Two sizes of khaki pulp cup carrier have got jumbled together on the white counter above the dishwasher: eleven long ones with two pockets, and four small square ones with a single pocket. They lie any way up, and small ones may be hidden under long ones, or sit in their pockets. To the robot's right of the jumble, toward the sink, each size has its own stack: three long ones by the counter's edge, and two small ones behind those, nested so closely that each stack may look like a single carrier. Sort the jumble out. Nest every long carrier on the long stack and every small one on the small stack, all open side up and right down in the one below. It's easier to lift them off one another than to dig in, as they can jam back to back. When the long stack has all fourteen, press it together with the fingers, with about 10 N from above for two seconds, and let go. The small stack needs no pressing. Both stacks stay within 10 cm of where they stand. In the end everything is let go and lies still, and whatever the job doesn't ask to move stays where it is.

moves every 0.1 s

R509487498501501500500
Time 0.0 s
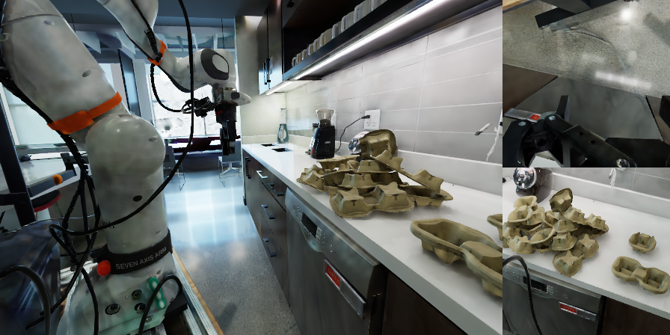C513 R479530423502598480467520592089e417430339

R518474495502502499500
R531456492503502499500
R540441489503502498500
R546432486503502498500
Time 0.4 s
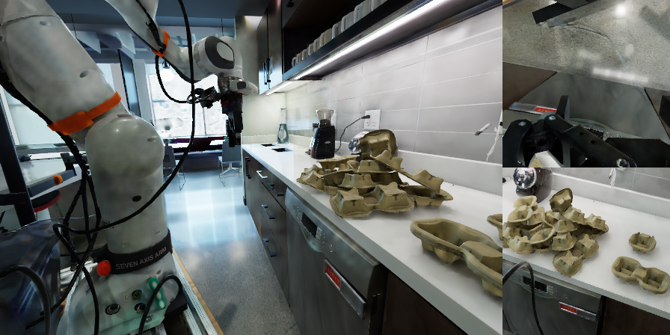C513 R487521422502599484470516594089e417430338

R548430485503503498500
R550434484503503498500
R553439484503502498500
R558445483503502498500
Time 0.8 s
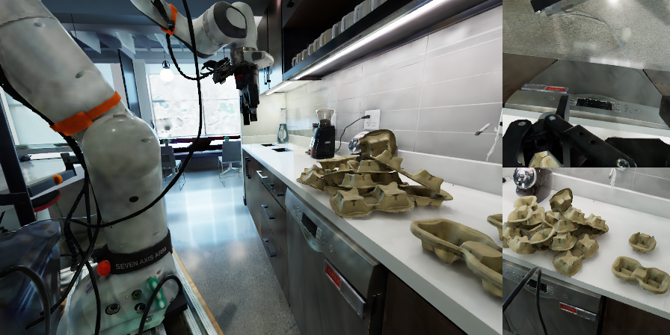C513 R501503418504599490474511596089e417430337

R562450482502502499500
R559461484501502500500
R556469486500502501500
R553475488500501501500
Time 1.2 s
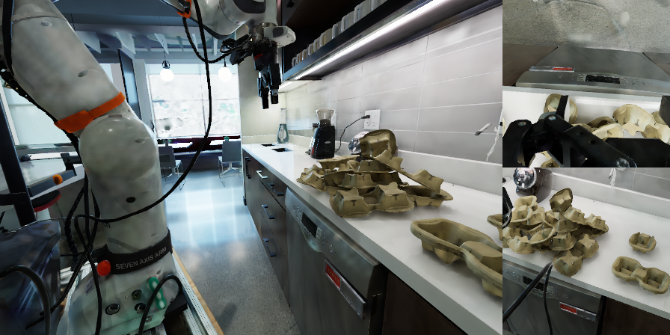C513 R517492413506600494478507597089e422429340

R538482492
R537483491499500500500
R539482490500500500500
R545480487500501500500
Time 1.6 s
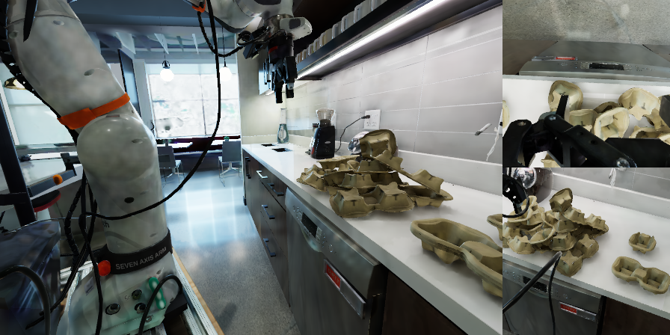C513 R528489411506600496480506598089e428427343

R536483489
R539483489500500500500
R541483489500500500500
R546480487500500499500
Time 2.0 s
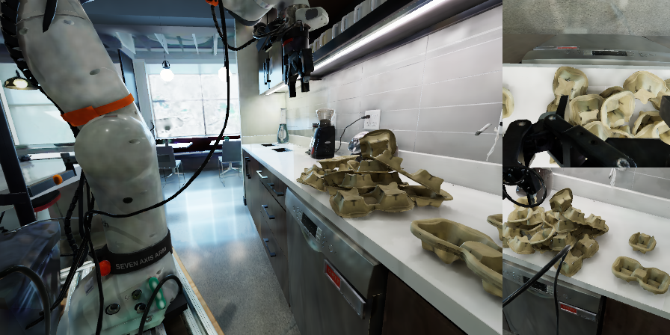C513 R538485409507600498482503598089e433427345

R537483489
R539483489500500500500
R541482489500500500500
R547480487500501500500
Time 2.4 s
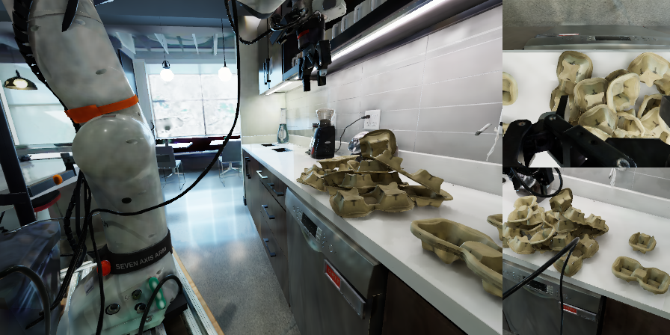C513 R549482406508600500483501599089e440427347

R537484488
R539484488500500500500
R541483489500500500500
R543481488501500500500
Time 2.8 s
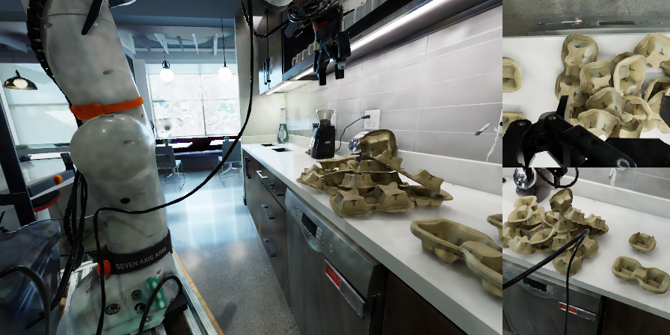C513 R560479403509600501485500599089e447427350

R536483490
R532485491
R528486494500500501500
R525486495
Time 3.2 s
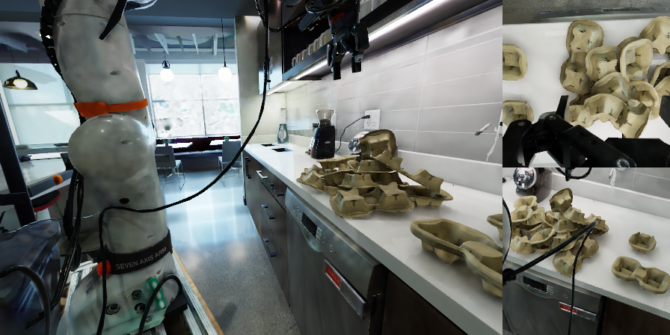C513 R568476401510599502487500599089e453428352

R523487495501500501500
R520488495
R517490495
R514490496
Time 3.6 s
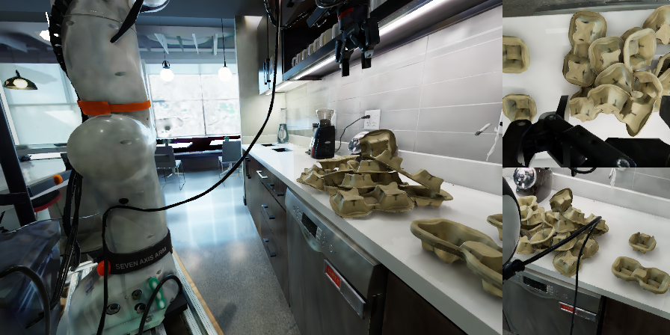C513 R574474399511599502488499599089e458429353

R512491497
R512491497502499501500
R512491497
R509492497
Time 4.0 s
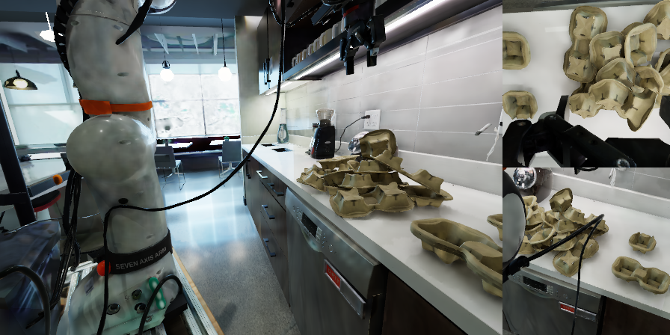C513 R576474399511599503488499599089e460430354

R506493498
R503493499
R502494499
R501494499
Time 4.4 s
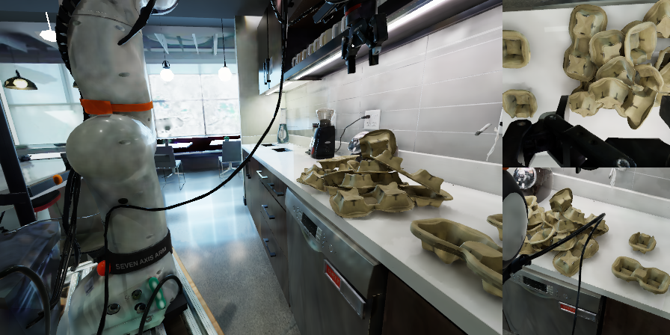C513 R577473399511599503488498599089e461430354

R502495499
R502497499
R502499500
R501500500
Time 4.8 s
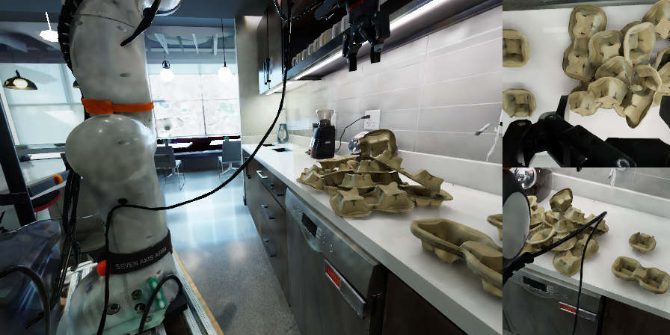C513 R578472398510599504487498599089e462430354

hold
hold
hold
hold
R501508512501505501489
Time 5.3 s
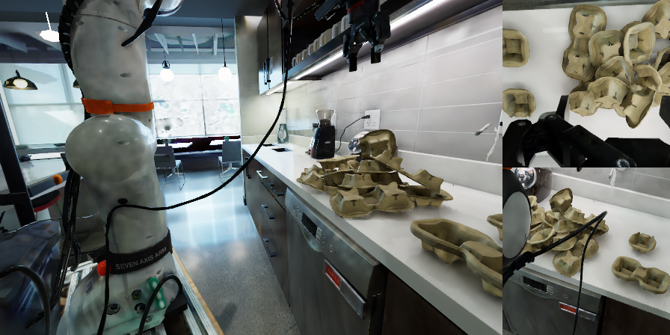C513 R578472399509599504487497599087e463431355

R503517524503510501488
R503517524503510501492
R505521532503513501500
R507523538504516500500
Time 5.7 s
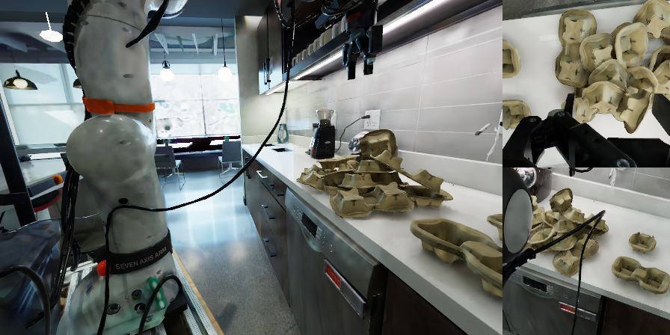C513 R578477404506600506495495600078e465431356

R509525544505518500500
R509526547505519501500
R509527548505519501500
R509526548505520501500
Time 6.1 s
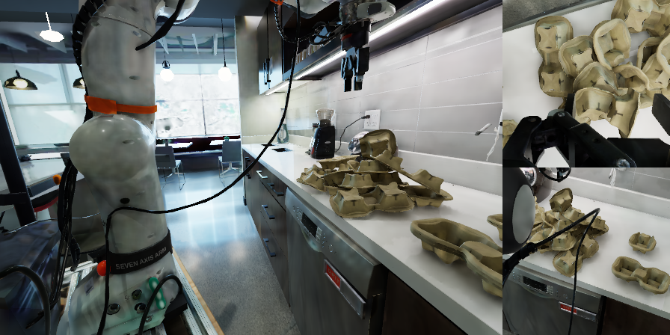C513 R579485416504600509511491599078e469433359

R509525548505520501500
R509524549505520501500
R509524549505520501500
R509524549506520501500
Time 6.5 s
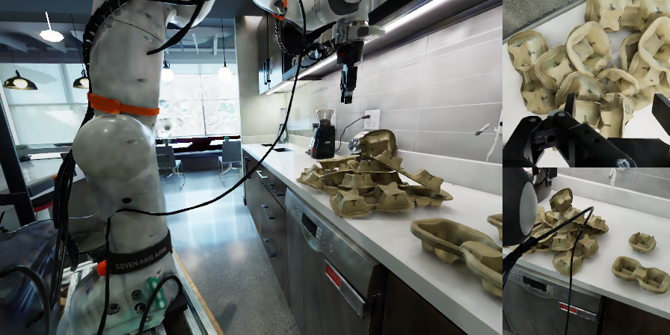C513 R580492429503599512528487595078e473436363

R510524549506520502500
R510524548505520502500
R510525548505520502500
R511526549505520502500
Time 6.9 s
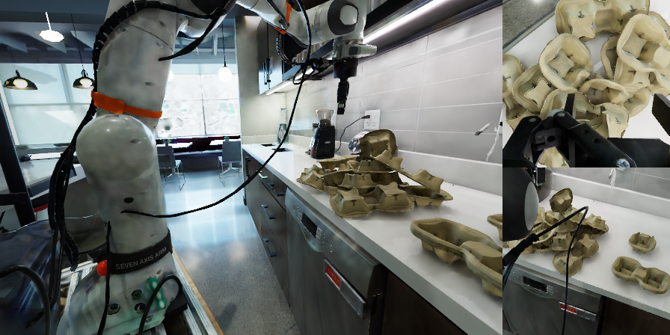C513 R581500441501599516545485588078e478440368

R511527549505520503500
R512528548505520503500
R514528548505520503500
R514528547505520503500
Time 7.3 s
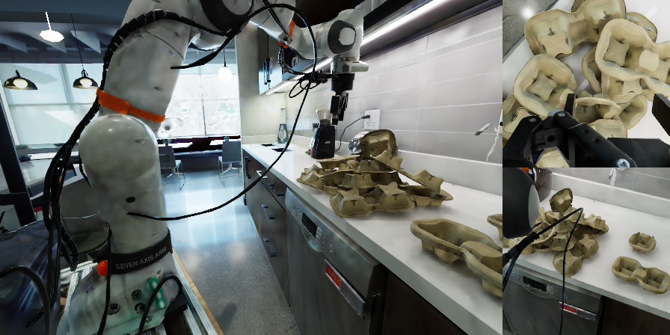C513 R583509453500598520560484579078e483445373

R515530546505520504500
R516531545505519504500
R517529542505518504500
R515521534504515502500
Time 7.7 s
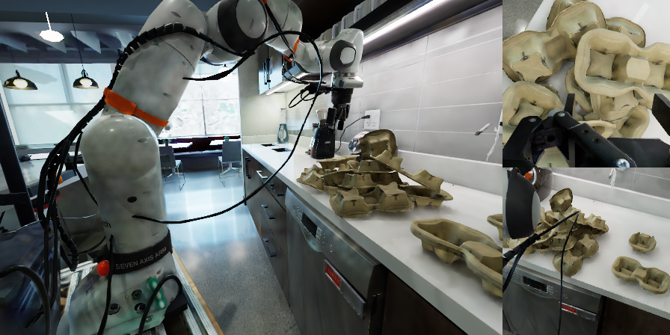C513 R586518463498597523572486568078e489452378

R515518529503513501500
R513515526503512501500
R512513524503511501500
R511512522503510501500
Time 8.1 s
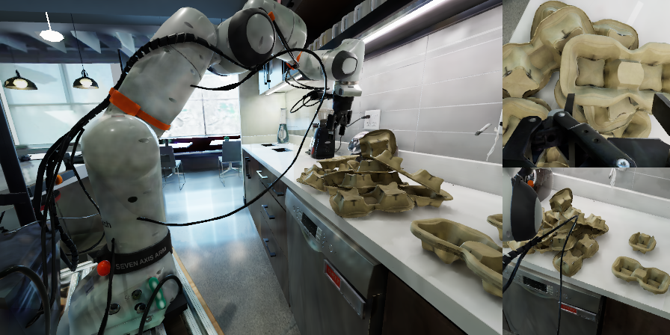C513 R589523468497597525578487561078e493458382

R510511520503509500500
R509509518502509500500
R507507517502508500500
R507506517502507500500
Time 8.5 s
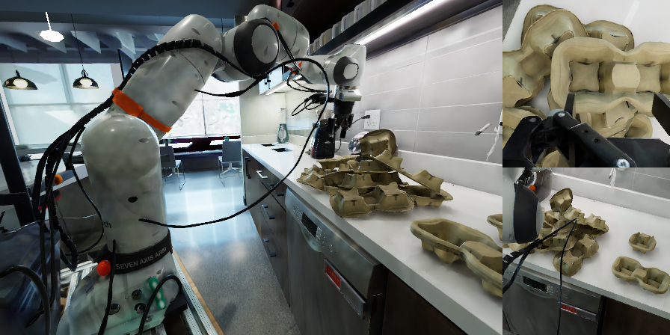C513 R591526470496596526581488557078e495462383

R506506516502507500500
R506506516502507500500
R504504513501506499500
R503502512501505499500
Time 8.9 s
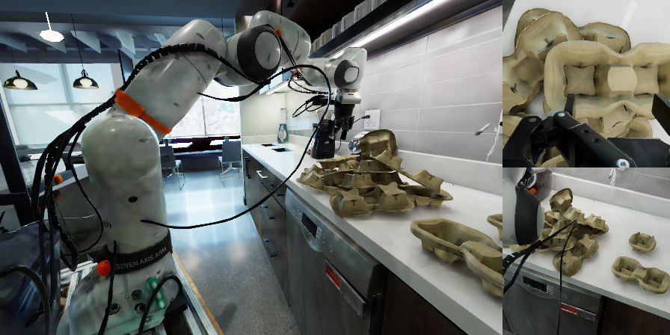C513 R592528472496596527583488555078e496464384

R502500510501505499500
R502499509501504499500
R502499508501504499500
R502500508501504499500
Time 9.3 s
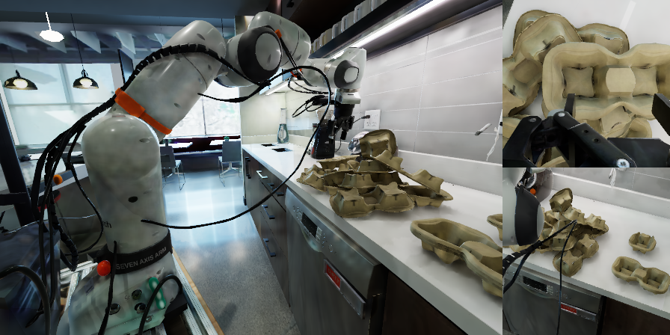C513 R592528473497596527583488554078e496465385

R502500507501503499500
R501501506
R501501503
hold
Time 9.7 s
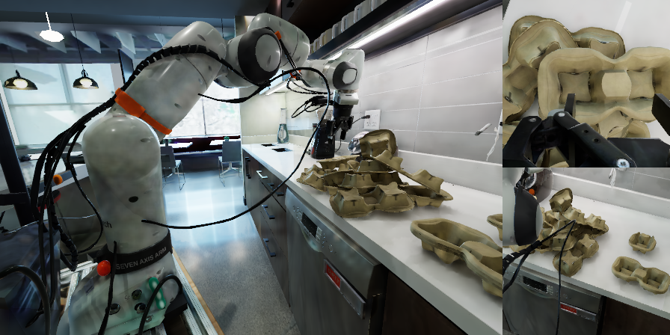C513 R592528475498596528584487552078e496465385

hold
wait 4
R504511503
R508522508
R512534512
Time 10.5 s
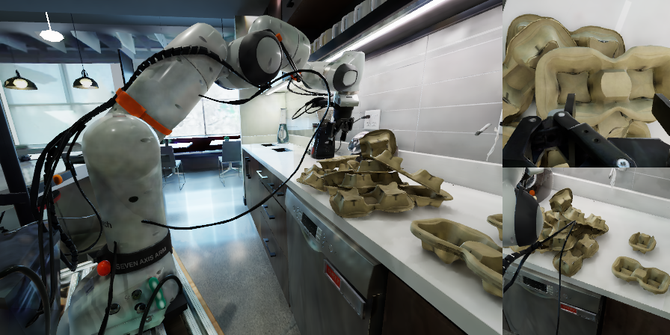C513 R593531475498596528585487552078e497467386

R515540516
R513532514
R511529512e508526509
R509524509e505519507
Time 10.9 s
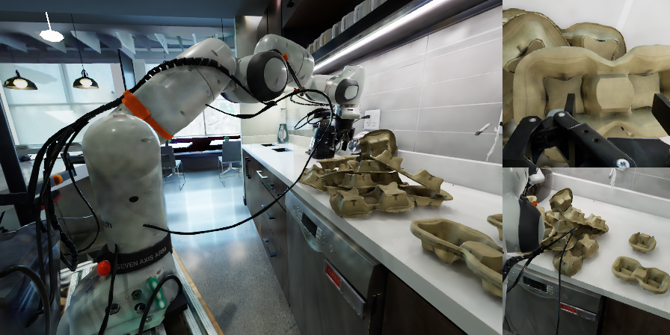C513 R596542479497596528585487551078e500475389

R506518507e503513505
R505516506e502508503
R503514504
R503513503e500503501
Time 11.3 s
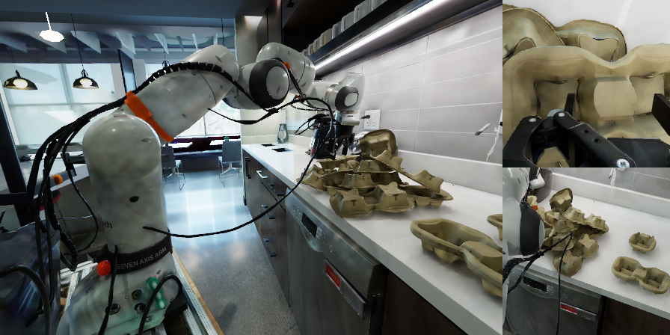C513 R597547480498596528585487551078e501479390

R502512503
R501511502e500500501
R501510502e499500501
R501510502
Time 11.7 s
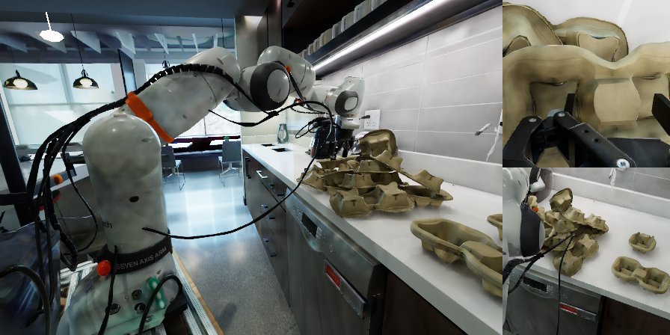C513 R597550480498596528585487551078e502480391

R500509502
R500507501e499498500
R500504501
hold
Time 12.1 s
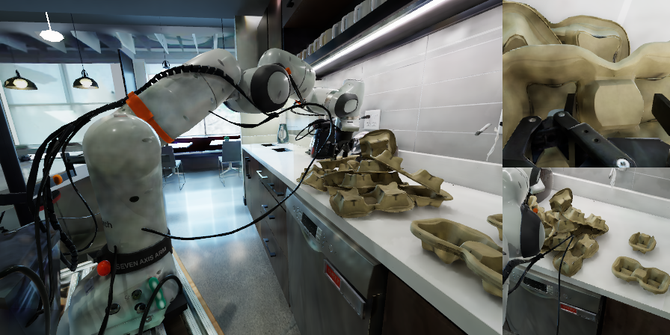C513 R598552480498596528585487551078e502481391

hold
hold
hold
R499500500500499499460
R499500500500499499460
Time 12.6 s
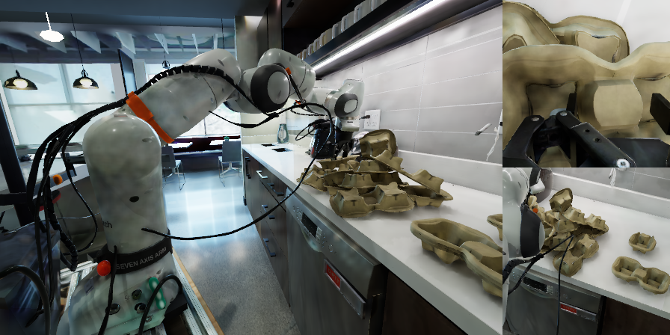C513 R598552481499596528585486551070e502481391

R499501500500499499460
R498501499500499500460
R498501498500499500460
R498501498500500500460
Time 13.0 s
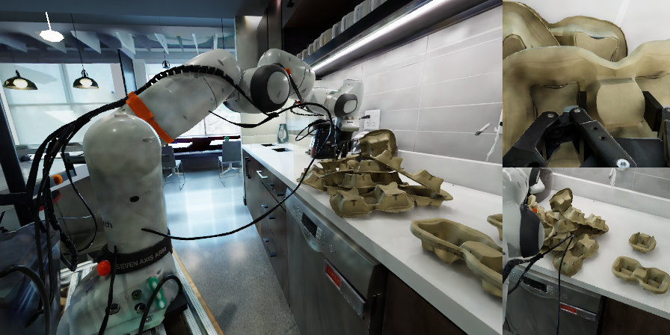C513 R598552481499596528584485552056e502481391

R498501498500500500460
R497501497
R497500497
R497500497
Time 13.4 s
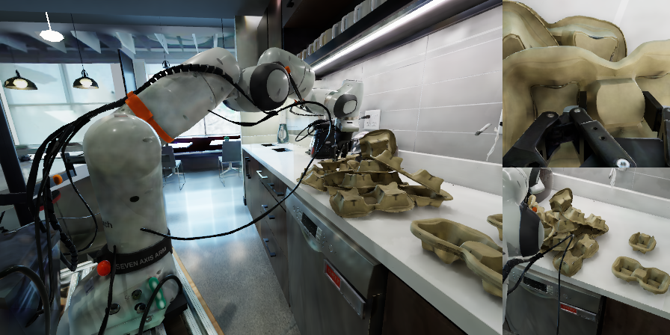C513 R598552481500596529584485552056e501480391

R497500497
R498500498
hold
hold
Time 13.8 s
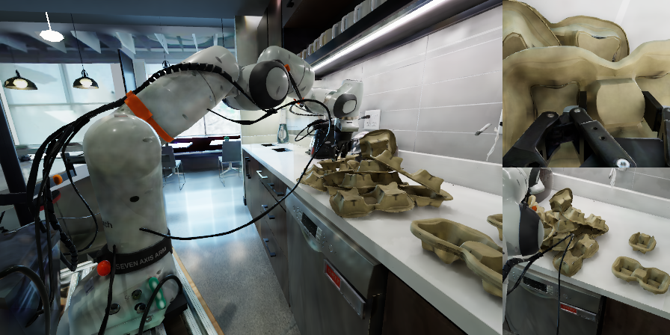C513 R598552481500596529584485552056e501479391

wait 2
R499489499
R498478498
R495461495
R492447493499499501490
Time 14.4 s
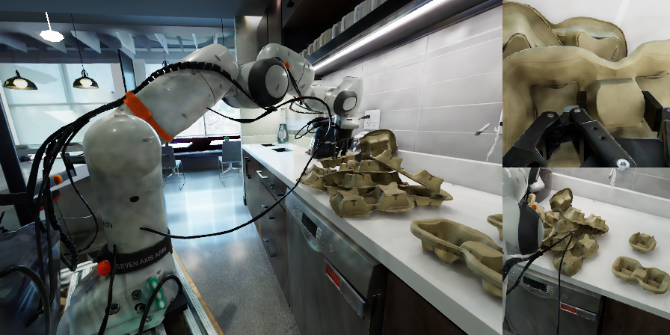C513 R597548480499596528584485552056e500477390

R482438482499496501490
R474435473499494501490
R468437461499491502490
R463440453499489503490
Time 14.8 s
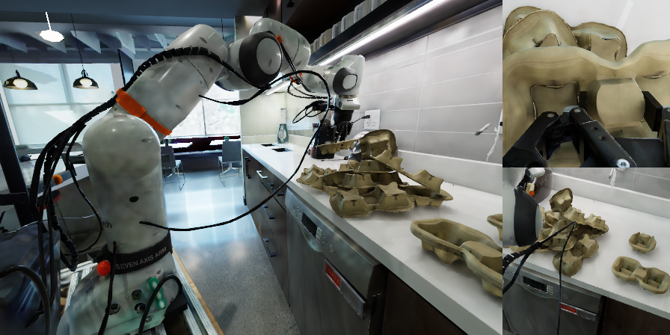C513 R592531473498596527581486557056e496465385

R461445446499488503490
R462449442499487503490
R466460445500487503490
R471469450501488503490
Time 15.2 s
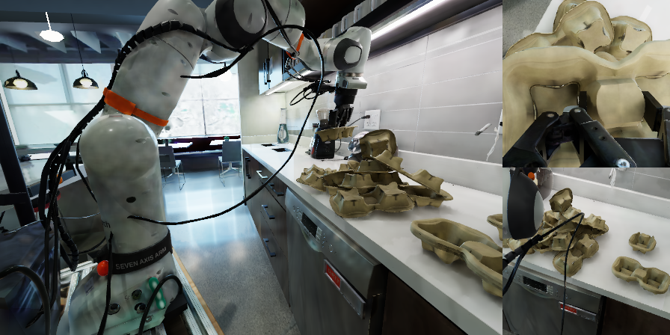C513 R584516456492597525575489566056e488450375

R476476455501489502490
R483484471501491501490
R486487471501491501490
R489488469501491501490
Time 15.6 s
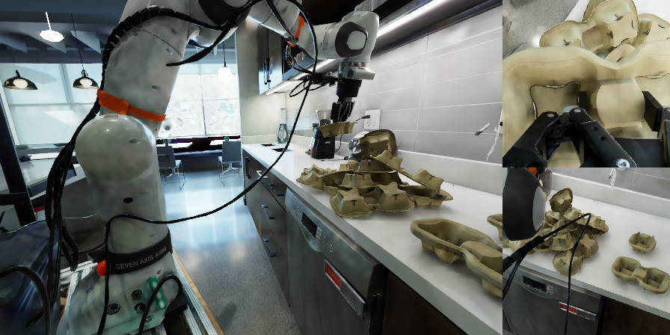C513 R580513444489597524569490572056e483443369

R491488462501490502490
R494488471502492501490
R496489469502492501490
R497491467502492501490
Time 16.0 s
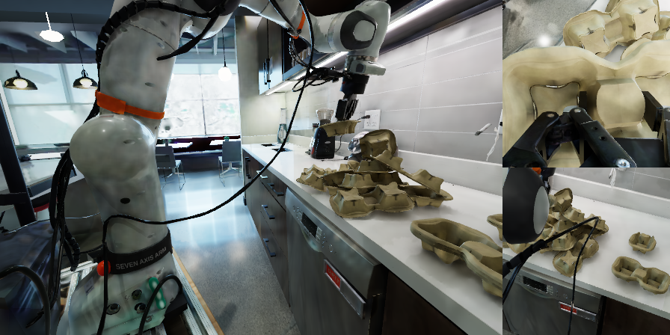C513 R578512432485596523563491577056e481440365

R499493461501491501490
R500493470501493500490
R502495469501493500490
R503497467502492500490
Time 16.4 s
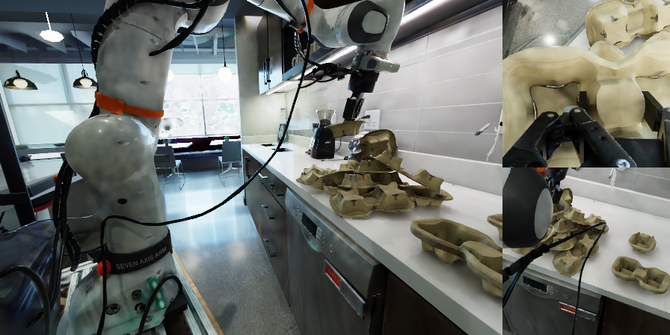C513 R578512421483596522558492581056e479439361

R504499462502491501490
R504498471502493501490
R506500470502493500490
R507501469501492500490
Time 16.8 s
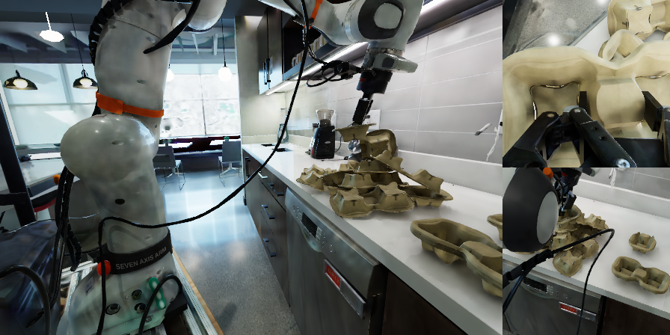C513 R579514409480595522553492585056e479438358

R507503463501491500490
R507500471501493500490
R509502470501492500490
R510504468501492500490
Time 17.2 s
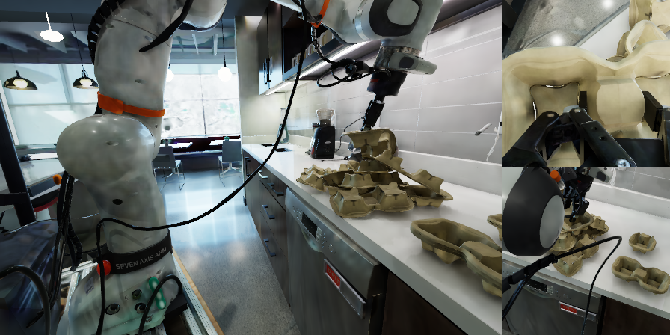C513 R580517398477595521547492588056e480438356

R512507463501491500490
R512506471500493500490
R515509470500492500490
R516511469499492500490
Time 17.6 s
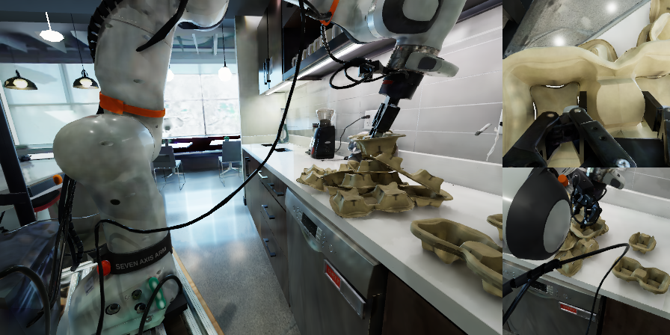C513 R581520388475594522542490590056e481439354

R518513463499491501490
R517510470499493500490
R519510468499492500490
R521511467499491500490
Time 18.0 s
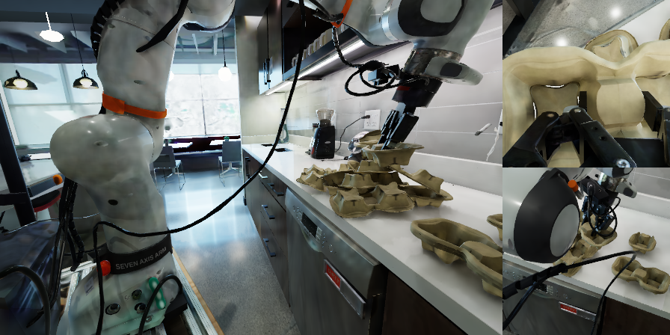C513 R582525378472594521536490593056e484440352

R523512462499490501490
R522509470498492500490
R524510468498492500490
R524511466498491500490
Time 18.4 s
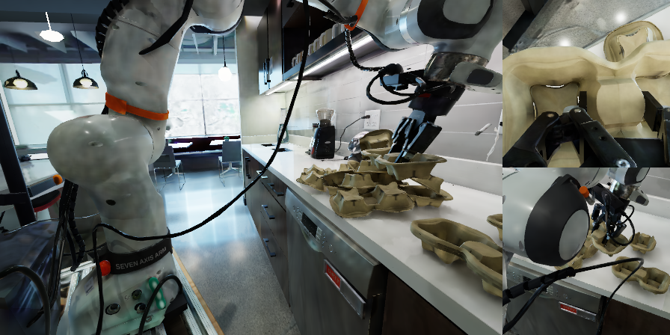C513 R584530368470593520530489595056e488443350

R525513461499490501490
R524510469499492501490
R525511467499491501490
R525513465499490500490
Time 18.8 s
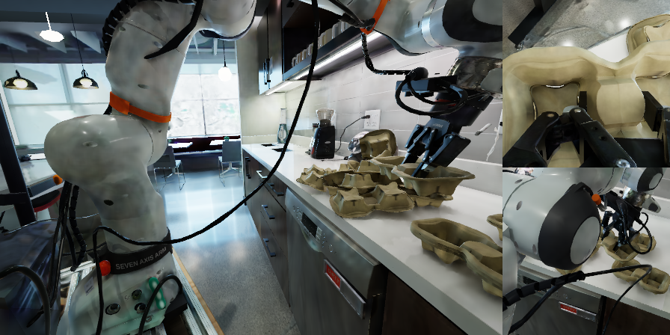C513 R586534358467592520524488596056e492446347

R526515460499489500490
R523511468499492500490
R523512466499491501490
R523512464499490501490
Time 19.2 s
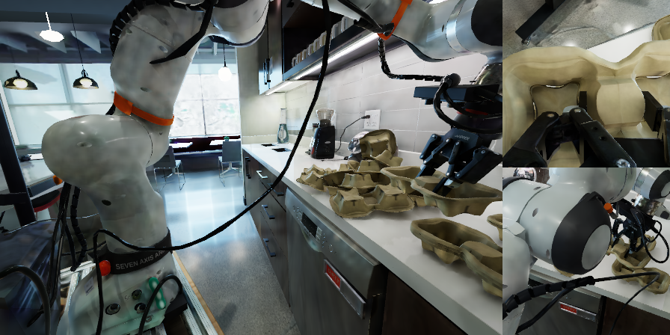C513 R589539348465592519517487598056e497451344

R524513461499489501490
R523511467499491501490
R521510469499491501490
R520508473499492501490
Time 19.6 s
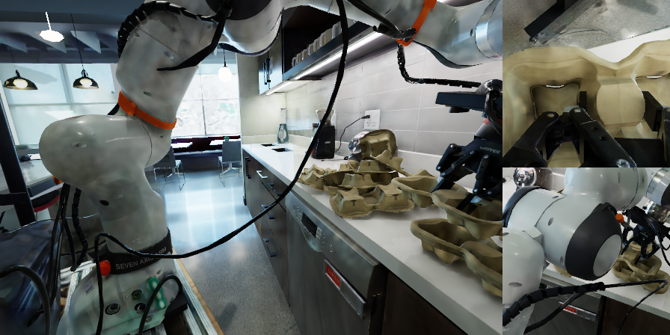C513 R590544339462591518510485598056e501456342

R519506475498492500490
R518505477498493500490
R517504480498493500490
R516502483498494500490
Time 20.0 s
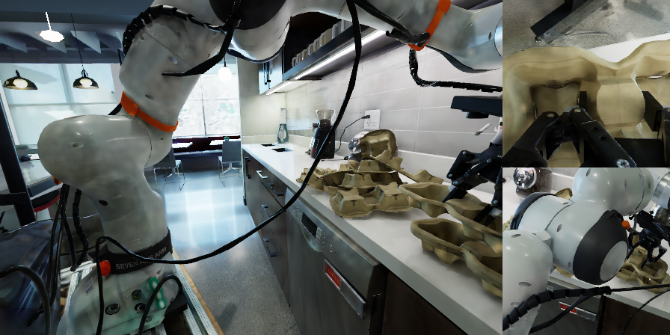C513 R591546333460590516505484599056e504459340

R516502485498495500490
R515501486498495500490
R515501485498495500490
R515501485498495500490
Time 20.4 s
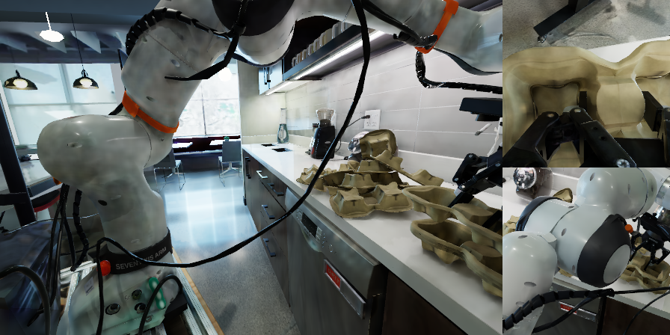C513 R592547330459590516503484599056e506461339

R515501488498496499490
R514500490498497499490
R513499493498497499490
R513498494497498499490
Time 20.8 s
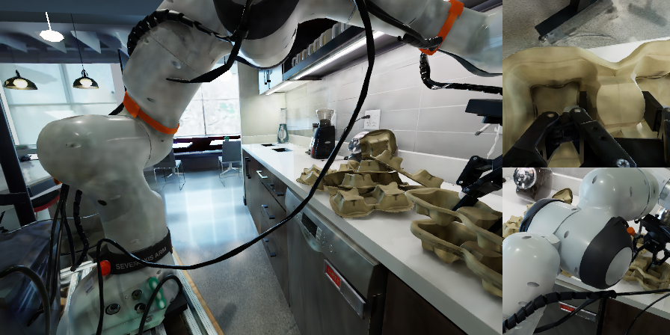C513 R592548329458589516502483599056e506463338

R513497495497498499490
R513497495497498499490
R514497496498498499490
R514494498498499498490
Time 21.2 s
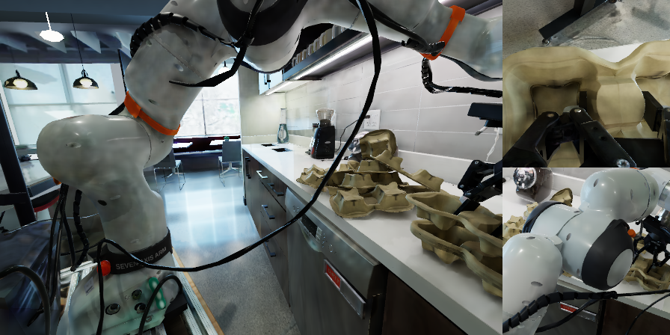C513 R592550328456589514501485599056e508465338

R514491499499499497490
R512489500499500496490
R508490500
R503493500
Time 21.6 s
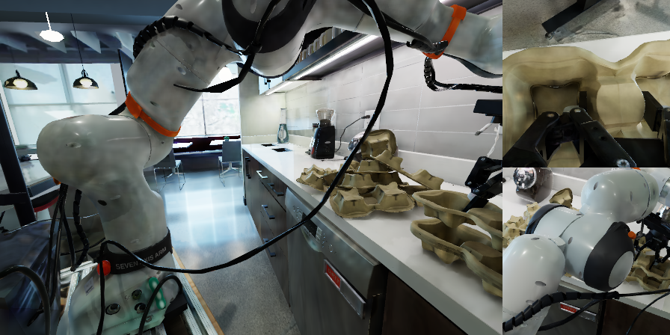C513 R596548328459590512499486599056e509467338

R499497500
R497499500
R497500501
R497500501
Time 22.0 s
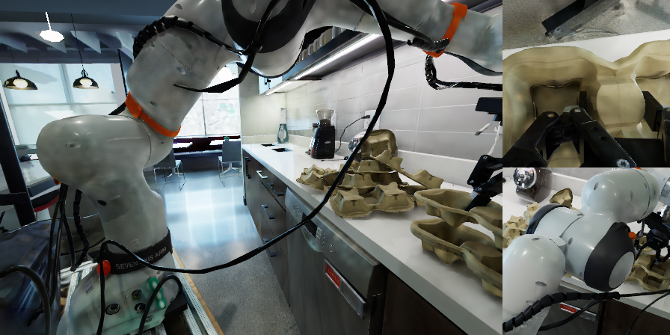C513 R596547327459590513499486599056e509467338

R497500501
R497500501
R497500501
R497500501
R498499501
hold
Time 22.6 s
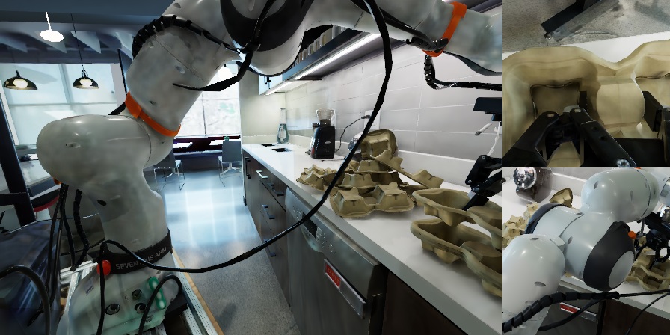C513 R595547328459590513500486599056e508466338

hold
hold
R502502500
R502502500
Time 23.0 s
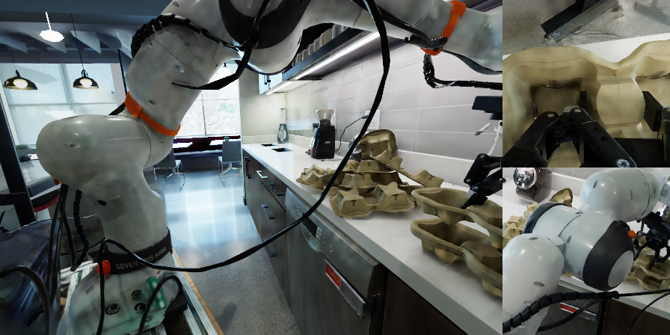C513 R595547328459590513500486599056e508465338

R502502500
R502501500
hold
hold
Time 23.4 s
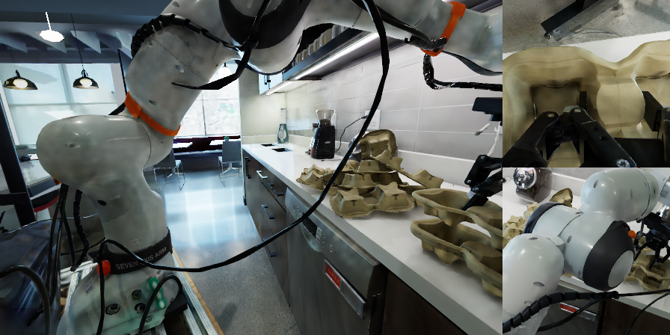C513 R595547328459590513500486599056e508466338

hold
R502512499499501501490
R502521498498503501490
R503522498498503501490
R503526498
R503526498
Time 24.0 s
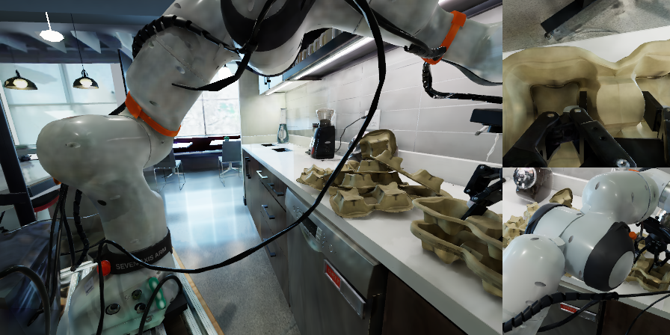C513 R595552327459590513503487599056e509466338

R503524498
R503522499
R503519499
R503516499
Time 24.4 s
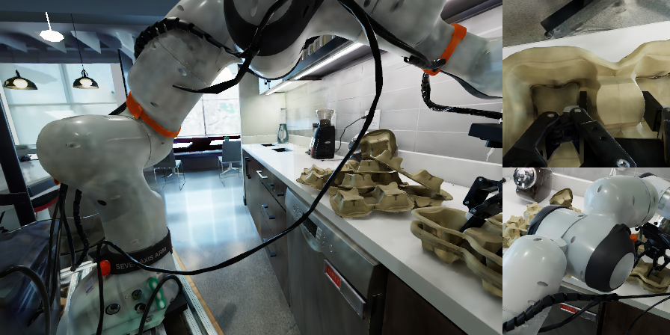C513 R595558327459590513503487599056e509468338

R503513500
R503513500
R503513500
R502514500
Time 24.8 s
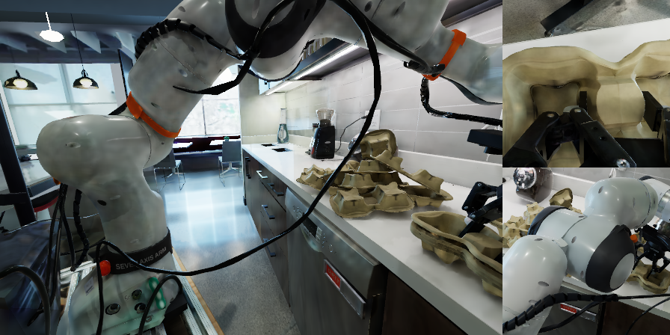C513 R595560327459590513503488599056e510468338

R502511499
R502509499
R503506499
R503505499
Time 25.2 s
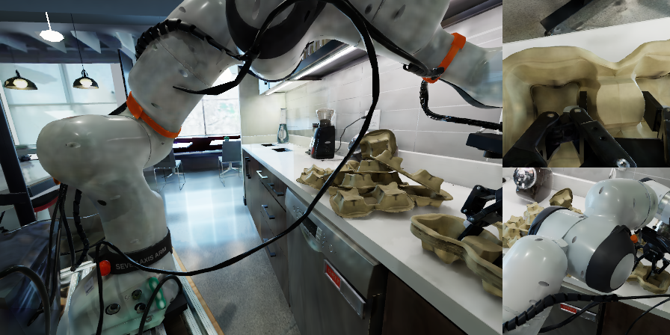C513 R595561327459590513503488599056e510469338

R503505499500500500516
R503505499500500500516
R503505499500500500516
R503504499500500500509
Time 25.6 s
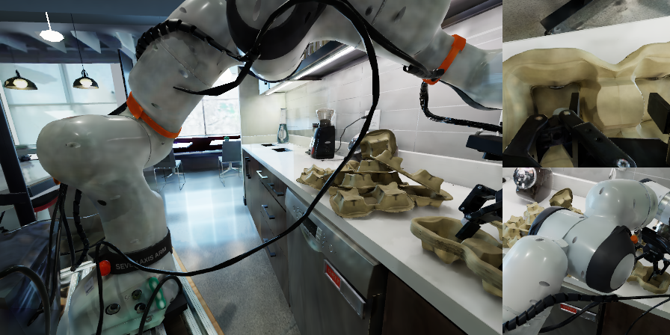C513 R595562327459590513503488599071e510469338

R503502500
R503500500
R503499500
R503499500
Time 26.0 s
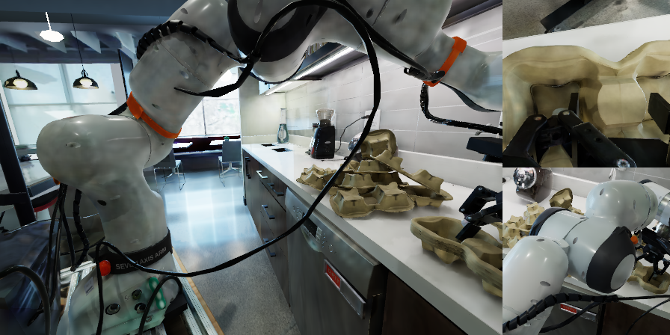C513 R596563327459590513503488599072e510470338

hold
hold
hold
hold
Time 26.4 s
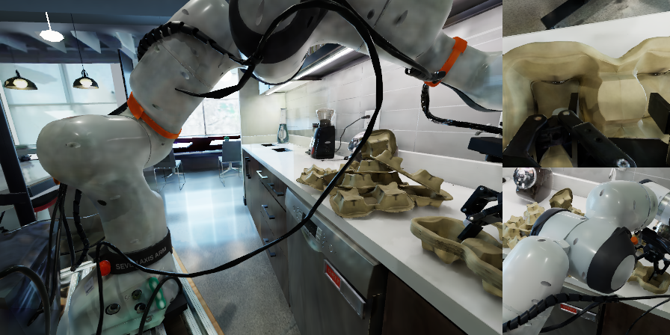C513 R596563327459591512503488599072e511470338

R498499500
R498498500
R498498500
R498498501
R498499501
R498499501
R498499501
R499499501
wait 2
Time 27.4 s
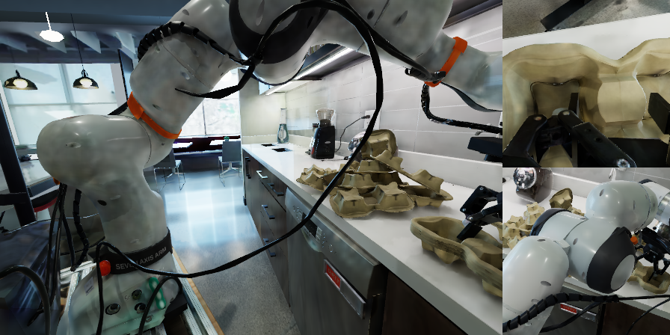C513 R596563327459590513503488599072e511470338

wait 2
R502486499
R505473498
R509459501501498499500
R511450504502496497500
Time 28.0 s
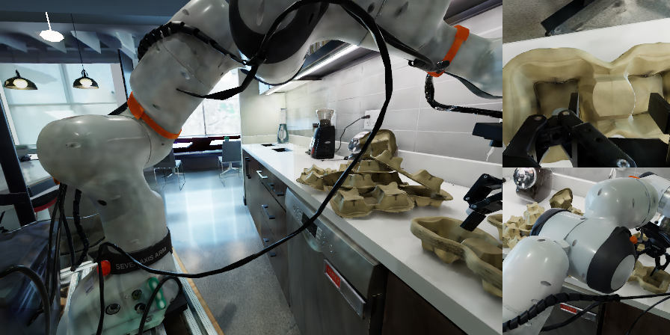C513 R597555327459590513503487599072e510470338

R510454516506491492514
R506460527509486488514
R502466537511483485511
R498471543511481483500
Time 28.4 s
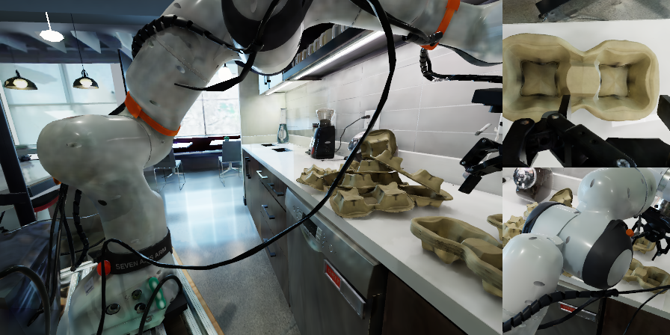C513 R601543335467593515490480597086e507464339

R494476546510481483500
R491479546510481483500
R489486535507485486500
R489488535506485486500
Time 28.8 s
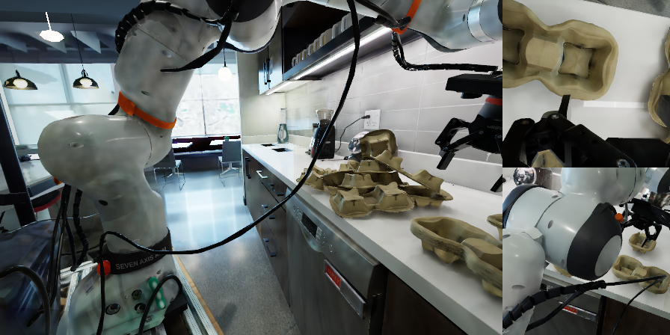C513 R603535347478596519471475592086e500454342

R490488537506484485500
R491491533505486487500
R491489536505486486500
R492488539504485484500
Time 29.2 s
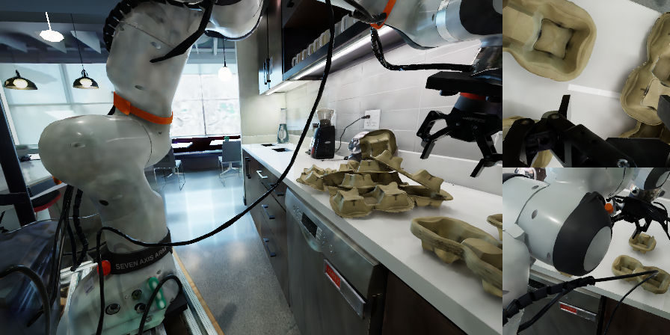C513 R603531358486596522456474586086e494448344

R492490534504486486500
R491490537503485485500
R492489539503484484500
R492491535502486485500
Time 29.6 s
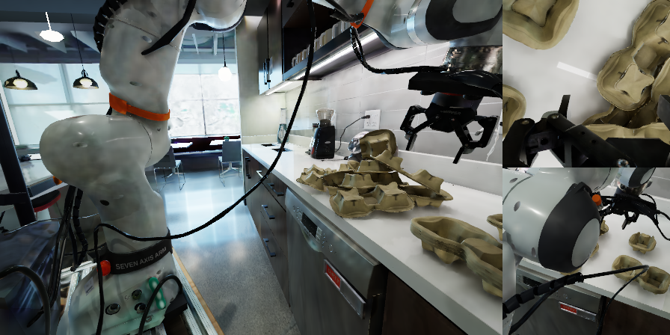C513 R603527369495597525442477578086e488443346

R492490538502486485500
R492490540501485484500
R493491535501486485500
R492491537501486484500
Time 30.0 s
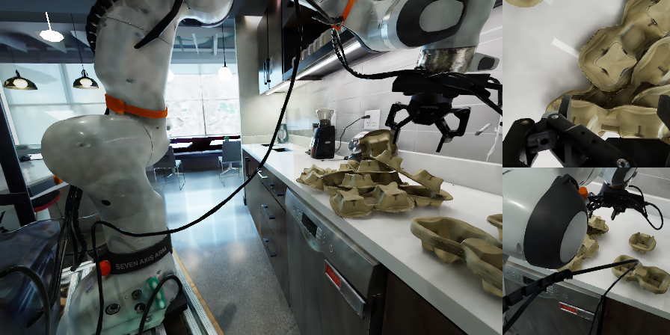C513 R604524381504596527430483570086e483440349

R493490539500485483500
R493491535500486484500
R492490538499485484500
R493488539499485483500
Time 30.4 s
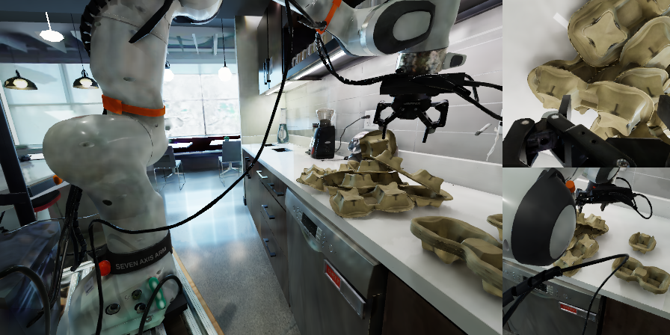C513 R604520393513595529420493560086e479437351

R493490534499486484500
R493489535498486483500
R493490534498486484500
R493490532497487484500
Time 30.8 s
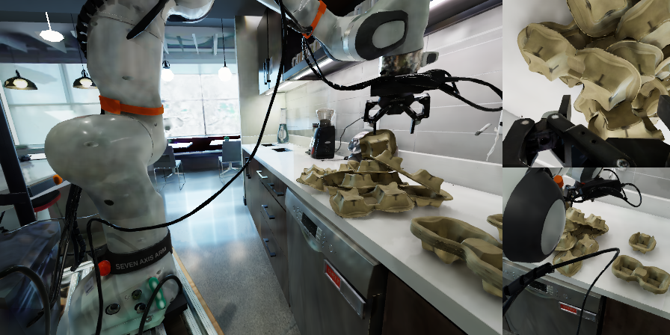C513 R604516404522592531413504550086e476436353

R493494522497490488500
R493495517497491489500
R494496512497492489500
R495496512496492489500
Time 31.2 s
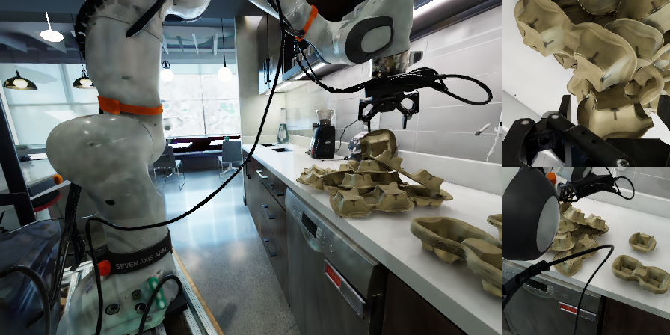C513 R605514411527590533411511543086e474435354

R494497511496493490500
R494497510496494491500
R494497508496494491500
R494498507496494492500
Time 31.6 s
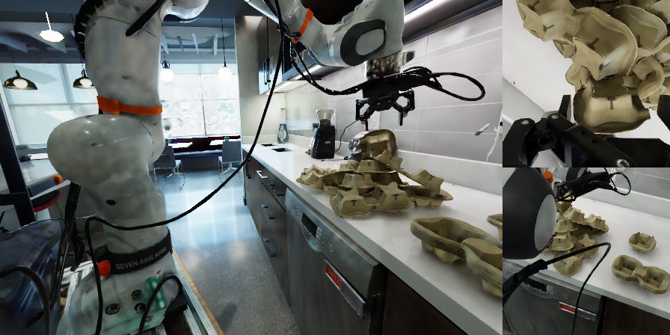C513 R605512415530589534410516540086e474435355

R494498506496494492500
R494498506496495492500
R494499503496496493500
R493500501497496494500
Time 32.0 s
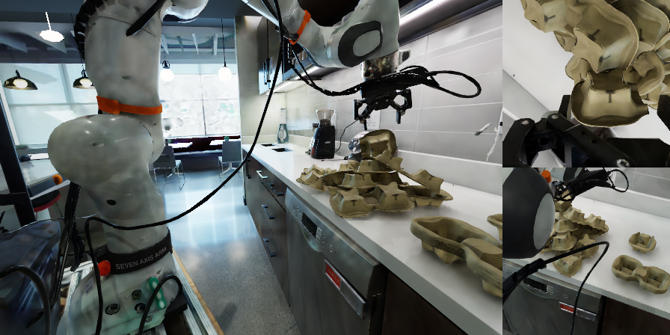C513 R605511417532589534409518537086e473435355

R493501499497497495500
R494501498497497495500
R494501498497497495500
R494501498497497495500
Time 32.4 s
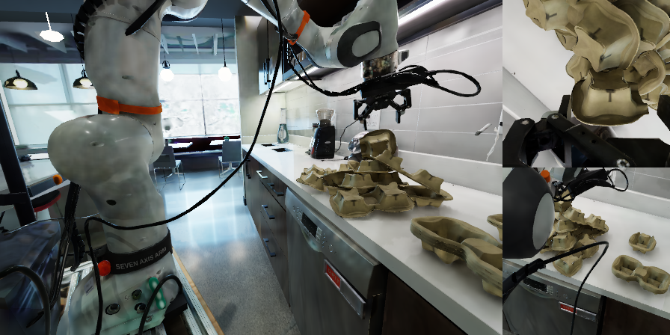C513 R605511417533588534409520536086e473434355

R493502498497498496500
R494502498498499498500
R496502497
R499501497
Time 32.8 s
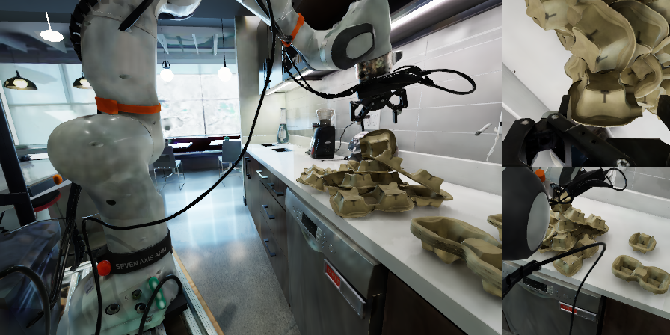C513 R603511417535588532409524534086e471433355

R501501498
R502501500
R502500501
R502500502
R502500502
R502500502
R502500501
R502500501
R502500501
R508512508
R514524515
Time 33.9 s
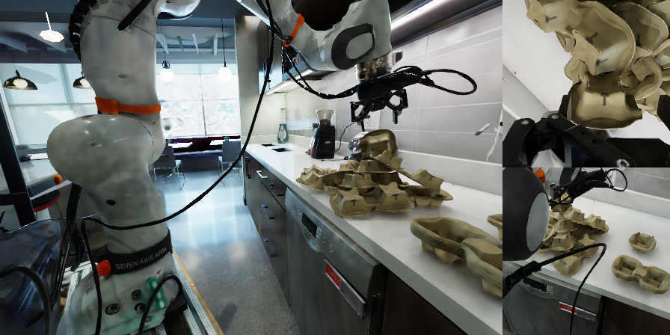C513 R603512417535588532409524534086e471434355

R514524515
R517530519500501501500
R519528520
R518524520
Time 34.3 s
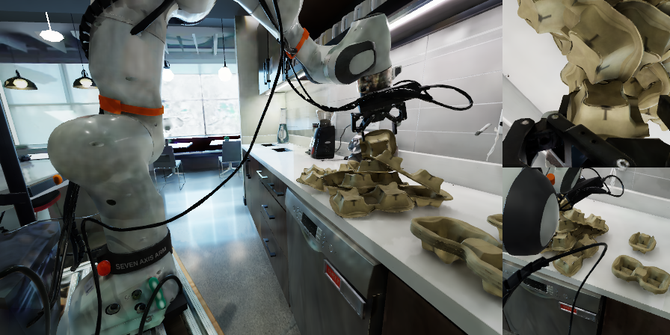C513 R606521420534588532409524533086e477437356

R517522519
R516519516501503501500
R514515514501503501500
R513512512
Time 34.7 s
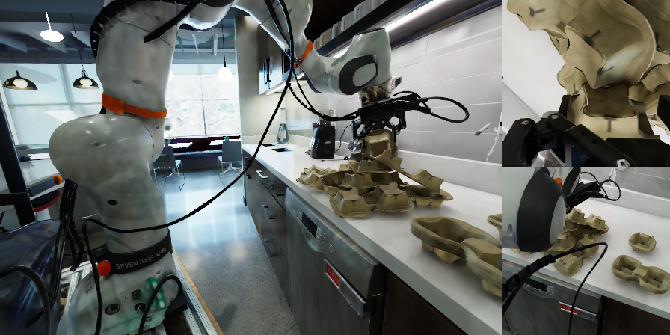C513 R609527424534589532408523533086e482440358

R511508509
R510507508
R509507508
R509508508
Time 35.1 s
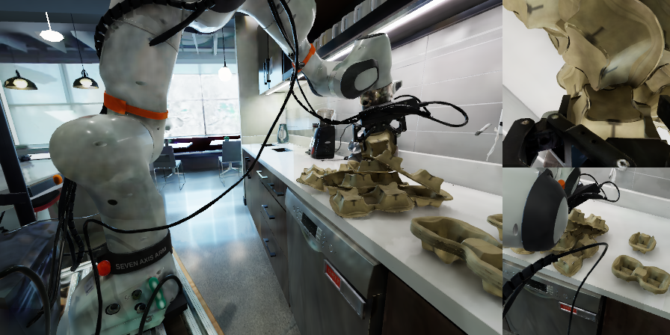C513 R610529425534589532408523533086e484441358

R509509508
R509508508
R508506506
R507503505
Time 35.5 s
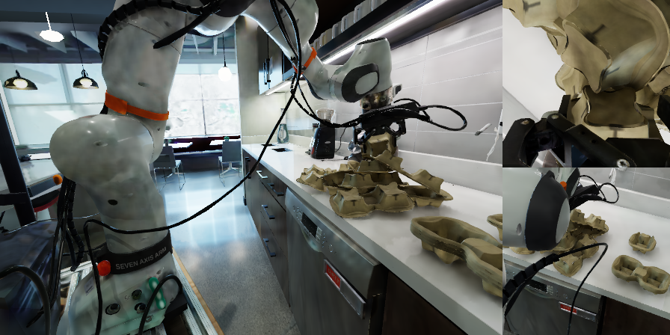C513 R611531427534588532408523533086e486442359

R506501504
R506500503
R505500503
R504501502
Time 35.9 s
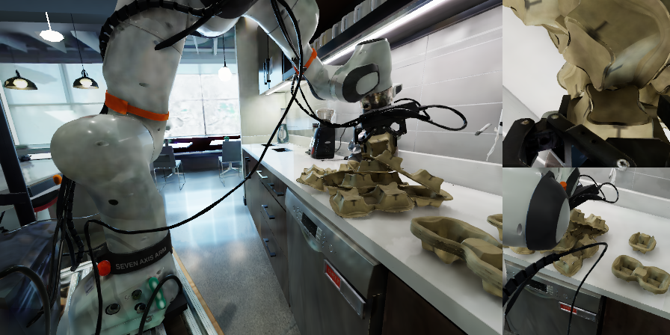C513 R612531427534588532409523535086e486443359

R503502501500501500460
R502501500500500500460
R501501500500500500460
R500500499500500500460
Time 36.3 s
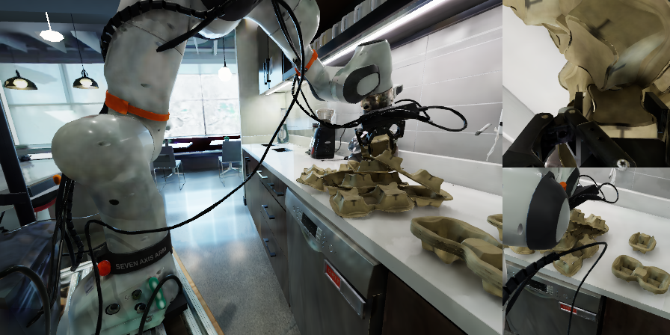C513 R613532428534588532409523535061e487444360

R499499500500500500460
R499499500500500500460
R499500500500500500460
R499500500500500500460
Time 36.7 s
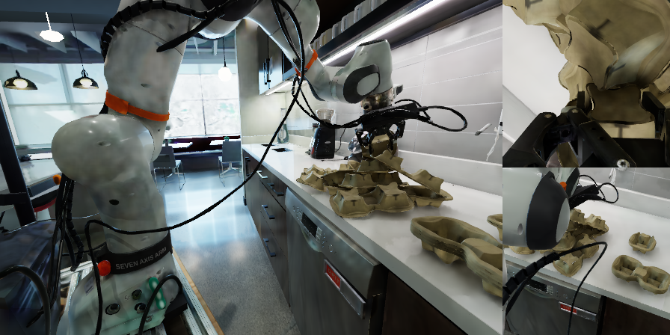C513 R613532428534588532409523535059e487443360

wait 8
R498488499
R497477498
R494464500500501500490
R490456502500502500490
R480466514502508498490
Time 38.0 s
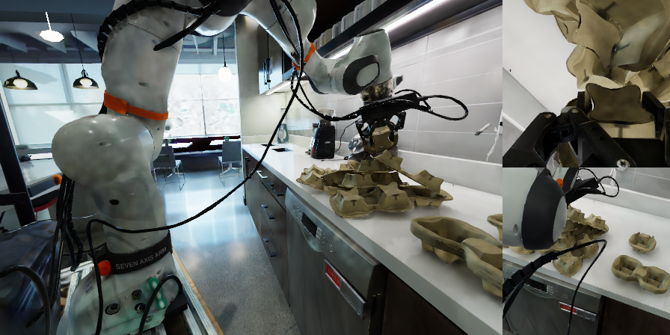C513 R613523429537587532411525538059e484442360

R473481525503513496490
R473495524503513496490
R472507527504514495490
R473511526505515494490
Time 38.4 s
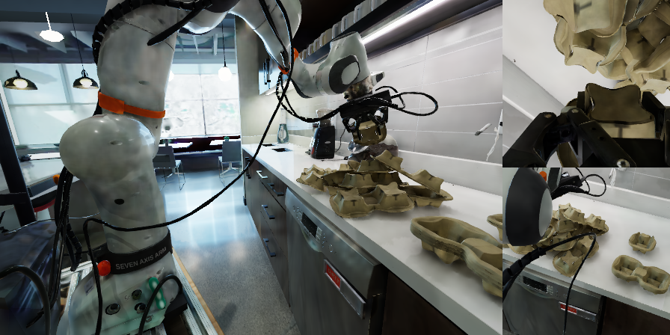C513 R607520439546584530418527550059e479439363

R475511524505515494490
R474512527506514494490
R475512529506514494490
R476513530507515493490
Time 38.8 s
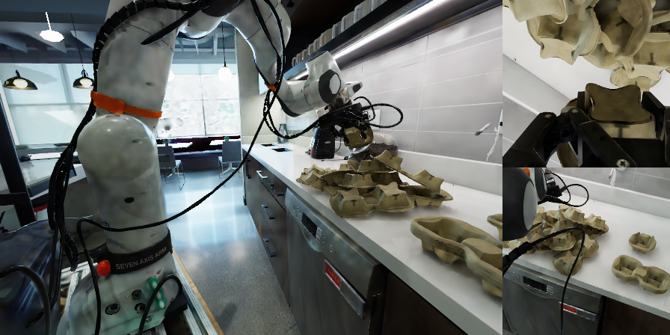C513 R601524450556578527428530563059e477439368

R482510520505511495490
R484513522506510496490
R487514524507510495490
R487517530507512494490
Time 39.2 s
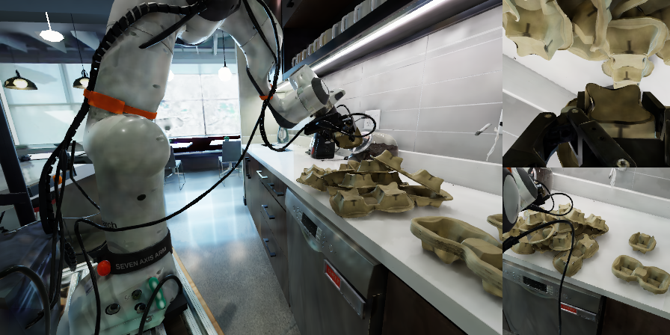C513 R595527459563573525437530572059e474440375

R490516523506509496490
R492516527506509495490
R495515530506509494490
R496516536507511493490
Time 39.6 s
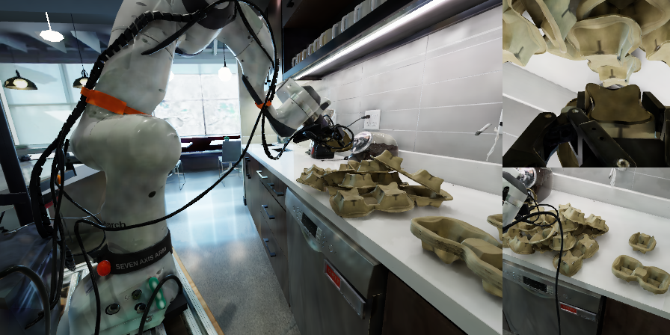C513 R589532467569569523446527579059e471442383

R499512530505508494490
R499513532506508493490
R500514532506509493490
R499516536507511492490
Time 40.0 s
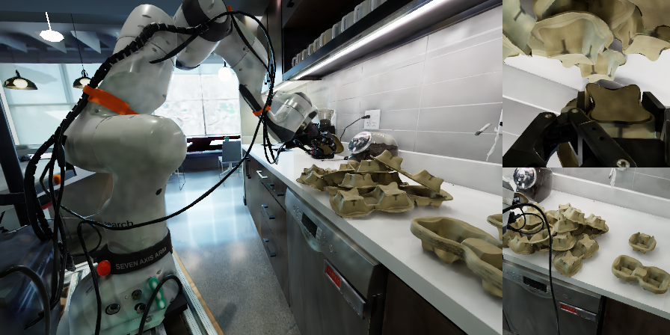C513 R585536477574564523453524585059e467447392

R501513528505509493490
R502514530504509492490
R502514531505510491490
R500515535506511491490
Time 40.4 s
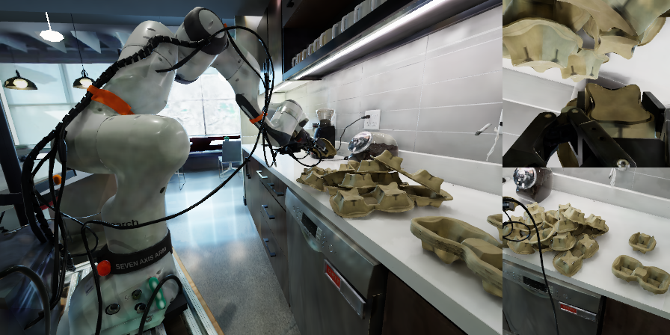C513 R581541487578559521461520590059e463453401

R502511527504509492490
R501512530505509492490
R501513531506509491490
R500515535507511490490
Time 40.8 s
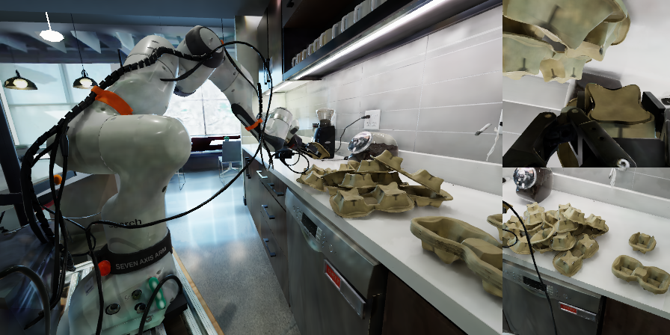C513 R578546497583553518469515594059e459460409

R502512527505508491490
R501513530505508491490
R500514531506509491490
R500514533508510491490
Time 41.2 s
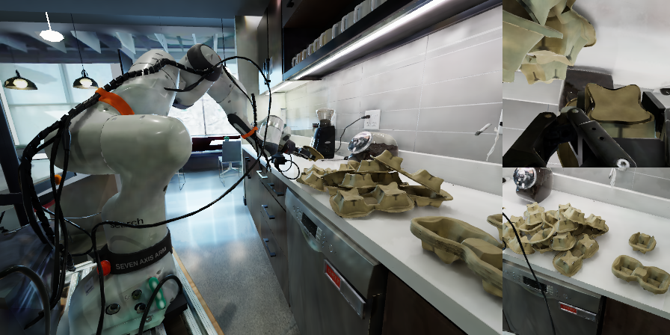C513 R574550507587546516476511597059e456468415

R500513528506509492490
R500513525506508493490
R502512521505508494490
R503510518505507495490
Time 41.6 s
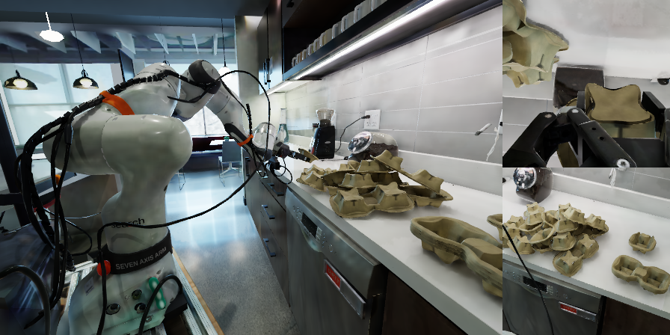C513 R571553515591539514482506598059e454476420

R503509515504507495490
R503509512504506496490
R504508509503506497490
R504508506502506498490
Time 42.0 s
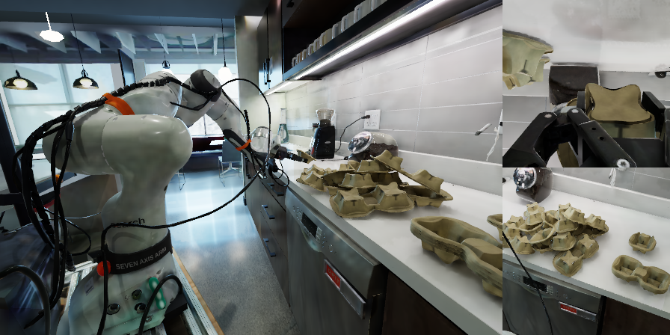C513 R570555520593535513485503599059e453482422

R505507505502506498490
R504507504502506498490
R504508504502506499490
R505508501501505499490
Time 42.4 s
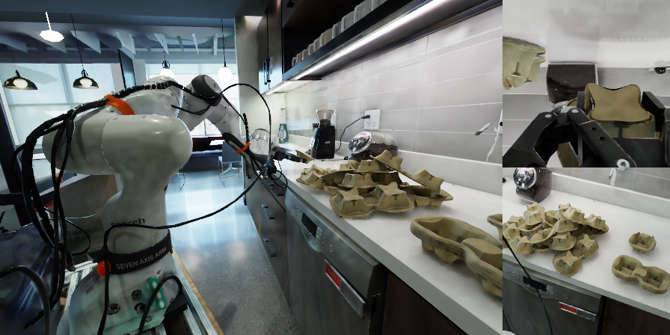C513 R569555523594532513487500599059e453485423

R506507499500504500490
R507506496500504500490
R508505494500504501490
R508504494500504501490
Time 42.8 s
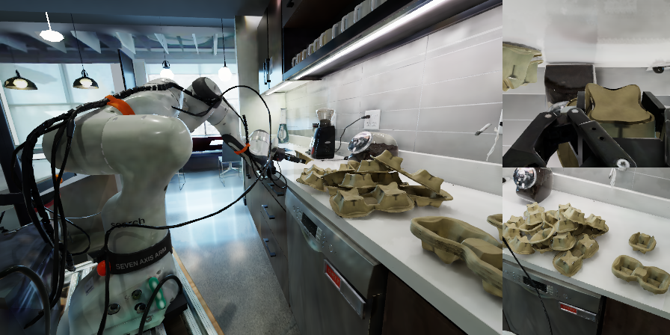C513 R569556523594532512487500599059e453487424

R508504493499504501490
R507504495499504501490
R504504497
R502503500
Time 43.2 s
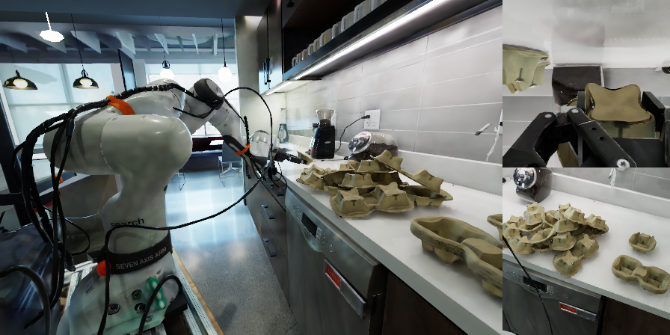C513 R571557522594532509491499600059e454488424

hold
hold
hold
hold
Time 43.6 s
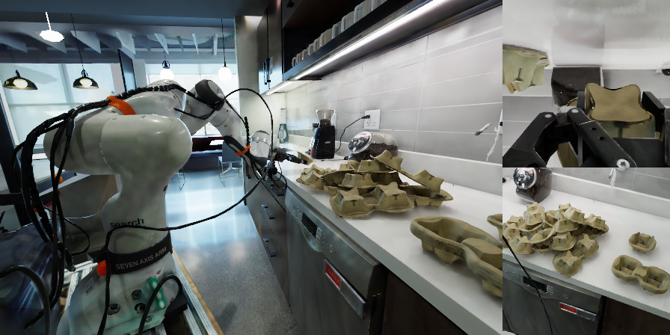C513 R571557522594532509491500600059e455489424

hold
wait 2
R500507499499499500490
R500514499
R501518499498499500490
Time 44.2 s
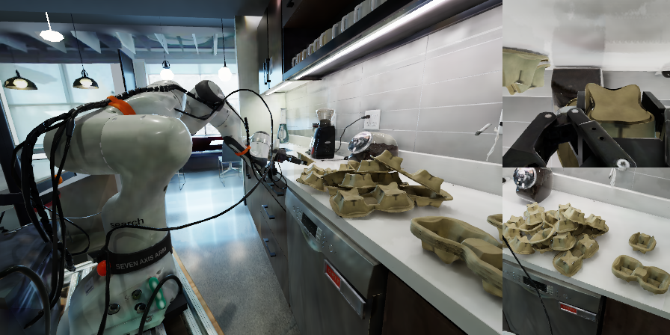C513 R571559522594533508491502600059e455489424

R501515500
R501512501
R501509502
R501509503
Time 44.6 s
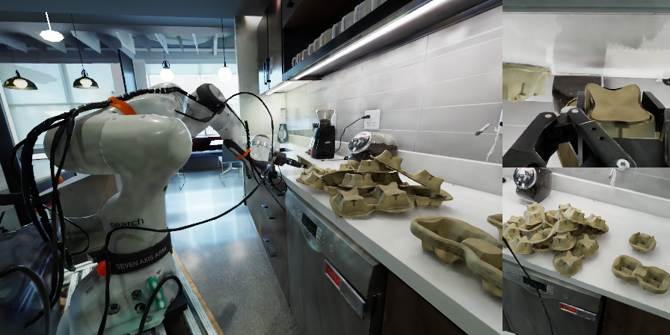C513 R571563521594533508490503599059e455491424

R501508503
R501508503
R501509502
R501508502
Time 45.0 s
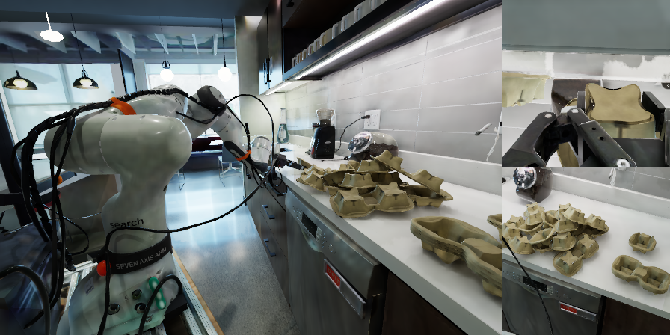C513 R571565521594533508490504599059e456493425

R501506502
R501503503
R501501503
R501500502
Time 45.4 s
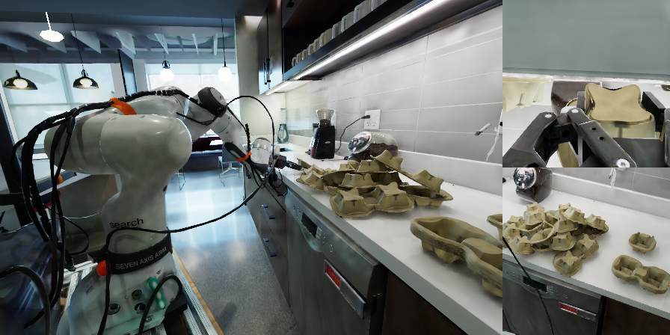C513 R571567521594533508490504599059e456494425

R501500502503500500530
R500501502503500500530
R500501502502500500530
R500501501502499500522
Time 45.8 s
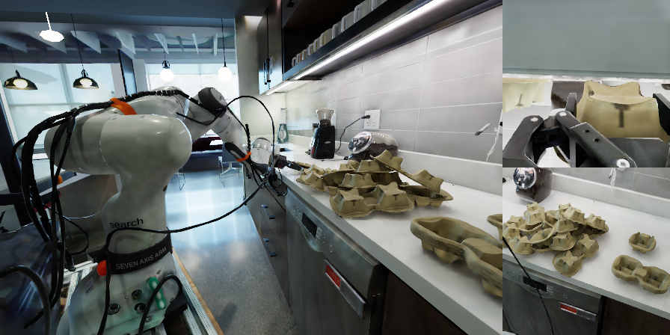C513 R571567522594533508490503599080e456494425

R500501501501499500513
hold
hold
hold
hold
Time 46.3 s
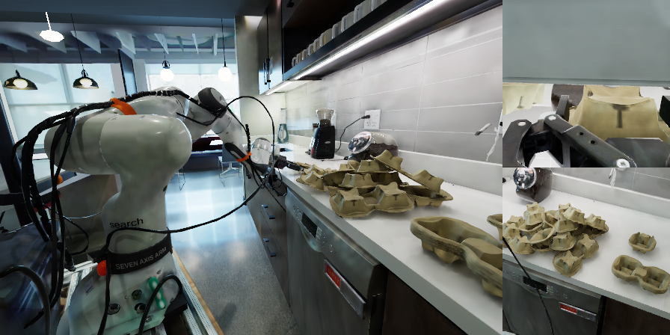C513 R571567522594533508490502600089e456494425

hold
hold
hold
hold
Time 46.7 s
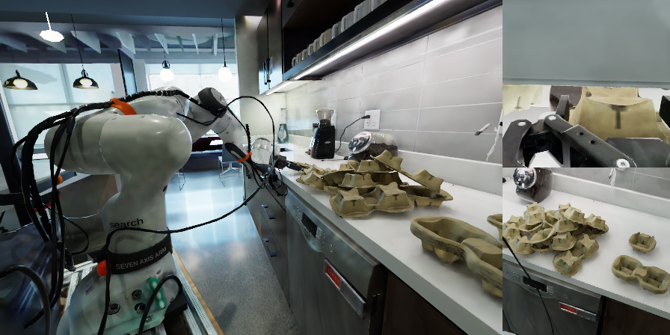C513 R571567522594533509489502599089e456494425

hold
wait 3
R489496498
R479493497
R468487495
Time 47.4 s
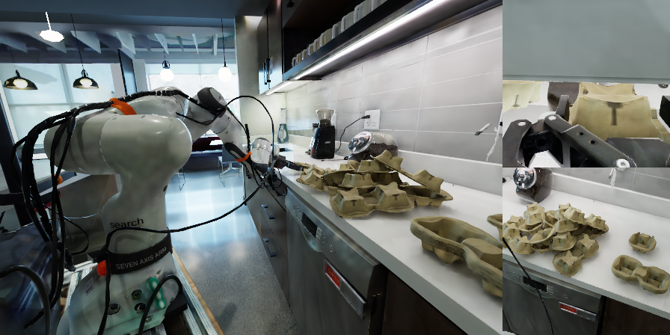C513 R569566523594532511488502599089e455493425

R461483492
R455473487
R453465481499503501500
R461458463494504505460
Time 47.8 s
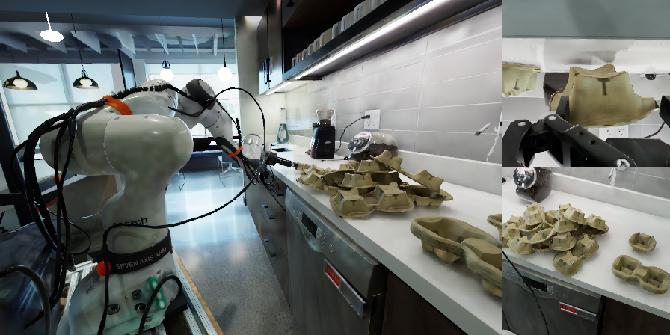C513 R558560524594531513486501599087e447485424

R470455446490505508460
R482460435487504510460
R489467431485503512460
R490474433485502512460
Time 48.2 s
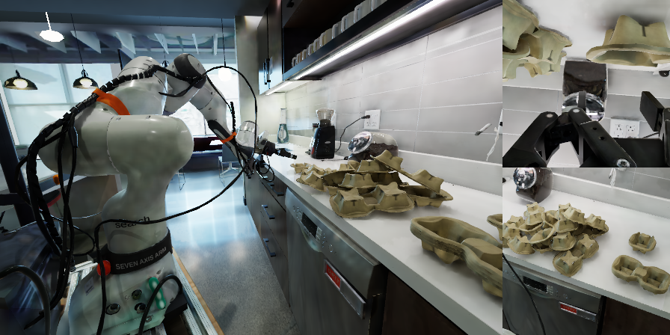C513 R556547512593537507489509599053e443469418

R491482435486501512460
R491486438486500512460
R492489441487500512468
R495491442487499513477
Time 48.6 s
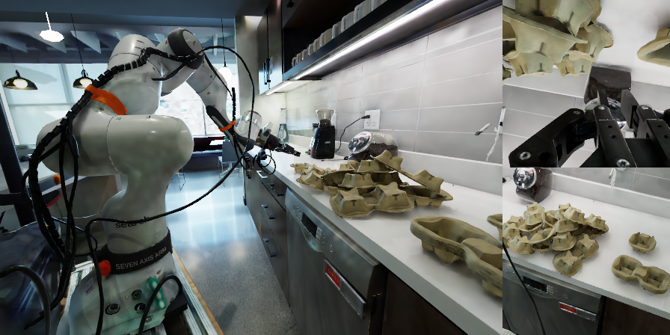C513 R557542496589545501490518598016e444456409

R498492442487498513486
R500493443488498513495
R502495444489498513500
R502496445489497513500
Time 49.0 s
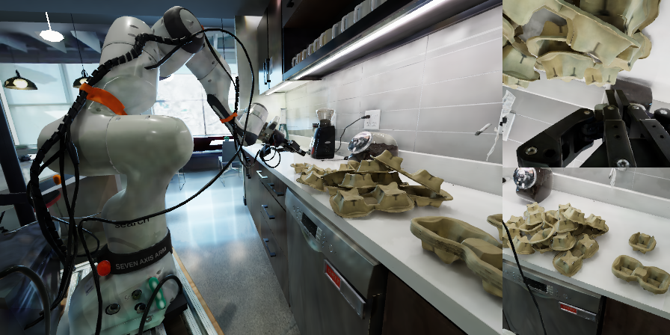C513 R561540482585553496488527595006e447448401

R502497446489497513500
R503497446490497513495
R503497447490497513514
R503497448490497513500
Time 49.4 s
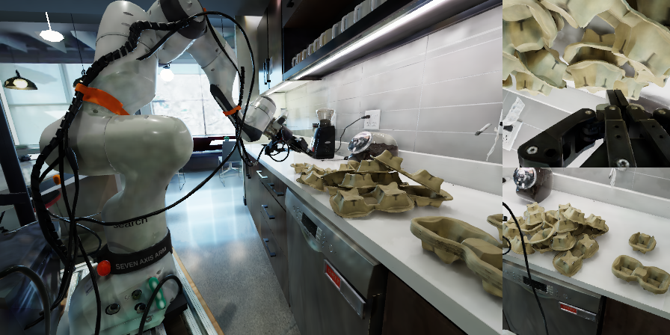C513 R565538467580559491484535592008e451442392

R502497448491497514500
R501497449491496514493
R500497452492496514486
R496499463494497512489
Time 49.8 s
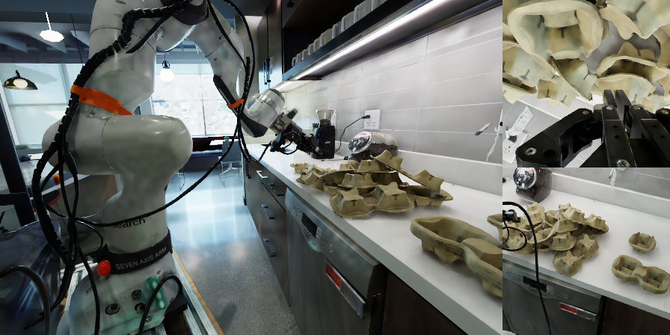C513 R570537453575565488480541589007e454437384

R494499469495497511500
R493499474495497510500
R493500476495497509500
R493499477496498508500
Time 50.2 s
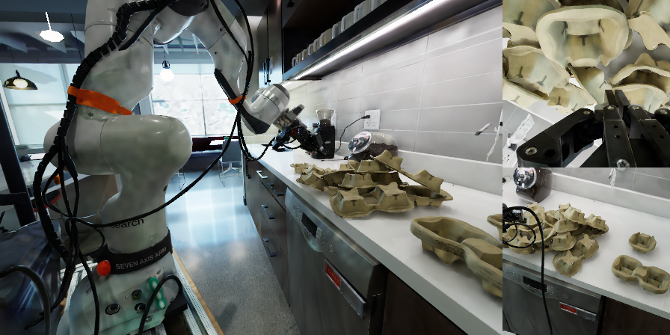C513 R571535447572568486476543587006e456435379

R493500479496498508500
R493500482497499507500
R492500483497499507500
R492500484497499507500
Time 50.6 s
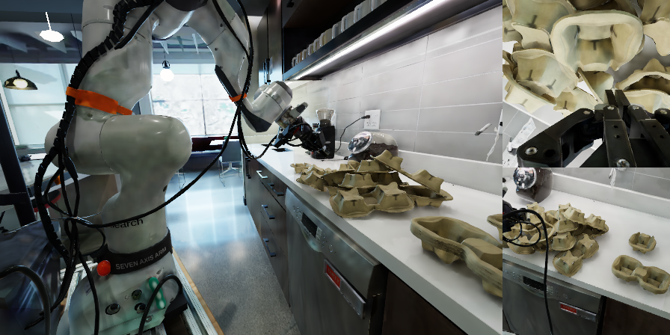C513 R572535443570570486474544586006e456434376

R492500484496499507500
R493500485496499506500
R492500487497499505500
R491501490497499505500
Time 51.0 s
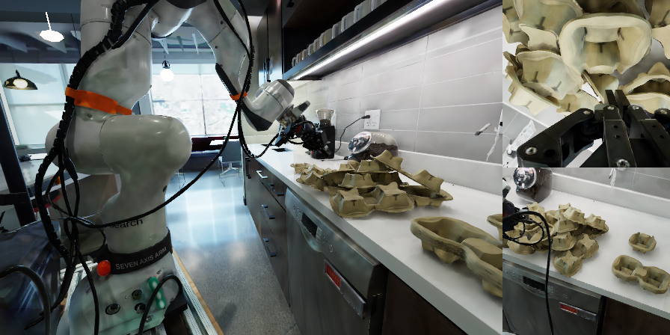C513 R572534441569571485472544585006e456434375

R490501492498500505500
R491501493498500504500
R491502493498500504500
R491502493498500504500
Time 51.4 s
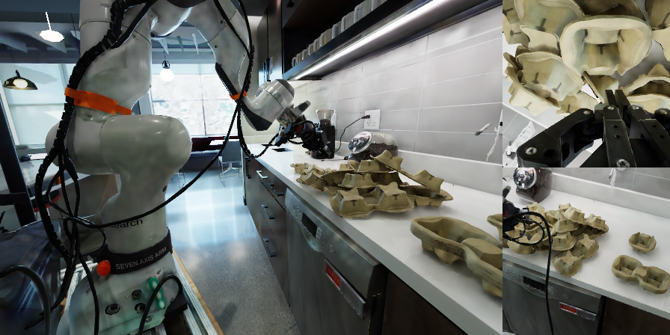C513 R572535440568572485471544585006e456433374

R492501493498500504500
R493500495498500503500
R495499497
R497499500
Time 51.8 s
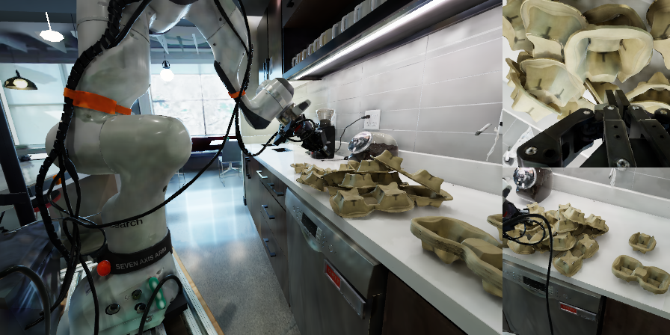C513 R570535438566574484470545584006e456433372

hold
hold
hold
hold
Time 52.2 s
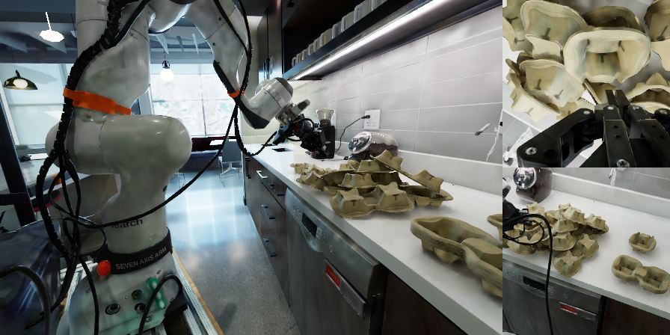C513 R570535438565574484470545584006e456433372

R502501500
R502501500
R502501500
R502501500
R502501500
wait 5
R501500502
R501499502
R501499502
R501499502
R506509498
R511520494
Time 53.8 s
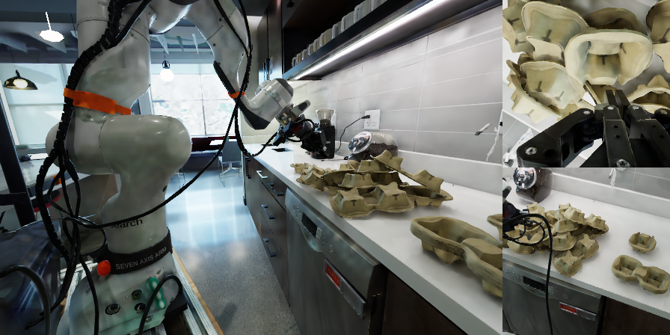C513 R570536438565574483470545584006e457433373

R515531490
R518538489
R513531491
R512528492
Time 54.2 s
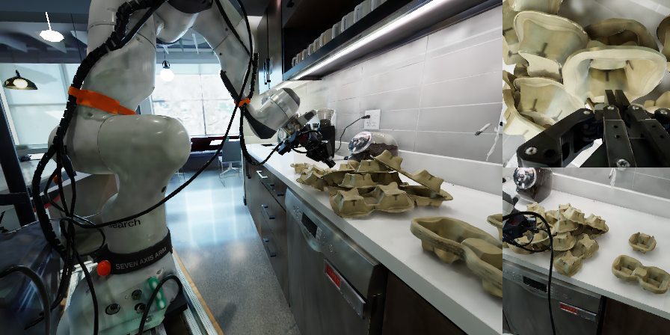C513 R574545434564574482470546584006e459436378

R510523494
R509518495
R509516495
R509514496
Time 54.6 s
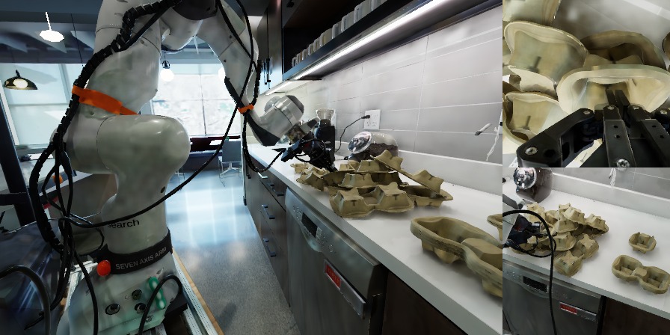C513 R576551432564575482470546584006e461438382

R508511497
R508509498
R507507499502499499500
R508506499502499498500
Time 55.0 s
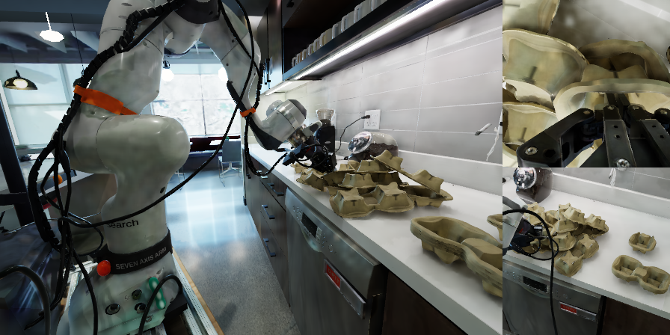C513 R577555431564575482470545584006e462440384

R508506499502499498500
R508506499502499498500
R507503500502499498500
R507501501502499498500
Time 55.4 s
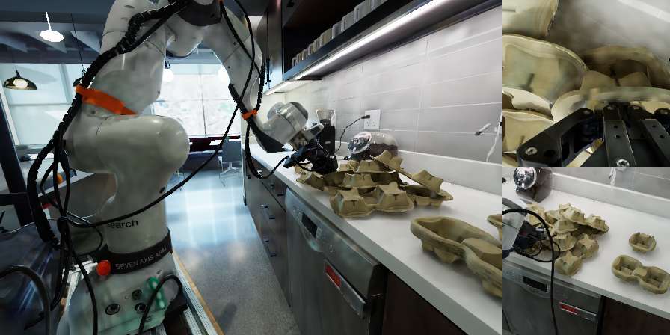C513 R578557430564575482470545584006e463440385

R506498502502499498500
R505497502
R505497502
R504498502
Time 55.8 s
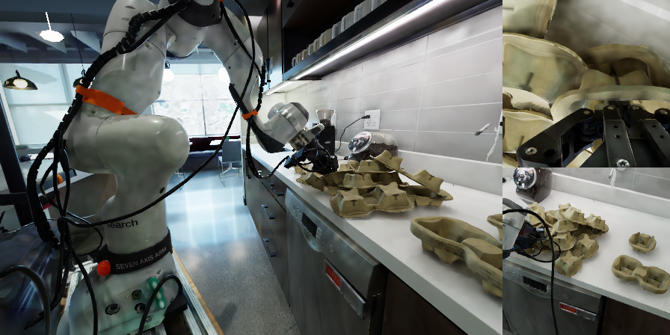C513 R579557430564575483470544585006e463441386

R504498501501499498540
R502499501500499499540
R501499501500499499540
R500500501500499500540
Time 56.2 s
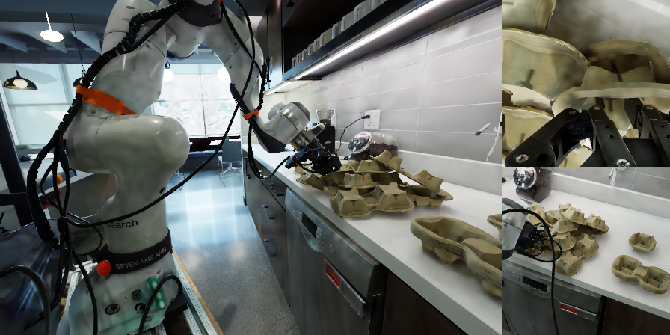C513 R580556431565574484470544585031e463441386

R500500501500500500540
R499500500500500500540
R499500500500500500540
R499500500500500500540
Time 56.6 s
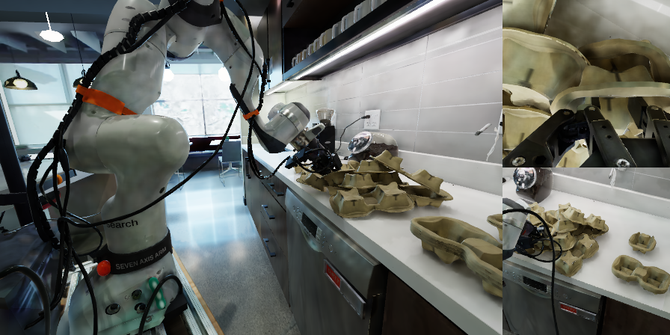C513 R580556431565574485470544585035e463441386

R499500500500500500540
R499500500500500500540
R499500500500500500540
R499500499500500500540
R499500499500500500540
R499500499500500500540
R499500499500500500540
R499500499500500500540
R493491501500500501540
R487481502500500501540
R481465502500500501540
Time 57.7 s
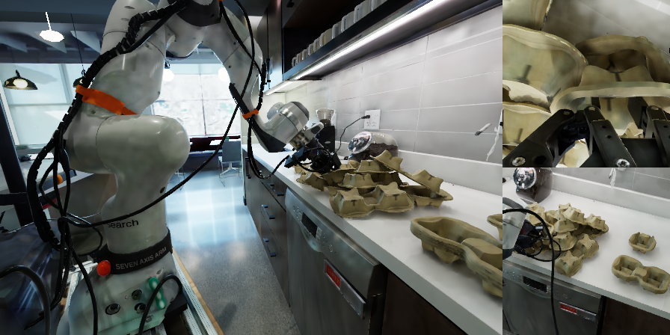C513 R579555432566574485470544585035e462440385

R477452500500501501540
R484439486501501501540
R492433472502501502540
R502442459503501503540
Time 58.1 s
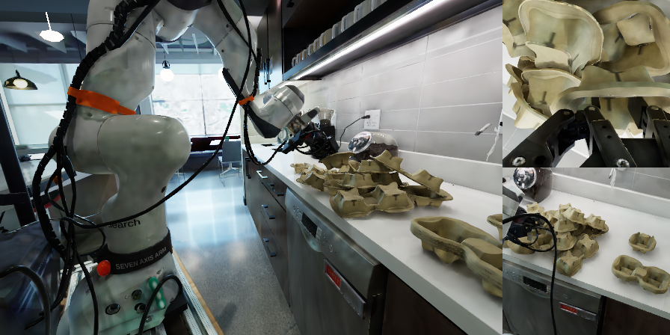C513 R579539432568572486473542587035e459434375

R506455452503501504540
R507467451504501504540
R502480462502500504540
R504485465502500504540
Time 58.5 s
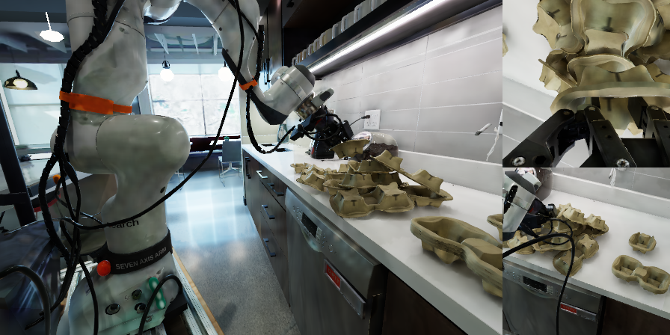C513 R583528419567574488475537589035e459430362

R507488465503499503540
R512488461504500503540
R509491468504499503540
R510492467505499503540
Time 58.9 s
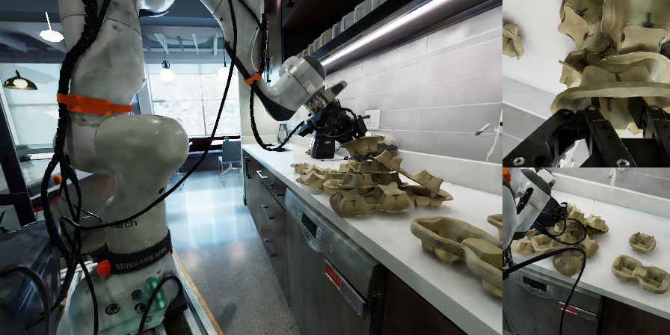C513 R589525409566574488478534591035e459430356

R511493467506499503540
R514494463507499503540
R510496471505499503540
R511497470505499503540
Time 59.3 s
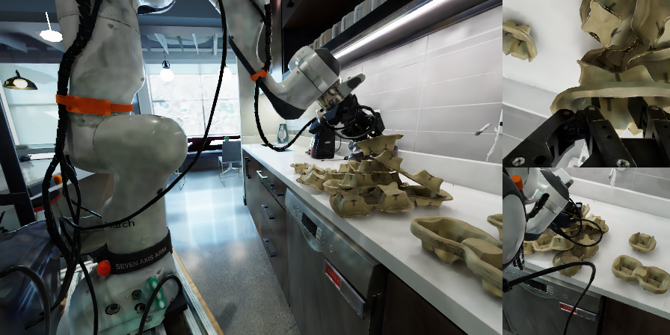C513 R594523399566575491479529593035e460429353

R513498469506499503540
R517499465507499503540
R514500471505499502540
R517503470504500502540
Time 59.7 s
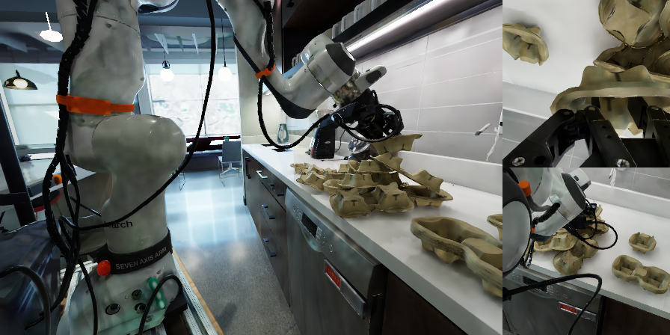C513 R599522389565576495480523595035e461430352

R520505470504500502540
R524507466505500502540
R520506472503500501540
R522508471503500501540
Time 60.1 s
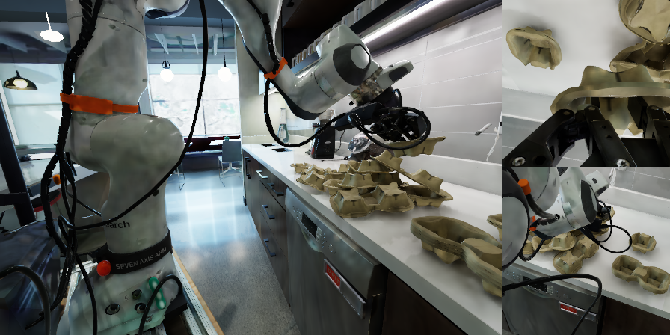C513 R605523379563577498482517597035e463431354

R524509472503500501540
R529509468504500501540
R525507474502499500540
R527509474502499500540
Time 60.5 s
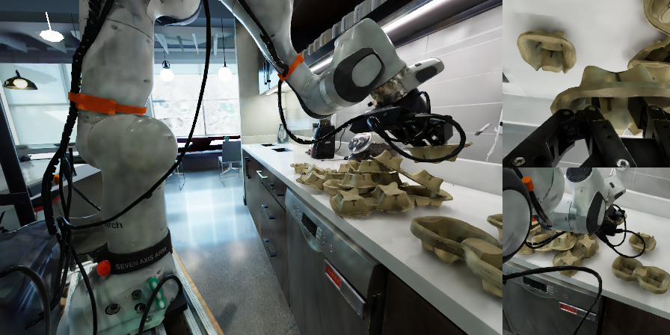C513 R611526370563578501484512598035e468433357

R529510474503499500540
R533512471503500501540
R528510477502500500540
R530513478502500501540
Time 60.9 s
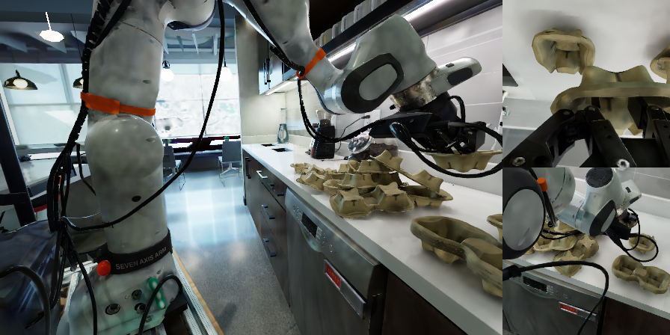C513 R618529361562578502486509599035e474435357

R532515480503499501540
R536518478504499501540
R530515483504499501540
R532519485504498502540
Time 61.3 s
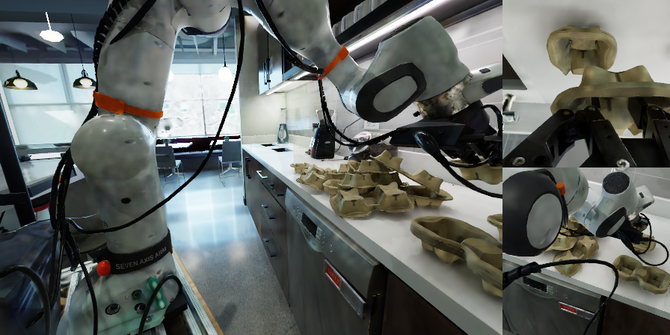C513 R626533353563578502489506599035e482440356

R534522488504498502540
R536523489505498502540
R531520492504498502540
R529520496504497502540
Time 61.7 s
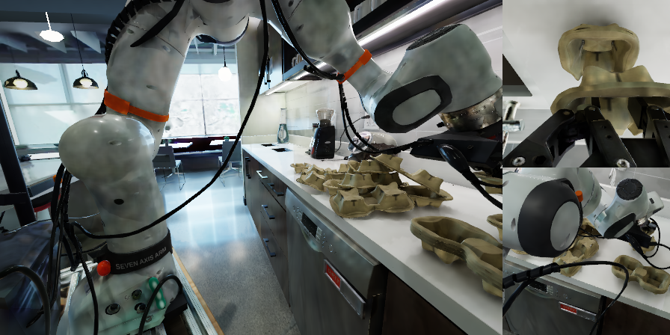C513 R633540347562578503490504599035e490445355

R526518500504497501540
R524516503504497501540
R521514504503497501540
R518512504503496501540
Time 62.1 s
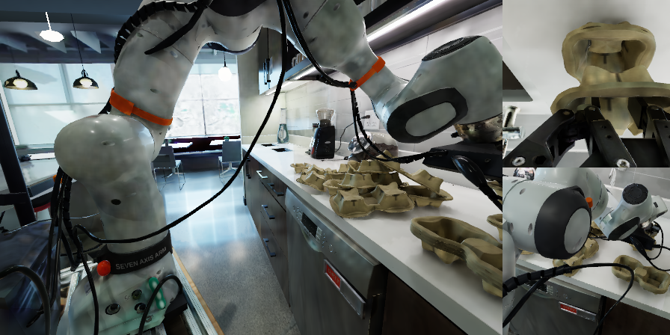C513 R638545345562578503491503599035e496450354

R516509505503496501540
R514507505503496501540
R512506505503497501540
R512506506503497501540
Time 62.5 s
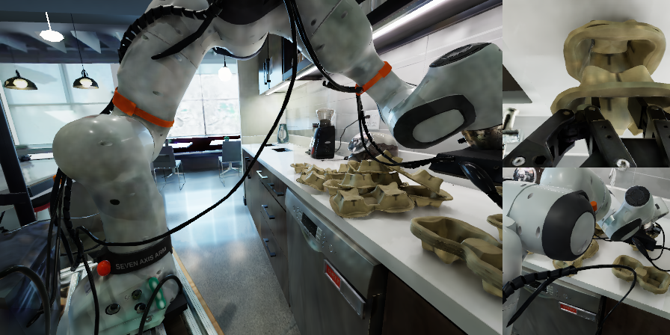C513 R641548345562578503490503599035e499453354

R511506506504497501540
R509505506504497501540
R507503506503496501540
R505500506503496501540
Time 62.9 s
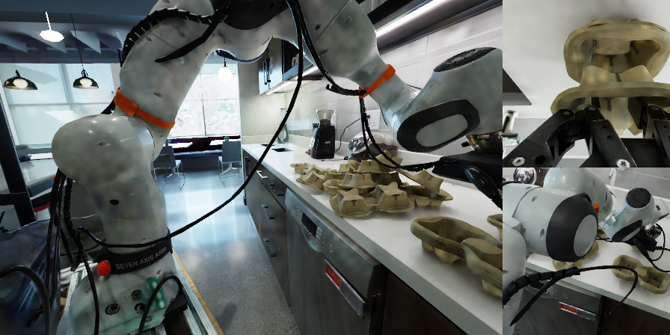C513 R643549344562578504491503600035e500455354

R504499507503496501540
R504498507503496501540
R503499507503496501540
R503499505502497501540
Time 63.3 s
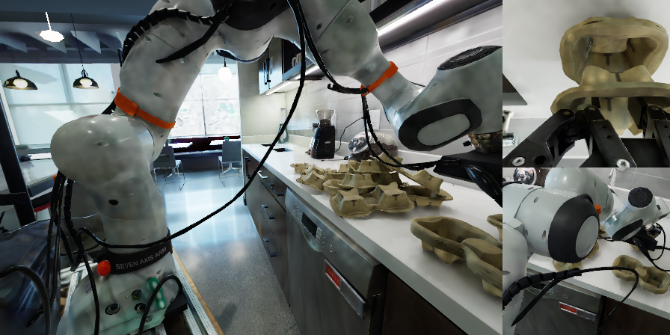C513 R643549346561579506489501599035e500455353

R502500503501498501540
R501500502501499500540
R501501502500500500540
R500501501500500500540
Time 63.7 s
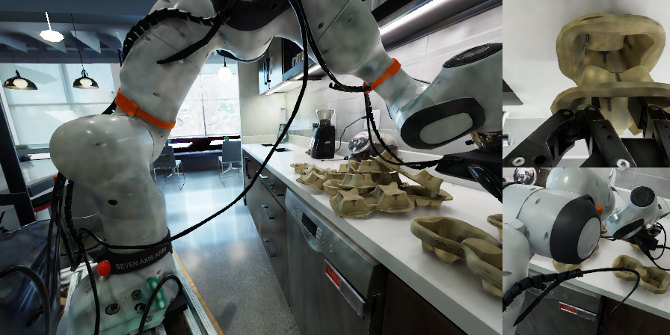C513 R644549346561579508487500599035e501455352

R500501500500500500540
R500500500500500500540
R500500500500500500540
R500499499500500500540
R500511499498504499540
R500521498496506498540
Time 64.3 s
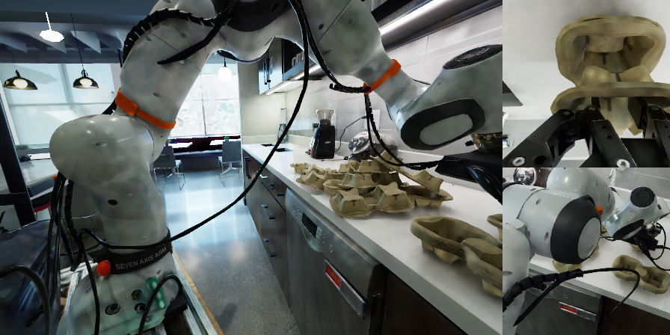C513 R644550346561579508487500599035e501456353

R501521498496507498540
R501523498496506498540
R501520497497505498540
R501517496497505498540
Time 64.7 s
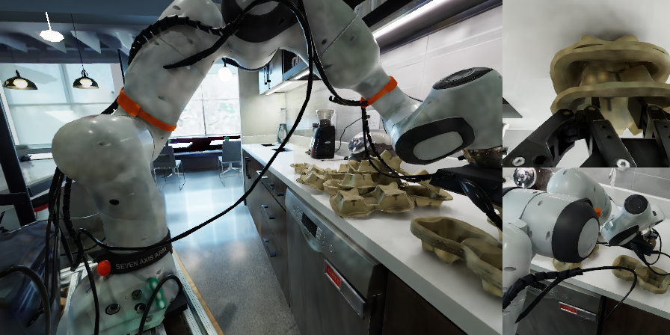C513 R644558347561579504490503599035e504459355

R502513495498505498540
R502510497499504497540
R503508497499504497540
R503505498499503497540
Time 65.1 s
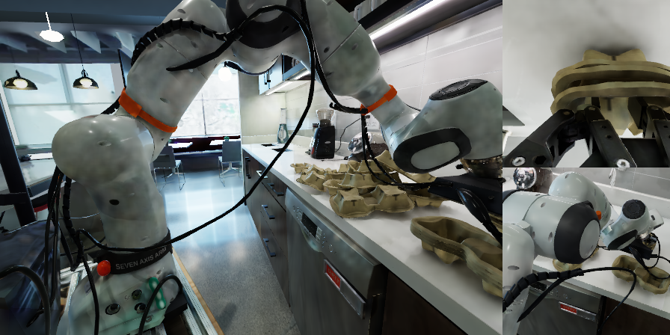C513 R643562346561579503491504600035e505461355

R503505499500503497540
R503505499500503497540
R503505499500503498540
R503504498500503498540
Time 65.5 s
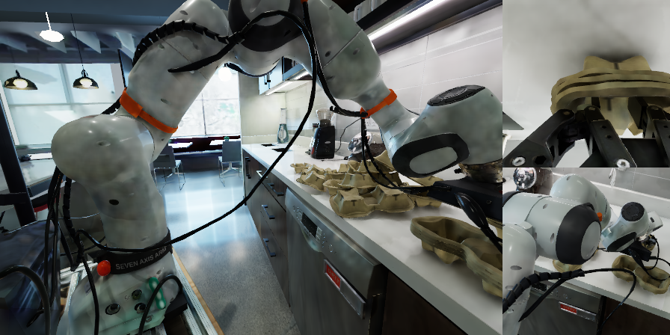C513 R644564346561579502491504600035e506462355

R503501498500503498540
R502501498500503498540
R502501498500503498540
R502501498500503498484
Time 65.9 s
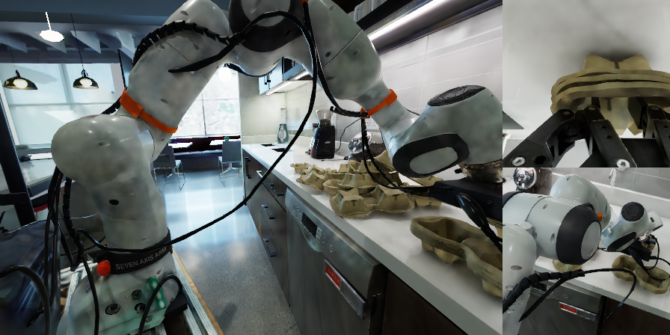C513 R644564346561579502491504600035e506462355

R502501498500503498484
R502501498500502498484
R501502499
hold
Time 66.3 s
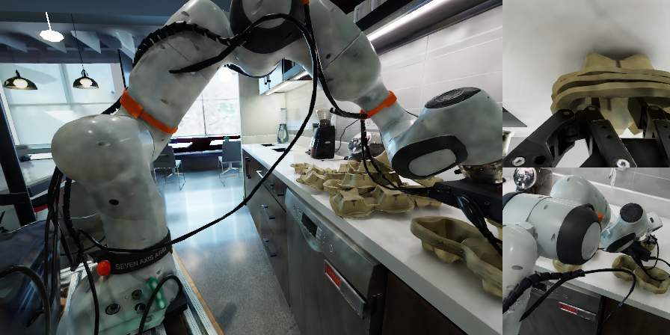C513 R644564346563578501494504600035e506463355

R499502500
R499502500
R499500500499500500494
R499500498
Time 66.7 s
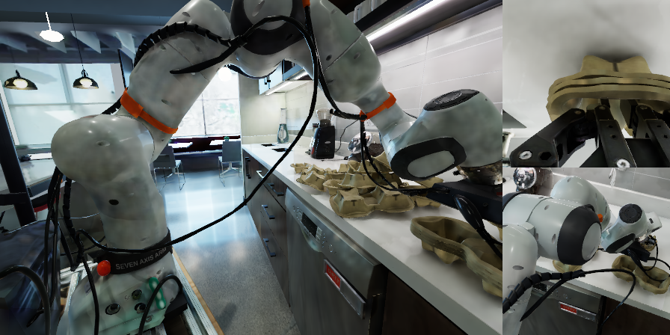C513 R644564346563578501494504600019e506463355

R499500498
R499500498
R499500498
R499500498
R499500498
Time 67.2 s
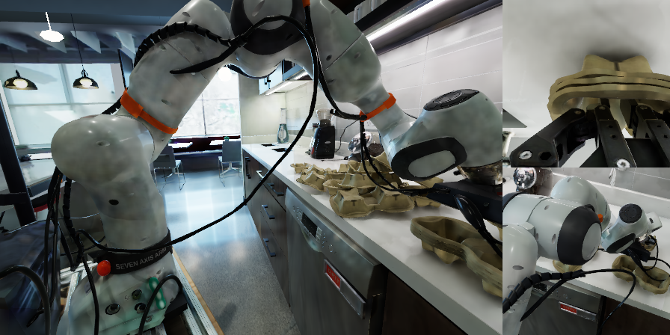C513 R645564346563578501494504600019e506463355

hold
hold
hold
R498500502
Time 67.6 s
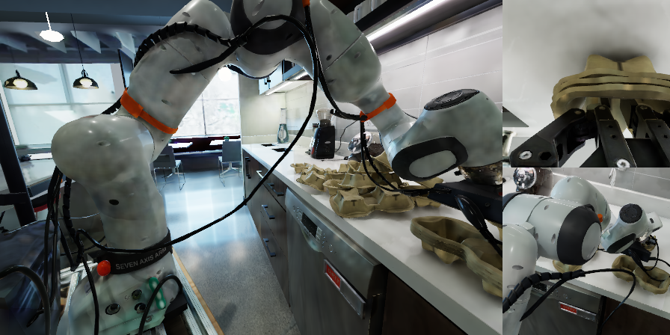C513 R645564345563578500494505600019e506463355

R499500502
R499500502
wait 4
R494487500
R490475500
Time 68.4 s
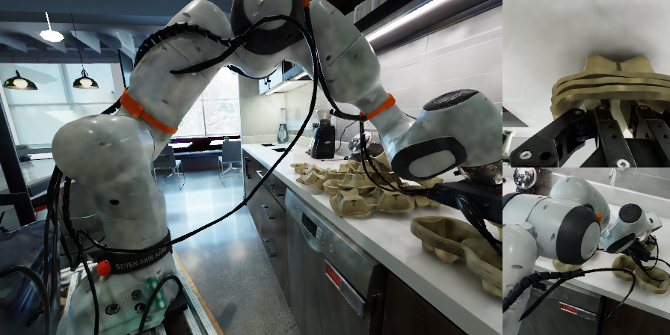C513 R645564346563578500494505600019e506462356

R482458506500499501500
R474443512501498502500
R464440529501495505540
R456442542500493507540
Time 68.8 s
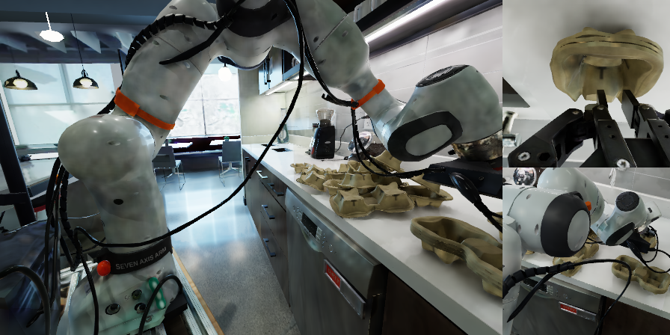C513 R641551349563578499492507599026e499455359

R451448551500492509538
R449453554500492509529
R449456553500491509520
R450457550499491509512
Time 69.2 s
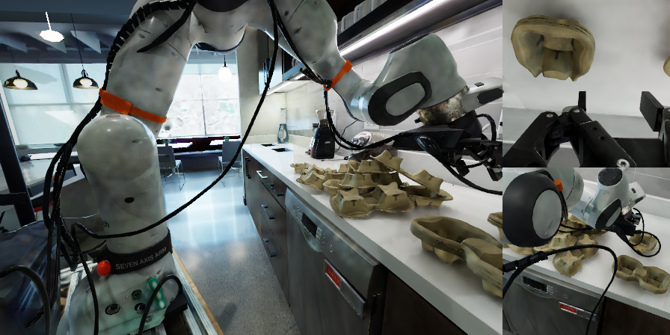C513 R631537366558582503483509598059e487444363

R452456548499491509500
R452455548499491509500
R453454549500491509500
R454454549500491509500
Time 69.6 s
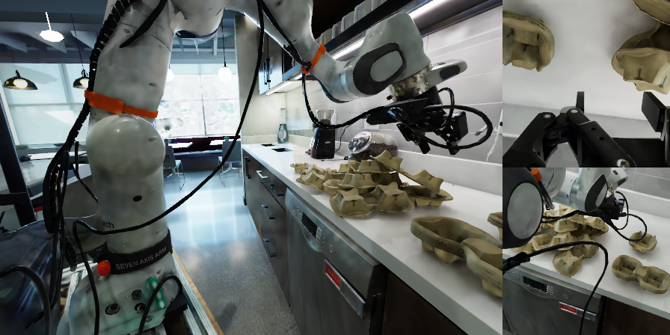C513 R620525382551586506474509596060e476437362

R455454549500491508500
R456454548500491508500
R457454548499491508500
R459452549499490507500
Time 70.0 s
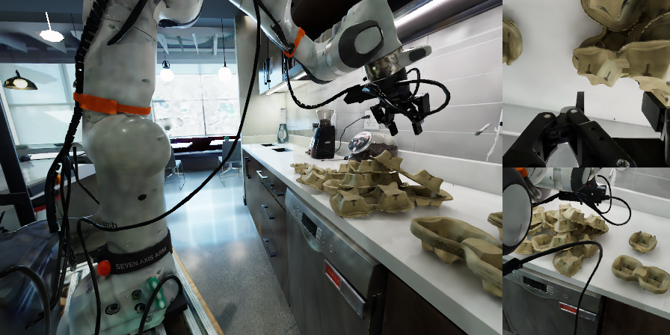C513 R608514397544589509465508593060e468433359

R461450551499490507500
R462450552499490507500
R463450552499490507500
R464450551499490506500
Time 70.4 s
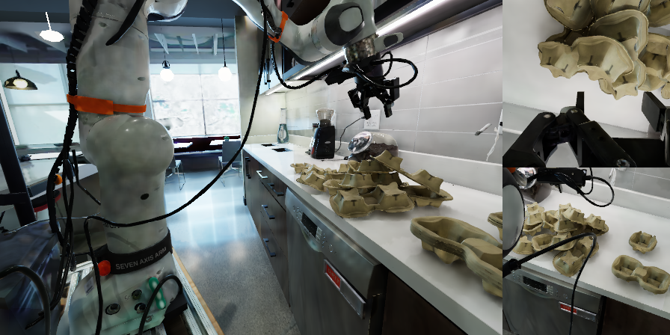C513 R597501412537592512455506589060e463431358

R464450551499490506500
R464450551499490506500
R465449552499490506500
R465449553499490507500
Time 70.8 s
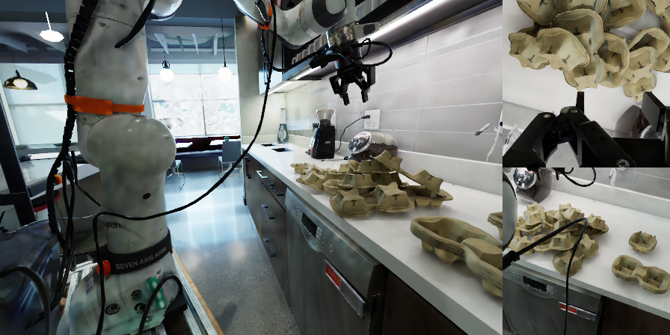C513 R586489427531594514447505585060e461431359

R475462538500492505500
R487475524500495504500
R496488513501497503500
R499494508501498503500
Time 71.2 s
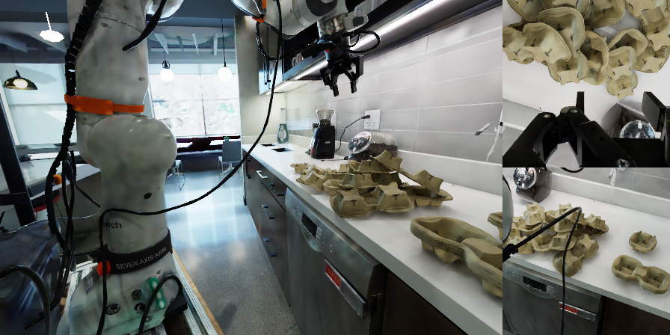C513 R582483433529595515444504582060e461431361

R499495508501498502500
R499493507501498502500
R499493505
R499494504
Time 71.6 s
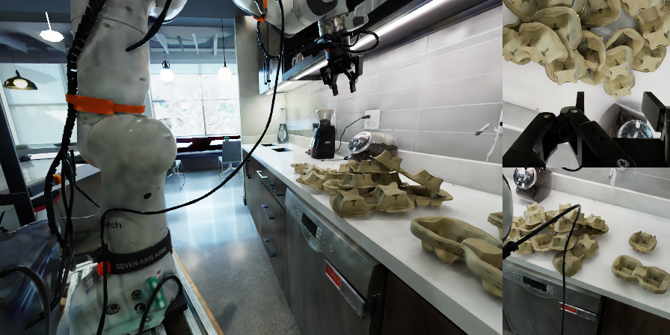C513 R582481435527595515444503583060e462431362

R499497502
hold
hold
hold
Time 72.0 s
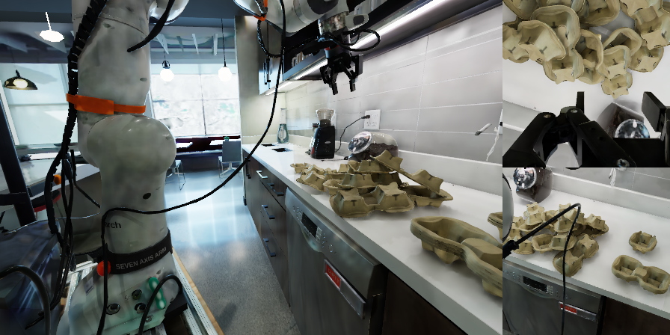C513 R582481435527595516442503582060e462431362

hold
hold
hold
R497509511500496501460
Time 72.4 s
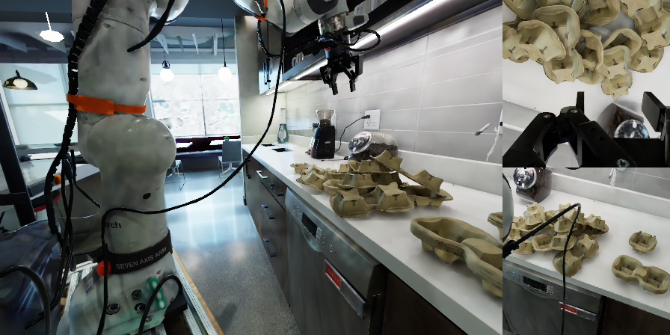C513 R582481435527595516442503581059e462432362

R494518523500493501460
R495520525500493501460
R495524530500491500460
R497526534500490499468
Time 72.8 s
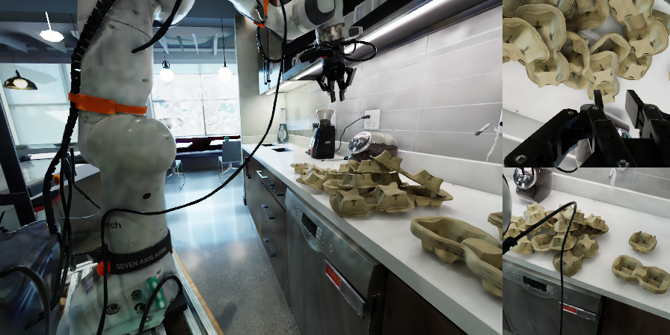C513 R579487442522596517435502576025e464433365

R497527539500489499477
R499521532501491498486
R499521533501491498500
R499520535501490498500
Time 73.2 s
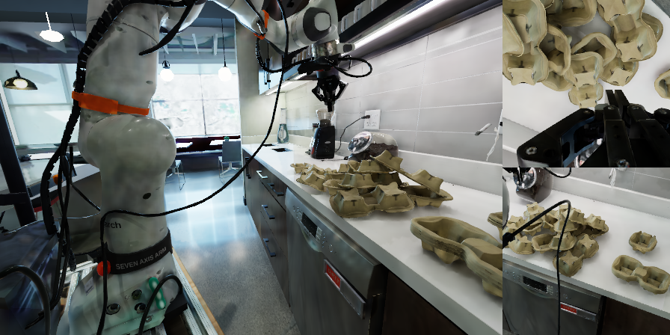C513 R576495451519596519428501569006e466435369

R498522539502489498500
R500517533502491498500
R500519535501491498495
R500521537501490498514
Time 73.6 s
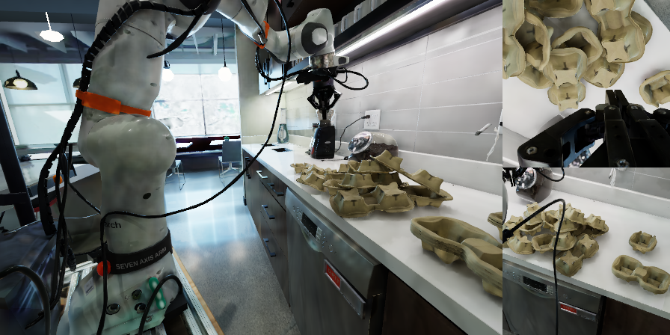C513 R574502460516597521421500561004e468437373

R499523542502489498500
R501519535502491497500
R501520535502491497493
R500520537502491497486
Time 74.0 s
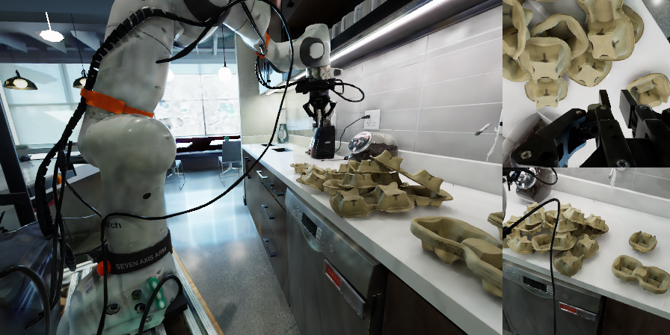C513 R572509470513597523415499552013e471440378

R498522541502489497489
R500517535502492497500
R501519536502491497500
R500521538502490497500
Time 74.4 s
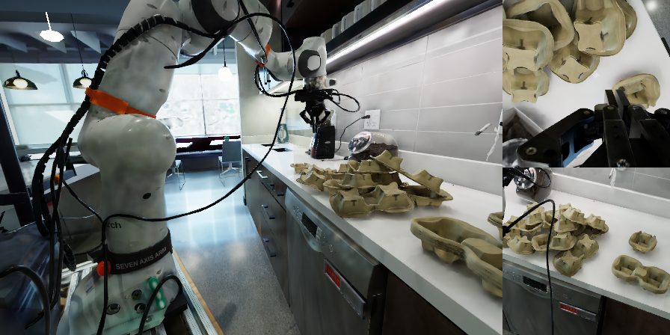C513 R570516479510596524410499544006e474444383

R499523543503489497500
R501518536503492497500
R501520537503491497500
R501520538503490497500
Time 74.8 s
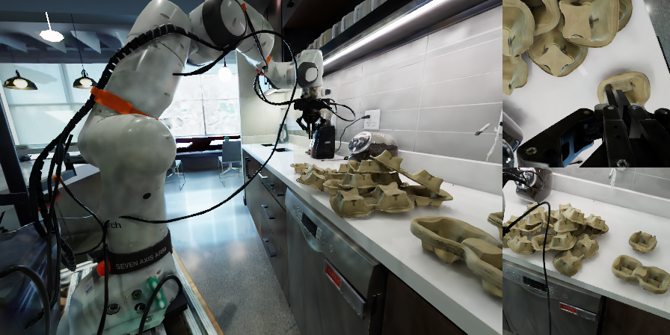C513 R568523488507596526406498534006e477449388

R499523543503489497500
R501518536503492497500
R502519538503491497500
R502520540503490497500
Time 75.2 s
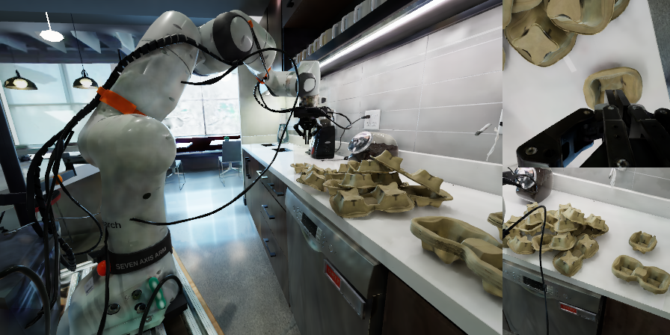C513 R566530497505596528403498524006e480455393

R500521543504489497500
R501519537503491497500
R501517534503492498500
R502514531503493497500
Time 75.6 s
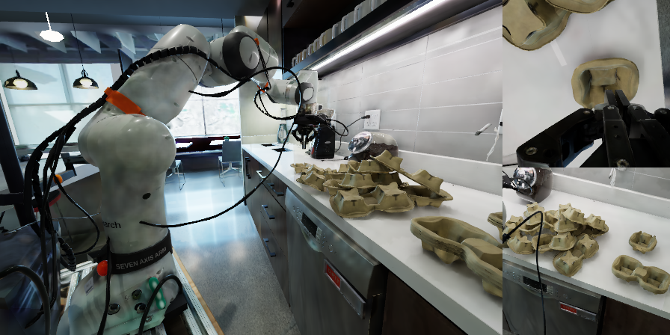C513 R564537506502595530401498515006e483462397

R501511529503494498500
R501509526503495498500
R500507522502496498500
R500505519502496498500
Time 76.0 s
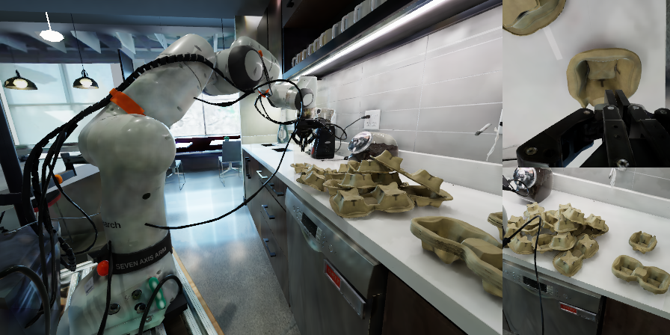C513 R564540512501595532401498510006e485467400

R499504517502496498500
R499503515501497498500
R498503515501497499500
R498503514501497499500
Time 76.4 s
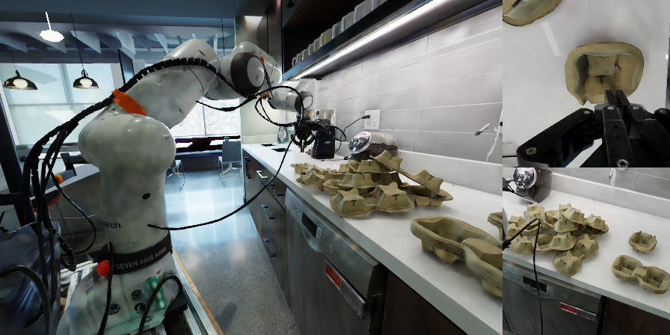C513 R564542514501595533400498507006e486470402

R498502512
R498501510
R498499507
R498498506
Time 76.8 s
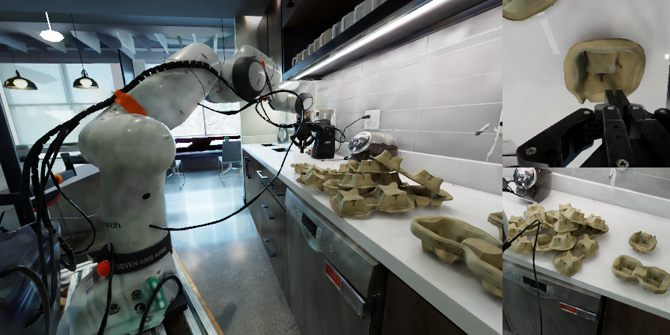C513 R564543516501594533400499506006e486472403

R498498505
R497498505
R497499505
R498500503
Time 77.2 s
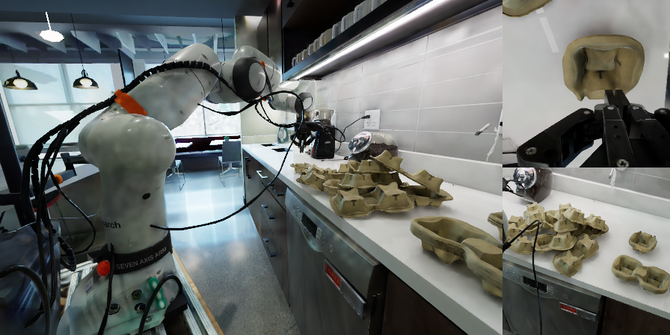C513 R564542517500594534400499506006e486473403

R499500502
hold
hold
hold
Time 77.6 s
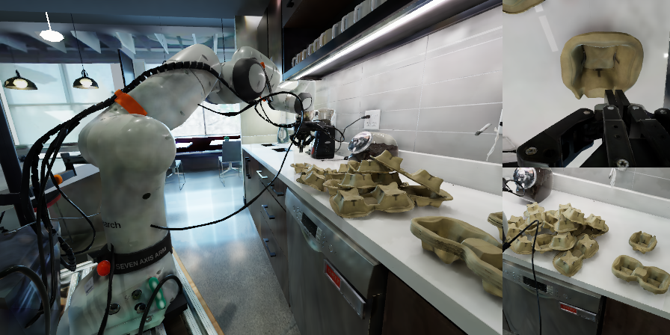C513 R563542517500594534400499505006e486473403

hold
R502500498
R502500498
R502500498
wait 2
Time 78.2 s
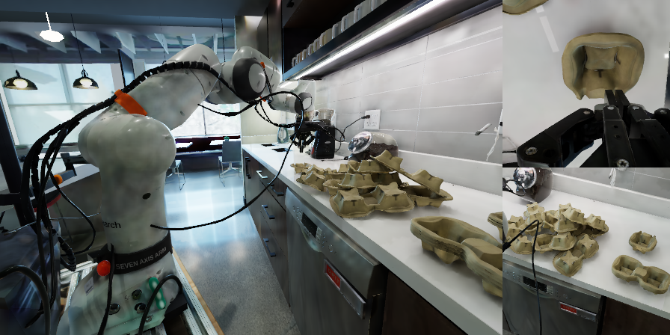C513 R564542517501594533400499505006e486473403

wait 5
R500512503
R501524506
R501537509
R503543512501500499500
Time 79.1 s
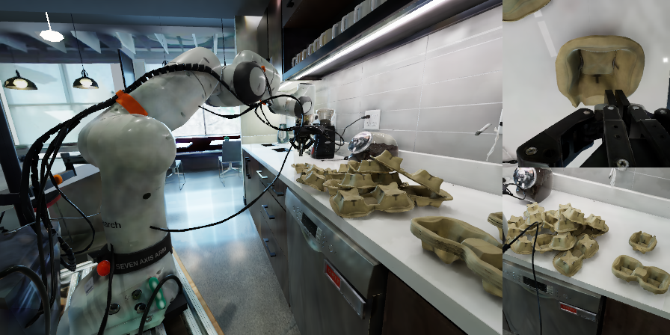C513 R563549517500595531400498505006e486476404

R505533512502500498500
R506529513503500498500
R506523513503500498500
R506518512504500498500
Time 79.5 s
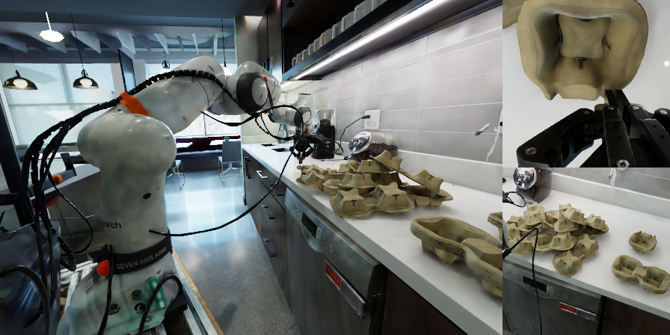C513 R563558519500595530400498505006e487481406

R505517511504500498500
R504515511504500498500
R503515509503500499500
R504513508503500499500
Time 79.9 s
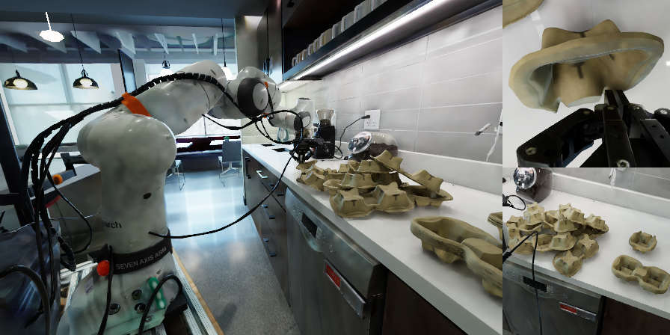C513 R563563520500595531400499505006e488484407

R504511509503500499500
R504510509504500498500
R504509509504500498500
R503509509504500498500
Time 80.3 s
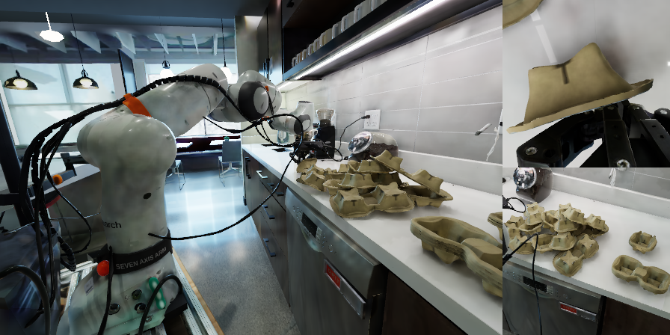C513 R564566520501595531400499505006e488486408

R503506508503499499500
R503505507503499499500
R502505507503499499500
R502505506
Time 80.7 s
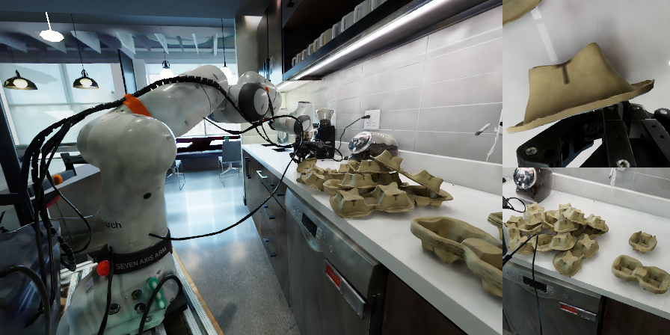C513 R564566521501595531400500505006e488487408

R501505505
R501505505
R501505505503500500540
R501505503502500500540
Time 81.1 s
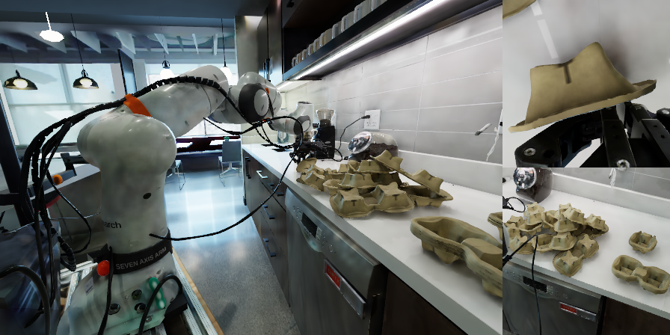C513 R564566522502594533400500504014e488488408

R500505501501500500540
R499506499500500501540
R498505498499500501540
R499502497499500501540
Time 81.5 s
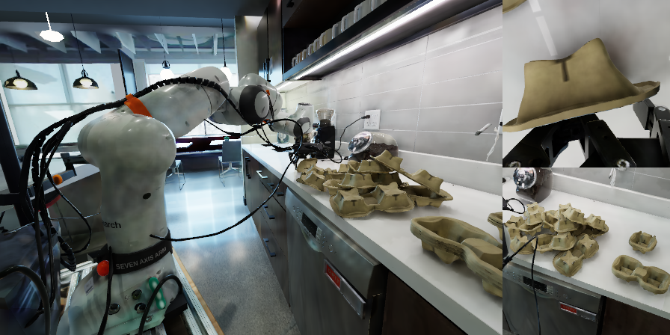C513 R564567523501594534400500504049e489489408

R500500500500500500540
R500500500500500500535
R501498500500500500526
R502496500500500500517
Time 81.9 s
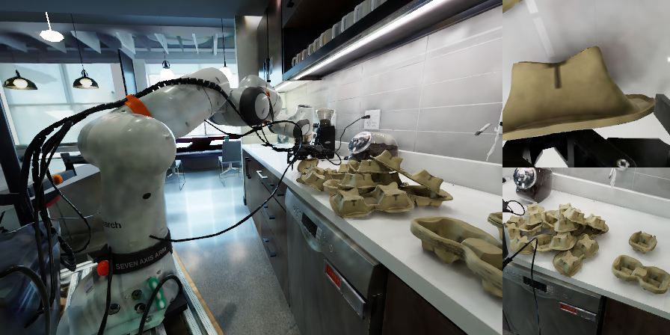C513 R563570523501594534400499504084e489489408

R503493500500500499509
R503490501
R503489501
R503489501501501499460
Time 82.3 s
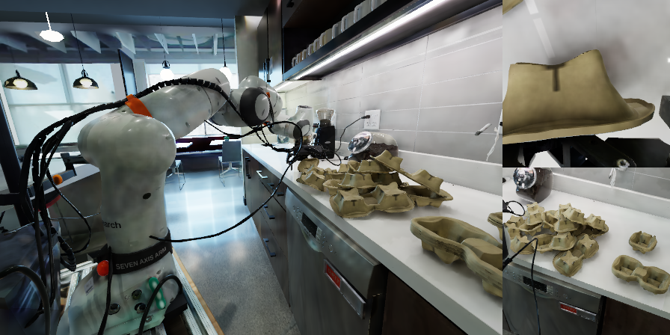C513 R563570523501594534400499504087e489490408

R503490500501501499460
R502492500500501500460
R500494499500500500460
R498497498499500501460
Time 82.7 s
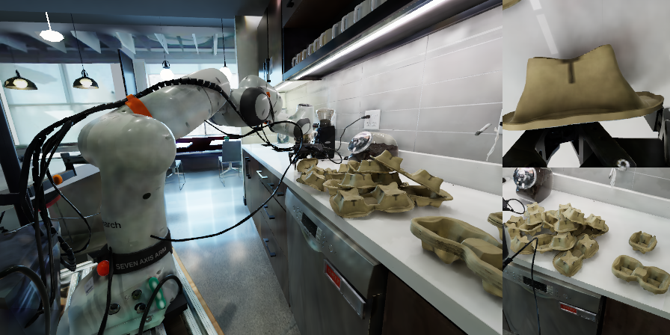C513 R565568524502594535400501504052e489490408

R497499497499500501460
R497501497499500501460
R497502496499500501468
R496504496499500501477
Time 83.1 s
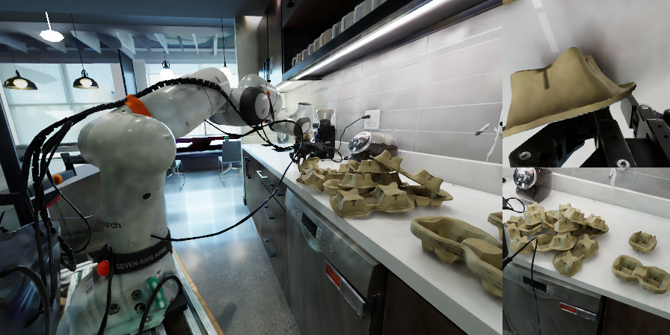C513 R565566524502593536400501504015e489489408

R496505496498500501486
R496506496
R496507496
R497506496
R497506496
R497506496
R497506496
R497506496
R497506496
R497497494
R496488493
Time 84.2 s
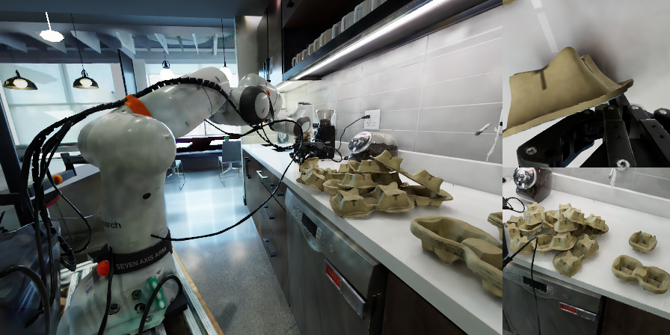C513 R564566524502594535400501504006e489488408

R497478491
R499468491
R502452490
R504440488
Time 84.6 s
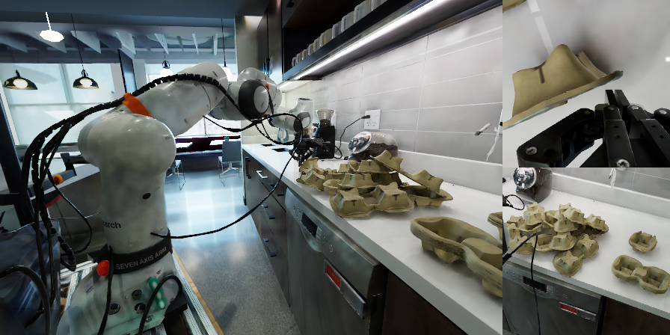C513 R563560522500594534400499503006e488484407

R505431486
R505428484501502498495
R504446488501502498514
R502465492
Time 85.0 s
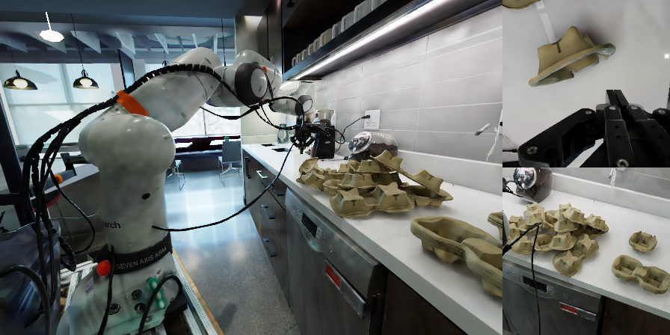C513 R564543518501594534400500503008e487475404

R501483496
R502492499500502499493
R503493500500502499486
R504491501501502499489
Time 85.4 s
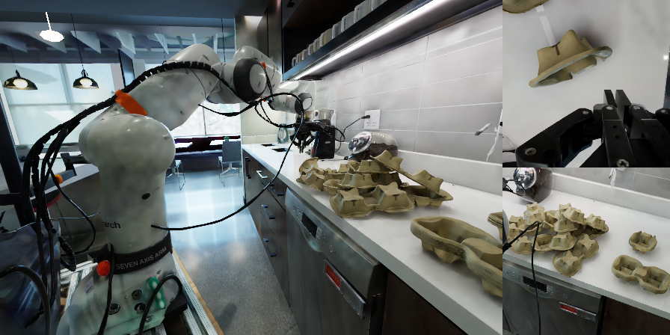C513 R564543517501594533400499504007e486473403

R504490502
R503491502
R503494502
R503497502
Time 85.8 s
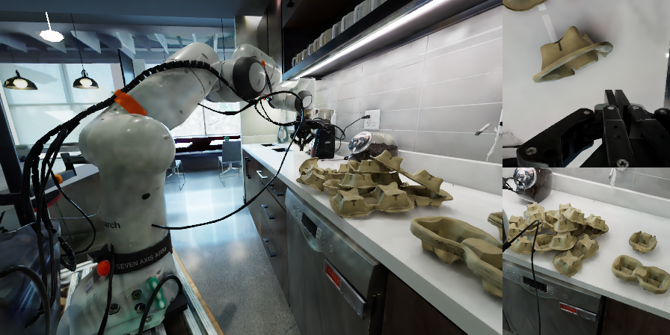C513 R564540517502594534400500505006e486472402

R502500502
R502501502
R501501502
R501501502
R501501502
R501501502
R501501502
R501501502
R501501502
R501501502
R503493489499504500540
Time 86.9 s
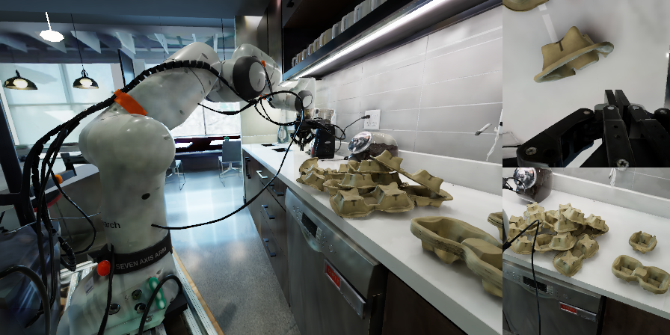C513 R564540517502594534400500505008e486472402

R506486476498509501540
R505486476498508501540
R503481466497510501540
R501478458497512501533
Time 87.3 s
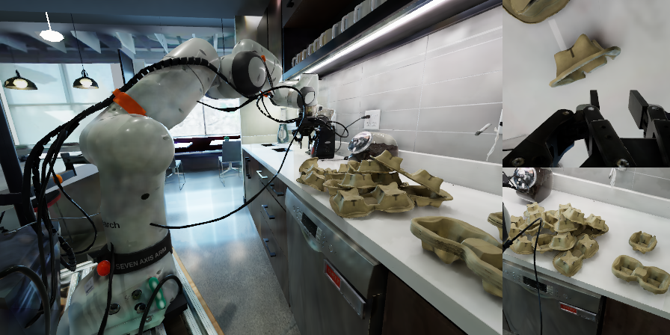C513 R568536513504594533401500514040e486469400

R499476452496514502524
R498474447496515502515
R498474444496516502507
R497475444496516502500
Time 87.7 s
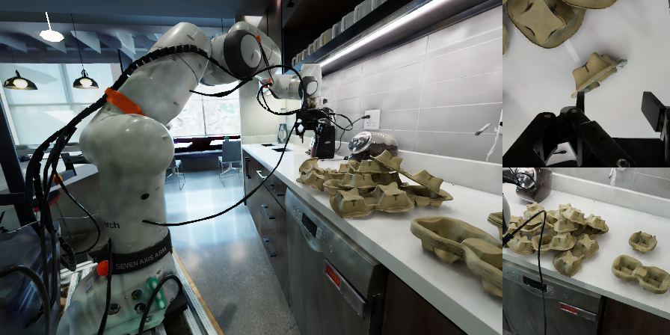C513 R571529502508595530404499528060e483460395

R496476444496516502500
R496477444496516502500
R495478444497516502500
R495478444497516502500
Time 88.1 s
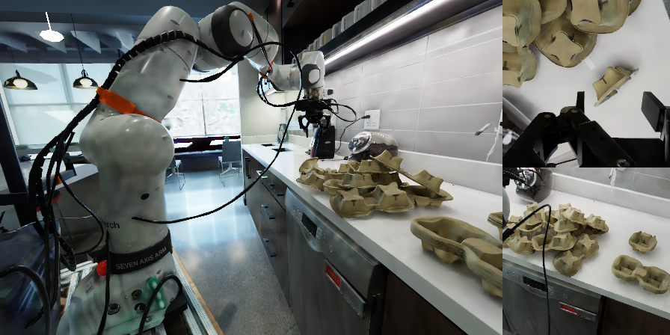C513 R573521489512596526410499543060e479451388

R495477443497516502500
R495477444497516502500
R494477444497516502500
R493478443498516503500
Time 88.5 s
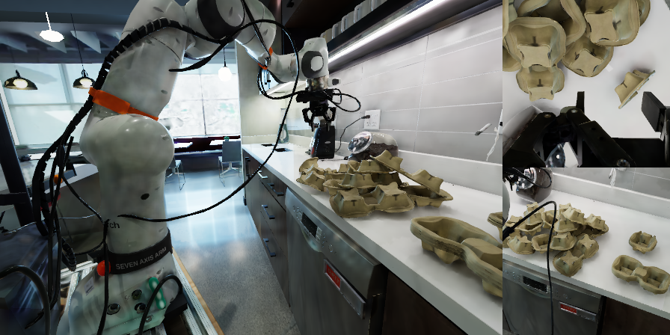C513 R576514477517596523417501556060e476445382

R492479444498516503500
R492479443498516503500
R491479443497516503500
R491480446497515504500
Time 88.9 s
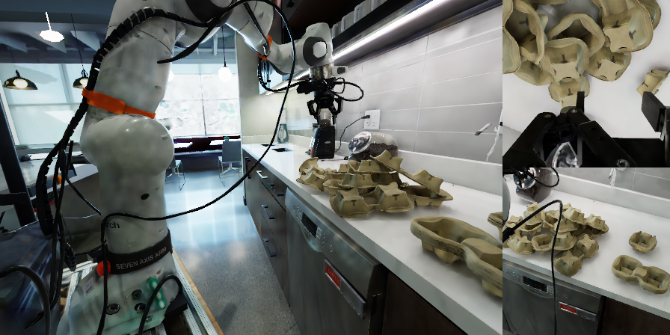C513 R579507465520596520427501569060e472440376

R489486456498511504500
R489489462499509503500
R489492466499508503500
R489493467498508503500
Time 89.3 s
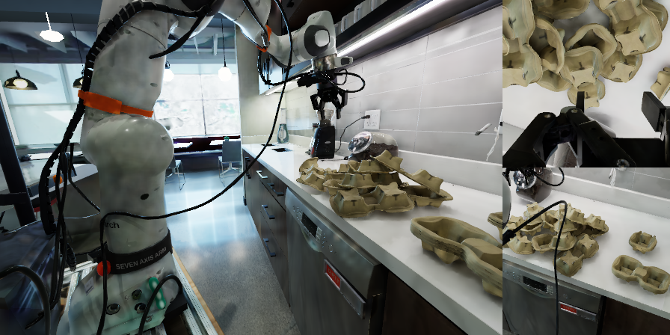C513 R579502457522596517434501575060e469437372

R489494470498507503500
R489495472498506503500
R489496475499505503500
R489497476499505503500
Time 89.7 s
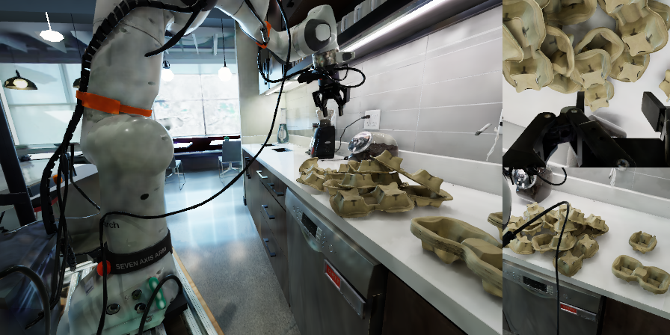C513 R580500452523596516438502578060e468436371

R489498477499505503500
R489498477499504503500
R489498478499504503500
R488499481499503503500
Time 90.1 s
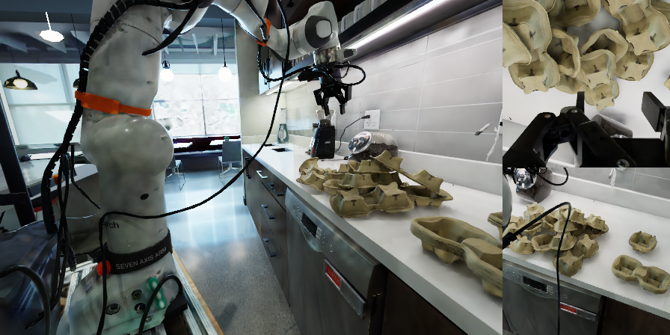C513 R580498450524596515440502580060e467435369

R488501483499502504500
R487502485498502504500
R488503486498501503500
R489502487499501503500
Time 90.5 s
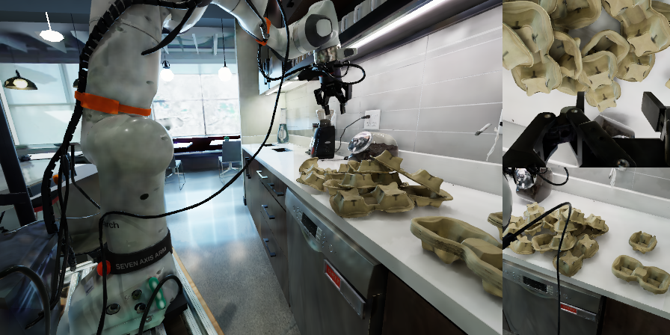C513 R580498449523596515441502581060e467435369

R489502487499501503500
R490501489499501503500
R492500492
R495500496
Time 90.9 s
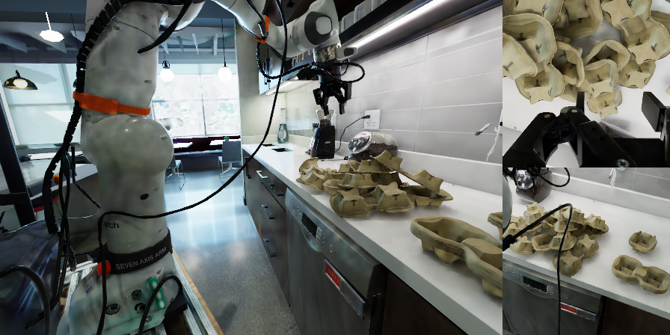C513 R578498446521597514442501581060e466434367

R497501499
hold
R500501502
R501500503
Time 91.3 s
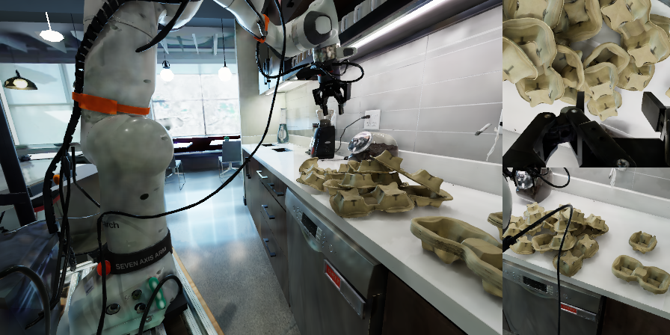C513 R577499445520597513442501581060e465434367

R502500503
R502499503
R502499502
R502500502
R503500502
R503500502
R513504492502499500525
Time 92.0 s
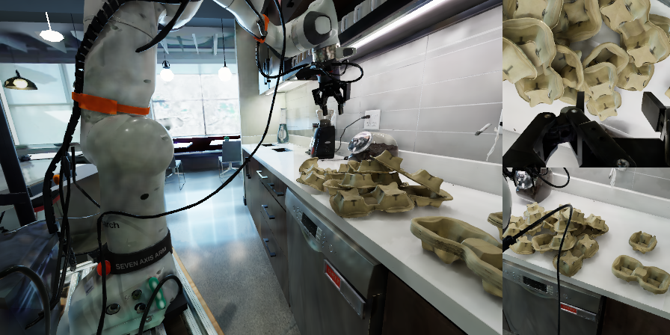C513 R577499445520597513442501581062e465434367

R524508483503499501525
R525509483503498501522
R531512480506496502513
R535513480509494502500
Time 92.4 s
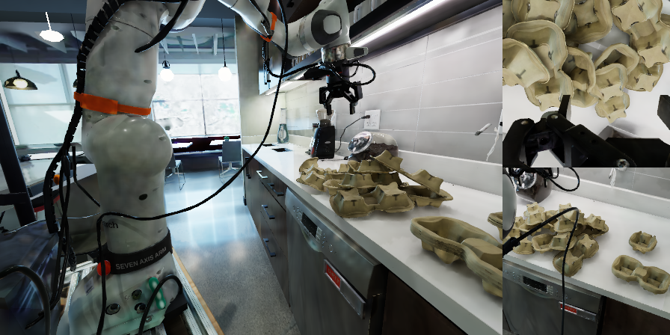C513 R582501439518597516442497582086e467434366

R539514478512492503500
R533510483509493501500
R534509483511493502500
R535509484513492502500
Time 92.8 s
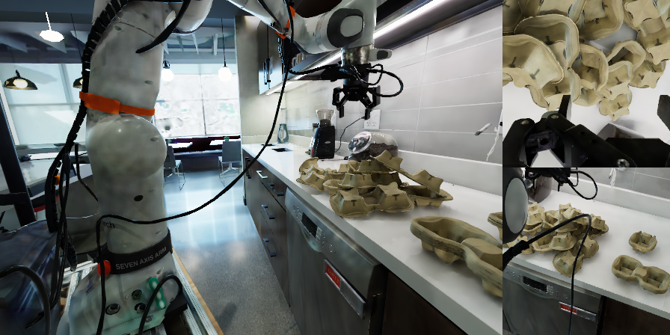C513 R590505432513595527439486578086e472436365

R537510483514491503500
R540512477515490504500
R540513476516489505500
R538512479515489505500
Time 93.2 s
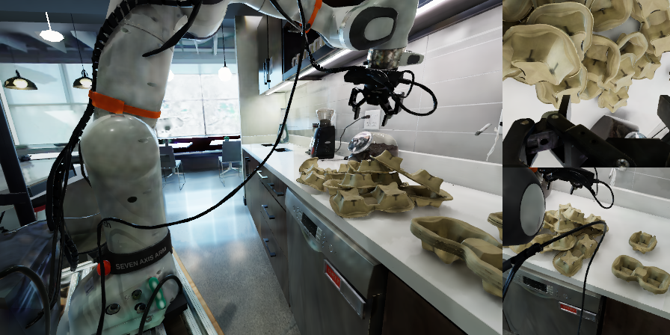C513 R600509423506591542436472571086e480440364

R539512479515490504500
R540511480515490504500
R539511481514490503500
R532507487511492502500
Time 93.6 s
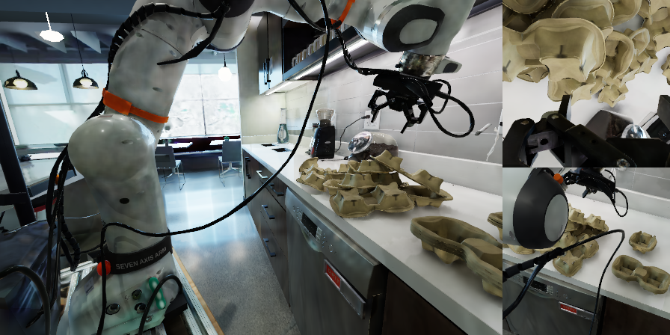C513 R609513415499585553433460563086e491447362

R529506489509493501500
R526504492507494500500
R523502493506495500500
R521502492505495500500
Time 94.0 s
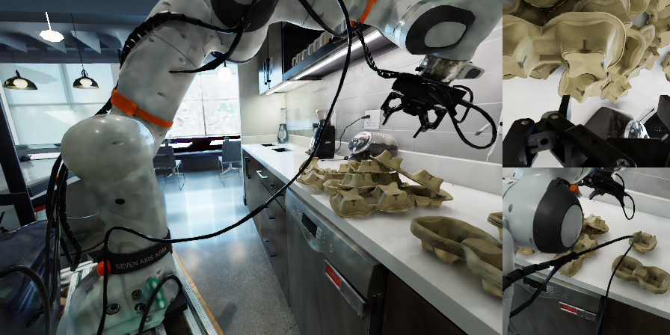C513 R615515412496582557433456559086e498454360

R519502493505496499500
R517501494505496499500
R515500494505496499500
R513500495504496499500
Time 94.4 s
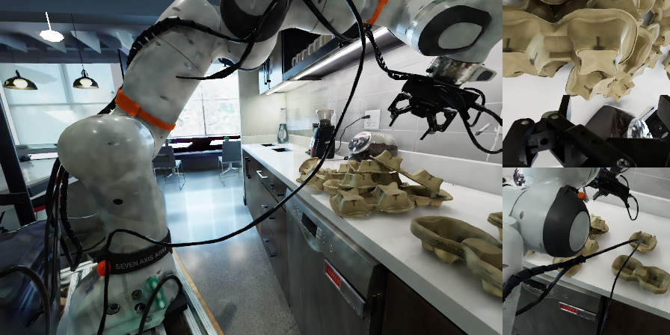C513 R618516409495581558432454558086e502458359

R513500494504496499500
R513500495504497499500
R511499496504497499500
R508498498504497499500
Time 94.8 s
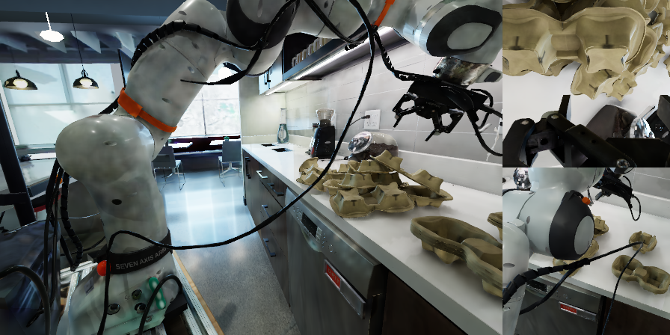C513 R620517408494581559432454557086e504461358

R506497499504497499500
R505497500504497499500
R504497499504497499500
R504497499503497499500
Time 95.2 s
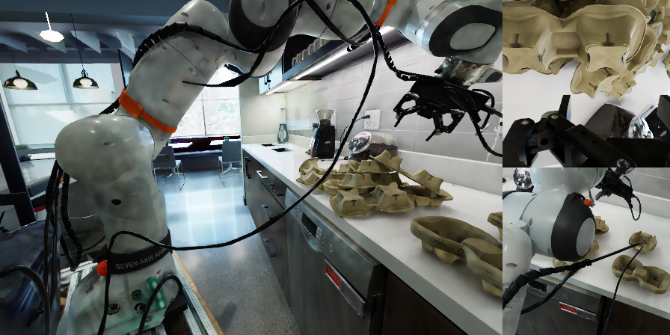C513 R621517408494580560431453556086e505462357

R504498498503498499500
R503499499
hold
hold
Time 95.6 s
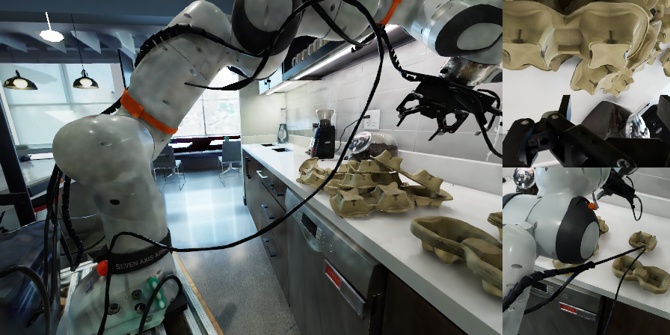C513 R622516407494579562430452554086e507464356

R499500502
hold
hold
hold
hold
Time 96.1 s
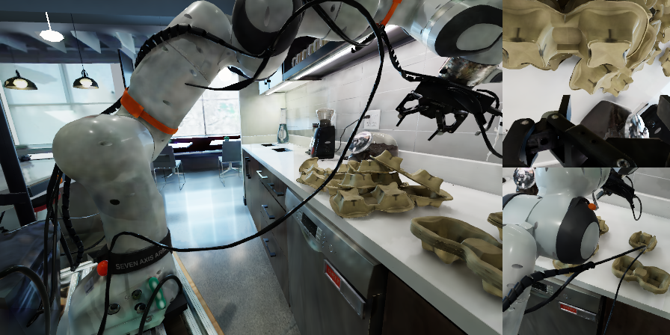C513 R622516408494578562430452553086e507463357

R490500511499501499460
R481499523498501497460
R478499525498501497460
R473500530496502494460
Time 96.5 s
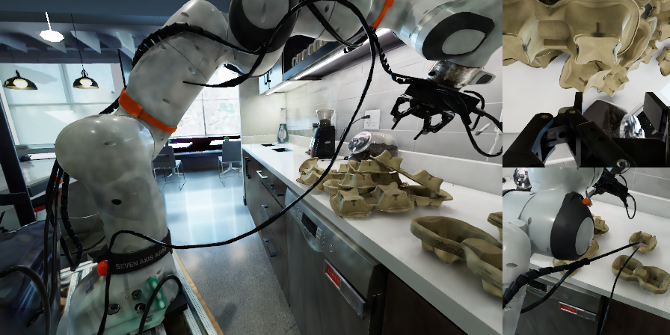C513 R619516415494578562429453553059e504460359

R469502529495503491460
R465505529493504489460
R467506519494503491461
R464507519493503491471
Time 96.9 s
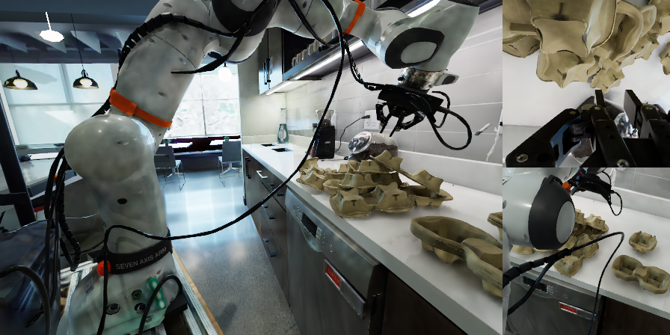C513 R614516427502581559426461556022e495452364

R464509518492504489480
R463510522491504487490
R467509517492504489500
R466509519492504489500
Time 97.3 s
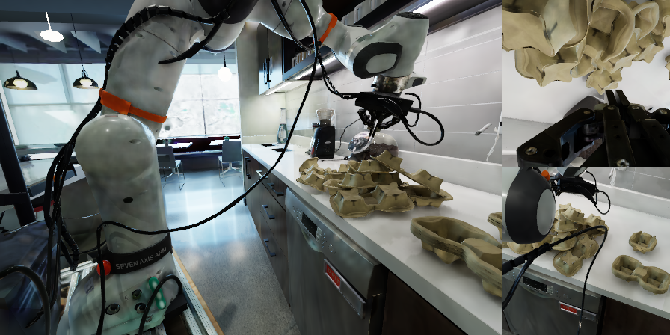C513 R607518437512583554424473559006e486445367

R467509519491505488500
R466510524491506487500
R470508518492505489500
R469508520492505489500
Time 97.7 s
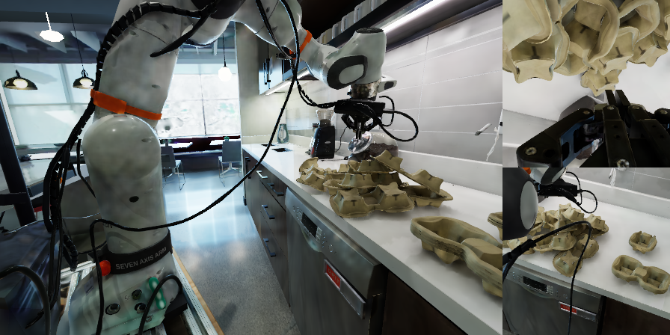C513 R601520446523585548423486562007e479441370

R470508520492505487500
R470509524491506485500
R473507518493505488500
R473508520493505488500
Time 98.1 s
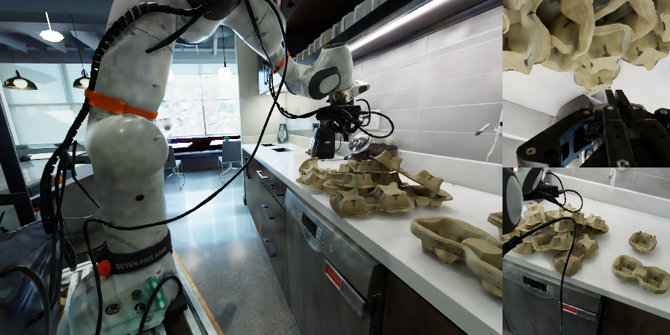C513 R595523456535585540424501565007e474440373

R475508519492505488500
R474508523491505486500
R477506519494504489500
R477508523494504488500
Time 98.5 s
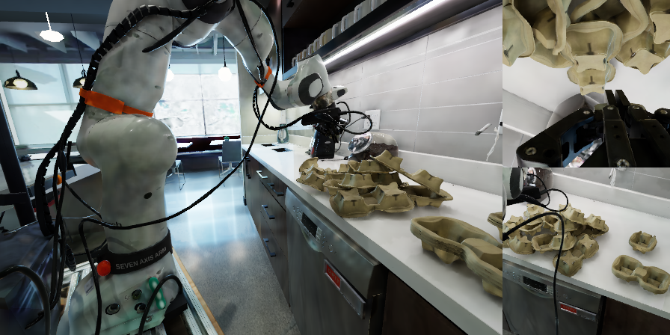C513 R588525465545584531427515566007e470439378

R480510525493504487500
R480512530492505486500
R483511527495504489500
R484512530495503489500
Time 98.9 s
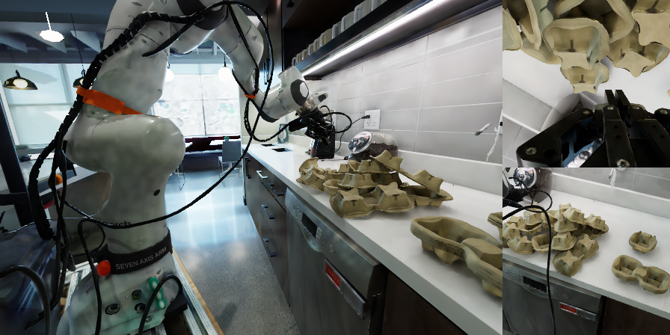C513 R581529473555581521431529567007e465441384

R487510532494503487500
R487510537492504486500
R490509531493503489500
R490510533493504489500
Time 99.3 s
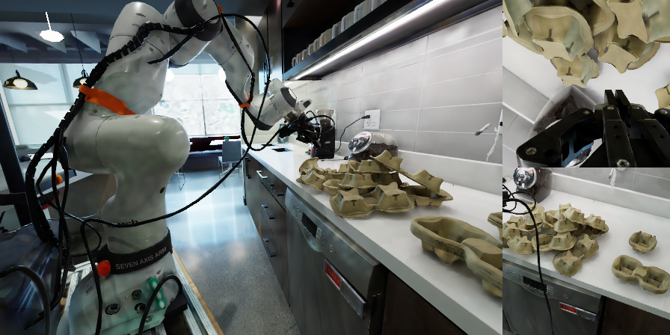C513 R575532483563576515436541565007e461445393

R492510533492504488500
R490511536491505487500
R492508530492504489500
R492509532493504489500
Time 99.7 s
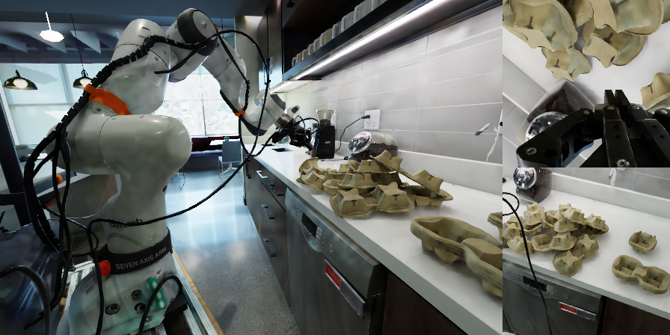C513 R570536493570571507442551563007e456452403

R493509533492504489500
R493510537492504488500
R495508531494503490500
R494510534494503490500
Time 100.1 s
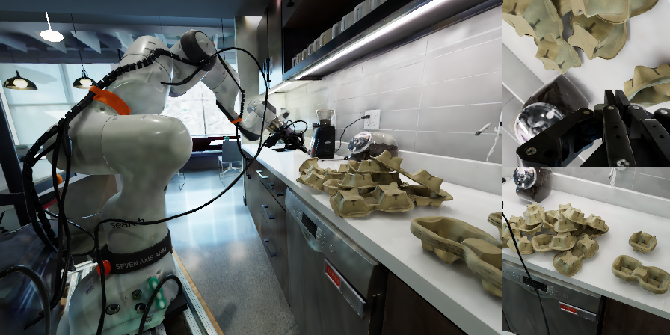C513 R566540503575566500447560560007e453460411

R494511535494503491500
R493511538494504491500
R494510534496503492500
R495512532497503494500
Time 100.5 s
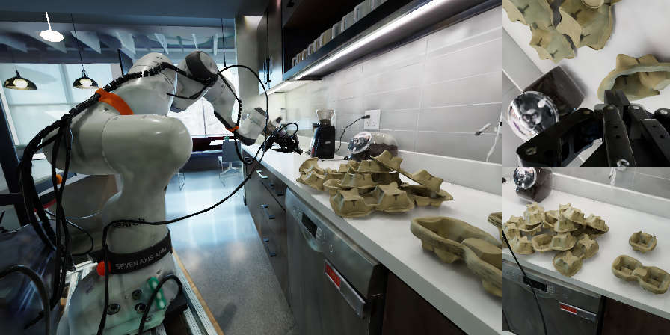C513 R563543512580560494453568557007e452470417

R497511528499502496500
R498510525500502497500
R500508522
R501507518500502499500
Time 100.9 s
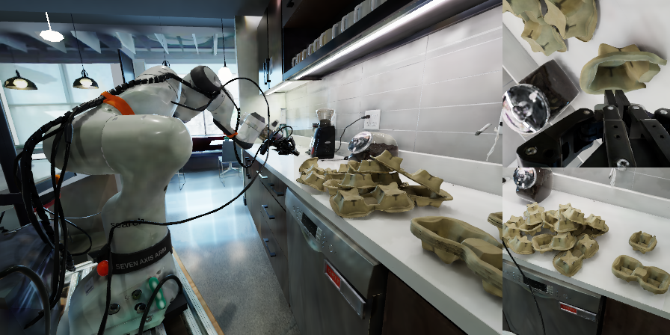C513 R561546519581558492456570556007e453479421

R501505515
R501504513
R501504512500500499500
R501504512
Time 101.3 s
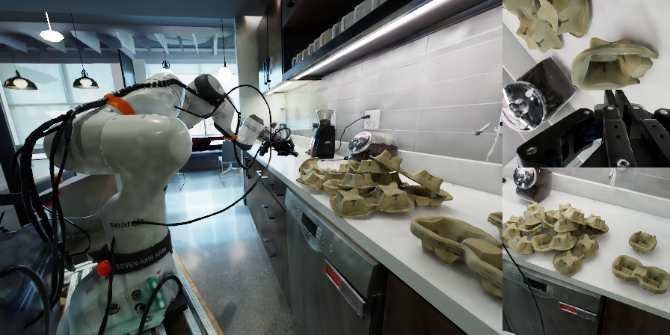C513 R560548522582557491457571556007e455484423

R500504511
R501503509
R502502506
R503500504
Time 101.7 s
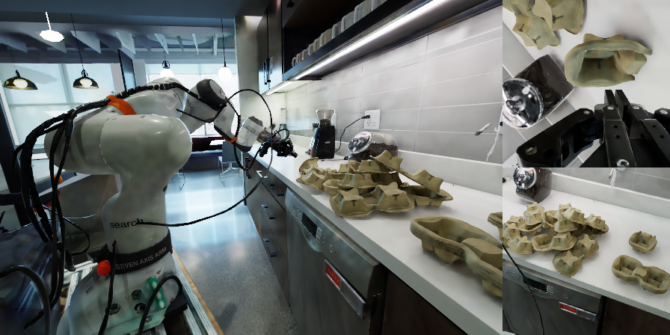C513 R560549524583556491458571556007e455487424

R503499502
R502499501
hold
hold
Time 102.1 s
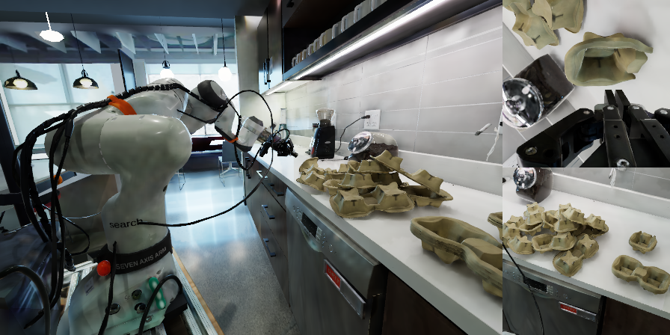C513 R560548524582556491458571557007e456488424

hold
hold
hold
hold
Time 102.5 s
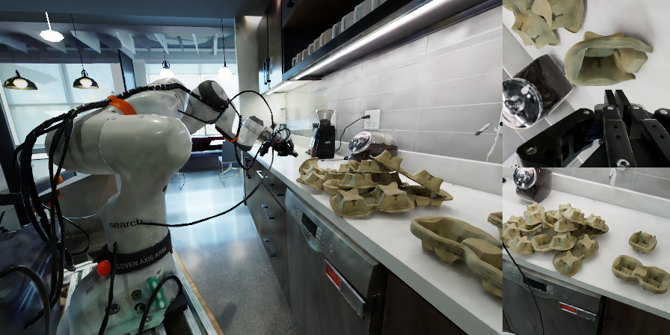C513 R560548524582557491457571556007e457488424

hold
R509508498
R519515497
R530523495500501499500
R535527496
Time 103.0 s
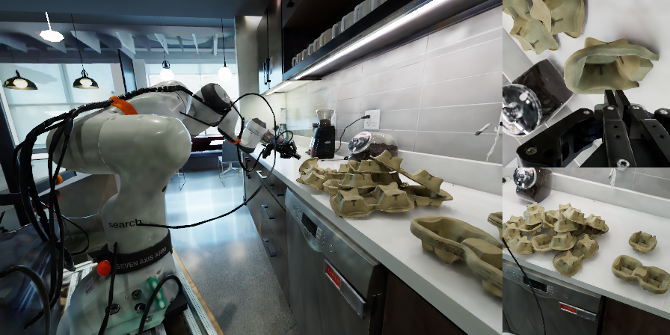C513 R565552522582557489458571556007e459491424

R528521499
R523519501
R518515502
R514511503502497499500
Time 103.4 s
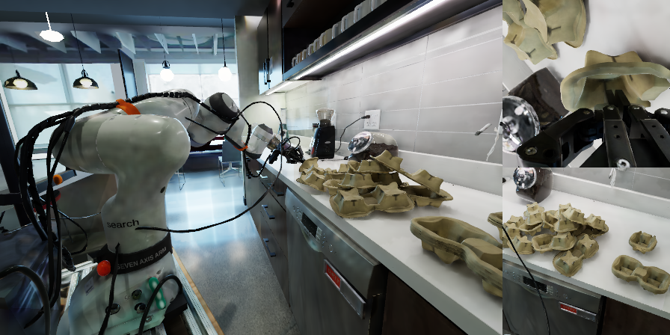C513 R572559519582556488459572557007e465498423

R513510502502497499500
R512509502502497499500
R511508502502497499500
R510507502502497499500
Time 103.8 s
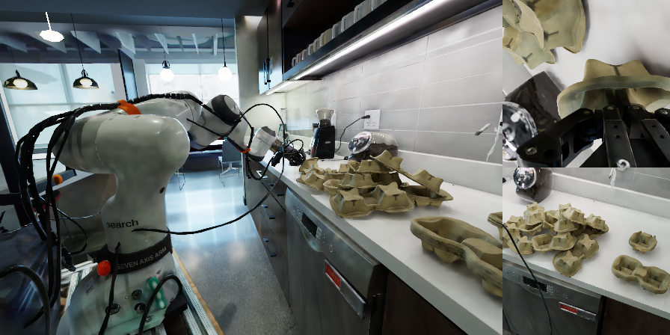C513 R575562518582556488459572556007e466500423

R509506503502497499500
R509505503502498499500
R509505503502498499500
R508505503502497499500
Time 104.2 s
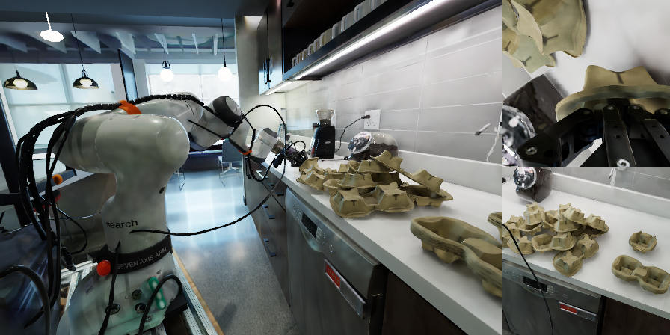C513 R578564517582556488459572556007e468501422

R506504504502497499500
R504502505502497499500
R503500505502498499500
R502499506502498499500
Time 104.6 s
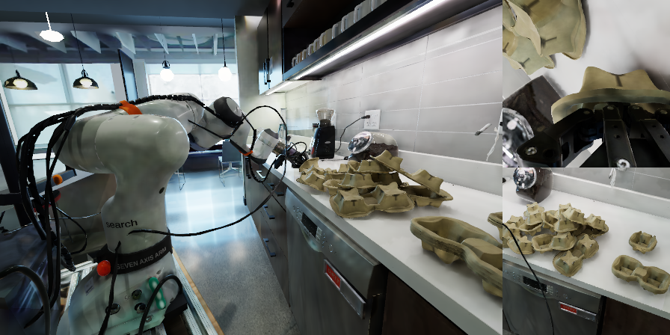C513 R578565517582556488459572556007e468502422

R502499506502498499500
R502499505502498499500
R502500503501498499540
R502500501501499499540
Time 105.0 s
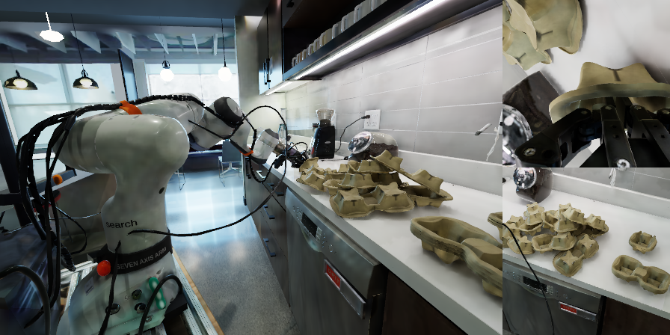C513 R579565518582557491458571557014e468502422

R501500499500500499540
R501499498500500499540
R499501498500501499540
R497503499500501500540
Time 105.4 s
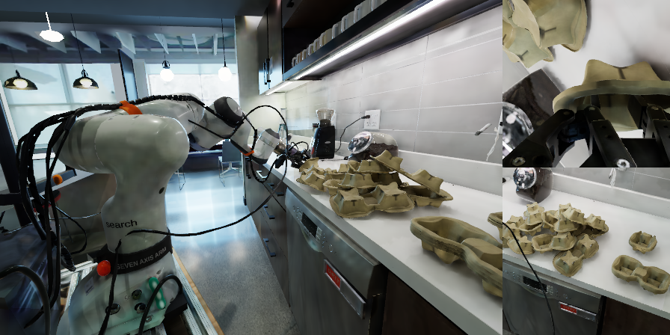C513 R580564518583556491458571556035e469502422

R497503499500501500540
R497503499500501500540
R497503499500501500540
R497503499500501500540
R497503499500501500540
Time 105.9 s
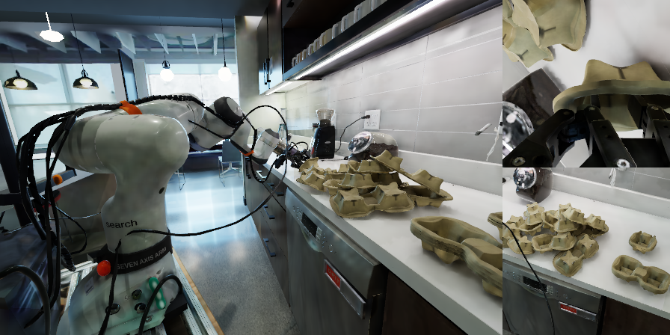C513 R579564518583555491458571557035e468502422

R498503498500501500540
R498503498500501501540
R498503498500501501540
R498503498500501501540
R498503498500500501540
R498503498500500501540
R498503498500500501540
R498503498500500501540
R498503498500500501540
R498503498500500501540
R498503498500500501540
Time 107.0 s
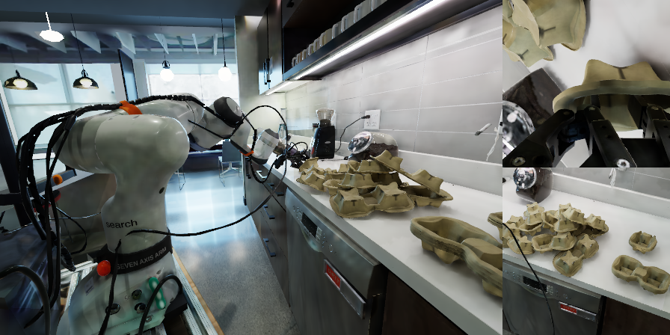C513 R579564519583555491459571557035e468501422

R498503498500500501540
R498503498500500501540
R498503498500500501540
R498492497500500501540
R497481496500500501540
R496468495500501502540
R496454494501501501540
R495457495507504502540
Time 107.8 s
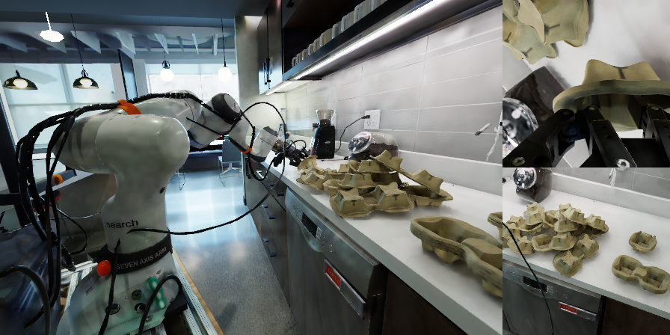C513 R577560519583555491459570558035e466498423

R494467494513508503540
R492479493518511504540
R490489494520513505540
R489492496521513506540
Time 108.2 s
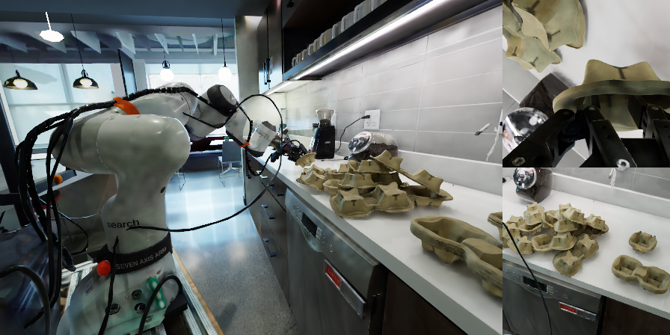C513 R574556518581559491465559573035e464492422

R490492498522513506540
R490490499523514506540
R491489499523514505540
R491489499522514505540
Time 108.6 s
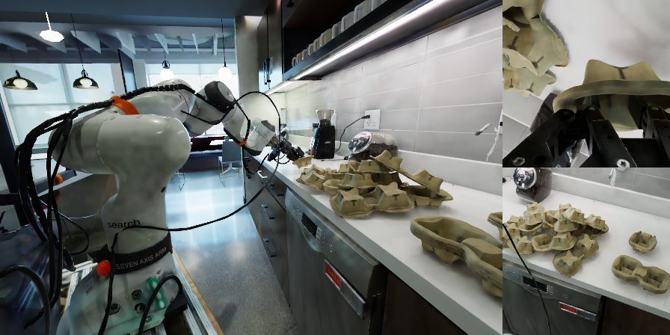C513 R570558519577564493476539589035e462489422

R490489498522514506540
R491489498522515506540
R491488498522515506540
R492487498520514505540
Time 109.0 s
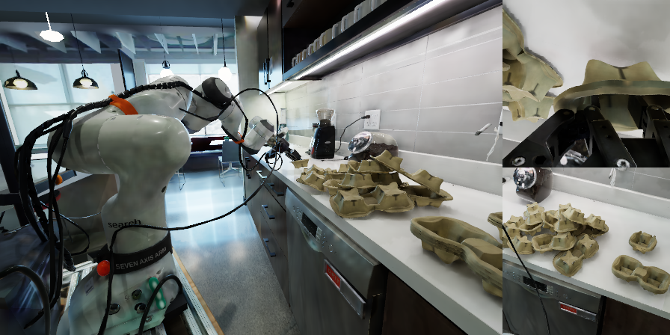C513 R566559519573568495489519598035e460486422

R493487498519513505540
R495487498516511504540
R495487498515511504540
R496487498515511504540
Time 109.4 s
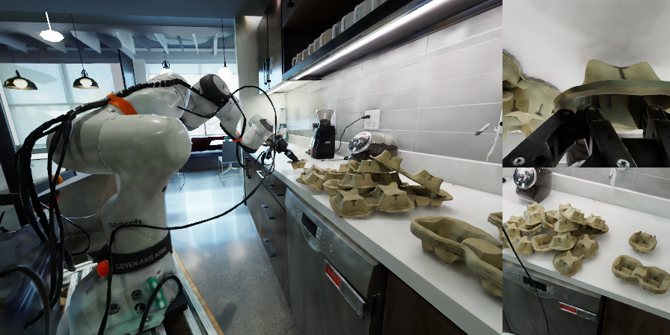C513 R563560519570572497502503600035e459484422

R496486499514510504540
R499485498510507503540
R502484498506503502540
R504484498504501501540
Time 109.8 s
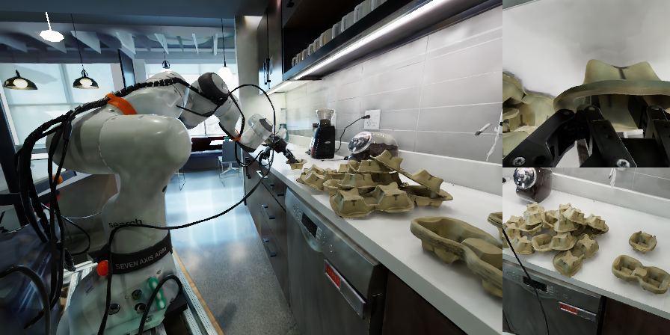C513 R561561519568574497510495599035e458483422

R505484498503500501540
R505484498502499501540
R505484499502499501540
R504486498501499501540
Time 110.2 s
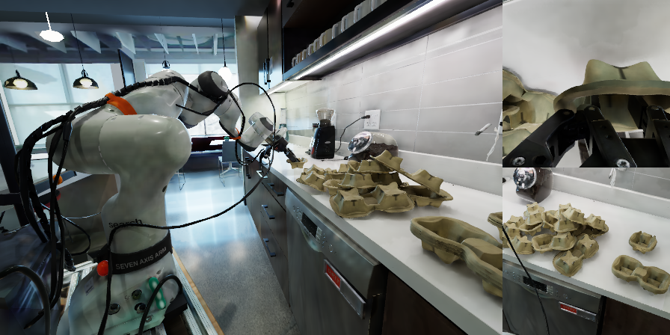C513 R562558519567574498511492599035e458482421

R502490499500499501540
R500496499499498501540
R499500500499498500540
R499502500499499500540
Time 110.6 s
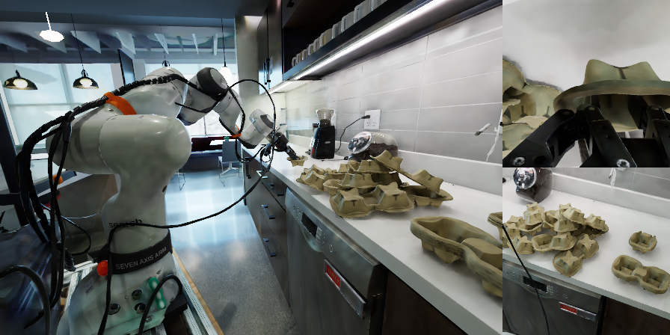C513 R563556519567574499510492599035e458480420

R500502500499499500540
R501501501500500500540
R501500501500500500540
R501500501500500499540
R501500501500500499540
R501500501500500499540
R501500501500500499540
R501500501500500499540
R503507500497501501540
R504513499494503502540
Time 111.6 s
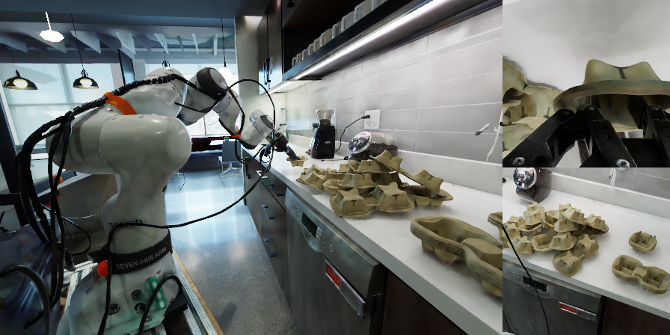C513 R562557518567574498510494599035e458480421

R505514499494503502540
R504516502496502502540
R504516504498501501540
R502516504499501501540
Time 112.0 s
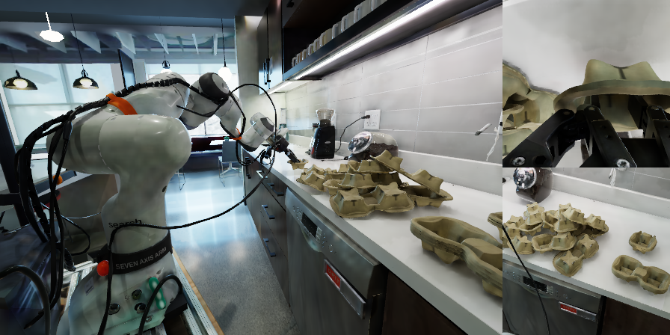C513 R563561518567574495510497599035e459484422

R502514504499502502540
R501510504500502502540
R502509504500502502540
R501510503500502501540
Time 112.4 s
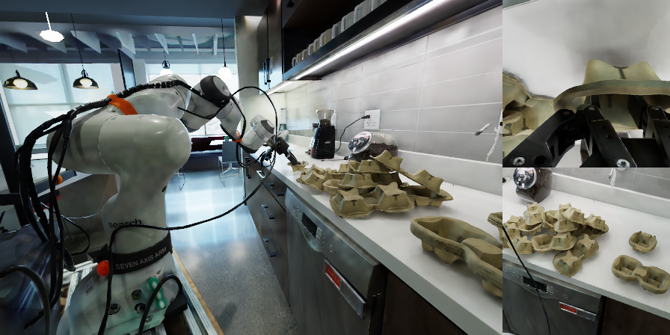C513 R563563518566575495510498599035e459486422

R501512503500502501540
R501510503500502501540
R501508504500502501540
R501505504501502501540
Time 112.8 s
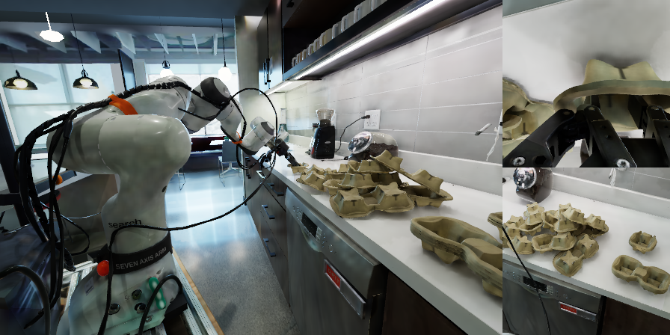C513 R563565518567574494510499599035e460487422

R501503504501502501540
R502503504501502502540
R502503504501502502484
R502502503501502501484
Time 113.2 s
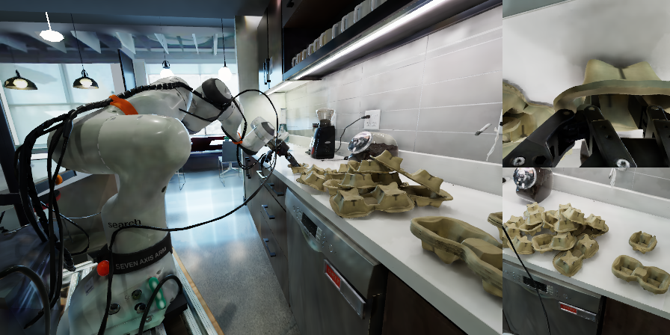C513 R564566518566575494511499599035e461488422

R501501503501502501484
R499500502
R498500502
R498499501
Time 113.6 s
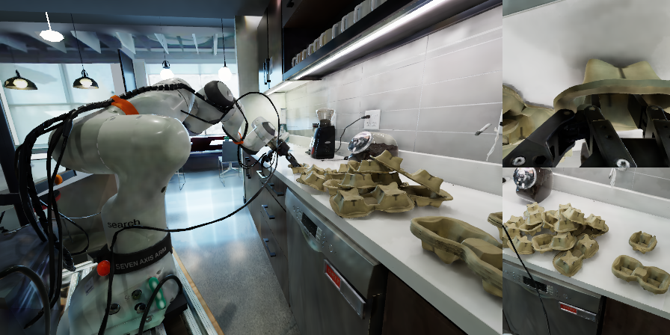C513 R564566519565576494512498599030e462489422

hold
R500500499500500499494
hold
hold
R500500500500500500500
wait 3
R496489499
R492479499
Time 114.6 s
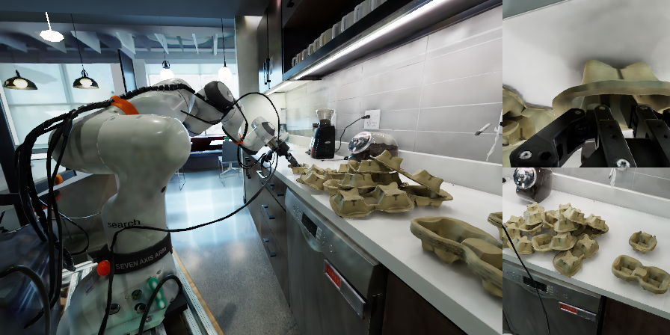C513 R563566519565576494512498599019e462489422

R486463499
R481450498
R482452494502500507487
R484459490504499514487
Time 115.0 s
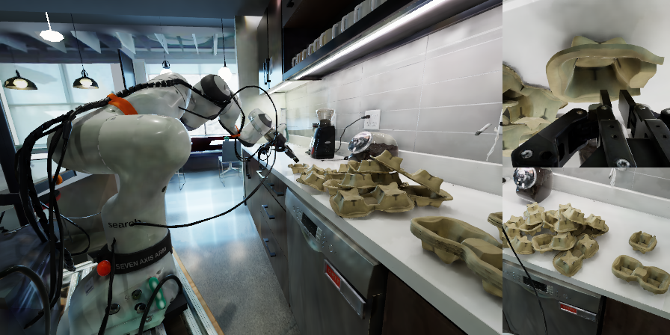C513 R560554522565576496513494599011e460483421

R487469486505497520491
R488475486506496524500
R488477487507495526500
R486477489508495526500
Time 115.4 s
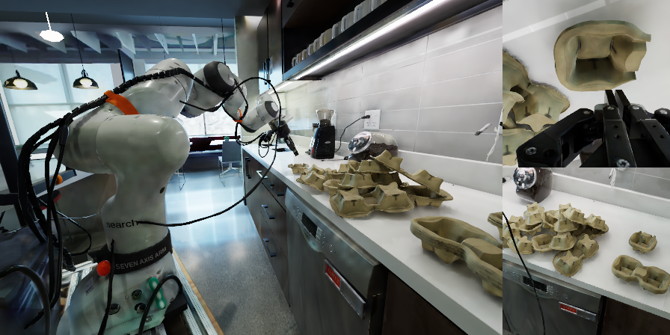C513 R559546520548588503514489598006e464475416

R486484492505495519500
R487490494502496512500
R487497496500496507500
R487502498499497504500
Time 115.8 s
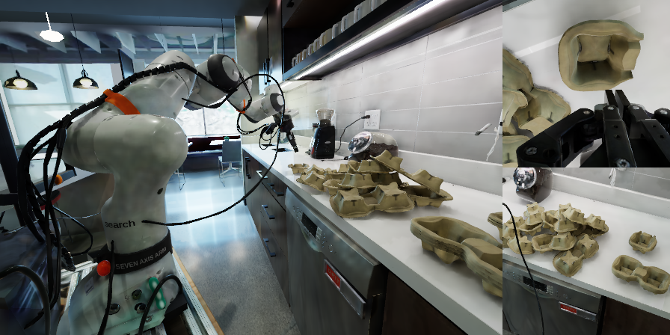C513 R558542519538592508514486598006e468471413

R490503498499497503500
R492502496499497503500
R494501495499498502500
R496499495
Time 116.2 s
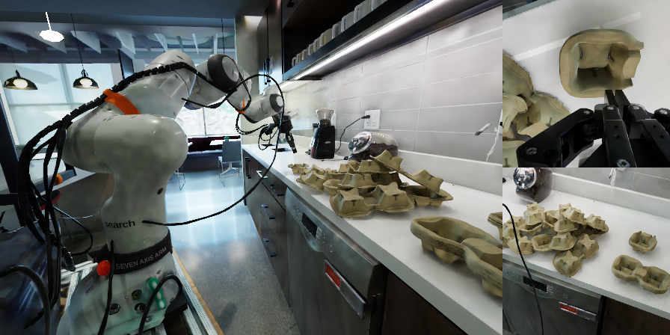C513 R556543519536593508512487598006e467471413

R497498496
R498498498
hold
hold
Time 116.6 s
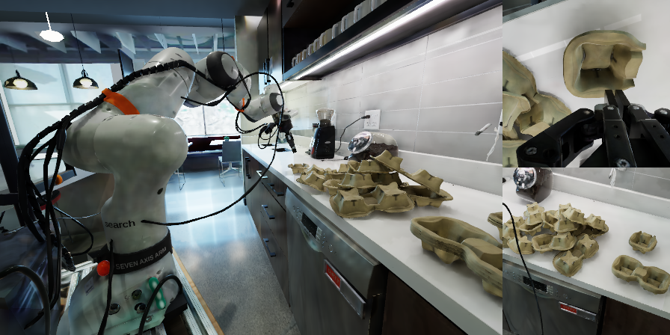C513 R556542518536593508512487599006e467469412

hold
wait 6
R504512502
R507524502
R510537504499501498500
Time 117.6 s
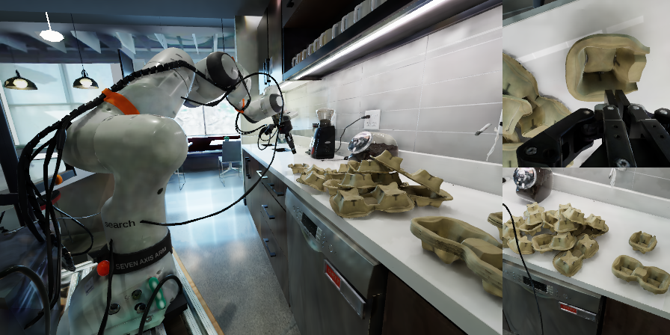C513 R555545517535593506512489599006e467470413

R513545506
R514536508501501497500
R515532509502501497500
R514526509503501497500
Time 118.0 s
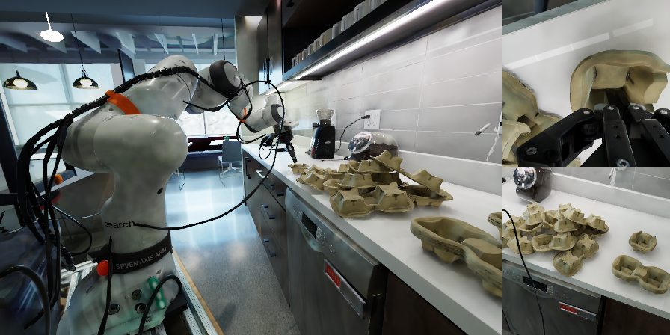C513 R557557516535593504511491599006e468475415

R513520510503502497500
R513518510503502498500
R512516511503502498500
R512514511504501498500
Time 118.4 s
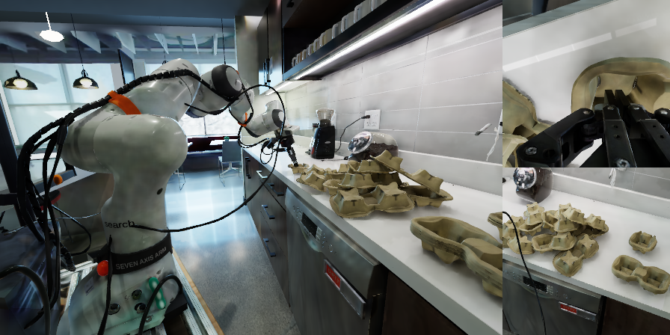C513 R558562516536593503511492599006e469478416

R511513512504501498500
R510512512504501498500
R510511511504502499500
R510511512504502499500
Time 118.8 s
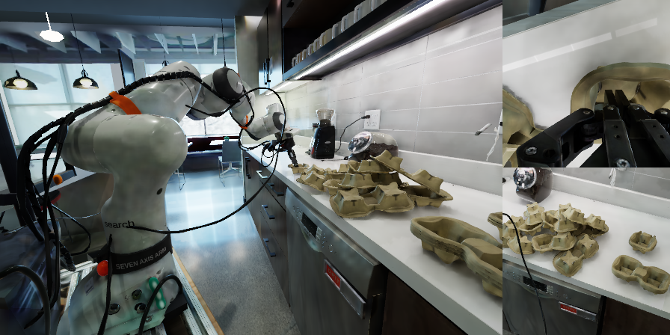C513 R559565516536593504511492599006e470479416

R510511512504502499500
R509508511504501498500
R508506511504501498500
R507504511503501498500
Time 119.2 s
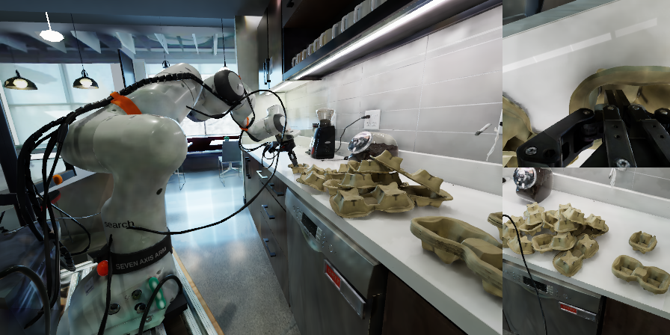C513 R559567517536593504511491599006e470481417

R507503510503502498500
R507502510503502498500
R507502510503502499500
R507502509503501499540
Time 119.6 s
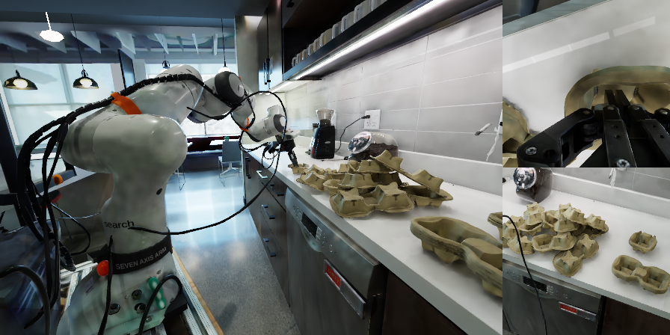C513 R560567518536593505512490599008e471482417

R506502506502500499540
R504502504501500499540
R502500502500500499540
R500499501500500500540
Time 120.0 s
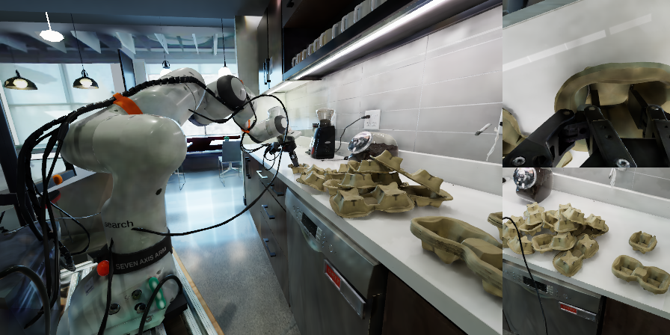C513 R561568519537593506512488599035e472484417

R499498500500500500540
R499499498500500500540
R499499497499500500540
R499499497499500500540
R499499497499500500540
R499499497499500500540
R499499497499500500540
R499499497499500500540
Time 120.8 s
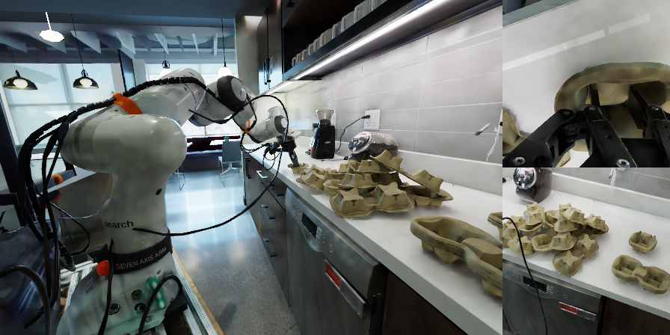C513 R561567520537593507512488599035e472484417

R499499497499500500540
R499500498500500500540
R498500498500500500540
R498500498500500500540
R498500498500500500540
R498499498500500500540
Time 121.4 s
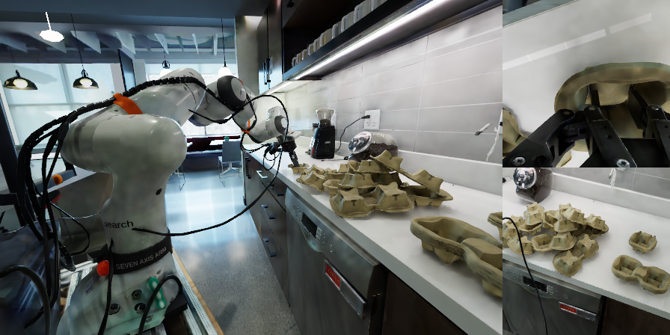C513 R561568519538592506512489599035e472484417

R498499499500500500540
R498499500500500500540
R499499501500500500540
R500500501500500500540
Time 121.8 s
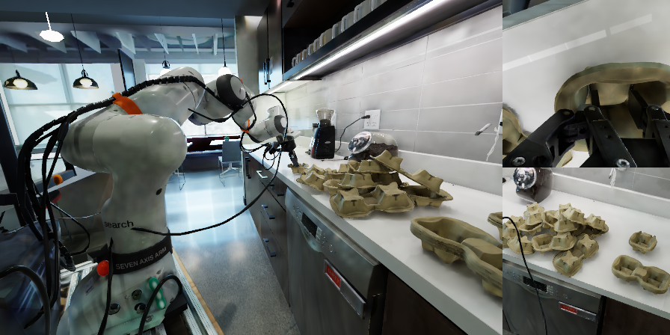C513 R561567519537593506512489599035e471483417

R501500500500500500540
R501500500500500500540
R501500500500500500540
R501489500500500500540
R501477500500500500540
R499461497500502500540
R497449492500503501540
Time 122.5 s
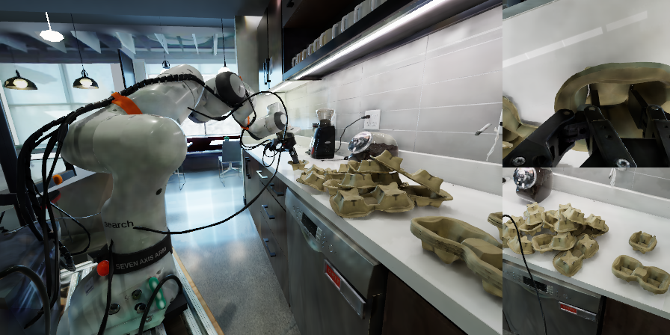C513 R561561520538592508512487598035e471480416

R493445472499510503540
R489445454499515504540
R490455444498516505540
R491465441498515505540
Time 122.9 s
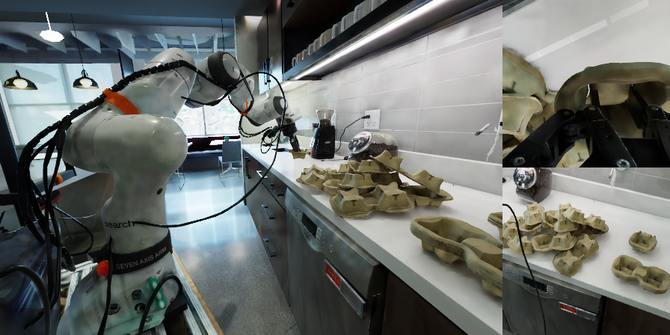C513 R561545511537593505524485596035e468468411

R492473442498513505540
R493483454498510503540
R495486455498509503540
R497486455498509503540
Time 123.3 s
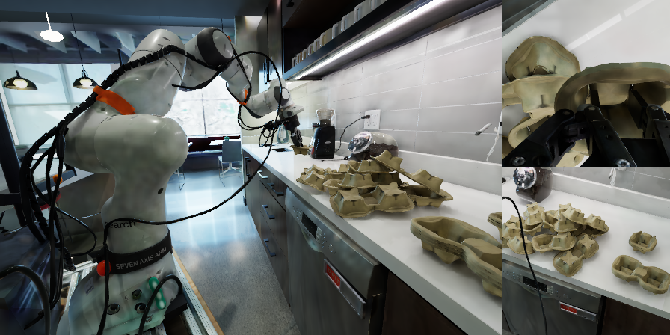C513 R561539499535594501534487593035e465457405

R501483452499510502540
R501485460499508502540
R502484459499508502540
R503484457499508502540
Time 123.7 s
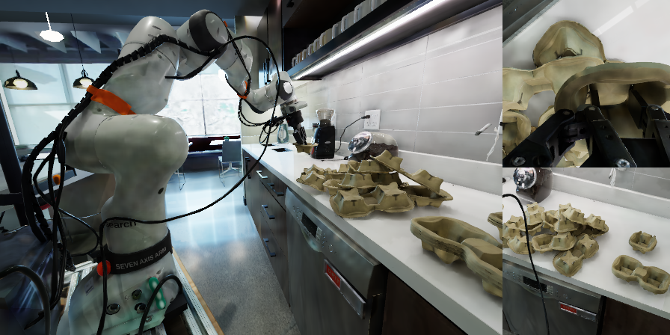C513 R562535487533594498542487590035e464451399

R505483453499509502540
R504486461499507502540
R505485460499507502540
R506485458499508501540
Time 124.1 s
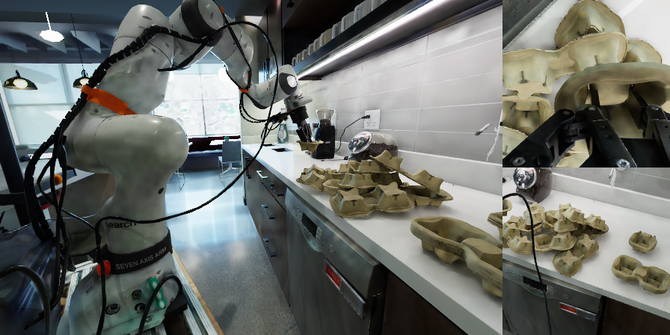C513 R565531476532595496548488587035e463446393

R508485454499509501540
R506487462499507501540
R507486461500507502540
R509486459500507502540
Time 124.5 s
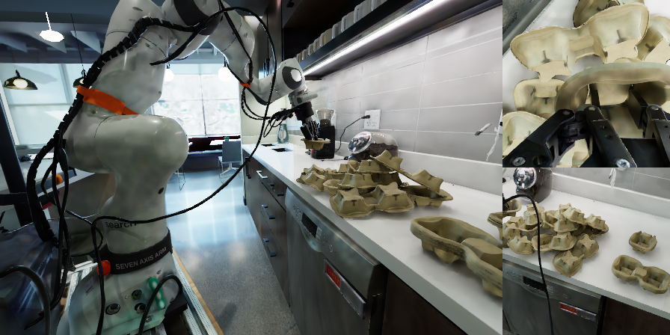C513 R567528465531595493554488583035e462441387

R512486454500508501540
R510487462499507501540
R511487461500507501540
R512487460500508501540
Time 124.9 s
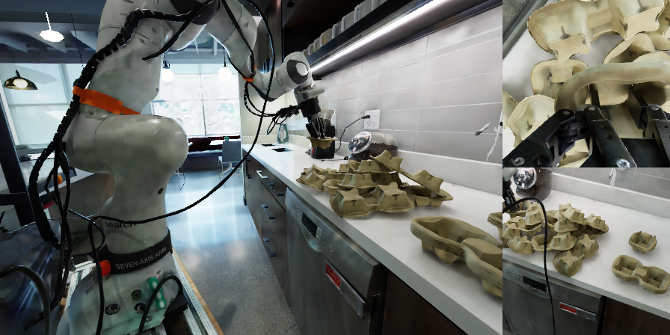C513 R571526453531595492559488580035e462438382

R515487455499508501540
R513489462499507501540
R513489461500507501540
R514489460500507501540
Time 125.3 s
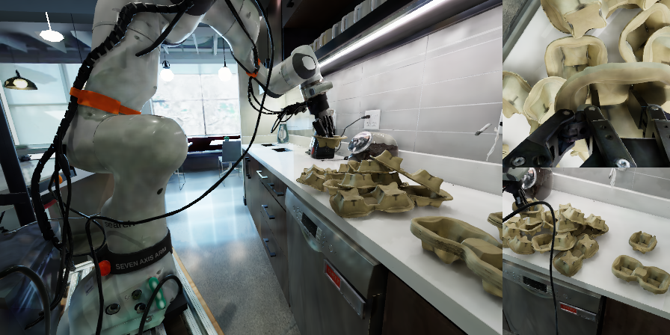C513 R575524442530595490564488576035e462436377

R516488455499508501540
R514489463499507501540
R515489462500507501540
R516489461500508501540
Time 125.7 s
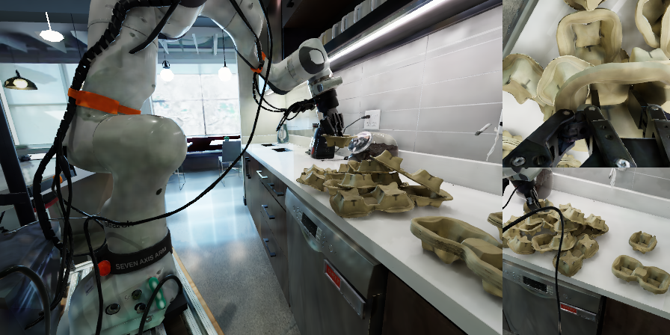C513 R579523431529595488568488572035e463435373

R519489455499508501540
R516490463499507501540
R517490462499507501540
R518491461499507501540
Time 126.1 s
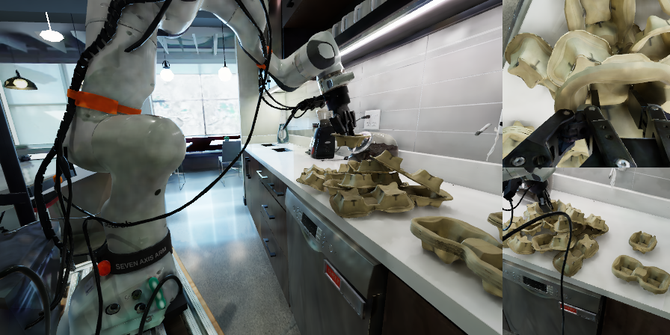C513 R583522420527595486573489567035e464434370

R520491456499507501540
R517491463499506501540
R518491463499505501540
R519492462499505501540
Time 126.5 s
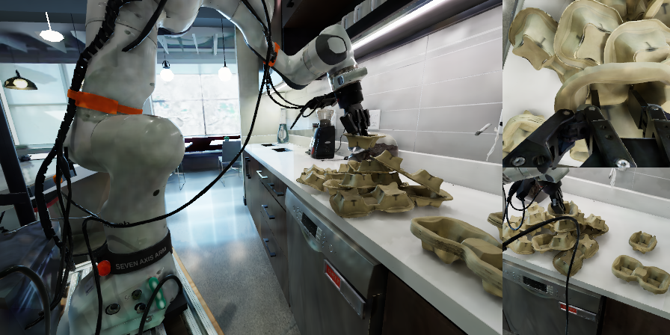C513 R588521409527595484578489561035e465434368

R522492457499506501540
R519492464499504501540
R521494464499504501540
R524495464499505501540
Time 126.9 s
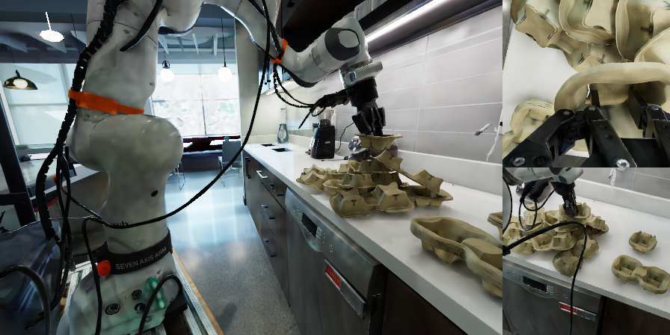C513 R592521398526595482582489557035e466434367

R527496460499506501540
R525496468499505501540
R529497469499505501540
R533497469499505500540
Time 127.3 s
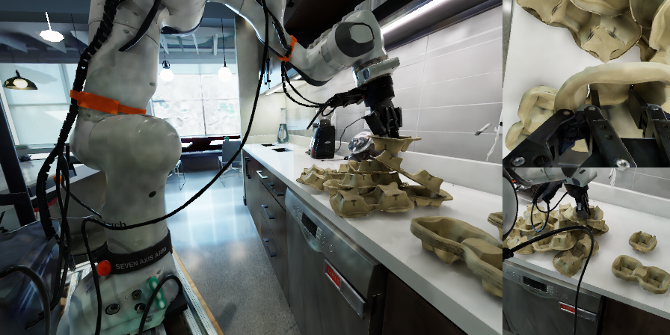C513 R596522387524595480585489551035e468434366

R537498465499506500540
R534497471499505500540
R536499471499505500540
R538500470499505500540
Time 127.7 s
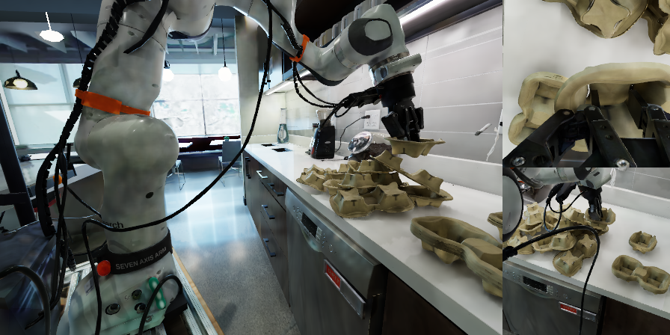C513 R602523377522595479589490545035e472437367

R541502466498506499540
R537500472498505499540
R539503473498505499540
R541504473498505499540
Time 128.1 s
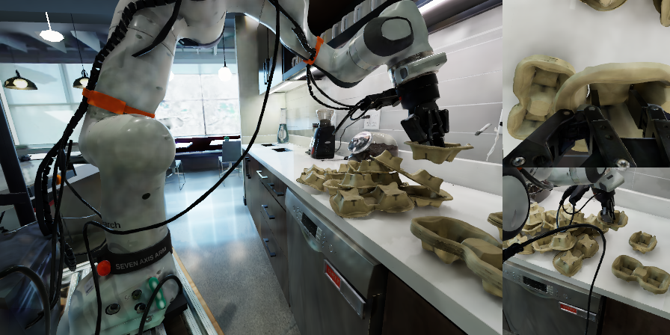C513 R608525367521595476592489538035e478440369

R545507470498506499540
R539505476498505500540
R541509477498505500540
R542512479498506500540
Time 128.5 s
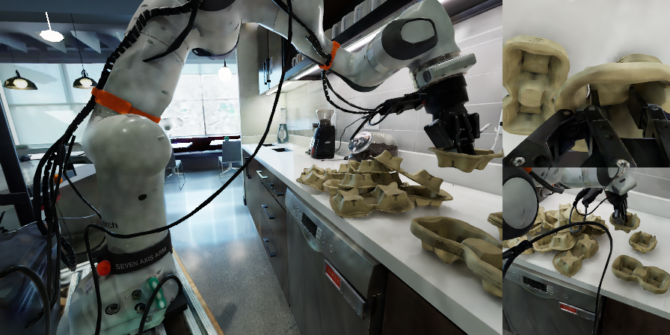C513 R616529358520594474594488531035e485445370

R545515477499507500540
R538512482499505501540e538535501
R540516484499506501540
R541519487499507500540
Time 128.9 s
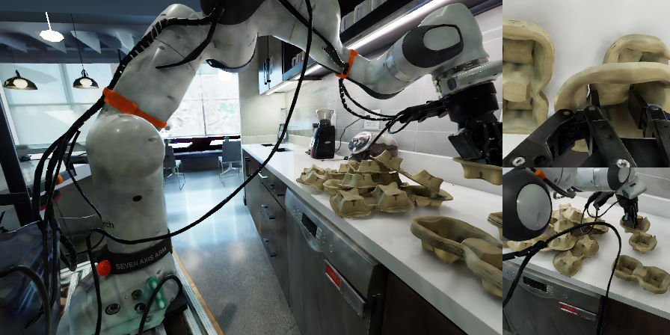C513 R624534351519594471596488525035e493452371

R544522488499508500540
R539520491499507500540
R537521495499507500540
R533519499500506500540
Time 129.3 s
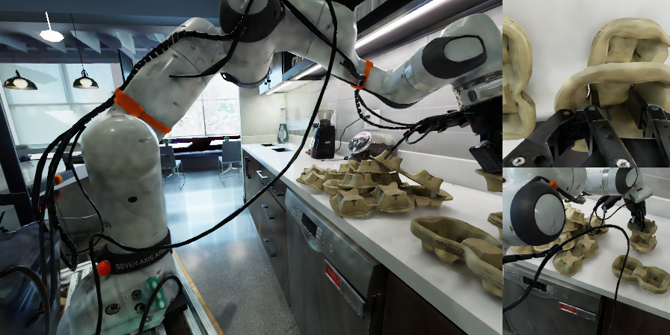C513 R632540346517593469598488518035e501461370

R530517502500505500540
R527515504500504500540
R524513504500504500540
R522511505501503500540
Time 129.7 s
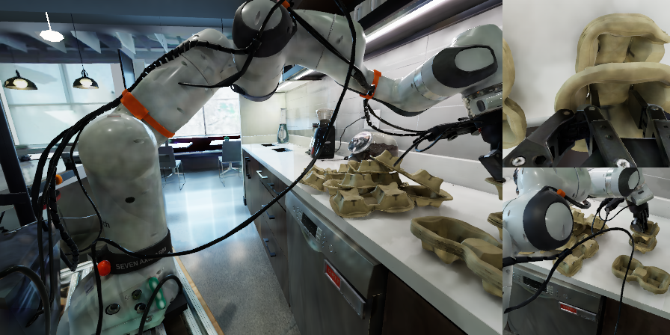C513 R637544344516593467598487513035e506468369

R520510506501503500540
R518509506501502500540
R517509506501502500540
R516509506501502500540
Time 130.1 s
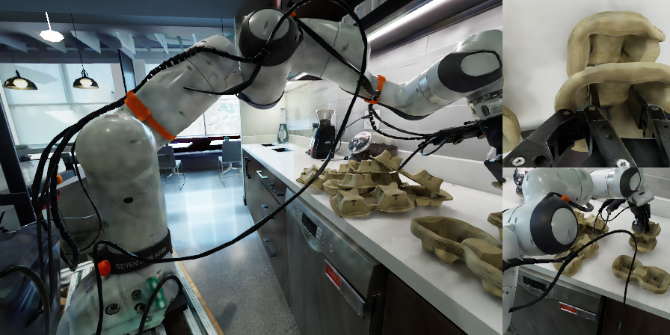C513 R640546344516592465599486510035e509473368

R514508507502501501540
R512506507502500501540
R510505508502500501540
R508503508502500501540
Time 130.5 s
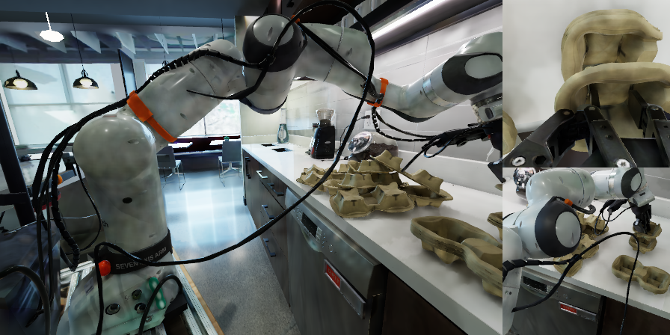C513 R641547343516592465599486509035e511476367

R507503509502499501540
R507503510502499501540
R509500509501499500540
R510495509501498499540
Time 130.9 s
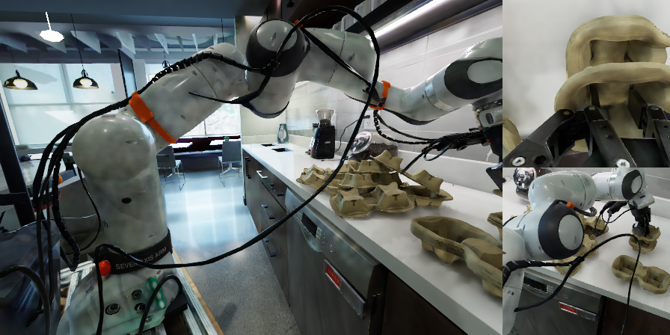C513 R641551343513593466599489507035e512478367

R510490509500498498540
R509487508500498497540
R505488506500498498540
R502492503500499499540
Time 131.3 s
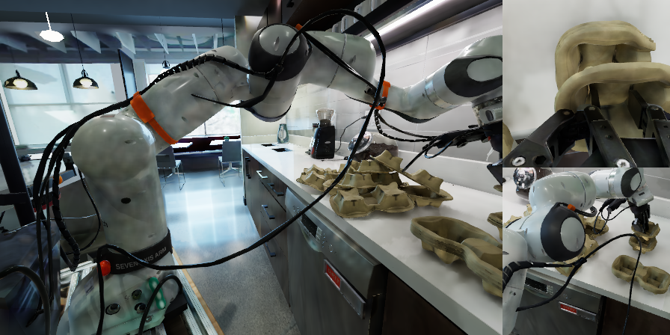C513 R643548345515593467599487509035e513480366

R499497500500499500540
R498499498500499500540
R498500498500500500540
R498500498500500500540
R498500499500499500540
R498500499500499500540
R498500499500500500540
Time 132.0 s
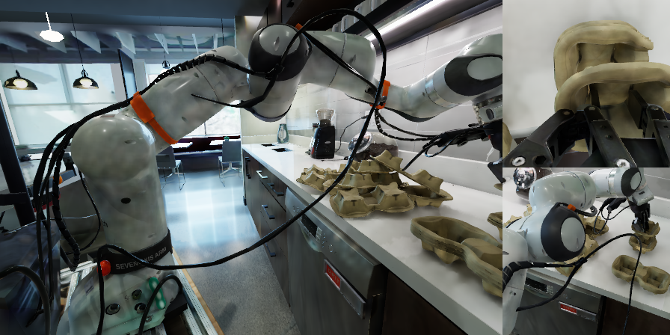C513 R643548345515593467599487509035e513480366

R498500499500500500540
R498499500500500500540
R499499500500500500540
R500499501500500500540
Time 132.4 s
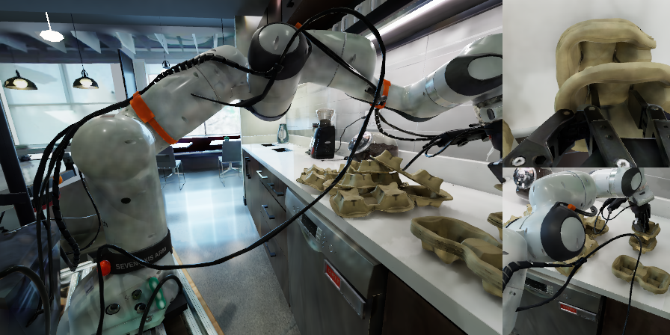C513 R643548345515593467599487509035e513479366

R500499502500500500540
R500500502500500500540
R500500501500500500540
R500501500500500500540
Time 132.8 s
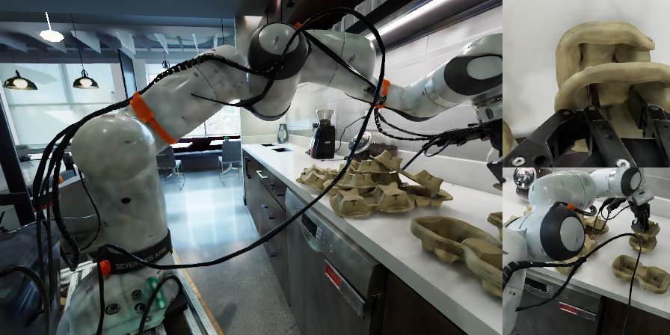C513 R643548345515593467599487509035e513480366

R500500499500500500540
R500500499500500500540
R500500499500500500540
R501500500500500500540
R501512499500501501540
R501522499500501503540
R501523499500501503540
R502528499499501503540
R503527500500501502540
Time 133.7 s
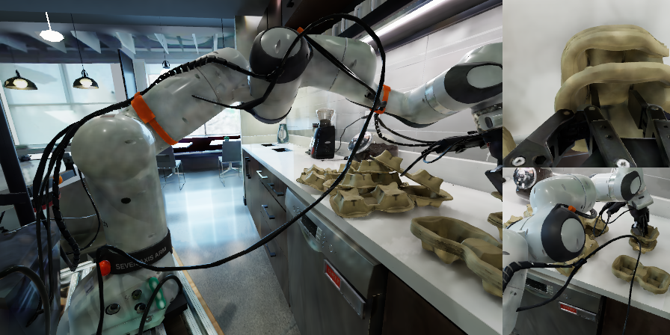C513 R642553345512593466599490509035e513481367

R505525501500501502540
R506521502500501501540
R508518502500501500540
R508516502501501499540
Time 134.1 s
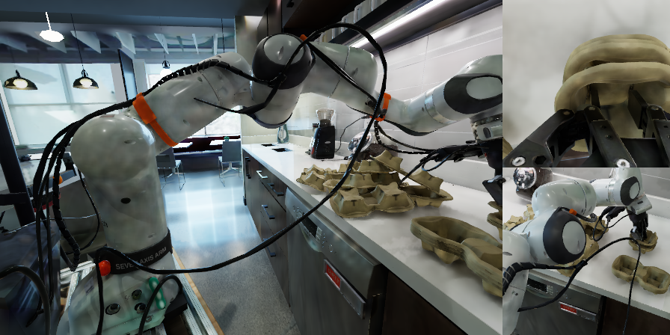C513 R641559344510593466599492509035e514484367

R508514502501501499540
R509513502501501498540
R509514502501501498540
R509515502501501498540
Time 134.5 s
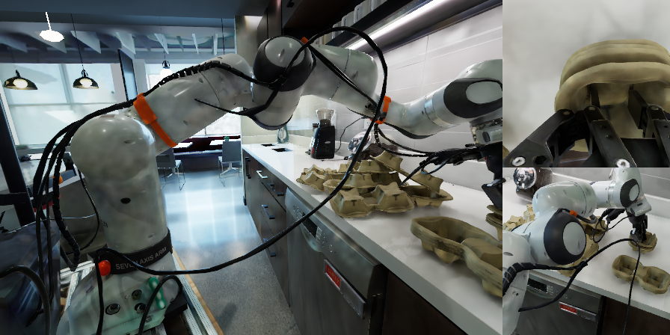C513 R641561345510593466599493509035e515485367

R508513502501501498540
R508511501501501498540
R508508501501502498540
R507507501501502499540
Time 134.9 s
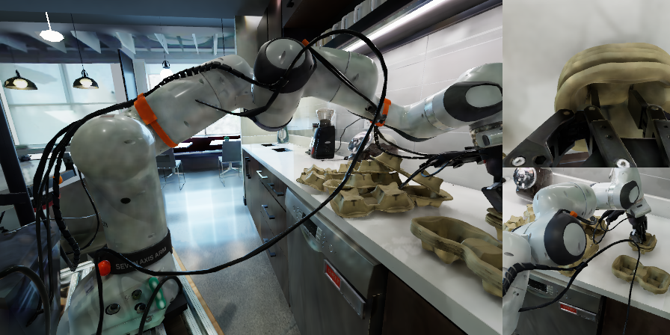C513 R641562345510593466599492509035e515486367

R507506502501502499484
R507506502501502499484
R507505502500502499484
R506503501
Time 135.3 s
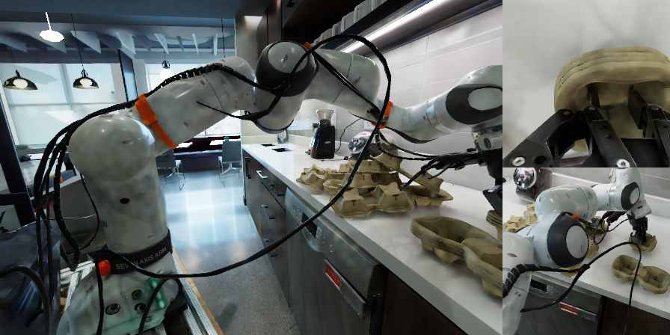C513 R642564344511594466599491508035e516487366

R504501502
R501500502
R499500502500500500485
R498499501500500500495
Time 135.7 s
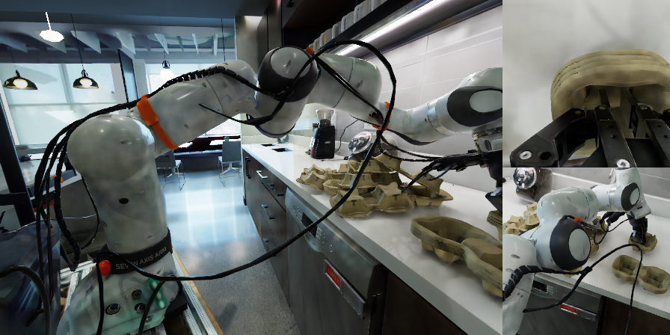C513 R643565345511593466599491508019e516489365

R498497501
R498496501
R500500500
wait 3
R498487502
R495474504
R487455507500499500500
R477440509499498500500
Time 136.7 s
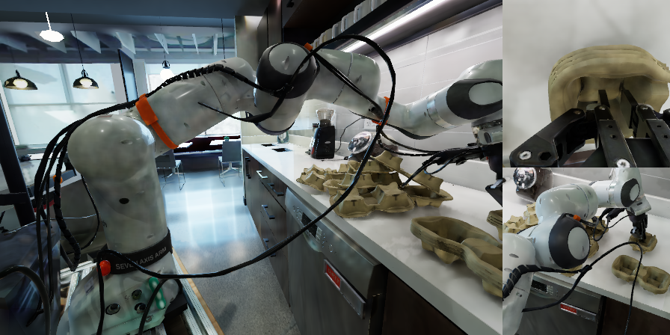C513 R644558346513593467599489508019e515486366

R460433511498493500540
R445434511498488500540
R433443518498483500540
R425453524498480500540
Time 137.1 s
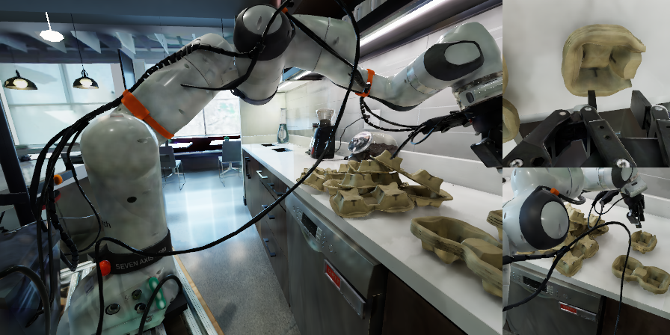C513 R638535352521591464597484517045e504467372

R433478518500485502540
R437494519500486502536
R446499518500486501527
R451496521498485499519
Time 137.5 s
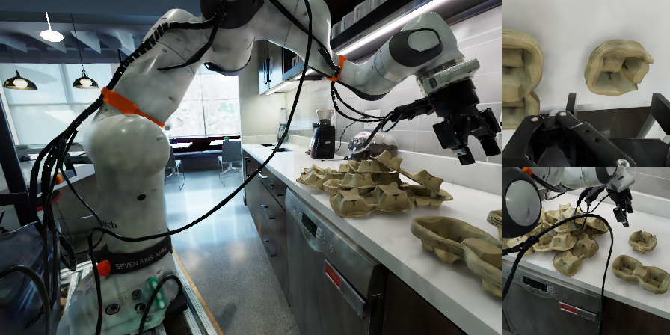C513 R624528360525590465595485528080e489451375

R459496517499488500510
R460495522499488499500
R461496525499488498500
R460496529499488497500
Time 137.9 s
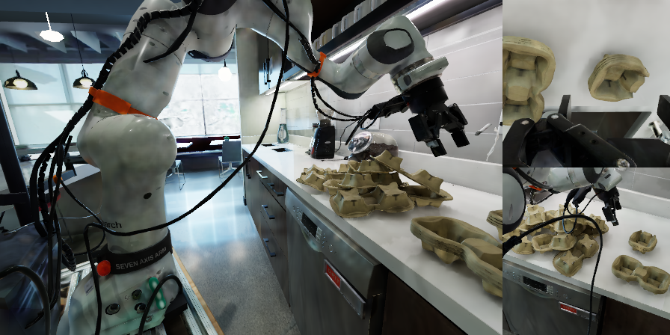C513 R616525368530589466591485539086e480443374

R465499524500490498500e468474480
R465501526500490498500
R466502528500490498500
R465503535500489498500
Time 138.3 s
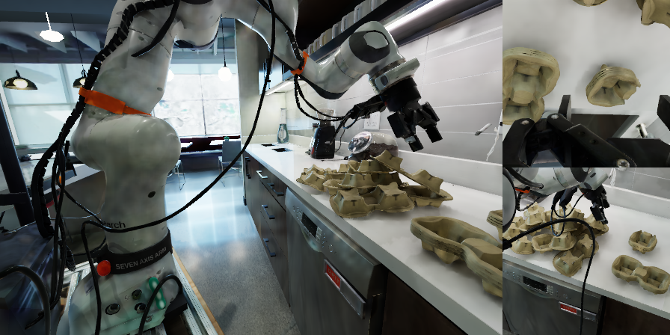C513 R609523376534587466587484546086e473438372

R469505530500490498500
R469506532500490498500
R469507533500490498500
R468508538499489498500
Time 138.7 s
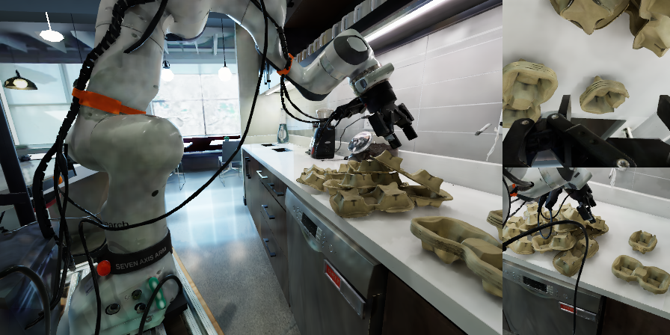C513 R603522386539586467583483553086e468436370

R472508531500491498500
R472509532500490498500
R472510533499490498500
R470511538499489498500
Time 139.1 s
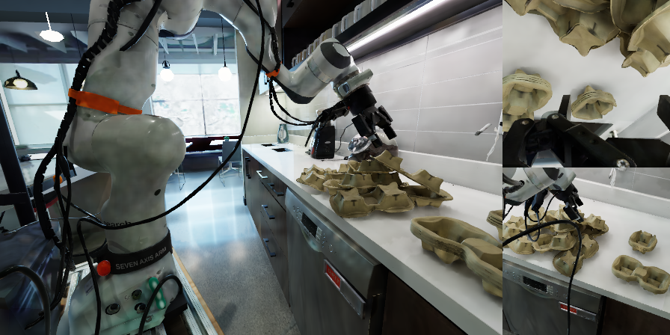C513 R597522397543584467579483559086e465434369

R474511531500491499500
R474512533499490499500
R474512533499490499500
R473513538498489498500
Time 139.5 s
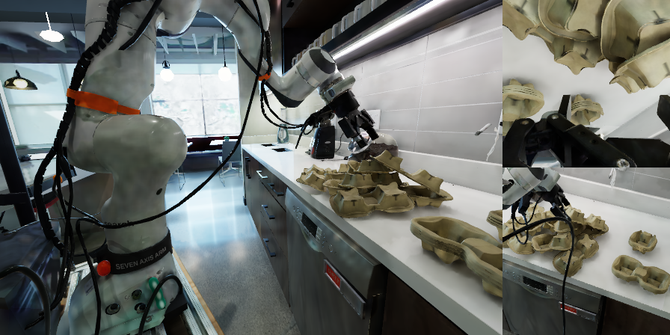C513 R592523408547583469574483565086e463434370

R476512530499491498500
R476513532499491498500
R476514533498491499500
R475515538497490498500
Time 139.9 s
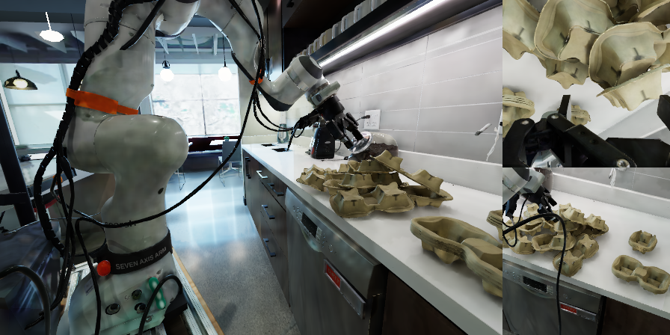C513 R587524419551581470569483570086e461434372

R479514530498491499500
R479516531497491498500
R480517532496491498500
R479518537495490497500
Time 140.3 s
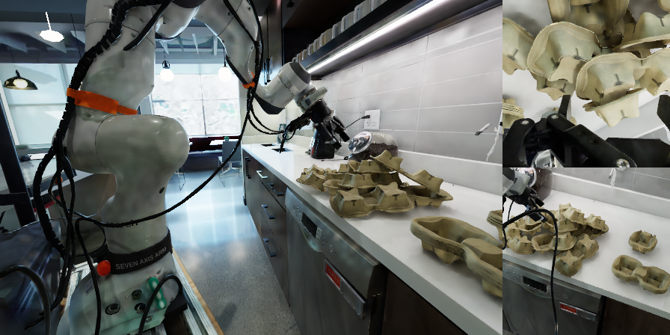C513 R581526430554579472563483576086e460435375

R482517530496492498500
R484517532496492498500e500505512
R485516534495491497500e501506514
R485515538494491497500
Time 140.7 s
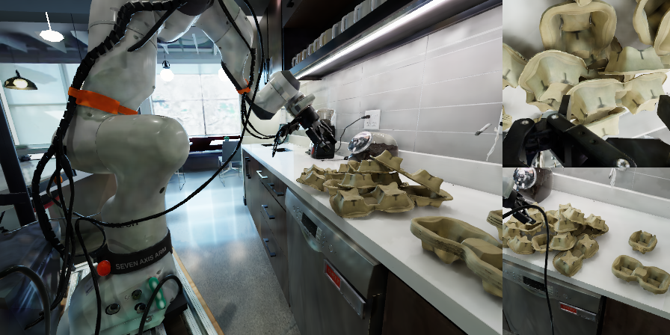C513 R575530441558577474557484581086e459436378

R489513530495493497500
R489513531494493497500
R489513532493492496500
R486514537492491496500
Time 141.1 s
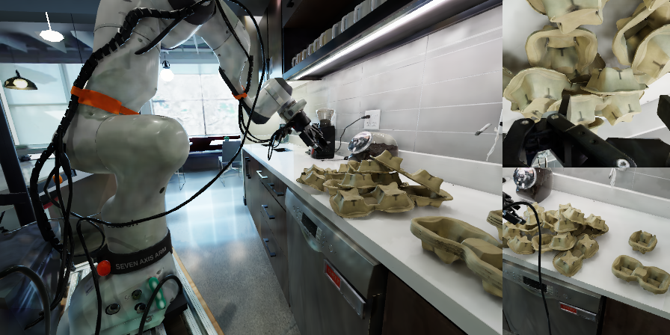C513 R571532451561575476551485585086e459438383

R487512530493493496500
R487513532492493496500
R487513534492492496500
R486513537492491495500
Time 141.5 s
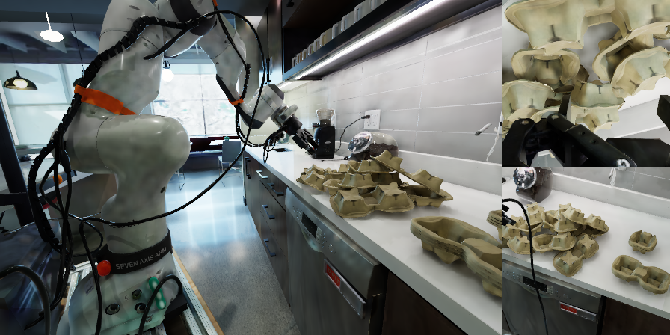C513 R567535462565573477544488589086e458441389

R488512531492492496500
R489511527492493496500
R491510523492493496500
R493508520493493496500
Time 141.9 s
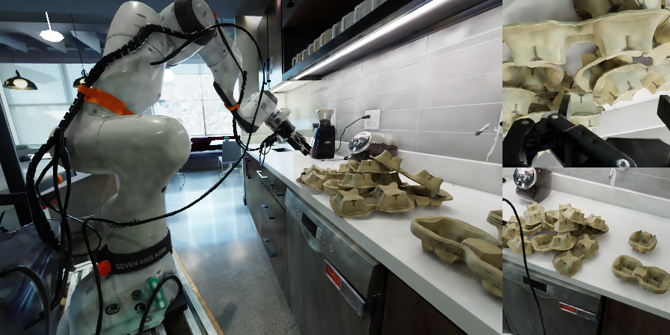C513 R563538471568570478538491592086e456444394

R493508517493494496500
R494507514494495497500
R495506511494495497500
R496505509494496497500
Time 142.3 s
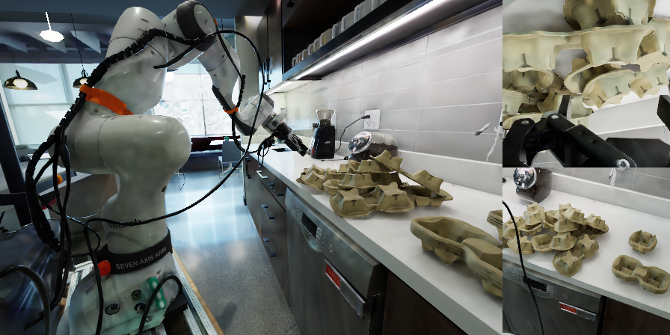C513 R561539475571568479535493593086e456447397

R496505508494496498500
R495505508495496498500
R495505508495495498500
R496504505495496498500
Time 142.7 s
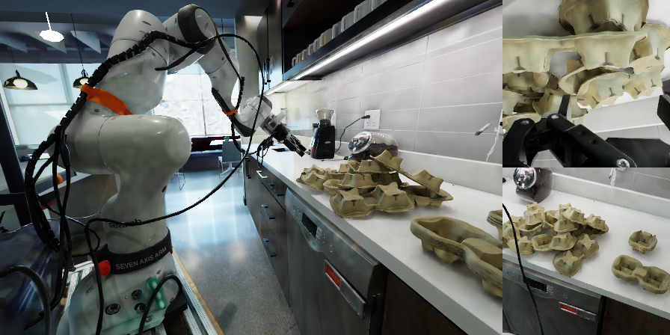C513 R560540478572566479533494594086e455448399

R497504503495497498500
R498504501495497499500
R499503500496497499500
R499503499496497499500
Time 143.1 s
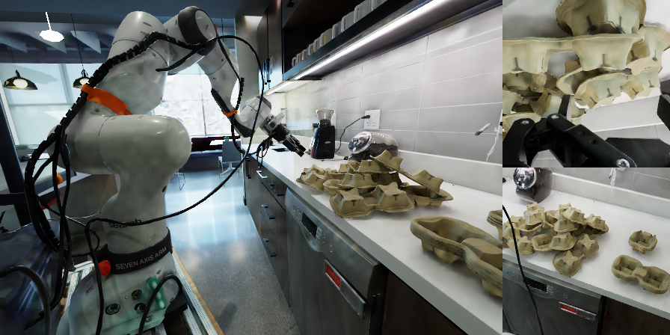C513 R560540479572566479533494594086e455448399

R499503499496497499500
R498503499496498500500
R498503498497498500500
R498501499
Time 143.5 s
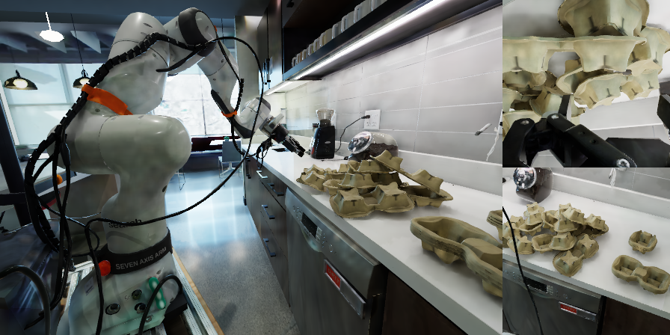C513 R560541479573565479531497595086e455449400

hold
hold
R500500498
R500500498
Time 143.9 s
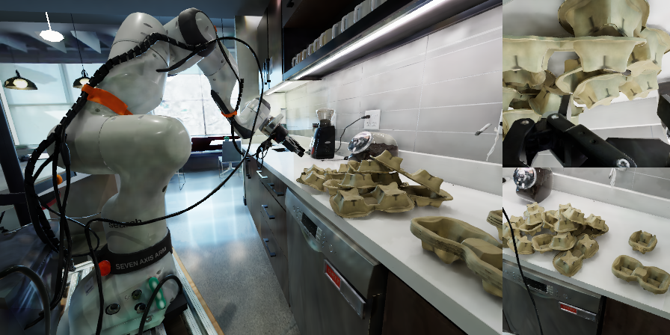C513 R560541479573564479530497595086e455449400

R500500498
R500500498
R500500498
R500500498
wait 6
R507508498
R515517495
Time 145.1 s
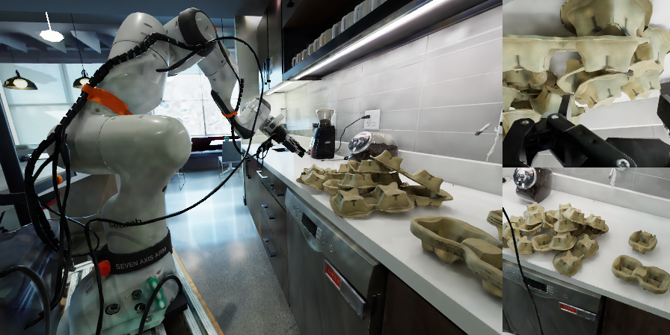C513 R560541478573564478531498595086e455449400

R523527494
R529534496
R525530500
R524529502
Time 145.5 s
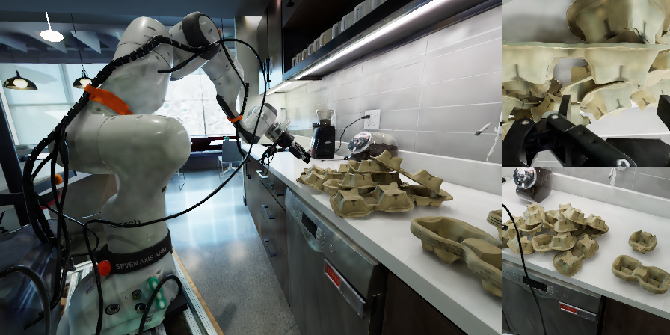C513 R566548474572565477531499595086e458451402

R522525505
R520520507
R520518508
R520516509503500498500
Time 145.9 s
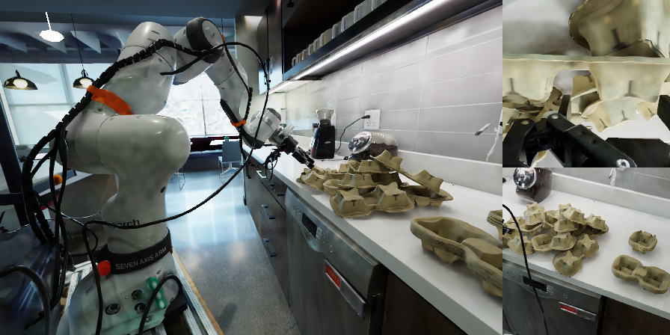C513 R569554472572565477531500595086e459454403

R519514510503500498500
R518513511503500498500
R517512511503500498500
R516512511503500498500
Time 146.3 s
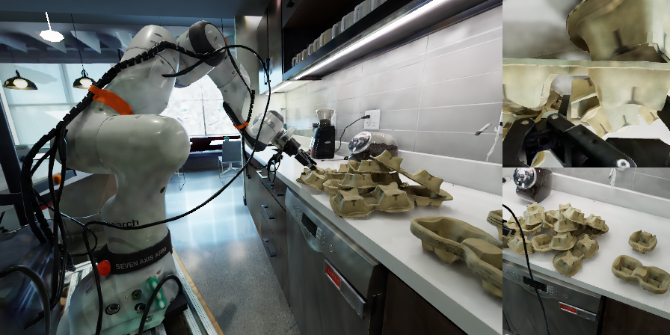C513 R572556471572565477531500595086e461455405

R516512510503500498500
R515512510503500498500
R514510511503500498500
R512508511503500498500
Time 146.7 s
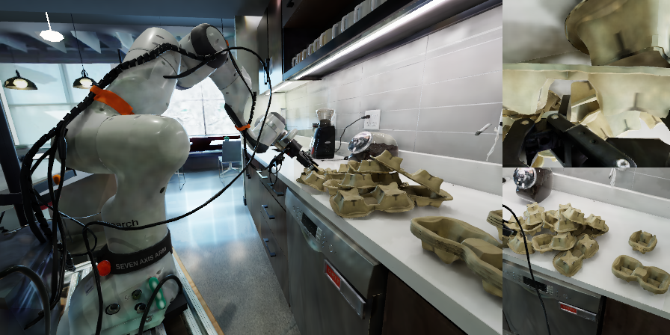C513 R573558471572565477531500595086e462456405

R511507512503500498500
R510506512503500498500
R509506511503500498500
R509506511503500498500
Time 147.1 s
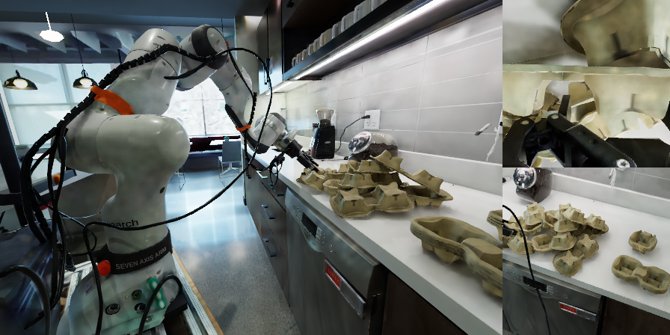C513 R574558472572565477531499595086e462457406

R508506509503500499460
R507504507502500499460
R504502504501500499460
R501500502500500500460
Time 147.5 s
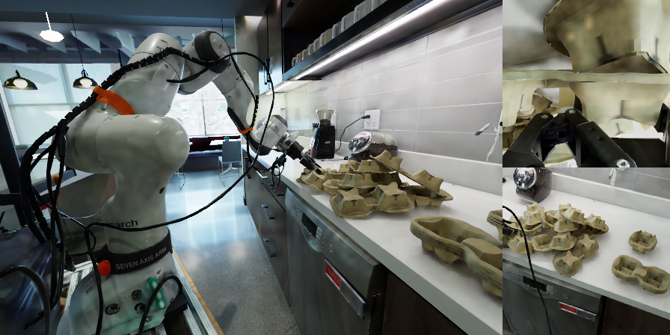C513 R576559474573565479530497595062e463460407

R499499501500500500460
R498499499500500501460
R498499499500500501460
R497499498500500501460
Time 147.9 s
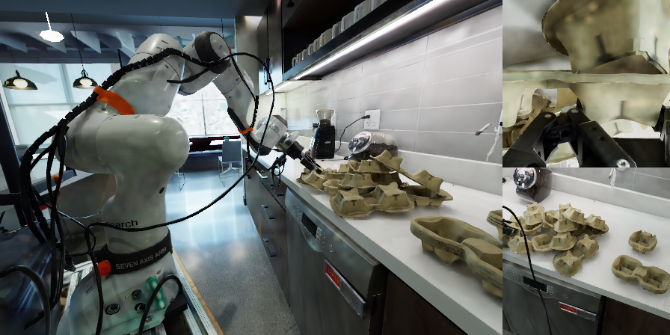C513 R576559474573564479530497595060e463460407

R497499498
R497499498
R497499498
R497499498
R497499498
R497499498
R498500498
R498500498
R498501497
R498501497
R499501498
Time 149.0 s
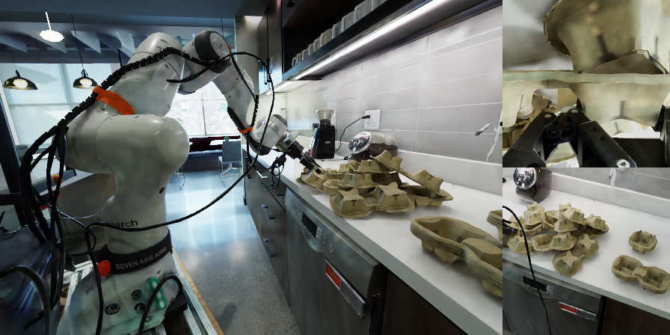C513 R576559474573565479530497595060e463459407

hold
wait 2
R494490500
R488480500
R479466500
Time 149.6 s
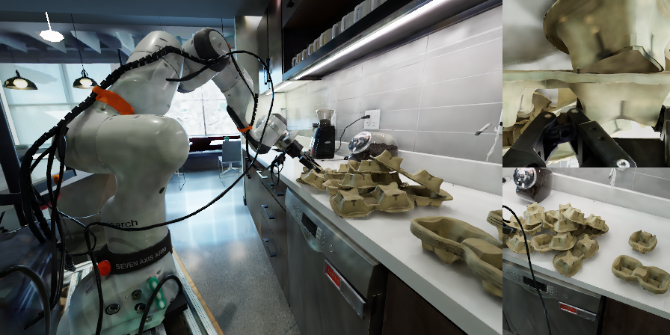C513 R575557475573565480530496595060e462458406

R472455499
R473457498494496500490
R478463497490491501490
R486474495485486501490
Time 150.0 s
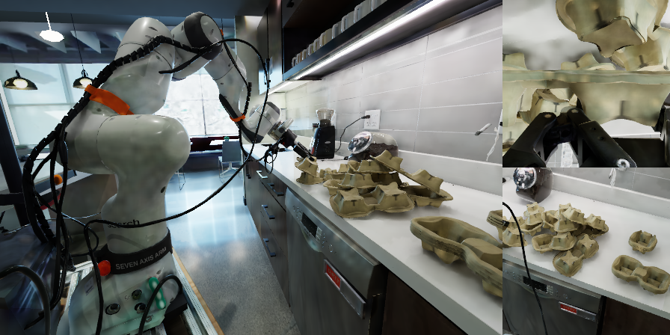C513 R568545476573566481524500597060e459451401

R492481494482482501490
R496485495481481500490
R496486498480480500490
R497486501480479500490
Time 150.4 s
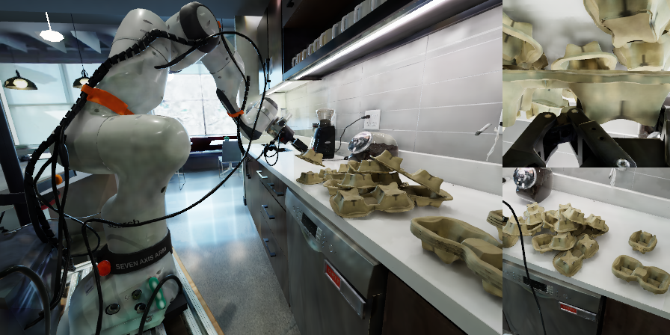C513 R566541475575564484506519598060e458447397

R497486503480479500490
R498487505481479499490
R498488506481478499490
R499489507481478499490
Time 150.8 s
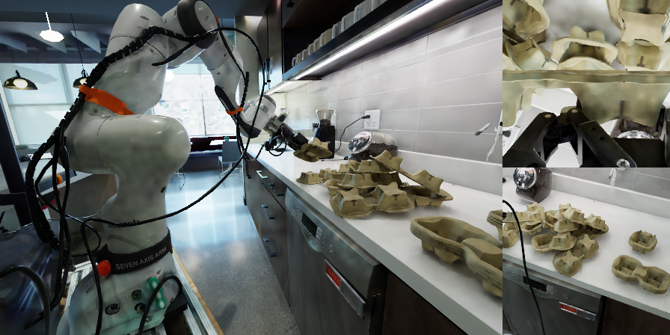C513 R565537476578562487486537592060e457445395

R499490508480478499490
R500491509480479499490
R500491510480479498490
R501492511480479498490
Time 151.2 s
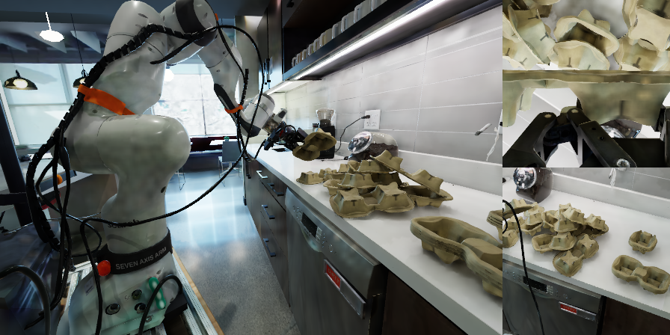C513 R565535478580560491468555577060e457444394

R501493511480479498490
R502494512480479498490
R502495512480479497490
R503495513480479497490
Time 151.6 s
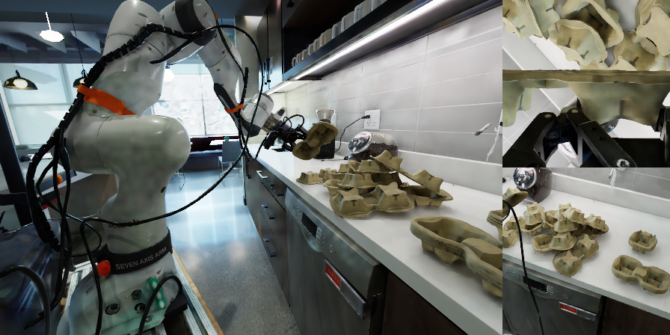C513 R564533482582557495455569557060e457444393

R503496514480479497490
R504497514480480497490
R504497515480480496490
R505498516480480496490
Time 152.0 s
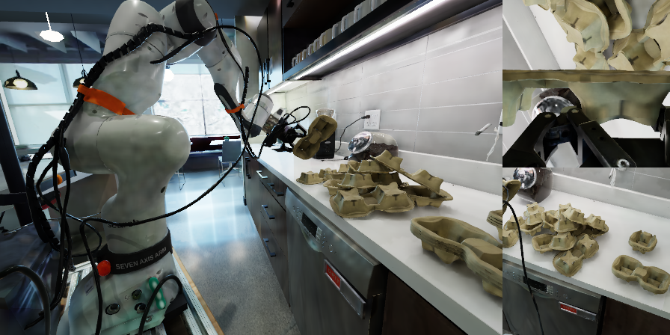C513 R564532485583555500448579532060e457444393

R506499518479480495490
R507501519479480495490
R508502521479480494490
R510504522479481494490
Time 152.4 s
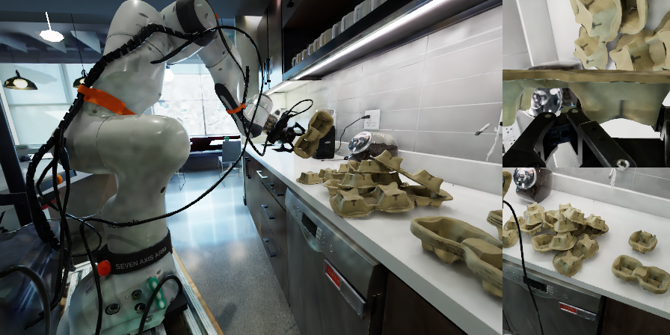C513 R563532488585553504447585504060e457444394

R511505524479481493490
R512506526479481493490
R513507528479481492490
R514507529479481492490
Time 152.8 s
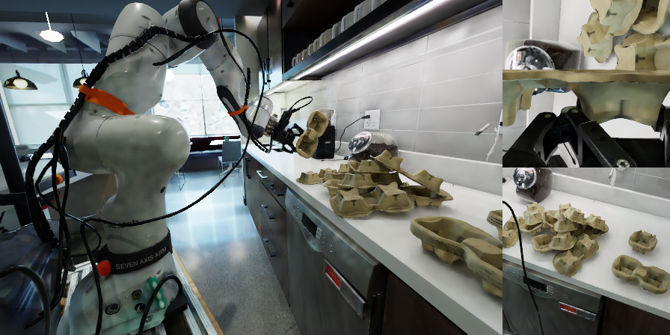C513 R564533491586551509452585476060e457446395

R514508530479481492490
R514509530479482491490
R515510531479482491490
R515512531479482491490e512523520
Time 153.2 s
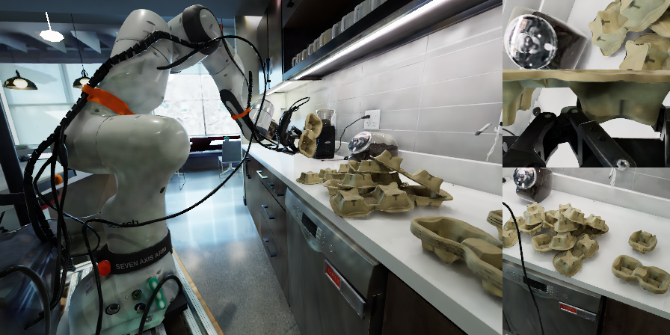C513 R565535496587548513464579450060e459448398

R515513532479482490490e513524520
R516514532479482490490
R516515531479482490490
R516516532479482490490
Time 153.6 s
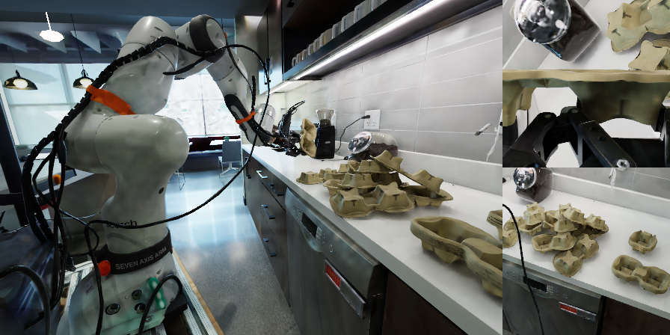C513 R567538501588544517480567429060e461452402

R516517532479483490490
R516518533479483490490
R516520533479483489490
R517521534479483489490
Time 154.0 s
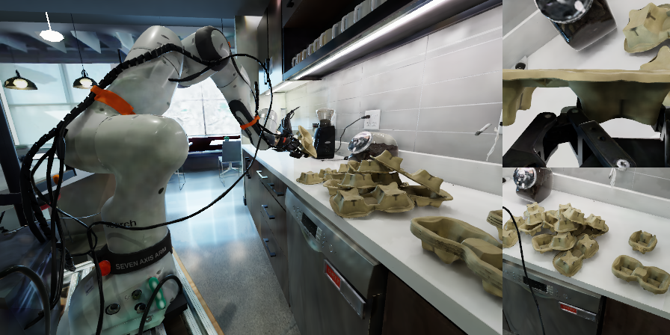C513 R569542506588542521497550414060e463457406

R517522533479483488490
R518523533479483488490
R518524533479483488490
R518524533480484488490
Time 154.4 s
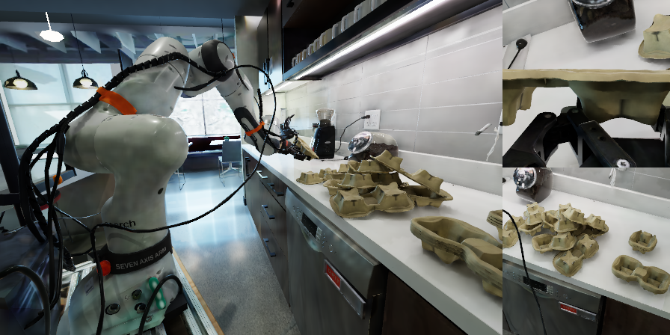C513 R572548511589539525514530405060e465464410

R517522531482485489490
R515520529485487490490
R512514525490490492490
R510512523492491493490
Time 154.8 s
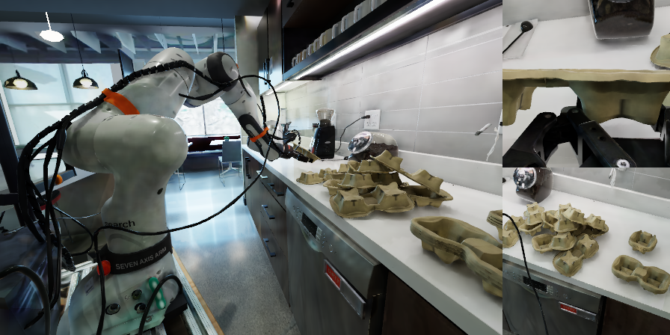C513 R575553515589536527524514404060e467470413

R509510521493492494490
R508510520494492494490
R508511520494492494490
R508512520494492494490
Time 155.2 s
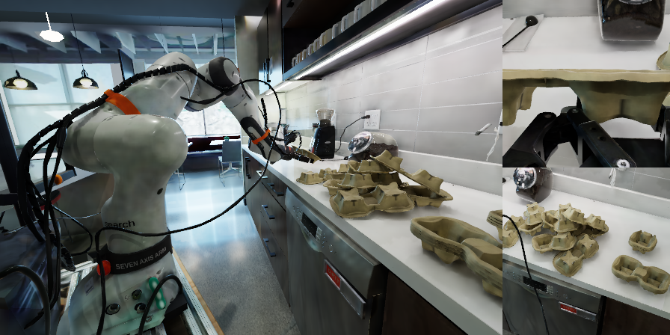C513 R576554517589535529529506404060e468473414

R508512520493492494490
R507510518495493495490
R506508517497494497490
R504506515499495497490
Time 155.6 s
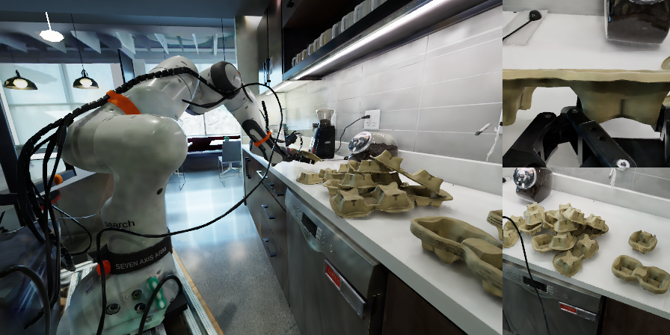C513 R577556518589534530532500405060e469476415

R504505514500496498490
R503504513500496498490
R503504513500496498490
R502504512500497498490
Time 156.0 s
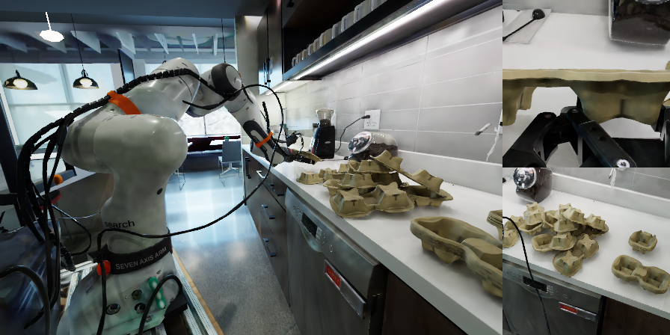C513 R578557520589534532534499406060e469477415

R502502510
R500500507
R500498504
R499497501
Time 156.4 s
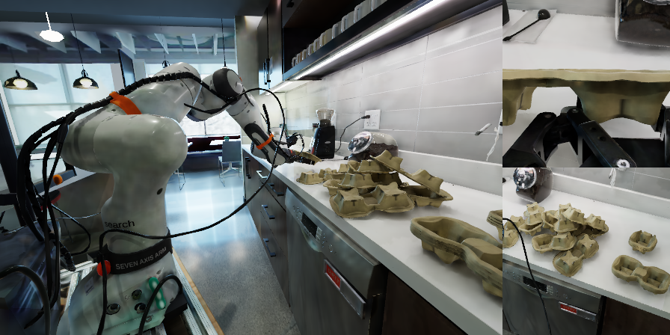C513 R578558522589533533535499406060e470480416

R499497499
R499498498
R499499497
R499500497
R499500497
R498500497
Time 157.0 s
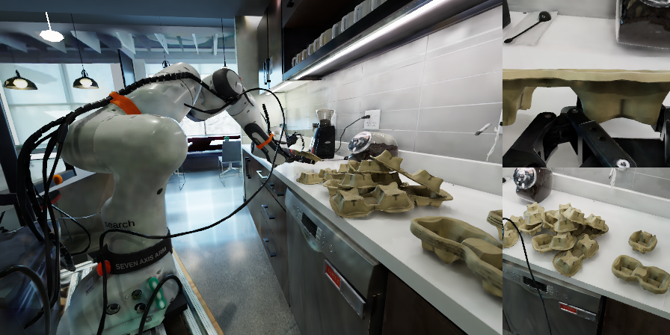C513 R579557522589532533535499406060e470480417

R498500497
R498500497
R499500497
R499500497
R499508497
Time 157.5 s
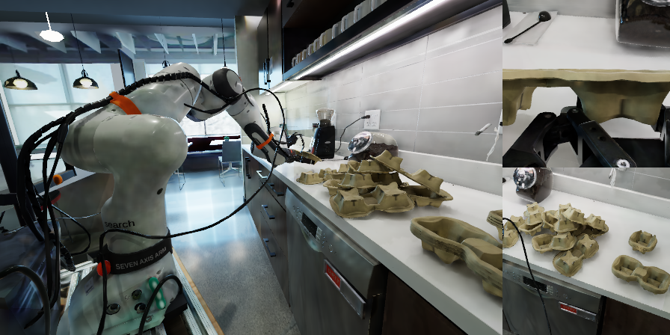C513 R578558522589532533535500406060e470480417

R500513497
R500517498500499500490
R501514500
R501514501
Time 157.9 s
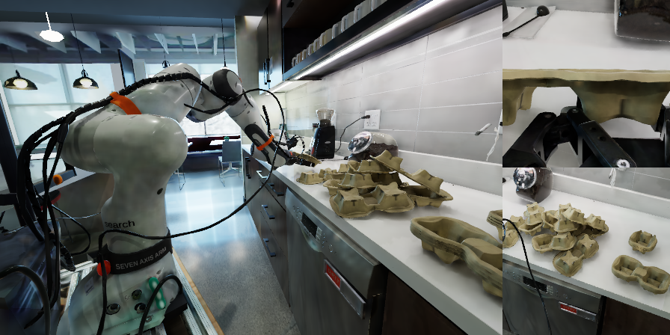C513 R578561521588533533535500406060e469481417

R501514502
R502513503
R502512504
R502512504
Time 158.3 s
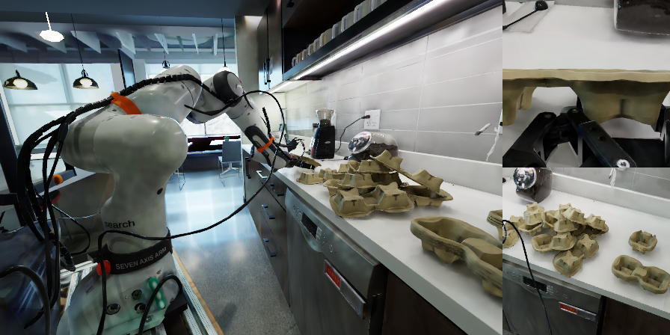C513 R578564520588533533535500406060e470482417

R502511505
R503511506
R503508506
R503505507
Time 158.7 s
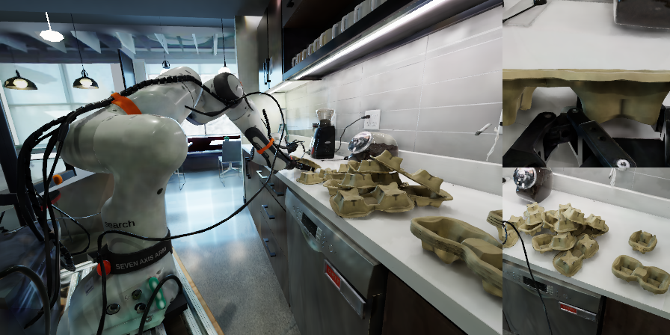C513 R578567520588534533535500406060e470483418

R503503508
R504502508
R504502508500499498530
R504502508500499498530
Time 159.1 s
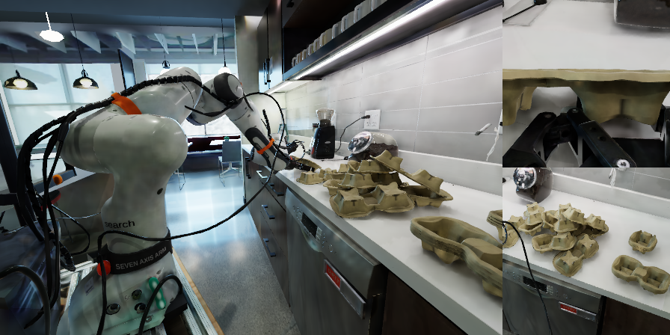C513 R578567520588534533535500406063e470483418

R503502507500499499530
R503502506500500499522
R503501504500500499513
R503500501
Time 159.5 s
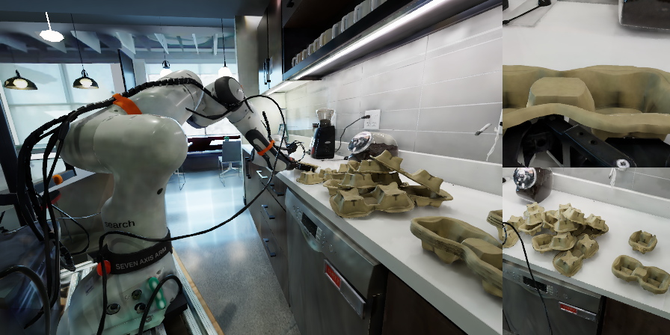C513 R578567522588532534536499407089e470485418

R503500499
R502499498
R501499498
hold
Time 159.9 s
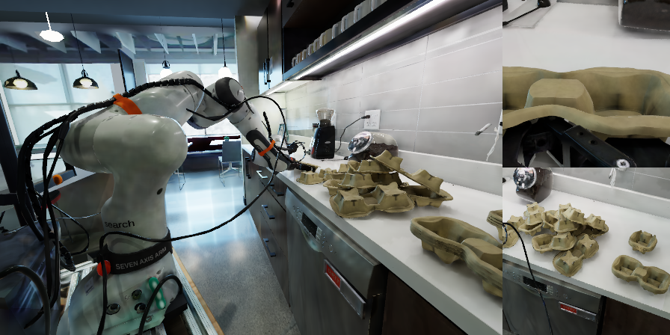C513 R579567522588532534536500407089e470486418

hold
hold
hold
hold
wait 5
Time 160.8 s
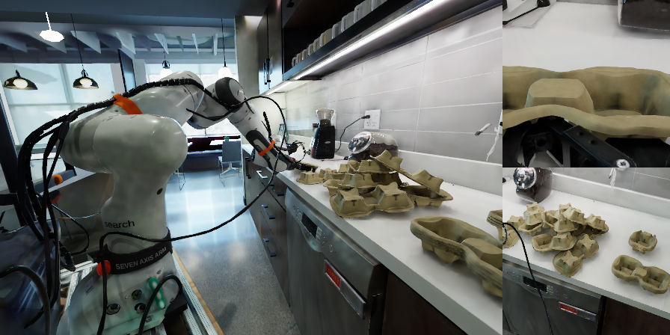C513 R579567522588532534536499407089e470486418

hold
hold
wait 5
R489496494
R479492491
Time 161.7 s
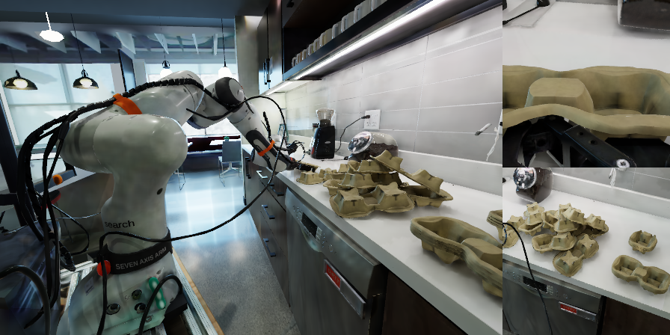C513 R578567521588533534536499407089e470485418

R469486487
R462480485
R457471481502500500500
R456465477504501501500
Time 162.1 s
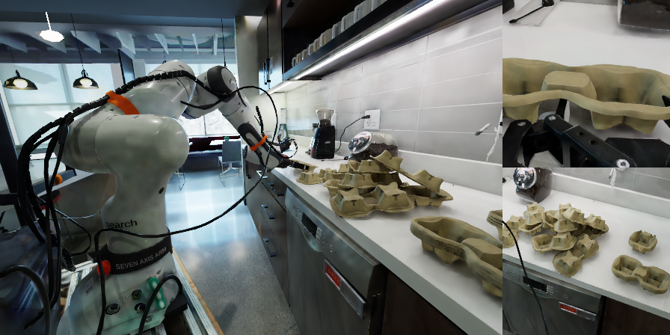C513 R568563520588533533536498407089e464476417

R467467476510503505500
R478472477516506509500
R488477478520507512488
R493481481522508513488
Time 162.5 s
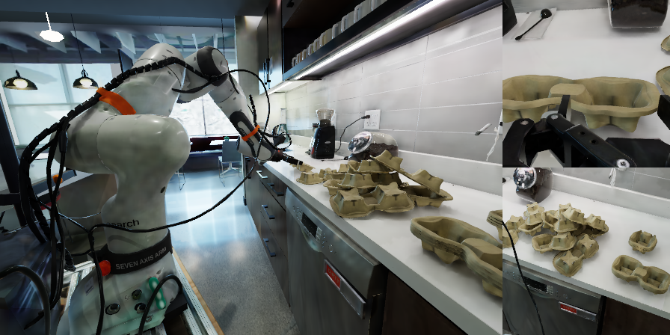C513 R561554516588535533530513406082e460465413

R493485485523508515492
R492488489524508516500
R493490492524509517500
R495492493524509517500
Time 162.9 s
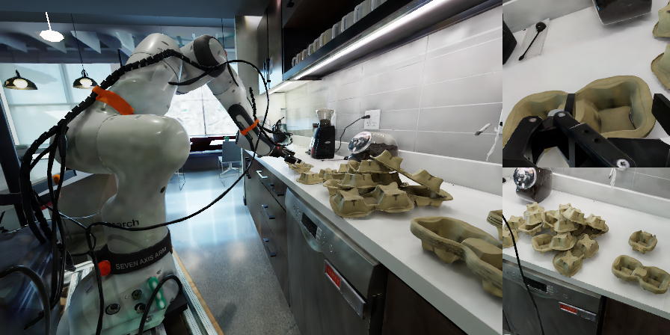C513 R559549513586539533519537409078e459460409

R496493495524510517500
R497493495524510517500
R497494497524511518500
R498495498523511518500
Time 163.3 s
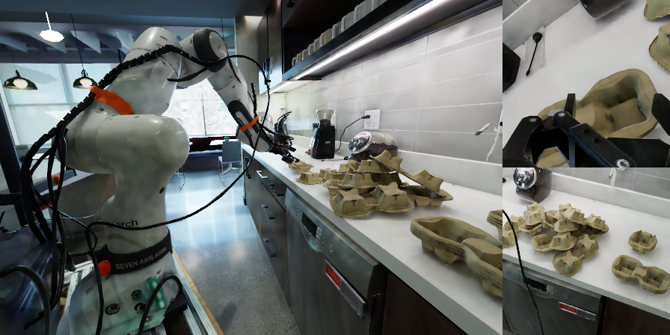C513 R558547513583544534503557418078e461457406

R498496499523511518500
R499497500523511517500
R499498501523511517500
R500498501523512517500
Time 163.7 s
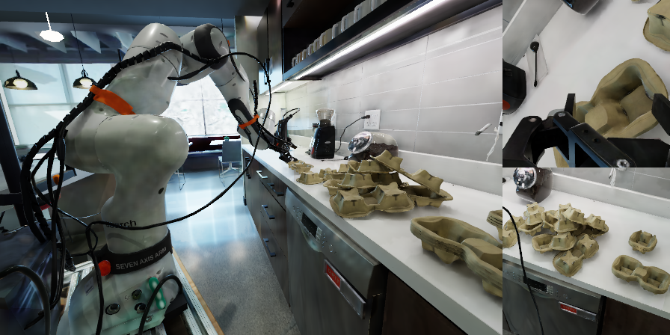C513 R558545513580550534484572432078e462455404

R501499503523512517500
R501499504523513517500
R502499506522513517500
R503499507522513516500
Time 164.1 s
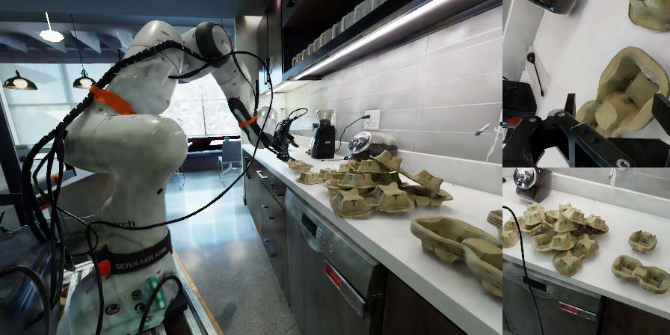C513 R557545513576555533464579451078e464454402

R504498509522513516500
R506498511523514515500
R507499513522514515500
R507499514522515515500e514508501
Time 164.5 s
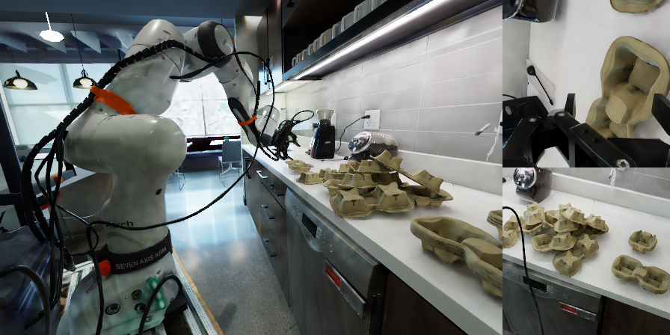C513 R557544514573560533446580473078e466454401

R507500515522515515500e515509501
R509501515522515515500
R511502514521516515500
R511503515520516514500
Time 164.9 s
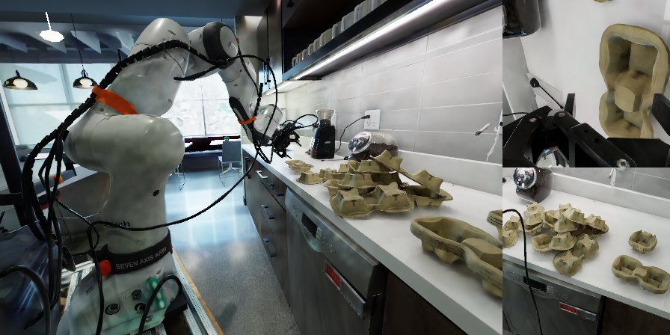C513 R558543516568565534432573496078e469455400

R511504517520517514500
R511506518520517514500
R512507518520518514500
R513507518519518514500
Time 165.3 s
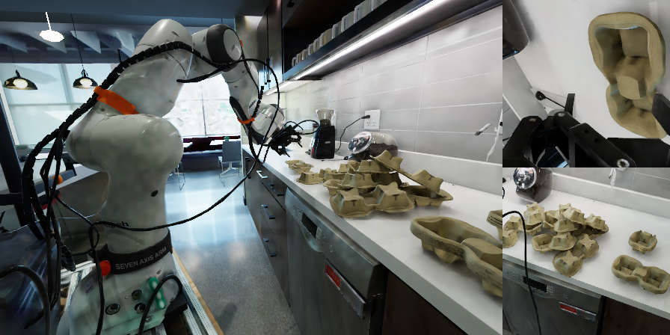C513 R558543518564569534423561520078e471456400

R513507518519519514500
R514506517518519513500
R514506517518520513500
R514506516517520513500
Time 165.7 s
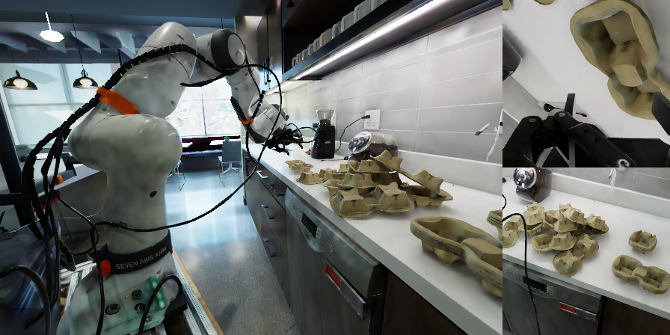C513 R559543521559572536421544542078e473458401

R514506516516521513500
R514506515516521514500
R514506515516522514500
R514506514515522513500
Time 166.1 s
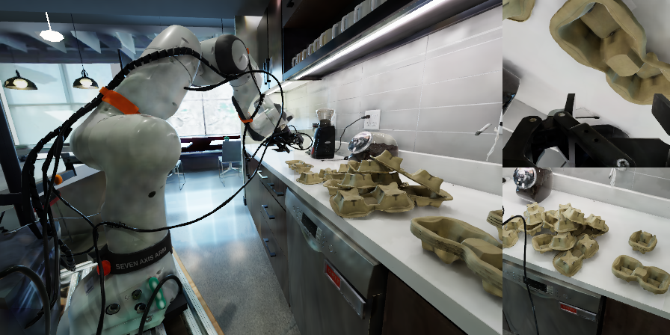C513 R559543524554576536425525562078e475460402

R514506514514523513500
R513506514514523513500
R512505513514523513500
R512504513514523513500
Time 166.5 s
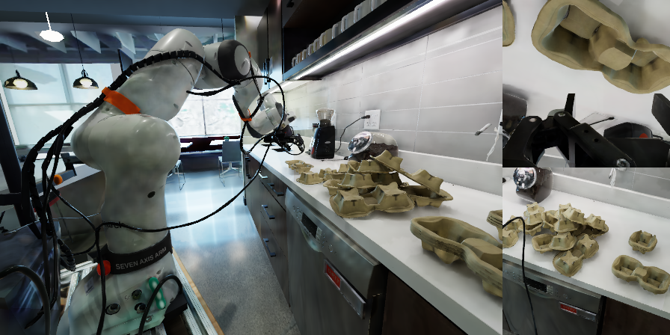C513 R560542526550579535437506578078e476462403

R513504511514523514500
R513503511513523514500
R513504509509518509500
R512505508506512505500
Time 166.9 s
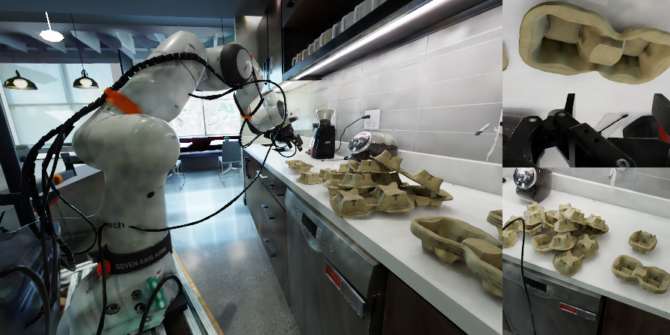C513 R560541527546581535452490587078e477464403

R511507507503508502500
R510508506502506501500
R510508505502505500500
R510507505502504500500
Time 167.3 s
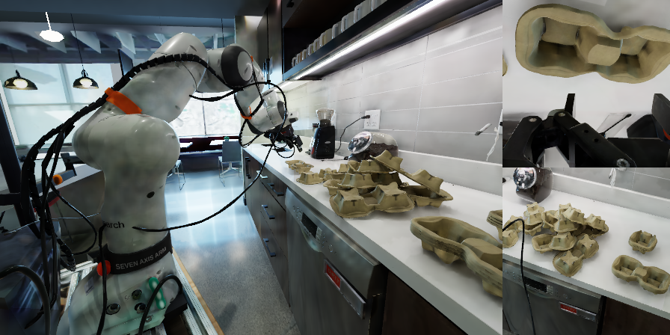C513 R561542528546582535455488589078e477465404

R510505504501503499500
R508502504
R506499502
R503498501
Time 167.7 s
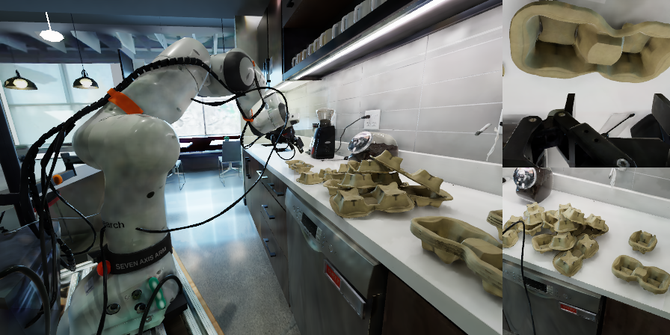C513 R563544529547581535457486589078e478468405

R501497499
R500498499
R499499499
R498500499
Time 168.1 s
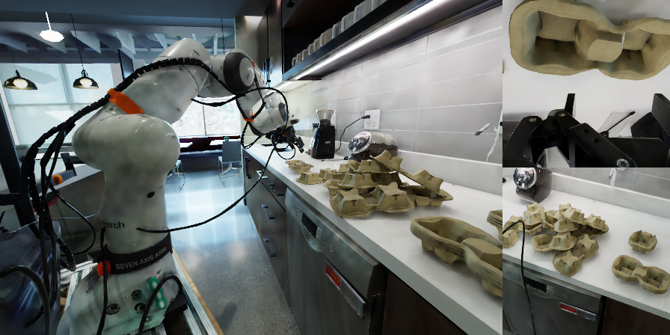C513 R563543529547581534457487589078e478468406

R499500498
R499500498
R500500498
R499500498
R499500498
R499500498
R498509499499504504500
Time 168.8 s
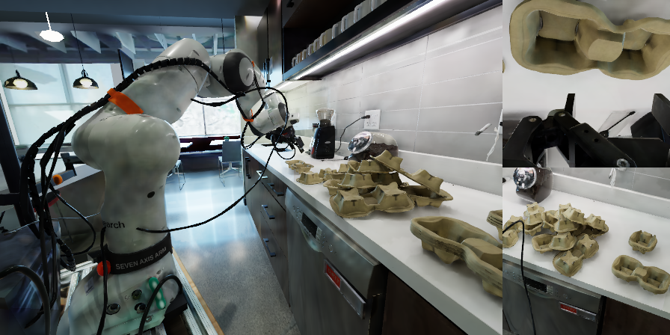C513 R563544529548581534458488590078e478468406

R498517500498507508500
R497528504497511513500
R497534510498514517500
R499538515499512515500
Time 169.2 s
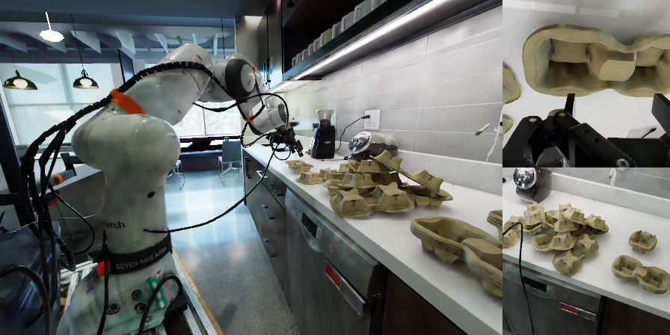C513 R562550526542587524470489595078e479472408

R502537518501509512500
R504529517502506508500
R504525516503503506500
R504520514503502504500
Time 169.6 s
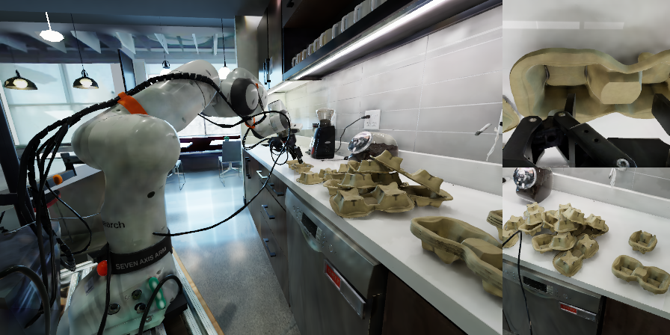C513 R563559528538590520477489597078e481483412

R503518512503501504500
R502516511503500504500
R501512510503500504500
R501510509503500503500
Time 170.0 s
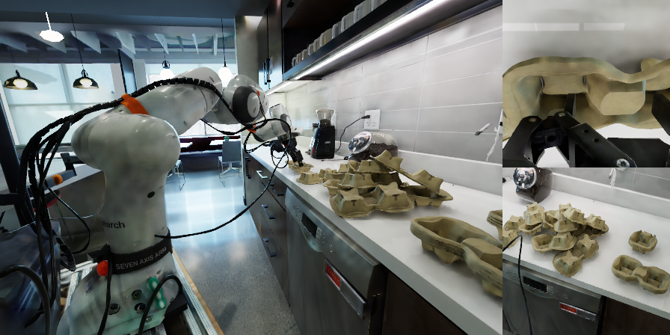C513 R564563529538590520477489597078e481488413

R501510509503499503500
R500510508503499503500
R501511508503499503500
R501510508503499503500
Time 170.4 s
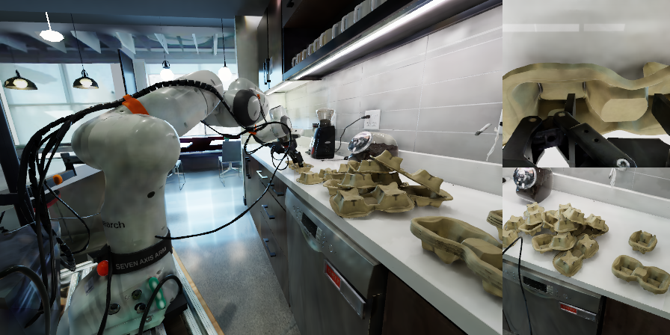C513 R564566530538590519478489597078e481490414

R501507508503499503500
R500505507503499503500
R500503507503499503500
R500502506503499503500
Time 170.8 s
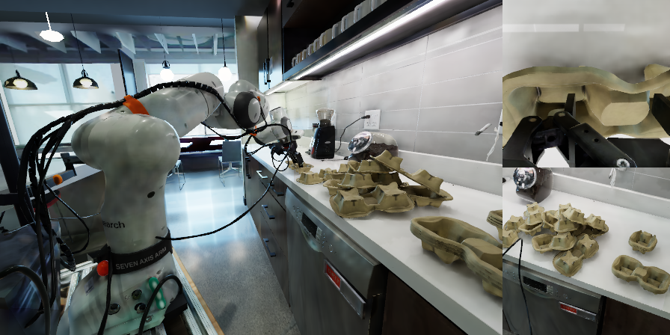C513 R564566530538590520478488597078e482491414

R499502506503499503500
R500503505502499503500
R500502504501499502460
R501502502500498501460
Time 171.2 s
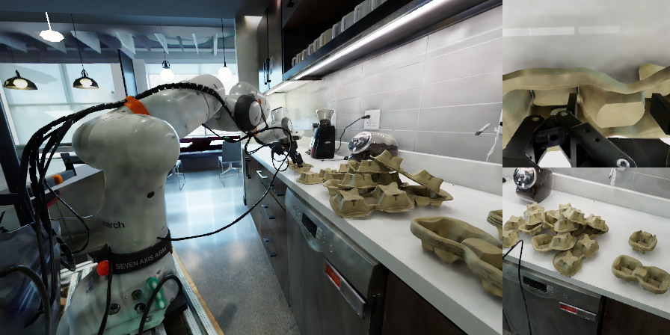C513 R564567531536591522478486597070e482493414

R500501501500498500460
R499500500500499500460
R499499500499500500460
R499500500499500500460
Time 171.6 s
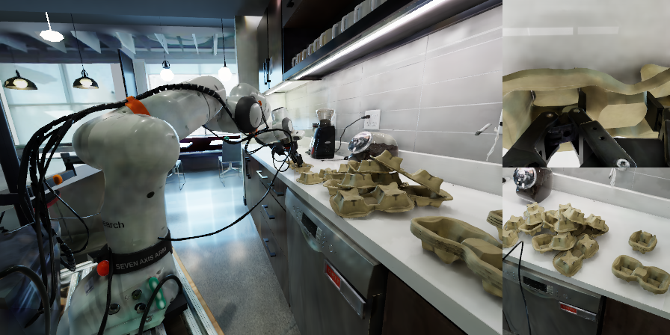C513 R564567532536591522477486596057e482494414

R499500499500500500460
hold
hold
hold
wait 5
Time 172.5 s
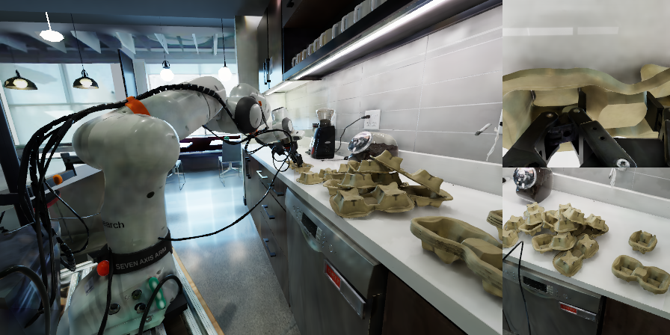C513 R564567532536591522477485596057e482494414

hold
hold
hold
hold
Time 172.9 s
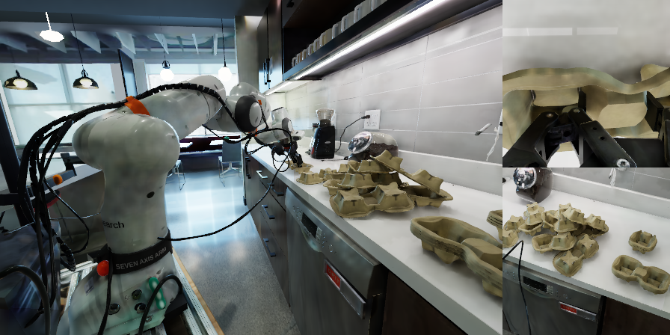C513 R564567532535591523477485596057e482494414

hold
hold
hold
hold
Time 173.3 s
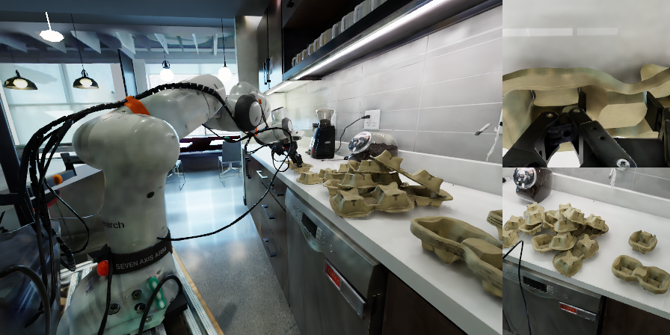C513 R564567532535591522477485596057e482493414

R501488500
R502477500
R500461497
R499450494
R491444477
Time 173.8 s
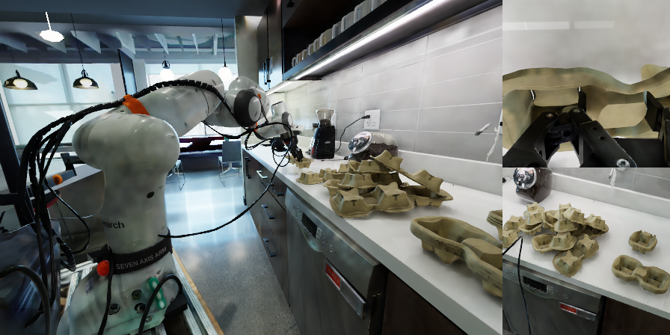C513 R565558532537590524477484596057e482487412

R484443462497501501490
R481448444497501502490
R480451434498501502490
R482462432
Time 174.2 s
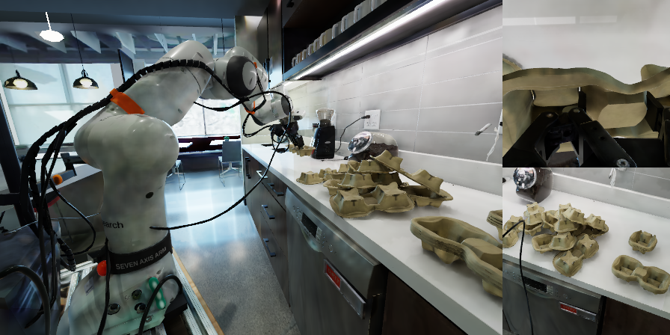C513 R564540521537590523479484596057e479467404

R482477432497501502490
R482485439
R485490460
R489488464
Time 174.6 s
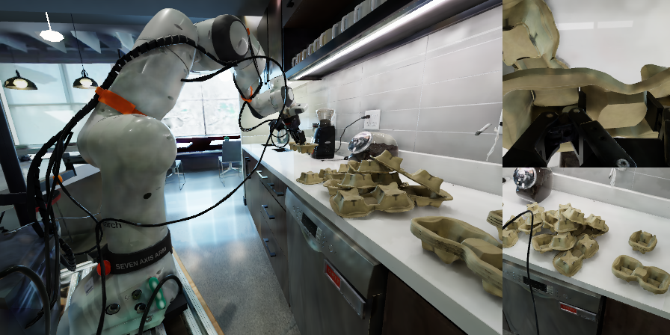C513 R561536503536591520481487597057e475451392

R493485464
R496483460
R497484470
R498484469501497499490
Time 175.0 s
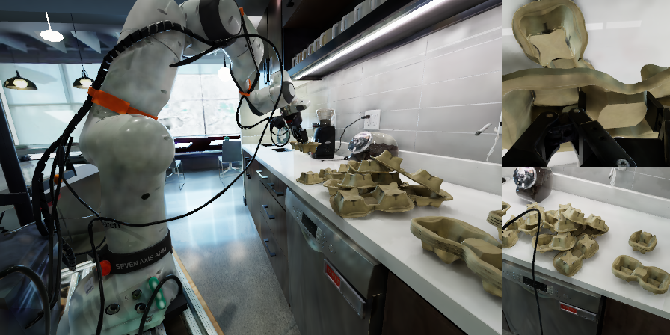C513 R561533491536591519483487598057e472444385

R499484468501497499490
R500485463501497499490
R501486472501497499490
R502486470501496499490
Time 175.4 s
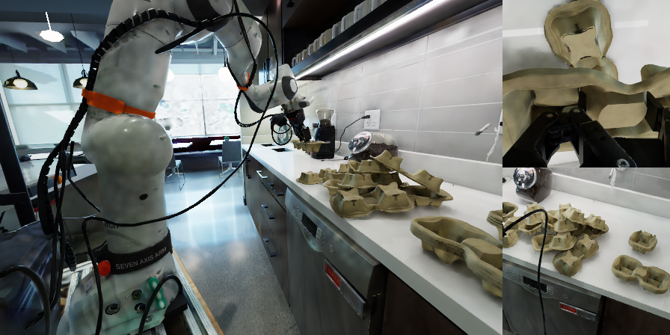C513 R562531480536591519484486598057e469439378

R503486469501496499490
R505486464501496498490
R505487474501496498490
R505487472501496498490
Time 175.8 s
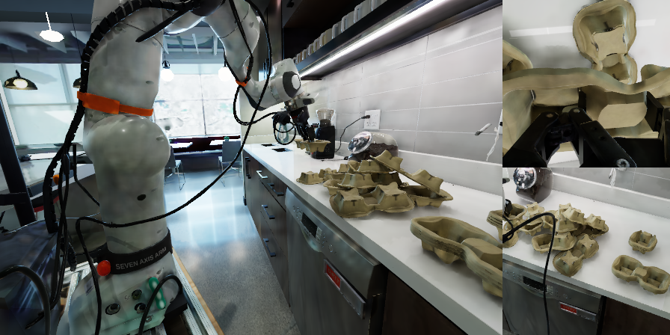C513 R563529468536591519485486598057e465435371

R506487470501496498490
R508487465501496498490
R507488474501497498490
R508488473501497498490
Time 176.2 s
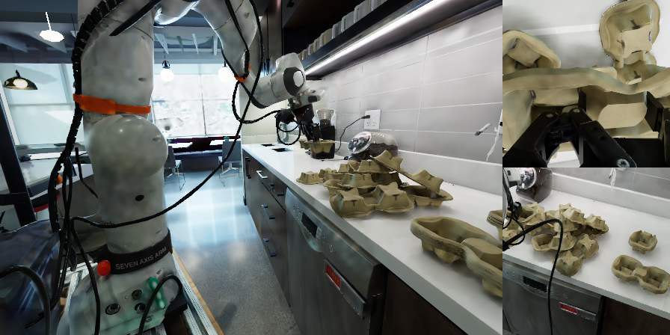C513 R564528457536591519485486598057e462432366

R508489472501496498490
R511489466501496498490
R510489476500496498490
R511489474500496498490
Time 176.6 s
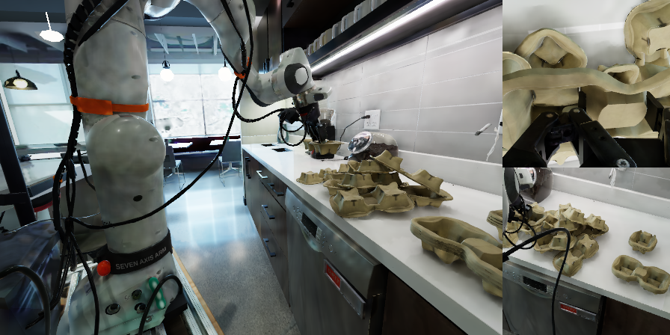C513 R566528445536592518486486598057e459430361

R511489473501496498490
R513489467501496497490
R512489476501496497490
R512489474500496497490
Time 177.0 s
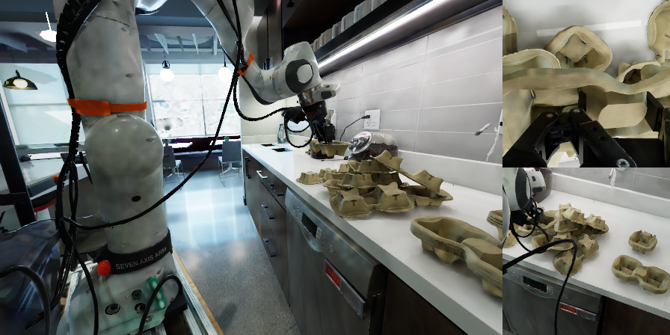C513 R568528434536592519487485598057e456429357

R513490473500496497490
R515490467500496497490
R514490476500496497490
R515490475500496497490
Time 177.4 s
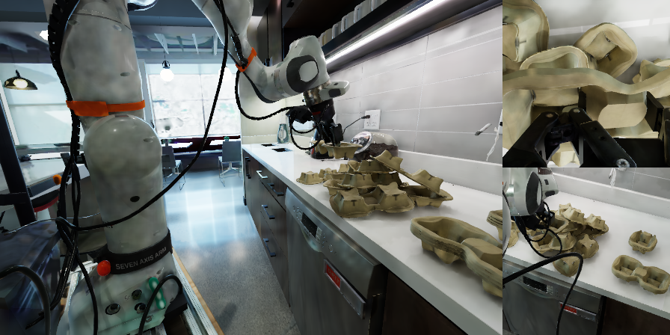C513 R570528423536592518487486598057e454428353

R515491473500496497490
R517492467500496497490
R516491476500496497490
R517491475500496497490
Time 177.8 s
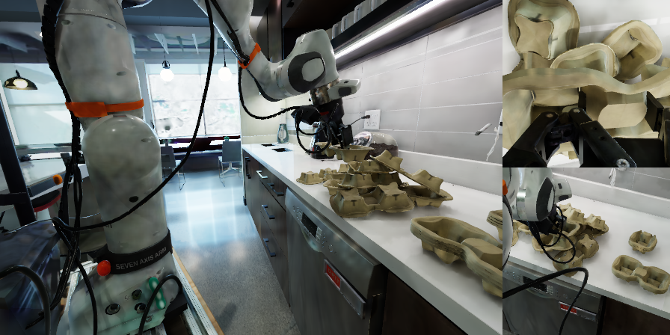C513 R573529412536592518488485598057e452428350

R518491473500496497490
R520492467500496497490
R518491476500496496490
R519492474500496496490
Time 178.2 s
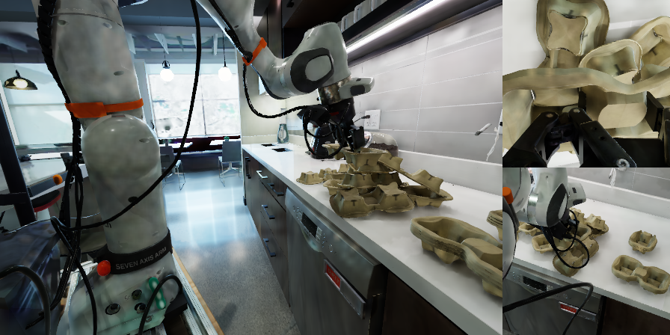C513 R575530401536592519488485598057e451427348

R519493473500496496490
R521494466499496496490
R519492475499496496490
R520492473499496497490
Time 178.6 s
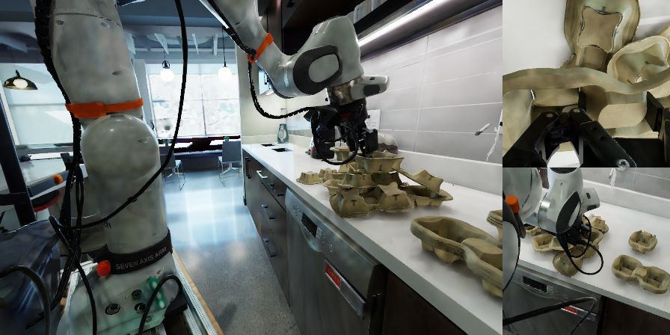C513 R578531390536591519489484598057e451427346

R521493472499496497490
R523494466499496497490
R521493474499496497490
R522495473499496496490
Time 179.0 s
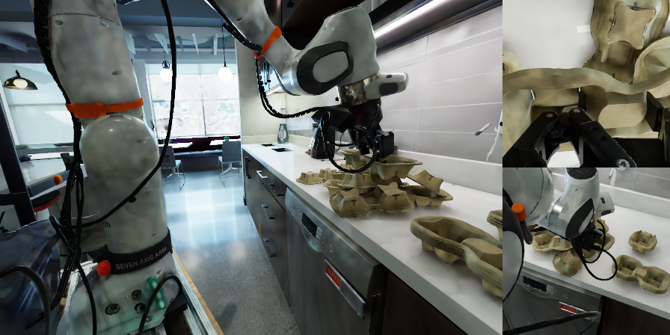C513 R580532380536591519489484598057e452428345

R523496471498496497490
R526498465498496497490
R525497473498496497490
R526498472498496497490
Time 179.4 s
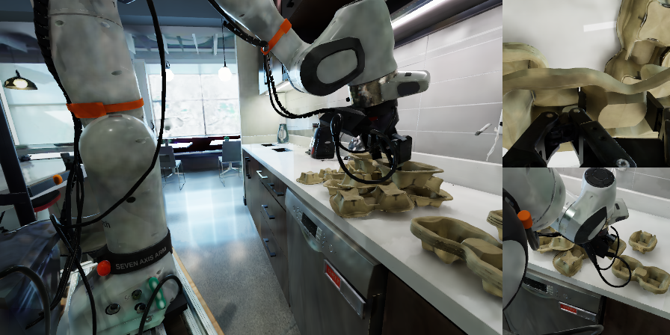C513 R582534369536591520489483598057e452428344

R528499470497496497490
R531501464497496497490
R530498472497497497490
R533499470497497497490
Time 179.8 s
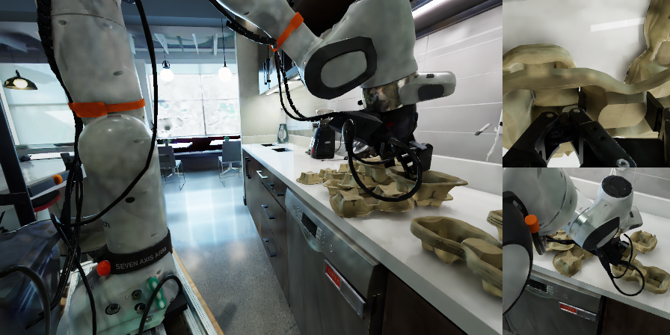C513 R583536359536591520490482598057e454428343

R535499469496496497490
R537501463496496497490
R534499471496496497490
R534501470496496497490
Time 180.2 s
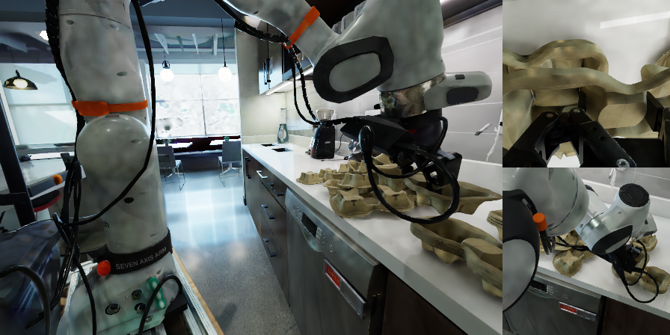C513 R586539348538591520491482598057e458429344

R534503469497496498490
R535504466497496498490
R533502471497496498490
R532503476497495499490
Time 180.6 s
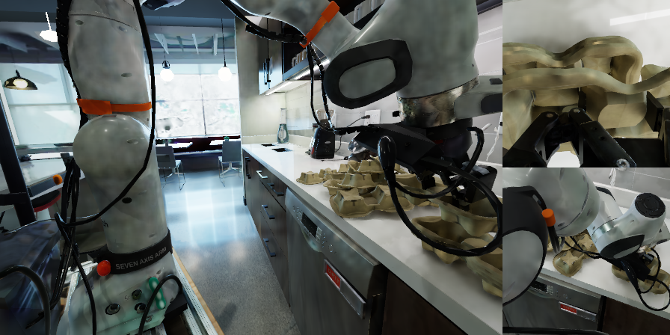C513 R589543338539590519493483598057e463430345

R530502482497495499490
R529502484497494499490
R528501486497494499490
R527499489498494499490
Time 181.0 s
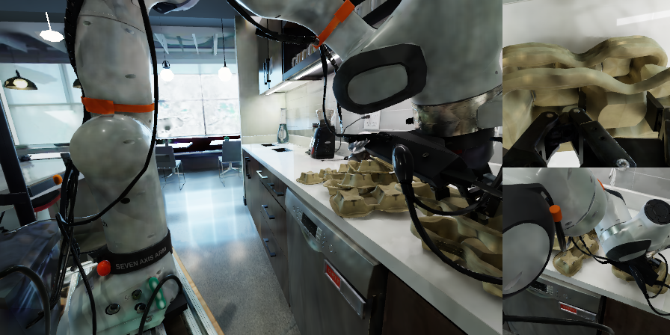C513 R590546332539590518493484598057e466431346

R527498492498495499490
R526496493498495499490
R526496494498495499490
R525496495498494498490
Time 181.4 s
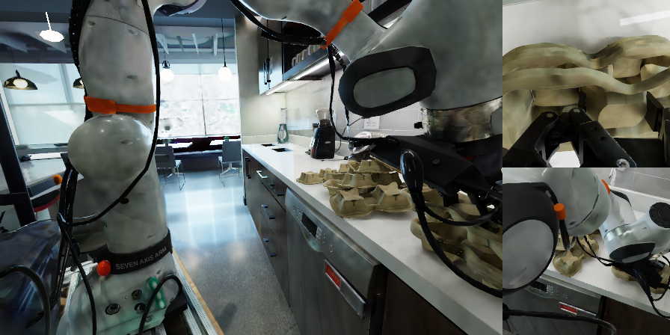C513 R591547329539591518494484598057e469432346

R525496494498494498490
R524495497498494498490
R524494499498494499490
R524493502498494499490
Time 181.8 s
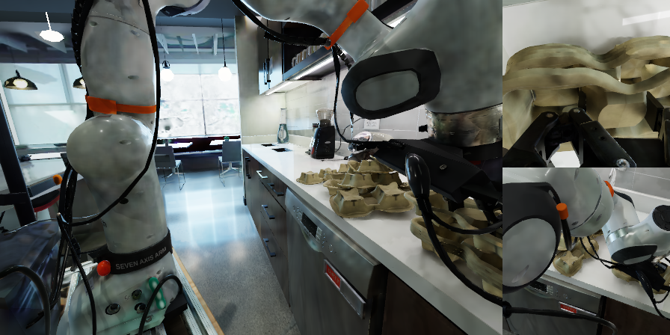C513 R592548327539591517493484598057e470433346

R524492503498494499490e513506500
R523492503498494499490e513506500
R522492503498494499490
R521492502498495499490
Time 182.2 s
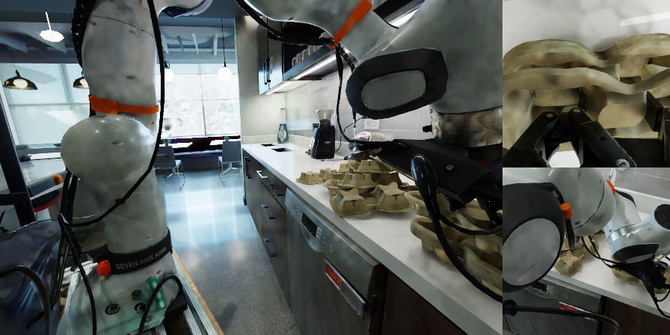C513 R593548328538591518491484598057e471433346

R519491501498496498490
R515491500498498498490
R509492500
R504494500
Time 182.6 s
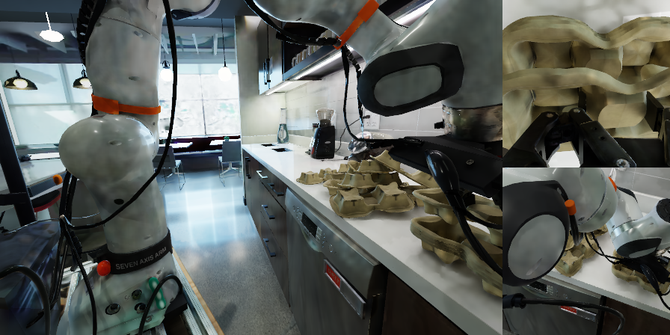C513 R598547328539591518488486598057e474434347

R500496500
R498498500
R497499501
R497499501
R497499501
R497499501
R497499501
R497499501
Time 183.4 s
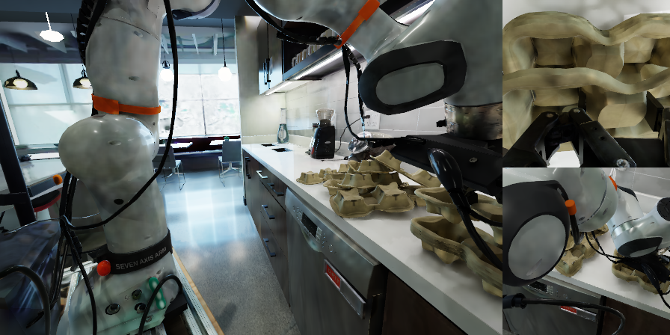C513 R598546328539590517488486598057e474434346

R497499501
R497499501
R497511500
R497522499501500501490
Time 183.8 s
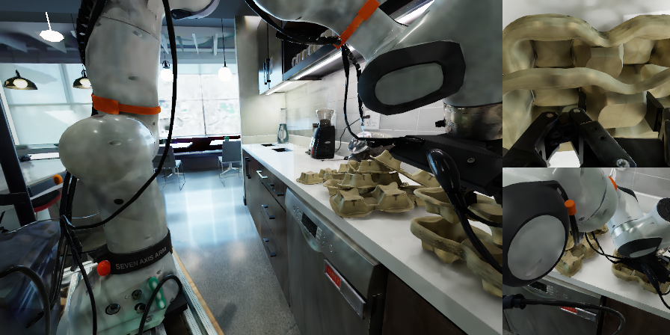C513 R597547328538591518489486598057e474434346

R498523499
R502526498
R505526497
R507526496
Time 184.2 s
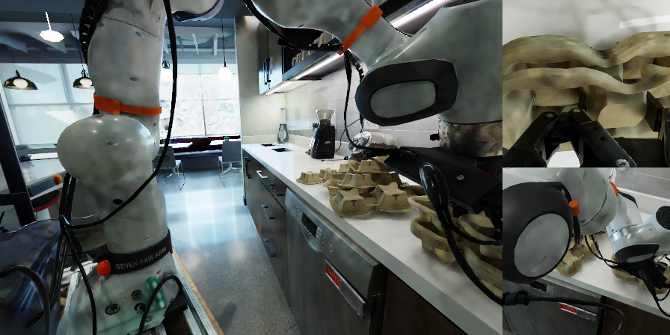C513 R595553329536591520490483598057e476435347

R508524495
R509521494498500498490
R509518494498500497490
R510515494498500497490
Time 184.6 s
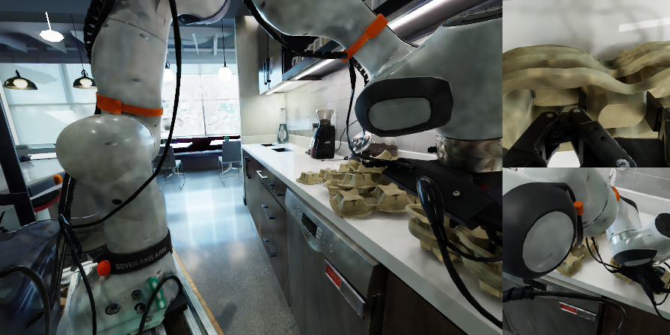C513 R595557329536591520490482598057e478437347

R510515494497499497490
R510515494497499497490
R510515494497499497490
R510513494497500497490
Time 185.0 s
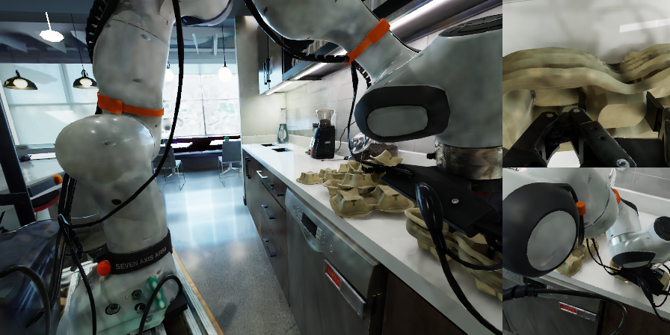C513 R595560329536591520490482598057e480437347

R510511493497500497490
R510509494498500497490
R510507494498499497490
R510506494498499497516
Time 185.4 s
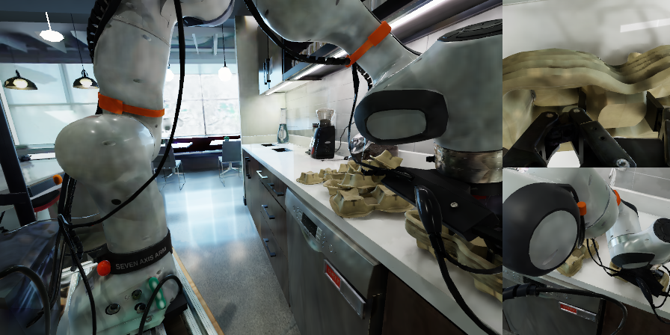C513 R595561329536591520490482598057e480438348

R510506494497499498516
R510506494498500498516
R508504496498500499510
R506503498
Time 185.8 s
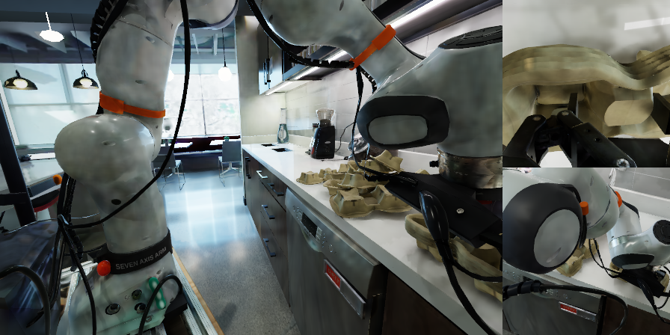C513 R597562327537591519489484598073e482439348

R503500499
hold
R500498500
R499498500
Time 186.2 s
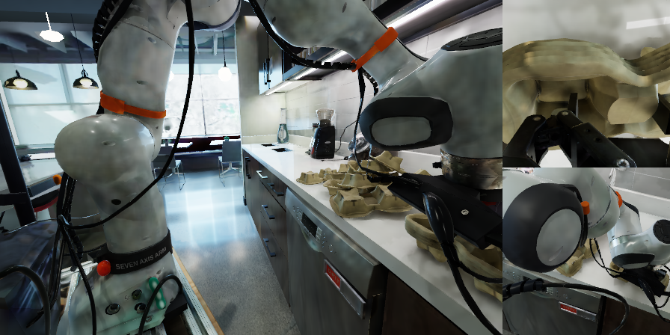C513 R598562327538591518489485598073e483439348

R498499501
R498499501
R498499501
R498499501
R498499501
R498499501
R498499501
R498499501
R498499501
R498499501
R498499501
R498499501
R498499500
R498500500
R497500500
R497500500
R498500500
hold
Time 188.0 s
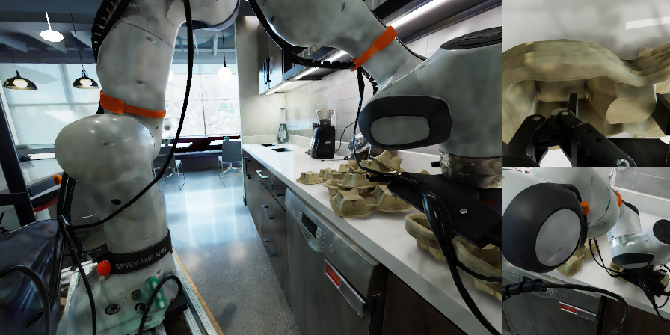C513 R598562327538591518489485598073e482439348

hold
hold
R497487499
R495474497
R492459506
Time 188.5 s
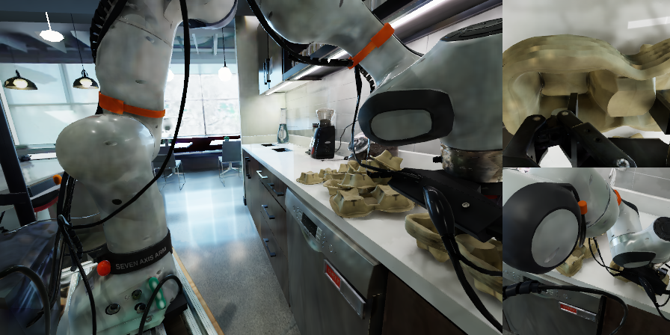C513 R598559326538591517489486598073e480438348

R490448516501500500500
R491455531501501499512
R492465542500503498512
R494477547499503499509
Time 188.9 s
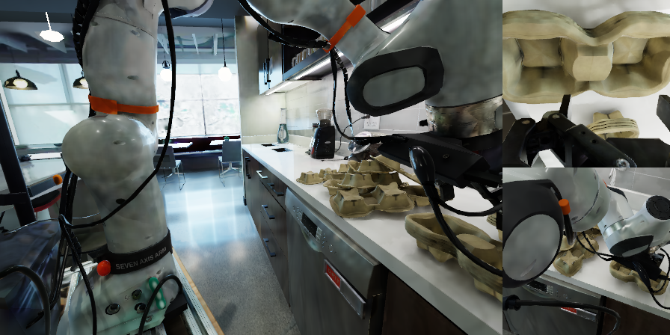C513 R596545335539591517490486599085e471433347

R496488533498503499500
R499490531497505497500
R501488530495506496500
R502484535494507495500
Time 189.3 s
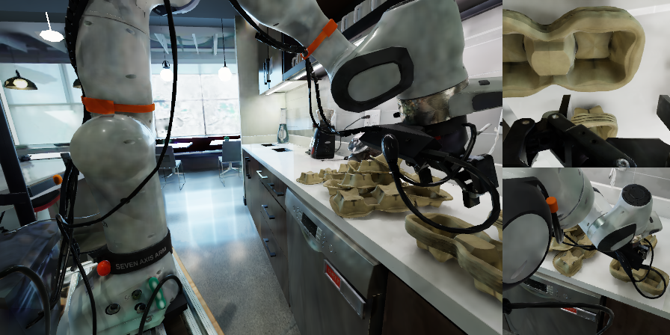C513 R596542346541590512494490599085e466431348

R501486529496505496500
R501485530496506495500
R501483529496508494500
R502481534495509493500
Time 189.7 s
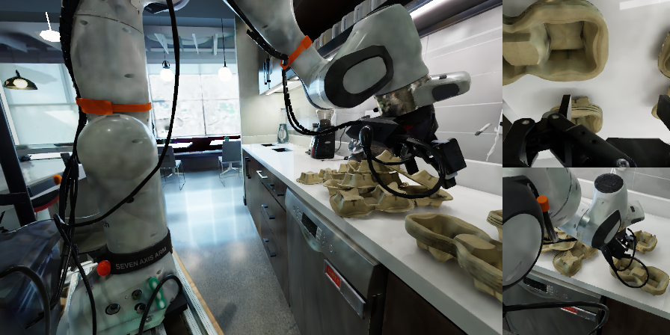C513 R596537356545589504500495600085e463430348

R502485528497507494500
R502484530496507494500
R503483531495508493500
R504481536494510493500
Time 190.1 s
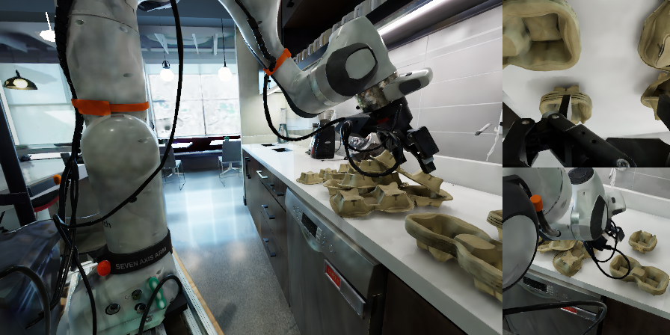C513 R595533367551586496506500600085e460429348

R504485529496508495500
R506483530495509495500
R508481530493510494500
R509478535491512493500
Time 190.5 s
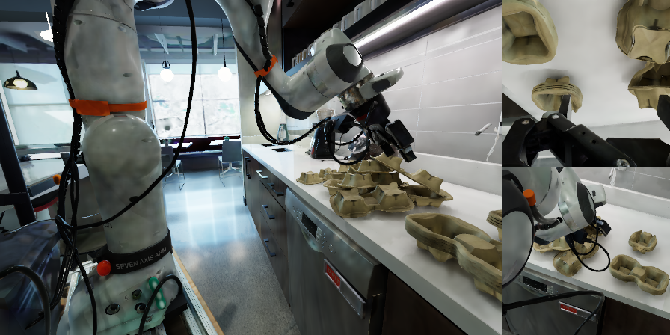C513 R594529377555583489514504599085e459429349

R509482528493509494500
R511481530493510493500
R512482531492511492500
R513481537491512491500
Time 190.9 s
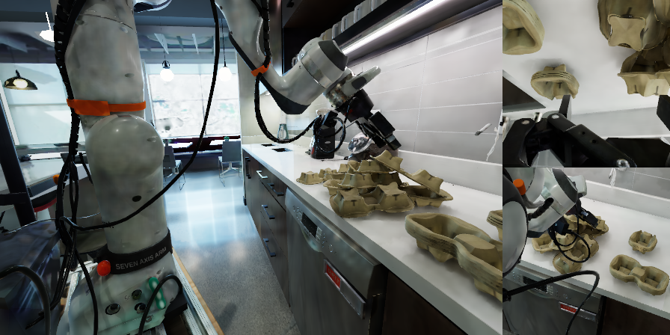C513 R594523387559578479523508597085e459429352

R513486531492509493500
R515489534492510493500
R517490535491511492500
R518489541490512490500
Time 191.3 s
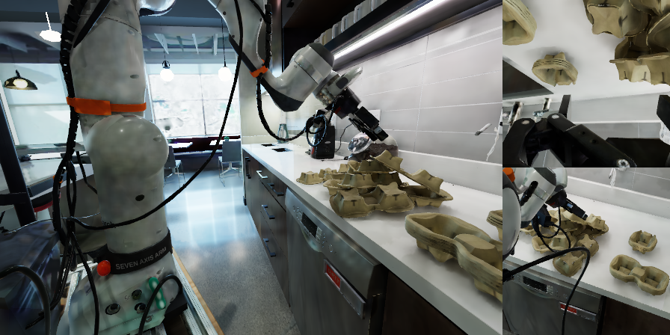C513 R594518396563572469533512594085e460430357

R517492535492509492500
R518495539493509492500
R519497540492510491500
R520497542492510491500
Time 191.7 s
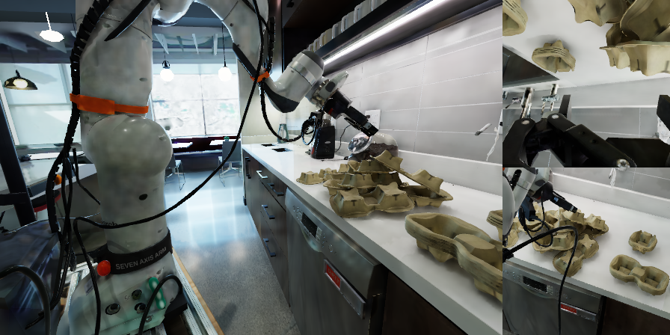C513 R595516407565564459542514590085e464433364

R518500538493508492500
R518506535494507494500
R519509529495505495500
R519511525495505496500
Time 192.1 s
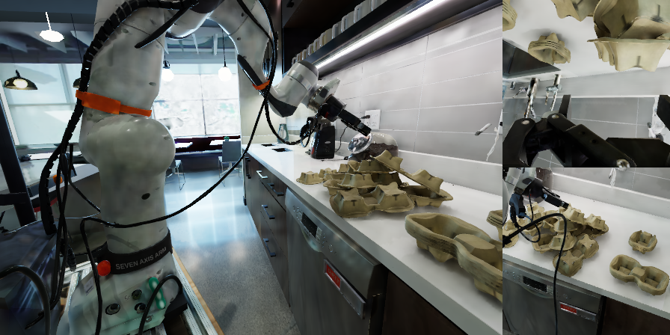C513 R597516416567558453547515587085e468437373

R517511522496504497500
R515510520496504498500
R513509518497503498500
R511508516497503498500
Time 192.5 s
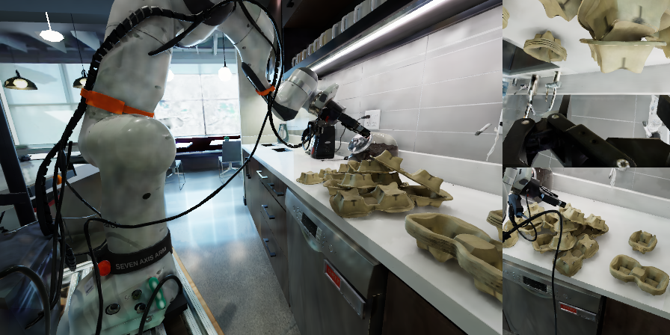C513 R599518420567556451550516585085e471440378

R510508515497503499500
R510508515497502499500
R509508515497502499500
R508508512498502499500
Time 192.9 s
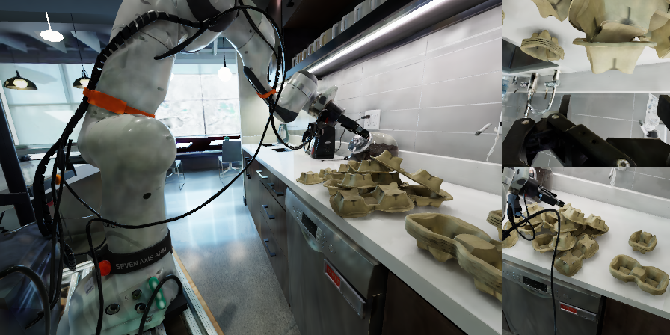C513 R600519423567554450551516585085e473442380

R507507509498502500500
R506506507
R506505506
R505505505
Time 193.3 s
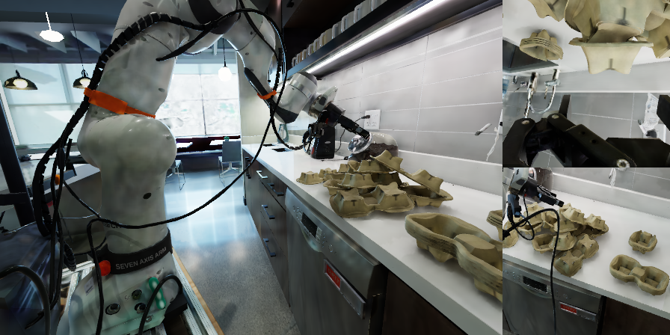C513 R601519424567554449551516585085e473443381

R505505505
R505506505
R504505503
R503504501
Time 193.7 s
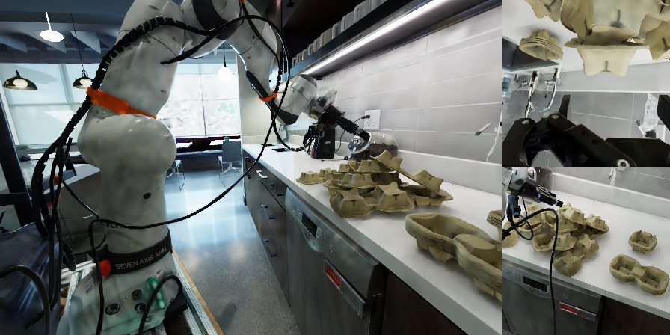C513 R602520425567553448552517584085e475444383

R502501499
hold
R498498499
R497499500
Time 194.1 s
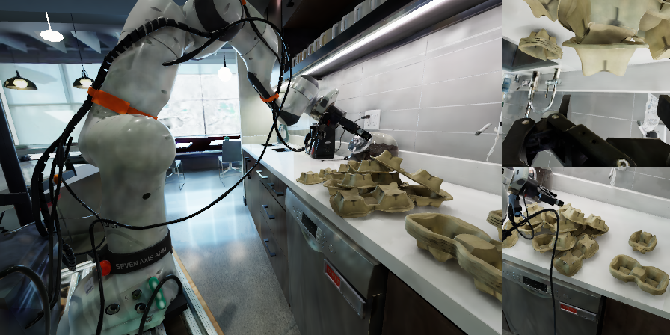C513 R603520425567553448552517583085e475445383

R497500500
R497500499
R498499499
R498499499
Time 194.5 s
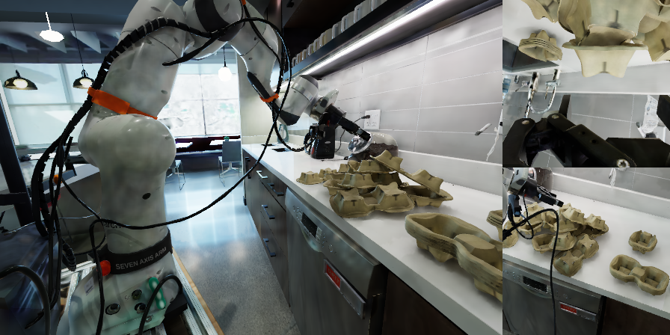C513 R603521425566554448552517584085e475445383

R498499499
R498499499
R498499499
R498499499
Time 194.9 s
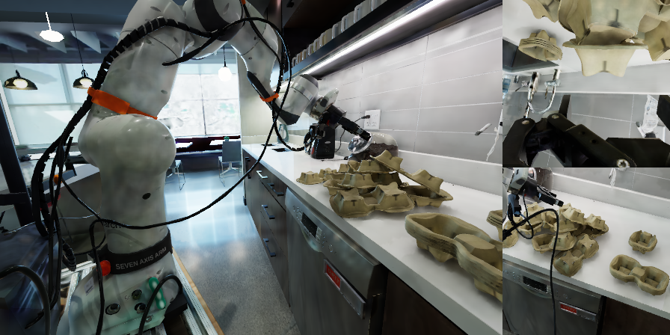C513 R603520425566554448552517584085e475445383

R498500499
R498501499
R498501499
R498501499
R505509493
R513516487
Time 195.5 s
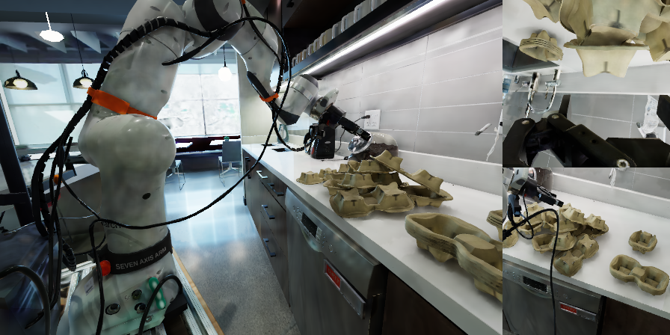C513 R602521424566554447552518583085e476445383

R521524480
R528529479
R527525486
R527524490501498497500
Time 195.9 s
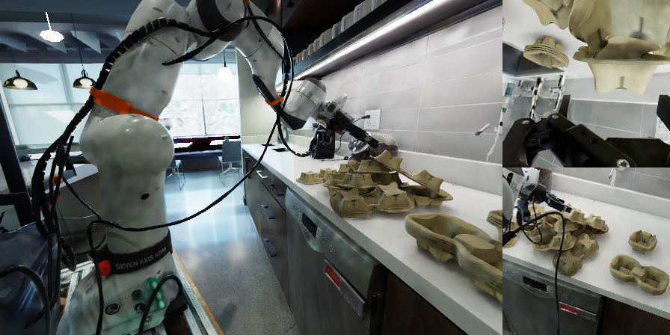C513 R606527417564555446553519582085e478446382

R525520494501498497500
R523517496501498496500
R523515497501498496500
R523513498501498496500
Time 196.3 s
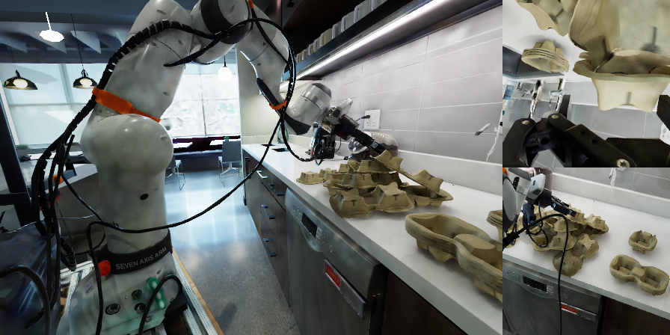C513 R609532414563555446553521582085e480448383

R523512500502498495500
R522510501502498495500
R522509502502498495500
R521509502502498495500
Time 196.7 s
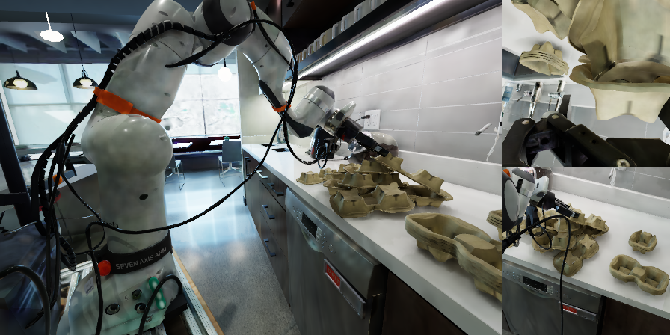C513 R611534412563555446553520582085e481449383

R521508502501498495500
R521508502501498495500
R520507503501498496500
R519505505502498496500
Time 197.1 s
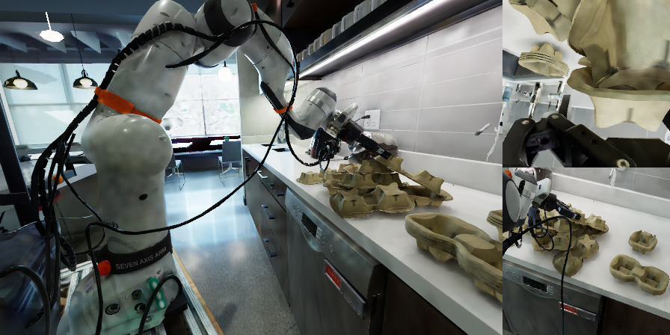C513 R612536411563555446553521582085e482449383

R518503506502498495500
R517502507502498495500
R517502507502498495500
R517502507502498495500
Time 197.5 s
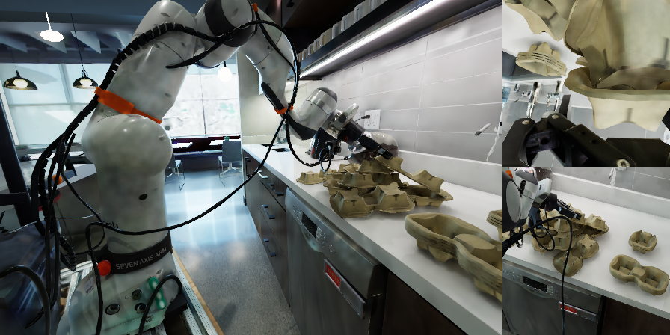C513 R613536411564555447552519583085e483450383

R515503505501499496460
R510503504500499498460
R506502503500500499460
R502500502500500499460
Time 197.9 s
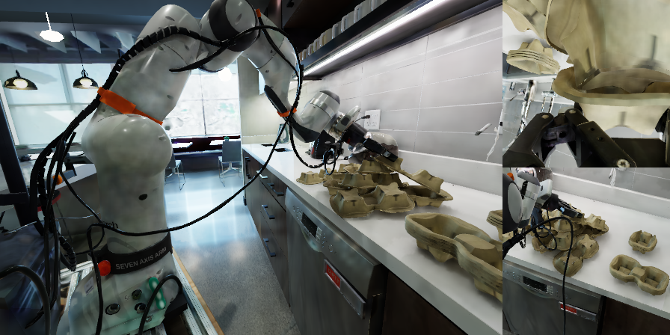C513 R617537412566553447552517583062e484452384

R500498500500500500460
R499498499500500500460
R498498499500500500460
R498499499500500500460
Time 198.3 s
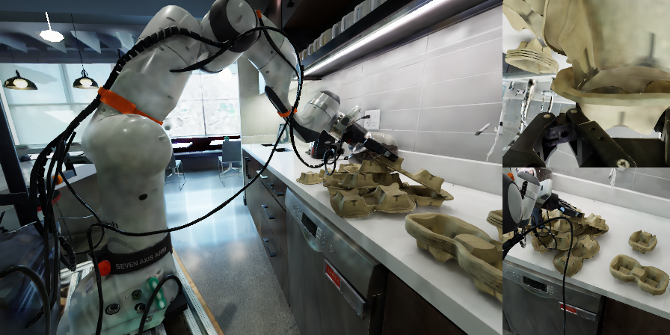C513 R617537412567553447552517583061e484452385

R498499499
R498499499
R498499499
R498499499
R498499499
R498499499
R498499499
R498499499
R498499499
R498500499
R497500499
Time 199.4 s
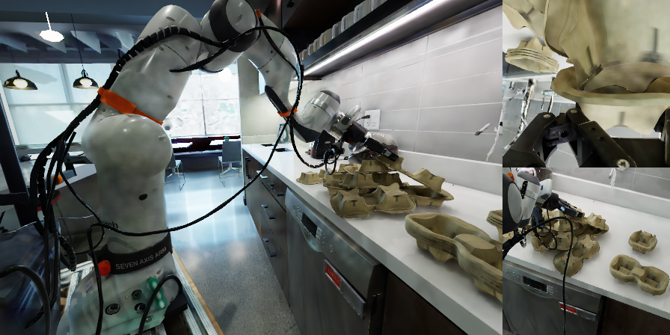C513 R617536412567553447552517583061e484452385

R497501499
R497501499
R498501500
hold
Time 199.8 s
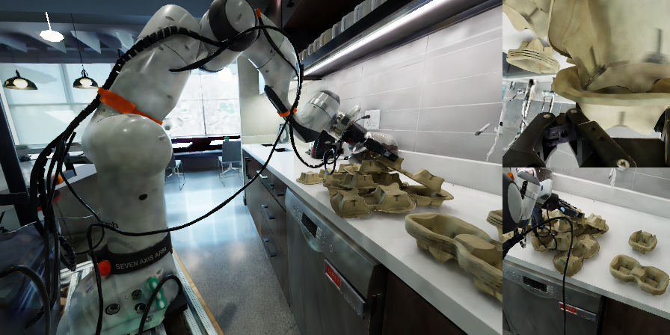C513 R617536412566553447552517583061e484452384

hold
hold
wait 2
R499488499
R498476499
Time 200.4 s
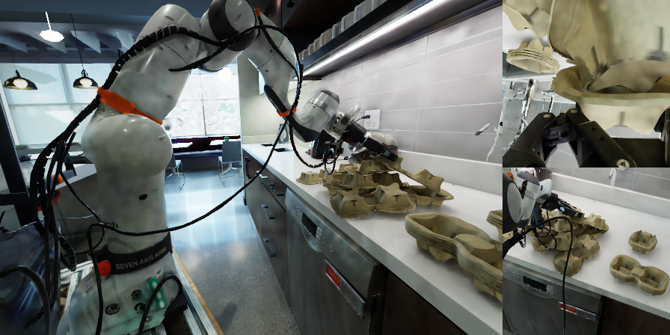C513 R617535412567553448552517584061e483451384

R494460498
R490449497499499502490
R478439494496498504490
R467434492494497505490
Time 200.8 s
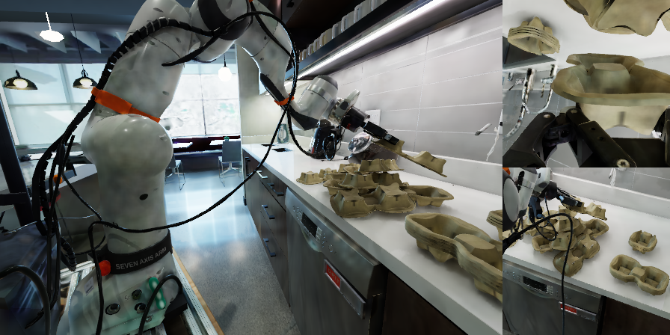C513 R615521413569552449551515585061e479446380

R457436497490492509490
R451439502486487512490
R453453506483484513490
R458464509481483514490
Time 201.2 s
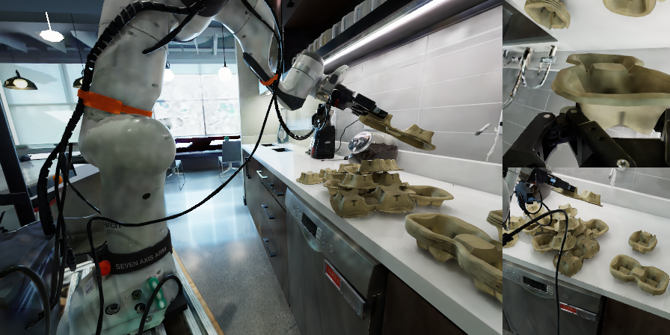C513 R604503415571552453538528588061e469437373

R465476512479482513490
R471483514478482512490
R475488517478482511490
R478490518477482511490
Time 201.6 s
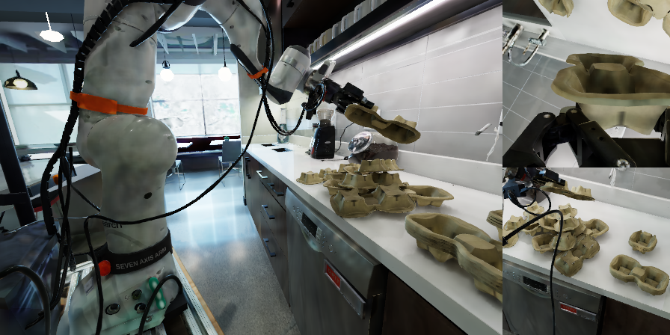C513 R596498421575551458517547587061e463434369

R480491519477482511490
R482492519477482510490
R483494520477482509490
R484496521476482509490
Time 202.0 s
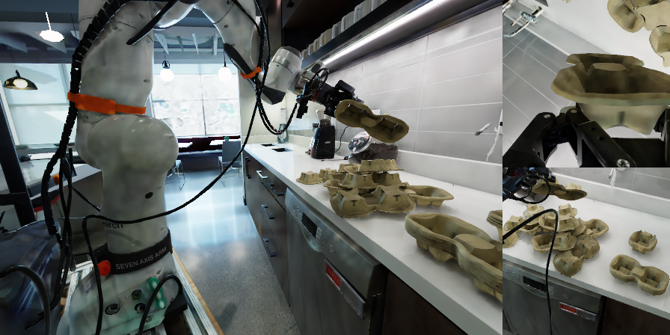C513 R591496428578550462496564577061e461433368

R486498522476482508490
R487499523476482508490
R489501524476482507490
R490502526476482507490
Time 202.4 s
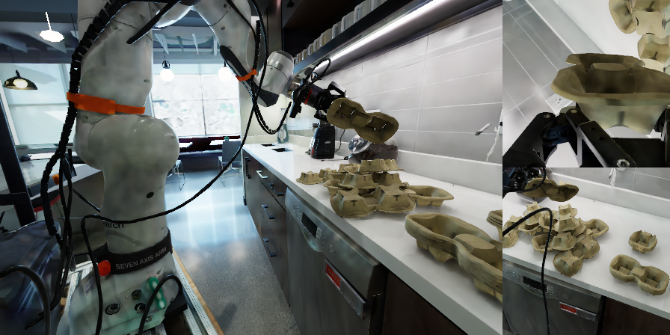C513 R587497435581548466479578559061e460433369

R491504527476482507490
R492505528476482507490
R494508530476482506490
R496510532476482506490
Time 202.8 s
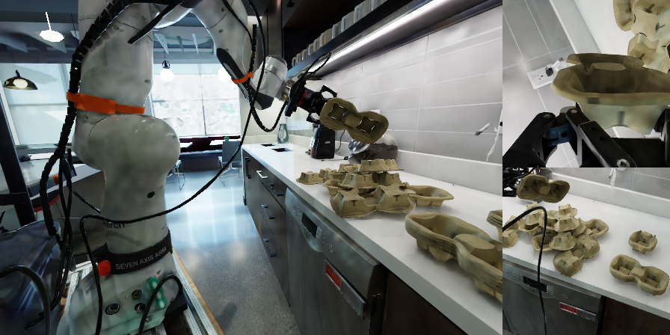C513 R582498443584545471465587535061e459433370

R497512533476482506490
R498513534476482506490
R499513535476482505490
R499513536476482504490
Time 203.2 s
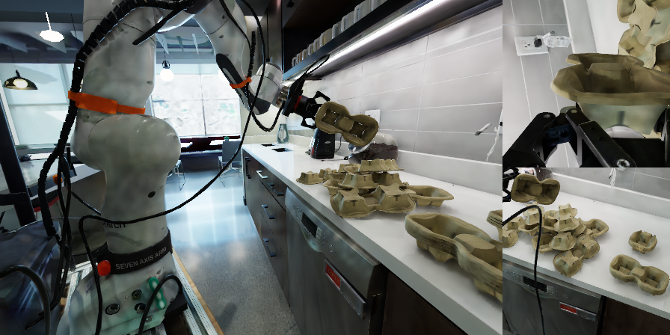C513 R579503451587544477457590508061e460434373

R500513537475482503490
R501514538475483503490
R502514539475483502490
R503514540475483502490
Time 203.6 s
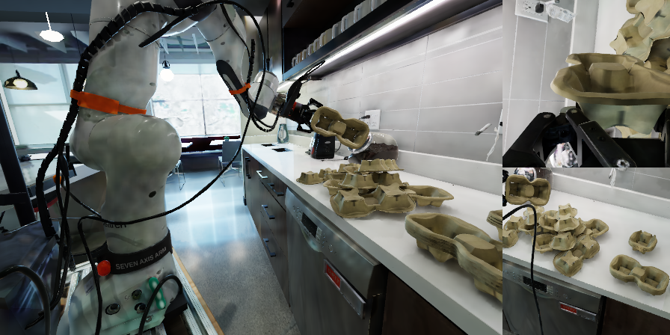C513 R577507459589541482456587479061e460436377

R504515542475484502490
R505515542475484501490
R505516543475484501490
R506517544475484500490
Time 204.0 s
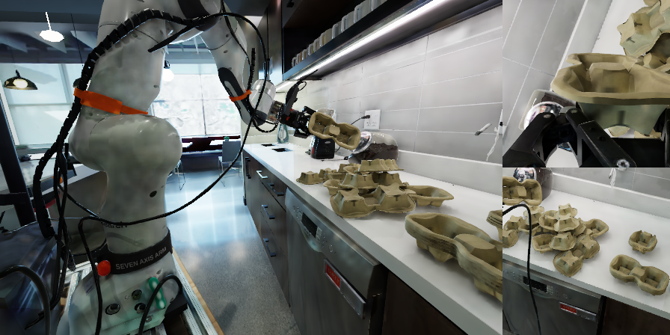C513 R575512469591539488460578452061e462438382

R506518545475485500490
R506519546475485499490
R506521547475485499490
R506522548475485499490e518527529
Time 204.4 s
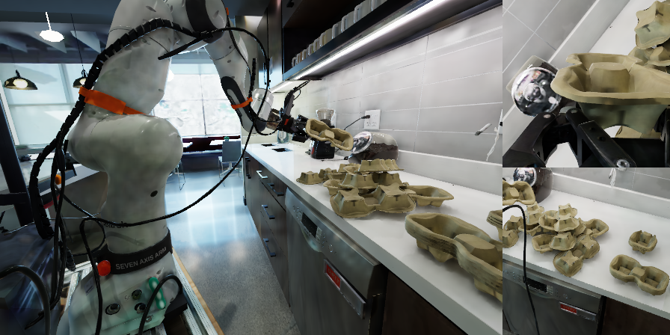C513 R573518479593536493470563428061e464442388

R507523549475485498490e519529530
R508524549475486498490
R510526548475487498490
R511527548475487497490
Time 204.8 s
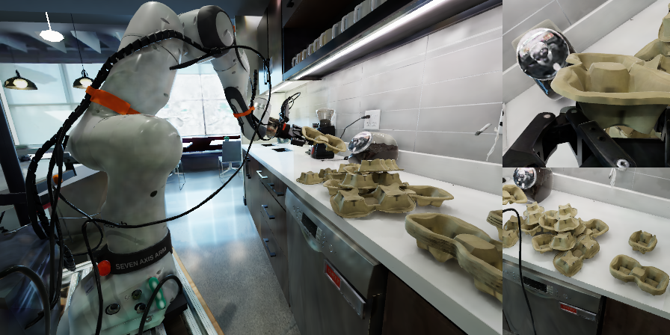C513 R571526490594533500484543411061e466448395

R511528549476488497490
R510530551476488496490
R510524543482491497490
R510525544484492497490
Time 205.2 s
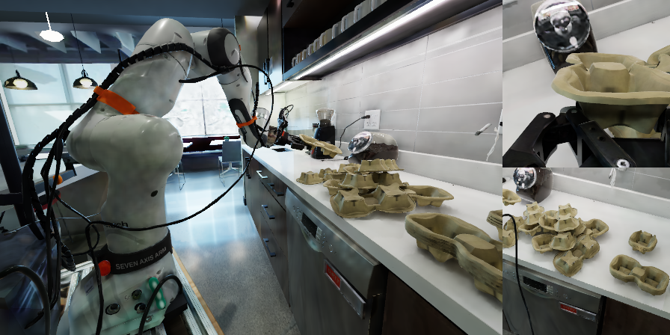C513 R571534501595531504497523403061e469456402

R511525545484492497490
R511525545484492497490
R512525543487494497490
R512524538490496498490
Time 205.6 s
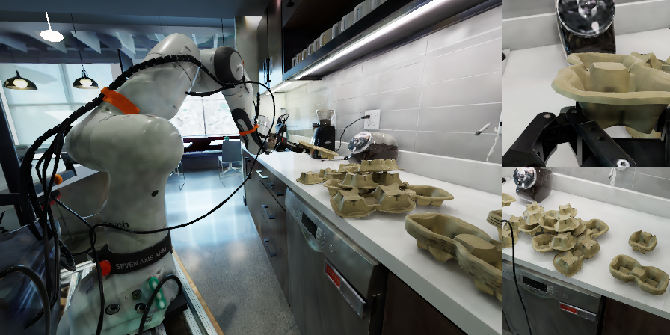C513 R571540510595529507505509401061e470464408

R513521533493497498490
R512517529495498499490
R512514525496499499490
R511511522497499499490
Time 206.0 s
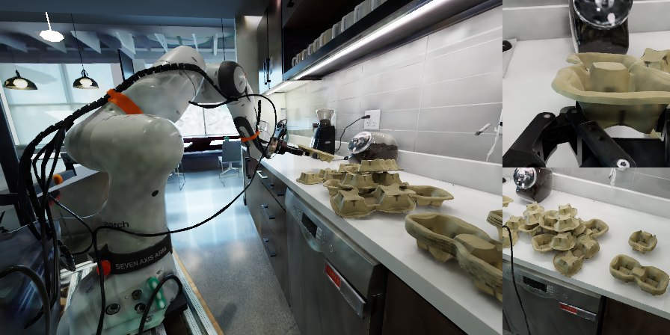C513 R572545516596528509508504400061e471472412

R510510519497499499490
R509510517
R509510516497500500490
R509510516
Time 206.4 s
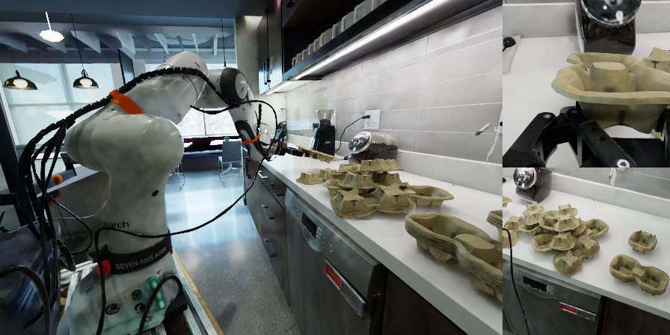C513 R573546519596527509509501400061e472475413

R509508514
R508507511
R508506508
R507505506
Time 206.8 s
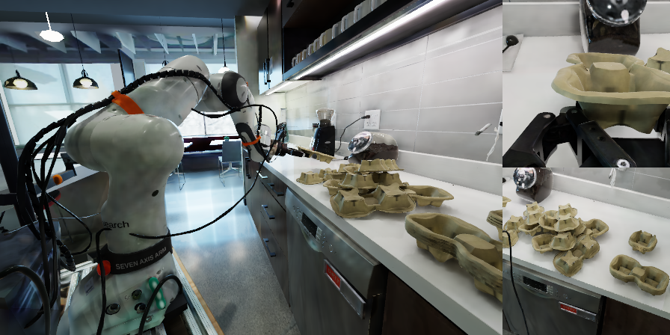C513 R573547521596527510510500401061e472478414

R507504505
R507504505
R507503504
R506501503
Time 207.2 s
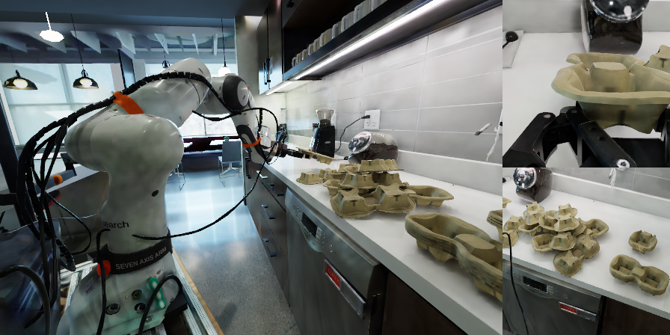C513 R574549521596528509510499401061e473480415

R505497502
R503495501
R501495500
R499497499
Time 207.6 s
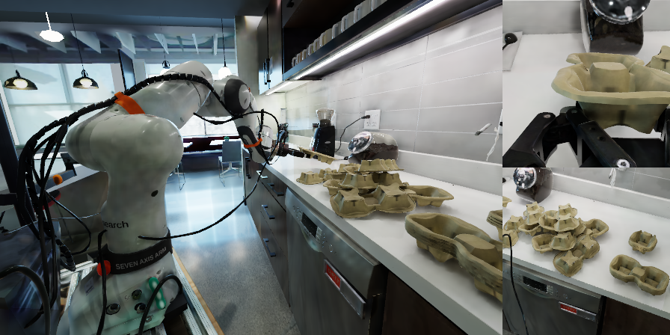C513 R575549522596528509509500400061e474482415

R498499499
R498500498
R499500498
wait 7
R499507499498499499490
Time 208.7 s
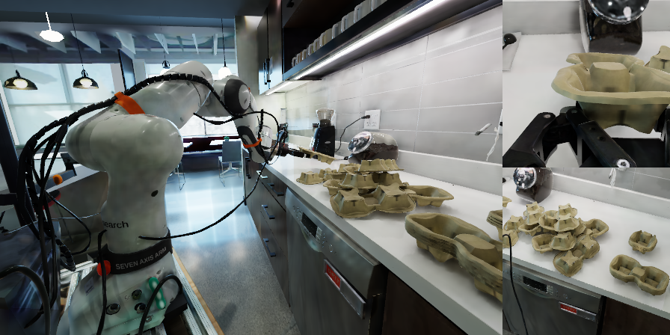C513 R575549522596528508508500400061e474482415

R500513500
R500516500497499499490
R501512501
R501510502
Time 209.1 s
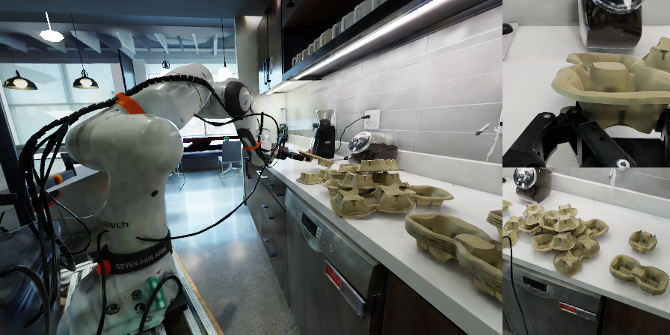C513 R574554521595529507509498400061e474483416

R502506504
R502505504
R503504505
R503504505
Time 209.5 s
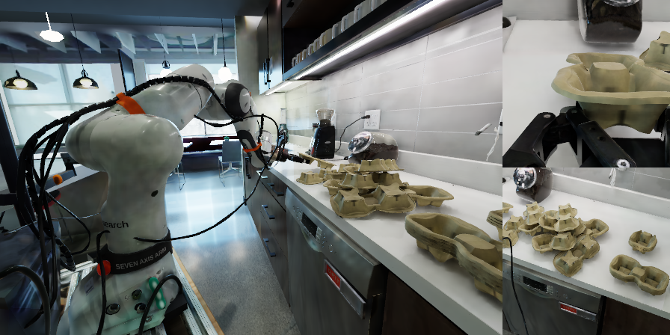C513 R574557520595530507509497400061e474484416

R503505506501499497490
R504504506501499497490
R504502507502499497490
R504501507502499497490
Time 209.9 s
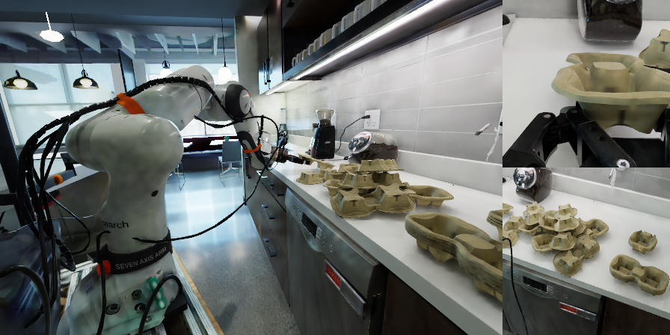C513 R574558520595530507508496400061e474485416

R504501507502499498490
R504501507502499498490
R504501506502499498528
R503501506502498498528
R502500505502499498528
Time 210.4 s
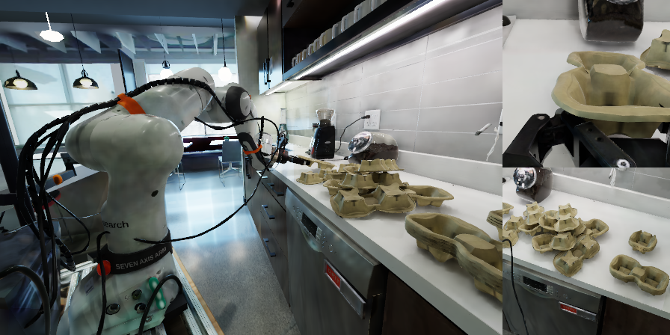C513 R575558521596528507509496400072e474486417

R501499505502499499521
R500497504501499500512
R500497502
R500498501
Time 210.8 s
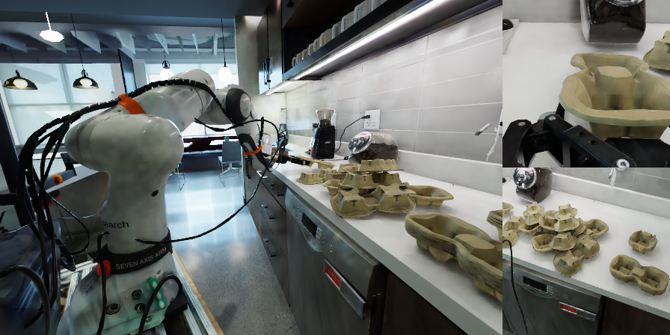C513 R575558522596527508509497400089e474488417

hold
hold
hold
hold
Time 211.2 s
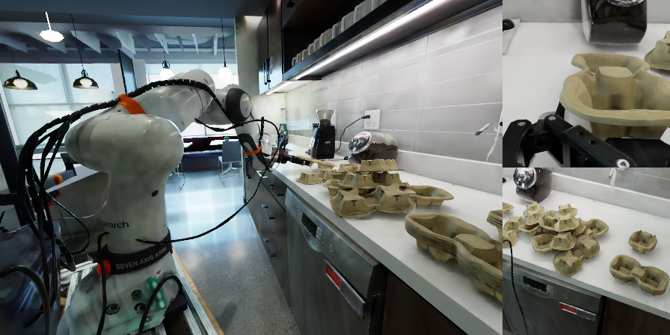C513 R575558522596527508509497400089e474488417

hold
hold
hold
hold
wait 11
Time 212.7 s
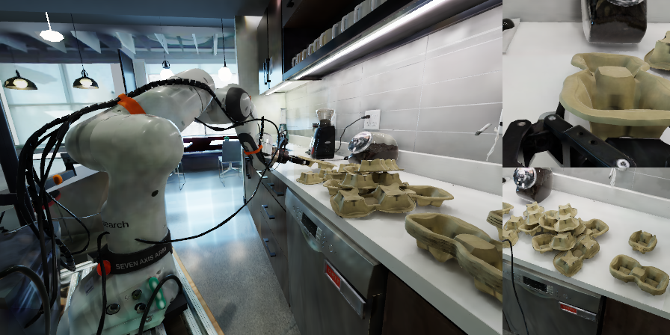C513 R575558522596528509510497401089e474487417

hold
hold
hold
R489497499
R478494498
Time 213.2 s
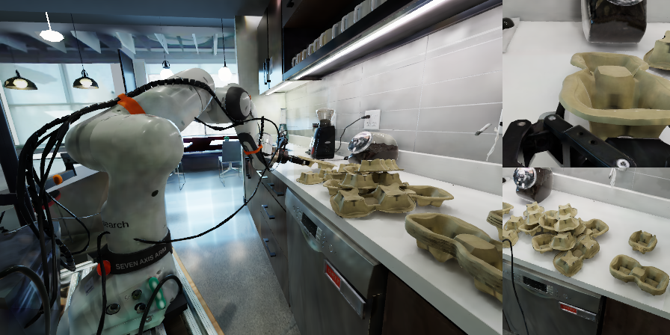C513 R574558522596528509510497401089e474486417

R467488497
R460482496
R456474492503502499500
R455469488504503500500
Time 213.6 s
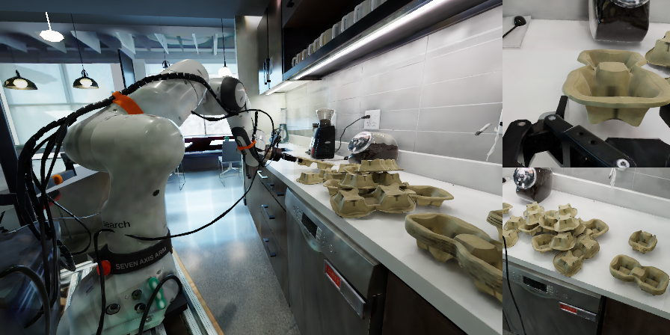C513 R564554523595529511513496401089e470479416

R468473485511503504500
R481478482517504508500
R494485480521504511488
R501491482523504514488
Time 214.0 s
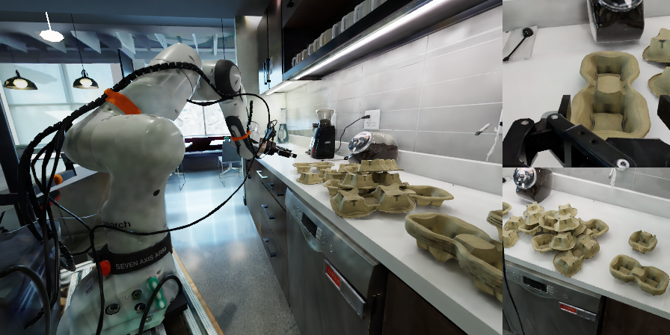C513 R558546521593533515512511401081e468468411

R504494484524504516492
R504495487524504517500
R503496490524504518500
R503496492524505518500
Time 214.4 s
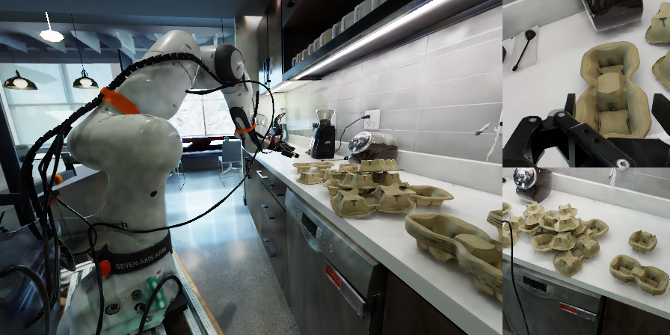C513 R560544518587543523507534406078e471461405

R504497493523506518500
R505498495523507519500
R506499496522507519500
R507499497522507519500
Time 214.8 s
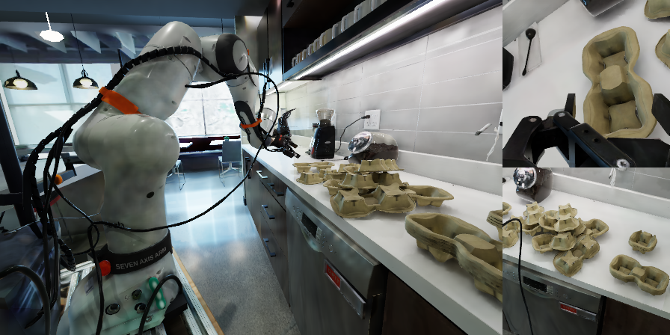C513 R562543517580553530496553416078e474458400

R508500498522508520500
R509501498521509520500
R510501499520510521500
R511501500520510521500
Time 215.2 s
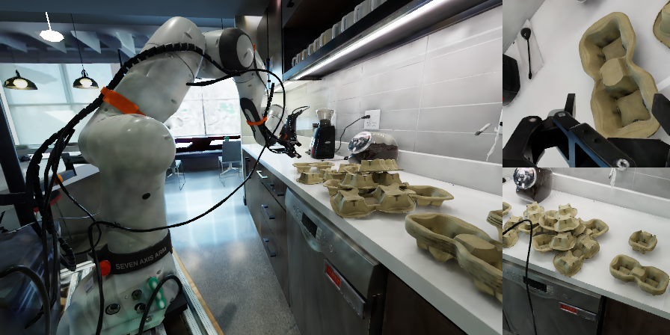C513 R564542516570561536479566428078e479457396

R512501502519510521500
R513502503519510521500
R514503504518511521500
R515505505517511522500
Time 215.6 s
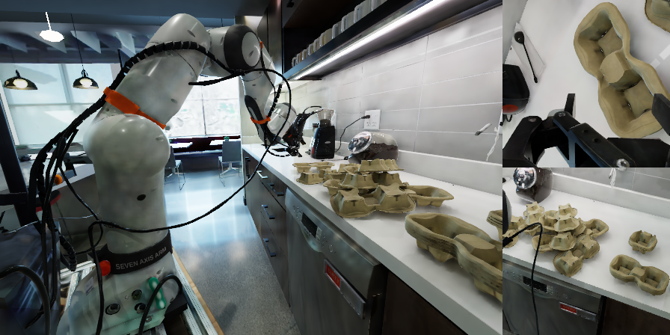C513 R567541515561568542459572443078e483457392

R516507506516511522500
R517509508515510523500
R518509509514509523500
R520509510514509523500
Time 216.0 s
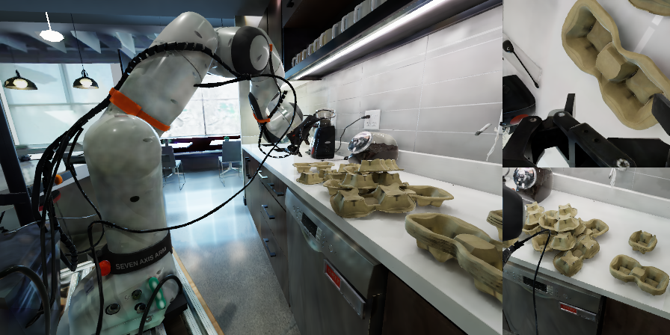C513 R569541514549574546438567458078e489459388

R522508511513510523500
R523509511513510523500
R523509510511511523500
R522511509510511524500
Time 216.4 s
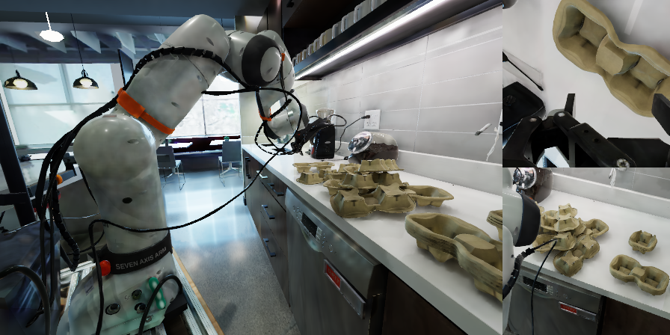C513 R572541515537577552422556473078e495463384

R522511508508512525500
R521511507508512526500
R518511507505508520500
R517511506504508519500
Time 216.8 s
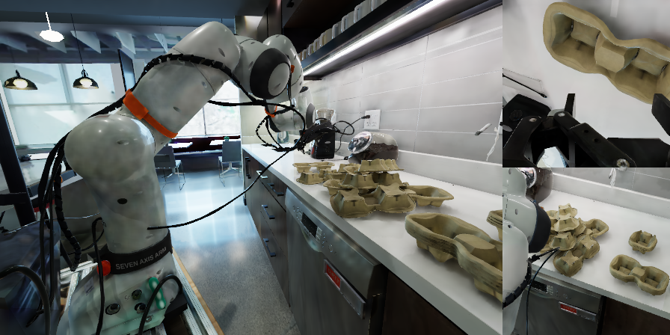C513 R576541516527579555410541486078e500468382

R516511506504508520500
R514511505503507518500
R515510504504508520500
R515510503504508522500
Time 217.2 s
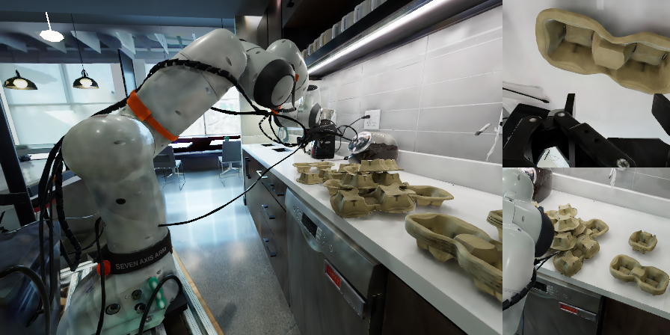C513 R578541516519580557404527494078e503472382

R514510503503507519500
R512510503502505514500
R509511503501503509500
R506512503500501507500
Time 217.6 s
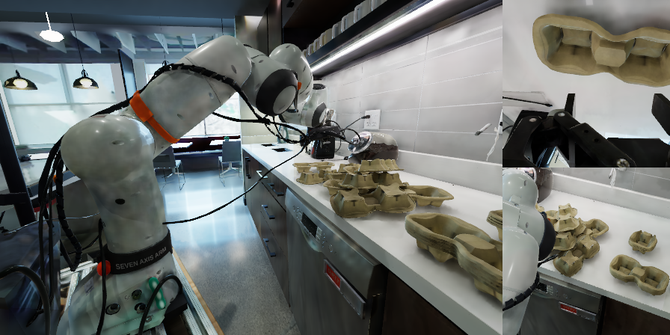C513 R580540516514580558402518499078e505475382

R504512503500501506500
R504511502499501506500
R506508502500501504500
R508502502
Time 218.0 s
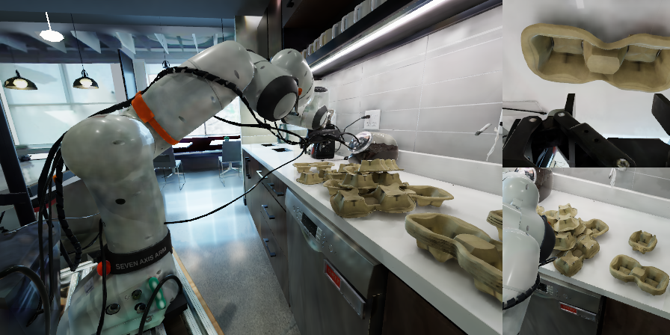C513 R579545517510582557401512499078e505478383

R508497502
R506494501
R504494500
R501496500
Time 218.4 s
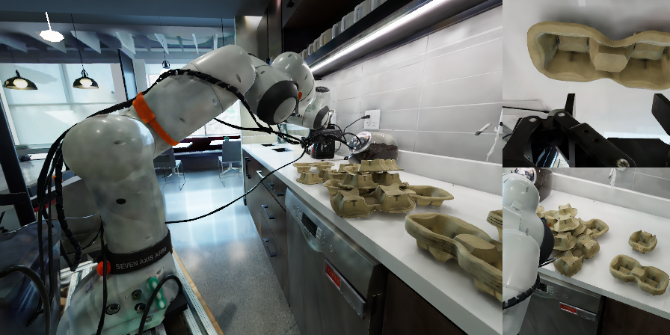C513 R581544517510581558401512500078e505480384

R500498499
hold
R499501498
R499501498
R499501498
R499501498
R499501498
R499501498
R499501498
R499501498
R499515503499503500500
R499528508499507500500
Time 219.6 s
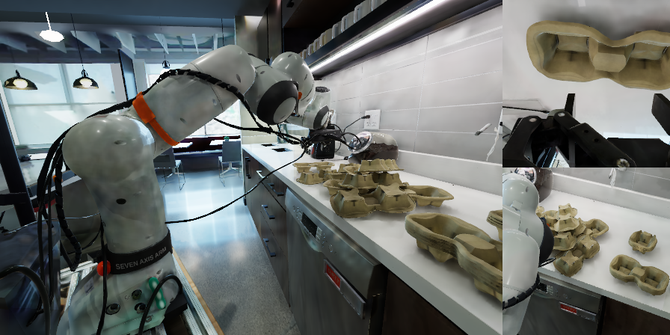C513 R581545517510581557401512500078e505480385

R500528509499507499500
R502532514500509499500
R504532516501509498500
R507528515501509498500
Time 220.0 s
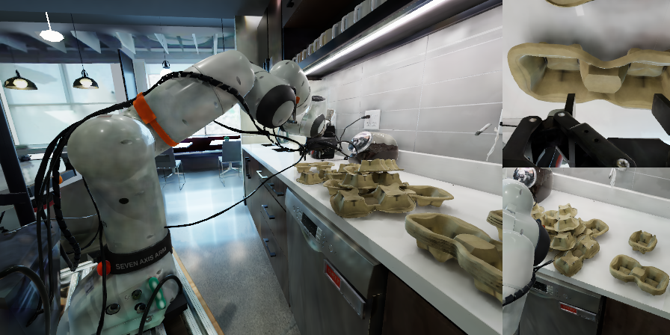C513 R579555519511583555401511504078e505483388

R509525515502507498500
R511520514502506498500
R513517514503505497500
R513514513502505497500
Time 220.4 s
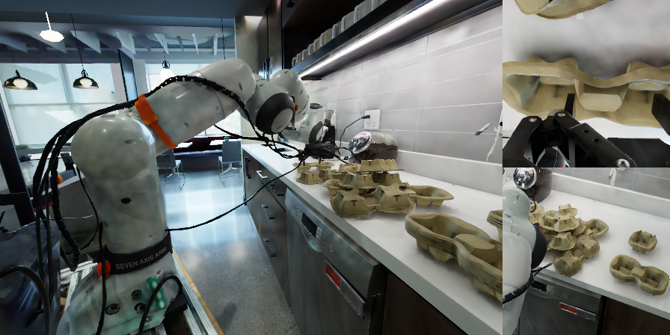C513 R579562521512583554401511506078e504487390

R512510512502504497500
R511508511502504497500
R511507511502504497500
R511508510502504497500
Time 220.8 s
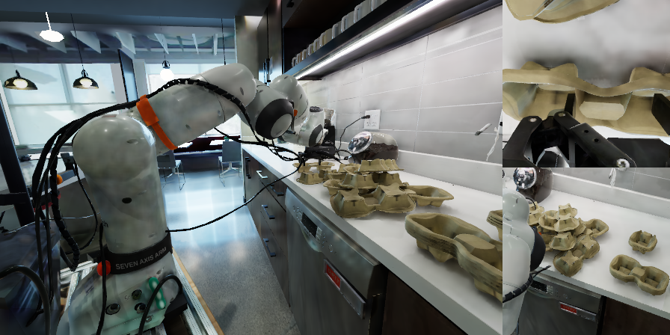C513 R579564522513583554401511506078e504490392

R511509511502504497500
R510508511502504497500
R510506510502503497500
R510503509502503497500
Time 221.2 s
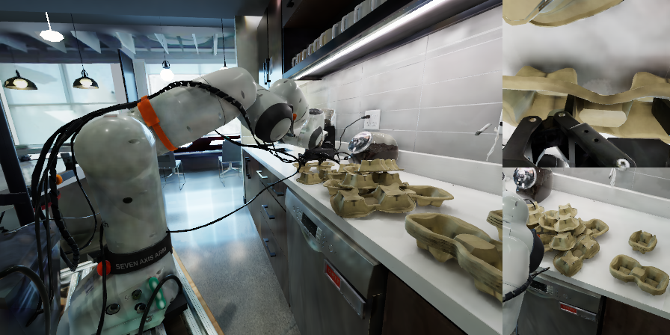C513 R579567523513583554401511507078e504492393

R510501508502503497500
R510500507502503497500
R509500506502503497500
R507501506502503498500
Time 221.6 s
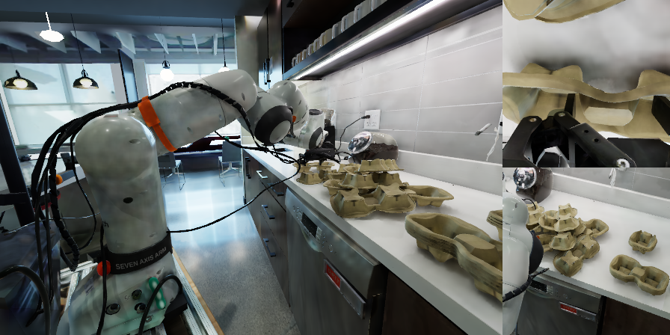C513 R581566524515582555401512508078e504493394

R505502504501502499460
R503501503501502500460
R502500501500501500460
R501499500500501500460
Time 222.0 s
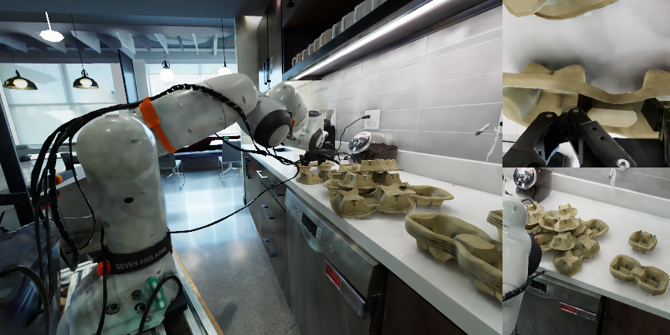C513 R582567525516582556401513510058e503495395

R500499499500500500460
R499499499500500500460
R499499499500500500460
hold
R499500498
R499500498
R499500498
R498500498
R498500498
R498500498
R498500498
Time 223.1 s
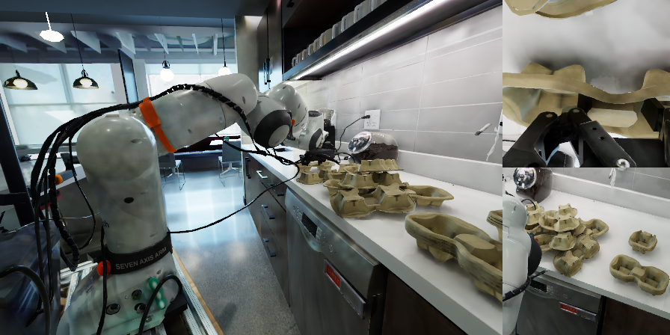C513 R582567525517581556401513510058e503496395

R498500498
R499499498
R499499498
R499499498
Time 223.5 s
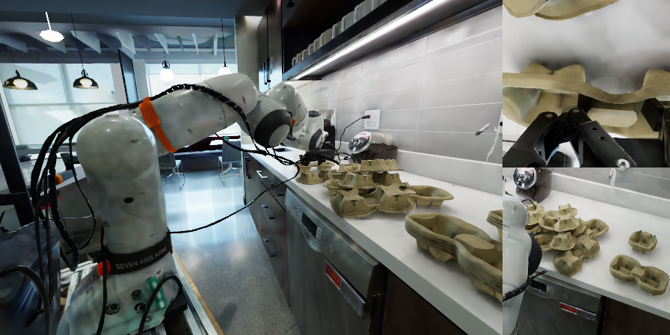C513 R582567525517581556401513510058e503495395

hold
hold
hold
hold
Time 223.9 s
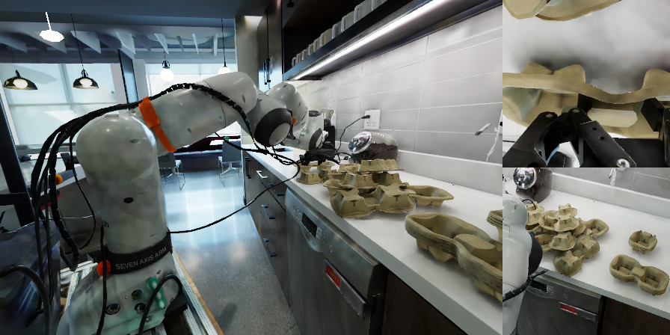C513 R582567524516582556401513510058e504495394

hold
R500488501
R500477501
R499461497
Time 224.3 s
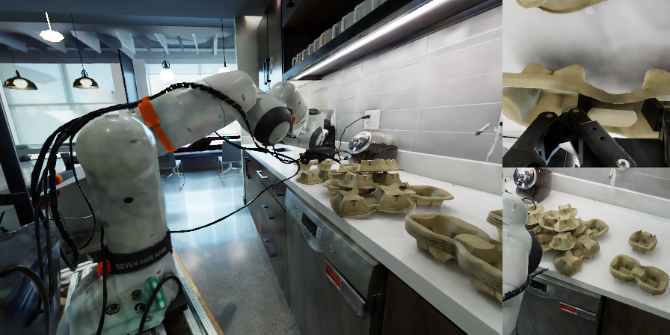C513 R582563525517581556402514511058e503492394

R496451494
R487447477498501502490
R478446461497501503490
R474451445496504504490
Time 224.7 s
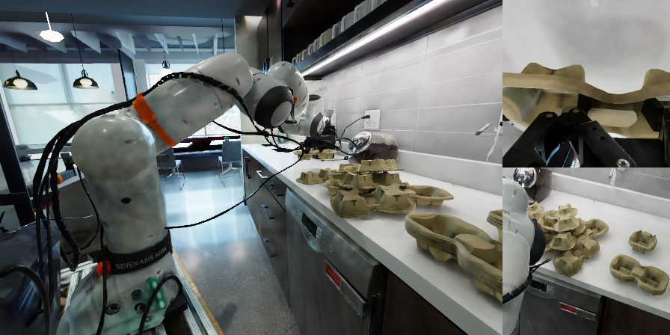C513 R582548520519580556402514513058e503481388

R473454434495506505490
R475464434496507504490
R476471439497507504490
R478477446497507504490
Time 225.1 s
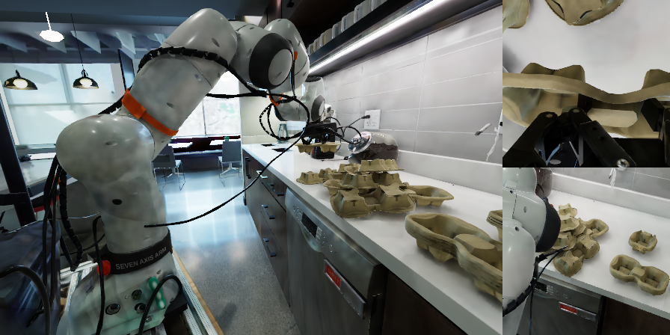C513 R579537502522583551403513520058e500462374

R481484463499505503490
R484483467500505503490
R486481467500506503490
R488478463500507503490
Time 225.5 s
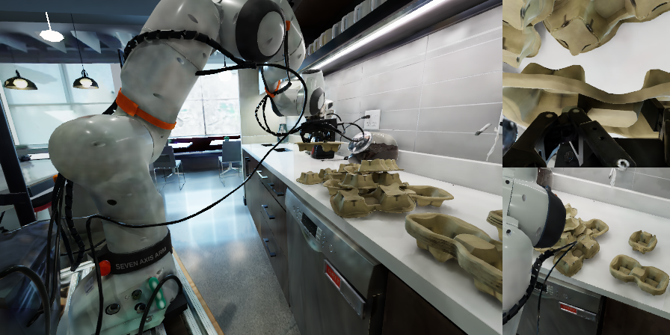C513 R577534489523585547404511527058e494452367

R490479472501505502490
R491479471501506501490
R491479470501506501490
R492478466501508502490
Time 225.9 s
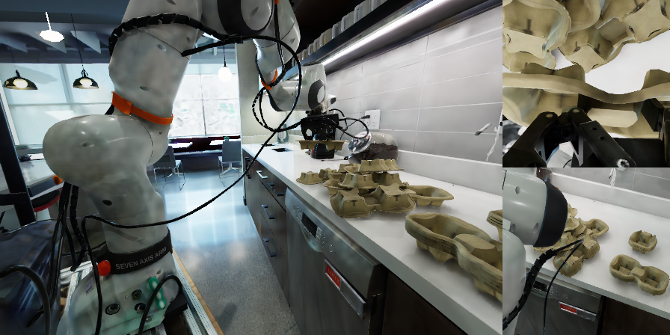C513 R576530477525587543407510534058e488445362

R493480474501506501490
R494480473501506501490
R493480472501507501490
R494479467501508501490
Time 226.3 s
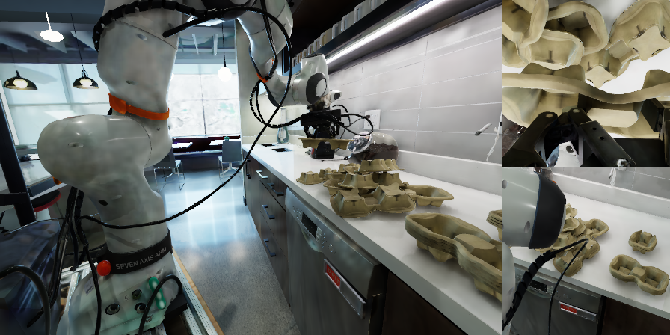C513 R576528465528588539410510542058e481439358

R495481476502506500490
R496481475502506500490
R496481474501506500490
R497481469501507500490
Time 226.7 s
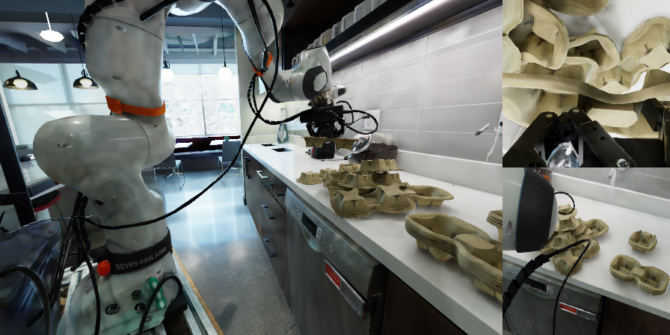C513 R577526453530588536415508551058e474435356

R498481478501505499490
R498482477501504499490
R498482475501504499490
R499482470501505499490
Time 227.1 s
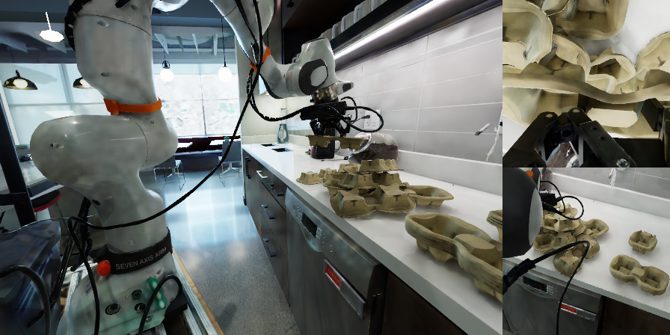C513 R578524441533589532420508560058e466432355

R499483480500503498490
R499484479500503498490
R499485477500504498490
R501485471500506498490
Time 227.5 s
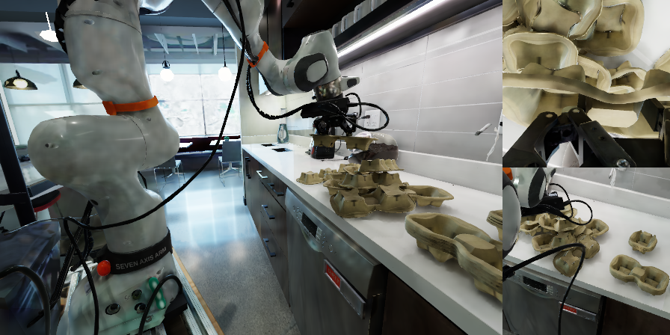C513 R578523429536589527427509567058e459430356

R502485479500503498490
R503485479500503498490
R503486478501504498490
R504487472501505498490
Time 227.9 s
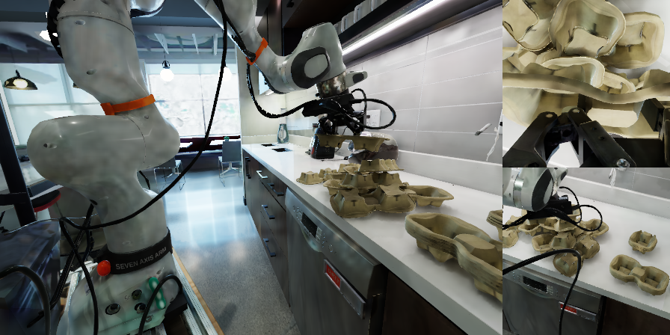C513 R580522417539589522434510575058e453428357

R503488481501503498490
R504488481500503498490
R505489480501503498490
R507489474501505498490
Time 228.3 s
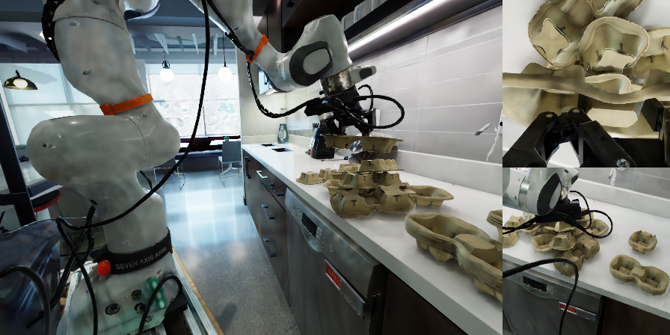C513 R581522404541590518441511580058e449428358

R506490483501503498490
R507491483501504497490
R508491482502505497490
R509492476502507497490
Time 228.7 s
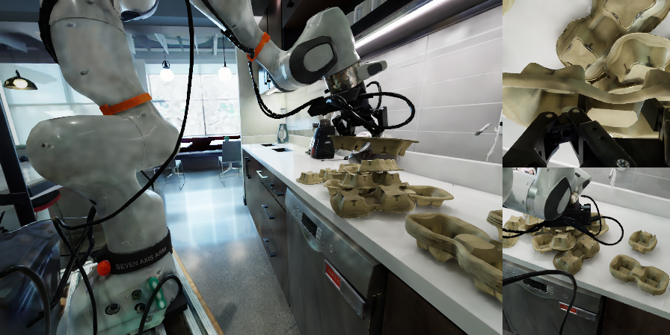C513 R582522393543589513449513585058e447428358

R508492484502505497490
R509493483502505497490
R510494482502506497490
R512494476502508497490
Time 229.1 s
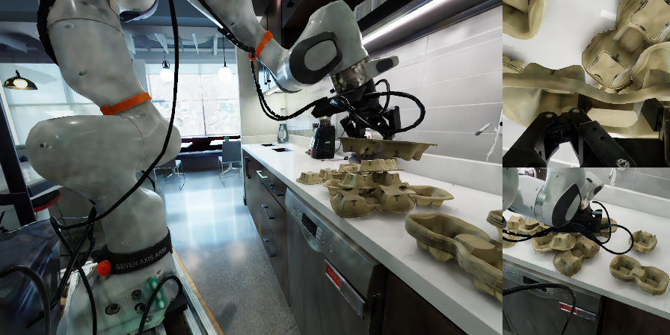C513 R583523381546589509458513590058e445428357

R511494484501505497490
R513495483501505497490
R514496480501506496490
R515498474500507496490
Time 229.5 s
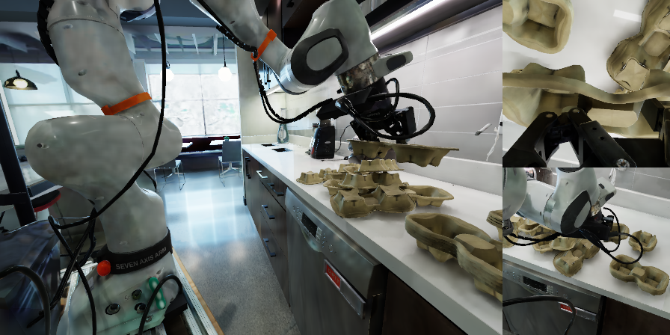C513 R585524370548588505468513594058e446427357

R514497482500505496490
R515499482500505496490
R516500481501505496490
R518503475501507496490
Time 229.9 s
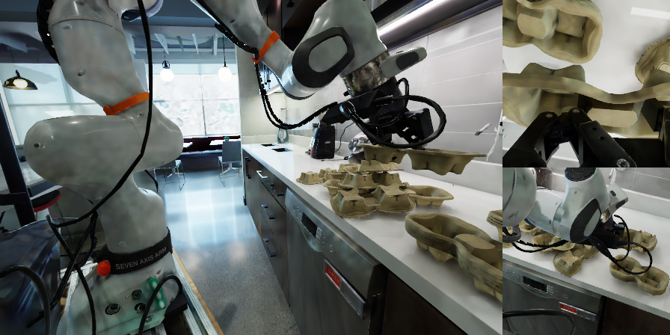C513 R586525358550586499478514596058e446427356

R518502483501504497490
R520505482501504497490
R522507481502505496490
R523509476502506495490
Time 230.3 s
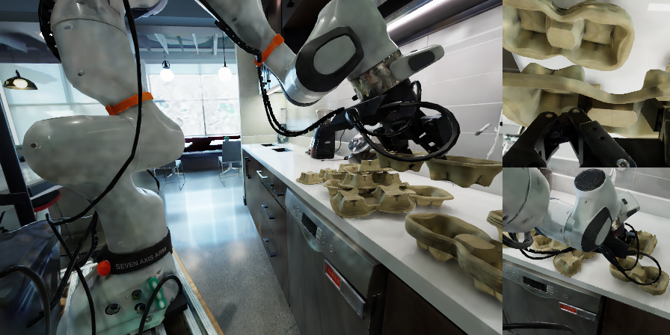C513 R587528347552585494488515598058e449427354

R522507484502504496490
R522511484502504496490
R524514483502505496490
R524516480502505496490
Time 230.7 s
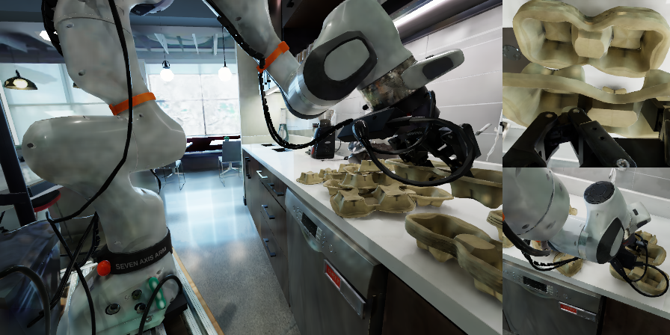C513 R589532336554584488497516599058e453428350

R524514487503503496490
R524515494503502496490
R524514500503500496490
R524512503503500497490
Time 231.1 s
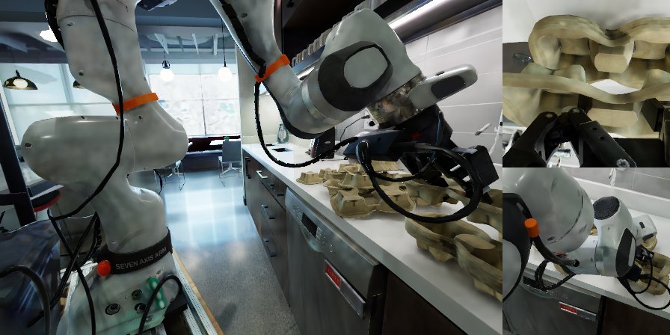C513 R589539330554583485503515599058e458429345

R525509503503499497490
R527505503502499497490
R527502503502498497490
R527501504502498497490
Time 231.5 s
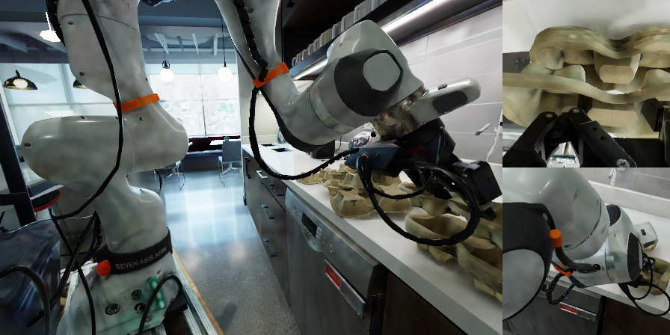C513 R589543328554583485506514599058e461430341

R527501505502498497490
R527501506501498497490
R527501506501498497490
R527498507501497497490
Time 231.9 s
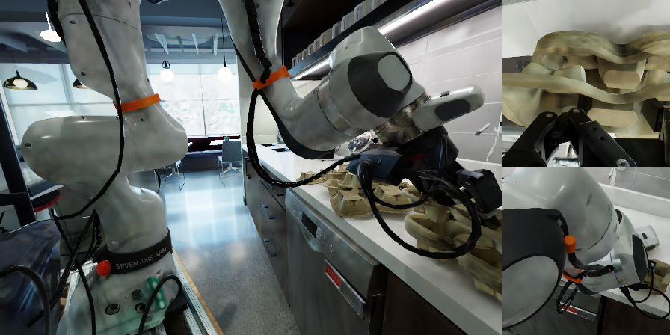C513 R589546326555582484507514599058e463431339

R527496508501497497490
R526494509501497497490
R525493510501497497490
R525493510501496497490
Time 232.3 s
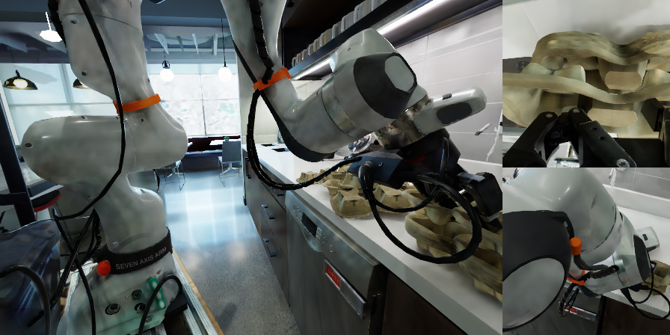C513 R590546326555582485507513599058e464431338

R524493509501496497490
R522493507501497498490
R518494504
R512495501
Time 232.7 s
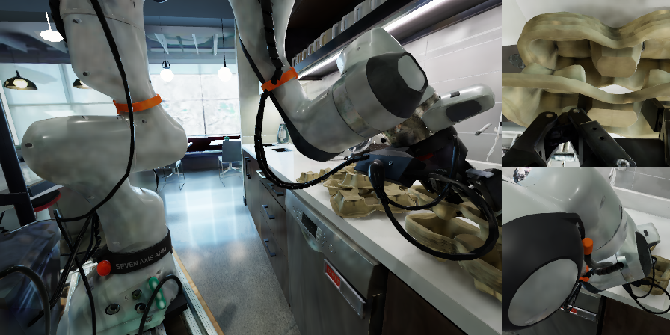C513 R595545328557581487506512599058e467432336

R506497500
hold
R498499501
R497499500
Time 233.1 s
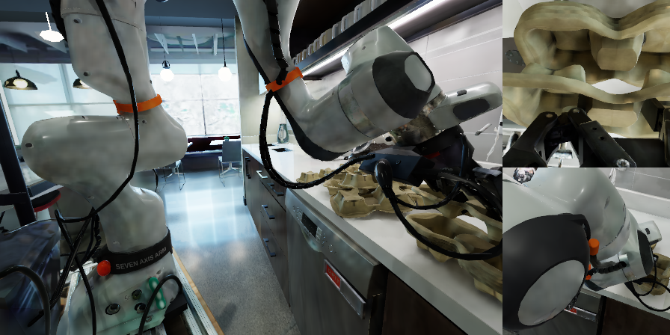C513 R597544329557581488504512599058e468433336

R496500499
R496500498
R496500498
R496500498
R496500498
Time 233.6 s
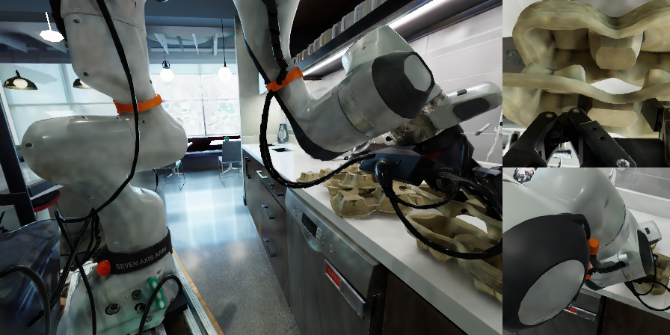C513 R597544329557581488504512599058e468433336

R496500498
R496500499
R496500499
R497499500
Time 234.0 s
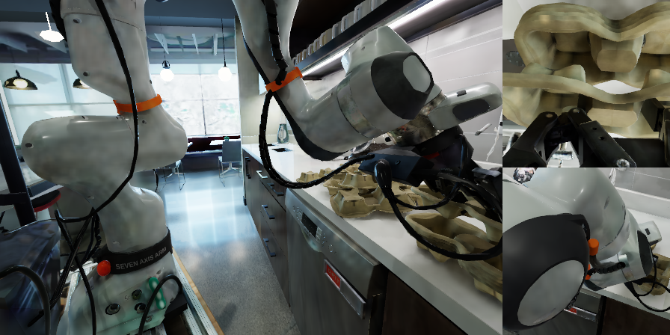C513 R596545328557581488505512599058e468432336

R498499500
hold
hold
hold
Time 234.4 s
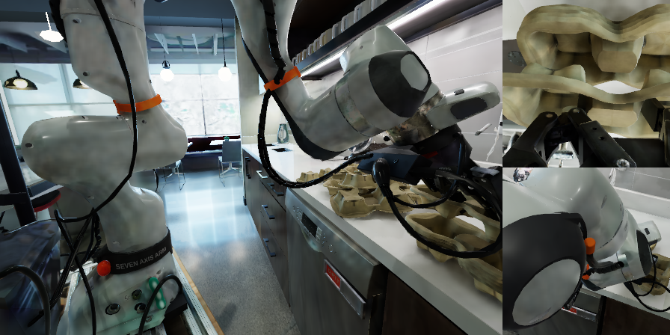C513 R596544328557581487505513599058e467432336

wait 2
R501512501500499500490
R501523502
R502524502
R505527502
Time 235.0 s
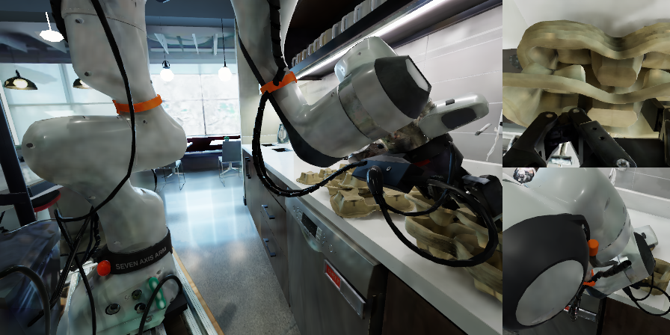C513 R593549328556582485504515599058e468433335

R510525502502499500490
R513523503
R513522503
R511524503
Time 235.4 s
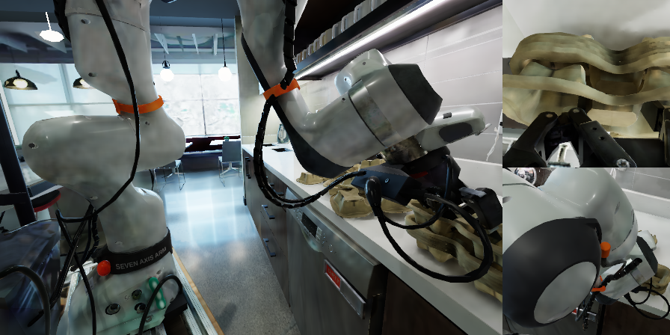C513 R593553328556582485504515599058e471434334

R511521502
R512517502
R511516503
R510516503
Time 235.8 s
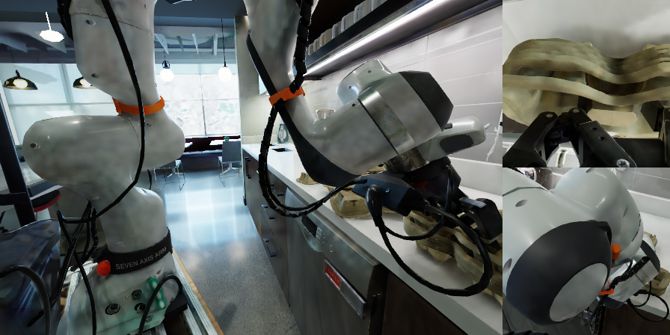C513 R594557328556582485504515599058e474436332

R510516503
R509514503
R509512503
R508510503
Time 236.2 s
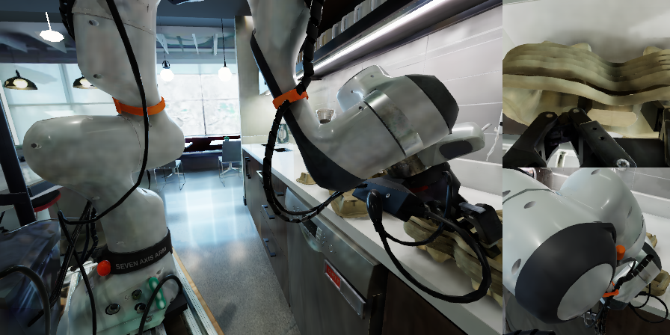C513 R594559328556582485504515599058e476437332

R508508503
R508507502502499499517
R508507502502499499517
R507507503502499499517
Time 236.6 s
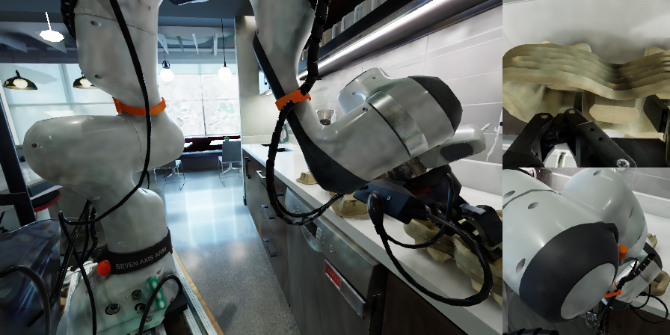C513 R595560328556582485504515599068e477437331

R506505503502498499510
R504503503
R502500501
hold
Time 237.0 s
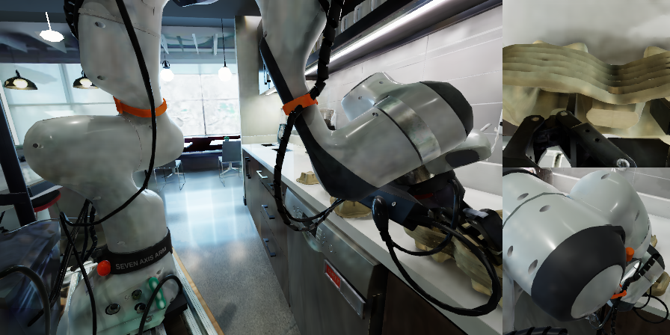C513 R596561329557582488503513599075e479439330

R499498501
R498498501
R498498500
R498498500
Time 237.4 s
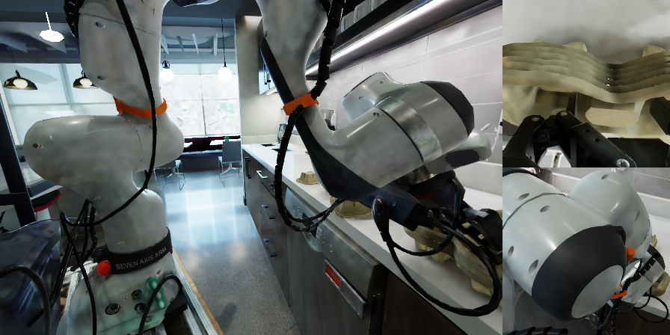C513 R597561329557581488502513599075e479439330

R498498500
R498498500
R498498500
R498498500
R498498500
R498498500
R498499500
R497500500
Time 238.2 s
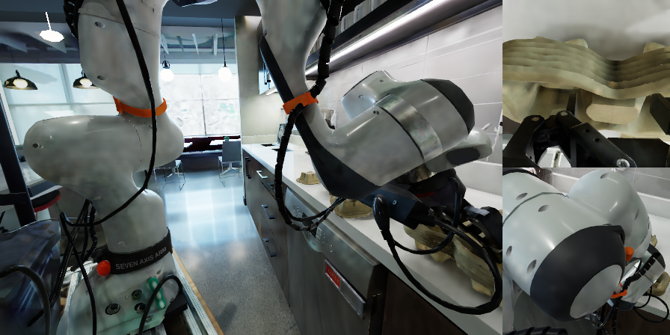C513 R597560329557581488503513599075e479439331

R497501500
R497501500
R498501500
hold
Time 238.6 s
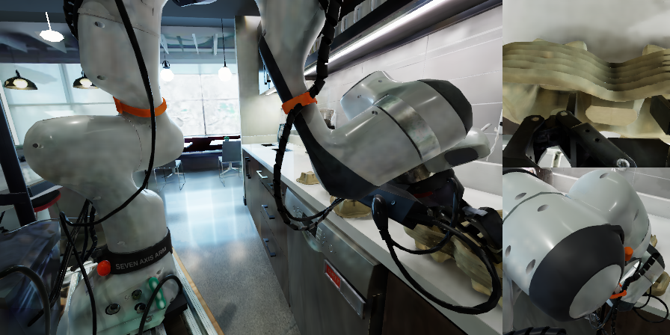C513 R596561329557581488502513599075e479438331

hold
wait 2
R496487500
R492474501
R488458507499499501500
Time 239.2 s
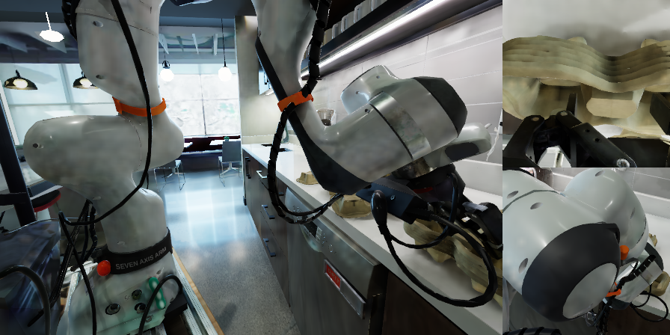C513 R596557329557581488504512599075e476437332

R486461508
R483459510498496502500
R481469507497496502500
R481474515496492504511
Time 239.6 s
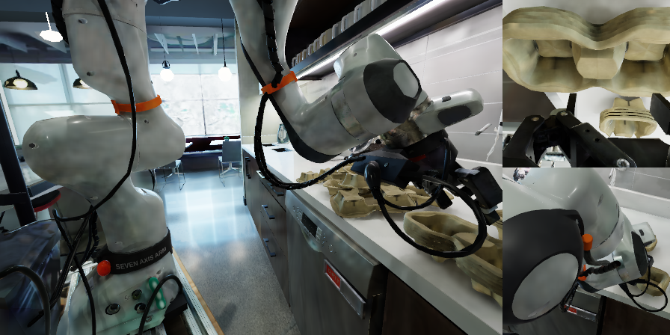C513 R594545333557581490502511599076e467432338

R481477525495489506511
R481478533494486507508
R484485527494488507500
R484487530494486507500
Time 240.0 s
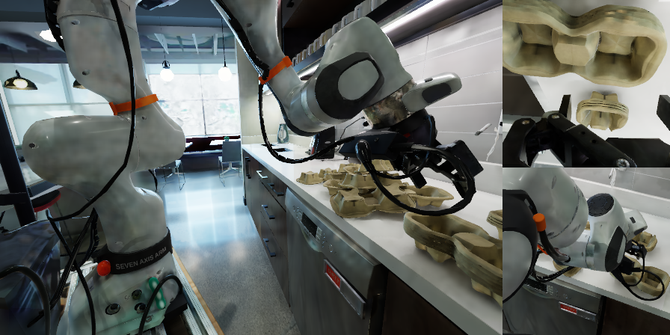C513 R591538342555583493491514599085e459429346

R485489533494484507500
R487490537495482508500
R487490541495481508500
R487490543496480508500
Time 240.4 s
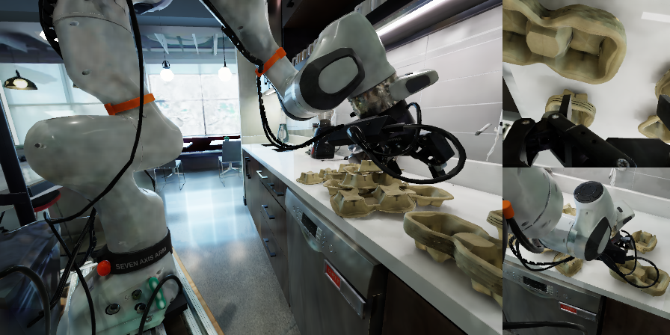C513 R587535354550586498475517595085e453428351

R490491539496481507500
R491491541497480507500
R493491543497479507500
R495492540498480506500
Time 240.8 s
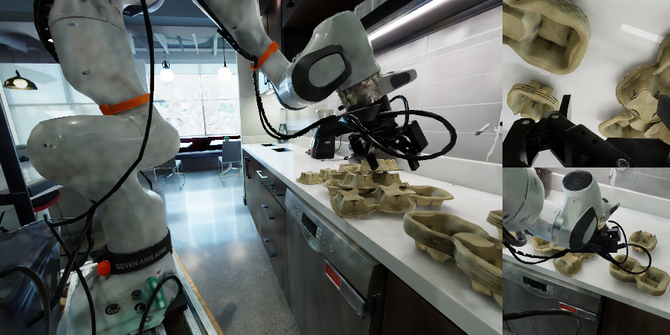C513 R583533366546589503457518588085e449427353

R495492543498479506500
R494493545499478506500
R495494542499480506500
R495494544499479506500
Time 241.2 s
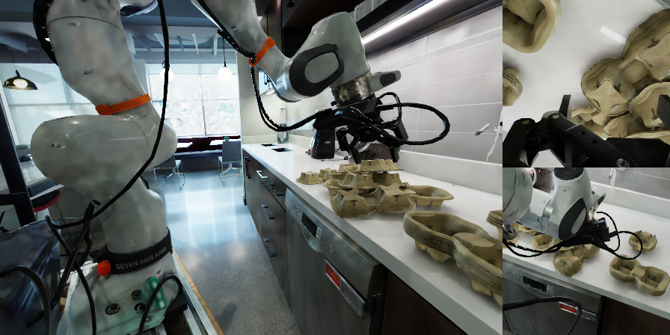C513 R579531379541591510441518578085e448427354

R495495545500478505500
R496496543500479505500
R496497545501479505500
R497498547501478505500
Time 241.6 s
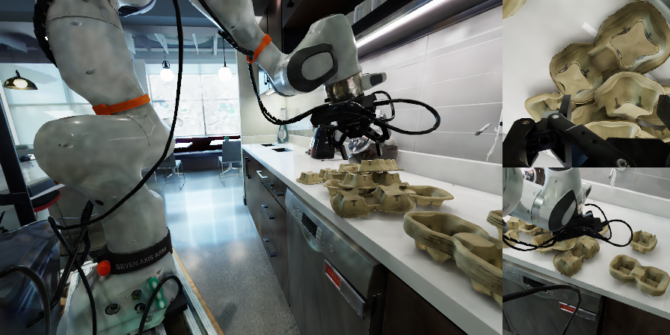C513 R576530391536592515427517566085e447427354

R498499545501479505500
R499500548502478504500
R499501550502478504500
R500502547502479504500
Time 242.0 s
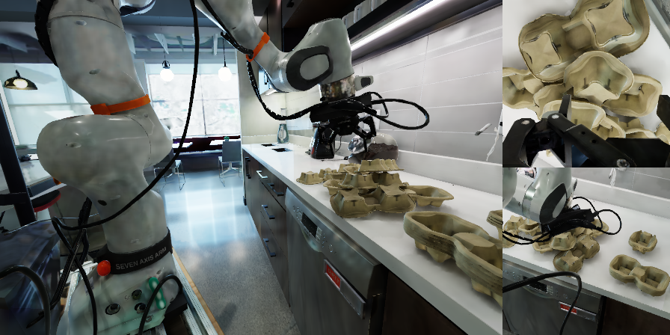C513 R573529403530593521415516551085e449428355

R499503550503478504500
R499503552503477504500
R499503550503478504500
R499504552504478503500
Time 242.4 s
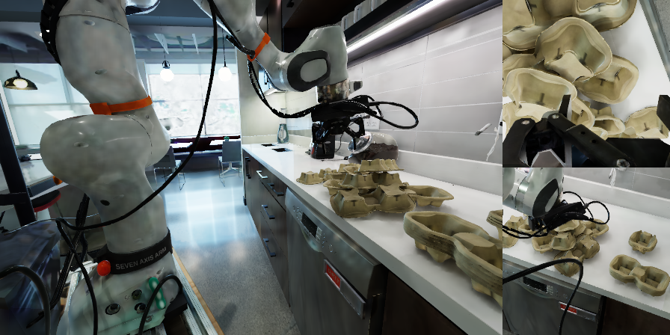C513 R570529415524593527407515534085e453428355

R499504555504478503500
R499504553504479503500
R498505555505478503500
R498506556505478502500
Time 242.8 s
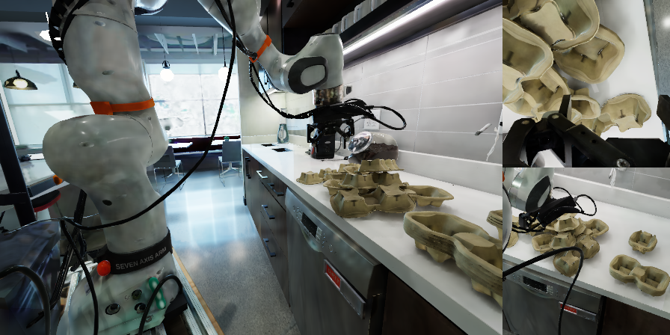C513 R568530428519593533402514516085e457429356

R499506556506478502500
R499508557506478502500
R499508558506478502500
R499509559506478502500
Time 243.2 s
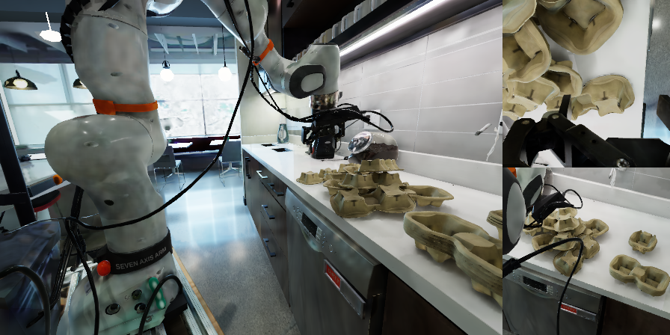C513 R565532442512592538401514498085e463431358

R501507546505484502500
R502509546506485502500
R502510547506484501500
R501512551506483501500
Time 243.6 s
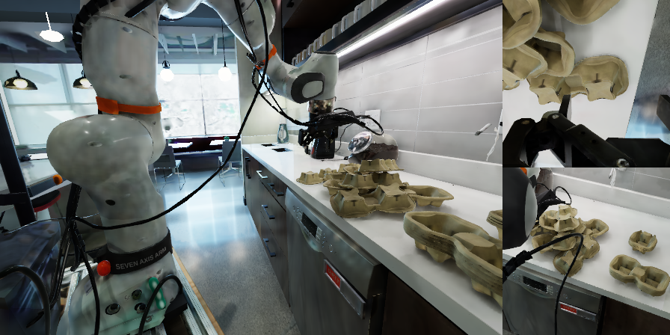C513 R564534453507590542402515485085e470434360

R502511546506486501500
R504512542505488501500
R507513537504491501500
R508513533504492500500e533519505
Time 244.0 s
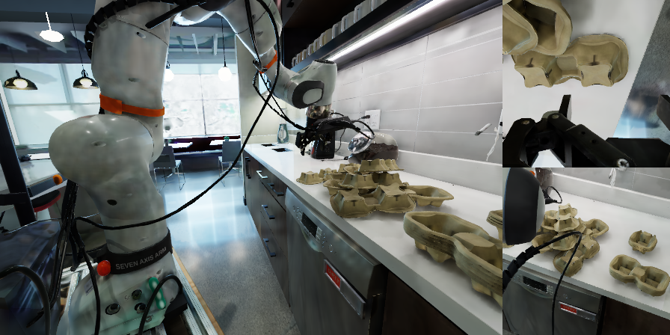C513 R562537463502589545404515476085e476437362

R509512530503493500500e531519504
R509511527503494499500
R511508523504496499500
R511507521504497500500
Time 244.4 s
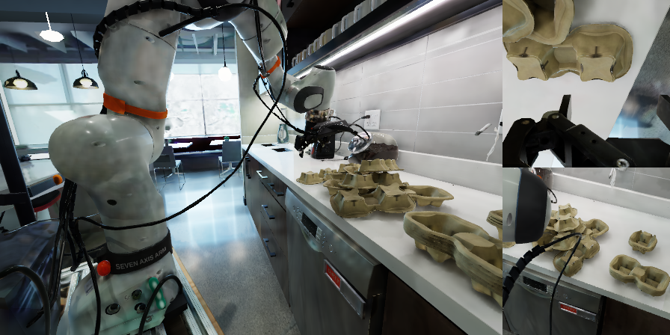C513 R561540468501589546405515472085e480440363

R510506519503497500500
R510506519503497499500
R509506519503497499500
R509506518503497499500
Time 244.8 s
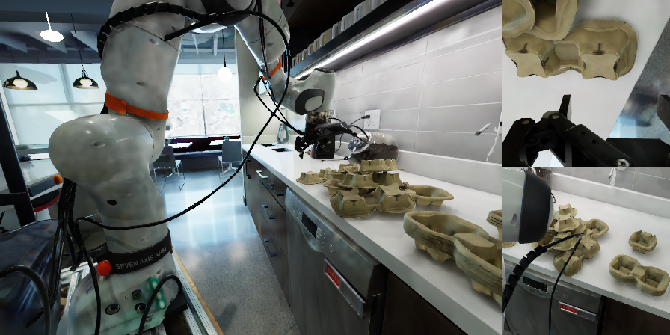C513 R562541470500589547406516470085e482441364

R508504515503497500500
R509503513503498500500
R509502512502498499500
R508502511
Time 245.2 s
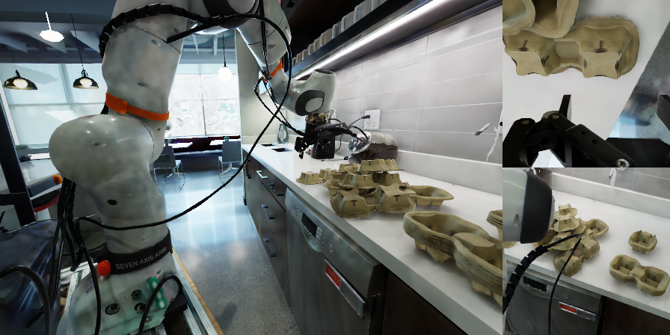C513 R562541471500588547406516470085e483442364

R508502511
R507503509
R506503507
R503502504
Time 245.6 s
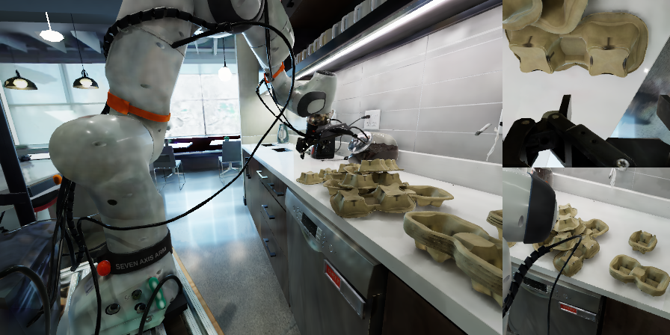C513 R564542473500588548406516469085e485443365

R501500502
hold
R499498499
R499499498
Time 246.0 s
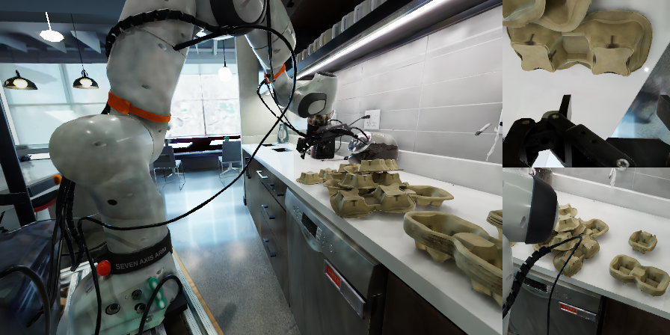C513 R564542474499587549407517469085e486444365

R499499498
R499499497
R499499498
R499499498
R499499498
R499499498
R499514501
R498529504500500501500
R499530505
R500539507
R501541508
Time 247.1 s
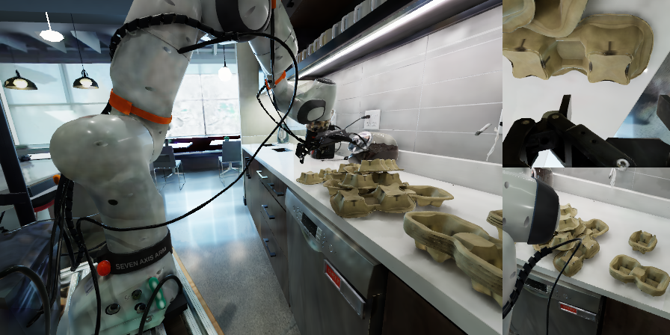C513 R563549476499587548407516468085e489447366

R502538508
R502535508
R503530508
R503525507
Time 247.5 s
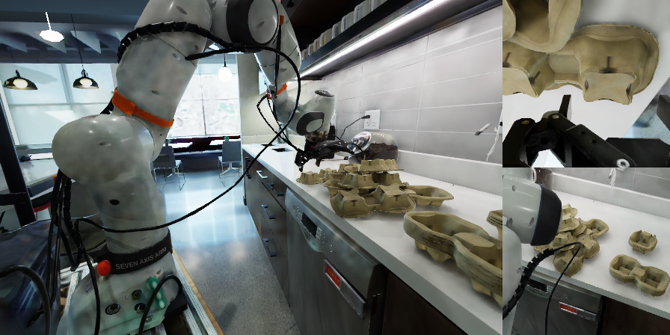C513 R563558477498588548407516468085e492450368

R504521507
R505516506
R505514505
R505514505
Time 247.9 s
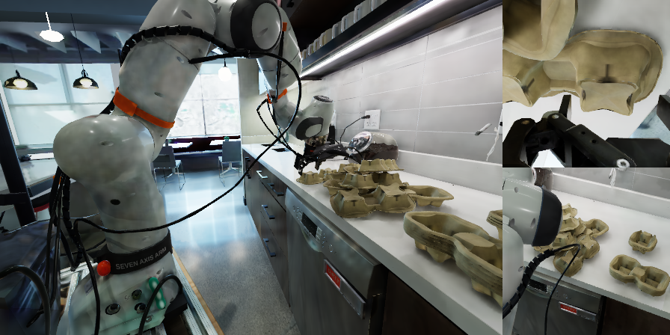C513 R562562478498588548407516468085e494452369

R505514506
R505515506
R505515506
R506512505
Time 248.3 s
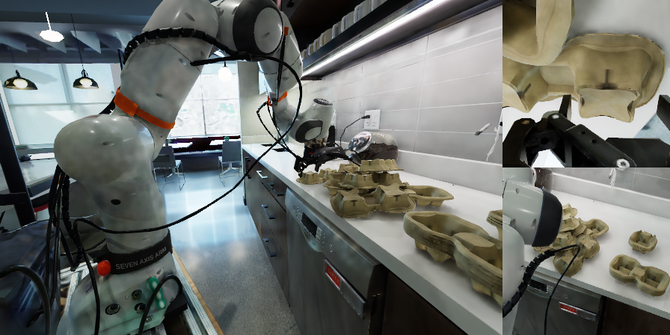C513 R562564479498588548407516468085e495453370

R506509505
R506507504
R505506504
R505506503
R505506503
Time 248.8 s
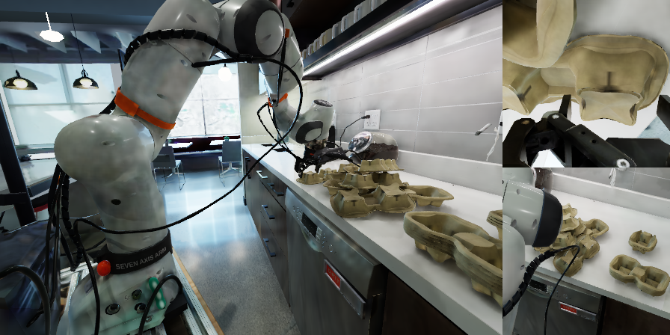C513 R563565479499588548407516468085e495454370

R504505503501500500460
R503504503501500500460
R502502502501500500460
R501501501500500500460
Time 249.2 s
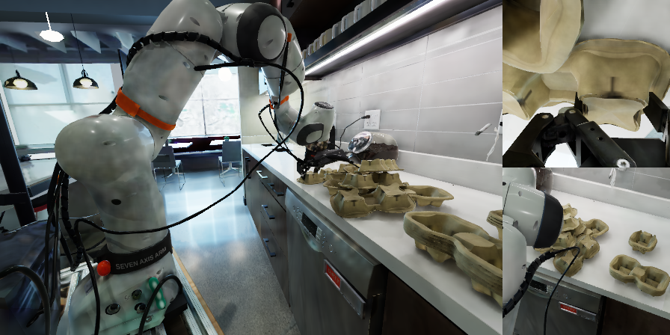C513 R564567480499587549406516469063e496456371

R500499500500500500460
R499500500500500500460
R499499499500500500460
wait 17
R493492505
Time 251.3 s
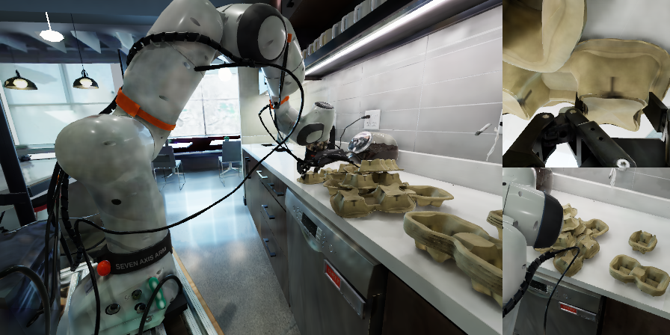C513 R564566480499587549406516469062e496455371

R487485511
R480476517
R474470521499500500490
R479472515494500494490
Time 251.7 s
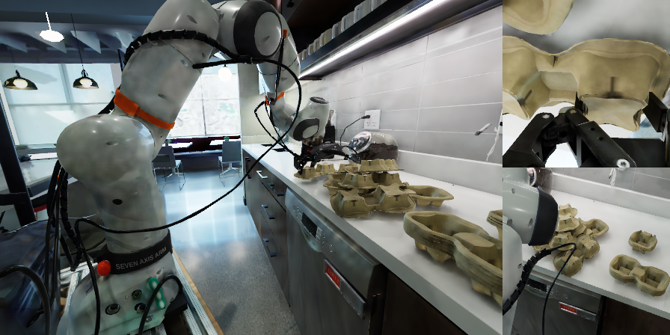C513 R561560485500587550408519467062e493453372

R486476506490499488490
R494482497486499483490
R499485492485499480490
R502486492484499479490
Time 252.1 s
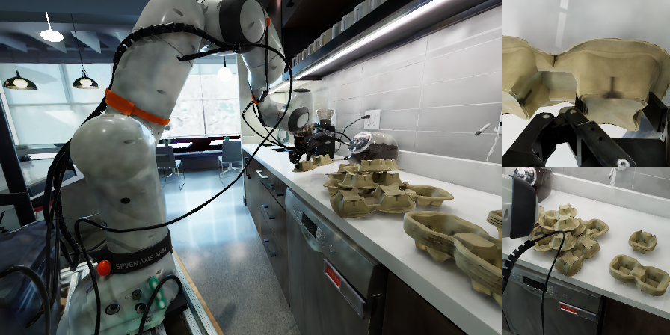C513 R559554486513591539414530460062e485448377

R503487492484499479490
R504488493484499480490
R505489494484499480490
R506491494483499481490
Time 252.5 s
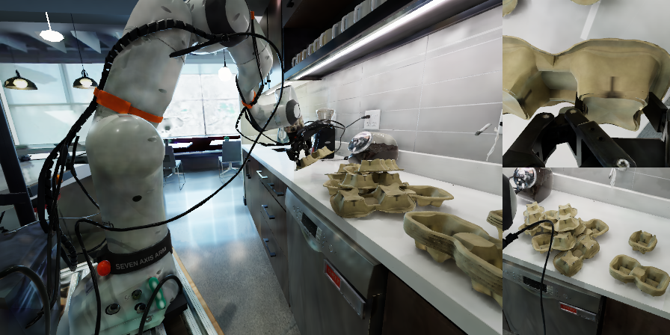C513 R560550486532591527424542450062e477445382

R507492493481500481490
R509492495480500482490
R512490497480501482490
R514491500480501482490
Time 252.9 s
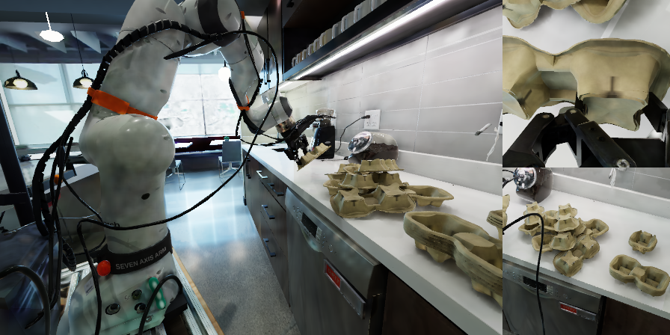C513 R560548484547587511434544439062e472445386

R517492502480501481490
R518495505479501481490
R520498507479501481490
R521501510478502482490
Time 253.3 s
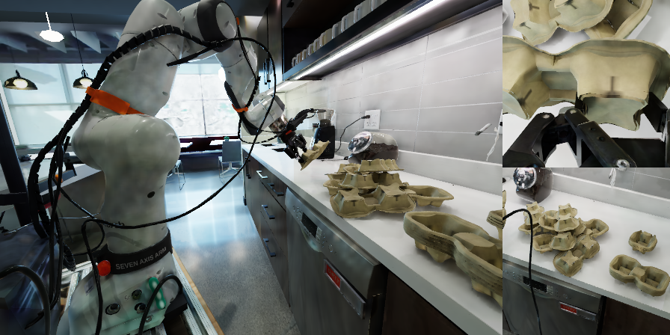C513 R562546483561579495443539428062e469447391

R522501511478502482490
R522502513478502482490
R522502514478502482490
R522503514477502483490
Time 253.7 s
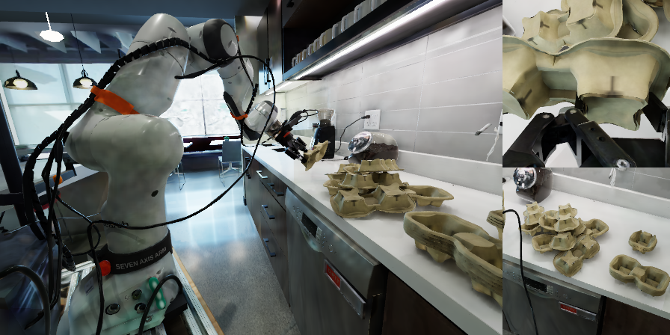C513 R565546483571567479448530420062e468454400

R522503515476501483490
R522504516476502484490
R521504516478502486490
R518503516482502488490
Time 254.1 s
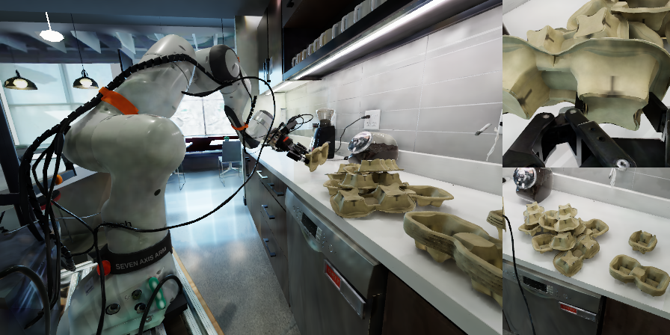C513 R569548484578552466451517415062e468465409

R516502515484502489490
R515501514485502489490
R514500514485503489490
R512501514486503490490
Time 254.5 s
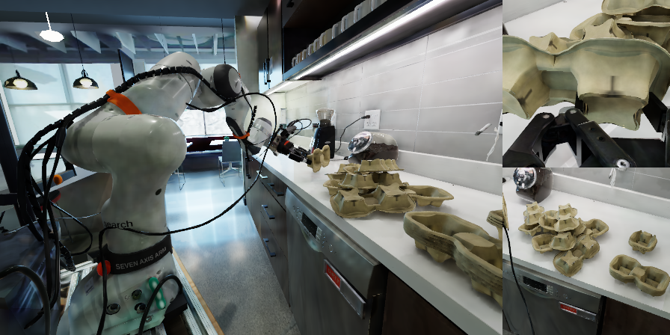C513 R572550486581542458451508413062e468475415

R509500513490502492490
R506499511494501493490
R505496509497501494490
R503494507498501495490
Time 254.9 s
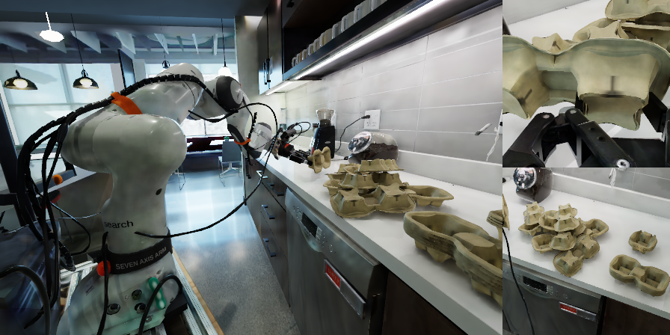C513 R573551488582537456451505413062e468482418

R502493506498501495490
R502494505498501496490
R501496505499501496490
R501497505
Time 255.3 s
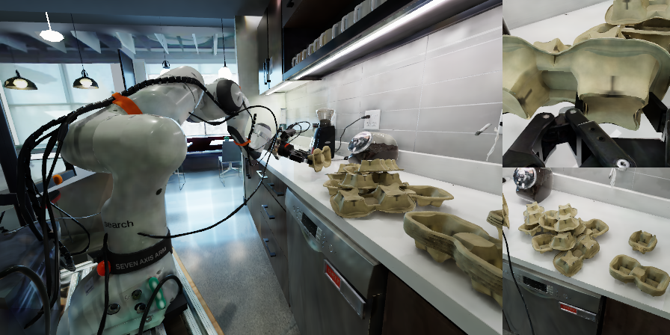C513 R573550488582534454450504413062e468484419

R501497504
R501498502
R501498500
hold
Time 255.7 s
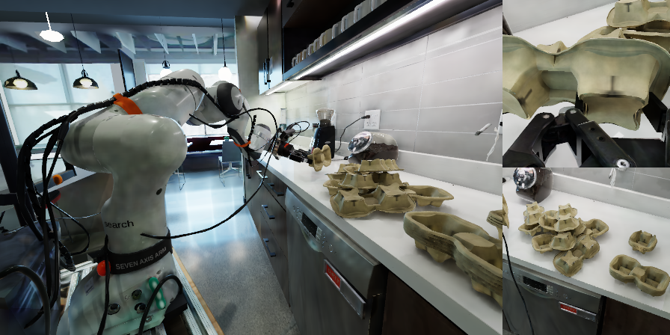C513 R574550489583533454450505414062e468486419

hold
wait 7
R499508497
R498514496
R498519496
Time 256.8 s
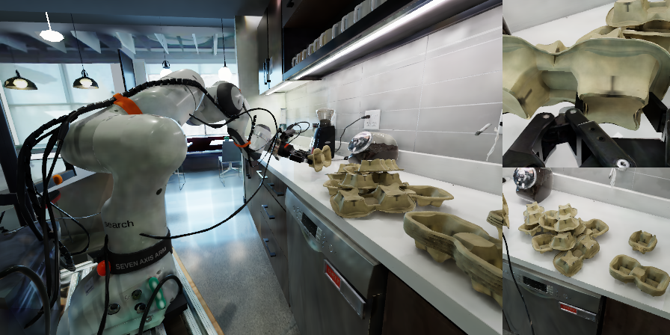C513 R574551488582533454450505414062e468486419

R498517497
R499517500
R499516502
R500516503
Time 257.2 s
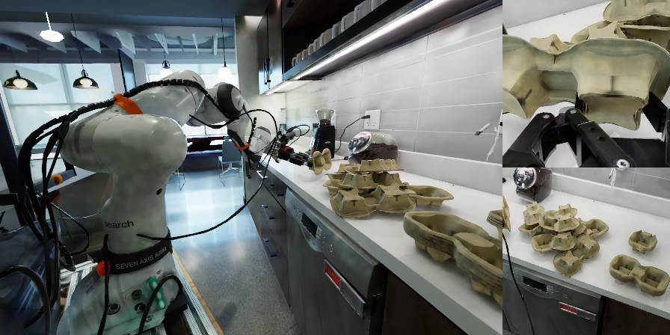C513 R573554487582532453449503414062e468487420

R500515503
R500516504
R500516504
R500516505503499500490
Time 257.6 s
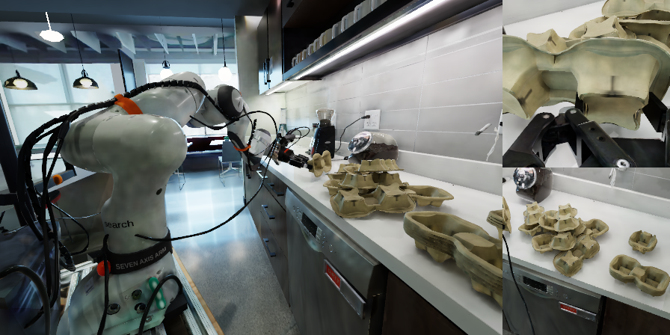C513 R573556487582532453449503414062e468488420

R501513505503499501490
R501511506503499501490
R501509507504499500490
R501508507504499500490
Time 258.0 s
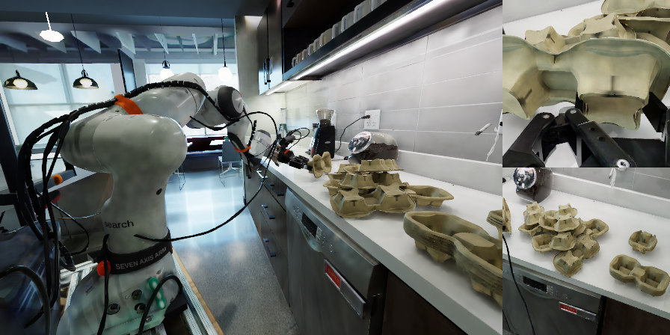C513 R573557486582532452449503414062e468489420

R501508507504499500527
R501508507503499500527
R501507506503499501527
R502506504502500501520
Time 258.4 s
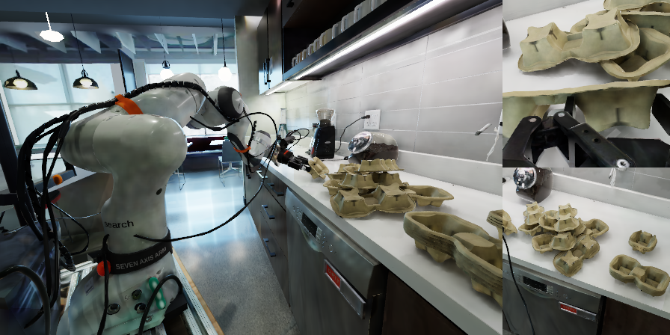C513 R573559488582533454450504414082e468489420

R502503503502500500511
R502501501
hold
hold
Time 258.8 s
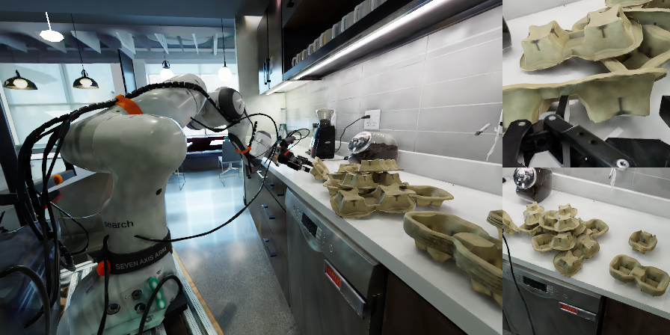C513 R573559488582534454450506414089e468490420

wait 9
R490496505
R481492510
R471485515
R464479517
R460469515499502501500
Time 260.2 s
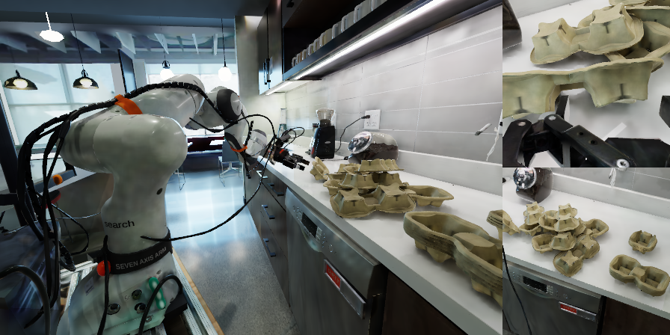C513 R567557494583534456452507413089e466489421

R458462513500502502500
R469459501506500508488
R480458490511498513488
R491461479514497517492
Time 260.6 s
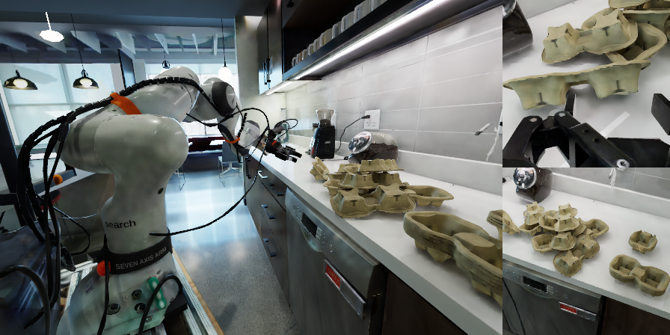C513 R559547499582541460452512413077e463481419

R497466473517496520500
R500474470519496521500
R499480471519496522500
R499487473518495522500
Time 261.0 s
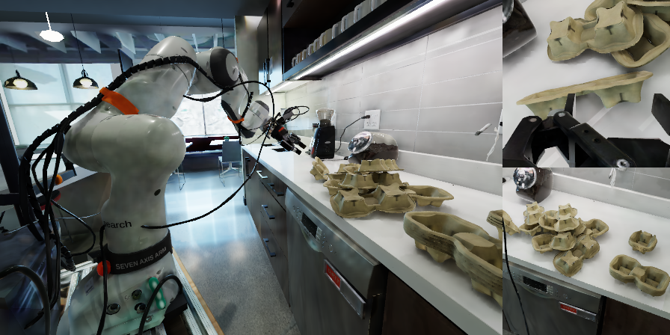C513 R563538495573563473451521415077e467463408

R500491476517495521500
R502495480517495521500
R505498483517495521500
R508502486517495522500
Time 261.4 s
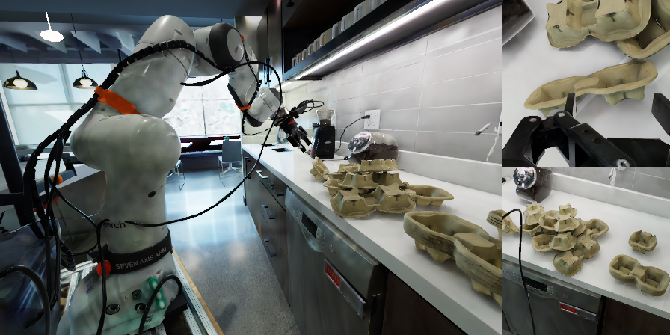C513 R568536492559580490448528419077e473454397

R510504488517495522500
R512506491516495521500
R514508494516495521500
R514510497516495521500
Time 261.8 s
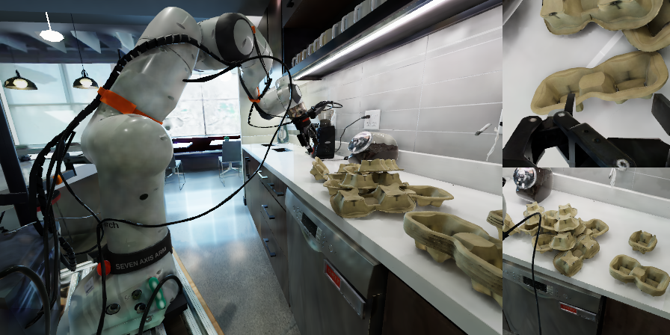C513 R574537490540591507443531424077e480453390

R516512501516496521500
R517513506515496520500
R517514510514496518500
R515515513512496515500
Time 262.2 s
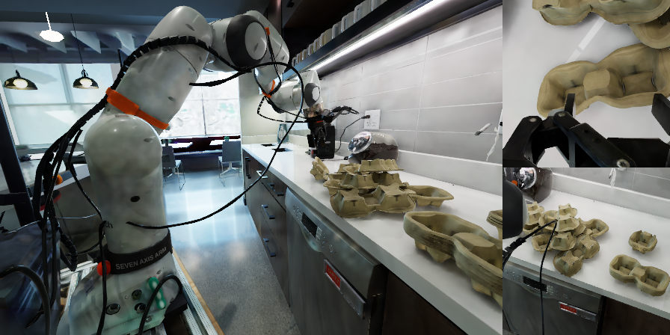C513 R580539489522595522437532429077e488456386

R508512512507496511500
R504511511505496509500
R501509510504495509500
R500508509504495509500
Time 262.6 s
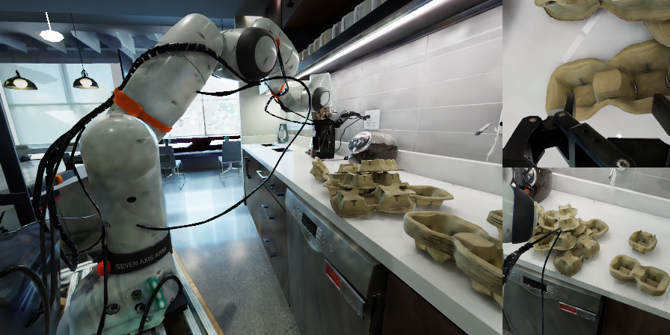C513 R584541491515594530435532431077e493461385

R501508507504496510500
R502509506504496510500
R501509506504496509500
R499508506503495507500
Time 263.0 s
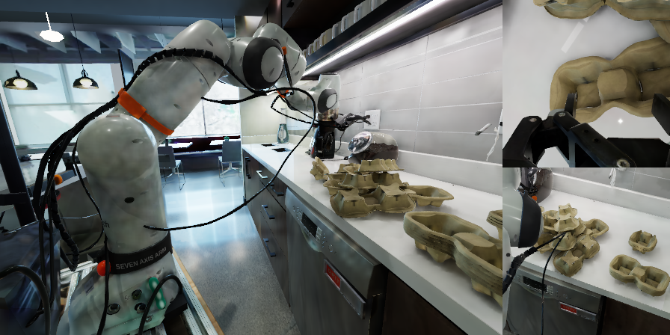C513 R586543492508594534433530433077e497466385

R496506505501495505500
R493505505500495504500
R491503505499495503500
R491503504499496502500
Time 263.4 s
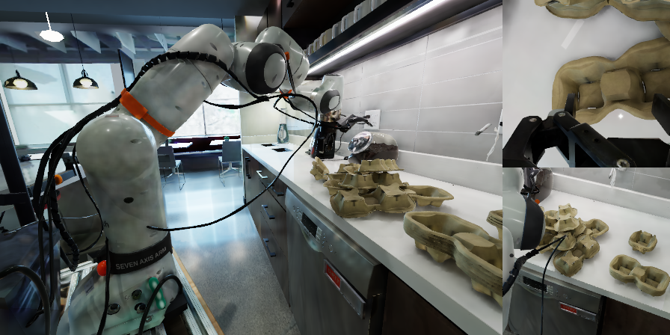C513 R587543492506593536433530432077e498468385

R491503503499496502500
R493503502499497502500
R495503502
R498502502
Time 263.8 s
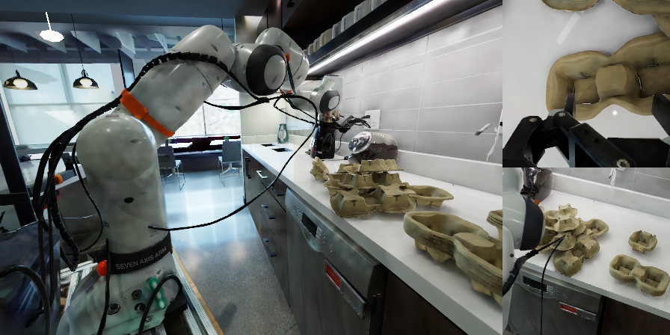C513 R585544493503594535434528430077e498468386

hold
hold
hold
R501500498
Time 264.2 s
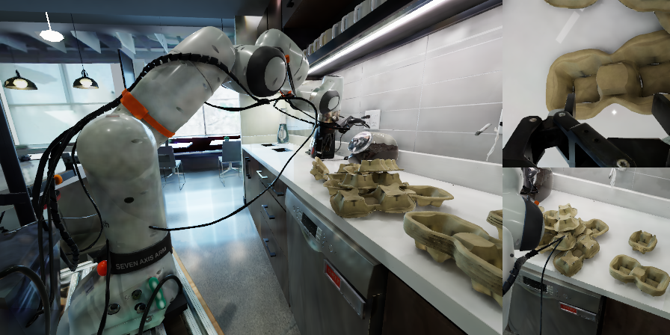C513 R585544493503594535434528430077e498469386

R501500498
R500500498
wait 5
R501507500501494500500
R502515501502489501500
R504526503503482503500
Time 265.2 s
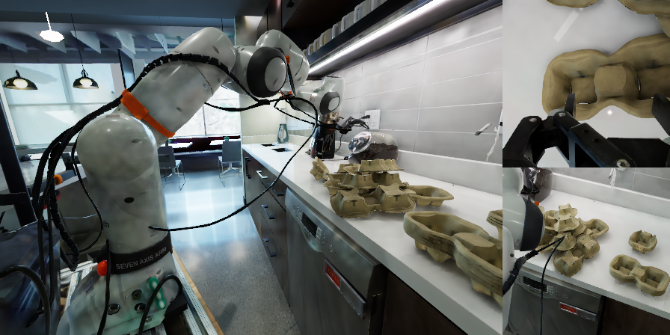C513 R585546493501594535439528426077e499471387

R507534505504478504500
R507535509505480504500
R506534512505484504500
R505523512505490503500
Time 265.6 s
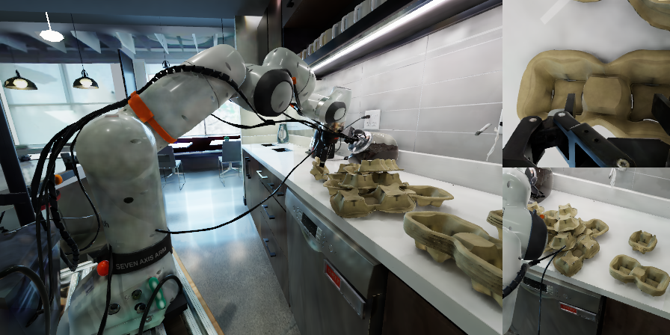C513 R584556494491593535453527416077e503480389

R502517512504495502500
R500513512503498501500
R497511511
R496510511
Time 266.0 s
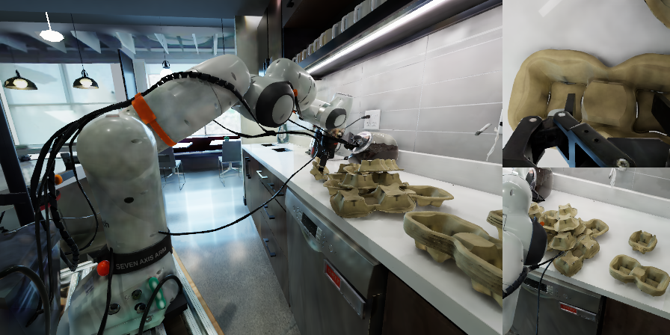C513 R583561496488593535455527415077e504486390

R498508509
R500507508
R501507507503500499500
R501508508503500499500
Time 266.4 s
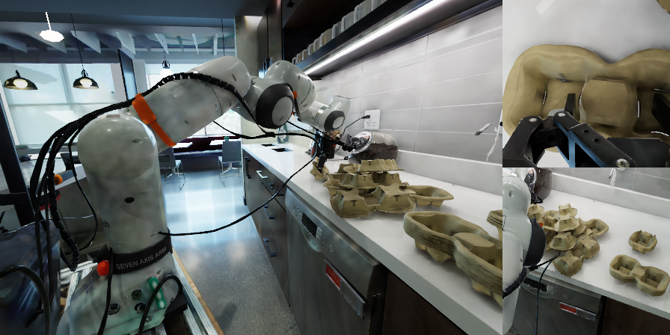C513 R582563497487593535456526414077e504486391

R501509508503500499500
R501509508503501498500
R502506508503501498500
R502504506503501498500
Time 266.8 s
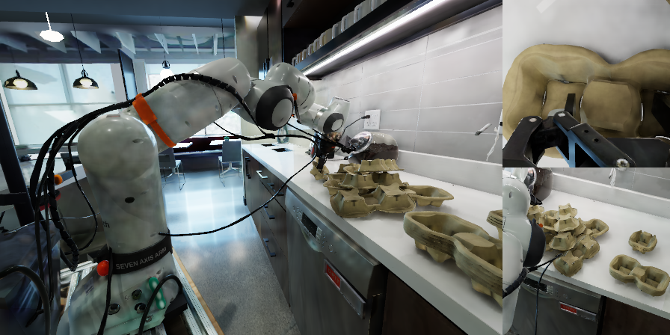C513 R581565498487593536456527414077e504487392

R502503505
R502502504
R502502503
R501502502
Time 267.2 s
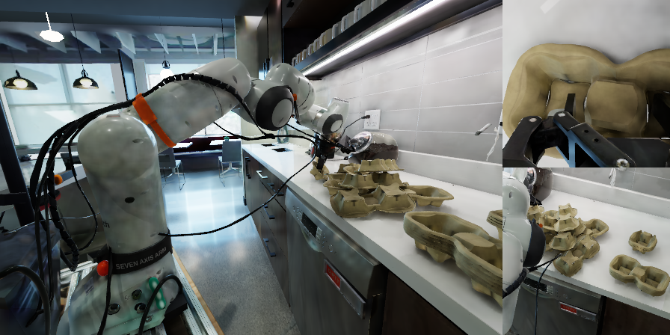C513 R582565499488592537456529415077e504487391

R501502500501500500460
R501501498500500500460
R502500498499500500460
R501500499499500500460
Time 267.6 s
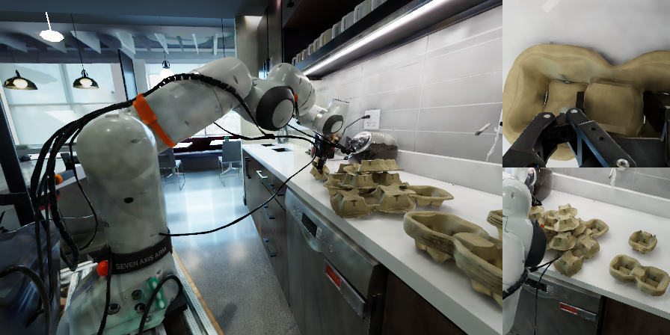C513 R582565499488592538456530415061e504487391

R500501499499500500460
R500501499499500500460
R500502499499500500460
hold
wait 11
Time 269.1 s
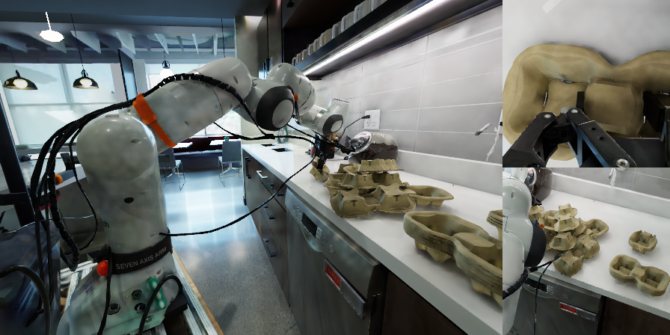C513 R582565499489592538456529415060e504487391

hold
hold
hold
hold
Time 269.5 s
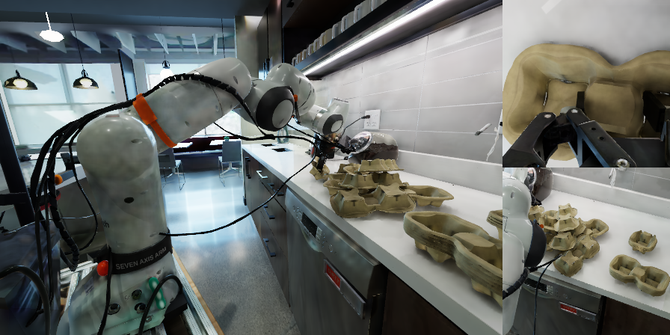C513 R582565499489592537456529415060e504487391

hold
R491494499
R483486499
R472474497500501501490
R461463496499502501490
R455449489497508505460
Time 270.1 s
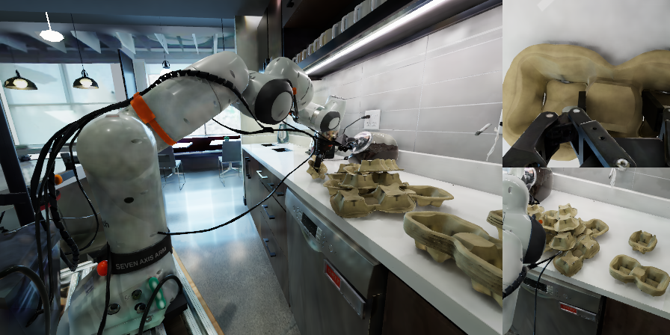C513 R577562499488593535455526415057e502482390

R454435482495515508460
R458428473494519511460
R466443474495515509490
R469447469494515510490
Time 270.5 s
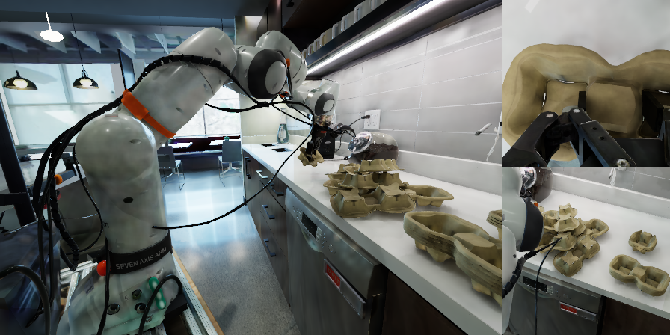C513 R569546495485594531440517422057e498468386

R470452463493518511490
R470451458492520512490
R473449452491522512490
R474450448491523511490
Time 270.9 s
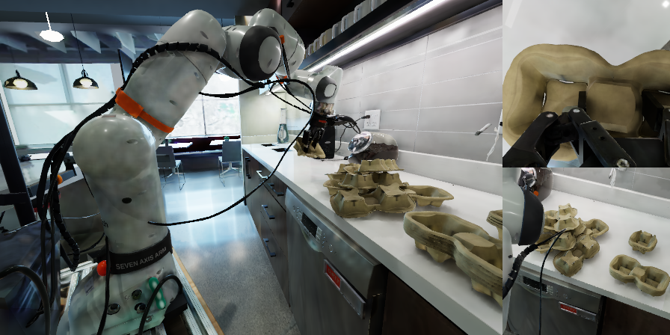C513 R565536484480595525425502434057e494460381

R478455447491522510490
R480462448491520509490
R481469455493516508490
R483474457493516507490
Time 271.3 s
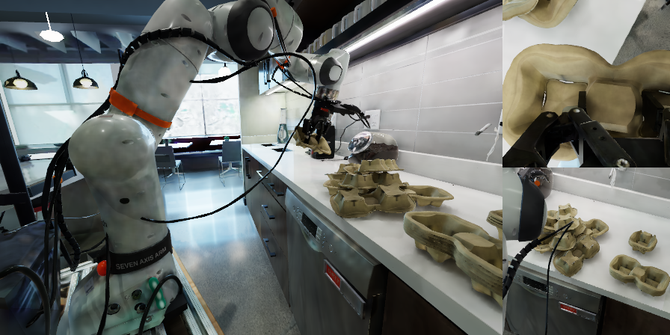C513 R563527469476595519414489450057e491452376

R485476456493516507490
R486478459494515506490
R488479457494515506490
R489479456494516506490
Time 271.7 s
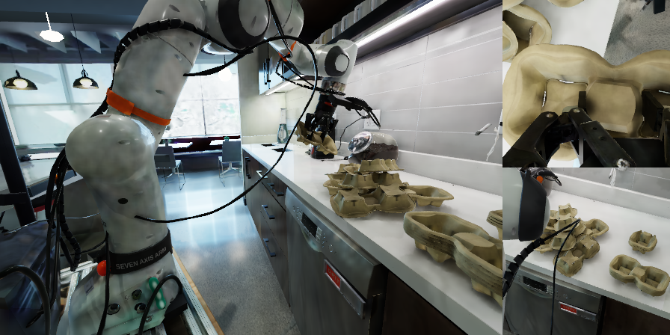C513 R563523456473595514409479465057e489449372

R489481457494516506490
R490482456494516506490
R491484455494515505490
R492485455494515505490
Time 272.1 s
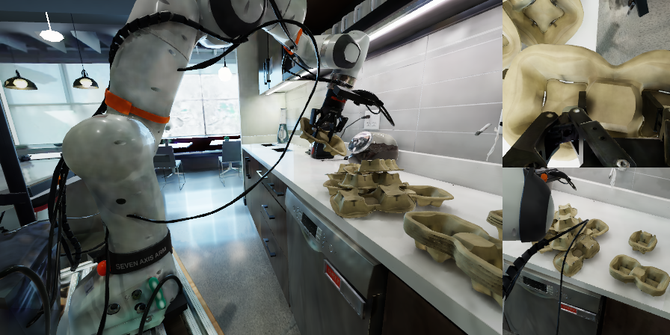C513 R565521442470595509406472482057e487446368

R493486454494515505490
R494487454493515504490
R495489454493515504490
R493490469496511502490
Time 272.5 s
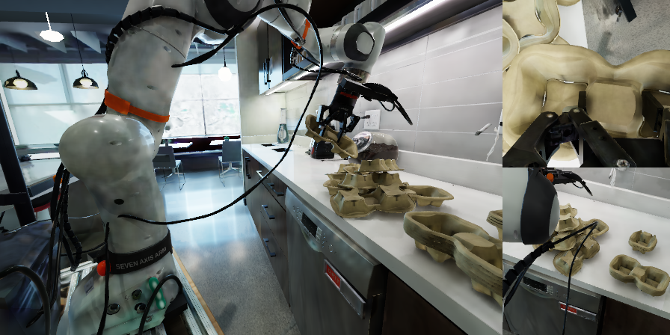C513 R567520428466594506406466499057e487445365

R494492468495511502490
R495493465494511502490
R496493458492513502490
R496493467494510501490
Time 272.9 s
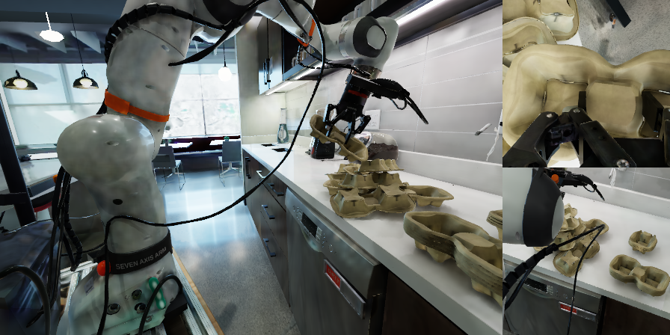C513 R569520417464593503408464512057e487445363

R497493466494510501490
R498494464493511501490
R500495458492512501490
R498494468494509501490
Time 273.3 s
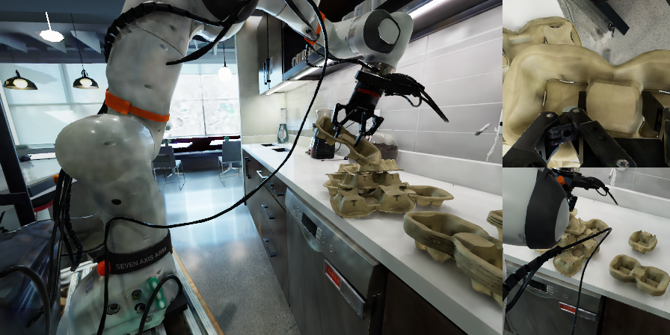C513 R571521405462592500411463525057e488445361

R500495467494510501490
R501497466493511501490
R504498461492512501490
R503498471495509501490
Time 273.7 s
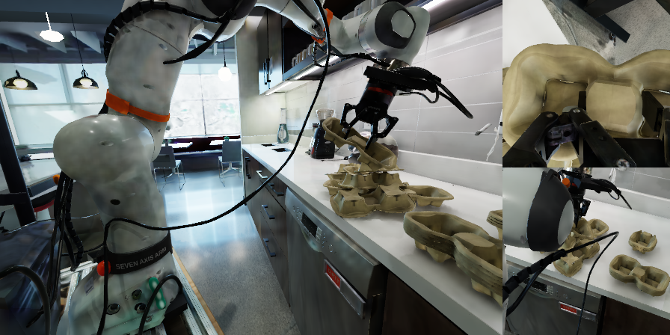C513 R573522393460591496415464538057e489445359

R505500471494509501490
R507501469493510501490
R509502464492512501490
R508500474495509500490
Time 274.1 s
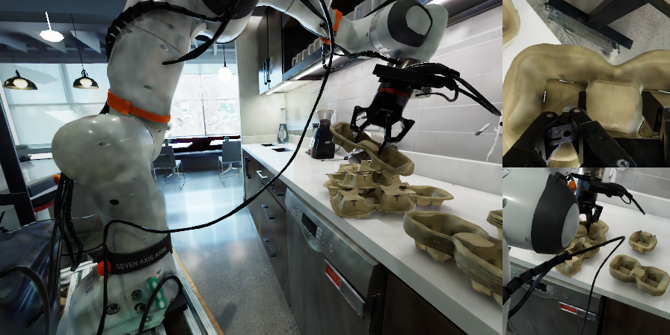C513 R575524382458590492420467550057e491446357

R510500473494510500490
R511501471493511500490
R512502466491512500490
R514505462490513500490
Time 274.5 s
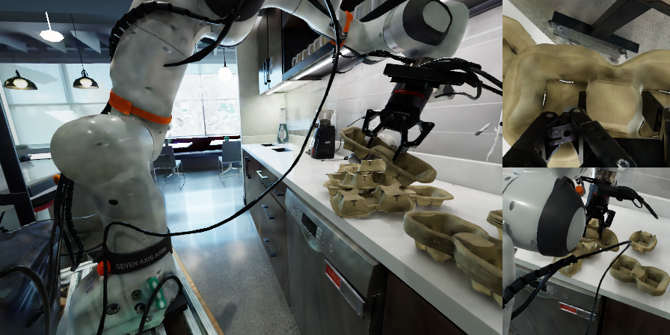C513 R578526371456589488426471561057e494448356

R515506460490514500490
R515506463490514500490
R515507464490514500490
R516507464489514499490
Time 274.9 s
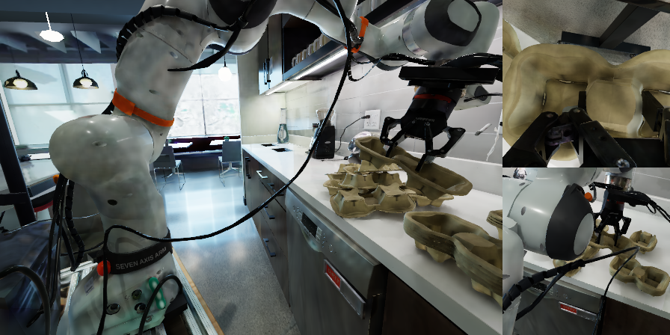C513 R581530357453587484436480574057e498452354

R515507468490513499490
R515508467489514499490
R516509465489515499490
R514507471490513498490
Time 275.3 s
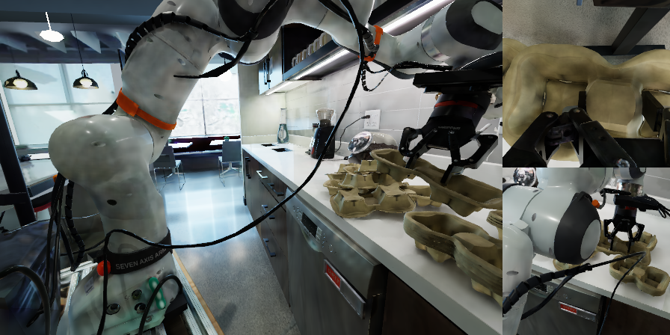C513 R584534346450584479448491585057e503458353

R515509470489514498490
R514510471488515498490
R512507478490512498490
R512508481490511497490
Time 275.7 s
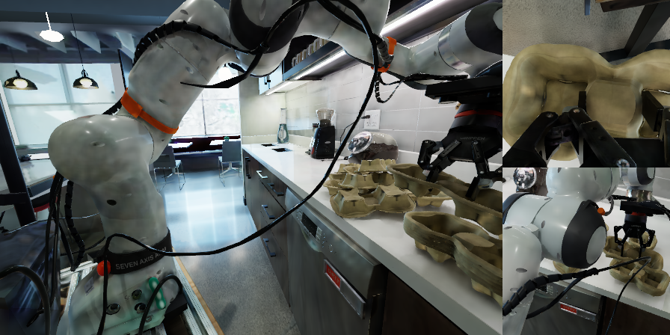C513 R587538336448582474460503591057e507464352

R510507483491511497490
R509505485491511497490
R508503488493509498490
R507502490494507498490
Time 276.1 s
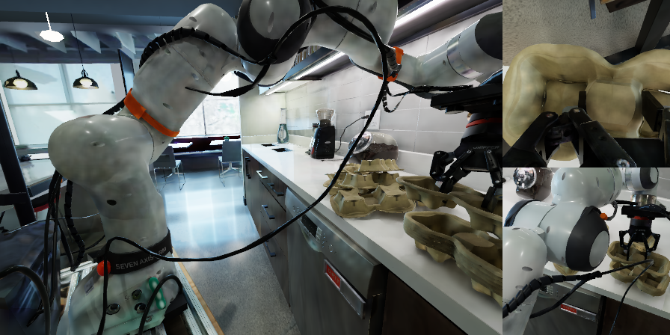C513 R589541331447579471469513594057e510468352

R507502492495506498490
R506502493495506497490
R505501494496506497490
R505501495496506498490
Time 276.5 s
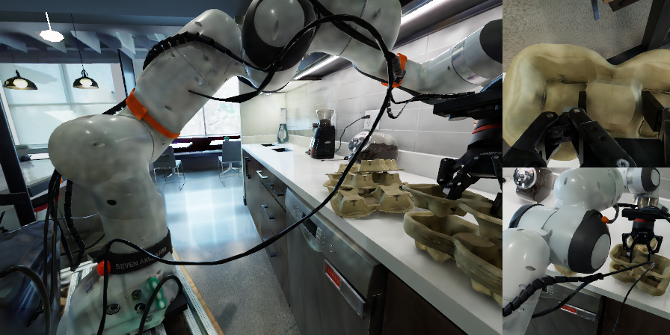C513 R590543328446578469475520595057e511471352

R505501495496506498490
R504500496497504498490
R504499498498503498490
R503498500
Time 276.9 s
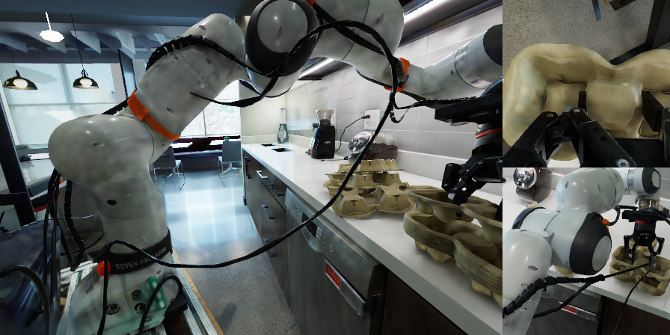C513 R590544327445577468479524595057e512473352

R503496502
R503496502
R502495502
R502496502
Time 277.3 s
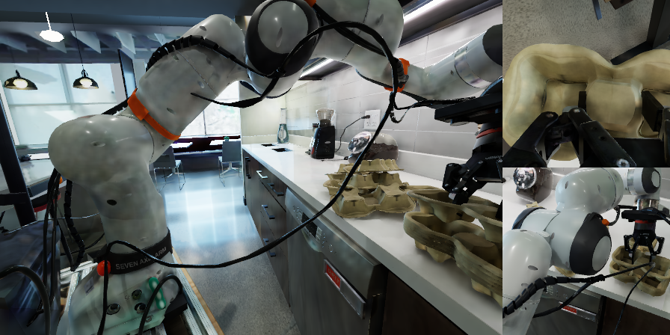C513 R591544327445577468480525595057e513473352

R501496502
R501498501
R500499501
hold
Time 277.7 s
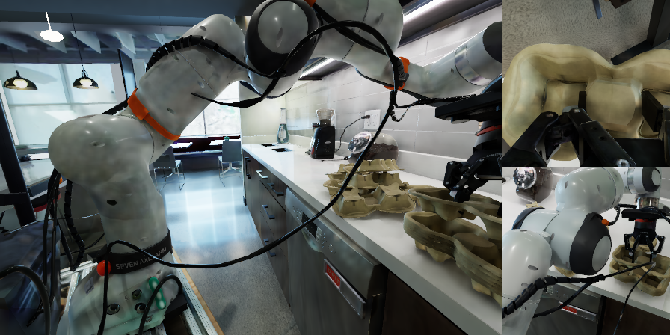C513 R591543327446578468480525595057e513473352

hold
hold
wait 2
R499500502
hold
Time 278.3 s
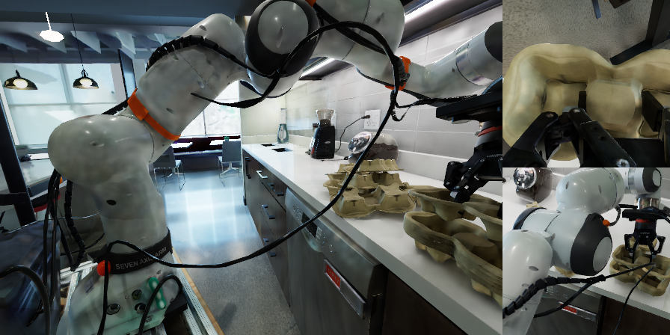C513 R591543327446578469480524595057e513473351

hold
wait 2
R501510503504501498490
R502520505507501497490
R502521503506501497490
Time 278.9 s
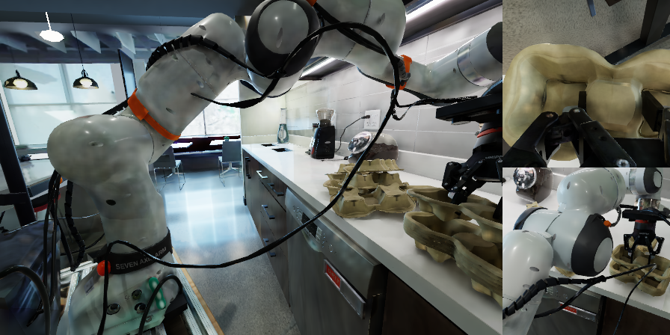C513 R591545328446579472481521596057e513473351

R502525501504501497490
R501524500503500497490
R501524501
R500522501
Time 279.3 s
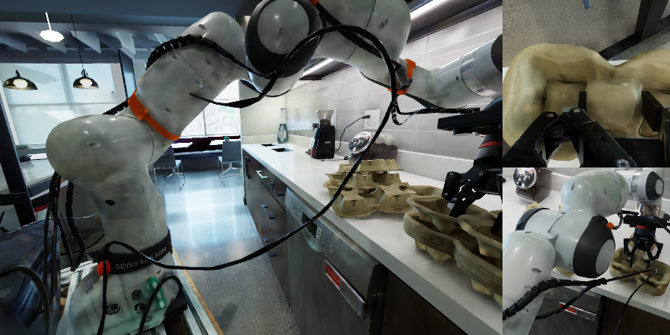C513 R592551328447581475482518597057e513473350

R500519501
R500517500
R501514500
R501514500
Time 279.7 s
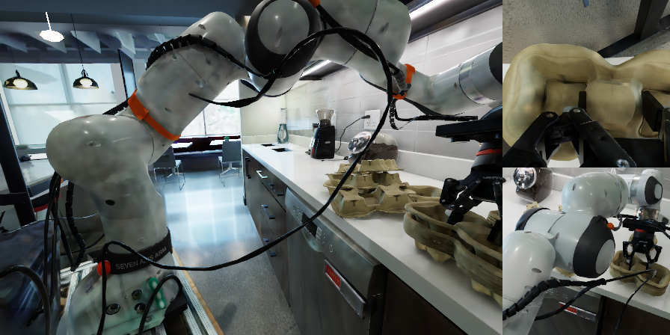C513 R591554328447581475481517597057e513473350

R501515500
R501515499
R501513499
R502511499
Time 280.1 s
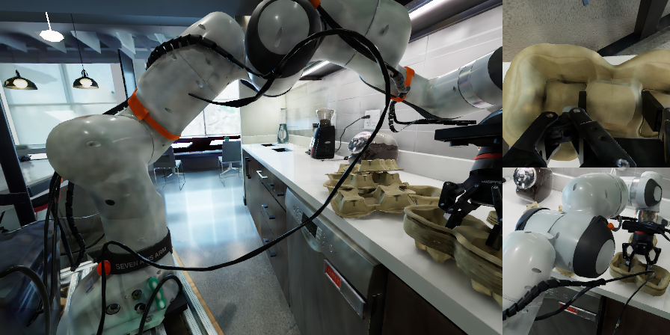C513 R591556328447581475481517597057e513473350

R502509499
R502508499
R502508499499501498516
R502508499499501498516
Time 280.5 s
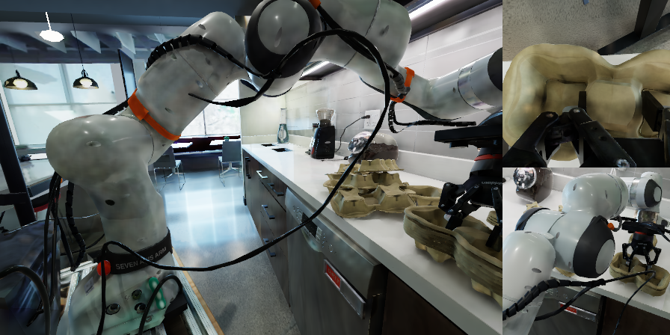C513 R591557328447581475482518597060e513473350

R501507499499500499516
R501505500500500499509
R500502500
hold
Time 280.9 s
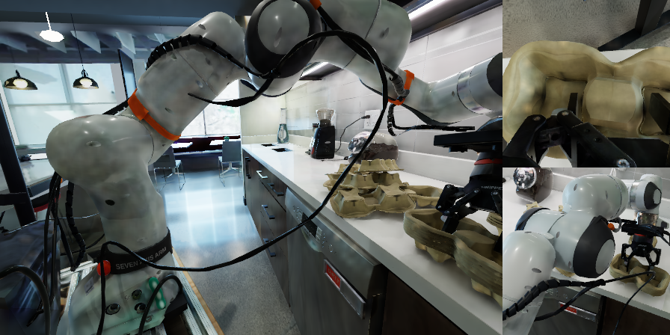C513 R592559328448582475482518597073e513473350

hold
R500498500
R500498500
R499498500
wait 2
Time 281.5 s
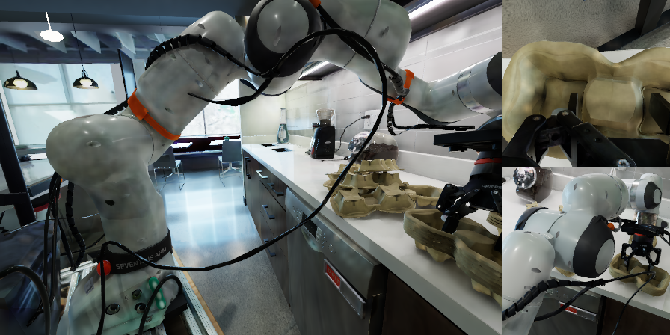C513 R592558328448582475482518597073e513473350

hold
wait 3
R503487502
R506474504
R505459509498500498500
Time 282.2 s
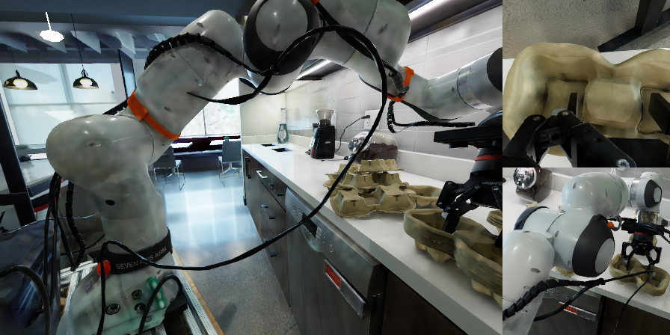C513 R592555329449583475482518597073e512471350

R503448514496501497500
R501451523490503493513
R499458529485504489513
R496466534481505487510
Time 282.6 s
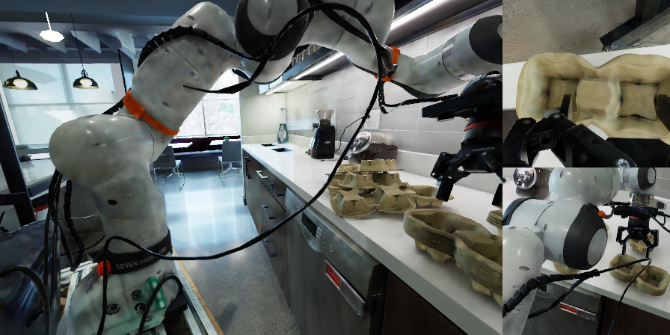C513 R594542337456585472488526596085e508465354

R495473536480505484500
R494482524484503488500
R493483522486503488500
R495483522486504486500
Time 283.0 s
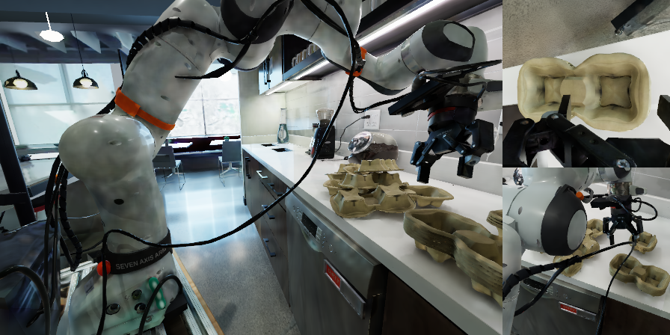C513 R593536348466586461497540591086e501457361

R497485518487504487500
R497482524487503486500
R497481528487503485500
R499482526488503486500
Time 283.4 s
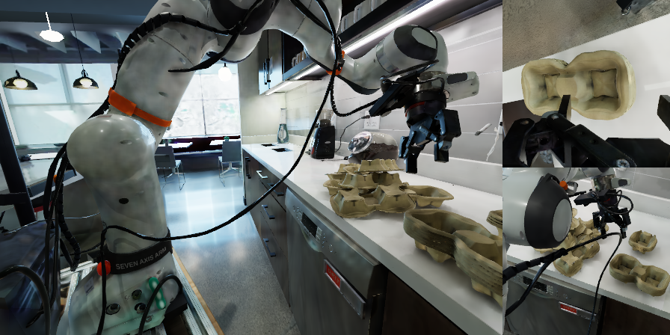C513 R593532358476585453507549587086e495451365

R499482530488503485500
R500482531488503484500
R501483529489503485500
R501483532489503484500
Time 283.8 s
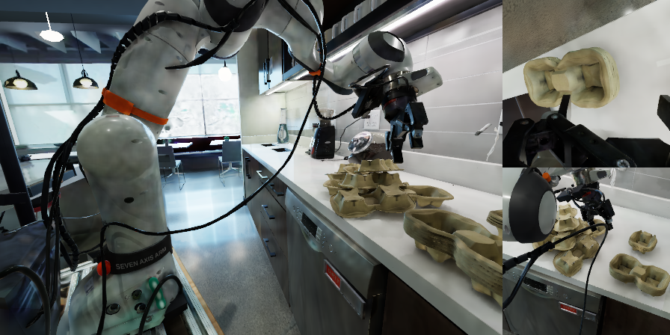C513 R592527370487583446518555581086e490448369

R503482533489503483500
R504483531489503484500
R504484534490503483500
R505484536490503482500
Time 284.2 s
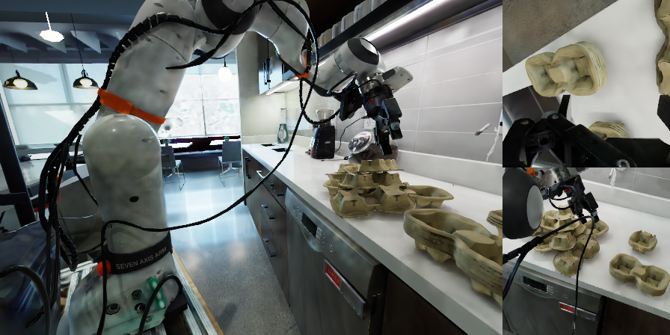C513 R591523382498580440530558576086e486447374

R505485533491503483500
R506485536491502482500
R507485537491502481500
R508486534492502482500
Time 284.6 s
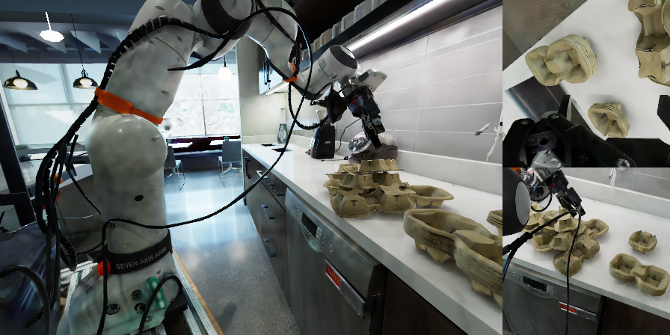C513 R590520394509576435542556571086e483447378

R510488537492502481500
R512490539492502480500
R513492534492502482500
R515494538492502480500
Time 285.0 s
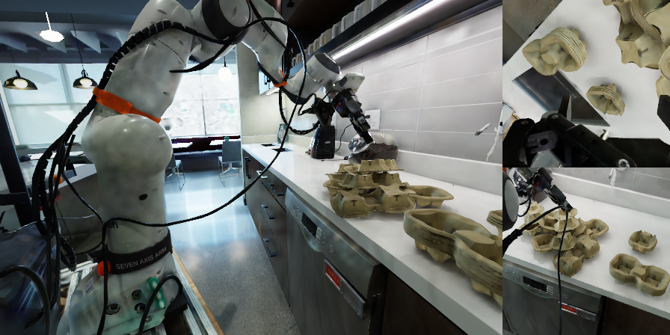C513 R589518405521570431553551568086e480448383

R517494542492502478500
R517494534493502481500
R518496537494502480500
R519497537494502478500
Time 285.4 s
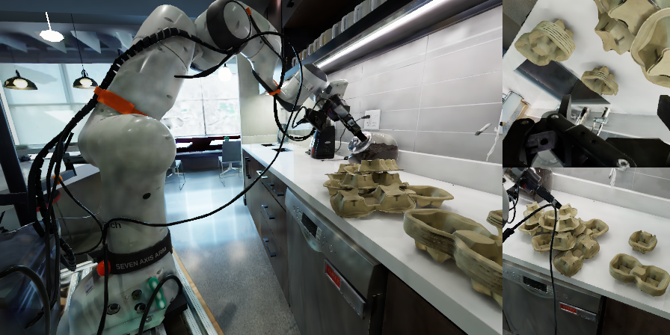C513 R590518416532562429563542565086e479451389

R518496530495501482500
R518499529495500481500
R518500527495500481500
R519501525496500482500
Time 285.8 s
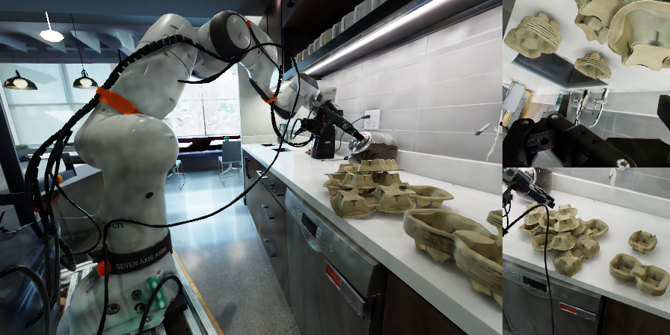C513 R592519423541555427570532564086e479455394

R517500521496500486500
R517500518496500487500
R517499516496499488500
R516499515497499488500
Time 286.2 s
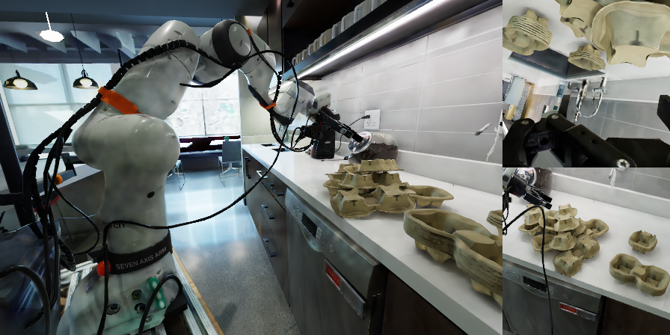C513 R593521427546550426573525563086e478457397

R515499514497499489500
R514499514497499489500
R514499514497499489500
R514499513497499490500
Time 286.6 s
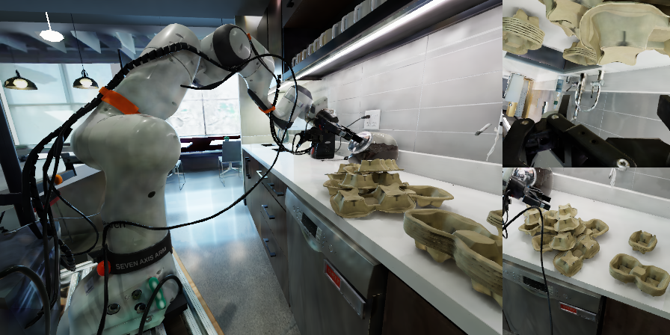C513 R594522430550546427575519563086e478459398

R513498511496499492500
R512496509496499494500
R512494507497499495500
R512493507497499496500
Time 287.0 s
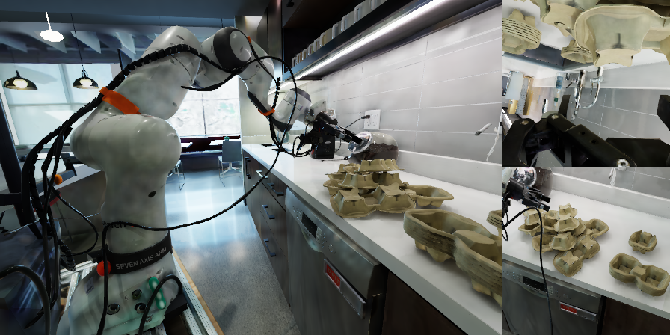C513 R594523430551544426576517563086e478460400

R511493507497499497500
R511493507497499497500
R509495506497499497500
R507496505
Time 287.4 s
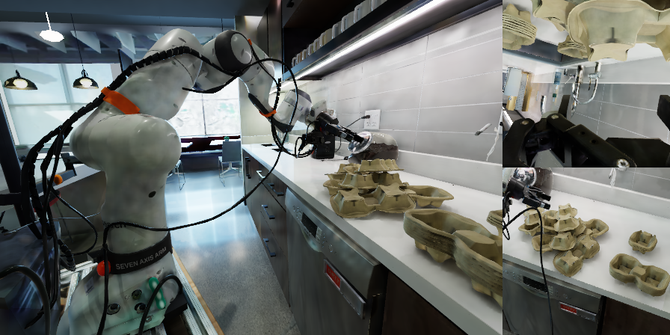C513 R597522432553541426576516564086e479462400

R504496503
R501496501
R499496499
R497497498
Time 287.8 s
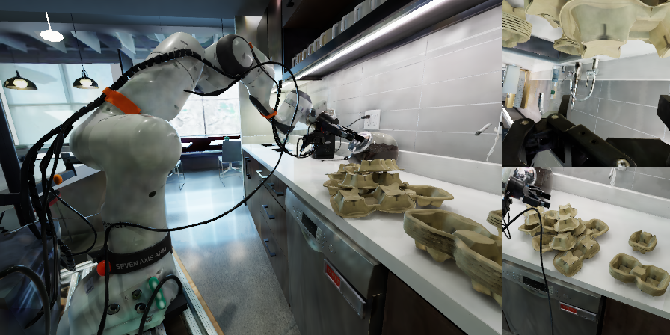C513 R598522433554540426575515564086e479463402

R497498497
R497499498
R497500498
R498500499
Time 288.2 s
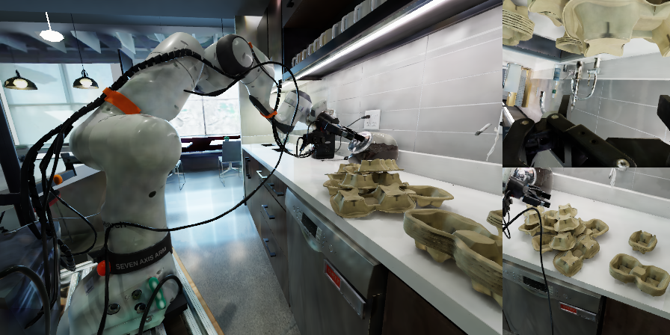C513 R598521432554540426576516563086e479463401

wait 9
R502510493
R506520486
R510530478
R514536475
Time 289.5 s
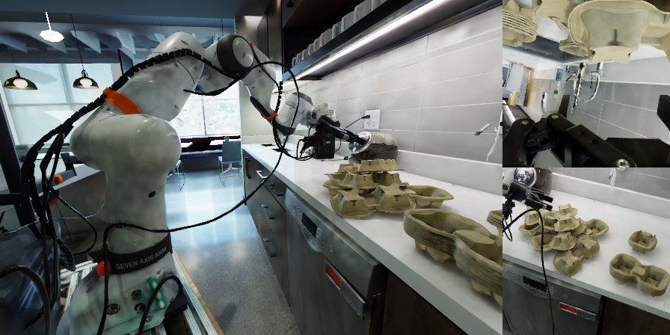C513 R598525429552540424576519562086e480463401

R514530481503499499500
R514528483503499498500
R513524487503499497500
R512521490502498497500
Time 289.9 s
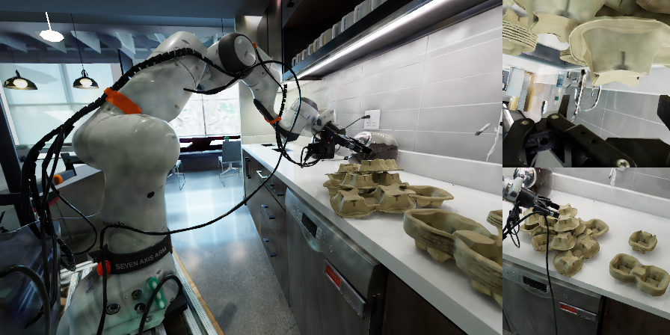C513 R600532423551541424576520562086e482463400

R512520491502498497500
R512519492502498497500
R512518492502498497500
R512516493502498496500
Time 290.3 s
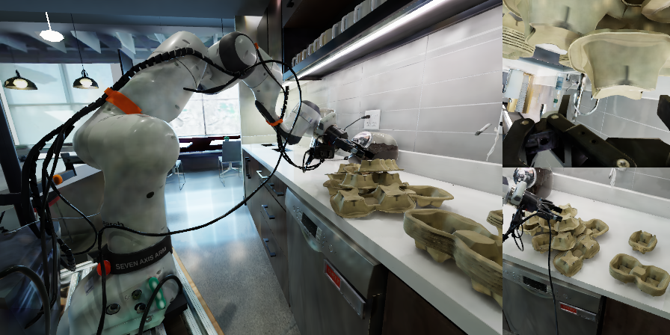C513 R601536420551541424576520562086e482463399

R511515494502499496500
R511514495502499496500
R511514495502499497500
R511514496502498497500
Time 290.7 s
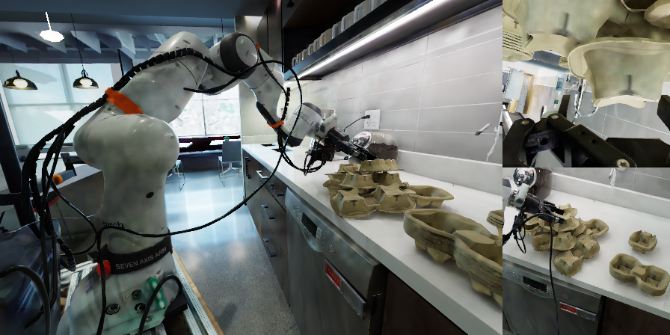C513 R602538419551541424576520562086e483464399

R511512497502498497500
R510510498502498496500
R509508499502498496500
R508508500502498496500
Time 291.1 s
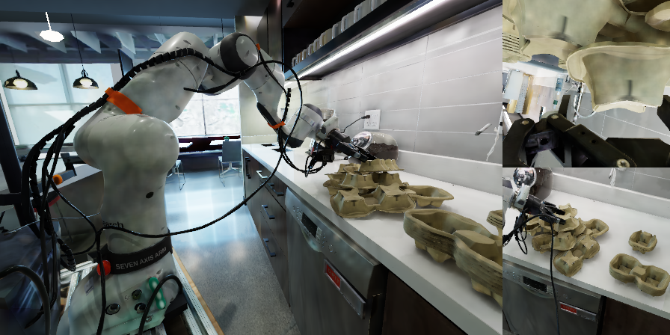C513 R603539418551541424576520562086e483464399

R508507500502499497500
R508507500502499497500
R507506499502499497460
R505504499501499498460
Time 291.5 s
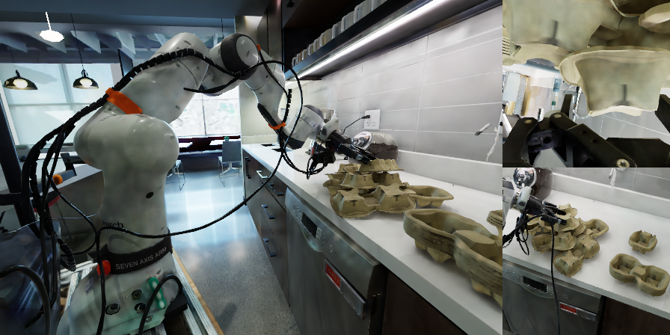C513 R604540418553541426576517563078e484464399

R503502500500499499460
R501500500500500500460
R500499501500500500460
R499500501500500500460
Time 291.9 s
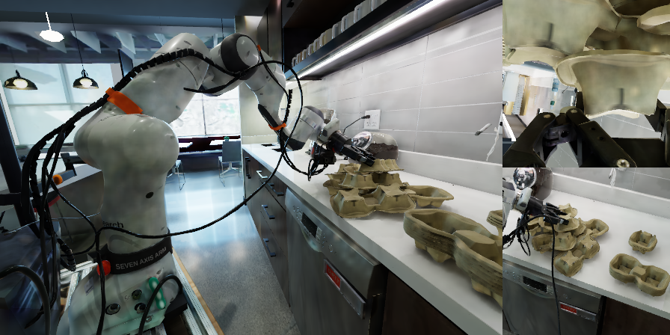C513 R605541418553541426576517563061e484465399

R499499501500500500460
R499499501500500500460
hold
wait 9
R499488499
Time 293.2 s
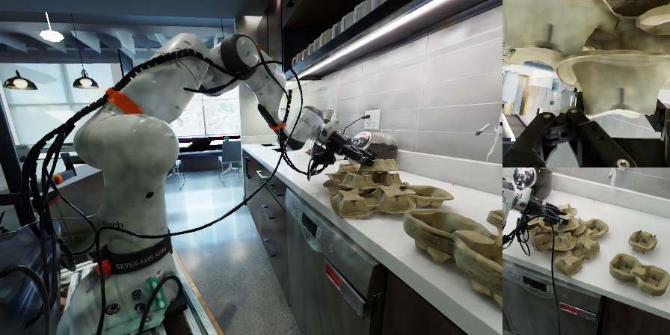C513 R605541418554541426575517564061e483464399

R498476498
R495462498501501501490
R492450496502501503490
R485448496506501510490
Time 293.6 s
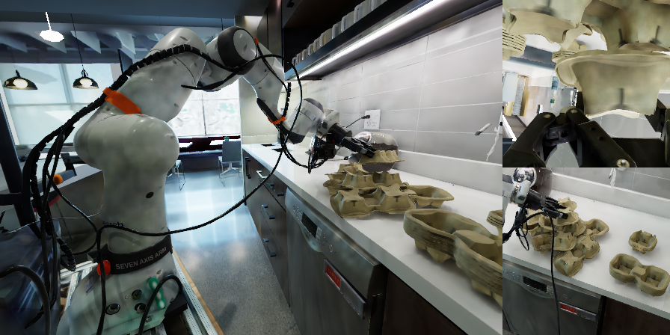C513 R605532419554542427576514564061e482460397

R478451497511502516490
R471460501515503521490
R468466505517503524490
R466474513518502524490
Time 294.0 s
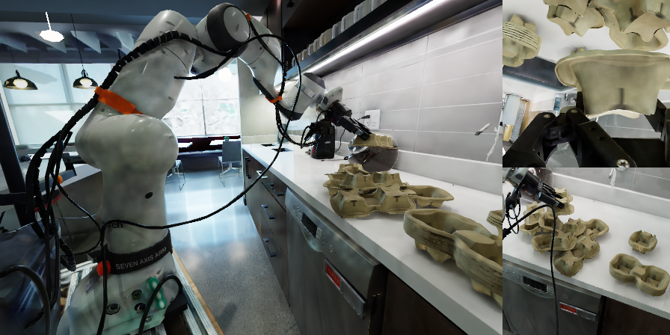C513 R599519420544560434575516564061e479452390

R465480519519501524490
R465487527519501524490
R464491531519501524490
R465496536519501524490
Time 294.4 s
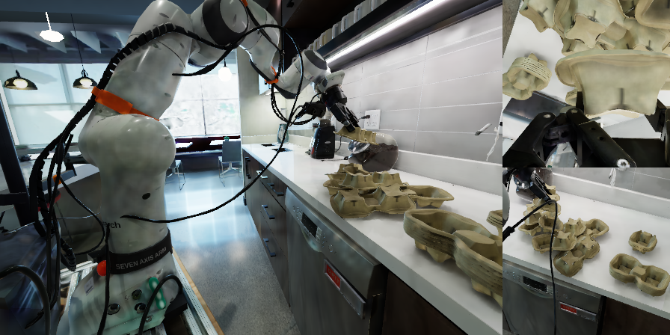C513 R589514428529580448573517567061e478449386

R466500539519500523490
R475502530514499518490
R477505531513499517490
R476509534514499518490
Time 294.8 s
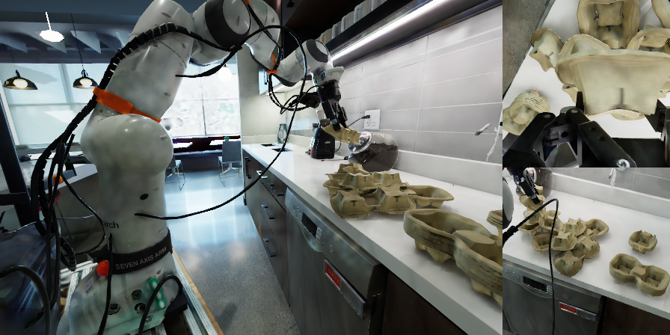C513 R580514437515591461570517569061e480449385

R480509531512499516490
R480511534513499516490
R479513537514499517490
R481513535513499516490
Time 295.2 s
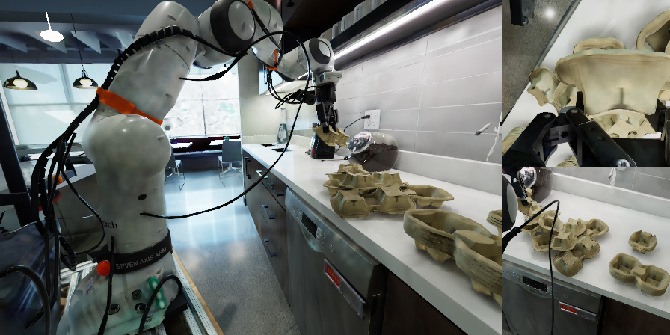C513 R574517447503597474569517571061e482451386

R481515537514499516490
R481517539516498517490
R482516535514498515490
R484518537515498515490
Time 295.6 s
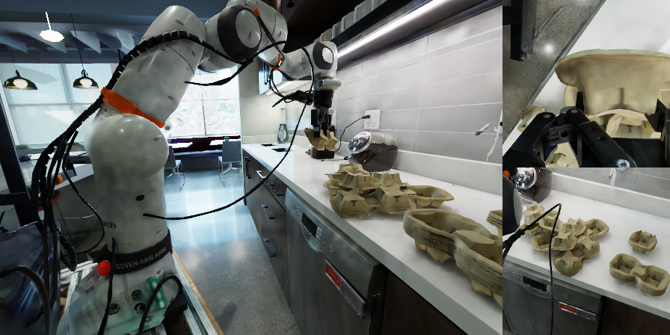C513 R568521457490599487567516573061e485454386

R484520540517498516490
R487519538516498514490
R490522539517499514490
R492525541519499514490
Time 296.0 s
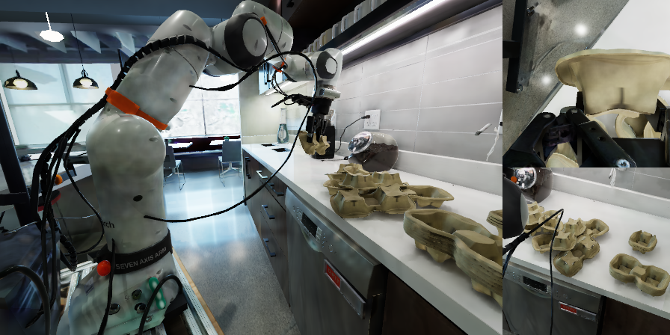C513 R563527466477597501565515574061e489457387

R493523538517499512490
R495526538518499513490
R496528540519499514490
R498524535518499512490
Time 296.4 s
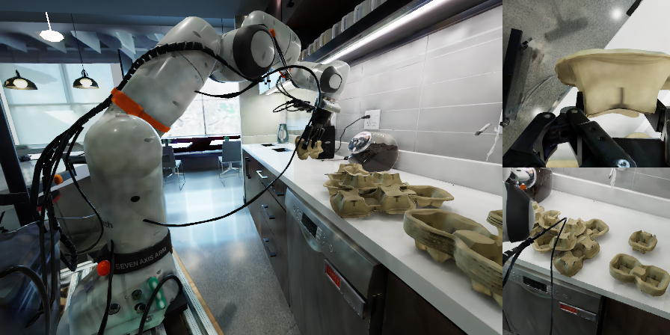C513 R560535476466593515564511576061e493462387

R502526534519500512490
R503525532518500512490
R504523530518500511490
R504517524514500508490
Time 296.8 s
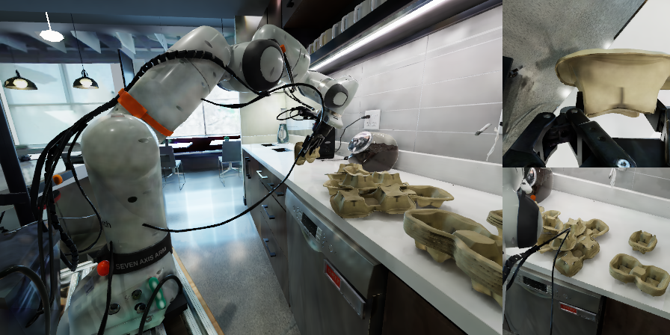C513 R559543482457586528564507577061e498468387

R506514521513500507490
R506511519512500506490
R506509518512500506490
R506509516511500506490
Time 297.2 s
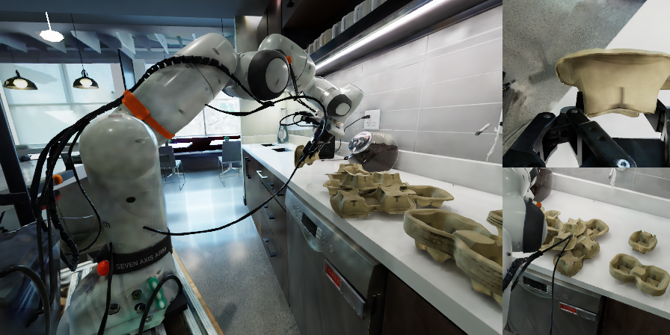C513 R560548486452581535564505577061e501473387

R506508515510500505490
R506507514509500505490
R506506514509500504490
R506506514509500504490
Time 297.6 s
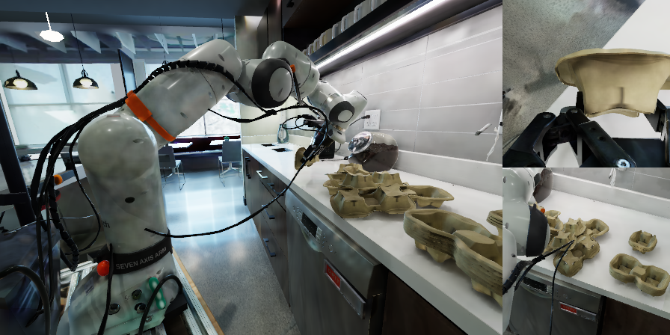C513 R560550488450577539564503577061e503477387

R505505513508499504490
R505502511507499503490
R504500509506499502490
R502498507505499502490
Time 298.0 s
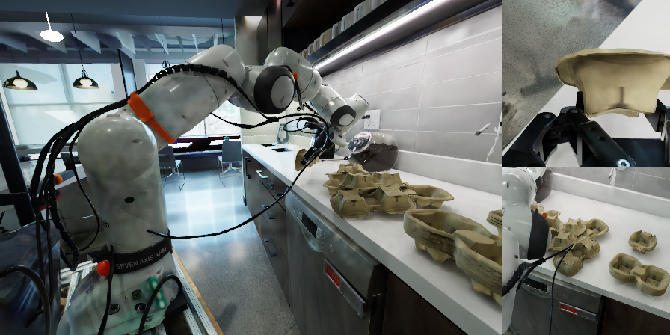C513 R561552489449576541564502577061e504480387

R502496506505499502490
R501496505504500502490
R501498503503500502490
R500500501502499502490
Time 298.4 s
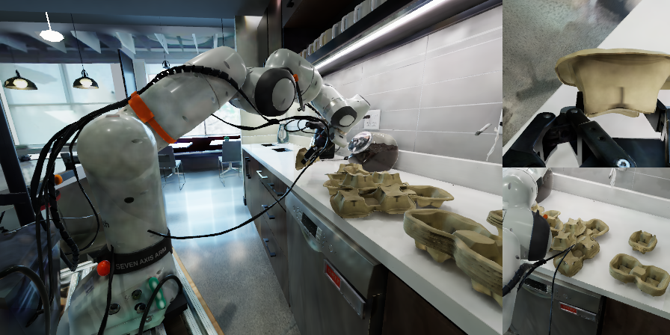C513 R562551491449574544564500577061e504482387

hold
hold
hold
R499499500
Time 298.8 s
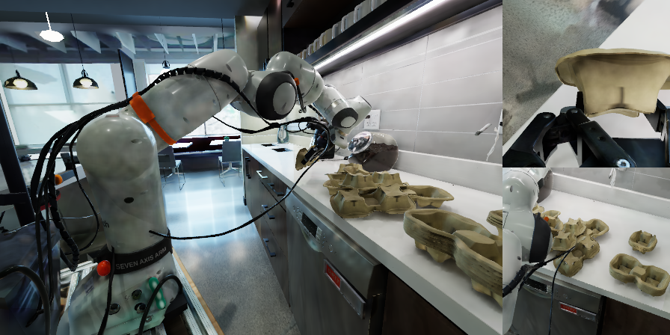C513 R562552491447573544564500577061e505483387

R499498500
hold
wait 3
R499509499
R499516499
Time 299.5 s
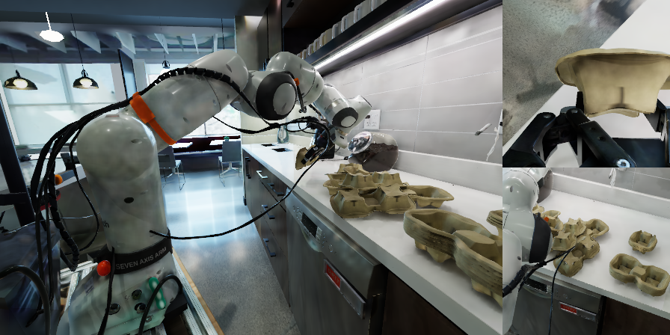C513 R562552491447573544563500577060e505484388

R499521499500500499490
R500522500
R501520500
R502517501
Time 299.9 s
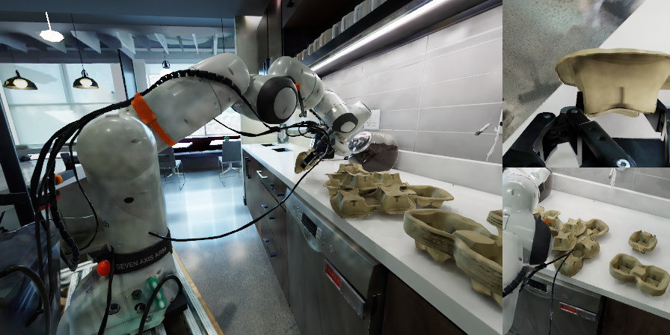C513 R561557490446572543563501578060e506486388

R502514501501501497490
R502513501501501497490
R502513501
R502514501
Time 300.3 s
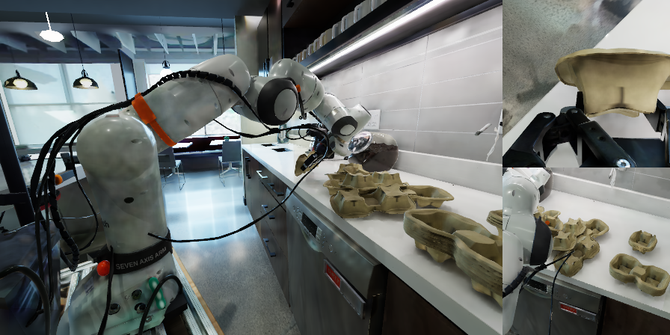C513 R561559490446572543563500578060e506486388

R502511501
R502509501
R502506501
R502505501
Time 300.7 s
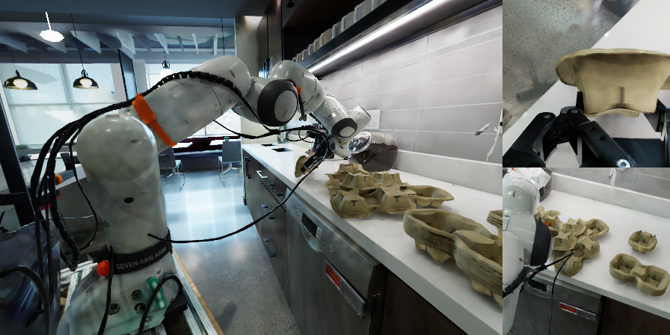C513 R561561490446572543563500578060e506487388

R502505501500501498529
R501504500500501498529
R500502500500501499529
R499500499500500499521
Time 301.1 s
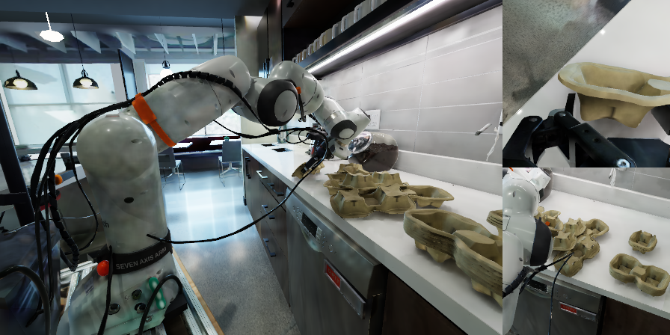C513 R562563491448573544563499577081e506487388

R498497498499500500512
R498496498
R499497498
R500499498
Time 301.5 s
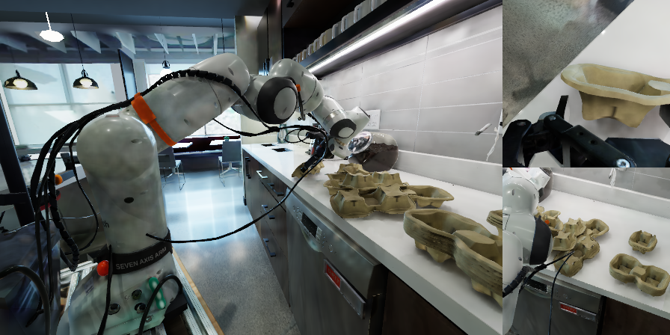C513 R562562491448573544563498578089e506486388

R500500499
hold
hold
hold
hold
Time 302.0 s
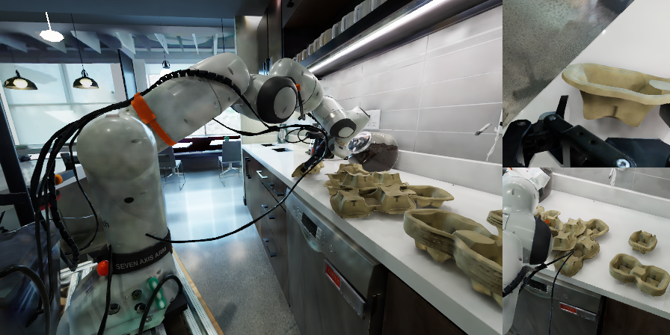C513 R562562491448573544563499577089e506485388

hold
hold
hold
hold
R506492495
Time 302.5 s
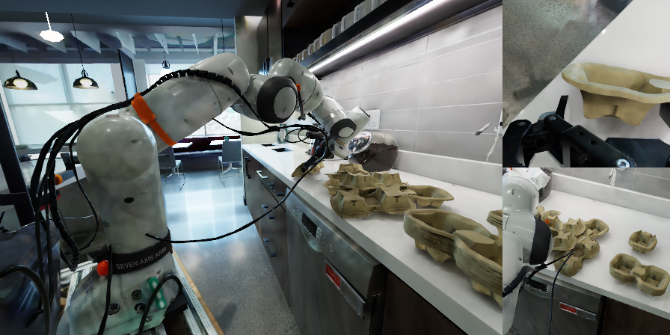C513 R562562490448573544564499577089e506485388

R512483490
R516472483
R518463478
R515455471
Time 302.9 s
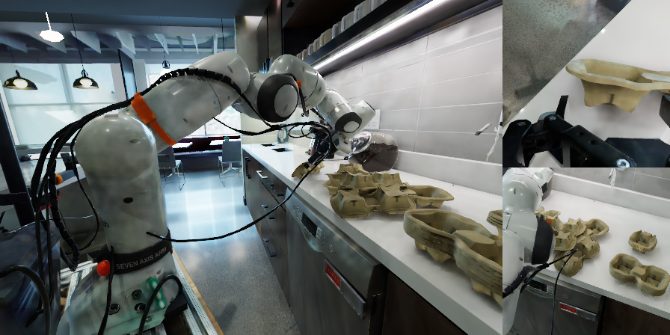C513 R566555486448573544564499577089e506484386

R512450467
R504457478496500492488
R496467489491500486488
R488480501487500480492
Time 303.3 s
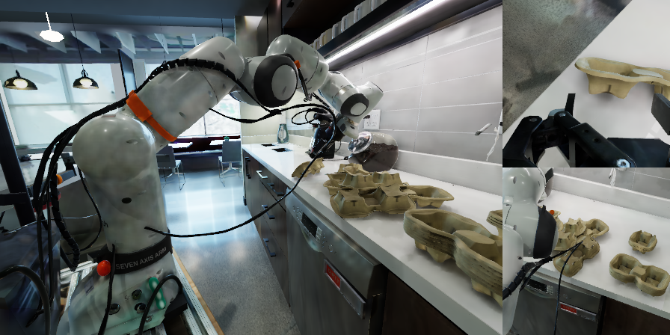C513 R569542481453577543564497576077e504475383

R486489508484500476500
R486497512484501474500
R489501512484501474500
R492505512484501474500
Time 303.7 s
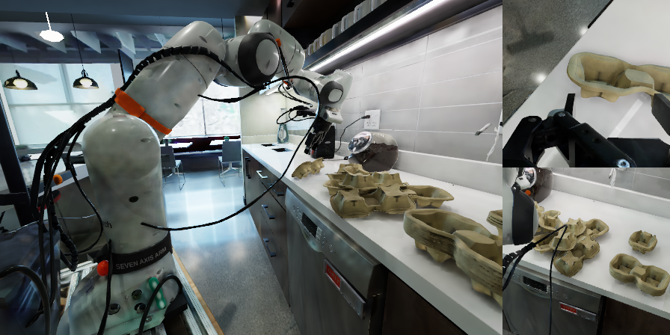C513 R565540487474592530564493577078e494464388

R495507512484501474500
R497508515484500475500
R498509519485500475500
R499509522485500475500
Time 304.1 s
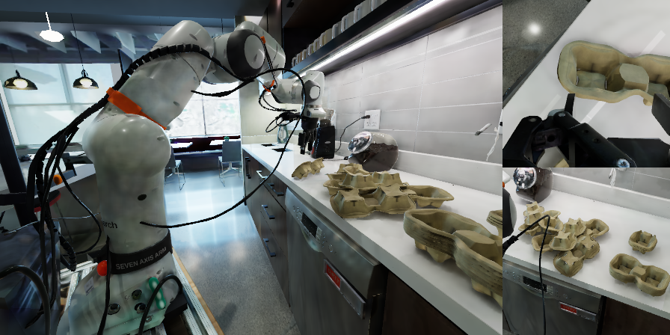C513 R563541492498599514563491577078e485461394

R500510523486500475500
R502509518490500481500
R504509519491499483500
R507509517491499484500
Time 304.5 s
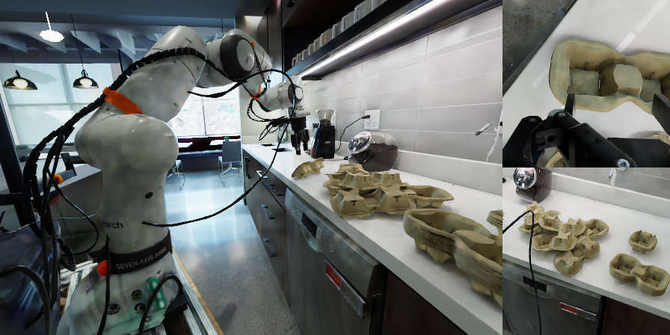C513 R561543497516599502562489578078e479462400

R509508518492499484500
R508507519494499487500
R507506519494498489500
R507505518494498489500
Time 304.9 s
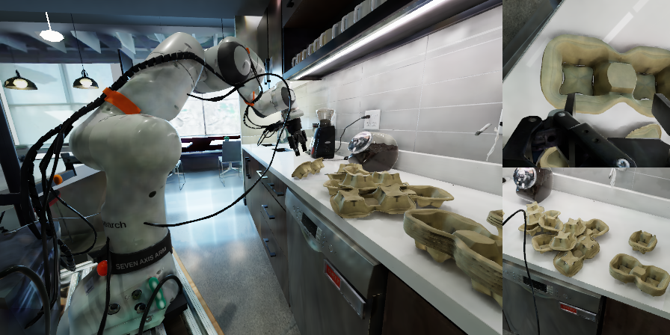C513 R561544500527596495561487578078e476464404

R507504517493498489500
R505504516493499489500
R503504516492499489500
R503504513494499492500
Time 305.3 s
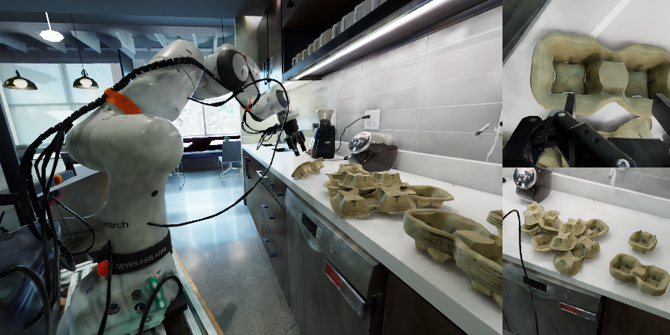C513 R561544503536593490559485579078e474468408

R504504510495499494500
R505503507497499497500
R506502505497499498500
R505502504498499498500
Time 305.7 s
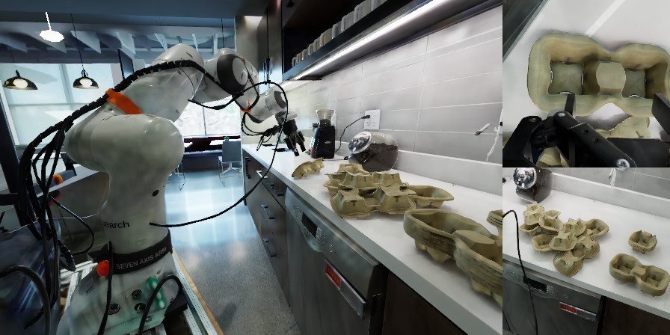C513 R562544504538592488559485579078e473470410

R504503505498498498500
R503503505
R502502505
R500500504
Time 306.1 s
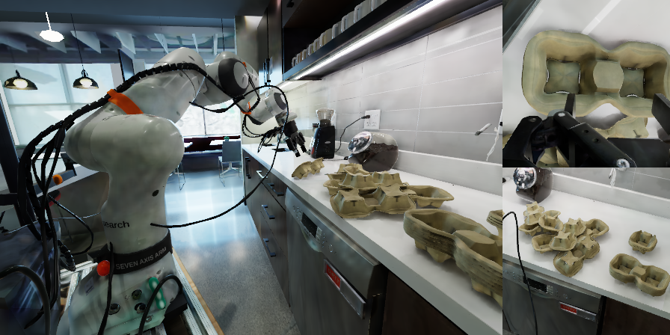C513 R563545505540591487559485580078e474472411

R499499503
R498498501
R499498500
hold
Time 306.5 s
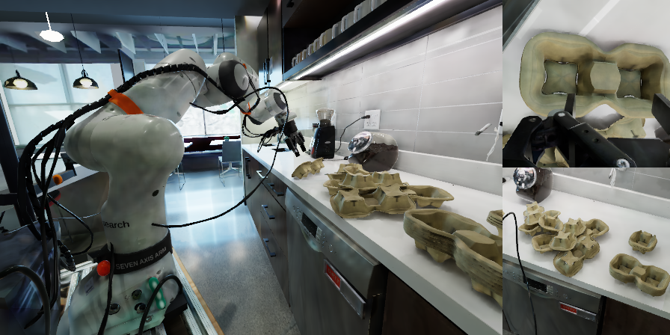C513 R563545506540591488558485580078e474473411

hold
hold
hold
hold
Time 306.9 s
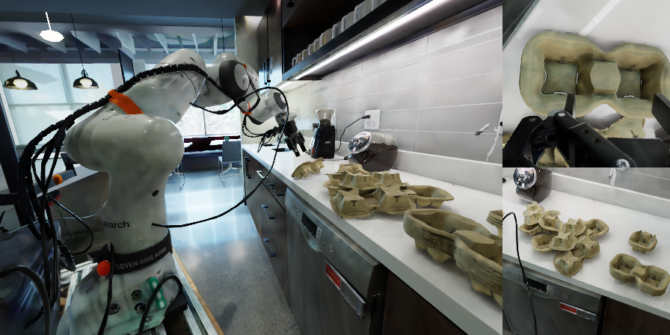C513 R563545505540591488558485580078e474473411

hold
hold
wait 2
R501507500498502495500
R503515501496504490500
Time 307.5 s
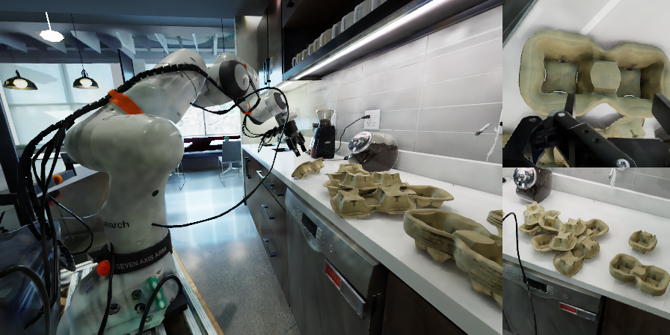C513 R563545505541590487557486581078e474474411

R506526502494507484500
R507535504493509478500
R511538503494508478500
R514535504495507480500
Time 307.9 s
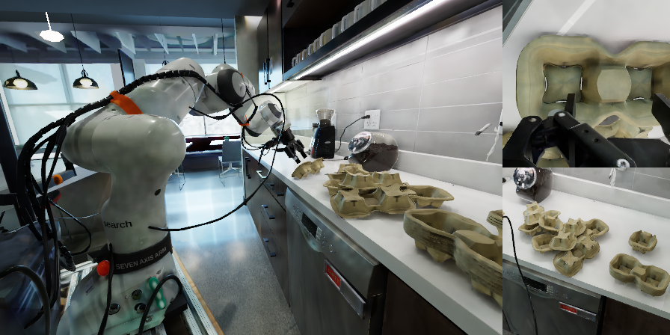C513 R564555504553581477560483578078e471479415

R514521505498505486500
R517514504501503490500
R518509502502502493500
R517507501503501495500
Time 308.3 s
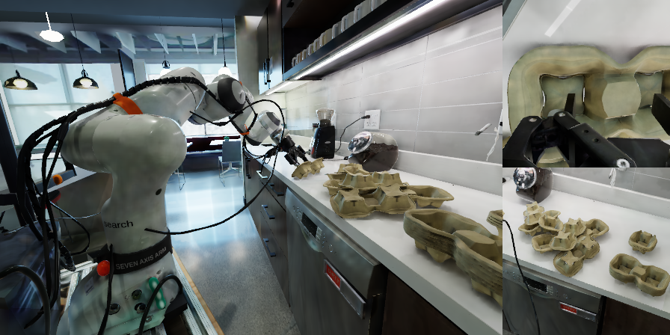C513 R567560502558577473561482577078e471484418

R515508502503500496500
R513508504503500496500
R512509504503500496500
R511509504503500496500
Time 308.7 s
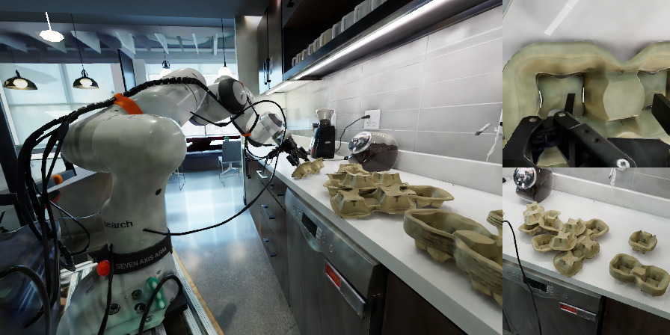C513 R569562501558577472561481577078e472485417

R511509504503500496500
R512510503503500496500
R511509504503500496500
R510507504503500496500
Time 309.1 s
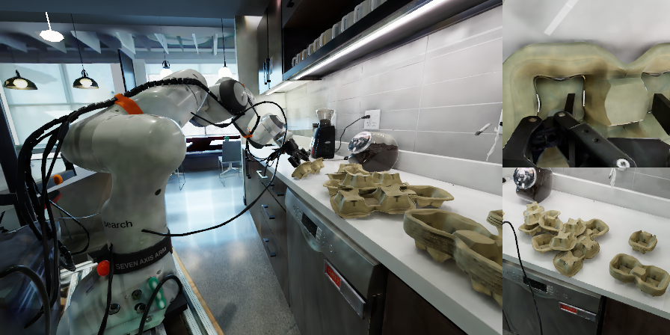C513 R570564500558577472561482577078e472486417

R508505506503500496500
R506503506503500496500
R506503507504500496500
R506502507504500496500
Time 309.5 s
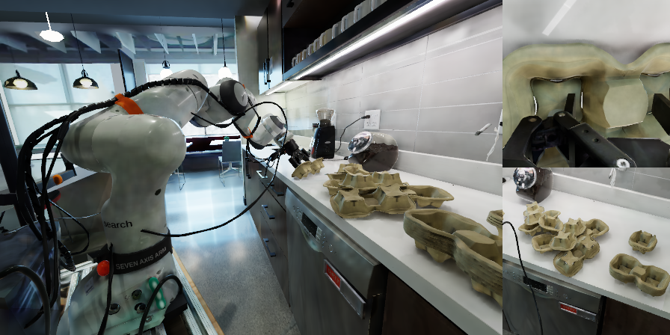C513 R571564501559576473561480577078e472486417

R505503505502500497500
R502502503501500498460
R500501502500500499460
R499499502500500499460
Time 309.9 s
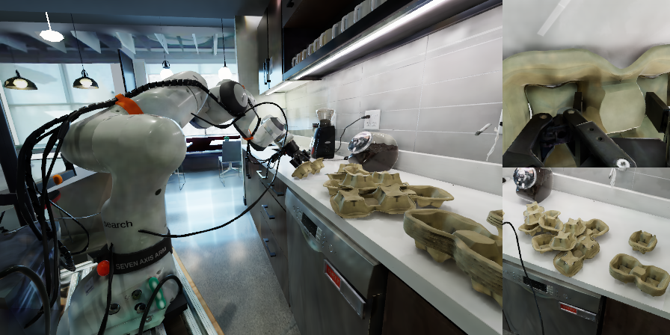C513 R572565501560575474561478576061e472487418

R499498501500500499460
R500499500500500500460
R501500500500500500460
R501500499500500500460
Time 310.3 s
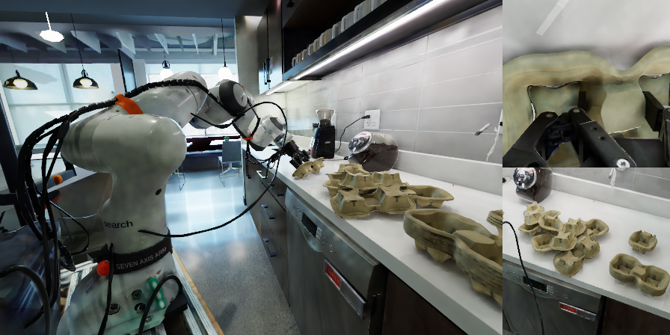C513 R572565502561575474560477576057e472487418

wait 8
R499489499
R499477498
R496461494
R493448490
R483441474499499503490
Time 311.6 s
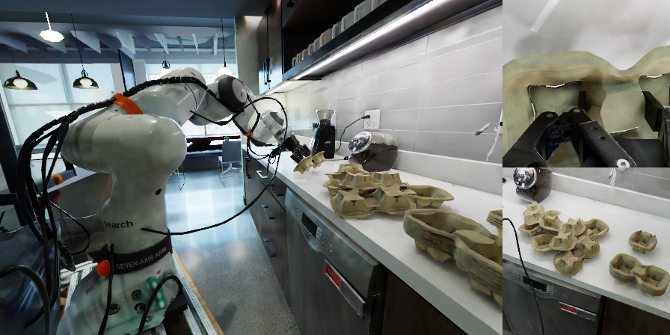C513 R574556502563574476560474576057e471482416

R474439458498498505490
R469443441497497508490
R472461449497496508490
R471466442498495509490
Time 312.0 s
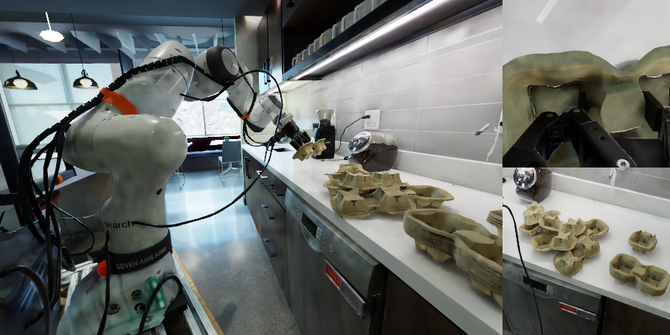C513 R571539492561576476560475576057e467464409

R475475442499494509490
R477479440499493510490
R479479440499493510490
R481484453499494509490
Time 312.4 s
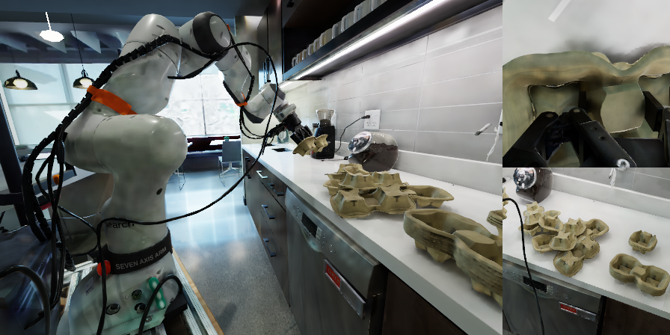C513 R568533479556580478559479578057e464450398

R484486454500493509490
R486488453500492509490
R488488449501491510490
R488490458501493509490
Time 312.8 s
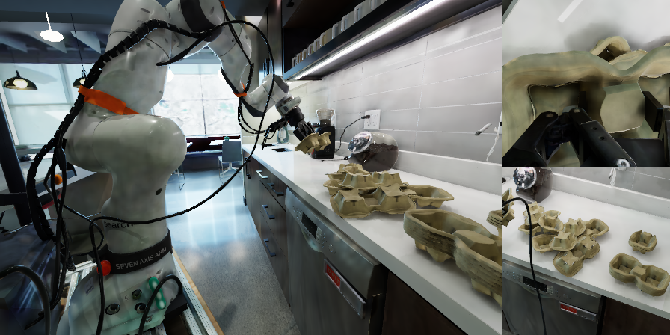C513 R568529467553583481556482581057e463442388

R488490456502493510490
R488491455502492511490
R489491451502491512490
R489493460502493510490
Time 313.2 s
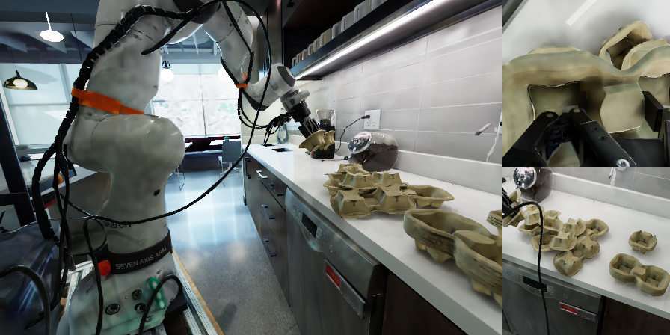C513 R569526455548586484553486583057e462437378

R489493459503493510490
R489494458503492510490
R491495454504491511490
R492496462503492509490
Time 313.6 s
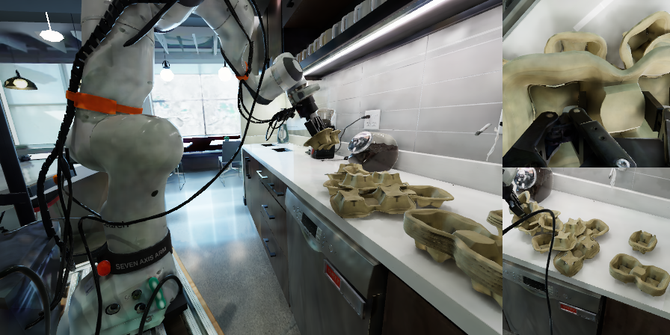C513 R570524443542590488550488586057e460433370

R492496461503492510490
R492497460504491510490
R494498455504491511490
R494498464504492509490
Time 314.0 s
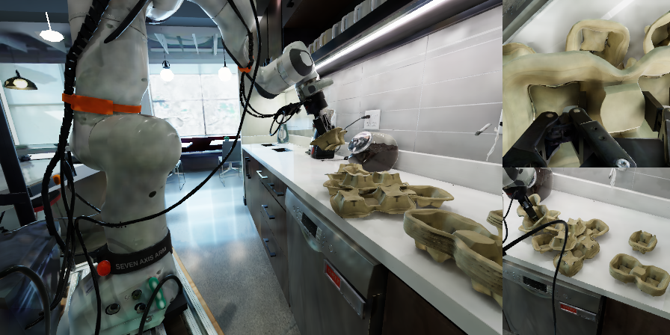C513 R571523431536593492546490588057e459431363

R494498463504492509490
R494499462505491509490
R496499457505490510490
R495499466504492508490
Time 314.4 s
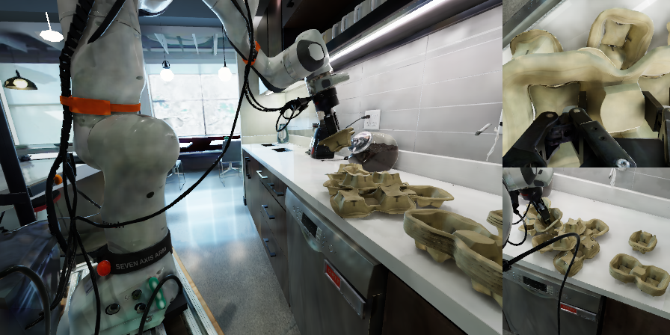C513 R573523419529596496541491591057e458430357

R496499465505492508490
R495501465505491508490
R497502459506490510490
R496501467505492508490
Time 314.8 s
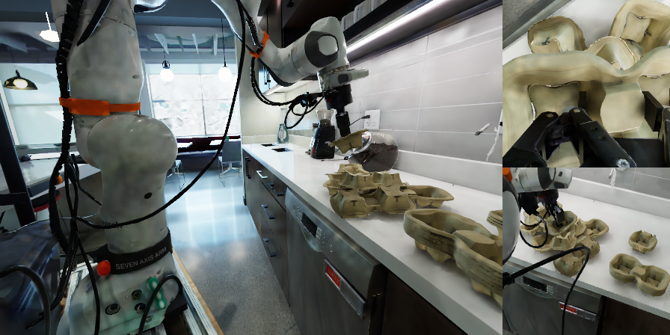C513 R576523408524597501536490593057e458429354

R496501466505492508490
R495501466505491509490
R495502461505490511490
R494501468504492509490
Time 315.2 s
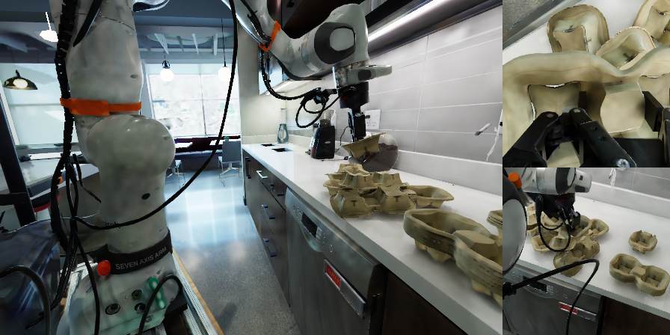C513 R578524396518598506531489594057e458429351

R496501468504491509490
R497500468505491510490
R500501464506490511490
R502499472505492509490
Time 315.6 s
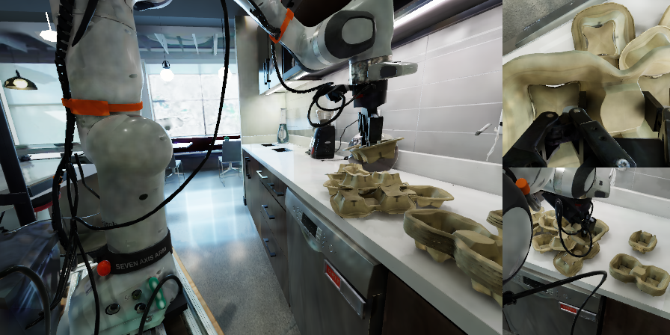C513 R578525384511599511526487596057e459429350

R505501471504491508490
R506504470504491509490
R508506466505490510490
R507504473505492508490
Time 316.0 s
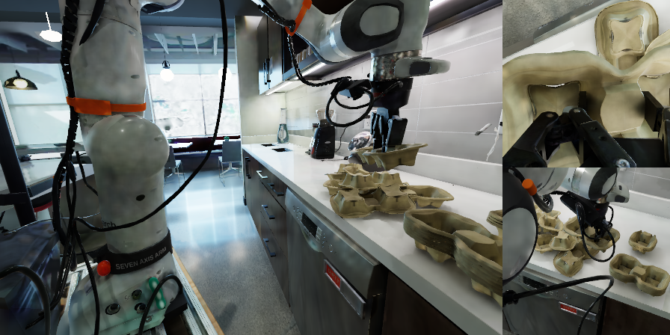C513 R580527373504599514521485597057e462430350

R509504472505491508490
R509505472505491508490
R511506467506490509490
R509504475505492507490
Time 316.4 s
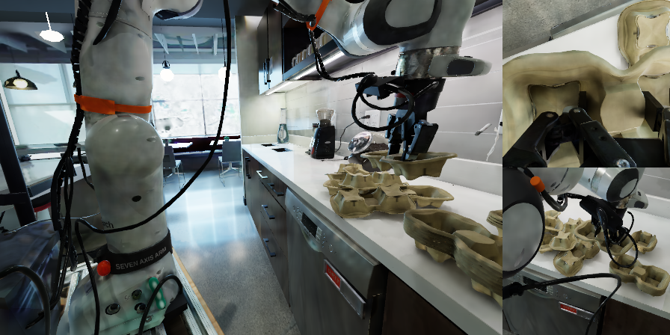C513 R583529362498598518517483597057e468432352

R511505474506492507490
R511506473506491507490
R512508468507490508490
R511506476506492507490
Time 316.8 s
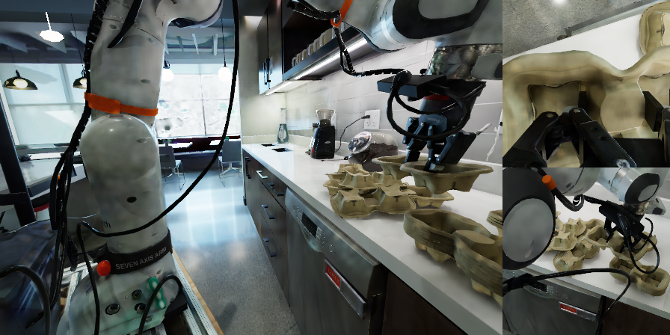C513 R585532351492597521512480597057e476436353

R512508475506492506490
R513509474506492506490
R513510472507492506490
R512507477506493506490
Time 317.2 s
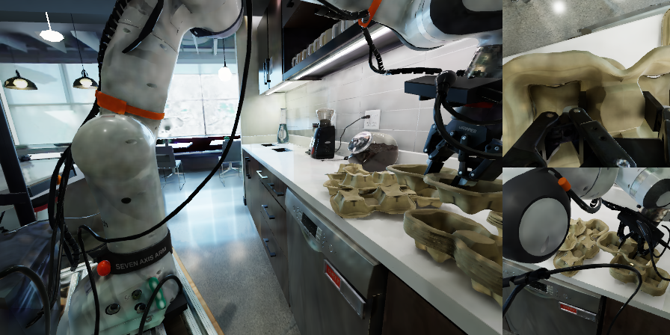C513 R588536340486596524509477597057e484441353

R511508482506493505490
R510508488506494504490
R509507492506494503490
R507505494505495503490
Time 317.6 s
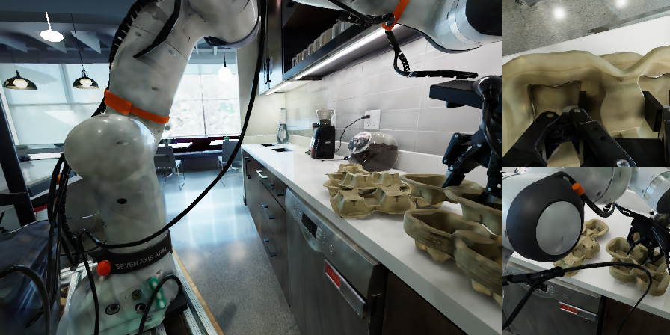C513 R590540333483595525507476597057e491445351

R506503497505495502490
R506501500505496502490
R505499502506496502490
R504499502506496502490
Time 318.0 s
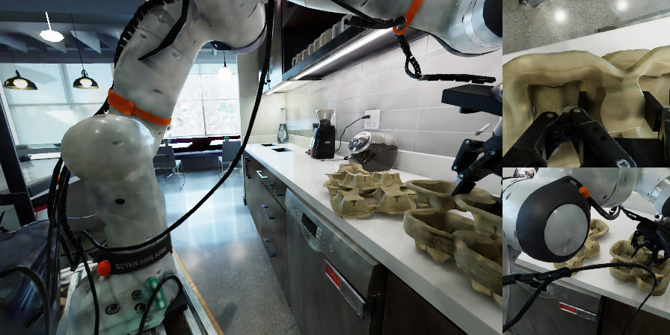C513 R591542329481595525506476597057e494448350

R504499502506496502490
R504499502505496501490
R504498504505496501490
R503496507505497501490
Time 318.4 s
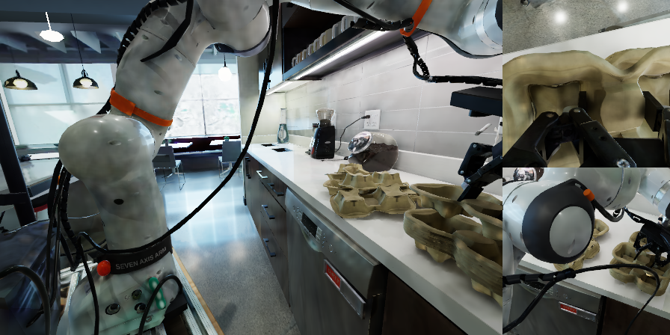C513 R591544327480595525505476597057e496449350

R502495509505497501490
R502494510505497501490
R502494511505497501490
R501494510505497501490
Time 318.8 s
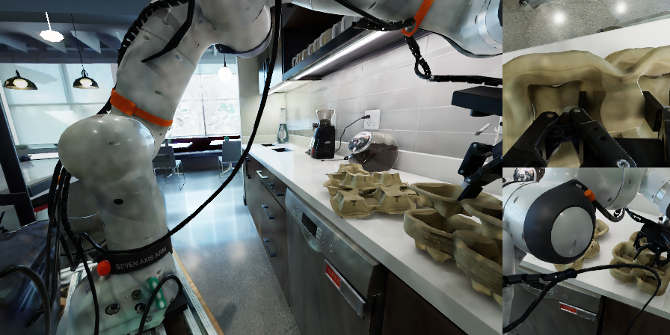C513 R592543328480594526505474597057e496450349

R502495508504498501490
R501497504503498500490
R501499502
hold
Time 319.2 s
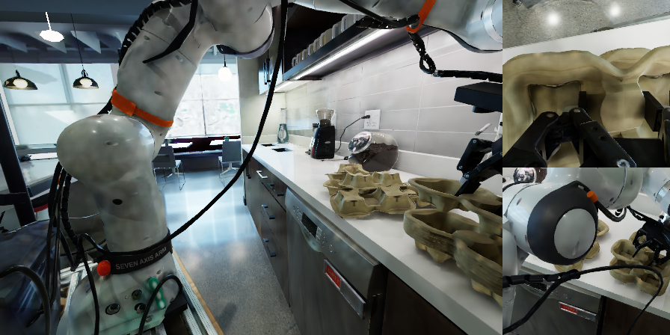C513 R592542329479593529503471596057e497451349

hold
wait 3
R499511498497501498490
R499521495496502496490
R499522495495502496490
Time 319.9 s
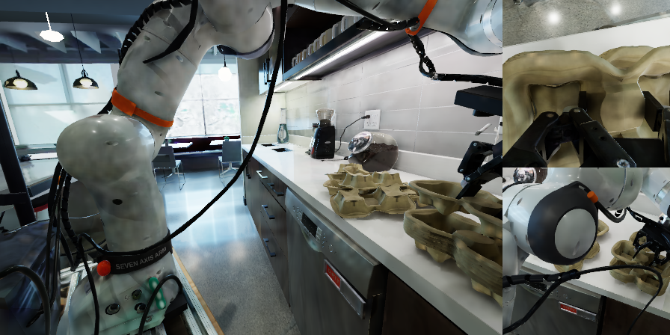C513 R593544329480594528503472596057e497451349

R497526496496501497490
R497525498496500497490
R497524498497500497490
R497522499497500498490
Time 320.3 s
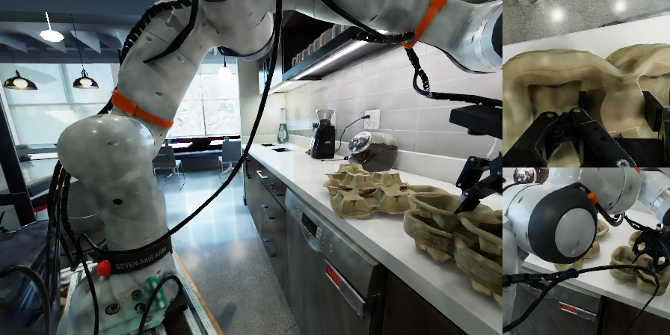C513 R592550328481595526503474596057e498451350

R497519499498500498490
R498516499498500498490
R499513499498500497490
R499512500498501497490
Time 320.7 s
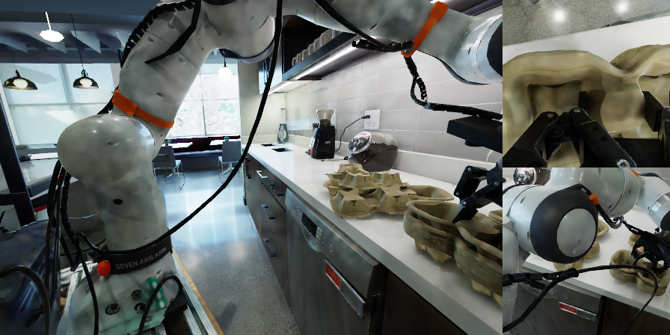C513 R592554328481595526503475597057e498452350

R499513500499501497490
R499513501
R499511500
R499508500
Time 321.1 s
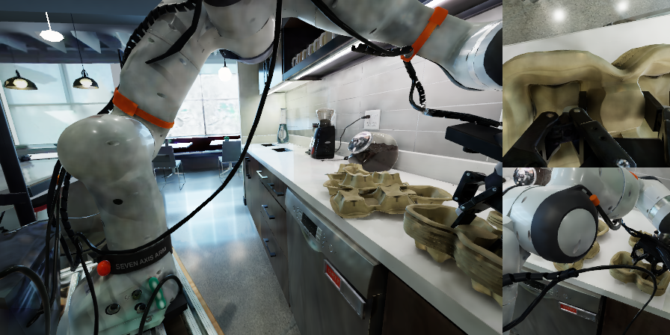C513 R592556328481595526503474597057e499453350

R499506500
R499504500
R499504500499500498516
R499504500499500498516
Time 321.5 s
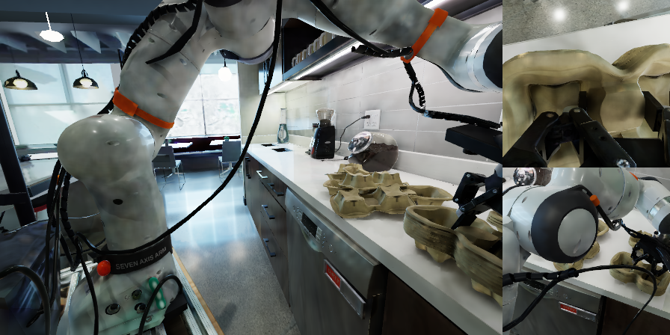C513 R592557328481595525503475597060e499453350

R499503500499500498516
R498502501499500498509
R498499502
R497497502
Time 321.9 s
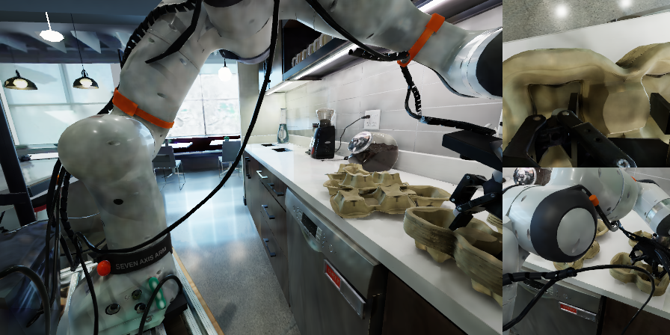C513 R592559328483595524503476597072e498452351

R497496501
R498496499
R499498498
R499500498
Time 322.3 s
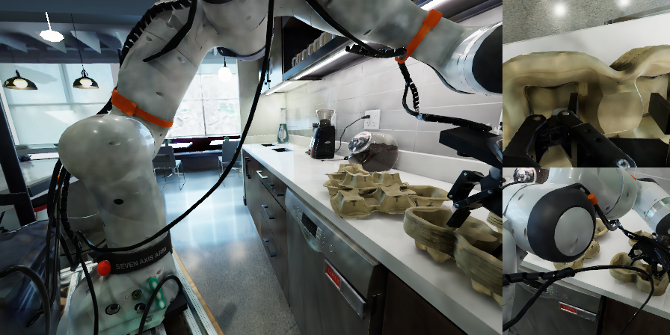C513 R592557328484595525503475597072e497451351

R500501498
R500502498
R500501498
R501501498
R501501498
R501501498
R501501498
R501501498
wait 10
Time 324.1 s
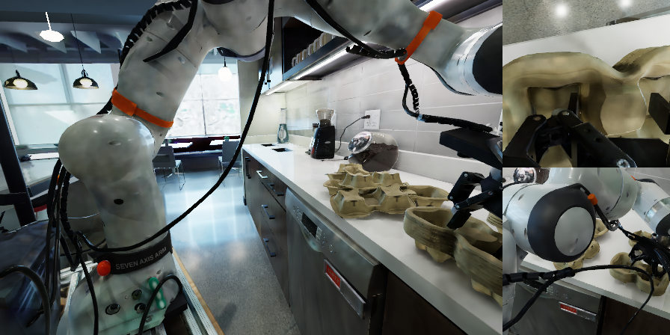C513 R592558328483596524503476597072e497451351

hold
hold
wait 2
R500487499
R501474497
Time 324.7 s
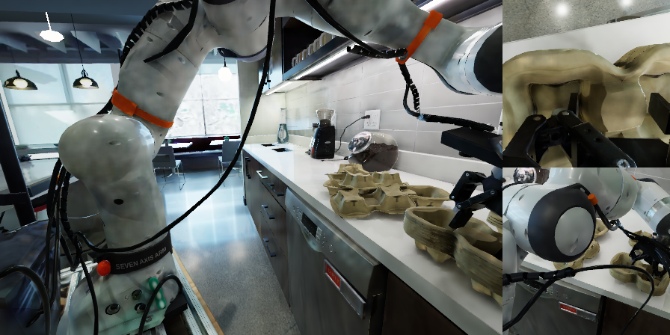C513 R593557327484596524502476597072e497451351

R502455501501499500500
R500440506502497500500
R499438526504494499460
R498441544505490498460
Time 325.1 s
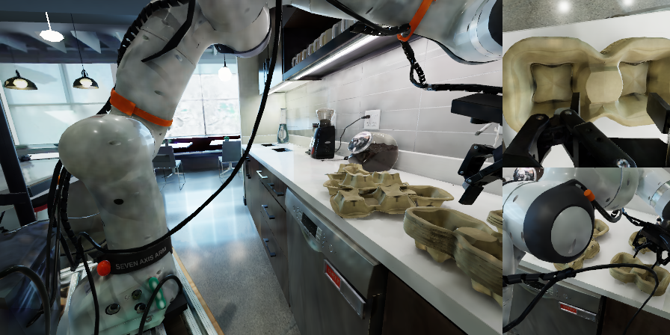C513 R595543329485596524497476597064e495449350

R496455554505490498460
R495468557505490498460
R494478554504491498460
R493484551504492499466
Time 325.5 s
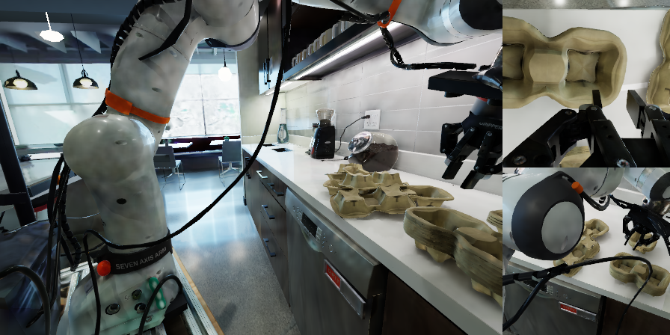C513 R597534345486596525485473595027e491446353

R493486549503493499475
R493487549503493498484
R494488550503493498494
R496489550503494498500
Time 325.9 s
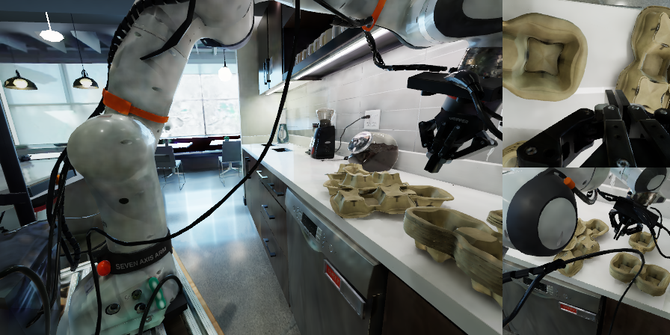C513 R597531360485595526477471593006e490445356

R498490550503495497500
R499492550503495497500
R500493551503496497494
R501493551503496497514
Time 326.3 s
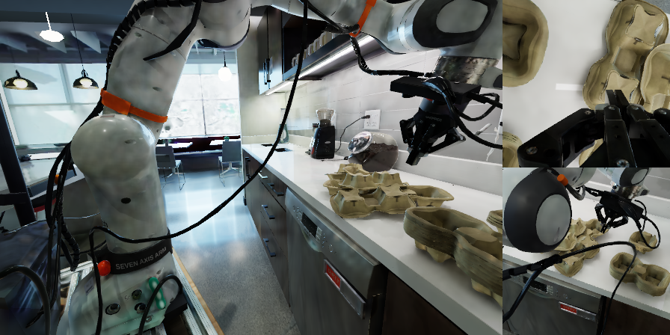C513 R597530374486595527468470590004e489445359

R502494552503496497500
R503495552503497497500
R504496552503497497493
R505498552503497497486
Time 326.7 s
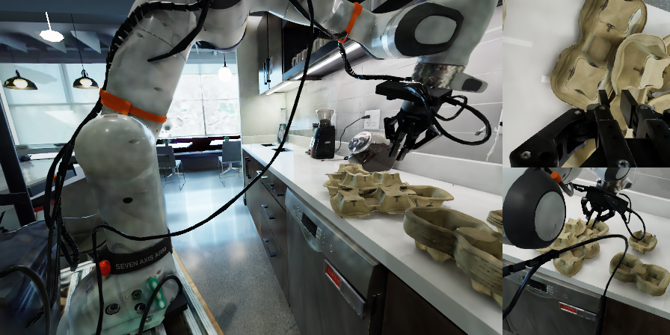C513 R597529389487595528461469587014e489445362

R507500552503497497488
R508502553503497497500
R509504553503497497500
R510504554503497497500
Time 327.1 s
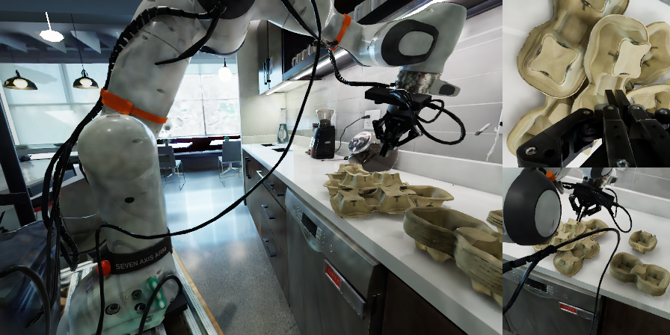C513 R599530403488595528454470584006e490447366

R510504554503497498500
R511505555504496498500
R512505555504496497500
R512506551504496497500
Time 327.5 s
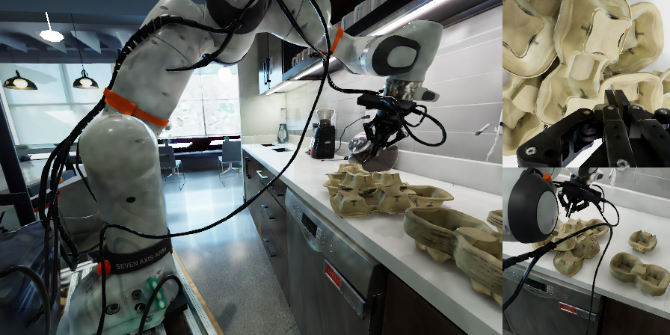C513 R600533417489595528447470580006e492451370

R510504539504498498500
R510503534504499498500
R510502530504499499500
R509501528504499499500
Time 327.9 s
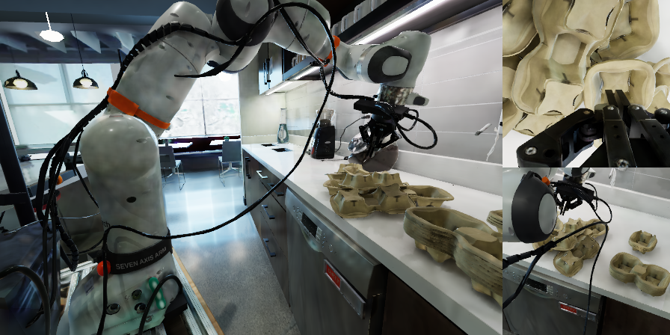C513 R602535426490595528443471577006e495455373

R508501527504499499500
R507500524503499499500
R506500521503499499500
R505499519503499499500
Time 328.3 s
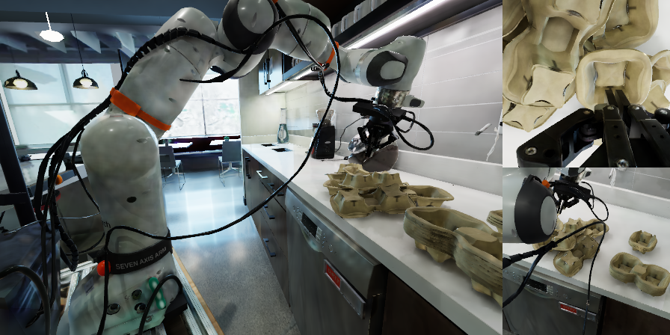C513 R604536431490595529441471576006e497458375

R504499518503499499500
R504499517503499500500
R504499517503499500500
R503499514503500500500
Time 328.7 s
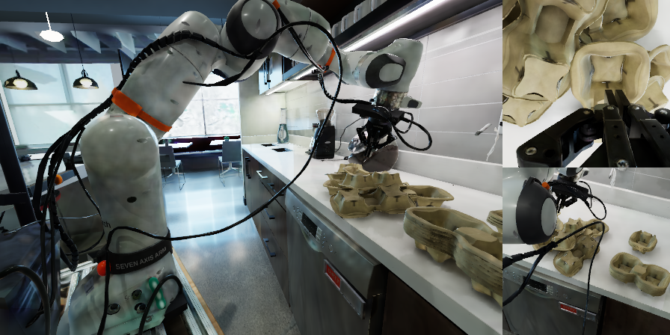C513 R605536434491595529440472574006e498460376

R501498511503500500500
R500497508503501501500
R500496507503501500500
R500496507503501500500
R500496507503501501500
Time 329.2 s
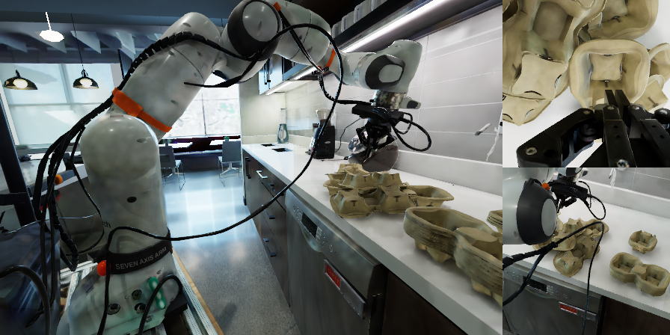C513 R605537435491595529439471574006e498460376

R500496506503501501500
R501497504
R501499502
hold
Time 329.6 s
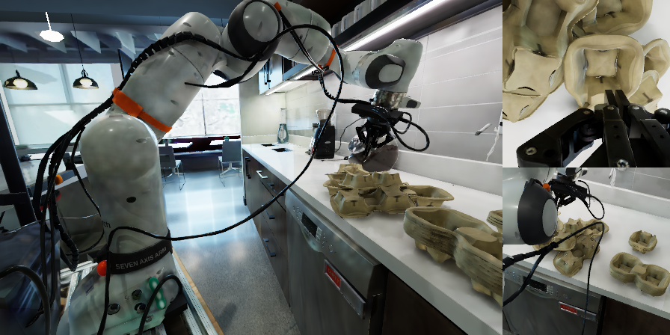C513 R605536436491594531440469574006e498460376

hold
hold
hold
hold
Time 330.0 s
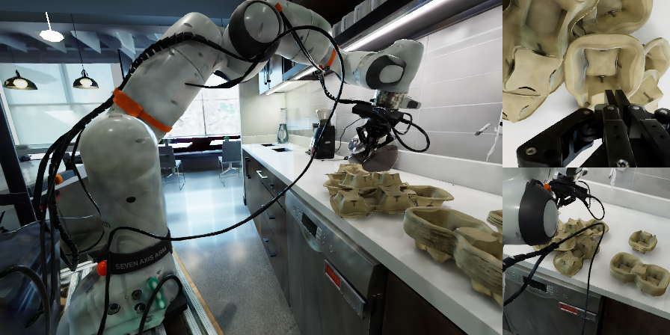C513 R605536436491594532440469574006e499461376

hold
hold
hold
R496514503
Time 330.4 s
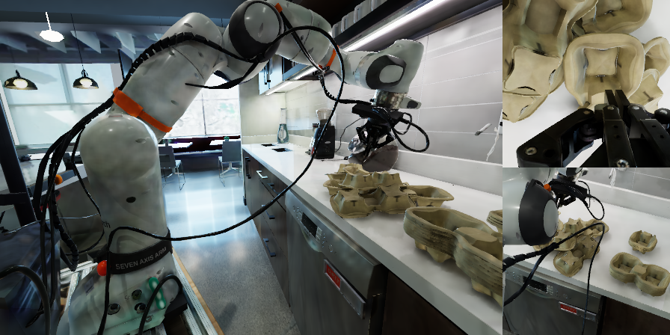C513 R605536436491594532440469574006e499461376

R494528507499499500500
R494529507
R494536509
R494536508
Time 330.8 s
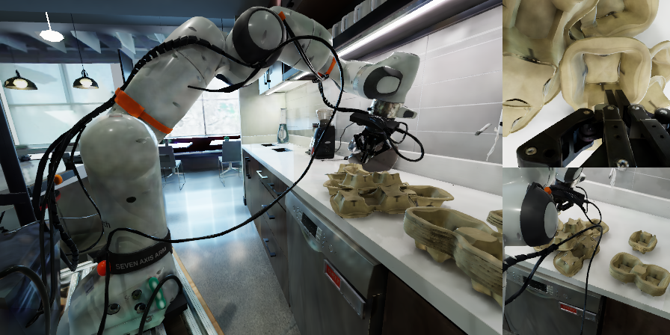C513 R604544439489594531440468574006e500463377

R493532507
R493529506
R493524505
R494520504501499497500
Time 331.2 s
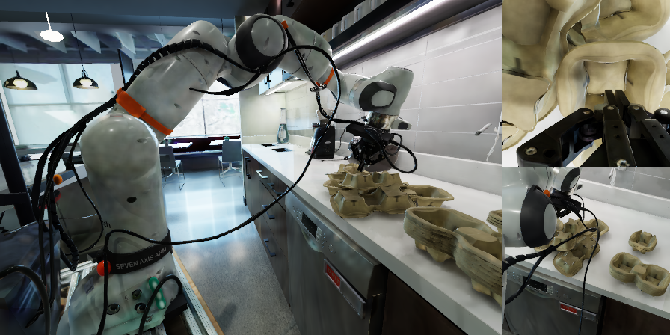C513 R603552441489594531441469574006e500465379

R494517502501498497500
R495513501500498497500
R495511500500498498500
R495511500500498498500
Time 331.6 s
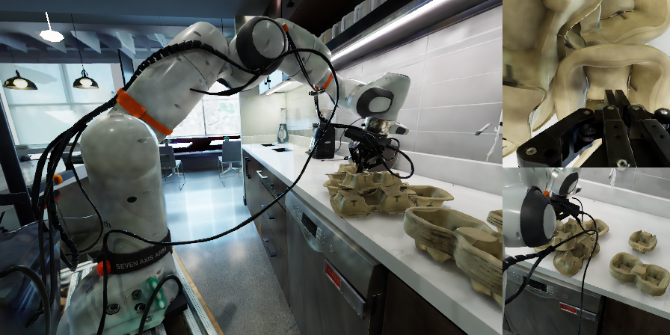C513 R602556442489594531441469575006e500466379

R495512500500498498500
R495513501500498497500
R496512501500498497500
R496509500501498497500
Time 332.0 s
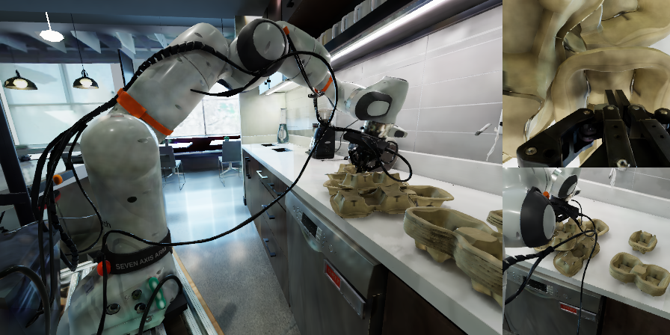C513 R602558443489594531441469575006e501466380

R496506499501498498500
R496504498501498498500
R497503498500497498500
R497503498500497497500
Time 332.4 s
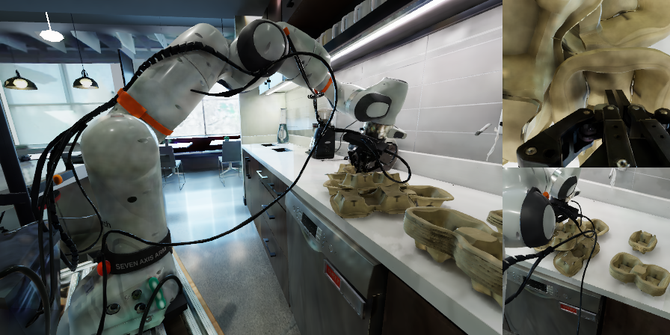C513 R602559443489594531441469575006e501467380

R497503498500497497500
R496502498500498498540
R495500498500499499540
R496497498500499499540
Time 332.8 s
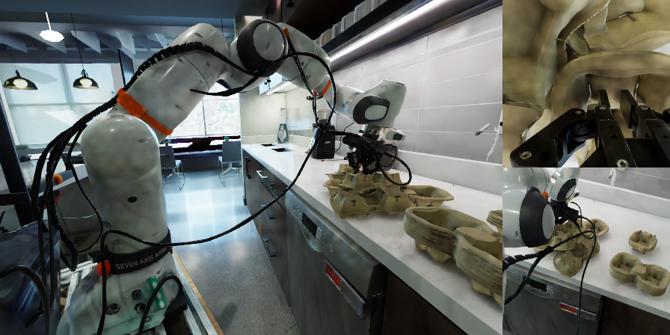C513 R602561443490595531439470573023e500466380

R497495497500500500540
R498496498500500500540
R499497498500500500540
R500500499500500500540
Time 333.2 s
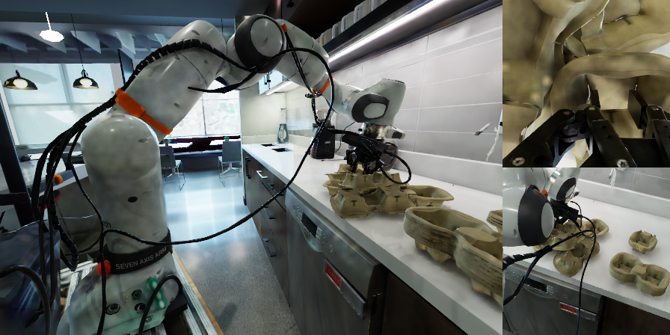C513 R601559443491594532439470573034e499465380

R501501499500500500540
R501502500500500500540
R501502500500500500540
R502501501500500500540
R502501501499500500540
R502501501499500500540
R502501501500500500540
R502501500500500500540
R502501500500500500540
R502501500500500500540
R502501500500500500540
R502501500500500500540
R502501500500500500540
R502501500500500500540
R502500501500500500540
R502500501500500500540
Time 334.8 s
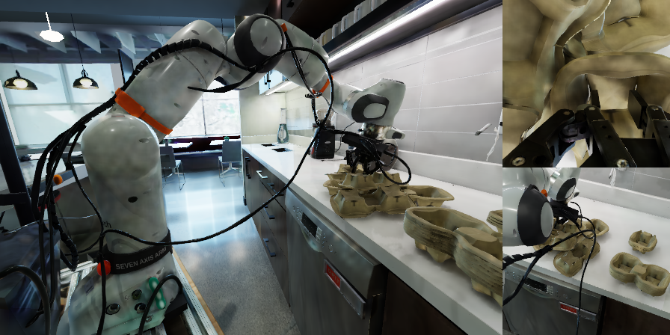C513 R601560443490594531439470573034e499465380

R502500500500500500540
R501500500500500500540
R501500500500500500540
R500499500500500500540
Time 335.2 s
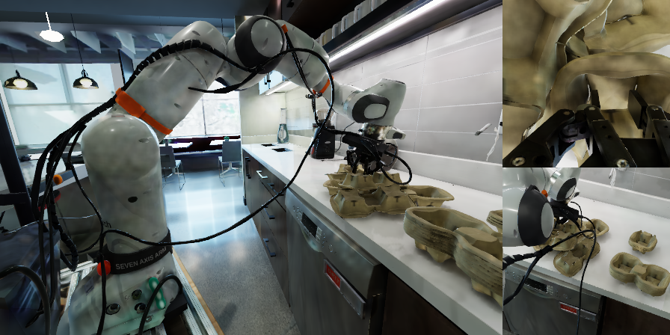C513 R601560443491595531439470573034e500465380

R499499500500500500540
R499499500500500500540
R501488497500500500540
R502477494500500500540
R503462490500500501540
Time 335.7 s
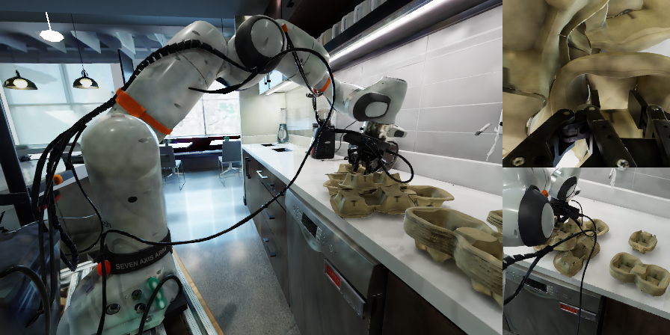C513 R603557443492594532439470573035e499464379

R501450486499500502540
R490438481496505501540
R479432479493510501540
R477437464491515500540
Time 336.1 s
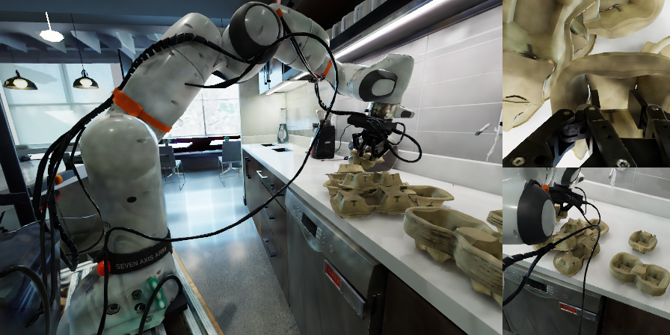C513 R605541439495595531441472576035e497460377

R476446449489517500540
R482466440490516501540
R487482438492514502540
R492494442494512502540
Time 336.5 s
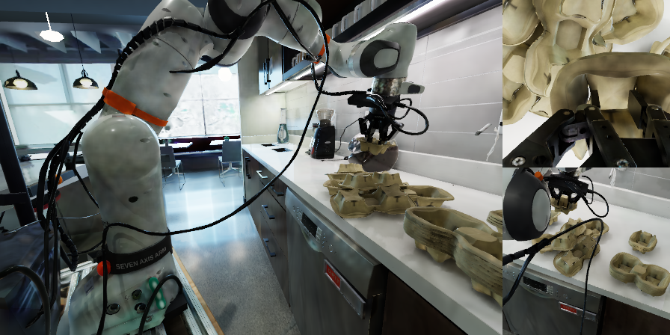C513 R605529424501597523452480586035e491451373

R491500458495509502540
R495503460496508502540
R499503460496508501540
R504502455496509500540
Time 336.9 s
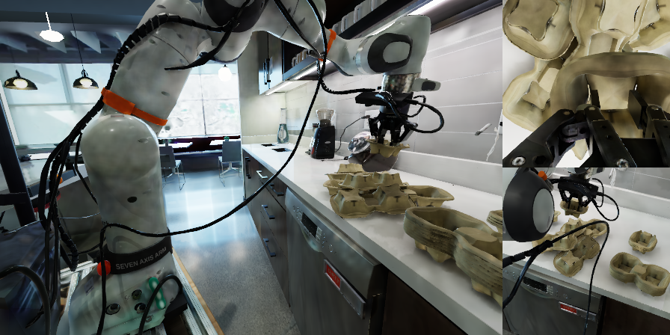C513 R608529412502598520458483589035e490449370

R502501463497508500540
R504502463497508500540
R506504462497508499540
R510506458496508499540
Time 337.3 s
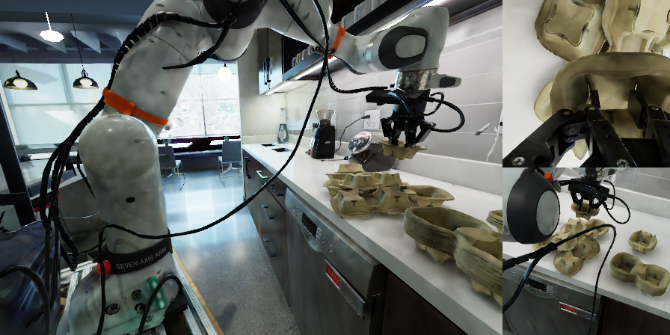C513 R611529401504598517464485592035e492449368

R508507466497507499540
R510509465497507499540
R514511464497507499540
R518512460496508498540
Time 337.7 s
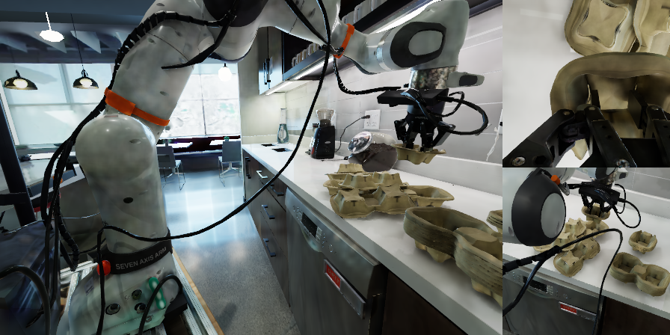C513 R615531390505599515469487594035e493450365

R515509468496506498540
R518509467496506498540
R520509466496506498540
R524510461496507498540
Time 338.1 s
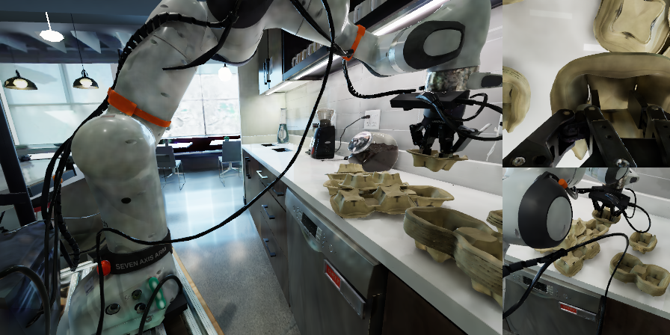C513 R620534380507599512474490596035e496452363

R520509468497506498540
R522510467497506498540
R524511467497507497540
R527512463496507497540
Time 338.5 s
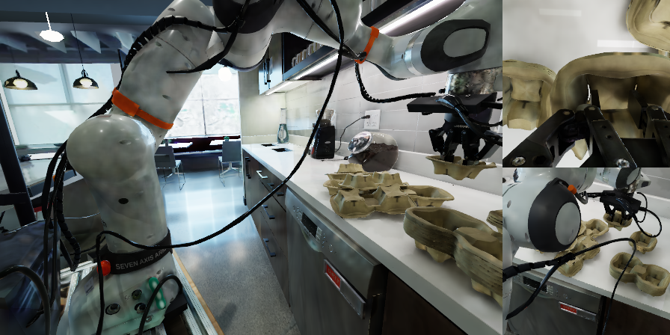C513 R625537370510599510479492597035e500456361

R522510471497506498540
R523511470497507498540
R525511469497508497540
R527512466497509497540
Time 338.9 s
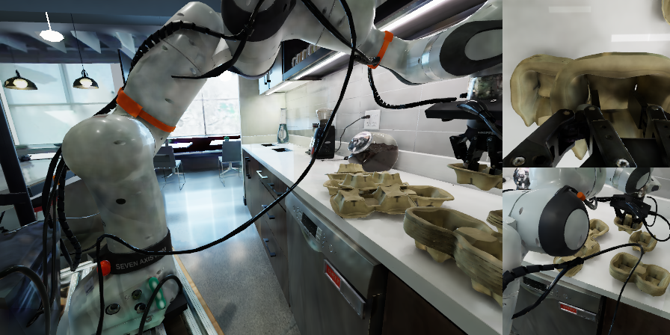C513 R631540360512599507484495599035e504460359

R524510472498508497540
R523510475498507497540
R521508480498507497540
R519507483498507497540
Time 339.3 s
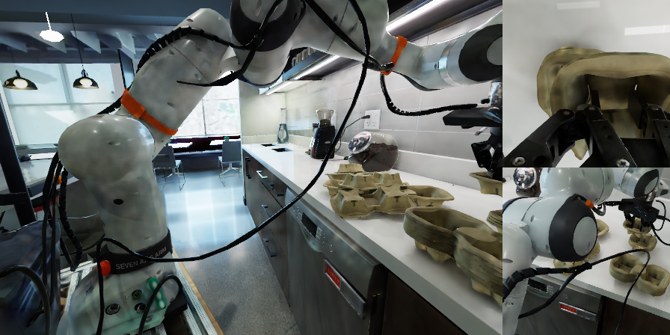C513 R636544352514599504489498599035e508465357

R518506485499506497540
R516505487499506498540
R514504489499505498540
R512503491499505498540
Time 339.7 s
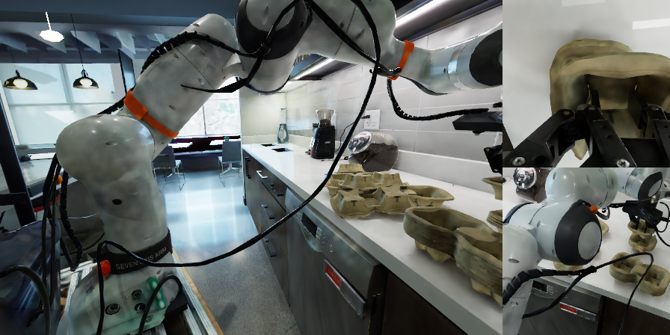C513 R639546349515599502492499600035e510469356

R510502492500505498540
R509502492500505498540
R510502491500504498540
R509501493500504498540
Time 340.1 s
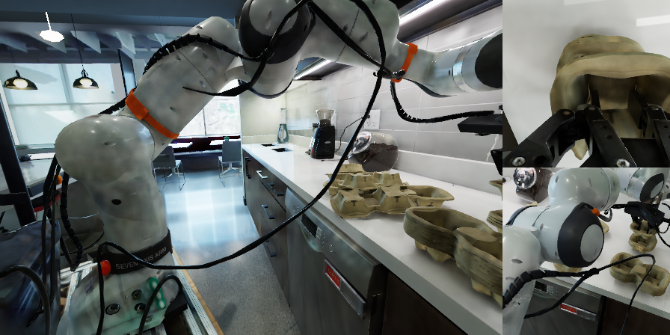C513 R641546346516599501494500600035e511471355

R507501496500503499540
R505500498500503499540
R504499500500503499540
R503499499500503499540
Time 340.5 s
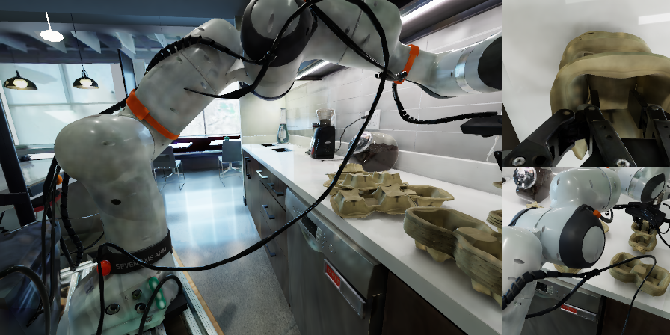C513 R642547346516599501495500600035e512472355

R503499499500503499540
R502499499500502499540
R502500500500501500540
R501500501500501500540
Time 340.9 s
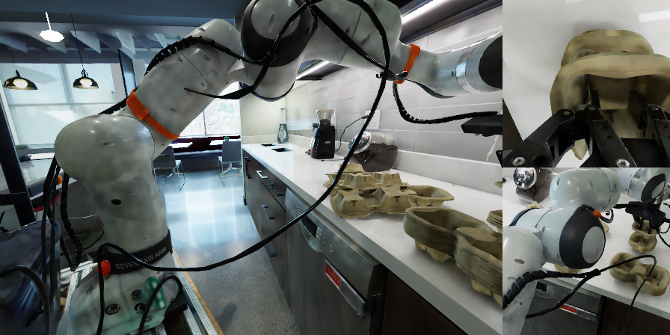C513 R643546345517599500497500600035e512472355

R501500501500500500540
R500500501500500500540
R499500500500500500540
R499500500500500500540
R499500500500500500540
R499512501501499500540
R500523501501499501540
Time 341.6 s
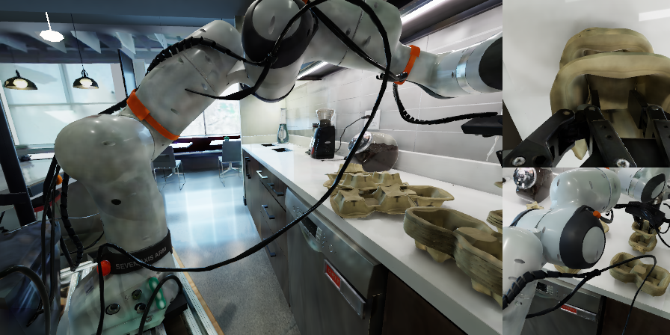C513 R643547346517599500497500600035e512473355

R500524501501499500540
R501527500501499500540
R500525500501498500540
R499522500502498500540
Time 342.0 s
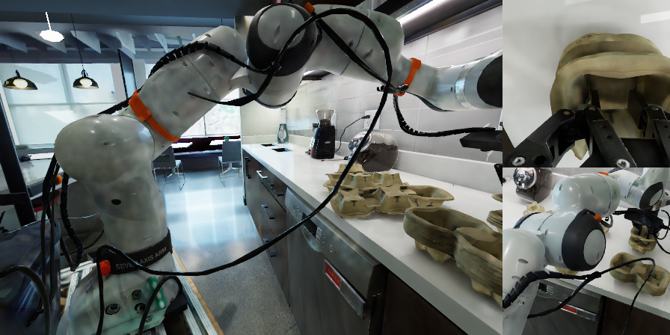C513 R643555346516599500498500600035e514476355

R499518500502498499540
R499515501502498499540
R498513501502498499540
R497511501502498500540
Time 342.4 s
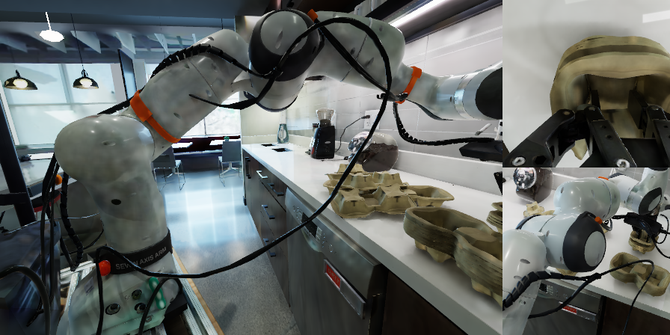C513 R644559345516599500498500600035e514478355

R497511502502497500540
R497511502502497500540
R497511502502497499540
R497508501502498499540
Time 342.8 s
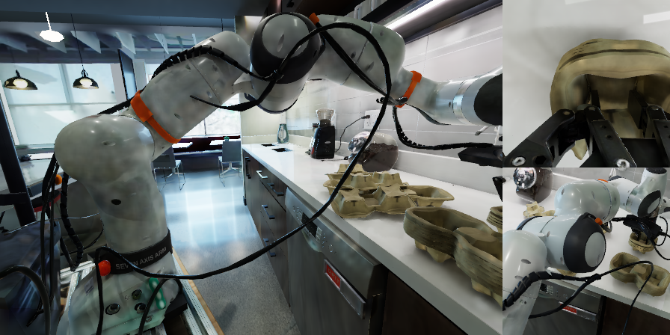C513 R644562345516599500498500600035e515479355

R497505501502498500540
R497503501502497500540
R497502502502497500540
R497502502502497500484
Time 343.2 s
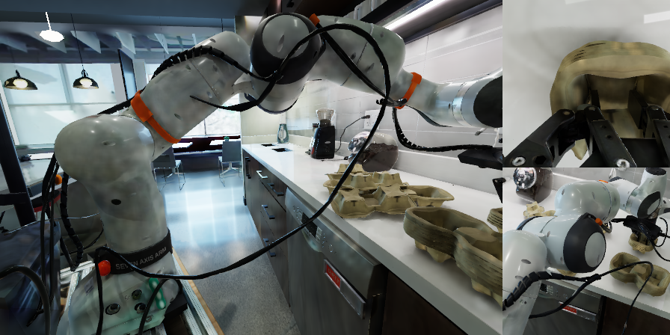C513 R644563345516599500498501600035e515479355

R497502502502497500484
R497502502502498500484
R496502501
R496501501
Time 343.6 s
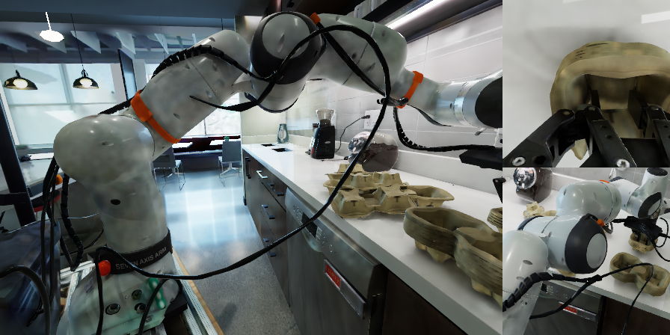C513 R644563346517599502497499600034e515478355

R496502501
R496502501500500500485
R498498500500500500494
R498496499
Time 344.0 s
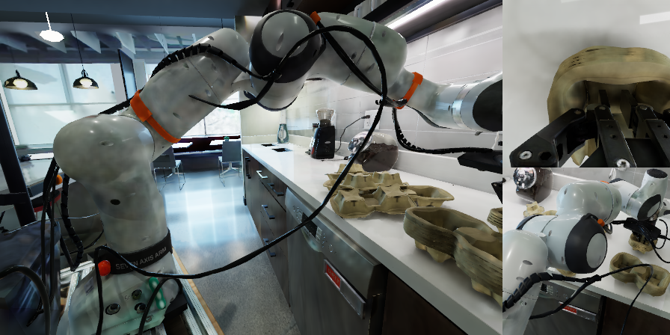C513 R643564346517599502496498600019e514478355

R499496499
R500500500
hold
hold
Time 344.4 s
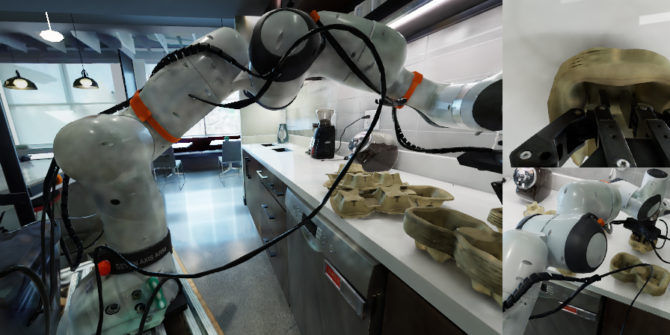C513 R643564346517599503496498600019e514477355

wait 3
R500486499
R500473499
R497457499500499500500
R492445498501497501500
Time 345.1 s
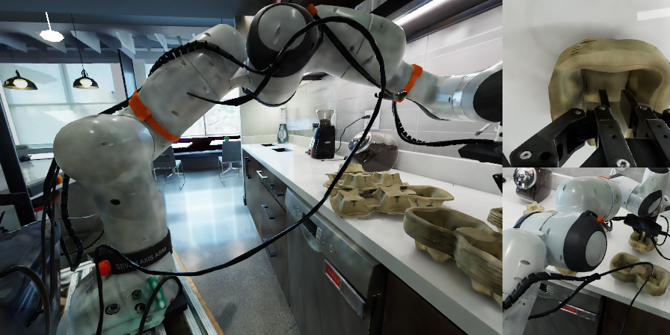C513 R644557347519598504496497600019e513475354

R485449499503490504540
R480458499505483505540
R478469501508478505540
R478478504510476505540
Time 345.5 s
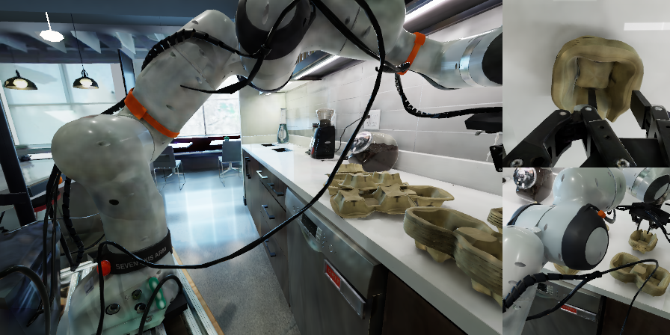C513 R639544347515598510479493598044e510468352

R479483509512476504540
R481485514512476503537
R482486518513476502528
R483487521513475502519
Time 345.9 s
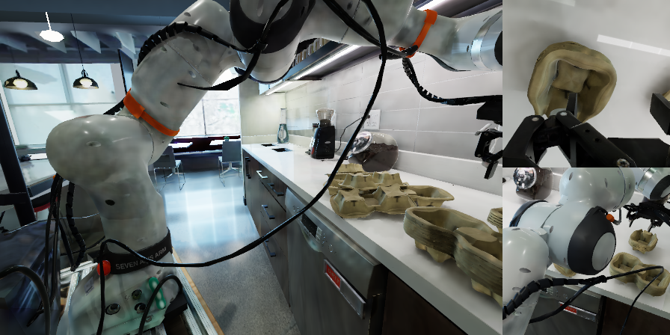C513 R633540351508597524457482588079e509466348

R485488523514475501510
R487489523514476500500
R489491524514476498500
R490493525514477498500
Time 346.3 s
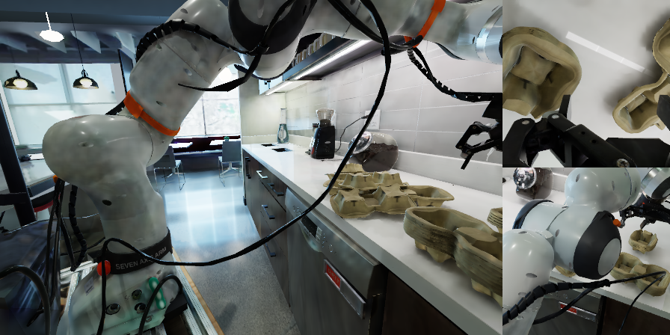C513 R629538360501593537436472572085e509466345

R490495527515477497500
R491496528515477496500
R493498528516477495500
R494500529516478495500
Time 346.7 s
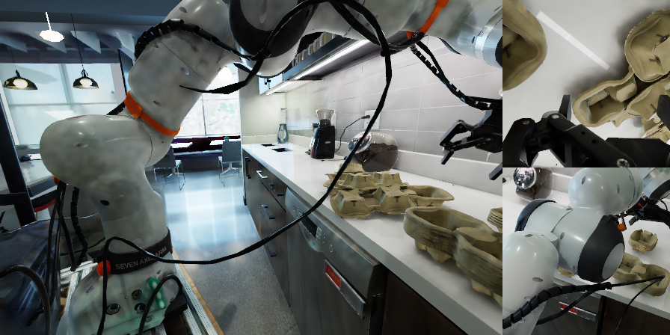C513 R625537369495587549420467550085e509466343

R495502529517479495500
R496502529517479494500
R496503529518479493500
R497502529518480492500
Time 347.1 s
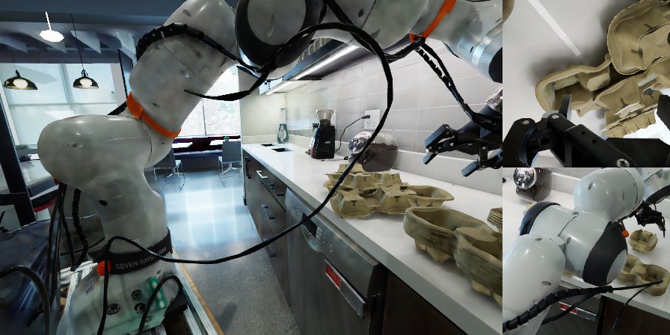C513 R621538380488579560409466526085e510469342

R497502529518480492500
R497501528519481491500
R497500527519482490500
R497500526519483490500
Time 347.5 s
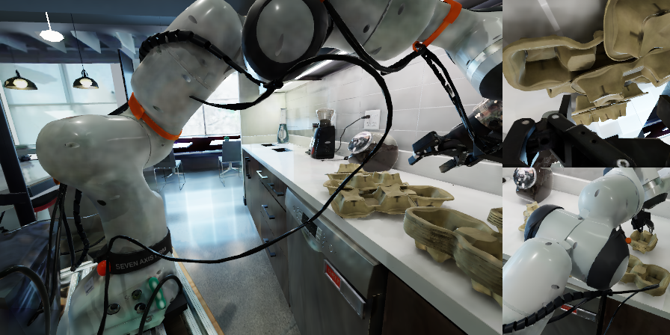C513 R618539391482569570404473502085e512472342

R499499516515488493500
R499498513514489494500
R500497511513490494500
R500497510513490494500
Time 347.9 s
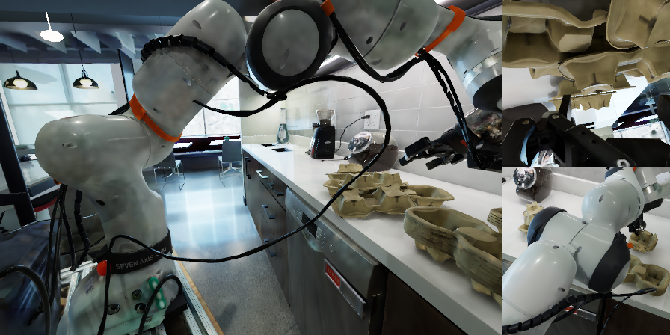C513 R616539398478562575403481488085e513475341

R502498506511493495500
R502498504510494496500
R502497503510495496500
R502496503510495496500
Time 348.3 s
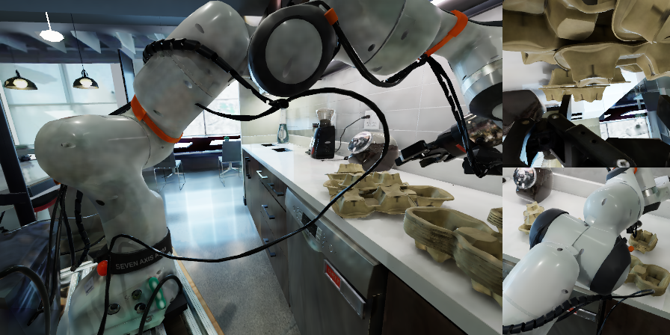C513 R615538401476557578403487480085e514476341

R501497502510495496500
R501497502509495497500
R500498501509495497500
R502498499507496498500
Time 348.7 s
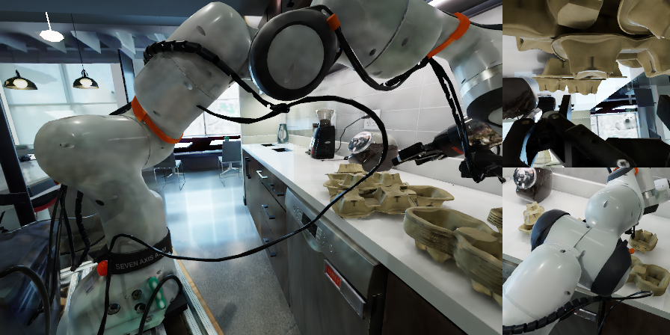C513 R614538404475554581404492475085e514477340

R503498496505498499500
R505498494504499500500
R505498494504500500500
R505498493504500501500
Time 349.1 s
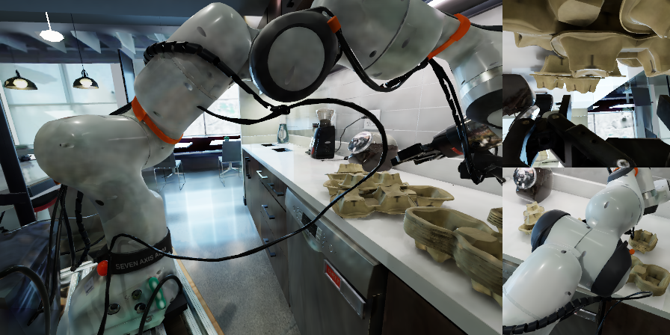C513 R614538404474553581404494473085e514478340

R505499493503500501500
R505499494
R506498496
R505497499
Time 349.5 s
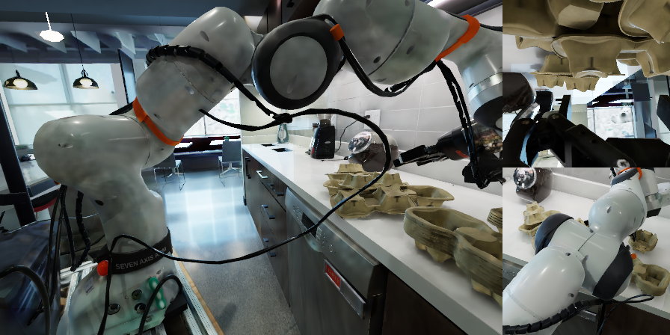C513 R614538402474550582404493473085e515480339

R503497501
R501498501
hold
hold
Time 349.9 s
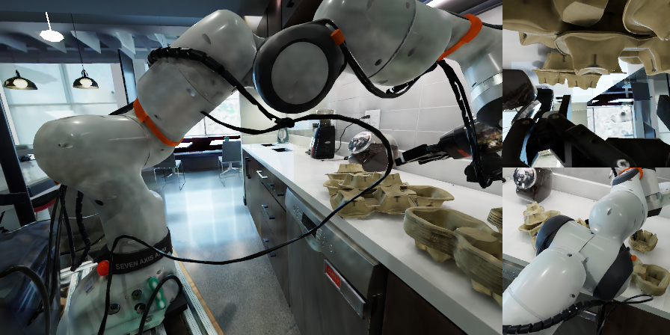C513 R615537403474550583404494473085e516481339

hold
hold
hold
hold
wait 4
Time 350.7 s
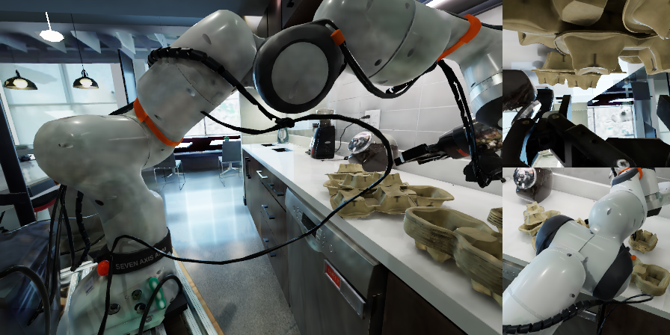C513 R615537403474550583404494473085e516481340

R499508509
R500515519
R500523530
R502529535
R504525528
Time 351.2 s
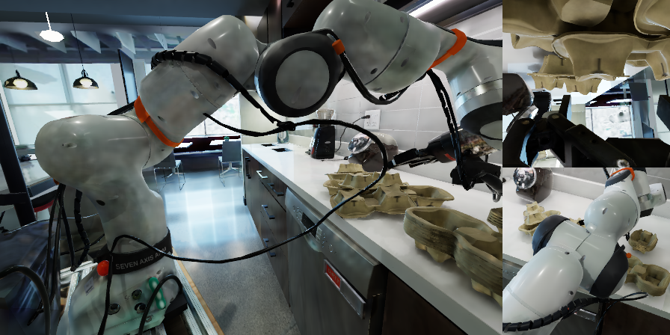C513 R614542411472550582404493472085e516483343

R503523524
R502519519
R502516515
R501514515
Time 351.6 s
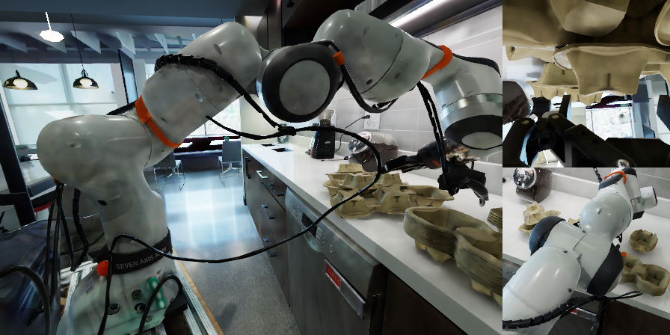C513 R613547416472551581404492472085e517484345

R501512514
R501511513
R501510512
R501509511502501498500
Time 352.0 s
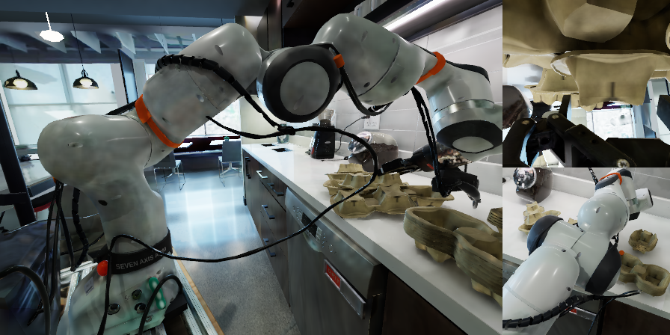C513 R612550420472551581404491472085e517484347

R501508510502501498500
R501508510502501497500
R502508510502501497500
R502507508502501497500
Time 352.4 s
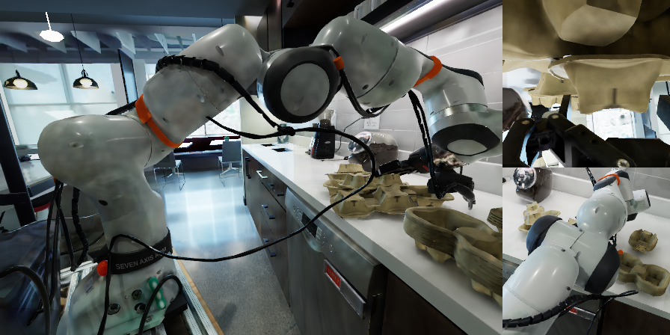C513 R612552421471551581404491472085e517485347

R503505506502501497500
R503504504502501497500
R504503503502501497500
R504503503502501497500
R504503503502501497500
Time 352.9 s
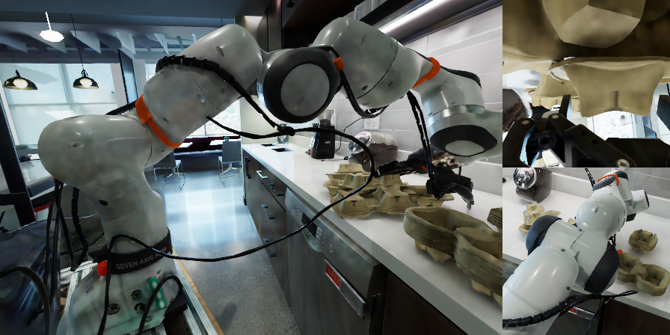C513 R612552422472551581404491472085e517485348

R503502503502501497460
R501501502502500498460
R500500500502500499460
R500499499501500500460
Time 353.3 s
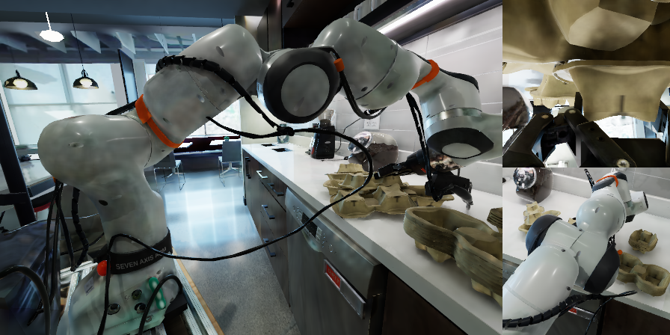C513 R612553423473551582404494472062e517485347

R501498499501500500460
R500499499500500500460
R500499500500500500460
R500500500500500500460
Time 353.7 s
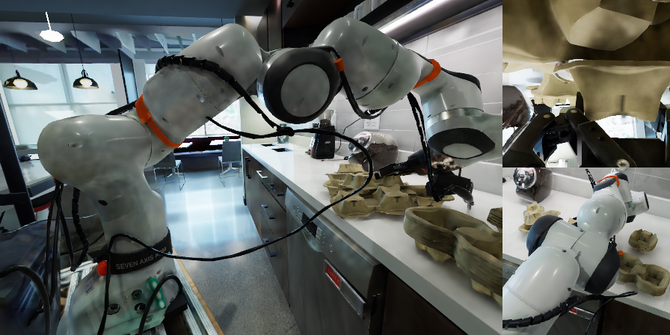C513 R612553423473550582404494473061e517484347

hold
R500500500
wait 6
R499488500
R497476499
R495463498499500501490
R492452496498501503490
R485452495494504511490
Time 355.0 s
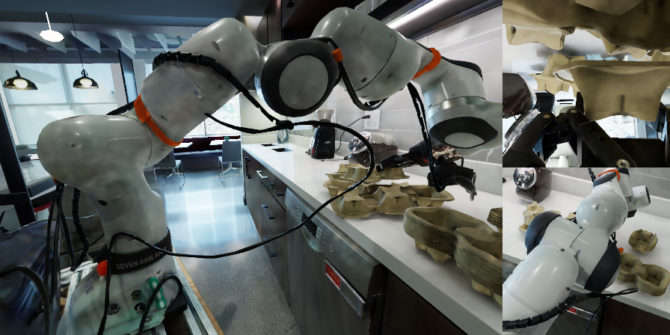C513 R614544423475550583404495474061e516481347

R478456494491506518490
R473464496488508523490
R472471497487510525490
R471477498485510526490
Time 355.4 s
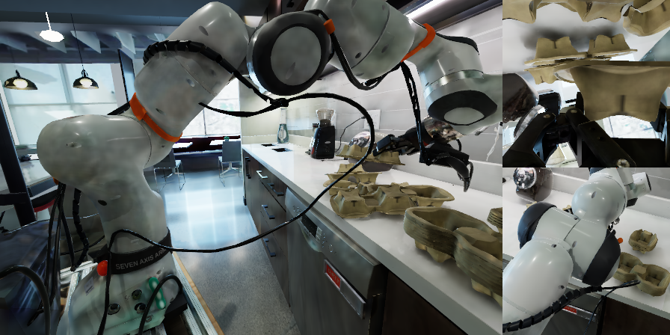C513 R609533424473551582404475483061e513473347

R470481499484511526490
R470484502483511526490
R470486504483511526490
R470489507483511525490
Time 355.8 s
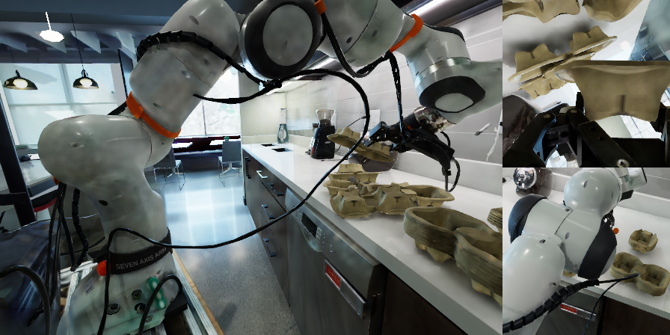C513 R603529427469553579412452498061e510468349

R471491509482511525490
R471494511482512524490
R471496512481512524490
R472498513481512523490
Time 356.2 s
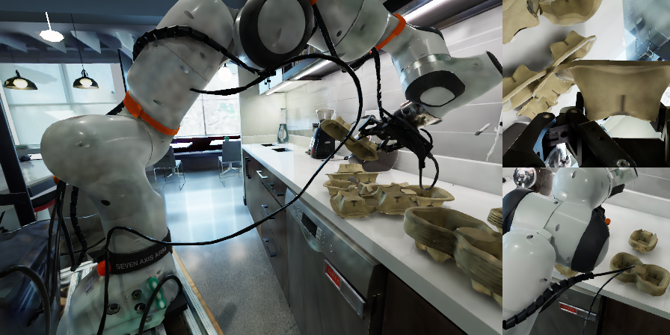C513 R597527433465556576426434515061e507464352

R473500514480513523490
R474503515480513522490
R475505517480513522490
R476507518479514521490
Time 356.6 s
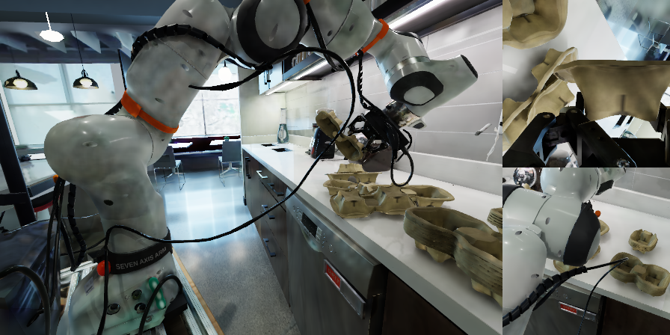C513 R590527440461558572445423532061e505461356

R478509520479514520490
R479511521478515519490
R480512522478515519490
R480513523478516519490
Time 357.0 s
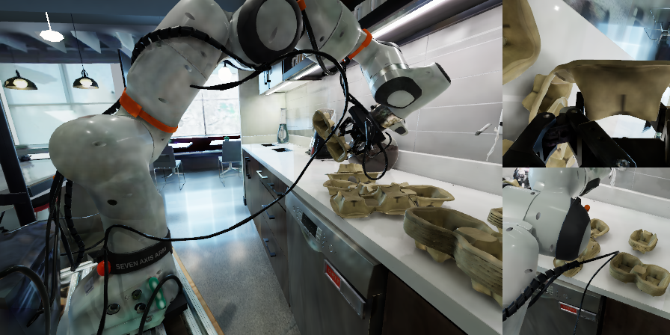C513 R584530449457560567467420550061e504461361

R481513523478516518490
R482515524478516518490
R483516524478516518490
R485518525478516517490
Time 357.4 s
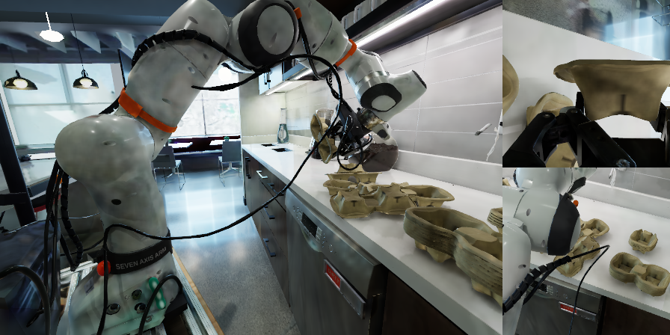C513 R577533458455563563490426567061e503461366

R487520526478516517490
R488522527478517516490
R490522527478517516490
R491522528477517516490
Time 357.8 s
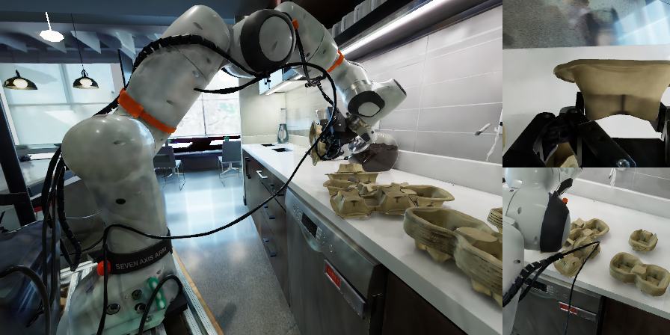C513 R571539467453565559513439578061e502463372

R493521528477517516490
R496520529477517515490
R497521529478517515490
R498521528478517514490
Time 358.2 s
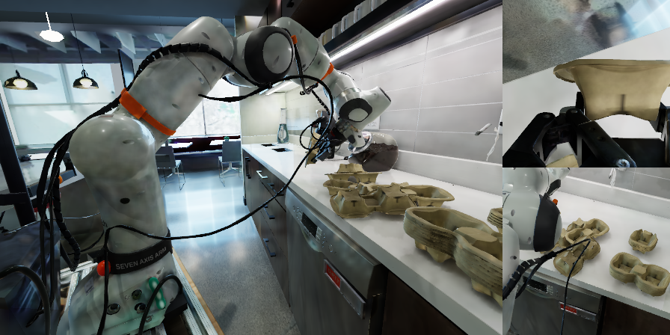C513 R566544476450567554535458584061e502467378

R499520526478516513490
R502515518482512509490
R503513515483511509490
R502511512484510508490
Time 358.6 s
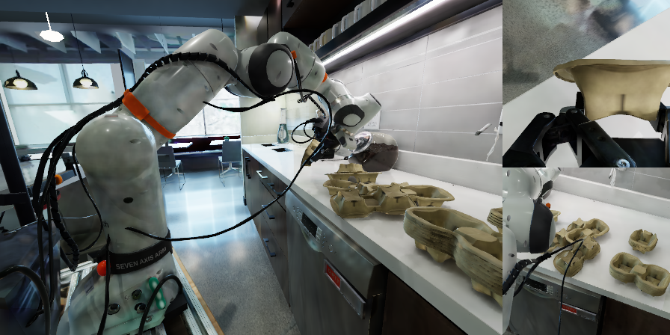C513 R565548483450569552549474583061e503472383

R501510510484510508490
R501508507486507507490
R500507506487506506490
R500506505487505506490
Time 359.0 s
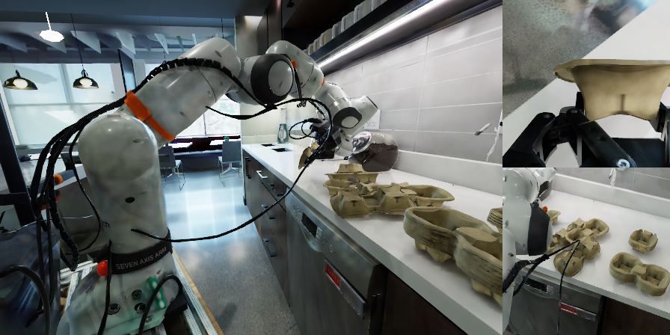C513 R564551487449570550557485581061e503477386

R500507504487505506490
R500507504487505505490
R500508505488506505490
R500507504488505504490
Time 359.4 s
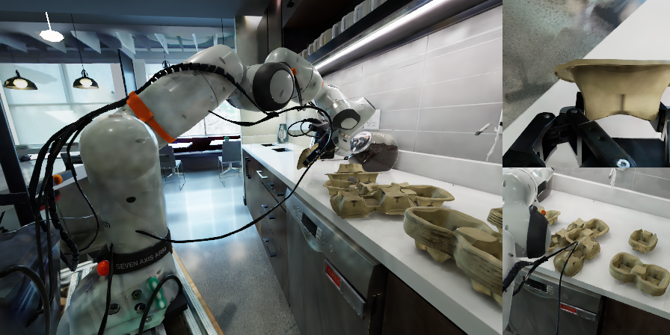C513 R563552489448571548562493578061e504480388

R500504501490503503490
R500503498492501502490
R501501496493501501490
R501501495493500501490
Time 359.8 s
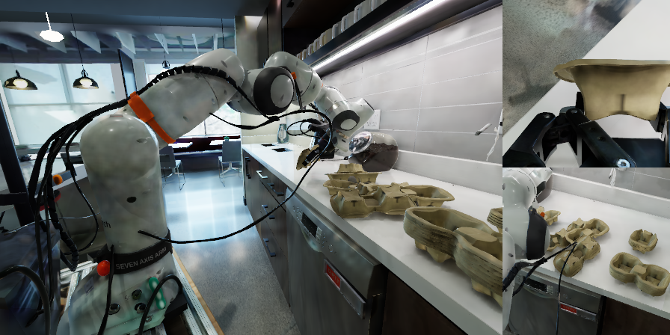C513 R563553490447571547564496577061e504482389

R501501496494500501490
R501500498495500500490
R503498501
R503497501
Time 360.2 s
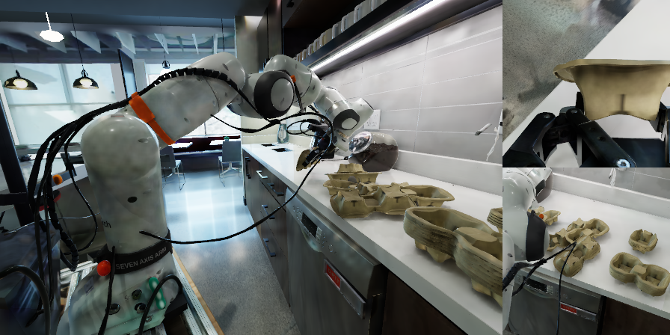C513 R563554489447573543564501577061e504484390

R502496501
R502497500
hold
hold
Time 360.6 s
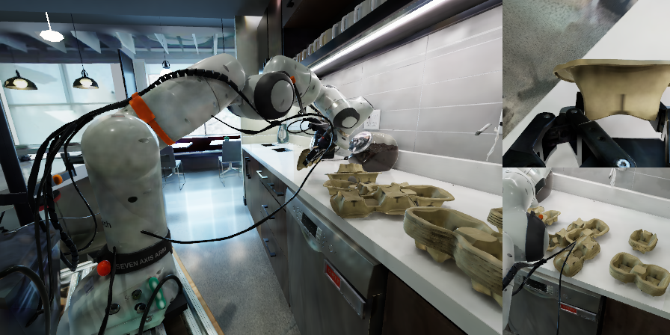C513 R564553489447573543564501577061e504485390

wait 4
R499508500
R498514500
R498518500
R499515501
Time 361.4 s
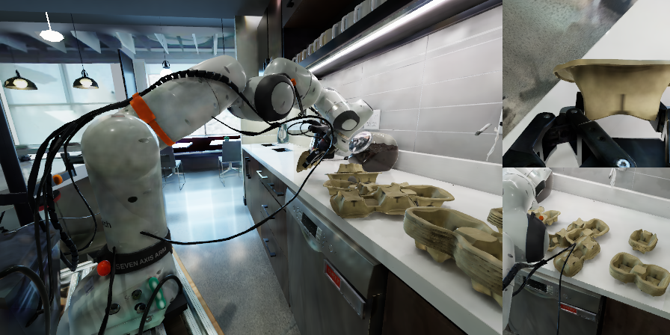C513 R563556489446573542564502577061e504486390

R500514501
R501512502
R502512502
R502511503
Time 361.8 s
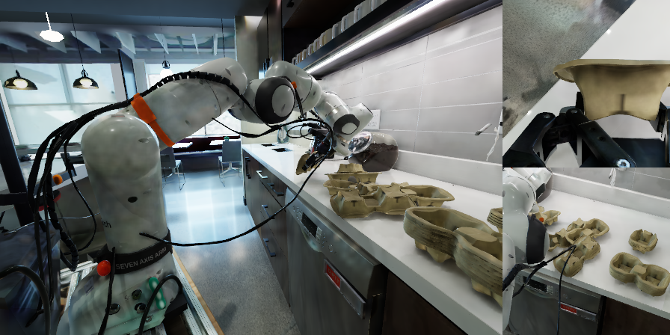C513 R562559489446573542564503577061e505488390

R502511503502500498490
R502512503502500498490
R502512503502500497490
R503509503502500497490
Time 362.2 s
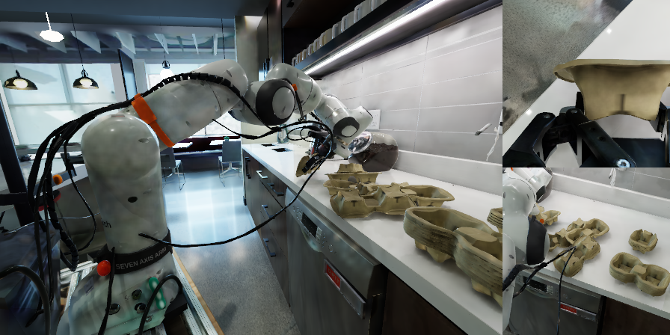C513 R562562488445573542564504577061e505489390

R503507503502500497490
R502504503502499497490
R502504503502499497490
R502504503502500497528
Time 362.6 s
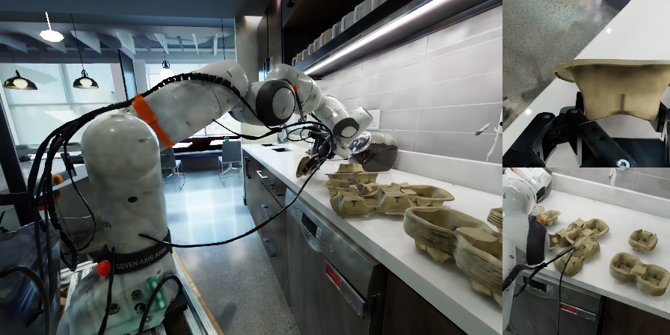C513 R563562489446573542564504577061e505489391

R502503503502500497528
R501503503502500498528
R499502502501499499521
R498500501501500500512
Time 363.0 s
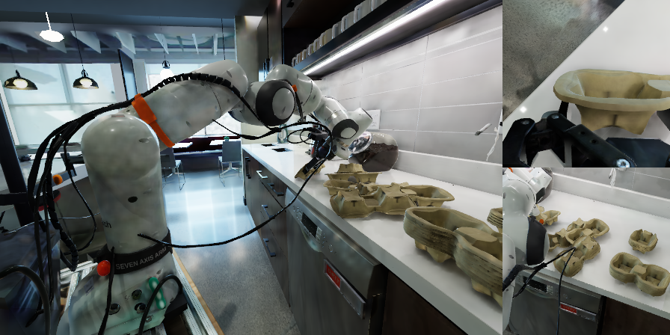C513 R563563489447573543564501577087e505489391

R498498500
R499498499
R498497499
R499496499
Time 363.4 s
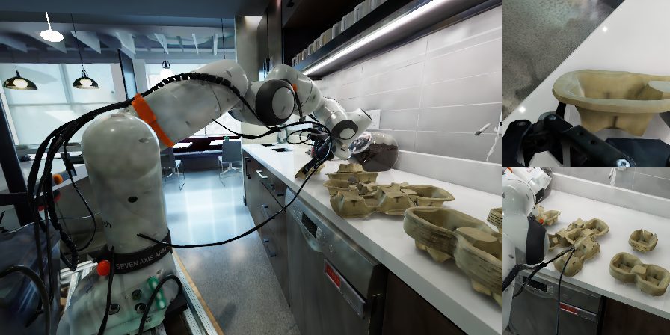C513 R563564490447573543564501577089e505489391

R499496499
R500497499
hold
hold
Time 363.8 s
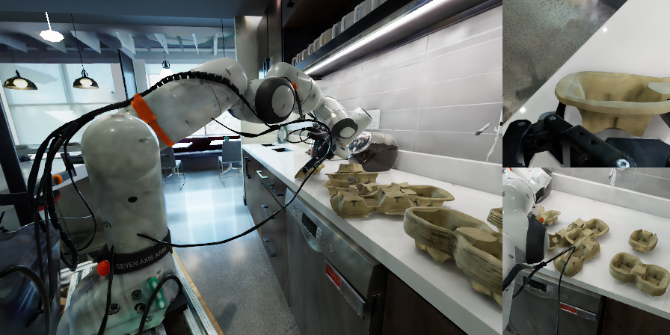C513 R563563489447573543564501577089e505487390

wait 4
R506492495
R513483490
R516472483
R516464477
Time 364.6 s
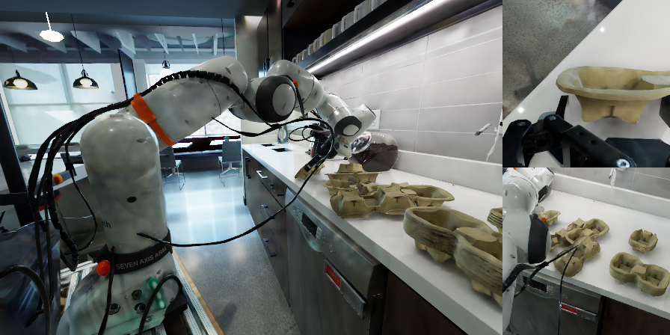C513 R566559487448573545565500576089e505486389

R511455470
R507450465
R499457474494498493488
R492468483490499487488
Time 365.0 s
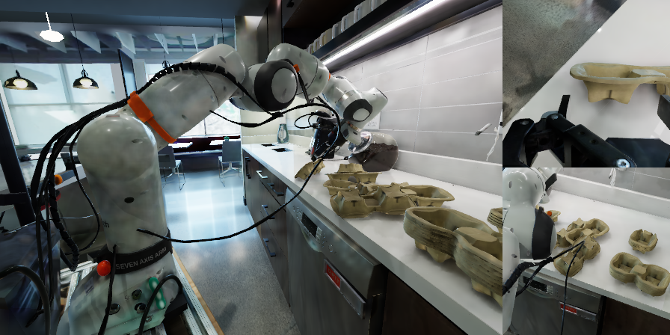C513 R571546480451574545565498576082e504479385

R486480495486499481492
R485488503483500477500
R486495508482501475500
R488498510482502475500
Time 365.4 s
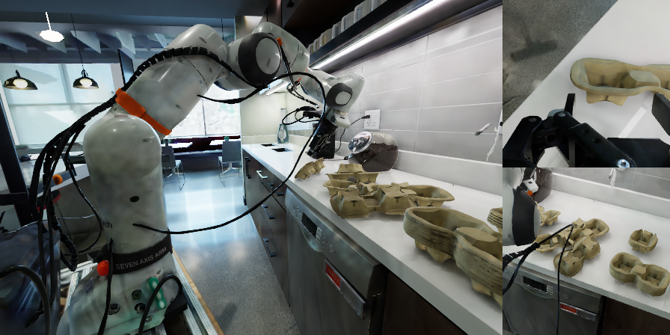C513 R567541483468589533563493578078e495465388

R492501512483503475500
R495503514483504476500
R498505517484504476500
R500506521484504476500
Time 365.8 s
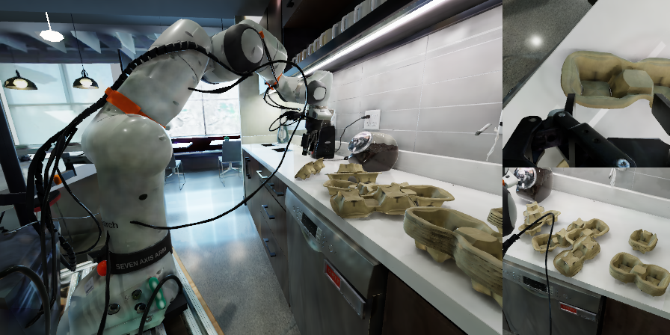C513 R564542489491598519561491579078e485460393

R501507524484504475500
R502506526485504475500
R505505520489503481500
R507506520490503483500
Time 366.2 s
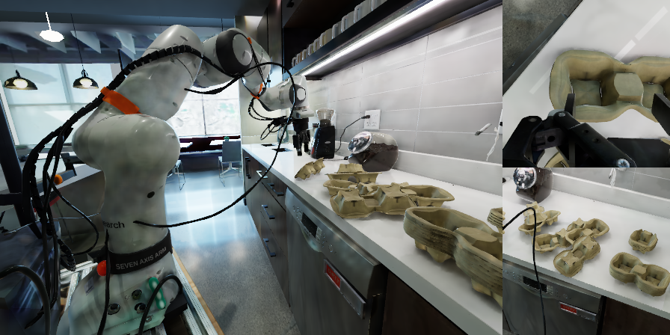C513 R561544495512599505559489580078e478460400

R511505518491503484500
R513503520491503484500
R512502520493503486500
R510501520494503487500
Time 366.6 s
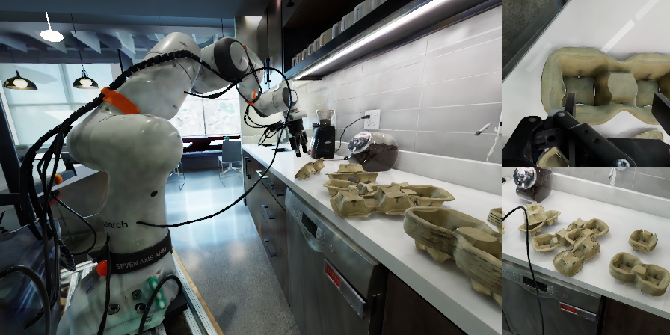C513 R561545499524597497558488580078e475463404

R509499518494503488500
R509498516494503488500
R508497516493503488500
R506497515492503488500
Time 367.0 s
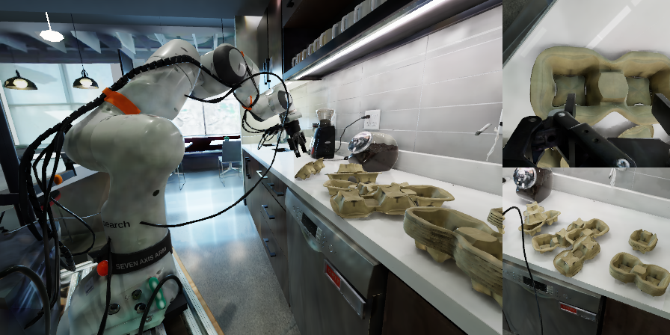C513 R562546502532594493557486581078e473467408

R505497514493503489500
R505497511495503492500
R506497508496503494500
R507496505497503495500
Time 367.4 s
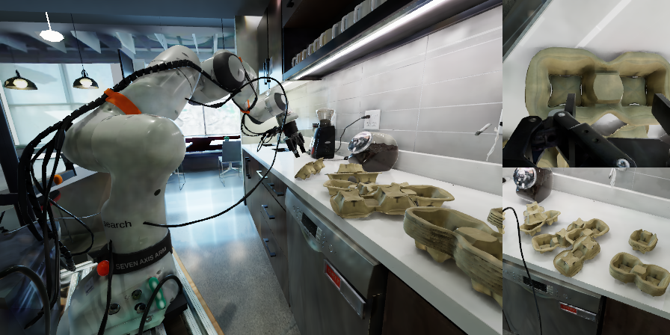C513 R562546504537592490557486581078e472470411

R507495504498503496500
R505495504498502496500
R504494507499502497500
R503492509500501497500
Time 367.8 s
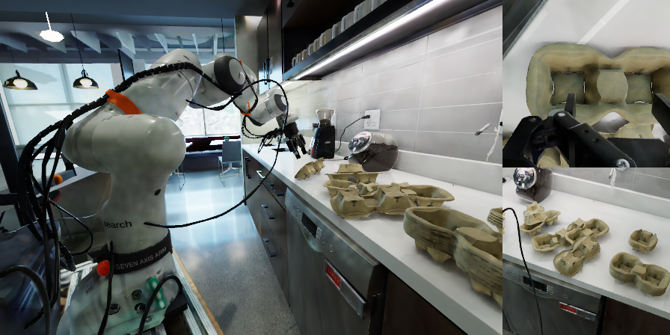C513 R563548503538592486559488580078e472472412

R502489510
R502489508
R502492504
R501496501
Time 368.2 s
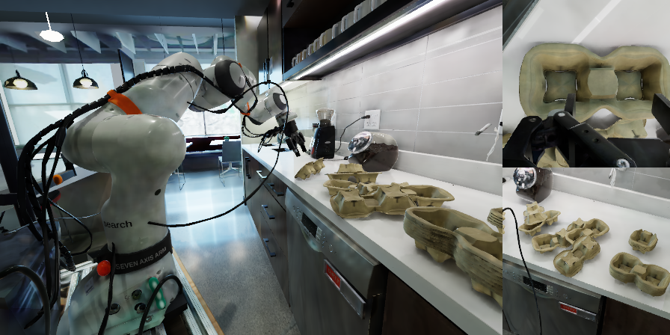C513 R563545505540591487558486580078e472474413

hold
R500501498
R500502498
R500502498
R499501498
R499501499
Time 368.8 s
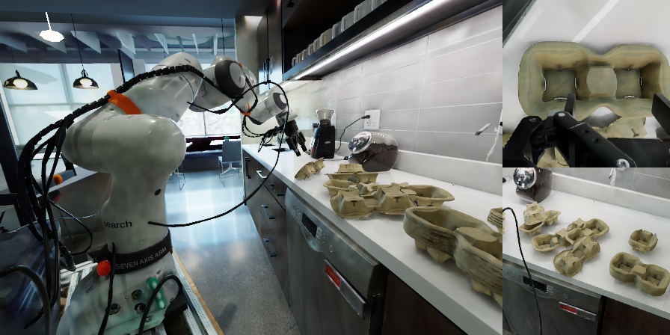C513 R564545505540591487559486580078e472474413

hold
R498501499
R498501499
R498501499
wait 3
R499499501
R499498501
R505512499500501499500
R510526498499503498500
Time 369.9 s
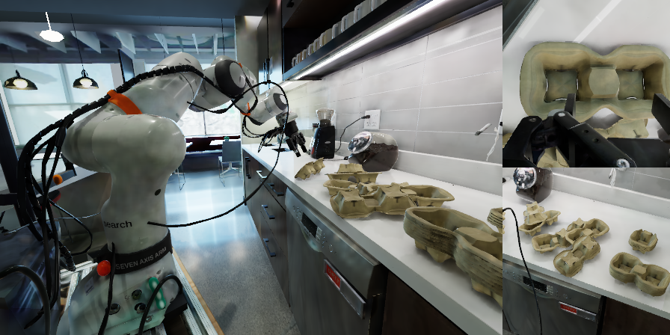C513 R563546504539591486559487580078e472474413

R511526498499503498500
R516531499499504497500
R519532499499504496500
R519528501500503496500
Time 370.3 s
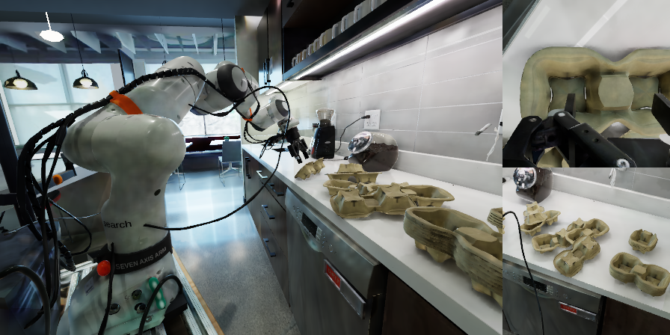C513 R565555501538591483561489578078e473477413

R520524501500502495500
R520519501500502495500
R519516501501501496500
R518513502501501496500
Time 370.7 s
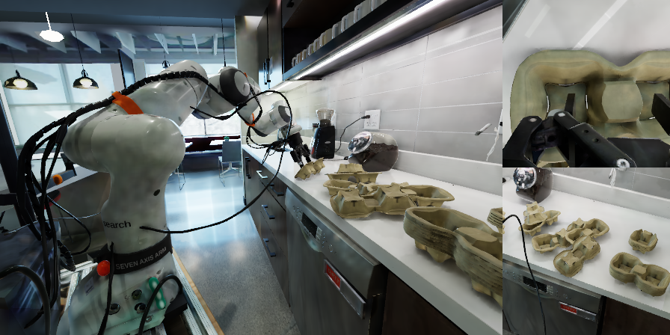C513 R568561500539591483562489578078e475480414

R516509503501501496500
R514509503500501496500
R513508503500501496500
R513509503500500496500
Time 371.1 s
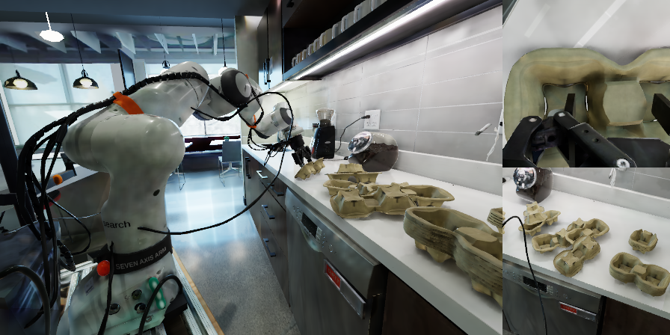C513 R570563499539591482562489577077e476481414

R514510503501500496500
R514509503501500496500
R512507502500501496500
R510505502500501497500
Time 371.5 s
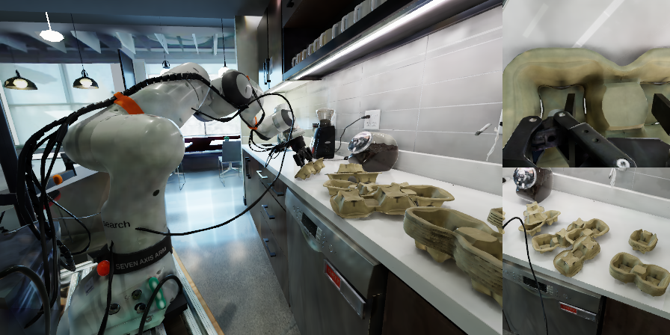C513 R571564499539590483562488577077e476482414

R509503503500500497500
R508503504500500497500
R508502504500500497500
R508502504500500497500
R507501504500500497460
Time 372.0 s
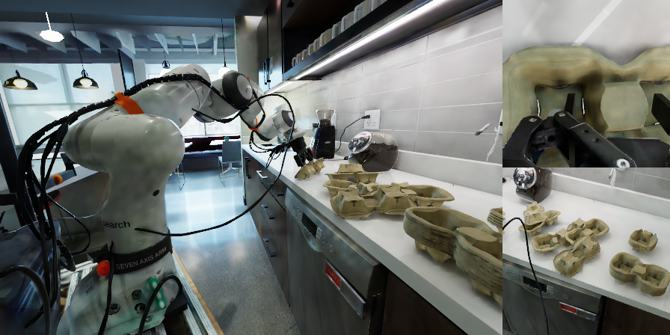C513 R573565499540590483562487577076e477483414

R505501504500501497460
R502500503500501498460
R500499502500500499460
R499499501500500500460
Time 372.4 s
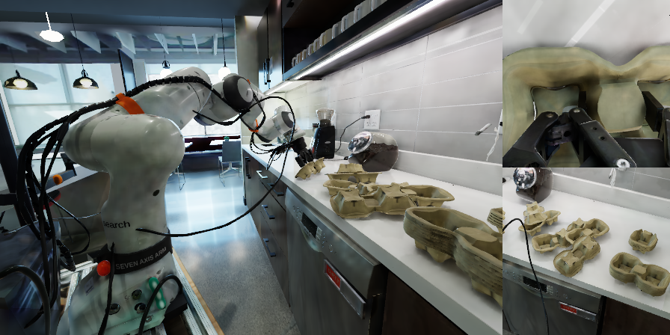C513 R574565500542589483562486577057e477485415

R499499499500500500460
R499499498500500500460
R499499498
R498500498
R498500498
R498500498
R499500498
R499500498
R499500498
R498500498
R498499498
R498499498
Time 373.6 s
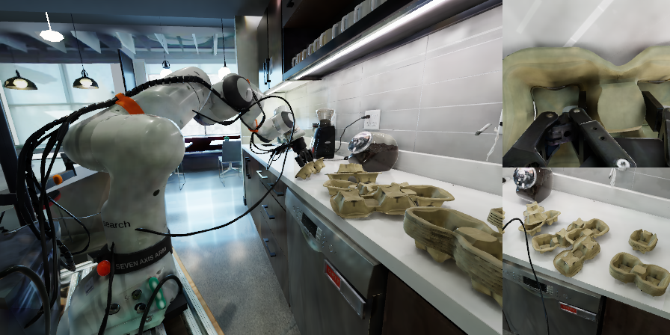C513 R574565500542589483562485577057e477484415

R498500498
hold
hold
hold
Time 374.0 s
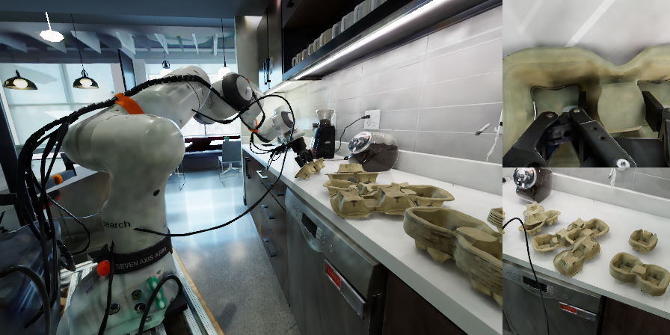C513 R573565499542589483562486577057e476484414

hold
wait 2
R500488500
R499476500
R497462494
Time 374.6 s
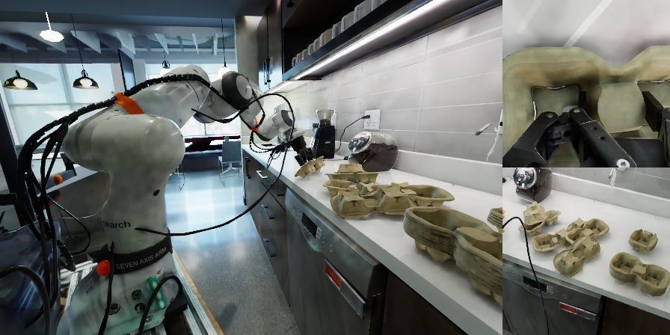C513 R574562500543589484562484577057e476482414

R495452488
R493457472498499503490
R491464459497499505490
R489473449496498506490
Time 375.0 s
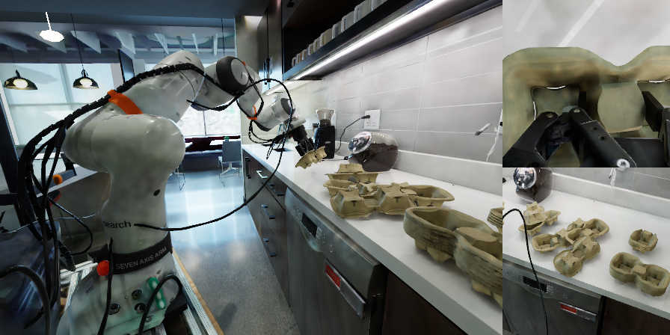C513 R573550495542589485563484576057e474472410

R490483458497497505490
R491486459498495506490
R493488457499494506490
R495487453499493507490
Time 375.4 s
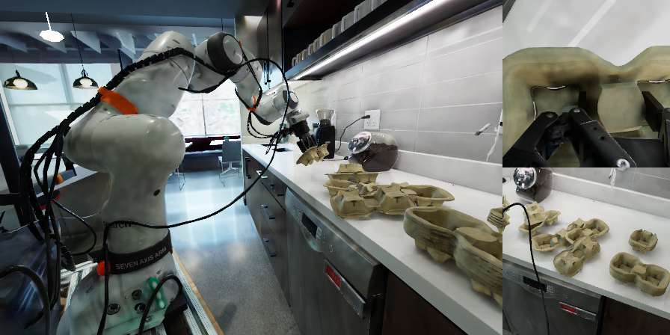C513 R572545483538591484562488578057e472460403

R497489462499494505490
R498488461500494506490
R499487459501493507490
R501487455501492508490
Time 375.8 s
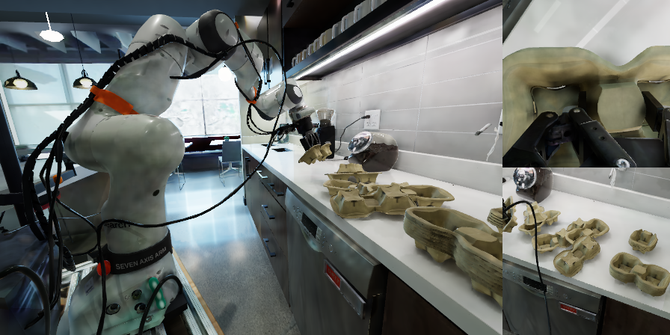C513 R572542471534593484560492580057e470451396

R501489464501494507490
R500489464502494507490
R499490464503493508490
R500490460503492510490
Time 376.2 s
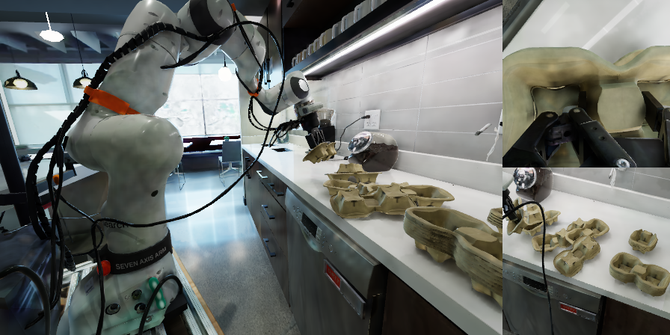C513 R573539459530594485557495582057e470445388

R501492469503493508490
R502491467504493508490
R502491466504493509490
R503490462504492510490
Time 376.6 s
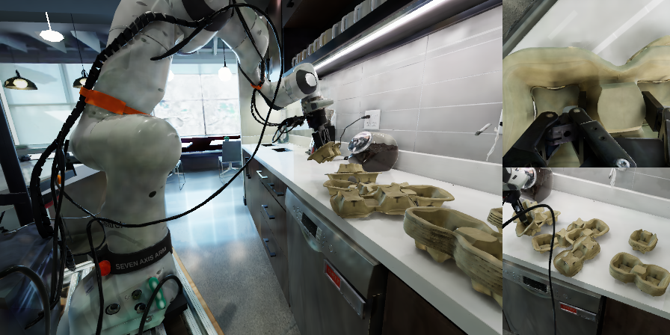C513 R573537447524596487553498585057e469441381

R503491471504493508490
R503491469504493508490
R502491467504492509490
R504491461504492510490
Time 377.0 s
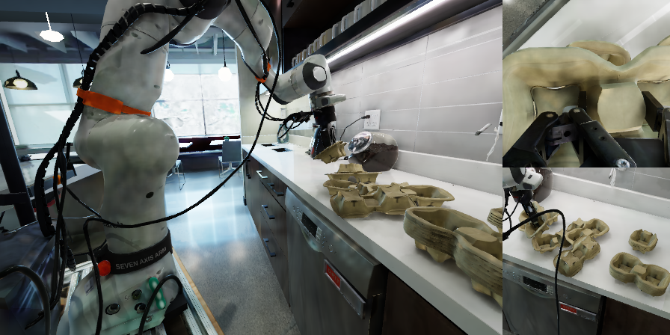C513 R575536436518598491548499588057e469438375

R503491469503493508490
R503491467503493509490
R502490466503492510490
R503490460504492511490
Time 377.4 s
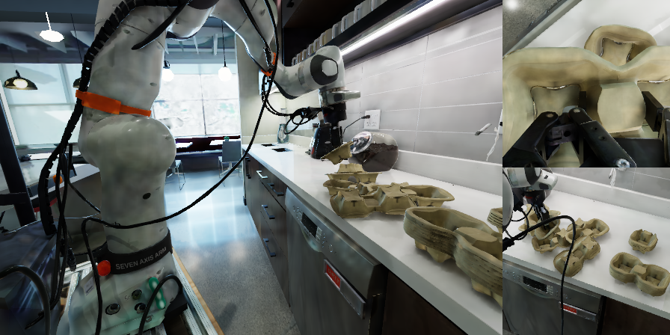C513 R576535425512599493544501590057e469436370

R503491469503493509490
R504491467504493509490
R504491465504492509490
R505491460504492510490
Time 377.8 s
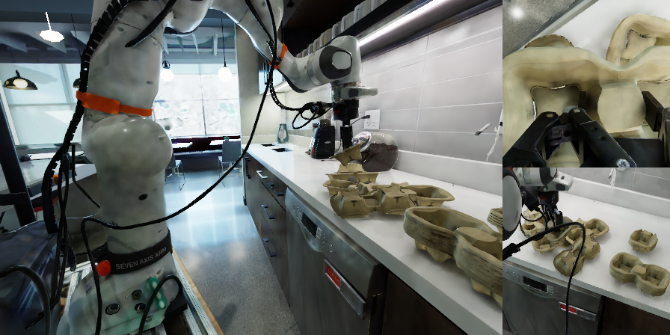C513 R578534413505600496538502592057e470435366

R505491468504493508490
R506491467504493508490
R506491466505492509490
R507491460505492510490
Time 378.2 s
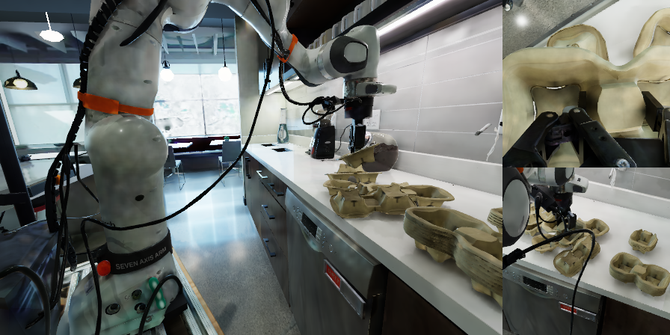C513 R578533402498600498533502594057e471435363

R508491469504493508490
R511490468505493508490
R512490468505492509490
R514490462506492509490
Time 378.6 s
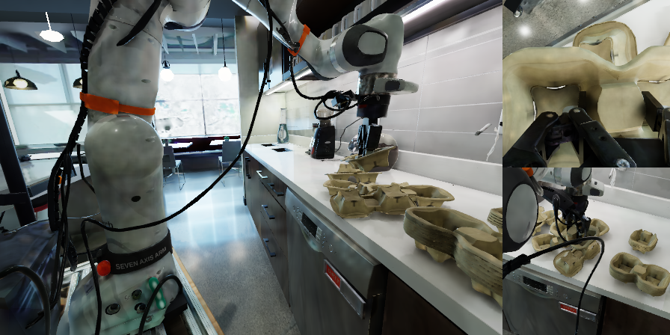C513 R578533390491600501528502596057e472435360

R516491471505493507490
R518493469505493508490
R518495468505492508490
R520496463506491509490
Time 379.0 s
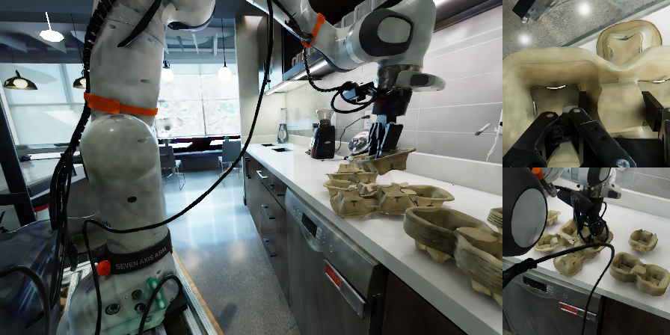C513 R579532378485599504523500597057e475436358

R520497471505493507490
R521497469505493507490
R521497468505492508490
R521498463506492509490
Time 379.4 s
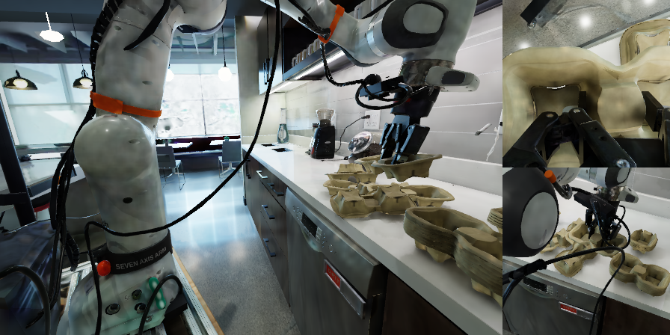C513 R581532367478597506518498598057e480438357

R521498471506493507490
R522499469506493507490
R522500467506492507490
R522500462507492507490
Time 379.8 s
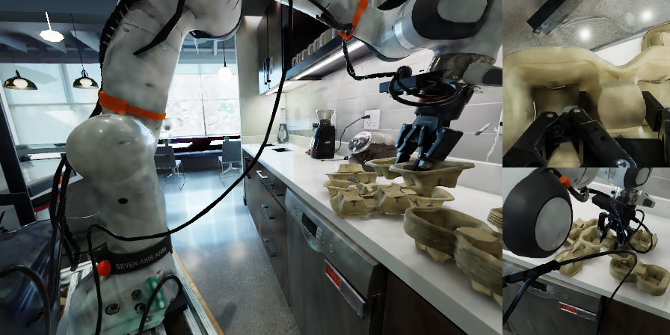C513 R583533356471595509513495599057e486442355

R521500470506493506490
R521503469506493506490
R521504467506493506490
R522506465506493506490
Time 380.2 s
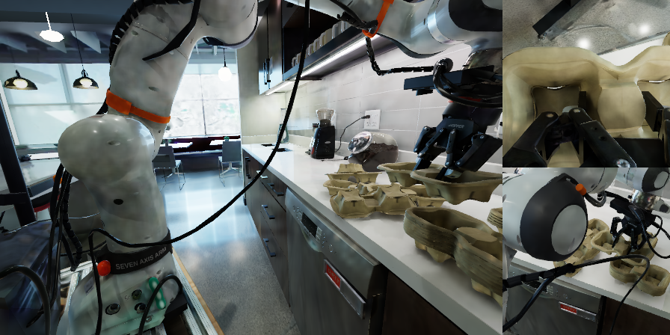C513 R585534345466593511510492599057e493447352

R521505471506494505490
R520507474506494504490
R518507480505494503490
R517507483505495503490
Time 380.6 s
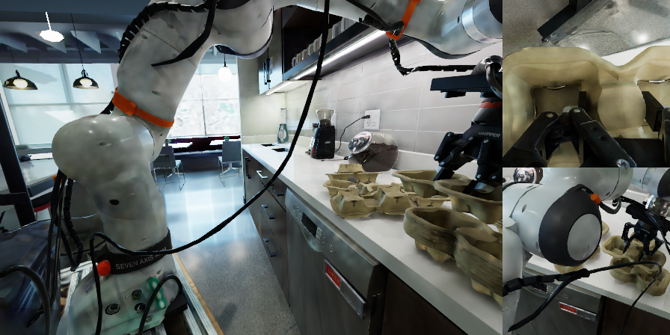C513 R587537336462592512507490599057e498452349

R515506487505495502490
R515504489504496502490
R514503491504496502490
R513502493504496501490
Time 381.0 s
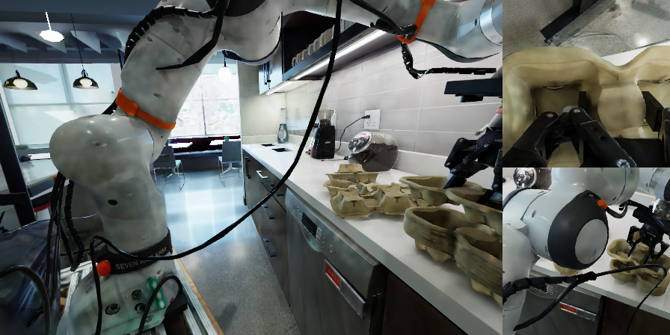C513 R588540331460591512506490599057e501455347

R513502494504496501490
R512502494505497501490
R511501494505497501490
R511500496505497501490
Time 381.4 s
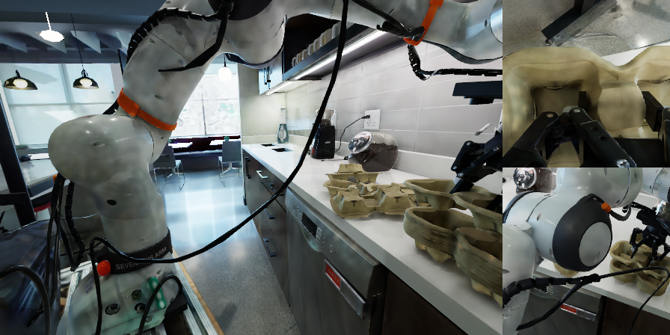C513 R589541329460591512506489599057e503457346

R511499499504497501490
R510499502504497501490
R510498503504497500490
R510498503504497500490
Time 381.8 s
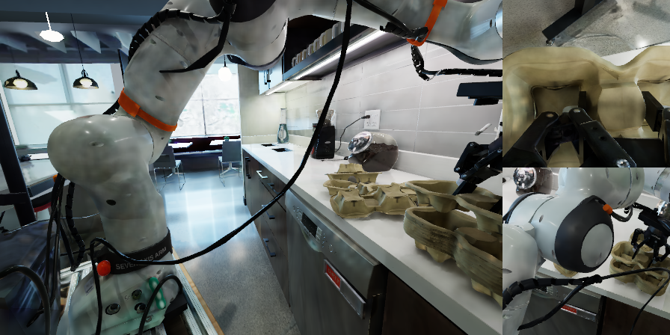C513 R589541328459590513505488599057e504458346

R510498503504497500490
R511497502503497500490
R512495501502498498490
R512492501500499497490
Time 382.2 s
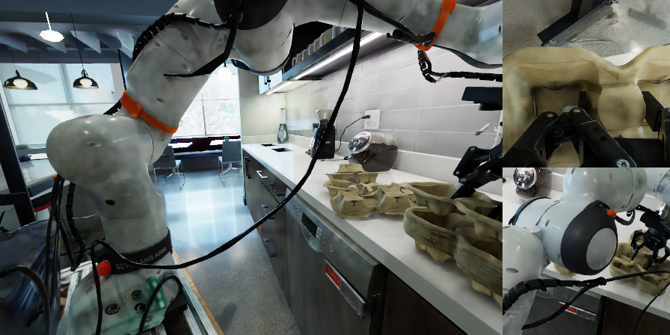C513 R590543328457589515504485599057e506461345

R510490501500499497490
R506490502
R503493501
R500498500
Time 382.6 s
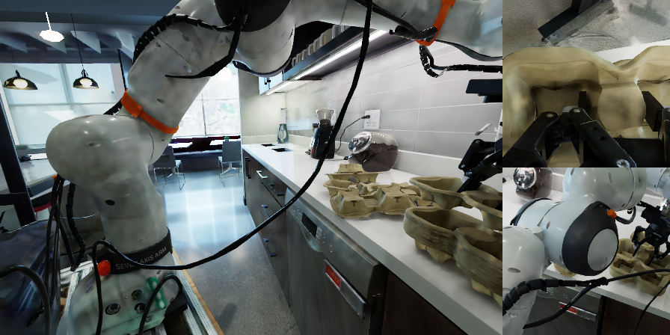C513 R592540329459590515503485599057e506462345

hold
R498502500
R498502500
R498502500
R498501500
R498501500
R498501501
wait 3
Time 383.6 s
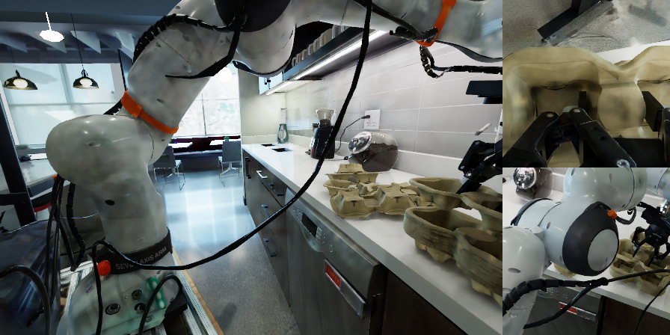C513 R592541329458590515503485599057e506462344

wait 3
R501510499
R501520498
R501521497
R502524497499499499490
R503524497
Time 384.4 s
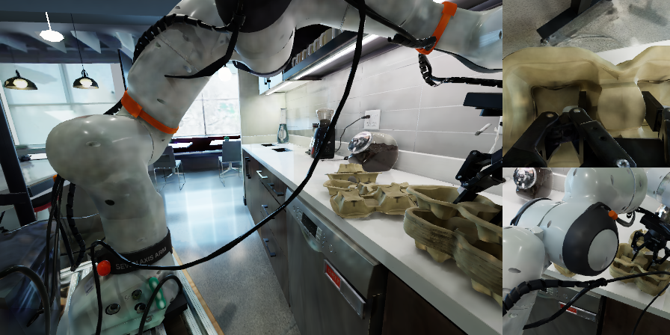C513 R591546329458590515503485599057e506462345

R504523497
R504521497
R504519497
R505517497
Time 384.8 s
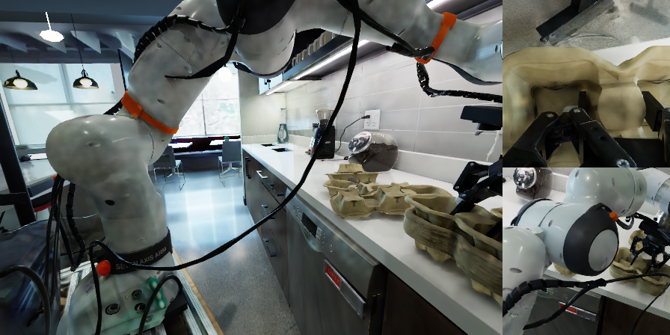C513 R591551329458590515503485599057e507462345

R505514497
R505514497
R505514497
R505514497
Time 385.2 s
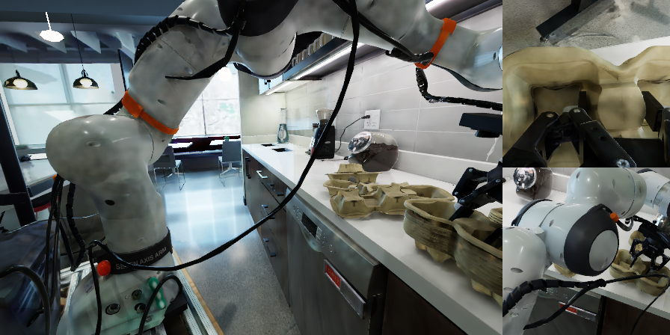C513 R591553329458590515503485599057e507463345

R505512497
R505509497
R505507497
R505506498
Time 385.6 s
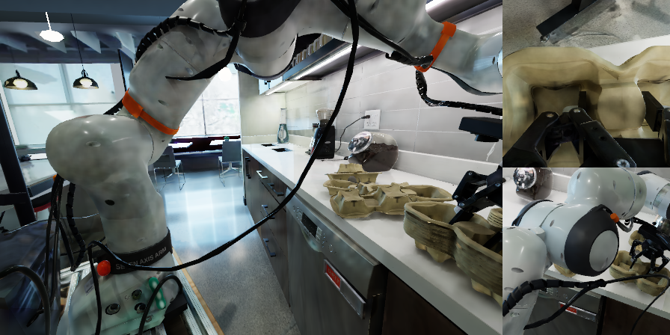C513 R591555328459590515503485599057e507463345

R504505498499499500516
R503504498499500500516
R503502498499500500516
R503500498499500500510
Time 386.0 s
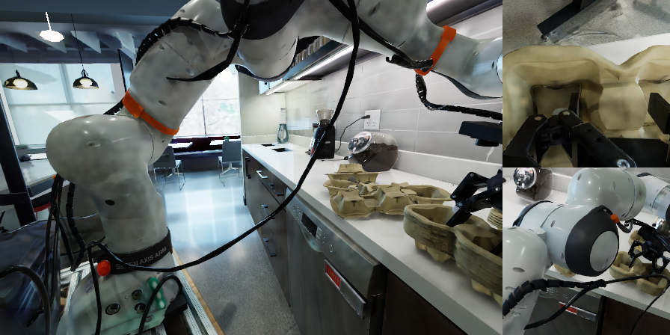C513 R591557328459590515503485599072e508464345

R503498499
R503498499
R502498499
hold
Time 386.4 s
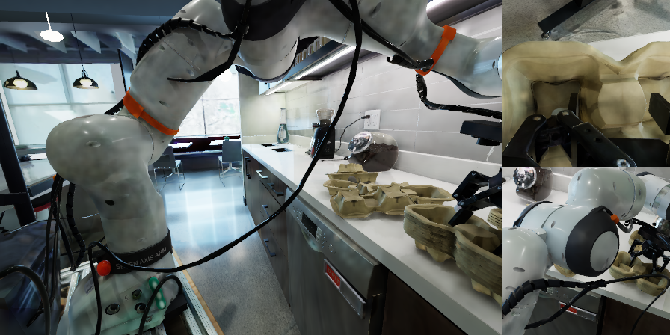C513 R592556328459590514502486599073e508464345

hold
R498499499
R497499500
R497499500
R497498501
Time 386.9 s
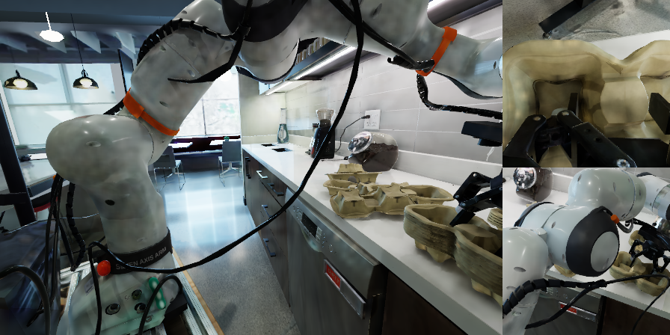C513 R592556328459590514502486599073e508465345

R498499501
hold
hold
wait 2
R503486499
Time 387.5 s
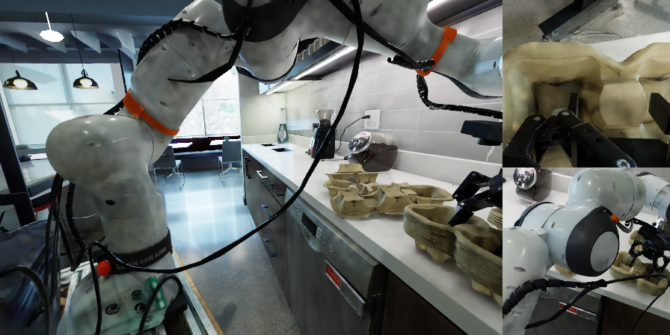C513 R592556328458590514502486599073e508465345

R506472498
R508455502498502498500
R509444506496505496500
R504450519494508494460
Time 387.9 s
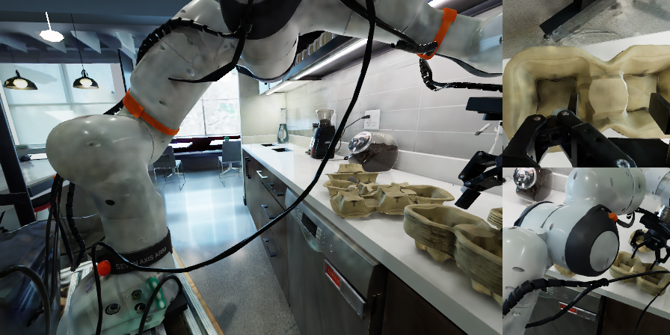C513 R594545329460591513504488599071e507463346

R497459531492510492460
R491469540491511491460
R488483533493508493460
R485492534494508493460
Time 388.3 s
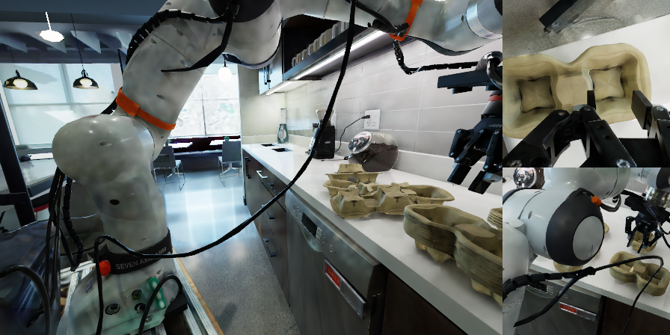C513 R595534340467594509512495599037e501455351

R483498535495508492465
R483500539495509491474
R483500532496507493484
R482500535496507493493
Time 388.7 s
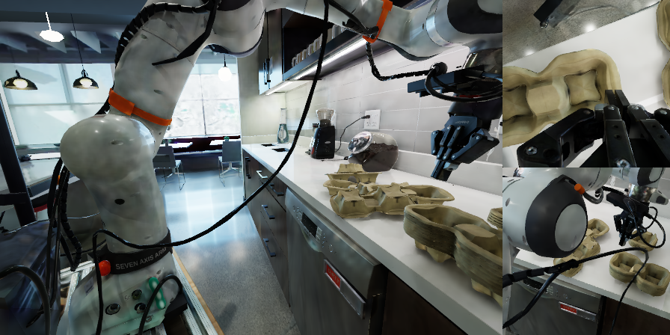C513 R594533351473596506519500598006e494449355

R482502537496508492500
R483504542496508491500
R483504534497506493500
R482505536497506493494
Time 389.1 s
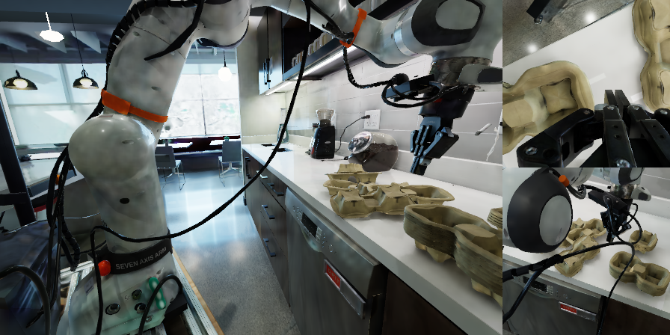C513 R592534363479598503526503596005e488444359

R483506537498507493514
R483507542497507492500
R484505534498505493500
R484506536498505493493
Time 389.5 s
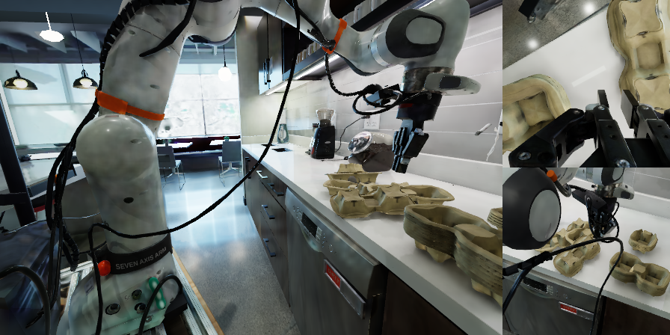C513 R590535374484599501532504595020e484442361

R484506538498506492486
R484507543498507492487
R485506535498505493500
R484506536498505493500
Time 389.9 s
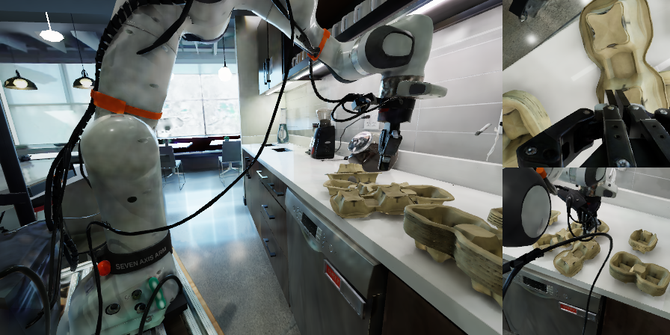C513 R588537386489599499538505592006e481440363

R485507537498505492500
R484507542498506492500
R485506534499505493500
R485506536499505493500
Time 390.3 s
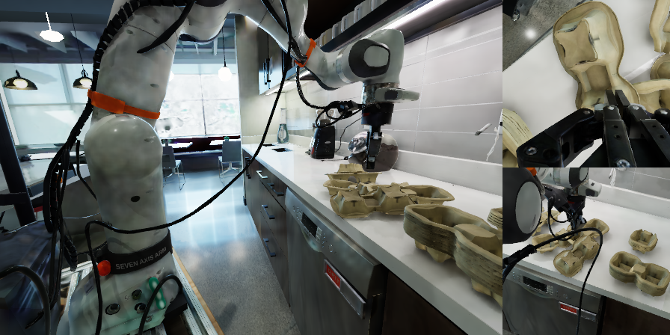C513 R586538397494600496544506590006e479440366

R485506536499505492500
R485506541498506491500
R485505534499505493500
R485505536499505493500
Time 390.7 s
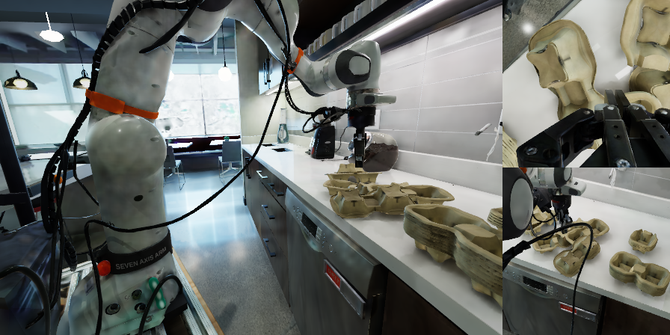C513 R583540409500600494549506587006e477440369

R486505537499505492500
R487506540499506491500
R488507534499505493494
R489507531500504493514
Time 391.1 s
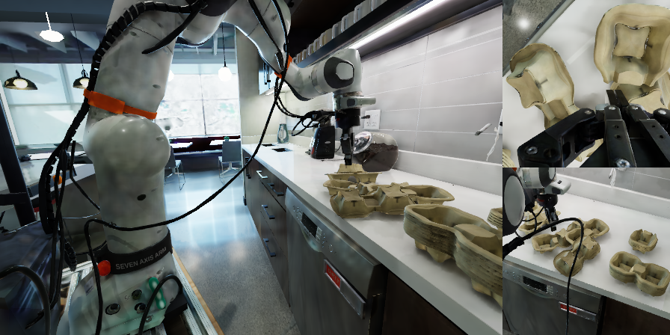C513 R581540420505600492555504584004e475440372

R492507526500504494500
R494506523500503494500
R494506521500503495493
R495505519500502495486
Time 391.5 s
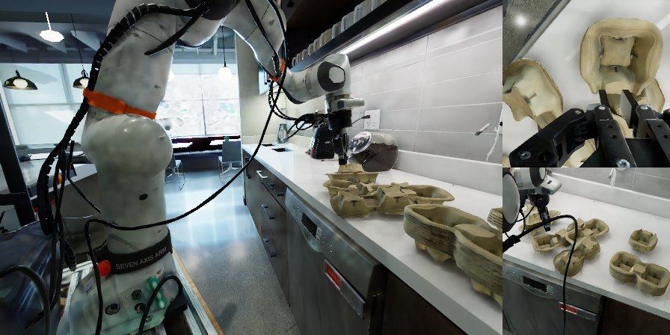C513 R579541426508599490558503581015e474440374

R496505517500502495487
R497504515500501496500
R498504514501501496500
R499504514501501496500
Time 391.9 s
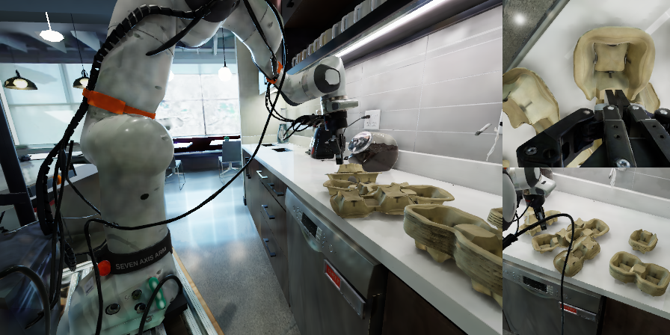C513 R578541429510599490560502580006e474440375

R499503514501501496500
R499503513500500497500
R499503511500499497500
R500503508
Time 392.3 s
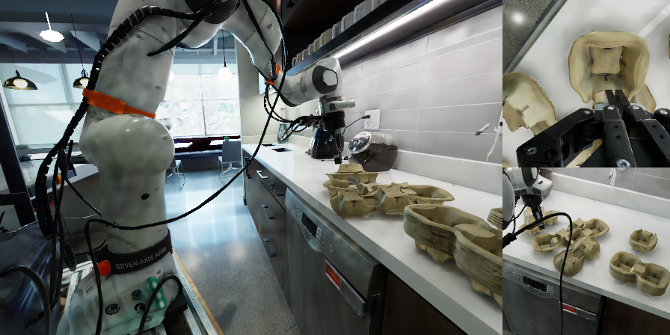C513 R578541431511599489561502579006e474441376

R500503506
R501502505
R500502505
R500502505
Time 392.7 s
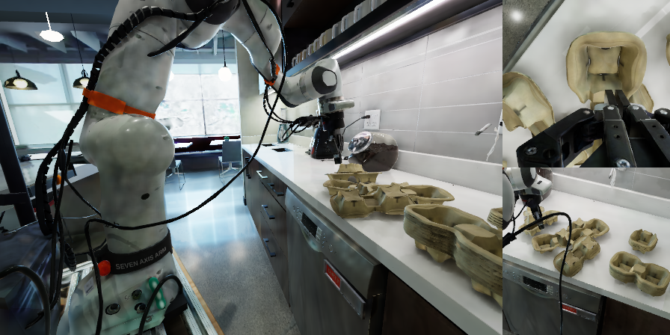C513 R578541432513599489561501579006e474441376

R499503503
R499502500
R499502498
R499501497
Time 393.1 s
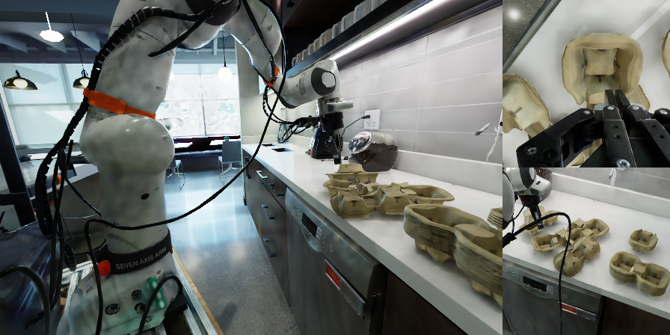C513 R578542433514598489560500580006e474441377

R498501497
R498500498
R497499499
R498498500
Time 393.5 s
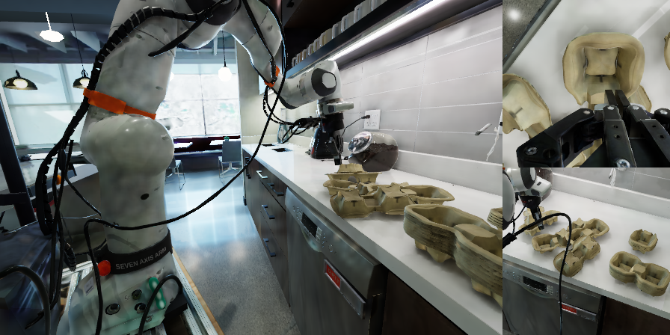C513 R578543433513599489561500580006e474441376

R498498500
R498498499
R498498499
R499498499
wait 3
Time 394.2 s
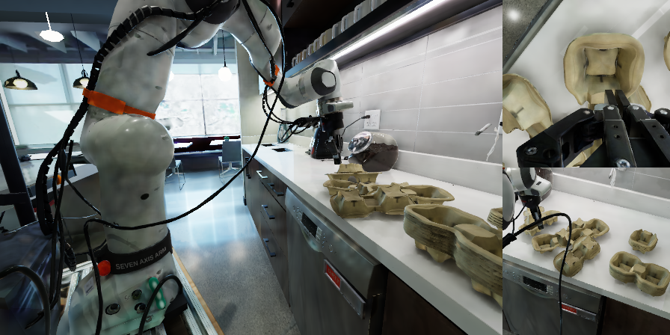C513 R578542433513599490561500580006e474441376

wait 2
R501513500
R502525499
R503537499
R505544499
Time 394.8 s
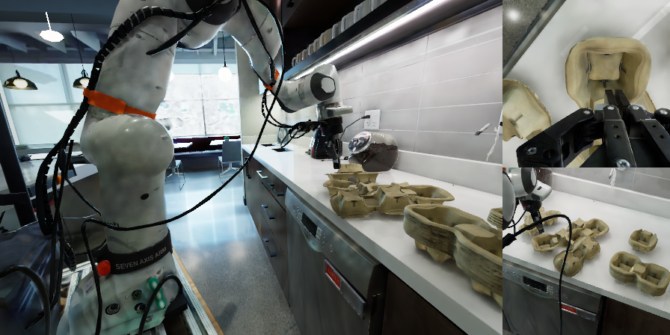C513 R577548432514599490560500580006e474441376

R506537500
R506534501
R506529502
R506524502
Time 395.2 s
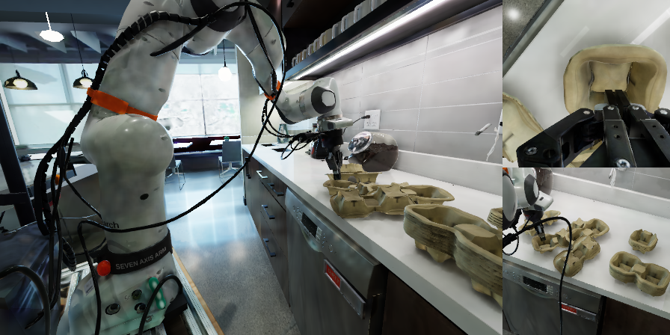C513 R577557431514598489560501580006e477444379

R506522502
R506520502
R506518502
R505516503
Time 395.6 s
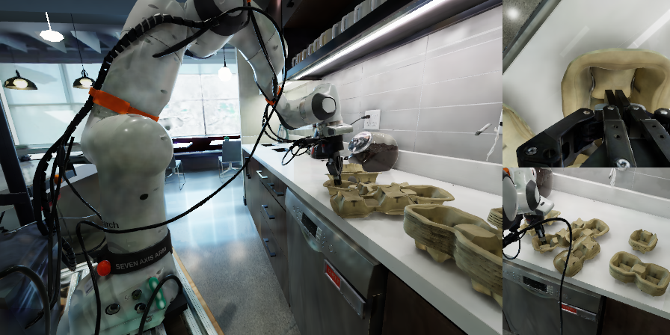C513 R578562431514598489560501580006e478445380

R505515503
R505515503
R505515503
R505514503
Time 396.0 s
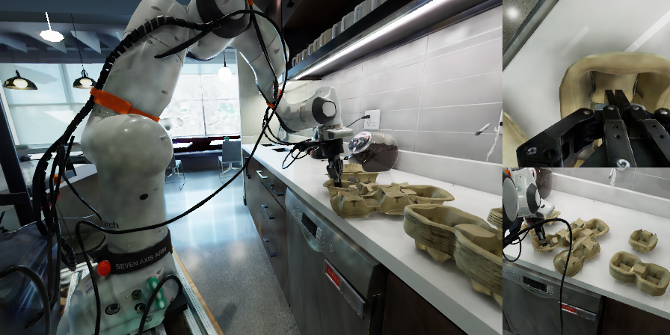C513 R578564431514598489559501580006e479446381

R504512503
R504509503
R504507503
R504505503
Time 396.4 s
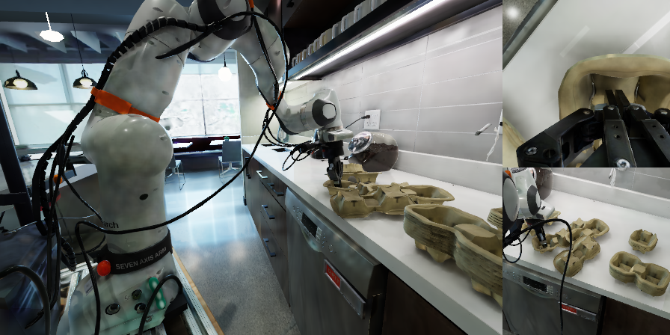C513 R578566431514598489559501581006e480447381

R504505503
R503505503
R503504503501502501540
R503502503501501500540
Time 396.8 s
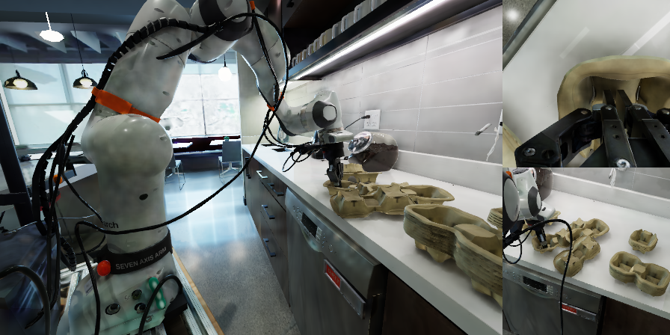C513 R578567431513599489560500580014e480447381

R504500503501501500540
R503499503500500500540
R502498502500500500540
R501499501500500500540
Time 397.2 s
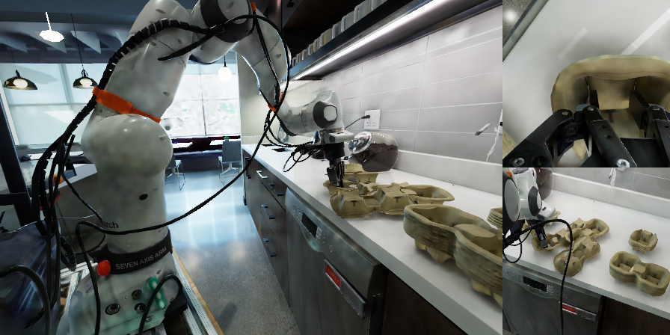C513 R579567432514599490561499580037e481448382

R499499499500500501540
R499500499500500501540
R499500499499500501540
R499500499499500500540
R498500499499500500540
R498499499499500500540
R498499499499500500540
R498499499499500500540
R498499498499500500540
R499499499499500500540
R499499499499500500540
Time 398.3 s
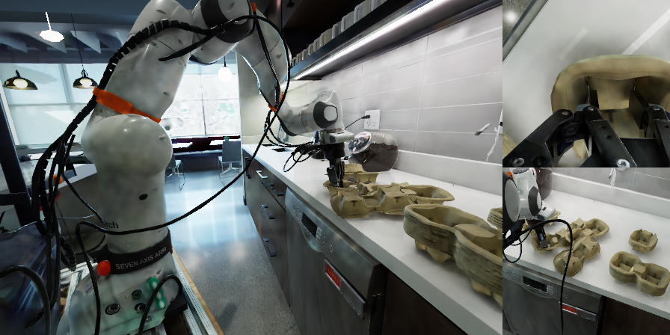C513 R579567432513599490561500579037e481448382

R499499499500500500540
R500499499500500500540
R500499499500500500540
R500499499500500500540
R500499499500500500540
R500499499500500500540
R500499499500500500540
R500499499500500500540
R500487498500500500540
R500475498500500500540
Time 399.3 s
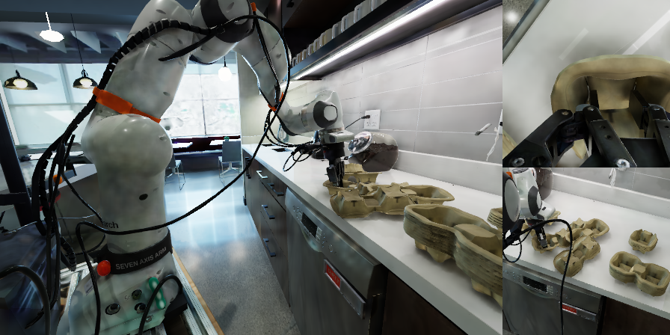C513 R579566432513599490561500579037e480447381

R500458498500499500540
R500446497500498500540
R504437486500492500540
R507433476500487500540
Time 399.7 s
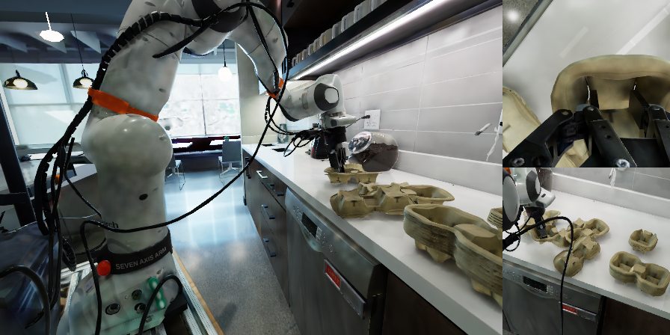C513 R580551431513599490559500581037e477443377

R516440460500484500540
R522448448501482501540
R525465446500484501540
R525478451500486501540
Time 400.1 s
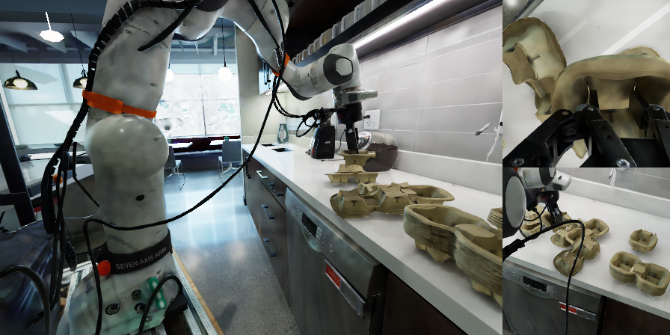C513 R587535416515599492548500588037e474438369

R523486458501488501540
R516493474501490501540
R517495476502490501540
R518495474502490501540
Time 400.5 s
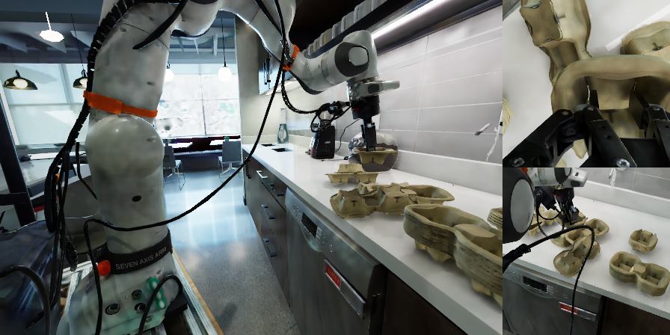C513 R593532404515598492541501591037e475437366

R523494469502490501540
R520496474502492501540
R522498473502492501540
R524500473502491501540
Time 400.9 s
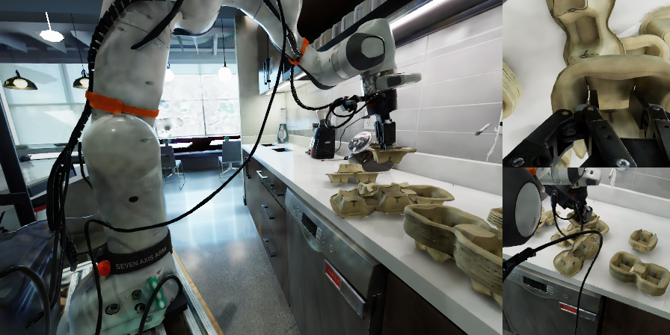C513 R598530394516598493535501594037e476438363

R528501469502491501540
R525503476502492501540
R527505475502492501540
R529506474502491501540
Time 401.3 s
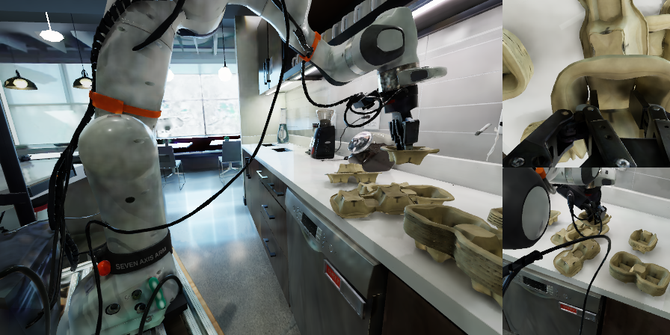C513 R604529385516599494530501595037e479439361

R533507470502491501540
R529506476502492501540
R531508475501492500540
R533509474501491500540
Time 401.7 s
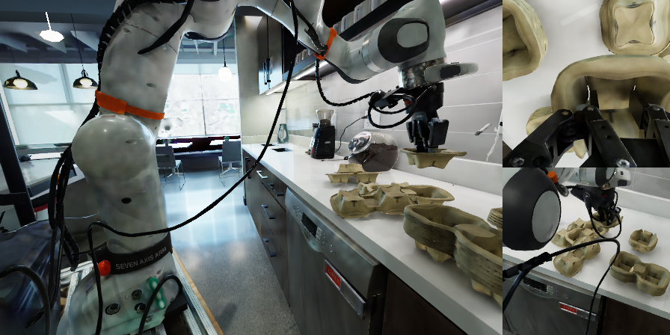C513 R610530375516599495525501597037e484441360

R536510471502491500540
R531509476502492500540
R533511475502492500540
R534512475502491500540
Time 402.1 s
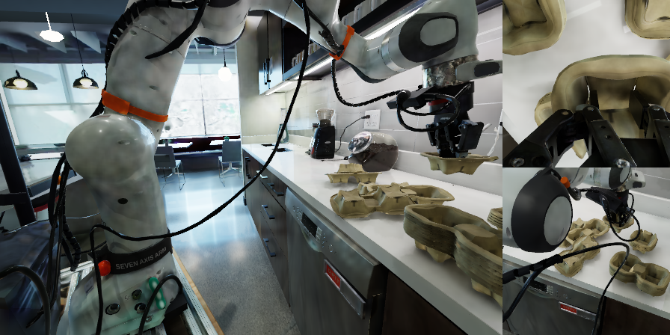C513 R617532365516599496519501598037e489445358

R538514473502490500540
R533512479502492500540
R535515480502491500540
R538517480502490499540
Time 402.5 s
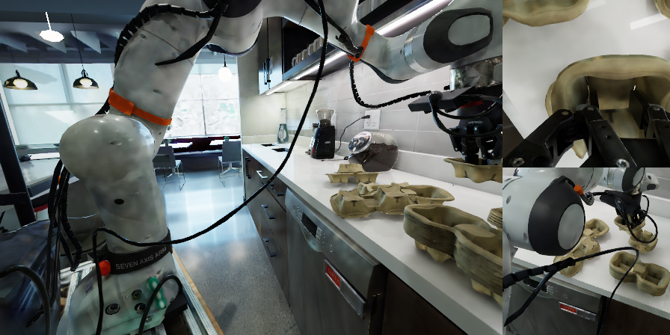C513 R624534357516599496513502599037e496450356

R540518479502490499540
R536517482502491499540
R534518485502491499540
R532517490502492499540
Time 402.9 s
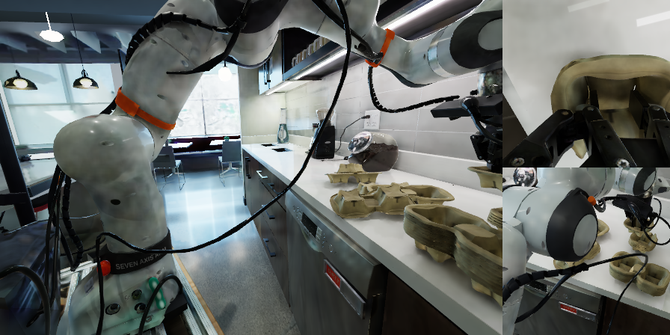C513 R632538350516599497507502600037e502457354

R530516493503492499540
R527514495503493499540
R525512496503493499540
R522511497503494499540
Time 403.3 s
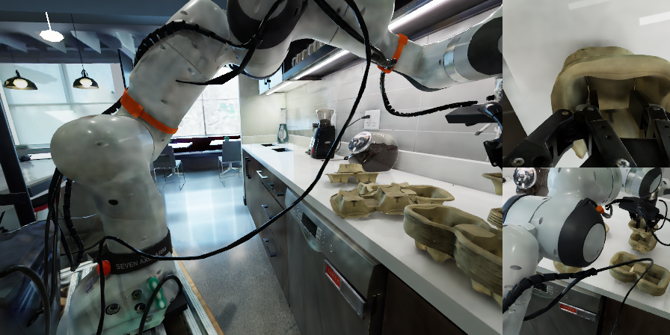C513 R637542347515599497503502600037e507463352

R520510498503494498540
R519509499503494498540
R517509499503495498540
R517509499503495499540
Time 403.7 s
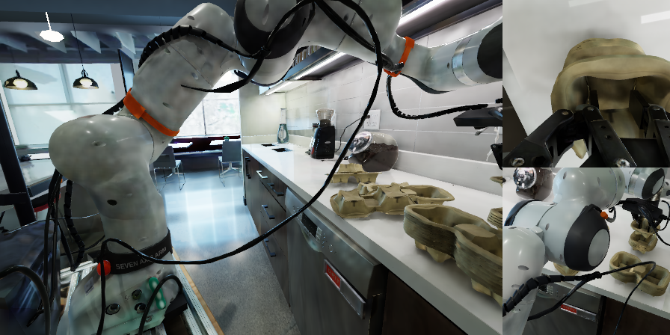C513 R640543346516599498501502600037e509467351

R514508500503495499540
R513506501503496499540
R511505502503496499540
R509504503503497498540
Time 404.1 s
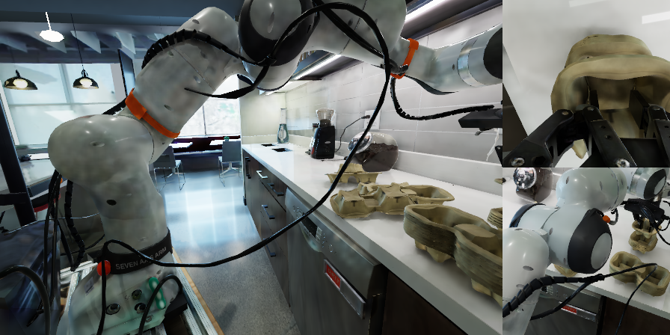C513 R641544345515599498500502600037e511470351

R509504503503497498540
R508504503503497498540
R508504502502497498540
R506504500501498499540
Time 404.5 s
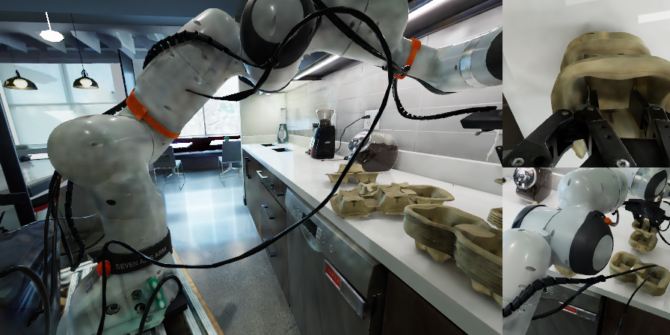C513 R642545346516599500498500600037e511471350

R505502500501499499540
R503501501500500499540
R502500501500500499540
R501499501500500499540
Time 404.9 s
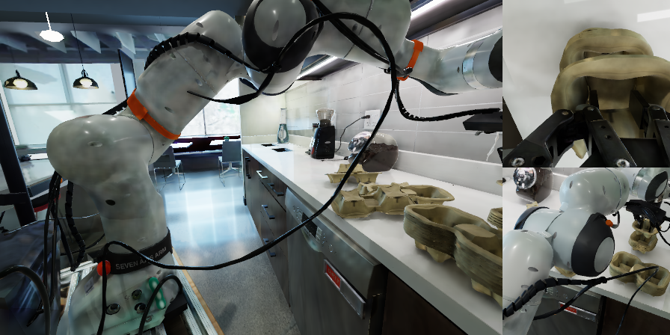C513 R643545346516599501497499600037e512472350

R500499500500500499540
R500499500500500500540
R499500500500500500540
R499500500500500500540
R498512499499502500540
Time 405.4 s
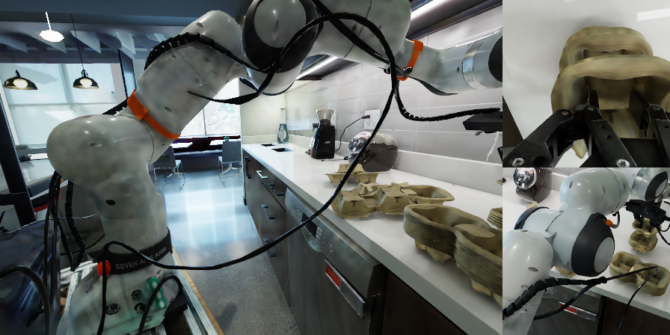C513 R643545346517599501497500600037e512472350

R498522499499503500540
R497524499499503500540
R496527500499504500540
R496524501499504500540
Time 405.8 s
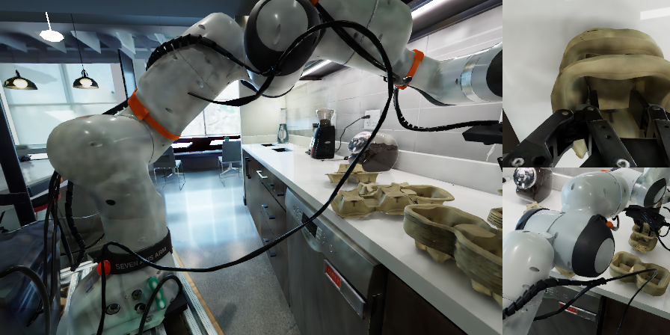C513 R644551345518598500497500600037e513473350

R495521501499504500540
R495518501500503501540
R495516501500503501540
R496514501500503501540
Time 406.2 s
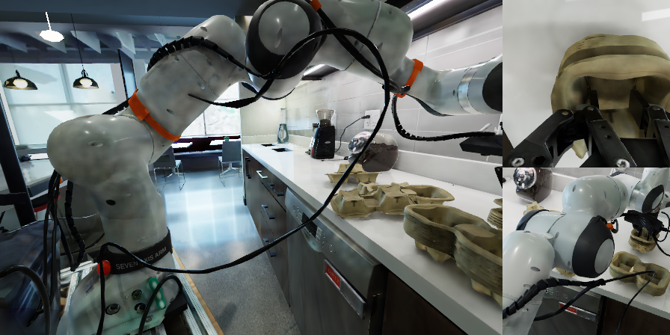C513 R644556345517598500498500600037e513474350

R496511501500503500540
R496511501500503500540
R496511501500503500540
R496511501500503500540
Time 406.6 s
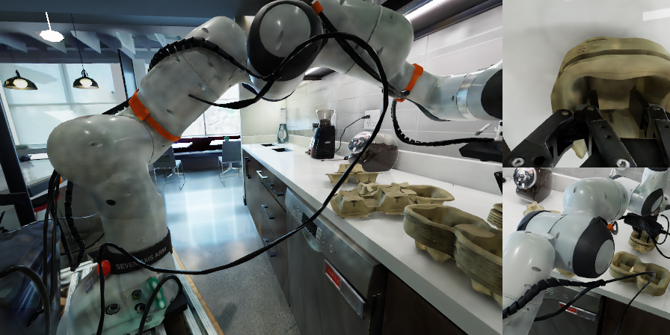C513 R644559345518598500498500600037e514475350

R496508501500503501540
R496506502500503501540
R496504502500503501540
R496502502500503500540
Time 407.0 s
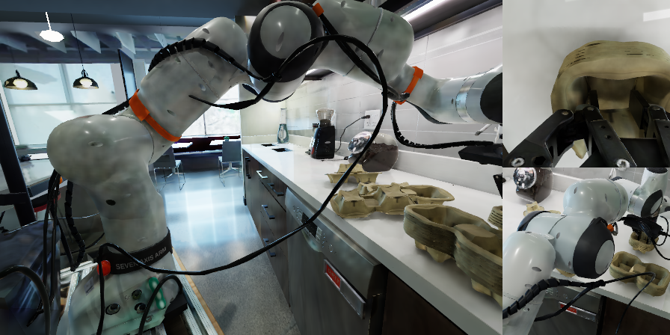C513 R644560345518598500498500600037e514475350

R496502501500503500484
R496502501500503500484
R496502501500502501484
R496502501
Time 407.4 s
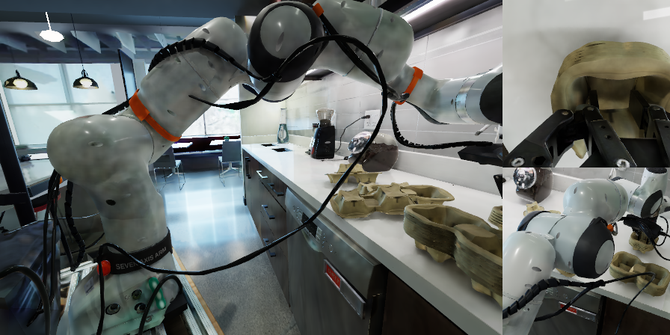C513 R644561345518598500499500600037e514475351

R496502501
R496502501
R496501501499501501485
R497499500499500500495
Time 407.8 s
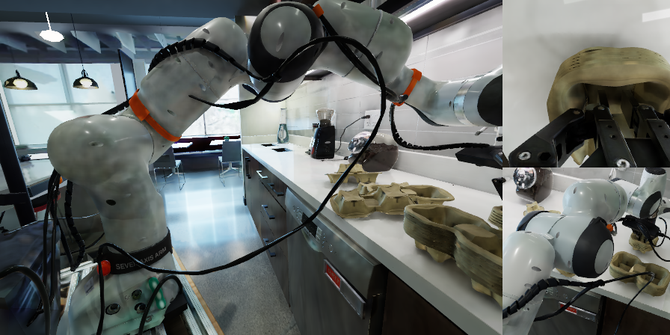C513 R643562346517599500500500600021e514475351

R499496498
R500495497
R500500500500500500500
R500500500
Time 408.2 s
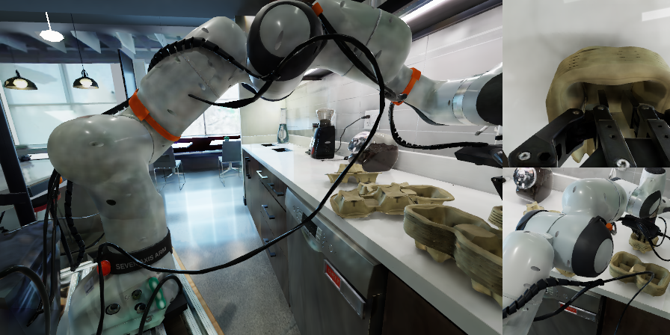C513 R643561346517598500501500600021e513475351

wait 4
R499488499
R498475498
R494459500499498500500
R489449502497497501500
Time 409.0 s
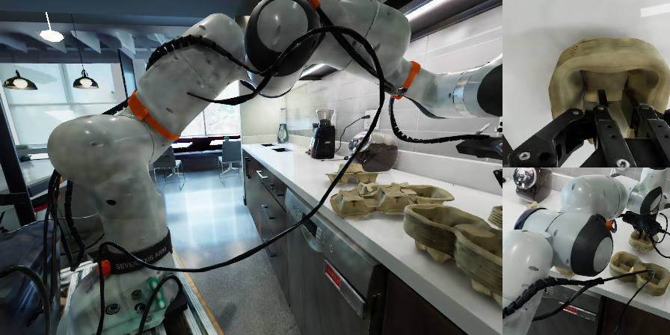C513 R644555346519598500500500600021e512472351

R479455508492490504540
R471465514487485505540
R465477521484480507540
R462484523483478508540
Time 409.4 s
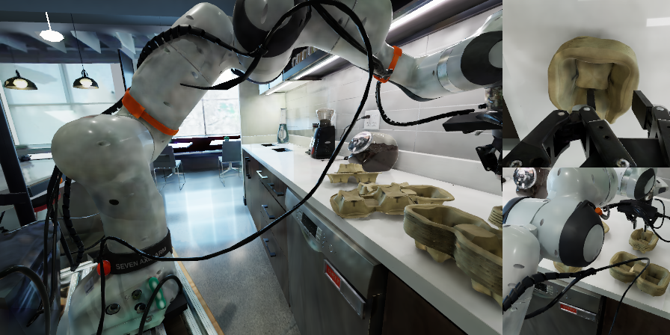C513 R638544352518598492488511599046e507464355

R461487524483477509540
R462487522483477509534
R463486522483477510525
R464486523483478510517
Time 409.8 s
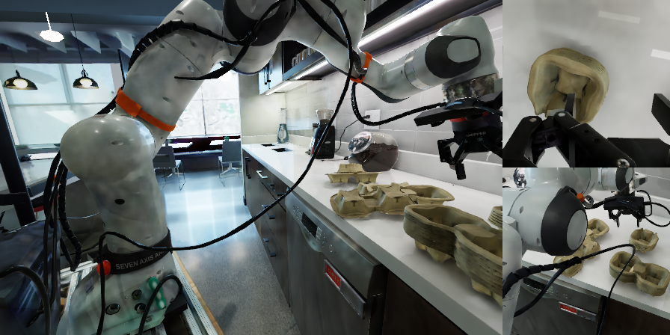C513 R629540361514597479466525591082e502458361

R465487524483478511508
R466488525484478511500
R467489525484478512500
R469490525484478513500
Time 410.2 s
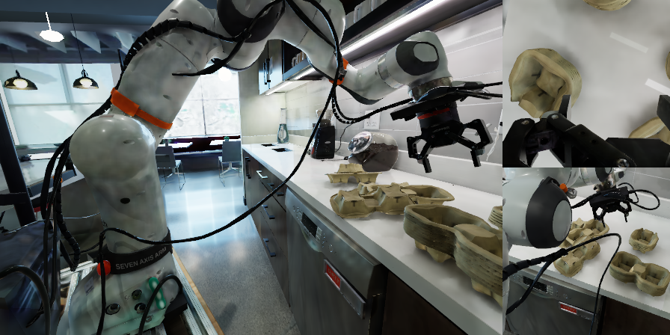C513 R620538371511594467446534577086e497455367

R471490526484479514500
R473491527484479514500
R475493527484479515500
R477493528484480515500
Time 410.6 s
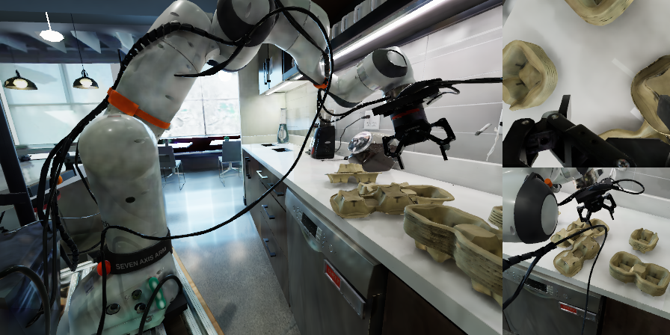C513 R611536381507589455428536559086e495455373

R480495528485480516500
R484496529485481516500
R488499528485481517500
R492501527485482516500
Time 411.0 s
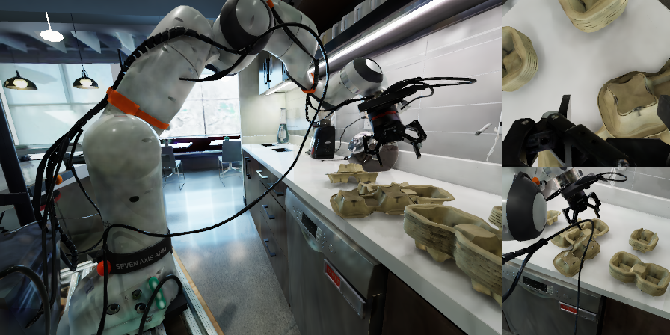C513 R603536390504583444413531539086e493456379

R498502519489487512500
R500503517490489512500
R501502514490490512500
R501501514491490512500
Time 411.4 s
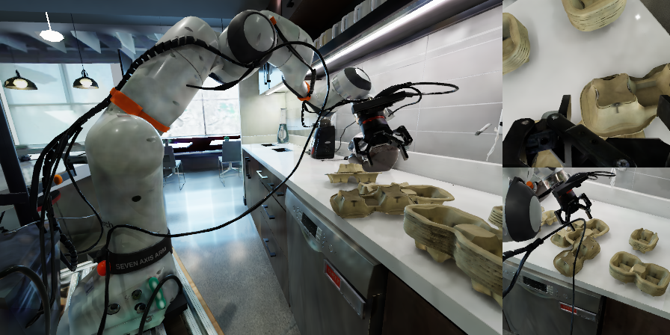C513 R599537395502577437406524526086e494461383

R503501512493492509500
R503501511493493509500
R503501509494494508500
R503501509494494508500
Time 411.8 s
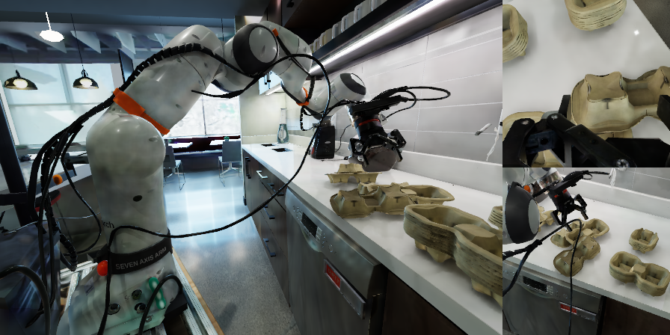C513 R598538398501574432403518519086e496465387

R503501509494494508500
R503501510494494508500
R503502510495495508500
R504501507496496506500
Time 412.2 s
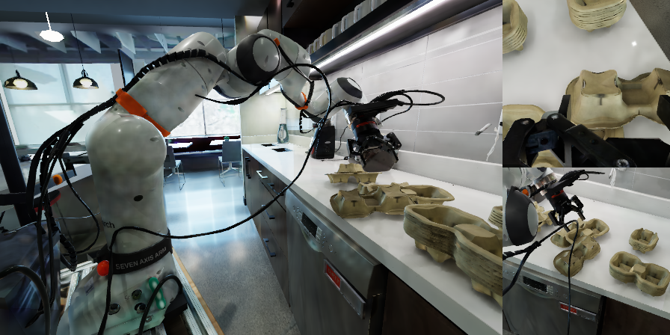C513 R597539400500571429402513513086e497469389

R505500505497497504500
R505499502498498503500
R505498501498499502500
R505497501
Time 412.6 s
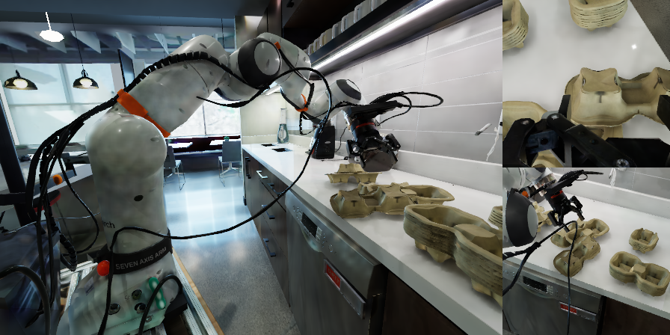C513 R597539401499570428401511512086e497471390

R505497501
R506498503
R506497504
R506495504
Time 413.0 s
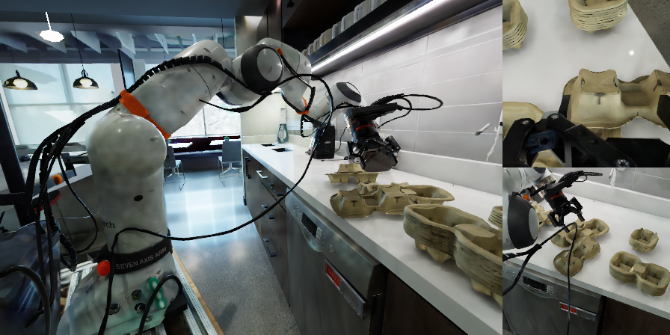C513 R597540401498568427401510511086e498474391

R505494503
R503494502
R501496501
hold
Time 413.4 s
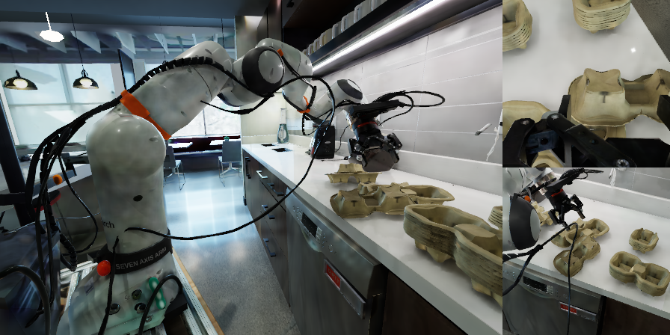C513 R599539401499569428401511511086e499475390

hold
R498502500
R498501499
R498501499
R498501499
R498501499
R498501499
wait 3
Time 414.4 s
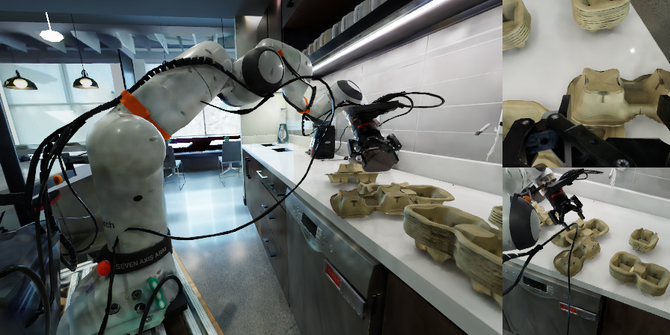C513 R598539401499569427401510511086e499474390

hold
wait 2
R501510491
R501522481501500500500
R502522481
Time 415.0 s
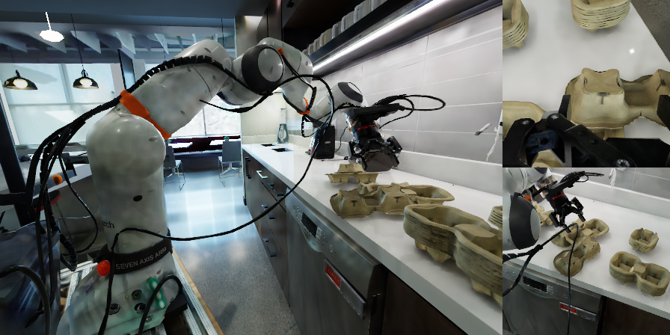C513 R598542399498569427401509511086e499473390

R503526476
R503526476
R502523479
R502521480
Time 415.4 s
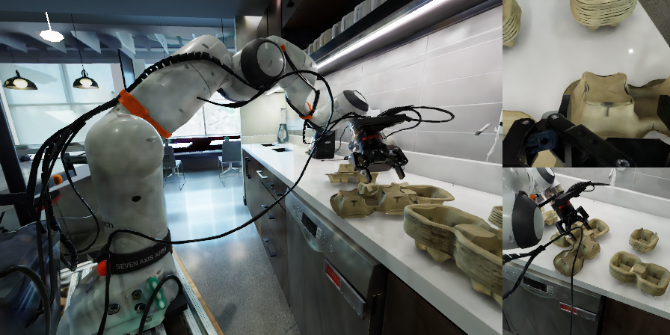C513 R598550393497569428401508511086e499471387

R502517483
R502514485
R503511488502500497500
R503508491502500497500
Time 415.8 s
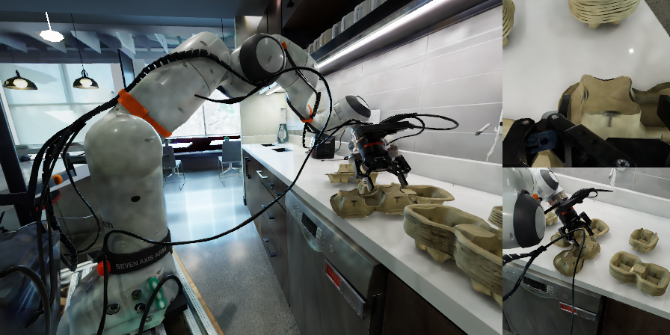C513 R598555389497569428401508511086e499470386

R503506491
R503506492
R504506491
R505507491
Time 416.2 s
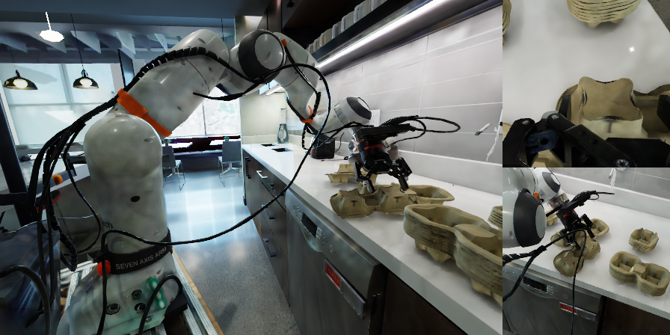C513 R597557388498570428401508511086e499469385

R505507491
R505505493
R505503495
R506501497
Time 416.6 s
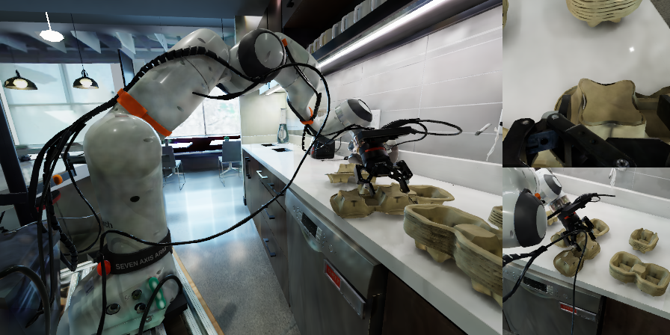C513 R597558386498570428401508511086e499468385

R506499497
R505499497
R503500498
R501500499500500500460
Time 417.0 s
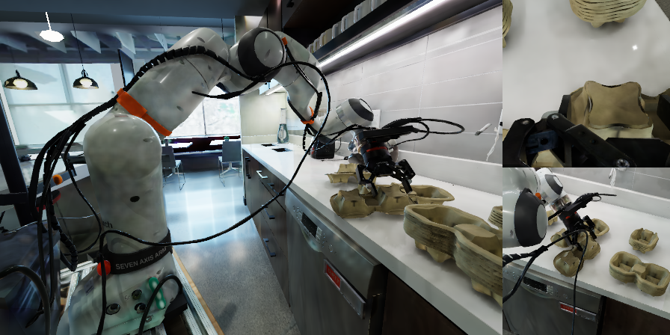C513 R599558386499570429401510511084e499468384

R500501500500500500460
R500500500499500500460
R500500500499500500460
R500500501500500500460
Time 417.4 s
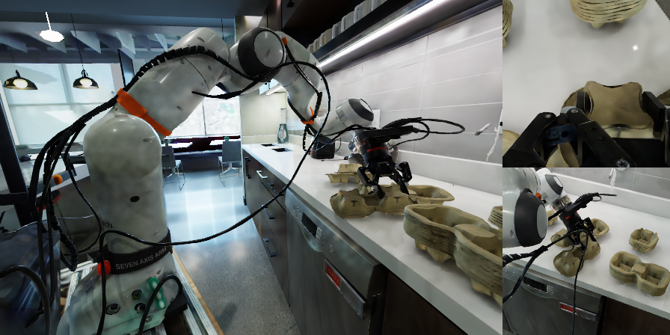C513 R599558385499570429401510511060e499468384

R500500501500500500460
R500500501500500500460
R500500501500500500460
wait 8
R499489500
R498479499
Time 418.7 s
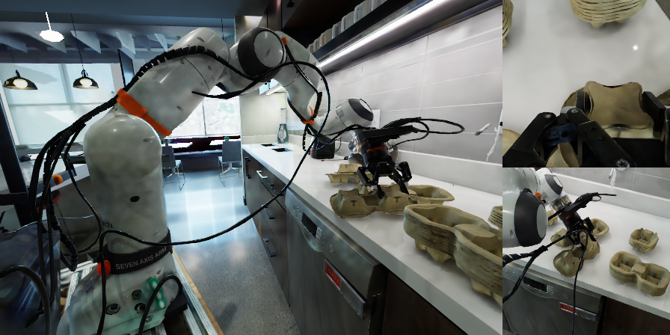C513 R599557386499570429401510511060e499467384

R497465499
R496455497501500501490
R498464494508500501490
R502476492515499501490
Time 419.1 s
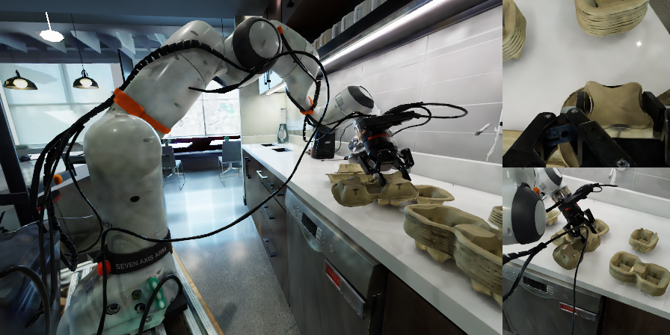C513 R600548386501573431402513512060e497463382

R504490490521499502490
R507499489526498502490
R507502489528497501490
R506501492528497501490
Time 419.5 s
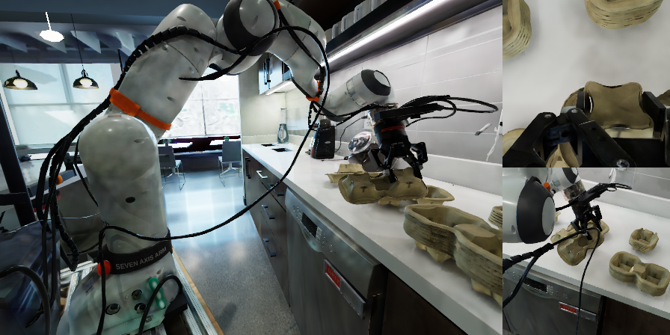C513 R605546383503586450402512515060e495456374

R504500494528497500490
R504498496528497500490
R504498497529496500490
R505498497529496500490
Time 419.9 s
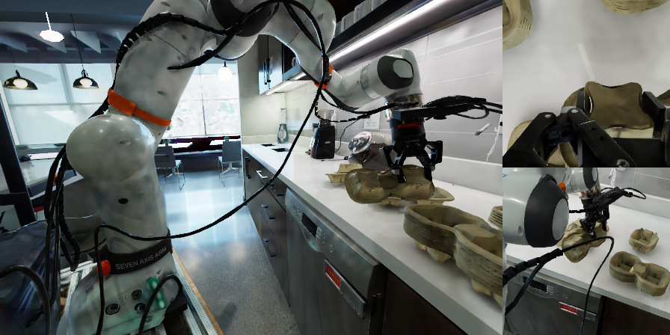C513 R608546380504597475402509517060e494451364

R506499496528496499490
R507499496528497499490
R508500497528496498490
R510501498528496498490
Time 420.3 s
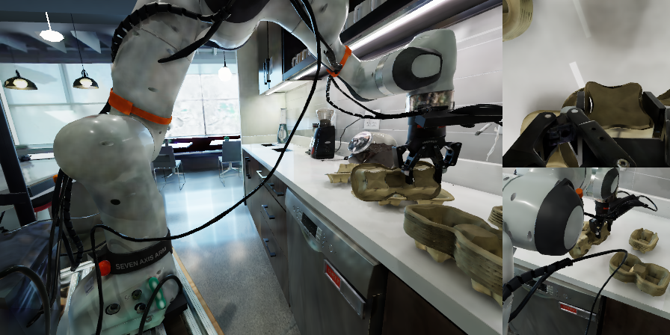C513 R611546378506600502402505519060e494448356

R511502499528496498490
R512504499527496497490
R514506500527497497490
R515509501524497497490
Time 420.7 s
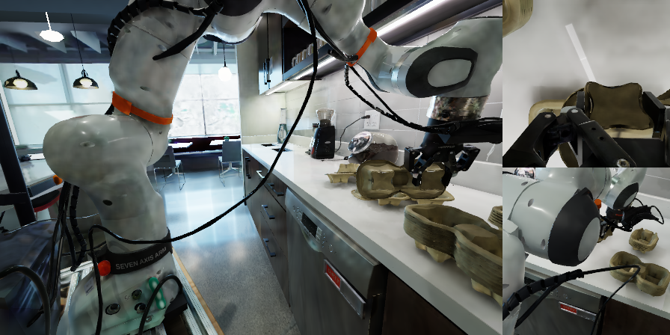C513 R614547377507596528402501519060e495449349

R515510502520497497490
R515509503517497497490
R515508505515497497490
R516506506514497497490
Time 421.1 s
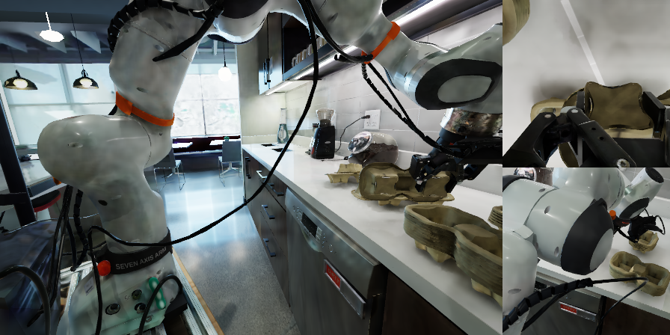C513 R615550376507590542402499519060e497451344

R518505505513497496490
R519504504513497496490
R517502503511497497490
R515500503508497497490
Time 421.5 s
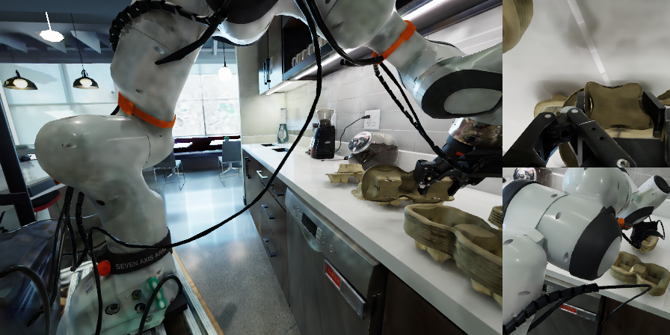C513 R617553376508587549402498519060e499453342

R513498504506497497490
R511497505505497498490
R510496505505497498490
R509496504504497498490
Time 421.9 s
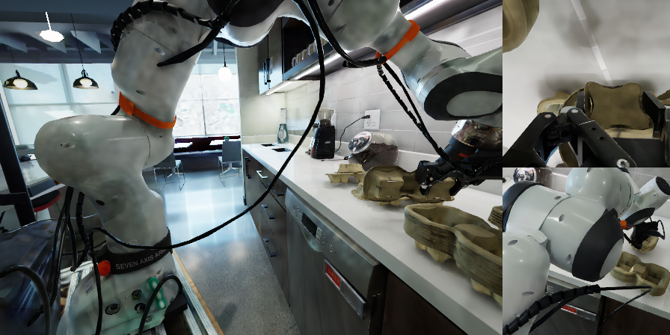C513 R619552376509585551402499518060e500454341

R507498503504498499490
R504499501503498500490
hold
hold
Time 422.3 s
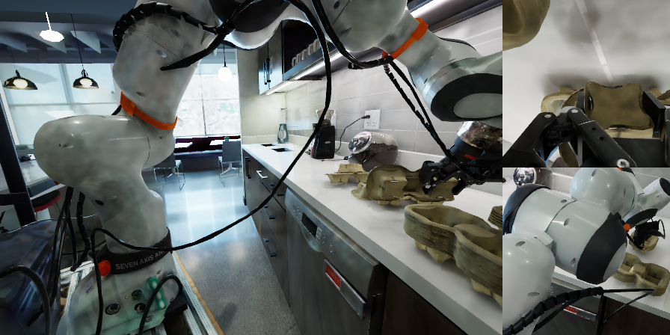C513 R620552377509584554401500517060e502456340

hold
R498499502
R498500501
R498500500
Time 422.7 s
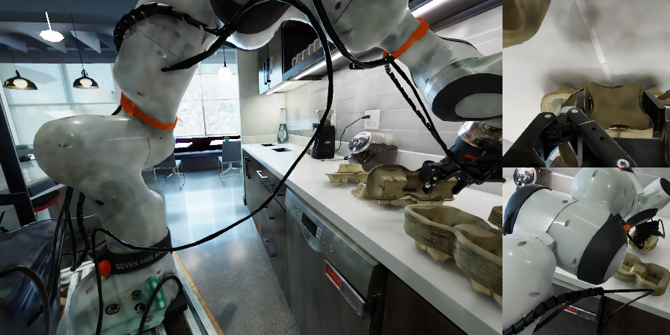C513 R621552377509583554401500516060e502457340

R498500499
R498500499
R498500499
R498500499
R498508499
R498515499
R498520499
R499522499
R500520499
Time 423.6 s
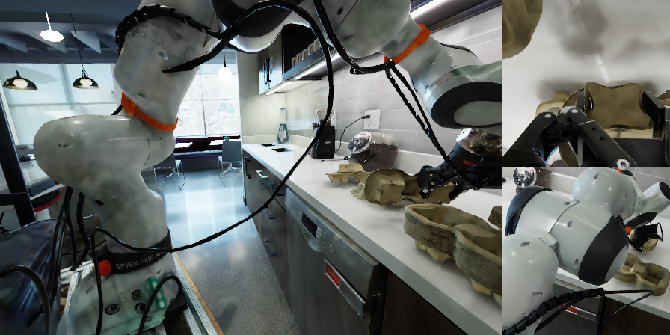C513 R619556377507583555401497516060e503458340

R502517499
R503514499
R504513499
R504513499499501498490
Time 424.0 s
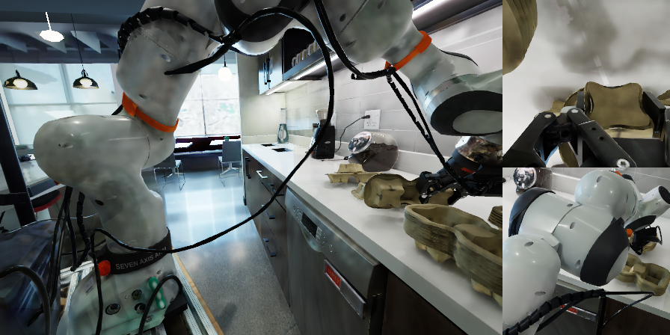C513 R619559377506583555401497515060e504459340

R504513499499501498490
R504510499499501497490
R505508499498501497490
R505505499499501497490
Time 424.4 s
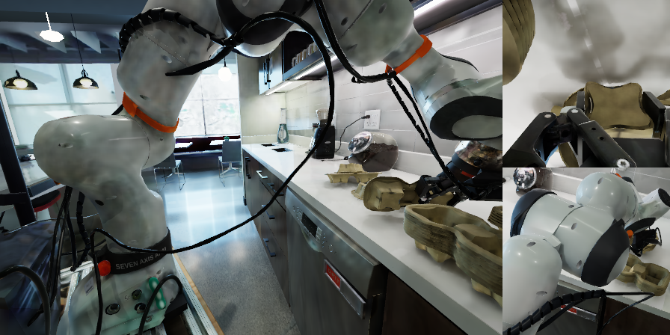C513 R619561377506583555401497515060e504460340

R504504499499501497490
R504504499499501497530
R504504499499501497530
R502504500499501498530
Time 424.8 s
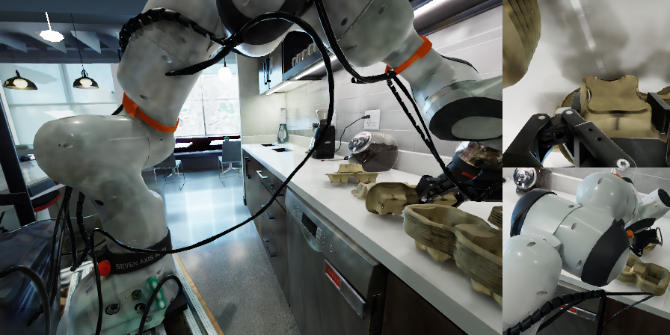C513 R620561377507584554401498516072e505460340

R501503501499501499521
R500502502499500500513
hold
hold
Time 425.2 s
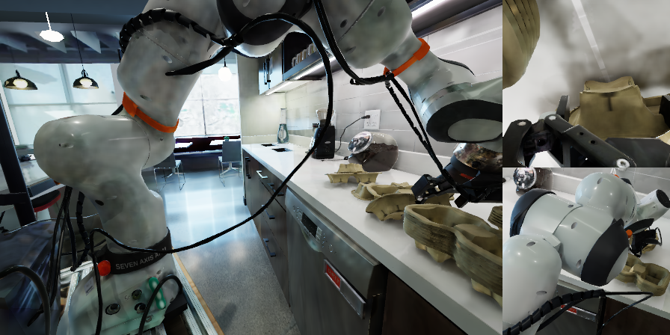C513 R620562377508584554401499516089e505460340

hold
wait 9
R499490492
R498481487
R497469482
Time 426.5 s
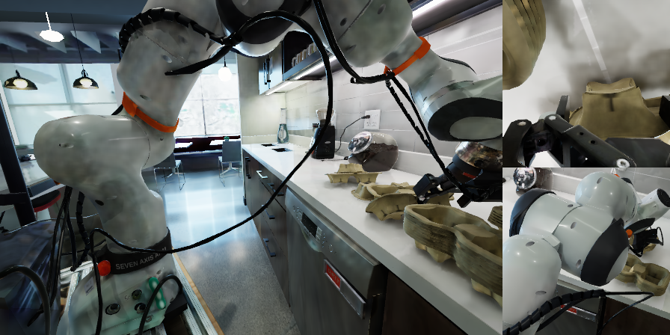C513 R621561375509584553401500516089e504459340

R494460479
R491449477
R489442476
R487456489493500503489
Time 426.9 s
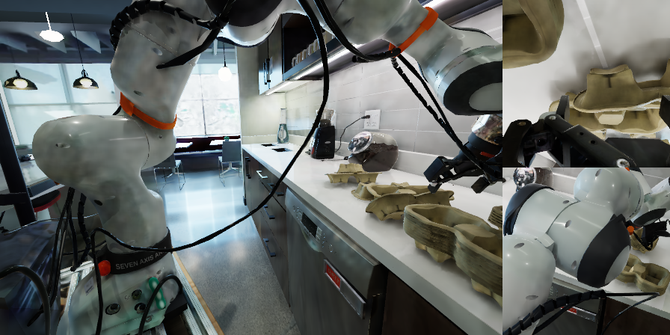C513 R620548368510585552401501516087e500455339

R485473502486500505489
R483489516479500506492
R482499525476500507500
R482502525475500506500
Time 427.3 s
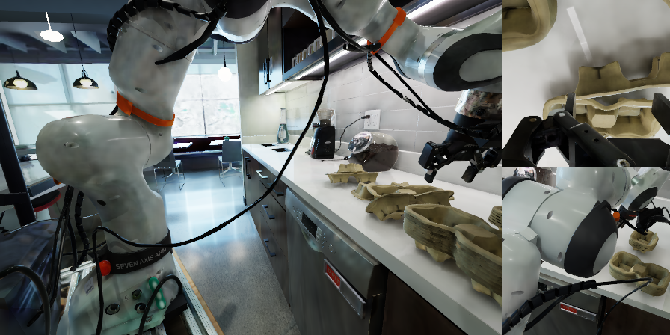C513 R617544372506594534401501515077e497451344

R483501521474501506500
R484500517474502506500
R485499515474502506500
R486498515474502506500
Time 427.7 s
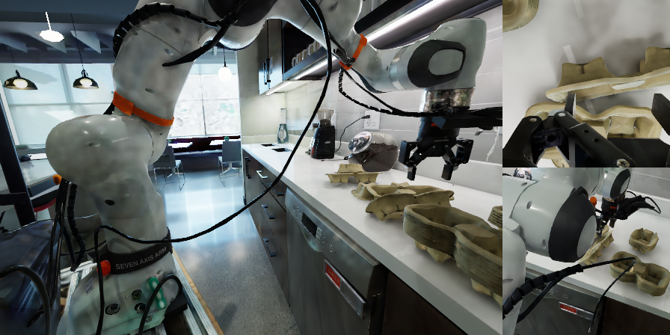C513 R613545379502600507401501515077e497451354

R488498515474502506500
R491500515476502505500
R495502513478502505500
R498504510481502504500
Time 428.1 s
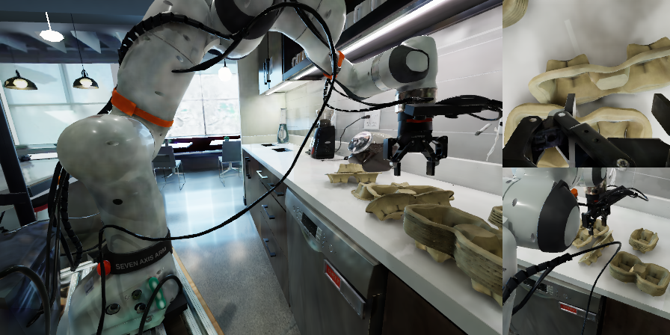C513 R609544384498598483401501515077e497453362

R501503505487502503500
R501503503490502503500
R500502502490503503500
R499501503489503503500
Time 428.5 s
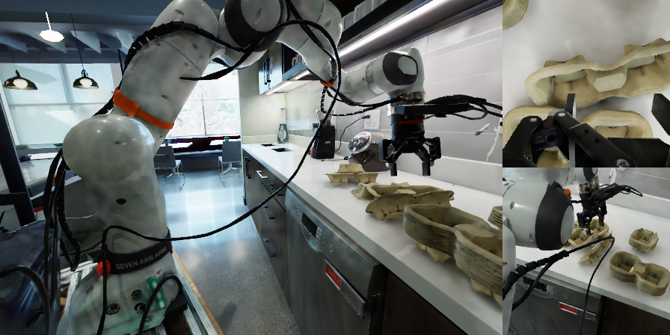C513 R608545386497596472401501515077e499457367

R498501507489502503500
R498501509489502503500
R499501506492502503500
R500501503494502502500
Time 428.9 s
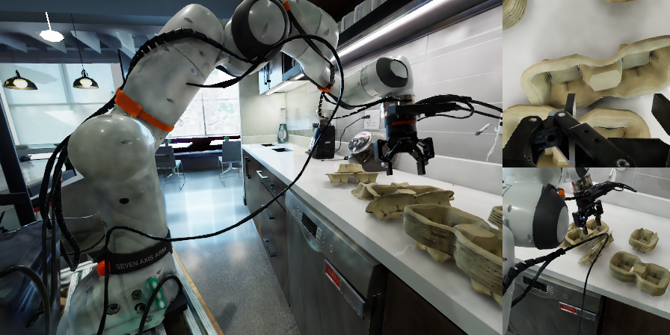C513 R607545389495593463401501515077e500460371

R501501499497502502500
R501501498498502502500
R500500498
hold
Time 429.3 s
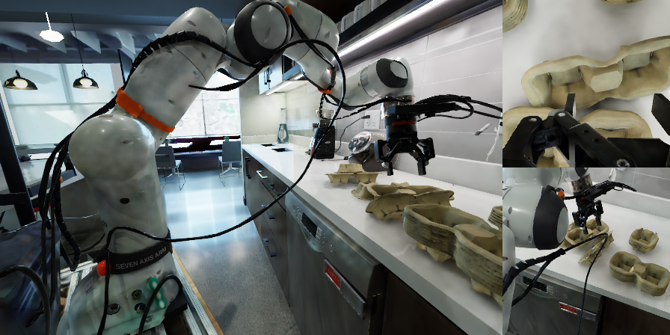C513 R608545388494592462401500516077e501462372

hold
hold
hold
hold
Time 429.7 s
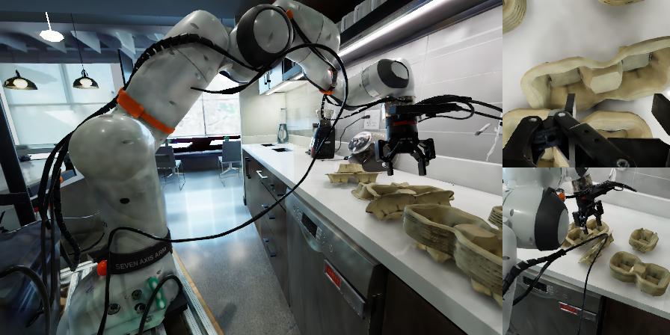C513 R608545388493592461401499517077e502463372

hold
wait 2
R503503504506500497500
R506506508511500495500
R511510514518500492500
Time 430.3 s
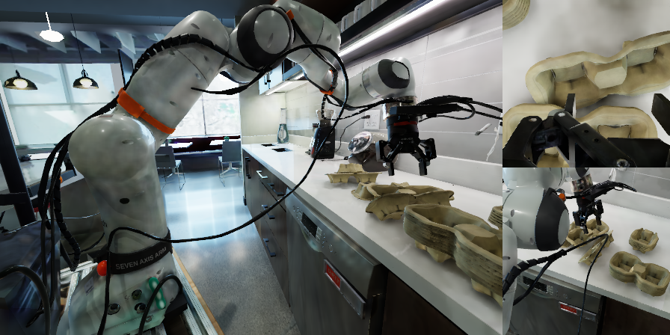C513 R610546390495593465401502517077e502463371

R511514516523501491500
R509514517526501490500
R507513518528500490500
R505511518528499489500
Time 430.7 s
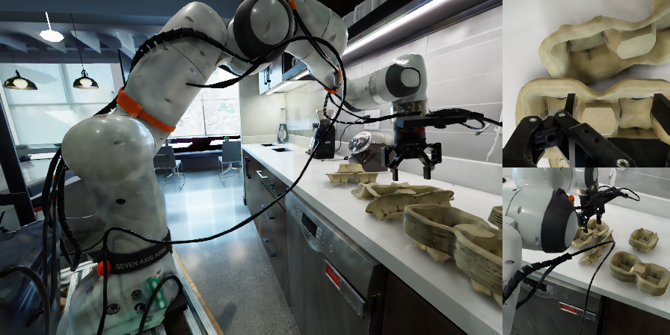C513 R617551395505599487402507521077e502460366

R504510519528498489500
R502510518527498489500
R501510517526498489500
R500512514521499490500
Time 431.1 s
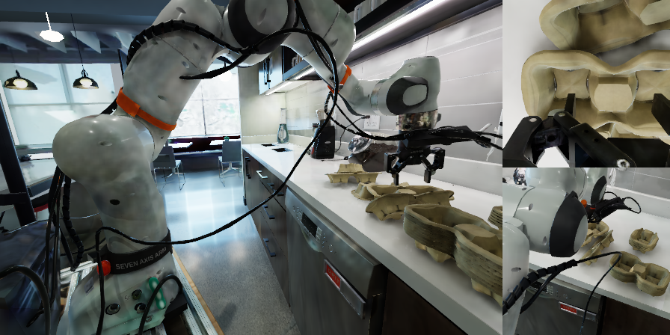C513 R622555401515598514404511524077e502458360

R499514511517499491500
R496516508510498494500
R495516507506498496500
R496516505504498497500
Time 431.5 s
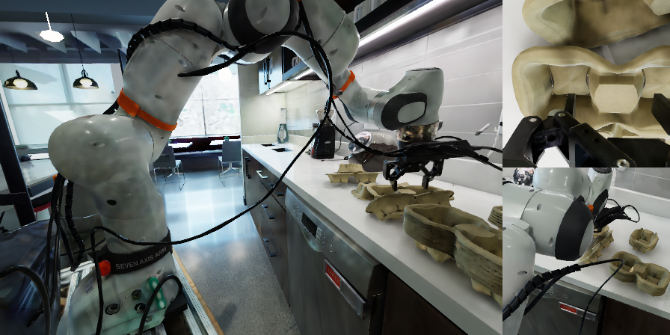C513 R622560404518596523404512526077e502458358

R498514505503498497500
R498510502502498497500
R499509501502498497500
R499508501502498496500
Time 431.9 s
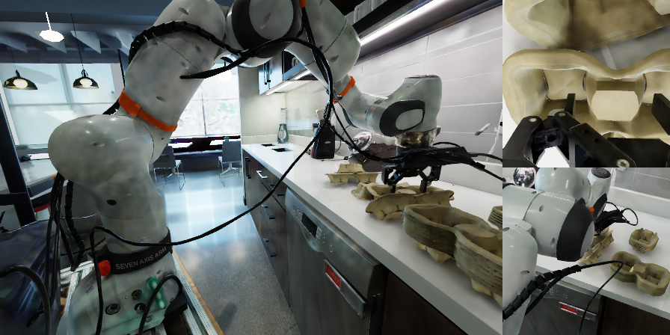C513 R622564405518596523404512526077e504460358

R500508502502498496500
R499509502502498497500
R499509502502498497500
R499506501502498497500
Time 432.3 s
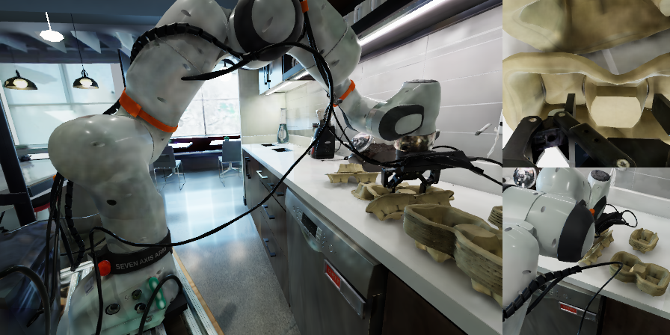C513 R622567405518595524404512526077e504461358

R499503501502498497500
R499500501502498497500
R499499501502498497500
R499499501502498497500
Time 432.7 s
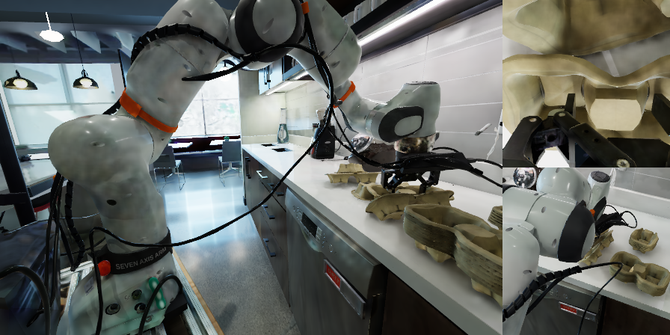C513 R622567405519595524404512526077e505461358

R499499501502498497500
R498500500501498497460
R497500498501499498460
R496499498500500499460
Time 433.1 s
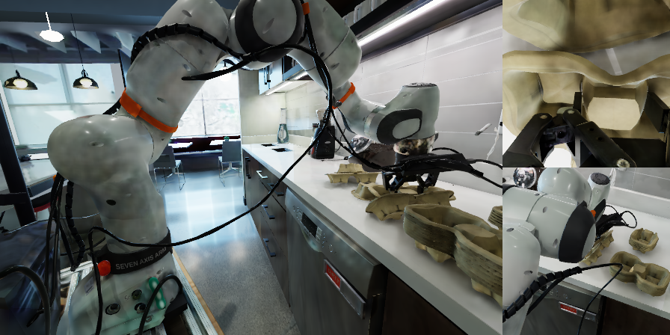C513 R623568406521594525404515524062e505461358

R496498498500500500460
R496497499500500500460
R497497499500500500460
R498497500500500500460
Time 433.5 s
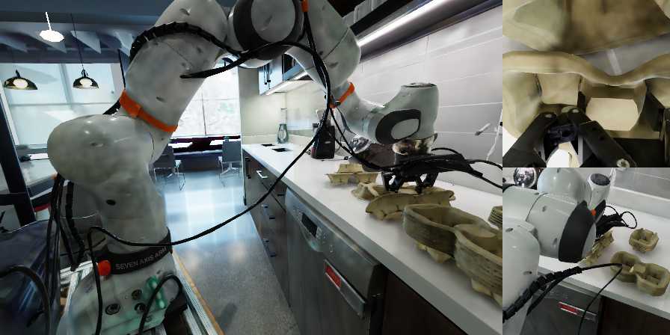C513 R622567405521594526404515524059e504460357

R500498500
hold
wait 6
R501489499
R500478499
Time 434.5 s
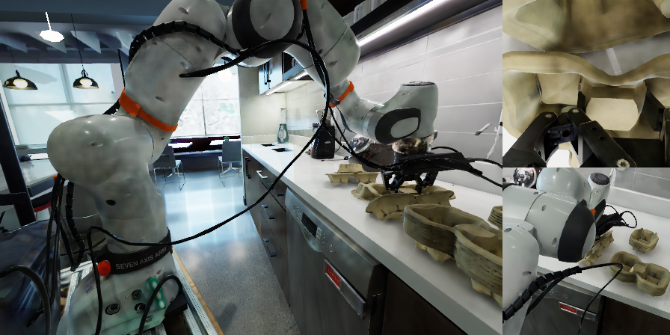C513 R622566405521594526404515524059e503459357

R499463498
R496451498500501502490
R485440498499508504490
R477432498498514506490
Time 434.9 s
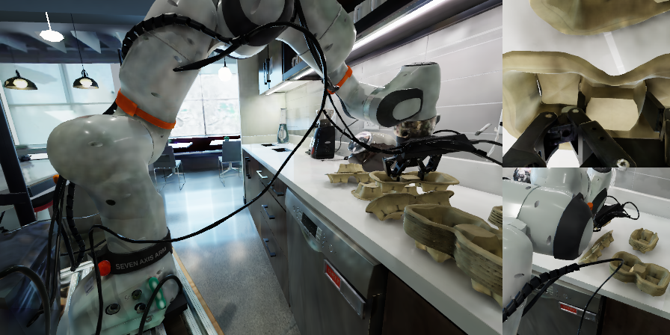C513 R622553405522594526405515527059e499454357

R469431491497521507490
R462434482496524507490
R460443467495527507490
R460451454494528507490
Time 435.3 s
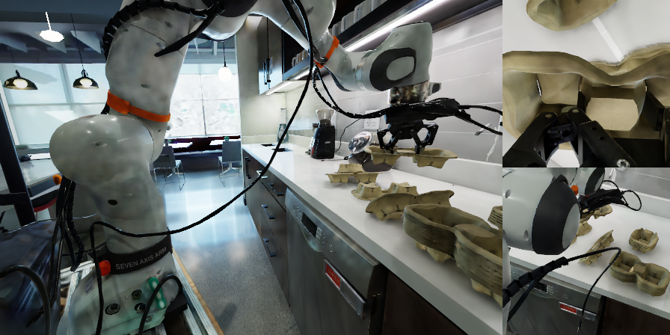C513 R614533402522595521412510546059e488444356

R465465447494527506490
R470475446494524505490
R473483449495522504490
R476490450495521504490
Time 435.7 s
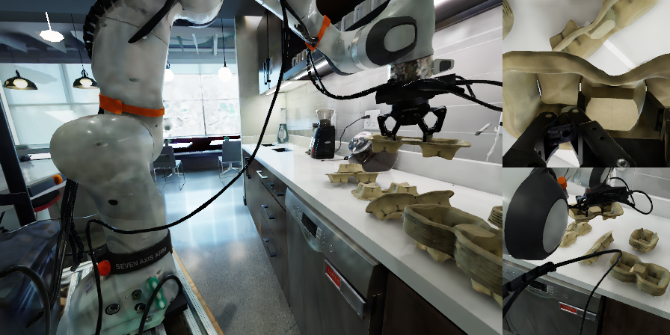C513 R607524388522596514424508565059e478437353

R478493449495521504490
R479494447495520503490
R481496446496520503490
R482498445496520502490
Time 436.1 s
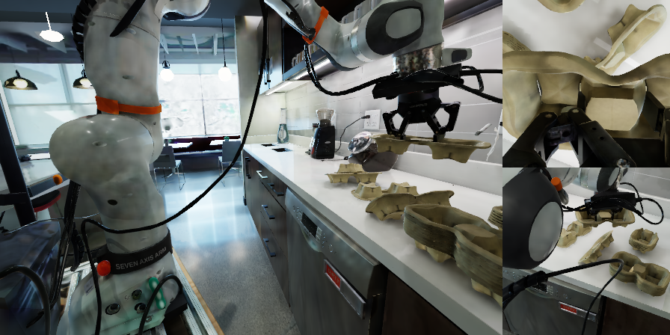C513 R603523374522597508437508577059e473434351

R483500445496520502490
R486500460496515502490
R488502462496515501490
R489504460496516501490
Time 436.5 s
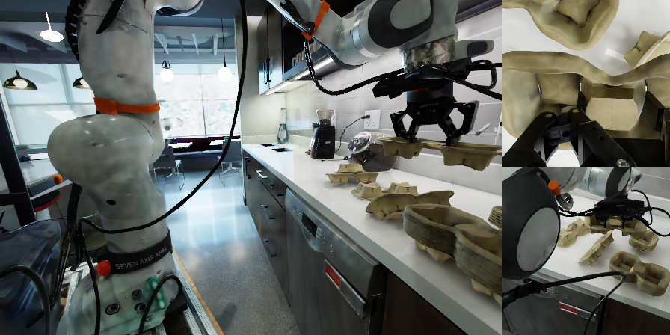C513 R600524362521598503448508585059e470433349

R489507453496518500490
R492505462497514500490
R493507461497515499490
R494508460496516498490
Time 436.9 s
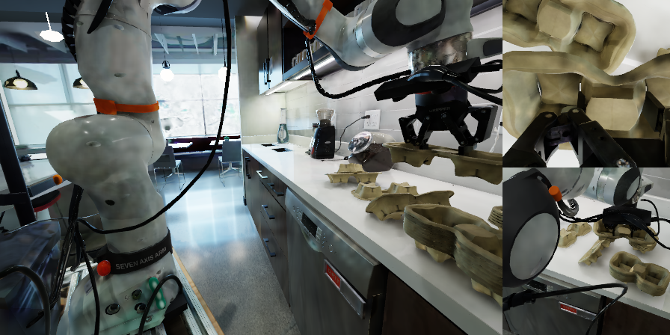C513 R597527350520598500460508591059e469432347

R494511456496518498490
R494515455496520498490
R495516458496520497490
R496515464496518497490
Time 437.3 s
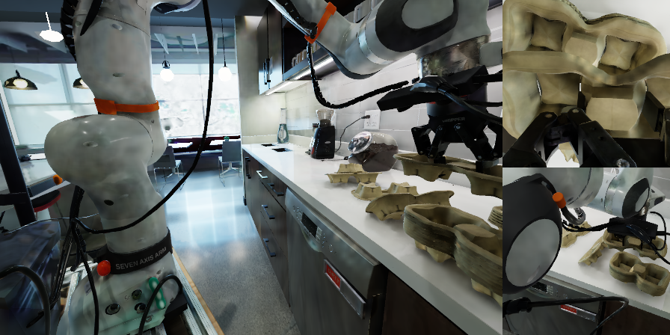C513 R595532339520598494476511597059e468432346

R497511473496515497490
R499510478496513498490
R500509482497512498490
R501508484497511498490
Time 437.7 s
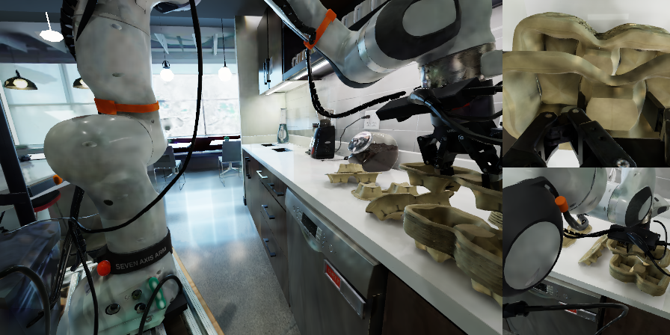C513 R593536333520598491487512598059e468432345

R502508485497510497490
R503508486497509497490
R503508486497509498490
R504508486496508498490
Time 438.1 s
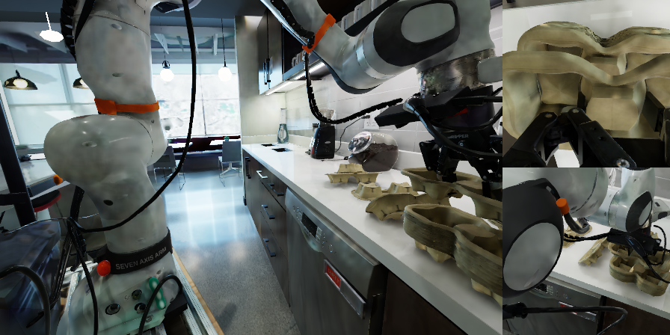C513 R592538331520597489494512599059e468432345

R504507486496508498490
R505506489497506498490
R506504491497505498490
R506502492497504498490
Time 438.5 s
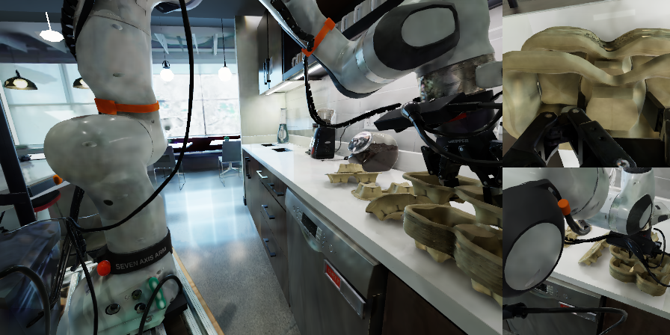C513 R592539330520597488498513599059e469432345

R506501493497503499490
R506500493497503499490
R506500493497503499490
R506500494498502499490
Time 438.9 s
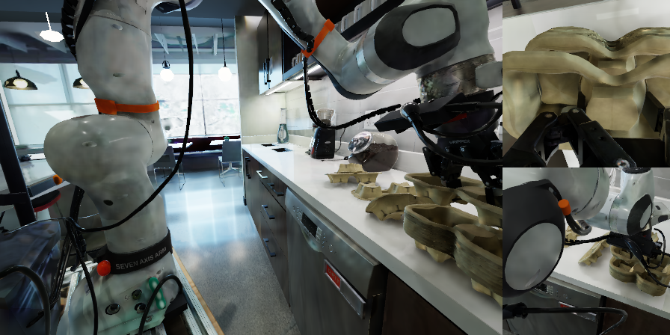C513 R592539329520597486500515599059e469432345

R506500496
R505500498
R504499500
R504499501
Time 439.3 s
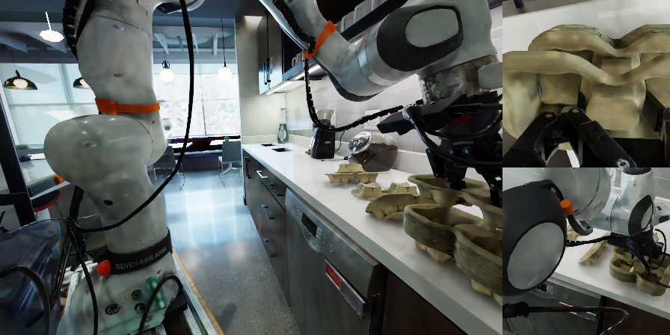C513 R593540328521597485501515599059e470432345

R502499501
hold
hold
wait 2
R500512502
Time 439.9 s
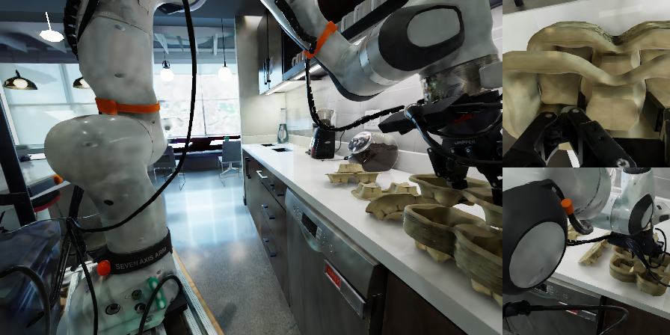C513 R594540328521597485501515599059e470433345

R501523503
R502523503500501501490
R502526502
R502524501
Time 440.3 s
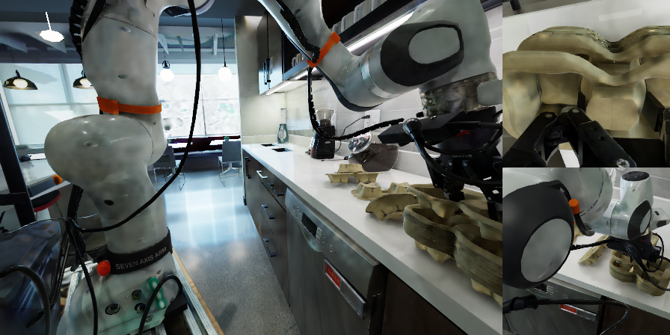C513 R594546329519597485501515599059e474434345

R502521501
R501519500
R500516500
R499513500
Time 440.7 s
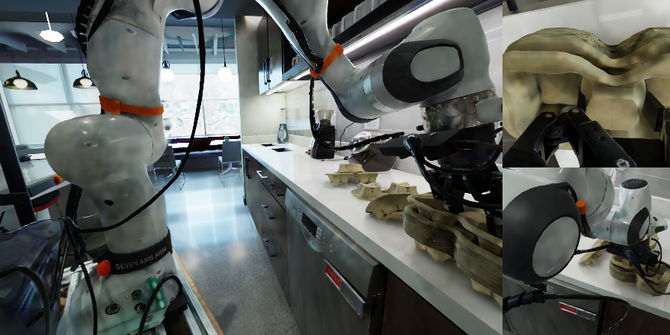C513 R595552329519597484501516599059e477436345

R498511500
R497510500
R497510500
R496510500
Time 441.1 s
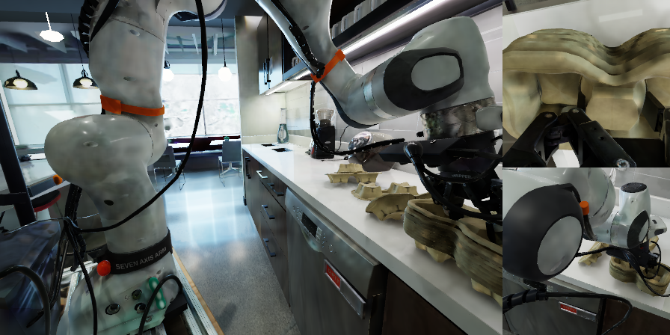C513 R595554329519597484501516599058e478437346

R496508500
R496506500
R496503500
R496502500
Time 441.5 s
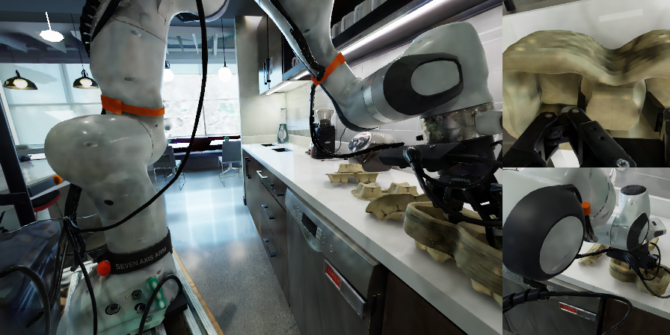C513 R595556329519597484501516599058e479437346

R496501500501500499516
R495501500501500499516
R495501500501500500516
R496500500500500500509
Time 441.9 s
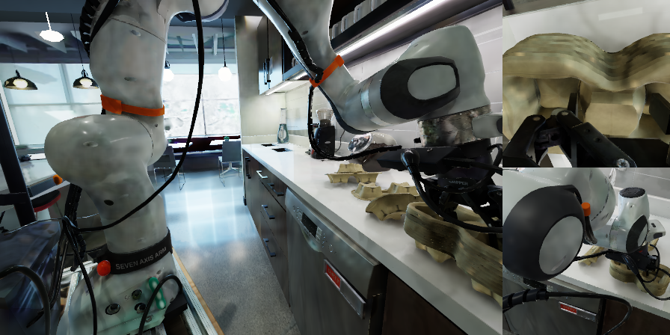C513 R595557329520597485501515599074e479437346

R498497500
R499496500
R500496500
R499497500
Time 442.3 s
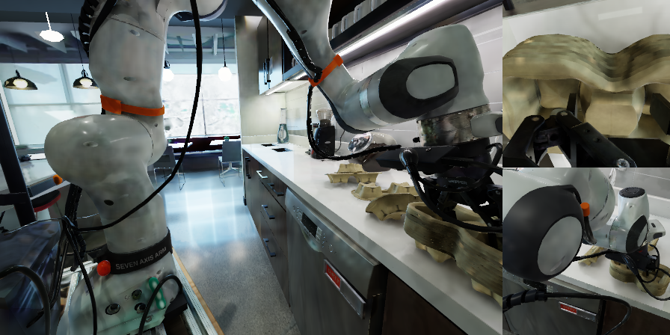C513 R594556329520597485501515599074e478437345

hold
hold
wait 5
R499488501
R498475502
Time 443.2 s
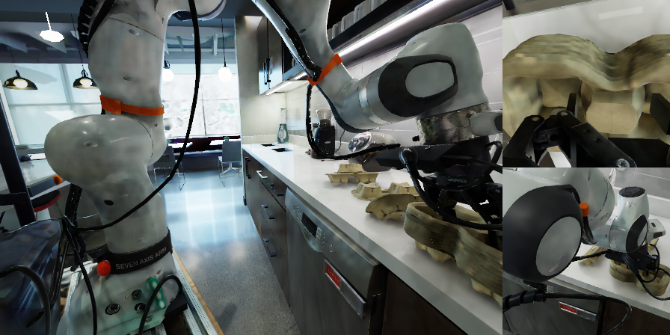C513 R594555329521597484501516599074e477436345

R496460505500502500500
R495449508500505501500
R497455515499512500500
R501466521498518500500
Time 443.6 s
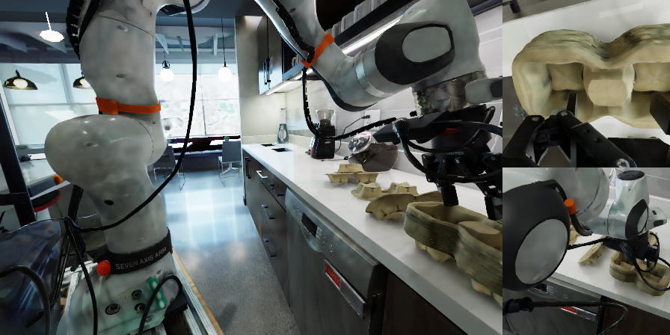C513 R593543331521596483509516598074e471433346

R504479528497522499500
R507488533496524499500
R510493536496526498500
R512494537495526498500
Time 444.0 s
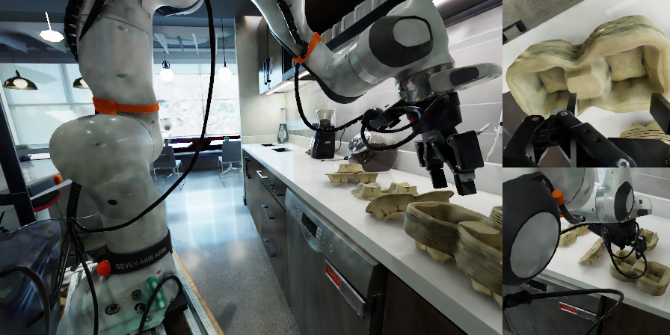C513 R592538340518595475533518593074e470433348

R514496539495526497500
R516499541495526497500
R517501543495526496500
R518503545494526496500
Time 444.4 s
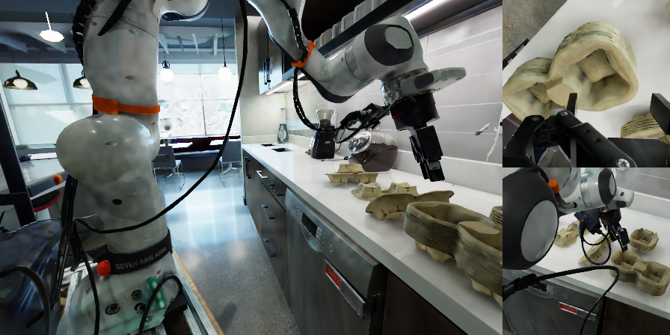C513 R594536352515593467557519580074e473434353

R518505546494526495500
R519506548494525494500
R519508549494525494500
R519509549493525494500
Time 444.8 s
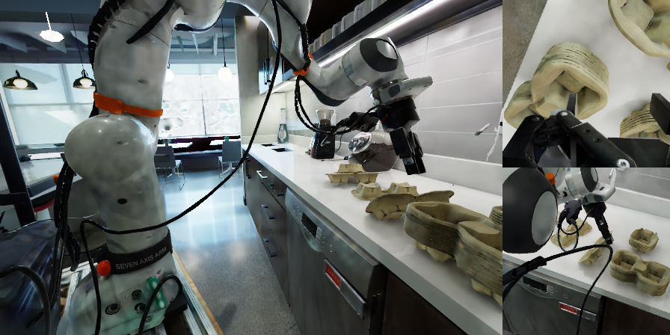C513 R596537366512590459576518562074e479439359

R519511549493525493500
R520513549493525493500
R520515548492524492500
R520516546492523492500
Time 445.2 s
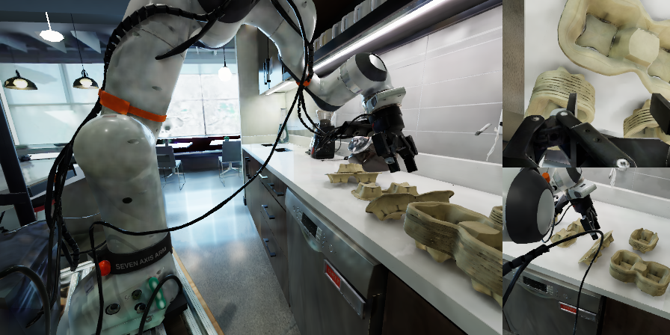C513 R599539379509587451591513540074e487445367

R518513535494517494500
R517513531494515495500
R516511526494514495500
R514510525494513495500
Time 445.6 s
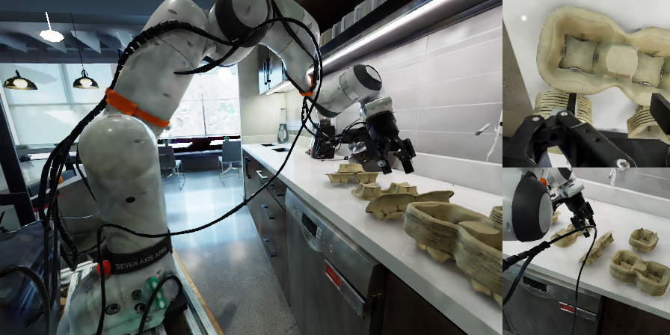C513 R602542387506584446597508524074e492453374

R512509523495510496500
R510510522496509497500
R509509519496508497500
R508509518497507498500
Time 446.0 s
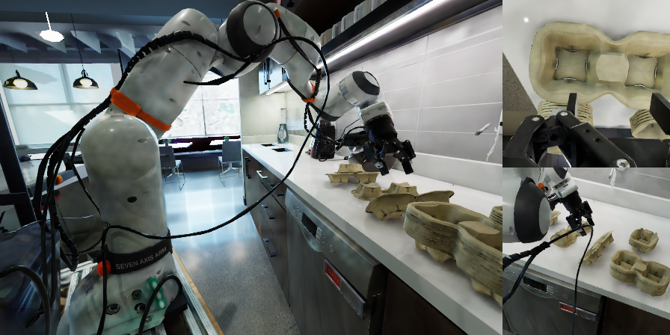C513 R604544391505581442599504514074e496459378

R507509518497506498500
R505509518497506499500
R504509518497506499500
R504509518497505499500
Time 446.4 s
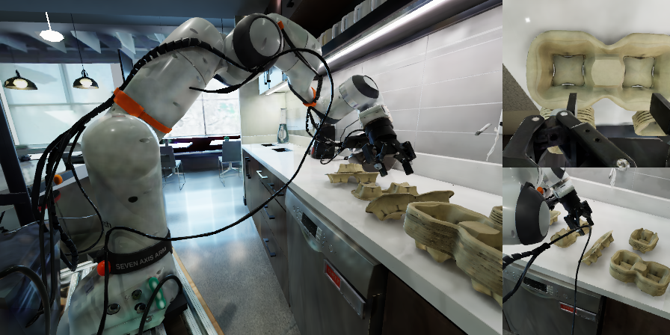C513 R605545393504580440600501507074e498463381

R503508516498504500500
R502507514
R501506512
R500505512
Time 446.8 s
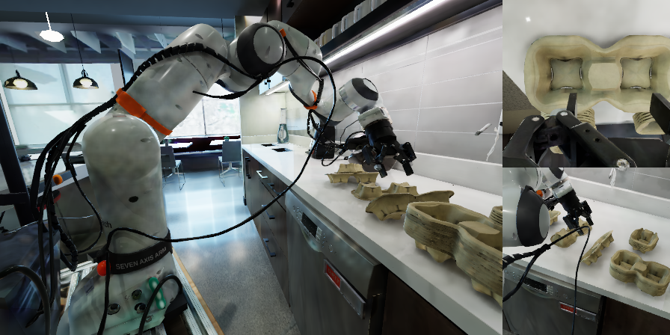C513 R606546394503579438600499504074e499467383

R499505511
R500504511
R501502508
R502500505
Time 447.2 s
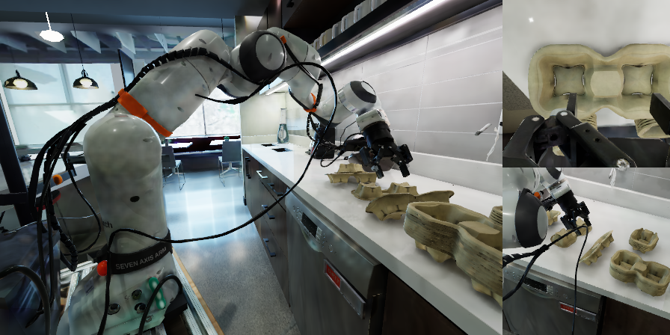C513 R605548397502578438600500504074e500469385

R502498501
R501498499
R500498498
hold
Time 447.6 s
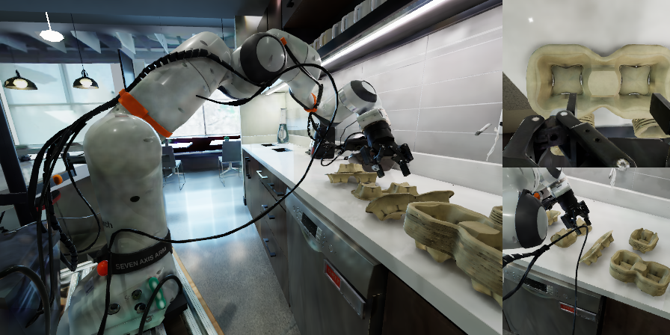C513 R606547397502579438600501504074e500470385

hold
hold
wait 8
R499511490
R499522479
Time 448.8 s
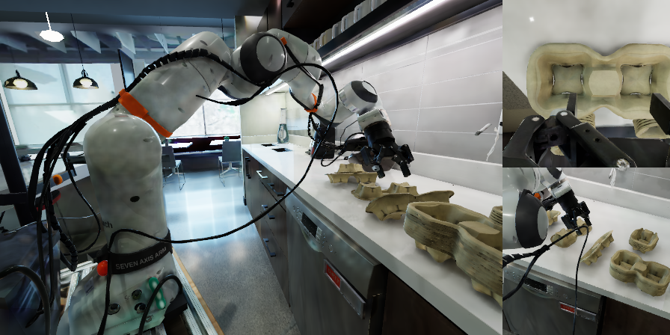C513 R605548395501578438600502504074e500470384

R500522480
R502525476501498498500
R503524477501498497500
R502520479500498497500
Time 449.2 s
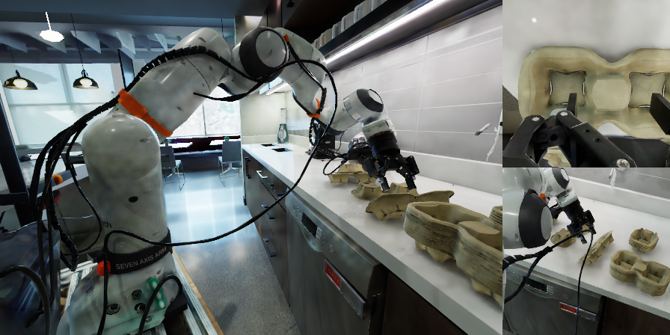C513 R605556389500579439600504504074e501469382

R502517479500499497500
R503514482499499496500
R505512484499499496500
R505509486499499495500
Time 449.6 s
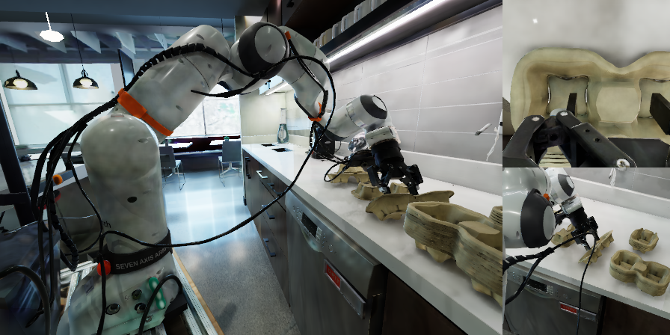C513 R605562384499580439600505505074e501467380

R506506489499499495500
R506504490498499495500
R506504491498500495500
R506504491499500495500
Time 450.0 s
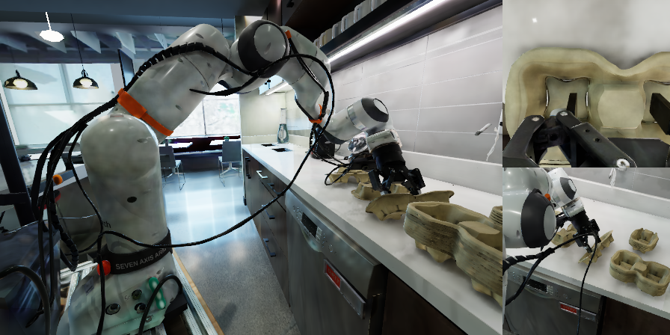C513 R604564382499579439600505505074e501467380

R507505490499500495500
R507505490499499495500
R507503492499499495500
R506500494498499495500
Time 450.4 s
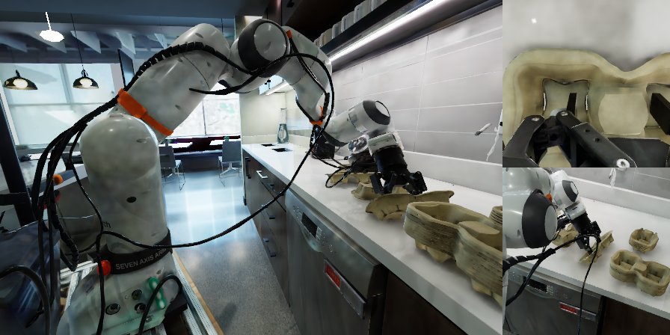C513 R605566380500580440600505505074e501467379

R506498496498500495500
R506498497499500495500
R507498497499500495500
R506498497499500495500
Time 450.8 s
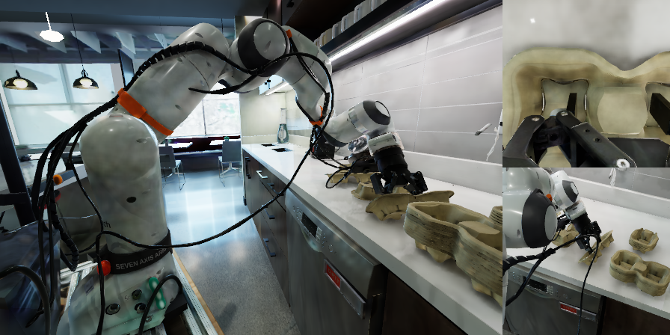C513 R605565380501580439600503505074e501467379

R505498497499500496460
R503499498499500497460
R501499500499500499460
R500499501499500500460
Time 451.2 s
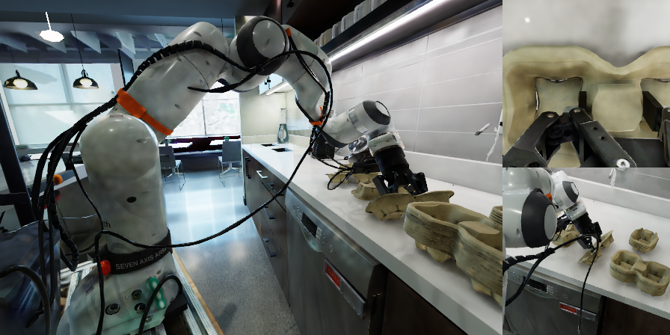C513 R606565379503579439600500505056e501466379

R500500501499499500460
R500500501499500500460
R500500500500500500460
hold
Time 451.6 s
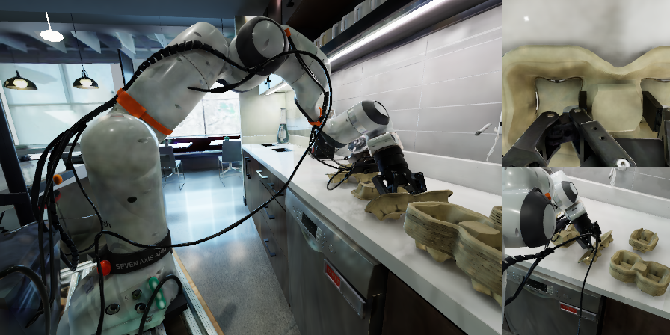C513 R606565379503579438600500505056e500466379

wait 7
R499489500
R498477500
R496462499501499502490
R493451498501498503490
R488447494503492510490
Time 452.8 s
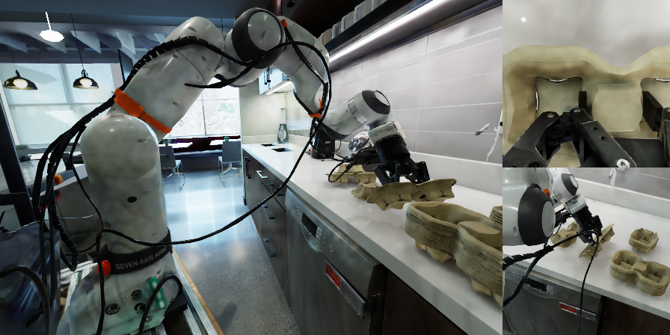C513 R607555379505580440600499507056e498462378

R484447492505487515490
R481452487508484519490
R480458484510482521490
R480464480511481522490
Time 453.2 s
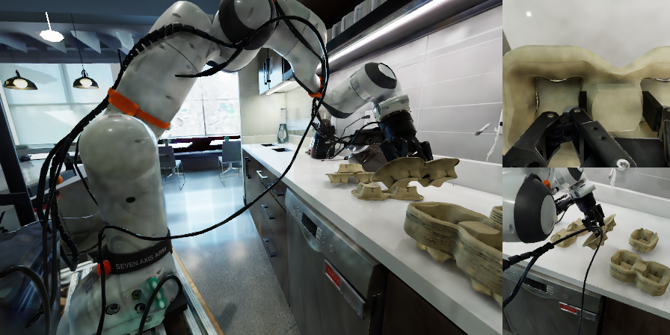C513 R605540375503584445597512523056e494454373

R480468478512480521490
R480473475512479521490
R480476474512479520490
R480480471512478519490
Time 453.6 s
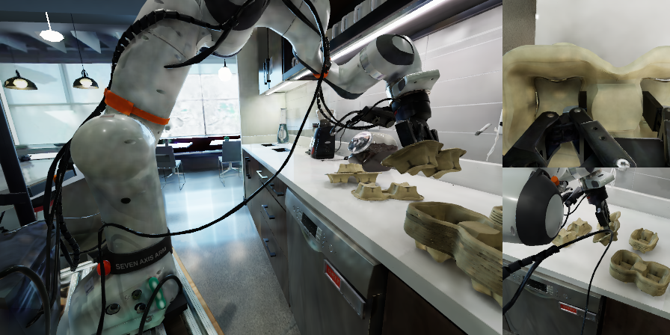C513 R603531367498589454587524543056e491448365

R480482470513478519490
R481486469513477518490
R482489468514477517490
R483493468514477516490
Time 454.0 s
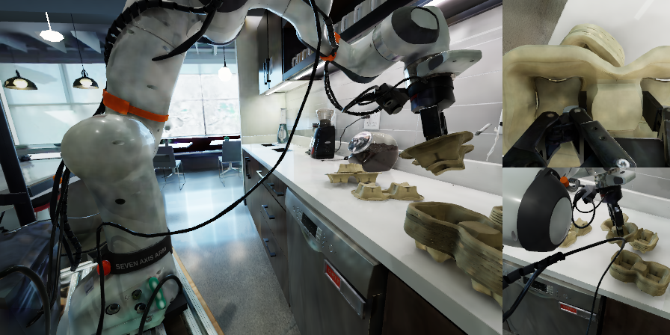C513 R600527355493593464571530564056e488444358

R484496468514476515490
R485500469515476514490
R486502470515476513490
R488506471516476512490
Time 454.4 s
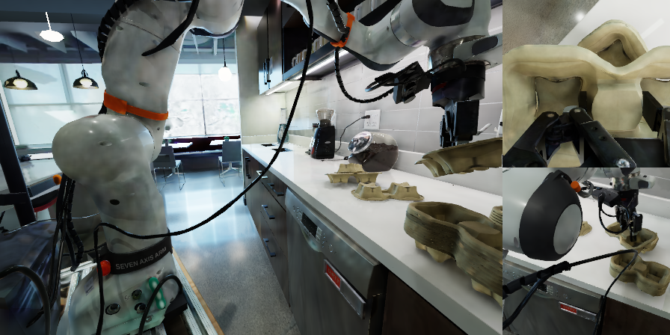C513 R597526344488596474550529581056e487442352

R490508472516475511490
R492512475516475510490
R493514477516475509490
R496511487512482506490
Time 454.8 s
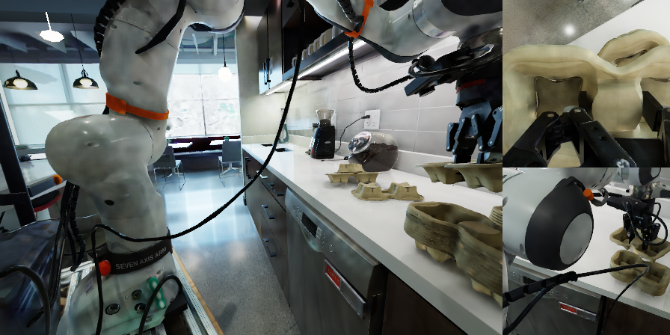C513 R594529334484597484528520594056e487442347

R498513491512483505490
R500514494512484504490
R501516495512484504490
R503514496509488503490
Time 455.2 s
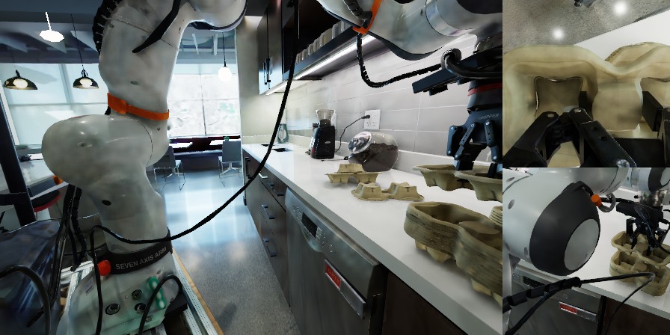C513 R592532330481598491513512598056e487442345

R504513497508490502490
R505512500507491502490
R505512501508491501490
R506512500508491501490
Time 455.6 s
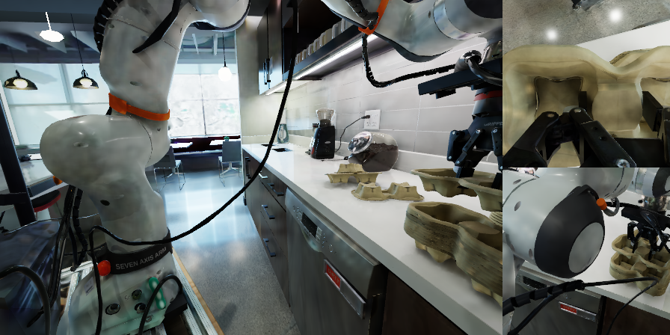C513 R592535329480598494505507600056e488443343

R506513499508491501490
R506513498508491501490
R506510500506493501490
R507507502505495500490
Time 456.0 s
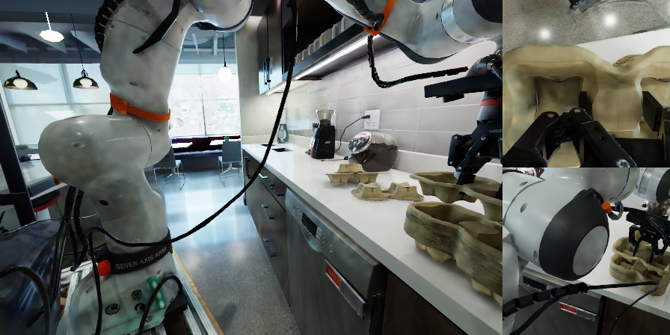C513 R591537327479598497499503600056e489444342

R507505503503497500490
R508503504503498500490
R507503504503498500490
R507503503503498500490
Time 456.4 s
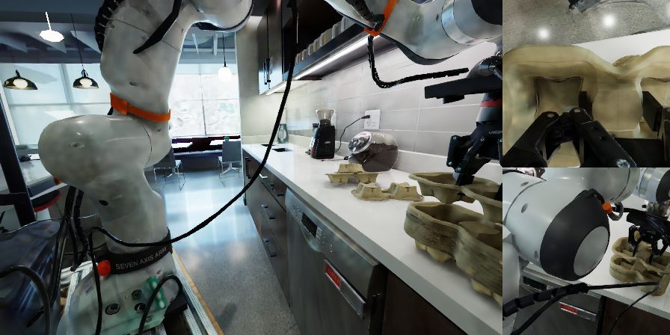C513 R591537328478598498497502600056e490444342

R507503502
R507502500
R506501500
R504500500
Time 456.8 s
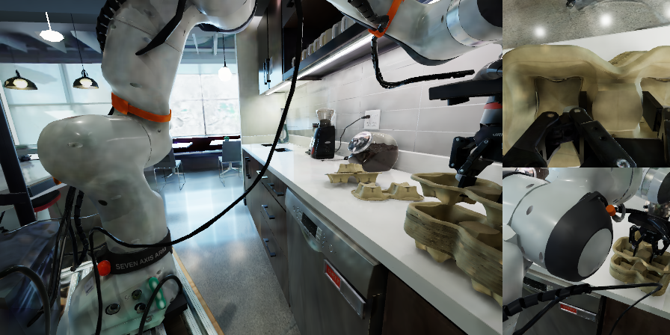C513 R593538328479598499496500600056e491445341

hold
R499498501
R497498501
R497498500
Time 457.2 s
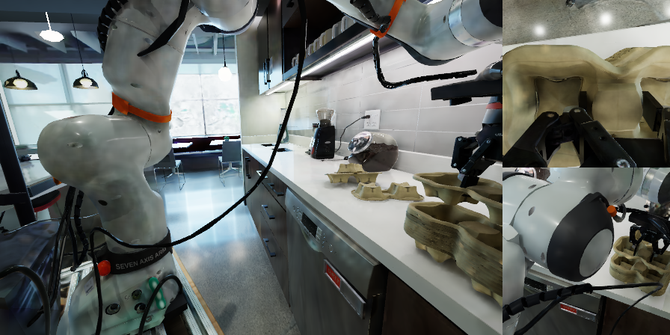C513 R594538328479598500496500600056e492446341

R496499500
R496499500
R496499500
R496499500
R497499500
R498499500
R498498500
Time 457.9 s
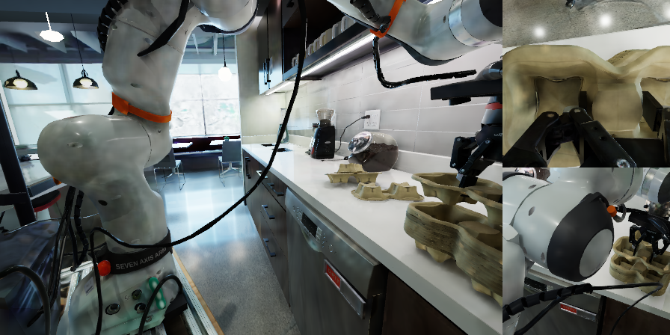C513 R593538328478598500496500600056e492446341

R499498500
R499510500
R499521499
R499522499
R501528499
R504529499
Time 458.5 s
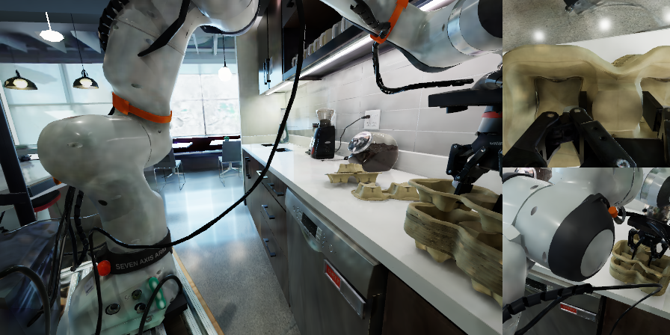C513 R592542329476597500496499600056e492447341

R505528499
R505526499
R505522499
R505519499
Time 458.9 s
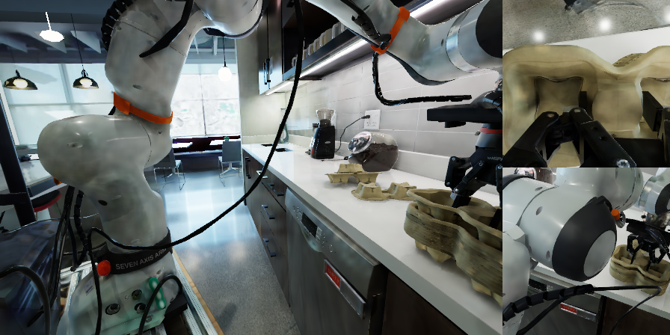C513 R592548329476597500496499600056e494448341

R505516499
R504516499
R504517499
R504517499
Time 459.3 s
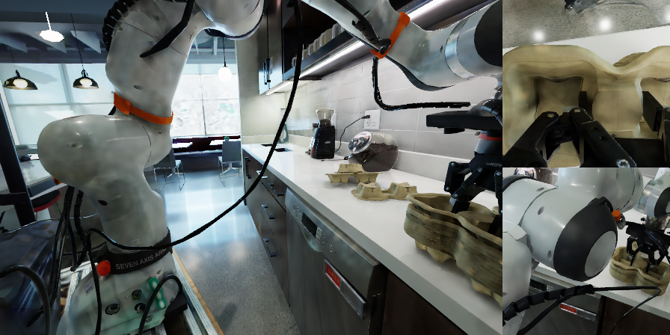C513 R592550329476597500496499600056e494448341

R504515499
R504512499
R504510499
R504508499
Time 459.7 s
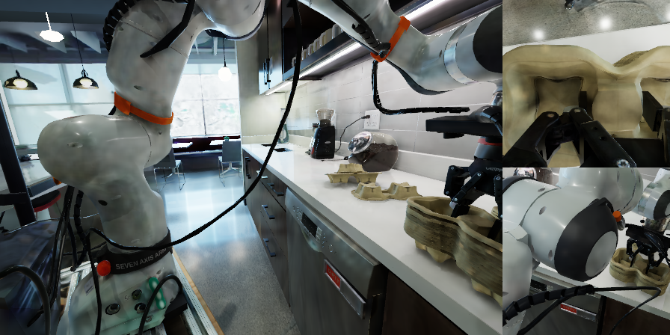C513 R592552329477597500496499600056e495449341

R503507499500500498516
R502505499500500499516
R501502499500500499516
R501500500500500499510
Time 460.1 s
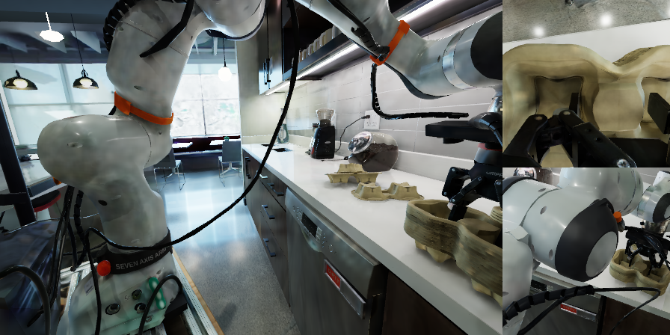C513 R593554328479598500496500600071e495449341

hold
hold
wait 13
R501487500
R503473500
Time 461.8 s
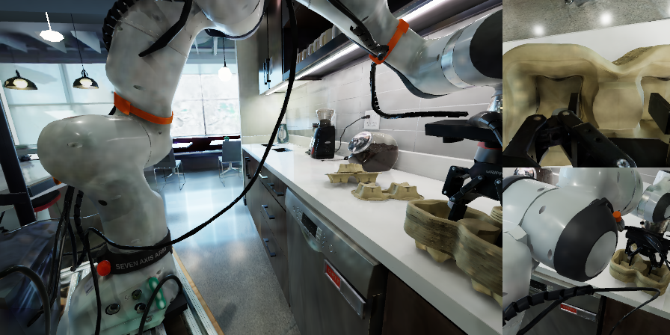C513 R593553328480598500496500600072e494448341

R504458502502498500500
R504446505503496501500
R504450512508490500514
R504459518513484499514
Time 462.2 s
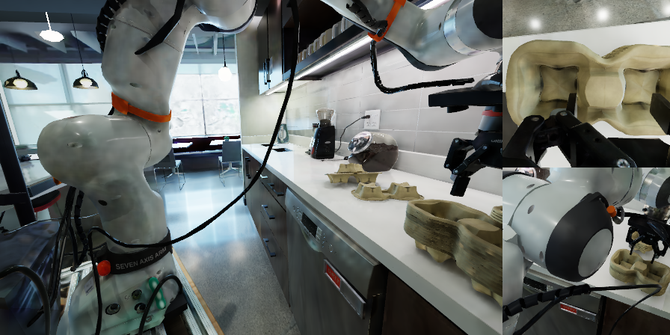C513 R594539331482598503491496599079e491445341

R504472524516481497510
R503481526517479497500
R503487530517479496500
R502490534517478495500
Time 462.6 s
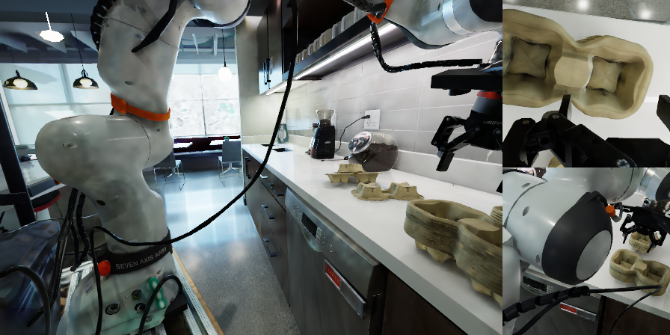C513 R596533339486598516471480594085e488443341

R502493539516478494500
R501496541516478493500
R502499544515479491500
R503503545515480489500
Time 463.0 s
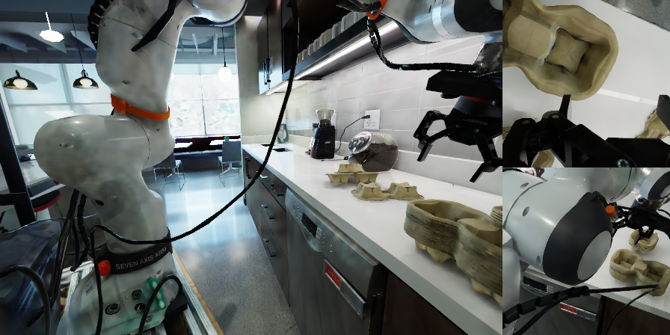C513 R597532353488595529450469581085e488443341

R502503531511486492500
R501505531510486491500
R502505534511485490500
R502505529509487491500
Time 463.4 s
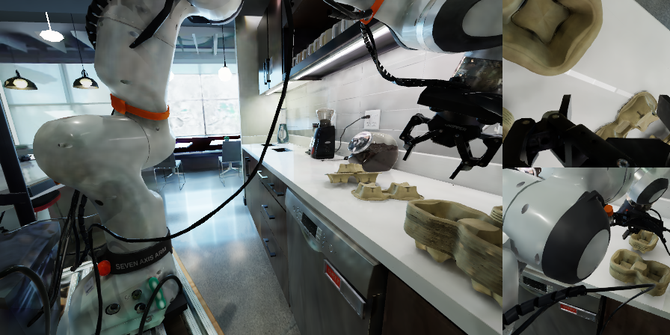C513 R598534364492592539436465569085e487442341

R502506533509487490500
R503507537510486489500
R503506532509488490500
R503507534509487490500
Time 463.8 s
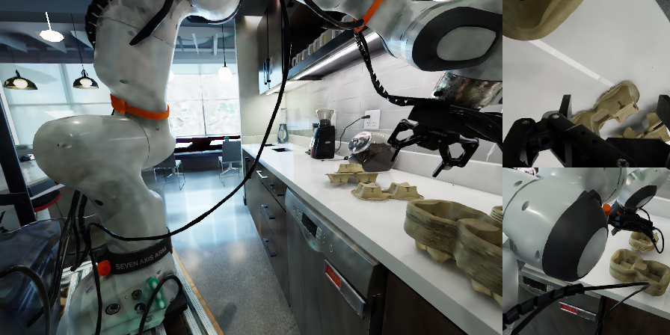C513 R599536375495589546425466557085e487442342

R504508537510487488500
R504507533509488489500
R505509535509488488500
R506510538510487487500
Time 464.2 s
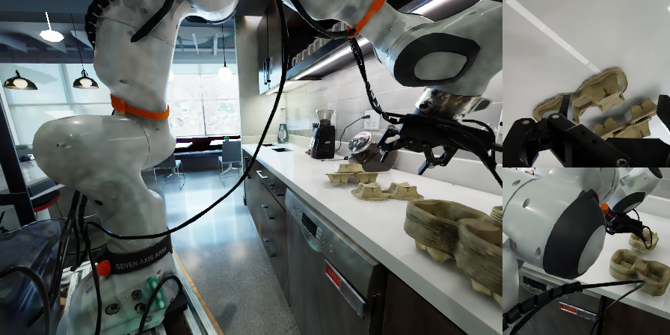C513 R599538387499584554415471544085e487442343

R506509533509489489500
R507510536509488488500
R509511539510487486500
R509509534509489487500
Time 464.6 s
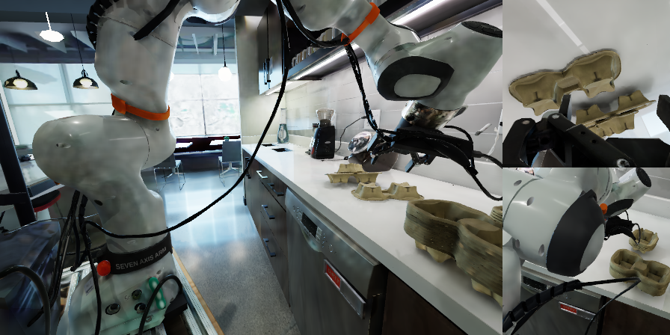C513 R599540398502579561408478532085e488443344

R509509534509489487500
R509508532509490487500
R510506531508490487500
R509505523507493490500
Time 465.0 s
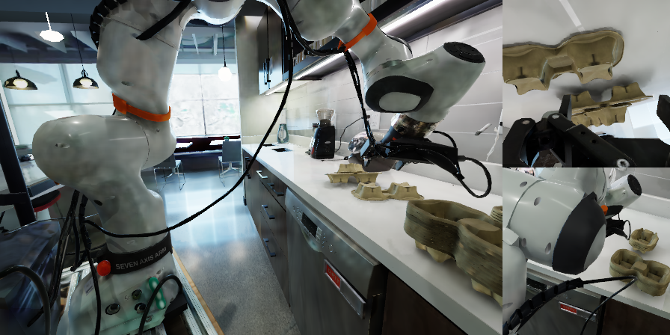C513 R600542408505574567403487521085e489444344

R509504520506494491500
R509503517505494492500
R509502515505494492500
R508502514505495493500
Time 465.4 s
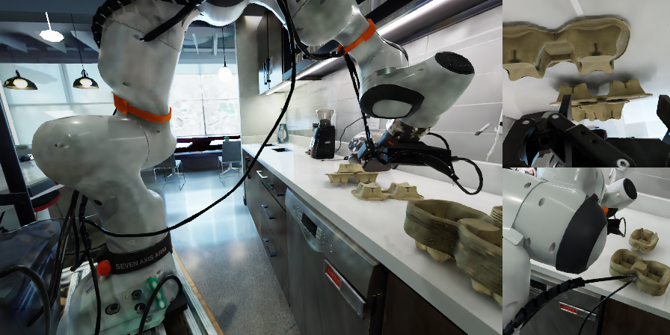C513 R600542413507571570401494516085e490445345

R508502513505496494500
R508502512504496494500
R508502512504496494500
R508501512504497495500
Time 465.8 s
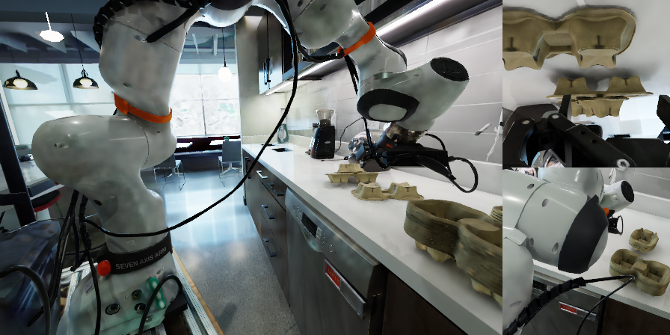C513 R601543416508569572401498512085e491445345

R508501510504497496500
R508501506503498497500
R508501504503499498500
R508500503503499498500
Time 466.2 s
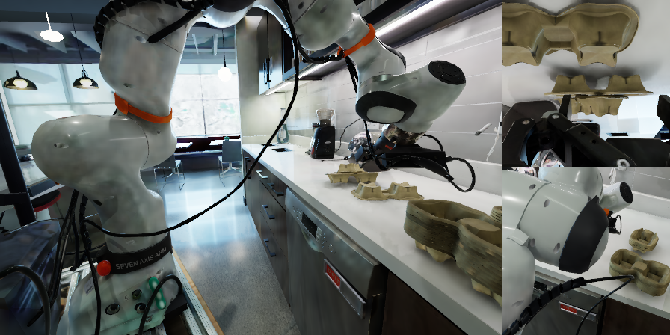C513 R601543417508568572401500511085e492446344

R508500503503499498500
R508500503
R507500503
R507499502
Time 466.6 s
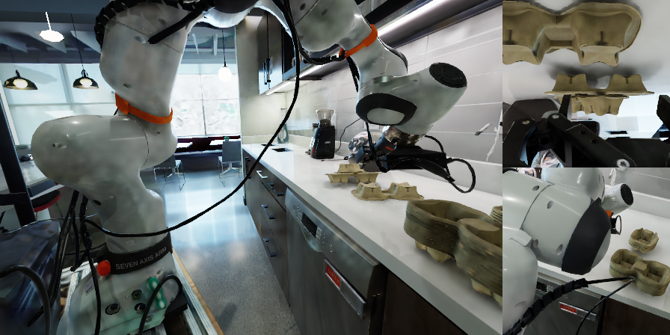C513 R601543417508567574401501510085e492446344

R506498502
R505498502
R502498502
R500499501
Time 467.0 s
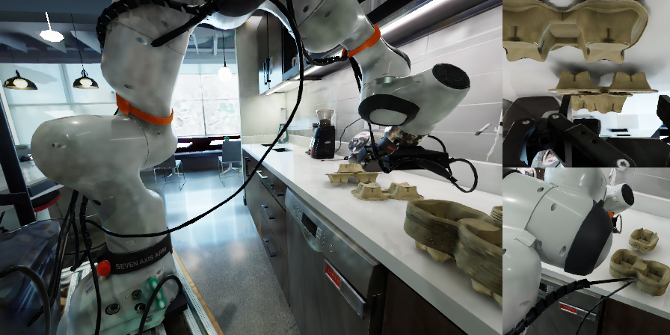C513 R603543418509566574401501510085e494448344

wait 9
R499511505
R500522510499500501500
R501535516
R503542518
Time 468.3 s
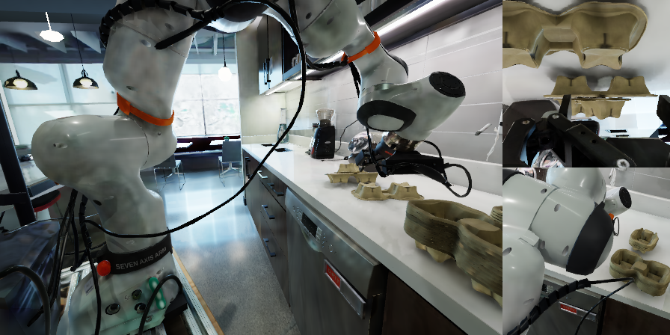C513 R602548421507566574400500510085e495449344

R505534515
R507530513
R510524511
R510519509
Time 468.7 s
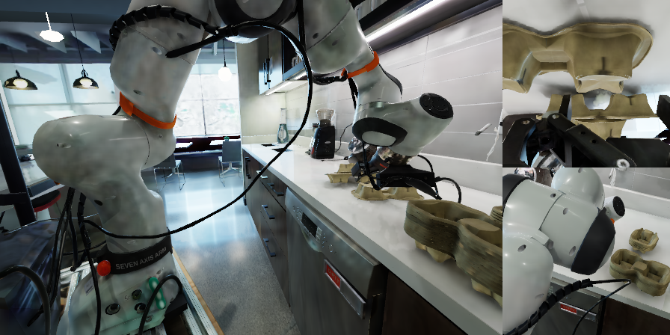C513 R601557424506567574400499510085e500454345

R510518509
R509516509
R509515508
R508512507
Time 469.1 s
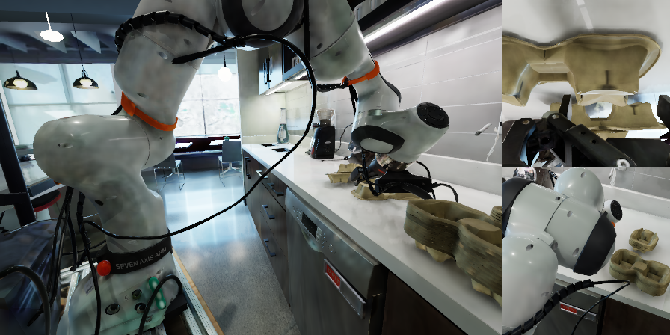C513 R602561426506567574400499510085e502456346

R508511507
R508511507
R508511507
R507511506
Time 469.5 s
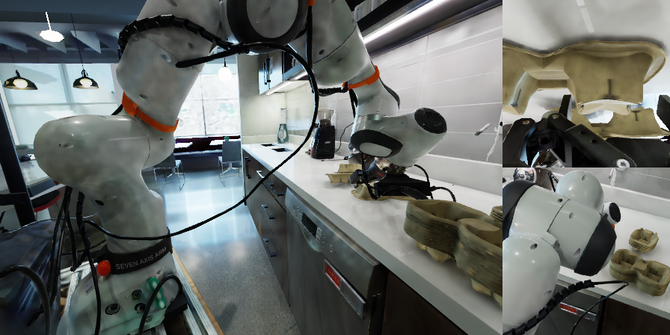C513 R602564427506567574400499510085e503458346

R507508505
R507505504
R507503503
R507502503
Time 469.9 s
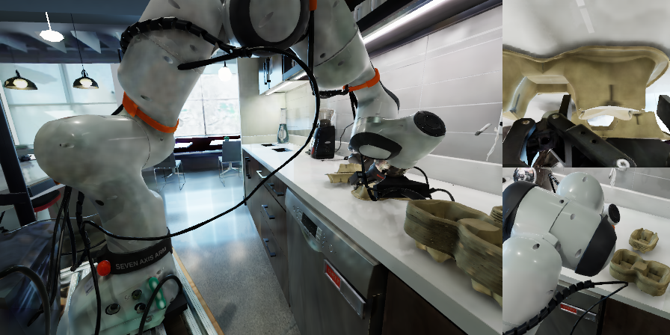C513 R602565428507567574400499510085e504459346

R506502502
R505502502
R503502502499501499460
R502501501499500500460
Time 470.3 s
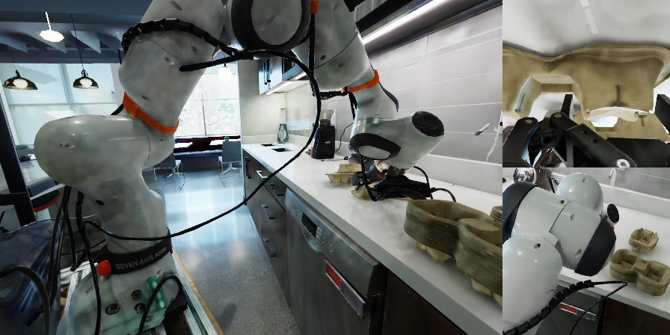C513 R604566428508567574401501511077e504459347

R501500500499500500460
R500500499499500500460
R500500498499500500460
R499501498499500500460
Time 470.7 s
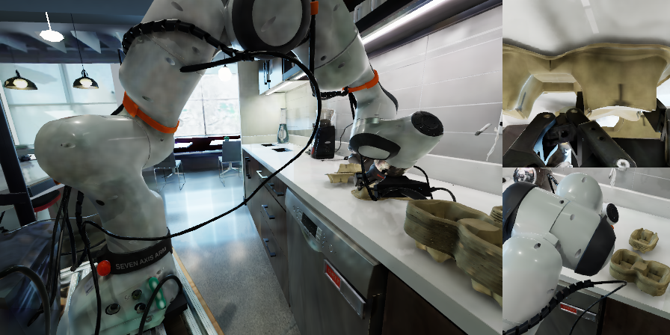C513 R604566429509567574401501511061e505460347

R499501498499500501460
R499501498499500501460
R499501498
R499501498
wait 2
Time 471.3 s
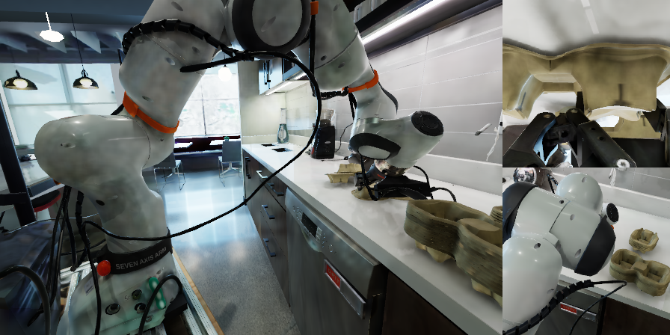C513 R604566429509567573401501511061e505460347

hold
R499501499
R498501499
R498501499
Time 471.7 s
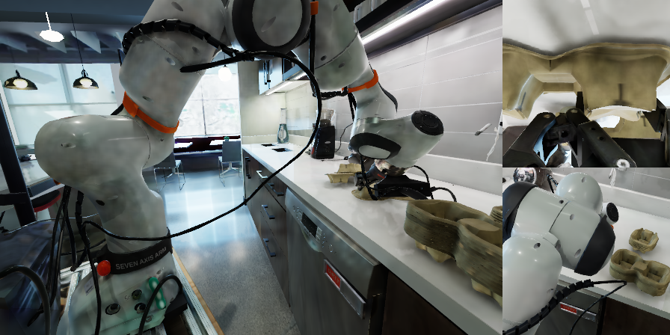C513 R604566429508568573401501511061e505459347

R498500499
R498500499
R498500499
R498500499
R498500499
R498500499
R498500499
R498500499
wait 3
R498489500
R498478500
R498464499
R498452499499500498490
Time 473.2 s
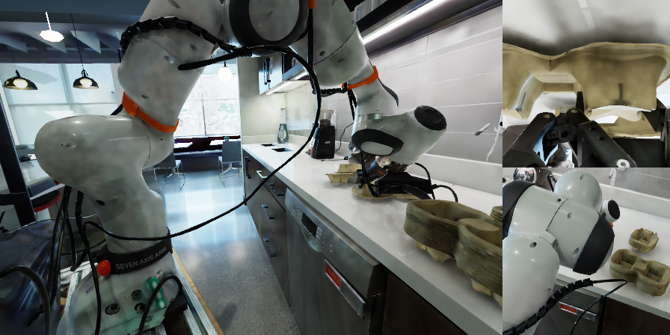C513 R604562428507568573401499511061e503457347

R497455493492499494490
R495464488484499491490
R492474483479499489490
R492480482476499487490
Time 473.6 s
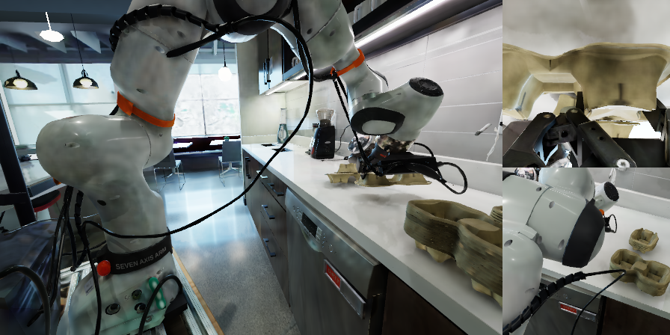C513 R604553424510577563401506509061e496450350

R493483481475500486490
R494484479475499486490
R496485478475499487490
R497485478475499488490
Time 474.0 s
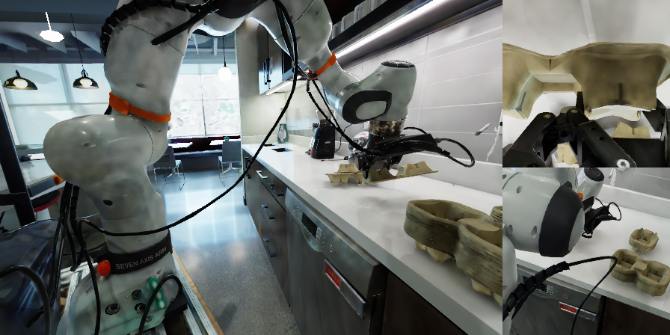C513 R602550416517590540402517504060e489444355

R498486478476498488490
R499487480476497488490
R499488481476497489490
R500490482477496490490
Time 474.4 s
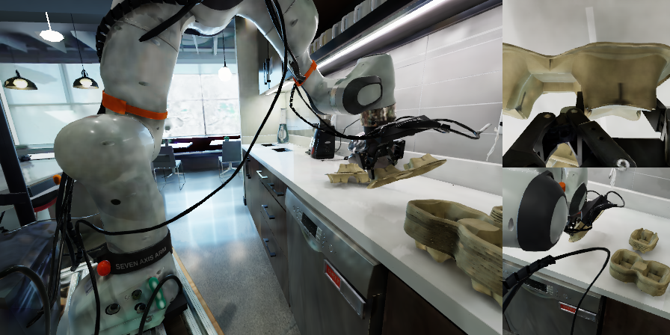C513 R602548407525596513404526496060e484441359

R499491483477496492490
R498492483477496494490
R498493483476496495490
R499494485476495496490
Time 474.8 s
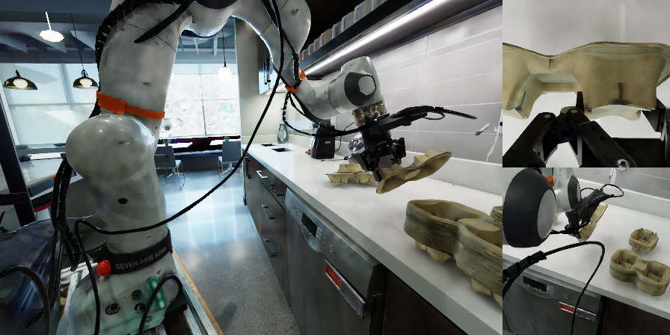C513 R602547398531594488405529487060e482440362

R501494487476495497490
R503495488476495497490
R506497490476495498490
R508500491475496499490
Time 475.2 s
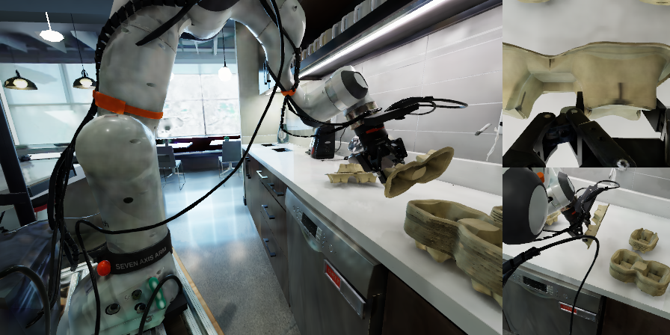C513 R600546388533587464406526477060e481441365

R509504493475496500490
R511508495475496500490
R512510496475496501490
R512512497476497502490
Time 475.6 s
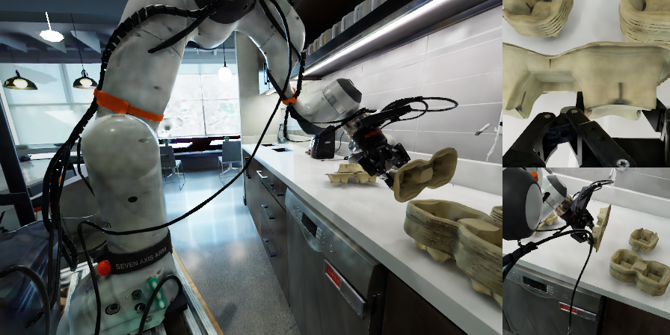C513 R601546381533574441406518470060e483444371

R511510504483497502490
R511511506485497502490
R510510507486497503490
R509510506486498503490
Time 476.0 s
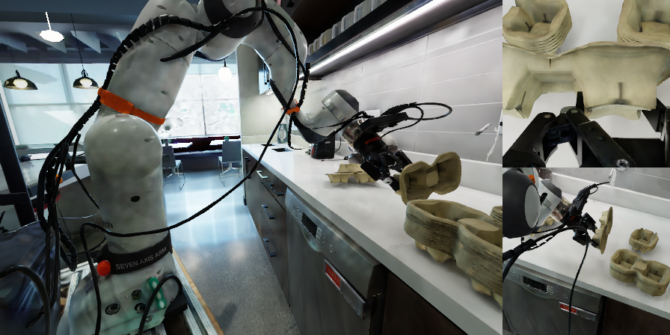C513 R601548377532563429406511468060e486449376

R508510510490498503490
R508512511491497503490
R508512511490497503490
R507512510489498504490
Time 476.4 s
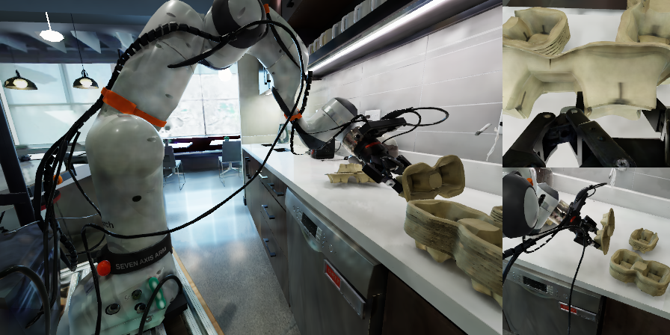C513 R602548374531554422406506467060e489452379

R507514510489498504490
R507513512492498504490
R507512514495497504490
R507510515498497504490
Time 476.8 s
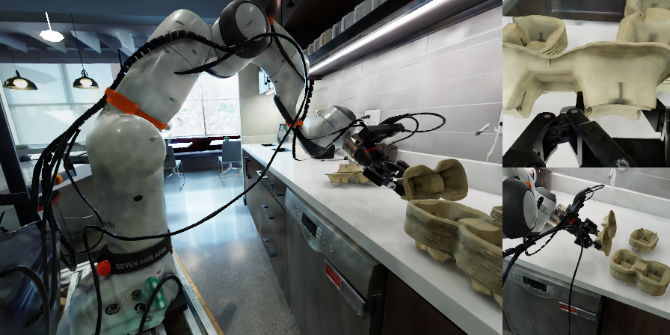C513 R602550373530547417405503468060e491456382

R506509515500497504490
R505508515501497504490
R504508515501497504490
R503509514501497504490
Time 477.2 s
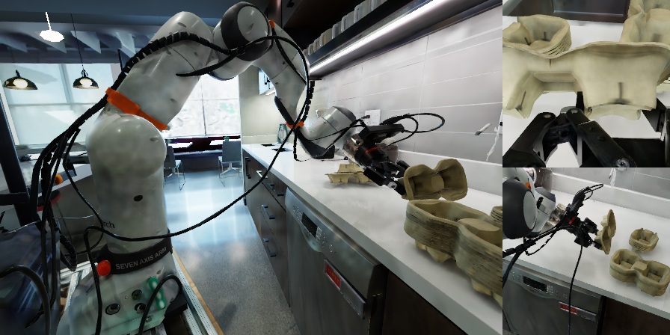C513 R604550375530547417406502466060e491458383

R501509511501498503490
R500507507
R499504503
R499502500
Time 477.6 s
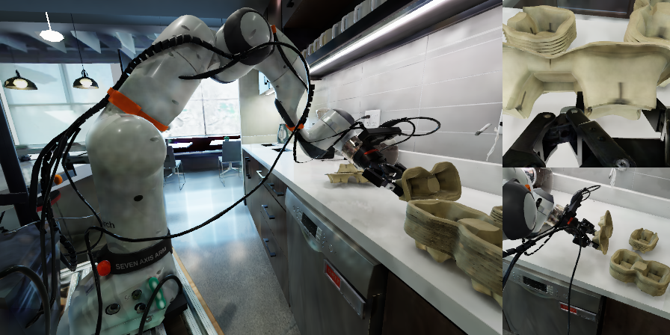C513 R604552377531547417406500465060e492459384

hold
hold
R499500498
hold
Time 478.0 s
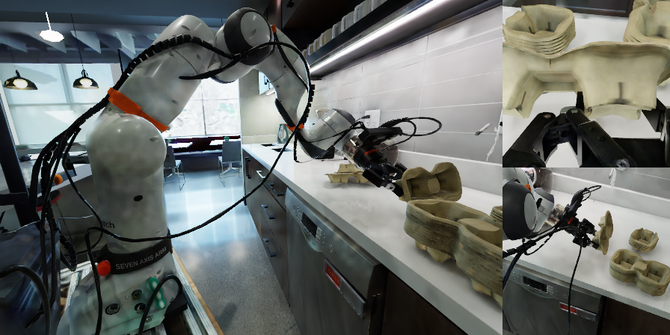C513 R604552377530548417406500465060e492459384

hold
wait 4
R499506500500500501490
R499513500
R499518500500499502490
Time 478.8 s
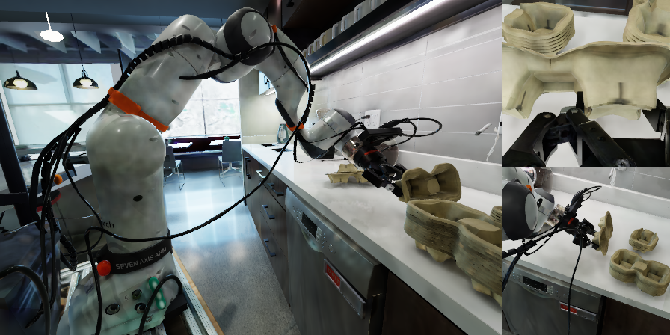C513 R604553377530548418406499466060e493459384

R500517500
R501518500
R502517500
R503517500
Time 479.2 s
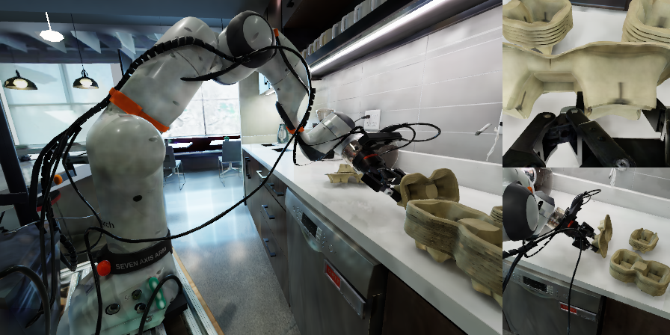C513 R603556377529548417406497465060e493461384

R503516500
R503516501
R503516501
R503516501
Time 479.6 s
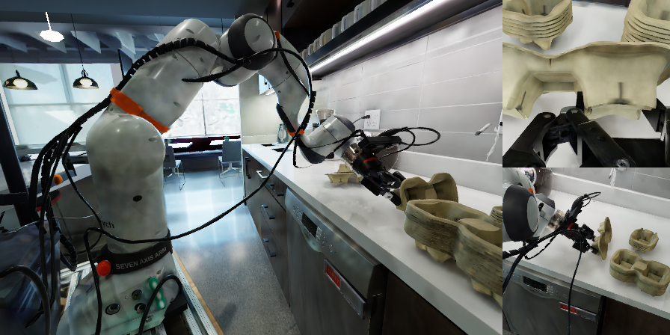C513 R603559377529548418406496465060e494462385

R504513501
R504510501
R504508501
R504507502
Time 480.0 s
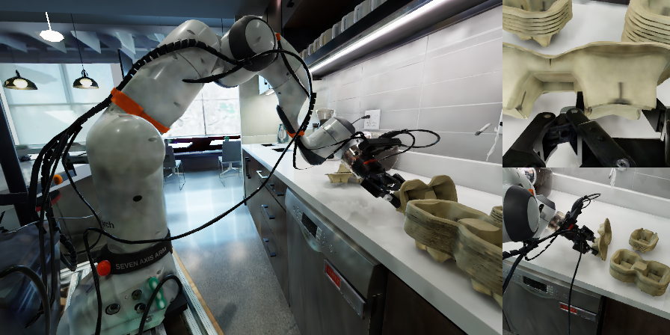C513 R603560377529548417407496465060e494462385

R504507502500500498529
R504507502500500498529
R504506501500501498529
R504505501500500498521
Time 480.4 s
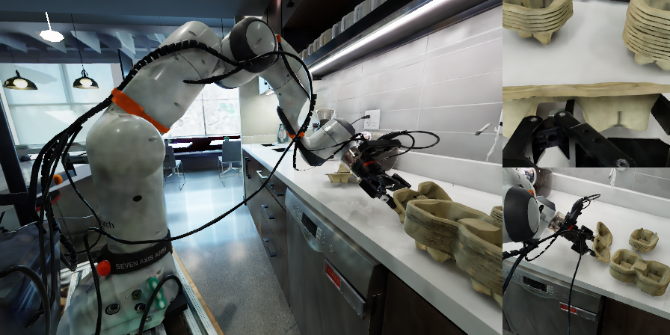C513 R603561377529549418406497465081e495463385

R503502500500500498512
R502500500
R502498499
R502498499
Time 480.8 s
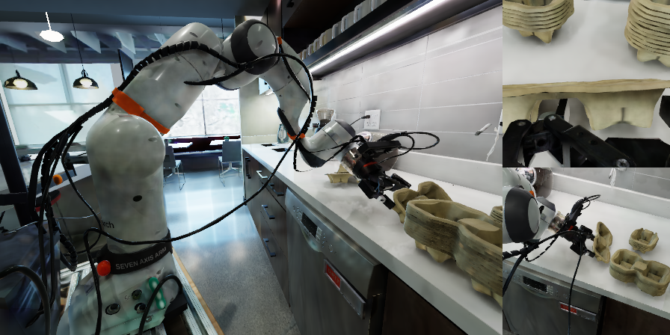C513 R604562378530549418406498465089e495464386

R501498499
R501499499
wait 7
R496493509
R492488519
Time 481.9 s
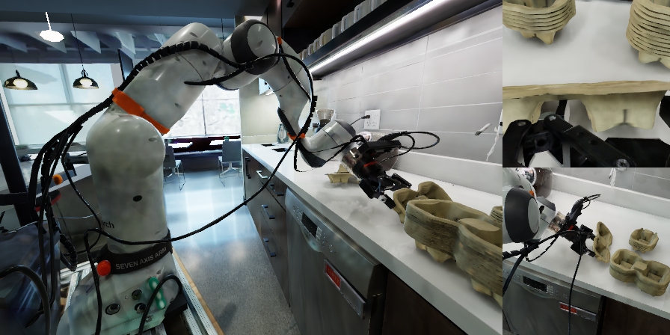C513 R604562378530548418407498464089e495464386

R488479528
R484472533
R481463534501502502500
R478457534503503503500
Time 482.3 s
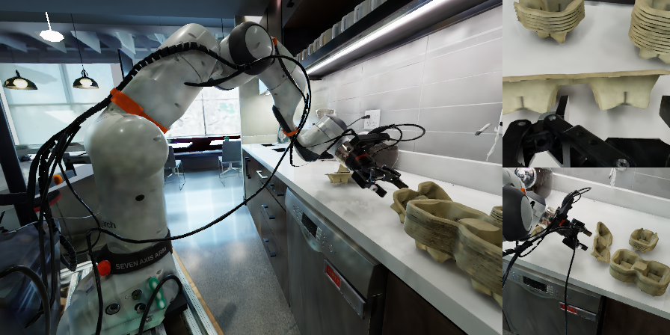C513 R603555388534547419407501462089e492462388

R482461521510503507488
R487467507517503511489
R492473493523503513492
R497477487527502514500
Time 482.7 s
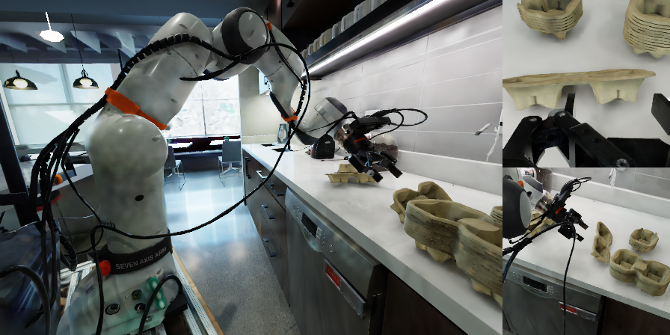C513 R602546392529560426406501465077e490457384

R500482485528500514500
R498485485529499514500
R497489487528498513500
R497491489528498513500
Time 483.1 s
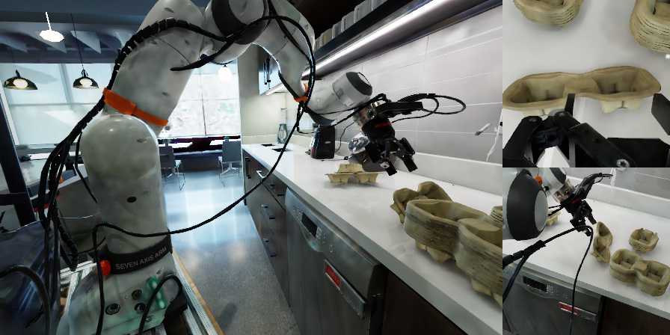C513 R606542386520581445406501467077e490450373

R498493489528498513500
R500494490529497512500
R503495490529497512500
R506495491529497511500
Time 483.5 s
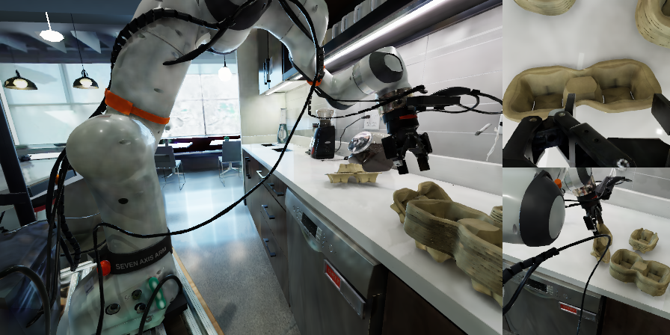C513 R608541380510594468406499467077e491448364

R510496492529497511500
R513497495529497510500
R516500496529497510500
R517503498529497511500
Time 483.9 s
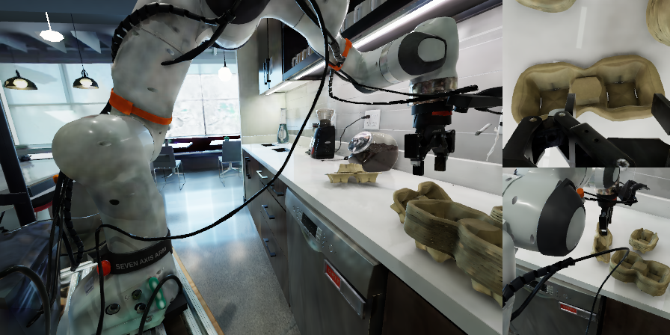C513 R612540375503600495405501468077e495449356

R512504503521496509500
R512504505520496509500
R510503509519496508500
R509502510520496508500
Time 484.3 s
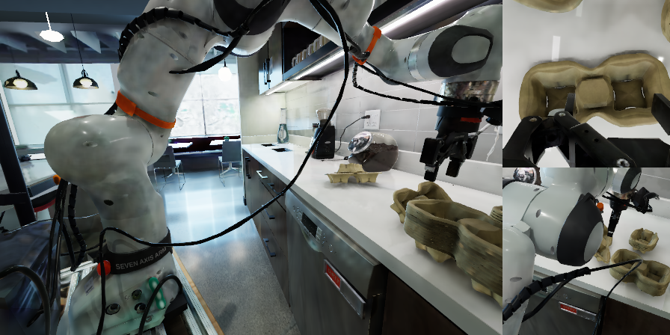C513 R616543372496599512405500468077e501455351

R507499508516496506500
R506499508514496506500
R505498509514496505500
R505498511514496505500
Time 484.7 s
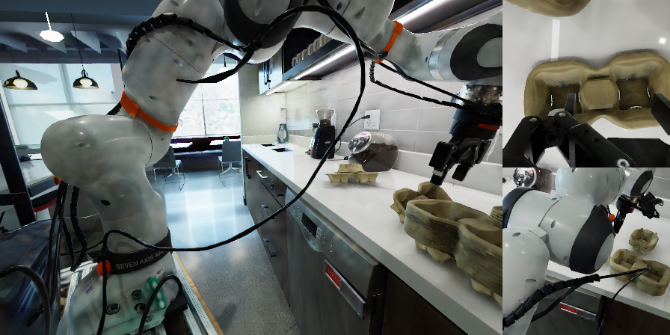C513 R619545371492597522405500468077e505461347

R505498509515496505500
R505498508515496505500
R504497508513496504500
R503495509511496503500
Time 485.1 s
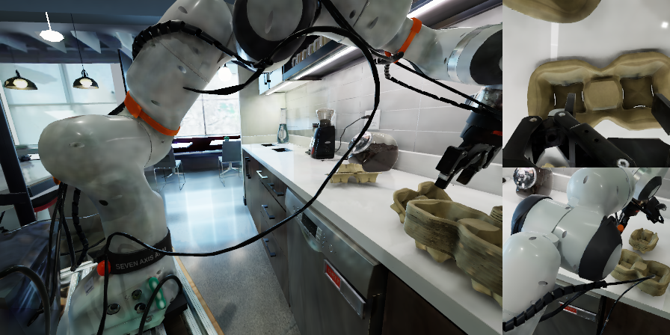C513 R620547370489595531405499469077e509466345

R500493511508496502500
R498491513507496502500
R497491513506496502500
R496490512506496502500
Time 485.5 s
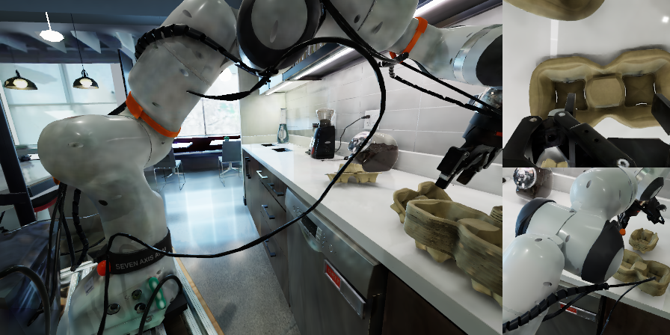C513 R621546371487593533405499468077e510468344

R498493508505496501500
R499496504503498500500
hold
hold
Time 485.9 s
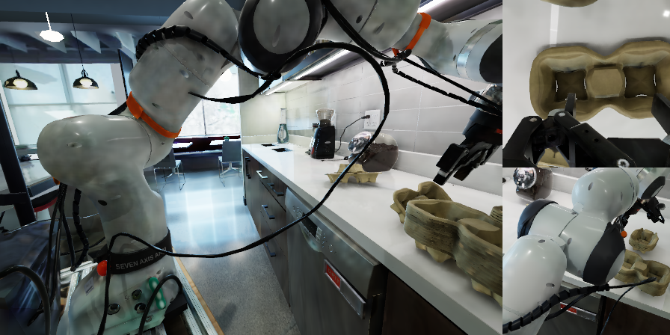C513 R621544373486592536406500465077e510469344

hold
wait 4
R496514505500497500500
R494528510500494500500
R494527510499495500500
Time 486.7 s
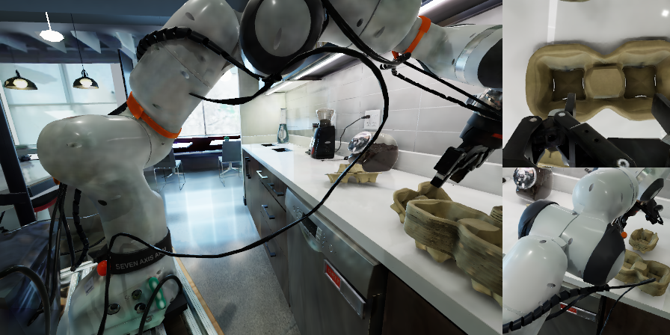C513 R619547374484592537407499462077e511469344

R494533512499495499500
R495533512498496498500
R496529511498496498500
R495526510498497498500
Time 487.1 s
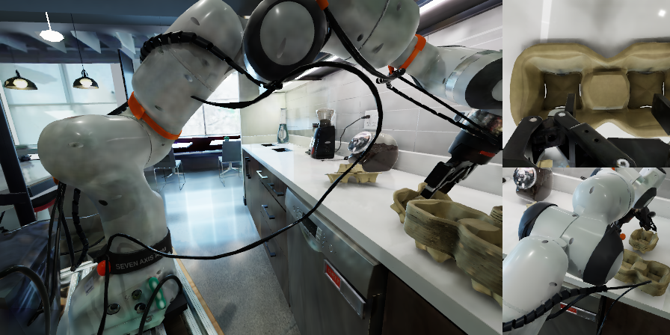C513 R617556379482591537409499458077e512471345

R496523508497498498500
R497520506497499497500
R497517505497500497500
R498513503497500497500
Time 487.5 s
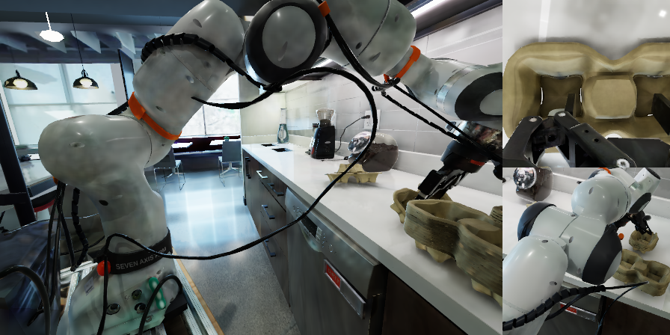C513 R616561382482591537409499458077e512472346

R497511502497500498500
R497510501497500498500
R497510502497500498500
R498511502497500498500
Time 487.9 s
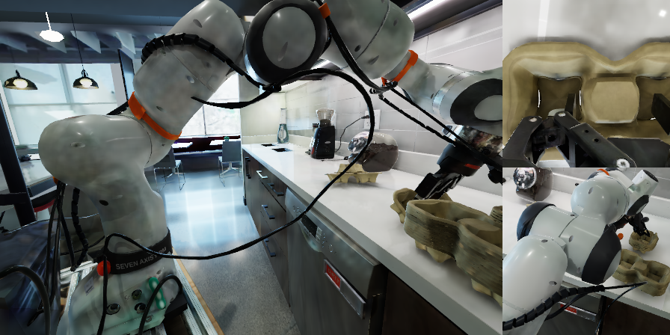C513 R616563383481591537410499457077e512472346

R498510502497500497500
R499508501497500497500
R499507499497500498500
R499505498497500498500
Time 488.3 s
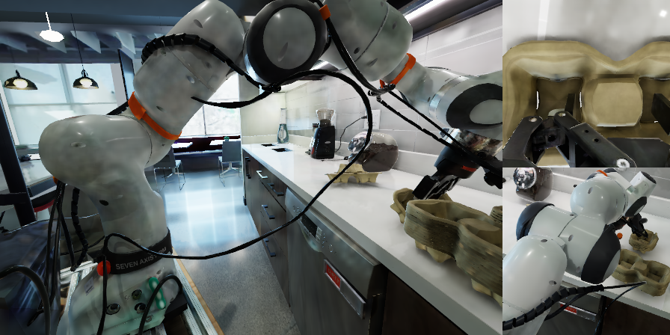C513 R615564384482591537410499457077e512472347

R499504497498500498500
R500504497498500498500
R500504497498500498500
R499503498498500498460
R498501498498500498460
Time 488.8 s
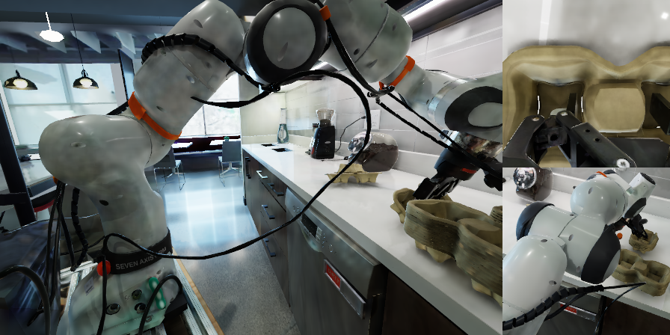C513 R616566383483592536409500458069e512472347

R497499499498500499460
R497496499499500500460
R498496499499500500460
R499498499500500500460
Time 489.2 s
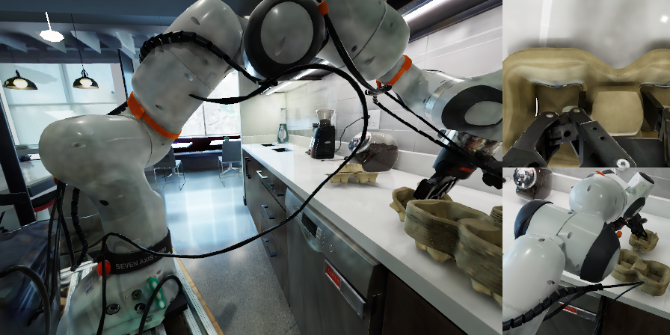C513 R615565383484592535410500457057e511470347

R500500499500500500460
hold
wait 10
R500489501
R499478500
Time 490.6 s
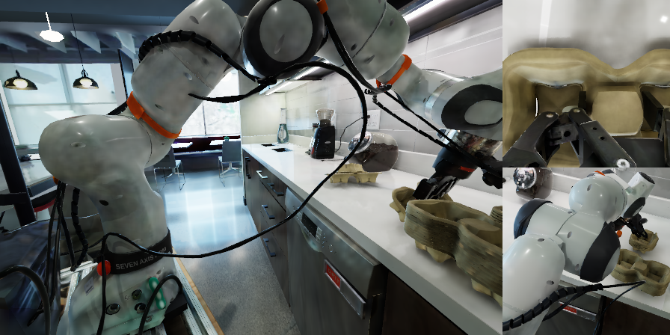C513 R615565383484592535409500458057e511469347

R497463500500501501490
R494451500
R489446502497508506490
R486446504494515510490
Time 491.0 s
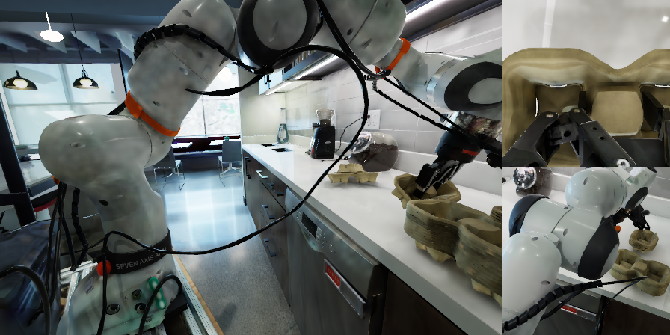C513 R615554383485593535408500460057e509466347

R484452502492520513490
R484457500490522514490
R484463495489524514490
R485466491488524514490
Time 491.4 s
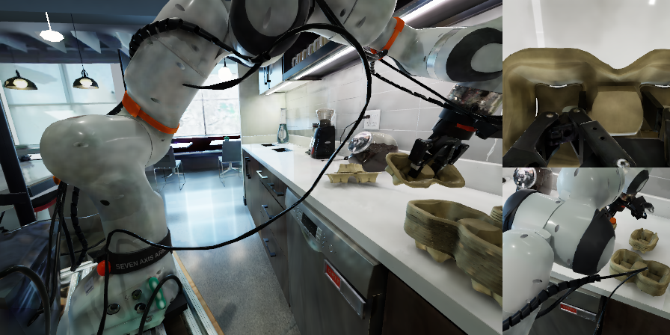C513 R612542383481593532403487480057e506462348

R485468486488524513490
R484469482488524513490
R484471479488525513490
R483472476487525513490
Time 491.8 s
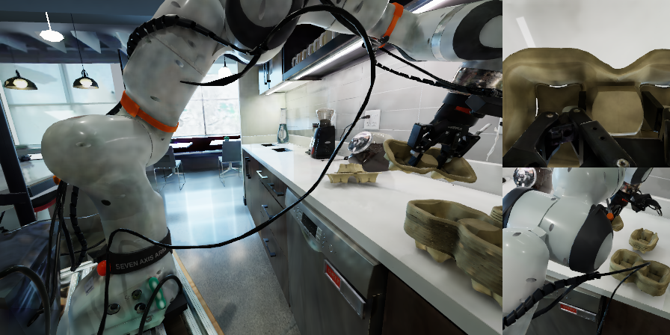C513 R609534377478594527403476505057e505460348

R484475474487525512490
R484477472487524511490
R483479470487524511490
R482481469486524511490
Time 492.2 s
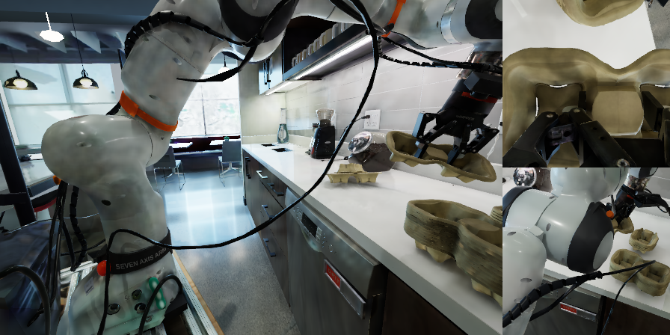C513 R605530368475594522410469530057e504459347

R482483468486525511490
R483485467486525510490
R483487467486525510490
R483489466486525510490
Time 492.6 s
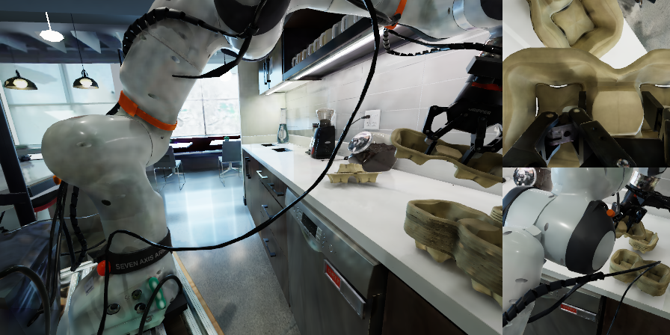C513 R602527357471594517423467554057e503457346

R483492466485525510490
R483493466485524509490
R484496468485524509490
R484497469485525508490
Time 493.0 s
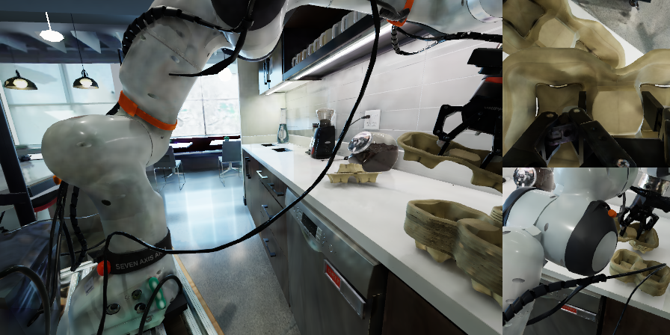C513 R599527346468594512440470574057e503457345

R484500470485525508490
R484503472485525508490
R483507474485525508490
R484510477485524508490
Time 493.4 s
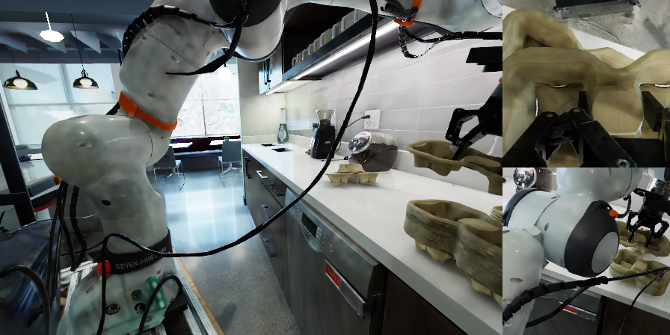C513 R596529336466594507461479590057e503457344

R487507485488518506490
R489508489488516506490
R490508492489516505490
R491508492489516505490
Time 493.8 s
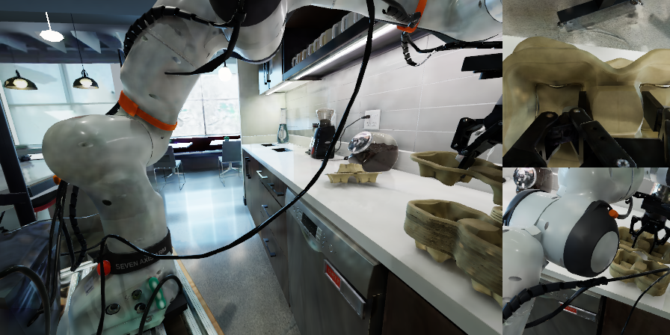C513 R594532331463593504476486596057e503457344

R492507494491512504490
R493506495492511503490
R494506496492510503490
R495507497492511503490
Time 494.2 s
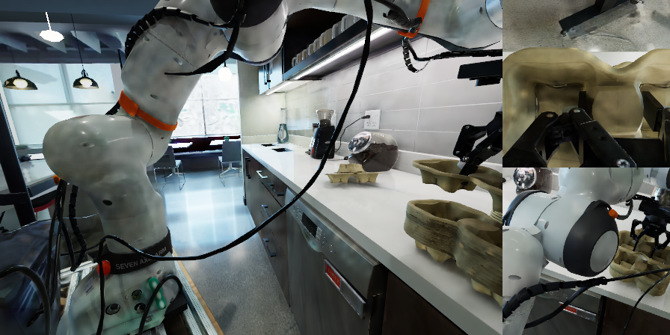C513 R593534329461592502485491599057e503458344

R496508497491511502490
R496508496491511502490
R497506498493509502490
R498504499495506501490
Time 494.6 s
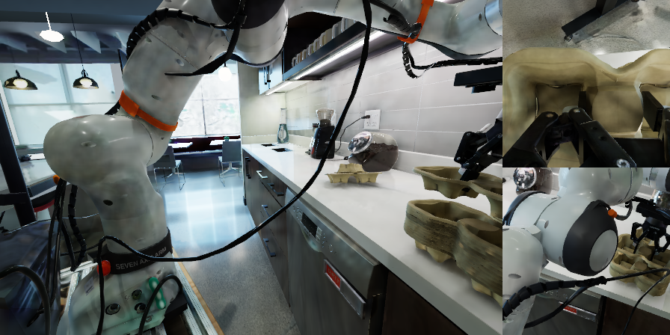C513 R592536328459591501493496600057e504459345

R499502500496504501490
R499501500496503501490
R499500501496503500490
R499500501497503500490
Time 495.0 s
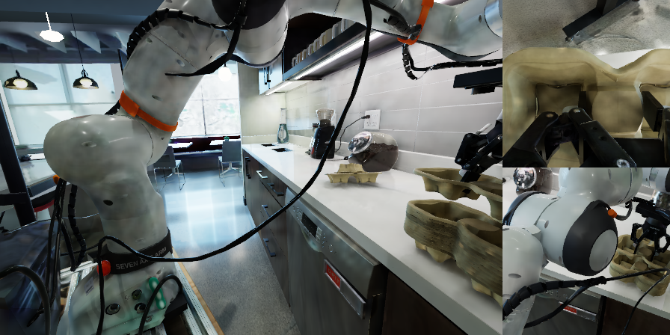C513 R592536328459591500495498600057e504459345

R499500501498502500490
hold
hold
hold
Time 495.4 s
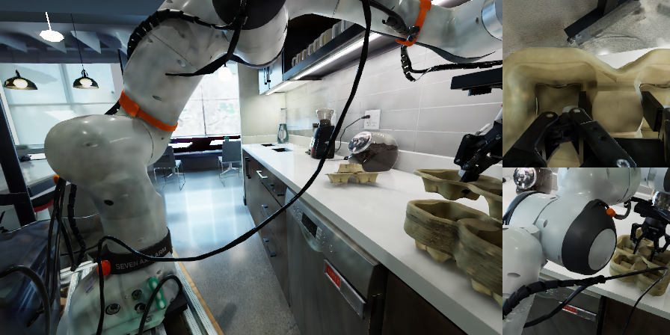C513 R592536328459591499496500600057e504459345

hold
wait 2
R499511501500500499490
R498521501500499498490
R497521501
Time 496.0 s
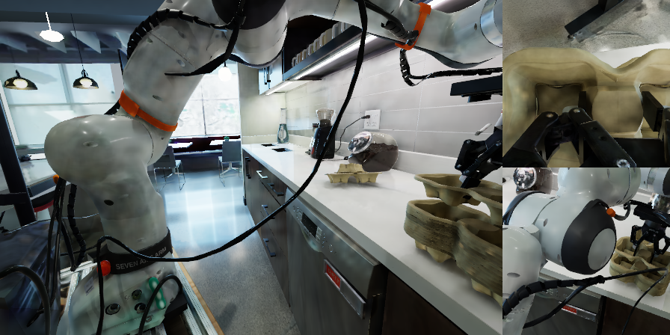C513 R593540328460592498496500600057e504459346

R495522501501499499490
R495518501
R496516501
R497513502
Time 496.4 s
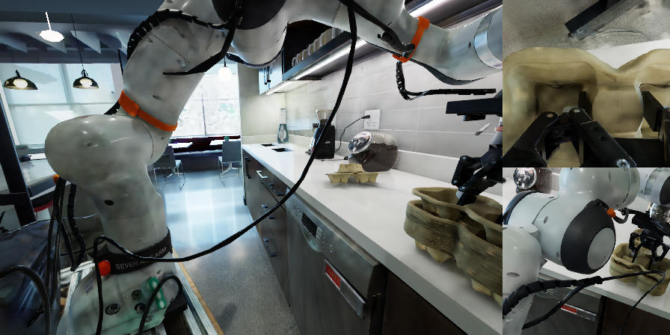C513 R592547328461592498496500600057e504458346

R497511502
R498509503
R499507503
R499507503
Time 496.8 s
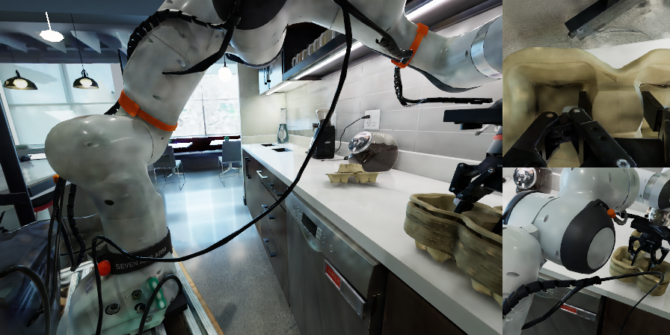C513 R592550328461592498496500600057e504458346

R500508503
R500508503
R500506503
R500504502
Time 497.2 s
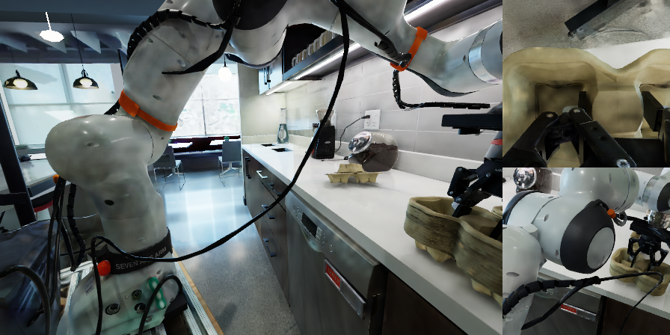C513 R591552328461592498496501600057e504458346

R501502502
R501502502
R501501502501500499516
R501501502501500499516
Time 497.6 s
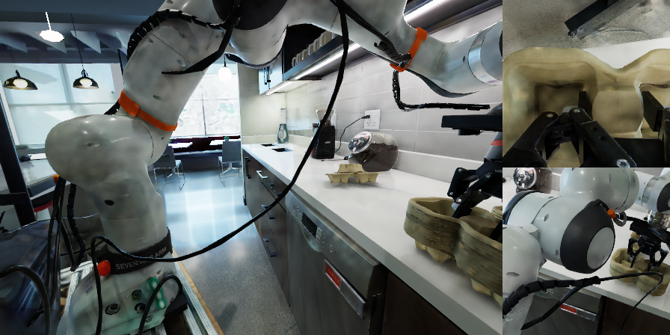C513 R591552328461592498496501600060e504458346

R500501502501500499516
R500500503501500500509
R500499503
R500499502
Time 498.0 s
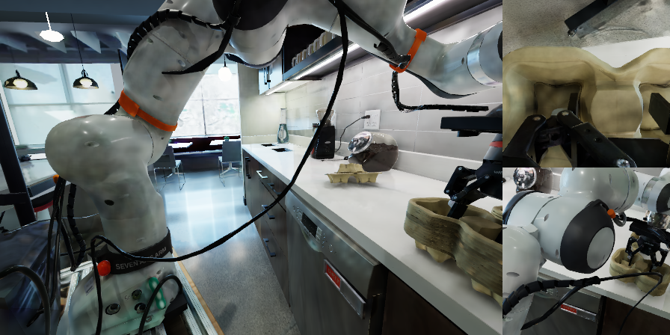C513 R592553328462592498496500600073e504458346

hold
hold
hold
hold
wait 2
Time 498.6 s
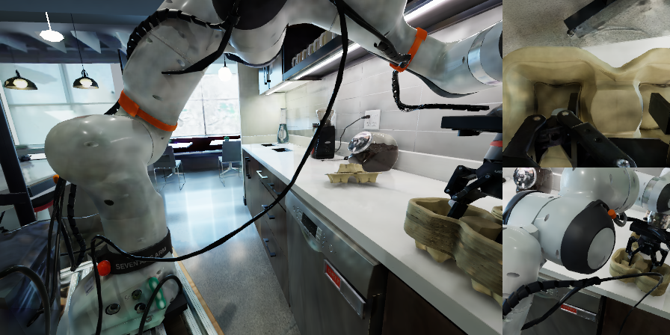C513 R592552328462592498496500600073e504458346

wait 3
R502486501
R504473501
R507457509
R508447518500500499500
R507455530498501497513
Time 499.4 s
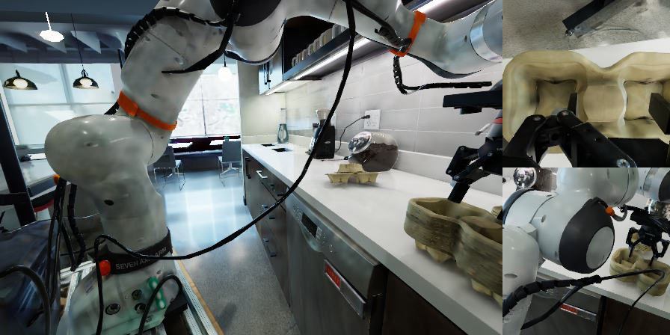C513 R593542331463593499495499600074e502457346

R503468540496502496513
R499479546494502495510
R496490535495502497500
R494494533493502495500
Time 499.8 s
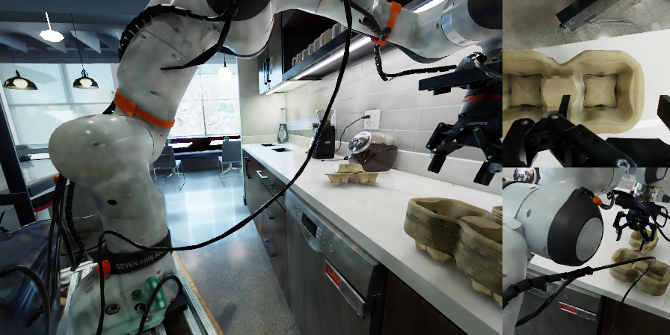C513 R594534344467594498497501600086e498452351

R495496531492503492500
R494495536490503490500
R493495527492502492500
R492494530492502491500
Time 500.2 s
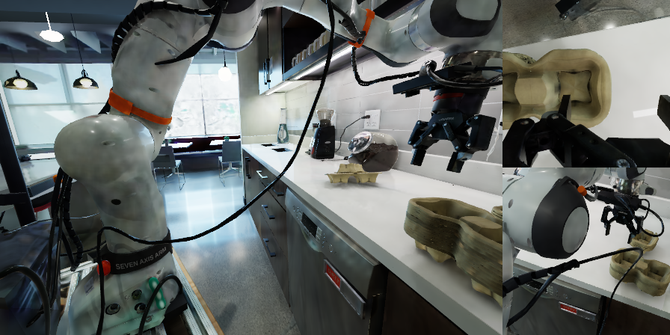C513 R594532356474596493500507600086e493448355

R493495530491503489500
R493495535490503488500
R493497527492502490500
R493496529492502489500
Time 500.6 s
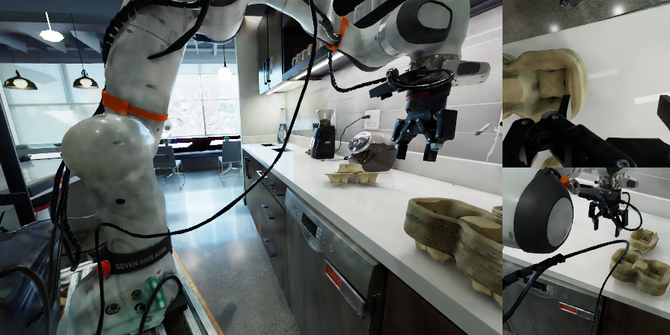C513 R592530367483598487503514599086e487443358

R495496530491503487500
R495496535490504486500
R495497527492503489500
R495497529492503488500
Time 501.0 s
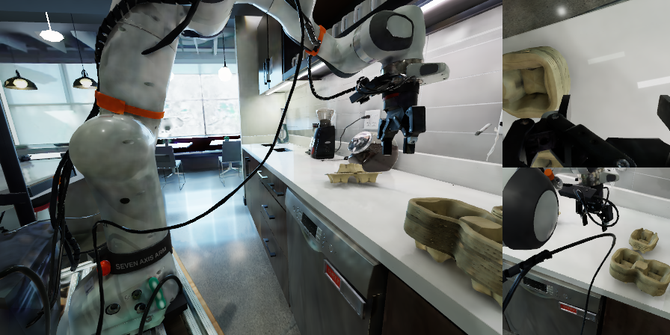C513 R591528378494598481508520598086e481440361

R497497529492503486500
R498497535491504484500
R497498526493503488500
R497498529493503487500
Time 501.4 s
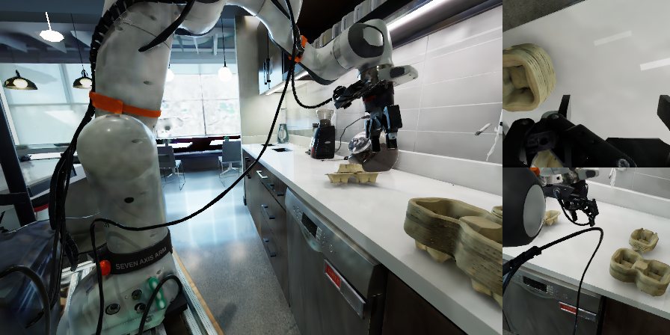C513 R590527389505596474515525596086e477438363

R499498530493503486500
R500497535492503484500
R498497541492503482500
R499497543493503481500
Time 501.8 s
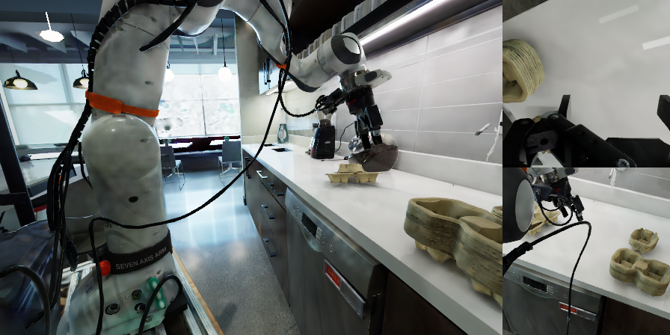C513 R589525401518593467522529593086e474437366

R499498542493503482500
R500498542494503482500
R502499542494503481500
R504501543494503481500
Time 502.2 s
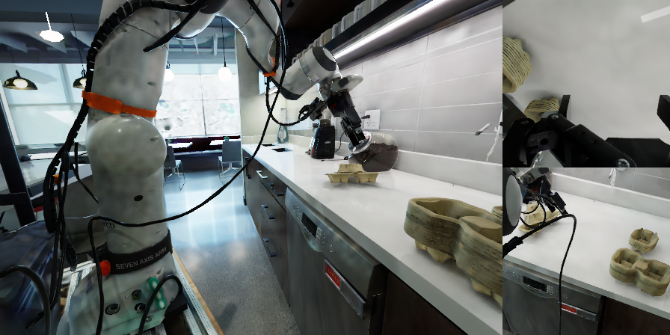C513 R587524415532586461530529591086e472438371

R506503545494503481500
R508505547494502482500
R510504548494502481500
R512504550494503481500
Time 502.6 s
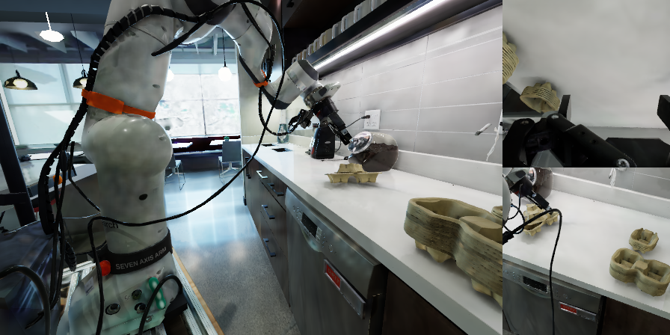C513 R585524428546578458537527589086e471440377

R513503550494503481500
R513503550493503482500
R513501537494503486500
R514502537494503486500
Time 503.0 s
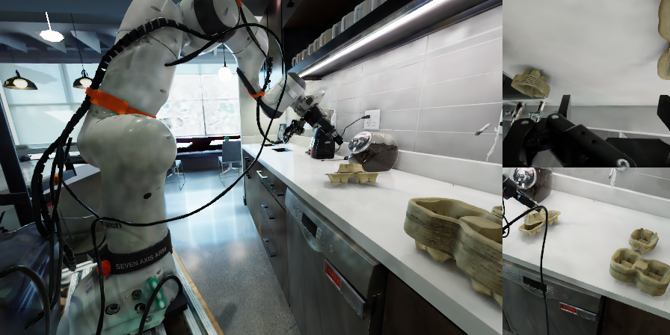C513 R585526442557569455542523588086e473445385

R515502539495503485500
R515503545494503484500
R513503536495503487500
R514505539495502487500
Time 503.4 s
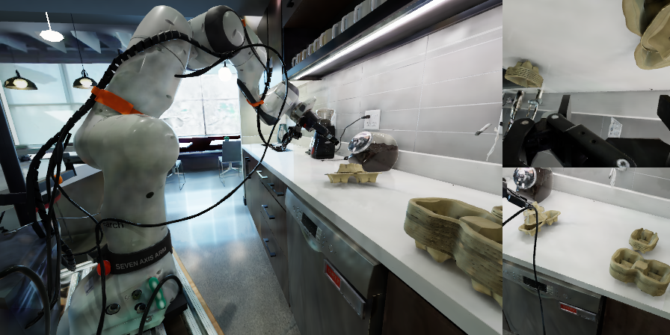C513 R586527453563561453546520587086e474451393

R516506541495502487500
R517506543495502486500
R515505537495502488500
R515507534495502489500
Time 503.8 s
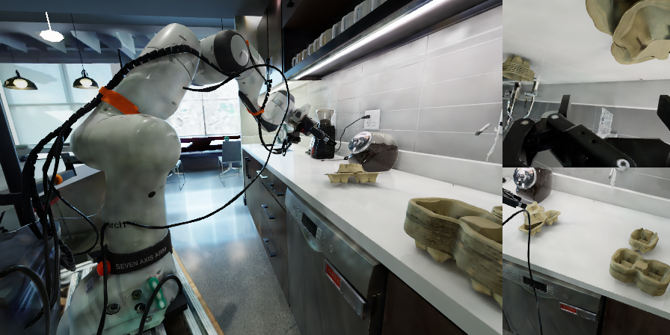C513 R588530463568555451548517586086e476460401

R515507529495501491500
R515505526496501492500
R514504524496501493500
R512503521496501493500
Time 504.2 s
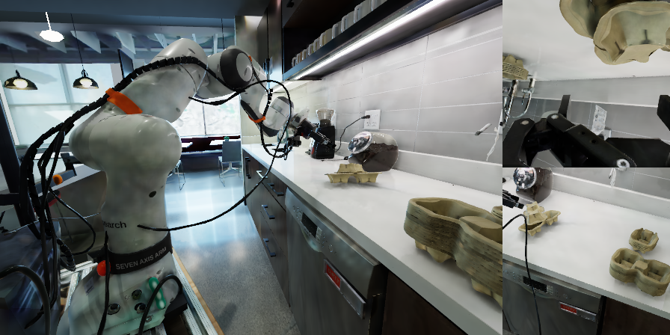C513 R590533469569552451549516586086e477468406

R510501518496501494500
R509501517496500494500
R508500515496500495500
R507500515495500495500
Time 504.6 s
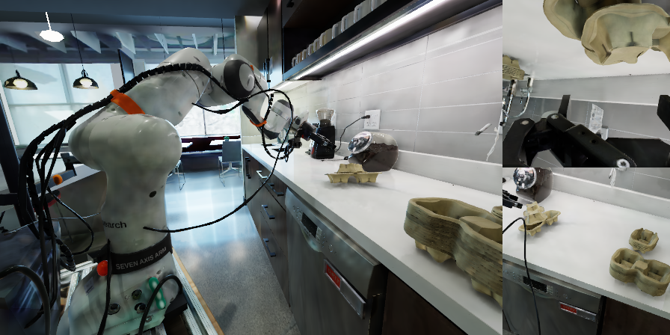C513 R592534472570551450550514585086e478474409

R506500514495500495500
R505499512495500496500
R504498509495499496500
R504497507495499497500
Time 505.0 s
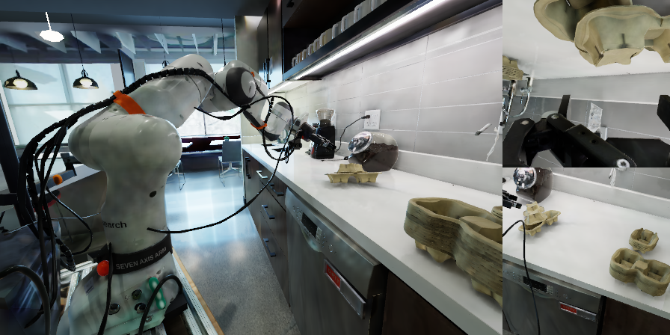C513 R592535474571550450551513585086e479478411

R503496505495499497500
R503495505495499497500
R502496505495499497500
R502497505495499498500
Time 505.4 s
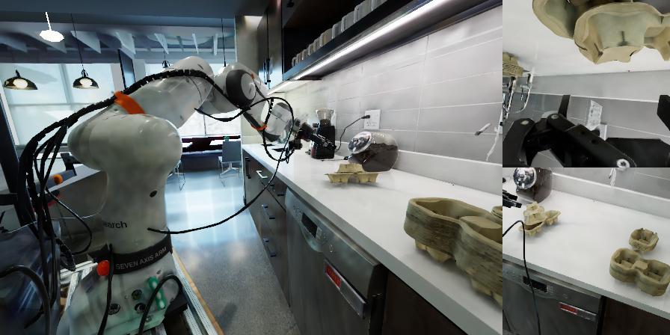C513 R593535475571548449551514585086e479479411

R502497504497499498500
R502498503
R502498501
R501498499
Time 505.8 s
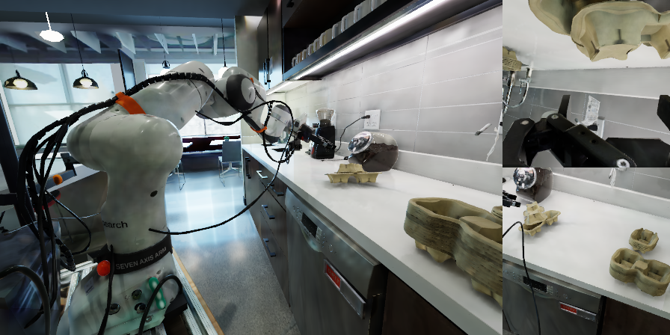C513 R593535476573545448551515585086e478482413

R501498498
R500499498
hold
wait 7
R498501500
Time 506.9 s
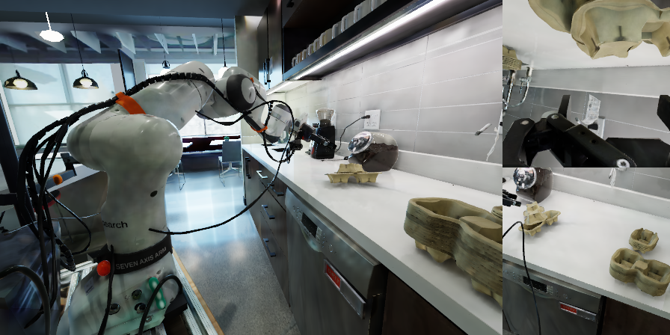C513 R594534476573545448551515585086e479482413

R498501500
R498501500
R498502500
hold
hold
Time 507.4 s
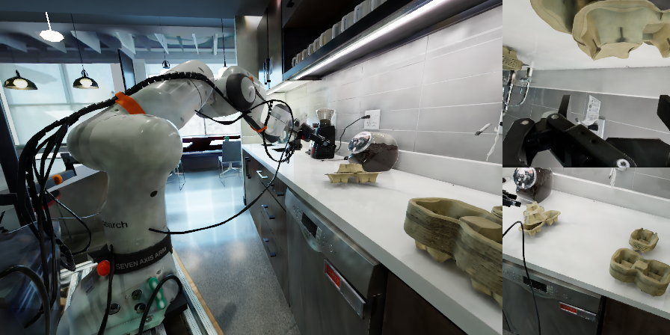C513 R593534475572545448551516585086e478481412

hold
hold
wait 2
R509510498
R517519495
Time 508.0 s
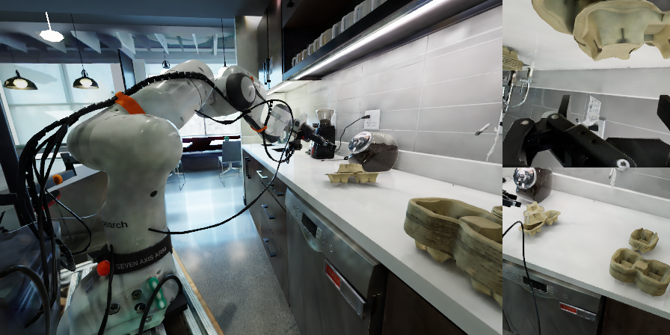C513 R593535475572546448551516585086e479481412

R525530493
R529537493
R524531497
R521528499
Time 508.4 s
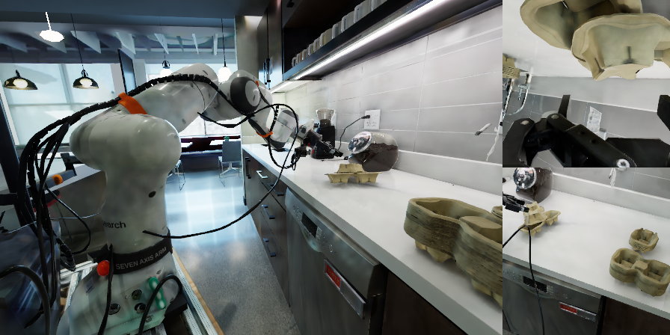C513 R599544470571547447551518584086e482484411

R518522501
R516517503
R516516502
R515514502501499497500
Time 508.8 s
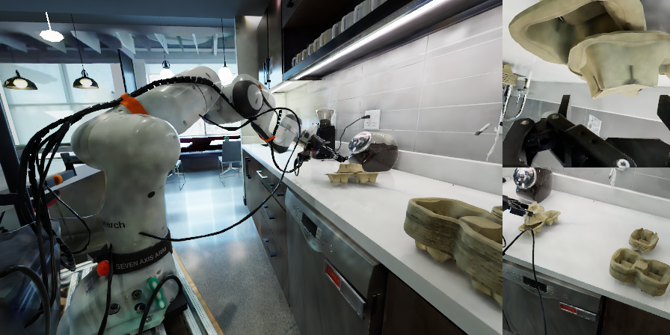C513 R602549468571547447551518584086e484487411

R514512502501499497500
R513510503501499497500
R512509503501499497500
R512509503501499496500
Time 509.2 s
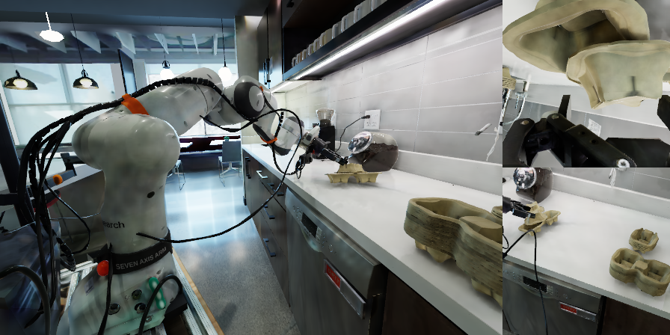C513 R603552467570548448551518584086e485488411

R512510502501499496500
R512510502500499496500
R511507503500499496500
R510504504500499496500
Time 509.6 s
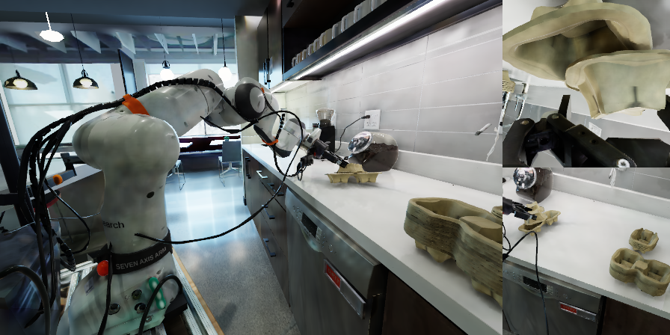C513 R604554466570548448551518584086e486489410

R509502505500499496500
R508501506500499496500
R508500506500499496500
R507500506500499497500
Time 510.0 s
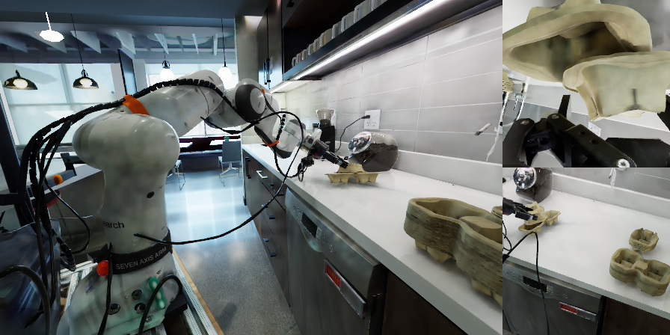C513 R606555466571547448551517585086e486490411

R505499506500499497460
R503498505500500498460
R501498503500500499460
R500498501500500500460
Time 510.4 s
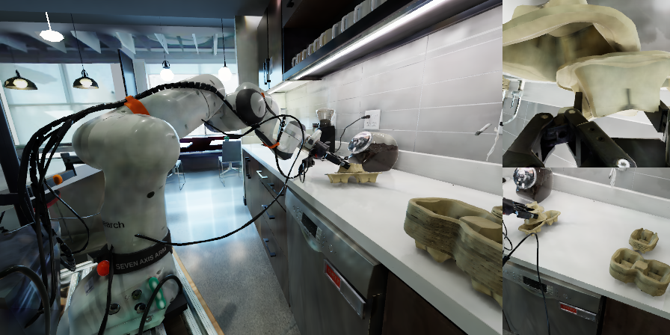C513 R607555468573546449550516585063e486493411

R499499499500501500460
R499499498500501501460
R499499497500501501460
R498500497500501501460
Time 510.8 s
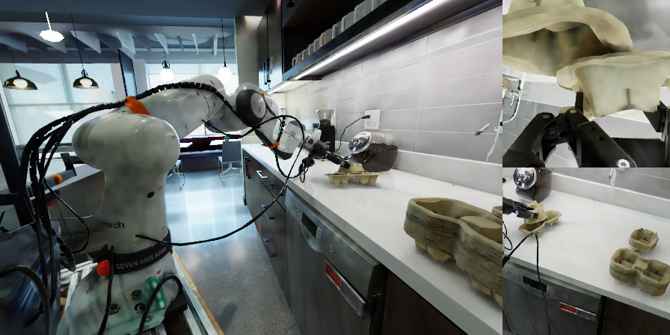C513 R607554468573545449550515585062e486493411

R498501497
R498501497
R498501497
R498501497
R498501497
R498501498
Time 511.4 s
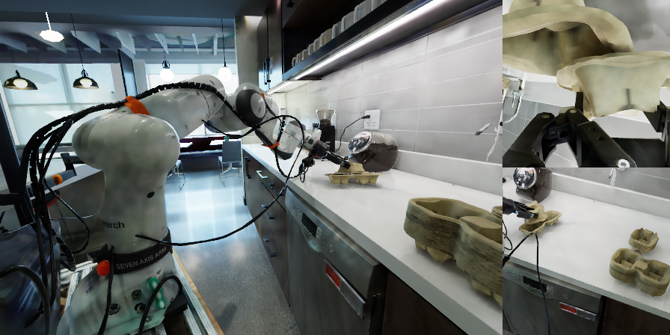C513 R607554468573545448551515585062e486493411

R498501499
hold
hold
hold
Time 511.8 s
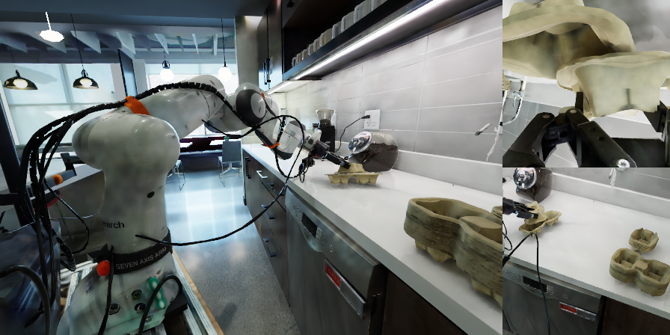C513 R607554467572546448551515585062e486493411

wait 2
R498488499
R498476498
R495463496501499501490
R493454493502499502490
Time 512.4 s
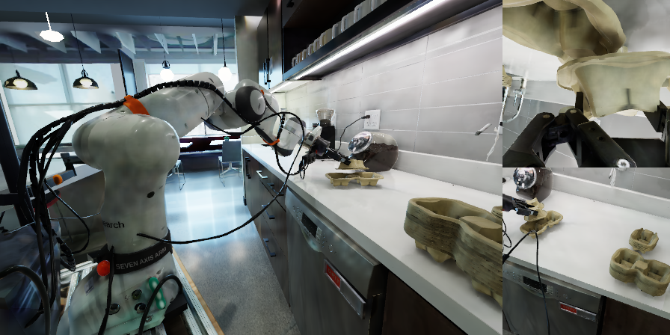C513 R607549467572546448551514585062e486489410

R488458487509498505490
R484466482516497507490
R481475478522496510490
R480481472526496511490
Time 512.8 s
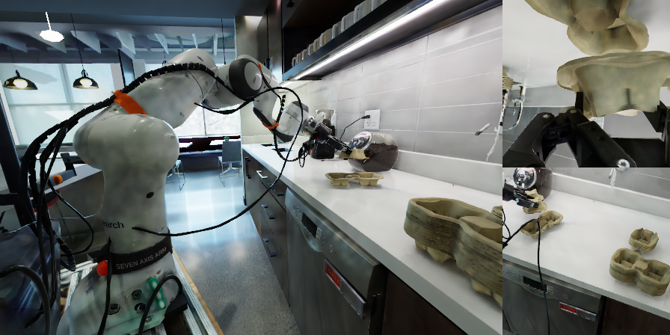C513 R606537464570556456550505586062e484472404

R478484467528496511490
R477486465528497511490
R476489464528498512490
R476490464528499512490
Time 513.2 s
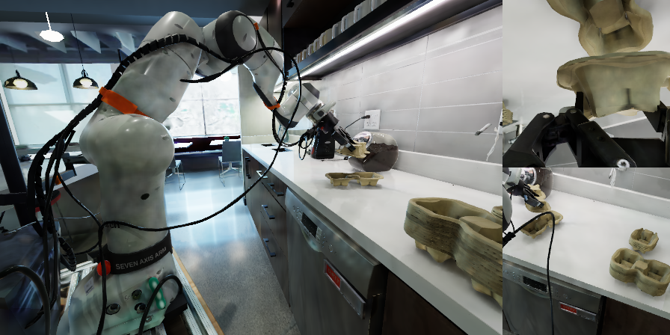C513 R604532454563573474549488586062e482453389

R478492465527499513490
R481492465526499513490
R484493465525499514490
R487493465525499513490
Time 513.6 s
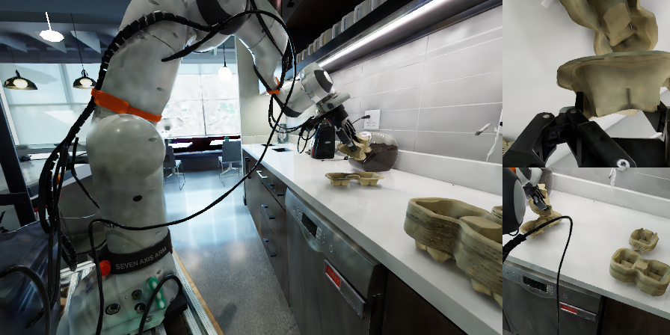C513 R600530444551586494554473580062e479443375

R491494466524499513490
R493495466524499513490
R496497467523500514490
R499499468522501514490
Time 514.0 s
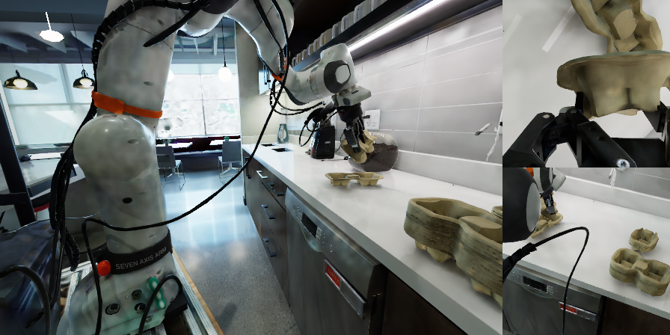C513 R598529434535592516561465571062e478439365

R502501469521501514490
R503503470521501515490
R504507471520502516490
R505508472519502517490
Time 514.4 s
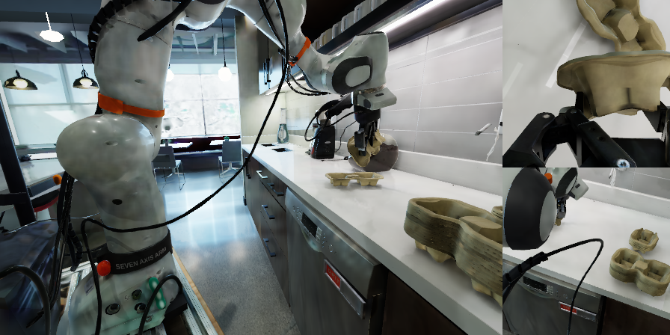C513 R598531425520591535569461561062e480439359

R509510476518501518490
R514513479518501519490
R520516483518501520490
R524520485518501520490
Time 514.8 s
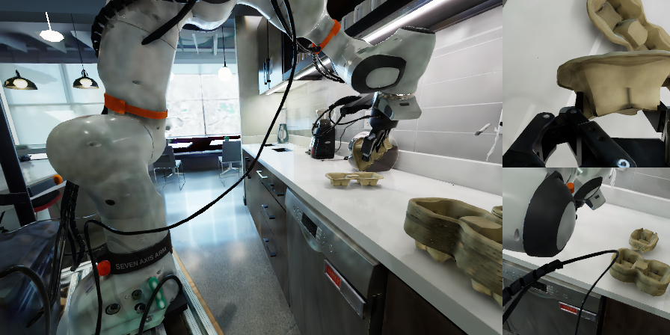C513 R597534417503586551577466554062e486442354

R527524488518501521490
R528527491518501522490
R529529494516501521490
R529529496514501520490
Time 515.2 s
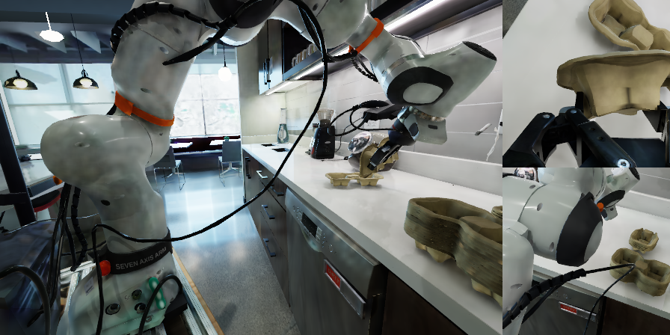C513 R600541413485575564584475549062e498452350

R527525498512501516490
R525521500509501514490
R523516501507502512490
R521513501505502511490
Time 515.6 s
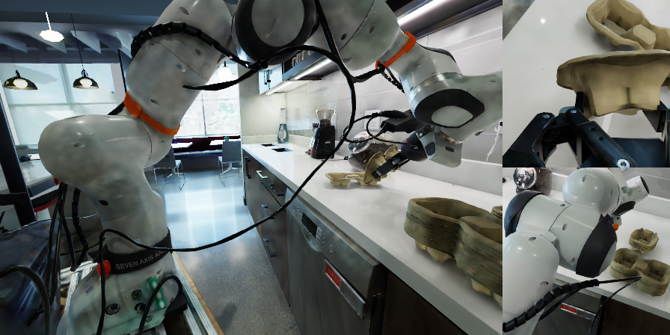C513 R604548413475566571586481548062e508465347

R519511500504503510490
R517511499503503509490
R516511498503503508490
R515512498503503508490
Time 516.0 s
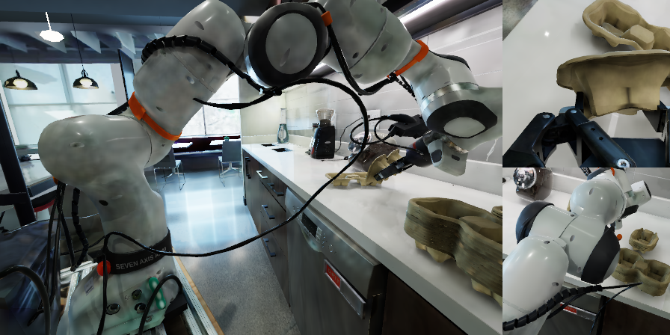C513 R606550414470562573587485548062e513473347

R514510497502503507490
R513508497501503506490
R511506497500503505490
R510504497500502504490
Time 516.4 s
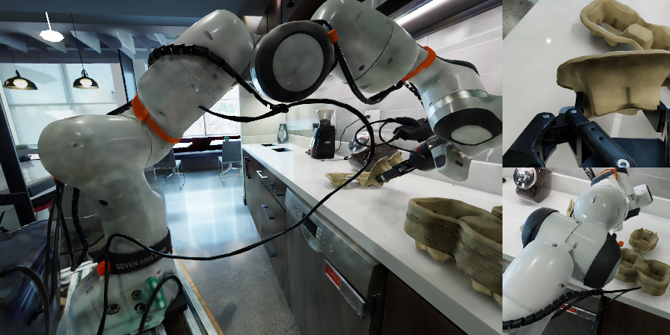C513 R607551414468559574587487548062e515478347

R509503497499502503490
R508504496499503503490
R507504496499502502490
R505503497
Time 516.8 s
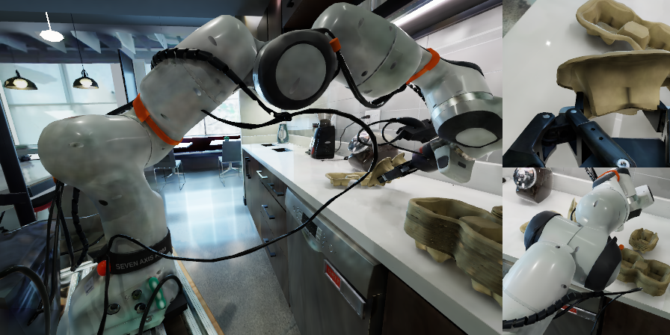C513 R609552414468558575588489546062e516481347

R503502498
hold
hold
hold
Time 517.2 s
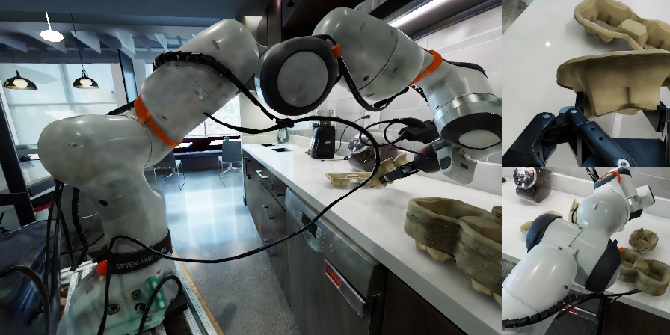C513 R610552414468558575588489545062e516482346

R498500499
R498500499
R498500500
R498500500
R498499500
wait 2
R498507499
R497514498499499500490
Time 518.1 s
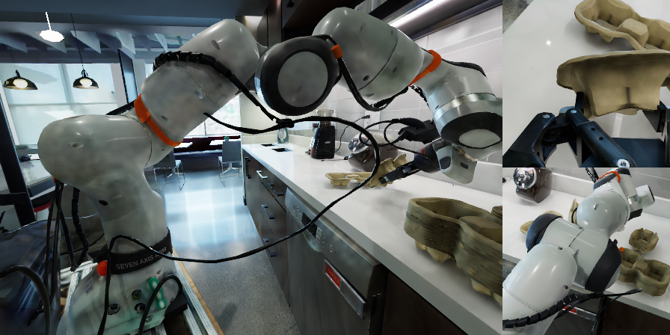C513 R609553414468559574588490546062e516482347

R497519498
R498517499
R499517499
R500516500
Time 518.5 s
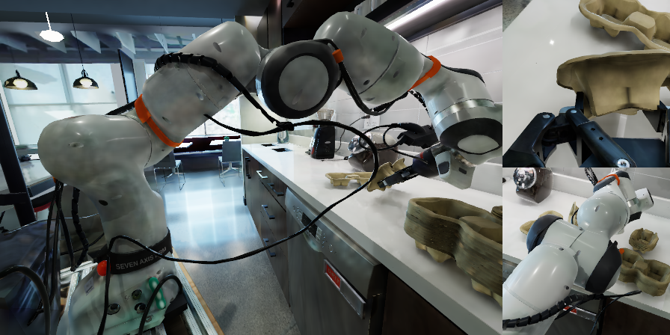C513 R608556413467559574588492547062e517484346

R501515500
R502514500
R503515500
R503516500
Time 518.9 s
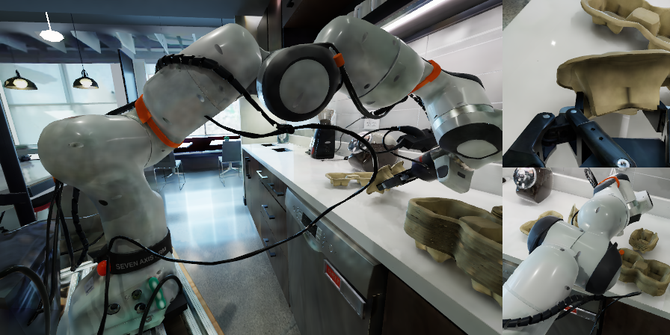C513 R608559413466558574588493547062e517485346

R504516500
R505514500
R506511500500500497490
R506509500500500497490
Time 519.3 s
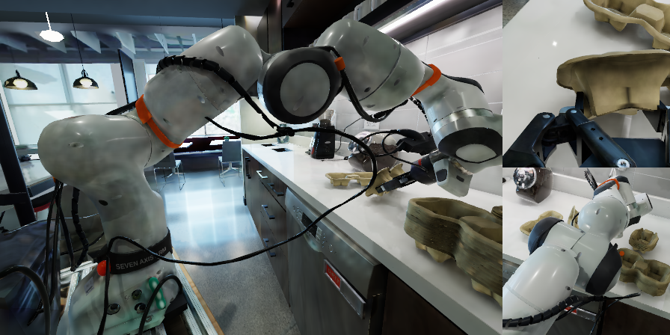C513 R607560413465558574588493547062e517485346

R507508500500500497490
R507507500500500496528
R507507500500500496528
R507506500500500497528
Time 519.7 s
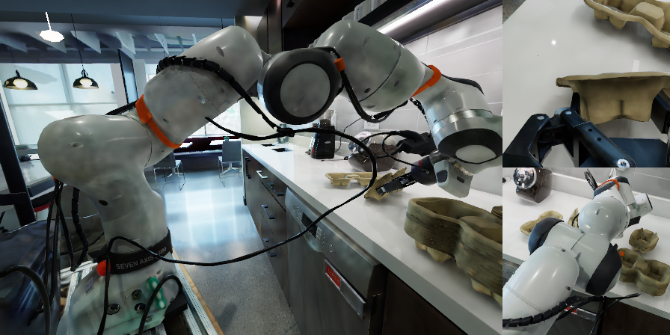C513 R608561413466559574588492547073e518486346

R505505500500500498520
R504504501500500498512
R503502501
hold
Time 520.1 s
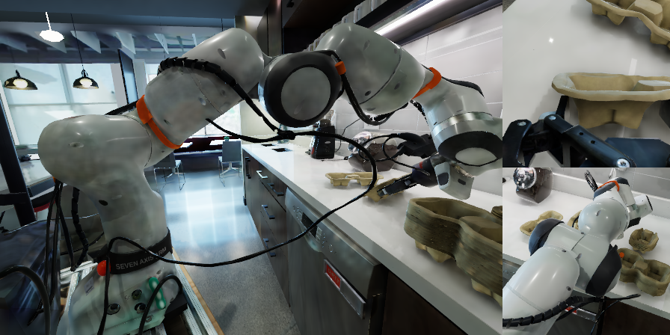C513 R609562413467559574588490547089e518487347

hold
hold
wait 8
R503492491
R507485483
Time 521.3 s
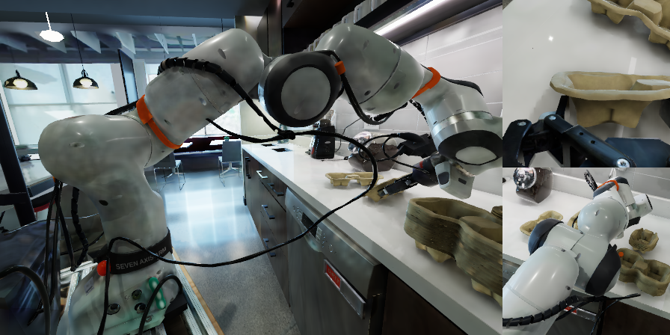C513 R609562412468560573588489547089e518487347

R507475473
R505468467
R500461463499500502500
R495456462
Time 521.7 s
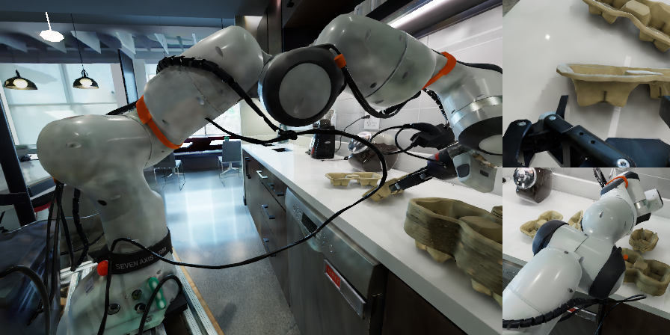C513 R613554404470560574588487546089e517485344

R490459475490500498489
R487465489483500494489
R483473503477499492492
R481479512473500490500
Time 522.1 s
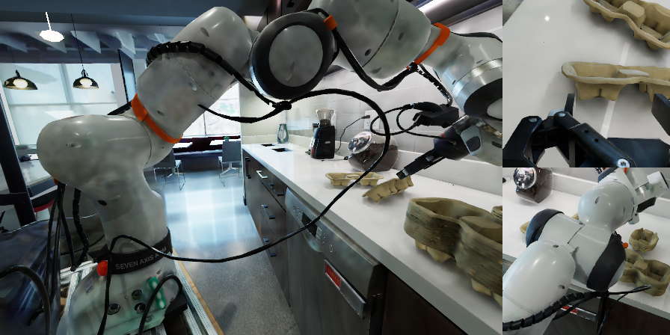C513 R614544401475570566586486548077e513475345

R480485516471500489500
R480489515471501488500
R481492514472501488500
R483495514473502488500
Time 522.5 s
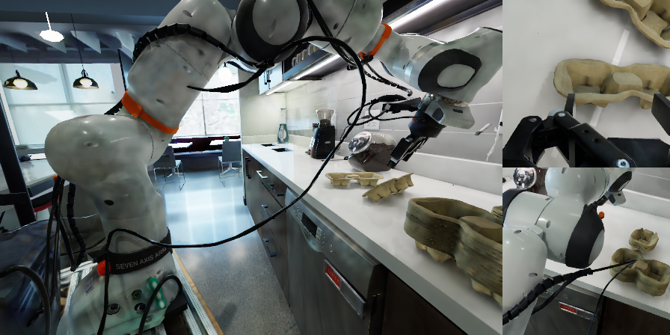C513 R612539409485588545584487553077e506462355

R485498514473502488500
R487500516473502488500
R490502517473501488500
R493503519473501488500
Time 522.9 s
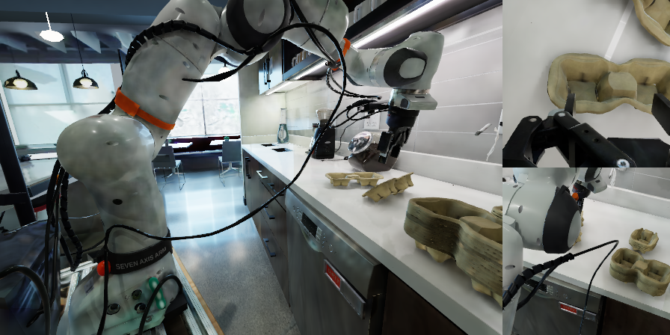C513 R611539416498598520583491556077e500457365

R496505519473501488500
R499507519474501487500
R503509518476501488500
R507511516478501489500
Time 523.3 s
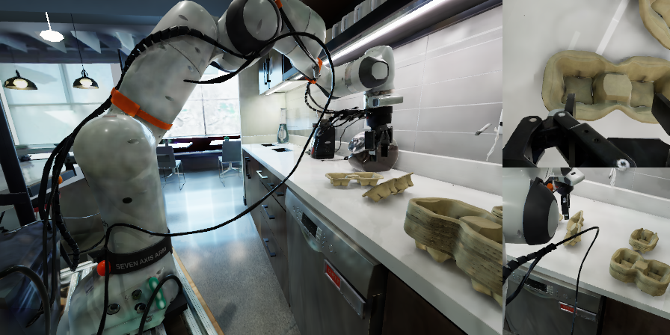C513 R609540424510599494581495558077e496457374

R511512512481501490500
R511510506487502493500
R511508503489502495500
R510506500490502496500
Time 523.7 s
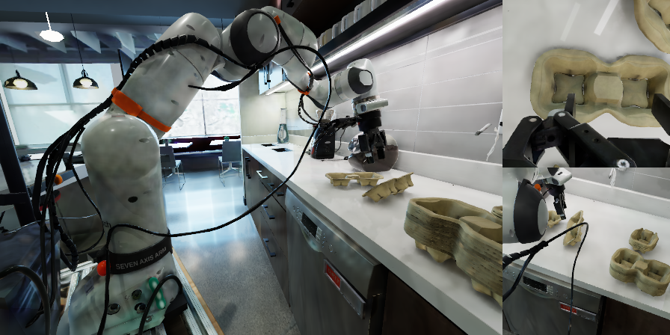C513 R611542428517597482581496559077e496461381

R509505500490502496500
R507506502490502497500
R505507503489502497500
R505507503489502497500
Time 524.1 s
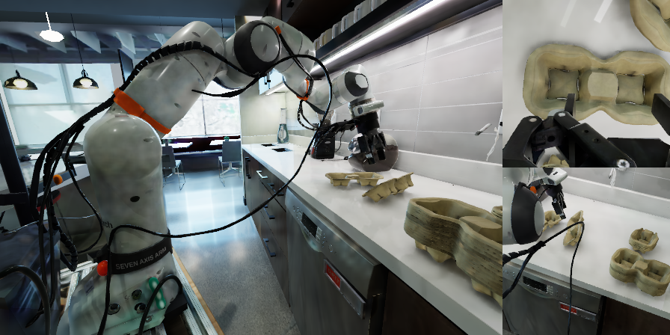C513 R613543430521594475581498559077e497465384

R505506501491502497500
R504504499493502498500
R503502496495502499500
R502501494496502500500
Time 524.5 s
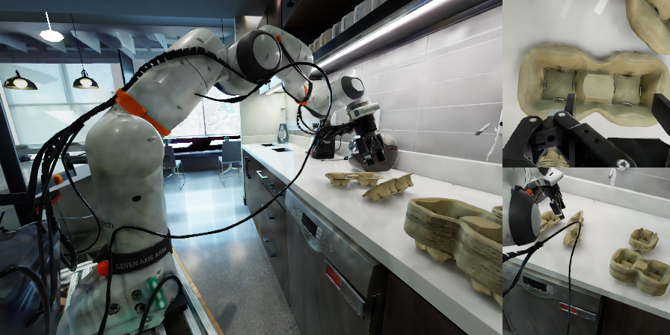C513 R614545431523593471581498559077e497468387

R501500494497502500500
R500501494497502501500
R500501496
R500502498
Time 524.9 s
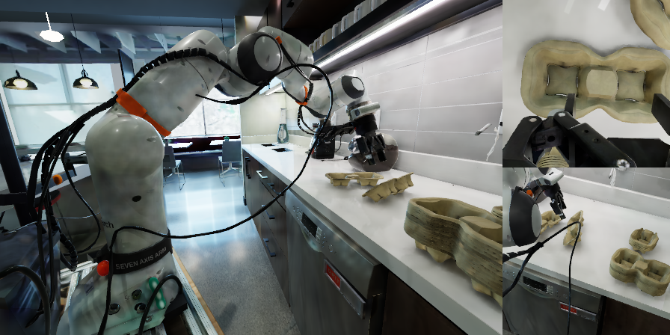C513 R614544430522592468581500558077e497469387

R501502499
hold
hold
hold
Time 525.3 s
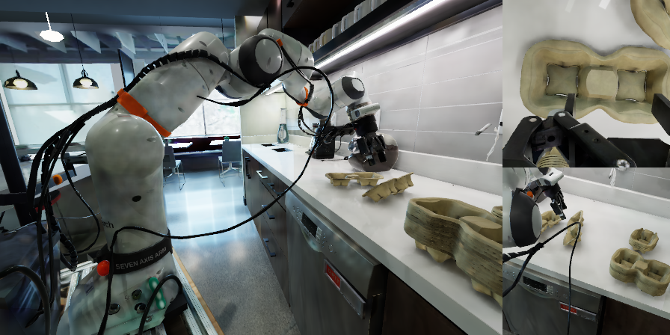C513 R614545430522592467582501558077e498470388

hold
hold
hold
R498500501
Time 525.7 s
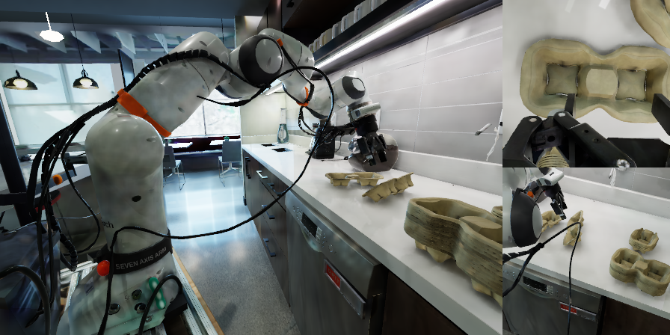C513 R614545429522592468582500558077e498470387

hold
hold
hold
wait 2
R501509496497502498500
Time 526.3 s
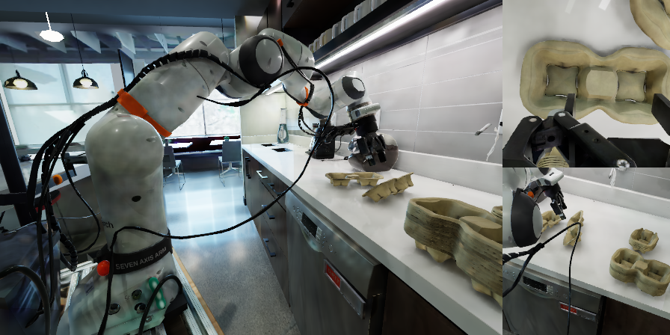C513 R614545430522592468582500558077e498470388

R503518492494504496500
R505530487490507493500
R506538486488508492500
R505531489490506493500
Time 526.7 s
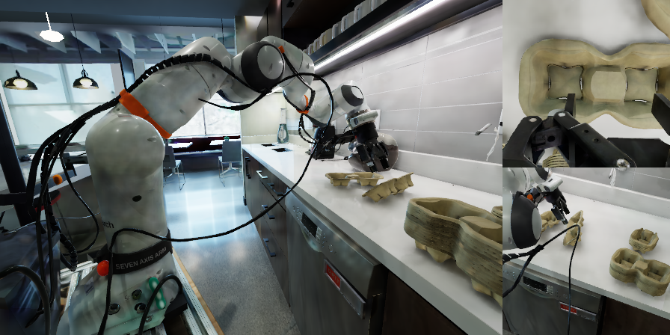C513 R615552426524588459585501552077e499473389

R507527490493504495500
R509521490496502496500
R511515491498501496500
R513513491499500496500
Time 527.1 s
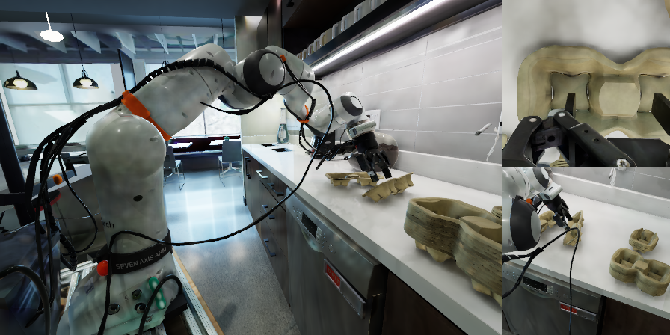C513 R615559423523586454587503549077e500476391

R513513493499499496500
R512513494500499497500
R511513495500499497500
R510512495500499497500
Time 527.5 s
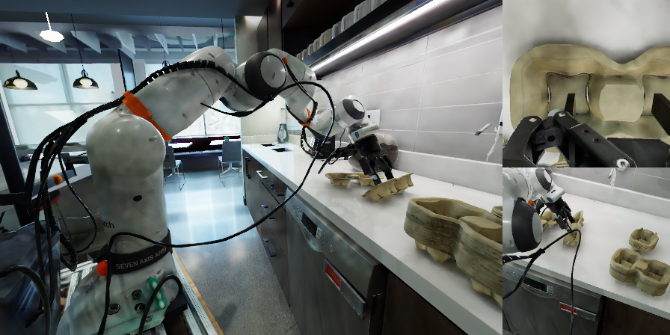C513 R616561421523585454587503549077e501478390

R510511496500499497500
R510511496500499497500
R510510496500499497500
R509508497501499497500
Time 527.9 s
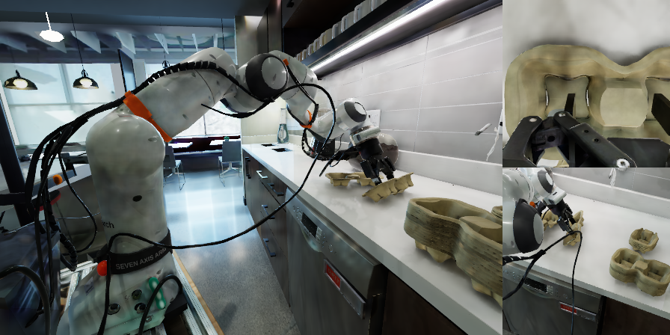C513 R617564419523585453587503549077e501479390

R508506499501498497500
R507504500501498497500
R506504500500499497500
R505504500500499497500
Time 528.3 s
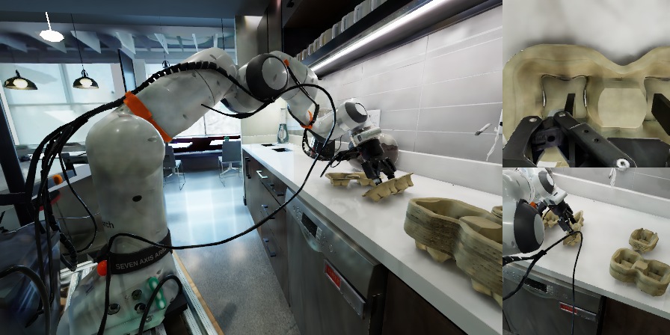C513 R618564419524585454587502549077e501479390

R505504500500499497500
R504504499500499498460
R502502499500499498460
R500501500499500499460
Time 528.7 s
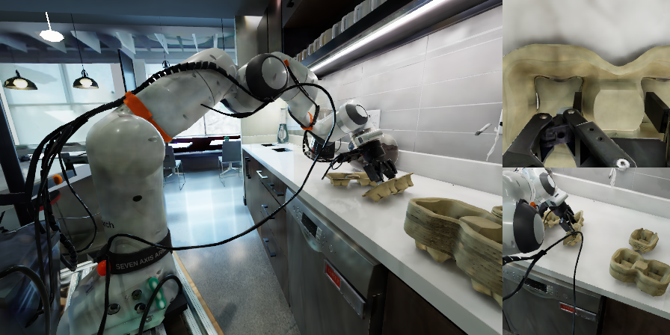C513 R619565419526585454586500550061e501479390

R499499501500500500460
R499498501500500500460
R499498500500500500460
R499498499500500500460
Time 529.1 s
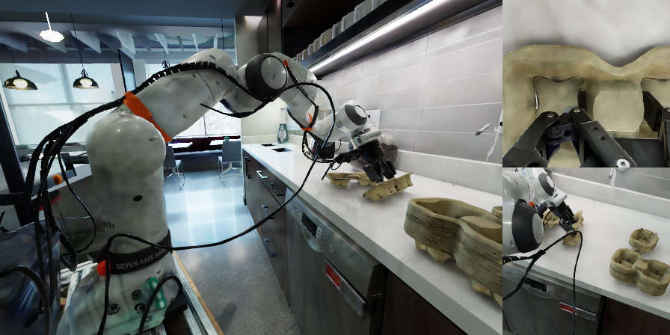C513 R619565419527585454586500550056e501479391

hold
hold
hold
hold
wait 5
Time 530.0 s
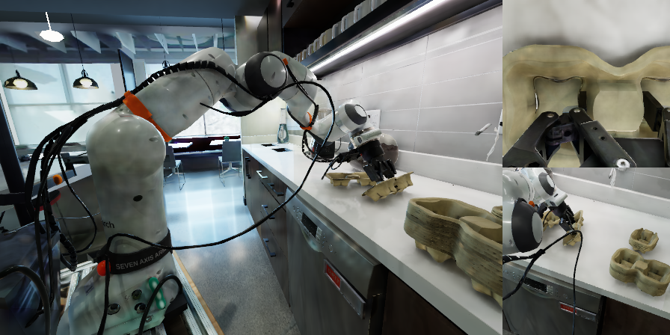C513 R619565419527585454586500550056e501478390

hold
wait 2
R500489500
R499477500
R495462497
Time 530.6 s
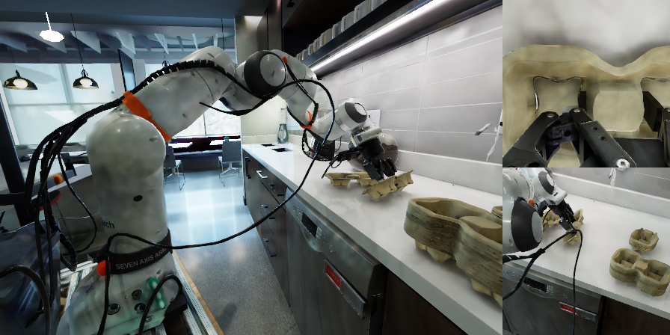C513 R620562419528585455586499550056e500476390

R491451494
R480445479500497506490
R470444465500493511490
R468453455500490514490
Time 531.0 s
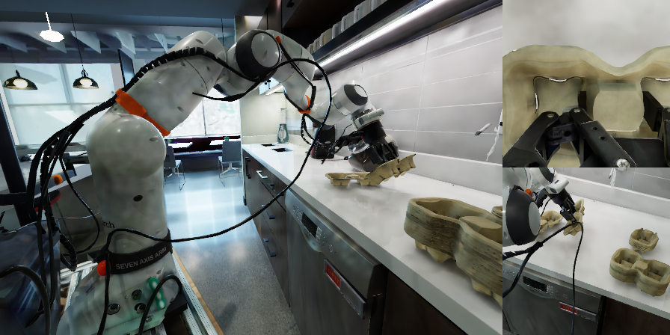C513 R618547415528586456585500553056e496466386

R468463451501489516490
R469473452503488517490
R474486468503490514490
R476489470504489514490
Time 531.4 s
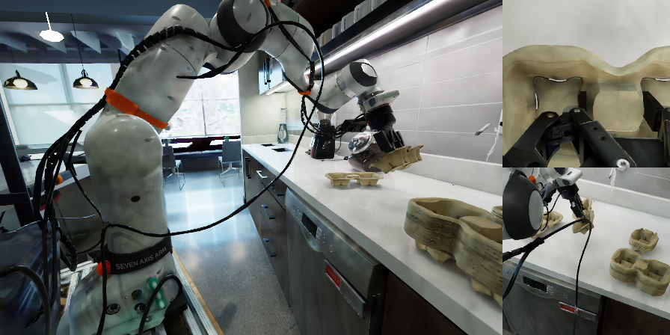C513 R612537401522588458579509561056e491454378

R478490471505487515490
R481489469506487515490
R483487464507485516490
R483486461508484516490
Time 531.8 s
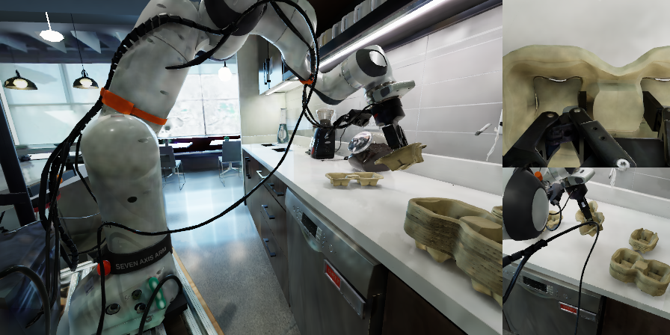C513 R608534391515592463569517570056e488448371

R484488465508485515490
R484489465508485515490
R483489464509484515490
R484491469508485514490
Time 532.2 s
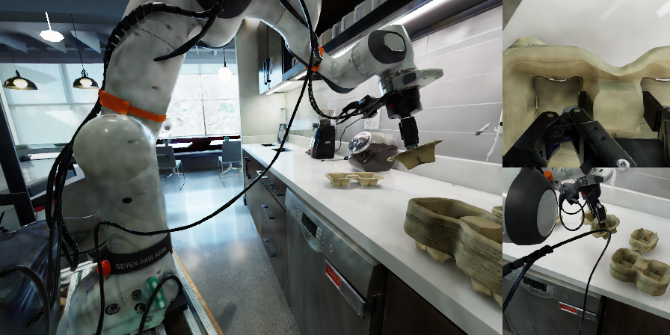C513 R605530378508595471557520580056e486444364

R485491466508485514490
R485491464509484515490
R486492469509485513490
R487493466510484513490
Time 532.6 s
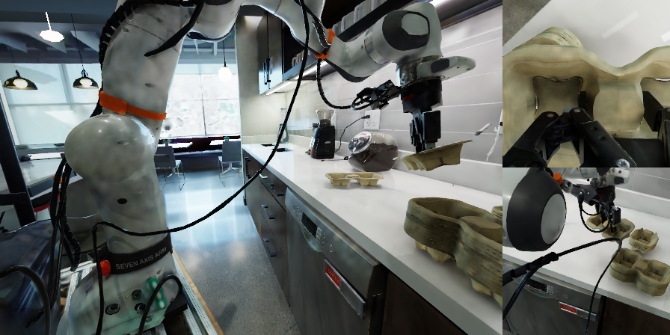C513 R601529366501597477543520588056e485442359

R487494464510483513490
R488494469510484512490
R489496467511484512490
R489497466511483512490
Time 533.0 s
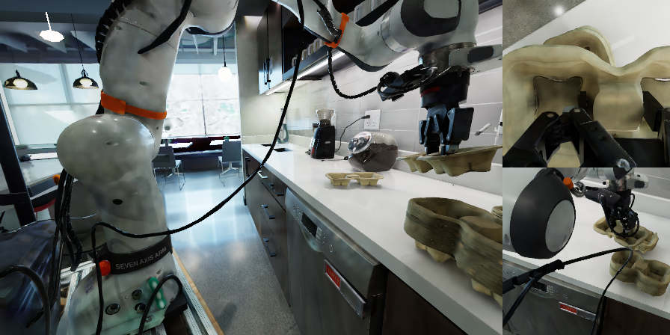C513 R598528354494598484527518595056e485441354

R491497469511485511490
R493499467511485510490
R494500466512484510490
R496501466512484509490
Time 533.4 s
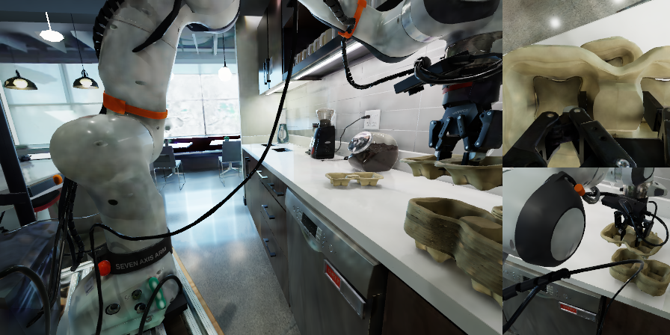C513 R594529341487599490513512599056e485441350

R500500478510488507490
R503504483508491506490
R505507489507492505490
R506509490507493504490
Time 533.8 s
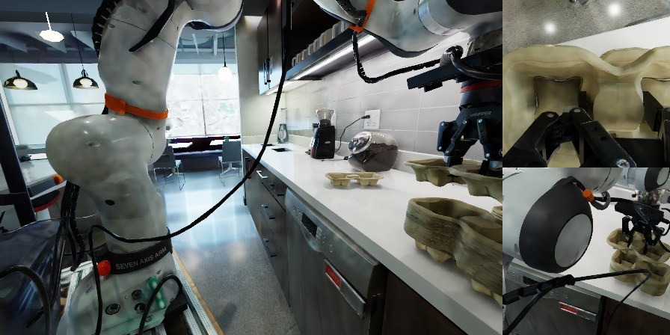C513 R592531334483598494504507600056e486441347

R506509490507494504490
R507507491506495503490
R507505493506496503490
R508504495505496503490
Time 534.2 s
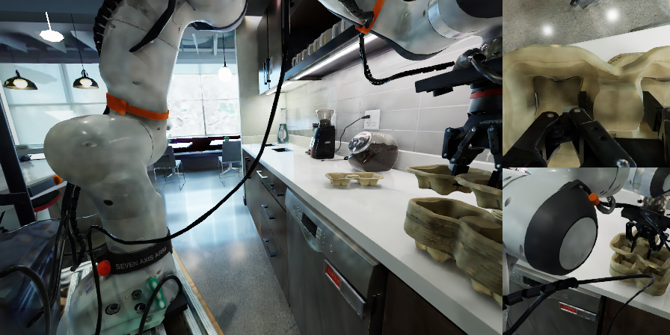C513 R591534330481598495501505600056e487442345

R508503496505496502490
R508503496505496502490
R508503495505496502490
R508502497505497502490
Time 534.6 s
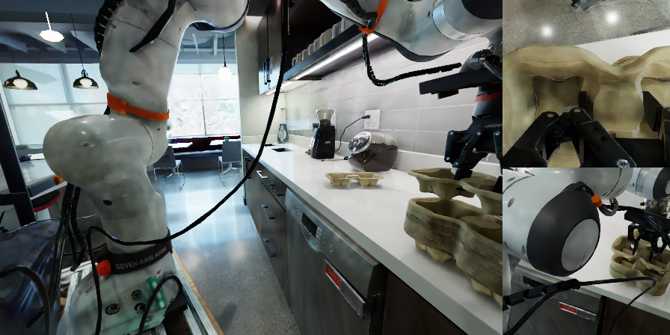C513 R590535328480598496498504600056e487442345

R509501500505498502490
R509500502505498502490
R510499503504498501490
R510498503504498501490
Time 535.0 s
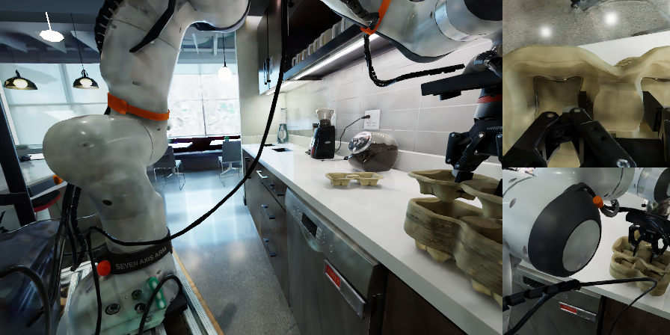C513 R590536328480598497498503600056e488443344

R510498503504498501490
R510497501503499501490
R511495500
R510493500
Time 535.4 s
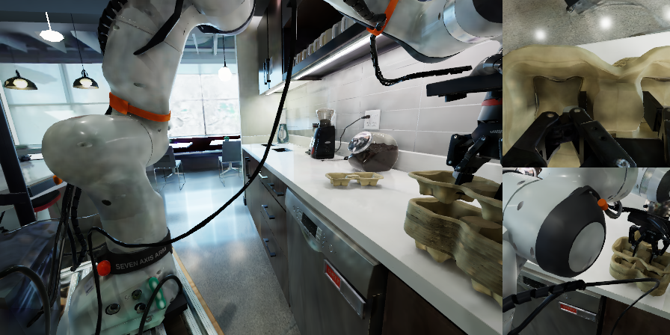C513 R591537328478597499497500600056e490445344

R508493500
R504494501
R501497500
hold
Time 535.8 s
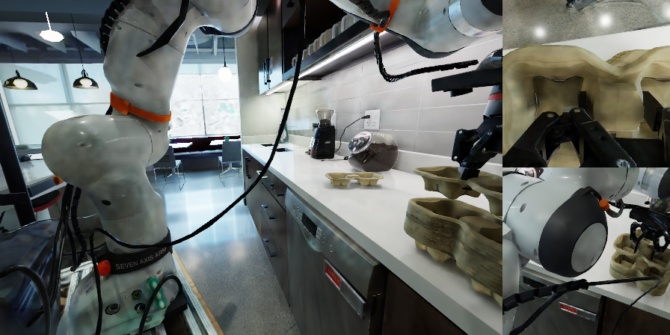C513 R593535328479598500497500600056e491445344

R498501500
R498501500
R498501500
R498501500
R498501500
R498501500
R498501500
R498501500
R498501500
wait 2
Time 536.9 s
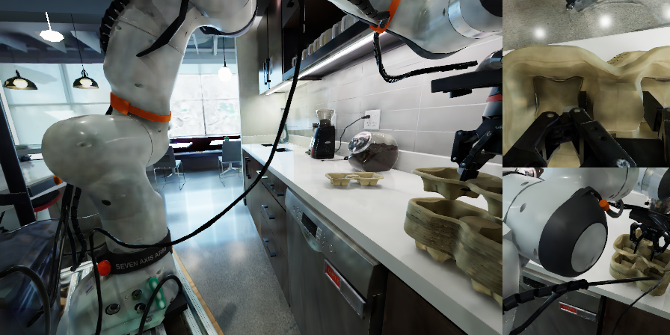C513 R593536328478598500497500600056e491445344

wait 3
R500510499
R500520499501499500490
R501521499
R503524499
R505524499
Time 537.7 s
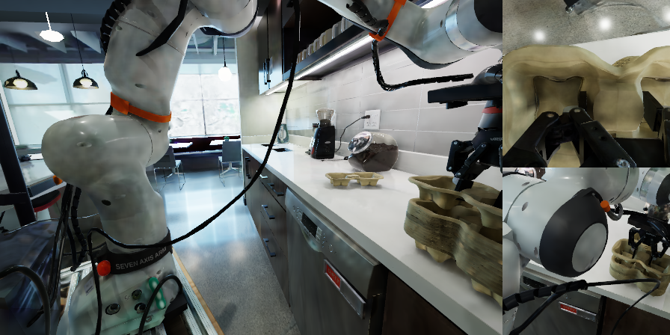C513 R591541328477597500497500600056e492446344

R506523499
R507521499
R507518500
R507516500
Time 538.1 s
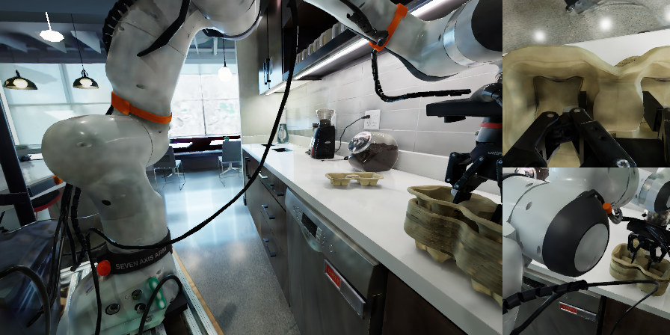C513 R591546328477597499497500600056e493447344

R507513500
R506513500
R506513500
R506513500
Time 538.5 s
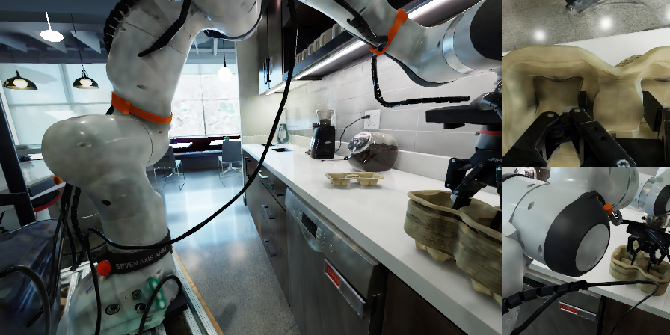C513 R591548328477597499497500600056e493447344

R506511500
R506509500
R505507500
R505506500
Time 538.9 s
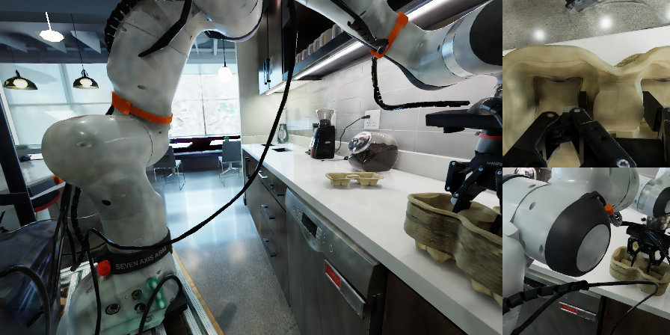C513 R592550328477597500497500600056e494448344

R504505500501499499516
R504503500501499499516
R503501501500499499516
R502499501500500499509
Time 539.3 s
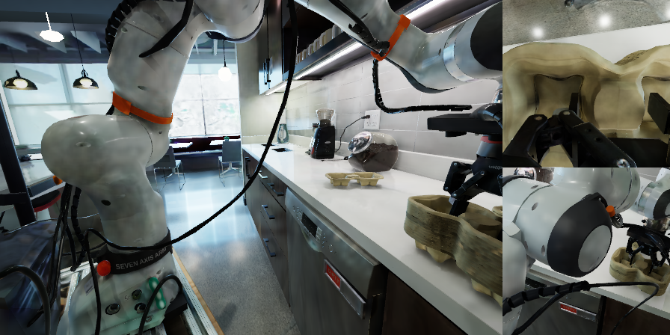C513 R593551328478598500496499600072e494448343

hold
hold
hold
hold
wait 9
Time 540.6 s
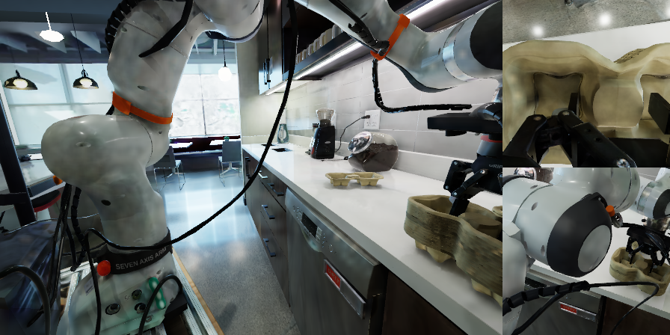C513 R593551328479598500496499600072e494448343

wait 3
R500487500
R502474500
R503458503501498500500
R504446507502495501500
R503449519504488500506
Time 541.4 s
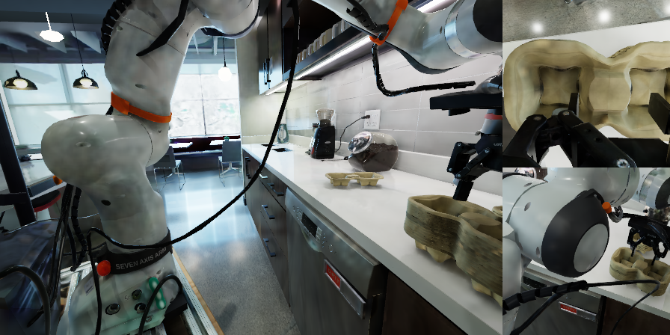C513 R594540329481598501495498600073e491446344

R503458529506481499506
R502472539507477499500
R502482544507476499500
R501490537506479500500
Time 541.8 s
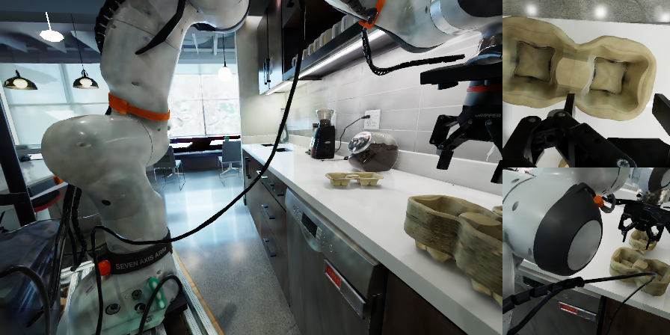C513 R596531340484599503476493597078e489443345

R500494538505481500500
R501496539505481499500
R501497542505481498500
R502498545505481498500
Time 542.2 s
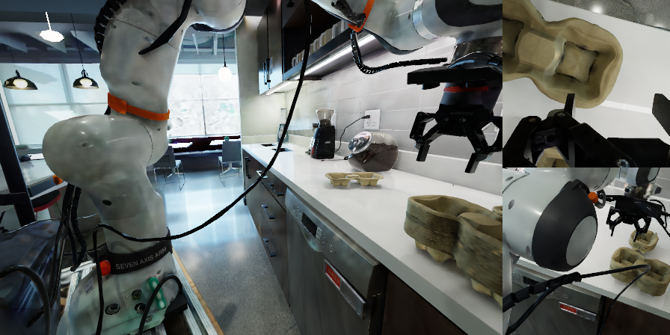C513 R596530353485599505460489591078e488443347

R504500546505481497500
R505502547505482496500
R504503532504486497500
R504505532503487497500
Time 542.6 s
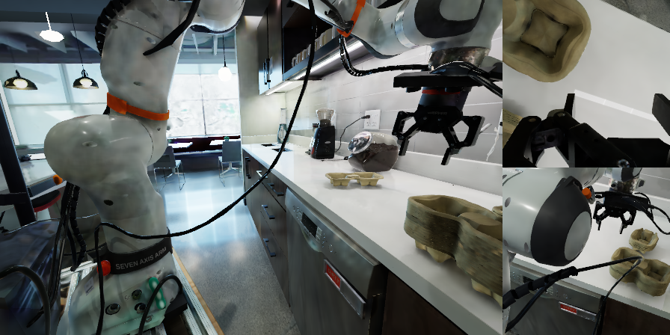C513 R597529366487599508447487584078e488443350

R504507534503486497500
R505509542504484496500
R504509533503487497500
R505510534503487497500
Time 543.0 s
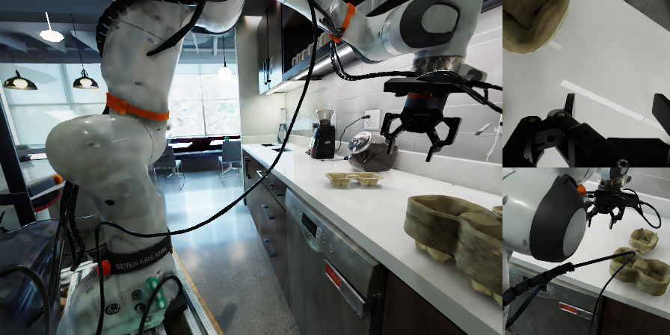C513 R597529377489599509437486577078e488443352

R506511536503487497500
R508513542503485497500
R507512533502488498500
R508512535502488498500
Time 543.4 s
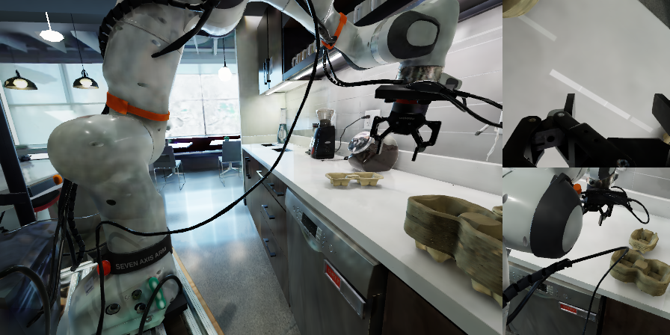C513 R597531389490599510429486569078e488444354

R510511536503487497500
R512511542503485496500
R512509533502488497500
R512510535502488497500
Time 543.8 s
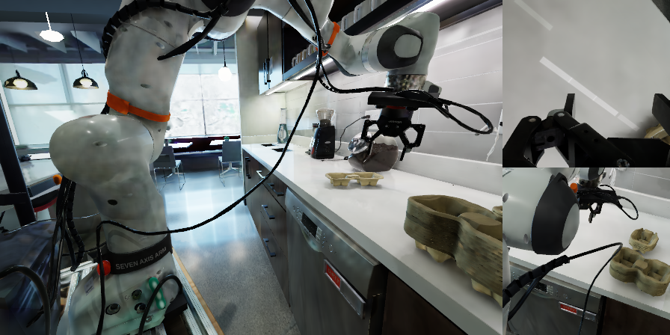C513 R597533400492599512422486561078e489445357

R514511538502487496500
R515512543502485496500
R514511534502488497500
R514511535501488496500
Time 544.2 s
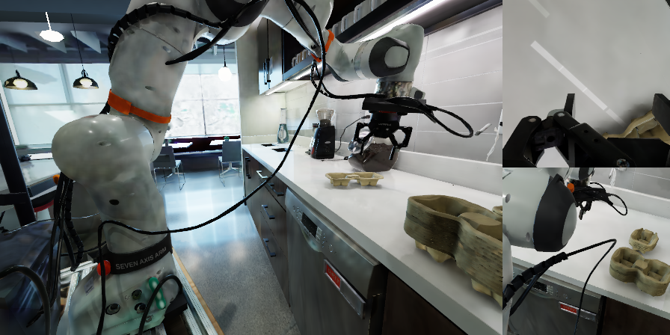C513 R597535411493599514416486553078e491447360

R516511536501487496500
R516512542501485495500
R515511533500488496500
R515512535500487496500
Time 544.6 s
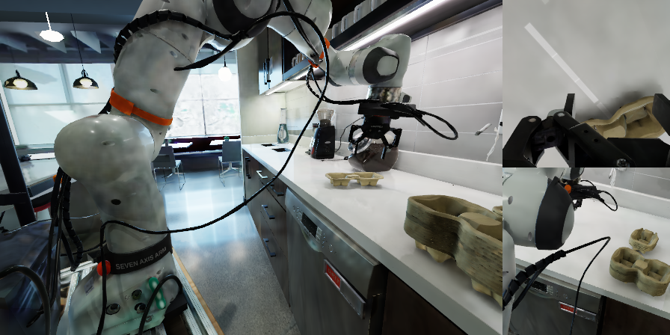C513 R598537422494599516411488544078e494450363

R516512537500486495500
R517512543501485494500
R516511533500488495500
R515511535500487495500
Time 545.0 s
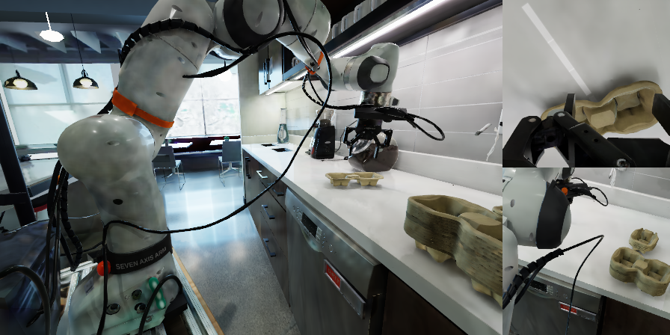C513 R599538433496598517407490535078e496454367

R516511537500486495500
R516511541500485494500
R516511535500487495500
R515511532500488495500
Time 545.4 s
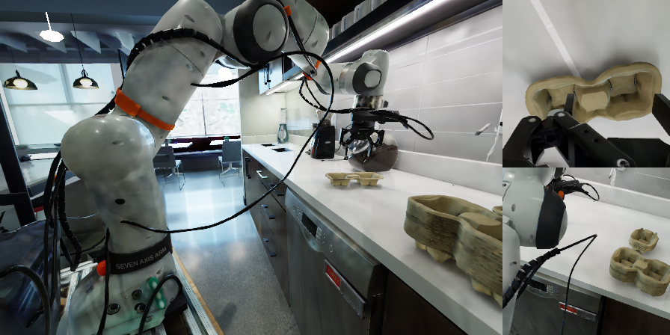C513 R600539444498598518403493524078e499458371

R516510527500489495500
R515509524500490496500
R515508521500491496500
R513508518499492496500
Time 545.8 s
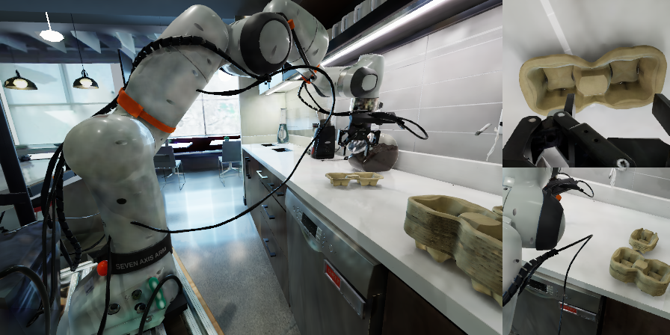C513 R601540451499598520402496518078e500462374

R512508515499492497500
R511508513499493497500
R510507512499493497500
R510508511498493497500
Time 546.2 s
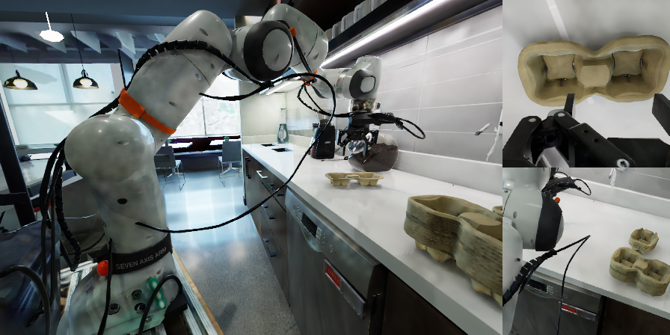C513 R602540454500598521401497514078e501464375

R509507511498493497500
R508507509498494498500
R508508505498495499500
R507507502498496499500
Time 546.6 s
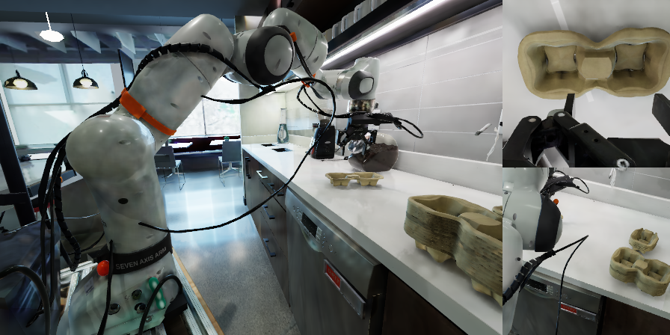C513 R603541457501598521401499512078e502466376

R507507500498496499500
R506507500498496499500
R505507500498496499500
R504506500498497500500
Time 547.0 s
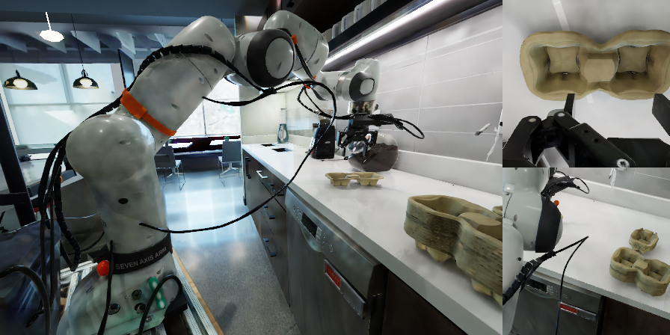C513 R603542457501598520401499510078e502467377

R503503501
R503499501
R502497501
R501497500
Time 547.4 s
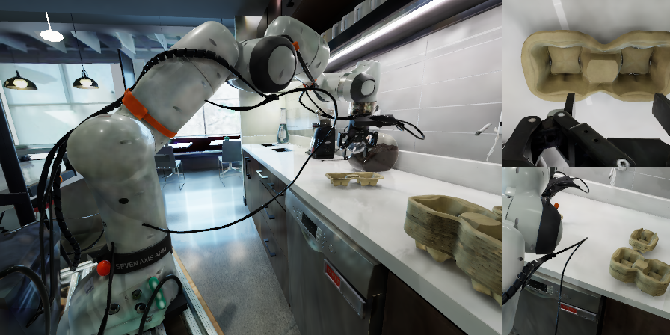C513 R604543457501598519400499509078e503469378

R499498499
hold
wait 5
R499515500
R499530502
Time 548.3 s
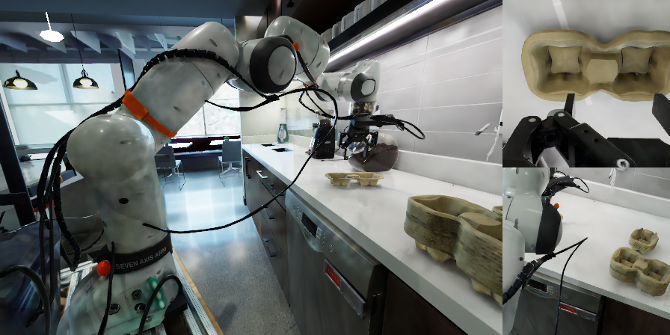C513 R604543457500598519400499508078e504470378

R500531502
R503537504
R505537505
R505533505501500497500
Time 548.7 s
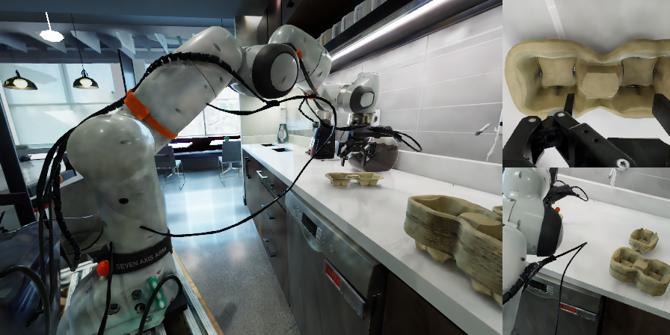C513 R603554458498598518400497508078e505473379

R505530504501500497500
R506525504501500497500
R506521503501500497500
R506518503501500497500
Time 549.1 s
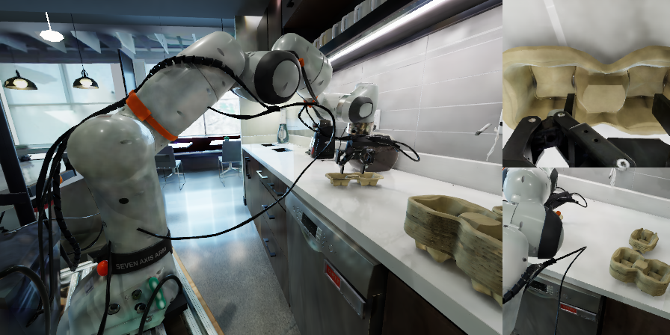C513 R603561458498598519400497508078e506475379

R506513502501500497500
R506512502501501497500
R506511502501501497500
R505511502500501497500
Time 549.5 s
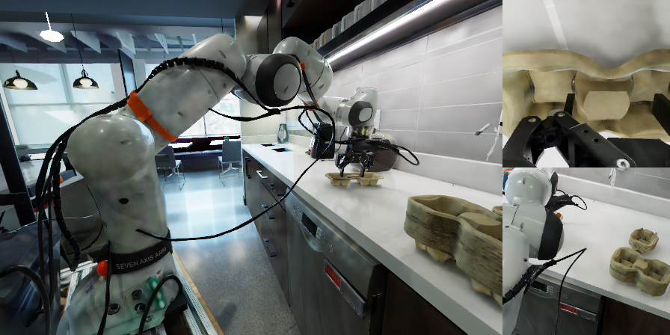C513 R603564459498598519400497508078e507477380

R505512502500501497500
R506512502500501497500
R506509502501501497500
R506506501501501497500
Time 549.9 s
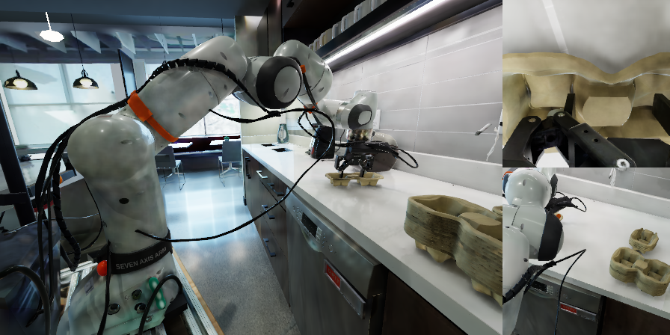C513 R603567459498598518400497508078e507478380

R507503501501501497500
R506502501501501497500
R506502500501501497500
R506502500501501497500
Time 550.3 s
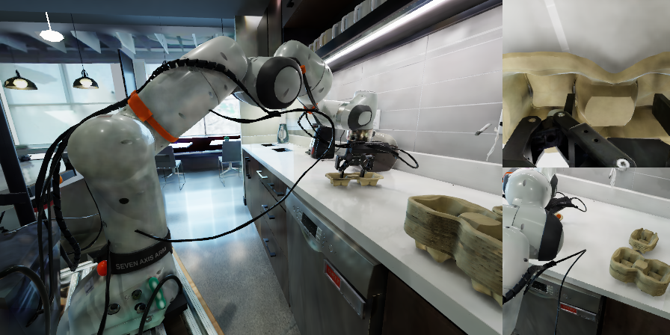C513 R604567459499598519400498508078e507478380

R504502500500501497460
R502502500500500498460
R500500500500500499460
R499499499500500500460
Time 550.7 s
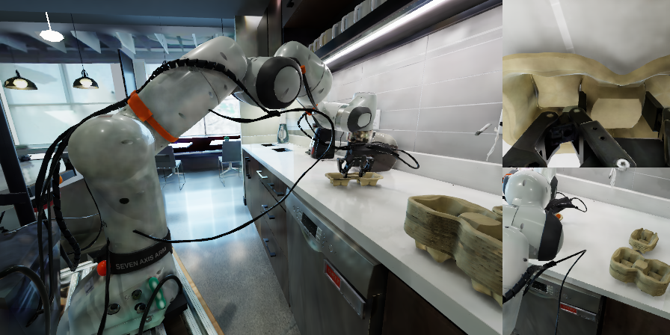C513 R605568459501598520400500509057e507478380

R499499499499500500460
R499499498499500500460
R499499498499500500460
R499499499
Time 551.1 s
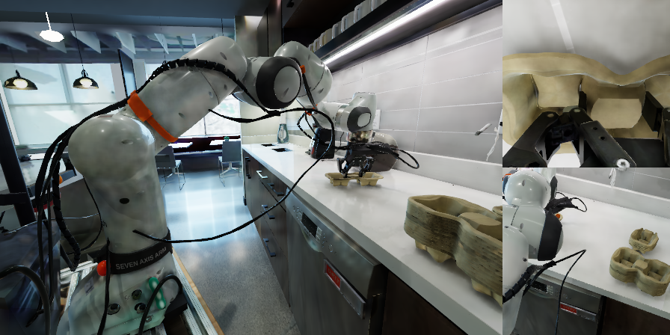C513 R605568459502598519400500508056e507478380

R499499499
R499499499
R499499499
R499499499
R499499499
R499499500
hold
R499488500
R499477500
R497462497
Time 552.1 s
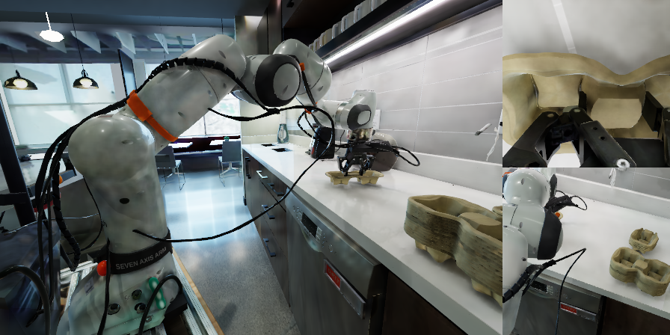C513 R605565459502598519400501508056e506476380

R495451495
R488448478500505502490
R481449463500509503490
R479460452500512503490
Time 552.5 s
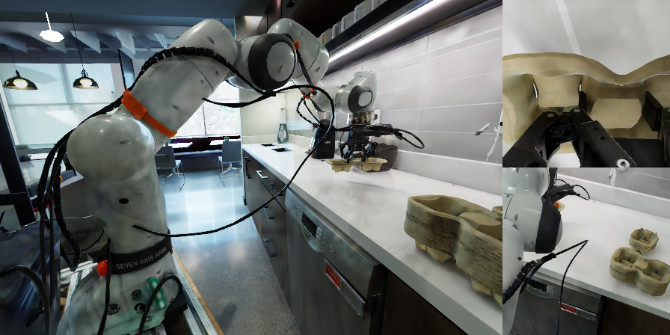C513 R604550454504598518401502512056e502467376

R477469448500513504490
R478476450500514504490
R482485467501510503490
R485488470501511502490
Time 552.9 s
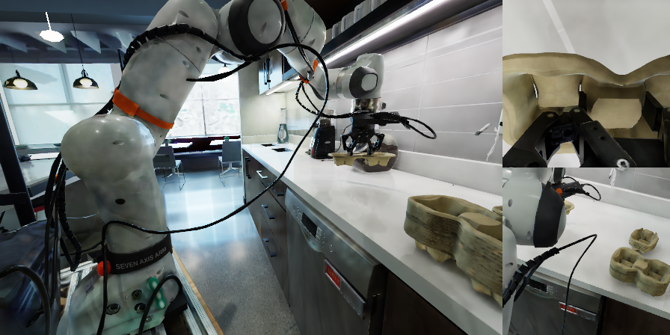C513 R600542439503599515403500523056e496454369

R487488469502513501490
R489487465502516500490
R492489473503512500490
R492487471503513500490
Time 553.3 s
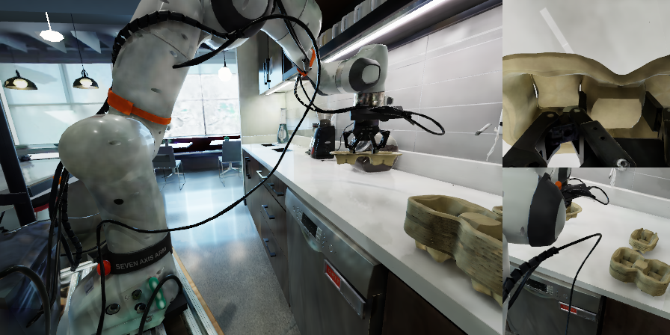C513 R598538428505599513406500535056e490448365

R493487470503514500490
R494487465503516500490
R495489475503513500490
R496489473503513499490
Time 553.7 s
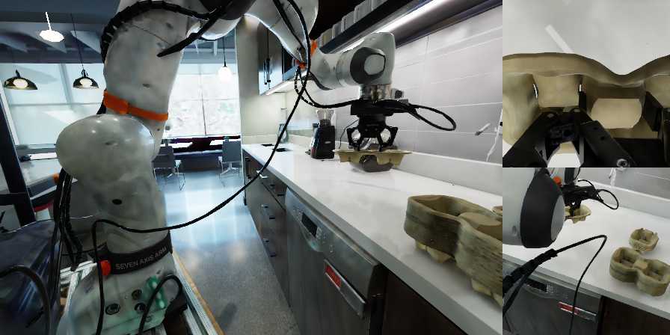C513 R596535416506599511412500547056e485443361

R496490472503515499490
R497489466503517499490
R498491475503513499490
R498491474503513499490
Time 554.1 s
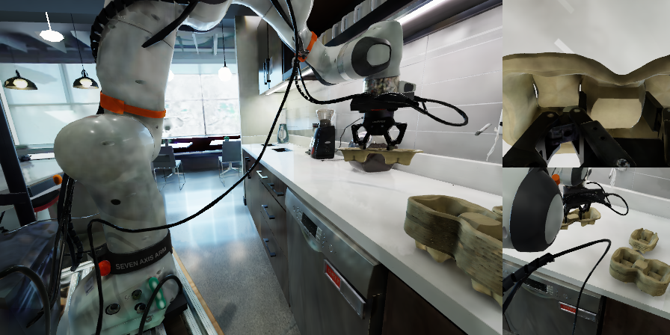C513 R595532405507599509419501559056e481439358

R498491472503514498490
R499491467503517498490
R500492476503513498490
R500492474503513498490
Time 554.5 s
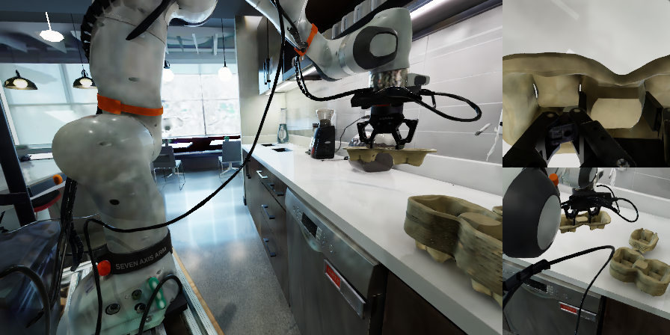C513 R594530393509599507428502570056e476436355

R500492473504515498490
R501492467504517498490
R502494477503513498490
R502494475503513498490
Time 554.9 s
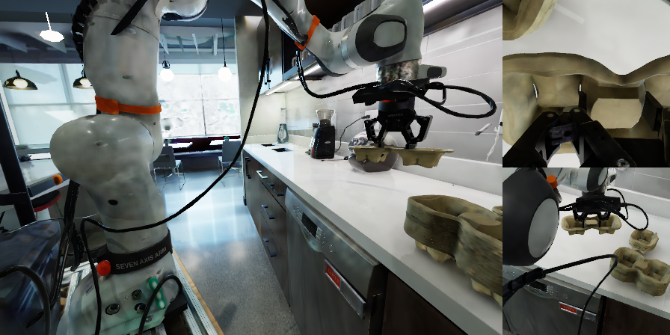C513 R593528382511599506439502579056e473434352

R502494473503514498490
R503494467503516497490
R504495476503512497490
R504496474503513497490
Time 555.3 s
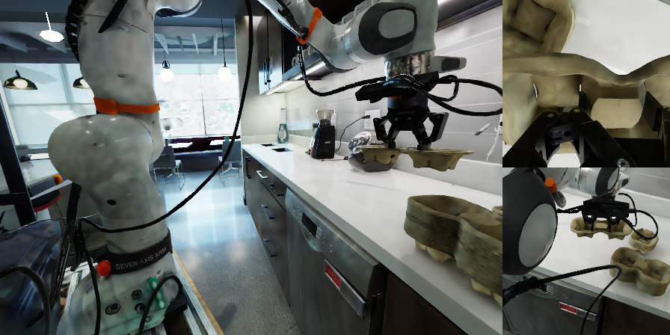C513 R593527371512599505451502587056e470433350

R504496472503514497490
R505497466503516497490
R505497475503512497490
R506498473503513497490
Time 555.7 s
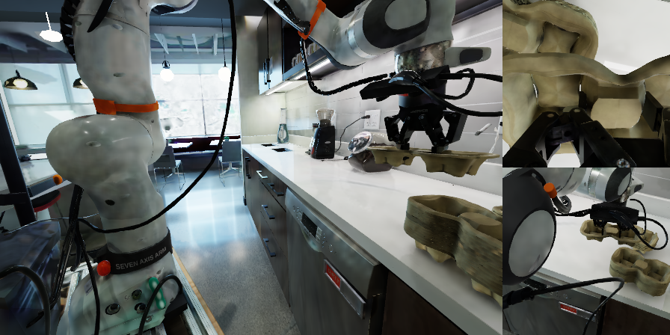C513 R592527359514599503463502593056e467432348

R506498471503514497490
R506499465503516496490
R507499474502512497490
R506501473502512497490
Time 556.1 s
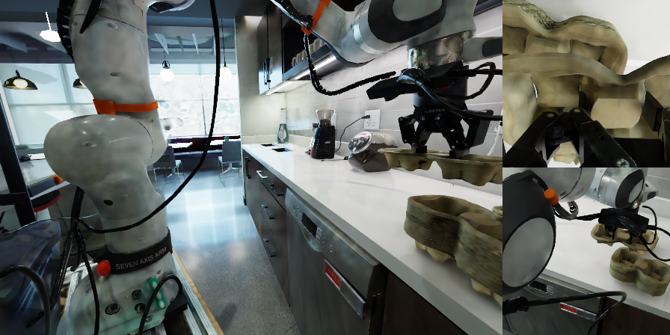C513 R592527348516599502476502597056e466431346

R507503472502512496490
R508504468502513496490
R507503473502510496490
R507505477502508497490
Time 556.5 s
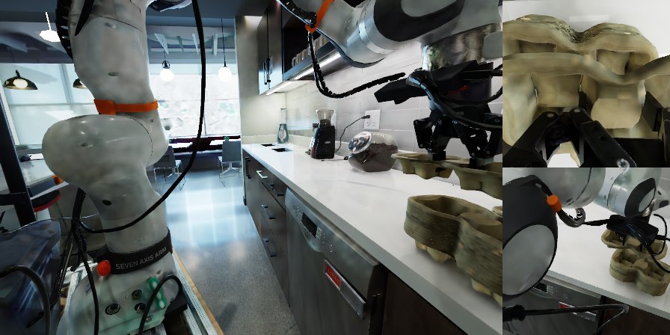C513 R592529337517598500488502599056e466431345

R508506483502506497490
R508507487502506497490
R509507490502505497490
R510507492502504497490
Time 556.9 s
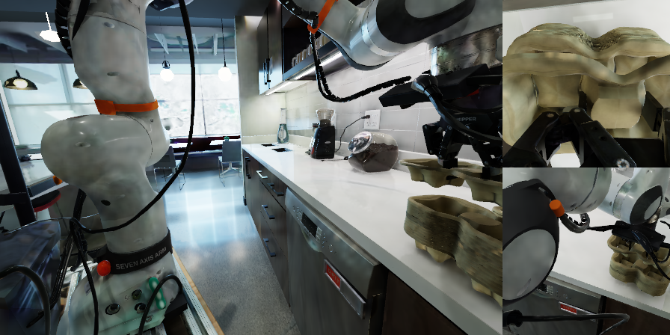C513 R591531332518598500493502600056e466431344

R511506494502503497490
R511505496502503498490
R512505496502503498490
R512505496502502498490
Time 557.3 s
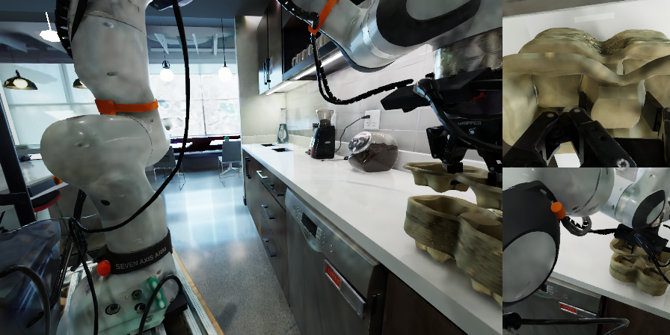C513 R590532329518598499495502600056e466431343

R513506496502502497490
R514505498502502498490
R514504500502501498490
R514503503
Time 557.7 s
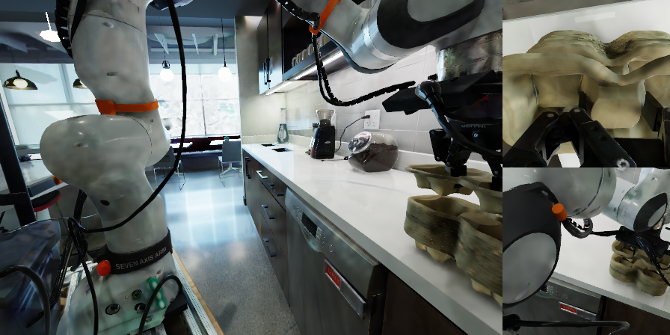C513 R590533327518598499497501600056e466431343

R515502504
R515502504
R515502504
R513502503
R511500503
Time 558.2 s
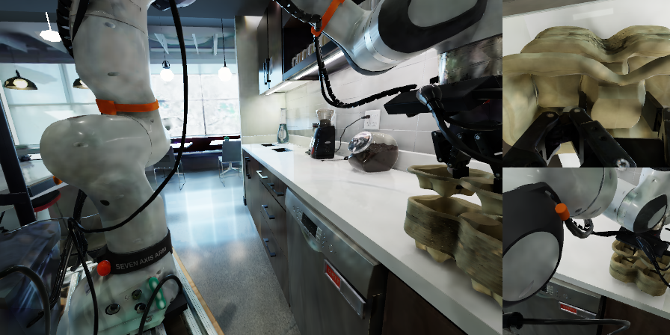C513 R592534328520598500498500600056e467431343

R509499502
R506498500
R502498499
hold
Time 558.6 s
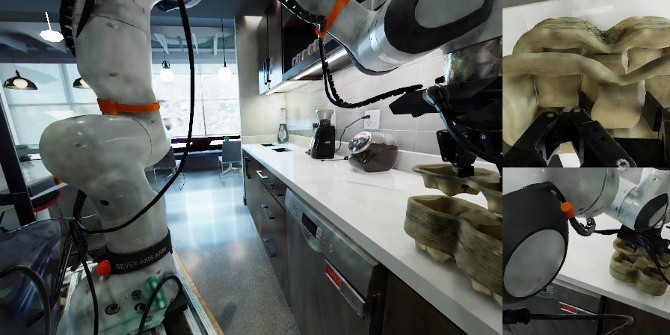C513 R594534328521598501498500600056e469432343

R498499500
R497500500
R497500501
R497500501
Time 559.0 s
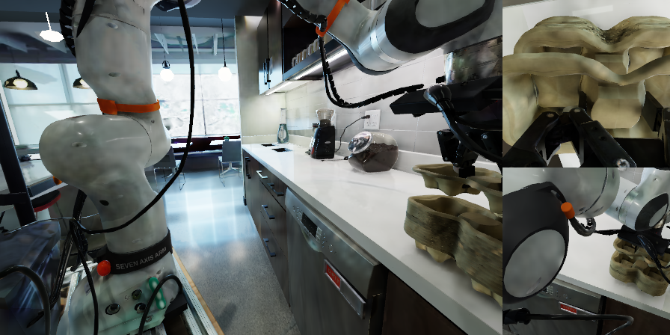C513 R594534328521598501497500600056e469432343

R497500501
R497500500
R497500500
R497500500
R498512500
R498522500500500502490
R499523500
R501526500
R503525500
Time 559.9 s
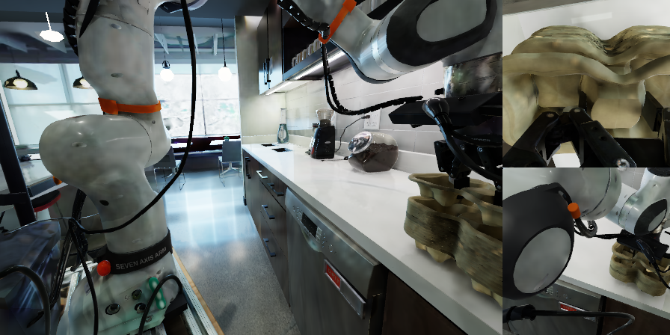C513 R593540328517599501497499600056e471433343

R504523500
R504520499
R503517499
R503514499
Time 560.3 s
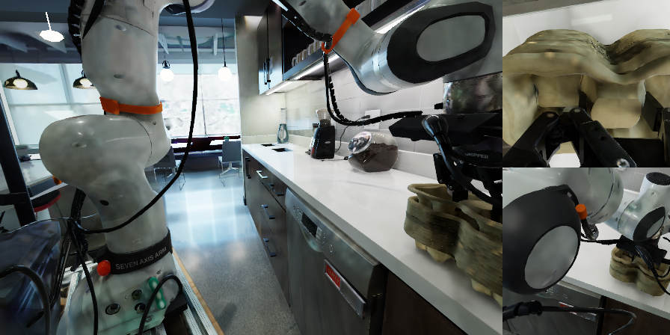C513 R593545328517599501497499600056e474434343

R503512499
R503511500
R503511500
R503511500
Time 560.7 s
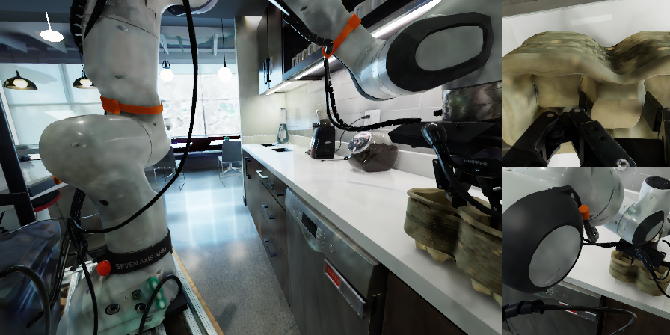C513 R593548328517599501497499600056e475435343

R503509500
R502507499
R502505499
R502504499
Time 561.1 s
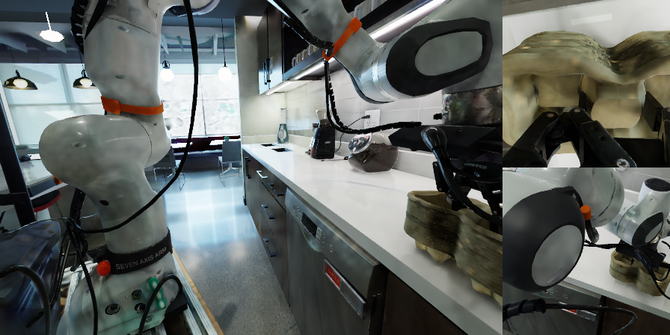C513 R593549328517599501497499600056e476435343

R502504499500500497516
R502504499500500497516
R501503500500500498516
R500502500500500499509
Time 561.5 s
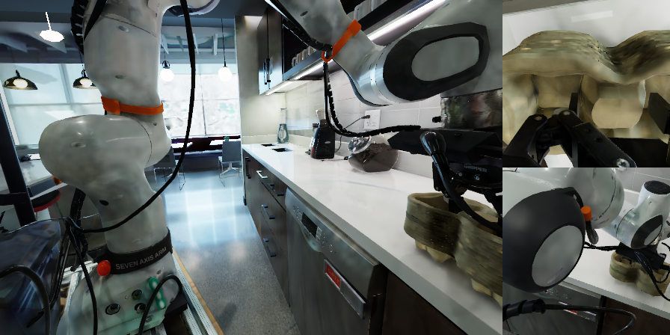C513 R594550328519598501497499600072e476435343

hold
hold
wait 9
R499486500
R497472500
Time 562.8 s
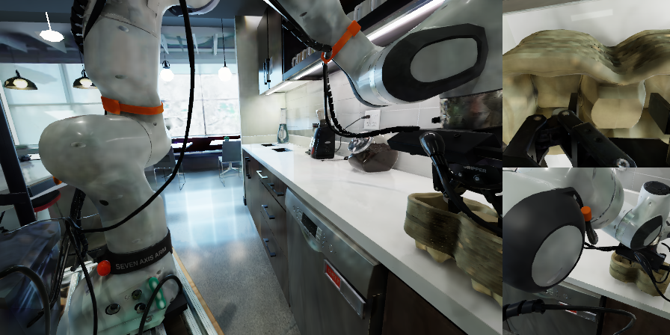C513 R594549328520598501497499600072e475435343

R496454500500500503460
R494441500499500507460
R495440499499500515460
R497444498498501522460
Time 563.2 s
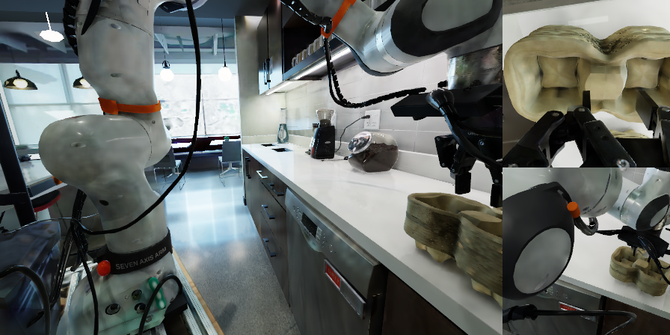C513 R592534329513599503495497600045e471433343

R501463496497502518460
R506482494496502512460
R507498493496503508469
R505505494496503506479
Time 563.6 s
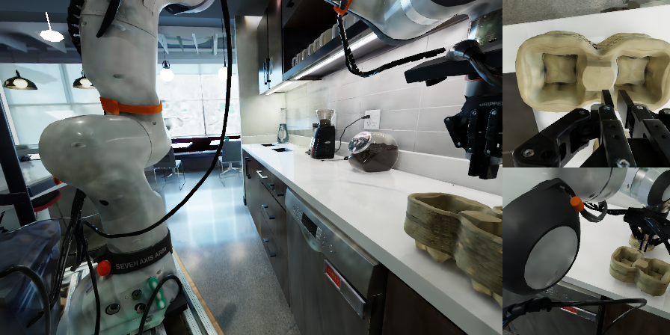C513 R592527329503600503494497600008e474434343

R503503494496503505488
R502500494496503504500
R502498496497503503500
R501498499
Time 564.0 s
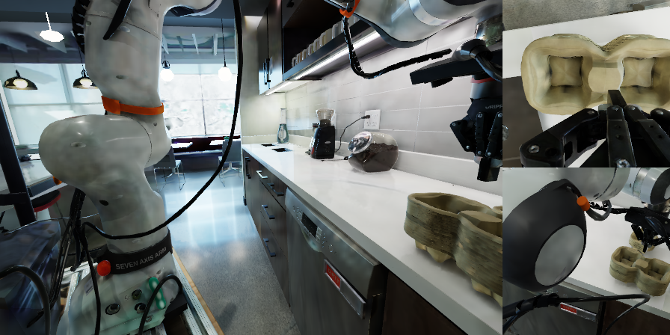C513 R593528328500600501497499600000e476436343

R501499500
hold
hold
hold
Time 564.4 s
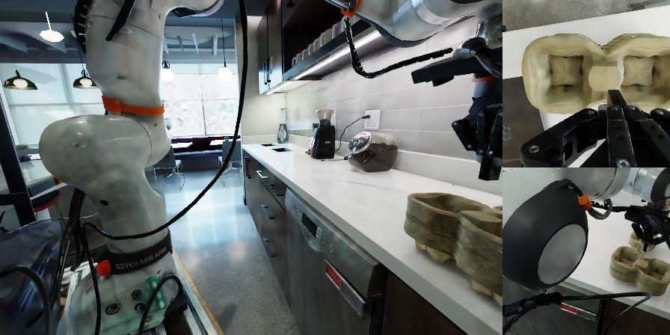C513 R593528328499600500498500600000e477436343

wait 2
R498511500
R497522500
R497532500
R498536500
R500529499
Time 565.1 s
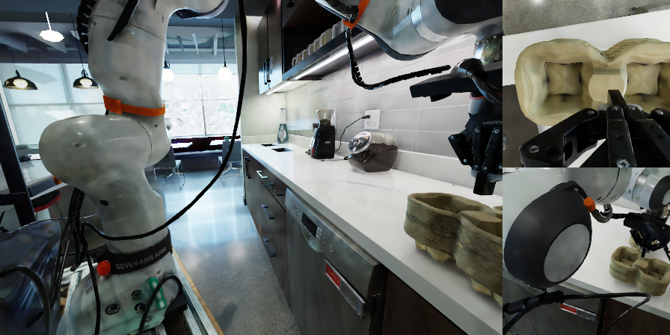C513 R593535328497600500497500600000e479437343

R500522500500499497500
R500516500500499496500
R500514500500499496500
R499514500501499497500
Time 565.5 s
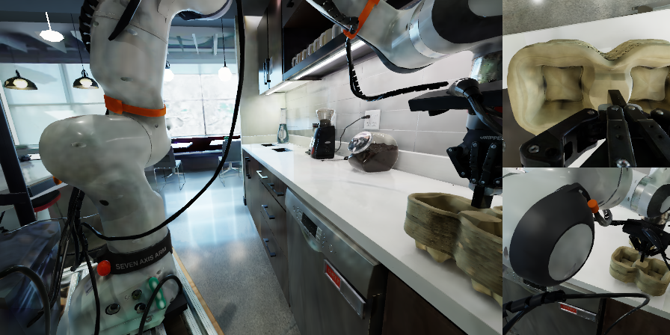C513 R593540328497600500497500600000e481438343

R499511500501499497500
R500511500501499497500
R501512500501499497500
R501511500501499497500
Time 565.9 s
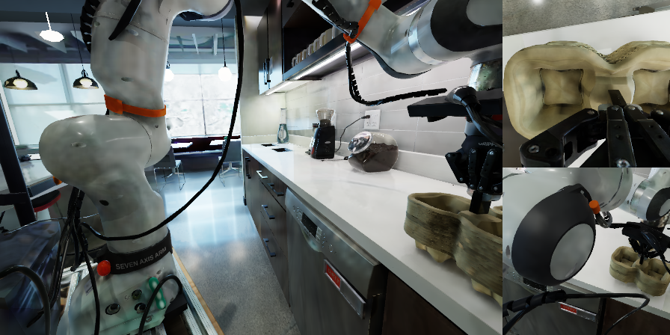C513 R592542328497600500497500600000e481438343

R501512500501499497500
R501513500501499496500
R501514500501499497500
R500514500501499497500
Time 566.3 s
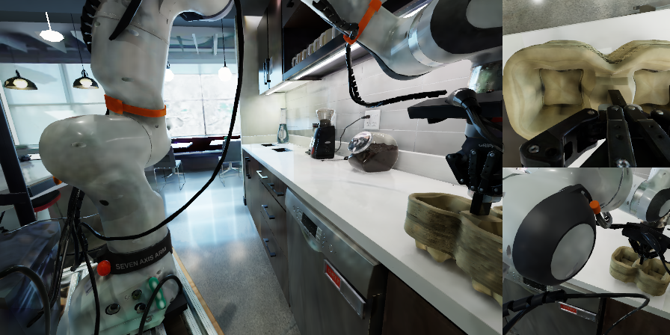C513 R593542328497600500497500600000e481438343

R499514500501499497500
R499514500501499497500
R499514500501499497500
R499514500501499497500
R499514500
R499514500
R499514500
R499514500
R499514500
R499514500
R499514500
R499514500
R499514500
R499514500
R499514500
R499514500
R499514500
R499514500
R499514500
R499514500
R499514500
R499514500
R499514500
R499514500
R499514500
R499514500
R499514500
R499514500
R499514500
R499514500
R499514500
R499514500
R499514500
R499514500
R499504500
R499493500
R497482500501499497540
R496471500501499497540
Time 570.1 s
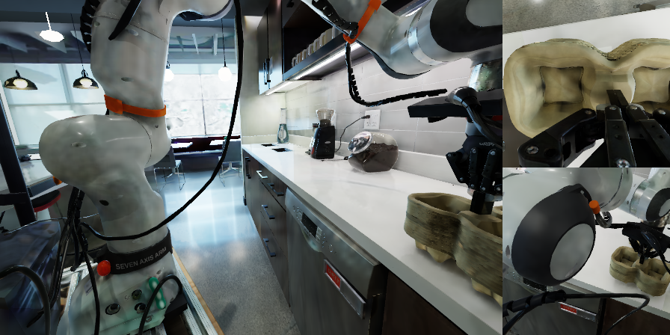C513 R593541328498600500497500600008e480438343

R491454499501499498540
R486441498501499499540
R482432497501499499540
R480428496500499499540
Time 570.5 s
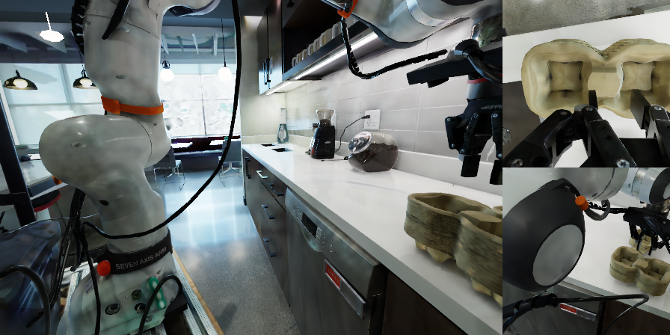C513 R591525328499600500498500600043e475435343

R479428495500499499540
R479430495500499499540
R485452495501500499532
R491474496501499500524
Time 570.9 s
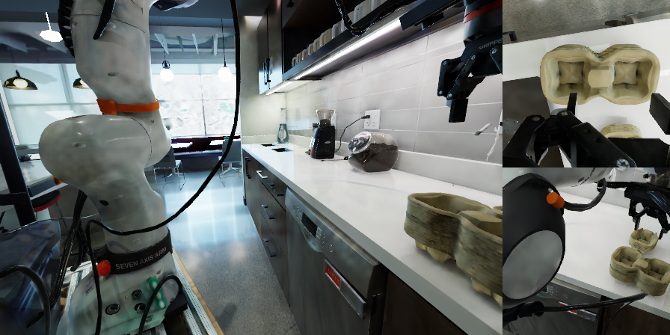C513 R586506327500600500498500600078e468432343

R495492496501499500515
R498501497501499500506
R499503498
R499502498
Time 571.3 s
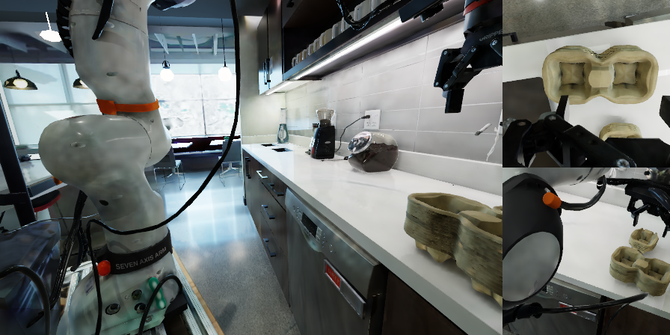C513 R585505327500600500498500600089e467431343

R499502498
R499501499
hold
hold
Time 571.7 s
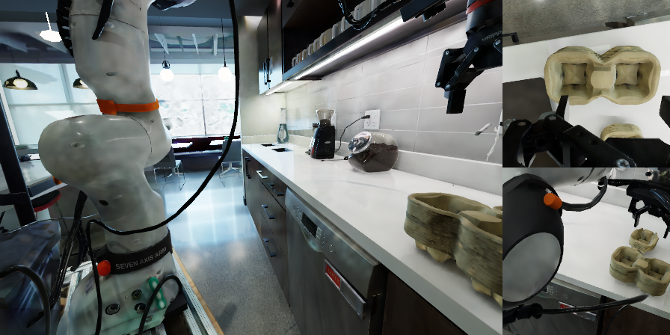C513 R585505326500600500498500600089e467431343

R499501502
R499501503
R500501502
R500500502
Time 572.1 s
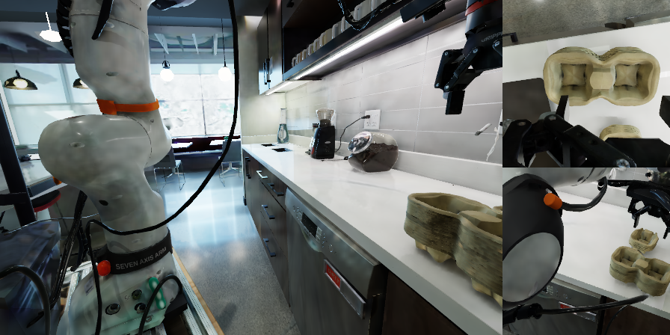C513 R585505326499600500497500600089e467431343

hold
hold
hold
hold
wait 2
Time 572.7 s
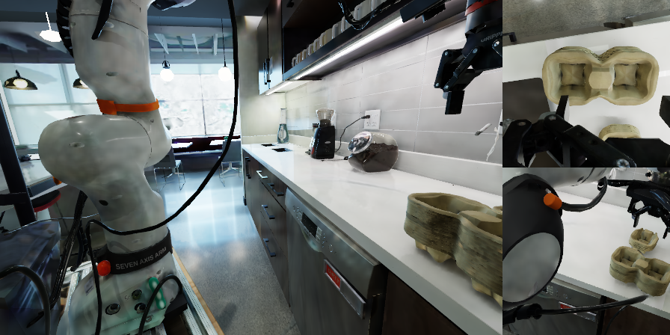C513 R585505326500600501497499600089e467431343

hold
hold
hold
hold
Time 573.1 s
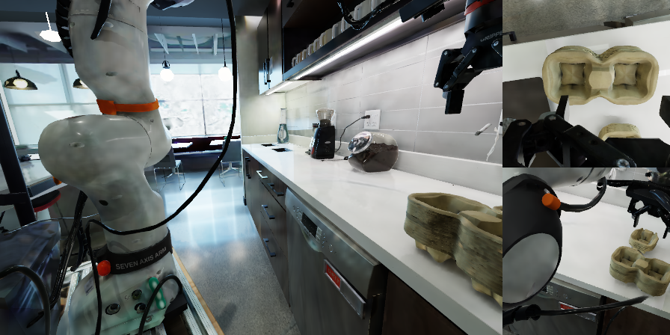C513 R585505326500600501497499600089e466431343

hold
hold
hold
hold
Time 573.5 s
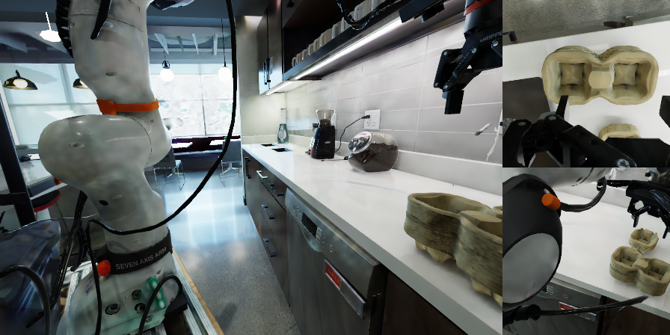C513 R585505326500600501497499600089e466431343

done
